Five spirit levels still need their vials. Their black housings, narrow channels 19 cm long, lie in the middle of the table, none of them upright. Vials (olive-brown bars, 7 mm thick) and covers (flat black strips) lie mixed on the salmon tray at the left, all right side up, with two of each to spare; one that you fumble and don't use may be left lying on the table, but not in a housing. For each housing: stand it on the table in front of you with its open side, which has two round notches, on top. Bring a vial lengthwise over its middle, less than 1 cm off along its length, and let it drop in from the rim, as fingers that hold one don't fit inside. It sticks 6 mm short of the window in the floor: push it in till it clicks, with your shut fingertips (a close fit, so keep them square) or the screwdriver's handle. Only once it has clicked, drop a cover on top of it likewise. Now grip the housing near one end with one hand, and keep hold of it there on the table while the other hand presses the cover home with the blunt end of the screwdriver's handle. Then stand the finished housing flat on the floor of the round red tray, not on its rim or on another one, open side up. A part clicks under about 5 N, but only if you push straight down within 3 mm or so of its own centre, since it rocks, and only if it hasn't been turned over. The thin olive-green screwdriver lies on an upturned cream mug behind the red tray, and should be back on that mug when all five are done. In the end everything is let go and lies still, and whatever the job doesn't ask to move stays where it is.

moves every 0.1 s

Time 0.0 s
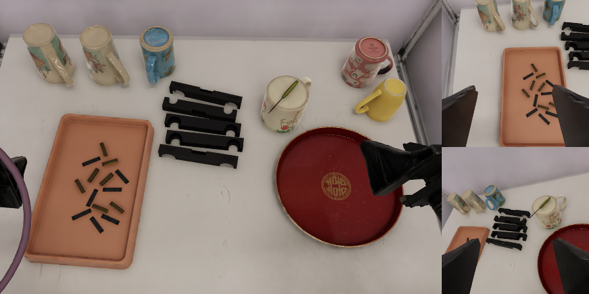C563 R563619314475509596590539520087 L420631313505529596600504493087

R492511505499495497460 L509511505496500497460
R483521510499491494460 L518522511493500494460
R477528514499487492467 L524530515490500492467
R474526517501485490494 L523534518489497491493
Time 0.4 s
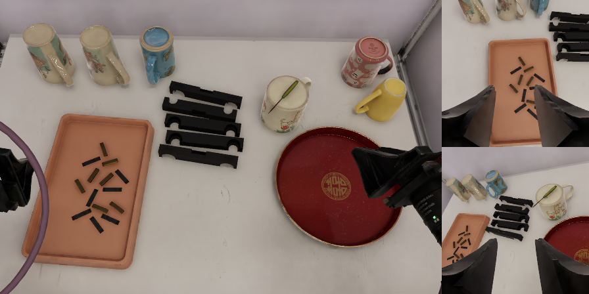C563 R559628316467516593589537525045 L428639315512537592599498487044

R476521518504486489500 L520530519490495490500
R475518518505486489500 L519525519493494490500
R473518517506484489500 L520523520494494489500
R473517517506484489500 L522522521495494489500
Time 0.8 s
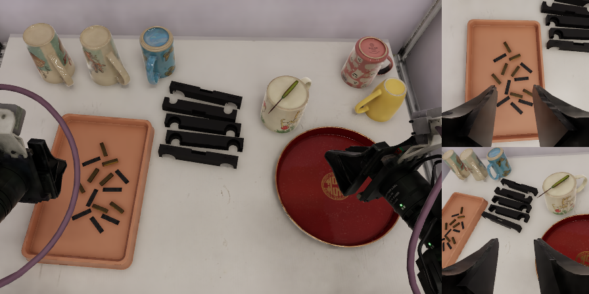C563 R552639320456523587588530536043 L435651320514549586599489490042

R474516517507484489500 L522520521495495489500
R472517516506483489500 L524522522494495489500
R471518516506483490500 L525522523494496488500
R472517515507483490500 L525521522494496488500
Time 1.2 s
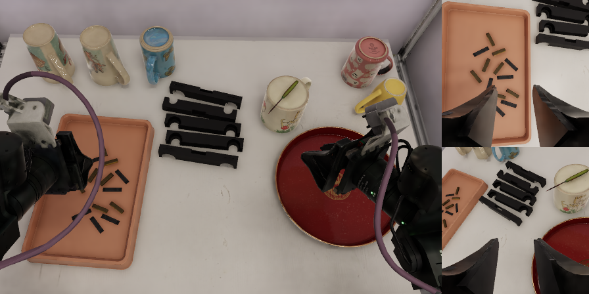C563 R544649325447530579585522549043 L443661325517558580598479494042

R471517516507483491500 L526522522494496488500
R471518516507482491500 L528522522494497488500
R471517516506482491500 L529522521495498488500
R470519516506482491500 L530523522494498488500
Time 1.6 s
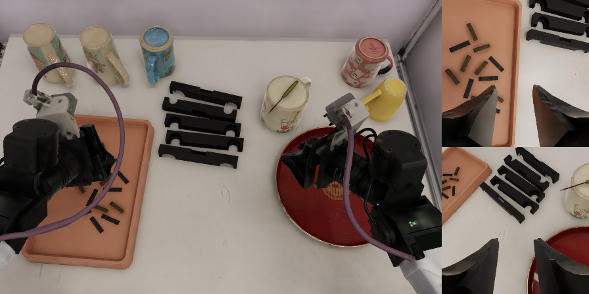C563 R537659330438536570578515561043 L450671331520564574596470500042

R469519515506482491500 L531523521494498487500
R470518515506482492500 L532522521494499487500
R469518516506481492500 L523511516497500489500
R469518517506481492500 L515501511501500492500
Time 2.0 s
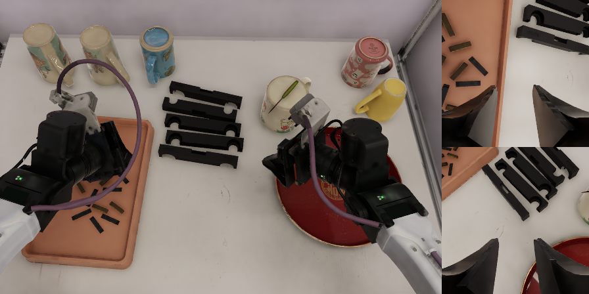C563 R529671333433545558569510572043 L457681335524569568593463504042

R469512517507482493500 L509492507503500494500
R468507519508481493500 L507490505504500496500
R467504521510481494500 L505492504503500497500
R468503521509481494500 L504492503503501497500
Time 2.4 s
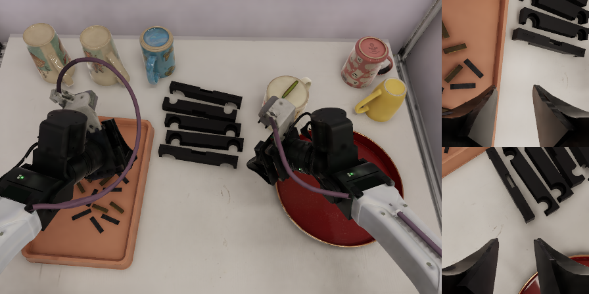C563 R522682337429553547558505582043 L458680336526568569592460505042

R467508520508481494500 L503493503503501498500
R466511519507480493500 L502494502502501498500
R468510517506481494500 L501496501
R468515515504481493500 L500497500
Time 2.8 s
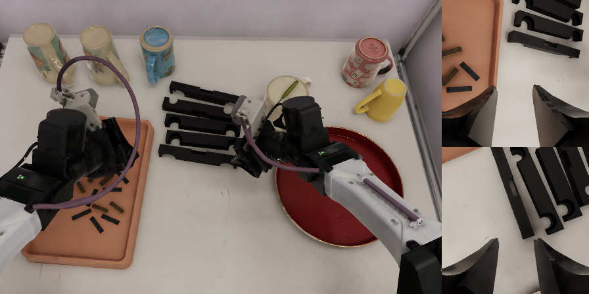C563 R514690343427558537544499590043 L459679337528566569591459503042

R470516513502482493500 L500498500
R471516512502482494500 L500498499
R477508507502486496500 L500498499
R481506504501487497500 L500498500
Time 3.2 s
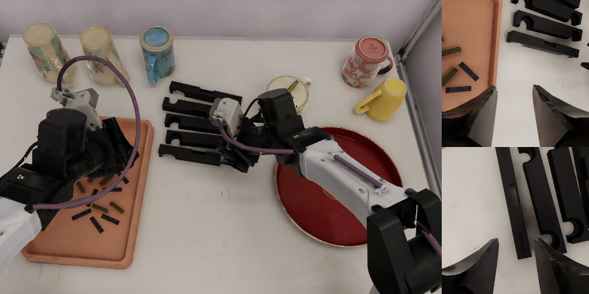C563 R508698347428564527532496595043 L459679337528566569591459503042

R483502503501488498500 L499498500
R481501505501489498500 L499498500
R482503502501490499500
R484503499500491499500
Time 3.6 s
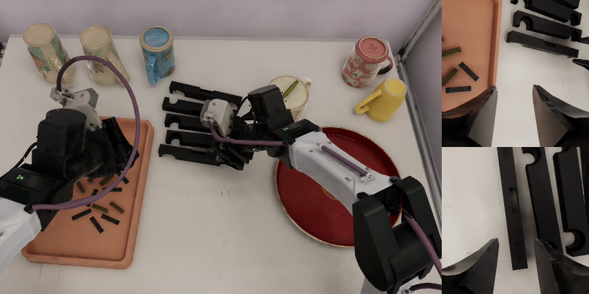C563 R505702349429567522525495597043 L459679337528566570591458503042

R486500499500492500500
R486497502501492500500
R486497502501492500500
R485497501500492500500
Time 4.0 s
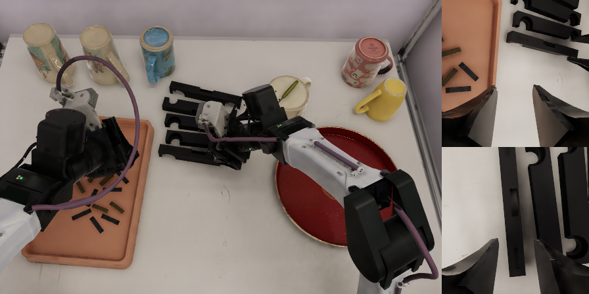C563 R504704350430569519521494598043 L459678337528566570591458503042

R486497499500493501500
R488495498500495501500
R490493497500496502500
R490491498500496502500
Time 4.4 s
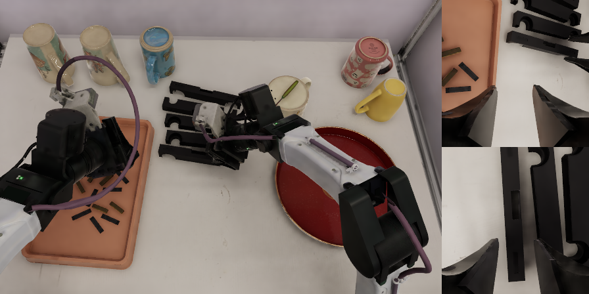C563 R503706350430570518519494598043 L459678337528566570591458503042

R490491498500496503500
R490491498500496503500
R490491498500496503500
R491492498500497502500
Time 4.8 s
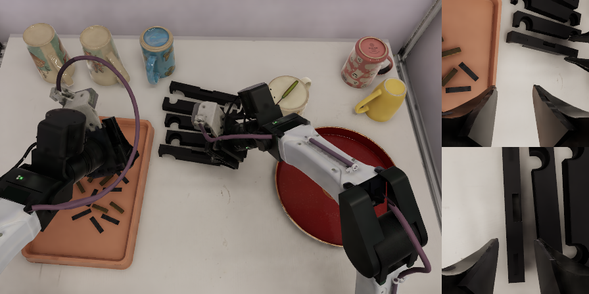C563 R502704350429569517518494598043 L459678337528566570591458503042

R493494498
R497498498
hold
hold
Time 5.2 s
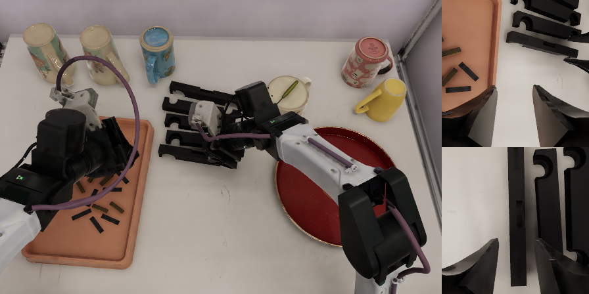C563 R501703349428568515516495599043 L459678337528566570591458503042

hold
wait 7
R499507503
R498513504
R497517505
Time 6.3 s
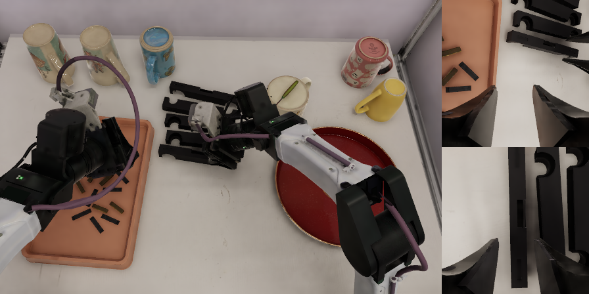C563 R500705349429569514516496599043 L459678337528566570591458503042

R496517505
R496513505501500500500
R496509504
R497509502500500500500
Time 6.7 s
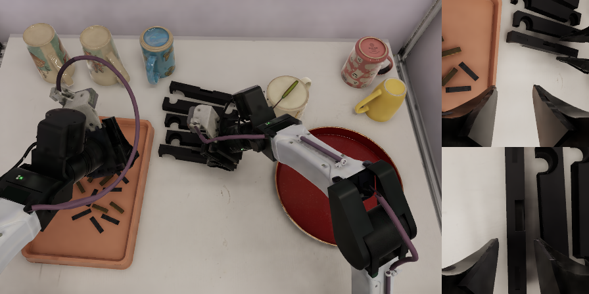C563 R500710350429569513516497599043 L459678337528566570591458503042

R498508501
R498508501500500500500
R498508501499500500500
R498507500
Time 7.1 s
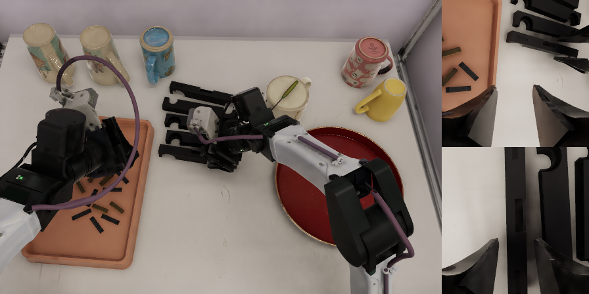C563 R500712350430570512516498599043 L459678337528566570591458503042

R498504500
R498500501
R498498501
R498498501
R498497501
R498497502
R498498501
R498498501
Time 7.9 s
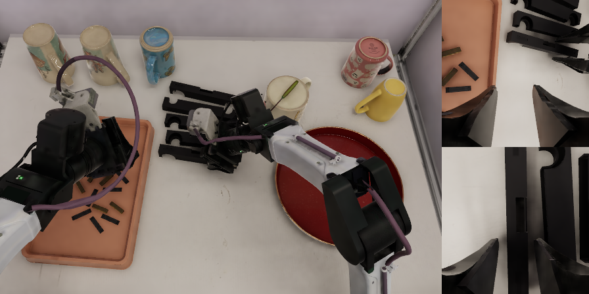C563 R500713350430570512516499599043 L459678337528566570591458503042

R498498501
R499498500
hold
hold
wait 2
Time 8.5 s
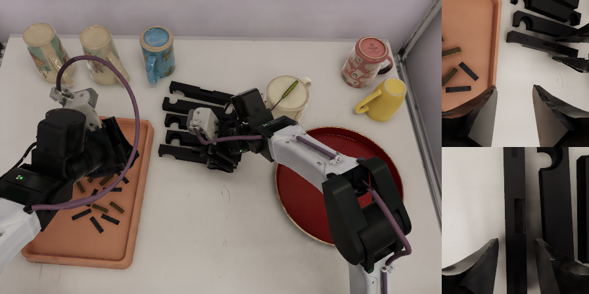C563 R500713350430570513516498599043 L459678337528566570591458503042

R499499499500500500460
R499499499500500500460
R499499500500500500471
R499499500500500500480
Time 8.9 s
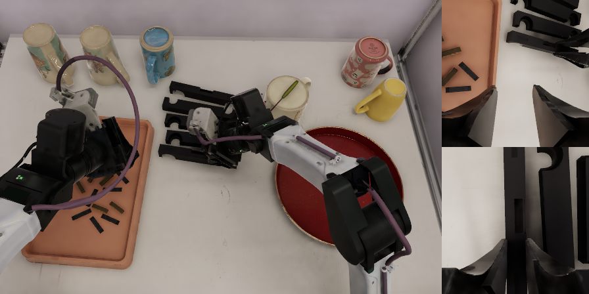C563 R500713350429570512516498599021 L459678337528566570591458503042

R499499500500500500480
R499499500500500500480
L503501501501500496507
L506502502500500492507
R500486501503501501490 L509502504500500488506
R500473501505501502490 L510504504500500485500
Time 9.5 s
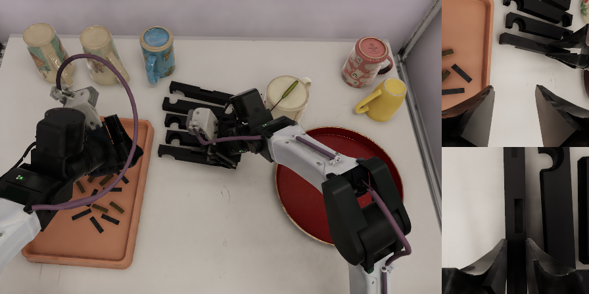C563 R500713350429570512516498599021 L461677337532563570589454501049

R497460498501504507490 L509508504499499484500
R495447494497507511490 L508510504499499484500
R495450491492510515490 L509508505499499483500
R496460488488513518490 L510508506499499483500
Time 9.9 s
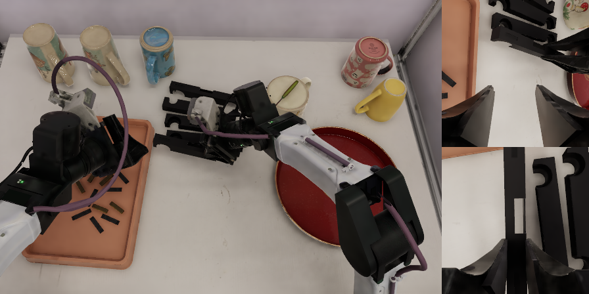C563 R497701349424563515521502598021 L463678338540558571581442501049

R498474488485514519490 L510508506499499483500
R501486487482515520490 L510510506499500483500
R501489490482515520490 L510510506499500483500
R502486493483516521490 L509509506499500483500
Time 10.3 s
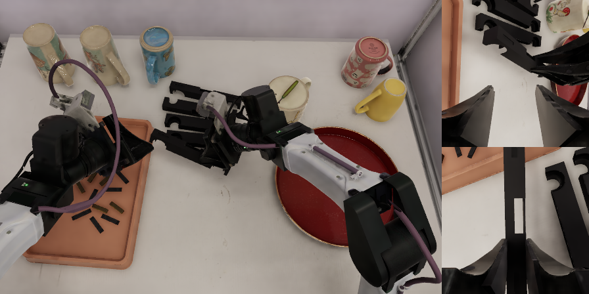C563 R496699344417554515532524591021 L466679340548552571572431501049

R500481495485517522490 L509507506499500483500
R499477496487517523490 L509507506499500483500
R499475497488517523490 L509507505499499483500
R499475499488516523490 L509507505499500482500
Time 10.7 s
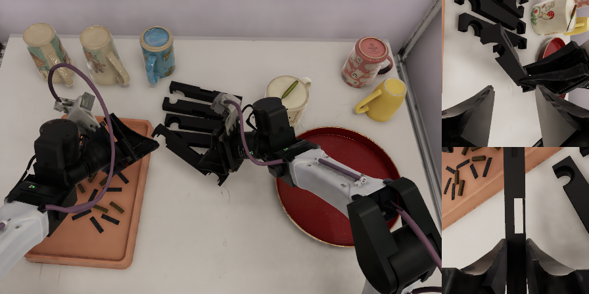C563 R495697341411542520540546579021 L470680341555544571562421501049

R500476499488517523490 L508506504499500482500
R501476500488517523490 L508505505500500482500
R502477499488517523490 L507504505500500483500
R502475501488518522490 L507503504500500483500
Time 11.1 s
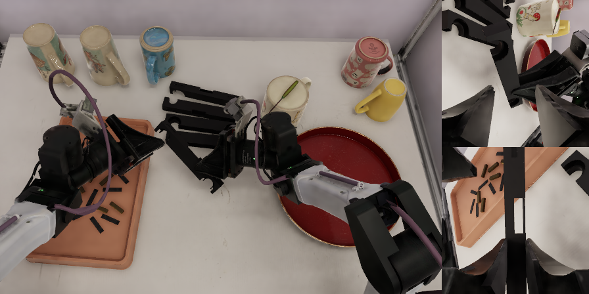C563 R494695338408530526540567563021 L473681343561536571550413501049

R502474502489519522490 L507503504500500483500
R503474502489520522490 L506503503500499483500
R503474503489521522490 L506504503500499483500
R502475501489520522490 L506503503500500483500
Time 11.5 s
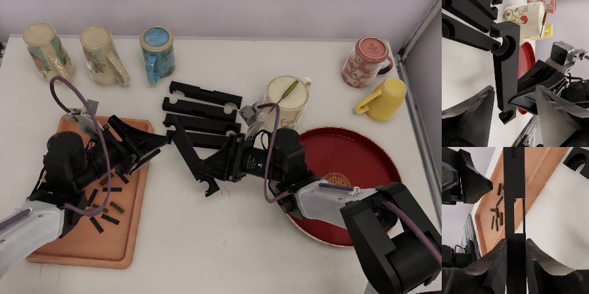C563 R494693337409520537536582544021 L475682345564527572537407502049

R501474500489520523490 L507501502501500483500
R502475500489520523490 L508501501501501483500
R503476500489521523490 L508500499501501482500
R504477501488521522490 L509500499501501482500
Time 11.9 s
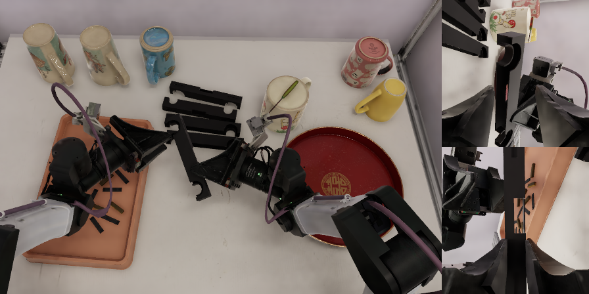C563 R492690334412511547526593525021 L477683348567517572523403502049

R506478501488521522490 L509499497501501483500
R507479502488521521490 L508498497501501484500
R509481504492518517490 L506497495502501487500
R509481504492518517490 L505498496501501487500
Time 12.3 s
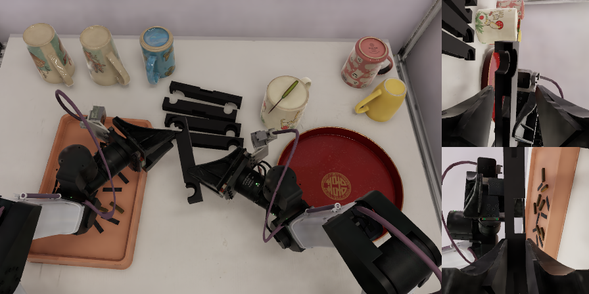C563 R491688332418507557514599508021 L480683349569508572510401501049

R510481504492519518490 L505499496501500487500
R510483503494517515490 L504501496500500489500
R511485503497513511490 L502500495500500492500
R513486506500511507490 L499498496501500495500
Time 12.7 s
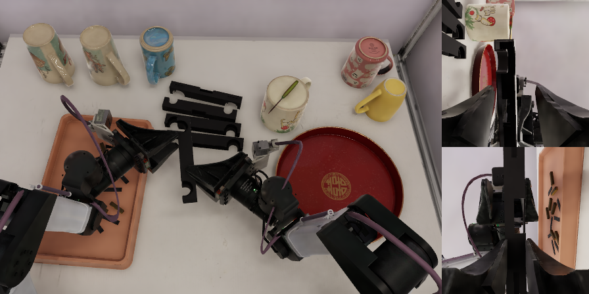C563 R490686331423505564504600498021 L482683349570502571502400501049

R513487506502509505490 L498497496501499496500
R512489504503507503490 L497501496
R511490503503506503490 L498504497
R509491502503505502490 L497506497
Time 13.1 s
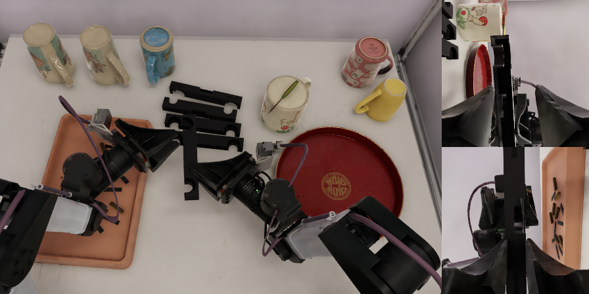C563 R492684332426503567501600498021 L482682348570498571499400499049

R506493503503504501490 L498507498
R504497502 L499504499
R502500501
R500503500
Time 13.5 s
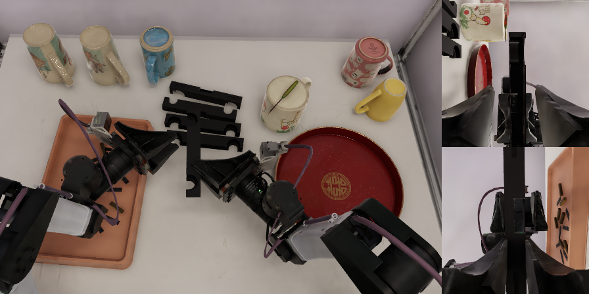C563 R494682333428500570500600500021 L482683348570499572499400500049

R500503500
R499502500
R499503500
R500502500
R499502500
R499502500
R499502499
R499502500
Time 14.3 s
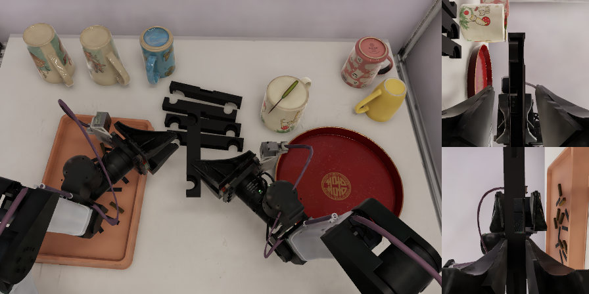C563 R494682333429500570500600500021 L482683348569499572499400500049

R500502500 L508500500
L514499500
L518499501
L518498502
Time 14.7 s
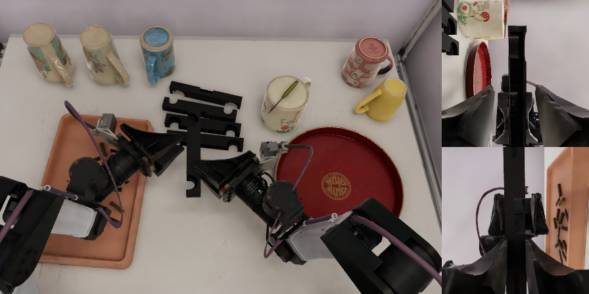C563 R494682333429500570500600500021 L486683346570499571498400500049

L513498506
L510496508
L506497509
L507497508
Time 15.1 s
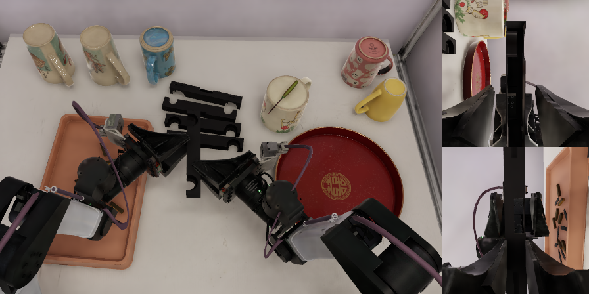C563 R494683333429501570501600500021 L488683347570499572498400501049

L508498507
L510498506
L509498505
L506497506
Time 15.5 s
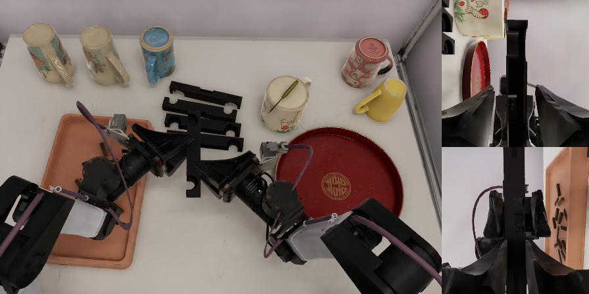C563 R494683333429501570501600500021 L491683347570500572498400501049

L503497506
L502496506
L502497506
L502497506502500501460
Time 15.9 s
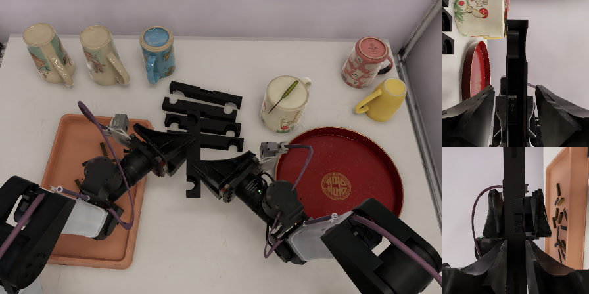C563 R494683333428501570501600500021 L491683347570500572498400501043

L502497505502500501460
L501499503501500501462
L500499501501500501479
L500498501501500500479
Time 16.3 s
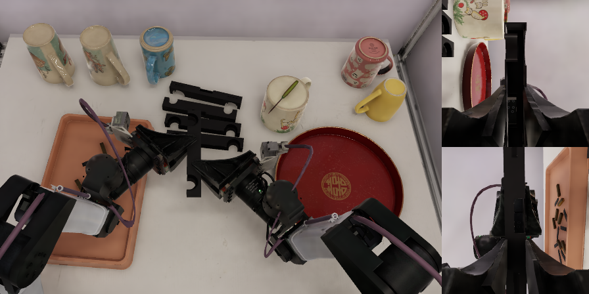C563 R494683333429501570501600500021 L492683348570500572499400501021

L500498501501500500480
L500498501
L500498501
L500498500
L500498500
L500498500
L500498500
L499498500
L499498500
L500498500
hold
L500498500
L500498500
L500498500
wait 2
R499500500500500501530
R499500500500500501530
R499500500500500501528
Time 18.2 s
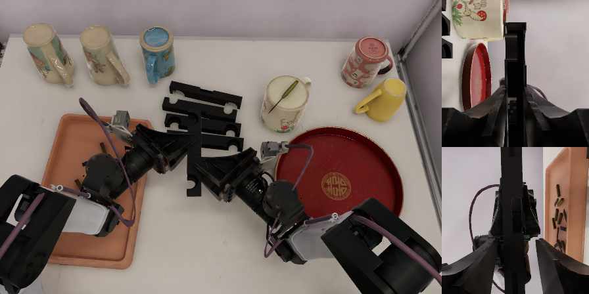C563 R494683333429501570501600500048 L492682348570499572499400499021

hold
L500502499
L499502499
L500502499
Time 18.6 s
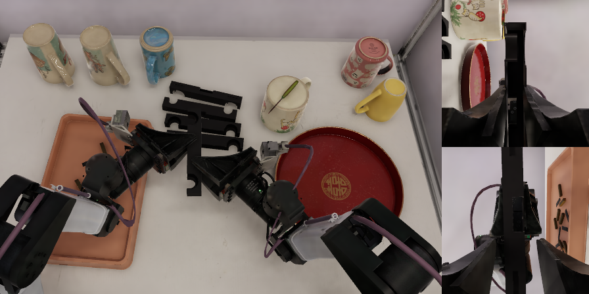C563 R494682333429500570500600500050 L492682348570499572499400499021

L500502499
R500503500 L499502500
R515502497 L500502499
R529501493 L500502499
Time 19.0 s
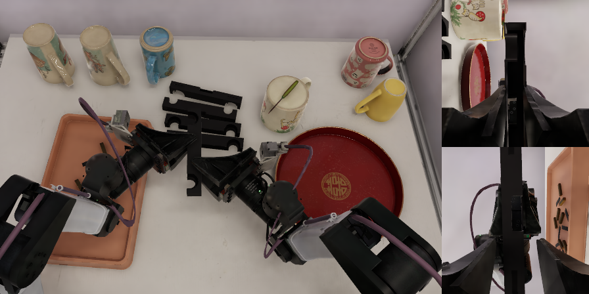C563 R494683332428500569500600500050 L492682348570499572499400499021

R529501493 L500502499
R538495495502499498500 L500502499
R540487496506497497500
R539487494506495497500
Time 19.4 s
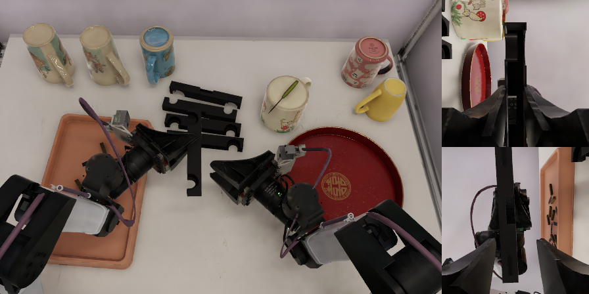C563 R505684332429502570501600499050 L492682348570499572499400499021

R533488499510492492500 L505504492501502508490
R521491501513487487500 L511507484503503516490
R515493503515484483500 L516508476505505524490
R513491508516483481500 L518506471507506527490
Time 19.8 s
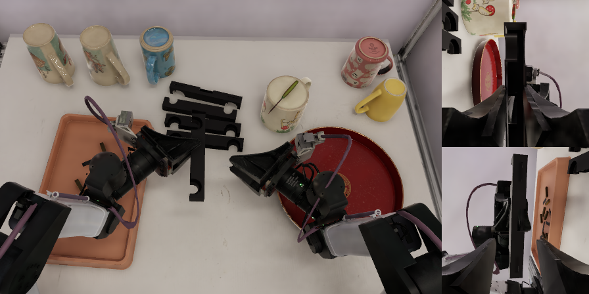C563 R514682335423501564509599509050 L495683345572506570511401497021

R513489510517483480500 L518508470507506529490
R512491509516483480500 L514517473506504531490
R511495508515483479500 L513524474505504533490
R511499507515484479500 L513523475505504534490
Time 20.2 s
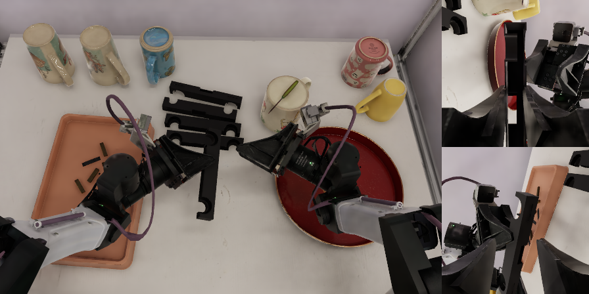C563 R517679341415504553522593528050 L502685336573521565536407490021

R510500506515484479500 L513518476506504533490
R509501506515484480500 L513512478508504532490
R506503506514484480500 L511510478509504532490
R505505506514484480500 L509510479509503532490
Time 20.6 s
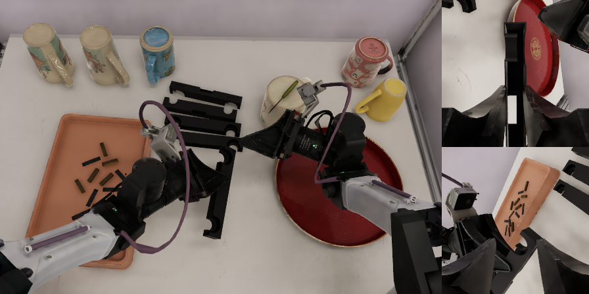C563 R518676345410510542532582548050 L508689328569538562560422482021

R502511506512485480492 L508510479508503532490
R501516505511485480492 L507509479508503532490
R499522505510486480494 L506508479509503532490
R497524503509486480500 L505508479509503532490
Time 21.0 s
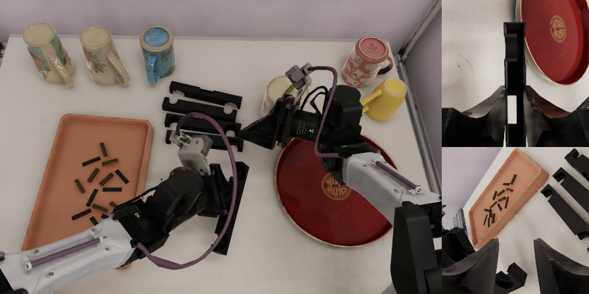C563 R517677350408519534538566565043 L515690320560552561577442472021

R494524502510485480500 L505510479508503532490
R488523500510484480500 L504514480508503533490
R486523499511484480500 L503520480507502535490
R486524499511485480500 L501523479507502536490
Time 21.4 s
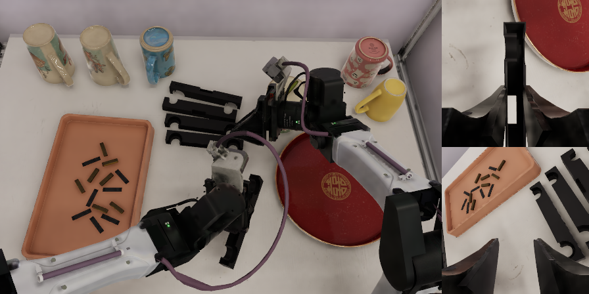C563 R512681353408530524537549579043 L521691313550561562587466464021

R488525500511486479500 L499521479507502536490
R489524501511487479500 L498518480508503535490
R490524502511487479500 L492522488506501527490
R490523501511487479500 L487527496504499520490
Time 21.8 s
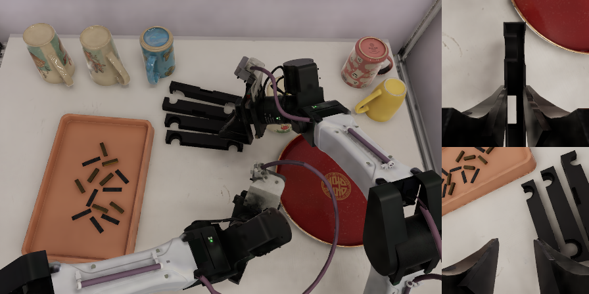C563 R506685356411542518532530590043 L527695306537569562590490457021

R492524501511487479500 L483539501502498514490
R494525501511487479500 L484544505502497509490
R499521498507490484500 L486539504502498507490
R502524499507490484500 L490532504502498505490
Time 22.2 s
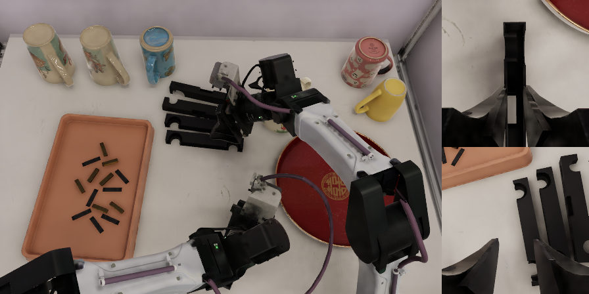C563 R502691358417553515525513596043 L523706305531572562591497458021

R504526500507490484500 L495520505502499503490
R504521501506492486500 L497512506503499501490
R505521499505493488500 L495511505502499503490
R507519497503494490500 L493511504502499504490
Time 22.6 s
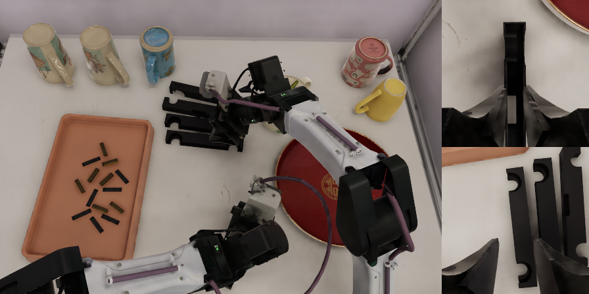C563 R501697360422561514519502598043 L524708305532571563591496458021

R508517498503494491500 L492510504502498504490
R507516498501495492500 L492509504502498504490
R506514497501495493500 L492509503501498504490
R505512496500496494500 L492509502501499504490
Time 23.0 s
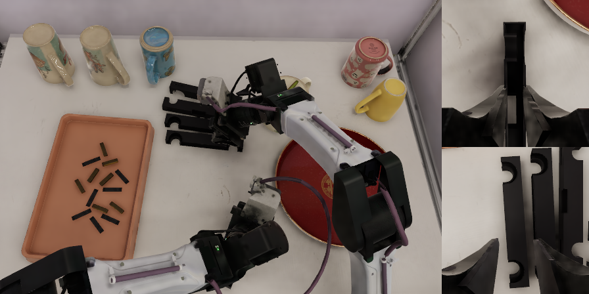C563 R503701362425564514515496599043 L524709306531570564591497459021

R505510496500496494500 L493508502501499503490
R505511496500496494500 L495505501
R505509495499497495500 L499501501
R505507494498497496500
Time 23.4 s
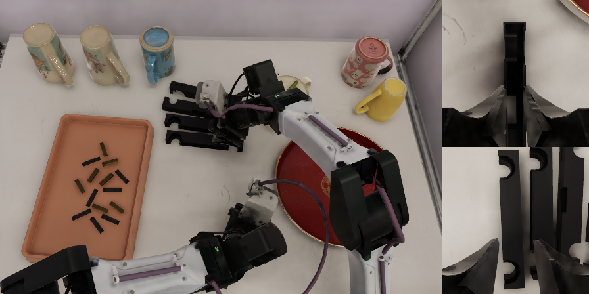C563 R503703363427566515513492599043 L522711306529571565591500459021

R504504493497498497500
R504503492497498497500
R503503492497499498500
R503502492496499498500
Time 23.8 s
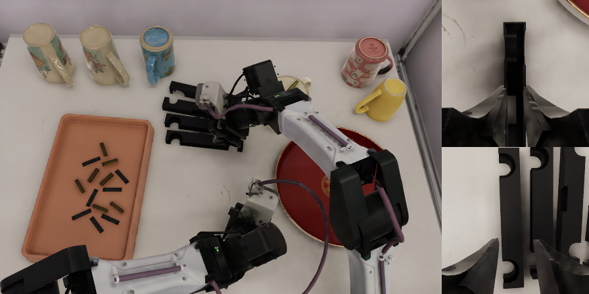C563 R503704362427567514512492599043 L522710306529571565591500459021

R503502493497499498500
R502501494497499499500
R501501496
hold
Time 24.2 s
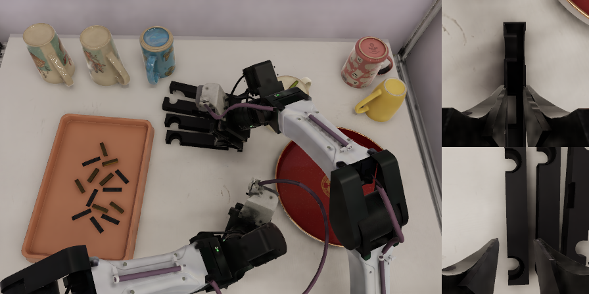C563 R504704361428569512511494599043 L522710306529571565591500459021

hold
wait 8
R499507502500500500500
R498513502499500500500
R497517503
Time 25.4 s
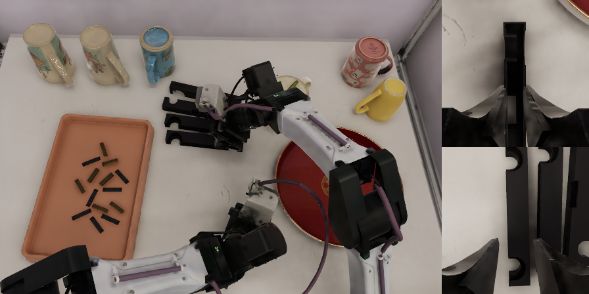C563 R504706361429569511511495599043 L522710306529571565591500459021

R497516502498500500500
R497513502
R498510501499500500500
R498508501
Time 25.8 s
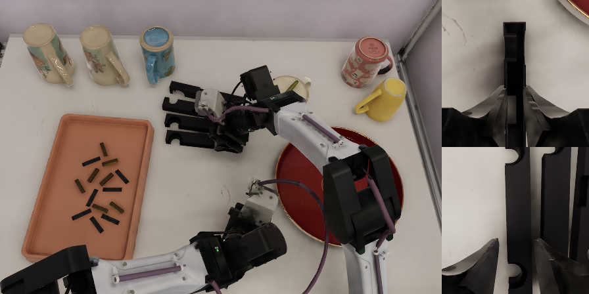C563 R504711361429570509511498599043 L522710306529571565591500459021

R498508501499500500500
R498509500
R498510500
R498507500
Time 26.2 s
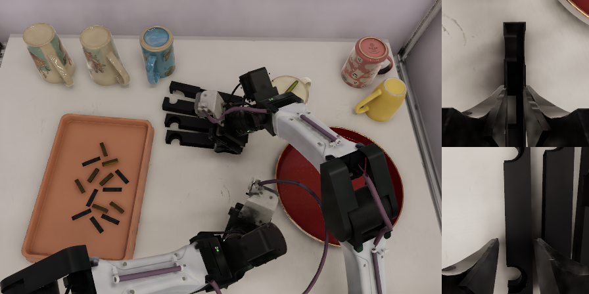C563 R504713361429570509511498599043 L522710306529571565591500459021

R498504500
R498503499
R499502499
R499502499
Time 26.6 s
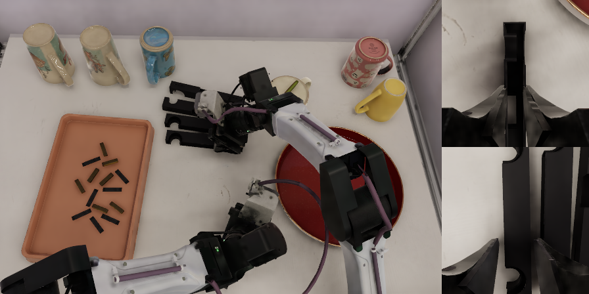C563 R504713361429570509511498599043 L522710306529571565591500459021

R499503498
R499503498
R500503497
R501503497
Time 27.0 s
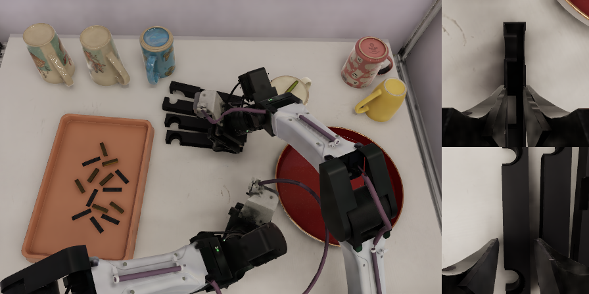C563 R503713362429570510511497599043 L522710306529570565591500459021

R501503497
R501504497
R502503497
R501503497
R501502498
hold
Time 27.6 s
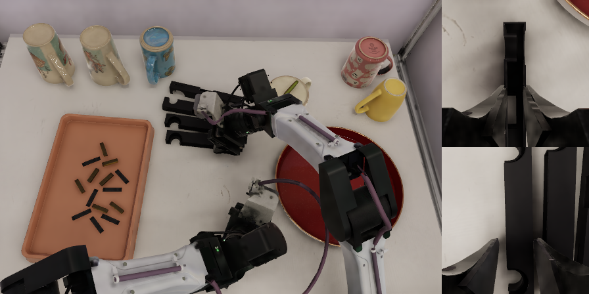C563 R503714361429570509511498599043 L522710306529570565591500459021

hold
hold
R500499500500500500460 L500500500499500500514
R500499500500500500460 L500500500499500500509
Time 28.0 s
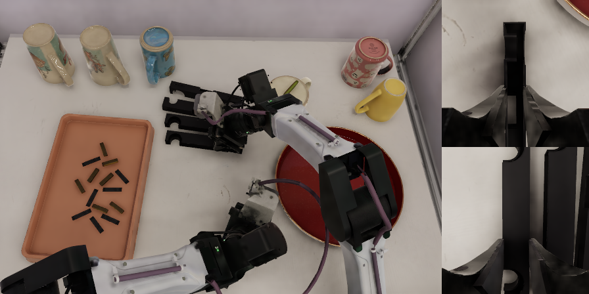C563 R503714361429570509511498599028 L522710306529570565591500459026

R500499500500500500472 L499500500499500500508
R500500500499500499473 L498501500
R500487501502500500473 L498488500500500498500
R500473501504500501473 L498474500501500495500
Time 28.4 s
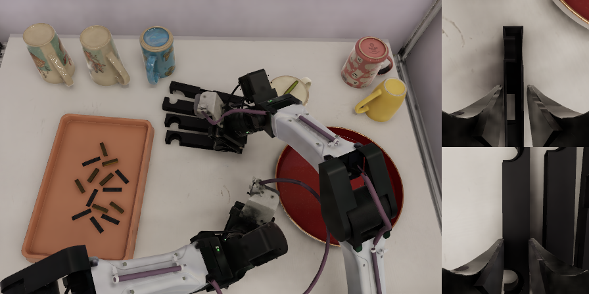C563 R503714361429570509511498599028 L523710306530570565591499459030

R497460496502505504490 L498469501502500496500
R494447491499509506490 L498465501502500496500
R494447492500509506490 L499469501502500496500
R492448492500513508490 L499467501501500497500
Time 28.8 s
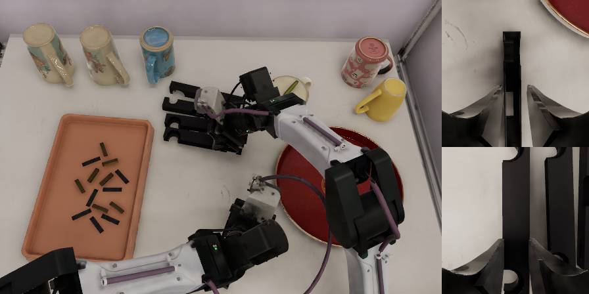C563 R502707358428568511517502598028 L523705306531569565591497459030

R493459489497517510490 L497465501
R495470488495520511490 L484464506500498495512
R494471492495521511490 L470463512499497491512
R494469501500518510490 L466471513499496491509
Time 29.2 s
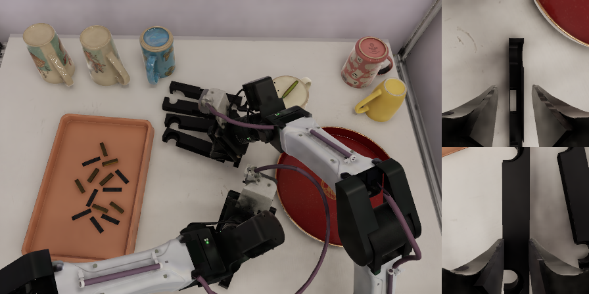C563 R502705351426565514532516593028 L520697308533568565592493461041

R494466504502519510490 L460478514499496492500
R494466504502520510490 L463483512498497491500
R495468505502518509490 L469489508498498492500
R494467505502519510490 L467484511498498491500
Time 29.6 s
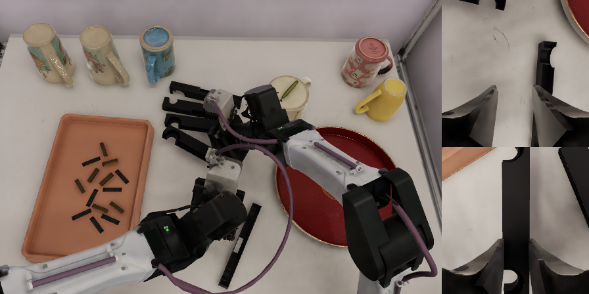C563 R501703348425562521545525586028 L508693313533568566593487467041

R495467505502520510490 L468480512499498489500
R497470505503518509490 L472484509499499490500
R496468505502519509490 L468484511500498490500
R495467506503521510490 L469483511500499489500
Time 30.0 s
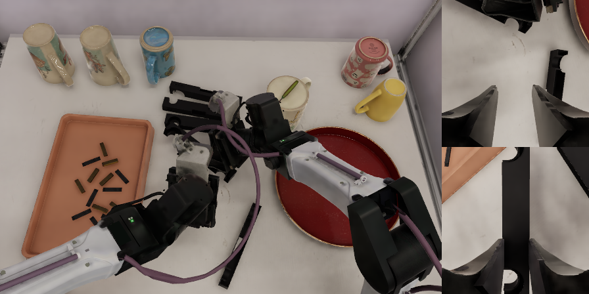C563 R500702345425560529556533576028 L498689317535566566594478472041

R496469506503519509490 L472487509500500491500
R496469504502520510490 L469485510500499491500
R496467506502521511490 L469484510500500490500
R498469506503519509490 L473488507500501492500
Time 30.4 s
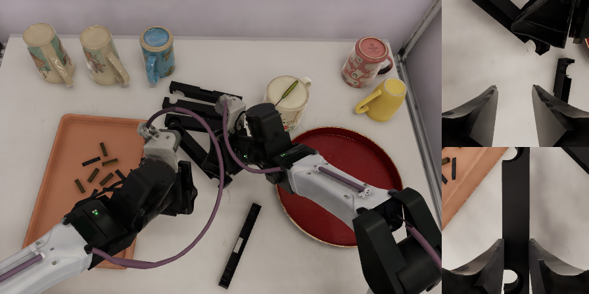C563 R499701342427558536565542564028 L487685322537564567593469479041

R497468505503520510490 L470487509500500491500
R497467505503521511490 L470486509500501491500
R498469506503520510490 L473490507499502492500
R498469505502522511490 L476490512499500490500
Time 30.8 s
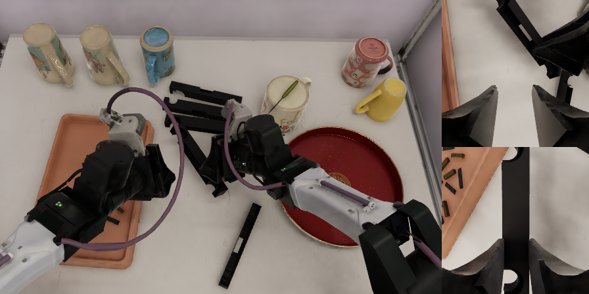C563 R498699338430557543571549550028 L477680327539561569590460485041

R498468505501524512490 L482493515498500487500
R498468502500526513490 L493497521497498485508
R498467501499528513490 L505498527497496482508
R498466503500528513490 L523503528497497482506
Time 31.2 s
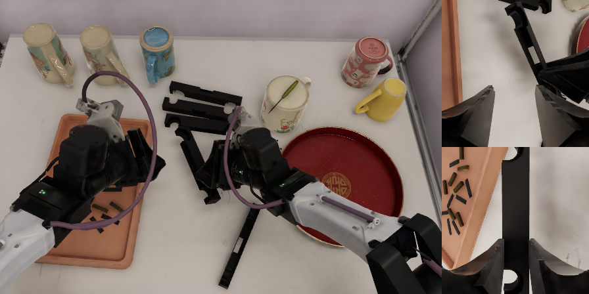C563 R496698334435556551575558531028 L473681334542560569586449492048

R499468505501527513490 L531501527498497482500
R502470507502524512490 L531493527501496483500
R504473510504519509490 L524483521504497486500
R504473511504516508490 L523481518505498487500
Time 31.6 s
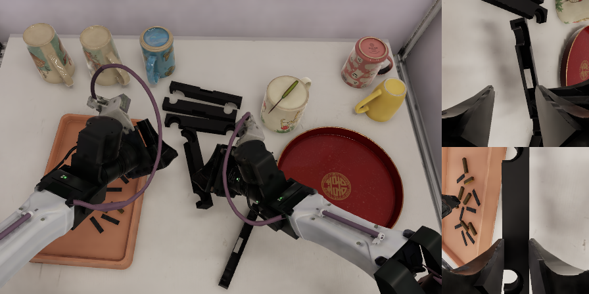C563 R496696332441556558575564515028 L478685341544558568580439500049

R503473511505514507490 L521483515504499489500
R502474508505513507490 L522488514503499490500
R502475507505512506490 L520491512503499492500
R503476507506511505490 L519491509503500493500
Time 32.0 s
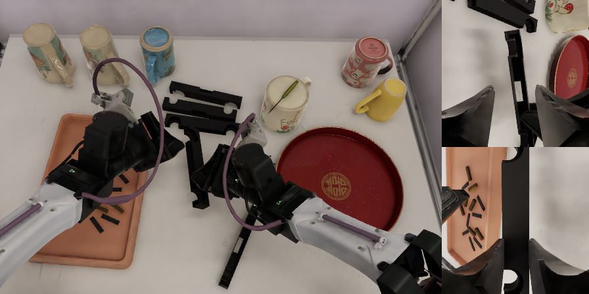C563 R495695331443556561574567507028 L481685344546556569575434503049

R504476508506511504490 L516489509504500493500
R505477508506510504490 L515488510504500493500
R505478507506510504490 L515489510504500494500
R505479507505509504490 L514490508504500494500
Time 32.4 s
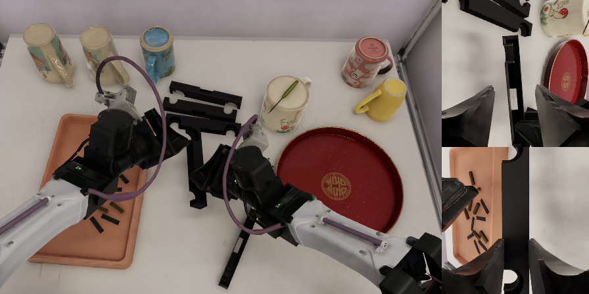C563 R495694331445555563572569503028 L484685347547554570573432504049

R505480507506508503490 L512490506504500495500
R505480508506507502490 L510489504504501496500
R505480508507506502490 L508489503504501497500
R505480508507505501490 L507490502504501498500
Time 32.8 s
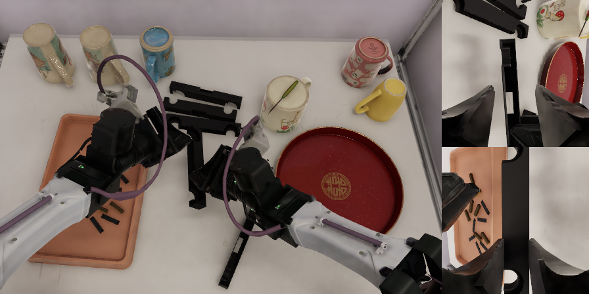C563 R495694331446555564572569501028 L485685347547553570571430505049

R505480508507505501490 L507491502504501498500
R504481507506504501490 L507491502504501498500
R503487505505503501490 L506492502504501498500
R501495504503502500490 L504494502
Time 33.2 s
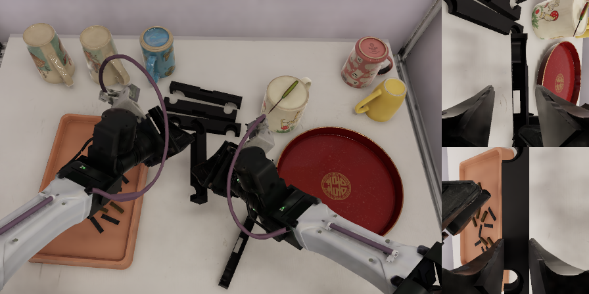C563 R496689332448551569571570501028 L486683348549551571570429502049

R499499502 L501496502
R498500501
R498500501
hold
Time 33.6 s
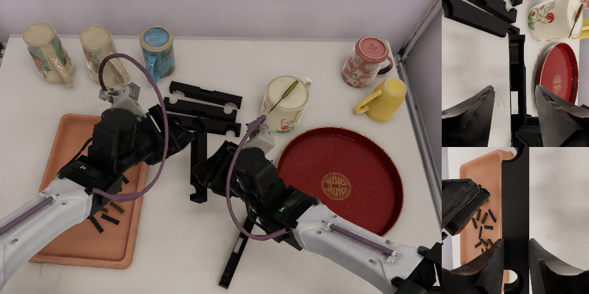C563 R496688333449550570571570502028 L487682348549549572570429501049

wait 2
R500502500
R500503500
R500503500
R500503500
R500503500 L512509499
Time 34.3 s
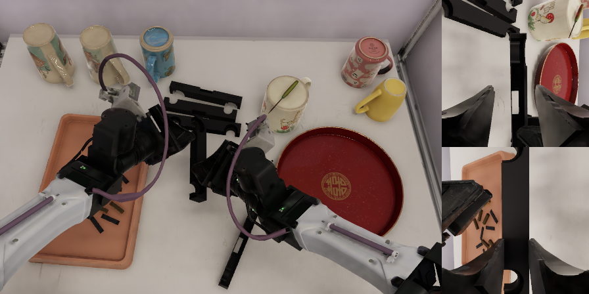C563 R496688333449550570571571502028 L487682348549549572570429501049

R500503500 L524517499
R500503500 L526520499
R500503500 L521518501
R500503500 L508505505
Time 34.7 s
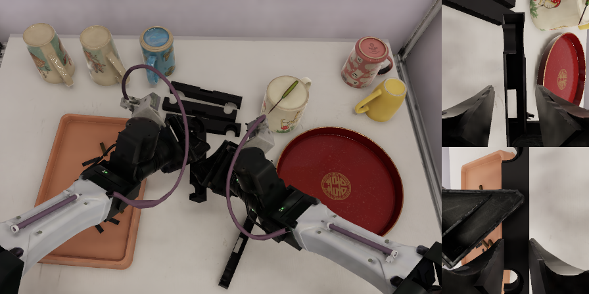C563 R496688333449550570571570502028 L495689346550552569571430500049

L501497508502497498500
L499495506501497498500
L499497505
L499498504500498499460
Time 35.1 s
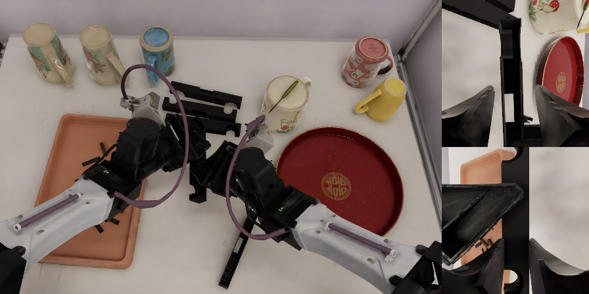C563 R496689333448550569571570502028 L495689347550551570571429501043

L500498504501499499460
L499498504501499500463
L501498502500500499479
L501498502500500499479
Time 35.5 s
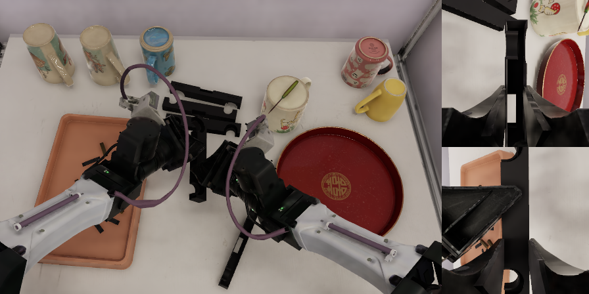C563 R496689333449550570571570502028 L495689347549551571571430501021

L501498502500500499479
L500498501
L500498501
R500500499499499500523 L500498501
R500500499499500500523 L500498501
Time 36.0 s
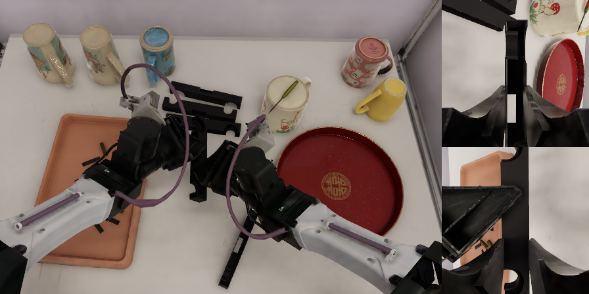C563 R496689333449550570571570502038 L495688348549550571571429501021

R500500499499500500522 L500498501
hold
R511490496 L498503498
R521479493 L498504498
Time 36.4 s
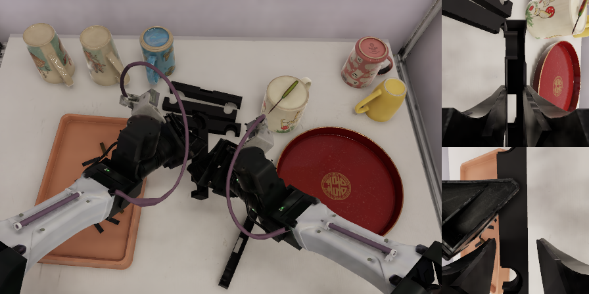C563 R496689332448551569571570502050 L495687348549549572570428501021

R520479492 L498504498
R528470494502498500500 L498504498
R532472494503495498500 L498504498
R534478494502494495500 L498504498
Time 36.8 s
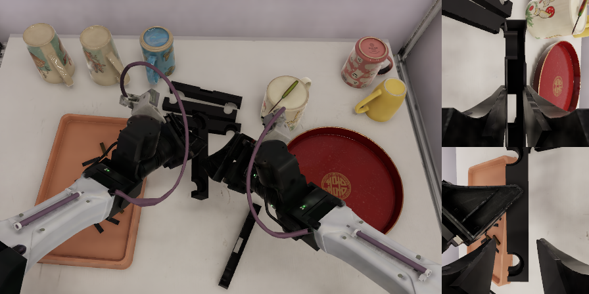C563 R504680333448549570570571503050 L495687348549549572570428501021

R532485500504488492500 L503506484501504508490
R526492504506482490500 L508509470503508515490
R516496504505483491500 L508509470503508515490
R514494509508481491500 L511508461504510519490
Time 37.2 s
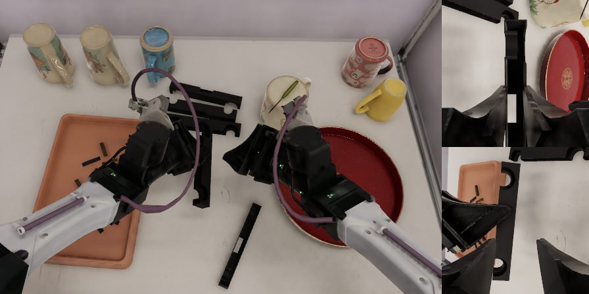C563 R514679336445550567575565513050 L499690343549553569576435496021

R511494512509478490500 L509506459505510522490
R507495510508481492500 L502505468505507519490
R511496513508481491500 L503505465506508521490
R509497512509479491500 L504505462507509523490
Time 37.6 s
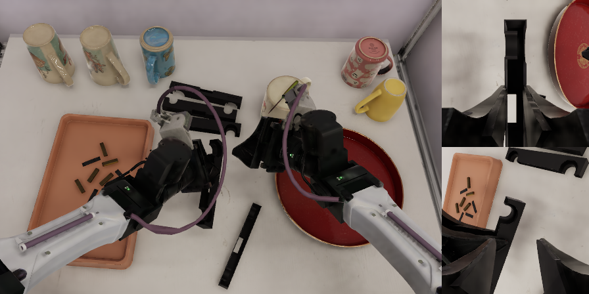C563 R518679340439551561576558529050 L503692333546559566585448487021

R505495510508482493500 L501503470506507519490
R504497513509481492500 L503501466506508520490
R503499513509479491500 L504499466507509521490
R501497511508482492500 L501495475507506518490
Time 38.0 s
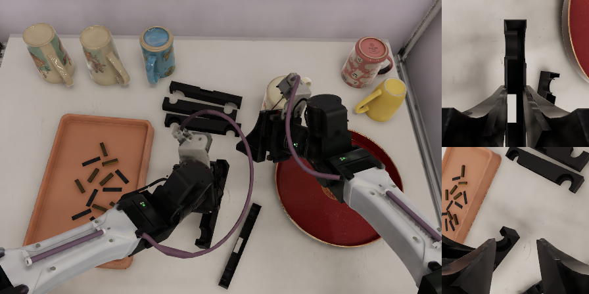C563 R520680345433551554574549545050 L506696323541565563591465477021

R498499513509481492492 L506493470508508519490
R497502513509480491492 L506496468508509521490
R495500511507483493494 L501496476507506518490
R491503514508482492500 L503501471507508521490
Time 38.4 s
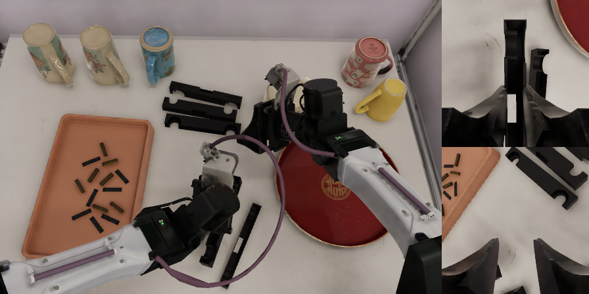C563 R519681350429552547570540560043 L511694313539567563592479466021

R488506513508480491500 L502507467507508524490
R488502512507483493500 L499508475506506521490
R484506514507482492500 L496516483504504516490
R480509513508480491500 L489522495503500511490
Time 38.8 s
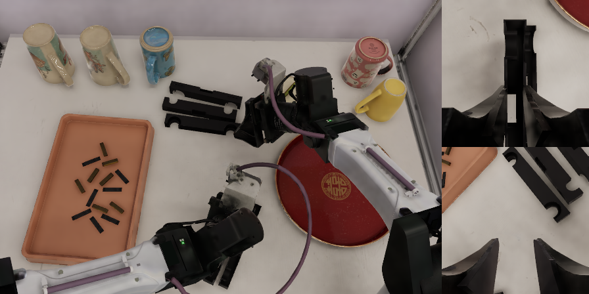C563 R517684356427555541563529572043 L515696306535570562590492458021

R473510518509477490500 L487533503503498509490
R468513518510474489500 L488546502502499508490
R469515515509474488500 L490544501502499506490
R470514514509474488500 L493534501502499504490
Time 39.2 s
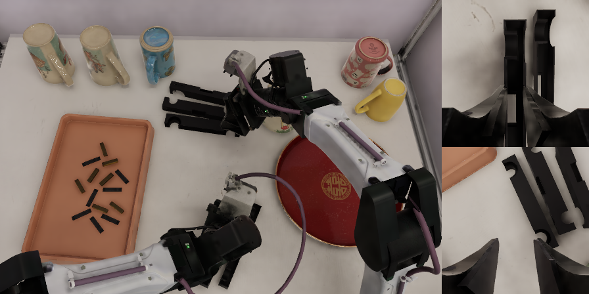C563 R508689365426559532549514586043 L512707305530573562591498459021

R474518513509474488500 L497516503503499502490
R478520511508475488500 L499506504504499501490
R485518503505480491500 L497505503503499502490
R493519497503484493500 L494507502503499503490
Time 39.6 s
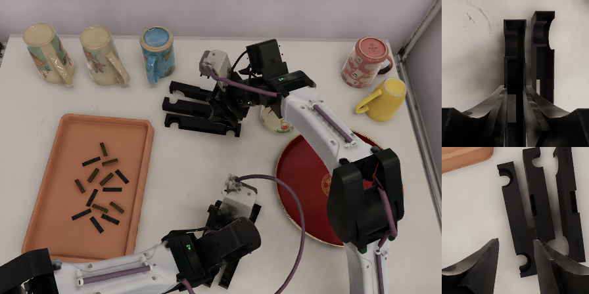C563 R502695371427564523531501595043 L513708306532571563591496459021

R497517494501487495500 L493508501502499504490
R497513496502488496500 L492508500502499504490
R496511498502490497500 L491508500502499505490
R496510497501491498500 L491508500502499505490
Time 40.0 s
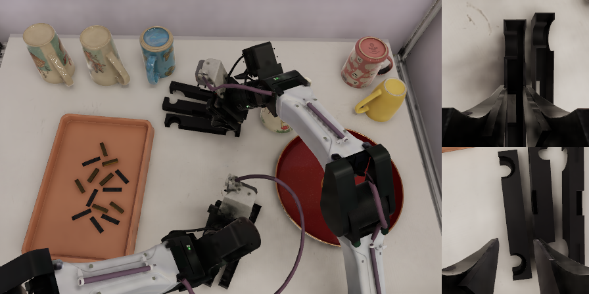C563 R503700372429567519523496597043 L513709306532571564591496459021

R497508496500493499500 L492508499502500505490
R496506498500493499500 L494506499501500504490
R496506497499494499500 L497502499
R496506498499494500500
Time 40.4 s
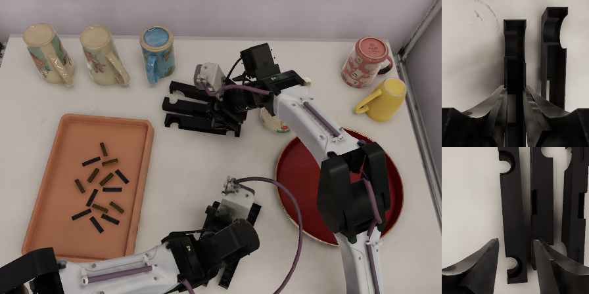C563 R503703373429568518518493598043 L511711307528571565592500460021

R497505496499495500500 L501499498
R497502495498496500500 L501499498
R497499495498497501500
R497498495498497501500
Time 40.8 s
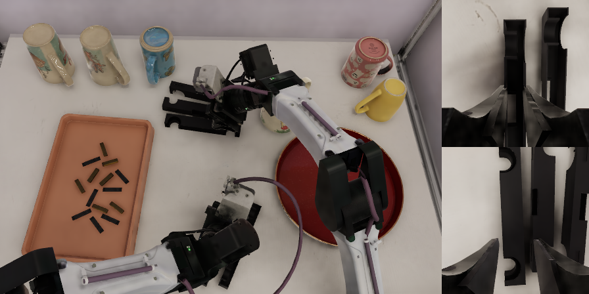C563 R503704373430569517516492598043 L511710307528571565592500460021

R497498494497498501500
R497498494497498502500
R497498495497498502500
R497499495498498502500
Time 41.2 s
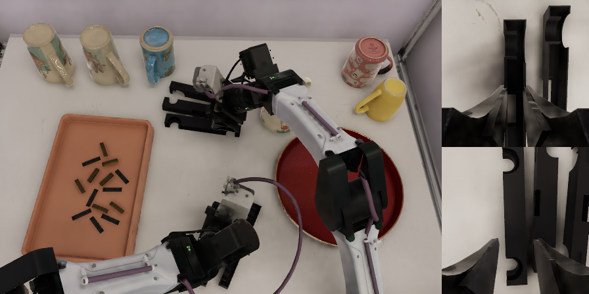C563 R502704372429569515515494599043 L511711307528571565592501460021

R498499497
R499500498 L502498500
L502498500
L502498500
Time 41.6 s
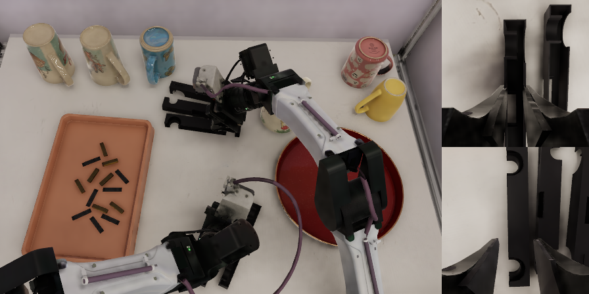C563 R502704372428568513514495599043 L510711307528571564592501460021

L502498500
L502498500
R500509501499501499500 L502498500
R500515501 L502498500
R500520501498501499500 L502498500
R500519502498501499500 L502498500
R500518501498500499500 L501499500
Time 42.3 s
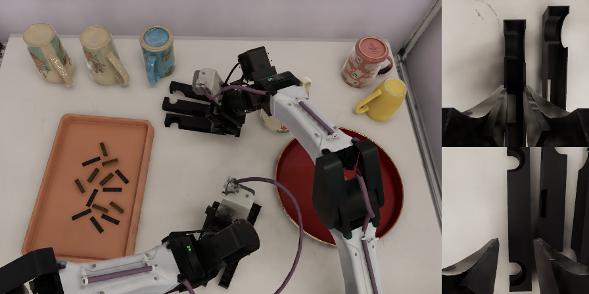C563 R502708371429569512514497599043 L511710307528571565592501460021

R500515501
R500513501499500499500
R500510502
R500510502500501499500
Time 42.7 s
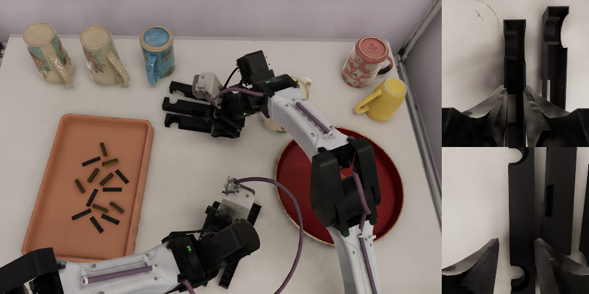C563 R502712371429570510514500599043 L511710307528571565592501460021

R500510502
R500507503
R500506503
R500506502
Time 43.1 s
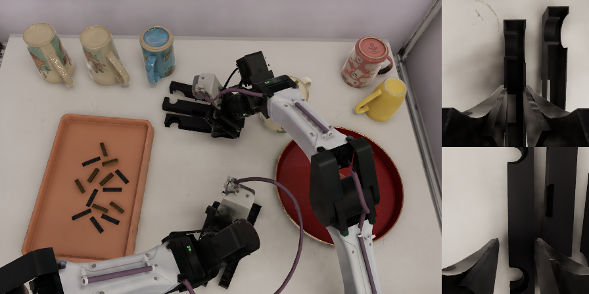C563 R502712371429570510514500599043 L511710307528571565592501460021

R500506501
R500506501
R500506501
R501506500
R501506499
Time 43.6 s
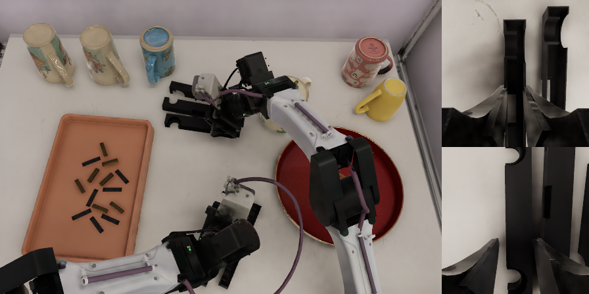C563 R502713372429570511514498599043 L511710307528571565592501460021

R501505499
R501503500
R501502500
hold
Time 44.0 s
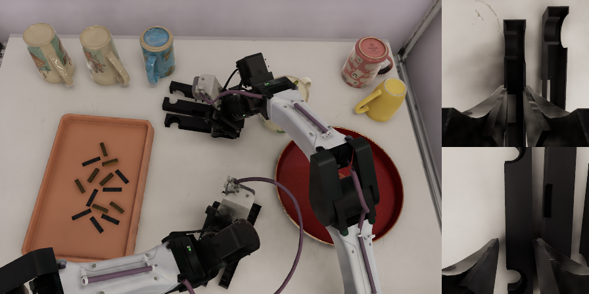C563 R502713372429570511514498599043 L511710307528571565592501460021

hold
hold
hold
R500500499498500500460 L500500500500500499514
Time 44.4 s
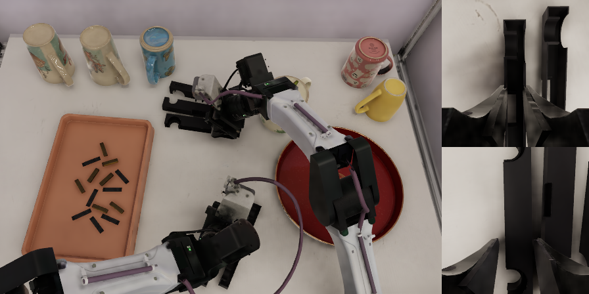C563 R502714372430570511514498599036 L511710307528571565592501460021

R500500499499500500460 L500500500500500499509
R500500499499500500472 L500500500500500499508
R500500499499500500473
R499487499501500501473 L501486500501500496500
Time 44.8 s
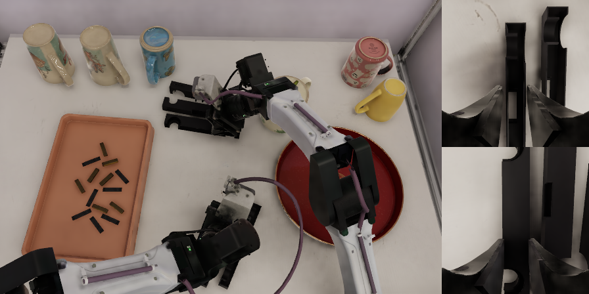C563 R502714372430570511514498599028 L511710307528571565592500460030

R499473500503500502473 L501472500502500494500
R496460494501504504490 L500468500502500494500
R494448487499509506490 L499470500502500495500
R494445486499509507490 L498482500
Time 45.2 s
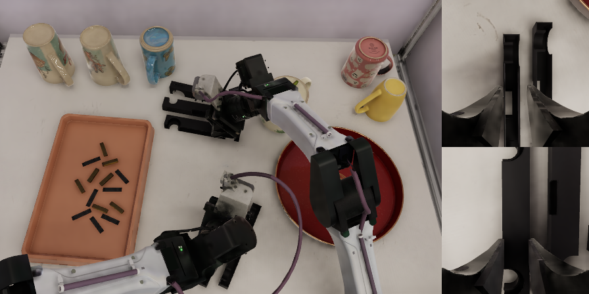C563 R502713369430571510518504598028 L512702307533567566591495459030

R493443485499514510490 L497484499
R492446489500518513490 L497479499
R493456487498521514490 L486473506499498498512
R492460490499523514490 L474471513498497494512
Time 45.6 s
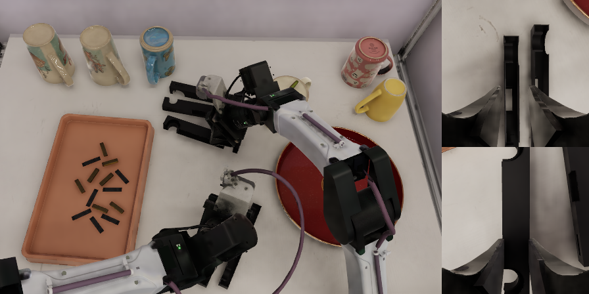C563 R502707361428568515534515593028 L512697307534567566591494459037

R491460499502519513490 L470478514497496493509
R491459500503519513490 L461486518496494493500
R491457501504520514490 L460494516495495494500
R493460500504517512490 L466500512495497496500
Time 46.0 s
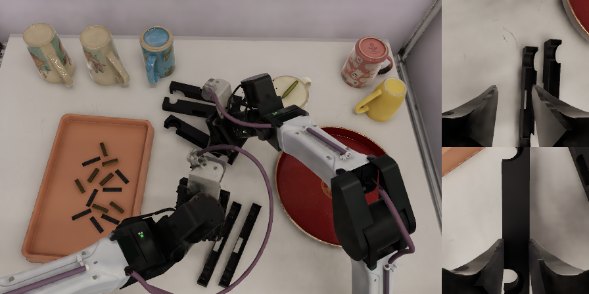C563 R501706355428565523549525584028 L501690312536564567593484466041

R492459499504518513490 L466494514496496493500
R492457500504520514490 L466490515496497492500
R494461500504518513490 L469493513496497493500
R494460498503519513490 L468490515496497492500
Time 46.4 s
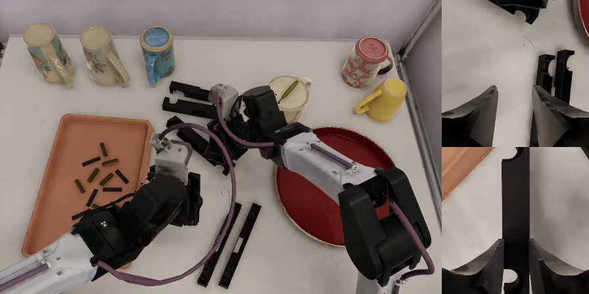C563 R500704351428562531560534572028 L491686318538563568593475472041

R493459500504520514490 L468491514496498492500
R495461500504518512490 L470496511495498493500
R494461498504519513490 L468495512495498492500
R494459499504520514490 L468494512495498491500
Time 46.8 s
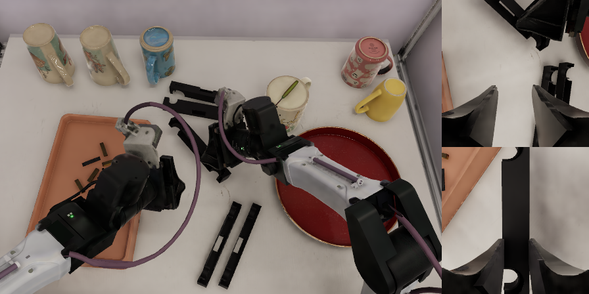C563 R499702346430560539569542559028 L482681323540560569591465478041

R496462499504518513490 L472498510495499493500
R495461498503520514490 L477498515494498491500
R495460497502523515490 L485499517493498488500
R495462492501526516490 L496502524492496485508
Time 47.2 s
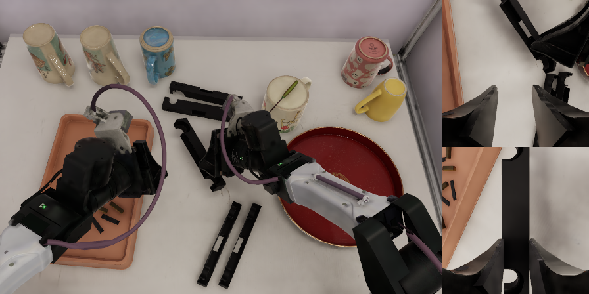C563 R498701341434559547575550542028 L473679328542558570588455485042

R495461490500527517490 L507503531493494483508
R495460494501527517490 L523504534494494482506
R497461498501525516490 L529500534497494482500
R499464501502523515490 L528493534499494483500
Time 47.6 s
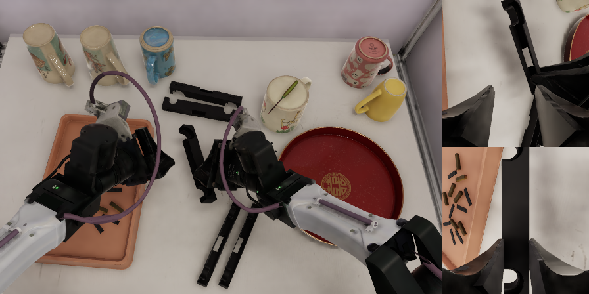C563 R496698334440558555577560521028 L477684336545558568582443495048

R501467505504517512490 L520489526502496487500
R502470505505515510490 L519489522502497489500
R501470506506513509490 L518491519502497491500
R501470504506511509490 L518494518501498492500
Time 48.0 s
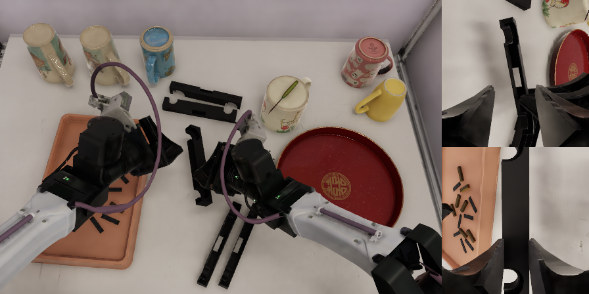C563 R496697333445558560577564509028 L481683341547554570576435499049

R500470503506510509490 L517496517501498493500
R501470504507509508490 L514497515501498494500
R501471504507508508490 L513496514501498495500
R500472504507508507490 L512496514501498495500
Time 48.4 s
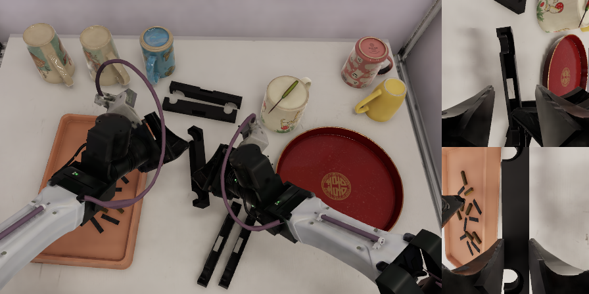C563 R496696332447557562575566503028 L484683344548553570573432501049

R501473504506507507490 L511496514501498495500
R501473504507507507490 L510497514501498496500
R502474505507506506490 L508498512501498497500
R502475505507505505490 L506497510502499498500
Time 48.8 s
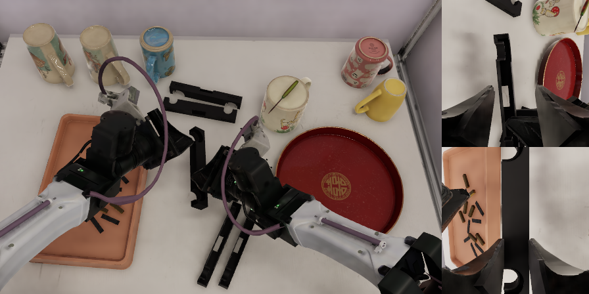C563 R496695331448557564574567499028 L486683346549552570571430502049

R501474506508503505490 L504497508
R501475506508503504490 L503497508
R501475506508502504490 L503498507
R501476506507502504490 L503498507
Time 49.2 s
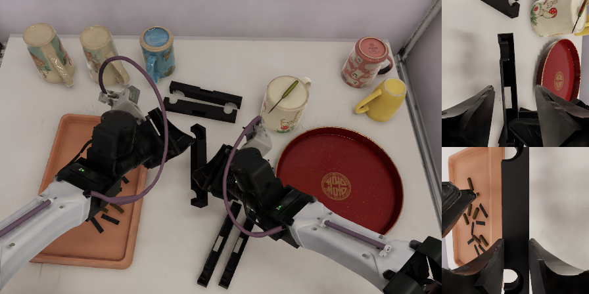C563 R496692331449554567573569500028 L486683346549551571571429502049

R500483505506501503490 L502498506
R500493503503501501490 L501498505
R500501502 L501499503
R500504500 L500499501
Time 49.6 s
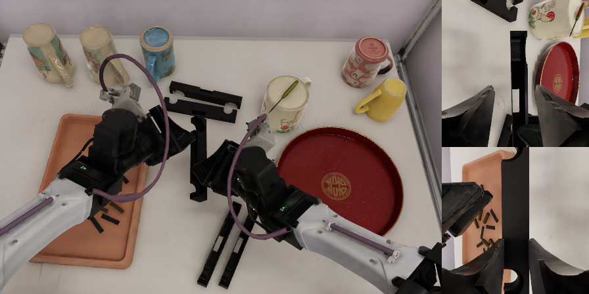C563 R496688333448550570571571502028 L487682348549550572570429501049

R500504499
R500504499
R500504499
R499503500
R499503500
R499503499
R500503500
R500503500
R500503500
R500503500
R500503500 L512509500
R500502500 L524517500
L526519501
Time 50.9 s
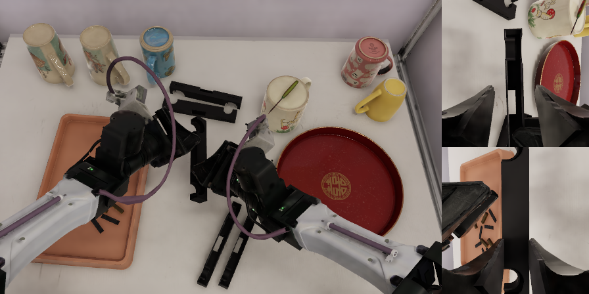C563 R496689333448550569571570502028 L491685347549551571571430501049

L520517502
L508506505501498498500
L501497508503497498500
L500496507502498498500
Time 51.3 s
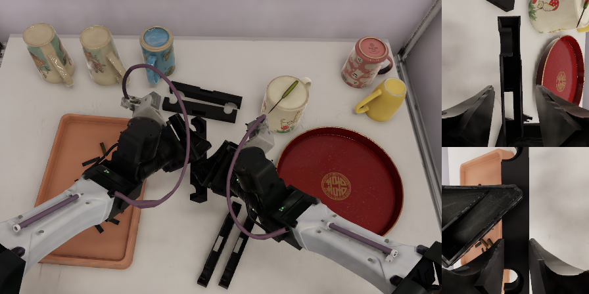C563 R496689333448550569571570502028 L495688347550551570571430501049

L499499505
L499500504501498499460
L499500504501498499460
L499500503500499499463
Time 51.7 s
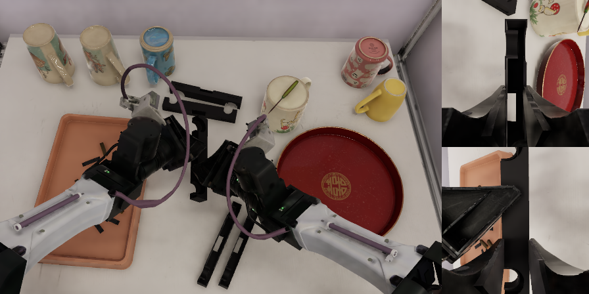C563 R496689333449550570571570501028 L495689347548551571571430502021

L501499501500500498479
L501499501500500499479
L501499501500500499479
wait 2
R499500499500499501523
R499500499500499501523 L500498501
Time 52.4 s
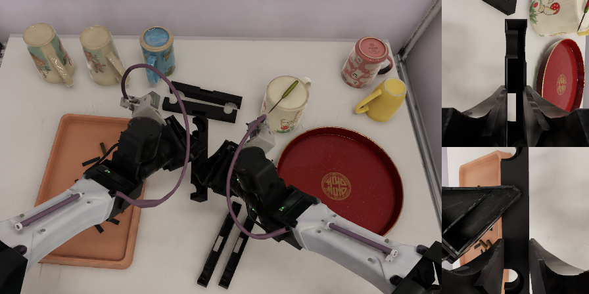C563 R496689333449550569571570502038 L495689348549550571571429502021

R499500499500499501522 L500498501
hold
R512489498 L498501500
R522479495 L498501499
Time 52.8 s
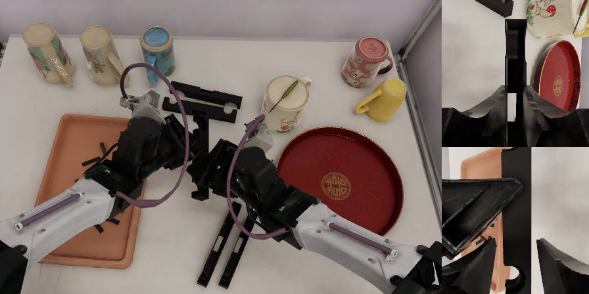C563 R496689332447551568571571502050 L495688348549549572570428501021

R522479494 L498502499
R530472495502499499500 L498502499
R534473496503497497500 L498502499
R536479496501495494500 L498502499
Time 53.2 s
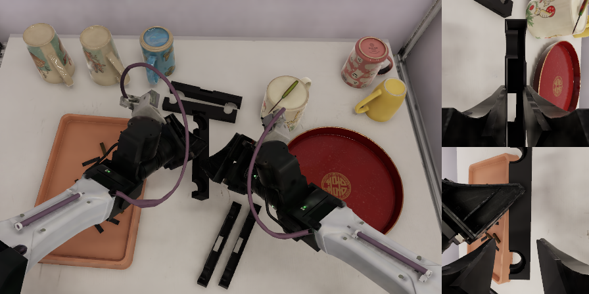C563 R504680332446549569570571504050 L495688348549549572570428501021

R534485502504490491500 L500505485501504509490
R528491507507484489500 L502508471503508516490
R524494514510479487500 L504509458505512522490
R522491519512477487500 L505506449507514525490
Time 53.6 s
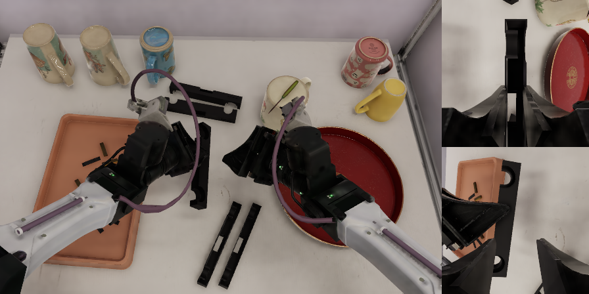C563 R515679336444551566575564515050 L497690342548555569578437495021

R517493521513475486500 L501506447508514526490
R514496521513474486500 L495512448508512528490
R510498521513473486500 L491518449507511530490
R507499522513473486500 L490521449506511531490
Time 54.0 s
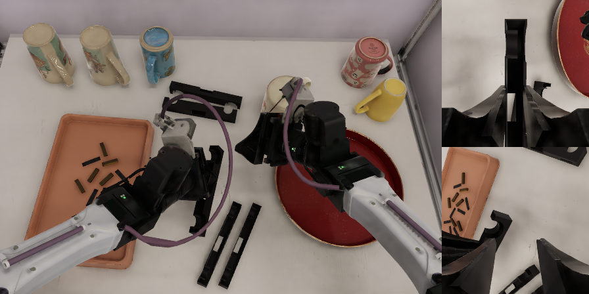C563 R520680344437551558577552538050 L502690328545560566588457479021

R501500524513474486500 L488520450506511531490
R497502525513474486500 L487518451507511531490
R489505528513474486500 L487515453508510531490
R483508530512475486500 L487512454509510531490
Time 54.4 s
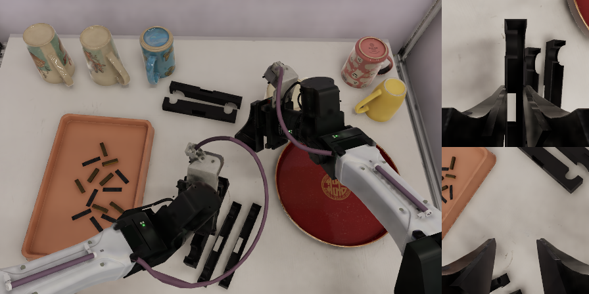C563 R518682353431553549571536561050 L503696312537569562592483464021

R479511532512476486500 L487513470507506522490
R476512532512477487500 L487515487506502514490
R480508520509482490500 L486515500504498508490
R477507519508482490500 L486528503503497507490
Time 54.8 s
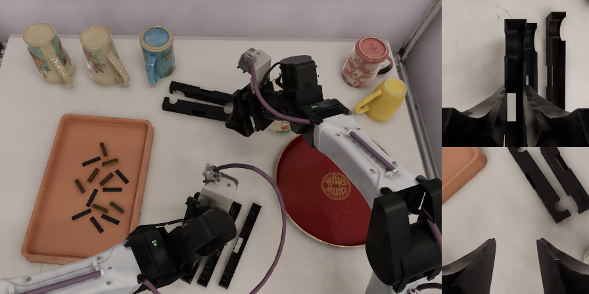C563 R513687364429557542561521576050 L504697306533570563591495458021

R476507520508481490500 L487542501502498506490
R480503519507484492500 L489541500502499505490
R478509519507483491500 L490533500502499504490
R478513518506482489500 L495520502503499501490
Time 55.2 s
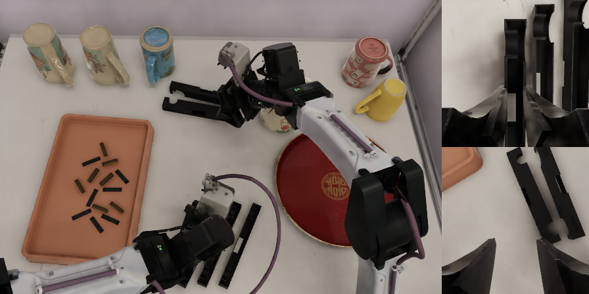C563 R507689372428559537551509586050 L501707305530572562591498458021

R480507516505484491500 L497512503503498500490
R481514516506483491500 L494513502502498502490
R485519510504483490500 L492513501502498503490
R487516510504485491500 L491512500502498503490
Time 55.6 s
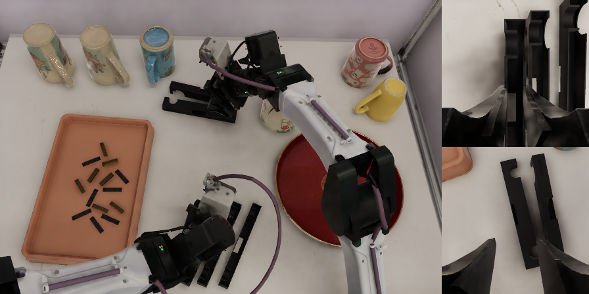C563 R501693380428562532538497592050 L503708306532571563591497458021

R491519505503486492500 L490511500502498503490
R496520498501488493500 L489511499501498504490
R498517497501490495500 L489511499501499504490
R498514499501492496500 L489511499501499504490
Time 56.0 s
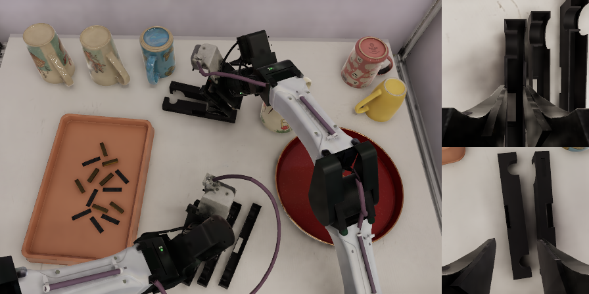C563 R500699382430566527528492596050 L502708306531571563591497458021

R498511498501493497500 L490510499501499504490
R498507499501494498500 L494506500
R498506499501494499500 L499502500
R498505500501494499500
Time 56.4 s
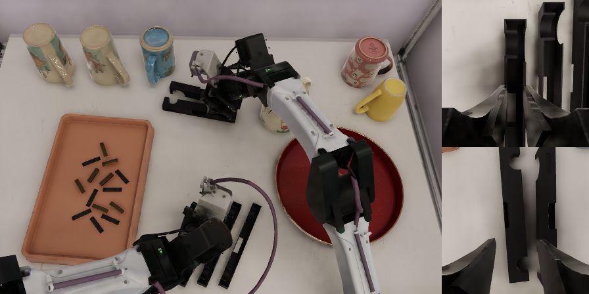C563 R500703383431568525524489597050 L500710306528571564591500459021

R498506501500495499500
R498505499500496499500
R499503498499497500500
R499501496498498500500
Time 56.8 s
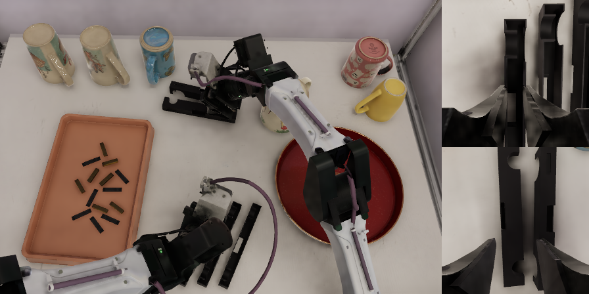C563 R500704384431568524521486597050 L500710306528571565591500460021

R499500496
R499500496497498501500
R499500496
R499500497
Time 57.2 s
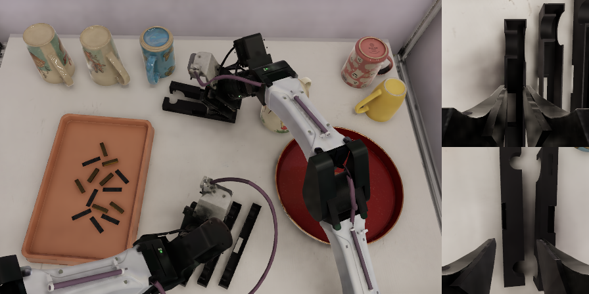C563 R500704384431568523519487597050 L500710306528571565591500460021

R499500497
hold
hold
hold
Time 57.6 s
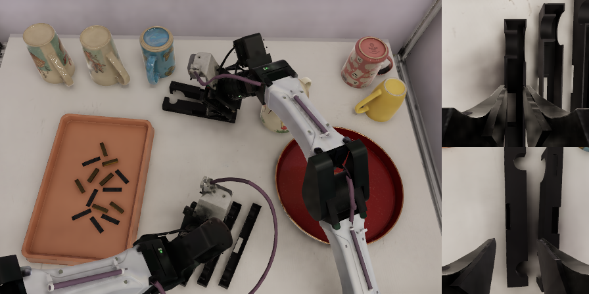C563 R500704383430568521519489598050 L500710306528571565591500460021

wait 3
R500508501
R500514502499501499500
R500519502
R500520502
R501518502499501499500
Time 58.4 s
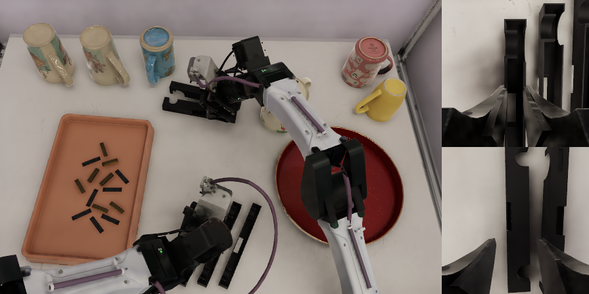C563 R500708383430569520518491598050 L500710306528571565591500460021

R501514502
R501514501499501499500
R501516501
R502518500
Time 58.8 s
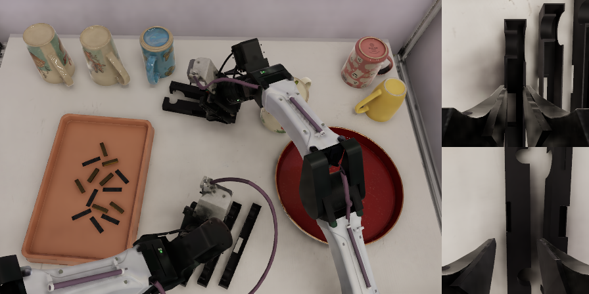C563 R499710383431569519518491598050 L500710306528571565591500460021

R502516500499501498500
R501512500
R501510500
R502509501
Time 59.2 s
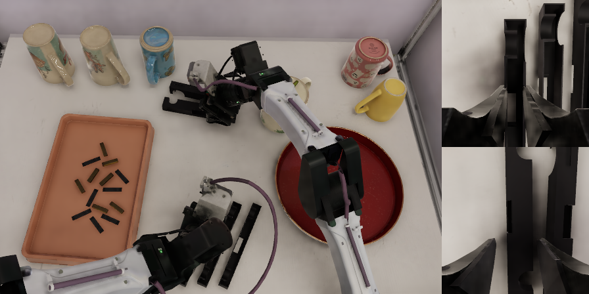C563 R500713383431570519518492598050 L500710306528571565591500460021

R502506501
R502504501
R502504501
R502504501
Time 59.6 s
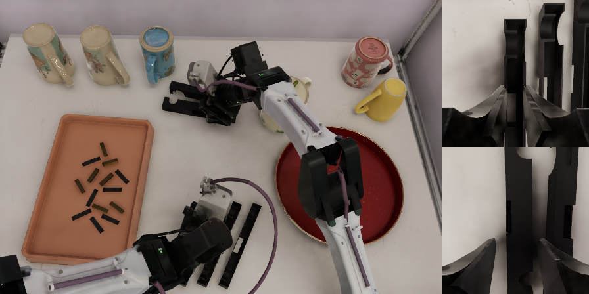C563 R500713383431570519519492598050 L500710306528571565591500460021

R502504500
R501503500
hold
hold
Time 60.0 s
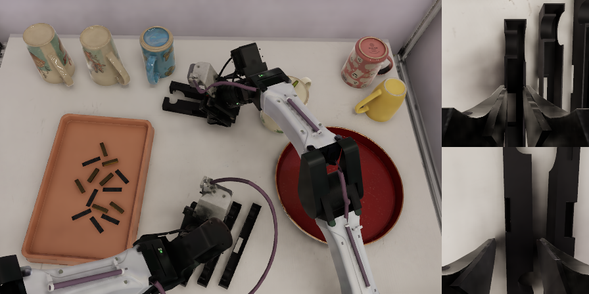C563 R500714383432571519519492598050 L500710306528571565591500460021

hold
hold
R499499500500500501460 L500500500500500500514
R499499500500500501460 L499500500500500500509
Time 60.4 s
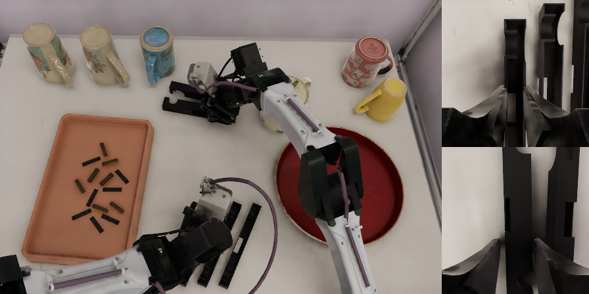C563 R500714383432571520519491598034 L500710306528571565591500460026

R499499499500500501462 L499500500500500500508
R500500498499500500472
R499486499501500501472 L501485500501500496500
R499473499503500502472 L502471501503500493500
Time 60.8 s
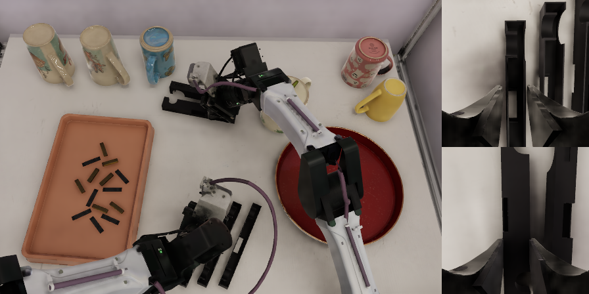C563 R500714384432570520519491598029 L500710306528571564591500460030

R497460492507499501490 L502467501503500493500
R495448485512498501490 L502465501503500493500
R494443483514497501490 L502473501502500495500
R490441484523495501490 L502473501
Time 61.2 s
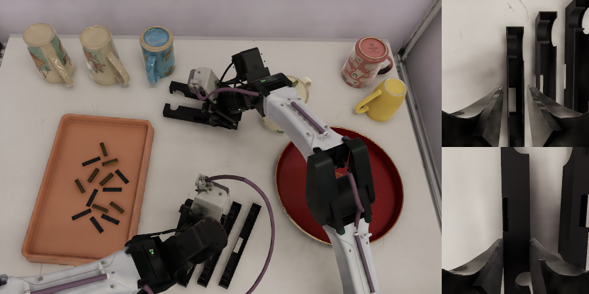C563 R501710377433571520518489598029 L499705306531569565591498459030

R488445487531494502490 L503466501
R492458486532494501490 L494456506501505496512
R491461492533494501490 L485450511501510494512
R490460501533495502490 L475451515500513495509
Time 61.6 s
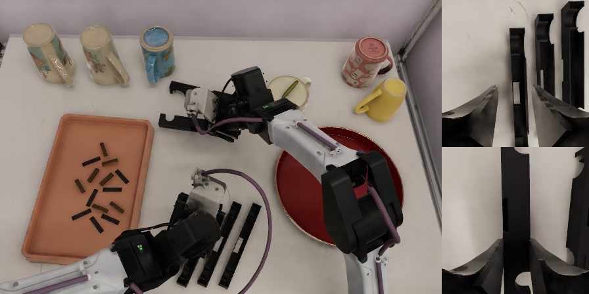C563 R500706367432567529512471595029 L497697307535569564590496456041

R492460501533495502490 L469456517499515497500
R492459498532495502490 L468464513498518499500
R492458498532495502490 L470468509498520500500
R491456497532495503490 L471464509498521499500
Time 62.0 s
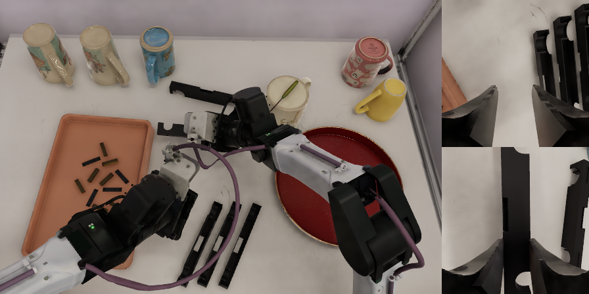C563 R500705362430561538507453588029 L485689312541571557584494447041

R491457496532495503490 L473459509499523497500
R492458495531496502490 L475456509500523496500
R492458495532496502490 L474457508500523496500
R492457494532496502490 L474458506500524496500
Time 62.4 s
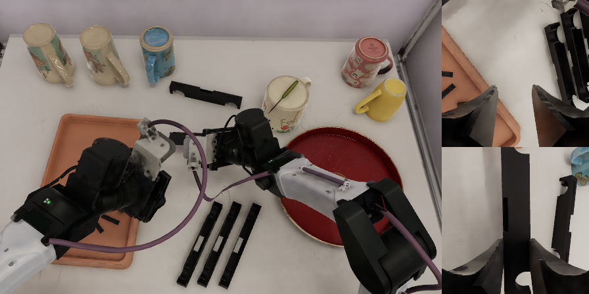C563 R499703356428553545502436577029 L474680317550572548576490435041

R493458494531496503490 L475460505500524496500
R493457491533495503490 L480464509499527496500
R492456488536495503490 L486471513497530497500
R492455483539494503490 L500484519496532497509
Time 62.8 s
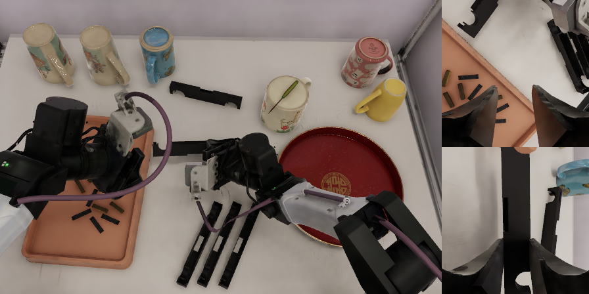C563 R498702349425543550497422562029 L467671324560572536562488422042

R491452482540494503490 L512493522496533497509
R492450485539495504490 L525500519496531496506
R493449489537496504490 L530502519497528495500
R494450492534497505490 L530501517498523494500
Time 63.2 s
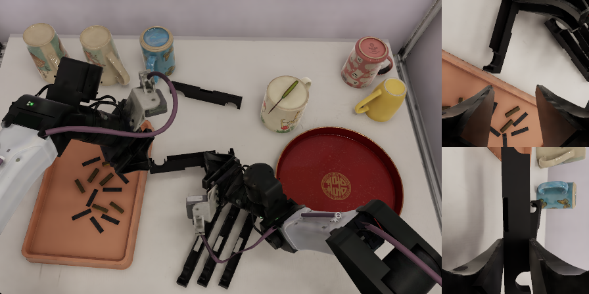C563 R497699342421530553492409540029 L471674334566573516541483410049

R495453497528499505490 L524497508500517494500
R496459501521500505490 L522494506500515495500
R497466504515501505490 L520493504500513495500
R499473504510501504490 L520492508500512495500
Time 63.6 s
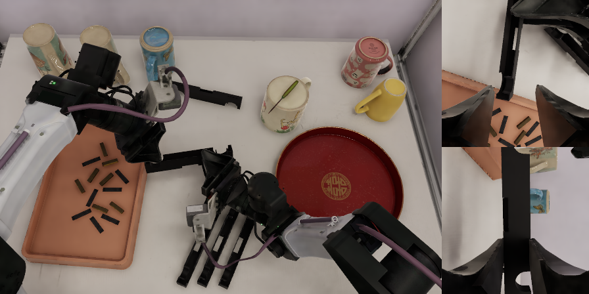C563 R496693341419520555493404526029 L477676339568573508529482406049

R500478503508501503490 L517496506499510495500
R500481502507501503490 L514496502498509495500
R500482502506501503490 L513493501498508495500
R500485501504501503490 L512491501499507495500
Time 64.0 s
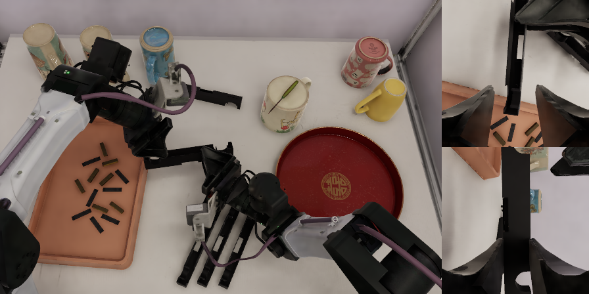C563 R496690341419516556495402521029 L479678342569572503524481405049

R500489500503501502490 L512491500499507495500
R499494500 L512492500499507495500
R500500500 L512492500498507495500
R500504500 L510491498498505495500
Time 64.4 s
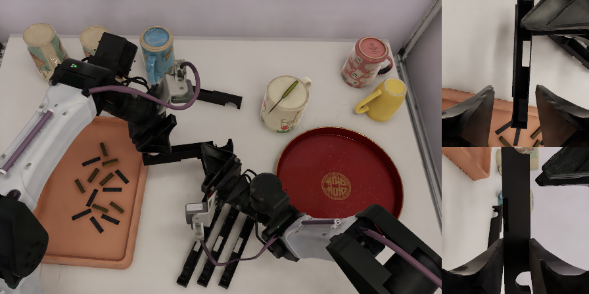C563 R496687341419513557497402519029 L481679344569572500520481404049

R501504500 L508491496498504496500
R500504500 L506490494499503496500
R500504500 L506489494499503496500
R500504500 L505489495499503495500
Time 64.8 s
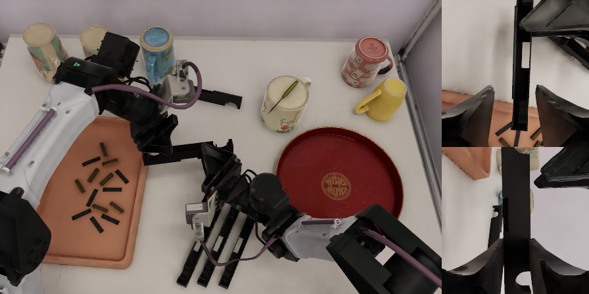C563 R496687341419513557497402519029 L482679343569572499519480404049

R500504500 L505489496499503495500
R500504500 L505490497500503496500
R500503500 L504492497500502497500
R500503500 L502497498
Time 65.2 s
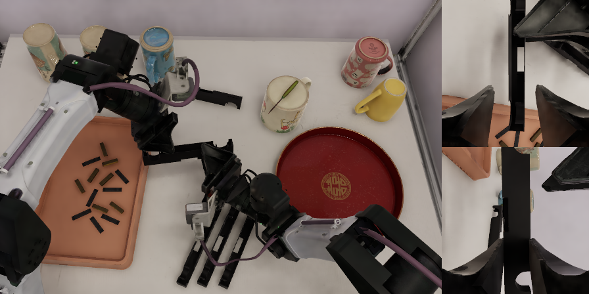C563 R496687341419513557497402519029 L483676343572570498516480403049

R500503500
R500503500
R500503500
R500503500
R500503500
R500503500 L499516499
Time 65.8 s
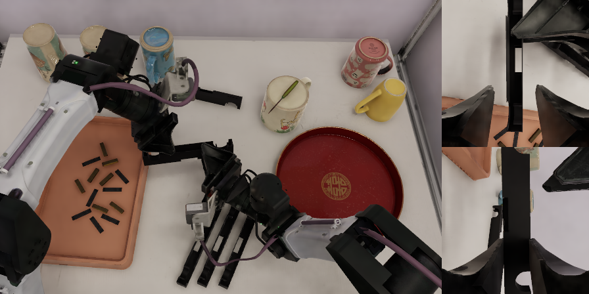C563 R496687341419513557497402519029 L483676342572569497516479404049

R500503500 L499530497
R500503500 L499531497
R500503500 L500522499
R500503500 L502508504506500498500
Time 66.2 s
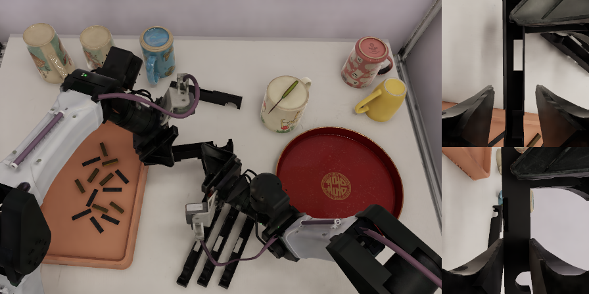C563 R496688341419513557497402519029 L483687340571570493516475405049

R500503500 L502503504506500498500
R500502500 L501499502505500499500
L501494503505500499500
L501493502505499499500
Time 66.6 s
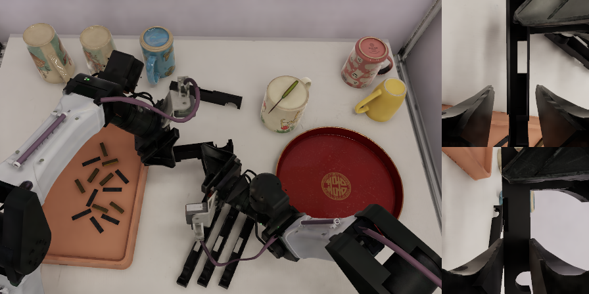C563 R496688341419513557497402519029 L483689341571570494516476404049

L500493502504499499460
L500493501504499499460
L499492501503499499462
L499493501503499500479
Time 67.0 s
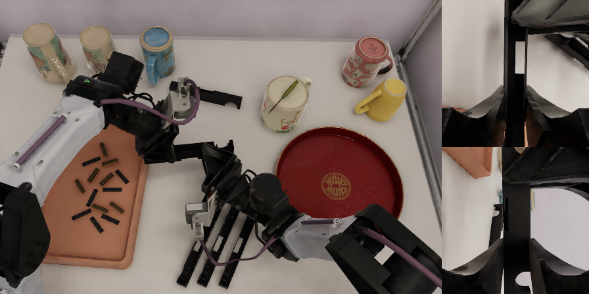C563 R496688341420513558497402519029 L483689340572569495515477404022

L499493502503499500479
L500494502502499500479
R500503500 L500496502
R501504500 L500497502
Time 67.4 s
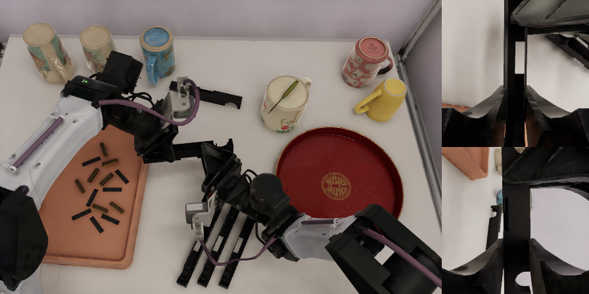C563 R496687341419512558498402518029 L483688340572570496516478404021

R501505500498500499522 L500498502
R501505500498500499522 L501498502
R501505500498500499521 L501498502
hold
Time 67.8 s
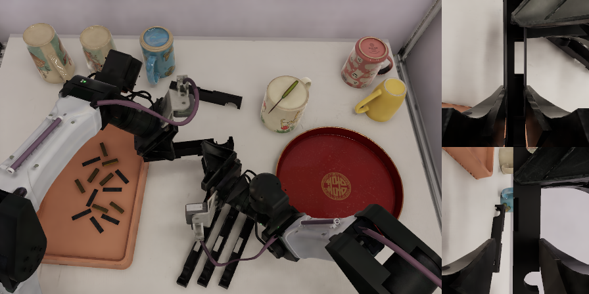C563 R496688341419514557496402519050 L483686341572569497516480403021

R505495486 L500503500
R510493473 L500503500
R510493473 L500502500
R520491477 L497502503
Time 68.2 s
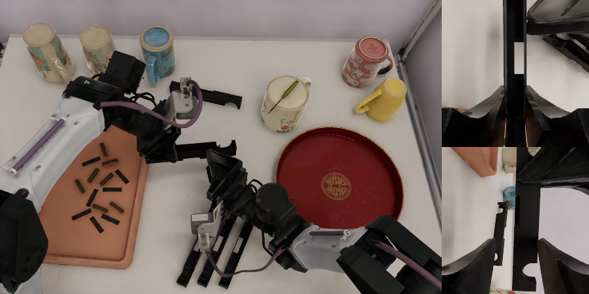C563 R499689335419516557495402521050 L485687340572569496515479403021

R530490487 L497502504
R530487493 L496502503
R534479502501500504500 L497502501
R532477506501499504500 L499502500
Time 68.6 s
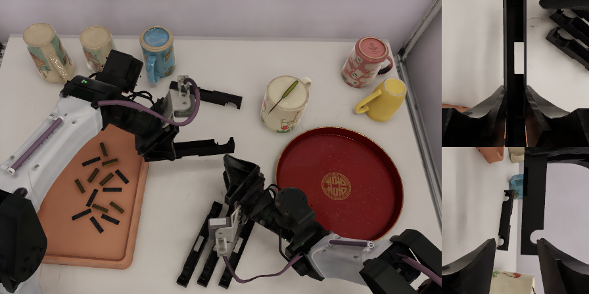C563 R509689334421518558495403524050 L484686341572569497516480403021

R527482505500499503500 L500502499
R530486506497499503500 L500502499
R529489508495498503500 L500502499
R523490506495497503500 L500502499
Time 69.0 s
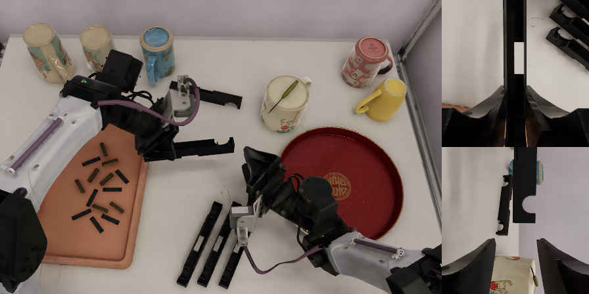C563 R520687338423521560497404529050 L484686341572569497516480403021

R520487515493499504500 L500505485500492501490
R512484520490499504500 L500508471501484502490
R504480529488500505492 L499510458503477503490
R502479534487501505492 L503500459508474503490
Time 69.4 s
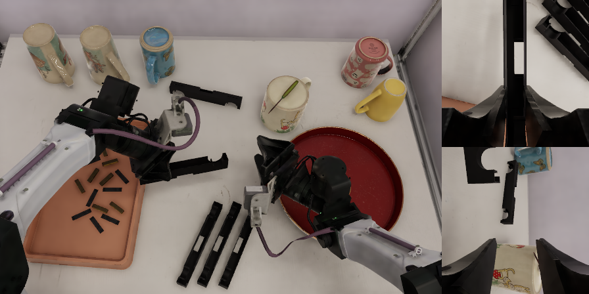C563 R525685345424526559500408540046 L481692329569572503530476408021

R496486532484502505494 L507494468512472502490
R493497531481502504500 L505499473512469502490
R492502530479503504500 L502505473510467502490
R492500531480503504500 L500508472509466503490
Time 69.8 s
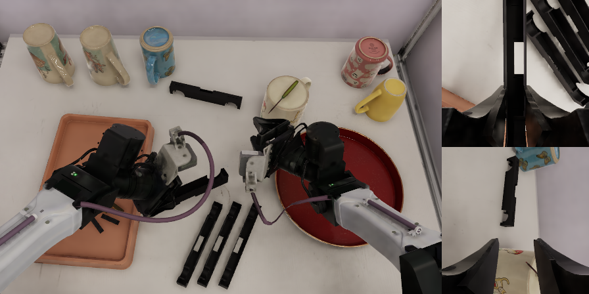C563 R523684355425534556504417555043 L483692314562574524551485415021

R492498532480504504500 L500507473509465502490
R493496533481504504500 L499505474510464502490
R491497533481505504500 L496506474510463502490
R491500533481505504500 L493507473509462502490
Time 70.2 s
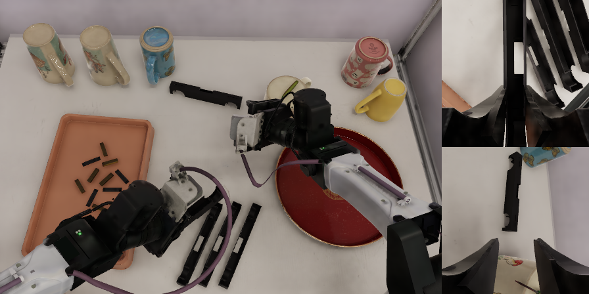C563 R519684366426543552508429570043 L485694300551575542570492429021

R488502533480505504500 L491508473509461502490
R486504534480505504500 L488509473509460502490
R481507534480505503500 L484517485507467503490
R479509534481505503500 L481523499507475503490
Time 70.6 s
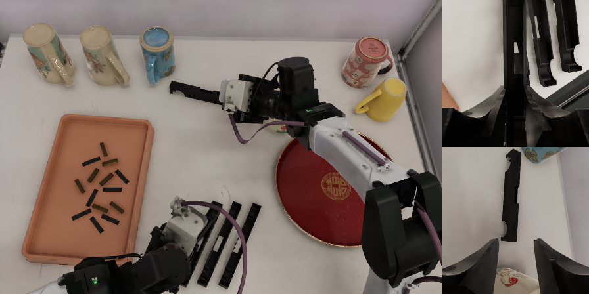C563 R514686378428550547514443581043 L488695289539573556585495447021

R485507523486504502500 L480522511506482503490
R481508520487504502500 L484531511505488503490
R476508520487503502500 L492536510505492501490
R477501522491503502500 L495533509505494500490
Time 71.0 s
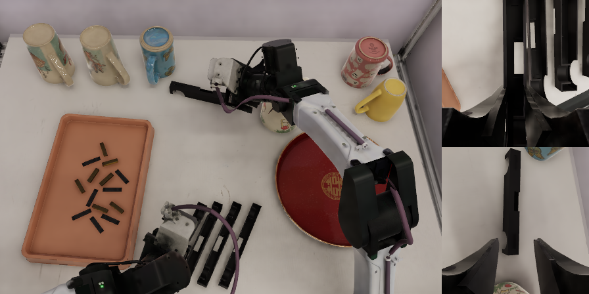C563 R509690385429556543518456588043 L483704289531575559589499455021

R479509522490503502500 L497525509505495500490
R486516516488503502500 L500513510506495498490
R487515518489503502500 L501509510506496498490
R490510511492502502500 L497509509506496499490
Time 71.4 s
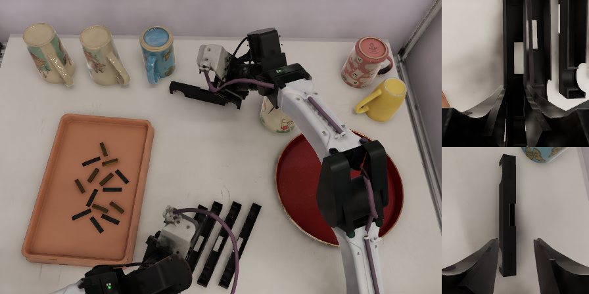C563 R504696392430560539521466592043 L484708290532574560590497456021

R495510505494501501500 L495509508505496501490
R497506503496501502500 L494506507505496501490
R497502507498500502500 L494506507505496501490
R497501509499500502500 L493506507505496502490
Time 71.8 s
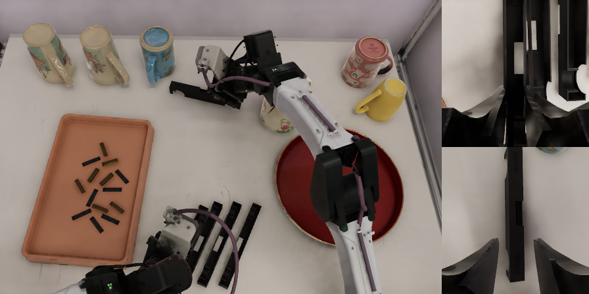C563 R504701392431563535523473593043 L485709290532573560590497456021

R498501509499500502500 L493506507505496502490
R499501507 L493506506504496502490
R499500507500500503500 L496503504503497501490
R498499507500500503500 L498501503
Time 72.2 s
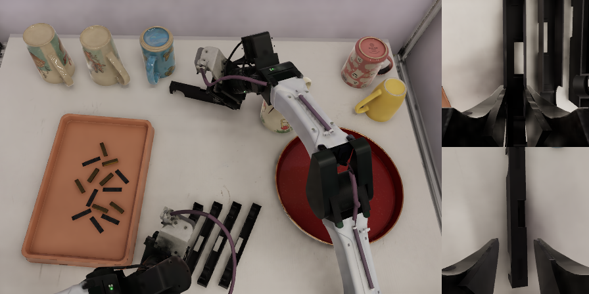C563 R504705392432565534524476594043 L483711291529572564591500459021

R498497508501499503500 L500500501
R497495507501499503500
R497492506502499503500
R497490505503498503500 L500501498
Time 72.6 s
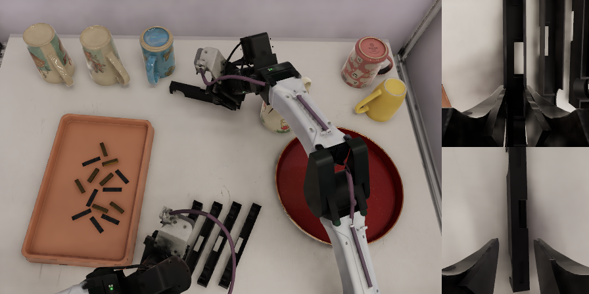C563 R504706392432566533524478594043 L483710292528571565592500460021

R497489506503498503500 L500501498
R497489506503498503500 L500501498
R497489506503498503500
R498491505503498503500
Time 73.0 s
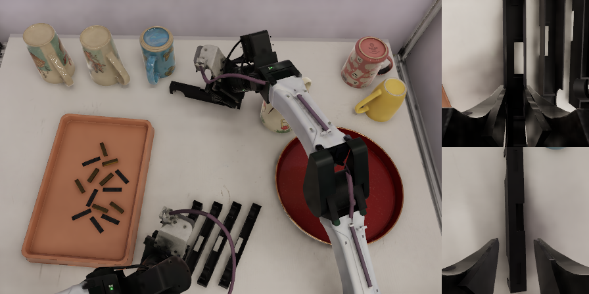C563 R503705393431564533524477594043 L483710292528571565592500460021

R499495503502499502500
R500498502
R500498502
R499498502
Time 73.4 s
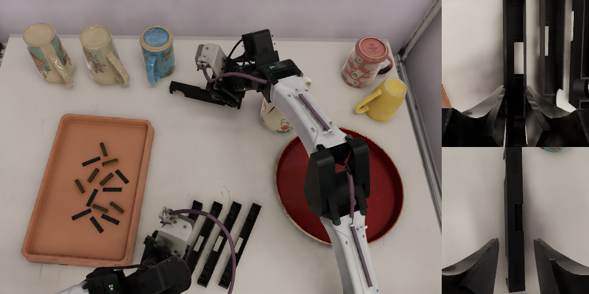C563 R503704393430564533524477594043 L483710292528571565592500460021

R499499502
hold
hold
hold
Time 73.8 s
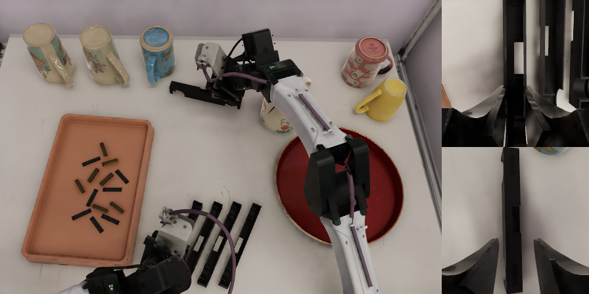C563 R503703394430563534524476594043 L483710292528571565592500460021

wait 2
R501502499
R501502499
R502510499498500499500
R502516500
R503520500497501499500
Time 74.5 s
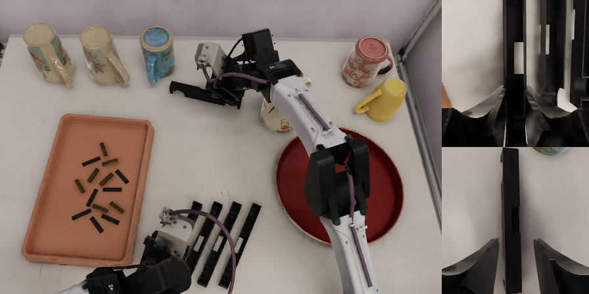C563 R503704394430563534524476594043 L483711292528571564592500460021

R503522500497501499500
R503523500496501499500
R503520500497501499500
R503518500497501499500
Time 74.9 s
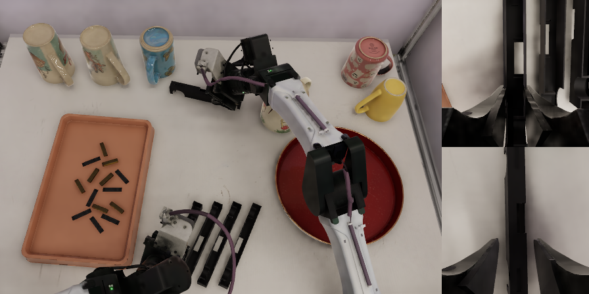C563 R503709394430564532524478595043 L483711292528571564591500460021

R503515501
R503515501
R503515501498500499500
R503514500
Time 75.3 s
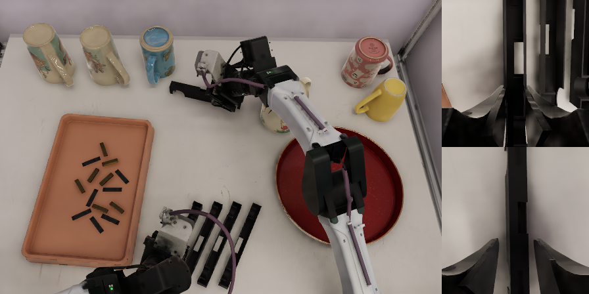C563 R503711394430564532524479595043 L483711292528571564591500460021

R503512500
R502506501
R502502501
R502501501
R502501501
R502501501
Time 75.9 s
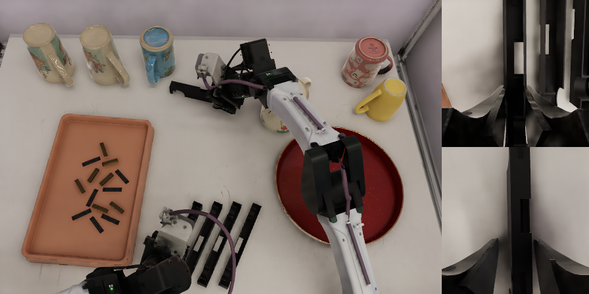C563 R503713394431565531524480595043 L483711292528571564591500460021

hold
hold
R499498500
R499497500
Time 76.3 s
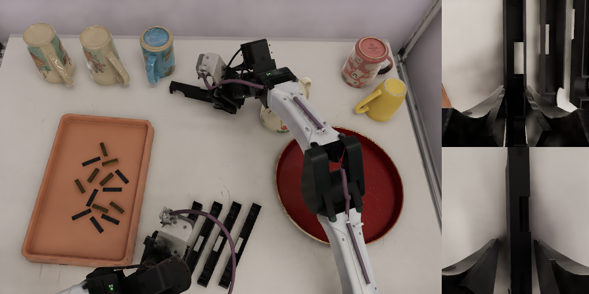C563 R504714394431565531524480595043 L483711292528571564591500460021

R499498499
hold
hold
hold
R500500499499500500460 L500500500500500500514
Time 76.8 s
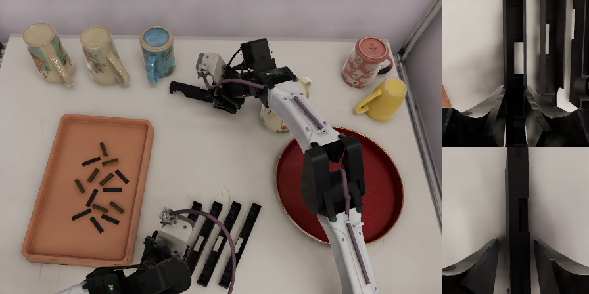C563 R504713394431565531524480595036 L483711292528571564591500460021

R500500499499500500460 L500500500500500500509
R500500499499500500472 L500500500500500500508
R499500500500501500480
R499486502503501501480 L501485500502500495500
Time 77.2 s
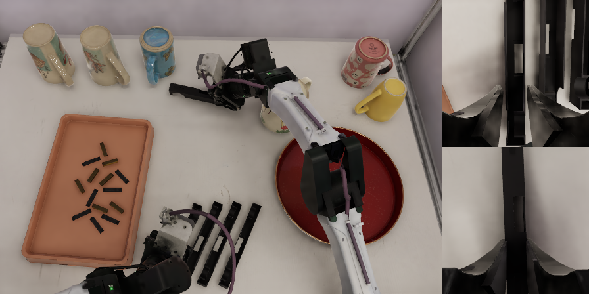C563 R504714393431566530524481595021 L483711292528571564591500460030

R499472503505501501480 L501471501504500491500
R497459499504501502490 L501469501503500491500
R495445495503502503490 L500472501503500493500
R493432491503502504490 L499483501
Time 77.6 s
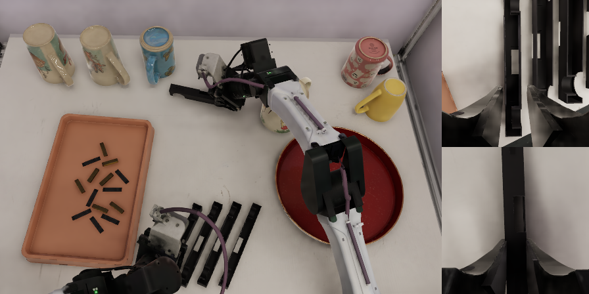C563 R504713392432567529524483596021 L483704292533567566591495459030

R493430493504502504490 L500489500
R490429486501505510490 L502479501
R487435477496508515490 L504469502
R486450469490511520490 L499466512500499490512
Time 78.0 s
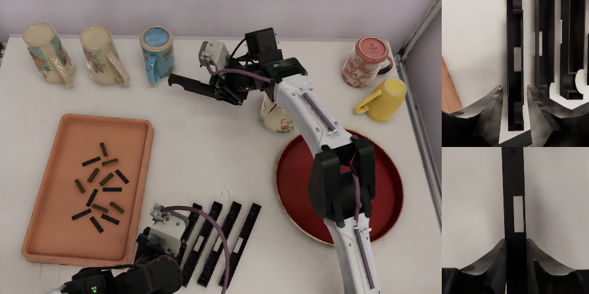C563 R504701388429564530530488595021 L483701292533568566591495459031

R485459469489512523490 L493468521498497484512
R483465473489512525490 L485474528496497480509
R483468476490513526490 L484480529495498479500
R483466478490513527490 L488485526495501479500
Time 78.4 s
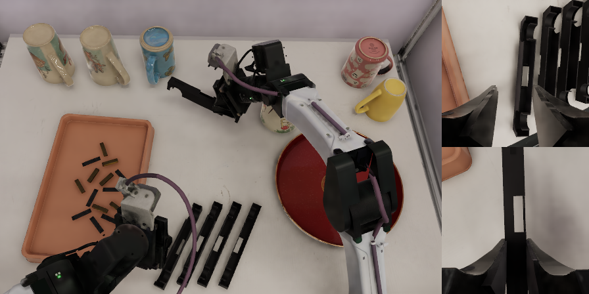C563 R503700378423557530543512589021 L476694301538564567592477470041

R484463478491513527490 L493483524496503478500
R484459479492513528490 L495479525497504476500
R485457479493513528490 L496476526499504475500
R485458479493513528490 L496474526500504474500
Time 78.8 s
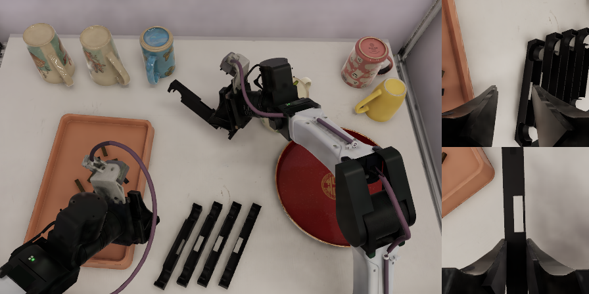C563 R501698370418546533551535578021 L470691310546560566587457478041

R485459479493513527490 L497473526500505473500
R485460478492513527490 L498474526499504473500
R485461477492513527490 L499476526499504473500
R486461477492514527490 L502476525499504473500
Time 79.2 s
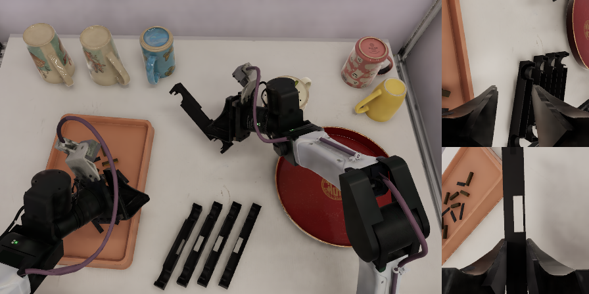C563 R499697361414535538552557564021 L465687319556551565576437484041

R488461478493514527490 L504474525500503473500
R489461480493515527490 L506475526501502473500
R491461481493516527490 L508475526501501473500
R492461481493517527490 L511476526502500473508
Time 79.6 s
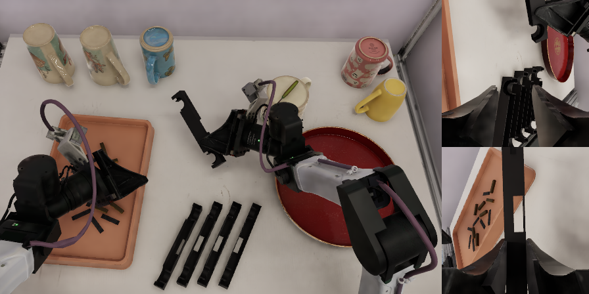C563 R497695353414526544546576546021 L465685327565540565559420490042

R493461480493517527490 L512478526502499474508
R493461480493517527490 L515480525502498474506
R494461480493517528490 L516480526502498474500
R495461481492518528490 L519480526503497474500
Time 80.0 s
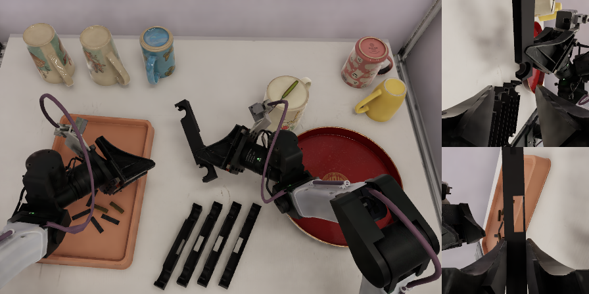C563 R495694344416518552536589527021 L469686335569529566540408498049

R497462480492518528490 L523480525503497474500
R499461482493518527490 L524479522504497475500
R501461485495517525490 L522476520506496477500
R502463489497515523490 L517473521507495480500
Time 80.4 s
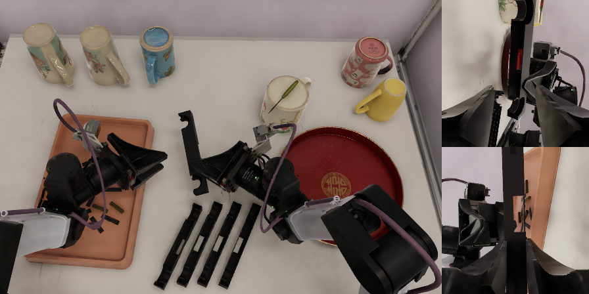C563 R493692337421513560523597509021 L476690340572519567521402506049

R504465495500512518490 L510469518509496485500
R505468496501511516490 L508469517510496487500
R506470496501510514490 L506471516509496488500
R505472493501509513490 L507477514508497489500
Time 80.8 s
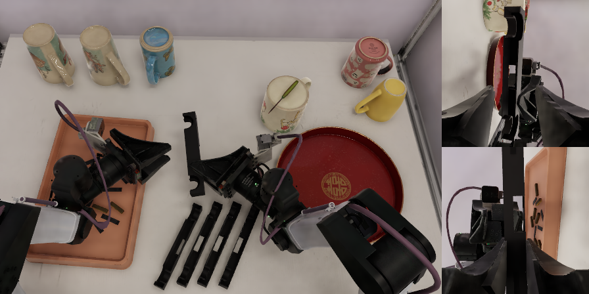C563 R492690335425509565514599502021 L478687343571511570510401505049

R504473492501508513490 L508481513506497490500
R504473492502508513490 L508481512507498491500
R504475492502508512490 L507480513507497491500
R505475493502508511490 L505480512507498492500
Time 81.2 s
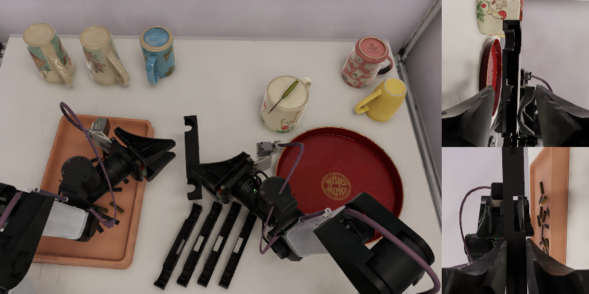C563 R492689333427508568508600497021 L481688346570507571504400506049

R505476495503507510490 L503481509507498494500
R506475498504506508490 L502480507507498495500
R507475499505505507490 L501481505508499497500
R506477498505504506490 L501483505507499497500
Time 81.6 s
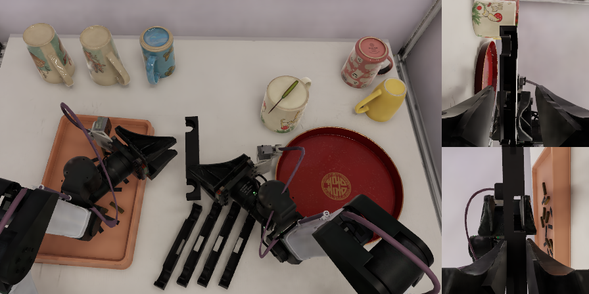C563 R492689333429507570506600496021 L481687347570505571501400506049

R506478498505504506490 L500484505507499498500
R505480498505503505490 L501484505507499498500
R502486498504502504490 L500486504506499498500
R501493499502501502490 L500491502505500499500
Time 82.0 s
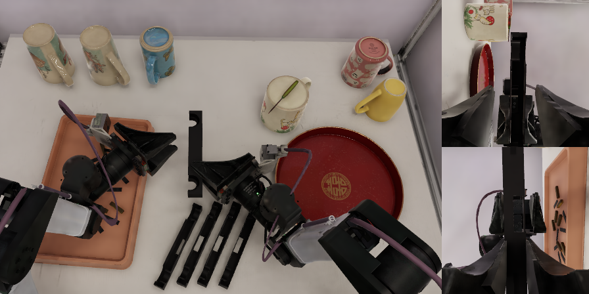C563 R493683333431500572501600500021 L481684348569500572499400501049

L500496501
R500503500
R500503500
R500503500 L501502499
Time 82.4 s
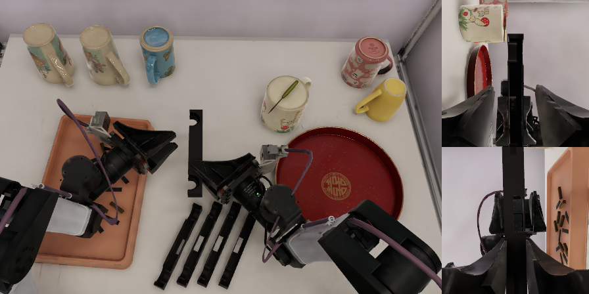C563 R493682333431500573500600500021 L481682348569498572499400499049

R500503500 L500503499
R500503500 L500502499
R500503500 L500502499
R500503500 L501502499
R500503500 L501502499
R500503500 L500502499
R500503500 L500502500
R500503500 L509501500
R500503500 L517501499
R500503500 L521500500
R500503500 L519501502
R500502500 L512502505498497500500
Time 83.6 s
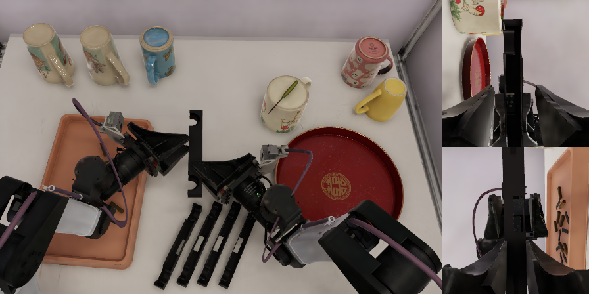C563 R493683333431500573500600500021 L489682346572498569499400498049

R500502500 L507503507498496501500
R500502500 L503503507498496501500
R500502500 L504502506499496501500
R500502500 L505502505499497500500
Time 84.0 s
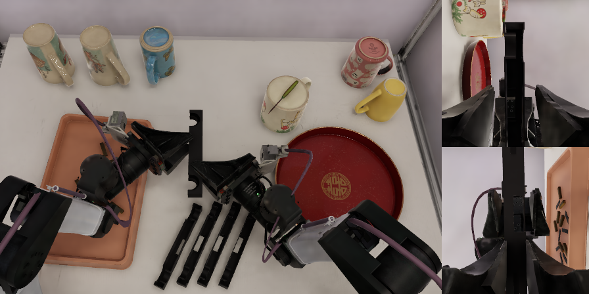C563 R493683333431500573500600500021 L490682347571499571499400499049

R500502500 L507502504
L508502504
L504501505
L501501505
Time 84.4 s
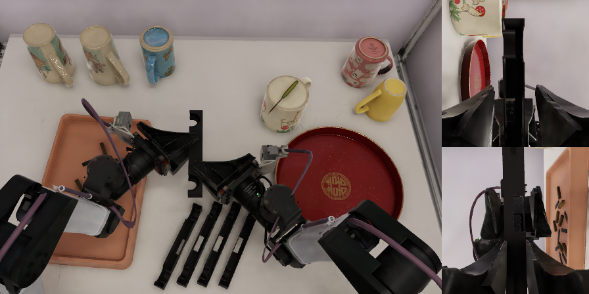C563 R493683333431500573500600500021 L493682347571499570499400499049

L499501505
L498502504
L499501504499498500460
L499501504499498500460
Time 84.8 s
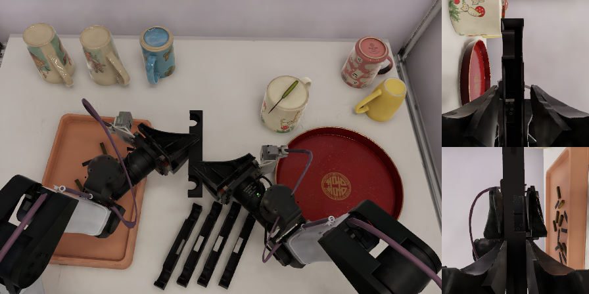C563 R493683333431500573500600500021 L493682347571499571499400499029

L499501503499498501462
L499499503500498500480
L499499503500498500480
L499498502500499500480
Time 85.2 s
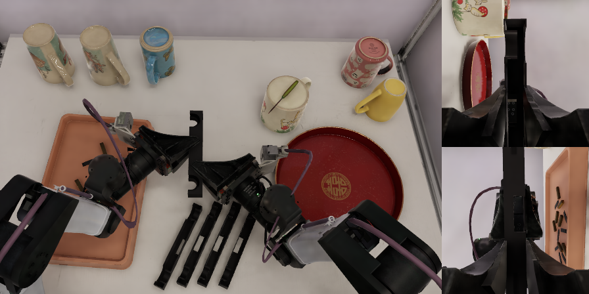C563 R493683333431501573500600500021 L493683347571500571500400500021

L498498503
L498498502
L499498502
L499498502
L499498502
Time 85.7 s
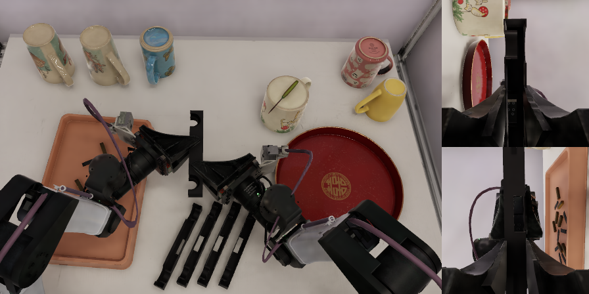C563 R494683333432501573500600500021 L494683348571500571500400500021

L498498501
L498498501
L498498501
L498498501
L498498501
L499498501
L499498501
L499498501
L499498501
L499498501
R499500500501499500530 L499498501
R499500500501499500530 L499498501
R499500499501499500528 L499498501
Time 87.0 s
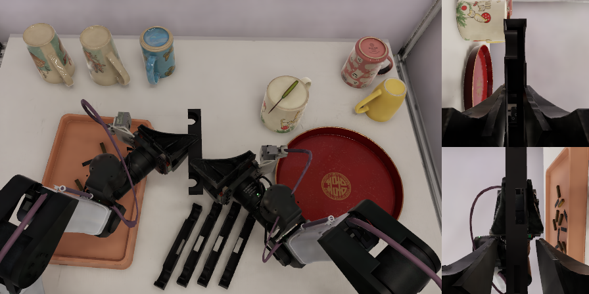C563 R493683332430500572500600500048 L492684349568501573500400502021

L502497496502502499490
R502500502 L503496494502504499490
R502500503 L504496493502504499490
R502501502 L503496494502504499490
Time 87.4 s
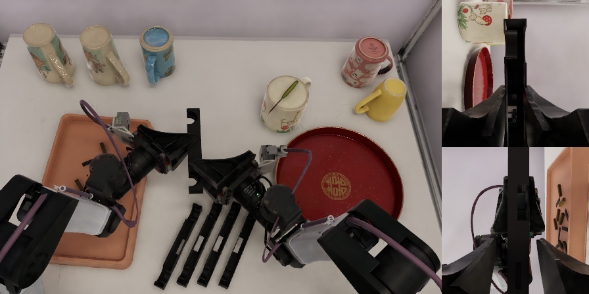C563 R493683332430500571500600500050 L492684349567501574500400502021

R502501502 L503496494502504499490
R502501502 L503496495502503499490
R516500498 L502498497
R530501494
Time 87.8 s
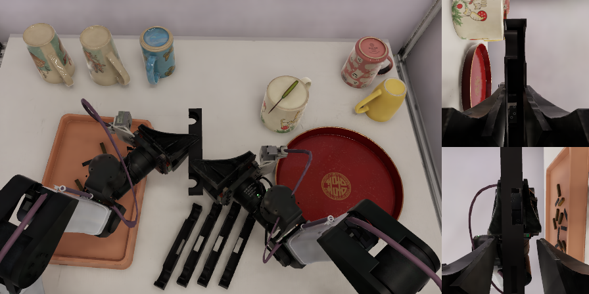C563 R494685331430501572501600499050 L493682348569499572499400499021

R528500493
R534489495502500499500 L500502500
R535486494502499496500
R537487492502498495500 L499502501
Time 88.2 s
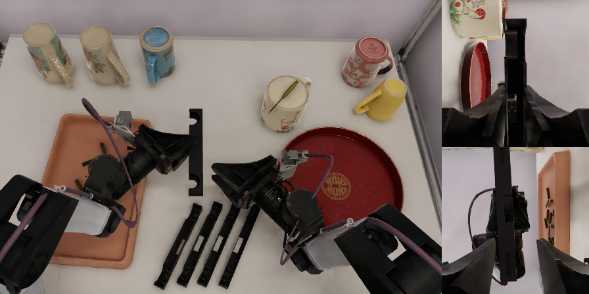C563 R506684331432503573503600499050 L493682348570499571500400498021

R534489495501498488492 L497505493500501508490
R526496496499496481492 L494508485502503516490
R522502497496496475494 L492511478504504524490
R521505499495496472500 L490516474505505529490
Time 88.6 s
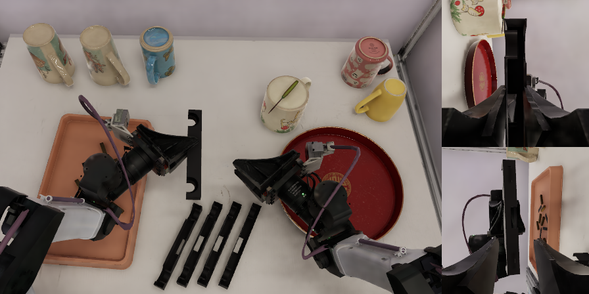C563 R516679332433509574517599503043 L492678345571502570509401493021

R520507502494496471500 L489526473504505532490
R521510503493496470500 L489537472501506535490
R522512501492497469500 L489542471500506536490
R523510499492497469500 L489543469500506537490
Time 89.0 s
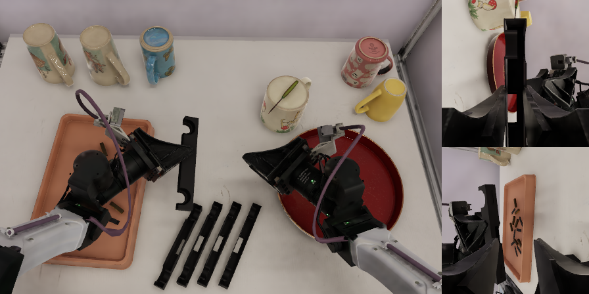C563 R522679335437527573542591503043 L489678339571514569533407485021

R524507498493497469500 L490543466500507537490
R527504499494498470500 L489544465499507537490
R529503499494498470500 L487544466499506537490
R531502499495499470500 L484543468500505538490
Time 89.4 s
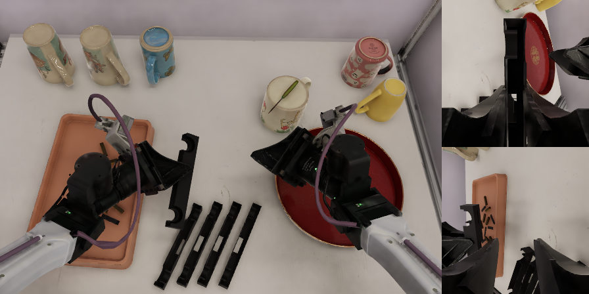C563 R528679337445544570565576503043 L488682330569531566557421478021

R531500498495499470500 L483540469501505538490
R532500498496500470500 L483536470502505537490
R533500499495500469500 L483531472503505537490
R534501499495500469500 L482527474504504536490
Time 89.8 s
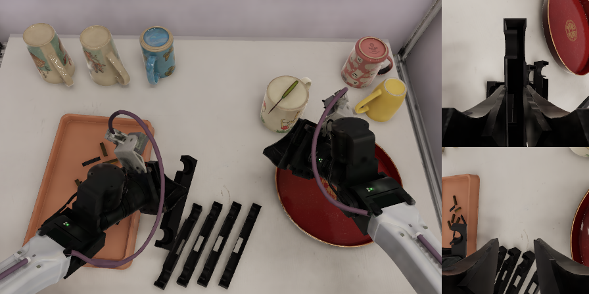C563 R535677338457557570582557505043 L486688321561548563576441472021

R526503498495501477500 L481524475504504536490
R519505495495501485500 L479523475504504536490
R512505494496501492500 L477523476505504537490
R508501496497501495500 L476522476505504537490
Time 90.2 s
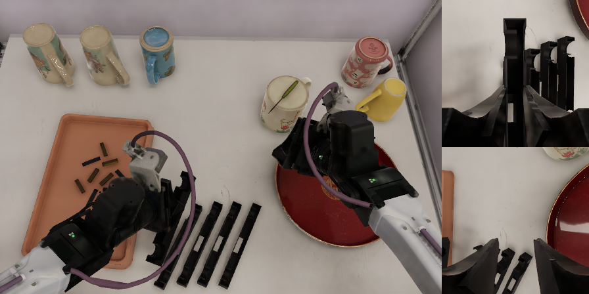C563 R539679338466564569590544504043 L485692314550560563587466464021

R506498498498501497500 L475521476505504537490
R505497498 L474519476506503537490
R503496499 L477522484504501528490
R502496500 L479527492503499521490
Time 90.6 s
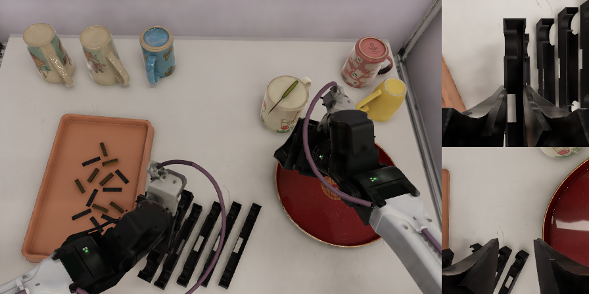C563 R540679338467566568591542503043 L483695306538567563590489458021

R501497500 L481532499501498514490
L482538500500498512490
L485541498499499511490
L488535498499500509490
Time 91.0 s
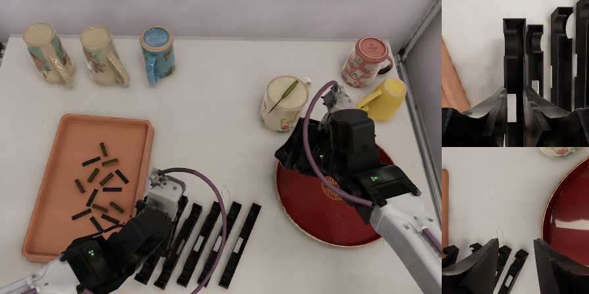C563 R540679338468566568591541503043 L481701306533569564591495459021

L491528500500500507490
L492523500500500506490
L492523499499500507490
L491524498499500507490
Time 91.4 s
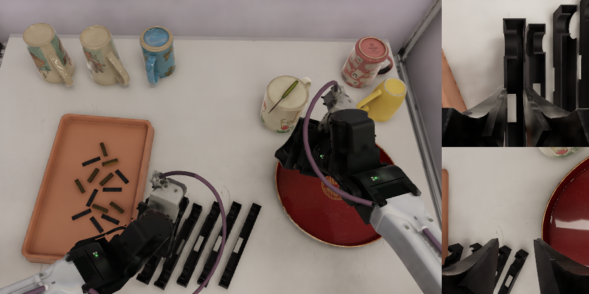C563 R540679338468566568591541503043 L481704307534568565591494459021

L490525498499500508490
L488524497499500508490
L489522497499500508490
L489520497499500508490
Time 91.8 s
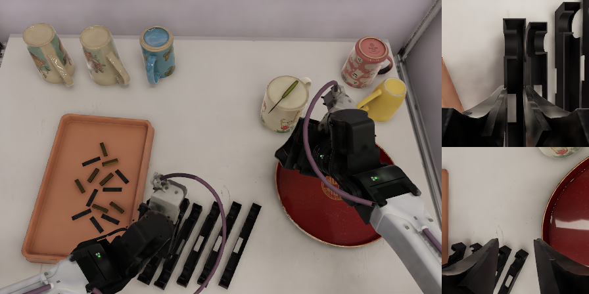C563 R540679338468566568591541503043 L482706307534568565591494459021

L489519497498500508490
L488519496498500508490
L487518496498500508490
L487518496498500508490
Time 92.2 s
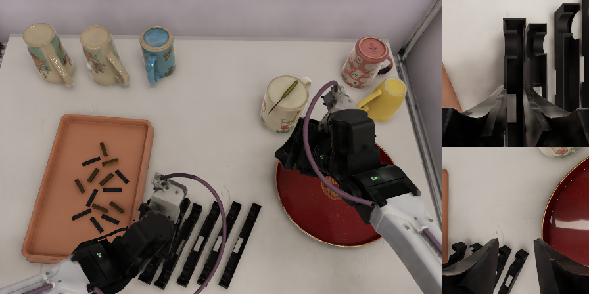C563 R540679338468566568591541503043 L482707307534568565591494459021

L487518496498500508490
L489516496498499508490
L492510498499499506490
L495505499500499503490
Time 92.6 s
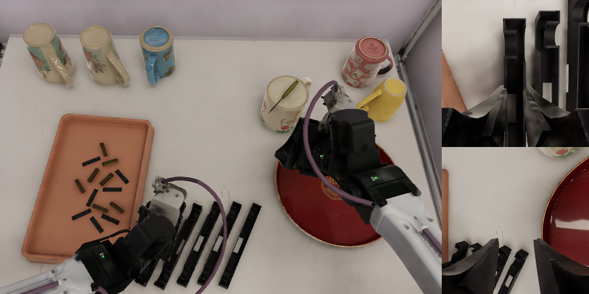C563 R540679338468566568591541503043 L479710306530570564591499459021

L497502498
L498501498
L499501498
hold
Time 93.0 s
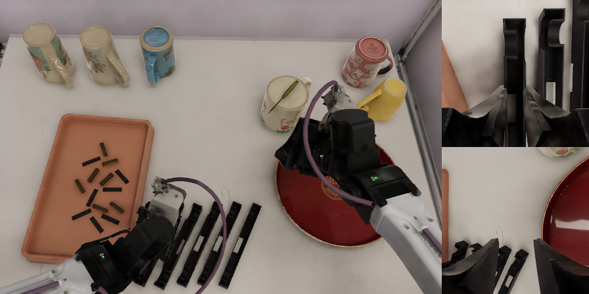C563 R540679338468566568591542503043 L478711306529571565591500460021

hold
hold
R506494511503506496484 L500499499499500500514
R511488521507512493484 L500499499499500500509
R515484532510518489488 L501499499500500500508
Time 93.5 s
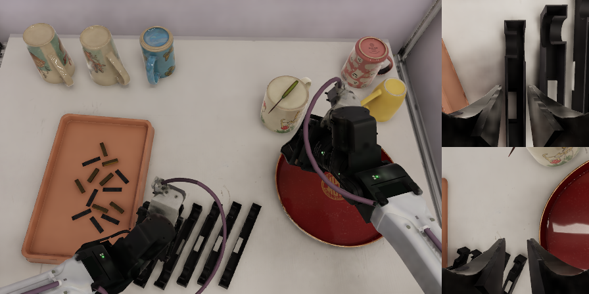C563 R542676341474564573592539499027 L478711306528572564591501460031

R517486537510521487500 L502498500
R515492539510522486500 L503483501503500495500
R515495539510523485500 L502469502505500491500
R514498540511523485500 L502465502505500492500
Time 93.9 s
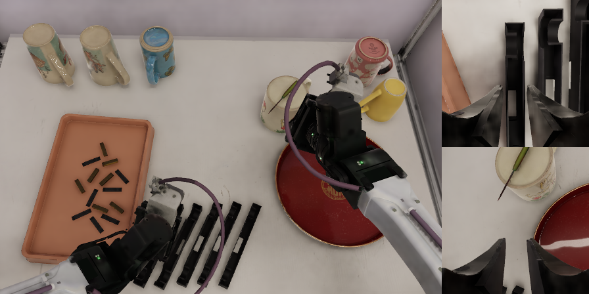C563 R545673352495557582595528486027 L478707306531569566591498460030

R513498541511524485500 L503469501504500494500
R511499543512524485500 L502476500
R510500543513525485500 L502475501
R509501541513524485500 L493476513495503503490
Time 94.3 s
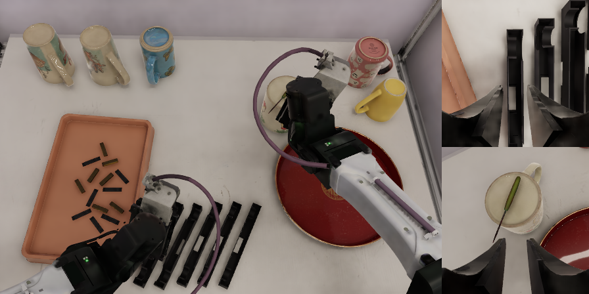C563 R546674366519547586594518470027 L478701306532568567591497459029

R508500538512523486500 L482481523490505507490
R508498528510519489500 L480491523489506508493
R507498525510519489500 L476501521485509511500
R507501524510519488500 L476508516482513513500
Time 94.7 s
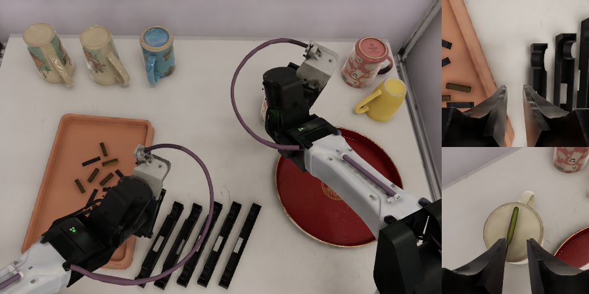C563 R547674376538535586588514455027 L470697314527575560591500459020

R504503520508516489500 L480506515484512511500
R504513518507516487500 L478503519484512510500
R505519515506518486500 L478503518482514510500
R503515513506516488500 L480502517484512509500
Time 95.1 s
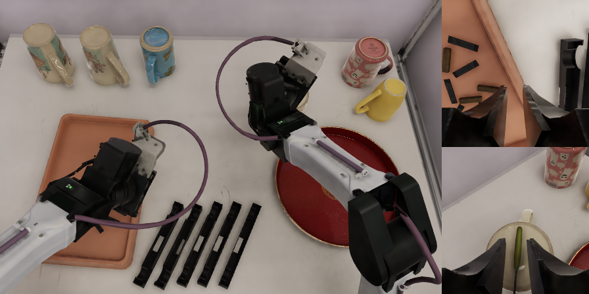C563 R548677384553523582582511444027 L462698322520586546588504453020

R502511506503511491500 L477503519483512509500
R502505498501507493500 L474504517482513510500
R501498496501504495500 L478503515484511509500
R500499496500503496500 L476506516483510509500
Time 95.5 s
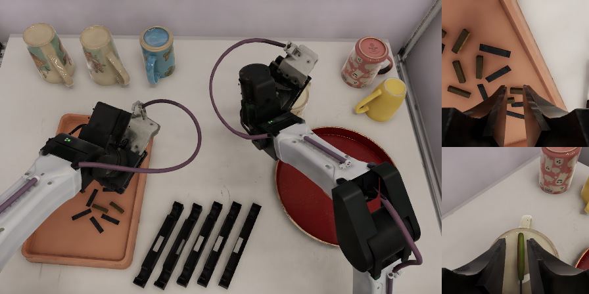C563 R549678386558518579579511439027 L454699330514594532584506446020

R499503495498502496500 L478509510483510509500
R498505495497501496500 L479509511483510508500
R498506495496501497500 L484507506487507505500
R498506496497500498500 L487508501488506504500
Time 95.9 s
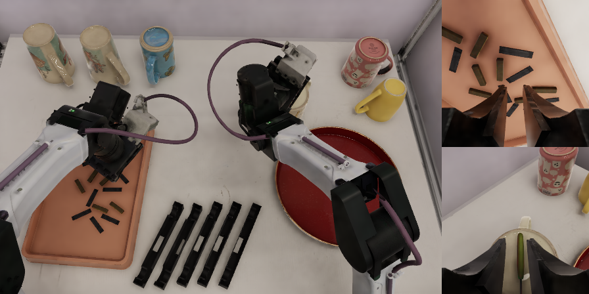C563 R548677385560517578578509438027 L449701334507598519580506440020

R500506498497500498500 L490509500489505504500
R501506498497500499500 L491510503490505504500
R501506499 L490511503491503503500
R501506499 L489510502492503503500
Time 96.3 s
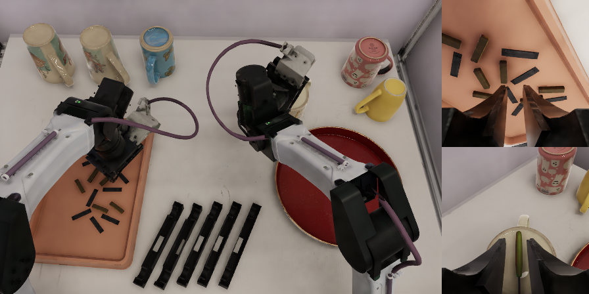C563 R548678385560517578578507438027 L447704335505599511577504436020

R500504500 L490507503493502503500
R500502500 L491506504494502503500
L492507504494501503500
L492506502494501502500
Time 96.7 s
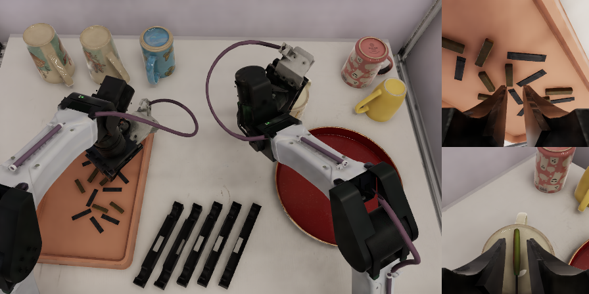C563 R548679384560518578578505438027 L446706336502600508575504434020

L493504501495500501500
L494502500496500500500
L495501499496500500500
L495500500497499500500
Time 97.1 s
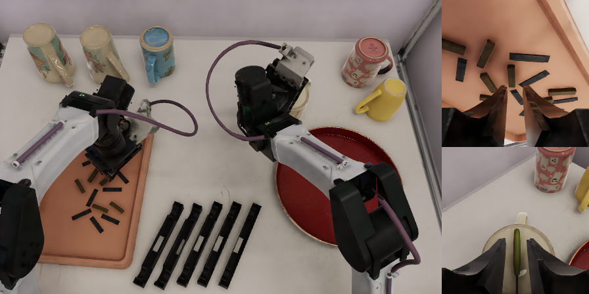C563 R548679384560518578578506438027 L445707336501600506574503433020

L496500500497499500500
L496501499
L498502498
L500501498
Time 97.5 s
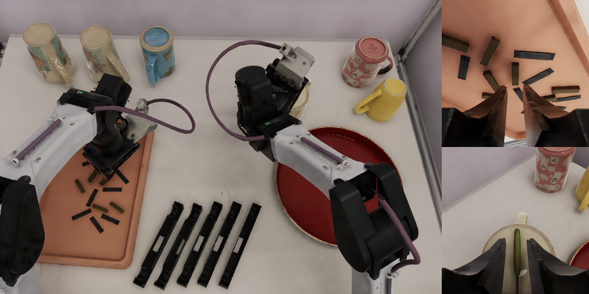C563 R548679384560518578578506438027 L443707336500600504575502434020

hold
hold
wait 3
R498512501500501499500 L501505502
R496524502499502499500 L501510504499500499500
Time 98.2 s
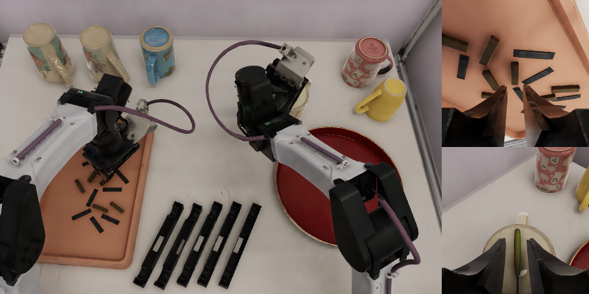C563 R548680385560518578578506438027 L443707336500600503575502434020

R496529501497502498500 L502514504
R497531499496502497500 L502516505
R498518497497502498500 L502512505500500499500
R499507495498502498500 L502510504
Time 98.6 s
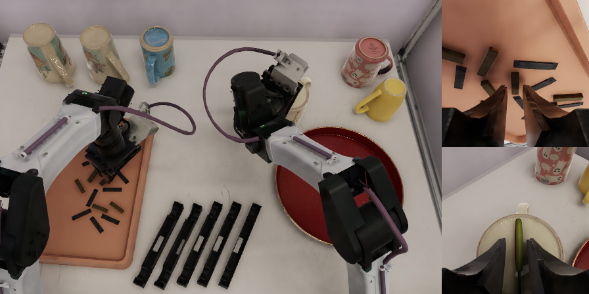C563 R548686385561519577578504437027 L443711337500600501575501434020

R499507496498501498500 L501509503499500499500
R500507496497501498500 L501508502
R499507496497501498500 L501507501
R499507495497501498500 L501504502
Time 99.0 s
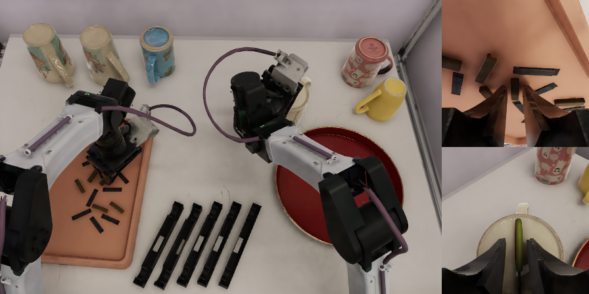C563 R547686385561519577578504437027 L443713336499600499575500434020

R499507496497501498500 L501503502
R500507496498501498500 L501503502
R501507498498501498474 L501503502500499499479
R501506498498500499474 L501503502500500499479
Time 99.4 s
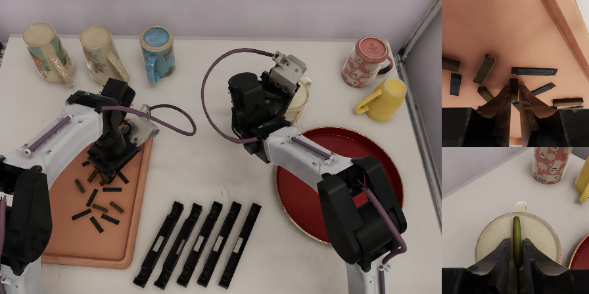C563 R547686384563519576577503436012 L444713336500600499575499434010

R500506499498499499484 L500503503501499500488
R500506500498499500493 L500503503501500500493
R500506500498499500493 L500503503501500500493
R500506500498499500493 L500503503501500500493
R500506500 L500503502
R500505500 L500503502
R500505500 L500503502
R500505500 L500503502
R500492499 L500489502
R500479499 L500475502
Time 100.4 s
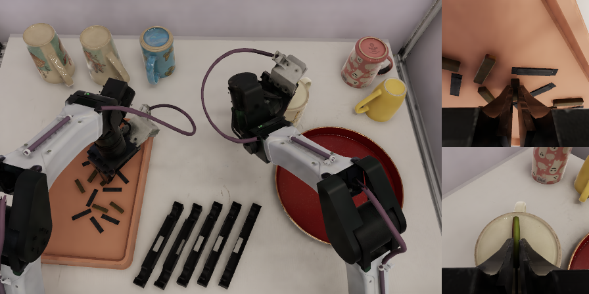C563 R547686384563519575577502436009 L444713337500600499575499434008

R500467491494499502493 L500468502
R500456482492498505493 L499463500
R500447475491498508493 L498463491497500501493
R501448462491498511493 L504465475495498501493
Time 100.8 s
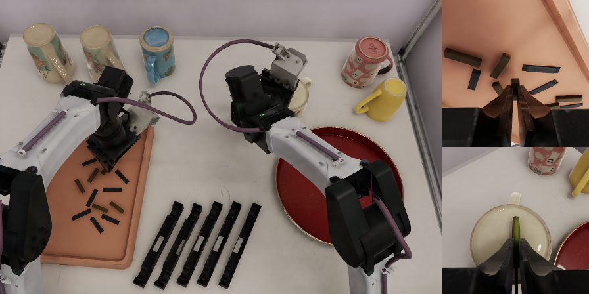C563 R547685380560532573578493438009 L445707341502600504575501434008

R501449455492498513493 L512465463495495501493
R501454450494499514493 L519463455495493500493
R499459450494499514493 L526464449497492500493
R498463452494499514493 L531468444497491499493
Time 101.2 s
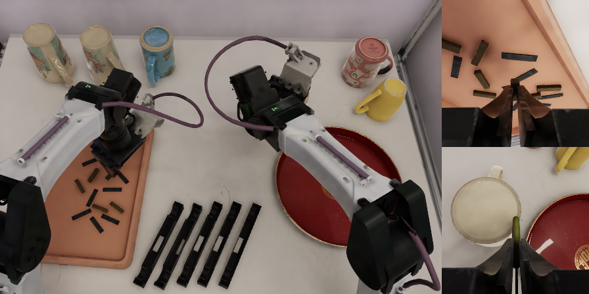C563 R547680366555549567580490441009 L450703335502600503578501437008

R497467455494499514493 L529475443497490499493
R496469459494499514493 L528480444497489499493
R494469462494500515493 L528482446498488499493
R493469467495500515493 L529481450499489498493
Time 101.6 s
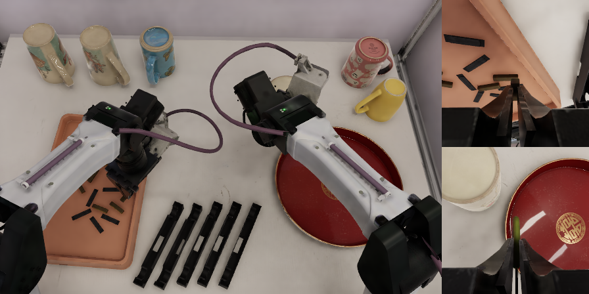C563 R547680353549566557582487444009 L459702322501600501582500443008

R491470470495499515493 L529482452500488497493
R490472471495499515493 L530485452501488497493
R489473473496498515493 L528487452500488497493
R488474475496498515493 L525496455500487498493
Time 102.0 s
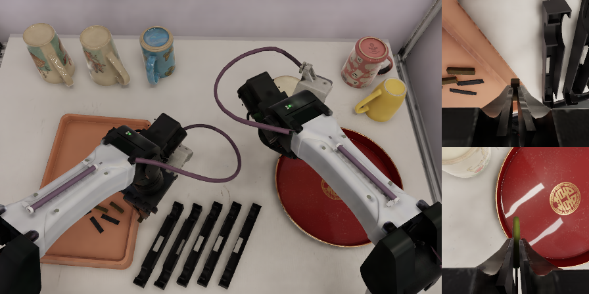C563 R545681343542579545583486447009 L469703311503600503586499448008

R486476477496498515493 L523505460500487498493
R486476480496498515493 L519511463500487498493
R484478477494498517493 L512504474501489498493
R482481474491497518493 L507494484501492498493
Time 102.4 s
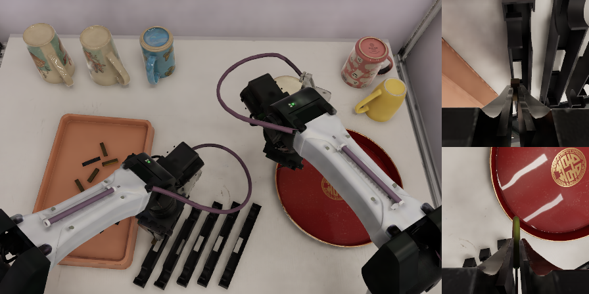C563 R541683334532589531586487450009 L475710303503600502590498456008

R482484471489497519493 L504486491502495498493
R481485470487497520493 L501484492501497499493
R481488469486497520493 L499484490
R481489469486496520493 L498484489
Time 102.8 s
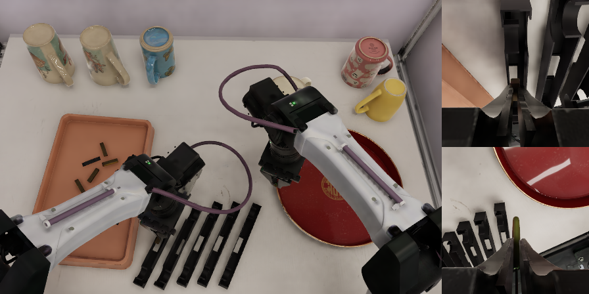C563 R535684323517598512588490454009 L476709304505600504591497459008

R483490472487496519493 L497485490
R485492475488496517493 L496488491
R488494478490496514493 L495495493
R493495485494496510493 L496499496
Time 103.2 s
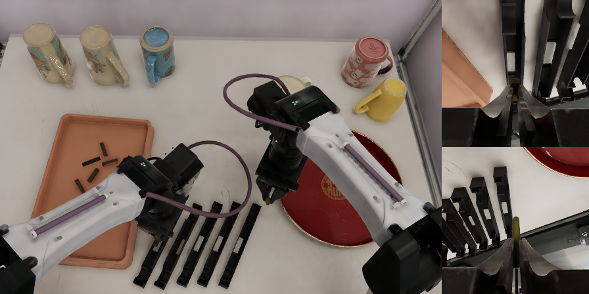C563 R531684314503600495590495456009 L476706301505600504591497459008

R495496488496496508493
R497496491497496507493
R498497492497497507493 L502500502
R499497493498497506493 L502500502
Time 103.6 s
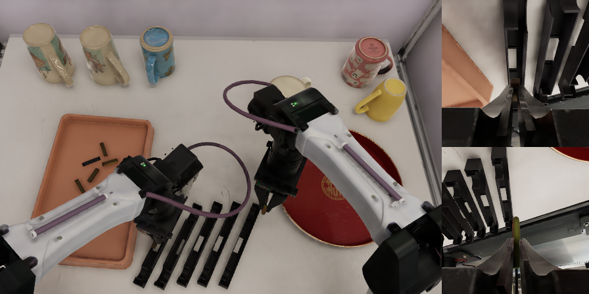C563 R529684310498599487591496458009 L475706300504600503591498460008

R499498494498497506493 L502500502
R499499494499497505493 L502500502
R499499494499497505493 L502500502
R500499496500497504493 L502500502
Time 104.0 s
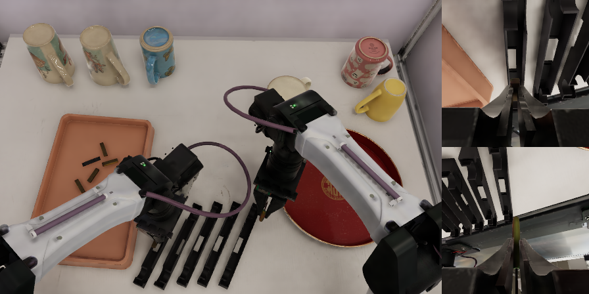C563 R528685307495598482591497458009 L475705301504600503591498460008

R501497499501497504493 L501501501
R502496502503498503493
R503497503503498502493
R504497503504498501493
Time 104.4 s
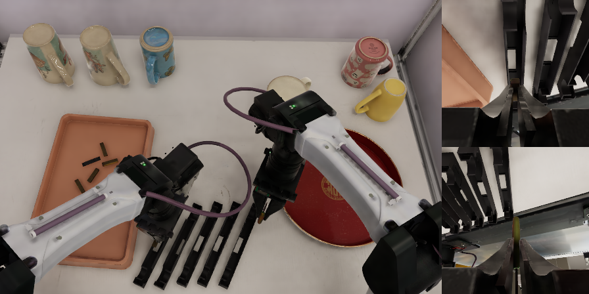C563 R527685307493598480591498459009 L475705301504600503591497460008

R504497503504498501493
R504497504504498501493
R502496504504499501493
R501495504504499501493
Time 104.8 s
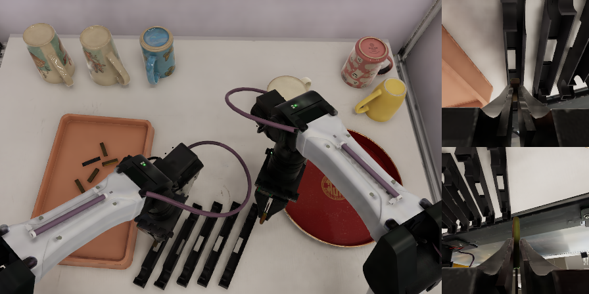C563 R528685307493598479592498460009 L476705301504600504591497459008

R500495503504500501493
R499495503504500501493
R499496502503500501493
R500497501
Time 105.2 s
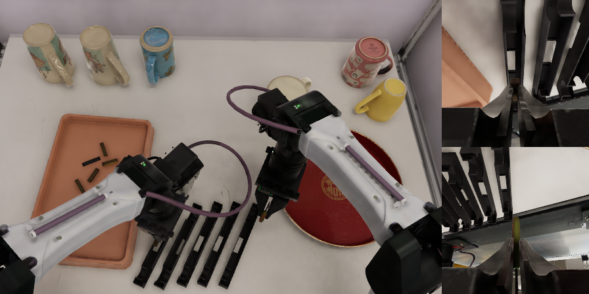C563 R528684307492598482592500460009 L476705301505600504591497459008

hold
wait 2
L499508499499500502493
L499515498498500504493
L499514498498500504493
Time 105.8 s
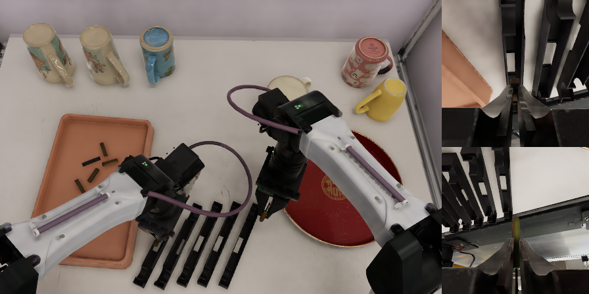C563 R528684307492598482592500461009 L476707301504600503591498459008

L498511498498499503493
L498505499
L498502500
L498502499500499501514
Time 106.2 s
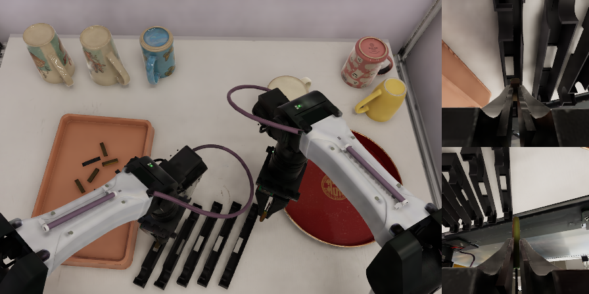C563 R528684307492598482592500461009 L476708301503600502591498459008

L498502499500499502510
L497502499500499502508
L498501500
L497501500500500501482
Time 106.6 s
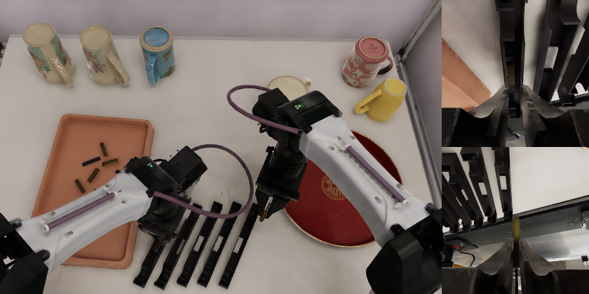C563 R528684307492598482592500461009 L476709301502600502591499460013

L498501500500500501482
L498501499500500501491
hold
L500508500498500502500
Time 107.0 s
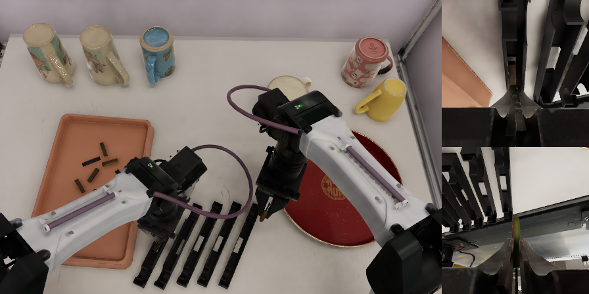C563 R528684307492598482592500461009 L476709301501600502592500460000

L500516501497500503500
L500519500496500503500
L502516501497500502500
L502510501
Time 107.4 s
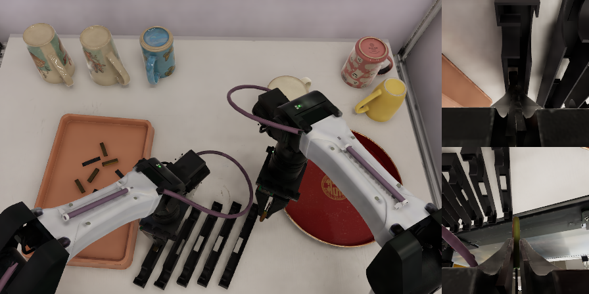C563 R528684307492598482592500461009 L475714300497600498592502460000

L503507501499501500500
L503505501
L502503501
L502503501
L502503501
L503496501501500498500
L504488502503500497500
L503477502505500495500
L502466501507500493500
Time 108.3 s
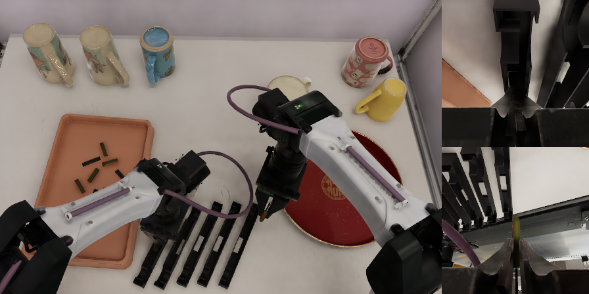C563 R528684307492598482592500461009 L475714300497600498592502460000

L502466502506500493500
L501471501505500494500
L500481500503500496500
L500488499
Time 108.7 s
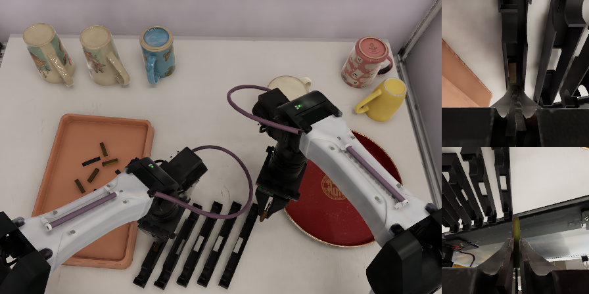C563 R528684307492598482592500461009 L476709301501600502592500460000

L501488499
L501488499
L501489499
L501491500
L501495500
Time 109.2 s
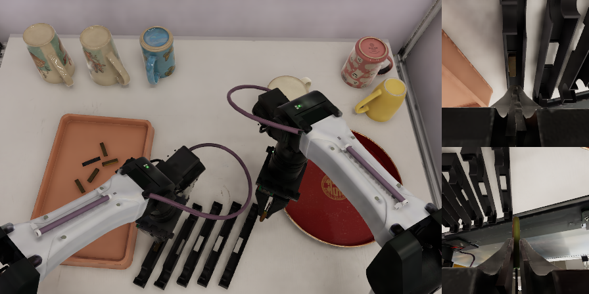C563 R528684307492598482592500461009 L476707301503600504592499460000

hold
hold
hold
L490487514500507501525
L478473528500514502525
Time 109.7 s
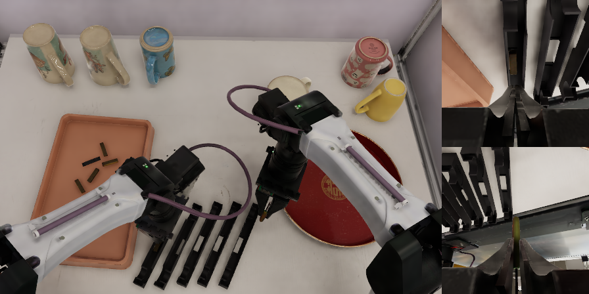C563 R528684307492598482592500461009 L475705301503600504591499458013

L470473539500518502521
L465483543500519502500
L462497536498520504500
L471506522496517504500
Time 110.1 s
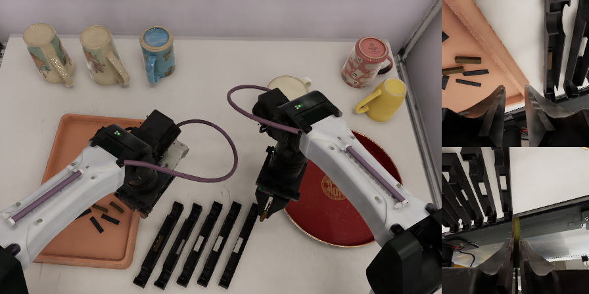C563 R528684307492598482592500461009 L465697313503600506585500447024

L474507525497517504500
L474507529498517503500
L471505537498518502500
L476506531498514502500
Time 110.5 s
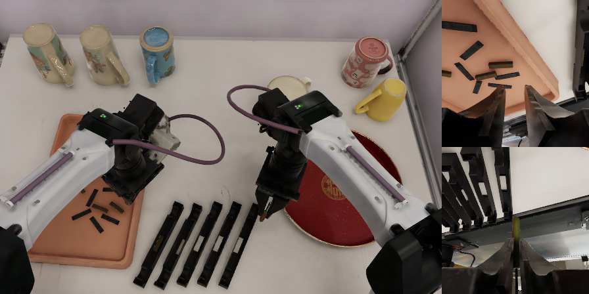C563 R528684307492598482592500461009 L457698321502600505577502436024

L475507530498515502500
L475507530498516502500
L470507536498517502500
L475507530498513501500
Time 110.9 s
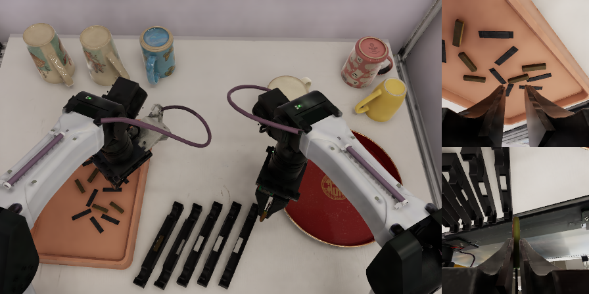C563 R528684307492598482592500461009 L450697330501600505569503428024

L474510529498515502500
L474511529497516502500
L472512534497517502500
L475513529498514502500
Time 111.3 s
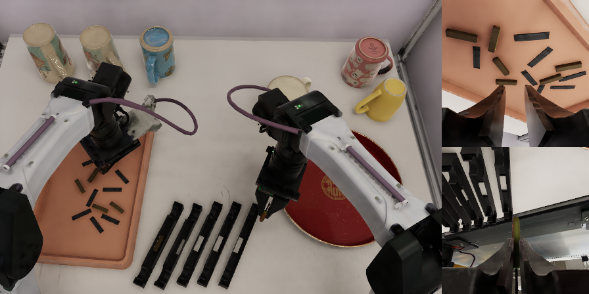C563 R528684307492598482592500461009 L443698339501600505560503420024

L479518521497513502500
L484520515497513501500
L486522516498511501500
L486522517499509501500
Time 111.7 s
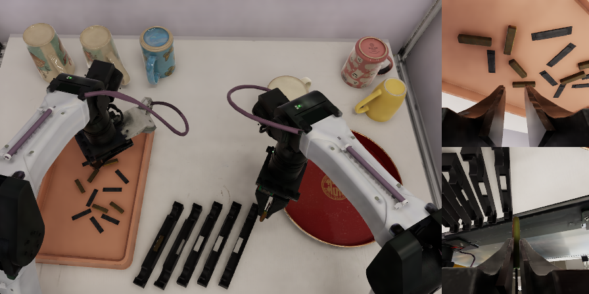C563 R528684307492598482592500461009 L438702341500600502552502415024

L488520518500508500500
L490518517500507500500
L491517515500506500500
L492517515500505500500
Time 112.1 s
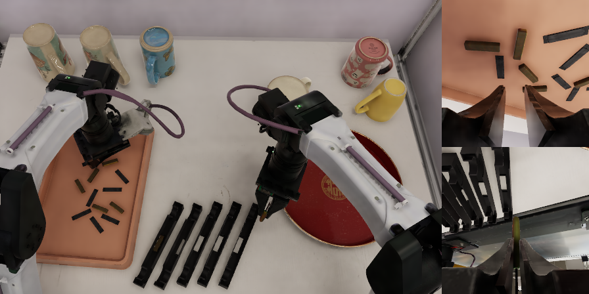C563 R528684307492598482592500461009 L436705344500600502547502412024

L492516515501505500500
L492516515501504500500
L493514513501503500500
L493513511
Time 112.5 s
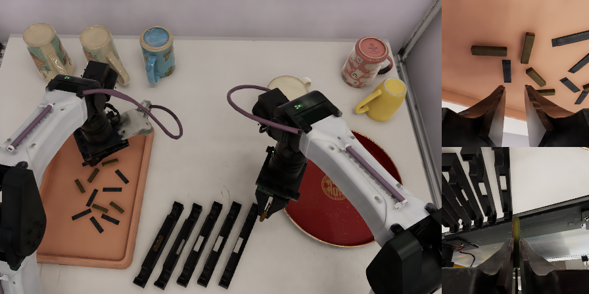C563 R528684307492598482592500461009 L435706345500600503544502410024

L494511509
L494511508
L494511507
L495511507
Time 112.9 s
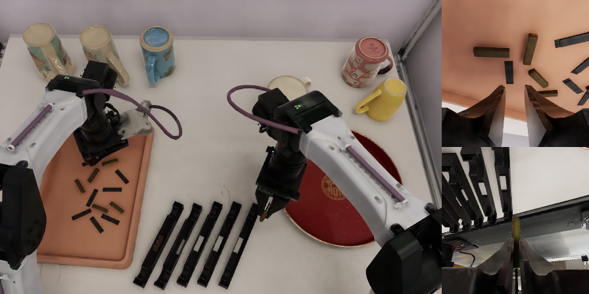C563 R528684307492598482592500461009 L435707346500600503544502410024

L495510506
L497505505
L500500504
L501498503
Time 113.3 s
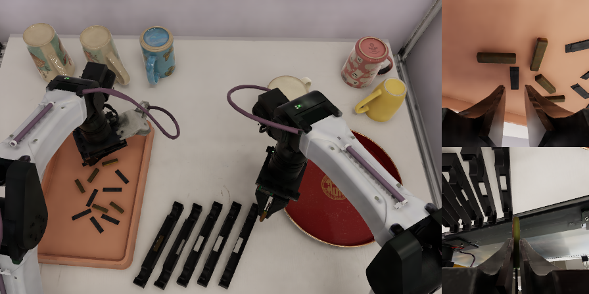C563 R528684307492598482592500461009 L434709347500600502543502410024

L501498501
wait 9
L500505499498500500500
L500511500
L500513500
L500514500497500500500
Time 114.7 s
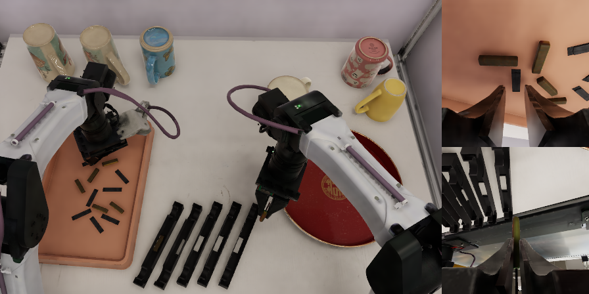C563 R528684307492598482592500461009 L434710348500600502543502410024

L500513500
L500513499497500500500
L500511500
L500509500
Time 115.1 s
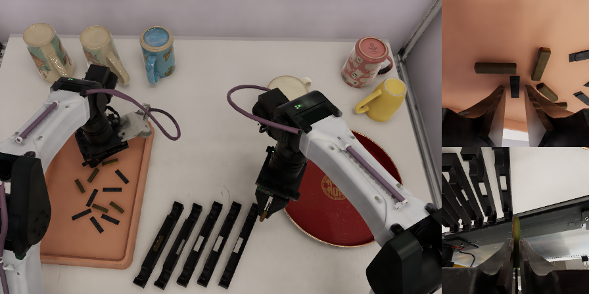C563 R528684307492598482592500461009 L434713347500600500543500410024

L500507500
L500507500
L500507500
L500507500
L500507500499500500475
L500507500499500500475
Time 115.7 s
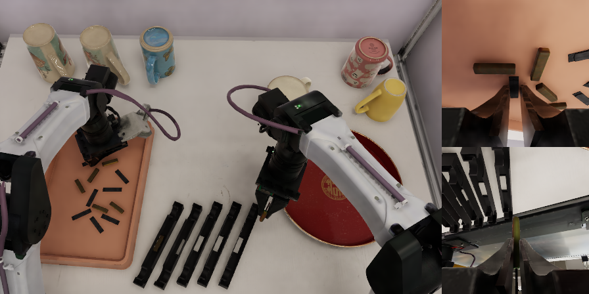C563 R528684307492598482592500461009 L434713347500600499543500410012

L500506501499500500485
L500506501499500500492
L500506501499500500492
L500506501499500500492
L500506501
L500506501
L500506501
L500506501
L500492501
L500478501
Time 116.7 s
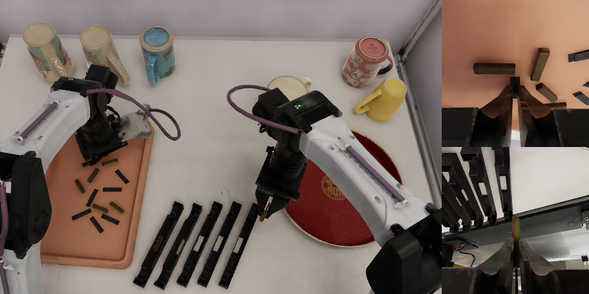C563 R528684307492598482592500461009 L434713347500600499543499410009

L500468501
L500459499
L507457484499495499492
L515460470498490499492
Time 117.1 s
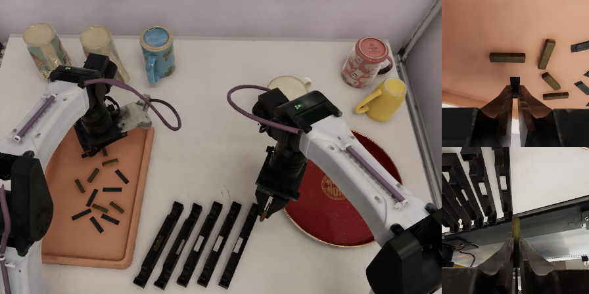C563 R528684307492598482592500461009 L434707349500600500545500411009

L522461460498486498492
L529462455500484498492
L535465452502484497492
L535472451502483497492
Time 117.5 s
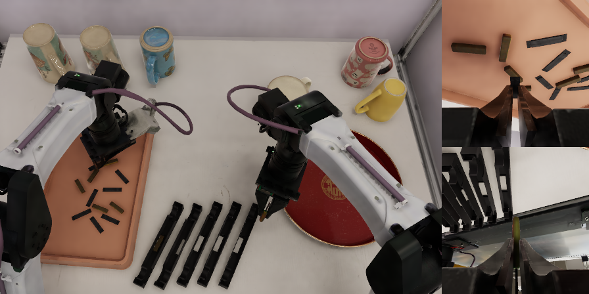C563 R528684307492598482592500461009 L442703339500600498555498416009

L525477464502486497492
L525480468503485497492
L527481468504484497492
L531481461504482497492
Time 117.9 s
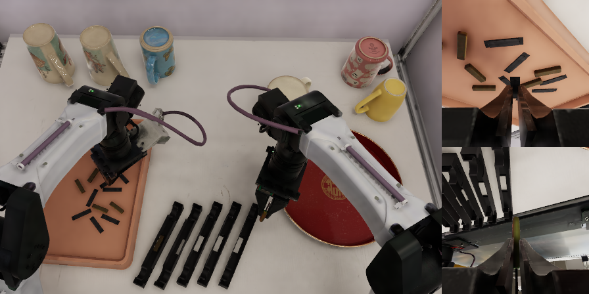C563 R528684307492598482592500461009 L449703330500600496564497423009

L526479469504486497492
L528479470505485496492
L528481469504484496492
L529483462504482496492
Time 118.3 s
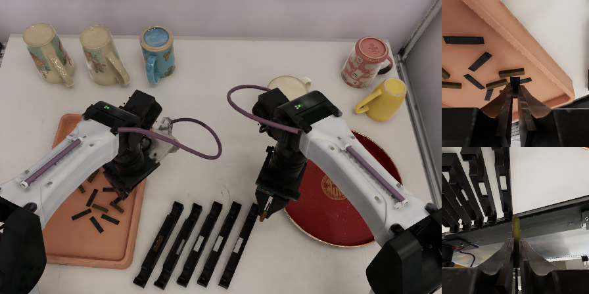C563 R528684307492598482592500461009 L457702321501600498573498431009

L524482469504486497492
L526482469504485496492
L526484469504483496492
L526486466503482496492
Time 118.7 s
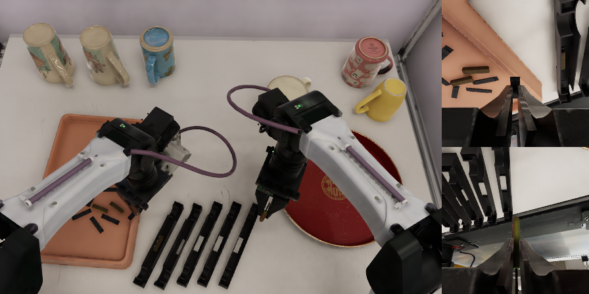C563 R528684307492598482592500461009 L465702313501600499580498440009

L523486470503485497492
L520490476504487496492
L515495481504487496492
L511498483504487497492
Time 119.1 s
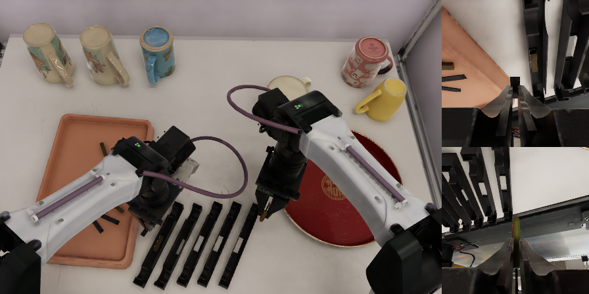C563 R528684307492598482592500461009 L471704306502600499585498448009

L511496486504489497492
L511493489505491496492
L510491491505493496492
L508490492504493497492
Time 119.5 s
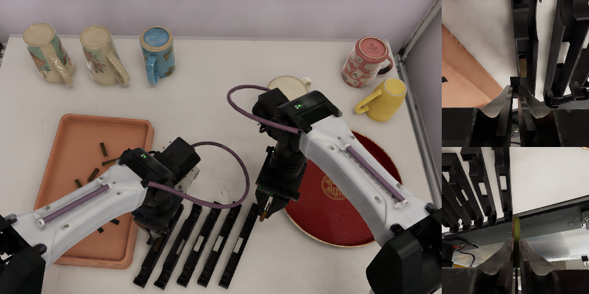C563 R528684307492598482592500461009 L473707303502600500589498454009

L507490493504494497492
L507491492504494497492
L506492491504495498492
L504489492504496498492
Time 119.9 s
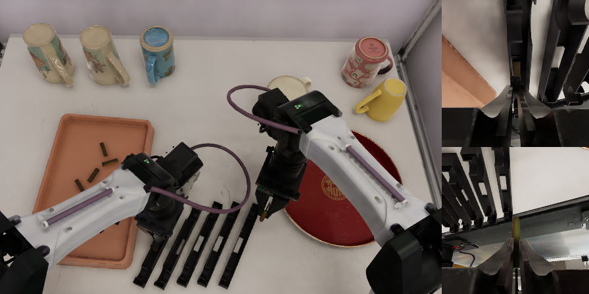C563 R528684307492598482592500461009 L475709302503600500591498458009

L504487495504497498492
L502485497504497498492
L501485497504498498492
L500485497503498498492
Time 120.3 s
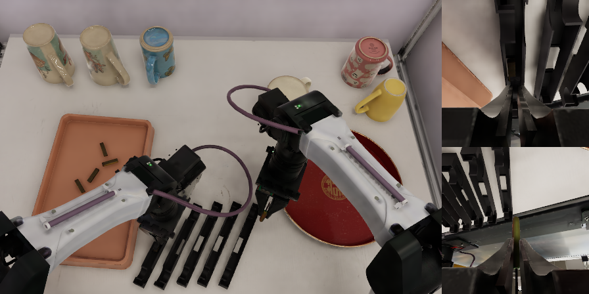C563 R528684307492598482592500461009 L476709301503600501591497458009

L500485497503499498492
L499486498503499498492
L498490497
L497496497
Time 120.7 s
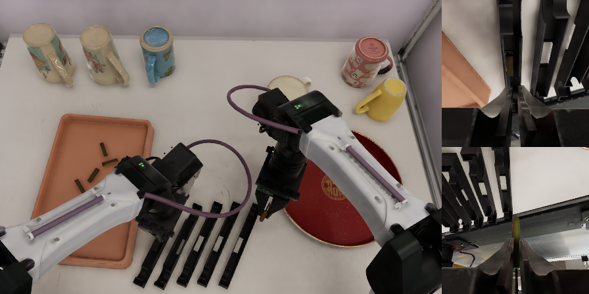C563 R528684307492598482592500461009 L477705301507600505591496460009

L496502497
L497503497
L498503499
L499502500
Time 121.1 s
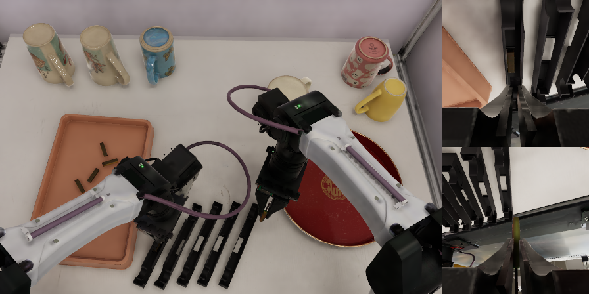C563 R528684307492598482592500461009 L476705301506600504591497460009

L500502500
L500502501
L500502501
L500502501
L501502500
L501502500
L501502500
L500502501
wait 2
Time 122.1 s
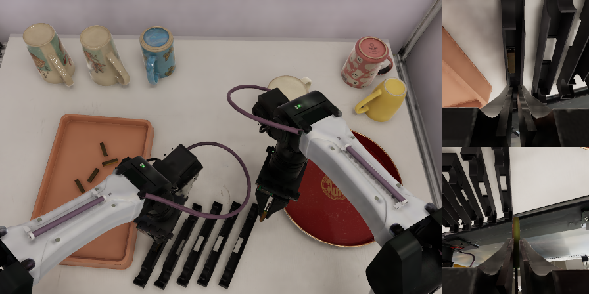C563 R528684307492598482592500461009 L476705300505600504591497460009

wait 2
L501507501500500502492
L501514501499500503492
L501513501499500503492
L502508502
L502502502
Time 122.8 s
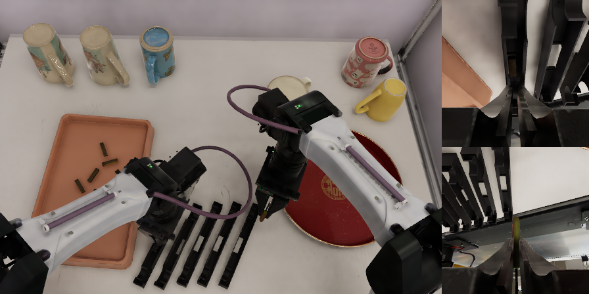C563 R528684307492598482592500461009 L475709300501600501591499459009

L502500502
L501499502501499499514
L501500502501499499509
L501499502501499500507
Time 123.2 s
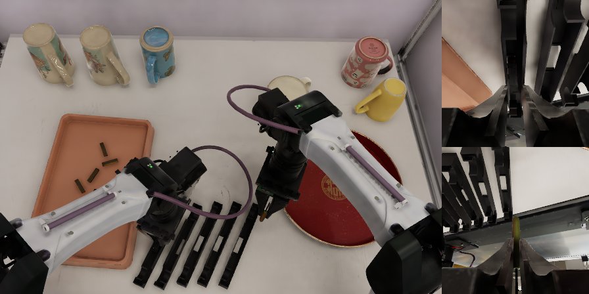C563 R528684307492598482592500461009 L476709301502600502591499459018

hold
L500484500
L500469501
L498464496507500495514
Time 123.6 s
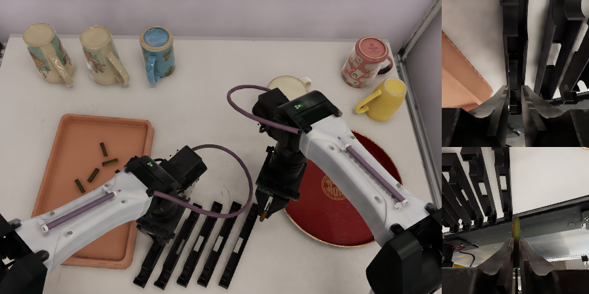C563 R528684307492598482592500461009 L476707301501600502592500460019

L497463493515499490514
L492469485521499487510
L492475484524498485500
L495483488525498484500
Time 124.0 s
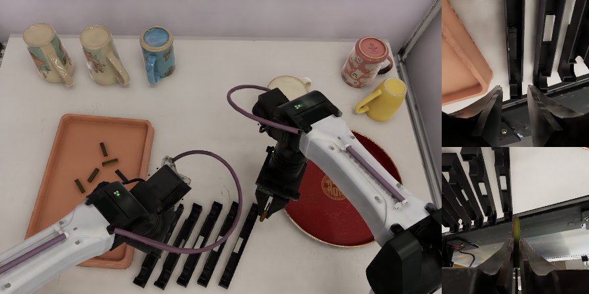C563 R528684307492598482592500461009 L472699294511598519591498459031

L497490490526497483500
L498494492526496483500
L499493493527496482500
L501494496528495481500
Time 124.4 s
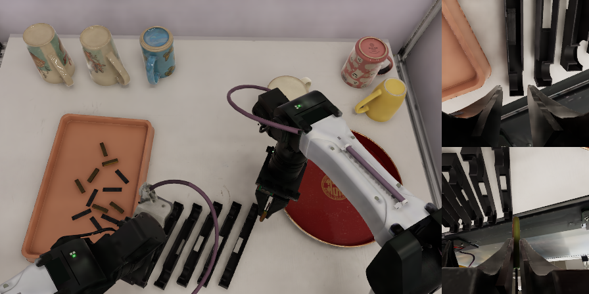C563 R528684307492598482592500461009 L469700286523589540590496457031

L501495498528495480500
L502498500527494481500
L502497503524493482500
L504496506521492484500
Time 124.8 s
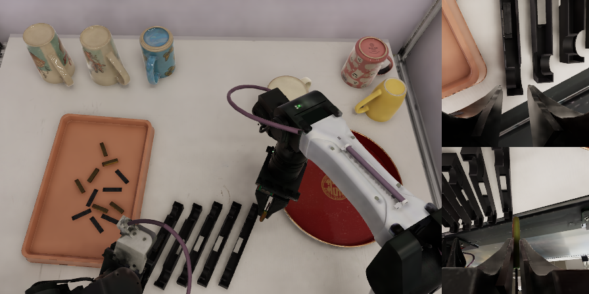C563 R528684307492598482592500461009 L467703282535573559589494454031

L504494508518492486500
L503494509515492487500
L503494508514493488500
L502495506513494489500
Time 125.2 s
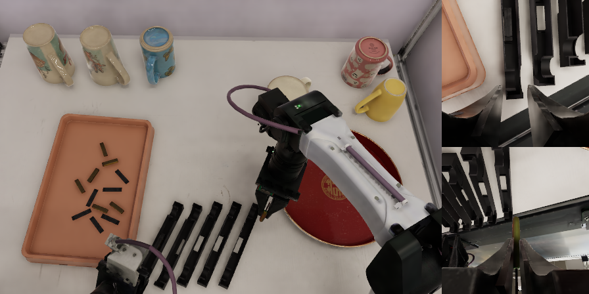C563 R528684307492598482592500461009 L467705281538562569589493456031

L502495505512495489500
L502494505510495490500
L502492507507494492500
L502491507505495494500
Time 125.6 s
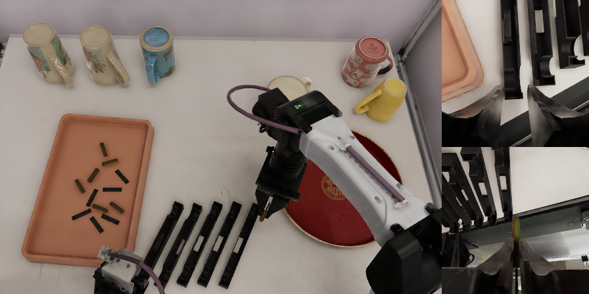C563 R528684307492598482592500461009 L467706281541554573589492456031

L503492507504496495500
L503492505503497495500
L502494504502497497500
L502495504502498497500
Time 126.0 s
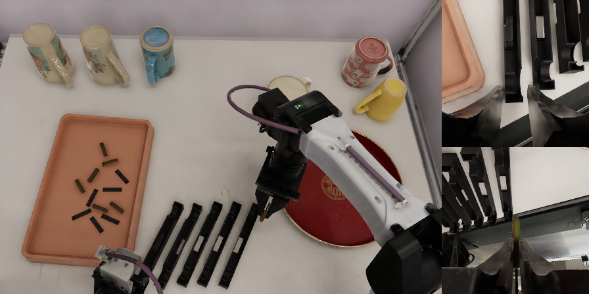C563 R528684307492598482592500461009 L467705282540552575590491458031

L502495503502498497500
L502495502501499497500
L501498501
hold
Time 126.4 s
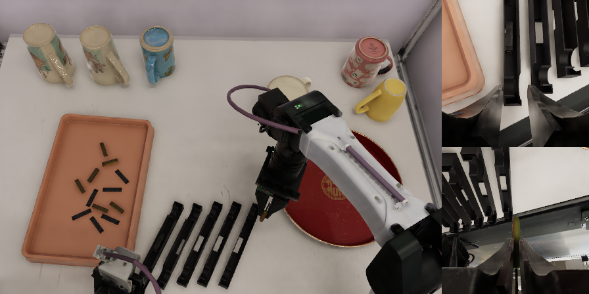C563 R528684307492598482592500461009 L468704282541551576590490459031

hold
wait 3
R485503499 L500509500500500505500
R470506497501500501493 L500516501499500508500
R458508497 L501521501499499511500
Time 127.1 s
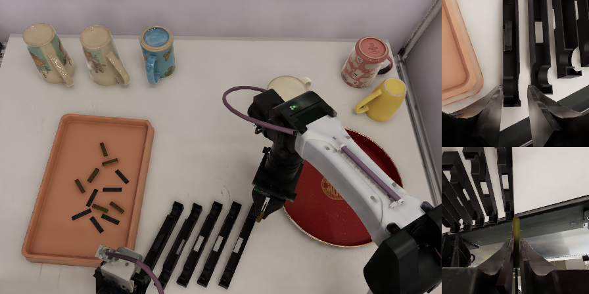C563 R525684306493598482592499461009 L468706282539552576591492459031

R463507498 L501518501499499509500
R461507501502502502493 L502511501500499506500
R459507503502504503493 L503506501500499502500
R451507502503504503493 L503505500500500502500
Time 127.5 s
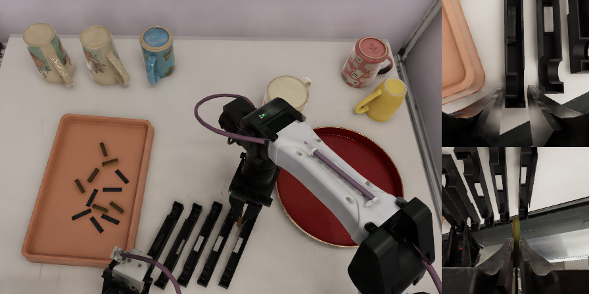C563 R515687305494598482593499462009 L468711282534556575591501459031

R459506500502503503493 L501505500
R458506499502503503493 L500503500
R458506500502504503493 L499501500
R450507500502503504493 L498501499
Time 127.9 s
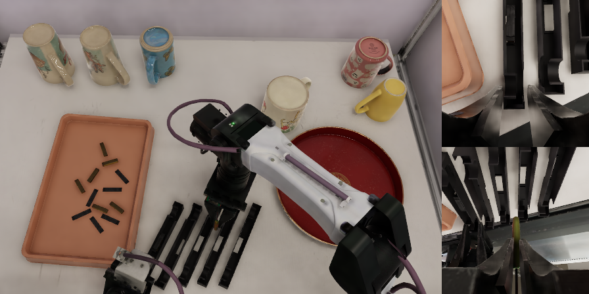C563 R504689304493598483592500462009 L468712283533557575591501459031

R459507499502502503493 L498501499
R459507498501503503493
R458506499501503503493
R453506499502503503493
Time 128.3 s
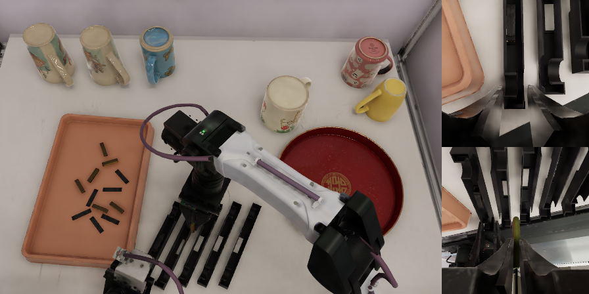C563 R492691303491598485592502462009 L468712283533557575591501459031

R460506496501502503493
R468510494500502502493
R475510497500503502493 L498501500
R476510500501503503493 L498501500
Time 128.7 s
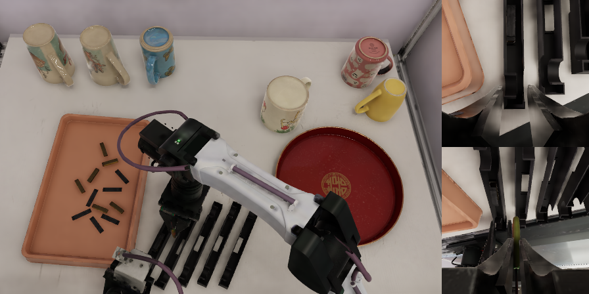C563 R484694301492598484592502462009 L468712283533557576591501459031

R477511500501502503493 L498501500
R478509499501502503493 L498501500
R479507500501502503493
R481506500501501503493
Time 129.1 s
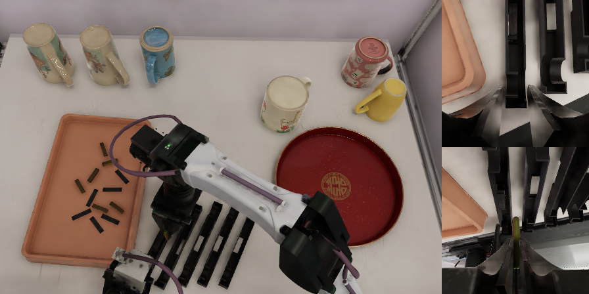C563 R480697301492598484592502461009 L467712283532557576591502460031

R482505499501501503493
R483505499501501503493
R483505499501501503493
R485504499501501503493 L500500500500500500469
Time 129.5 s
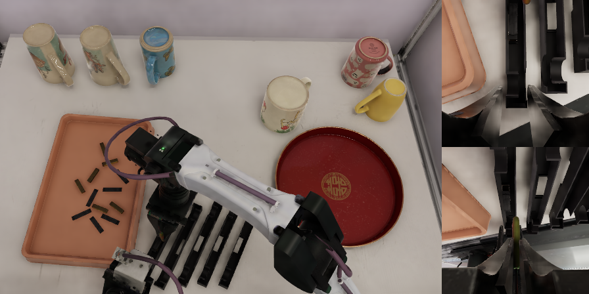C563 R478698300491598484592502461009 L467712282532557576591502459026

R487502499501501503493 L500500500500500500469
R489501499501501503493 L500500500500500500480
R490500500501501503493 L500500500500500500480
R491500499501501503493 L500500500500500500480
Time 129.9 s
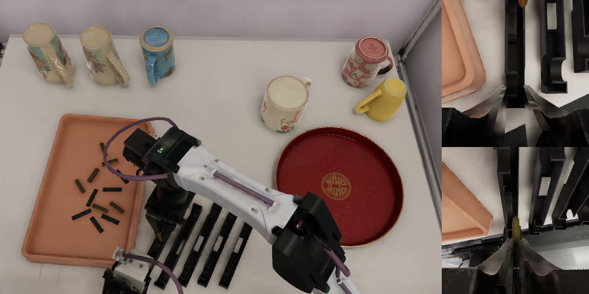C563 R477699300491598485592502461009 L467712282532557576591502460021

R491500499
R492500499
R495500499
R498501500
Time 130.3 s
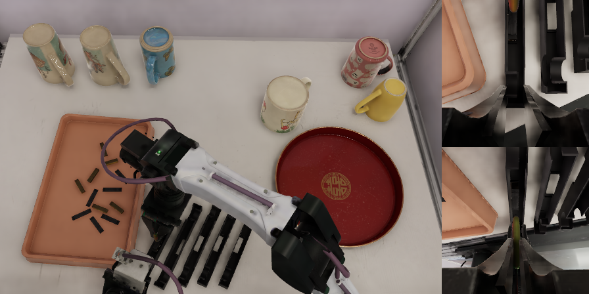C563 R475699300489598486592505460009 L467712282532557576591502460021

R500501500
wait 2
R502501499
R502501499
R502501499
R502501499
R502501499
R502501499
R502501499
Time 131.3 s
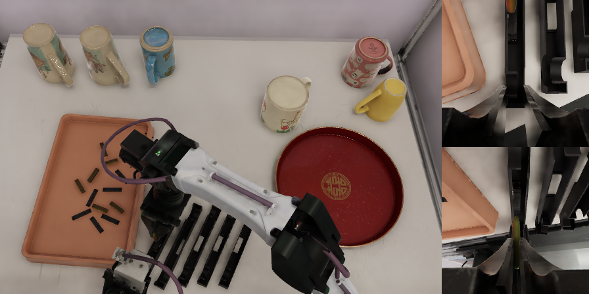C563 R475699300488598486591505460009 L467712282532557576591502460021

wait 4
R500506501500500499493
R500511502499500497493
R500515502499500496493
R500518502499500496493
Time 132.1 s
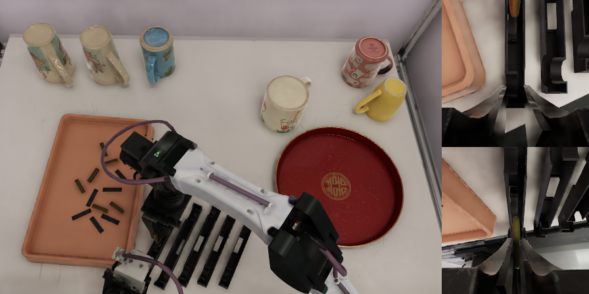C563 R475702300490598484592503460009 L467712282532557576591502460021

R499515503500501497493
R498507503
R498504503
R499504503
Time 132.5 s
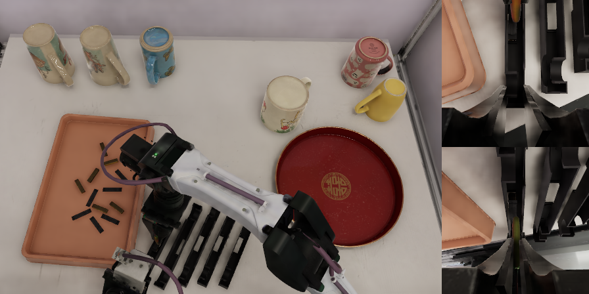C563 R475703300491598483591501459009 L467712282532557576591502460021

R499504503
R498505503
R498506503
R497507503
R496506503
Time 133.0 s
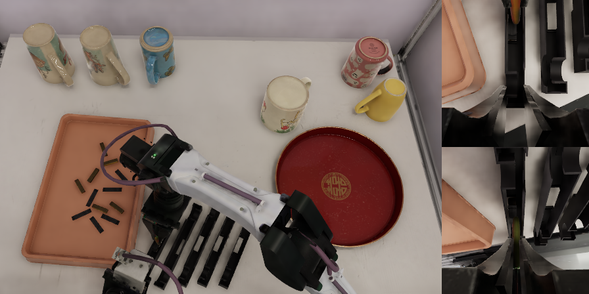C563 R475705300493598483591500459009 L467712282532557576591502460021

R496506503
R497508503500499500493
R497508502
R497508502
R497506503
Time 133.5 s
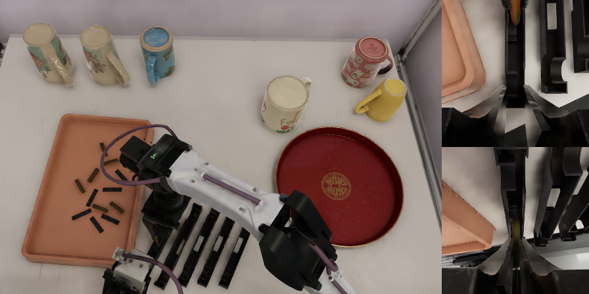C563 R475706300493598483591500459009 L467712282532557576591502460021

R497506503
R497506503
R497502502
R497502502
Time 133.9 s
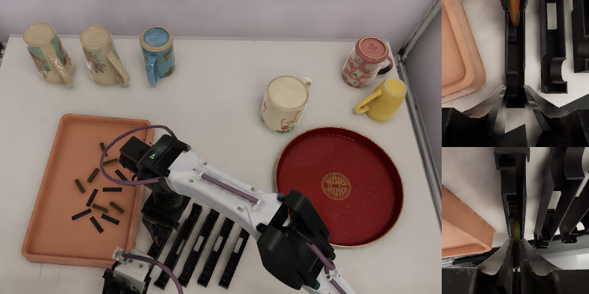C563 R475706300493598482591499459009 L467712282532557576591502460021

R498502502
R498502502
R498502502
R498502502
R498502502
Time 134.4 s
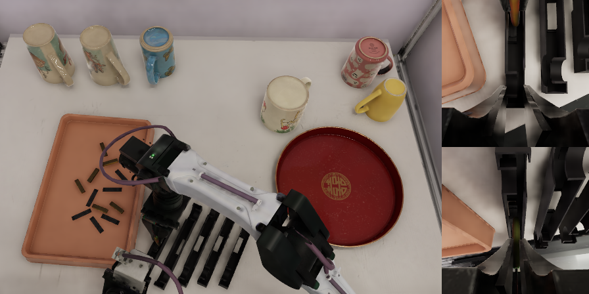C563 R475706300493598482591499460009 L467712282532557576591502460021

R498502502
R498502502
R498502502
R500494501
R501487500502501501492
R503478499503501502493
R504469498503501503493
R504455498503501503492
R504440498503501503493
R505436497503501503493
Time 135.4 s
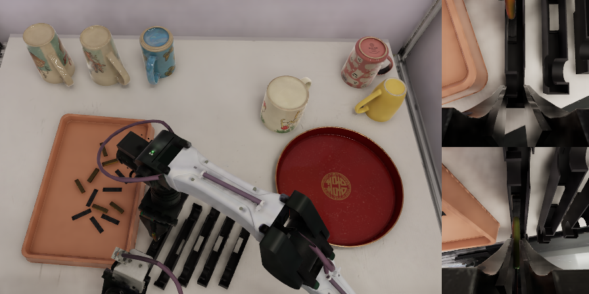C563 R473701302490599486592504460009 L467712283531556576592503460021

R520438494 L502500499499500500514
R538448490497501497493 L503500498499501500510
R552449487495500495493 L502500498499501500509
R561449489496500497493 L503500499
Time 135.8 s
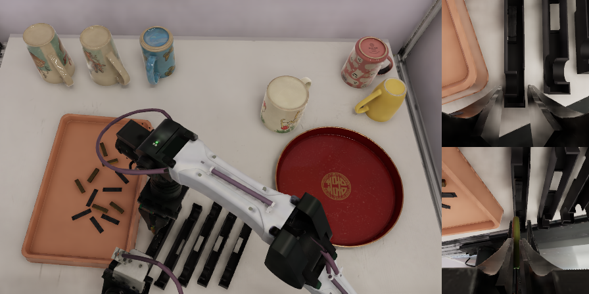C563 R476694303489599487592505460009 L467712283531556576592503460031

R552454490497500498493 L502500499
R555462488497500498493 L502500499
R554469488 L503499499
R561476487497498498493 L502490500500500494500
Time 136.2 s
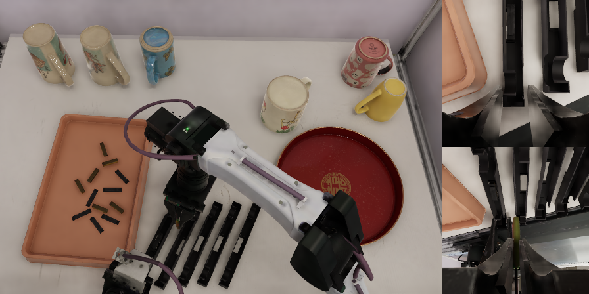C563 R489689304492598485591501459009 L467712282532557576591503460031

R562474490 L502481501501500490500
R561472495 L502472501501500485500
R545473493 L499480501501500490500
R544476491 L497483500
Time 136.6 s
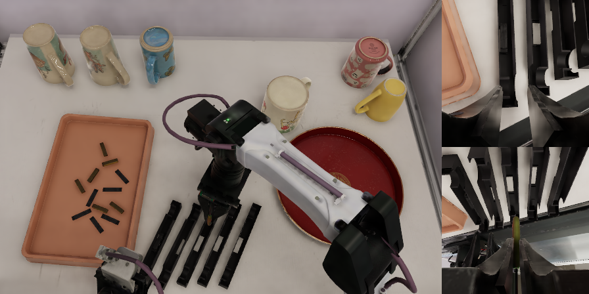C563 R503687307491598485591502458009 L469704282541550576591488459031

R546478490499497500493 L495484500
R556481488498498499493 L496478501500500504500
R546478489 L498480501
R548478488 L493489511498503506491
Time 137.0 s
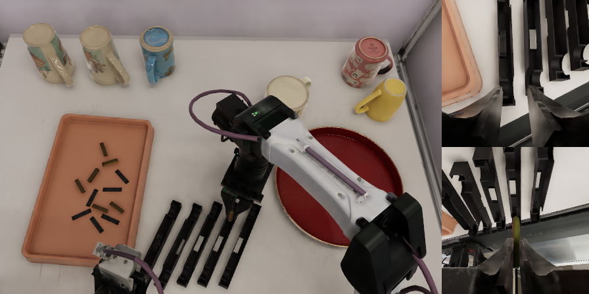C563 R514687309491599485591502458009 L469699283540551576591489459029

R548478486 L488498521495506510491
R555481484497497500493 L486499530493509513493
R544480485498498500493 L495496519495512510500
R545483486498498500493 L502495516495518510500
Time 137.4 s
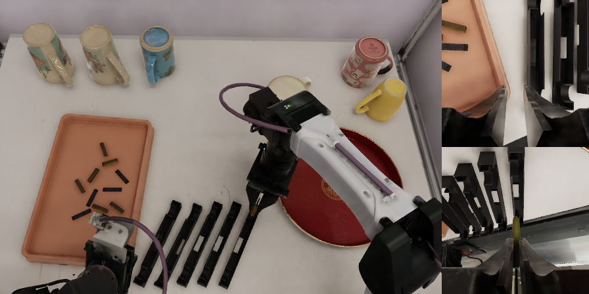C563 R525687311491599486591502458009 L462700291534560572592495461022

R546487482497497499493 L504496518494520510500
R550489480497497499493 L500495527493518510500
R540487483 L499492535493519510500
R526484484 L502490537493524510500
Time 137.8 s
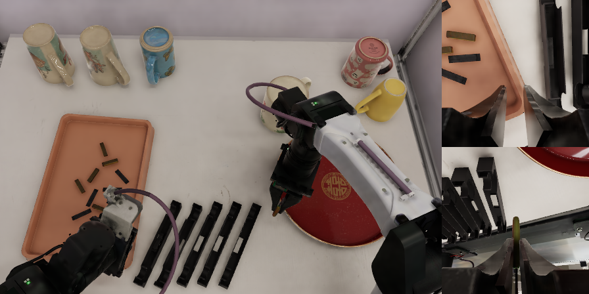C563 R536688312492598484591500458009 L459702299531574560588501453022

R513483483499497501493 L504489530496522507500
R507483481498497501493 L502489532496522508500
R507483480 L499492532494522510500
R507483480 L497494529494518509500
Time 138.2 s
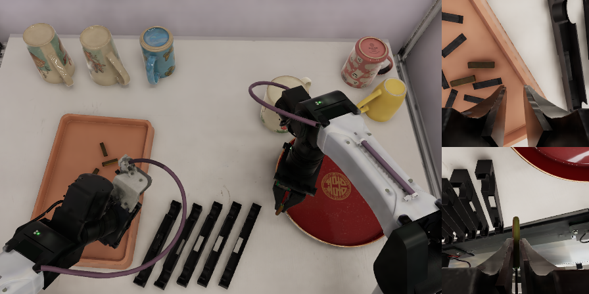C563 R537688312492599485592501460009 L458700310532581549580505440022

R507484481 L493495532493518511500
R506486483 L490497530492519512500
R504492487497501500492 L491496526493517510500
R503498492497501500492 L488498529492517511500
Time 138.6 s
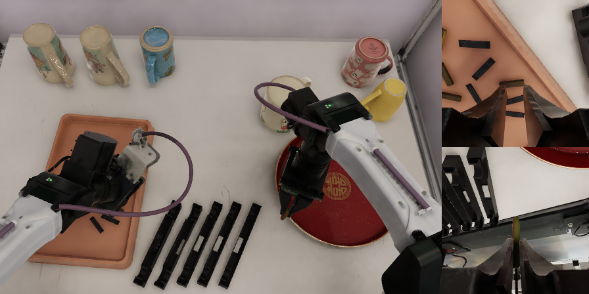C563 R539684308492598484592501461009 L455700321528588538571508430022

R501501496 L486499527490518513500
L488498524491515511500
R498501501 L486500526490515512500
R498501502 L482501524488516514500
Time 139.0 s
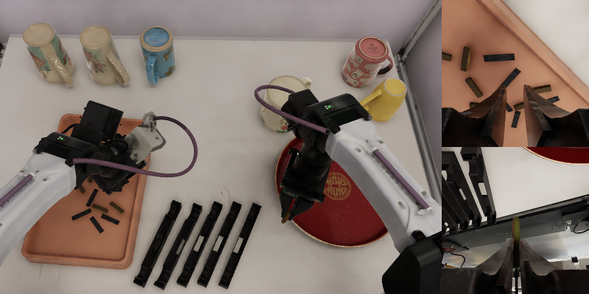C563 R539684307493598483592500461009 L453700332522594527561509421022

R499501502 L484499521490514512500
R499501502 L482506521489513513500
R499501502 L480510512489513514500
R499501502 L481510514489512513500
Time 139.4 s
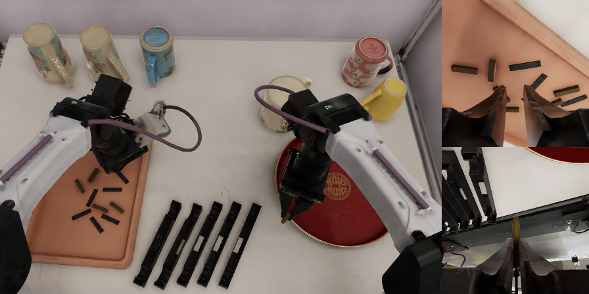C563 R539684307492598483592500461009 L451702341515597517550508414022

R499501502 L482512511490511512500
R500501502 L482511506491509510500
R500501502 L484509503492508509500
R500501502 L486507502494506507500
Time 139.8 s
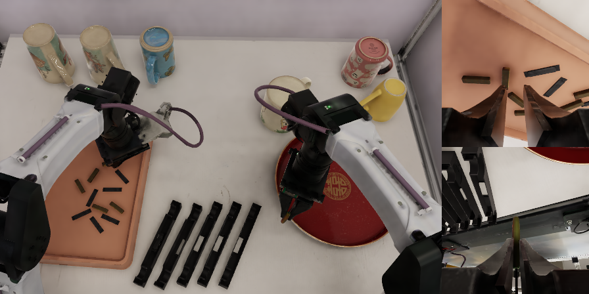C563 R539684307492598483592501461009 L448706345507599509542505409022

L487505502494505506500
L488504501495505506500
L488504502495504506500
L488505502495504505500
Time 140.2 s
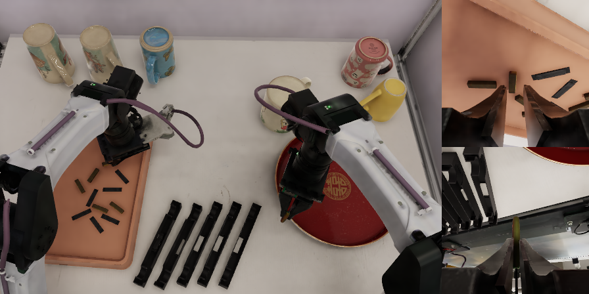C563 R539684307492598483592501461009 L447708347503600506538505408022

L489504500495503504500
L490502498496503503500
L491499497496502503500
L491498497497501502500
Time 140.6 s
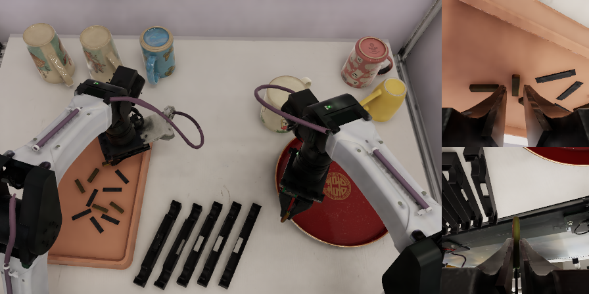C563 R539684307492598483592501461009 L447710347501600505536504407022

L492498497497501502500
L492499496497501501500
L493499497
L495499498
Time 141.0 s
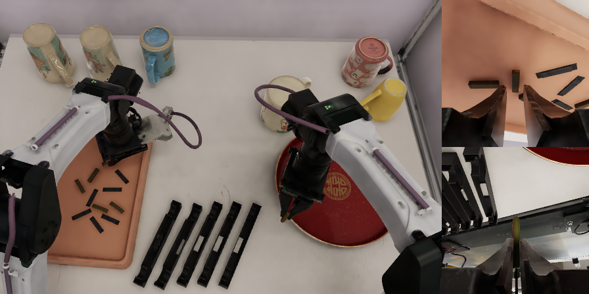C563 R539684307492598483592501461009 L445709347501600503536503407022

L498499499
hold
hold
hold
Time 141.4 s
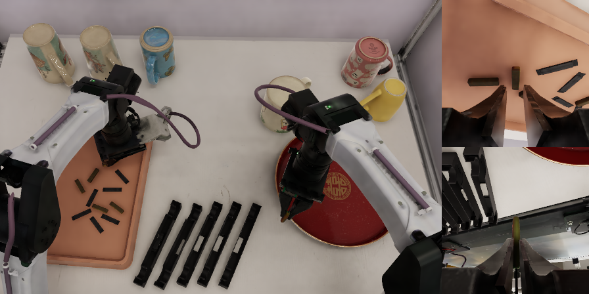C563 R539684307492598483592501461009 L444709346500600502535502406022

hold
L502505502500501500500
L502510503499502500500
L502512503
L502510503
L503507503500501499500
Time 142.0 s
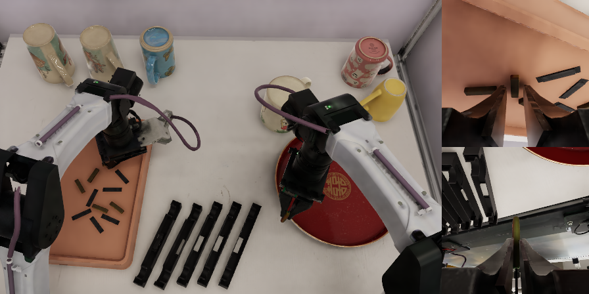C563 R539684307492598483592501461009 L444712346499600499534500406022

L503505502
L503505502
L503504502
L502504502
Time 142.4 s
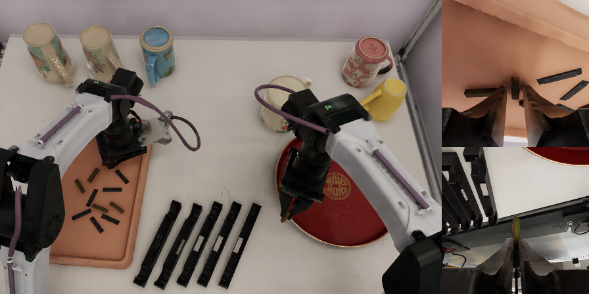C563 R539684307492598483592501461009 L444713346499600499534499406022

L502504501
L502504501500501499478
L502504500500500499478
L502504500500500499488
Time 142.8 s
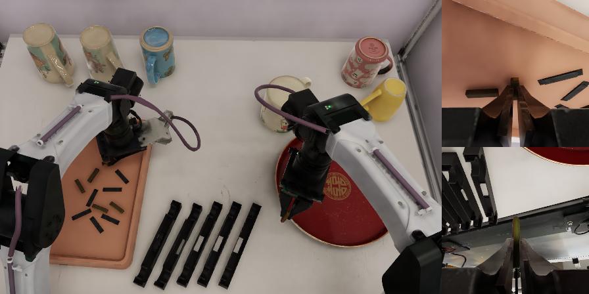C563 R539684307492598483592501461009 L444713347500600499534500406008

L502503500500500499493
L502503500500500499493
L502503500500500499493
L502503500
L502503500
L502503500
L502503500
L502489500
L502475500
L502465500
L501456500
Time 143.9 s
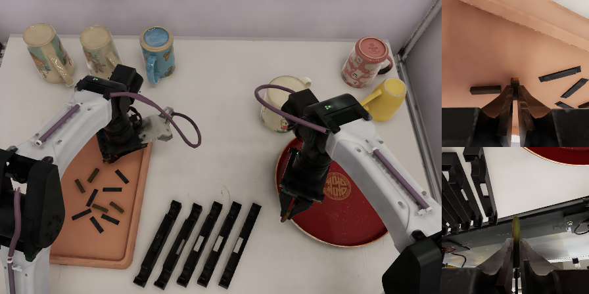C563 R539684307492598483592501461009 L446710348501600501534500406008

L507457486499494501493
L514461471498489501493
L519465461497485501493
L525466456499482500493
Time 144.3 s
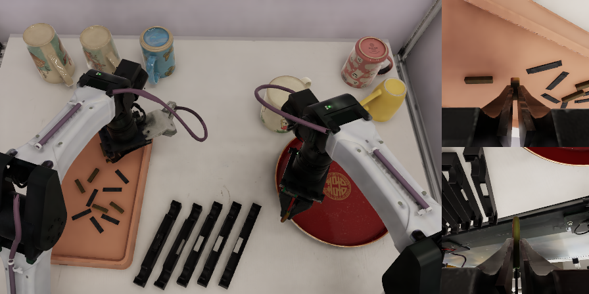C563 R539684307492598483592501461009 L450705344501600499541498409008

L527468453500481499493
L526472453501479499493
L519476466502483500493
L520478469503482499493
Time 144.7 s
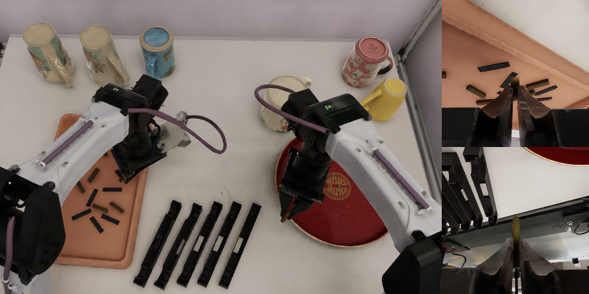C563 R539684307492598483592501461009 L459703332502600497552497415008

L523479469503481499493
L525480463503479499493
L519478473504483499493
L522478471504483498493
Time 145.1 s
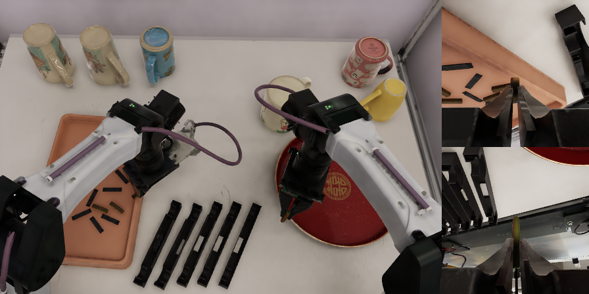C563 R539684307492598483592501461009 L466703323502600497564496423008

L523479471504482498493
L525480465504479498493
L520480472504483498493
L522481471504483498493
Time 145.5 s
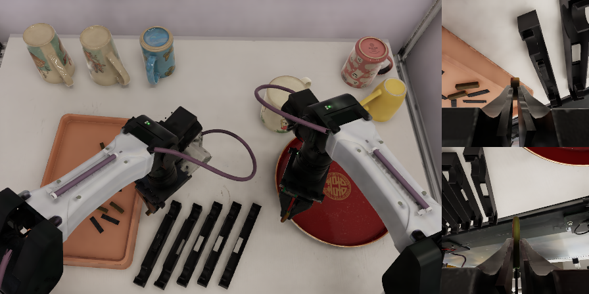C563 R539684307492598483592501461009 L474702315503600497573496432008

L522483472504481498493
L522485470504480498493
L518484475504483499493
L516488480505484498493
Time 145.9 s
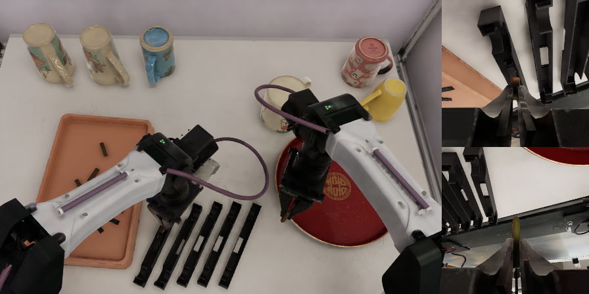C563 R539684307492598483592501461009 L481703306503600498582496442008

L511492486505485498493
L507495488505486499493
L507494491505488499493
L508491494506490498493
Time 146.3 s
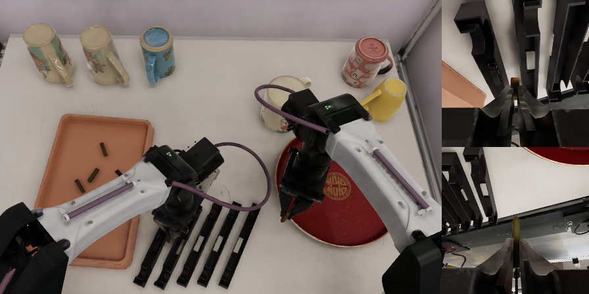C563 R539684307492598483592501461009 L483706303504600498587496452008

L507490495506491498493
L505489496505492499493
L504488496505493499493
L504488497505493499493
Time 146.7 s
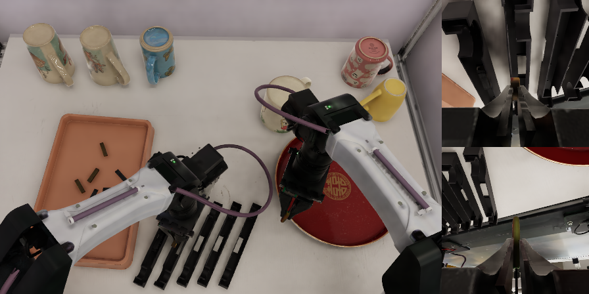C563 R539684307492598483592501461009 L486708301504600499590495457008

L503489496505494499493
L502487498505495499493
L500485500505496499493
L499484501505497499493
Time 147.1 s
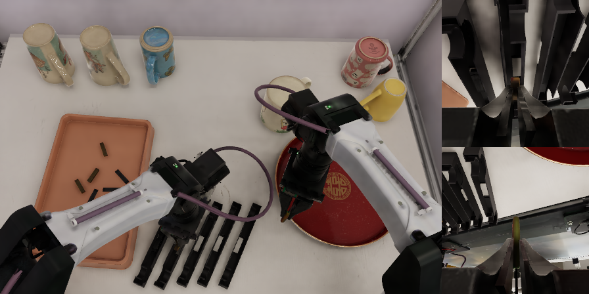C563 R539684307492598483592501461009 L487710300505600499591495459008

L499483501505498500493
L498483500505499500493
L498482500505499500493
L498484501504498500493
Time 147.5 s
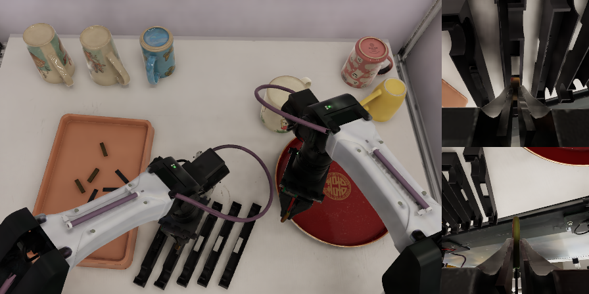C563 R539684307492598483592501461009 L487707300506600501591495460008

L497489500503499501493
L497495500
L498499501
hold
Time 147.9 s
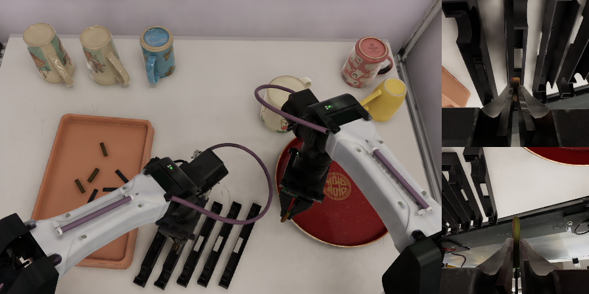C563 R539684307492598483592501461009 L486705299505600503592497461008

L502500502
L503500502
L502501501
L501502501
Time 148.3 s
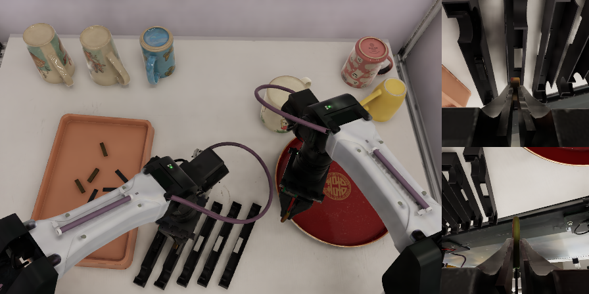C563 R539684307492598483592501461009 L486705300505600503592497461008

L501502501
L501502500
L501502500
L501502500
L501510500499500502493
L502517500498501504493
L502517500498501503493
L502513501
L501505502
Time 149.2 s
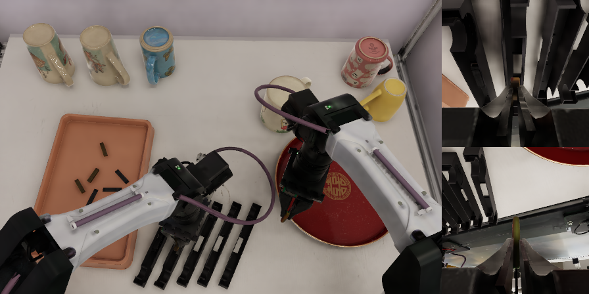C563 R539684307492598483592501461009 L486708299502600501592499460008

L501502502
L501502501501501500514
L501502501501501500510
L500502501501500500508
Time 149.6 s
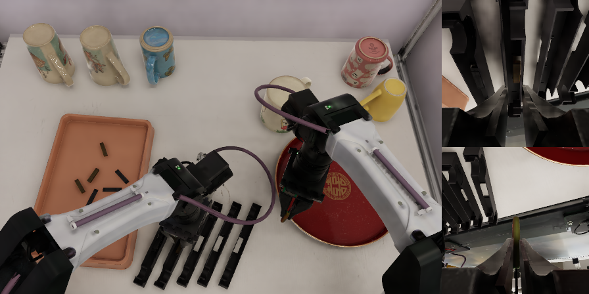C563 R539684307492598483592501461009 L487709300503600502592498460018

L499502501
L499502500500500501482
L498502499500500501482
L498502498499500501491
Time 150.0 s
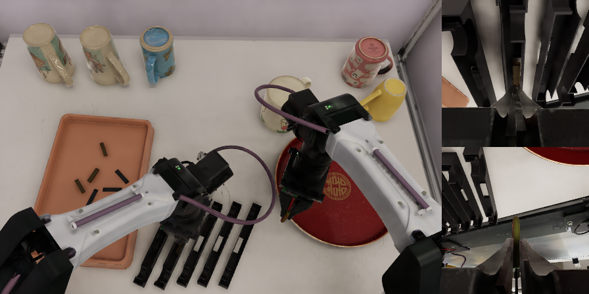C563 R539684307492598483592501461009 L487709300503600502592498460000

L498502499
L499510499498500502500
L499517499497500503500
L499520498497500504500
L499519498497500504500
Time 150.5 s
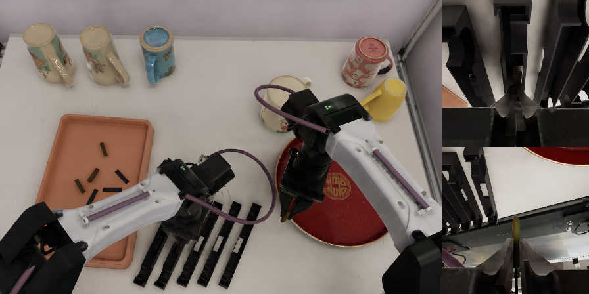C563 R539684307492598483592501461009 L487713300500600500592500460000

L499514498498500503500
L498510499
L499507499
L498505499
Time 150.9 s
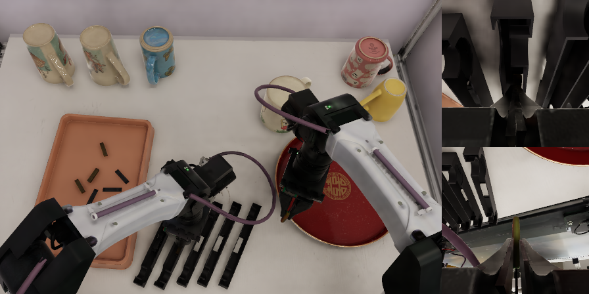C563 R539684307492598483592501461009 L487715300499600499592501460000

L498504498
L498504498
L499497499500500500500
L499489499501500498500
L499478499503500496500
L498467499505500494500
L499467498504500494500
L497473498503500496500
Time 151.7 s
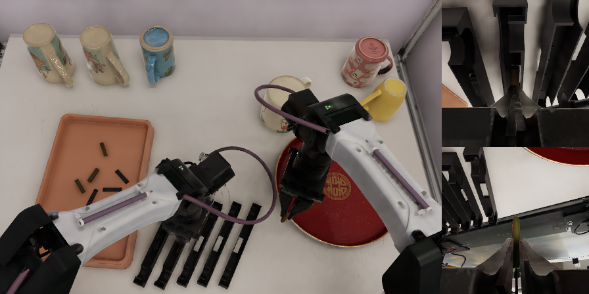C563 R539684307492598483592501461009 L488710301503600503592499460000

L496484496
L495491496
L496491496
L496491497
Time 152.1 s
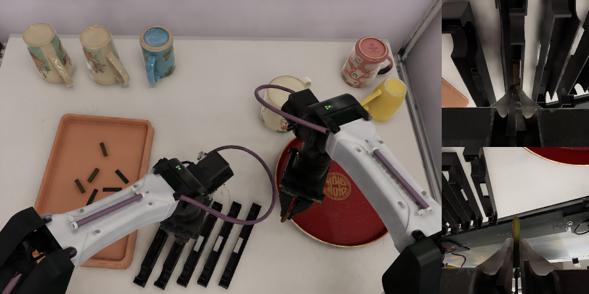C563 R539684307492598483592501461009 L487709300503600503592499460000

L498491497
L499492498
L500493499
L501496500
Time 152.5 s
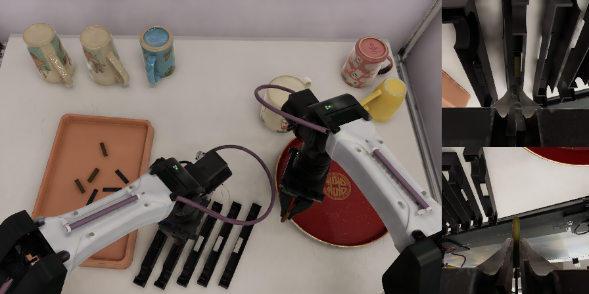C563 R539684307492598483592501461009 L486707300503600503592498460000

hold
hold
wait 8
L487488509500499500520
L473474517500499500520
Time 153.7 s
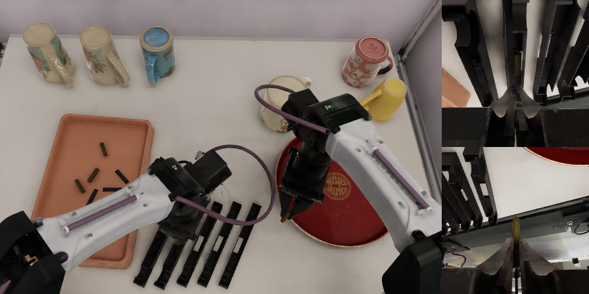C563 R539684307492598483592501461009 L485706300502600503592499460010

L462474522500499500517
L455476527
L456484523501500500500
L457492520
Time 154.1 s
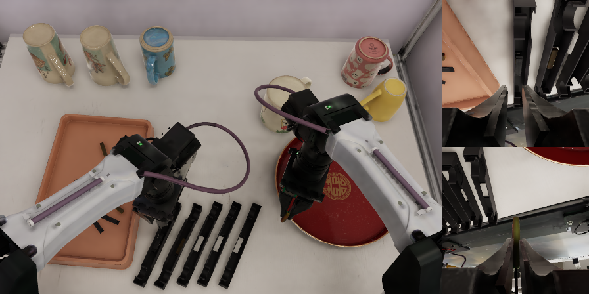C563 R539684307492598483592501461009 L474700308503600505593499464019

L456498518498502502500
L455500517498502502500
L454500517
L454501516498502501500
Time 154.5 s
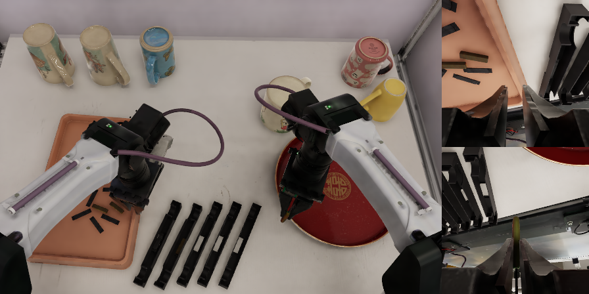C563 R539684307492598483592501461009 L461699315502600504594500466019

L456500516
L455503516499502501500
L457506516
L460509515498502501500
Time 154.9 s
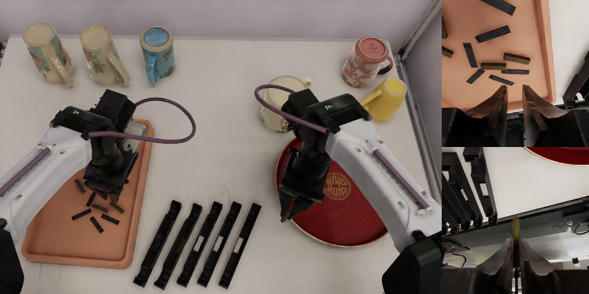C563 R539684307492598483592501461009 L448699321501600505595500468019

L471509510498503501500
L478515508498503500500
L484520507498503500500
L485524507
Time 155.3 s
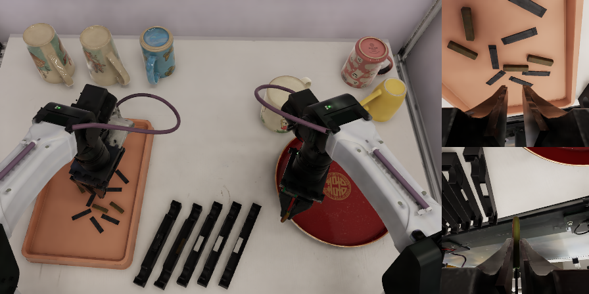C563 R539684307492598483592501461009 L442700324501600505594501467019

L485525506
L487523505497501500500
L489520504
L490519503
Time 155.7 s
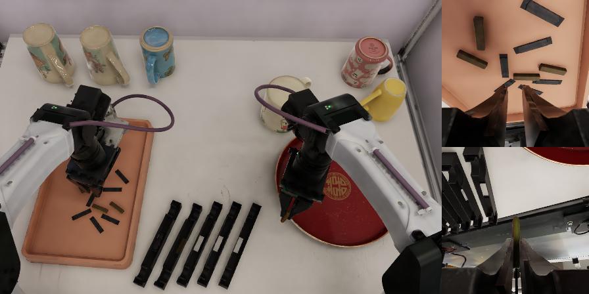C563 R539684307492598483592501461009 L439704326501600505594501467019

L490519502498500500500
L490519502
L491519501
L492517500
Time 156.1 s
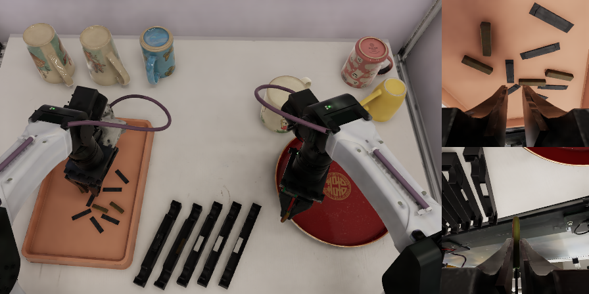C563 R539684307492598483592501461009 L438706327501600506594501467019

L494515499
L495513498497500500500
L495512498497500500500
L495512498497500500500
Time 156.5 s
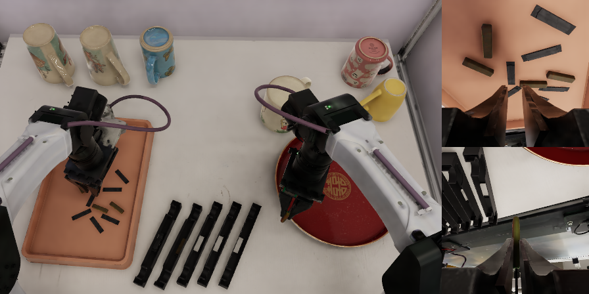C563 R539684307492598483592501461009 L437706327501600506594501467019

L495512498497500500500
L495511497497500500500
L497507498
L500502499
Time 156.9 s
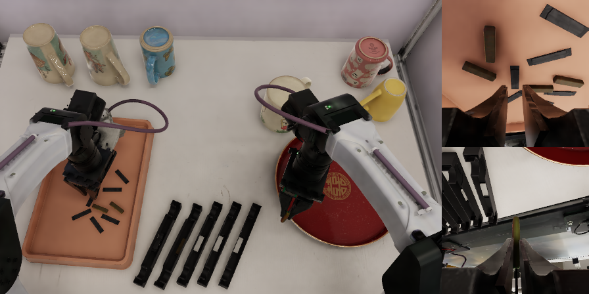C563 R539684307492598483592501461009 L436709326500600503594501467019

hold
hold
hold
hold
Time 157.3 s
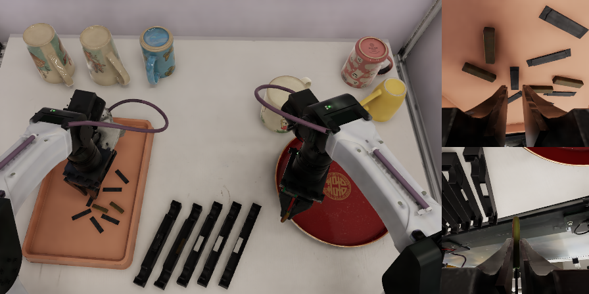C563 R539684307492598483592501461009 L436709326501600503594500467019

L500505501
L500510503499499500500
L500512502498499500500
L499512501497499501500
L499510500497499501500
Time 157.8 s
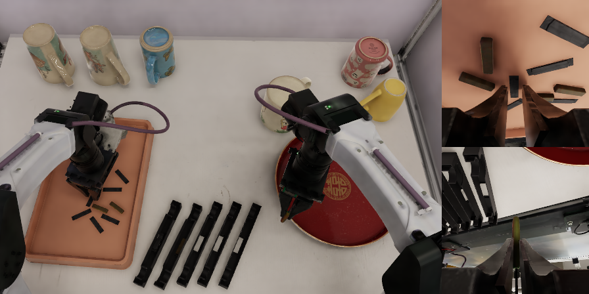C563 R539684307492598483592501461009 L436712326501600501594500467019

L499507500
L499505500498499501500
L499506500
L499506500
L499506500
L499506500
L499506500
L499506500498500501480
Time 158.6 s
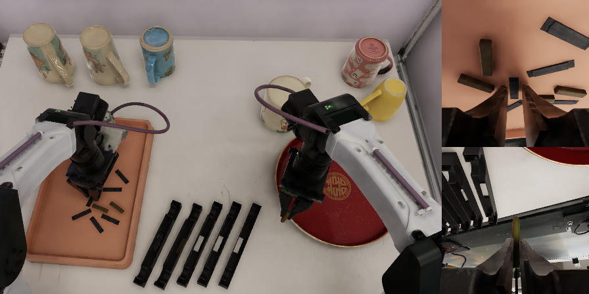C563 R539684307492598483592501461009 L436713326501600500594499467015

L499506500498499501480
L498506501499499501489
L498506501499500501492
L498506501499499501492
L498506501499499501492
L498506501
L498506501
L498506501
L498506501
L498492501
L498478501
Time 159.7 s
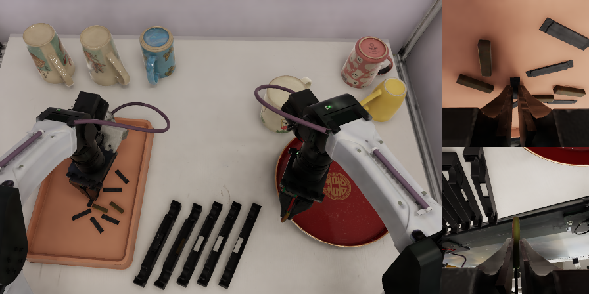C563 R539684307492598483592501461009 L436713326501600498594499467009

L498468501
L498460500
L513456490501500500492
L527454478501501500492
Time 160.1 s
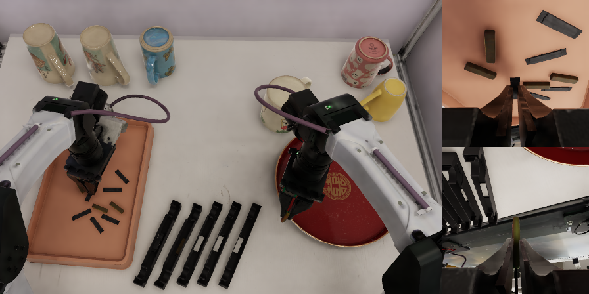C563 R539684307492598483592501461009 L437707327501600497594498467009

L539461471502502499492
L546465471504502498492
L542473474505500498492
L539480473504498498492
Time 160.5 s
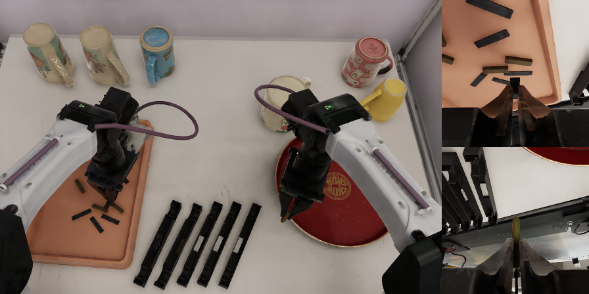C563 R539684307492598483592501461009 L451701320501600498592499461009

L537485471503497498492
L537487472502497498492
L539486473503497497492
L540486474504497497492
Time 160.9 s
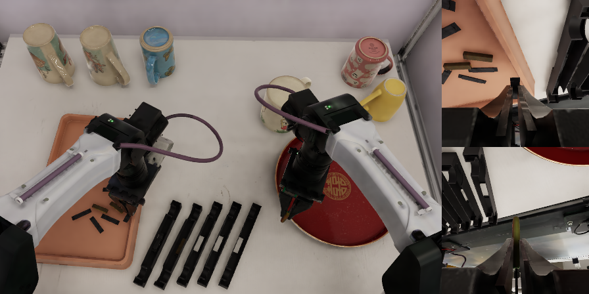C563 R539684307492598483592501461009 L462701313500600498592499460009

L539486475504497497492
L540487476505497496492
L540488477505497496492
L538489479505497496492
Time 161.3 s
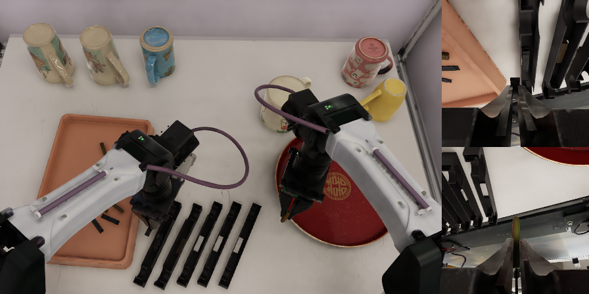C563 R539684307492598483592501461009 L474701306501600498591499458009

L528489486505497496492
L522495491504496496492
L519499495504496496492
L517502495504497497492
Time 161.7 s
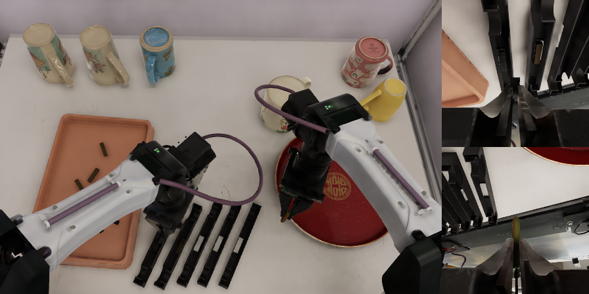C563 R539684307492598483592501461009 L480701303503600501591498460009

L516505493503498498492
L513506492
L510506493
L509505494502499499492
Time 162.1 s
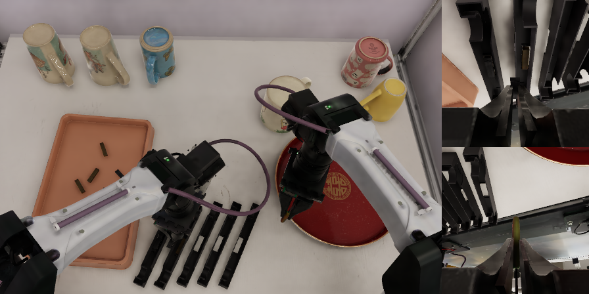C563 R539684307492598483592501461009 L484704301504600501591497459009

L508504495
L509503495
L508503495
L506501495
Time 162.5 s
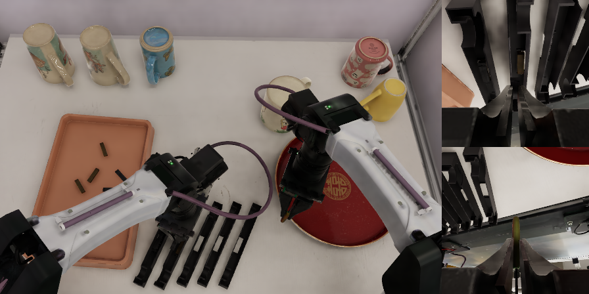C563 R539684307492598483592501461009 L486706301504600502591497459009

L504499496
L502498497
L502497497
L502497497
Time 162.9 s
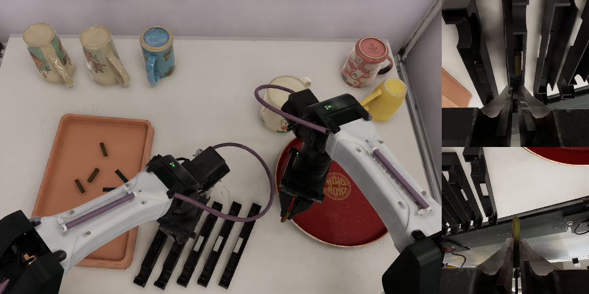C563 R539684307492598483592501461009 L486706300505600502591497459009

L502497497
L501498498
L500498499
L500497500
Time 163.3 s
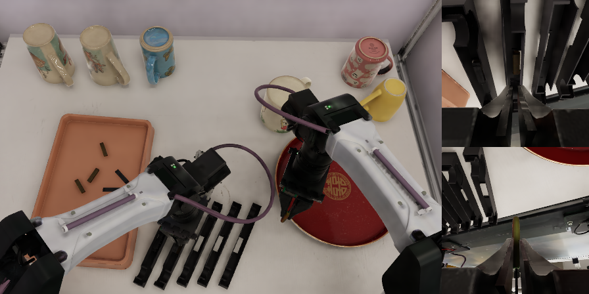C563 R539684307492598483592501461009 L486706300504600502592497460009

L500497501
L500496501
L500496501
L500496501
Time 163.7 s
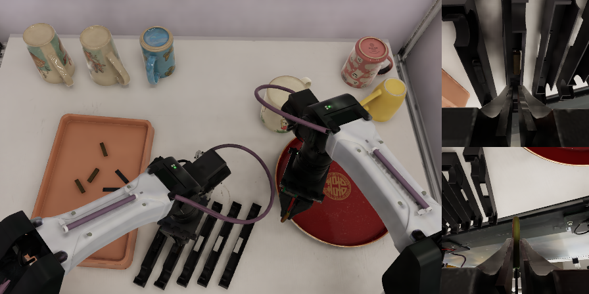C563 R539684307492598483592501461009 L486706300504600502592497460009

L500502501500500500492
L500508501500501502492
L500508501
L500508500
L500508500
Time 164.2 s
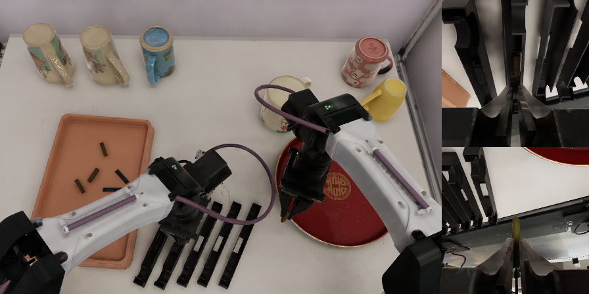C563 R539684307492598483592501461009 L487706300504600504592498460009

L499508500
L499508499498500502514
L499508499498500502509
L499507499498500502507
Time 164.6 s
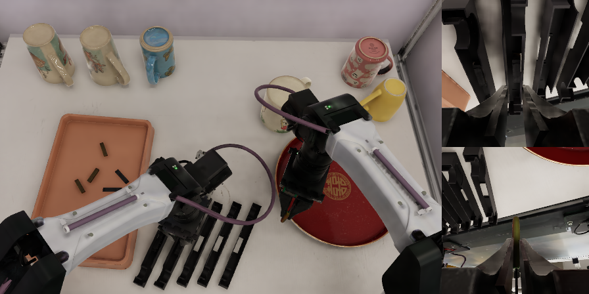C563 R539684307492598483592501461009 L487707300503600503592498460018

L499507499
L499488500
L500471500
L498464496507500495514
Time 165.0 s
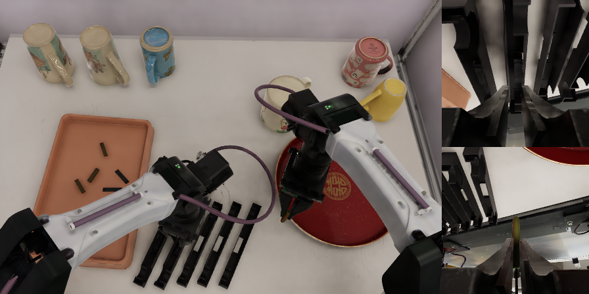C563 R539684307492598483592501461009 L486706300501600502592499460019

L498463492515499490514
L492469485521499487510
L493473484525498484500
L497480489527497482500
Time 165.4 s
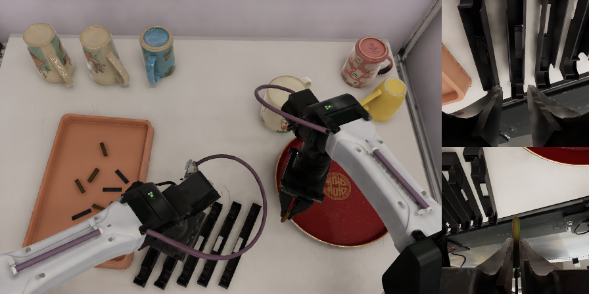C563 R539684307492598483592501461009 L482700292510598518591499458031

L499486493527496481500
L500489494528495481500
L502488495528494480500
L503489497529494479500
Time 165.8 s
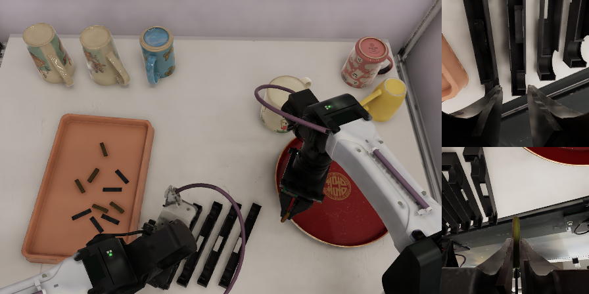C563 R539684307492598483592501461009 L479701285521589539590498457031

L504489499529493478500
L504492501527493479500
L505492504525492480500
L506490507522492481500
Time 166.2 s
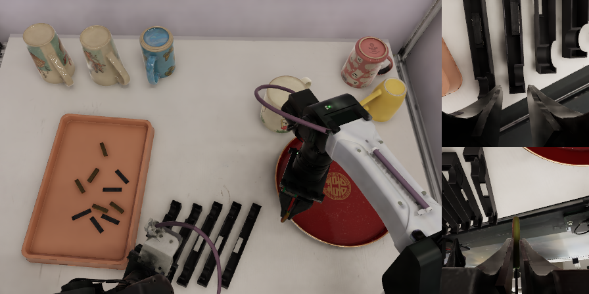C563 R539684307492598483592501461009 L477704280532575558589497455031

L506490508518492483500
L507489509516493484500
L506489508514493485500
L506490506513494486500
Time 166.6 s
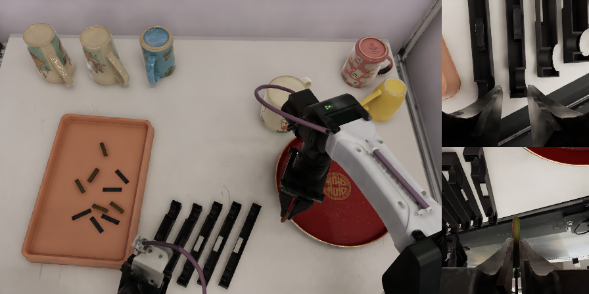C563 R539684307492598483592501461009 L477706280536563568590495456031

L505491504513495486500
L505489505510495488500
L505488507507495490500
L506485508505495491500
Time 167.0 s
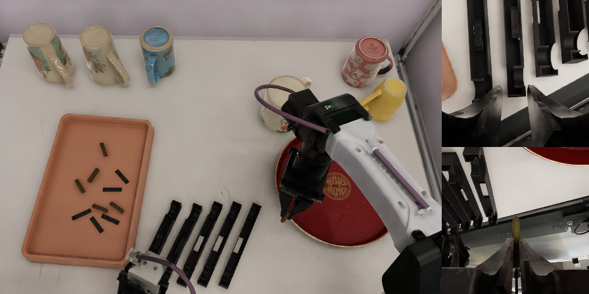C563 R539684307492598483592501461009 L477706280539556573590494456031

L505486507504495492500
L504489506503496493500
L503490505502497494500
L503492504502498495500
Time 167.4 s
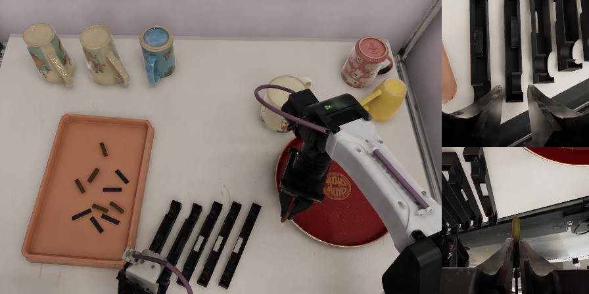C563 R539684307492598483592501461009 L478704281540553575590491458031

L501495502501499497500
L500498502
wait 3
R485502498 L500509501500500504500
R470506497 L501516501499499507500
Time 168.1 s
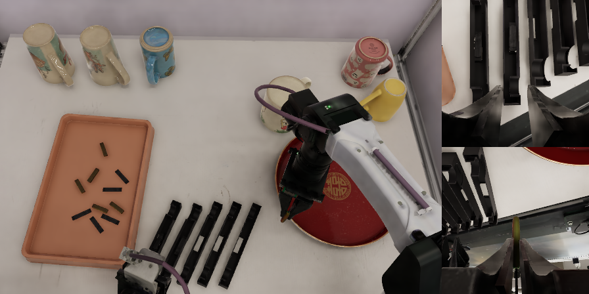C563 R538684307492598483592500461009 L478703281540551576591490459031

R458508496 L502523502499499510500
R463507499 L501518502499499507500
R461506502503502502492 L503511501499500504500
R459504505504504504492 L504506500
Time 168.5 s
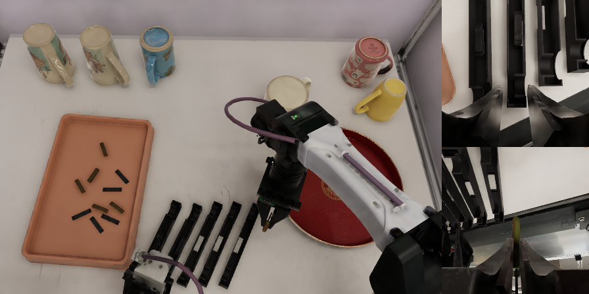C563 R529687303495598480593497463009 L478709282535555576591497460031

R450505504504504504492 L502509500499500503500
R458503504504503504492 L501509500499500503500
R457504504503503504492 L500507499499500503500
R456504504504504504492 L500503499
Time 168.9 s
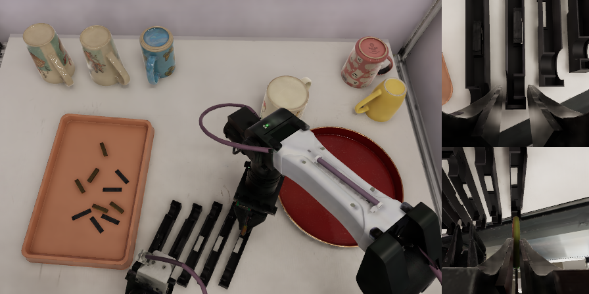C563 R518689302494598481593498463009 L478711282534556576591499460031

R449505504504503504492 L499502499
R457504502503502504492 L499502499
R457504502503503504492 L499502499
R457503502503504504492 L499502499
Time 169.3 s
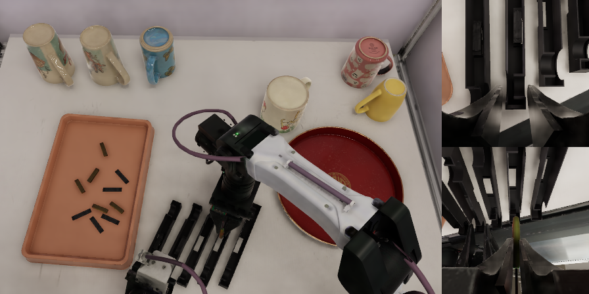C563 R507692301494598482593499462009 L478711282534556576592499460031

R452503502503503504492 L499502499
R457503500503502504492 L499502499
R464506501502502504492 L499502499
R472508502502503504492 L499502499
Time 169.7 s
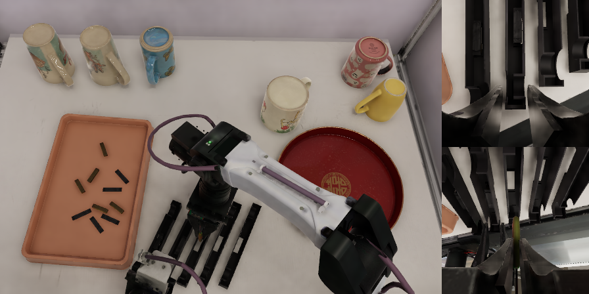C563 R497695299493598483593500462009 L478711282534556576592499460031

R473508503502503504492 L499502499
R473507502503502504492 L499502499
R474505502503501504492
R477503503503501505492
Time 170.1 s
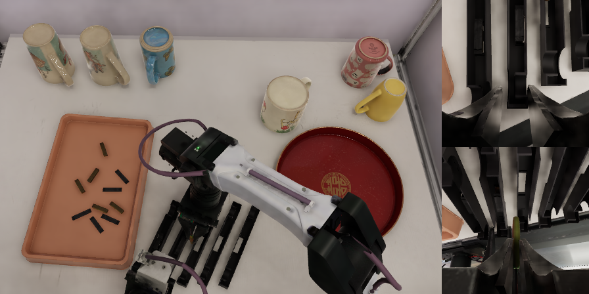C563 R493698299493598483592500461009 L478711282533556576592500460031

R479502503503501505492
R481502503502501504492
R480503502502501504492
R480503501502501504492
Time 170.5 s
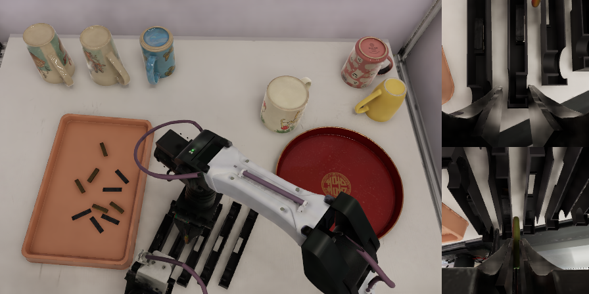C563 R490700299492598484592501461009 L478711282533556576592500460031

R483501501502501504492 L502499499500501500469
R485498502502501504492 L501499499500501500469
R488497502502501504492 L501500499500501500480
R488497502502500503492 L501500499500501500480
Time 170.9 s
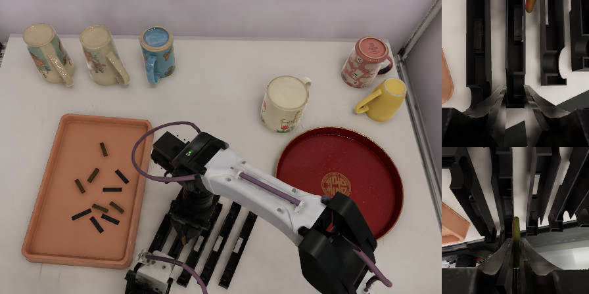C563 R489700299492598484592501461009 L478711282533556576592500460021

R489497502502500503492 L501500499500501500480
R489497502501500503492
R491498501501500503492
R493499501
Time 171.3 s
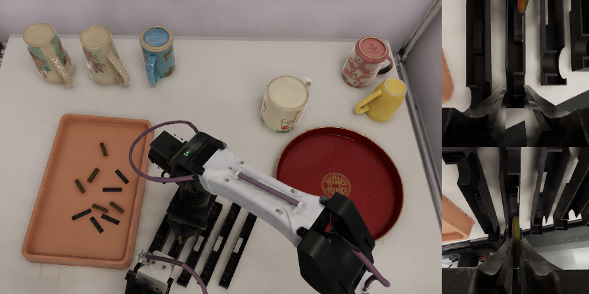C563 R487700299490598485592503461009 L478711282533556576592500460021

R497500500
hold
hold
hold
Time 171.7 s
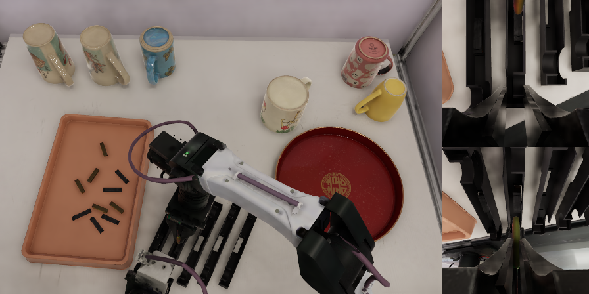C563 R487700299489598485592504461009 L478711282533556576592500460021

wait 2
R500506500500500499492
R499511501500501498492
R498514501499501497492
R499516501499501496492
R500512501500500497492
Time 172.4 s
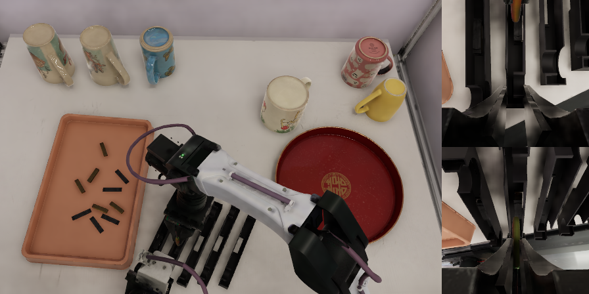C563 R486704299491598483592501460009 L478711282533556575591500459021

R500505502
R500500502
hold
hold
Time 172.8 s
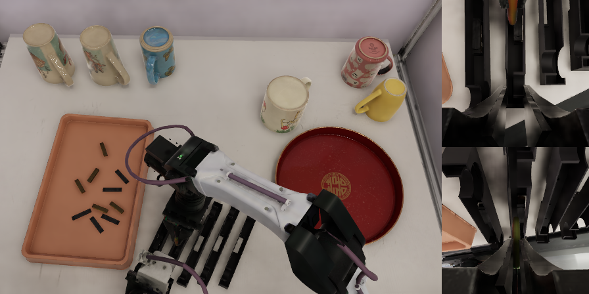C563 R485705299491598484592502460009 L478711282534556575591500459021

R502500501
R503501500500500498492
R504503500
R504505499499500498492
R503507499
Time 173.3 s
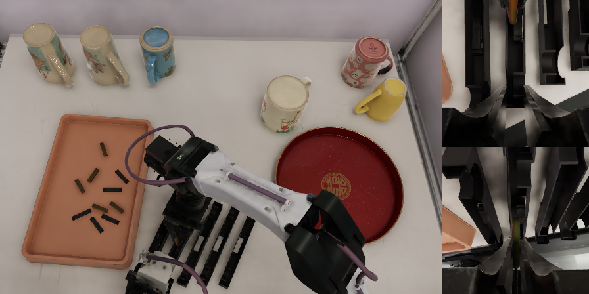C563 R485705299491598484592502460009 L478711282534556575591500459021

R503510500498500497492
R503510500498500497492
R503509500498500497492
R503508499
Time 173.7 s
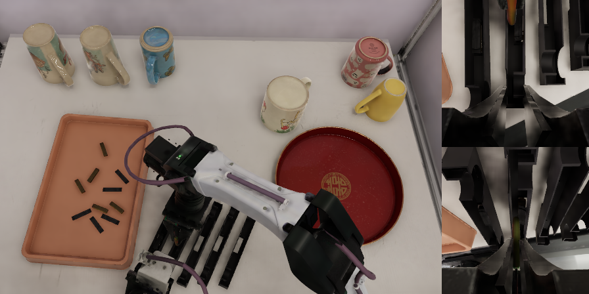C563 R485705300491598484592501460009 L478711282534556575591500459021

R504508499
R504508499
R504508499
R504507499
R504507499
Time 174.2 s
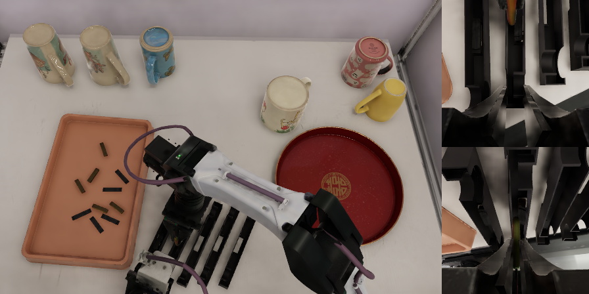C563 R485705300492598484592501460009 L478711282534556575591500459021

R504507499
R503507499
R503507499
R504506499
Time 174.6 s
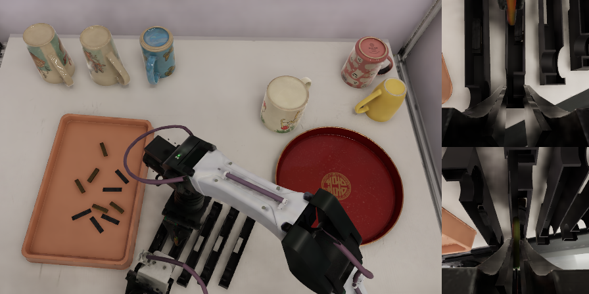C563 R485705300492598483592501460009 L478711282534556575591500459021

R504506499
R504506499
R504506499
R503493499501500501493
R502480499504500503493
R502480499504500503493
R503481499503500503493
R502481499503500503493
R503481499503500503493
R502481499503500503493
R502481499503500503493
R502482499503500503493
R502484499503500503493
R500487499502500503493
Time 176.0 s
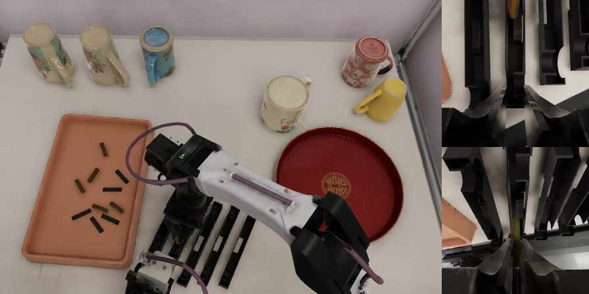C563 R486701300490599486592504460009 L478711282534556575591500459021

R499494499
hold
R499504499
R499504499
R499503499
R499503500
R499503500
R499503500
R499503500
R499503500
R499503501
R499508500498500498492
R499513500498500497492
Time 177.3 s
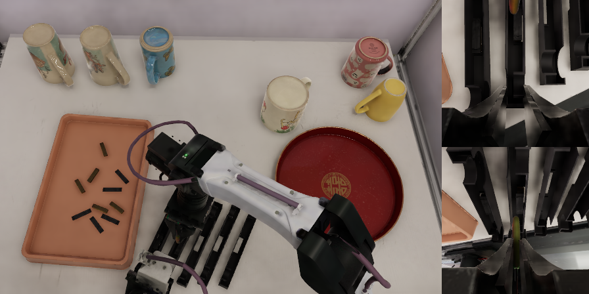C563 R486700299490599487592504460009 L478711282534556575591500459021

R500516500497501497492
R499516500498501497492
R499510501
R499507501
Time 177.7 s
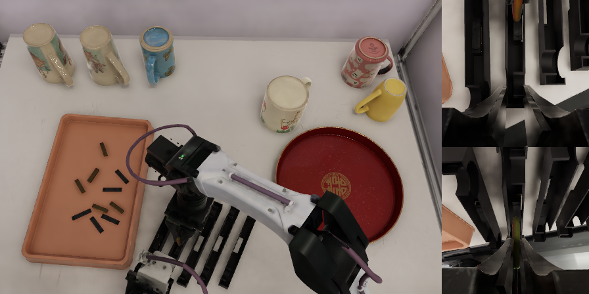C563 R487703299492599485592501460009 L478711282534556575591500459021

R499506500499500499492
R500507500498500498492
R501509500498500498492
R501510500498500497492
R500510500
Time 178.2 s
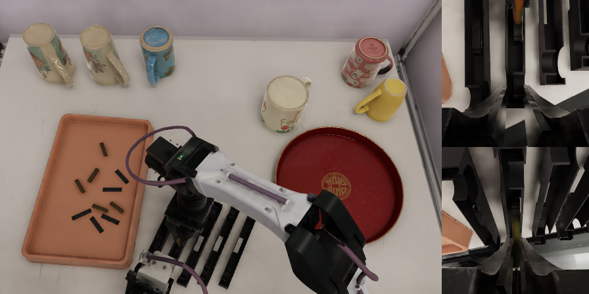C563 R487705299493598484592500460009 L478711282534556575591500459021

R500511501
R500511501
R500510501
R500510500
R500510500
R500510500
R500510500
R500509500
R501508500
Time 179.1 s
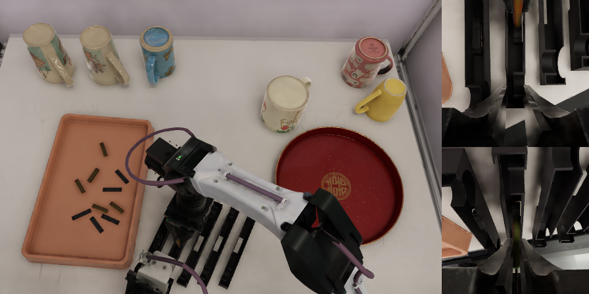C563 R486707299494598483591499460009 L478711282534556575591500459021

R500504501
R501504500
R501504500
R501504500
R501504500
R501504500
R501504500
R501504500
R501504500
R501504500
R503496499
R505489498500500500493
R505480497501500501493
R506471497503500502493
R506457497502500502493
R506442497502500502493
R505438498503500503493
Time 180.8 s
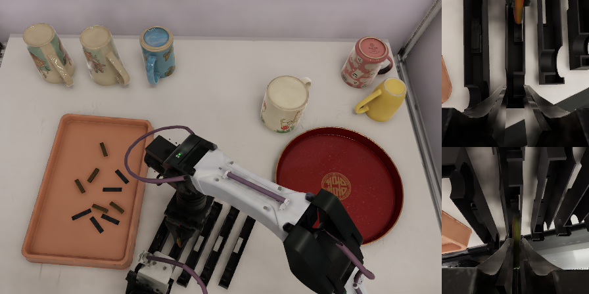C563 R487702299494598482591498459009 L478711281534556575591500459021

R516436499503500503493 L499500501500499500514
R530441499502500502493 L500500501500499500510
R539442501 L500500501500500500509
R546448505503499503492
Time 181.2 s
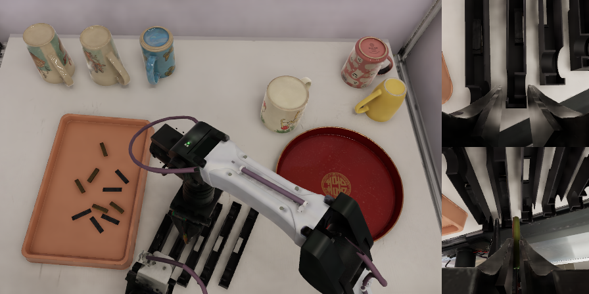C563 R492693299495598481591497459009 L478711282534556576591500459031

R551457506504498504492
R554467503504497503492
R556475500503497502492 L500491500499500497500
R554479502503496502492 L500483500500500493500
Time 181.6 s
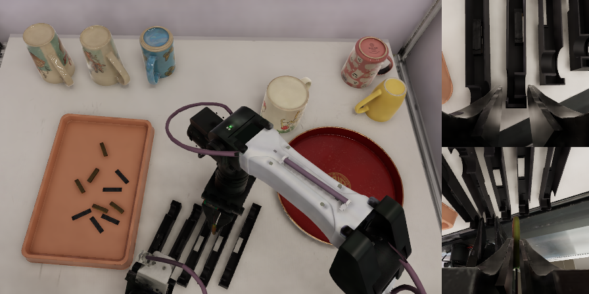C563 R506687302494598481590498457009 L478710282534555576591499459031

R553481503503496502492 L501475500500500490500
R553482504504496502492 L500472500500500493500
R553482503504496502492 L498475500
R553482502504495502492 L498474500
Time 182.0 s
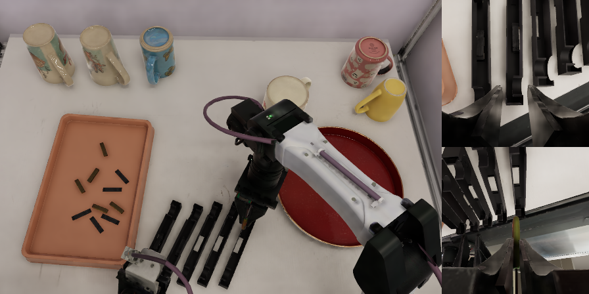C563 R521687305493598480590497457009 L478703282539552576591492459031

R553482502504495502492 L493478513495500504494
R553483500504495502492 L485485525490501506494
R553484499503495501492 L477494534486503509500
R538484496503495501492 L487499518488508508500
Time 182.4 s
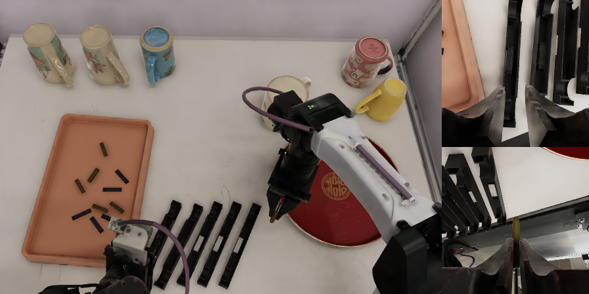C563 R536686308492598480590499456009 L470699292529559576595492470025

R537487496503495501492 L493499513487513508500
R539491495503495501492 L495498514486515508500
R546493496503495501492 L489495526484512508500
R536490498504496501492 L495495518488512506500
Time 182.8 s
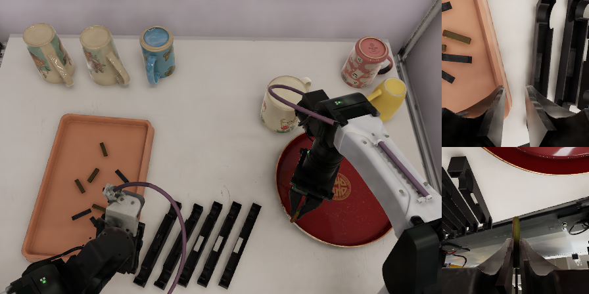C563 R546687309492597478590498457009 L463700300524571567596496471025

R522488498505496500492 L498497515487514505500
R509487497506495500492 L496497517486515505500
R503486495505495501492 L489495529485512506500
R502486495505496501492 L494494522489511504500
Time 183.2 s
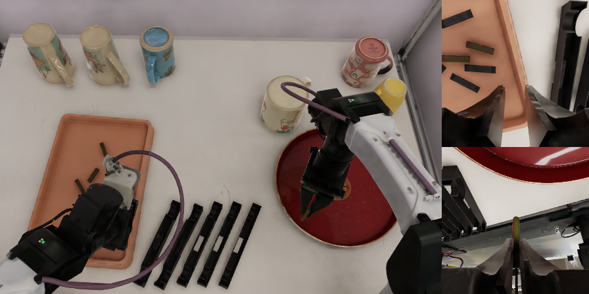C563 R550688309492597479591498458009 L457700308520581555595498469025

R502486496505497501492 L496495520489513503500
R502487496504498501492 L494495521487513504500
R502492496 L487494532485510505500
R501497497 L492495524489509503500
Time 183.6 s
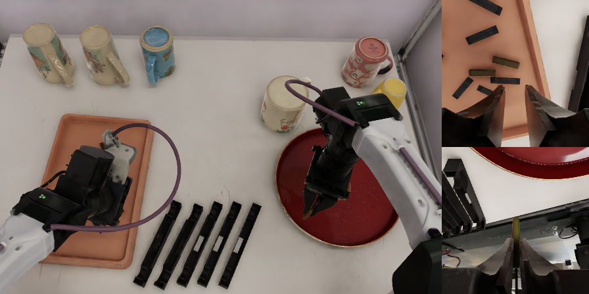C563 R550684309491598484592502460009 L451700316516589544594500466025

L492496521489510503500
L489497520487510503500
L484495531485508505500
L489497524489507503500
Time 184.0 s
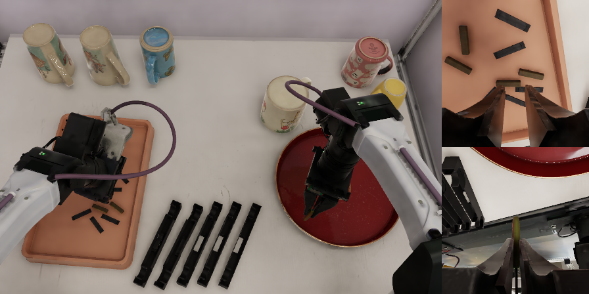C563 R550684308492598483592501461009 L445700325511594533593502464025

L489501519487508503500
L488503517485508504500
L486504525484507504500
L489504519487506503500
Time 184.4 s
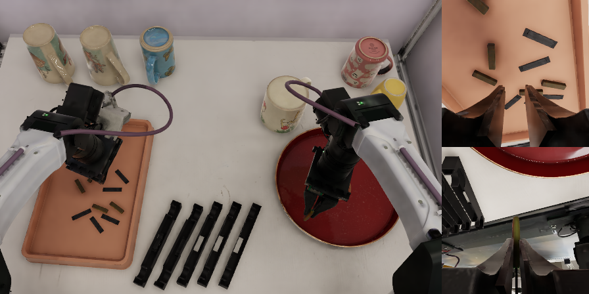C563 R550684308492598483592501461009 L440701334506598521592503461025

L491508509488506502500
L494508503489506502500
L495510507491505502500
L495511507492504502500
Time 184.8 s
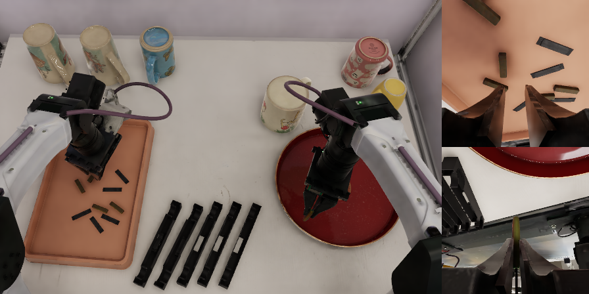C563 R550684308492598482592500461009 L438705336503599512591502458025

L495509505493503501500
L496506505494503501500
L497504506495503500500
L497504506495503500500
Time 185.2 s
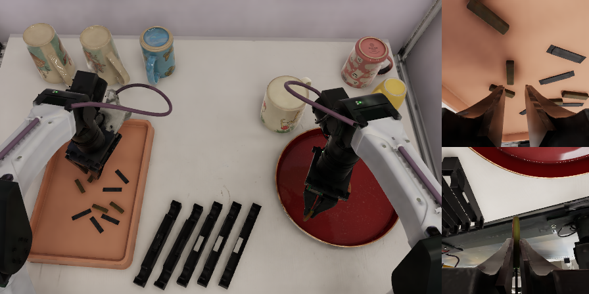C563 R550684308492598482592500461009 L436707338501600508590503457025

L498505505494502500500
L498505505494502500500
L499503503495502499500
L500501500496502499500
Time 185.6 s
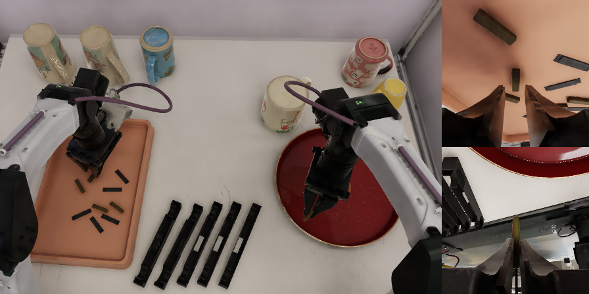C563 R550684308492598482592500461009 L435709340499600504590503457025

L500499499497502498500
L501498499498502498500
L502498500498502498500
L502498500498502498500
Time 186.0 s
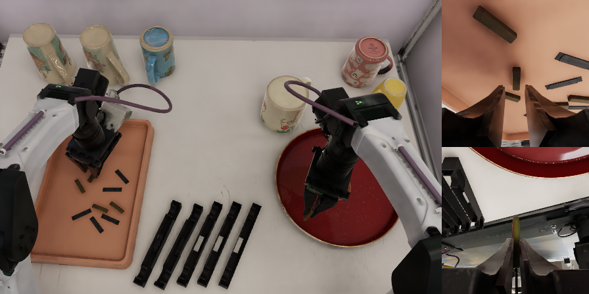C563 R550684308492598482592501461009 L435709339499600504590503456025

L502499500498502498500
hold
L502502498
L502502498
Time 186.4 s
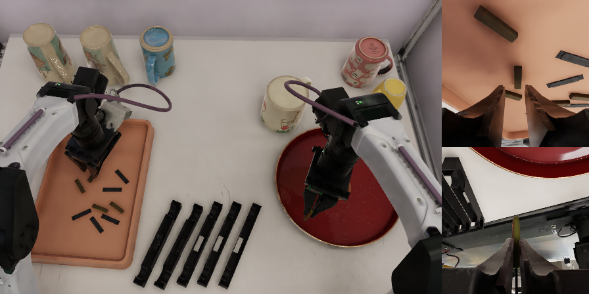C563 R550684308492598482592501461009 L434709339499600502589502455025

L502500500
L502499501
hold
hold
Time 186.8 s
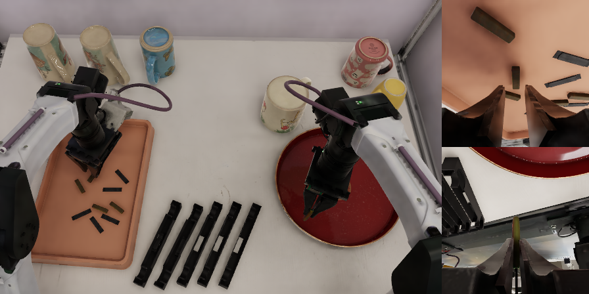C563 R550684308492598482592501461009 L435709339500600502589501455025

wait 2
L500506501
L501511503499498500500
L501513502
L501513503
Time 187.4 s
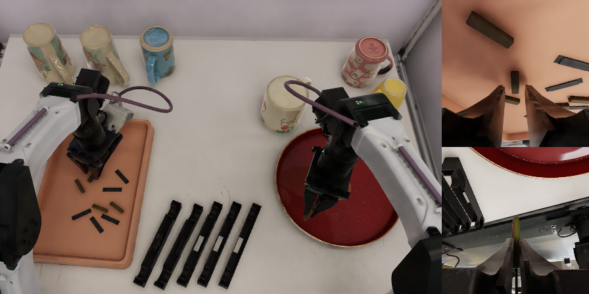C563 R550684308492598482592501461009 L435711339500600499589500455025

L501509503500498500500
L500507502
L500506501
L500506501
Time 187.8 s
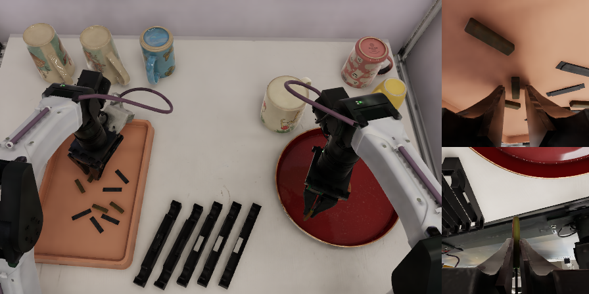C563 R550684308492598482592501461009 L435712339500600499589500455025

L500504501
L500504501
L500504500500499500475
L500504500500499500475
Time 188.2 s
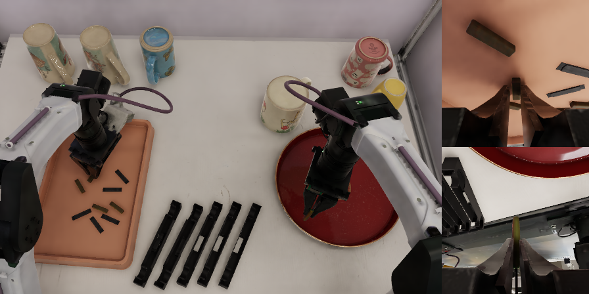C563 R550684308492598482592501461009 L435712340500600499589500455011

L500504500500499500485
L500504499500499500493
L500504499500499500493
L500504499500499500493
L500504499
L500504499
L500504499
L500504499
L500490499
L500476499
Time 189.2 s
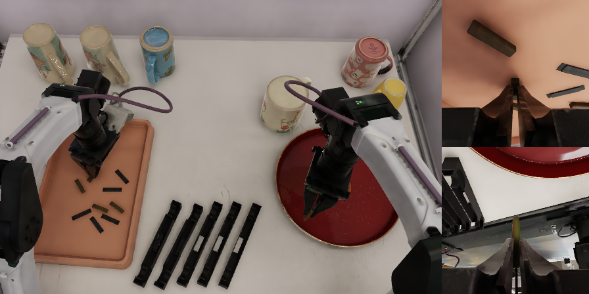C563 R550684308492598482592501461009 L435712340500600499590500456008

L500466500
L500457500
L512457491
L522462479
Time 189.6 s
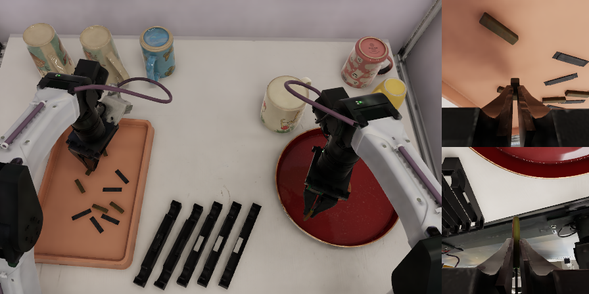C563 R550684308492598482592501461009 L435706341500600500590500457008

L531464471499500499493
L539466469
L542470467
L541477465501499498493
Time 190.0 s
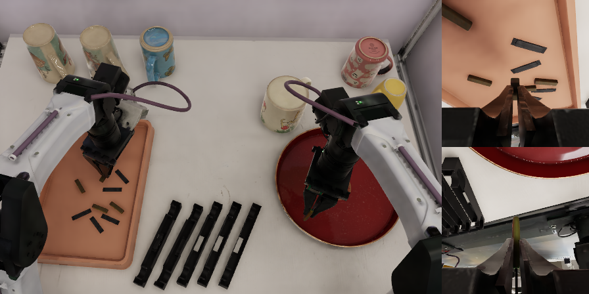C563 R550684308492598482592501461009 L447702334500600499590499456008

L528482472
L528484474
L531484473502498499493
L536483470503498499493
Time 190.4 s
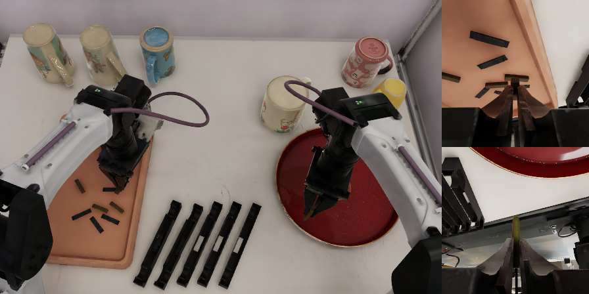C563 R550684308492598482592501461009 L455702327500600497591498458008

L530482477504499498493
L532482479505499498493
L532483479505498497493
L536484475504497498493
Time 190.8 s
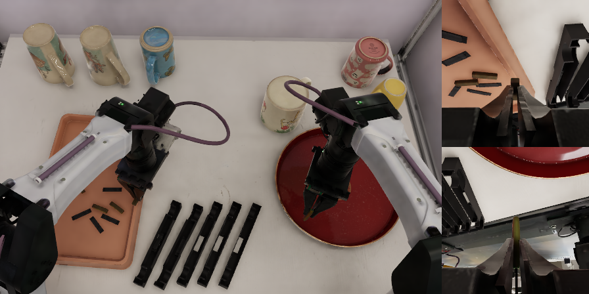C563 R550684308492598482592501461009 L465701321501600497591498458008

L528484479504499498493
L530484478504499498493
L531484478504498497493
L536483475504498497493
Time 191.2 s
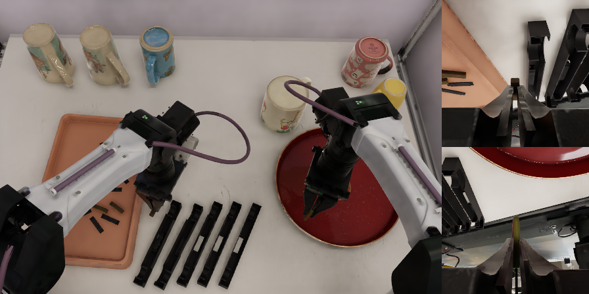C563 R550684308492598482592501461009 L475702315501600498591498459008

L528483479504499497493
L530484479504499497493
L532485479504498497493
L535486479505498497493
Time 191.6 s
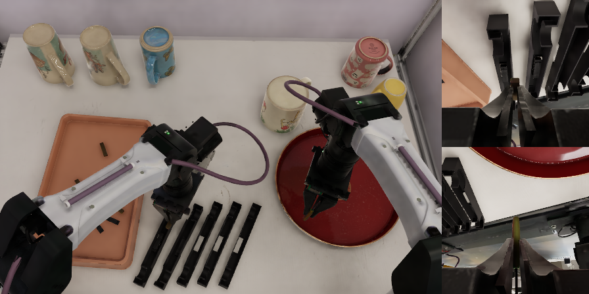C563 R550684308492598482592501461009 L484702309501600498591498459008

L531486483505499497493
L527491487505499497493
L522496493504498497493
L518500495503498498493
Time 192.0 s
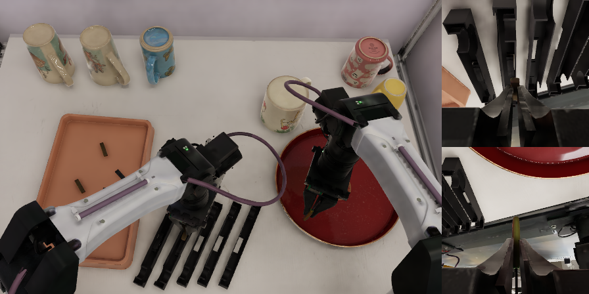C563 R550684308492598482592501461009 L491702304504600500592497460008

L517503494503499498493
L515504493
L513504493
L509504493
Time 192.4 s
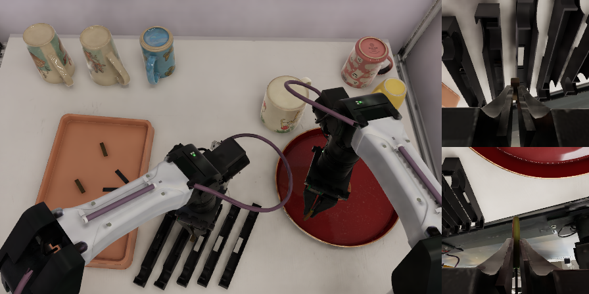C563 R550684308492598482592501461009 L495703303506600502592495461008

L507505493
L506506492
L506505493
L505503494
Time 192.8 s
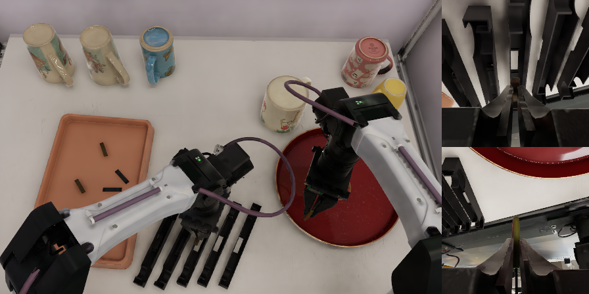C563 R550684308492598482592501461009 L497705302506600501592495462008

L503501495
L502499496
L501498496
L500498496
L500498496
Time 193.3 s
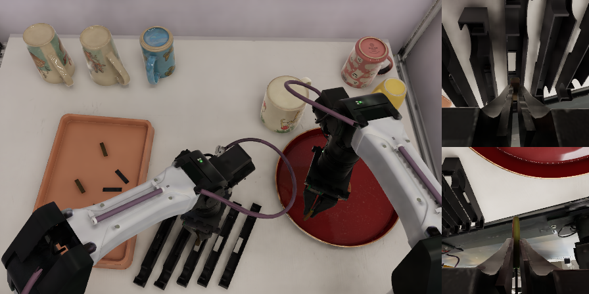C563 R550684308492598482592501461009 L498706302506600502592495462008

L500498496
L499498498
L498498500
L497498501
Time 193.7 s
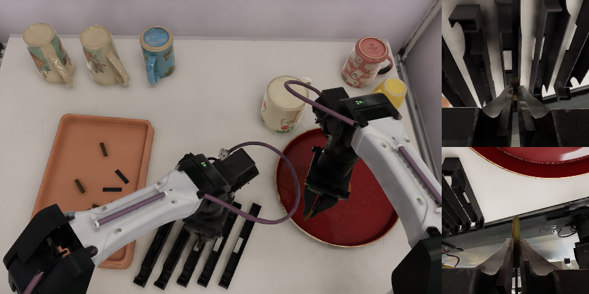C563 R550684308492598482592501461009 L499706301505600502591496460008

L497498500
L498498500
L499498500
L499498500
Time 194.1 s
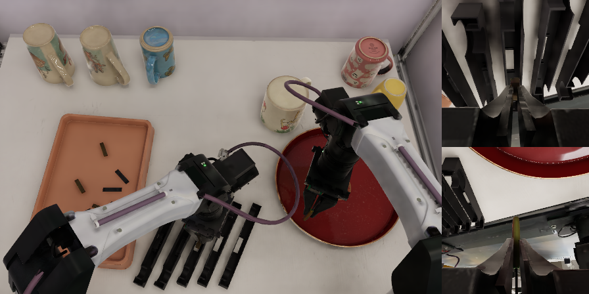C563 R550684308492598482592501461009 L498706301504600502592497460008

L500498500
L500498501
L501498501
L501505502500500501493
L501512503499500502493
L501511503
L501511503
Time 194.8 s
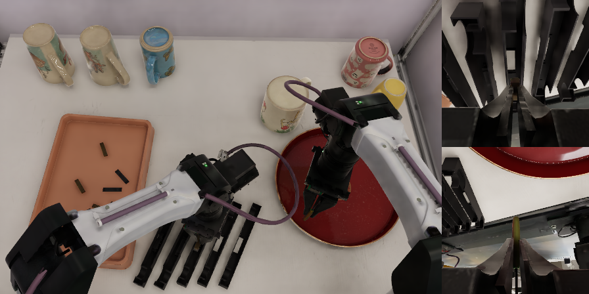C563 R550684308492598482592501461009 L498707300503600501592498460008

L501508503
L502505503
L502504503501500500514
L502505503501500500510
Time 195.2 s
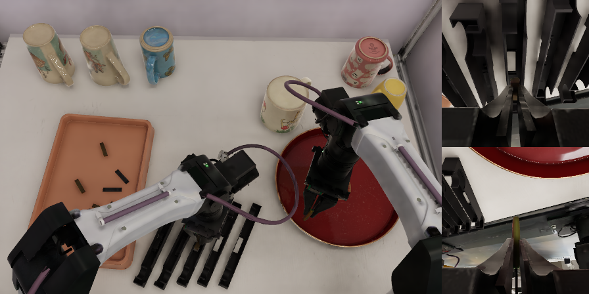C563 R550684308492598482592501461009 L497707300502600501592498460013

L502504503500500500508
L502504502
L502503502500500500482
L502500502501500499482
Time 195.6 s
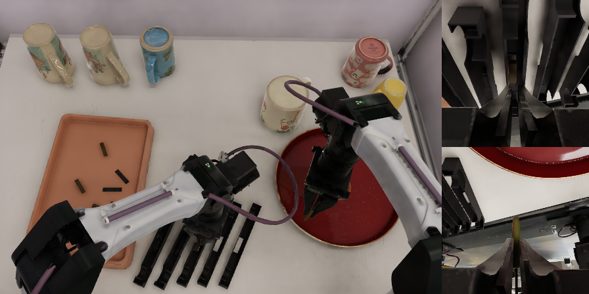C563 R550684308492598482592501461009 L498709301501600501592499460005

L502498502501500499491
L501498502
L501506501500500500500
L501513501499500502500
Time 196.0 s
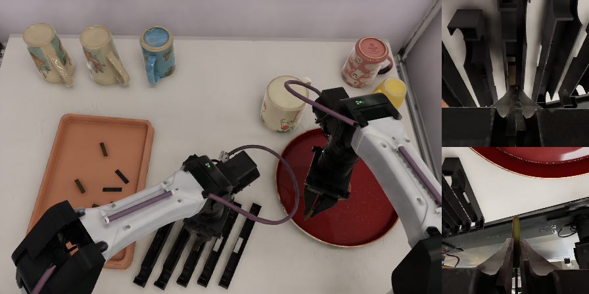C563 R550684308492598482592501461009 L498709301502600501592499460000

L500517501498500503500
L499519500497500504500
L499514499498500503500
L500509500
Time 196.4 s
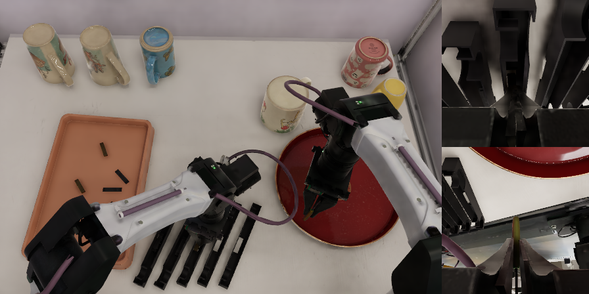C563 R550684308492598482592501461009 L498714301499600499592501460000

L500505500
L500504500
L498504499
L497503498
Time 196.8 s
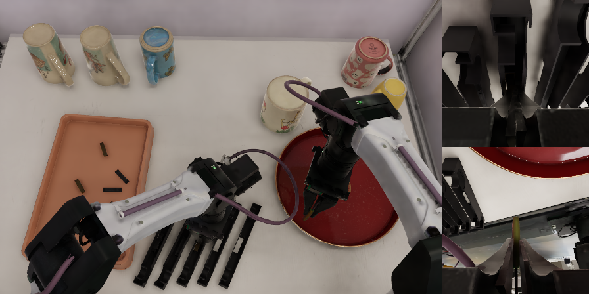C563 R550684308492598482592501461009 L499715302500600500592500460000

L498496499500500500500
L498489499500500499500
L498477499502500497500
L497466498503500495500
L497467498503500495500
L498470499503500495500
L497478498502500497500
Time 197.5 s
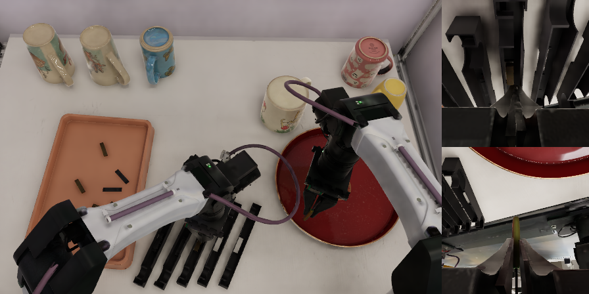C563 R550684308492598482592501461009 L499710302503600502592498460000

L496486498
L496487497
L496487498
L497488498
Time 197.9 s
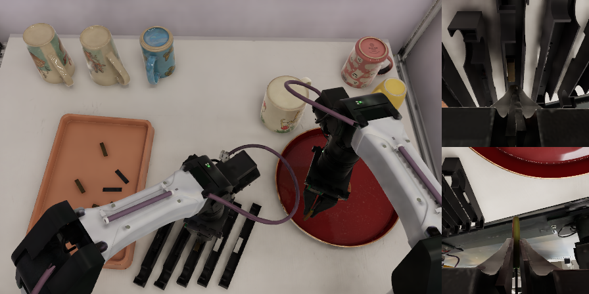C563 R550684308492598482592501461009 L498708301503600502592498460000

L499489499
L500494500
hold
hold
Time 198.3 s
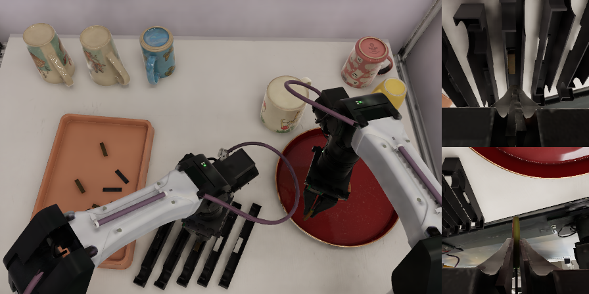C563 R550684308492598482592501461009 L498706301504600503592497460000

L500502501
L501502501
L501502501
L501502501
L501502501
L501502501
L501502501
L501502501
L491491506500508501525
L482481511500517501525
L469479518500524502521
L461481520500528502500
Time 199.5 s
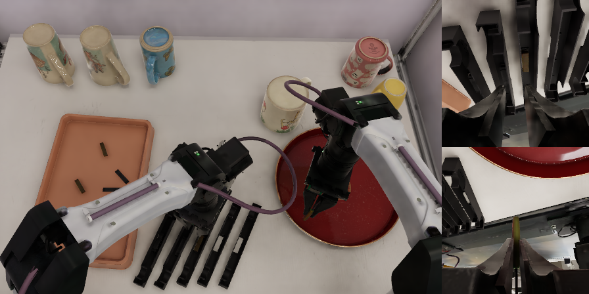C563 R550684308492598482592501461009 L493703306503600503586499450024

L468486512500523502500
L468488511501524501500
L467491511501526501500
L470494508500522501500
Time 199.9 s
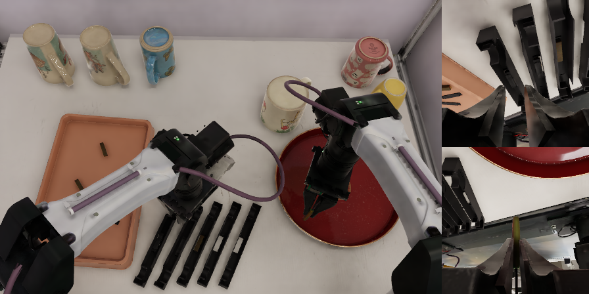C563 R550684308492598482592501461009 L484700312503600503575500433024

L464497512500523502500
L462498513500525502500
L467499508499523502500
L465498511500524501500
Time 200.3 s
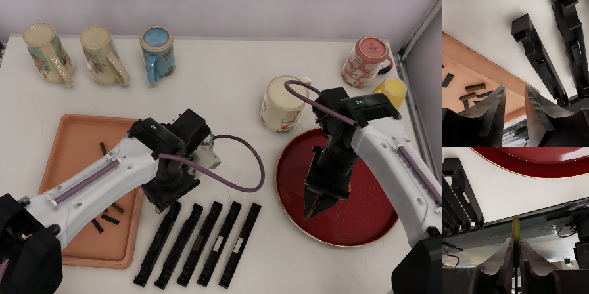C563 R550684308492598482592501461009 L474700317502600503561501421024

L464497513500526501500
L469498509500523501500
L467499513500524501500
L465501513500526502500
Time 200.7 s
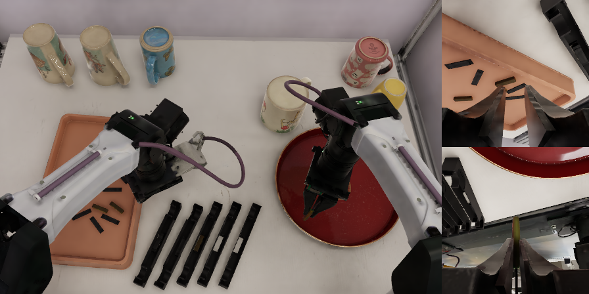C563 R550684308492598482592501461009 L464700322501600502545502411024

L472501509500523502500
L472506509501523501500
L476508508501523501500
L478511508501523500500
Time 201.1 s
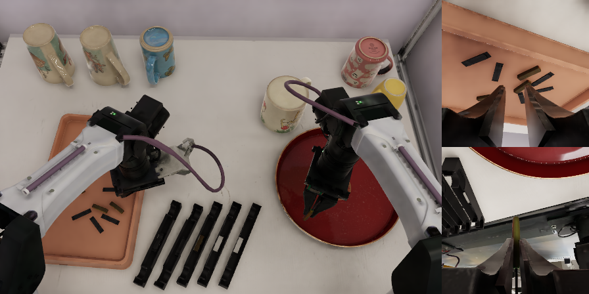C563 R550684308492598482592501461009 L455702325500600501528501404024

L482512509502520500500
L487512508502517500500
L491511505502515500500
L494509504502512499500
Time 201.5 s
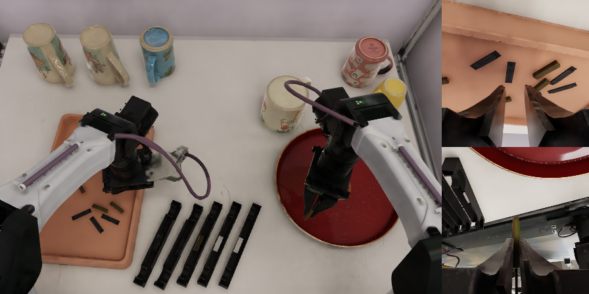C563 R550684308492598482592501461009 L451705328500600501514501401024

L494509503501510499500
L494509501501509500500
L494509501501509500500
L494510499500508500500
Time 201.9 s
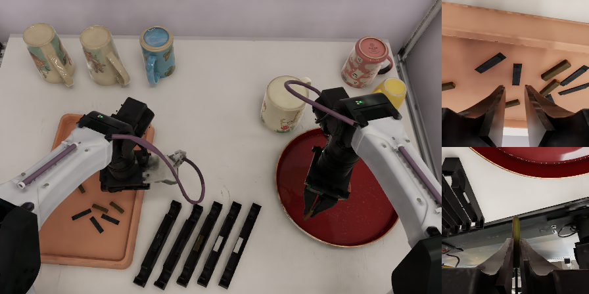C563 R550684308492598482592501461009 L449707329500600502506502400024

L495509499500507500500
L497506498500505500500
L498505497500503500500
L499505495
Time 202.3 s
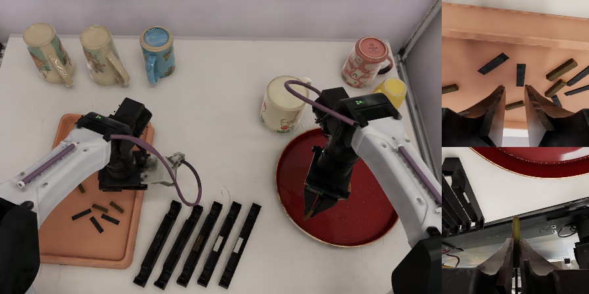C563 R550684308492598482592501461009 L449708330500600503503503400024

L498505495
L498505494
L499503495
L500500498
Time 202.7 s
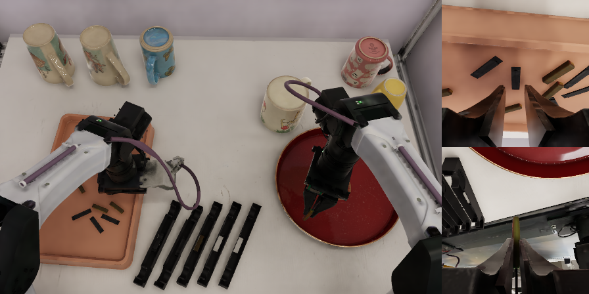C563 R550684308492598482592501461009 L448710329499600502502502400024

L501498500
L501497500
L501497500
L501498500
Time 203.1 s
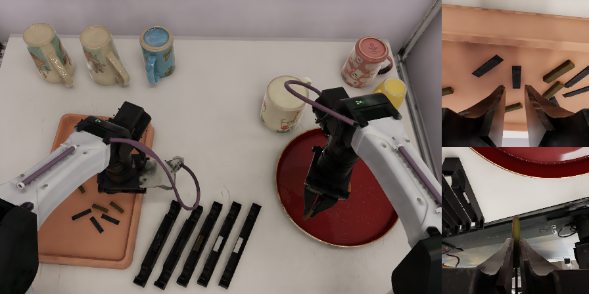C563 R550684308492598482592501461009 L448709329500600503502503400024

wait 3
L502505500
L502510501498501500500
L502512501
L502515500497501501500
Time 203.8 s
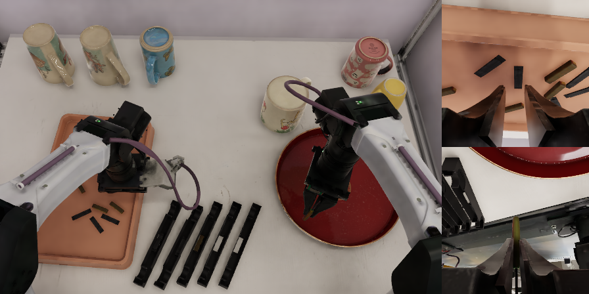C563 R550684308492598482592501461009 L448709330500600504502504400024

L501516499496500501500
L500518497495500501500
L500519496494500502500
L500518496494500502500
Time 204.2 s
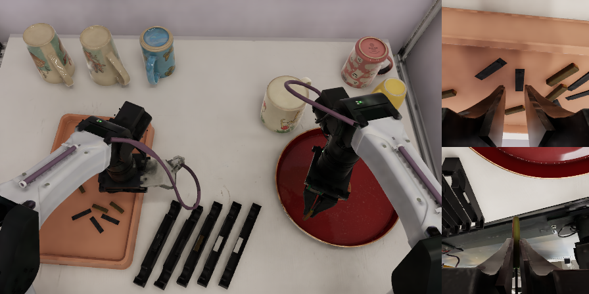C563 R550684308492598482592501461009 L448710330500600503501503400024

L500517496495500501500
L501514497496500501500
L501513497496500501500
L500513497496500501500
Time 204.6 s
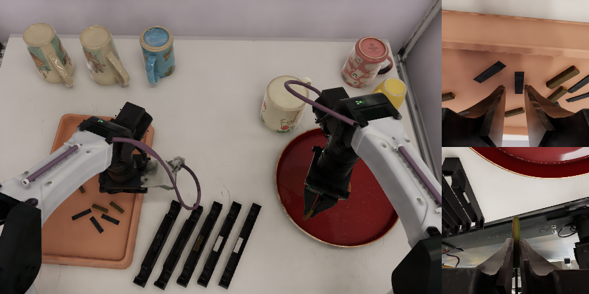C563 R550684308492598482592501461009 L448711330500600502501502400024

L500513497496500501475
L501511497496500501475
L501507498498500500485
L501506498498500500492
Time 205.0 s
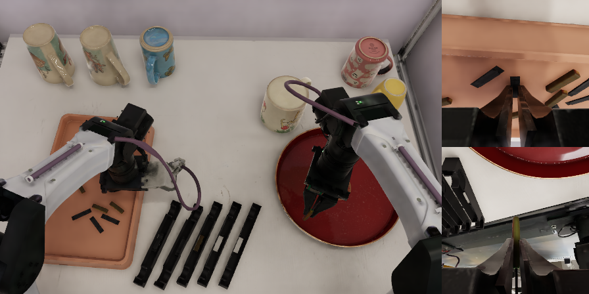C563 R550684308492598482592501461009 L448713329499600501501501400009

L501506498498500500492
L501506498498500500492
L501506498
L501506498
L501506498
L501506498
L501492498
L501478498
L501468498
L502461500
L511459492499492499492
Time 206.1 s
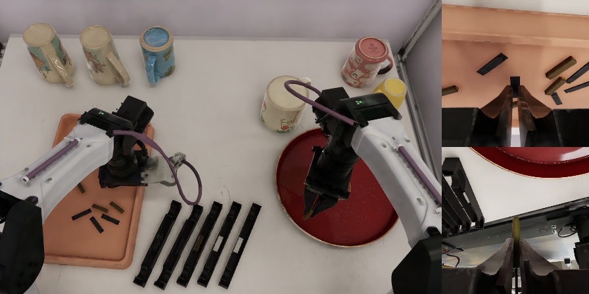C563 R550684308492598482592501461009 L449707330498600500502500400009

L519459484499484498492
L530467475499476498492
L538474470499472497492
L530481474500477497492
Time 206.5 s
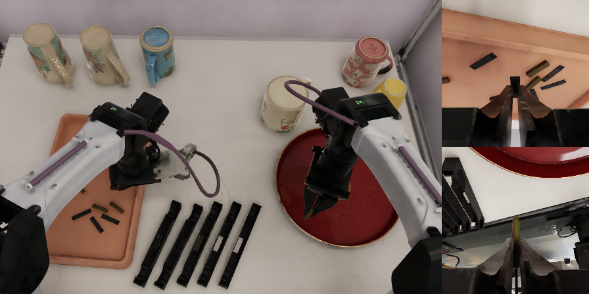C563 R550684308492598482592501461009 L457701326499600498517498402009

L530483476500475497492
L532485477501473497492
L527484483502477497492
L533486480502476497492
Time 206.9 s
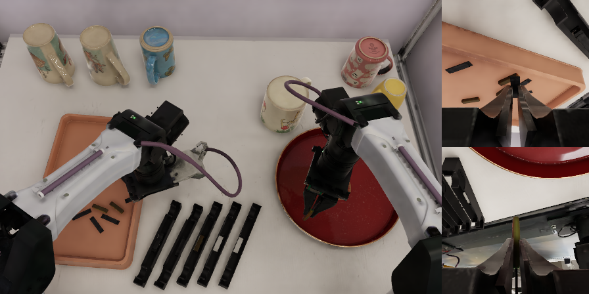C563 R550684308492598482592501461009 L465700320499600498536498407009

L536487479502474497492
L530488483502477497492
L533489482501475497492
L536491480501474497492
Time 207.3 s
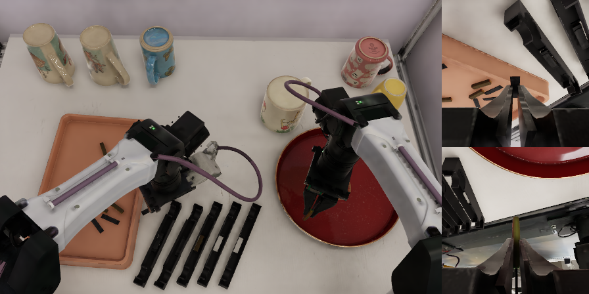C563 R550684308492598482592501461009 L474699314501600499553499415009

L531492484501477497492
L534494482500476497492
L537496480500474498492
L532496485501477498492
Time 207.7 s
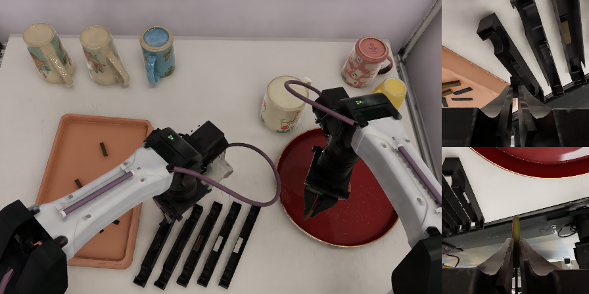C563 R550684308492598482592501461009 L483698309502600500568499427009

L531499486501476498492
L529501487501477497492
L529503489502477497492
L526506493502479497492
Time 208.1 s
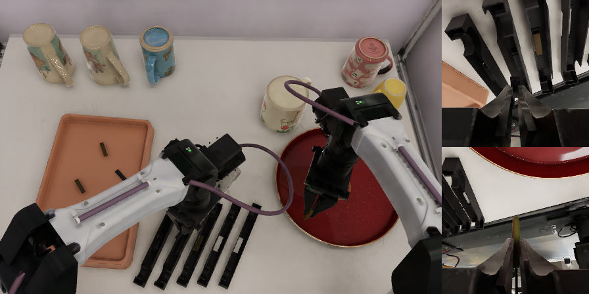C563 R550684308492598482592501461009 L490700303502600500580498441009

L523507496502482497492
L518508498502485498492
L515508498502488498492
L512508498502489499492
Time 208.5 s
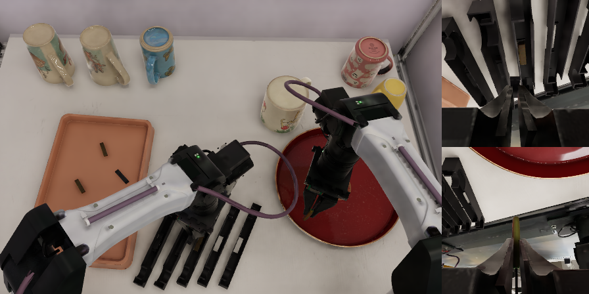C563 R550684308492598482592501461009 L495702302504600501587497451009

L510508497502490499492
L509509497501491499492
L509510497501492500492
L508508498501493500492
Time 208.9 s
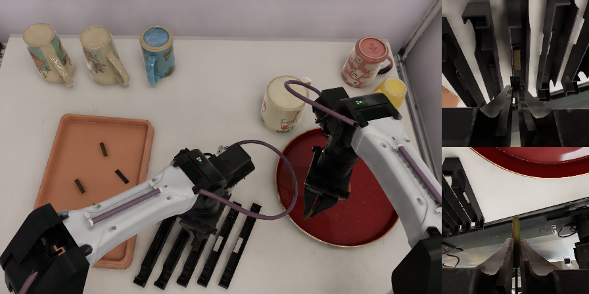C563 R550684308492598482592501461009 L497704302505600501590496457009

L506505499501495500492
L504503499501496500492
L503502499
L502502499
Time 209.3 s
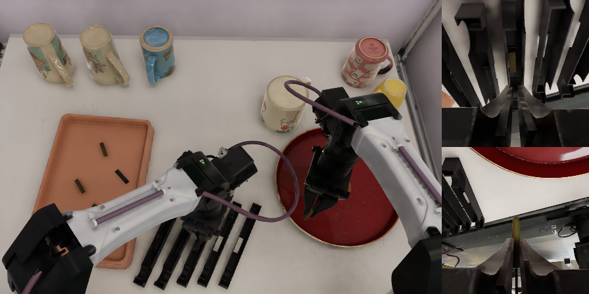C563 R550684308492598482592501461009 L498705301505600502591496459009

L502502499
hold
hold
hold
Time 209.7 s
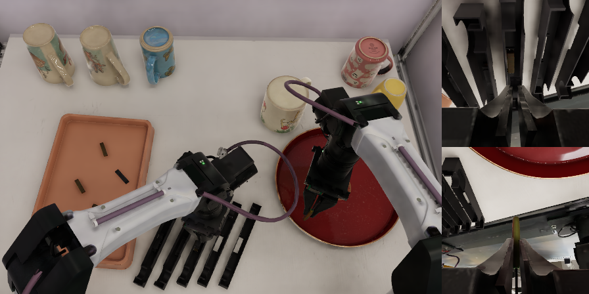C563 R550684308492598482592501461009 L498705301505600502592496460009

hold
hold
hold
hold
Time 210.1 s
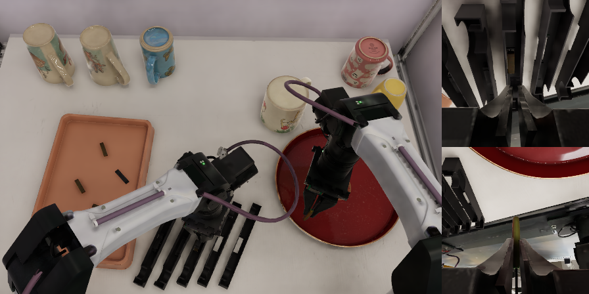C563 R550684308492598482592501461009 L498705301505600502592497461009

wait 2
L499507500499501502492
L499514499498501503492
L500513499498501503492
L500508499
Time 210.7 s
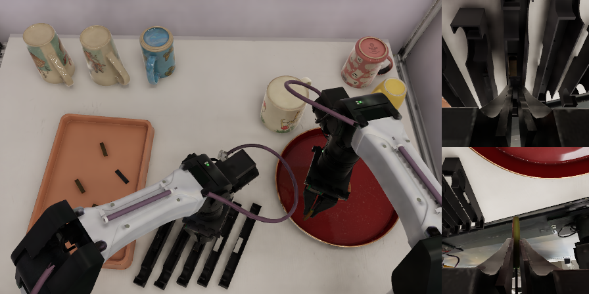C563 R550684308492598482592501461009 L498709301501600500592499461009

hold
L501497501
L501497501501501499514
L501497501501501499509
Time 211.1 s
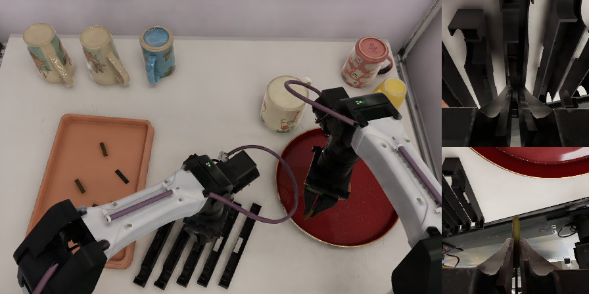C563 R550684308492598482592501461009 L498710301501600500592499461014

L501497500501501499507
L501497500
L500482500
L500467500
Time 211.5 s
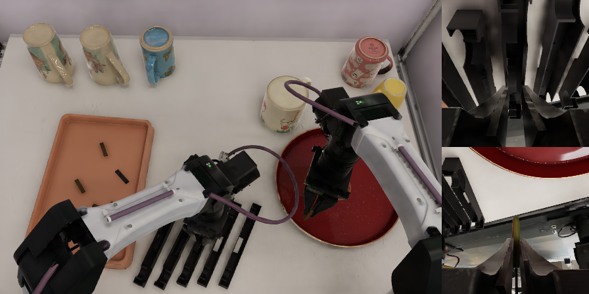C563 R550684308492598482592501461009 L498709301501600500592499460017

L498462497507500495514
L497460493515500491514
L493466487521499487510
L494471486525498485500
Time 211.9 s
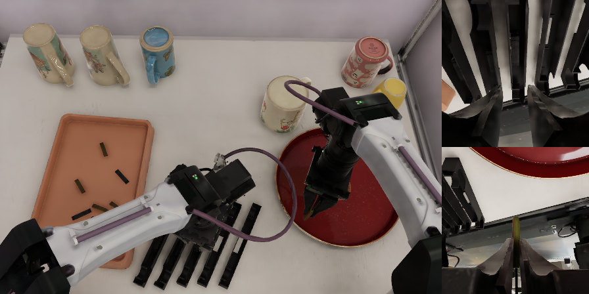C563 R550684308492598482592501461009 L494701296505599511591500458031

L499480490527496482500
L501487493527495482500
L502491494527494481500
L504490495528494480500
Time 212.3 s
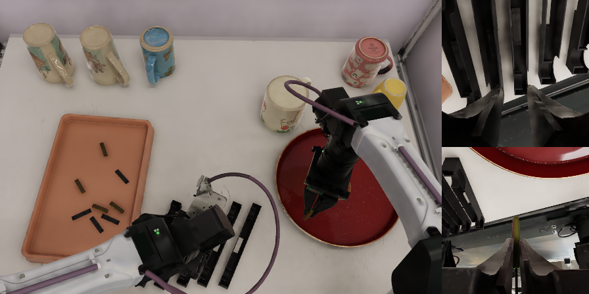C563 R550684308492598482592501461009 L490700288516593533590500456031

L506491497529493478500
L506491499529493478500
L507493502527492478500
L509493505525492479500
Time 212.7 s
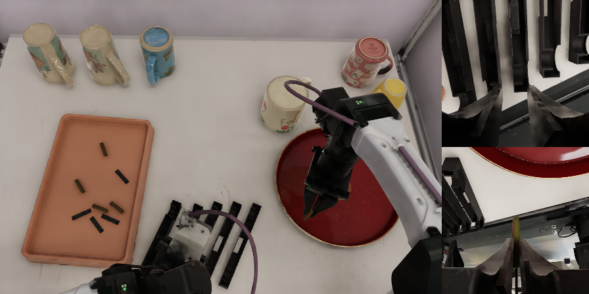C563 R550684308492598482592501461009 L488703283528579554589500455031

L510491507521492480500
L511490508518493482500
L510489508515493483500
L510489507514493484500
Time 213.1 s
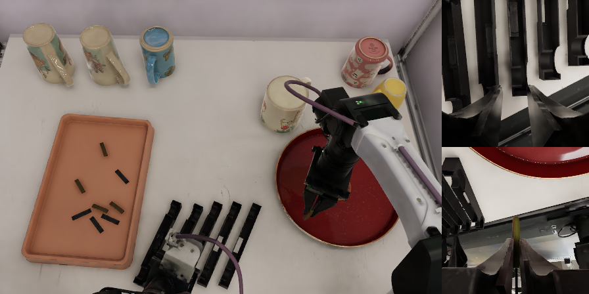C563 R550684308492598482592501461009 L488705282534567566590499456031

L508491505513494485500
L507491504512495486500
L507490505510495487500
L508487506507495489500
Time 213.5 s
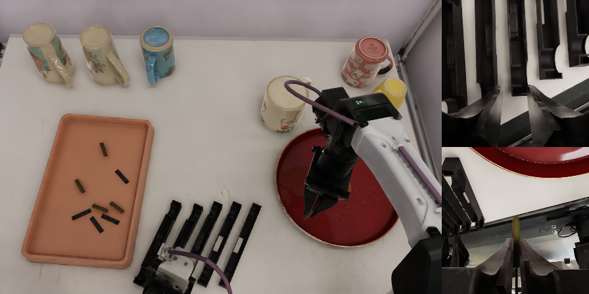C563 R550684308492598482592501461009 L488707281537558572590498456031

L508486507505495490500
L507487506503495492500
L505490505502496493500
L504491504502497494500
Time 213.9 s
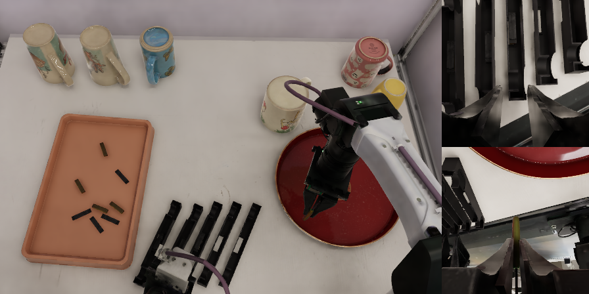C563 R550684308492598482592501461009 L489705282538555575590495457031

L504492503501497495500
L503494502501498497500
L501497501
L501498500
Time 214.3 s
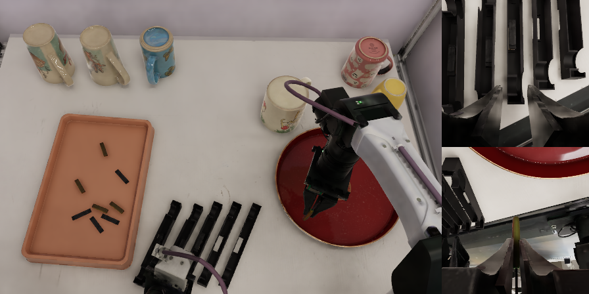C563 R550684308492598482592501461009 L489704283538552576591493460031

hold
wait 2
R486503498 L503506500499501501500
R471506497 L505514500499501503500
R458509496501500501492 L506521500499501505500
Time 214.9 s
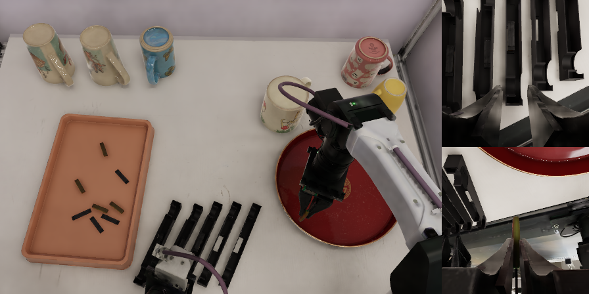C563 R547684307492598483592501462009 L490705283538552576591493460031

R465509497 L504521500499501505500
R464511498 L503517499499501505500
R463513498499504501492 L502512499499501503500
R455515496499503501492 L501514499499501504500
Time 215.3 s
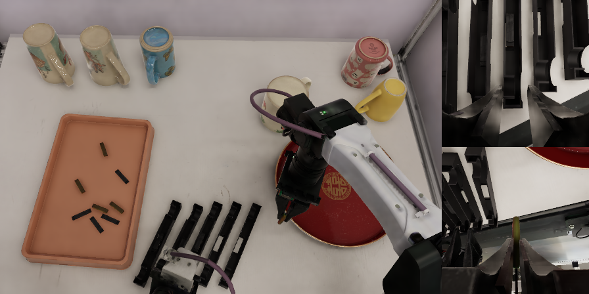C563 R536686306492598484593501463009 L490709283536554576592496460031

R463512496 L500512499499501504500
R462511498500504501492 L499509499499501503500
R461510500500505501492 L499507498499501503500
R454511499500504501492 L498506498499501503500
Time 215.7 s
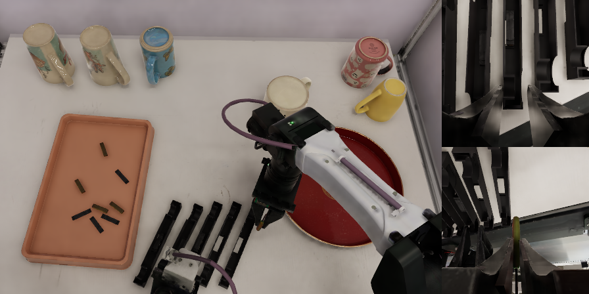C563 R525690303493598483593501463009 L491710283535554576592497460031

R461508500501502502492 L498506498499501503500
R460507502502503503492 L498506499499501503500
R459506502502504503492 L498506499499501503500
R454507502502503503492 L498506498499501503500
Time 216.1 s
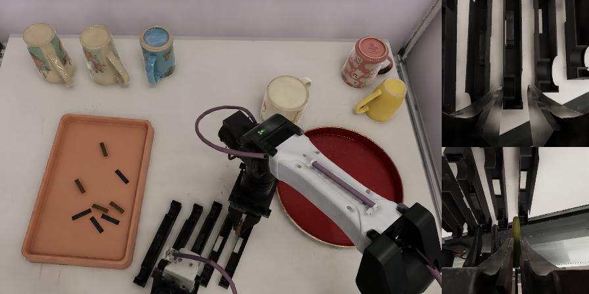C563 R515692302492598484593501462009 L490710283535554576592497460031

R459507500501502503492 L498506498499501503500
R466509501501503503492 L498506498
R473510502501504502492 L498504499
R475511503501503502492 L499503499
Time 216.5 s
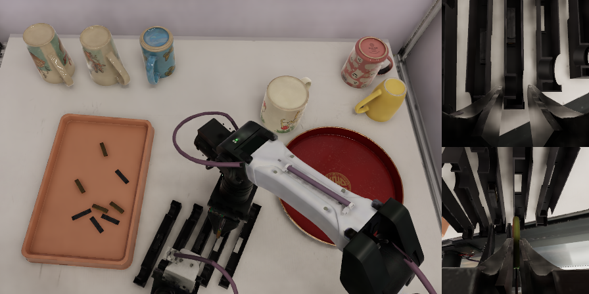C563 R506695301492598484592502462009 L490711283534555576592499460031

R476511502501502502492 L499502499
R479509502501501503492 L500502499
R481507502501501503492
R483505502501501503492
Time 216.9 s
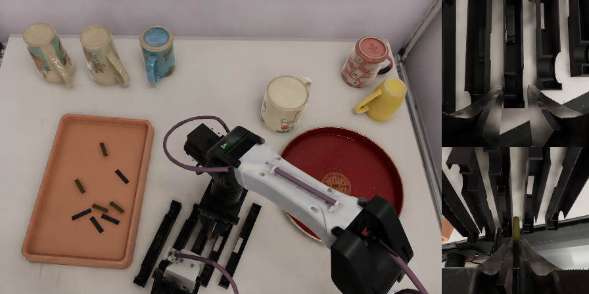C563 R502698301491598485592502461009 L490711283534556575591499459031

R483506501
R483506501
R484505501
R486503501 L500499500500500500469
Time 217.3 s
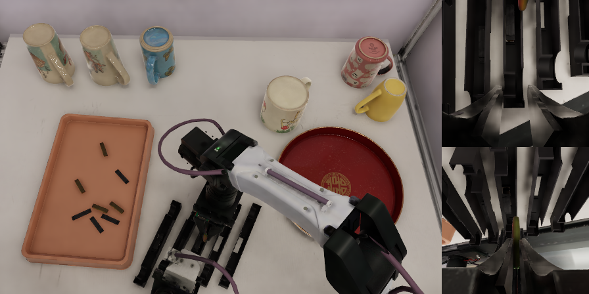C563 R500700300491598485592502461009 L490712282534556575591499459026

R489501502 L500499500500500500469
R490500502 L500499500500500500480
R491500501 L500499500500500500480
R492501501 L500499500500500500480
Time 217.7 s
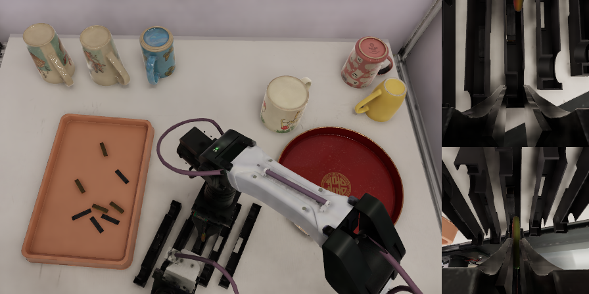C563 R499700301491598485592503461009 L490712282534556575591499459021

R492501501
R493501500
R495500500
R498500500
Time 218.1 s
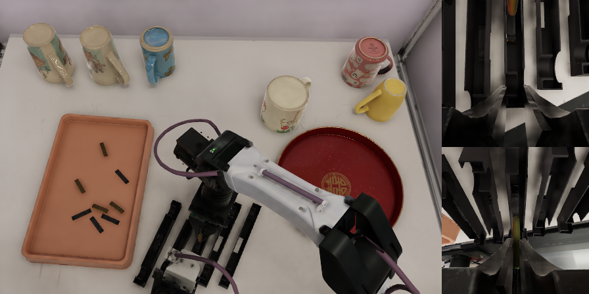C563 R497700300490598485592504461009 L490712282534556575591499459021

hold
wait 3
R501506501500500498492
R501510501
R501514501499500496492
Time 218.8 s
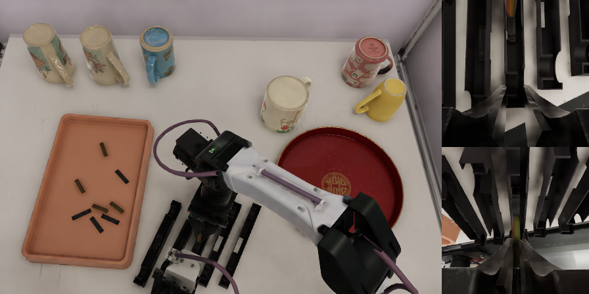C563 R497701301490598485592503460009 L490712282534556575591500459021

R502515501499499496492
R503512500499499496492
R502506500
R502502501
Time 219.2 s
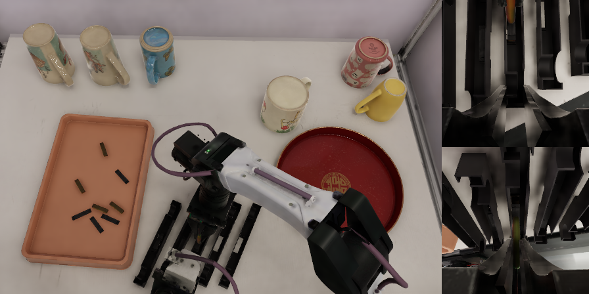C563 R497704301492598483592501460009 L490712282534556575591500459021

R501502501
R500502501
R499505502
R499507502
R499509502
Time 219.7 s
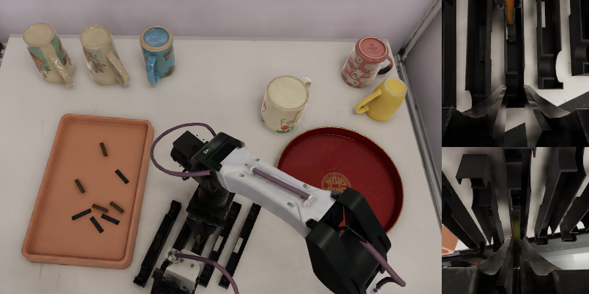C563 R497705301492598483592501460009 L490712282534556575591500459021

R500510501
R501509501
R501509501
R501509501
R501509501
R501509501
R501509501
R501508501
R501507501
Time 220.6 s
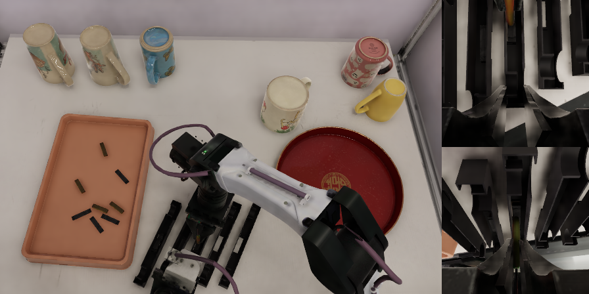C563 R496706301493598483592500461009 L490712282534556575591500459021

R501503500
R501503500
R502503500
R502503500
R501503500
R502503500
R502503500
R502503500
R502503500
R502503500
R503495499
R505488498502500500493
R506479497503500501493
R507470496504500503493
R507456496504500502493
R507442496503500503493
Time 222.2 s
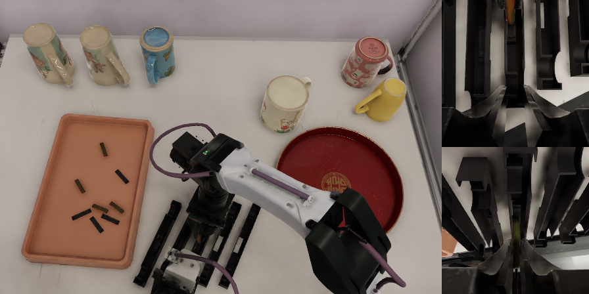C563 R497704301493599484592500461009 L490711283534556575591499459021

R504440496502500503493
R515439497502500503493 L499502500500500501514
R528441496 L498502500500500501510
R542444493 L497502500500500502509
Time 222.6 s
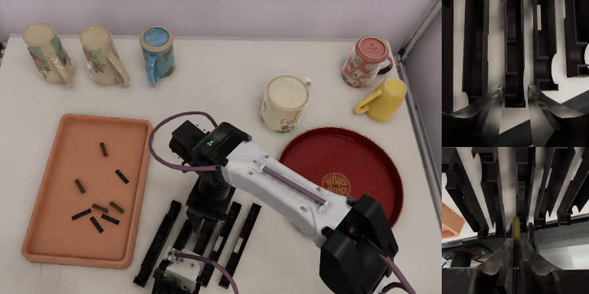C563 R498694302491599486592503462009 L491711282535556575591498459031

R551451496499500500493 L497502500
R556461497 L496503500
R559470495498499500493 L497502500
R547478490497498499492 L497502500
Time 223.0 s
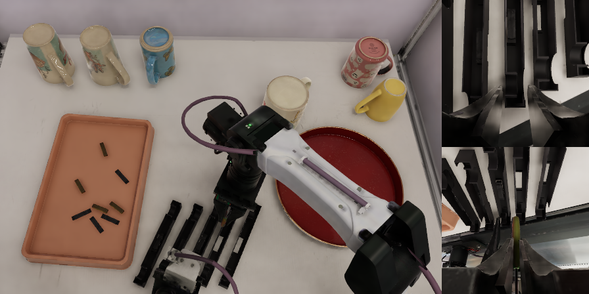C563 R511687305490599487591504459009 L491711282535556575591498459031

R546482489497498499492 L497494501500500499500
R547484490498497499492 L498485501501500496500
R554485489498497500492 L499476501501500492500
R544482491 L499481501501500494500
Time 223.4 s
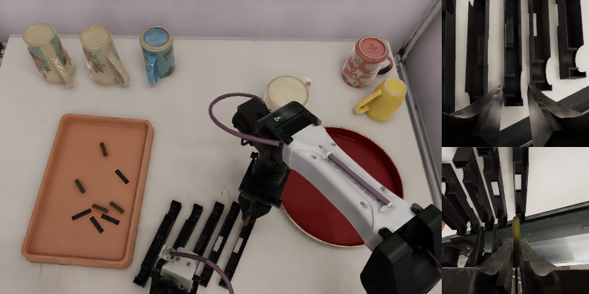C563 R523687307491599485591502459009 L491706282539553575591492459031

R545482491 L497483501
R545483490499497500492 L495485501
R552485488497497499492 L495479501500499503500
R542485489498498499492 L497481501
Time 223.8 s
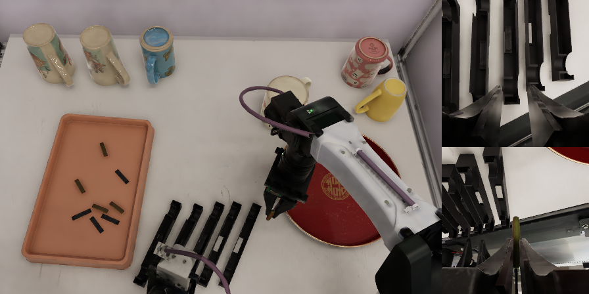C563 R534686309491599486591502458009 L492700282540552575591490459031

R543485487498498499492 L488490509497496502494
R544485486498497500492 L476502516493493504494
R551485486497497500492 L469506523489490504500
R542484486498498500492 L476504517490492502500
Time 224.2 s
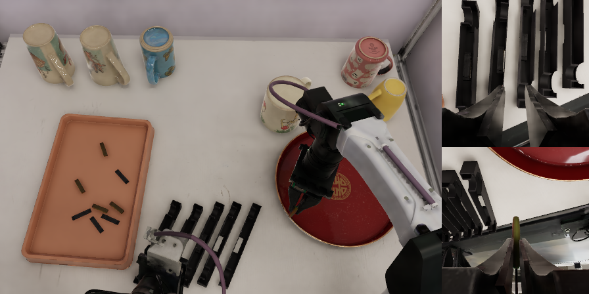C563 R546686311491599486590502457009 L485698288533556576594490466025

R541488485498497500492 L478504514489493501500
R540491483497496500492 L478504514487493500500
R544493484497496500492 L474503519486491500500
R536491486498498500492 L470502522484489499500
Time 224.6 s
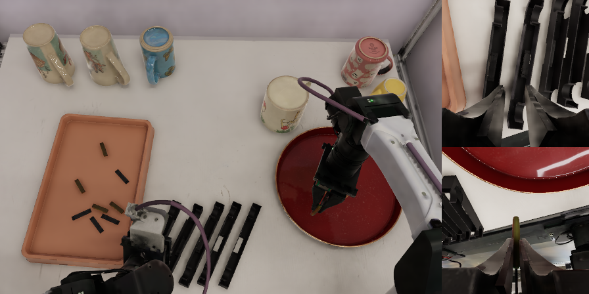C563 R557687312492598485590501457009 L477698294526564572597487478025

R521489485498497500492 L469503522483489499500
R508487484499496501492 L475504516485492500500
R503487484498496501492 L474504516484493500500
R502487484498498501492 L474504517483494500500
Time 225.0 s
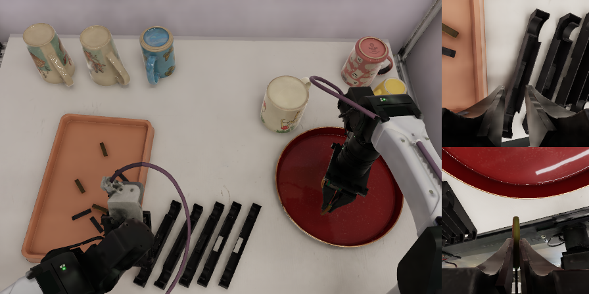C563 R561687312493598484591500459009 L468698301517574565598482494025

R502487484 L476504516485494500500
R502487486 L475506517484494501500
R502490488 L475508516483495501500
R501495492 L476507515484495501500
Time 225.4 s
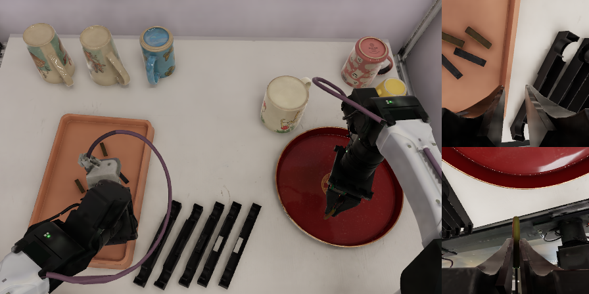C563 R561684309493598484592500460009 L458698308511582556598481509025

R500499497 L475506518484494500500
L474506517483494500500
R500502502 L477505516485495500500
R500502502 L474505517484493500500
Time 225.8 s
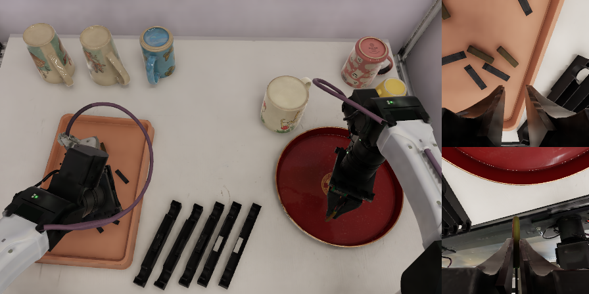C563 R561684308493598483592500460009 L450698315506589546596482522025

R500502502 L473506517483493499500
R500502502 L475505515484494499500
R499502502 L473507516483493499500
R500502502 L472507515482492499500
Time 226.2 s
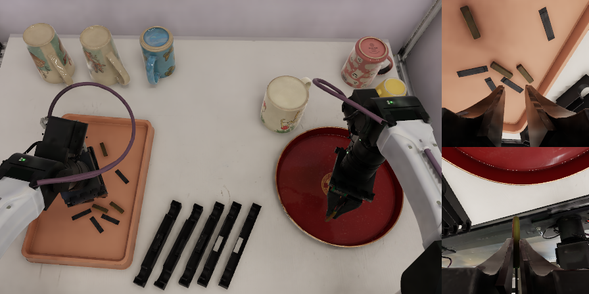C563 R561684308493598483592500460009 L441698323502594534593485534025

R500502502 L476507513484493499500
R500502502 L475512512484492499500
R500502502 L478516507483492499500
R500502502 L479517507483492498500
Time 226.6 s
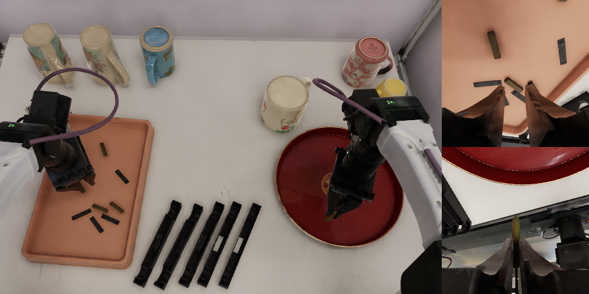C563 R561684308493598483592500460009 L433699329500597522589490545025

R500502502 L482519506485493498500
R500502502 L487518501487494498500
L491517498489495498500
L493515498490495498500
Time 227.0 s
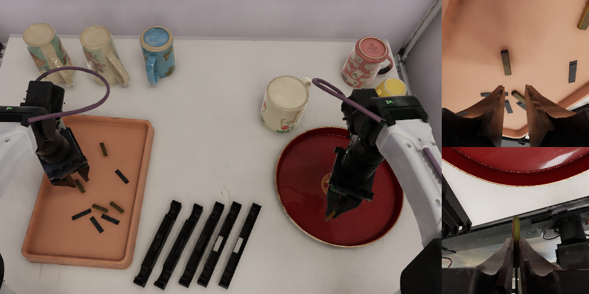C563 R561684308493598483592500460009 L429704332499599513586494551025

L493513498491495498500
L494512498492495498500
L494512498492495499500
L495512498492495499500
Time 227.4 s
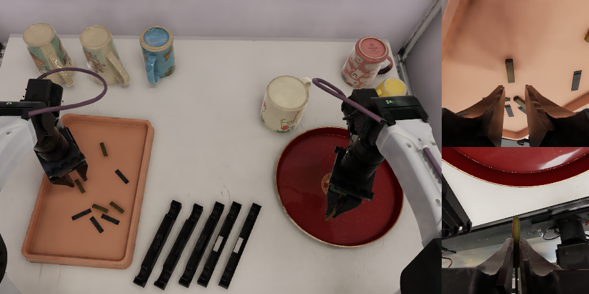C563 R561684308493598483592500460009 L427706333499600509585496553025

L495512498493495498500
L496510497494496498500
L497508495495496498500
L498506495495497499500
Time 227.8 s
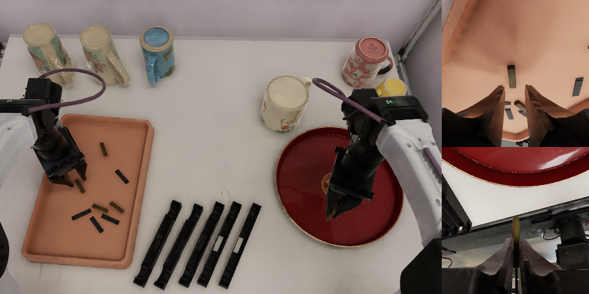C563 R561684308493598483592500460009 L426707333499600507584497555025

L499506495495497498500
L499506495496497498500
L499506495496497498500
L499506495496498499500
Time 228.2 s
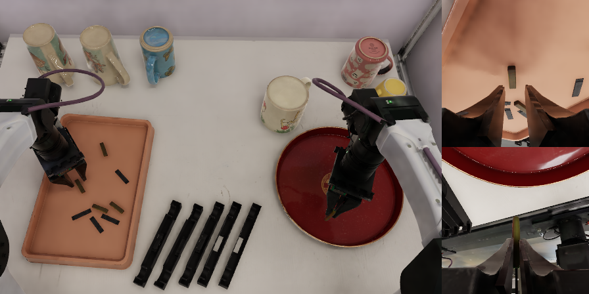C563 R561684308493598483592500460009 L426708333500600505583497556025

L499504495497498499500
L500502497
hold
hold
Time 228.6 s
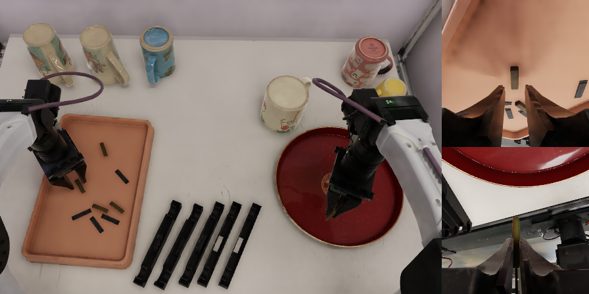C563 R561684308493598483592500460009 L426709332501600503582498557025

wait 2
L500505501499500500500
L500511503
L500512502
L500512503498500500500
L500509503
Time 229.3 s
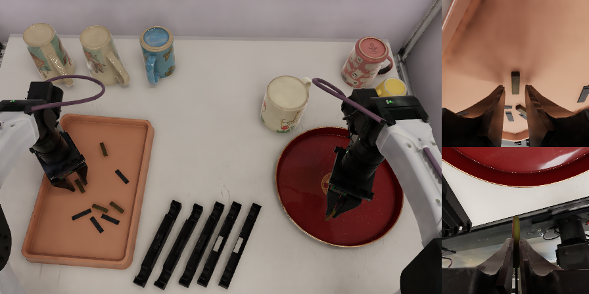C563 R561684308493598483592500460009 L426711332501600500582499557025

L500509503
L500506503500500500500
L500505503
L500505503
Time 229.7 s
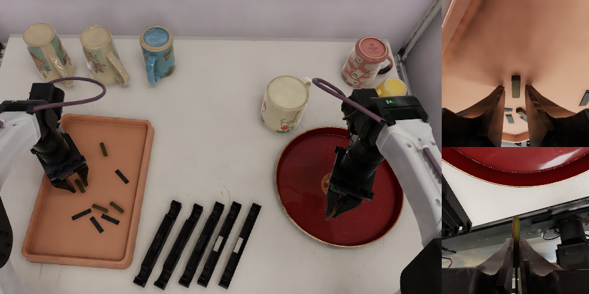C563 R561684308493598483592500460009 L426712332501600499582500557025

L500504503
L500503503501500500474
L500503503501500500474
L500503503501500500485
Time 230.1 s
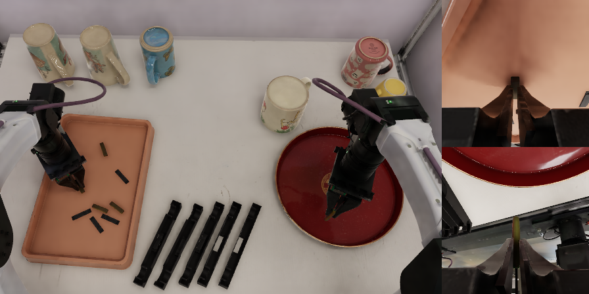C563 R561684308493598483592500460009 L426713332501600499582500557008

L500502502501500500493
L500502502501500500493
L500502502501500500493
L500502502
L499502502
L499502502
L500502502
L500488501
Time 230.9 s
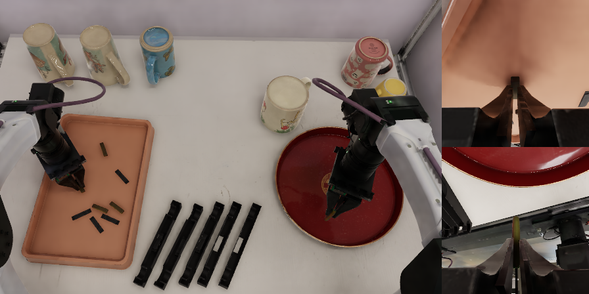C563 R561684308493598483592500460009 L426713332501600499582499558008

L500474501
L500465501
L500456500
L513458489498506501493
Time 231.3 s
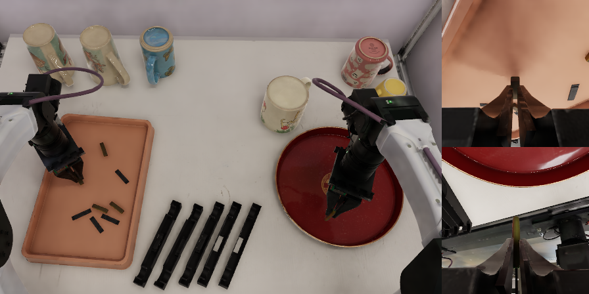C563 R561684308493598483592500460009 L426708336501600502582498557008

L525461478497511501493
L536463471497515500493
L544466469499518500493
L545469470501518500493
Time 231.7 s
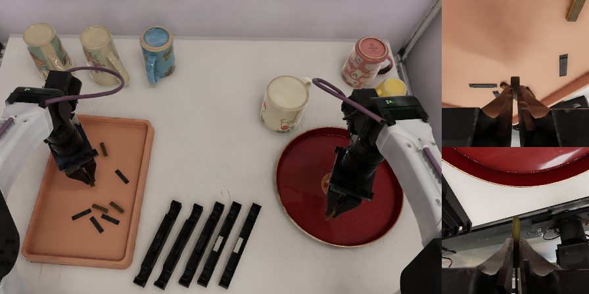C563 R561684308493598483592500460009 L436703332501600501588498547008

L543475469501517500493
L530481472499513500493
L529485471498512501493
L531486471499512501493
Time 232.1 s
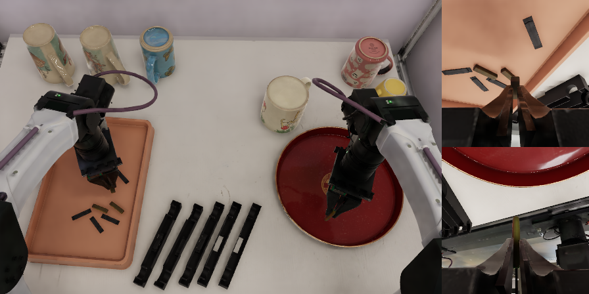C563 R561684308493598483592500460009 L448701328502600502594497534008

L537486468499514501493
L529485472499512501493
L529483474500512500493
L529483475501511500493
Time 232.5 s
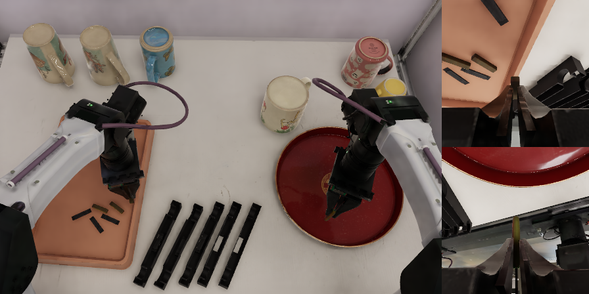C563 R561684308493598483592500460009 L459701323502600501598498521008

L535483473501513500493
L530483476501511500493
L531483478501512500493
L532483480502511500493
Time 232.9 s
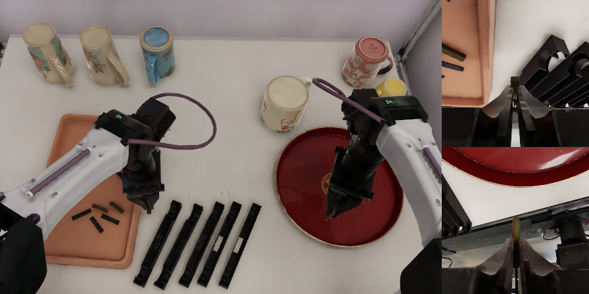C563 R561684308493598483592500460009 L470701317502600501600497508008

L537483479502513499493
L530485481501511500493
L530489480500511501493
L531491481499511502493
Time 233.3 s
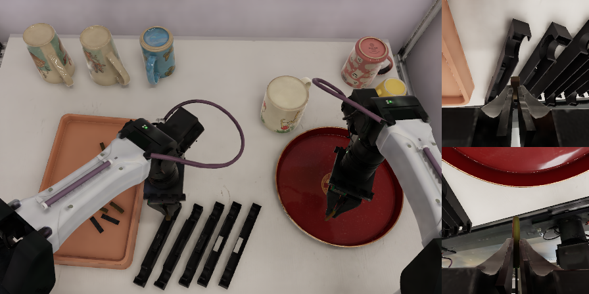C563 R561684308493598483592500460009 L481699313505600503600495496008

L536491478499513502493
L528491479499511502493
L527491477499512502493
L527491477499512503493
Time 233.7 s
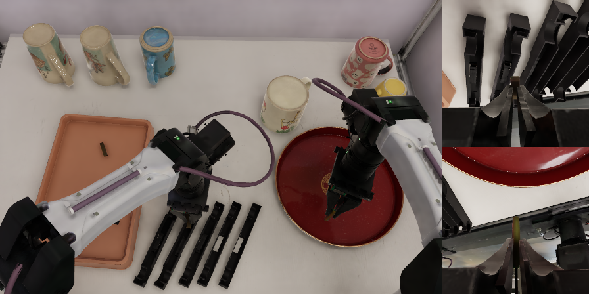C563 R561684308493598483592500460009 L493700309506600503599495484008

L531491479499513503493
L526492479499512503493
L518498479499512503493
L510501482499510503493
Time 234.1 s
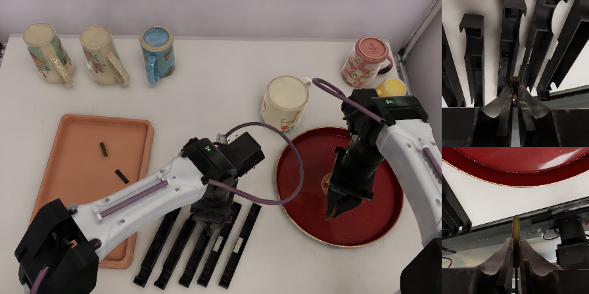C563 R561684308493598483592500460009 L503701305506600503596495473008

L507502487499509503493
L509503489500510502493
L510501491500510501493
L510497492501509500493
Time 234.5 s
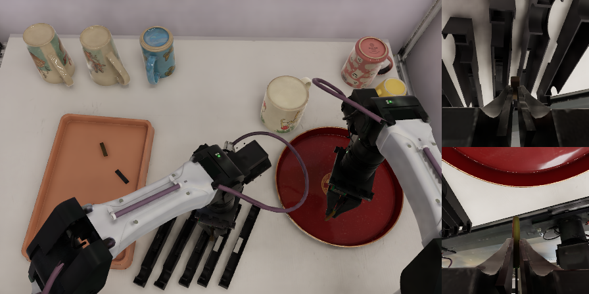C563 R561684308493598483592500460009 L505705304504600501595496469008

L509495492501508500493
L508495493501508500493
L508495493501508500493
L508496493501508501493
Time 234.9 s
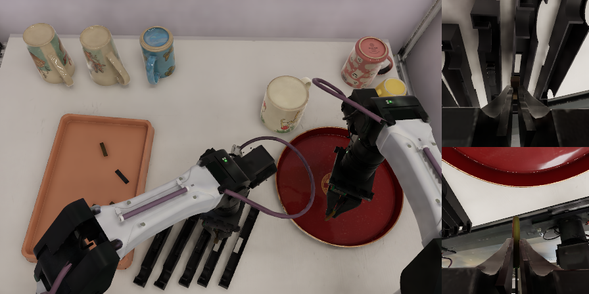C563 R561684308493598483592500460009 L507707303505600502594496465008

L506494494501507501493
L504492494501506500493
L501491495501505500493
L500490495501504501493
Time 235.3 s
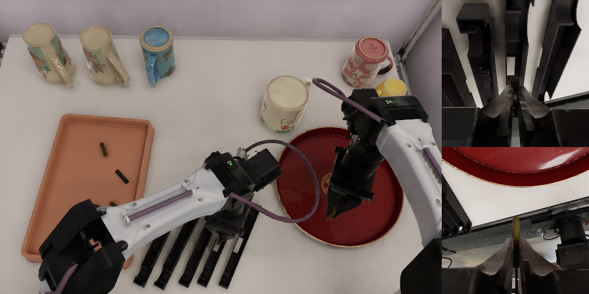C563 R561684308493598483592500460009 L509708302505600502593496463008

L499490495501504501493
L499490494500504501493
L498490496500503501493
L498491497
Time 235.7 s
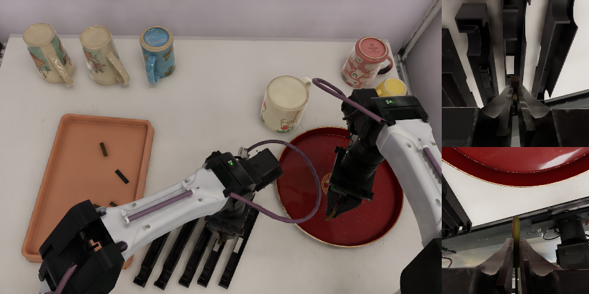C563 R561684308493598483592500460009 L509707302505600502592496461008

L497493497
L497495498
L498496499
L499496501
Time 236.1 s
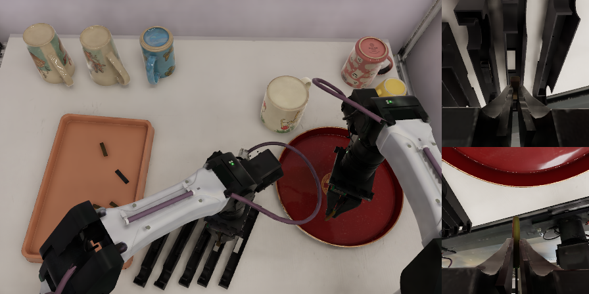C563 R561684308493598483592500460009 L508706301504600501592497460008

L500496501
L501497501
L501497501
L501497501
L501497501
L501497501
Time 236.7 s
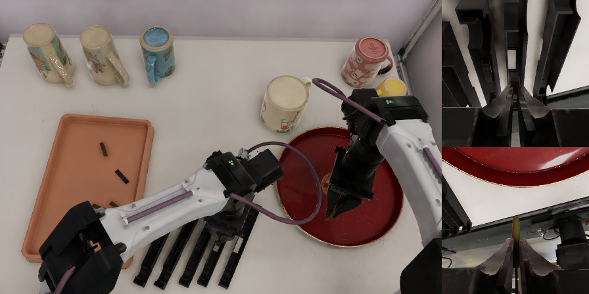C563 R561684308493598483592500460009 L508706301504600501592497460008

L501498501
hold
hold
hold
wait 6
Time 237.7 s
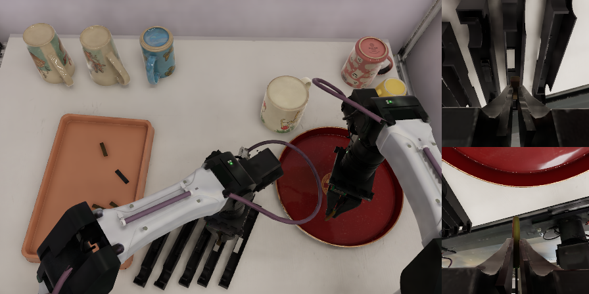C563 R561684308493598483592500460009 L509705301505600502592496460008

L500509499499501502493
L500516499498501503493
L500516499498501503493
L499515499498501503493
L498515498498501504493
L498515498498501504493
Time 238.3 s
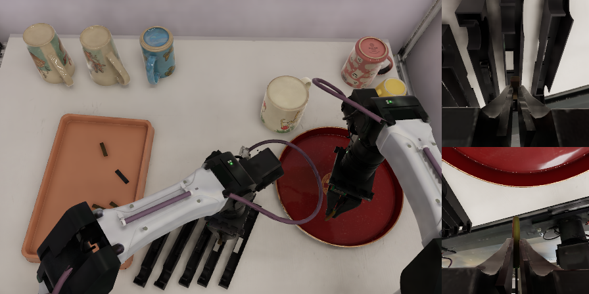C563 R561684308493598483592500460009 L509705302506600503592496460008

L497515498498501504514
L497515499498501504510
L497514499498501504508
L497511499498501503500
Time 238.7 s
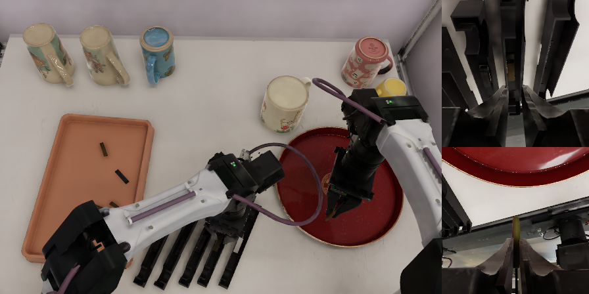C563 R561684308493598483592500460009 L509708301503600501591498460018

L498505499499500502482
L499500500500500500482
L500499500500500500491
L500498500
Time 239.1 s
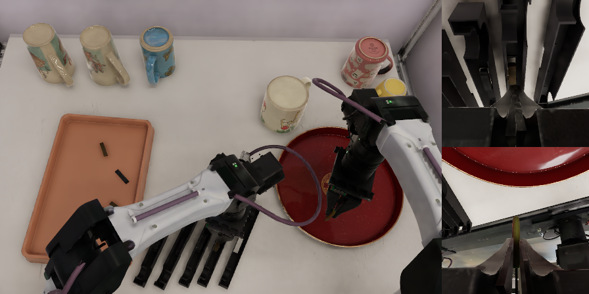C563 R561684308493598483592500460009 L509709301502600500591498459000

L500506500499500501500
L501514500498500502500
L500518500498500503500
L500519500498500503500
L501514500
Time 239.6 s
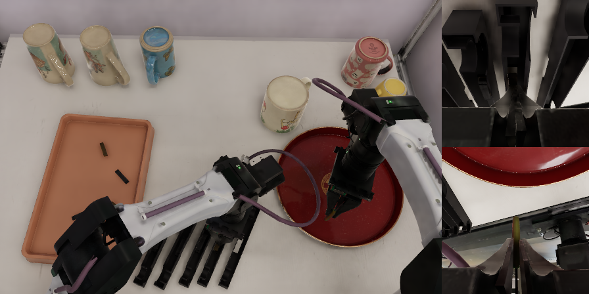C563 R561684308493598483592500460009 L508714301499600498591500459000

L501510500499500501500
L501507500
L501507500
L501506500
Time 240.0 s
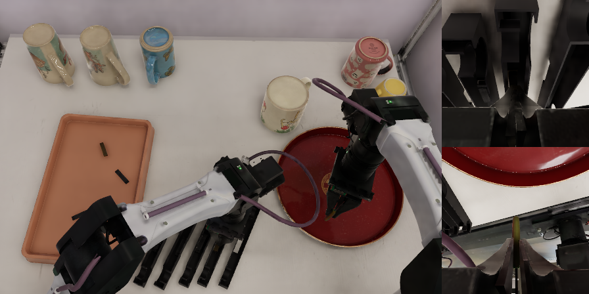C563 R561684308493598483592500460009 L508715301498600498591501459000

L501505500
L501496500501500499500
L502488501501500497500
L501477501503500495500
L501465501504500494500
L501466500504500494500
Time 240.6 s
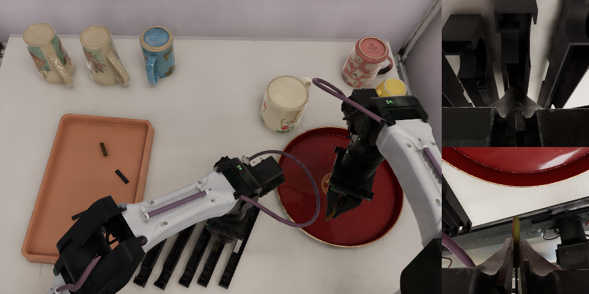C563 R561684308493598483592500460009 L509714301499600499591500459000

L501468500503500494500
L499474499502500496500
L498480498501500497500
L498482498
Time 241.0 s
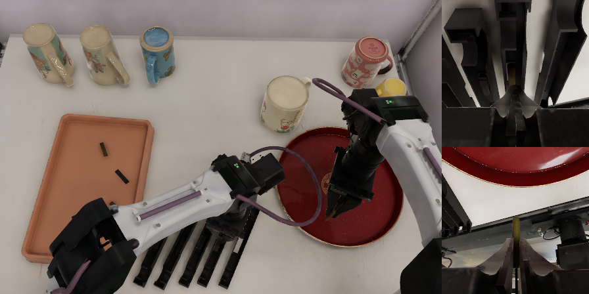C563 R561684308493598483592500460009 L509711301502600500591499459000

L498482498
L499484498
L500488498
L500495498
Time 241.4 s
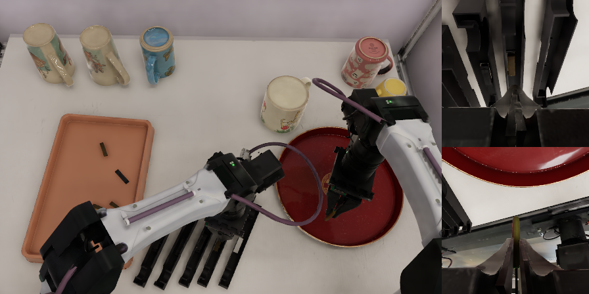C563 R561684308493598483592500460009 L509706301504600502591497459000

hold
L500503499
L500503500
L500503500
L500503500
L501503500
L500503500
L500503500
L500503500
L501503500
L491491506500492501525
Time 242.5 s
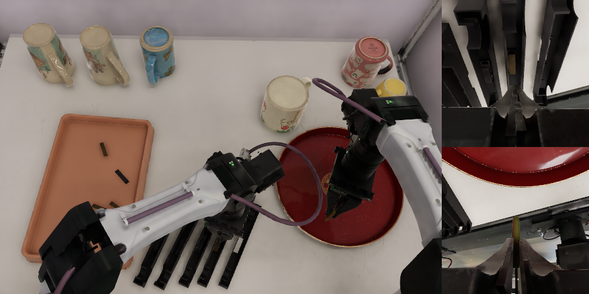C563 R561684308493598483592500460009 L509706301504600502591497459002

L481479513500485500525
L469478521500478500521
L460476529500474499500
L465479524501477499500
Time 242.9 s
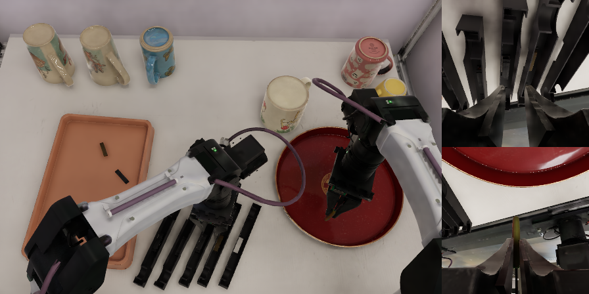C563 R561684308493598483592500460009 L501702306503600501596497474024

L466485522501478499500
L467491521500479500500
L469494519500481500500
L466493525501479499500
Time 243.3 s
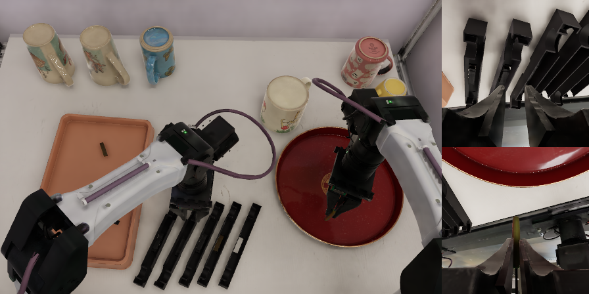C563 R561684308493598483592500460009 L491702312502600500600498491024

L464492526502478498500
L470491523502480498500
L469491526503479498500
L469492528503478498500
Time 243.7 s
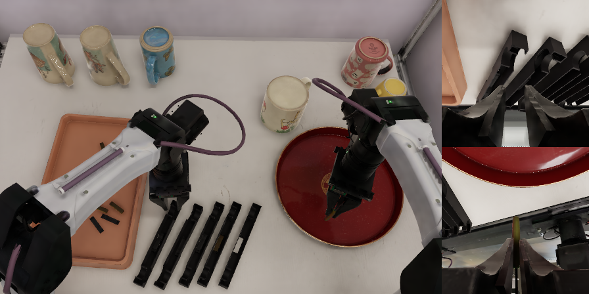C563 R561684308493598483592500460009 L481701318501600499600499509024

L471493524503481498500
L468493526503479498500
L466492527503479498500
L471492524503481498500
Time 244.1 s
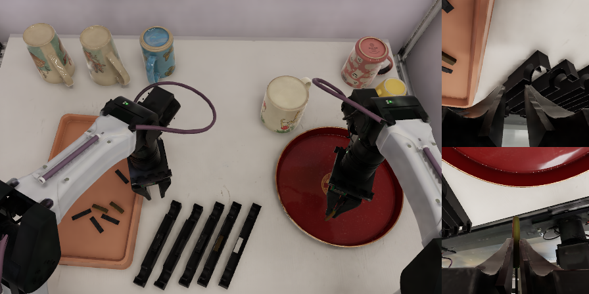C563 R561684308493598483592500460009 L471701324501600499596499526024

L468493526503479498500
L466494526503478499500
L471494523503481499500
L470500524503479499500
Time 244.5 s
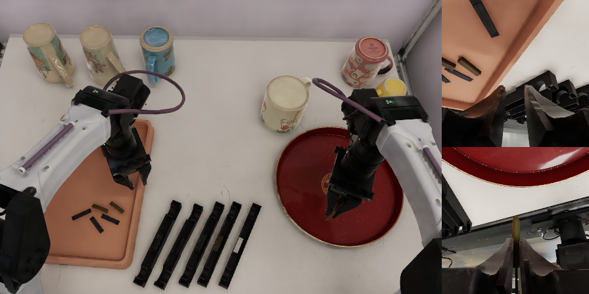C563 R561684308493598483592500460009 L461701330502600500590499543024

L474504523503480499500
L476507523503480499500
L479512519502482500500
L483515515501485500500
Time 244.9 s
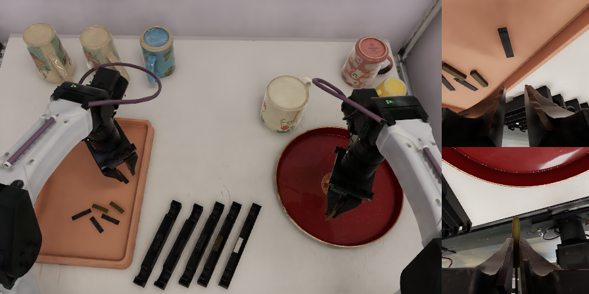C563 R561684308493598483592500460009 L454702335503600502583497556024

L487517511500487500500
L489518510500488501500
L489517510500489501500
L490517509500490501500
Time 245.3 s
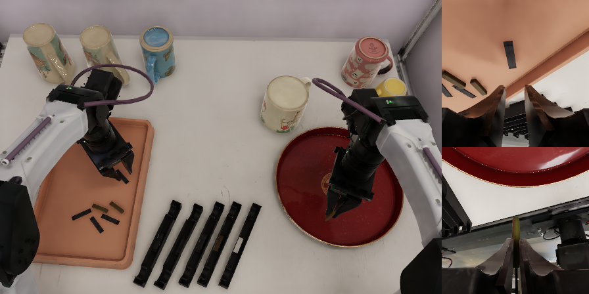C563 R561684308493598483592500460009 L452704336503600503578496562024

L489516509500490501500
L489516509499490501500
L489516508499491501500
L490514507499492501500
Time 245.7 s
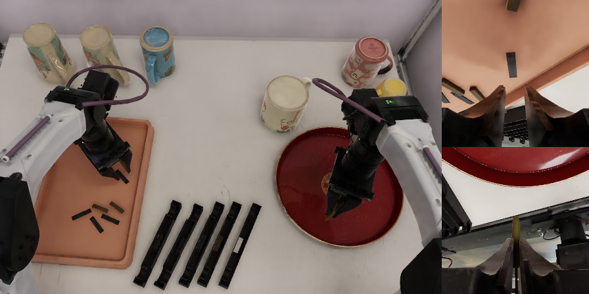C563 R561684308493598483592500460009 L451707337503600503575496566024

L492511505499494501500
L493509505499495501500
L494508504499495501500
L494508504499495501500
L494508504499495501500
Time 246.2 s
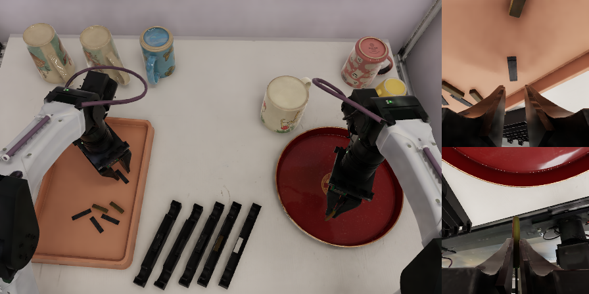C563 R561684308493598483592500460009 L450708338503600503574496567024

L494507504500496501500
L496505502500497501500
L498502501
hold
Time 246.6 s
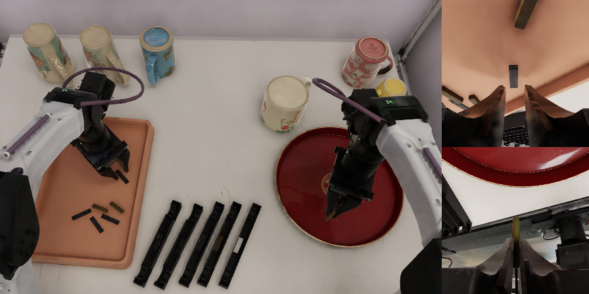C563 R561684308493598483592500460009 L449709339502600503572496569024

hold
hold
hold
hold
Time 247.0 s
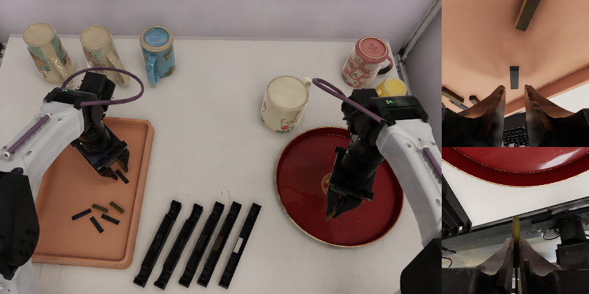C563 R561684308493598483592500460009 L449709339502600503572497570024

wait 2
L501505501
L502510502499501501500
L502512502
L501512501498501501500
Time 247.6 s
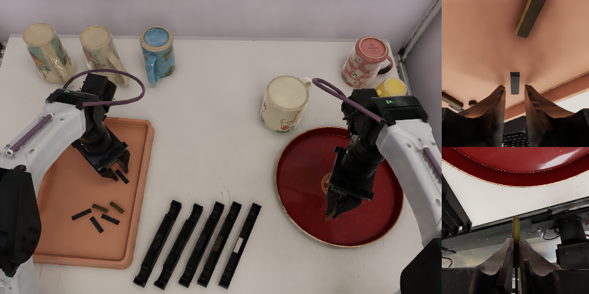C563 R561684308493598483592500460009 L448712339501600502572498570024

L502509500
L502507500498501500500
L502506499
L502507499
L502507499
L502507499
L502507499
L502507499
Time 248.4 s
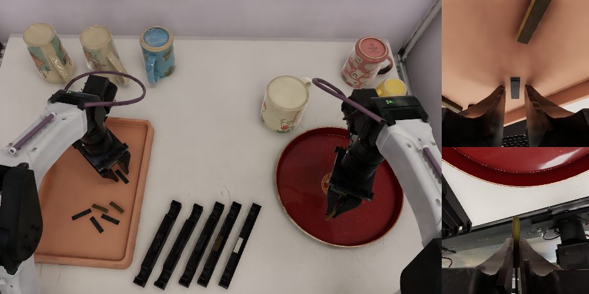C563 R561684308493598483592500460009 L448713339501600501572499570024

L502507499498501500475
L501507499498501500475
L502506500498501500485
L501506500499501500492
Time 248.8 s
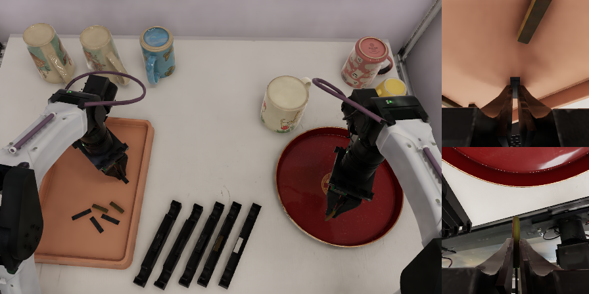C563 R561684308493598483592500460009 L448713339501600500572499570008

L501506500499501500492
L501506499499501500492
L501506500
L501506500
L502506500
L501506500
L501492500
L501478500
L501469500
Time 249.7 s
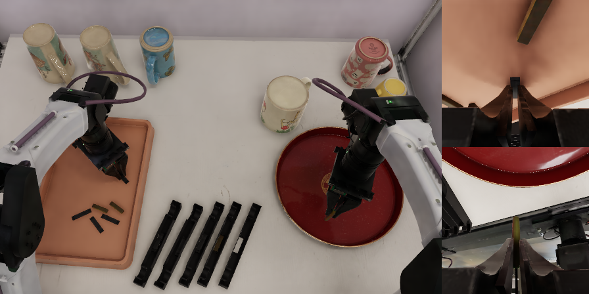C563 R561684308493598483592500460009 L448712339500600499572501570009

L501459500
L513452491501509499492
L524449480502518499492
L534458471502523499492
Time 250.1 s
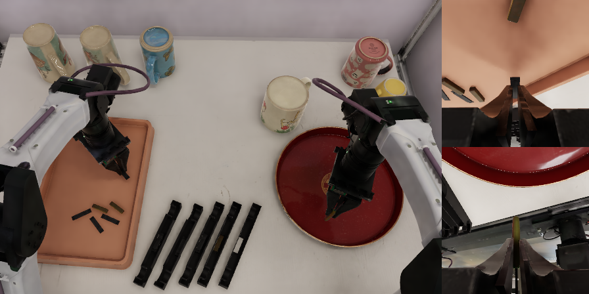C563 R561684308493598483592500460009 L452706338500600497576502565009

L541463466503526499492
L535465472505522498492
L532467473505521497492
L530471472505521497492
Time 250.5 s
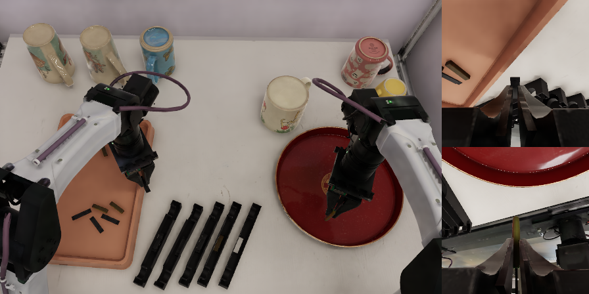C563 R561684308493598483592500460009 L465704331499600497589502545009

L527474473504519497492
L530475471504520497492
L534475471505521496492
L531475474505520496492
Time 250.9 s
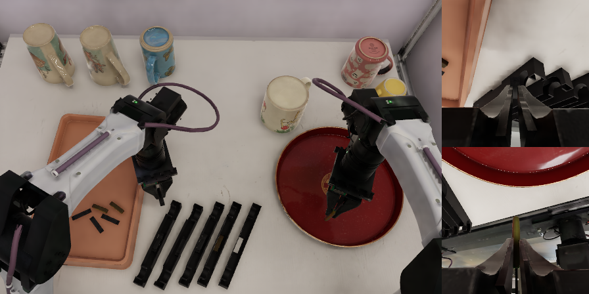C563 R561684308493598483592500460009 L475704323498600497596502527009

L532474474505521496492
L534474475505521495492
L532474478505519495492
L534474478505520494492
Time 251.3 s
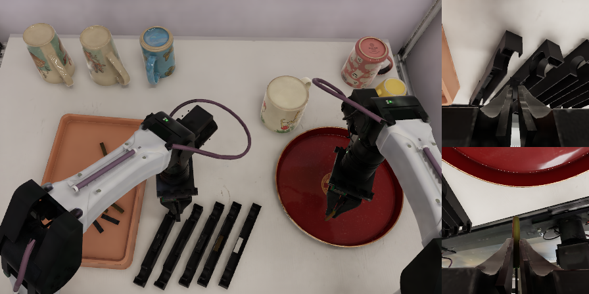C563 R561684308493598483592500460009 L485703315498600498600502508009

L537474479505521494492
L535476480504520495492
L536481478503521496492
L532488478502520497492
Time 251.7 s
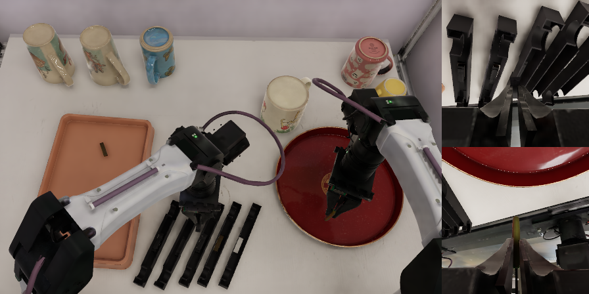C563 R561684308493598483592500460009 L498701309502600501599499487009

L527491479501519498492
L518489486501513498492
L515490491502512497492
L512492493502510496492
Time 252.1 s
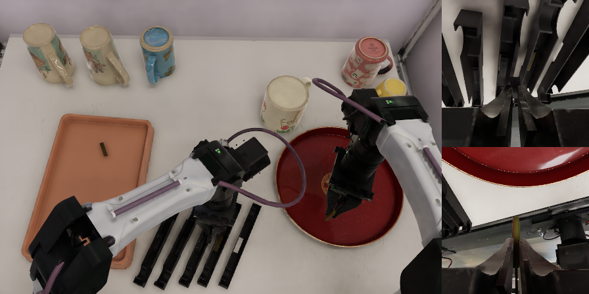C563 R561684308493598483592500460009 L503704304501600501597500475009

L512494494502511496492
L513495495502510496492
L512496495502509497492
L511495495501508497492
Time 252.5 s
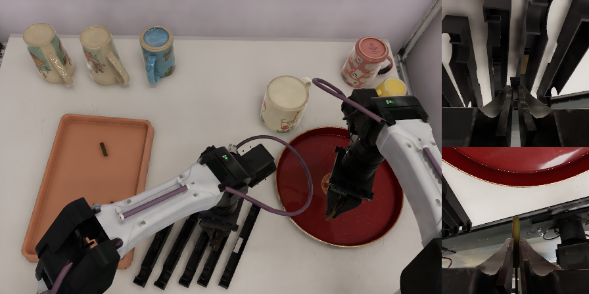C563 R561684308493598483592500460009 L505706302501600501595500468009

L510494496502508496492
L510492497502508496492
L511492497502508495492
L508491497501506496492
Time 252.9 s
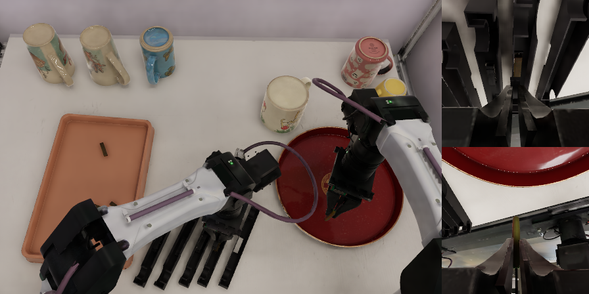C563 R561684308493598483592500460009 L507708302501600501593499463009

L506491498501504496492
L505489498501503497492
L505488498501503497492
L504488498501503497492
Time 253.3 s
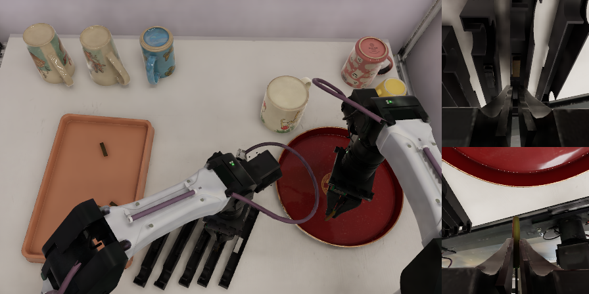C563 R561684308493598483592500460009 L508708302502600501592499462009

L504488498501503497492
L504488499501502497492
L503488499501502497492
L503488500501501497492
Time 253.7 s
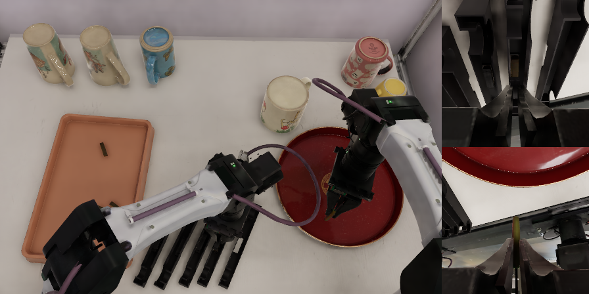C563 R561684308493598483592500460009 L508708301502600501592499460009

L503488500501500497492
L502489501
L501490500
L501491500
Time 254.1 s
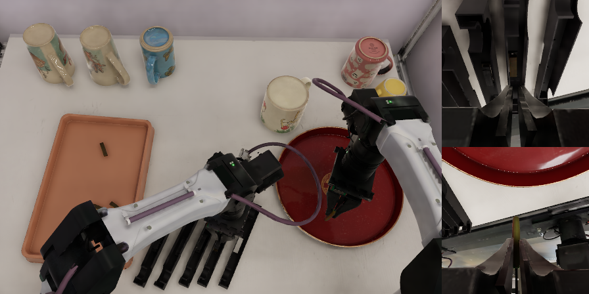C563 R561684308493598483592500460009 L508706302504600502591498460009

L500495499
hold
L499502499
L499503499
L499503500
L499503500
L499502500
L499502499
L499502499
L499502499
L499502500
L499510499498500502492
L499517498497500503492
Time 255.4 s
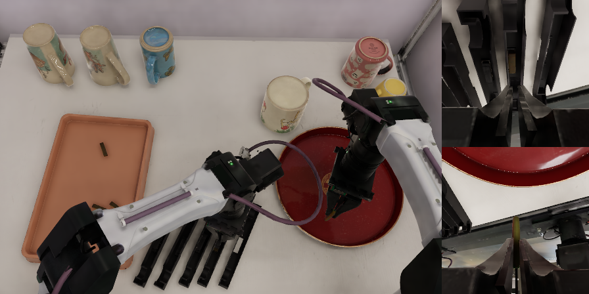C563 R561684308493598483592500460009 L509705301505600503591497460009

L500517497497501503492
L499517498497500503492
L499516498498500503492
L499515499498500503492
L499515499498500503514
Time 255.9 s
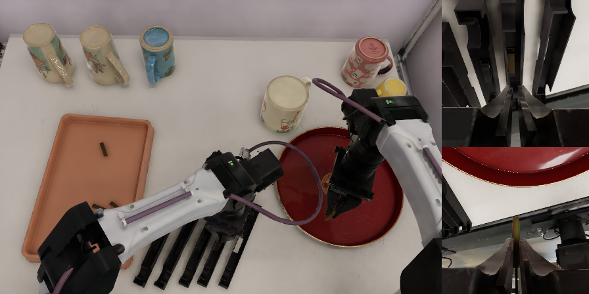C563 R561684308493598483592500460009 L509705301505600502591496460009

L499515499498500503509
L499514499498500503507
L500509499
L500489500
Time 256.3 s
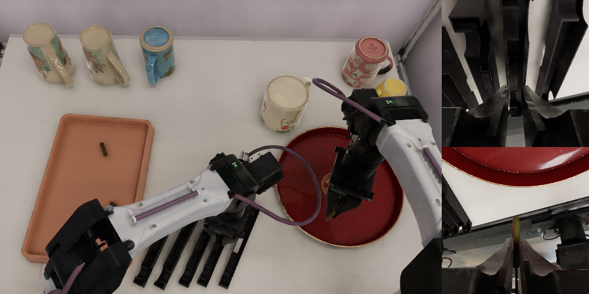C563 R561684308493598483592500460009 L508709301501600500591498460017

L501470501
L499464497508500495512
L497463493515499491512
L491470486521499489509
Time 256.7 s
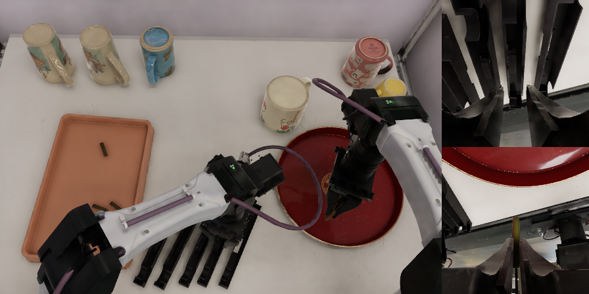C563 R561684308493598483592500460009 L507705298502600503591499459028

L494468487527498485500
L500470494531497481500
L502477497531496479500
L502483499531495479500
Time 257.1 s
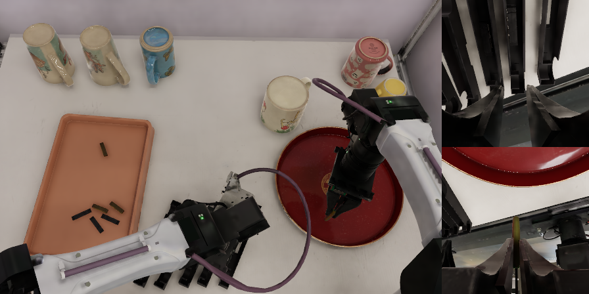C563 R561684308493598483592500460009 L502701288513596524590499456029

L503485500531494479500
L506486502532494478500
L507486503532493477500
L508487505531493477500
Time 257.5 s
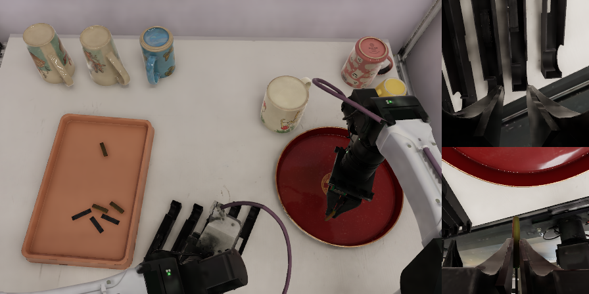C563 R561684308493598483592500460009 L499704282524585546589500454029

L509487508528492478500
L511484511525492479500
L511483512522492481500
L510482512519493482500
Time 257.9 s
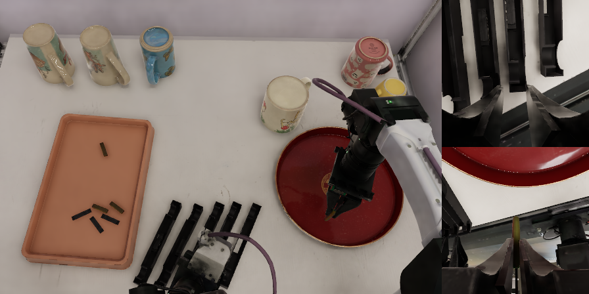C563 R561684308493598483592500460009 L499707280532572562589500454029

L509483511517493483500
L507483509515494484500
L506484508515494485500
L506484508513494487500
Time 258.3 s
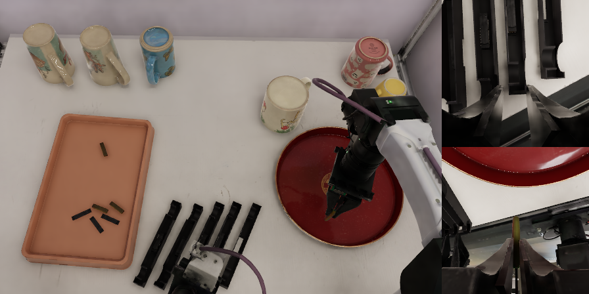C563 R561684308493598483592500460009 L498709280536562569589499455029

L506482509510494488500
L507480510507494490500
L505483510505495492500
L503485509505495493500
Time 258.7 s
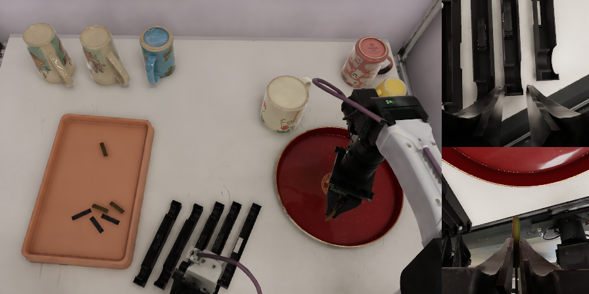C563 R561684308493598483592500460009 L500707280538558572590497456029

L503485508504496493500
L502487507504496494500
L500490505503497496500
L499494503
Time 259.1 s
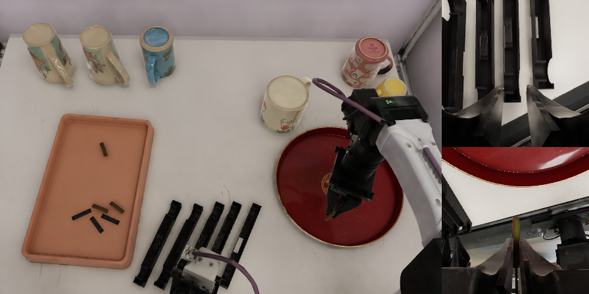C563 R561684308493598483592500460009 L501704282538553576591493458029

L499499502
hold
L499502499
L499502499
L499502499
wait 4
R485503498 L501509500499501502500
R470506497501500501492 L502516501499501504500
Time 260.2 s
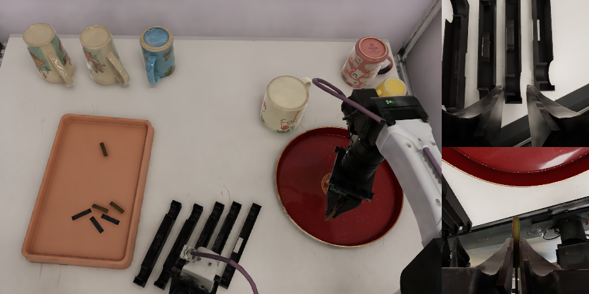C563 R560684308493598482592500460009 L500704282538552576591493459029

R458508496 L504523501498500505500
R464507498 L504521501498500504500
R463507500503503502492 L503518501498500503500
R462508501503504502492 L504512501498501501500
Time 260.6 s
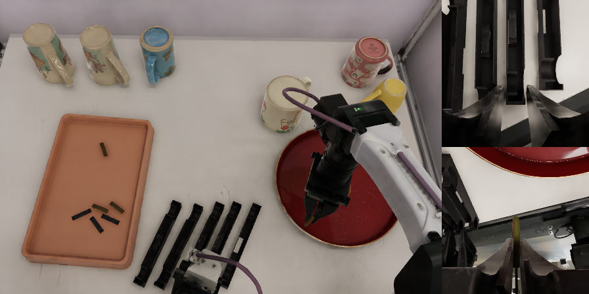C563 R550686306493598482593500463009 L500708282535554576591497459029

R454510500503504502492 L504513501498501502500
R461508500502503502492 L502513501498501503500
R462509501502504502492 L501511500499501503500
R461512501501505502492 L501507500
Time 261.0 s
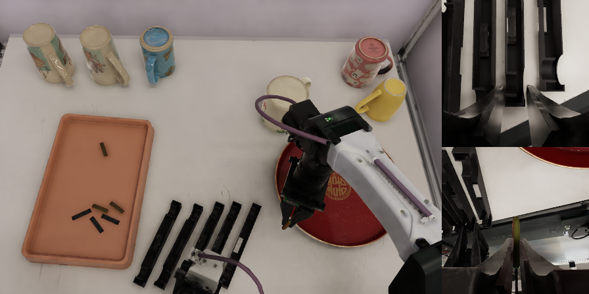C563 R539688304492598484593502463009 L500710283535555576591498459029

R454514500501505501492 L501506500
R461512500501503502492 L500507500
R460512501501504502492 L500506500
R459510503502505502492 L500506499
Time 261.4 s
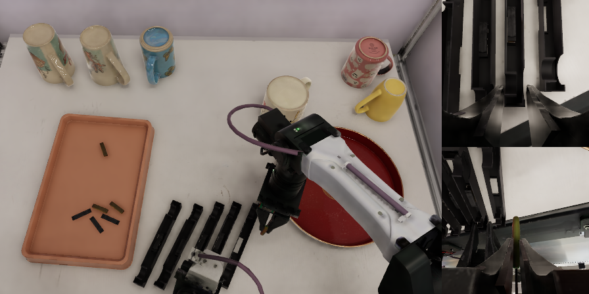C563 R528691302492598484593501463009 L500711283535555576591498459029

R455511503502504502492 L500504500
R459508503502503503492 L501502500
R464508507503504504492
R470508509504504504492
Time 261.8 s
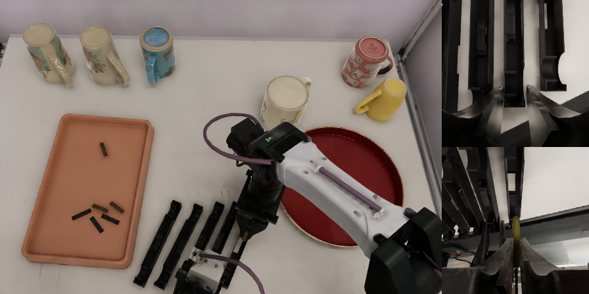C563 R519694300492598483592501462009 L501712282535556575591499459029

R471509508504503503492
R472510507503502503492
R475508506503502503492
R479506507503502503492
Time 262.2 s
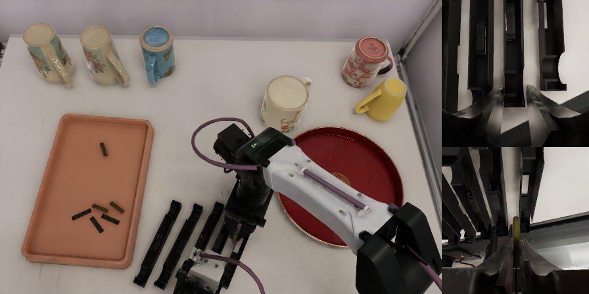C563 R514698299492598484592501461009 L501712282535556575591499459029

R480504507503502503492
R481504506503502503492
R481505506503501503492
R481504506503501503492
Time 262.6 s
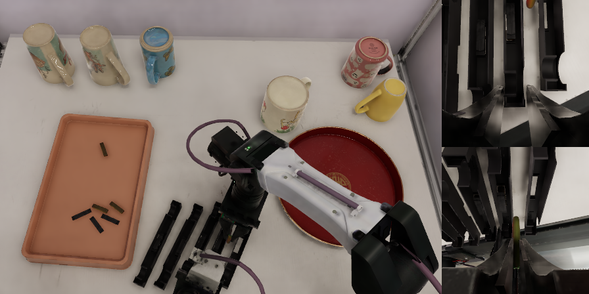C563 R512699299492598484592501461009 L501712282535556575591499459029

R484503506503501503492 L500500500500499500471
R486502506502501503492 L500500500500500500471
R488500506502501503492 L500500500500500500480
R489500505502501503492 L500500500500499500480
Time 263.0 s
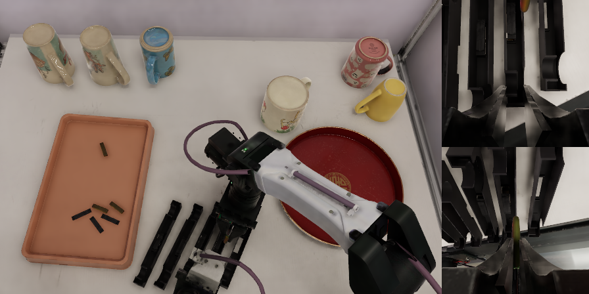C563 R511700300491598485592502461009 L500712282535556575591499459021

R489499505502501503492 L500500500500500500480
R490499505502501503492
R491499504
R493499503
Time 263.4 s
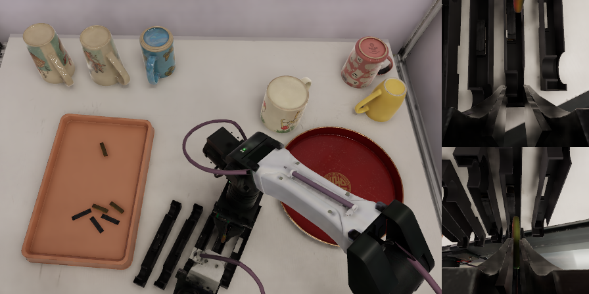C563 R509700300490598486591504460009 L500712282535556575591499459021

R496499502
R498500501
hold
hold
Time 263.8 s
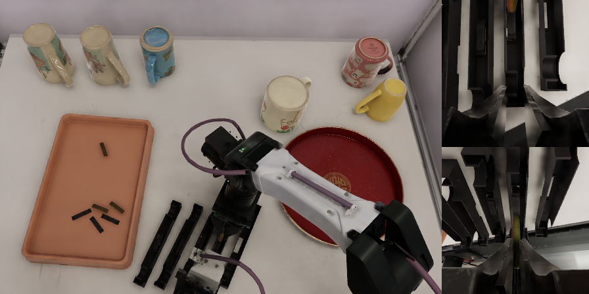C563 R508700301489598486591505460009 L500712282535556575591499459021

hold
R501506500499499498492
R501511500498499497492
R501514500498499496492
R501514500499499496492
R501508501
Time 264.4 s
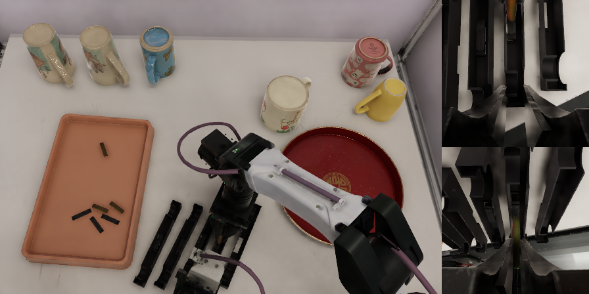C563 R508704300491598484592502460009 L500712282535556575591499459021

R502504501
R503501501
R502502502
R501503502
R501505502
R500507503
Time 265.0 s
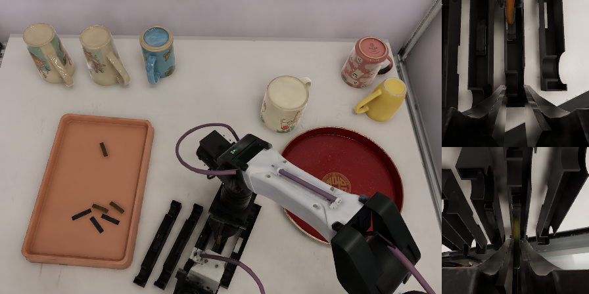C563 R507705300492598483592501460009 L500712282535556575591499459021

R501508502500500498492
R501510502
R501509502
R501508502
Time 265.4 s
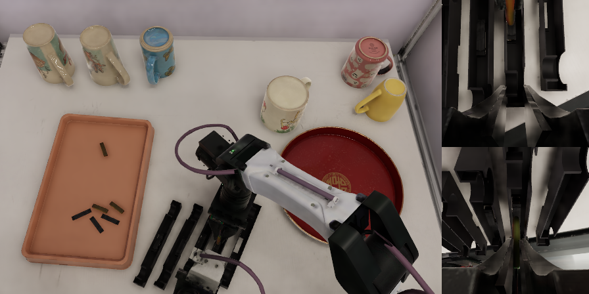C563 R507705300492598483592500460009 L500712282535556575591499459021

R501508502
R501508502
R502508502
R501507502
R502503501
R502503501
R502503501
R502503501
R502503501
R502503501
R502503501
R502503501
R502503501
R502503501
R503495500
R505488499502500500493
R506479498504500501493
R507470496505500503493
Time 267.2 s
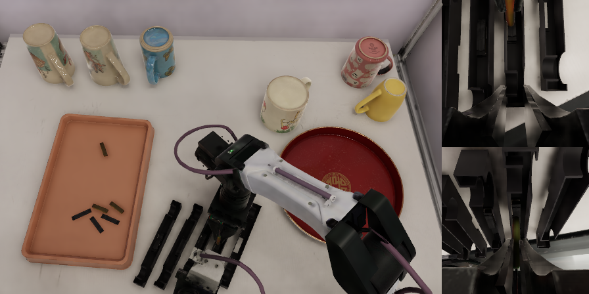C563 R507706301493598483592500460009 L500712282535556575591499459021

R507456497505500503493
R506444497504500503493
R506445496503500502493
R518448496 L501499500499500500514
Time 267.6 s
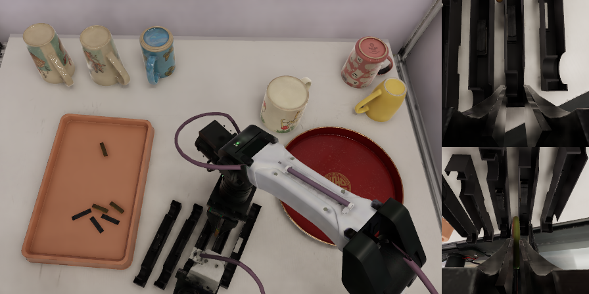C563 R506696302489599487592505460009 L500712283535556575591499459021

R534454492 L501499500499500500510
R545454492498500498492 L501499500500500500509
R553461496
R556469496
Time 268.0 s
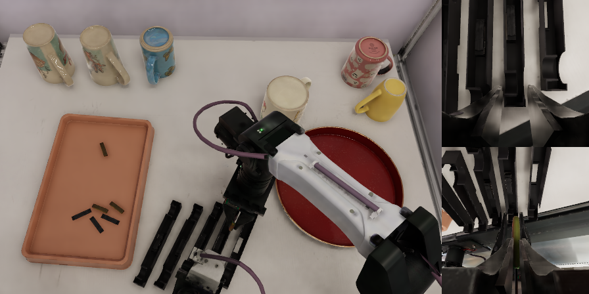C563 R515687304489599487591505458009 L500712282535556575591499458031

R559478493499497498492
R546485489498496498492
R546490487497496497492 L500491500500499498500
R548492487497496498492 L500483500500499495500
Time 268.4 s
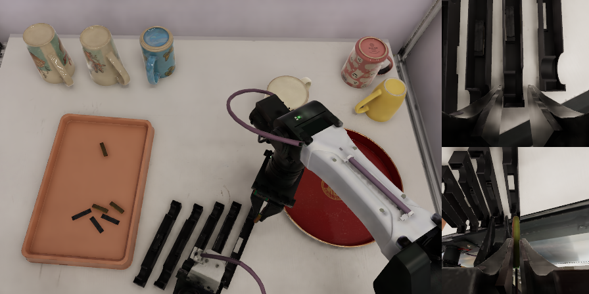C563 R527685306489599487590504457009 L501712282535556575591499458031

R555492487497496498492 L500475501500499493500
R545490488498497499492 L501476501500499493500
R545490488499496499492 L501473501500499494500
R545491487498495498492 L499475501
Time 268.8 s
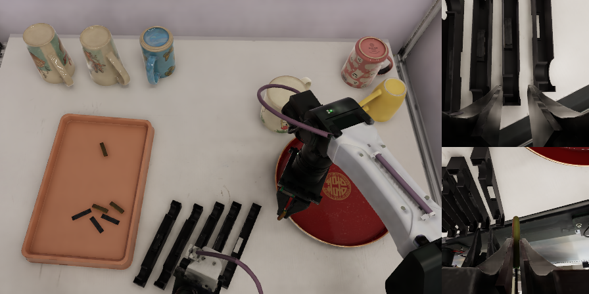C563 R539684308490599486590504457009 L501705282538554575591495458031

R552492486497495498492 L498472500
R543491487498496498492 L498477500
R543492485498496499492 L492485504500504502489
R544491484498495499492 L486495508499508507489
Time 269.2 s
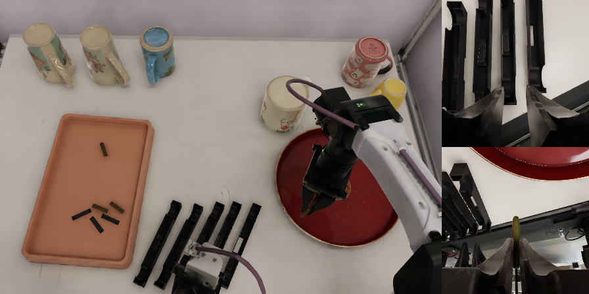C563 R550685310490599486590503457009 L502699283539554575590494458024

R550491484497495499492 L481499511499512510492
R541491484497496499492 L484502506499511509500
R540494484497495499492 L482507503499514511500
R540497484497495499492 L482509502499516512500
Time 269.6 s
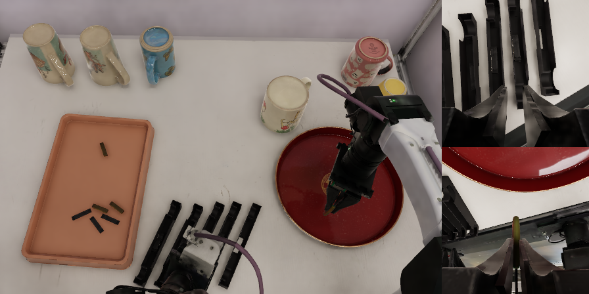C563 R562684311491599486590502457009 L498697287541557571587499451020

R544499485497495499492 L479509505498517513500
R535499485497497499492 L476507508498521515500
R520498484496496499492 L476507509498524517500
R507498484496495500492 L473509509497527519500
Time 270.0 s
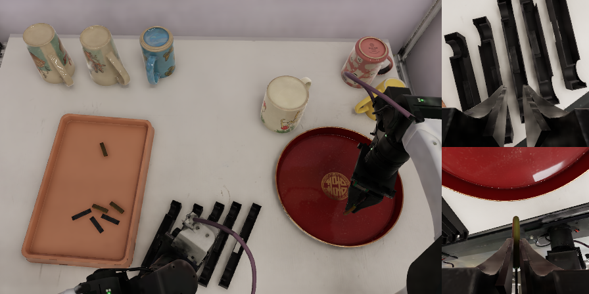C563 R572685311492599487590502457009 L492697292543563564579507439020

R503498485496495500492 L473510507497529520500
R502497485496496500492 L474509505497530519500
R502497485496497500492 L477506505497531518500
R501497486496498500492 L479501506497532517500
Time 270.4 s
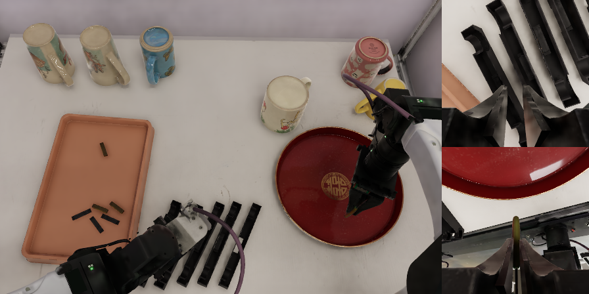C563 R572685310492598484591501459009 L482700297542575551562518424020

R501496489 L482497508497532515500
R501496493 L483497508497532515500
R501496497 L482500507497532516500
R501497499 L480505506496532517500
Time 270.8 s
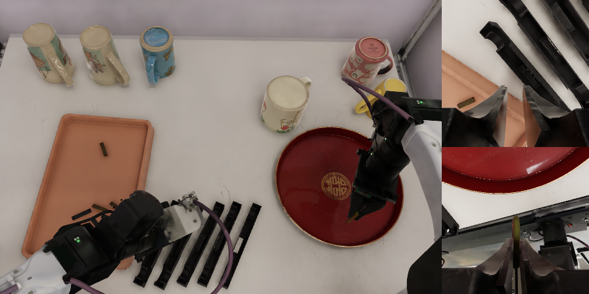C563 R572685307492598482592500460009 L475698303541582540540523411020

R501498500 L479506506495531517500
L479505507495531517500
L479504507495531517500
L479504506495531516500
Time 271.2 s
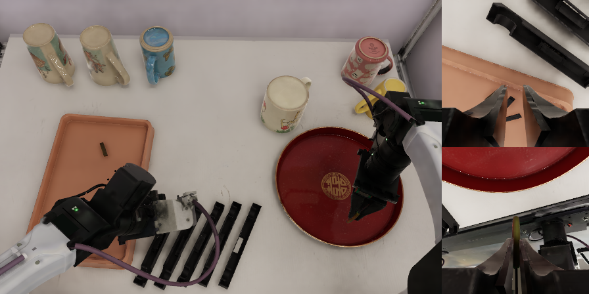C563 R572684307492598482592500460009 L468698308534590528514525404020

L478505506495530516500
L478507505494530516500
L479509505494530516500
L480512504494530516500
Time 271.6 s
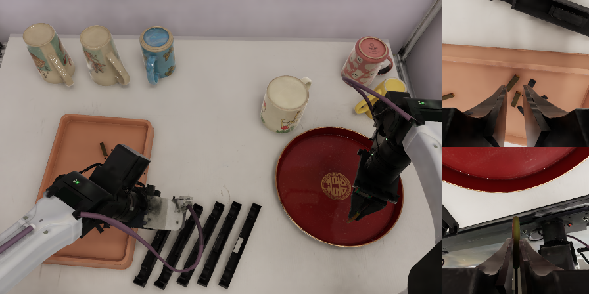C563 R572684307492598482592500460009 L461699313524595518487521403020

L481514504494529516500
L482516503495527516500
L483516503496524515500
L485515502496521513500
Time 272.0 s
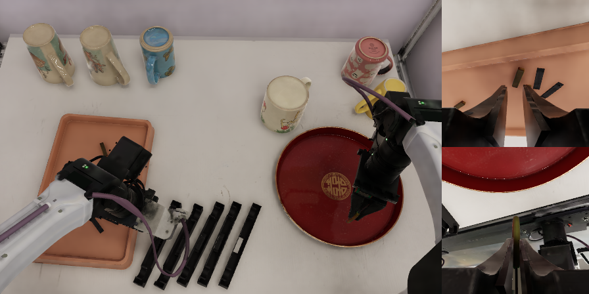C563 R572684307492598482592500460009 L456704315513599509462514408020

L487512501497517511500
L490510501497514509500
L492509500497511507500
L492510499497510507500
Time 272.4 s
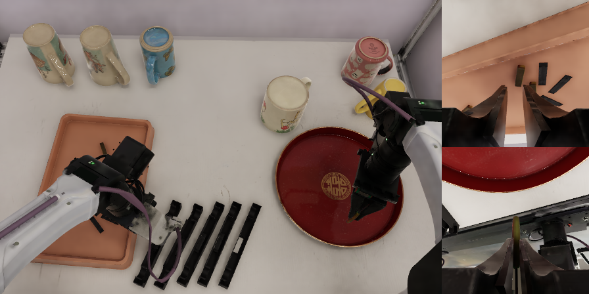C563 R572684307492598482592500460009 L454706317506600507450509414020

L492510499497509507500
L492510498497509507500
L493508497497507505500
L495506496497505503500
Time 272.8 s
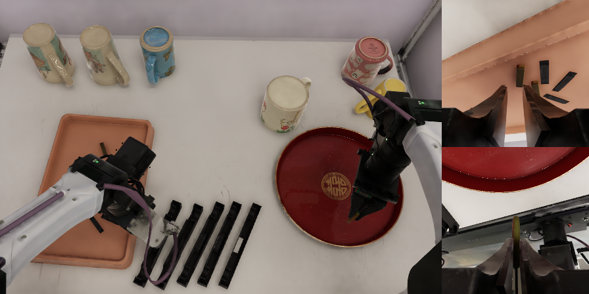C563 R572684307492598482592500460009 L452708318502600506444506417020

L496504495497503502500
L497504494497502502500
L497504494497501501500
L497504494496501501500
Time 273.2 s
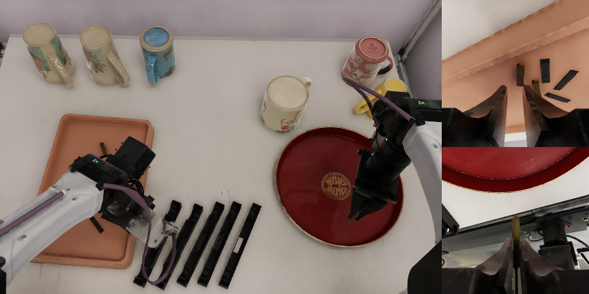C563 R572684307492598483592500460009 L452708318502600506443506418020

L497504494496501501500
L498504494497501501500
L499503495
L500501496
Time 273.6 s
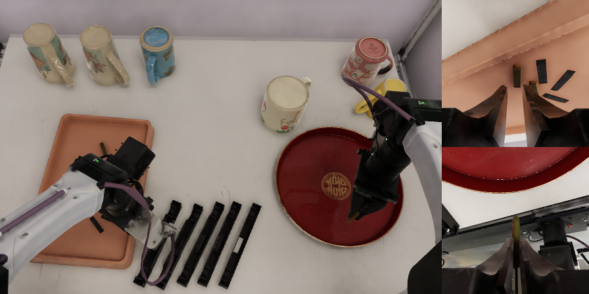C563 R572684307492598483592500460009 L451709317500600504442504419020

L500501496
L500501497
L500501497
L501501497
L500501498
L500501498
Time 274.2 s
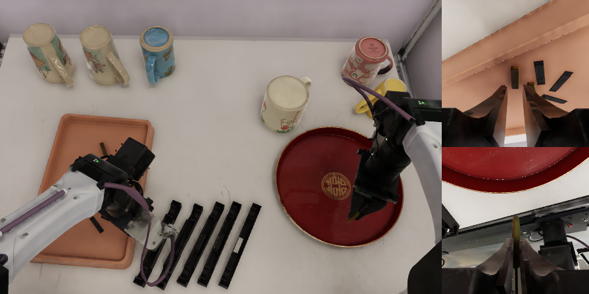C563 R572684307492598483592500460009 L451709316500600504442503419020

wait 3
L501499501
L501499501
L501499501
L501499501
hold
L502498502
L502498503
L502498503
L502498503
L502498503
L502498503
L502498503
L502498503
L502498503
L502498503
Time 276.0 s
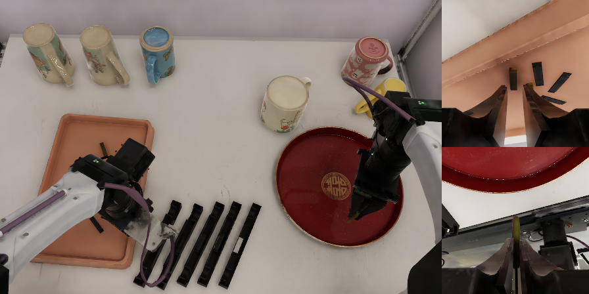C563 R572684307492598483592500460009 L451709316501600503442503419020

L502499502
hold
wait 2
L501506502499500501500
L501512503498499501500
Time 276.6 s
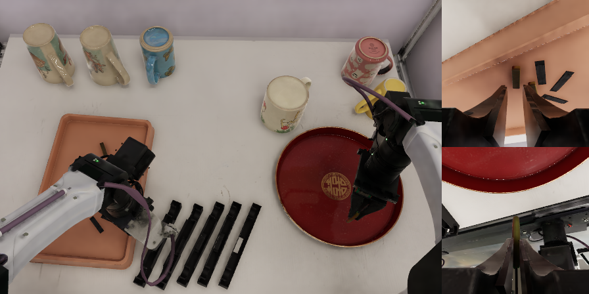C563 R572684307492598483592500460009 L451709317501600504442503419020

L501514503497499501500
L501514502497500501500
L500510501
L500507501499500501500
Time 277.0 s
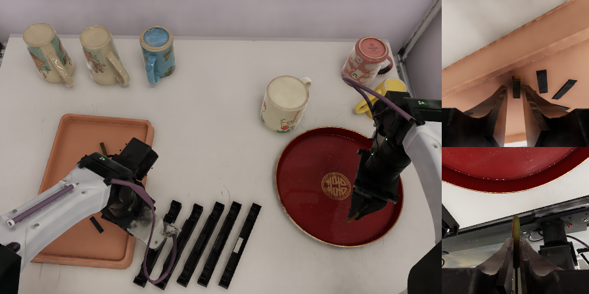C563 R572684307492598483592500460009 L452712317499600501442500419020

L500506501
L499506500
L499505500
L499504500
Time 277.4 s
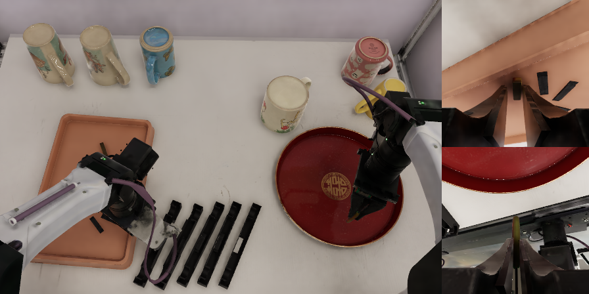C563 R572684307492598483592500460009 L452713317499600500442500419020

L499504500499499501480
L499504500499499501480
L499504500499499501489
L499504500499500500493
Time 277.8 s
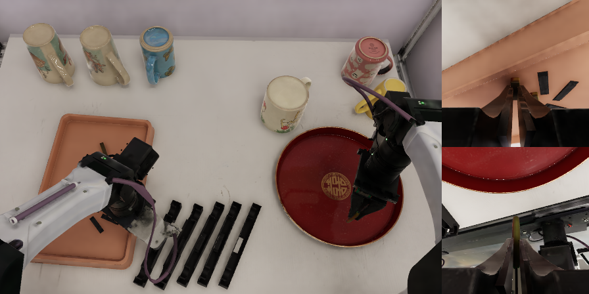C563 R572684307492598483592500460009 L452713317499600500442499419008

L499504500499500500493
L499504500499500500493
L499504500
L500504500
L499504500
L499504500
L499490500
L499476499
L499466499
L498459498
L505459492499491500493
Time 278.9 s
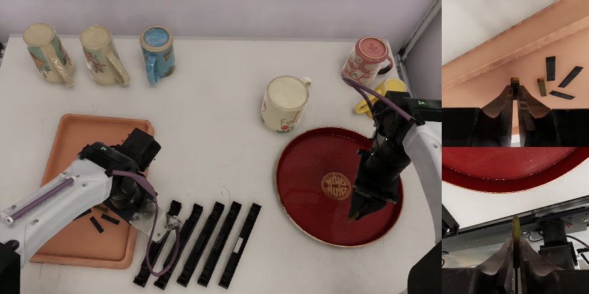C563 R572684307492598483592500460009 L453707320499600501442500418008

L511460487499483500493
L521467482499475499493
L528476479498471499493
L530487476496468499493
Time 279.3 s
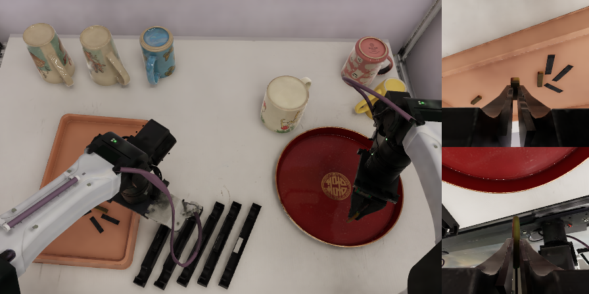C563 R572684307492598483592500460009 L461698318501600502458502409008

L531493477495466500493
L532494478496465500493
L534493479497465499493
L534492480498464499493
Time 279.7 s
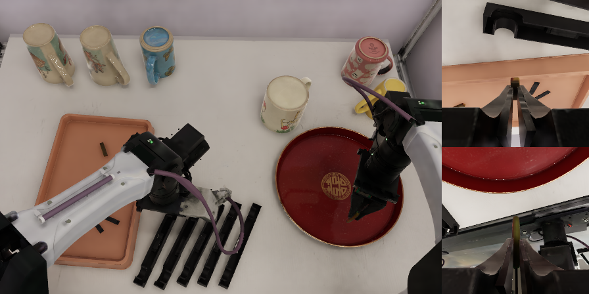C563 R572684307492598483592500460009 L473699315500600500485500401008

L534491480498464499493
L534491481498464499493
L535491480498465499493
L535492480498465499493
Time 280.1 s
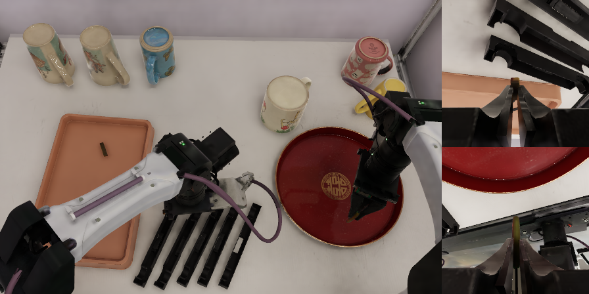C563 R572684307492598483592500460009 L485699312502600500515500401008

L535491480498465499493
L535491481498465499493
L535491482499465499493
L535491482499465499493
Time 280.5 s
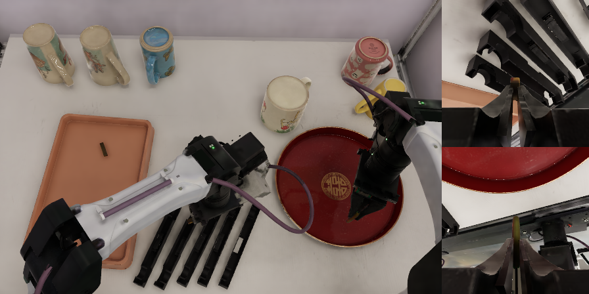C563 R572684307492598483592500460009 L498700308503600500543499410008

L535491481498465499493
L534491482498465499493
L533492483498466499493
L521492486499474500493
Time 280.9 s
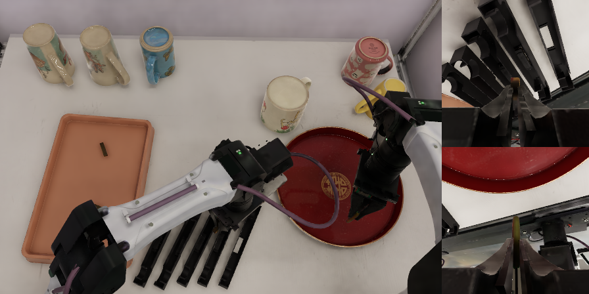C563 R572684307492598483592500460009 L510700305505600501567498426008

L517496487499476500493
L514498488499477501493
L515499491500478500493
L514501493500480500493
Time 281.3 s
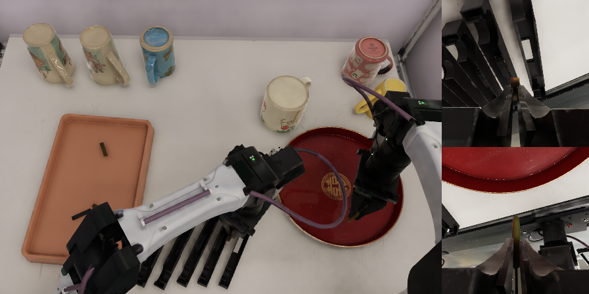C563 R572684307492598483592500460009 L515703302504600500580497441008

L510501494500483500493
L510499497501486499493
L510498498502488498493
L511497499503489497493
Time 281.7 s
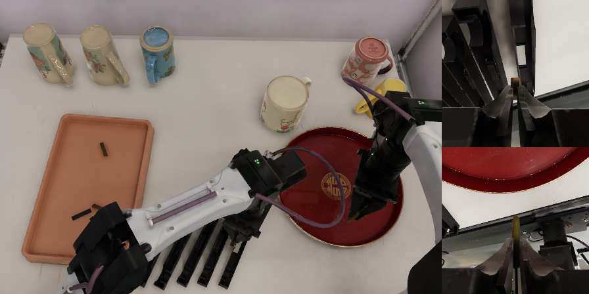C563 R572684307492598483592500460009 L517705301502600499587498451008

L511498499503490497493
L509499499502491498493
L506500498502493499493
L503499499502495500493
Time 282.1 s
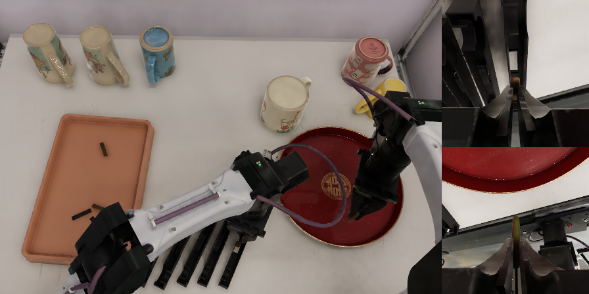C563 R572684307492598483592500460009 L519706301504600500590496457008

L502497499502496500493
L501495499502497500493
L500495499
L500495500
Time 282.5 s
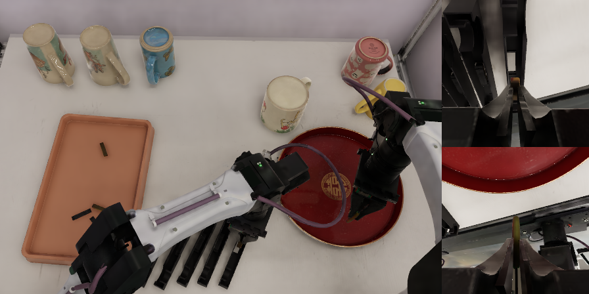C563 R572684307492598483592500460009 L520707301504600500591496459008

L500495500
L499495501
L499495502
L499495502
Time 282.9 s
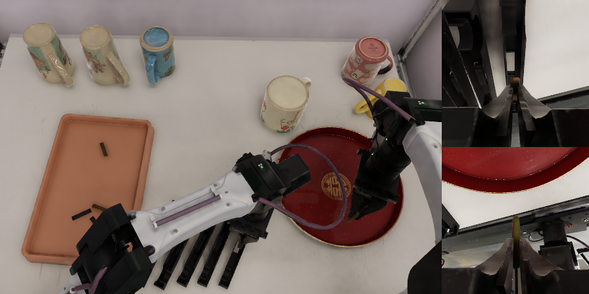C563 R572684307492598483592500460009 L520707301504600501592497460008

L499495501
L499495500
L500495500
L500495500
L500501499499501500493
L500507498498501501493
L500507498
L500507498
L500507498
L500507498
L500507498498501501514
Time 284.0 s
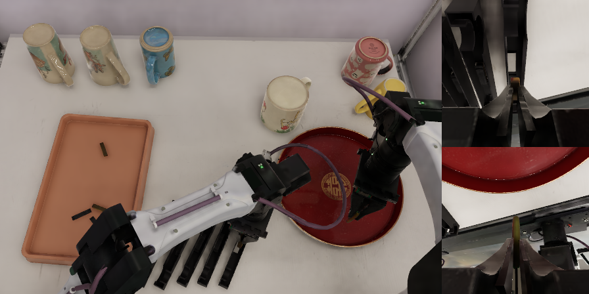C563 R572684307492598483592500460009 L520707301503600502592498460008

L500507498498501501510
L500507498498501501508
L500506498
L500506498498501501482
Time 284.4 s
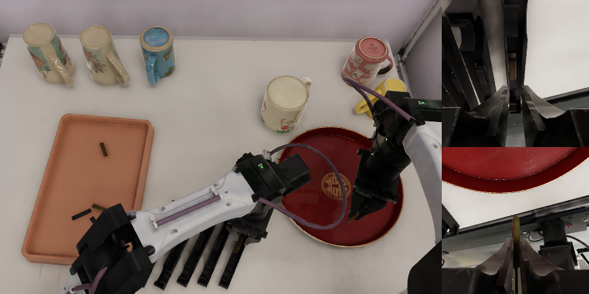C563 R572684307492598483592500460009 L520707301503600502592498460013

L500506499499501501482
L500505499499501501491
L500503499
L501508500499501501500
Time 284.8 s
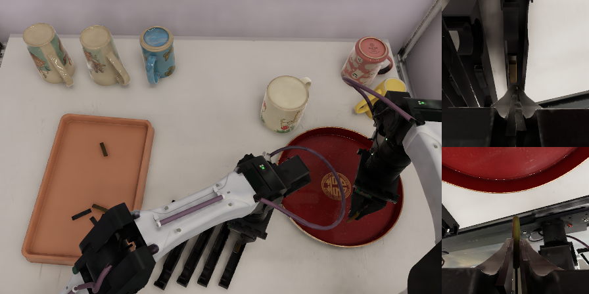C563 R572684307492598483592500460009 L520709300502600500592498460000

L501514501
L501518501498500502500
L501518501
L500514500499500502500
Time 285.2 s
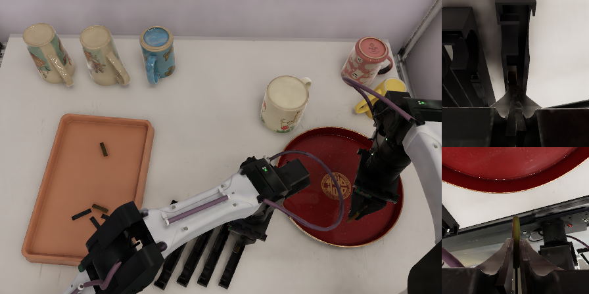C563 R572684307492598483592500460009 L520713300500600498591500460000

L500510500
L500506500
L500505500
L500505500
L500505500
L500498501
L501490501501500498500
L500479501502500496500
L500467500503500495500
L500468500503500495500
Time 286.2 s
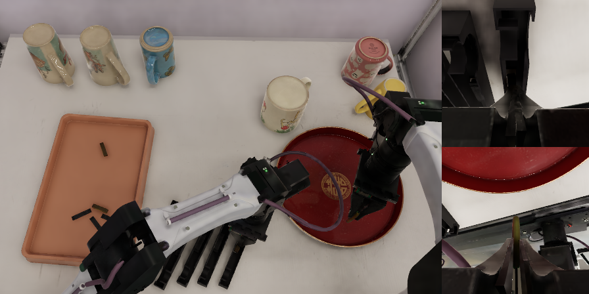C563 R572684307492598483592500460009 L520714300500600498591499460000

L500469500503500495500
L500471500503500495500
L499473500503500496500
L499474499503500496500
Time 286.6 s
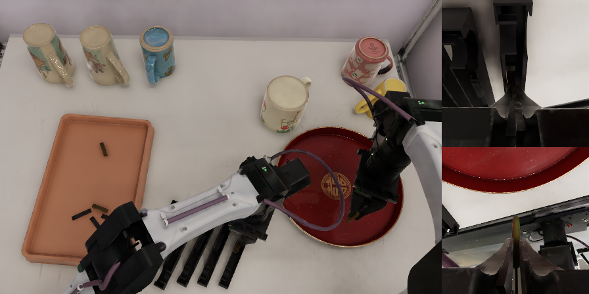C563 R572684307492598483592500460009 L520712300501600499591499459000

L499475500502500496500
L499477500502500497500
L499483500
L499493499
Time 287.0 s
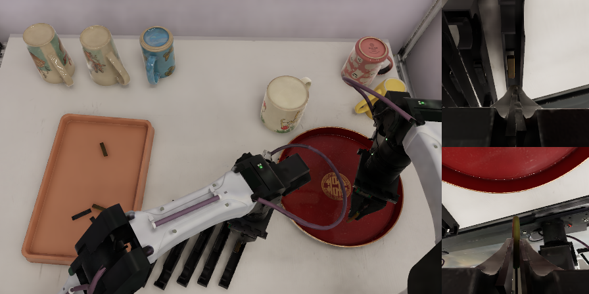C563 R572684307492598483592500460009 L520706300504600501591497459000

hold
hold
L502501501
L502501501
L502501501
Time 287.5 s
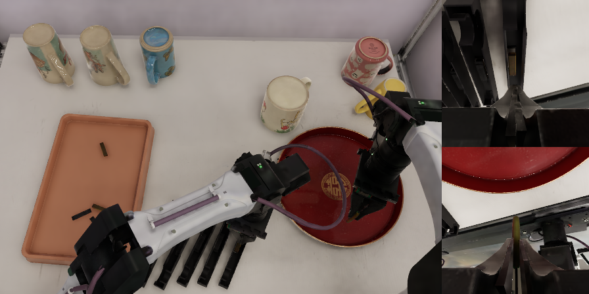C563 R572684307492598483592500460009 L519706300504600501591497459000

L502502501
L502502501
L501502501
L501502501
L500503500
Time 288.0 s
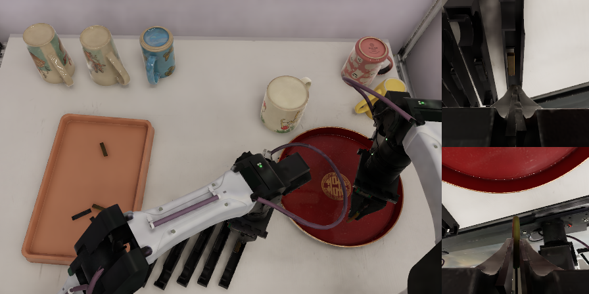C563 R572684307492598483592500460009 L520705300504600501591496459000

L500504500
L500510500499500501500
L499516501498500503500
L499516501
L500515500
L500511499
L501507499
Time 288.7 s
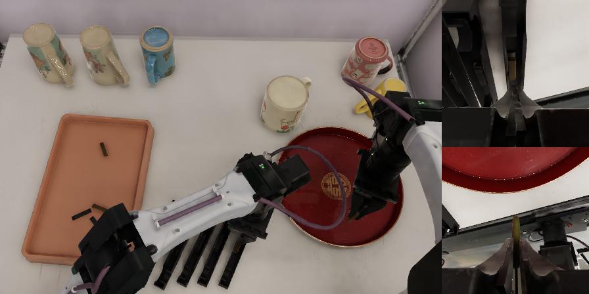C563 R572684307492598483592500460009 L520707300503600500591498459000

L501514500
L501521501498500502500
L501525500498500503500
L499527499497500504500
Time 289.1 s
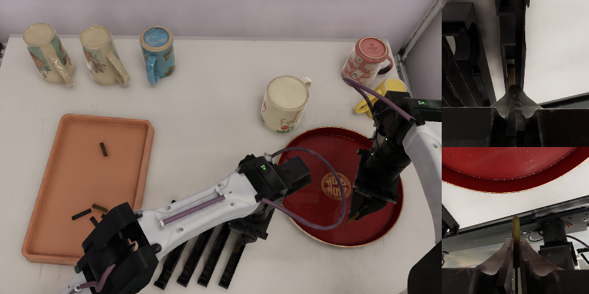C563 R572684307492598483592500460009 L520711300501600499591498459000

L499522498498500504500
L499516499499500503500
L499511499
L500508500
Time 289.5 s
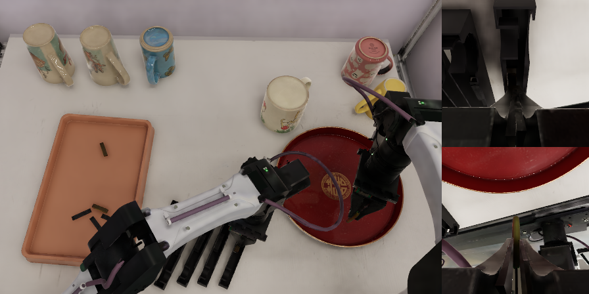C563 R572684307492598483592500460009 L520714300499600498591500459000

L499508500
L500508500
L500501501500500499500
L501493501501500498500
L500482501502500496500
L500471499503500495500
L500471499502500495500
L500473499502500495500
L499477499502500496500
L498481498
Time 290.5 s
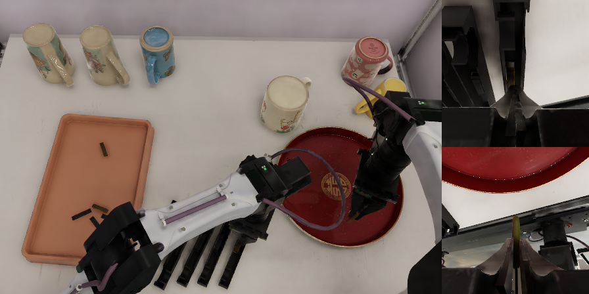C563 R572684307492598483592500460009 L520711301502600499591498459000

L498483498
L498483499
L498485498
L497491498
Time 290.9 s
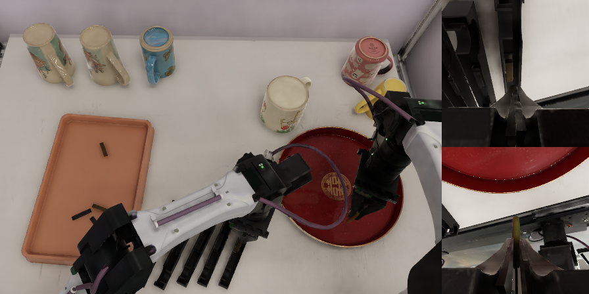C563 R572684307492598483592500460009 L521706301505600502591496459000

L496499498
L496505498
L497507498
L499505499
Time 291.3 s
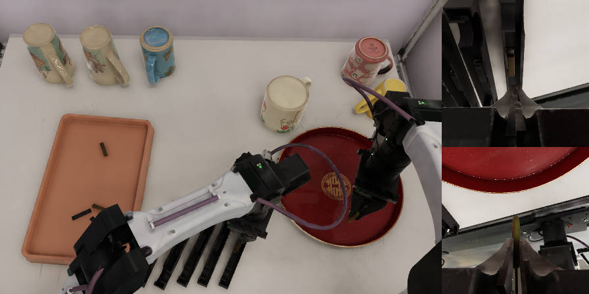C563 R572684307492598483592500460009 L520706300505600501591496459000

L500504500
L500504501
L501504501
L501503501
L501503500
L501503500
L501503500
L500503501
L500503501
L501503500
L501503500
L501502500
hold
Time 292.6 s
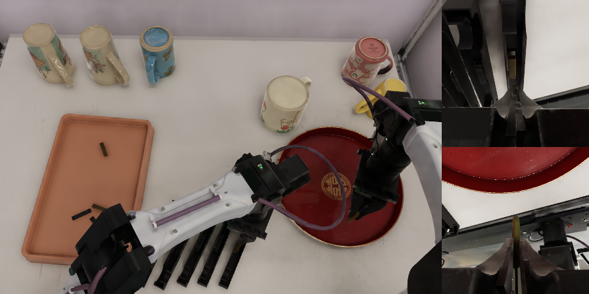C563 R572684307492598483592500460009 L520707300503600500591497459000

hold
L501498501
L501498501
L501498501
L501498500
L501498500
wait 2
L501503501499500500500
L501508501
L501508501
L500509500
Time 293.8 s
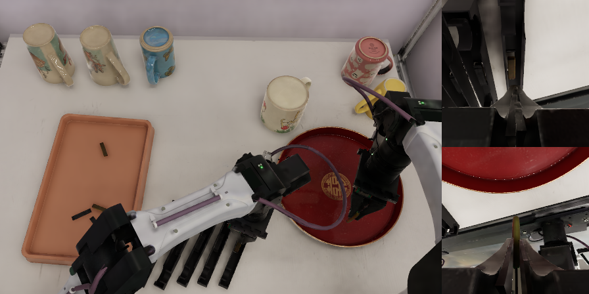C563 R572684307492598483592500460009 L520707300504600501591497459000

L500508500
L500507500
L501514501499500502500
L501522501498500503500
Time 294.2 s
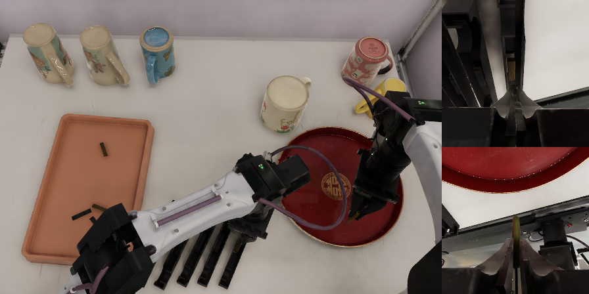C563 R572684307492598483592500460009 L520708300503600500591497459000

L500524500498499504500
L500522500498499503500
L501513501
L501509501499500501500
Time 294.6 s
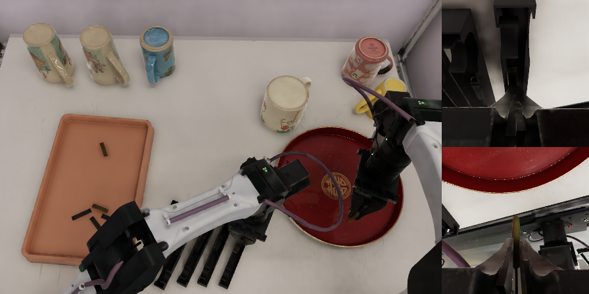C563 R572684307492598483592500460009 L520714300500600498591500459000

L501508501
L501507500
L500506500
L499505500
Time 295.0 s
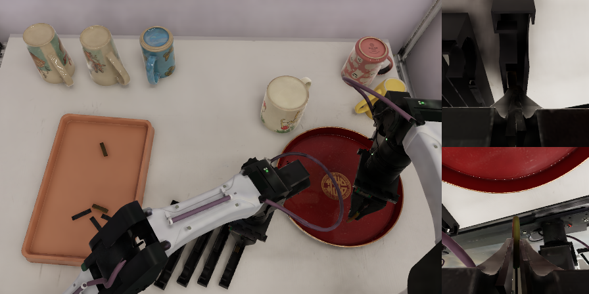C563 R572684307492598483592500460009 L520715300499600498591500459000

L500496500501499499500
L501488501502499497500
L501477501502499496500
L500465500503499494500
L500466500503499494500
L500467500503499495500
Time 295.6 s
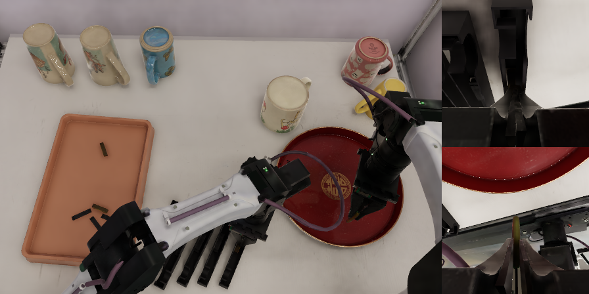C563 R572684307492598483592500460009 L520713300501600499591499459000

L499472500502499496500
L498479499502499497500
L498481499502499497500
L499481500502499497500
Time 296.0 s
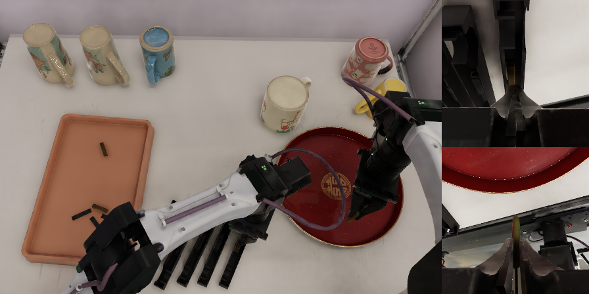C563 R572684307492598483592500460009 L520710301502600500591498459000

L498483499
L498489499
L497497499
L497504498
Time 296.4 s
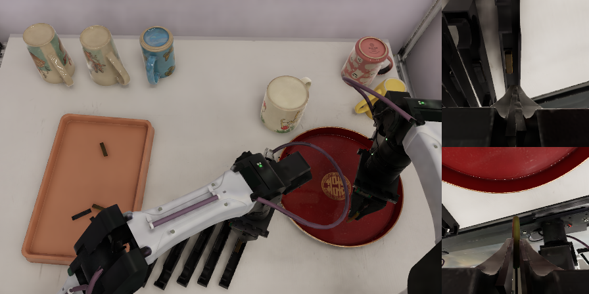C563 R572684307492598483592500460009 L521705301506600502591495459000

L497507498
L498506499
L499505500
L500504500
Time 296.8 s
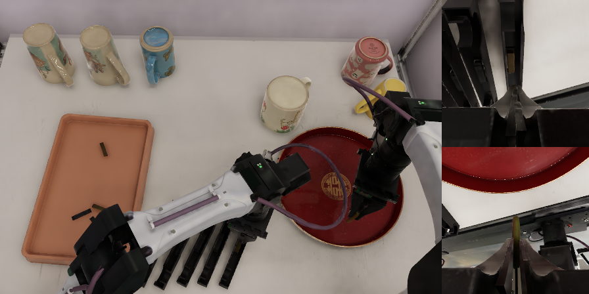C563 R572684307492598483592500460009 L520706300505600501591496459000

L500504500
L500503500
L500503500
L501503501
L501503501
L501502501
L501502501
L501502501
L501502501
L501502501
L501502501
L483489504500505501520
L464475508500510501520
L450475511501513502517
L443472514502513500500
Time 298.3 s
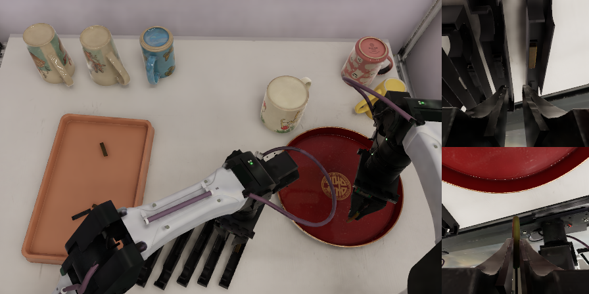C563 R572684307492598483592500460009 L511706301500600498589499454019

L447472515503513497500
L464478511503512496500
L467485512504512496500
L465489513504513497500
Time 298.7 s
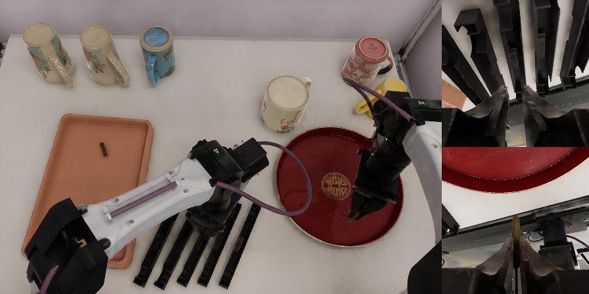C563 R572684307492598483592500460009 L498702303499600498585499447019

L456490513504513497500
L466487514504511496500
L466486515505511496500
L466487515505513496500
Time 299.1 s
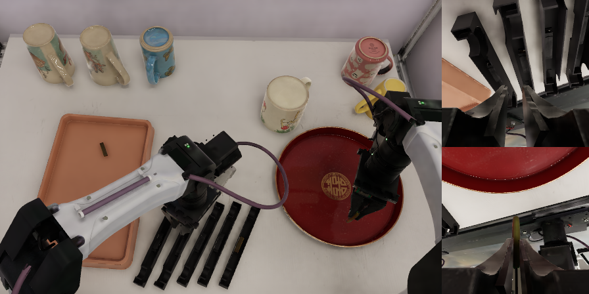C563 R572684307492598483592500460009 L486702305499600497580499440019

L457490513504514497500
L464489512504511497500
L464489513505511497500
L464490513505513497500
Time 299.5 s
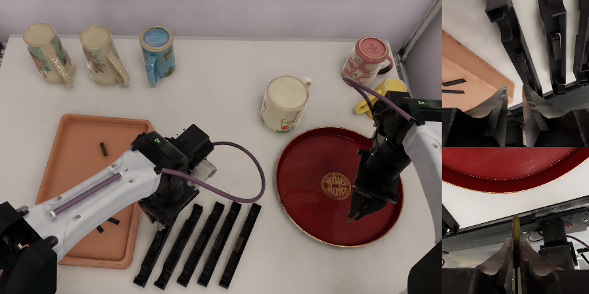C563 R572684307492598483592500460009 L475701307500600497575498434019

L456492513505514498500
L464491512504511498500
L463491513505512498500
L462492513505513499500
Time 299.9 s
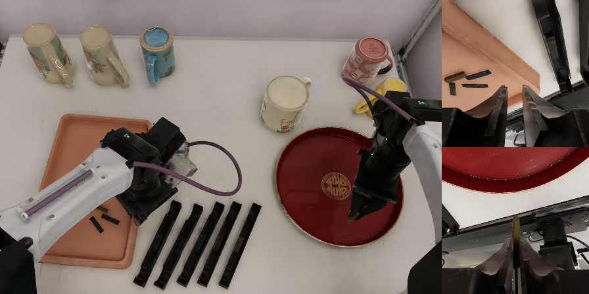C563 R572684307492598483592500460009 L463701309501600498570498428019

L454493512504514500500
L462492511504512500500
L463495511505513500500
L461498510505514500500
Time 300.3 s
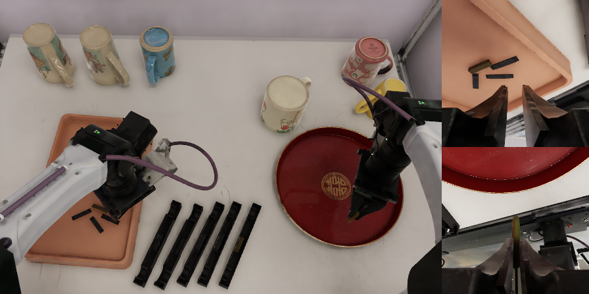C563 R572684307492598483592500460009 L452701312500600498564499423019

L456501510504514500500
L464499511504512499500
L472503511505512499500
L480507508505512499500
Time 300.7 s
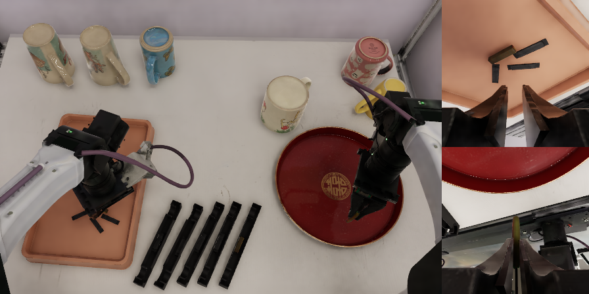C563 R572684307492598483592500460009 L441703313500600498557499418019

L482509506505511500500
L484507507505509500500
L486504509505508499500
L488502508505506499500
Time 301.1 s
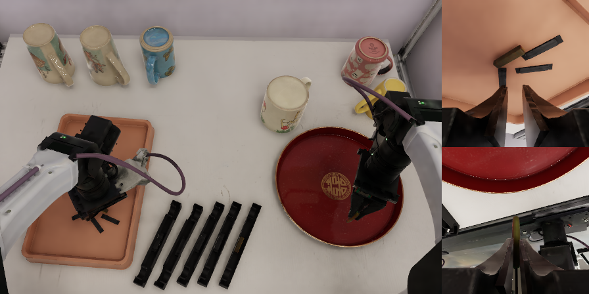C563 R572684307492598483592500460009 L437707314500600499552499414019

L489502507505505499500
L490502505504505500500
L490502504504505500500
L490502505504505500500
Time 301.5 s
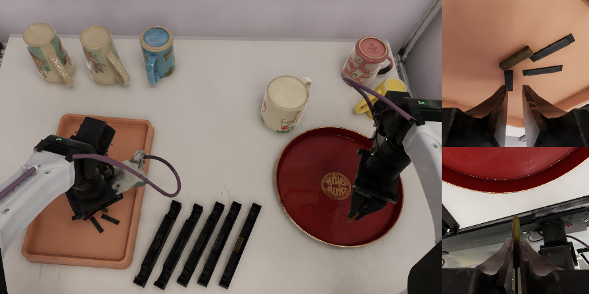C563 R572684307492598483592500460009 L435709314500600500549500413019

L491500504504504500500
L493498504503503500500
L495496503503502500500
L495496502503502500500
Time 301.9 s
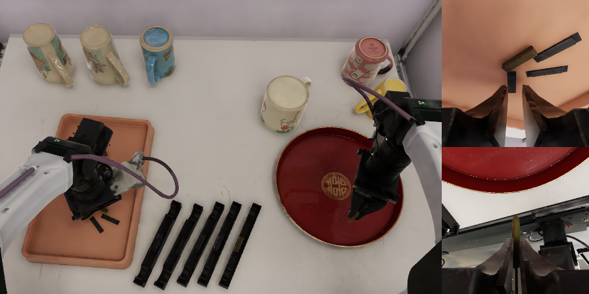C563 R572684307492598483592500460009 L434710315500600500548500412019

L495496502503501500500
L495496502503501500500
L496496501
L498496501
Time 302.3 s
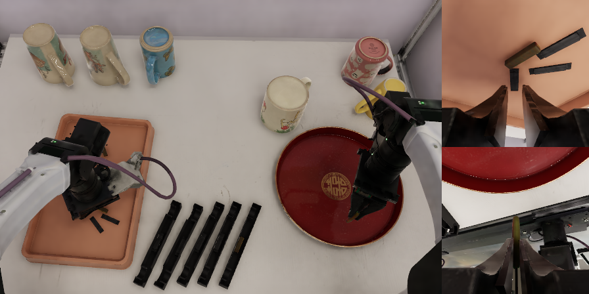C563 R572684307492598483592500460009 L433710315500600502547502412019

L499497501
hold
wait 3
L500506501499500500500
L501512502498500500500
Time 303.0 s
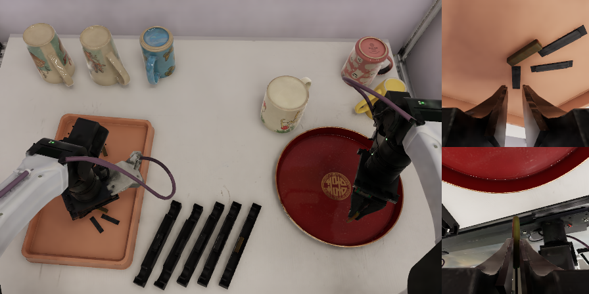C563 R573684307492598483592500460009 L433709315500600503547503412019

L501514502497500500500
L501515501495500500500
L500516499494500501500
L500514498494500501500
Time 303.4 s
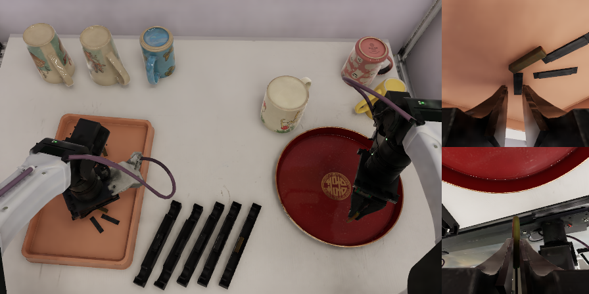C563 R573684307492598483592500460009 L433712316500600501547501412019

L501512498496500500500
L501510499496500500500
L502508499497500500500
L501508498496500500500
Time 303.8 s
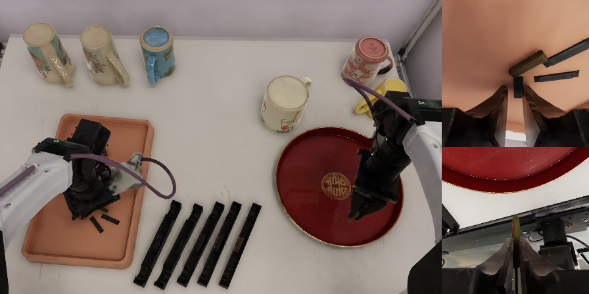C563 R573684307492598483592500460009 L433713316499600500547501412019

L501507498497500500500
L501507498497500500500
L501507498497500500480
L501507498497500500480
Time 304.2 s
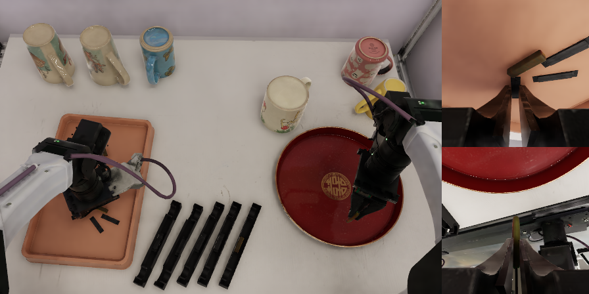C563 R573684307492598483592500460009 L433713315499600500547500412010

L501507499498500500489
L501507500498500500492
L501507500498500500492
L501506500498500500492
L501506500
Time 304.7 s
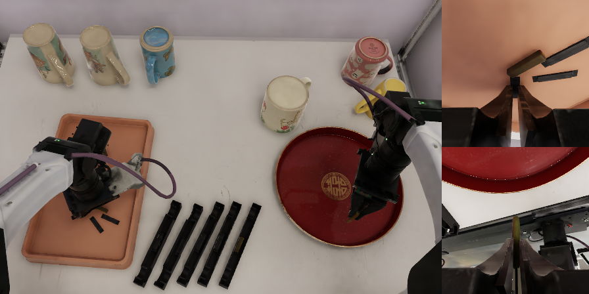C563 R573684307492598483592500460009 L433713315499600499547499412009

L501506500
L501506500
L501507500
L501492500
L501478500
L501469500
L501461500
L520458494500495499492
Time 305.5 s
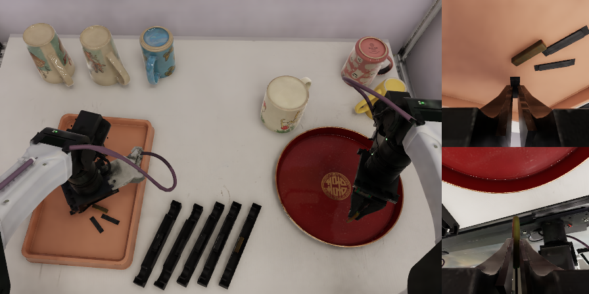C563 R573684307492598483592500460009 L433707317499600498547499412009

L538454487500490498492
L550462483500488498492
L555472481500487498492
L550484479499485498492
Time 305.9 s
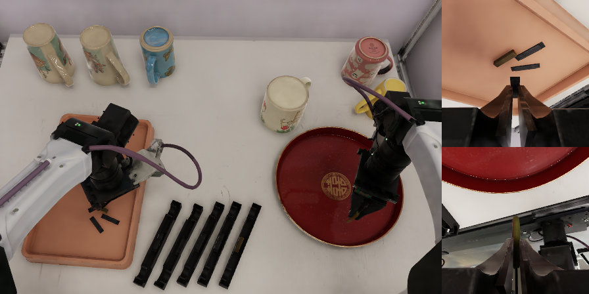C563 R573684307492598483592500460009 L447699315499600499551500414009

L535489483499486498492
L536492486499485498492
L539494487499485498492
L548494487499486498492
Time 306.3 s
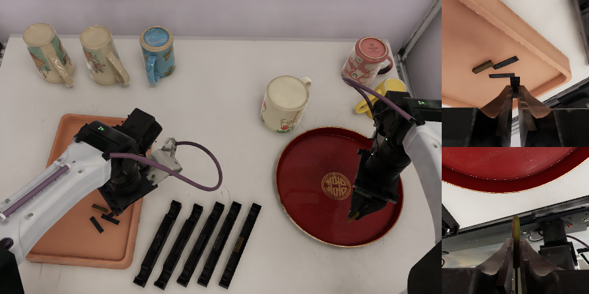C563 R573684307492598483592500460009 L457698312500600499561499421009

L540494489499489498492
L540493488499488498492
L541492488500487498492
L547492488500486498492
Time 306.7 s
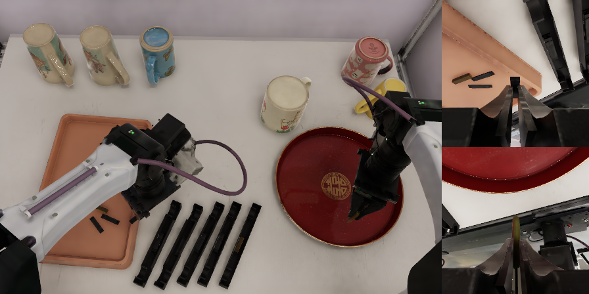C563 R573684307492598483592500460009 L468698311501600499567499426009

L539493488500489498492
L539493487499488498492
L539493487499487498492
L547492488500486498492
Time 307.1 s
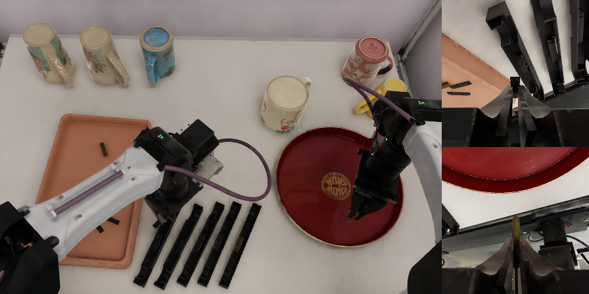C563 R573684307492598483592500460009 L480699309502600500573499432009

L538493488500489498492
L539494485499489499492
L539493485499488499492
L546492487500487499492
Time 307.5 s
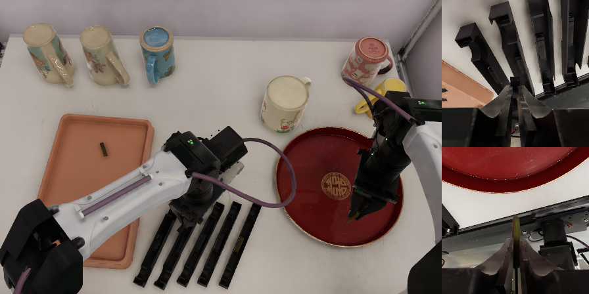C563 R573684307492598483592500460009 L492699307503600500578498438009

L536493488500489499492
L536494485499489499492
L536495485499488500492
L541495487499487499492
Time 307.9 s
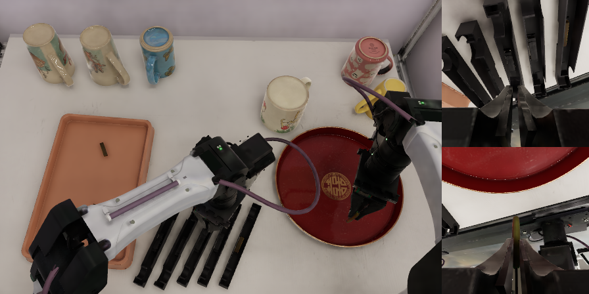C563 R573684307492598483592500460009 L504699305504600501583498445009

L535496487500489499492
L527501486499490500492
L520503487499491500492
L519505490500491500492
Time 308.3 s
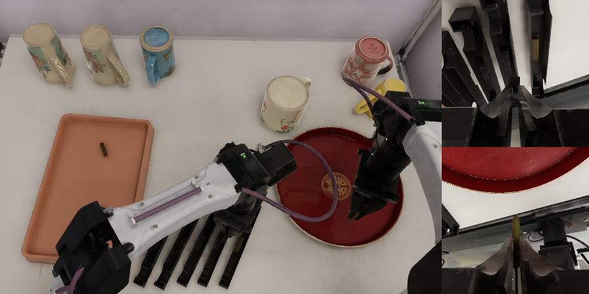C563 R573684307492598483592500460009 L512702303503600501587497451009

L517505492500492500492
L518503493501493498492
L517500495501494497492
L517499495501495497492
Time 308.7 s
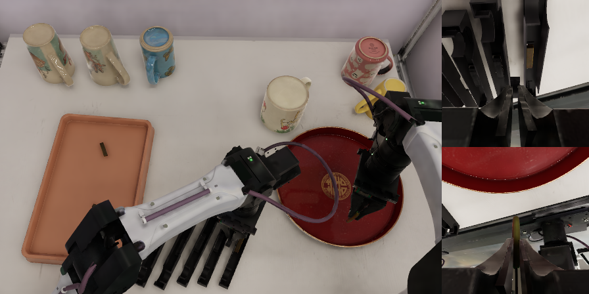C563 R573684307492598483592500460009 L515705302502600500590498456009

L517499495502496497492
L518500496502496497492
L517500495502497497492
L515498496502497497492
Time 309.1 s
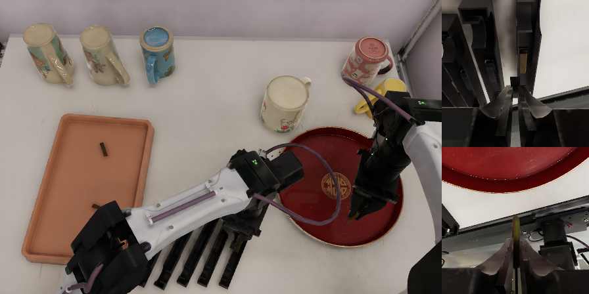C563 R573684307492598483592500460009 L517707301502600500591498458009

L513496497502498497492
L511494498502498497492
L510493498502499497492
L510493498502499497492
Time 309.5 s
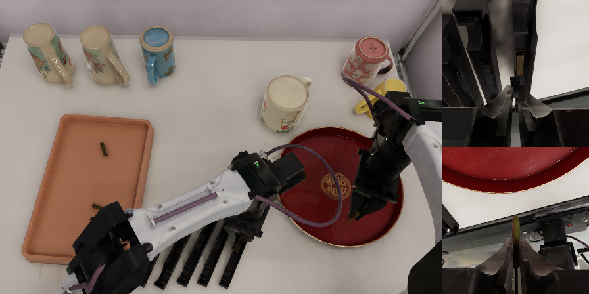C563 R573684307492598483592500460009 L518707301503600500591498459009

L510493497502499498492
L509494498
L505496498
hold
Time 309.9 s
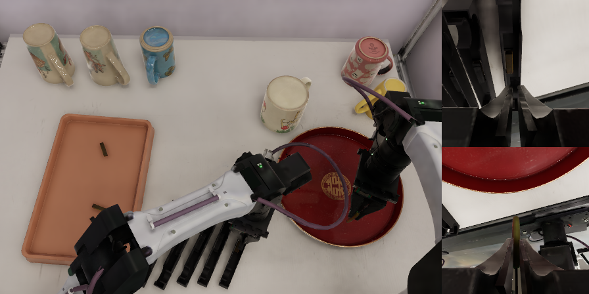C563 R573684307492598483592500460009 L521705300506600502591496459009

L497502500
L497502501
L496502501
L496501501
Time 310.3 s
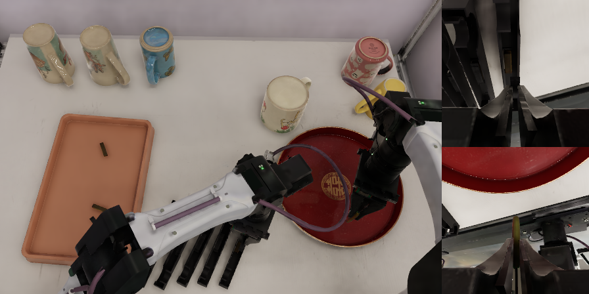C563 R573684307492598483592500460009 L521705300505600502591496459009

L497500501
L497500501
L497500500
hold
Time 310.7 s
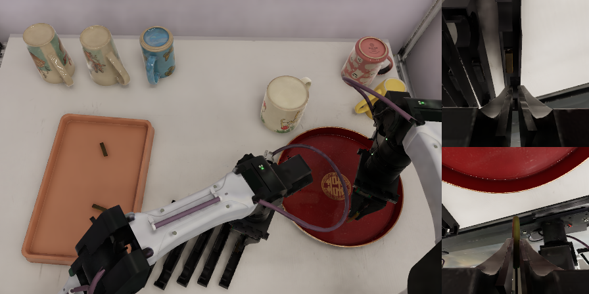C563 R573684307492598483592500460009 L520705300504600502591497459009

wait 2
L498507502498500501492
L497514503497500502492
L497513502497500502492
L498510502
L500504500
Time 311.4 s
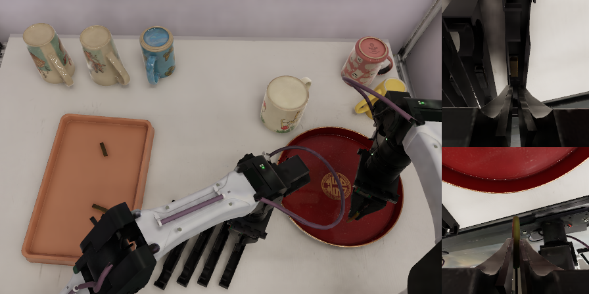C563 R573684307492598483592500460009 L519709301501600500592499460009

hold
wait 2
L501500500499501499514
L501500500499501499509
L501500500500501499507
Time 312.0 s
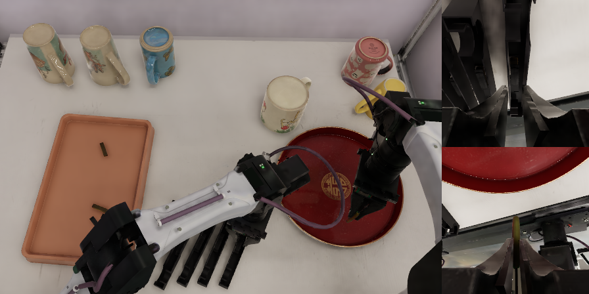C563 R573684307492598483592500460009 L519709301502600500592498460018

hold
L501485500
L501470500
L499465496507500495514
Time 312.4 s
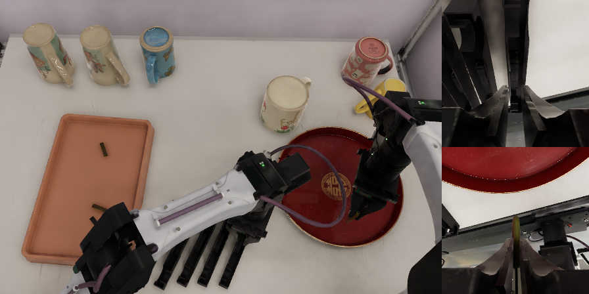C563 R573684307492598483592500460009 L520706301503600500591498459019

L497466492514499492514
L490475484520498490510
L497470484526498485500
L507469485531498479500
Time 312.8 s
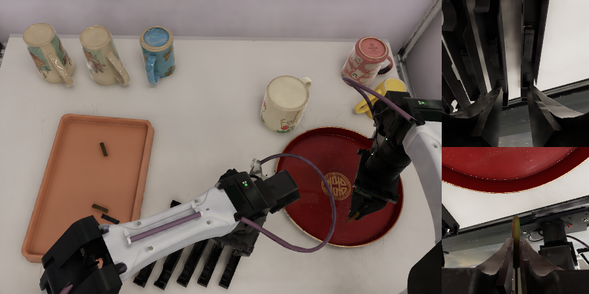C563 R573684307492598483592500460009 L513703294505599511591501458031

L512473489532497477500
L510481493532495478500
L511485494532494478500
L511487496532493477500
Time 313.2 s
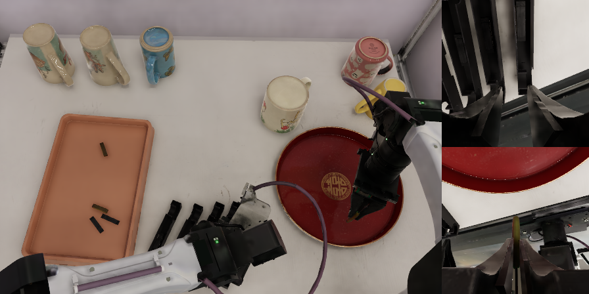C563 R573684307492598483592500460009 L510703286517592535589501455031

L511486497532493476500
L512485499531493475500
L514484501528493476500
L515483504524493477500
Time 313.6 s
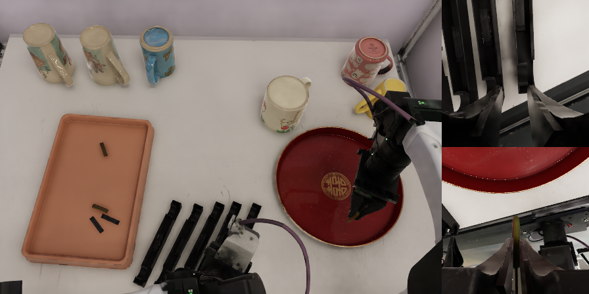C563 R573684307492598483592500460009 L508706282527578556589502454031

L516482505520493479500
L514481506518493480500
L512481504516494482500
L510482503515494482500
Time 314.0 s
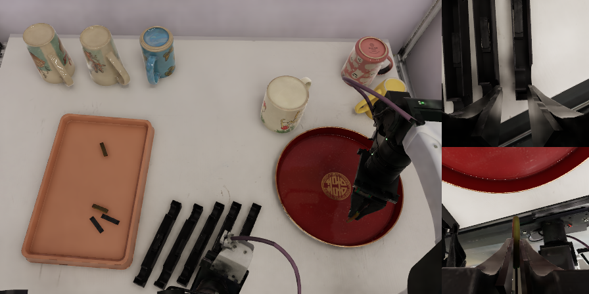C563 R573684307492598483592500460009 L509707282533567567590501456031

L509484501514495483500
L508485501512495485500
L507485502508496488500
L506485502505496491500
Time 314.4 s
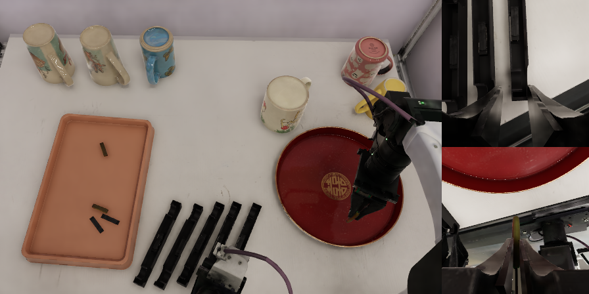C563 R573684307492598483592500460009 L510707281537559572590498456031

L506485502504497492500
L505486502504497493500
L505486502504497493500
L503488502503497494500
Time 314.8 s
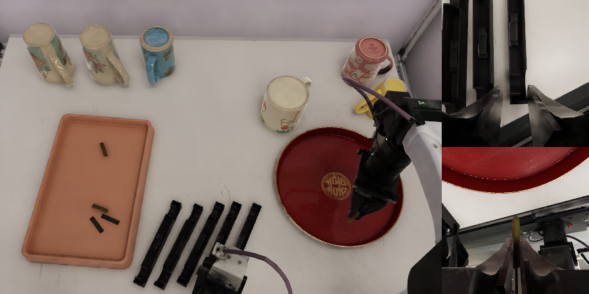C563 R573684307492598483592500460009 L511706282537556574591496458031

L502490501502498496500
L501493500501499497500
L500497500
hold
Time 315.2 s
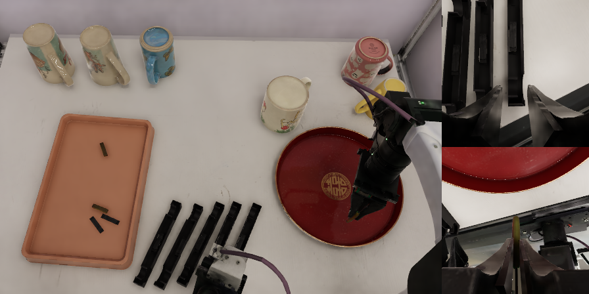C563 R573684307492598483592500460009 L511703283538553576591494459031

L499502499
L500502499
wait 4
R485503499501500501492 L502509498
R470506497 L503516498499500502500
R458509495 L505523498499500503500
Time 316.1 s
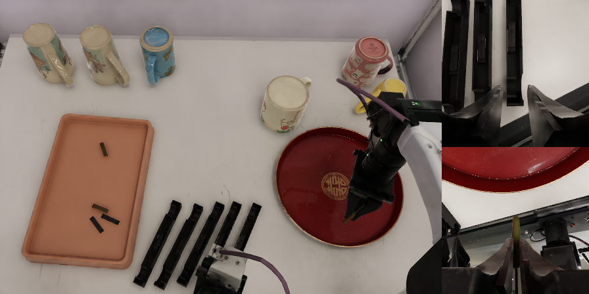C563 R569685307493598481592499461009 L512704282538553576591493459031

R464507496 L503523498499500504500
R464505498504503502492 L502521499500500504500
R463504499505504502492 L502515499
R455506497505504502492 L502515499500500503500
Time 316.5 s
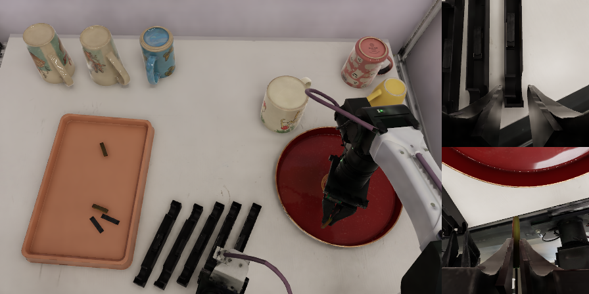C563 R558688305493598481593499463009 L512708282537554575591495459031

R462504497504503502492 L500514499500500503500
R462505498504504503492 L499513500500500504500
R462505498504505502492 L499509500
R455507497504504502492 L498508500
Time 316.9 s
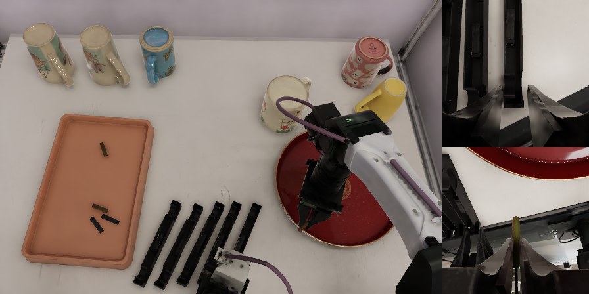C563 R547690303493598483593500463009 L512710282536555575591496459031

R462505497503503503492 L498508500
R463506498502504503492 L498508500
R462508498501505502492 L498508500
R458511497501504502492 L498508500
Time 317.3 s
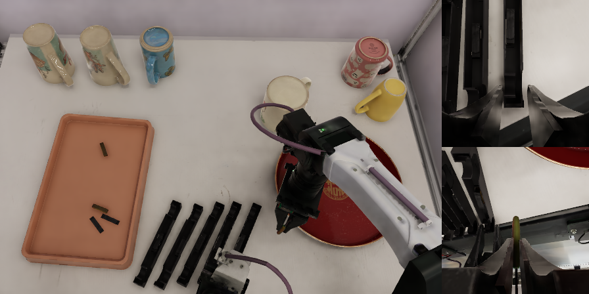C563 R536691302492599486593502462009 L512710282536555575591497459031

R462511497 L498508500
R469513500501503502492 L499505500
R475514502501504502492 L499502500
R477515501501503502492
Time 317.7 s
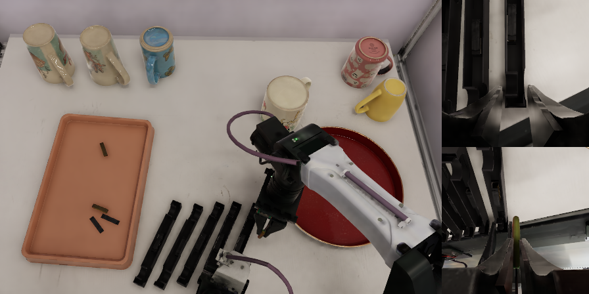C563 R527694301490599487592504462009 L512712282535556575591498459031

R479515499
R483514498
R485512498
R487512498
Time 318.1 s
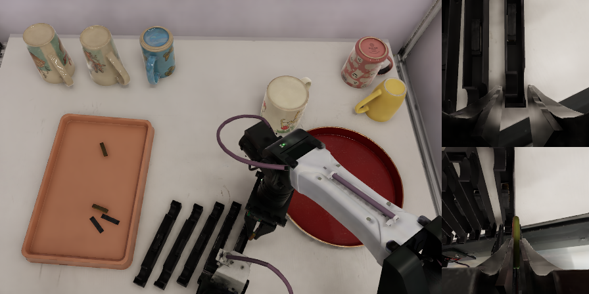C563 R523696300490599487592504461009 L512712282535556575591498459031

R487511498
R488512497
R488511497
R491509497 L500500500500500500469
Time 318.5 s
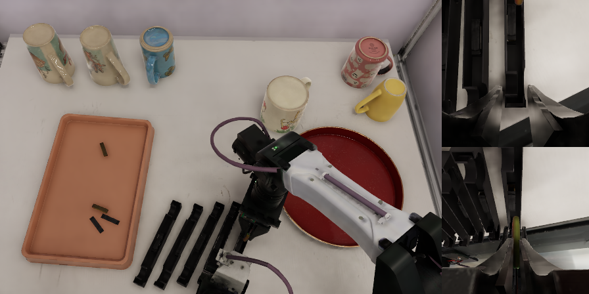C563 R521698300490599487592504460009 L512712282535556575591498459026

R494507497 L500500500500500500469
R496506497 L500500500500500500479
R496506497 L500500500500500500479
R496506497 L500500500500500500479
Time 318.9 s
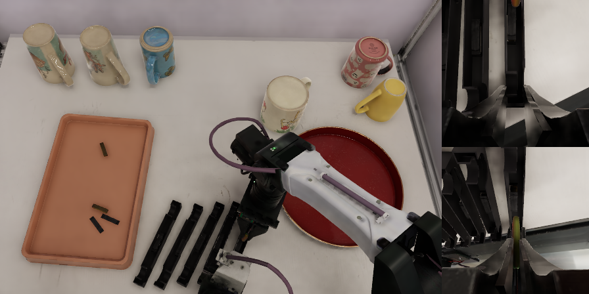C563 R520699300490599487592504460009 L512712282535556575591498459021

R496506497
R497505497
R498503498
hold
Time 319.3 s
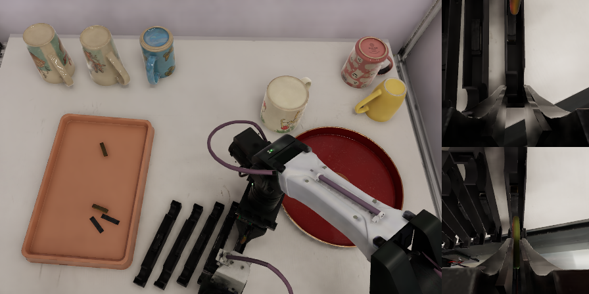C563 R520700299489598486592504460009 L512712282535556575591498459021

hold
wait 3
R501506500500500499492
R501511501499500497492
R501514501498500496492
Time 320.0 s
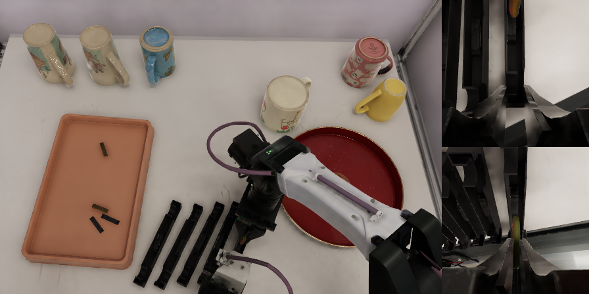C563 R520702299490598485592503460009 L512712282535556575591498459021

R501514502498499496492
R501508503
R501503503
R500500503
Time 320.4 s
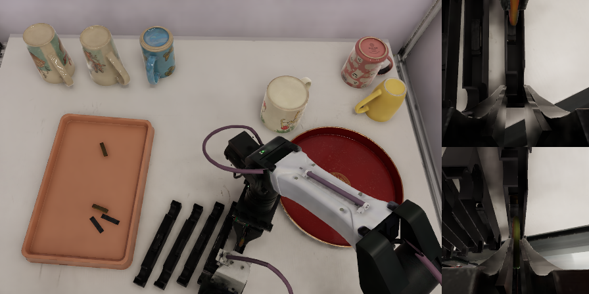C563 R519705299492598483592501460009 L512712282535556575591498459021

R499501504
R498503504
R498505504
R499507505
R499509504500500498492
R500508504
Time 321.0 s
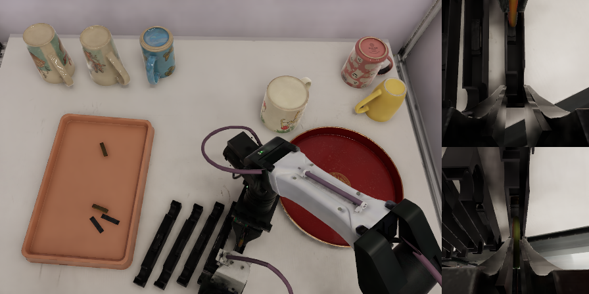C563 R519706299492598482592500460009 L512712282535556575591498459021

R500507504
R500504504
R500503504
R500503503
R500503503
R500503503
R500503503
R500503503
R501503503
R500503503
R501503503
R500503503
R502495502502500500492
R503488500503500500492
R504479499505500502492
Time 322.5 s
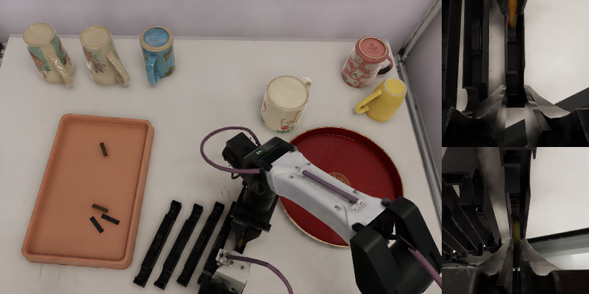C563 R519706299493598482592500460009 L512712282535556575591498459021

R505471499507500503492
R505457499507500503492
R506447498505500502492
R505451499503500500492
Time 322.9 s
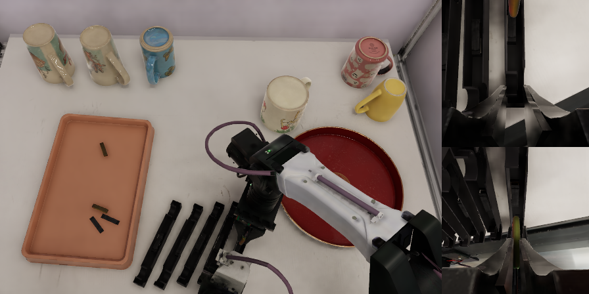C563 R519698299490598486592504460009 L512712282535556575591498459021

R507455510510502495492 L500500500500500500514
R512461516515503490492 L500500500500500500510
R516463524521504486492 L500500500500500500509
R517462530525505484492
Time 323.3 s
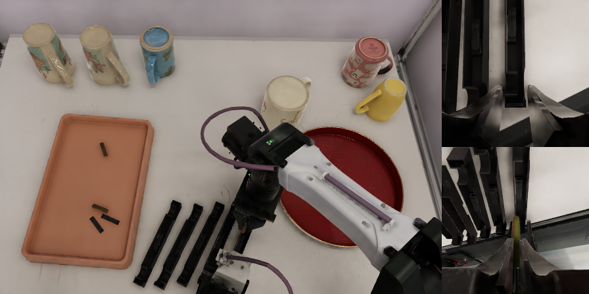C563 R519690303497600496591502459009 L512712282535556575591498459031

R520465536527506483492 L501487500500500497500
R523467540528507482492 L501474500500500494500
R525469544529507481492 L501461500500500494500
R526471547530507481492 L501451500500500494500
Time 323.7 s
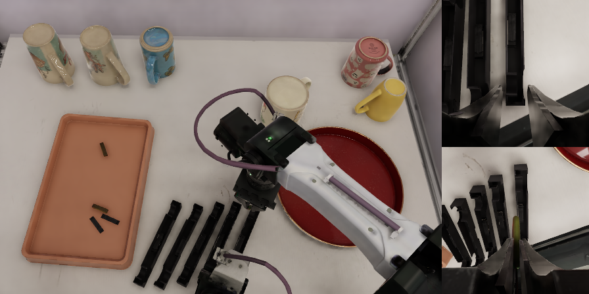C563 R522684313511598519590499455009 L511707282537555575591496459031

R523474544527506483492 L493449503500498497540
R521478540524506484493 L487450507500496499540
R518479539522506486492 L478452509500495501538
R513482533519504489492 L478462509500495501511
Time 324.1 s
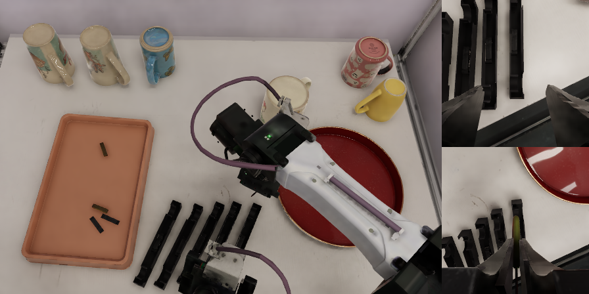C563 R527681321524591535587495451009 L509694282537554575591493460076

R512481534519504489492 L474463512500494502507
R511480535520504489492 L471463515500493502500
R512478538521504489492 L468458517500492502500
R510480533519504491492 L474462514501493501500
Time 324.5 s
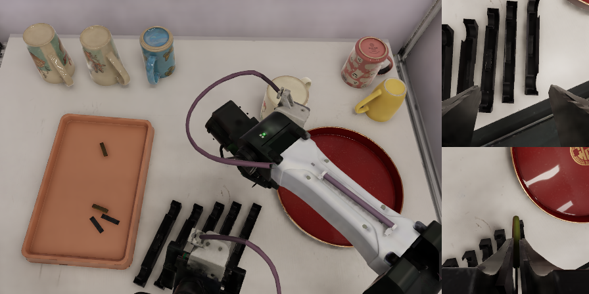C563 R529680328533584544586493449009 L502684284533555577593494464079

R510478534520504490492 L469469515501493501500
R511477535521504490492 L462479517501493502500
R512476538522504489492 L453482521500492503500
R510477533520504490492 L460485517500493502500
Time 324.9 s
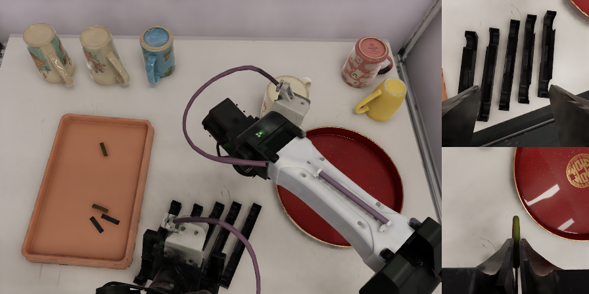C563 R531678334539575553584494446009 L493677288528554579595493471079

R511477534520504490492 L458494515500494504500
R512477535520504489492 L456502514500496506500
R514476538521504488492 L449506517500495506500
R513477534518504489492 L458502514499497505500
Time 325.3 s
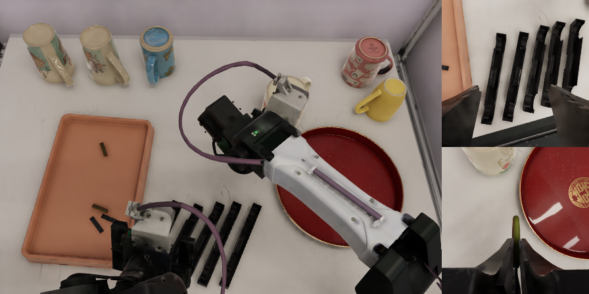C563 R532676341544565562583496444009 L480676293522554582597494478079

R517478536518504488492 L462500512499498504500
R519480539519504487492 L463502512498499505500
R522479544521505486492 L456506513498498506500
R522482538518505487492 L463504510498500505500
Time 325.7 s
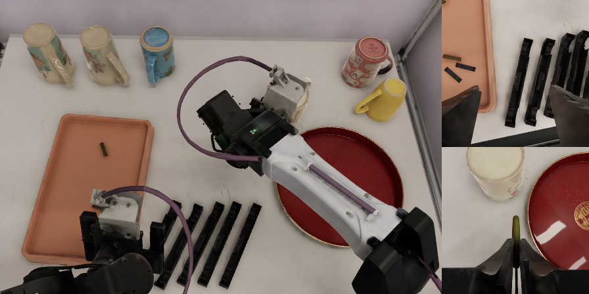C563 R534674350549553569582498443009 L468675297516554583599494485079

R523484541517506487492 L464503509498501505500
R523486545516506488492 L464505510498501505500
R526487550517506487492 L459506512497500506500
R524488542514506489492 L468505508497501505500
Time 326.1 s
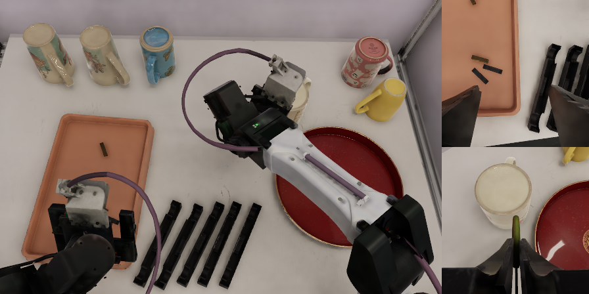C563 R538675361554542573581498441009 L455675301509554584600495492079

R524488542514505490492 L470503508497503504500
R522486543514505491492 L470505509497503504500
R525487548515506490492 L462506512497502504500
R523489540513506491492 L473502509499504503500
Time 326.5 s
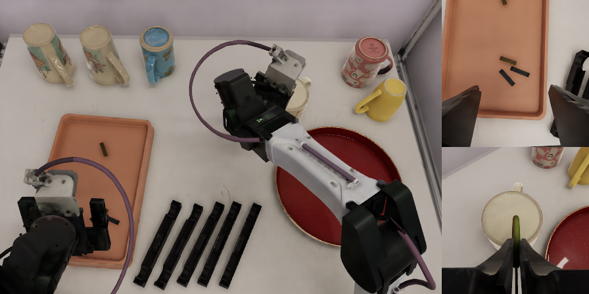C563 R541676374557532576581498441009 L441676305502556583600498500079

R521493532511506493492 L477501509499506503500
R518495524509505495492 L478500511500507502500
R517497523509505496492 L470499516500504501500
R516498517507505496492 L477497514502505500500
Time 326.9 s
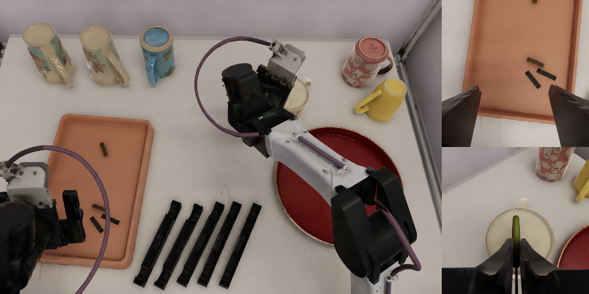C563 R543679381558526577580499440009 L429678307495559580600500506079

R514499511506505497492 L481494515503508500500
R514497506505505498492 L484494517503509501500
R512494504505505498492 L480494518503507501500
R511495503505505498492 L483493518504507501500
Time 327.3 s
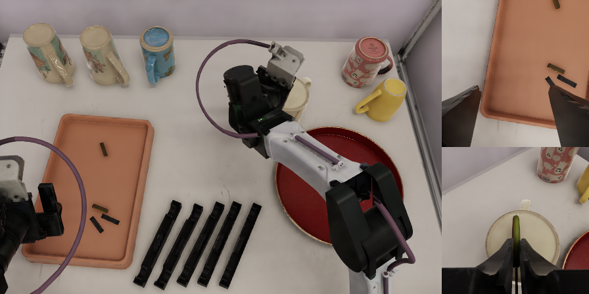C563 R544681383558524578580499440009 L419678309492560580600500509079

R511496503504505498492 L490492516504508500500
R512501502503505498492 L498489514506509500500
R512503502503505498492 L504488511506509500500
R512504501503505498492 L507486510507508501500
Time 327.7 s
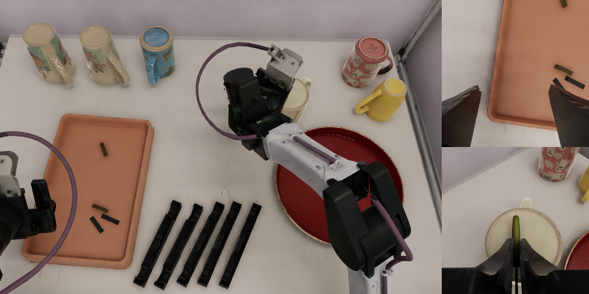C563 R544684383558524578580499440009 L417679310495562579600500507079

R512503501503505498492 L505487509506506501500
R512502502504505499492 L504488508506505500500
R511500502504505499492 L504488508506505500500
R511500502504505499492 L503489507505504500500
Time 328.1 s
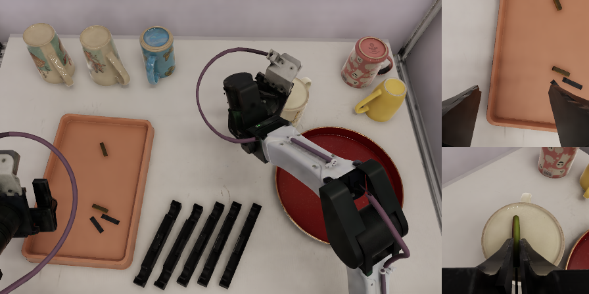C563 R544686383558524578580499440009 L417678312497560580600500503079

R511499502504505499492 L502491505504503500500
R511500502503505498492 L500493503
R511501501502504498492 L499495502
R511500501502504498492 L499496501
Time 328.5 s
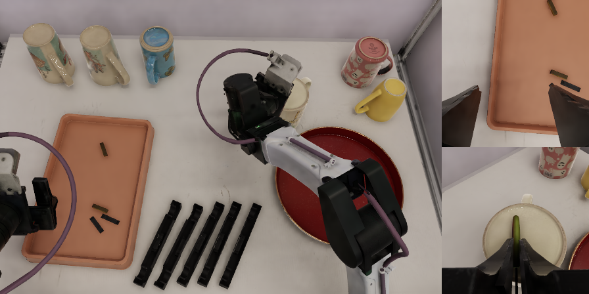C563 R544686383558522578580501440009 L418677313499558582600500501079

R511500501501504498492 L499496501
R511500500500504498492 L500497500
R511500500500504497492
R511500500500504498492
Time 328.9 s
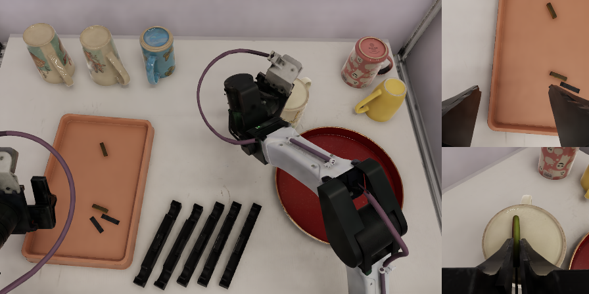C563 R545686383559522578579501439009 L418676313499557582600500501079

R510500500500503498492 L500502499
R506501500
R503501499
hold
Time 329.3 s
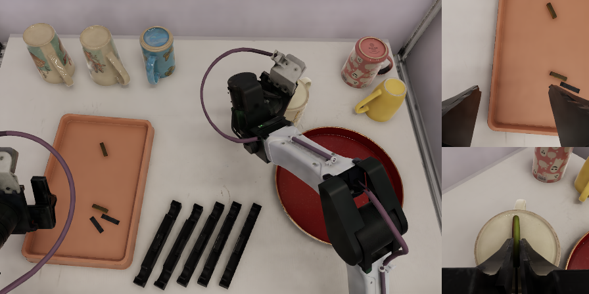C563 R547686384562521576578500437009 L418676313499557582600500501079

hold
hold
hold
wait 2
R499500499499500500514
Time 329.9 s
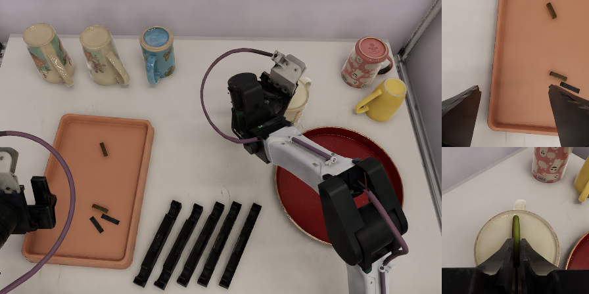C563 R547686384562520576578501437009 L418676313499557582600500501079

R499501500499500500514
R499501500499500500513
hold
hold
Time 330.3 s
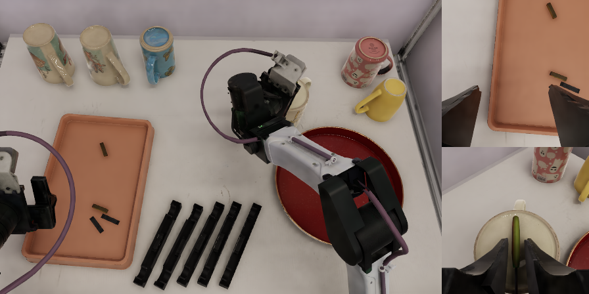C563 R547686384562520576578501437021 L418676313499557582600500501079

hold
hold
hold
hold
R500486498
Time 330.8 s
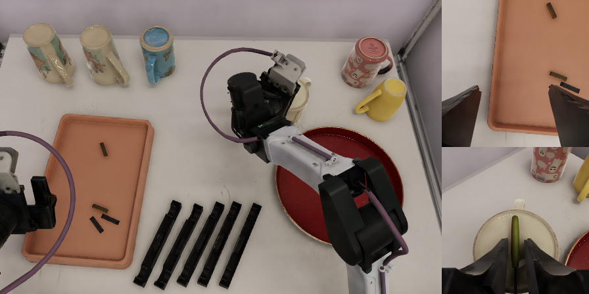C563 R547686383562521576577499437021 L418676313499557582600500501079

R499472496
R500458492
R500444488
R499443475503499504514
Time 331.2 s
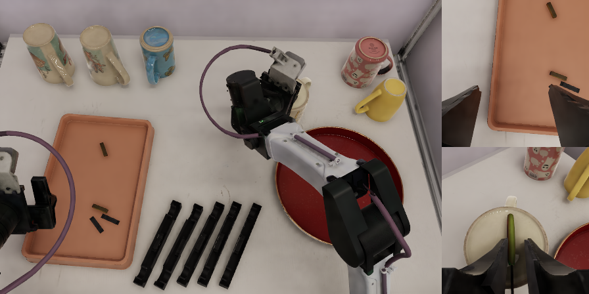C563 R549685380563525573577490437023 L418676313499557582600500501079

R497443466504497509514
R494448457504496512510
R493462463504496511500
R493476461501496511500
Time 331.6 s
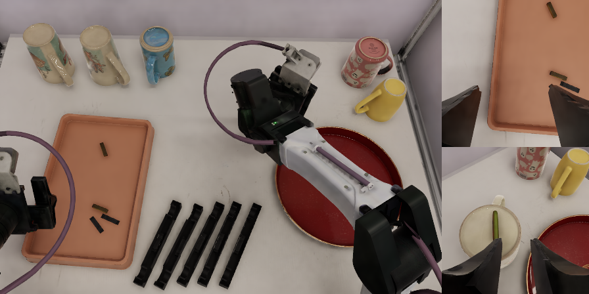C563 R549673370560529574578494438035 L418676313499557582600500501079

R493486460498495510500
R493489454496495511500
R493483462499495511500
R490483463501496512500
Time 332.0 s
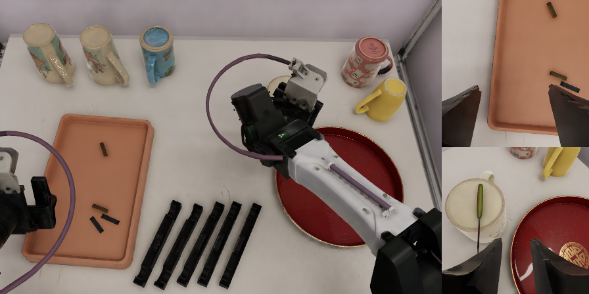C563 R549673357556539573581492442035 L418676313499557582600500501079

R487491462500496513500
R483499456497495513500
R485498465498496511500
R483501468499496512500
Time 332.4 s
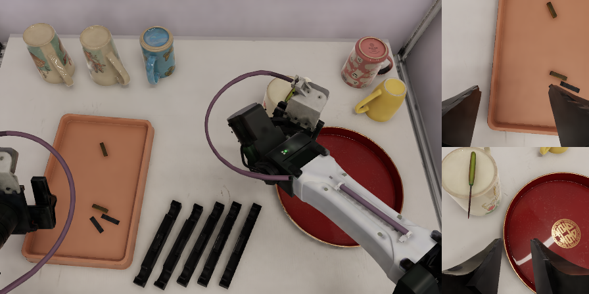C563 R546675346551548572583493445035 L418676313499557582600500501079

R481505469499497512500
R476512465498496513500
R478507472499497512500
R478507472499497513500
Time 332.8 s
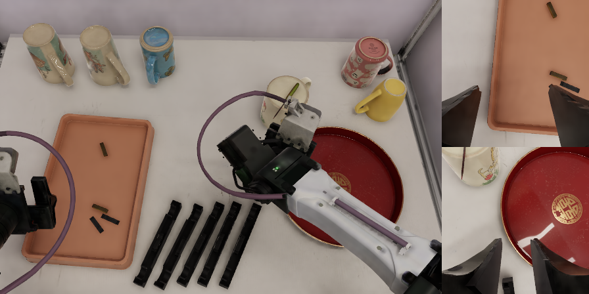C563 R541680336546556569586493449035 L418676313499557582600500501079

R478507472499498513500
R475511467498497514500
R478507473500497513500
R479508473499497513500
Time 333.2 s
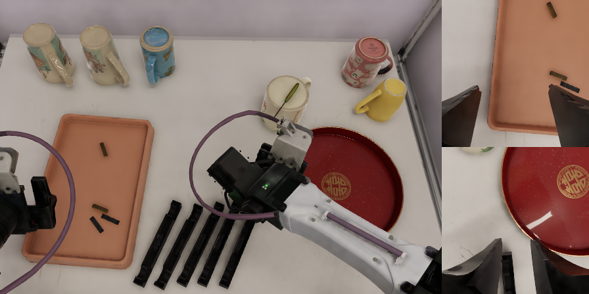C563 R536686326541563566587494452035 L418676313499557582600500501079

R478508472499498513500
R473511468498497514500
R476508474499497513500
R477510473498498513500
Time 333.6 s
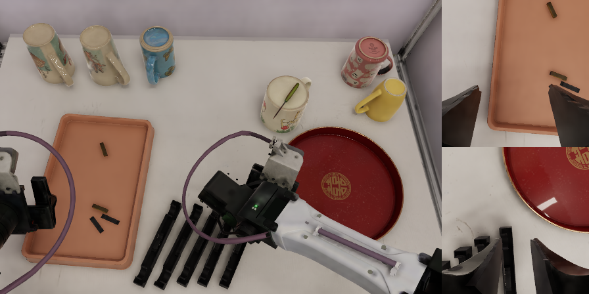C563 R531692317535570563589496455035 L418676313499557582600500501079

R477510473498498514500
R474512469497497515500
R476509473497497513500
R479509479498498513500
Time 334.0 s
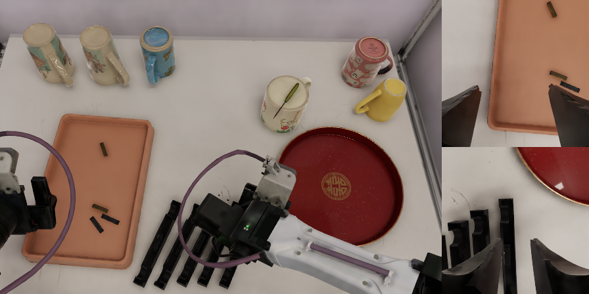C563 R526697308529575559591498458035 L418676313499557582600500501079

R481508484499499513500
R483510486499499512500
R482507489500499512500
R480504493501499512500
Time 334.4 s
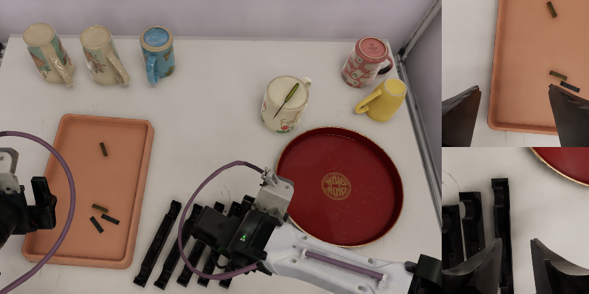C563 R526702302527579555591498458035 L418676313499557582600500501079

R481503495502498512500
R482502496502498511500
R483502496502498510500
R482500497502498510500
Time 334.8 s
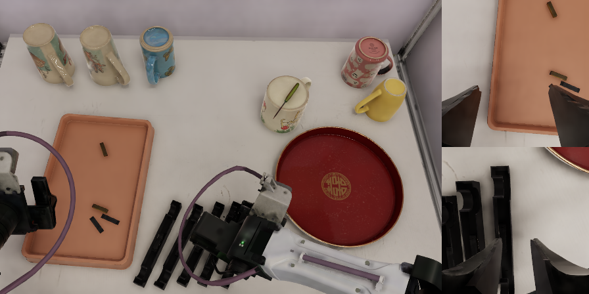C563 R524704300525581553591500459035 L418676313499557582600500501079

R482501497502498510500
R484500498502499510500
R486499500503499509500
R487497501503499508500
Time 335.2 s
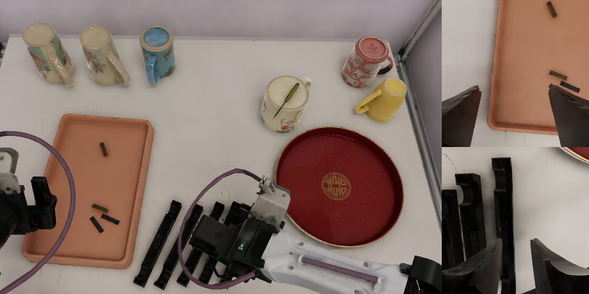C563 R523705299523582552591501459035 L418676313499557582600500501079

R487496502504499508500
R487496502504499508500
R488496502504499508500
R489495502503499507500
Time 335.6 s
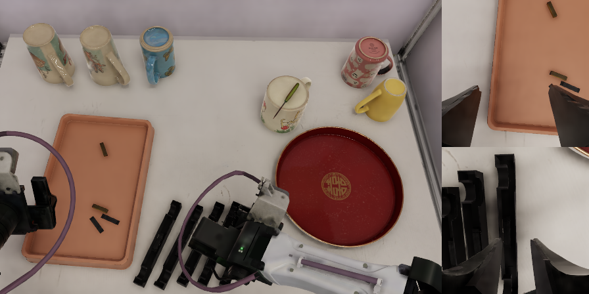C563 R522706299521582553591504459035 L418676313499557582600500501079

R491494503503499506500
R494495503502500504500
R497498501
hold
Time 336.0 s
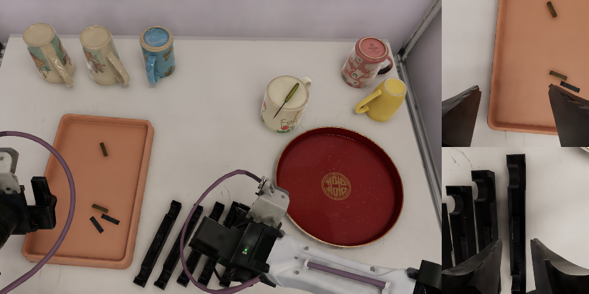C563 R520704299516582555591509460035 L418676313499557582600500501079

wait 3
R499512501499500497500
R497524503498500494500
R498529502497500493500
R499530501497500492500
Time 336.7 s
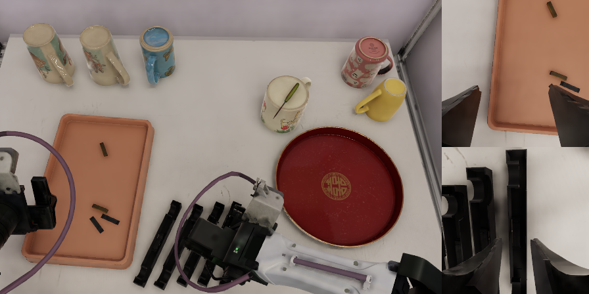C563 R519709299520582554591505460035 L418676313499557582600500501079

R501518501498500495500
R501509500499500497500
R502506500
R503506500499500497500
R503506500499500497500
R503506500499500497500
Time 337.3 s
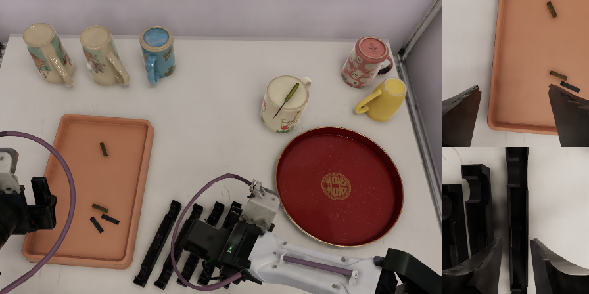C563 R519711299521582553591503460035 L418676313499557582600500501079

R503505500499500497465
R502504500500500498465
R502501500500500499478
R502501500500500499481
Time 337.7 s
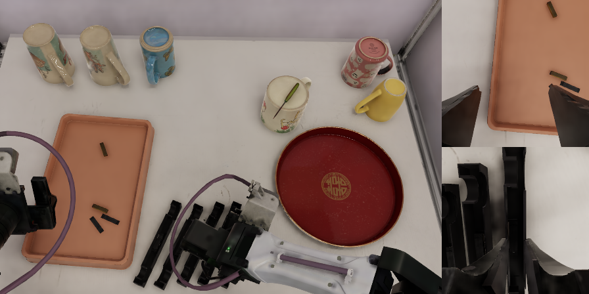C563 R519712299522582553592501460021 L418676313499557582600500501079

R502501500500500499481
R502501500500500499481
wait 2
R502479500
R502457500
R514442506
R525432513
R540445515502499502490
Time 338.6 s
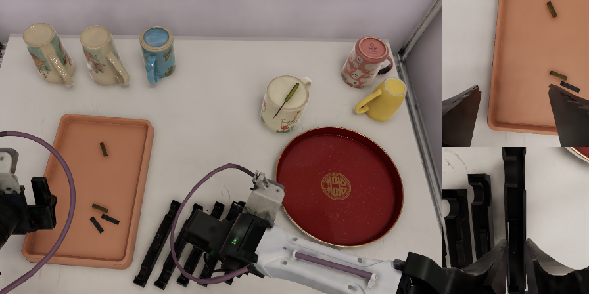C563 R522701301523582552591501459021 L418676313499557582600500501079

R548461516501498500490
R544477514500495499490
R544490512499493498490
R542494513499492499490
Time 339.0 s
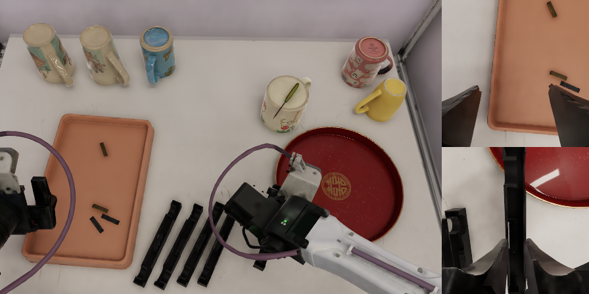C563 R538696306526582551591497458020 L418676313499557582600500501079

R536492516501492502490
R533490518502492503490
R532490520503491504490
R531491520503491504490
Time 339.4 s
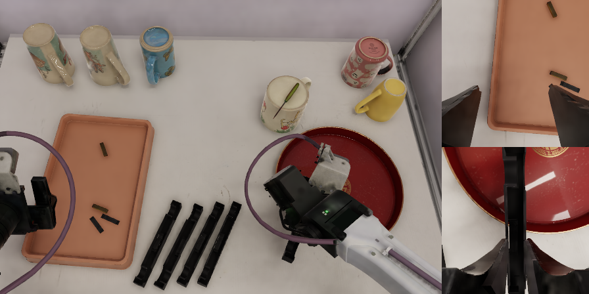C563 R553696310527583549591495459021 L418676313499557582600500501079

R532491521503490504490
R531490523504490504490
R530490524505489504490
R530490524505489503490
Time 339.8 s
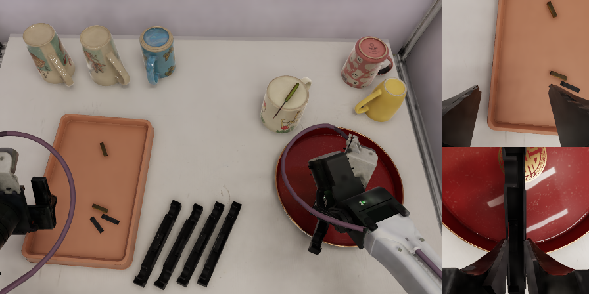C563 R566697315525584547592495460021 L418676313499557582600500501079

R530489525506488503490
R530488527507489503490
R531488528507489503490
R532488529507489502490
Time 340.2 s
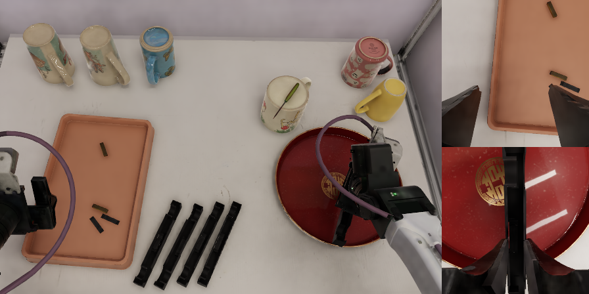C563 R579697319523585547593496463021 L418676313499557582600500501079

R531489529507488502490
R533488532508488501490
R534483535510488501490
R535479539511489501490
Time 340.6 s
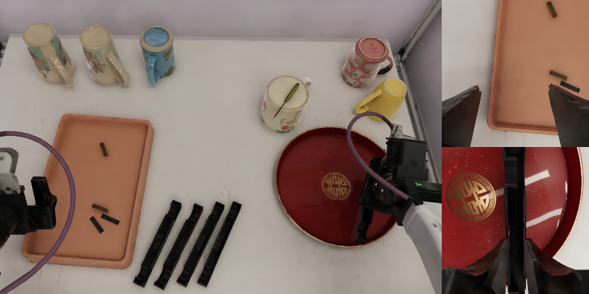C563 R590701322520588544594496466021 L418676313499557582600500501079

R523482537512490500490
R510487532513491500490
R501493525512492499490
R498498522511493500490
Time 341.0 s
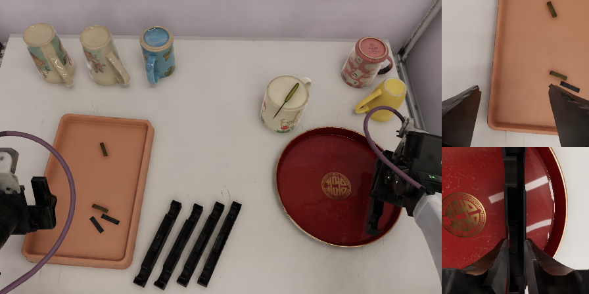C563 R596701326518586547595497469021 L418676313499557582600500501079

R498507517509495500490
R498510516509496500490
R499508517509496500490
R499503519510496500490
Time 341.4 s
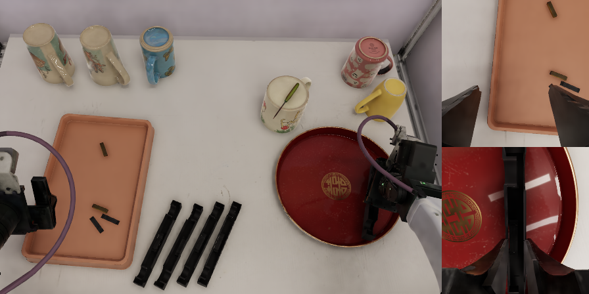C563 R595708325517587547595497470021 L418676313499557582600500501079

R500499521510496500490
R499495520510497500490
R499495518509497500490
R499497516509497500490
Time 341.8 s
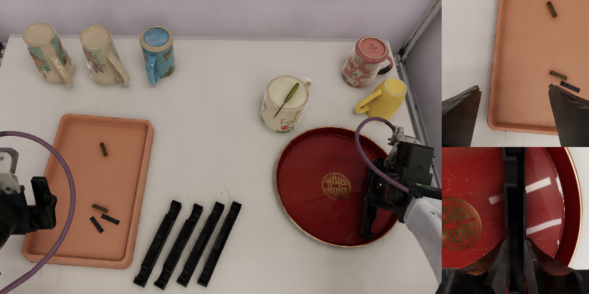C563 R595710327518585549595497470021 L418676313499557582600500501079

R498499515508497500490
R498499513507497501490
R497498512506497501490
R497498510505497501490
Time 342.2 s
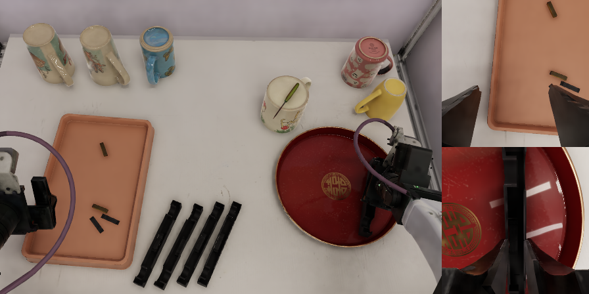C563 R596711328518584551595497470021 L418676313499557582600500501079

R497497509505497501490
R497497509504497501490
R496497508504497501490
R496497508504497501490
R496497508504497502490
R496497508504497502490
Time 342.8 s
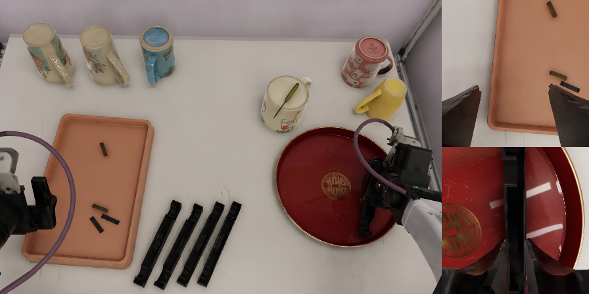C563 R596711328518584551595497470021 L418676313499557582600500501079

R497497508504497501490
R497497507504497501490
R498497506503498501490
R499497505
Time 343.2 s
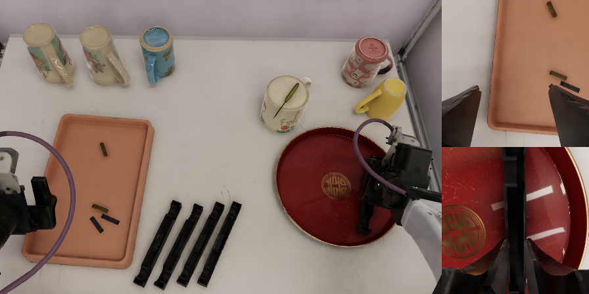C563 R595711329516583554596499473021 L418676313499557582600500501079

R500497503
R501497502
R501497502
R501497502
R501497502
R502497502
R502497501
R502497501
R501498501
R501498501
R501498501
R501498501501501499514
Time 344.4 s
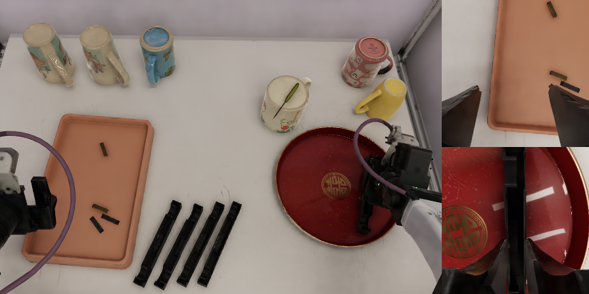C563 R595711330515583554596500474021 L418676313499557582600500501079

R501498501501501500509
R501498501501500500508
R501498501
R501484502505500499500
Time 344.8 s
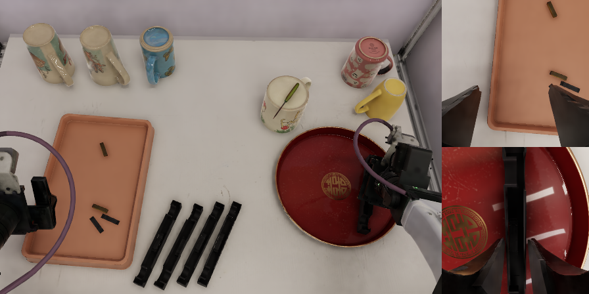C563 R595711330515583554596500474030 L418676313499557582600500501079

R501470502509500497500
R501465502509500498500
R500467500506500498500
R499474497
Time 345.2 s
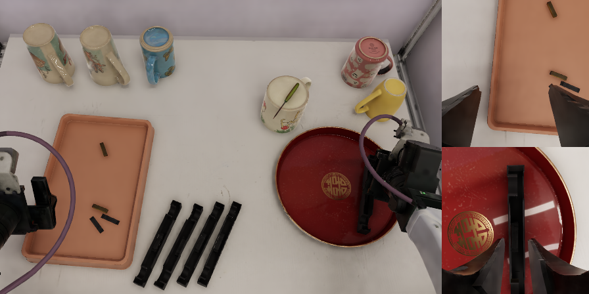C563 R595702332517576563596500474030 L418676313499557582600500501079

R499477495
R484484489497501501506
R470489484497502501506
R457496480497502502505
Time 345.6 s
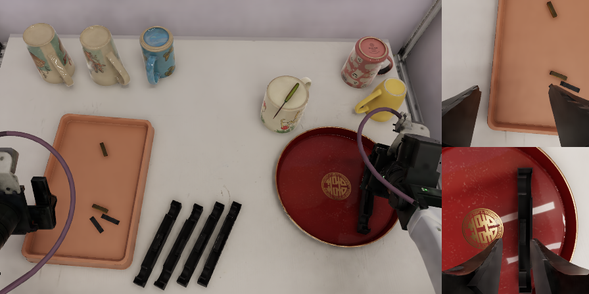C563 R590696332516576563597501475034 L418676313499557582600500501079

R467502480496503502500
R471509476495505502500
R471514473493507501500
R462514471493506501500
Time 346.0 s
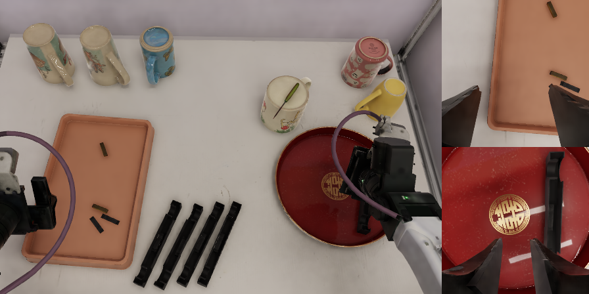C563 R577694329514576563597503475035 L418676313499557582600500501079

R471511475494505501500
R476511475495507500500
R476512474495509500500
R468512472494508499500
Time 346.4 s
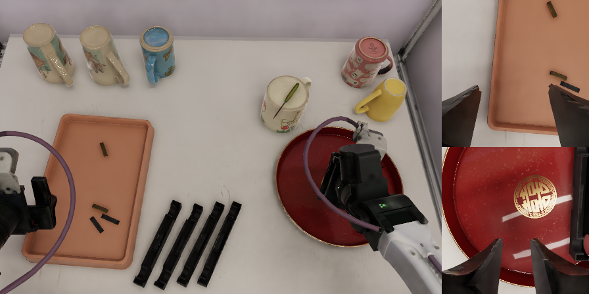C563 R565695324512577563596505474035 L418676313499557582600500501079

R476511475494506499500
R480510476495508499500
R479509479496509498500
R471508478496508498500
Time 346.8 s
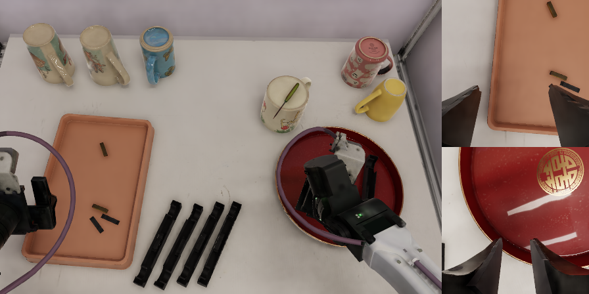C563 R554696318512579561596507473035 L418676313499557582600500501079

R477506482496506498500
R480503485497508498500
R479501485498509497500
R469502483498508497500
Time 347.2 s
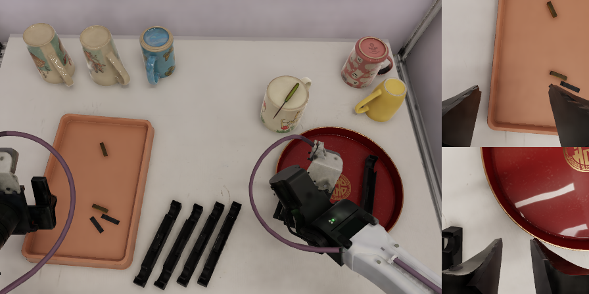C563 R543697314511580559595508471035 L418676313499557582600500501079

R478503485497507497500
R482503486498508496500
R482502485498508496500
R473502483499507496500
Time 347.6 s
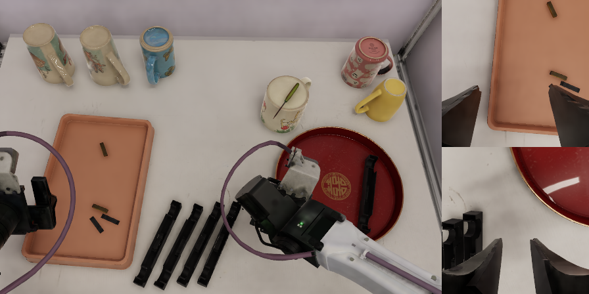C563 R532697310511581557594510468035 L418676313499557582600500501079

R480503485498506496500
R483503486499507495500
R483502487499507495500
R476501485499506494500
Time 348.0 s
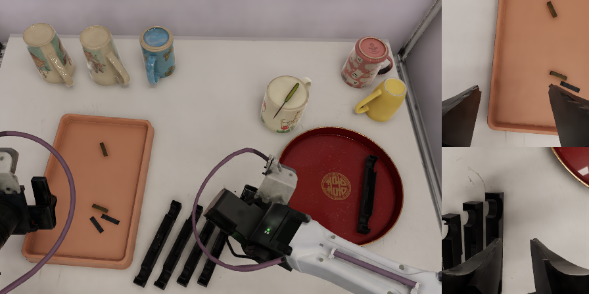C563 R520698306510582556593511466035 L418676313499557582600500501079

R482502486499505494500
R491507489499505494500
R499511491500505493500
R500512492500504493500
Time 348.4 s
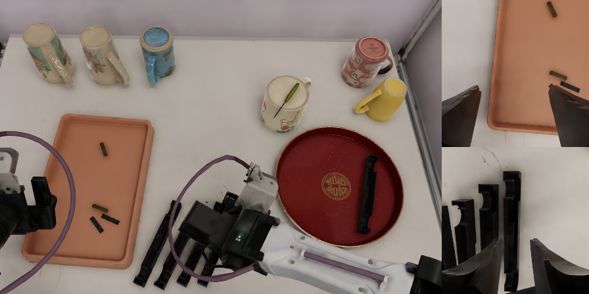C563 R512699303511583554592512463035 L418676313499557582600500501079

R499511493500503493500
R500508495501503493500
R502506496501503494500
R504505496501502493500
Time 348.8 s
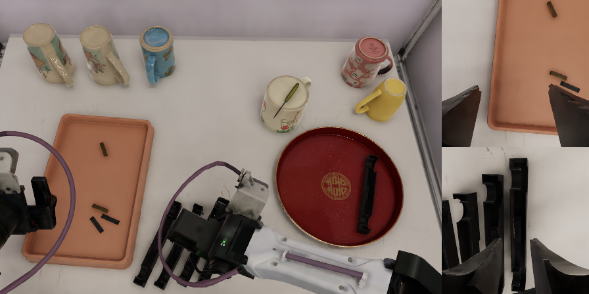C563 R509702301512584554591512461035 L418676313499557582600500501079

R505506496501502493500
R504505497501501493500
R505506497501501493500
R507504498501501493500
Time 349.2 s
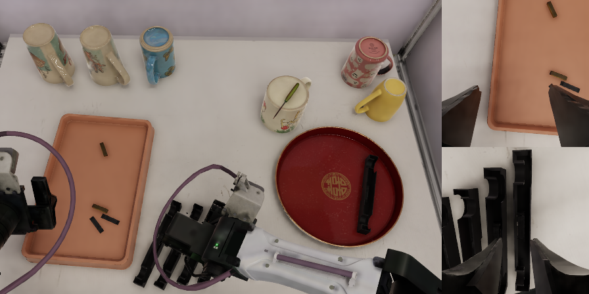C563 R507704300512584553591512460035 L418676313499557582600500501079

R509502498501501493500
R510501499501501493500
R510501499501500493500
R511501499501500492500
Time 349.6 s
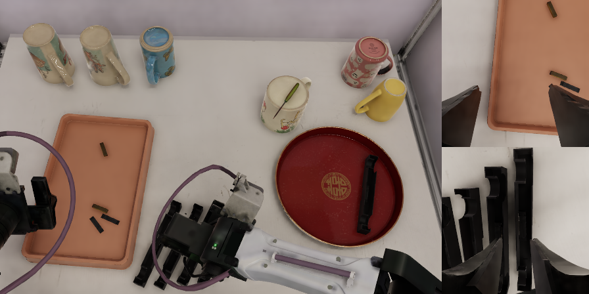C563 R506704300512584554591513460035 L418676313499557582600500501079

R511502499501500492500
R510501499501500493500
R509501499500500494500
R507500499500500496500
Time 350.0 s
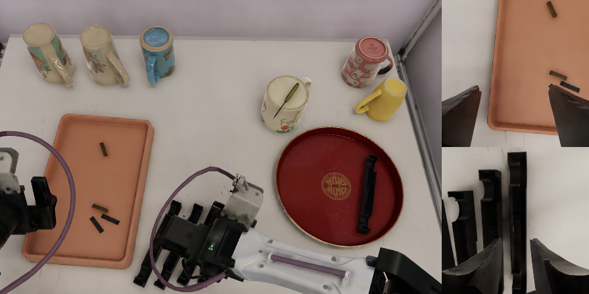C563 R508704300516582554591508460035 L418676313499557582600500501079

R503500500
hold
hold
hold
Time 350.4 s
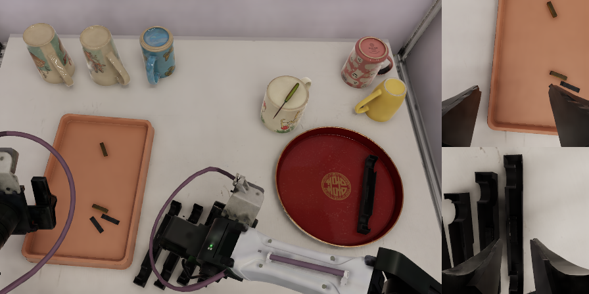C563 R509704300518582554591507460035 L418676313499557582600500501079

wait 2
R497512501499500499500
R495524502498500497500
R496528502497500496500
R496525502498500497500
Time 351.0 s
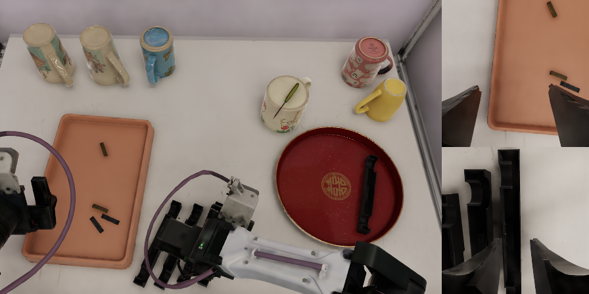C563 R509711300523582552592500460035 L418676313499557582600500501079

R497512501
R498504500500500501500
hold
hold
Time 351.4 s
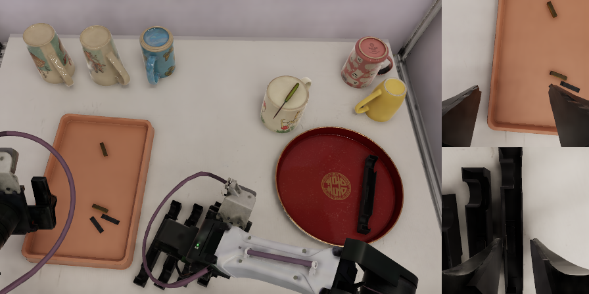C563 R509712300523582552592499460035 L418676313499557582600500501079

hold
R498501500
R499501500500500501465
R499501499500500501465
R500501499500500501478
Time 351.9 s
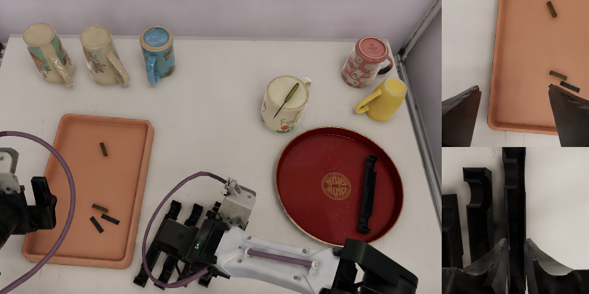C563 R509712300523582552592500460020 L418676313499557582600500501079

R501501499499500500481
R502501499499500500481
R502501499499500500481
R502501499
R502501499
R502479499
R502457499
R515443505
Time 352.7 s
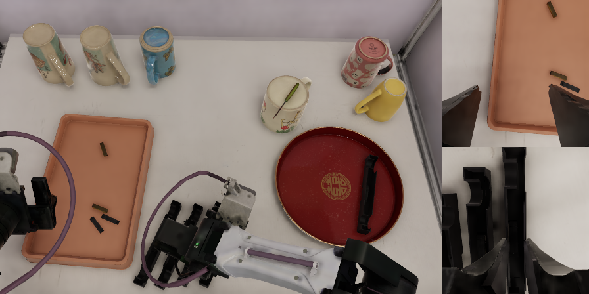C563 R508709300523582552592499460021 L418676313499557582600500501079

R527432511
R543447514500499501490
R551466516499498498490
R549484514498496496490
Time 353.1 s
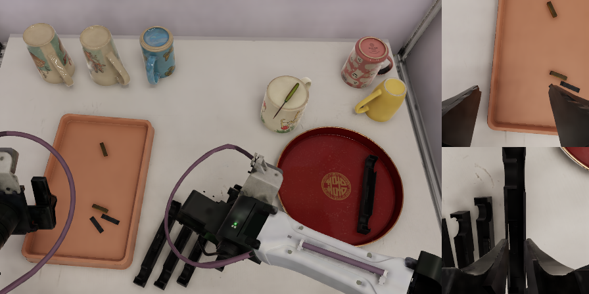C563 R519694306521582553591504458021 L418676313499557582600500501079

R548498511497494495490
R544499513498493497490
R540497516499493500490
R537494519501492501490
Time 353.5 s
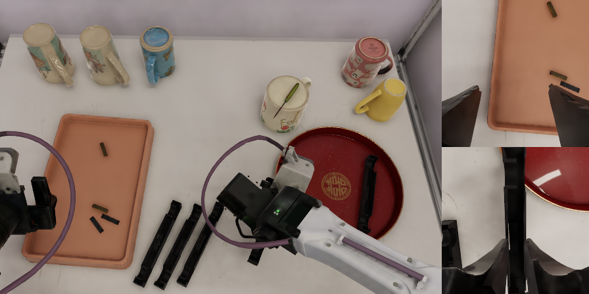C563 R535695309525583551591498459021 L418676313499557582600500501079

R536494520501492501490
R535496520501491501490
R535496520501491501490
R535496521502491501490
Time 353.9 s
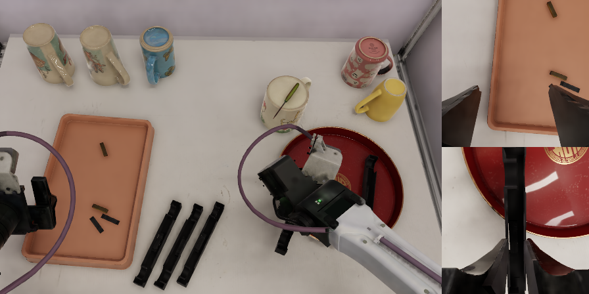C563 R549695315524583550592497461021 L418676313499557582600500501079

R534496522502491501490
R534496523503491501490
R534495523503491502490
R534495523503490502490
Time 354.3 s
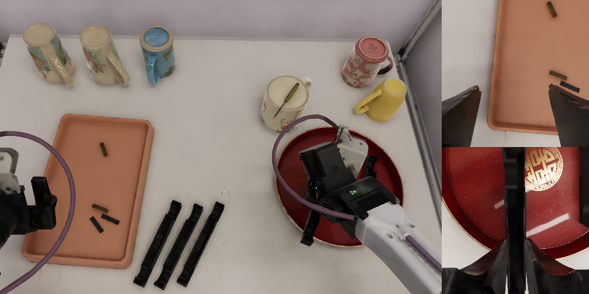C563 R562696320523584549593497462021 L418676313499557582600500501079

R534493525504490502490
R534494526504489501490
R534494526505489501490
R535495526504489501490
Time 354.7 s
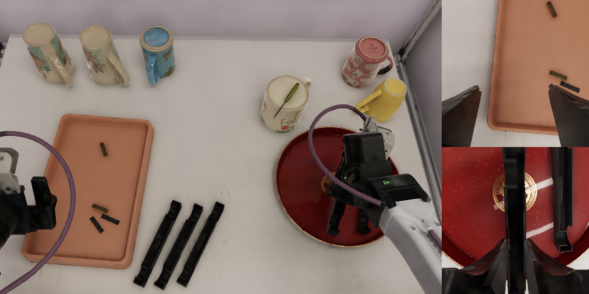C563 R575695325521584550594498465021 L418676313499557582600500501079

R536496527504490500490
R535497528504490500490
R522500526505490500490
R509500524507491500490
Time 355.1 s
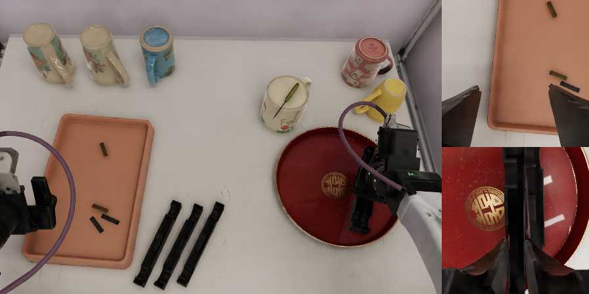C563 R586698327519586548595497468021 L418676313499557582600500501079

R500502523508492500490
R497507519507494501490
R497516514505496501490
R498519512504497501490
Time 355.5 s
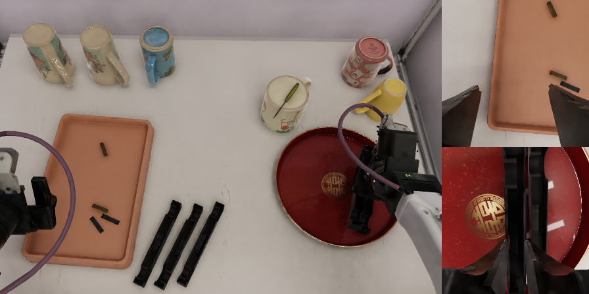C563 R586702329518585550596498471021 L418676313499557582600500501079

R498517513505497501490
R499512515506497501490
R499508515506497500490
R499504515506497500490
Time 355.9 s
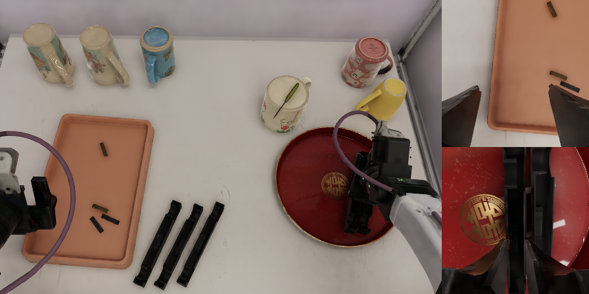C563 R586708329517585550596498471021 L418676313499557582600500501079

R499503514506498500490
R499504513505498500490
R499506512505498501490
R499505511504498501490
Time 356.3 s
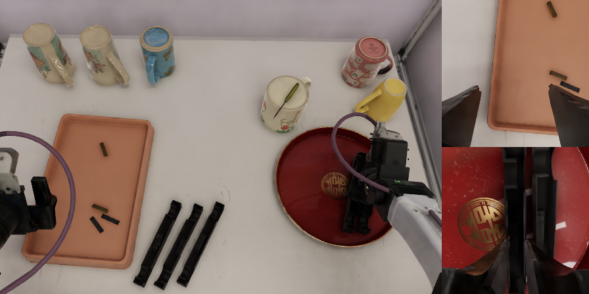C563 R586710330517584551596498471021 L418676313499557582600500501079

R499503511504498501490
R499501511505498501490
R498500510504498501490
R498500510504498501490
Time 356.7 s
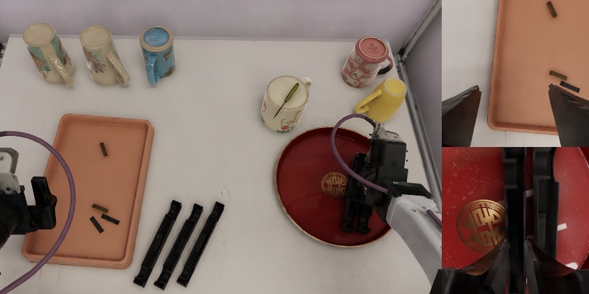C563 R586711330517584552596498471021 L418676313499557582600500501079

R498499509503498501490
R498499509503498501490
R498499508503498501490
R498499508503498501490
R499499508503498501490
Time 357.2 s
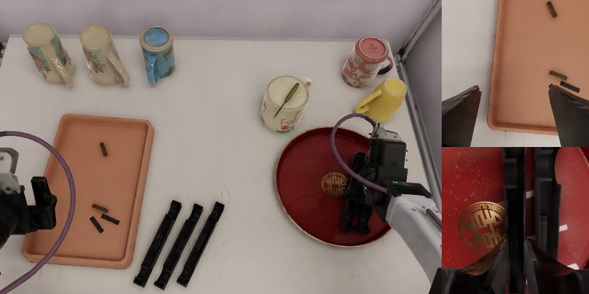C563 R586711331516583553596499472021 L418676313499557582600500501079

R499499506503498500490
R500499504
R501499502
hold
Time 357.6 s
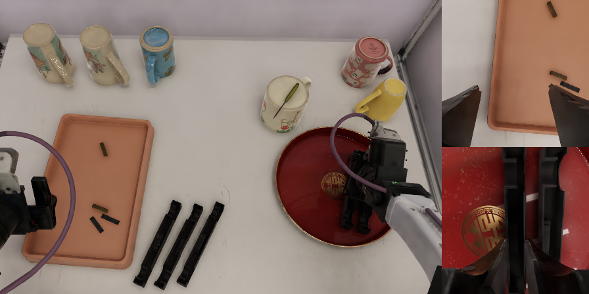C563 R585711333515582555596500473021 L418676313499557582600500501079

hold
hold
hold
R500499499500500500514
R500499499500500500509
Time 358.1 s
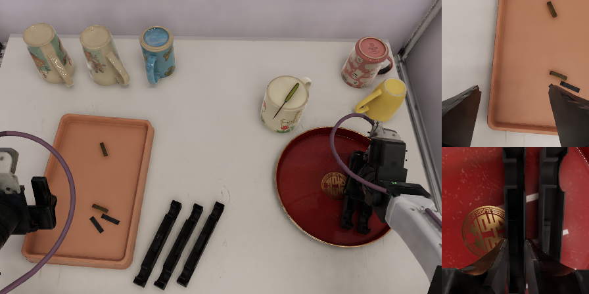C563 R585711333515582555596500474026 L418676313499557582600500501079

R500499500500500500508
hold
R500485500504500500500
R500470501508500499500
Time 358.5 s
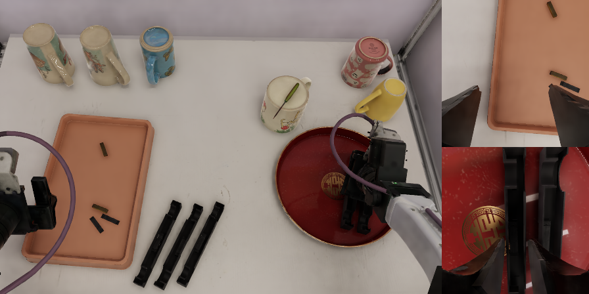C563 R585710333515581556596500474030 L418676313499557582600500501079

R500466501508500499500
R500469499506500499500
R500474498
R500474498
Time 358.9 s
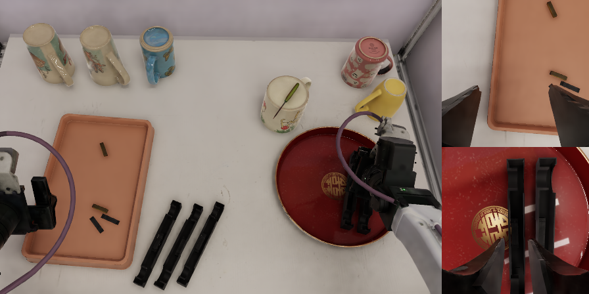C563 R585702332516578561596501474030 L418676313499557582600500501079

R486476496499501500506
R473478493500502501506
R460486487500503501505
R468491488499504501500
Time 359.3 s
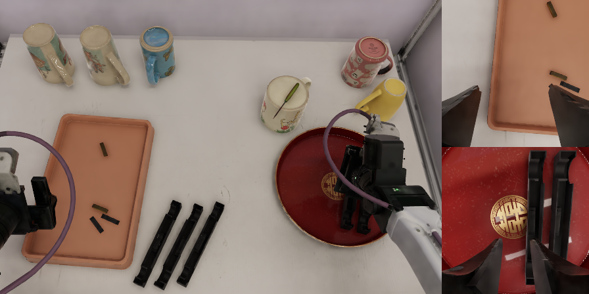C563 R576698331513578561597502477035 L418676313499557582600500501079

R471494487499507501500
R471497485499509501500
R463497483499509501500
R471496485500508501500
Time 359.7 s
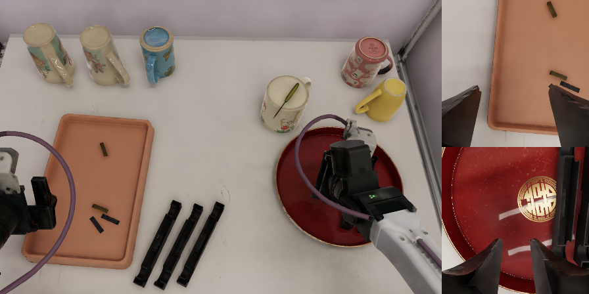C563 R564698326512579560597502477035 L418676313499557582600500501079

R474496485500509501500
R474495486500510501500
R466494484500509500500
R472493488500509500500
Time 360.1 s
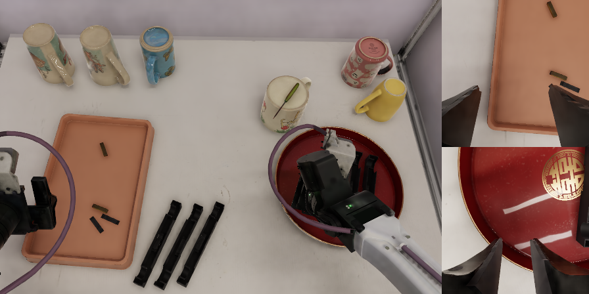C563 R554699321512580559597504476035 L418676313499557582600500501079

R474493491500510500500
R473495491500511500500
R465496487500509499500
R472496489500508499500
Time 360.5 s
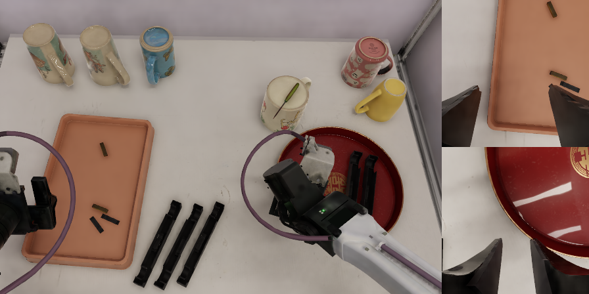C563 R542699317512581557596505473035 L418676313499557582600500501079

R474495490500509499500
R474495490500510499500
R467495488501510498500
R473496490501508498500
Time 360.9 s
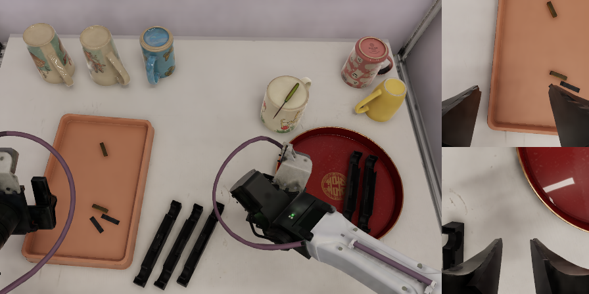C563 R531699312512582556595506471035 L418676313499557582600500501079

R475496490501509498500
R475495490501509498500
R467494488501508498500
R474496490501507497500
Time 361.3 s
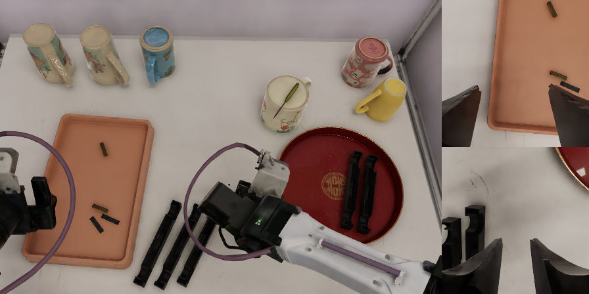C563 R519699308512583555594507468035 L418676313499557582600500501079

R476497489501508497500
R476497489501508496500
R470495488501507497500
R475496490502506497500
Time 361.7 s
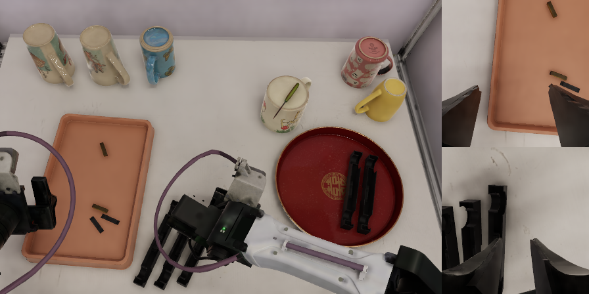C563 R508699304512584553593509465035 L418676313499557582600500501079

R484501491502507496500
R490504493502507495500
R492506495502506495500
R493505496502505495500
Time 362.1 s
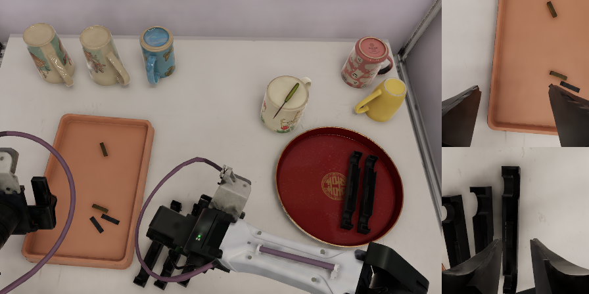C563 R502702302514584552592509461035 L418676313499557582600500501079

R495503497502504496500
R496500498503503496500
R497500498503503496500
R497500498502502496500
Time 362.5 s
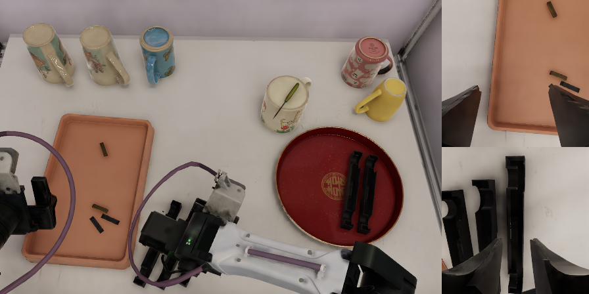C563 R499704300514584552591509460035 L418676313499557582600500501079

R497500499502502496500
R497501499502502495500
R499500499502502495500
R502498499502502495500
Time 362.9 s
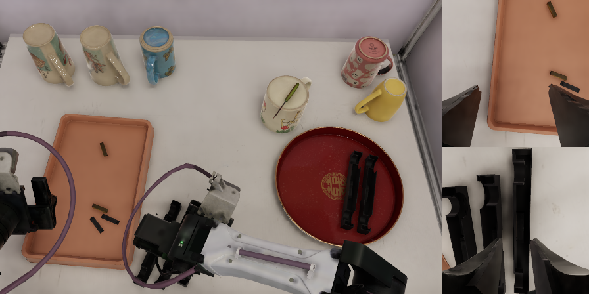C563 R497705300514584552591510459035 L418676313499557582600500501079

R505497499502502495500
R506496500502502495500
R506496500502501495500
R505496500502501495500
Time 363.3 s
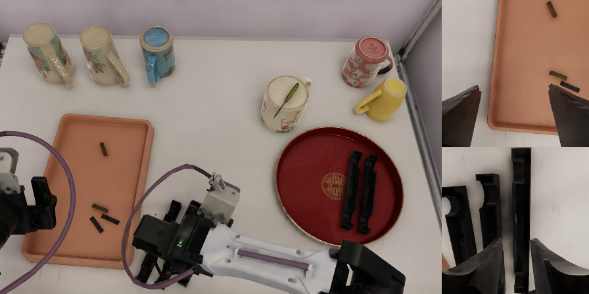C563 R497705300515584552591509459035 L418676313499557582600500501079

R505496500502501495500
R505498500502501496500
R505500500501501497500
R504500501
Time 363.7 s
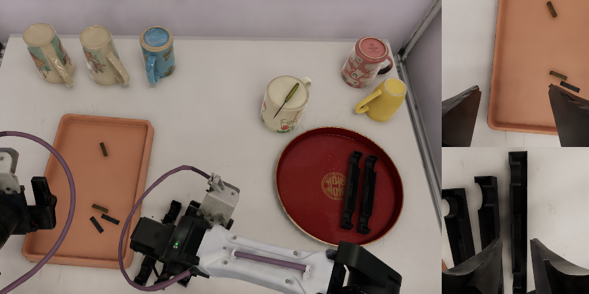C563 R498704300518583553590507458035 L418676313499557582600500501079

R502500501
hold
hold
hold
R498513502500500498500
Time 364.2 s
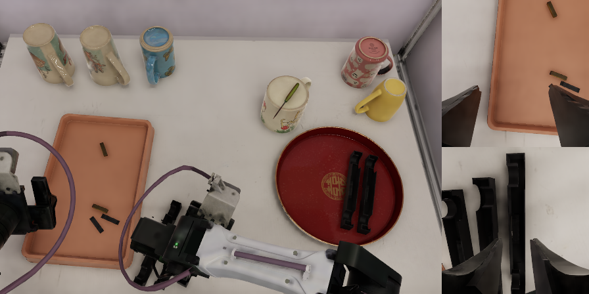C563 R498704300519582553590506458035 L418676313499557582600500501079

R496525503499500496500
R496529503499500496500
R496526502499500497500
R496512502
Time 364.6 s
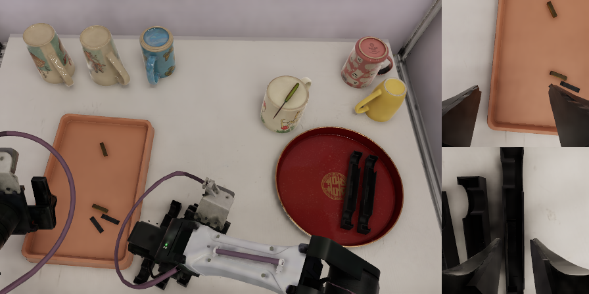C563 R498712300525582552591499458035 L418676313499557582600500501079

R497503501
R498501500
hold
hold
hold
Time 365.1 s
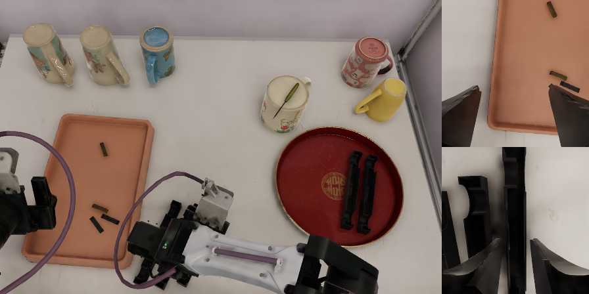C563 R498713300525582552591500458035 L418676313499557582600500501079

R499501500500500501465
R500501500500500500465
R501501499500500500478
R501502499500500500481
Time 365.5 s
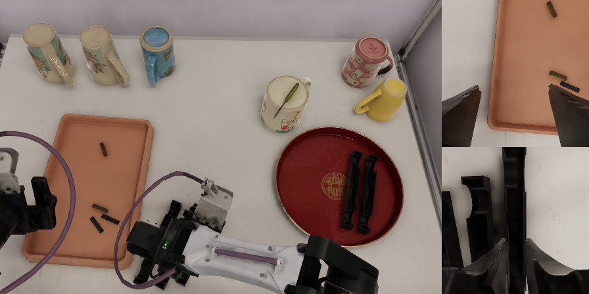C563 R497713300524582552591501458021 L418676313499557582600500501079

R501501499500500500481
R502501499499500499481
R502501499
R502501499
R502479499
R502457499
R516442505
R528432512
R543445516500498501490
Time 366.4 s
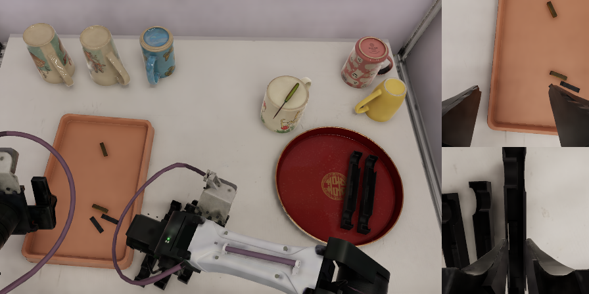C563 R500701302524582552591501458021 L418676313499557582600500501079

R550460519
R553479518499496498490
R534492511499495497490
R528494514500494499490
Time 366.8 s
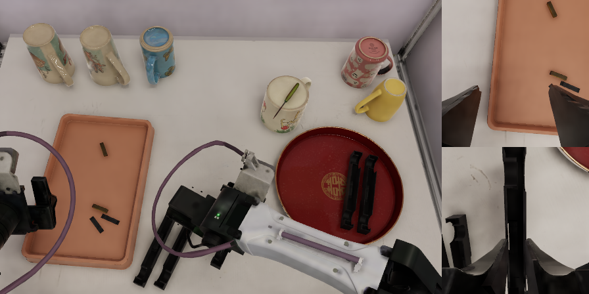C563 R516696307527582551590497457021 L418676313499557582600500501079

R526492517501493502490
R535492520501493502490
R526488518502495503490
R523489517502494504490
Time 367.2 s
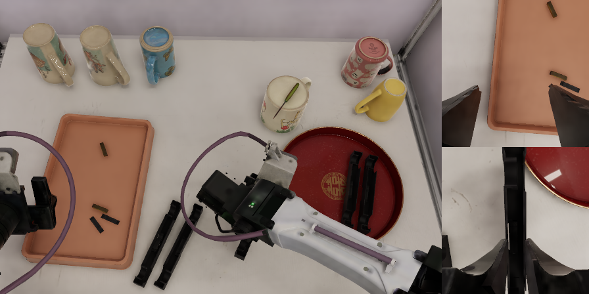C563 R528695312527581551591496458021 L418676313499557582600500501079

R522492517501493504490
R531495518500493503490
R523492517501495504490
R521491518501493504490
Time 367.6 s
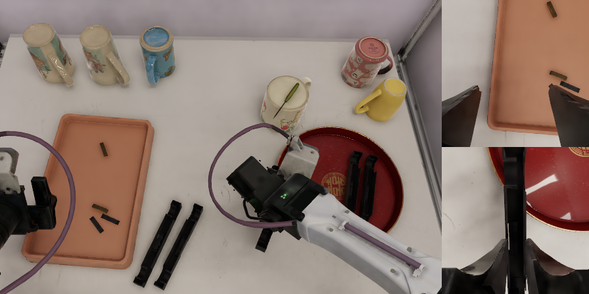C563 R538695316527582551591495459021 L418676313499557582600500501079

R522492518501492504490
R530494520501492504490
R523493517502493504490
R520491519503492504490
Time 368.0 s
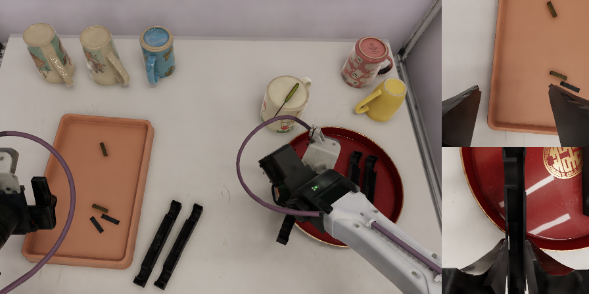C563 R549696320526582550592495461021 L418676313499557582600500501079

R520491521503490504490
R528493524503491504490
R522492520503493504490
R520490521504491504490
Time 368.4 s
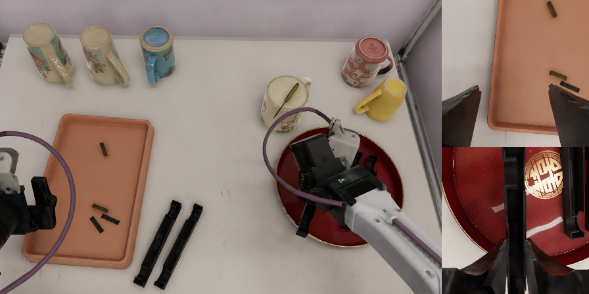C563 R559697324525583549593494463021 L418676313499557582600500501079

R520490523504490504490
R529491525505490504490
R522490522505492504490
R520490523506491504490
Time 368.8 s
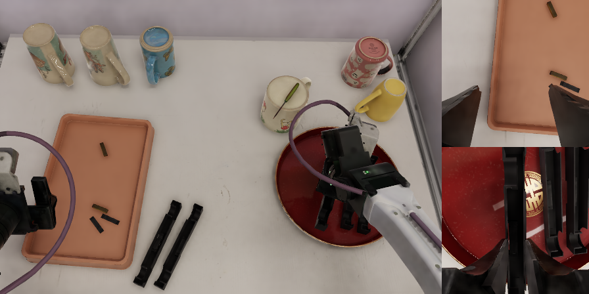C563 R569697328524584548593494464021 L418676313499557582600500501079

R521488525506490503490
R530489529506490503490
R524489526506492503490
R508496523506491503490
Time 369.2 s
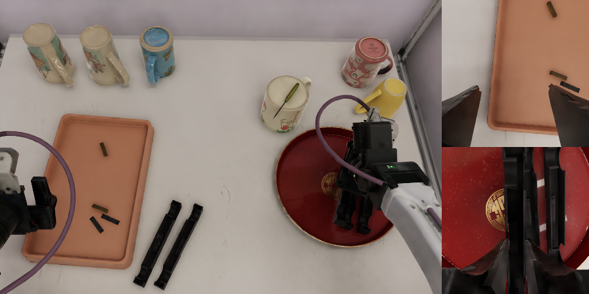C563 R579698330522585548594495466021 L418676313499557582600500501079

R495500521507491503490
R491505520507492503490
R493510516506494502490
R494515514505495502490
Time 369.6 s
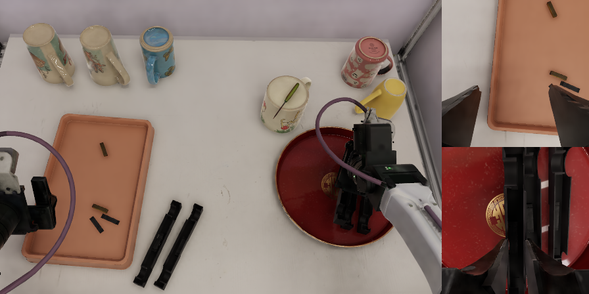C563 R579701331520585550595496469021 L418676313499557582600500501079

R494515515506495502490
R494513516507495502490
R493510517507496503490
R493508516506496503490
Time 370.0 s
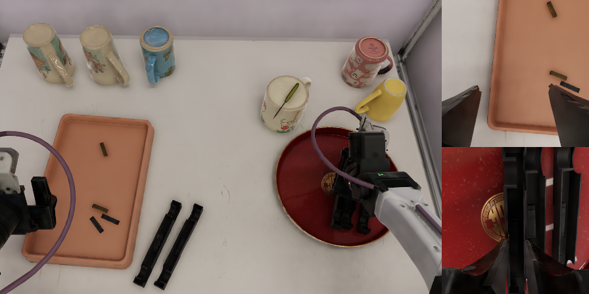C563 R579707331520585550595495470021 L418676313499557582600500501079

R493502518506496503490
R494501517506496503490
R494503515505496503490
R494504514506496502490
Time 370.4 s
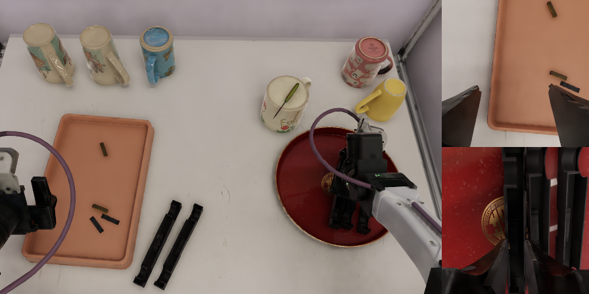C563 R578710332520584550595496470021 L418676313499557582600500501079

R494503513506496502490
R494500514506496502490
R494497515506496502490
R494497514505496502490
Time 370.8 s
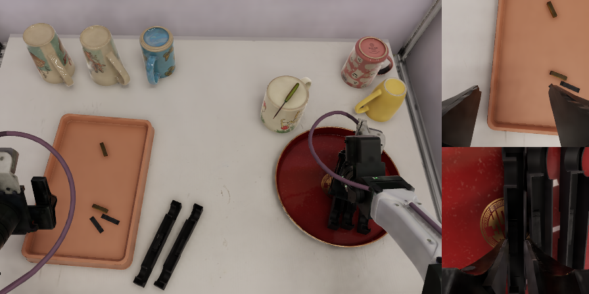C563 R578711332520584551595496470021 L418676313499557582600500501079

R494497513505496502490
R494496513504496502490
R494496512504496502490
R494496512504496502490
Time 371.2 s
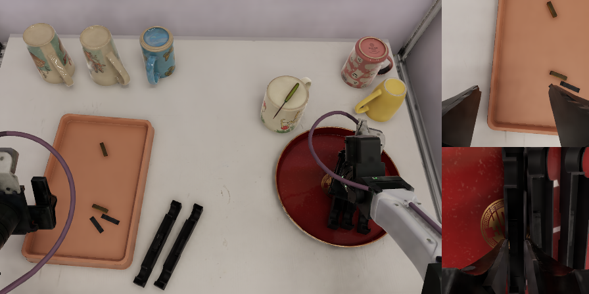C563 R578711332519584551595496470021 L418676313499557582600500501079

R494496512504496502490
R494496511504496502490
R495496509503497502490
R497496507503498502490
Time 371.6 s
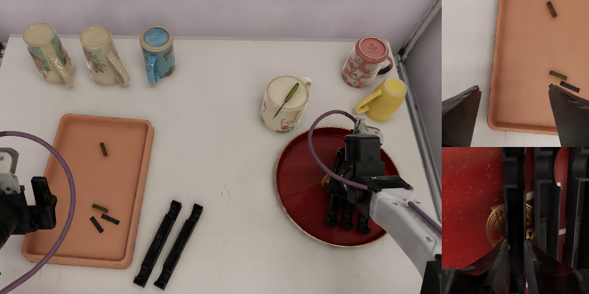C563 R577711334517583553596498473021 L418676313499557582600500501079

R498496506
R499496505
R501497503
R501497502
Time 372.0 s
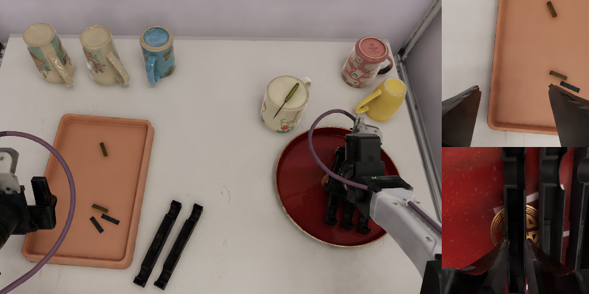C563 R577711335515582555596500474021 L418676313499557582600500501079

R501497501
R502497501
R502498501
R501498501
R501498501
R501498501
R501499500
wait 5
R501500499499500499514
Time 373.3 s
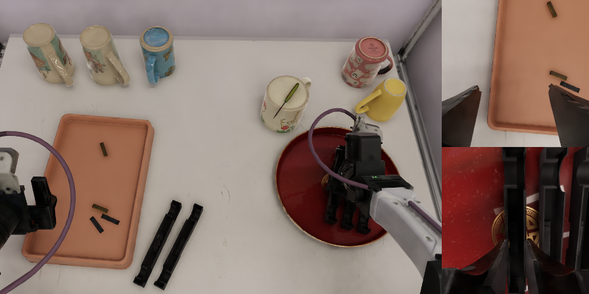C563 R576711335515582555596500474021 L418676313499557582600500501079

R501500499499500499509
R501500499499500499508
hold
R501487499503501500500
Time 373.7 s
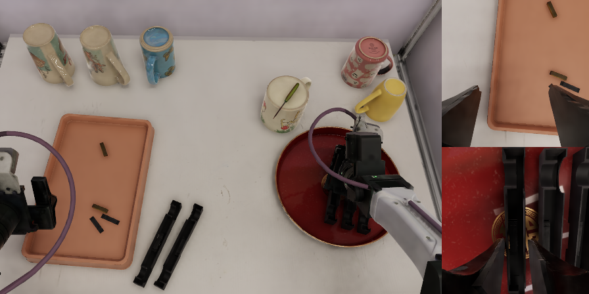C563 R577710335515582555596500473030 L418676313499557582600500501079

R501472499508500500500
R500468500508500500500
R500467501507500500500
R500472500
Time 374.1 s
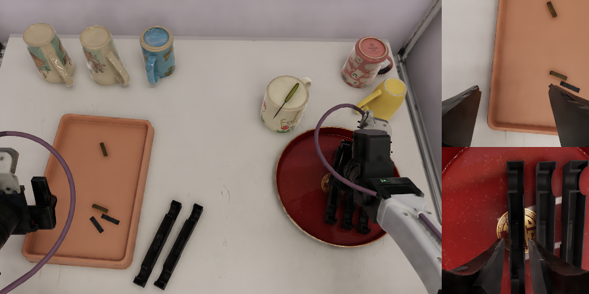C563 R577702336515577561596502473030 L418676313499557582600500501079

R500476497
R486484490498501500506
R472490485499501501506
R459497480498502501505
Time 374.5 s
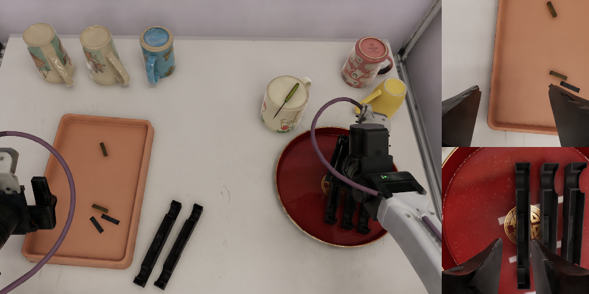C563 R572697335515578561597502475034 L418676313499557582600500501079

R455501478498503502500
R459502477498506502500
R461502478499507502500
R462500479499508502500
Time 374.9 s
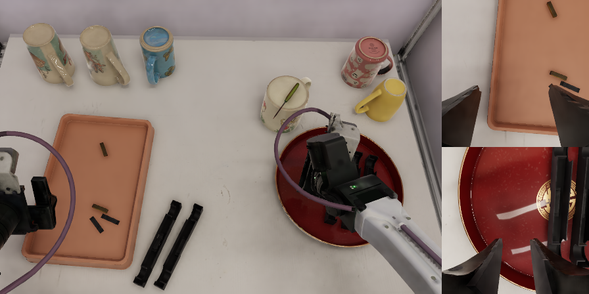C563 R557698329513579559597502476035 L418676313499557582600500501079

R462499480500508502500
R462499482500509502500
R462502482499509501500
R463506481498509500500
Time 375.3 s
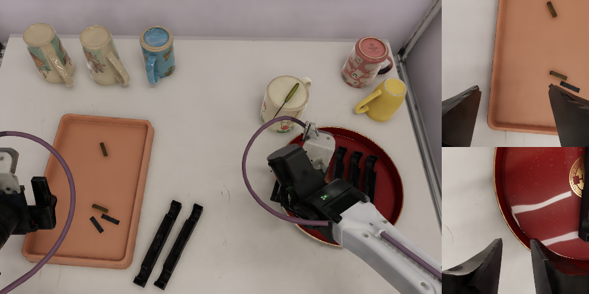C563 R543696323512579560596505474035 L418676313499557582600500501079

R464507480497509500500
R465506479498509500500
R466505480498509500500
R466506480498508499500
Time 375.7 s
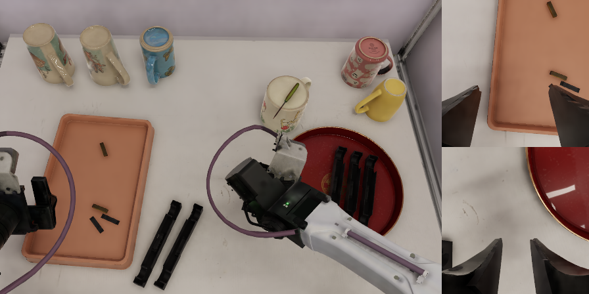C563 R529696318512580558596506471035 L418676313499557582600500501079

R466506480498508498500
R466506480498508498500
R467506479498508498500
R468506479498507498500
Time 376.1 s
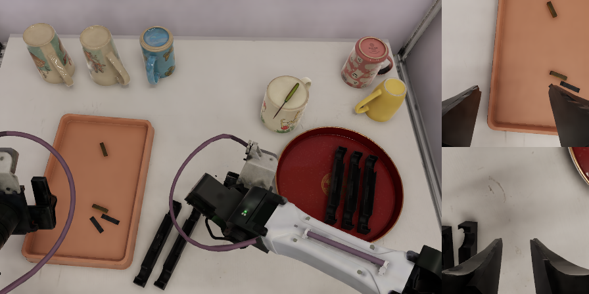C563 R514697312513581557595507468035 L418676313499557582600500501079

R469506479499507497500
R469507480499507497500
R469507480499507496500
R471507480498507496500
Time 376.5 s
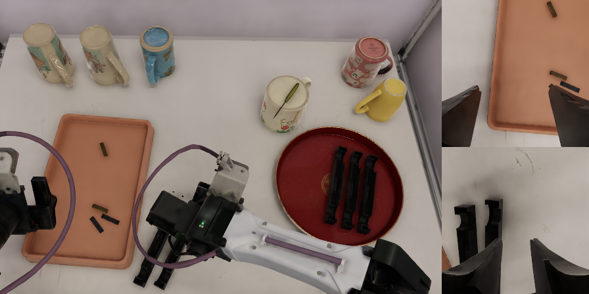C563 R500697307512582556593509466035 L418676313499557582600500501079

R475506481498506496500
R486506484499505495500
R493510486499505494500
R497514488499505494500
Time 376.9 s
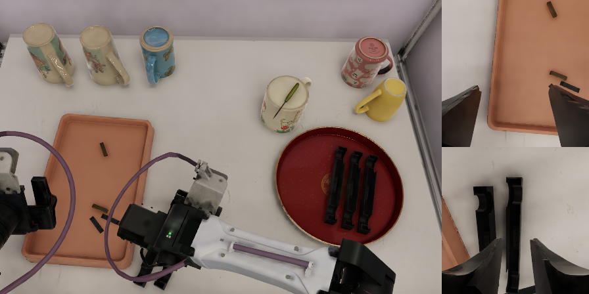C563 R490698303513583555592511463035 L418676313499557582600500501079

R496516490499504494500
R497516490499503494500
R499513491499502495500
R500511492500502495500
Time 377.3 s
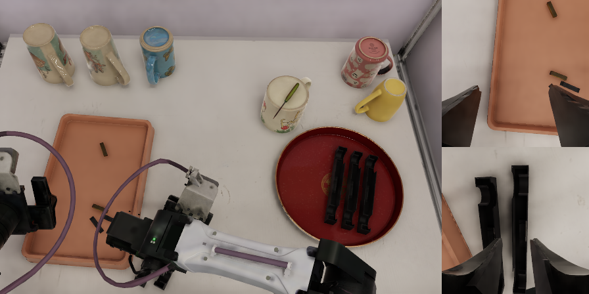C563 R487701301514583554591510461035 L418676313499557582600500501079

R502510493500502495500
R501510493500502495500
R501511492499501495500
R502511493499501494500
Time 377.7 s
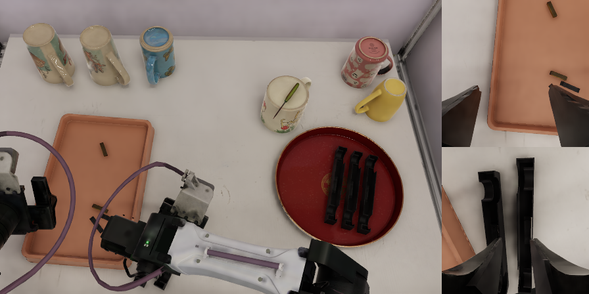C563 R484702300514583554591511460035 L418676313499557582600500501079

R505509493499501494500
R507508494499501494500
R509507494499501494500
R509506494499500494500
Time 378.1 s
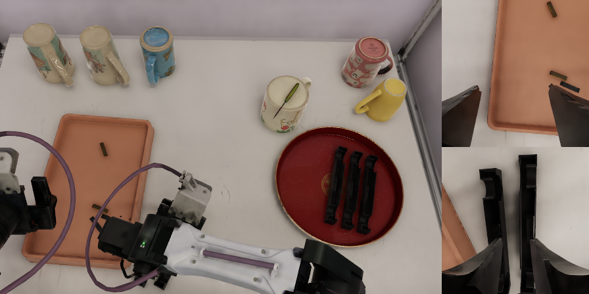C563 R484703300515583554591510459035 L418676313499557582600500501079

R509506494499500494500
R509507494499500494500
R508506495500500495500
R507504497500500496500
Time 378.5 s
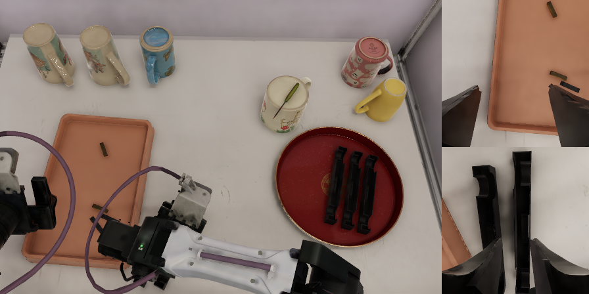C563 R485704299517583553591507459035 L418676313499557582600500501079

R505502499
R504501501
R503502501
R502502501
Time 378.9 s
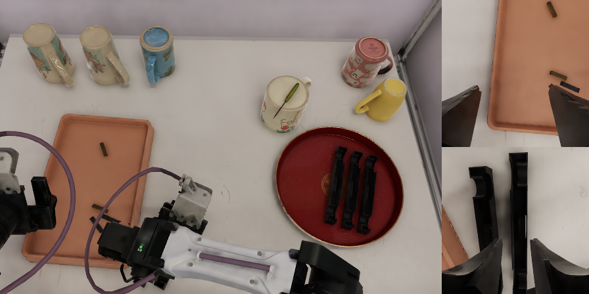C563 R485704299518583553591506459035 L418676313499557582600500501079

R502502500
R501502500
R501502500
R501502500
R501502500
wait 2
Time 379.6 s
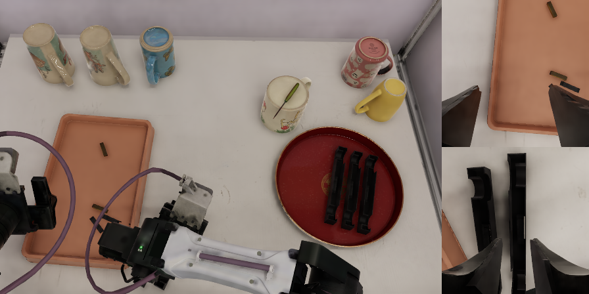C563 R486704299519582553591505459035 L418676313499557582600500501079

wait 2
R498512502500501499500
R496524503499501498500
R496528502499501497500
R497526502499501497500
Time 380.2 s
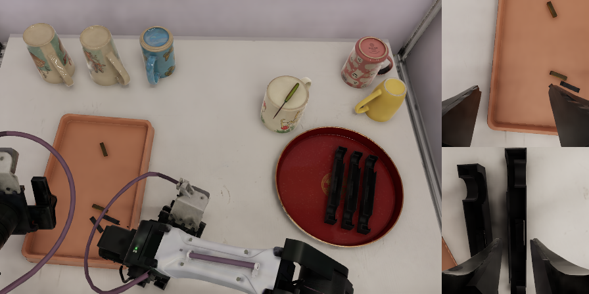C563 R486711299523582552591501459035 L418676313499557582600500501079

R499513501
R499503501500500500500
R499498501
R498497501
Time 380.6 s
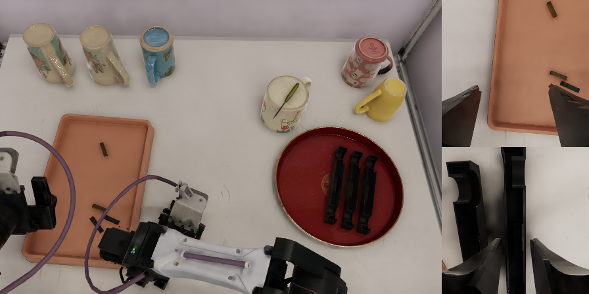C563 R486714299524582552591499459035 L418676313499557582600500501079

R498497501
R498497501
R498497501500500501465
R498497501500500501465
R498497501500500501478
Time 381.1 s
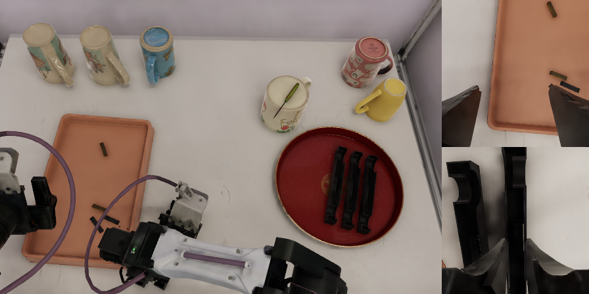C563 R486714299524582552591499459020 L418676313499557582600500501079

R498497501500500501481
R498497501500500501481
R498497501500500501481
R498497501
R498497501
R498475500
R498453500
R516441506
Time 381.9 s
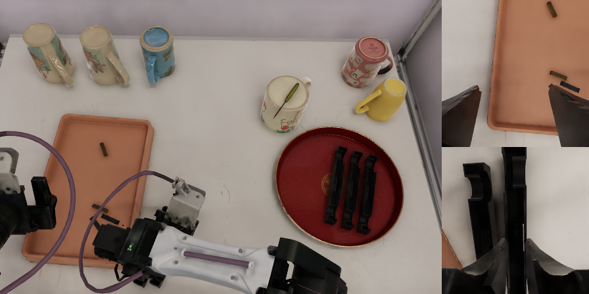C563 R484708299522582552591502459021 L418676313499557582600500501079

R537438511
R555455513499499497490
R560470517499498497490
R558488515499496496490
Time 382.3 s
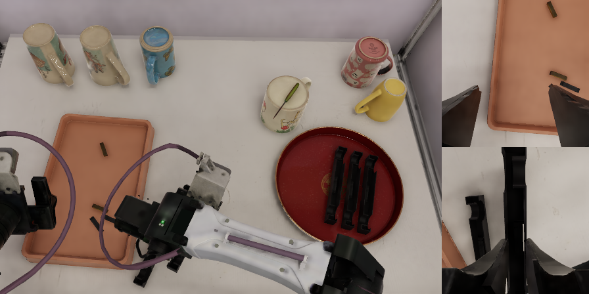C563 R497694305523582552591502458021 L418676313499557582600500501079

R537499510499495496490
R531501512500495498490
R530500515501495500490
R539500516501495501490
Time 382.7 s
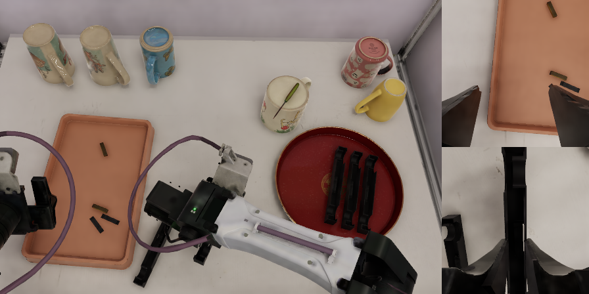C563 R508695309525582551592497460021 L418676313499557582600500501079

R532496514502496502490
R530495516502495503490
R528498515501494502490
R535502516500493501490
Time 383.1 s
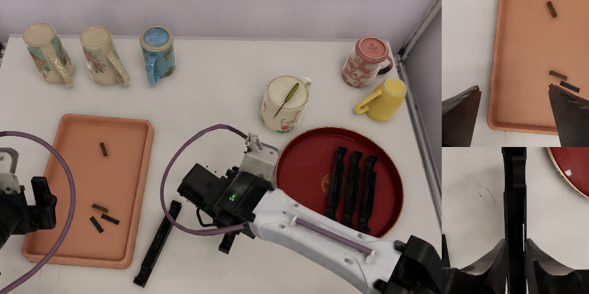C563 R520694315524582552592497462021 L418676313499557582600500501079

R528501513500495502490
R527500513500494503490
R526500514501493503490
R532503515500493503490
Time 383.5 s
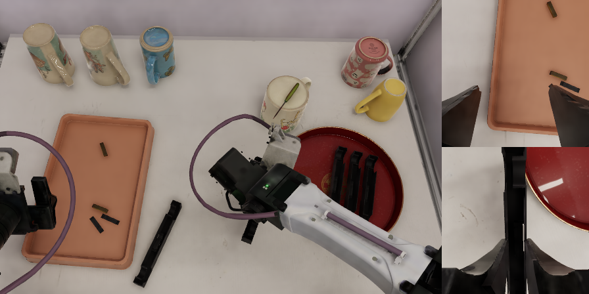C563 R531694320524582552593496463021 L418676313499557582600500501079

R526502513500494503490
R525501514501494503490
R524501515501492503490
R531503516501492503490
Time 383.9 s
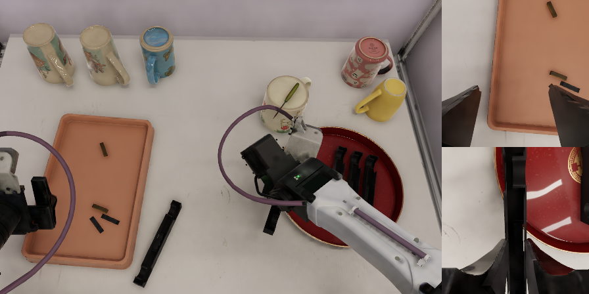C563 R542694325524582552593496464021 L418676313499557582600500501079

R525502514501493503490
R524501515502493503490
R523501517502492503490
R529502519502492503490
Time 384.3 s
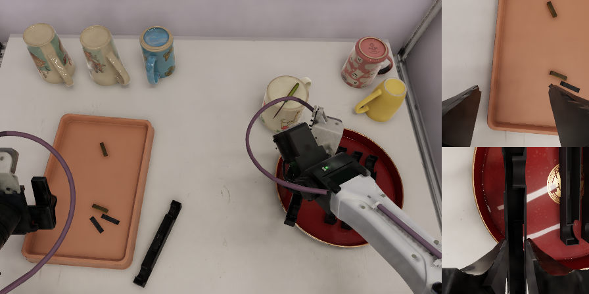C563 R553694329523583551594495466021 L418676313499557582600500501079

R524501516502493503490
R523500516503492504490
R523499518503491504490
R529500520504491504490
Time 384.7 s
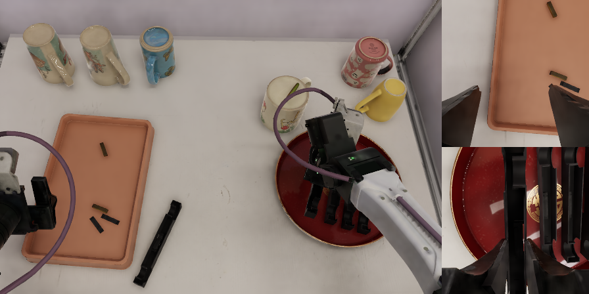C563 R564694334522583551594495467021 L418676313499557582600500501079

R523499518504492503490
R508506513504492503490
R494513508504492503490
R489519506503493503490
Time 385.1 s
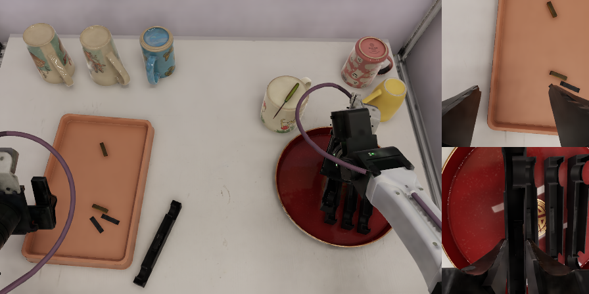C563 R570696336521583552595495469021 L418676313499557582600500501079

R491522505503495503490
R491524507504496503490
R491526508504496503490
R491526507503496503490
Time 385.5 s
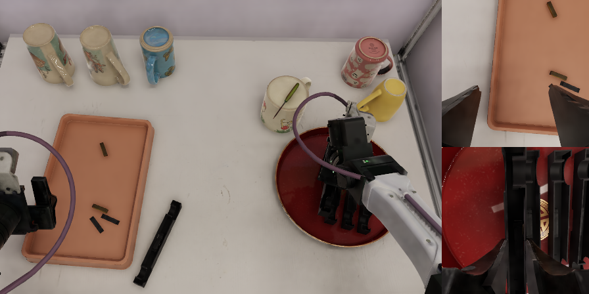C563 R570702336521583552595495470021 L418676313499557582600500501079

R491522508503496503490
R490518508504496504490
R490514508504496504490
R491514506503496503490
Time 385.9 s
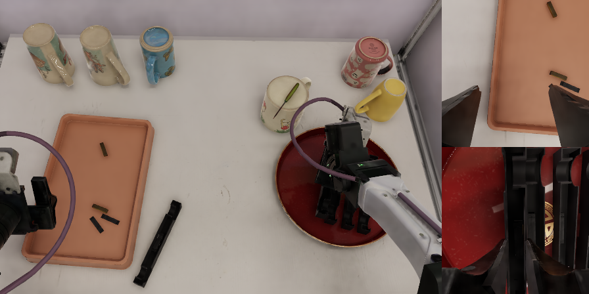C563 R570705337520583553595496470021 L418676313499557582600500501079

R491514506503497503490
R492516505502497503490
R492515503502497503490
R492513503502497503490
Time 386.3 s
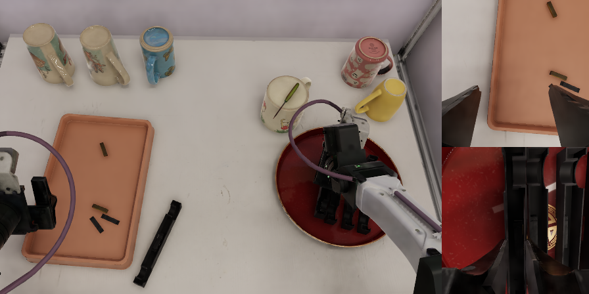C563 R570708337520583553595496470021 L418676313499557582600500501079

R492511504502497503490
R492509504502497503490
R492508504502497503490
R492507503502497503490
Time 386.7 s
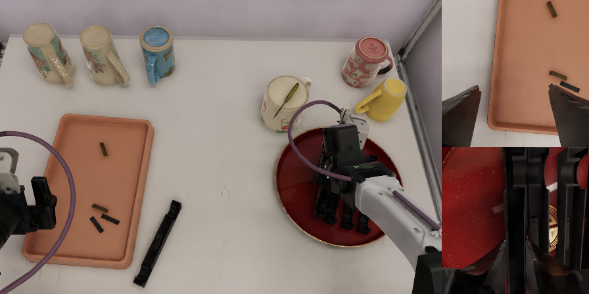C563 R570709337520583553595496470021 L418676313499557582600500501079

R492507503502497503490
R492507502502497503490
R493506502502497503490
R494504502501497502490
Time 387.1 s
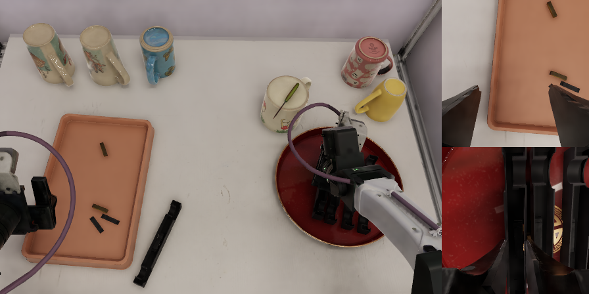C563 R569710337518582554596498472021 L418676313499557582600500501079

R495501503
R497500502
hold
hold
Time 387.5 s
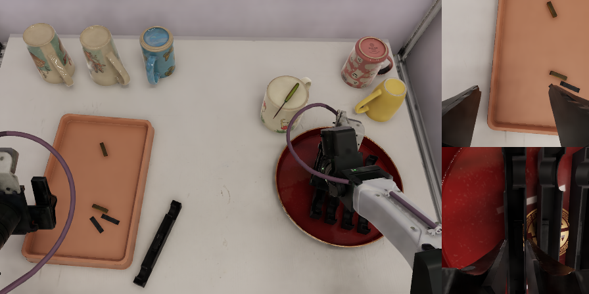C563 R568710338516582555596499474021 L418676313499557582600500501079

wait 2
R501499499500501500514
R501499499500501500509
R501499499500501500508
hold
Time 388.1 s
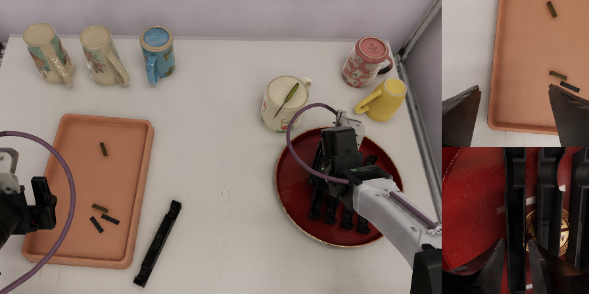C563 R568710338516582555596499474030 L418676313499557582600500501079

R501485500504501500500
R501471500508501501500
R501467500508501501500
R501466500507501501500
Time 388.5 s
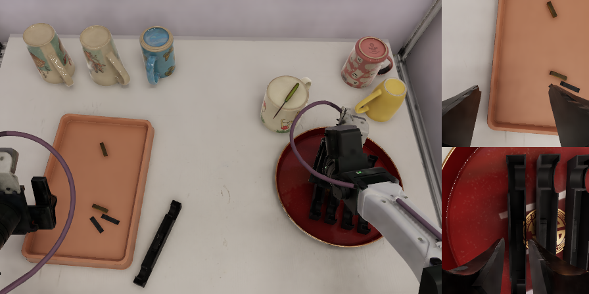C563 R568705338515579560596502474030 L418676313499557582600500501079

R501470499
R502471499
R487474496500501500506
R473477492501501500506
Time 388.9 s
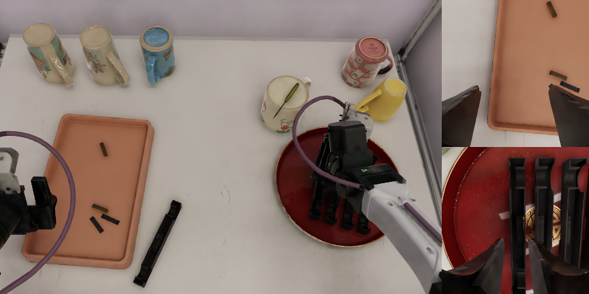C563 R566700337514579559597502474032 L418676313499557582600500501079

R461485486501502501505
R472488488501504501500
R475488490502507501500
R475486491503508501500
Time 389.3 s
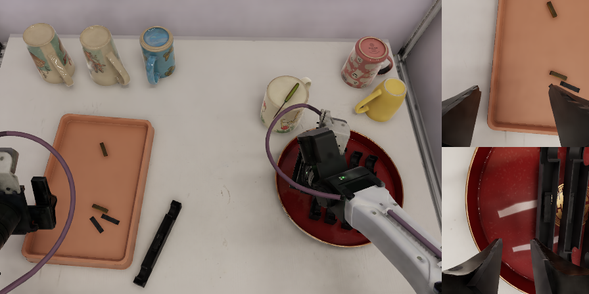C563 R555700332513581558597501477035 L418676313499557582600500501079

R466486490503508501500
R473487493503506501500
R476490493502508501500
R476494491501509500500
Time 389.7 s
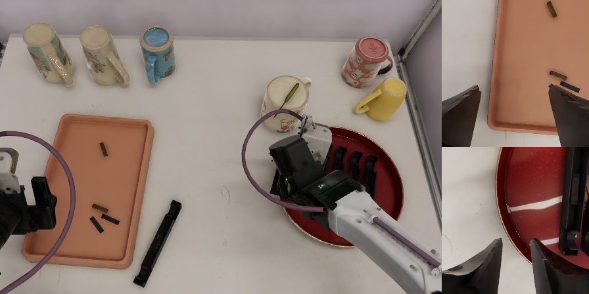C563 R544698328512580559597503476035 L418676313499557582600500501079

R467496488500508500500
R474496491500507500500
R476495492500508500500
R476495491501509499500
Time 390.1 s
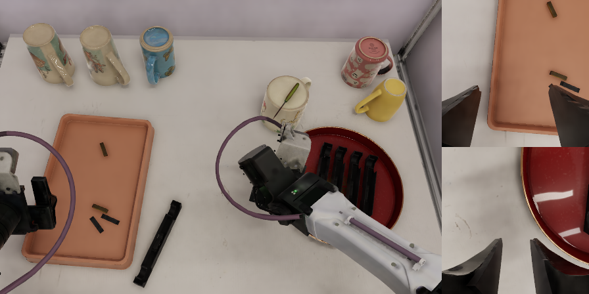C563 R533699324512581558597504474035 L418676313499557582600500501079

R467495489501508499500
R474496490501506499500
R478496491500507499500
R478495491501508498500
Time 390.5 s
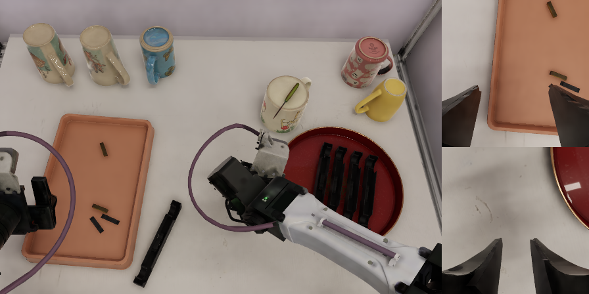C563 R522699320512581557596505473035 L418676313499557582600500501079

R469494489501508498500
R475496490501506498500
R478497490500507498500
R479496490501508498500
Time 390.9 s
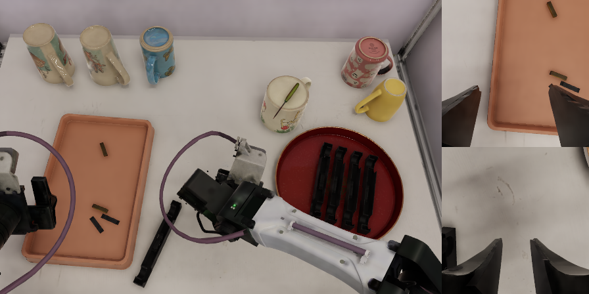C563 R511699315512582556596505471035 L418676313499557582600500501079

R470495489501507498500
R477496490501505498500
R479497490501506497500
R480497490501507497500
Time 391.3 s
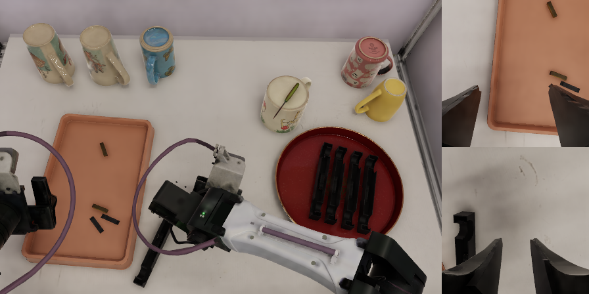C563 R501699311512583555595506469035 L418676313499557582600500501079

R470496489501506497500
R478497489501504497500
R480498489501505496500
R481497490501506496500
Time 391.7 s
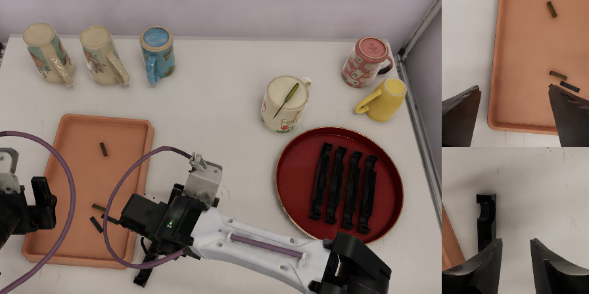C563 R490699307512583555595507468035 L418676313499557582600500501079

R474496490501506496500
R480498490501505496500
R489502491501505495500
R497505494501505495500
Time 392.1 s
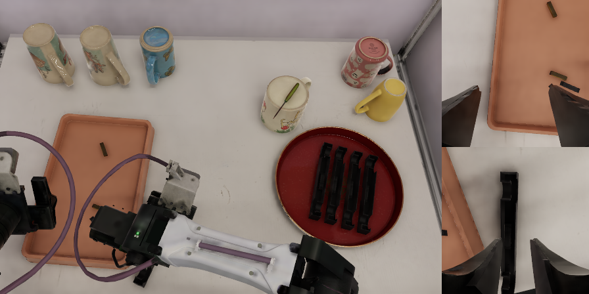C563 R479700303512583554594508466035 L418676313499557582600500501079

R497505496501504495500
R496506497501504496500
R497504497501503496500
R499502498502503496500
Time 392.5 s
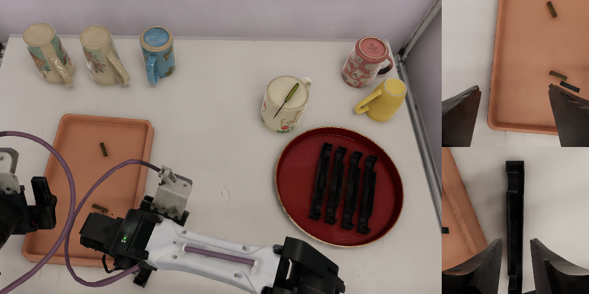C563 R476703301513584553593508465035 L418676313499557582600500501079

R500501498501503496500
R500501498501502496500
R500502499501502496500
R501502498501502496500
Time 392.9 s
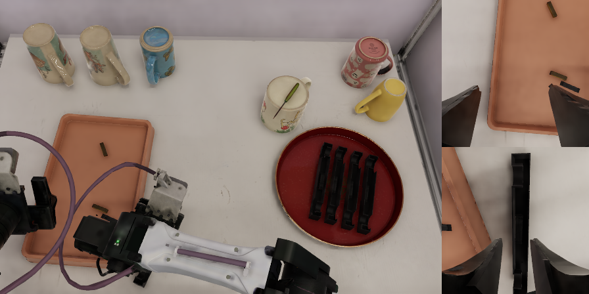C563 R474704301513584553593508464035 L418676313499557582600500501079

R503500499501502496500
R505499499501502496500
R507497500501502496500
R507497501501502496500
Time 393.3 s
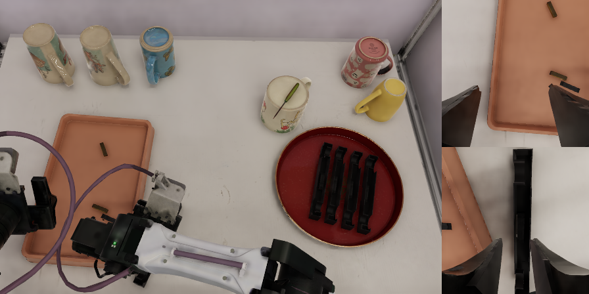C563 R473705300514584553593508464035 L418676313499557582600500501079

R507497501501502496500
R507497501502502496500
R507498501502501496500
R506499501501501497500
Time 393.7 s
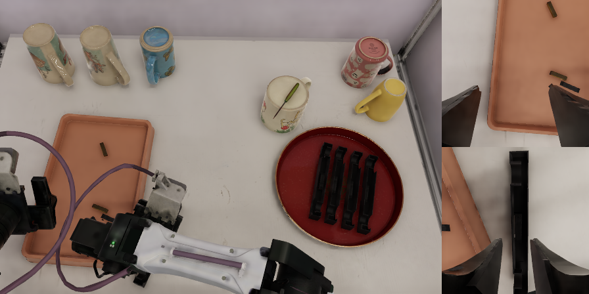C563 R474704300516583553593506463035 L418676313499557582600500501079

R504499501
R501499501
R500500501
hold
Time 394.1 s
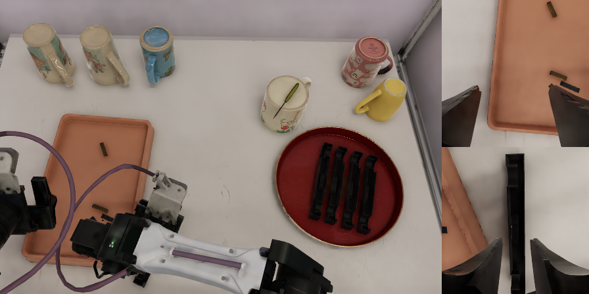C563 R475704300517583554593505462035 L418676313499557582600500501079

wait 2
R497512502500500499500
R495524502499500498500
R495528502499500497500
R495526501
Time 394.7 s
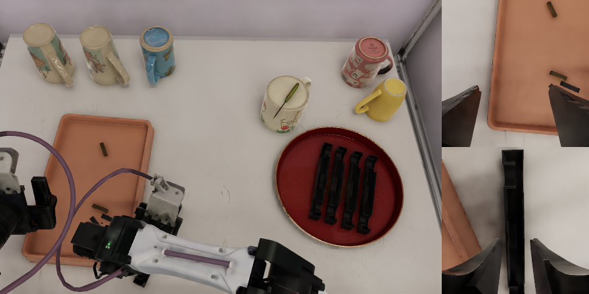C563 R475711300521582553593500462035 L418676313499557582600500501079

R496513501500500500500
R497503501
hold
hold
hold
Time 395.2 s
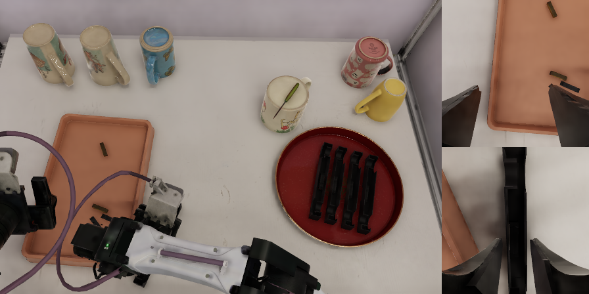C563 R474713301521582553593500462035 L418676313499557582600500501079

hold
R500500500500500500465
R501500499500500500465
R501500499500500500478
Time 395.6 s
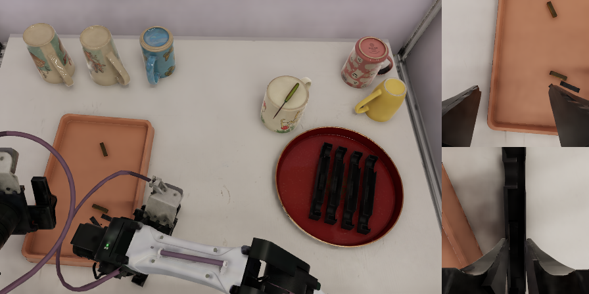C563 R474713301521582553593501462021 L418676313499557582600500501079

R501500499500500499480
R501500499500500500480
R501500499500500500480
hold
hold
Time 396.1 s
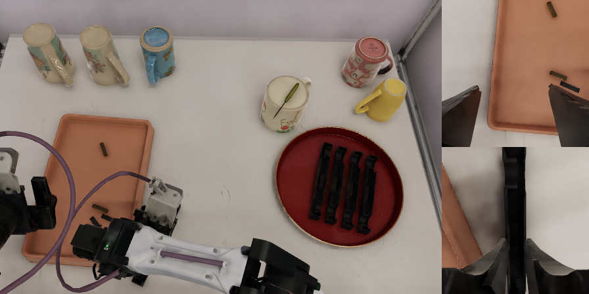C563 R474713301521582553593501462021 L418676313499557582600500501079

R501478499
R501456499
R518441506
R532431514499499501490
R549448518
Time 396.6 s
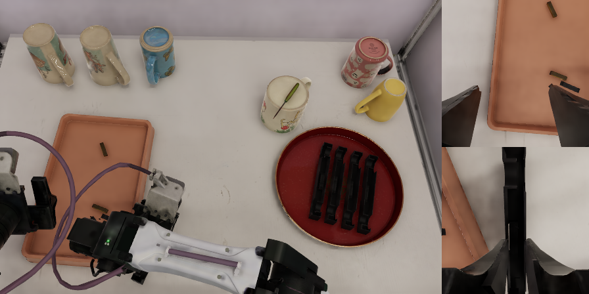C563 R477701302520582554593501463021 L418676313499557582600500501079

R554461522499498499490
R552478523
R532489517500496500490
R526493518500495501490
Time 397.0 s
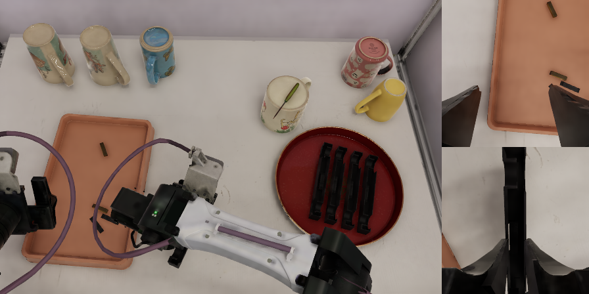C563 R494696308525582552592497461021 L418676313499557582600500501079

R526492520501495503490
R533490522501495503490
R527486521502496504490
R526485522502496505490
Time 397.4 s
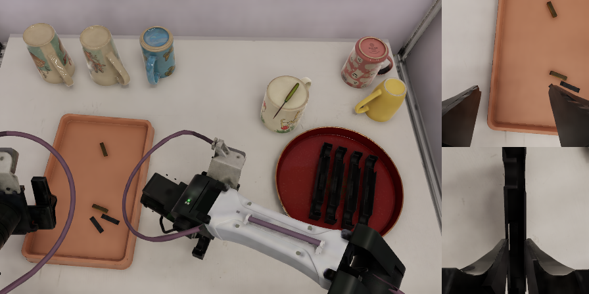C563 R506696313525582552593495463021 L418676313499557582600500501079

R525489521502495505490
R532493521501495504490
R524492519501496504490
R524490521501495505490
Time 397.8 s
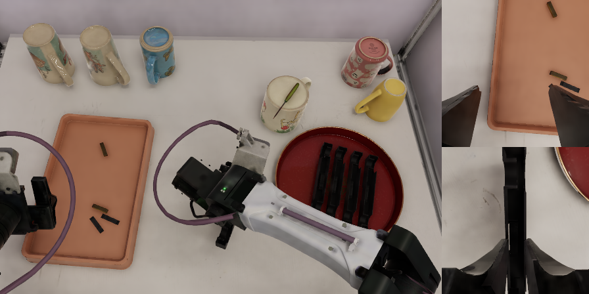C563 R517696318525582552593495463021 L418676313499557582600500501079

R523491521501494505490
R530493521501494504490
R523491519501495504490
R523490521502494505490
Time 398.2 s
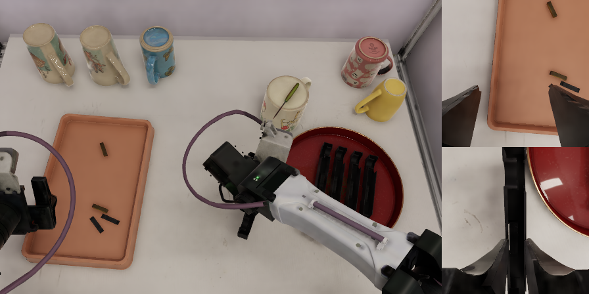C563 R528696323525582552593495464021 L418676313499557582600500501079

R523491522502493505490
R530493523501493504490
R524491521502494504490
R523491523503494504490
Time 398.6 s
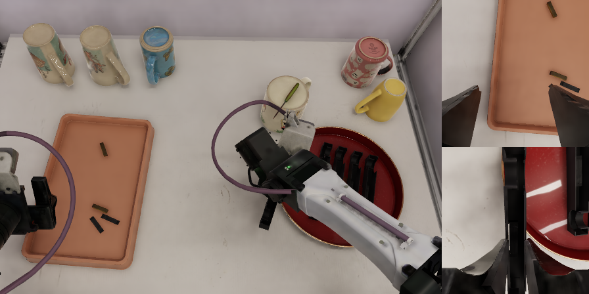C563 R539696328524582551594494465021 L418676313499557582600500501079

R523492522503493505490
R528492525503492505490
R524491523503494505490
R524489525504493504490
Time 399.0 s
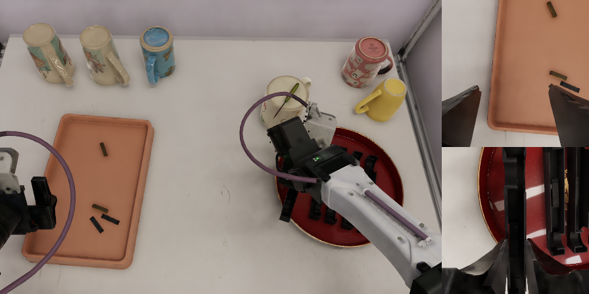C563 R550697333524583550594494466021 L418676313499557582600500501079

R523490525504492504490
R529491527504492504490
R525490524505493504490
R511495520506493504490
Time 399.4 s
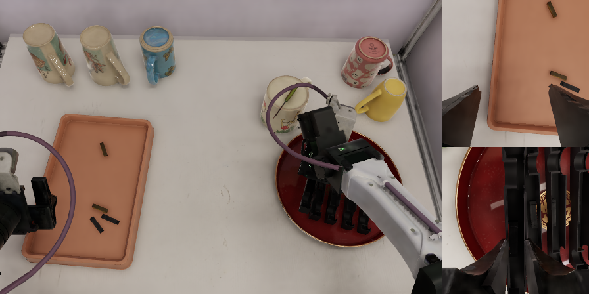C563 R561697337523584549594494467021 L418676313499557582600500501079

R497501515506492504490
R490505512506493504490
R491507513506494504490
R491509514506495504490
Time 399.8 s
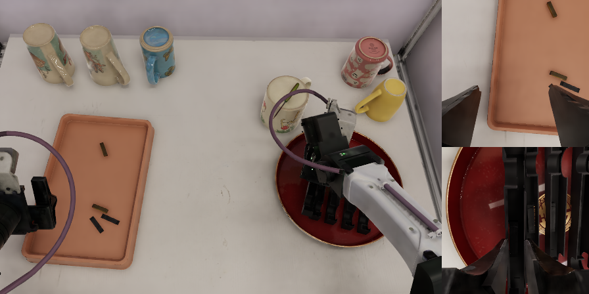C563 R562702337521584550595494470021 L418676313499557582600500501079

R491511515506496504490
R491512515506496504490
R491512515505496504490
R491511515505496504490
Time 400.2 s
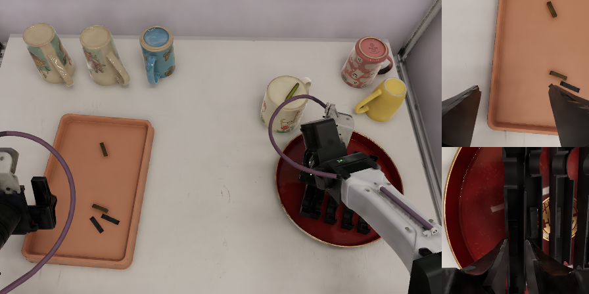C563 R561705338520582553595496470021 L418676313499557582600500501079

R491510513503496504490
R492511510502496503490
R493512508500497503490
R493511509501497503490
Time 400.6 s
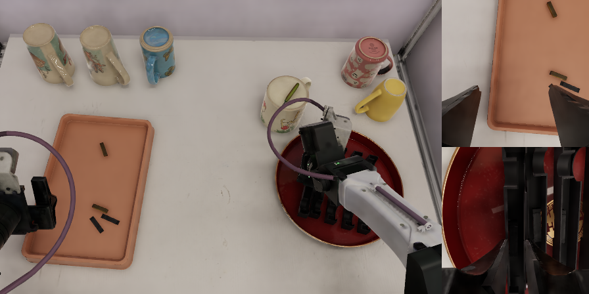C563 R561708338520582553595496470021 L418676313499557582600500501079

R493508510502497503490
R493508509502497503490
R492504510502497503490
R492501512503497503490
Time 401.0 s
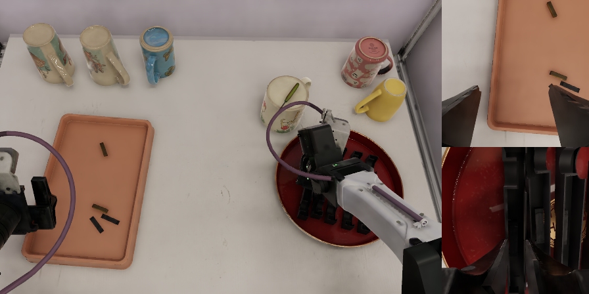C563 R561710337520583552595495470021 L418676313499557582600500501079

R492500512503497503490
R492499512503497503490
R492499512503497503490
R492499511503497503490
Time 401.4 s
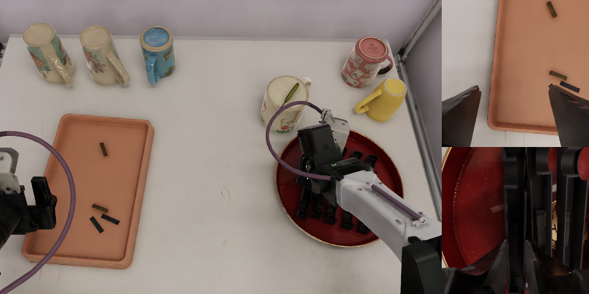C563 R561711338520583552595496471021 L418676313499557582600500501079

R493498510503497503490
R494497509503497503490
R496497507502498502490
R498497505
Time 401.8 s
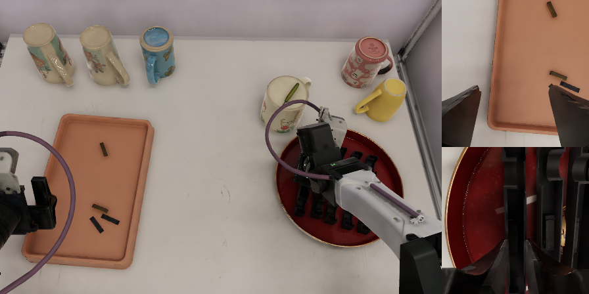C563 R559711340516582554596499473021 L418676313499557582600500501080

R500498502
R501498502
R501498502
R501498502
R501497502
R501498501
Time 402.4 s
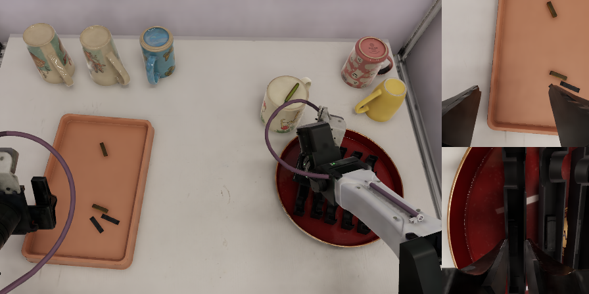C563 R559711340516582555596499474021 L418676313499557582600500501080

R501498501
hold
hold
R500499499500500500514
R501500499500500500509
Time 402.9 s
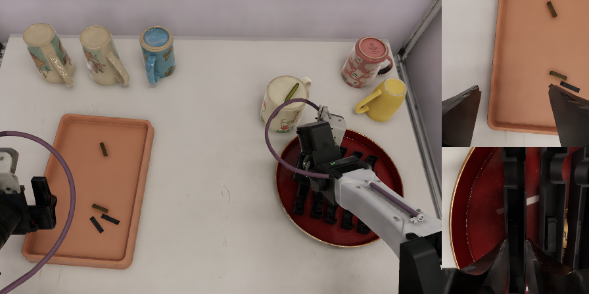C563 R559710340516582555596499474026 L418676313499557582600500501080

R500500499500500500508
hold
R500485499504500501500
R501471500507500502500
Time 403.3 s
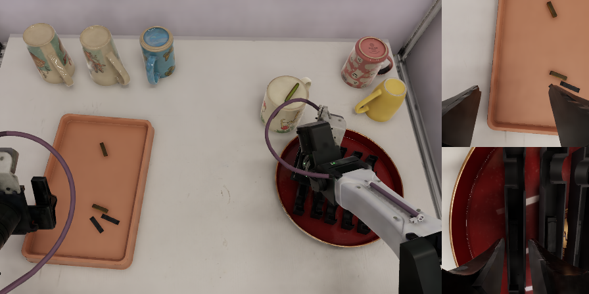C563 R559710340516582555596499474030 L418676313499557582600500501080

R501467500507500502500
R500467499506500501500
R500470499503500501500
R501472497
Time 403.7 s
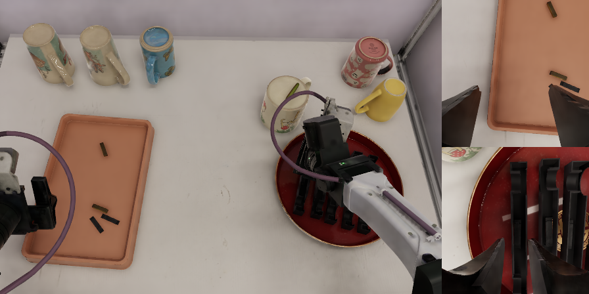C563 R558701342514579560596503474030 L418676313499557582600500501080

R513469484502501498540
R522463472506500496540
R532461461509500495540
R538465455509500493513
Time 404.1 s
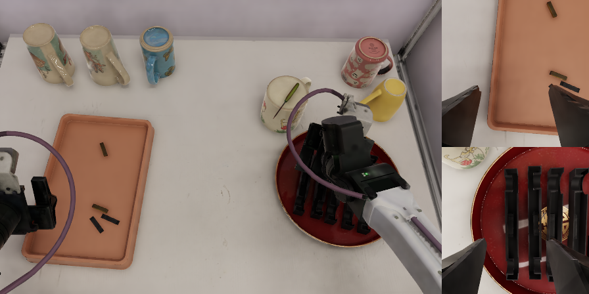C563 R563687337514572568596506474076 L418676313499557582600500501080

R540474453506501491508
R539480454504500490500
R527494466500500492500
R517504477498500494500
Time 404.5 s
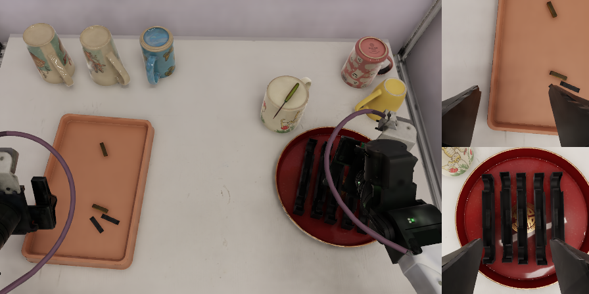C563 R574676327518563576596505473080 L418676313499557582600500501080

R506514488495499495500
R503519492493499496500
R503517493494500497500
R503515494495500497500
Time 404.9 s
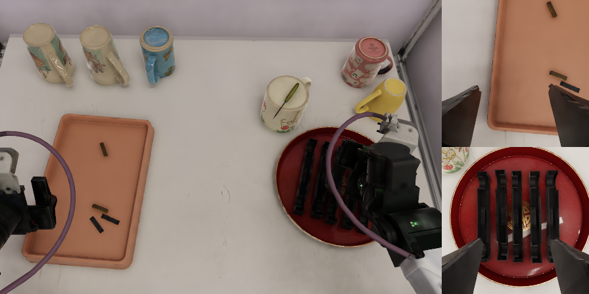C563 R575677326519564574596502474080 L418676313499557582600500501080

R502513494496500498500
R502508496
R501503499
hold
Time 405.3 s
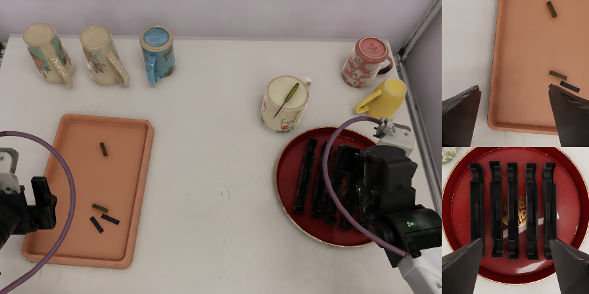C563 R575680324520566572596500474080 L418676313499557582600500501080

hold
hold
hold
hold
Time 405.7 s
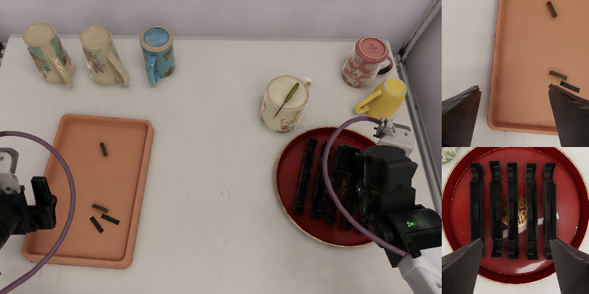C563 R575680324520566572596499474080 L418676313499557582600500501080

hold
hold
hold
hold
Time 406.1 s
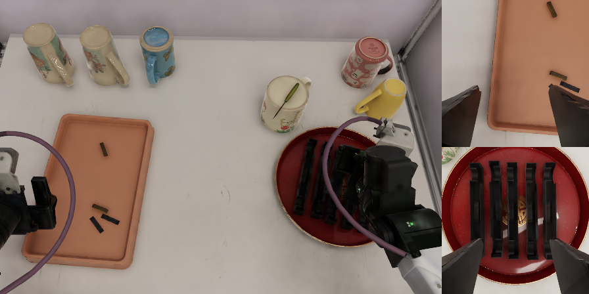C563 R575680324520566572596499474080 L418676313499557582600500501080

hold
hold
hold
hold
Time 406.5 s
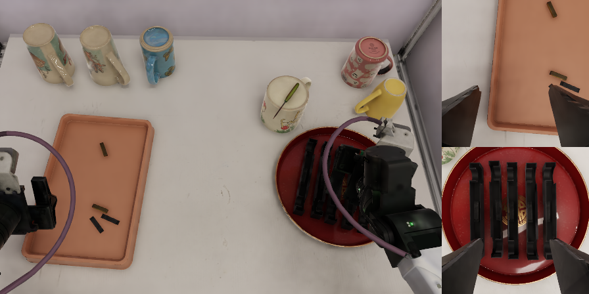C563 R575680324520566572596499474080 L418676313499557582600500501080

done
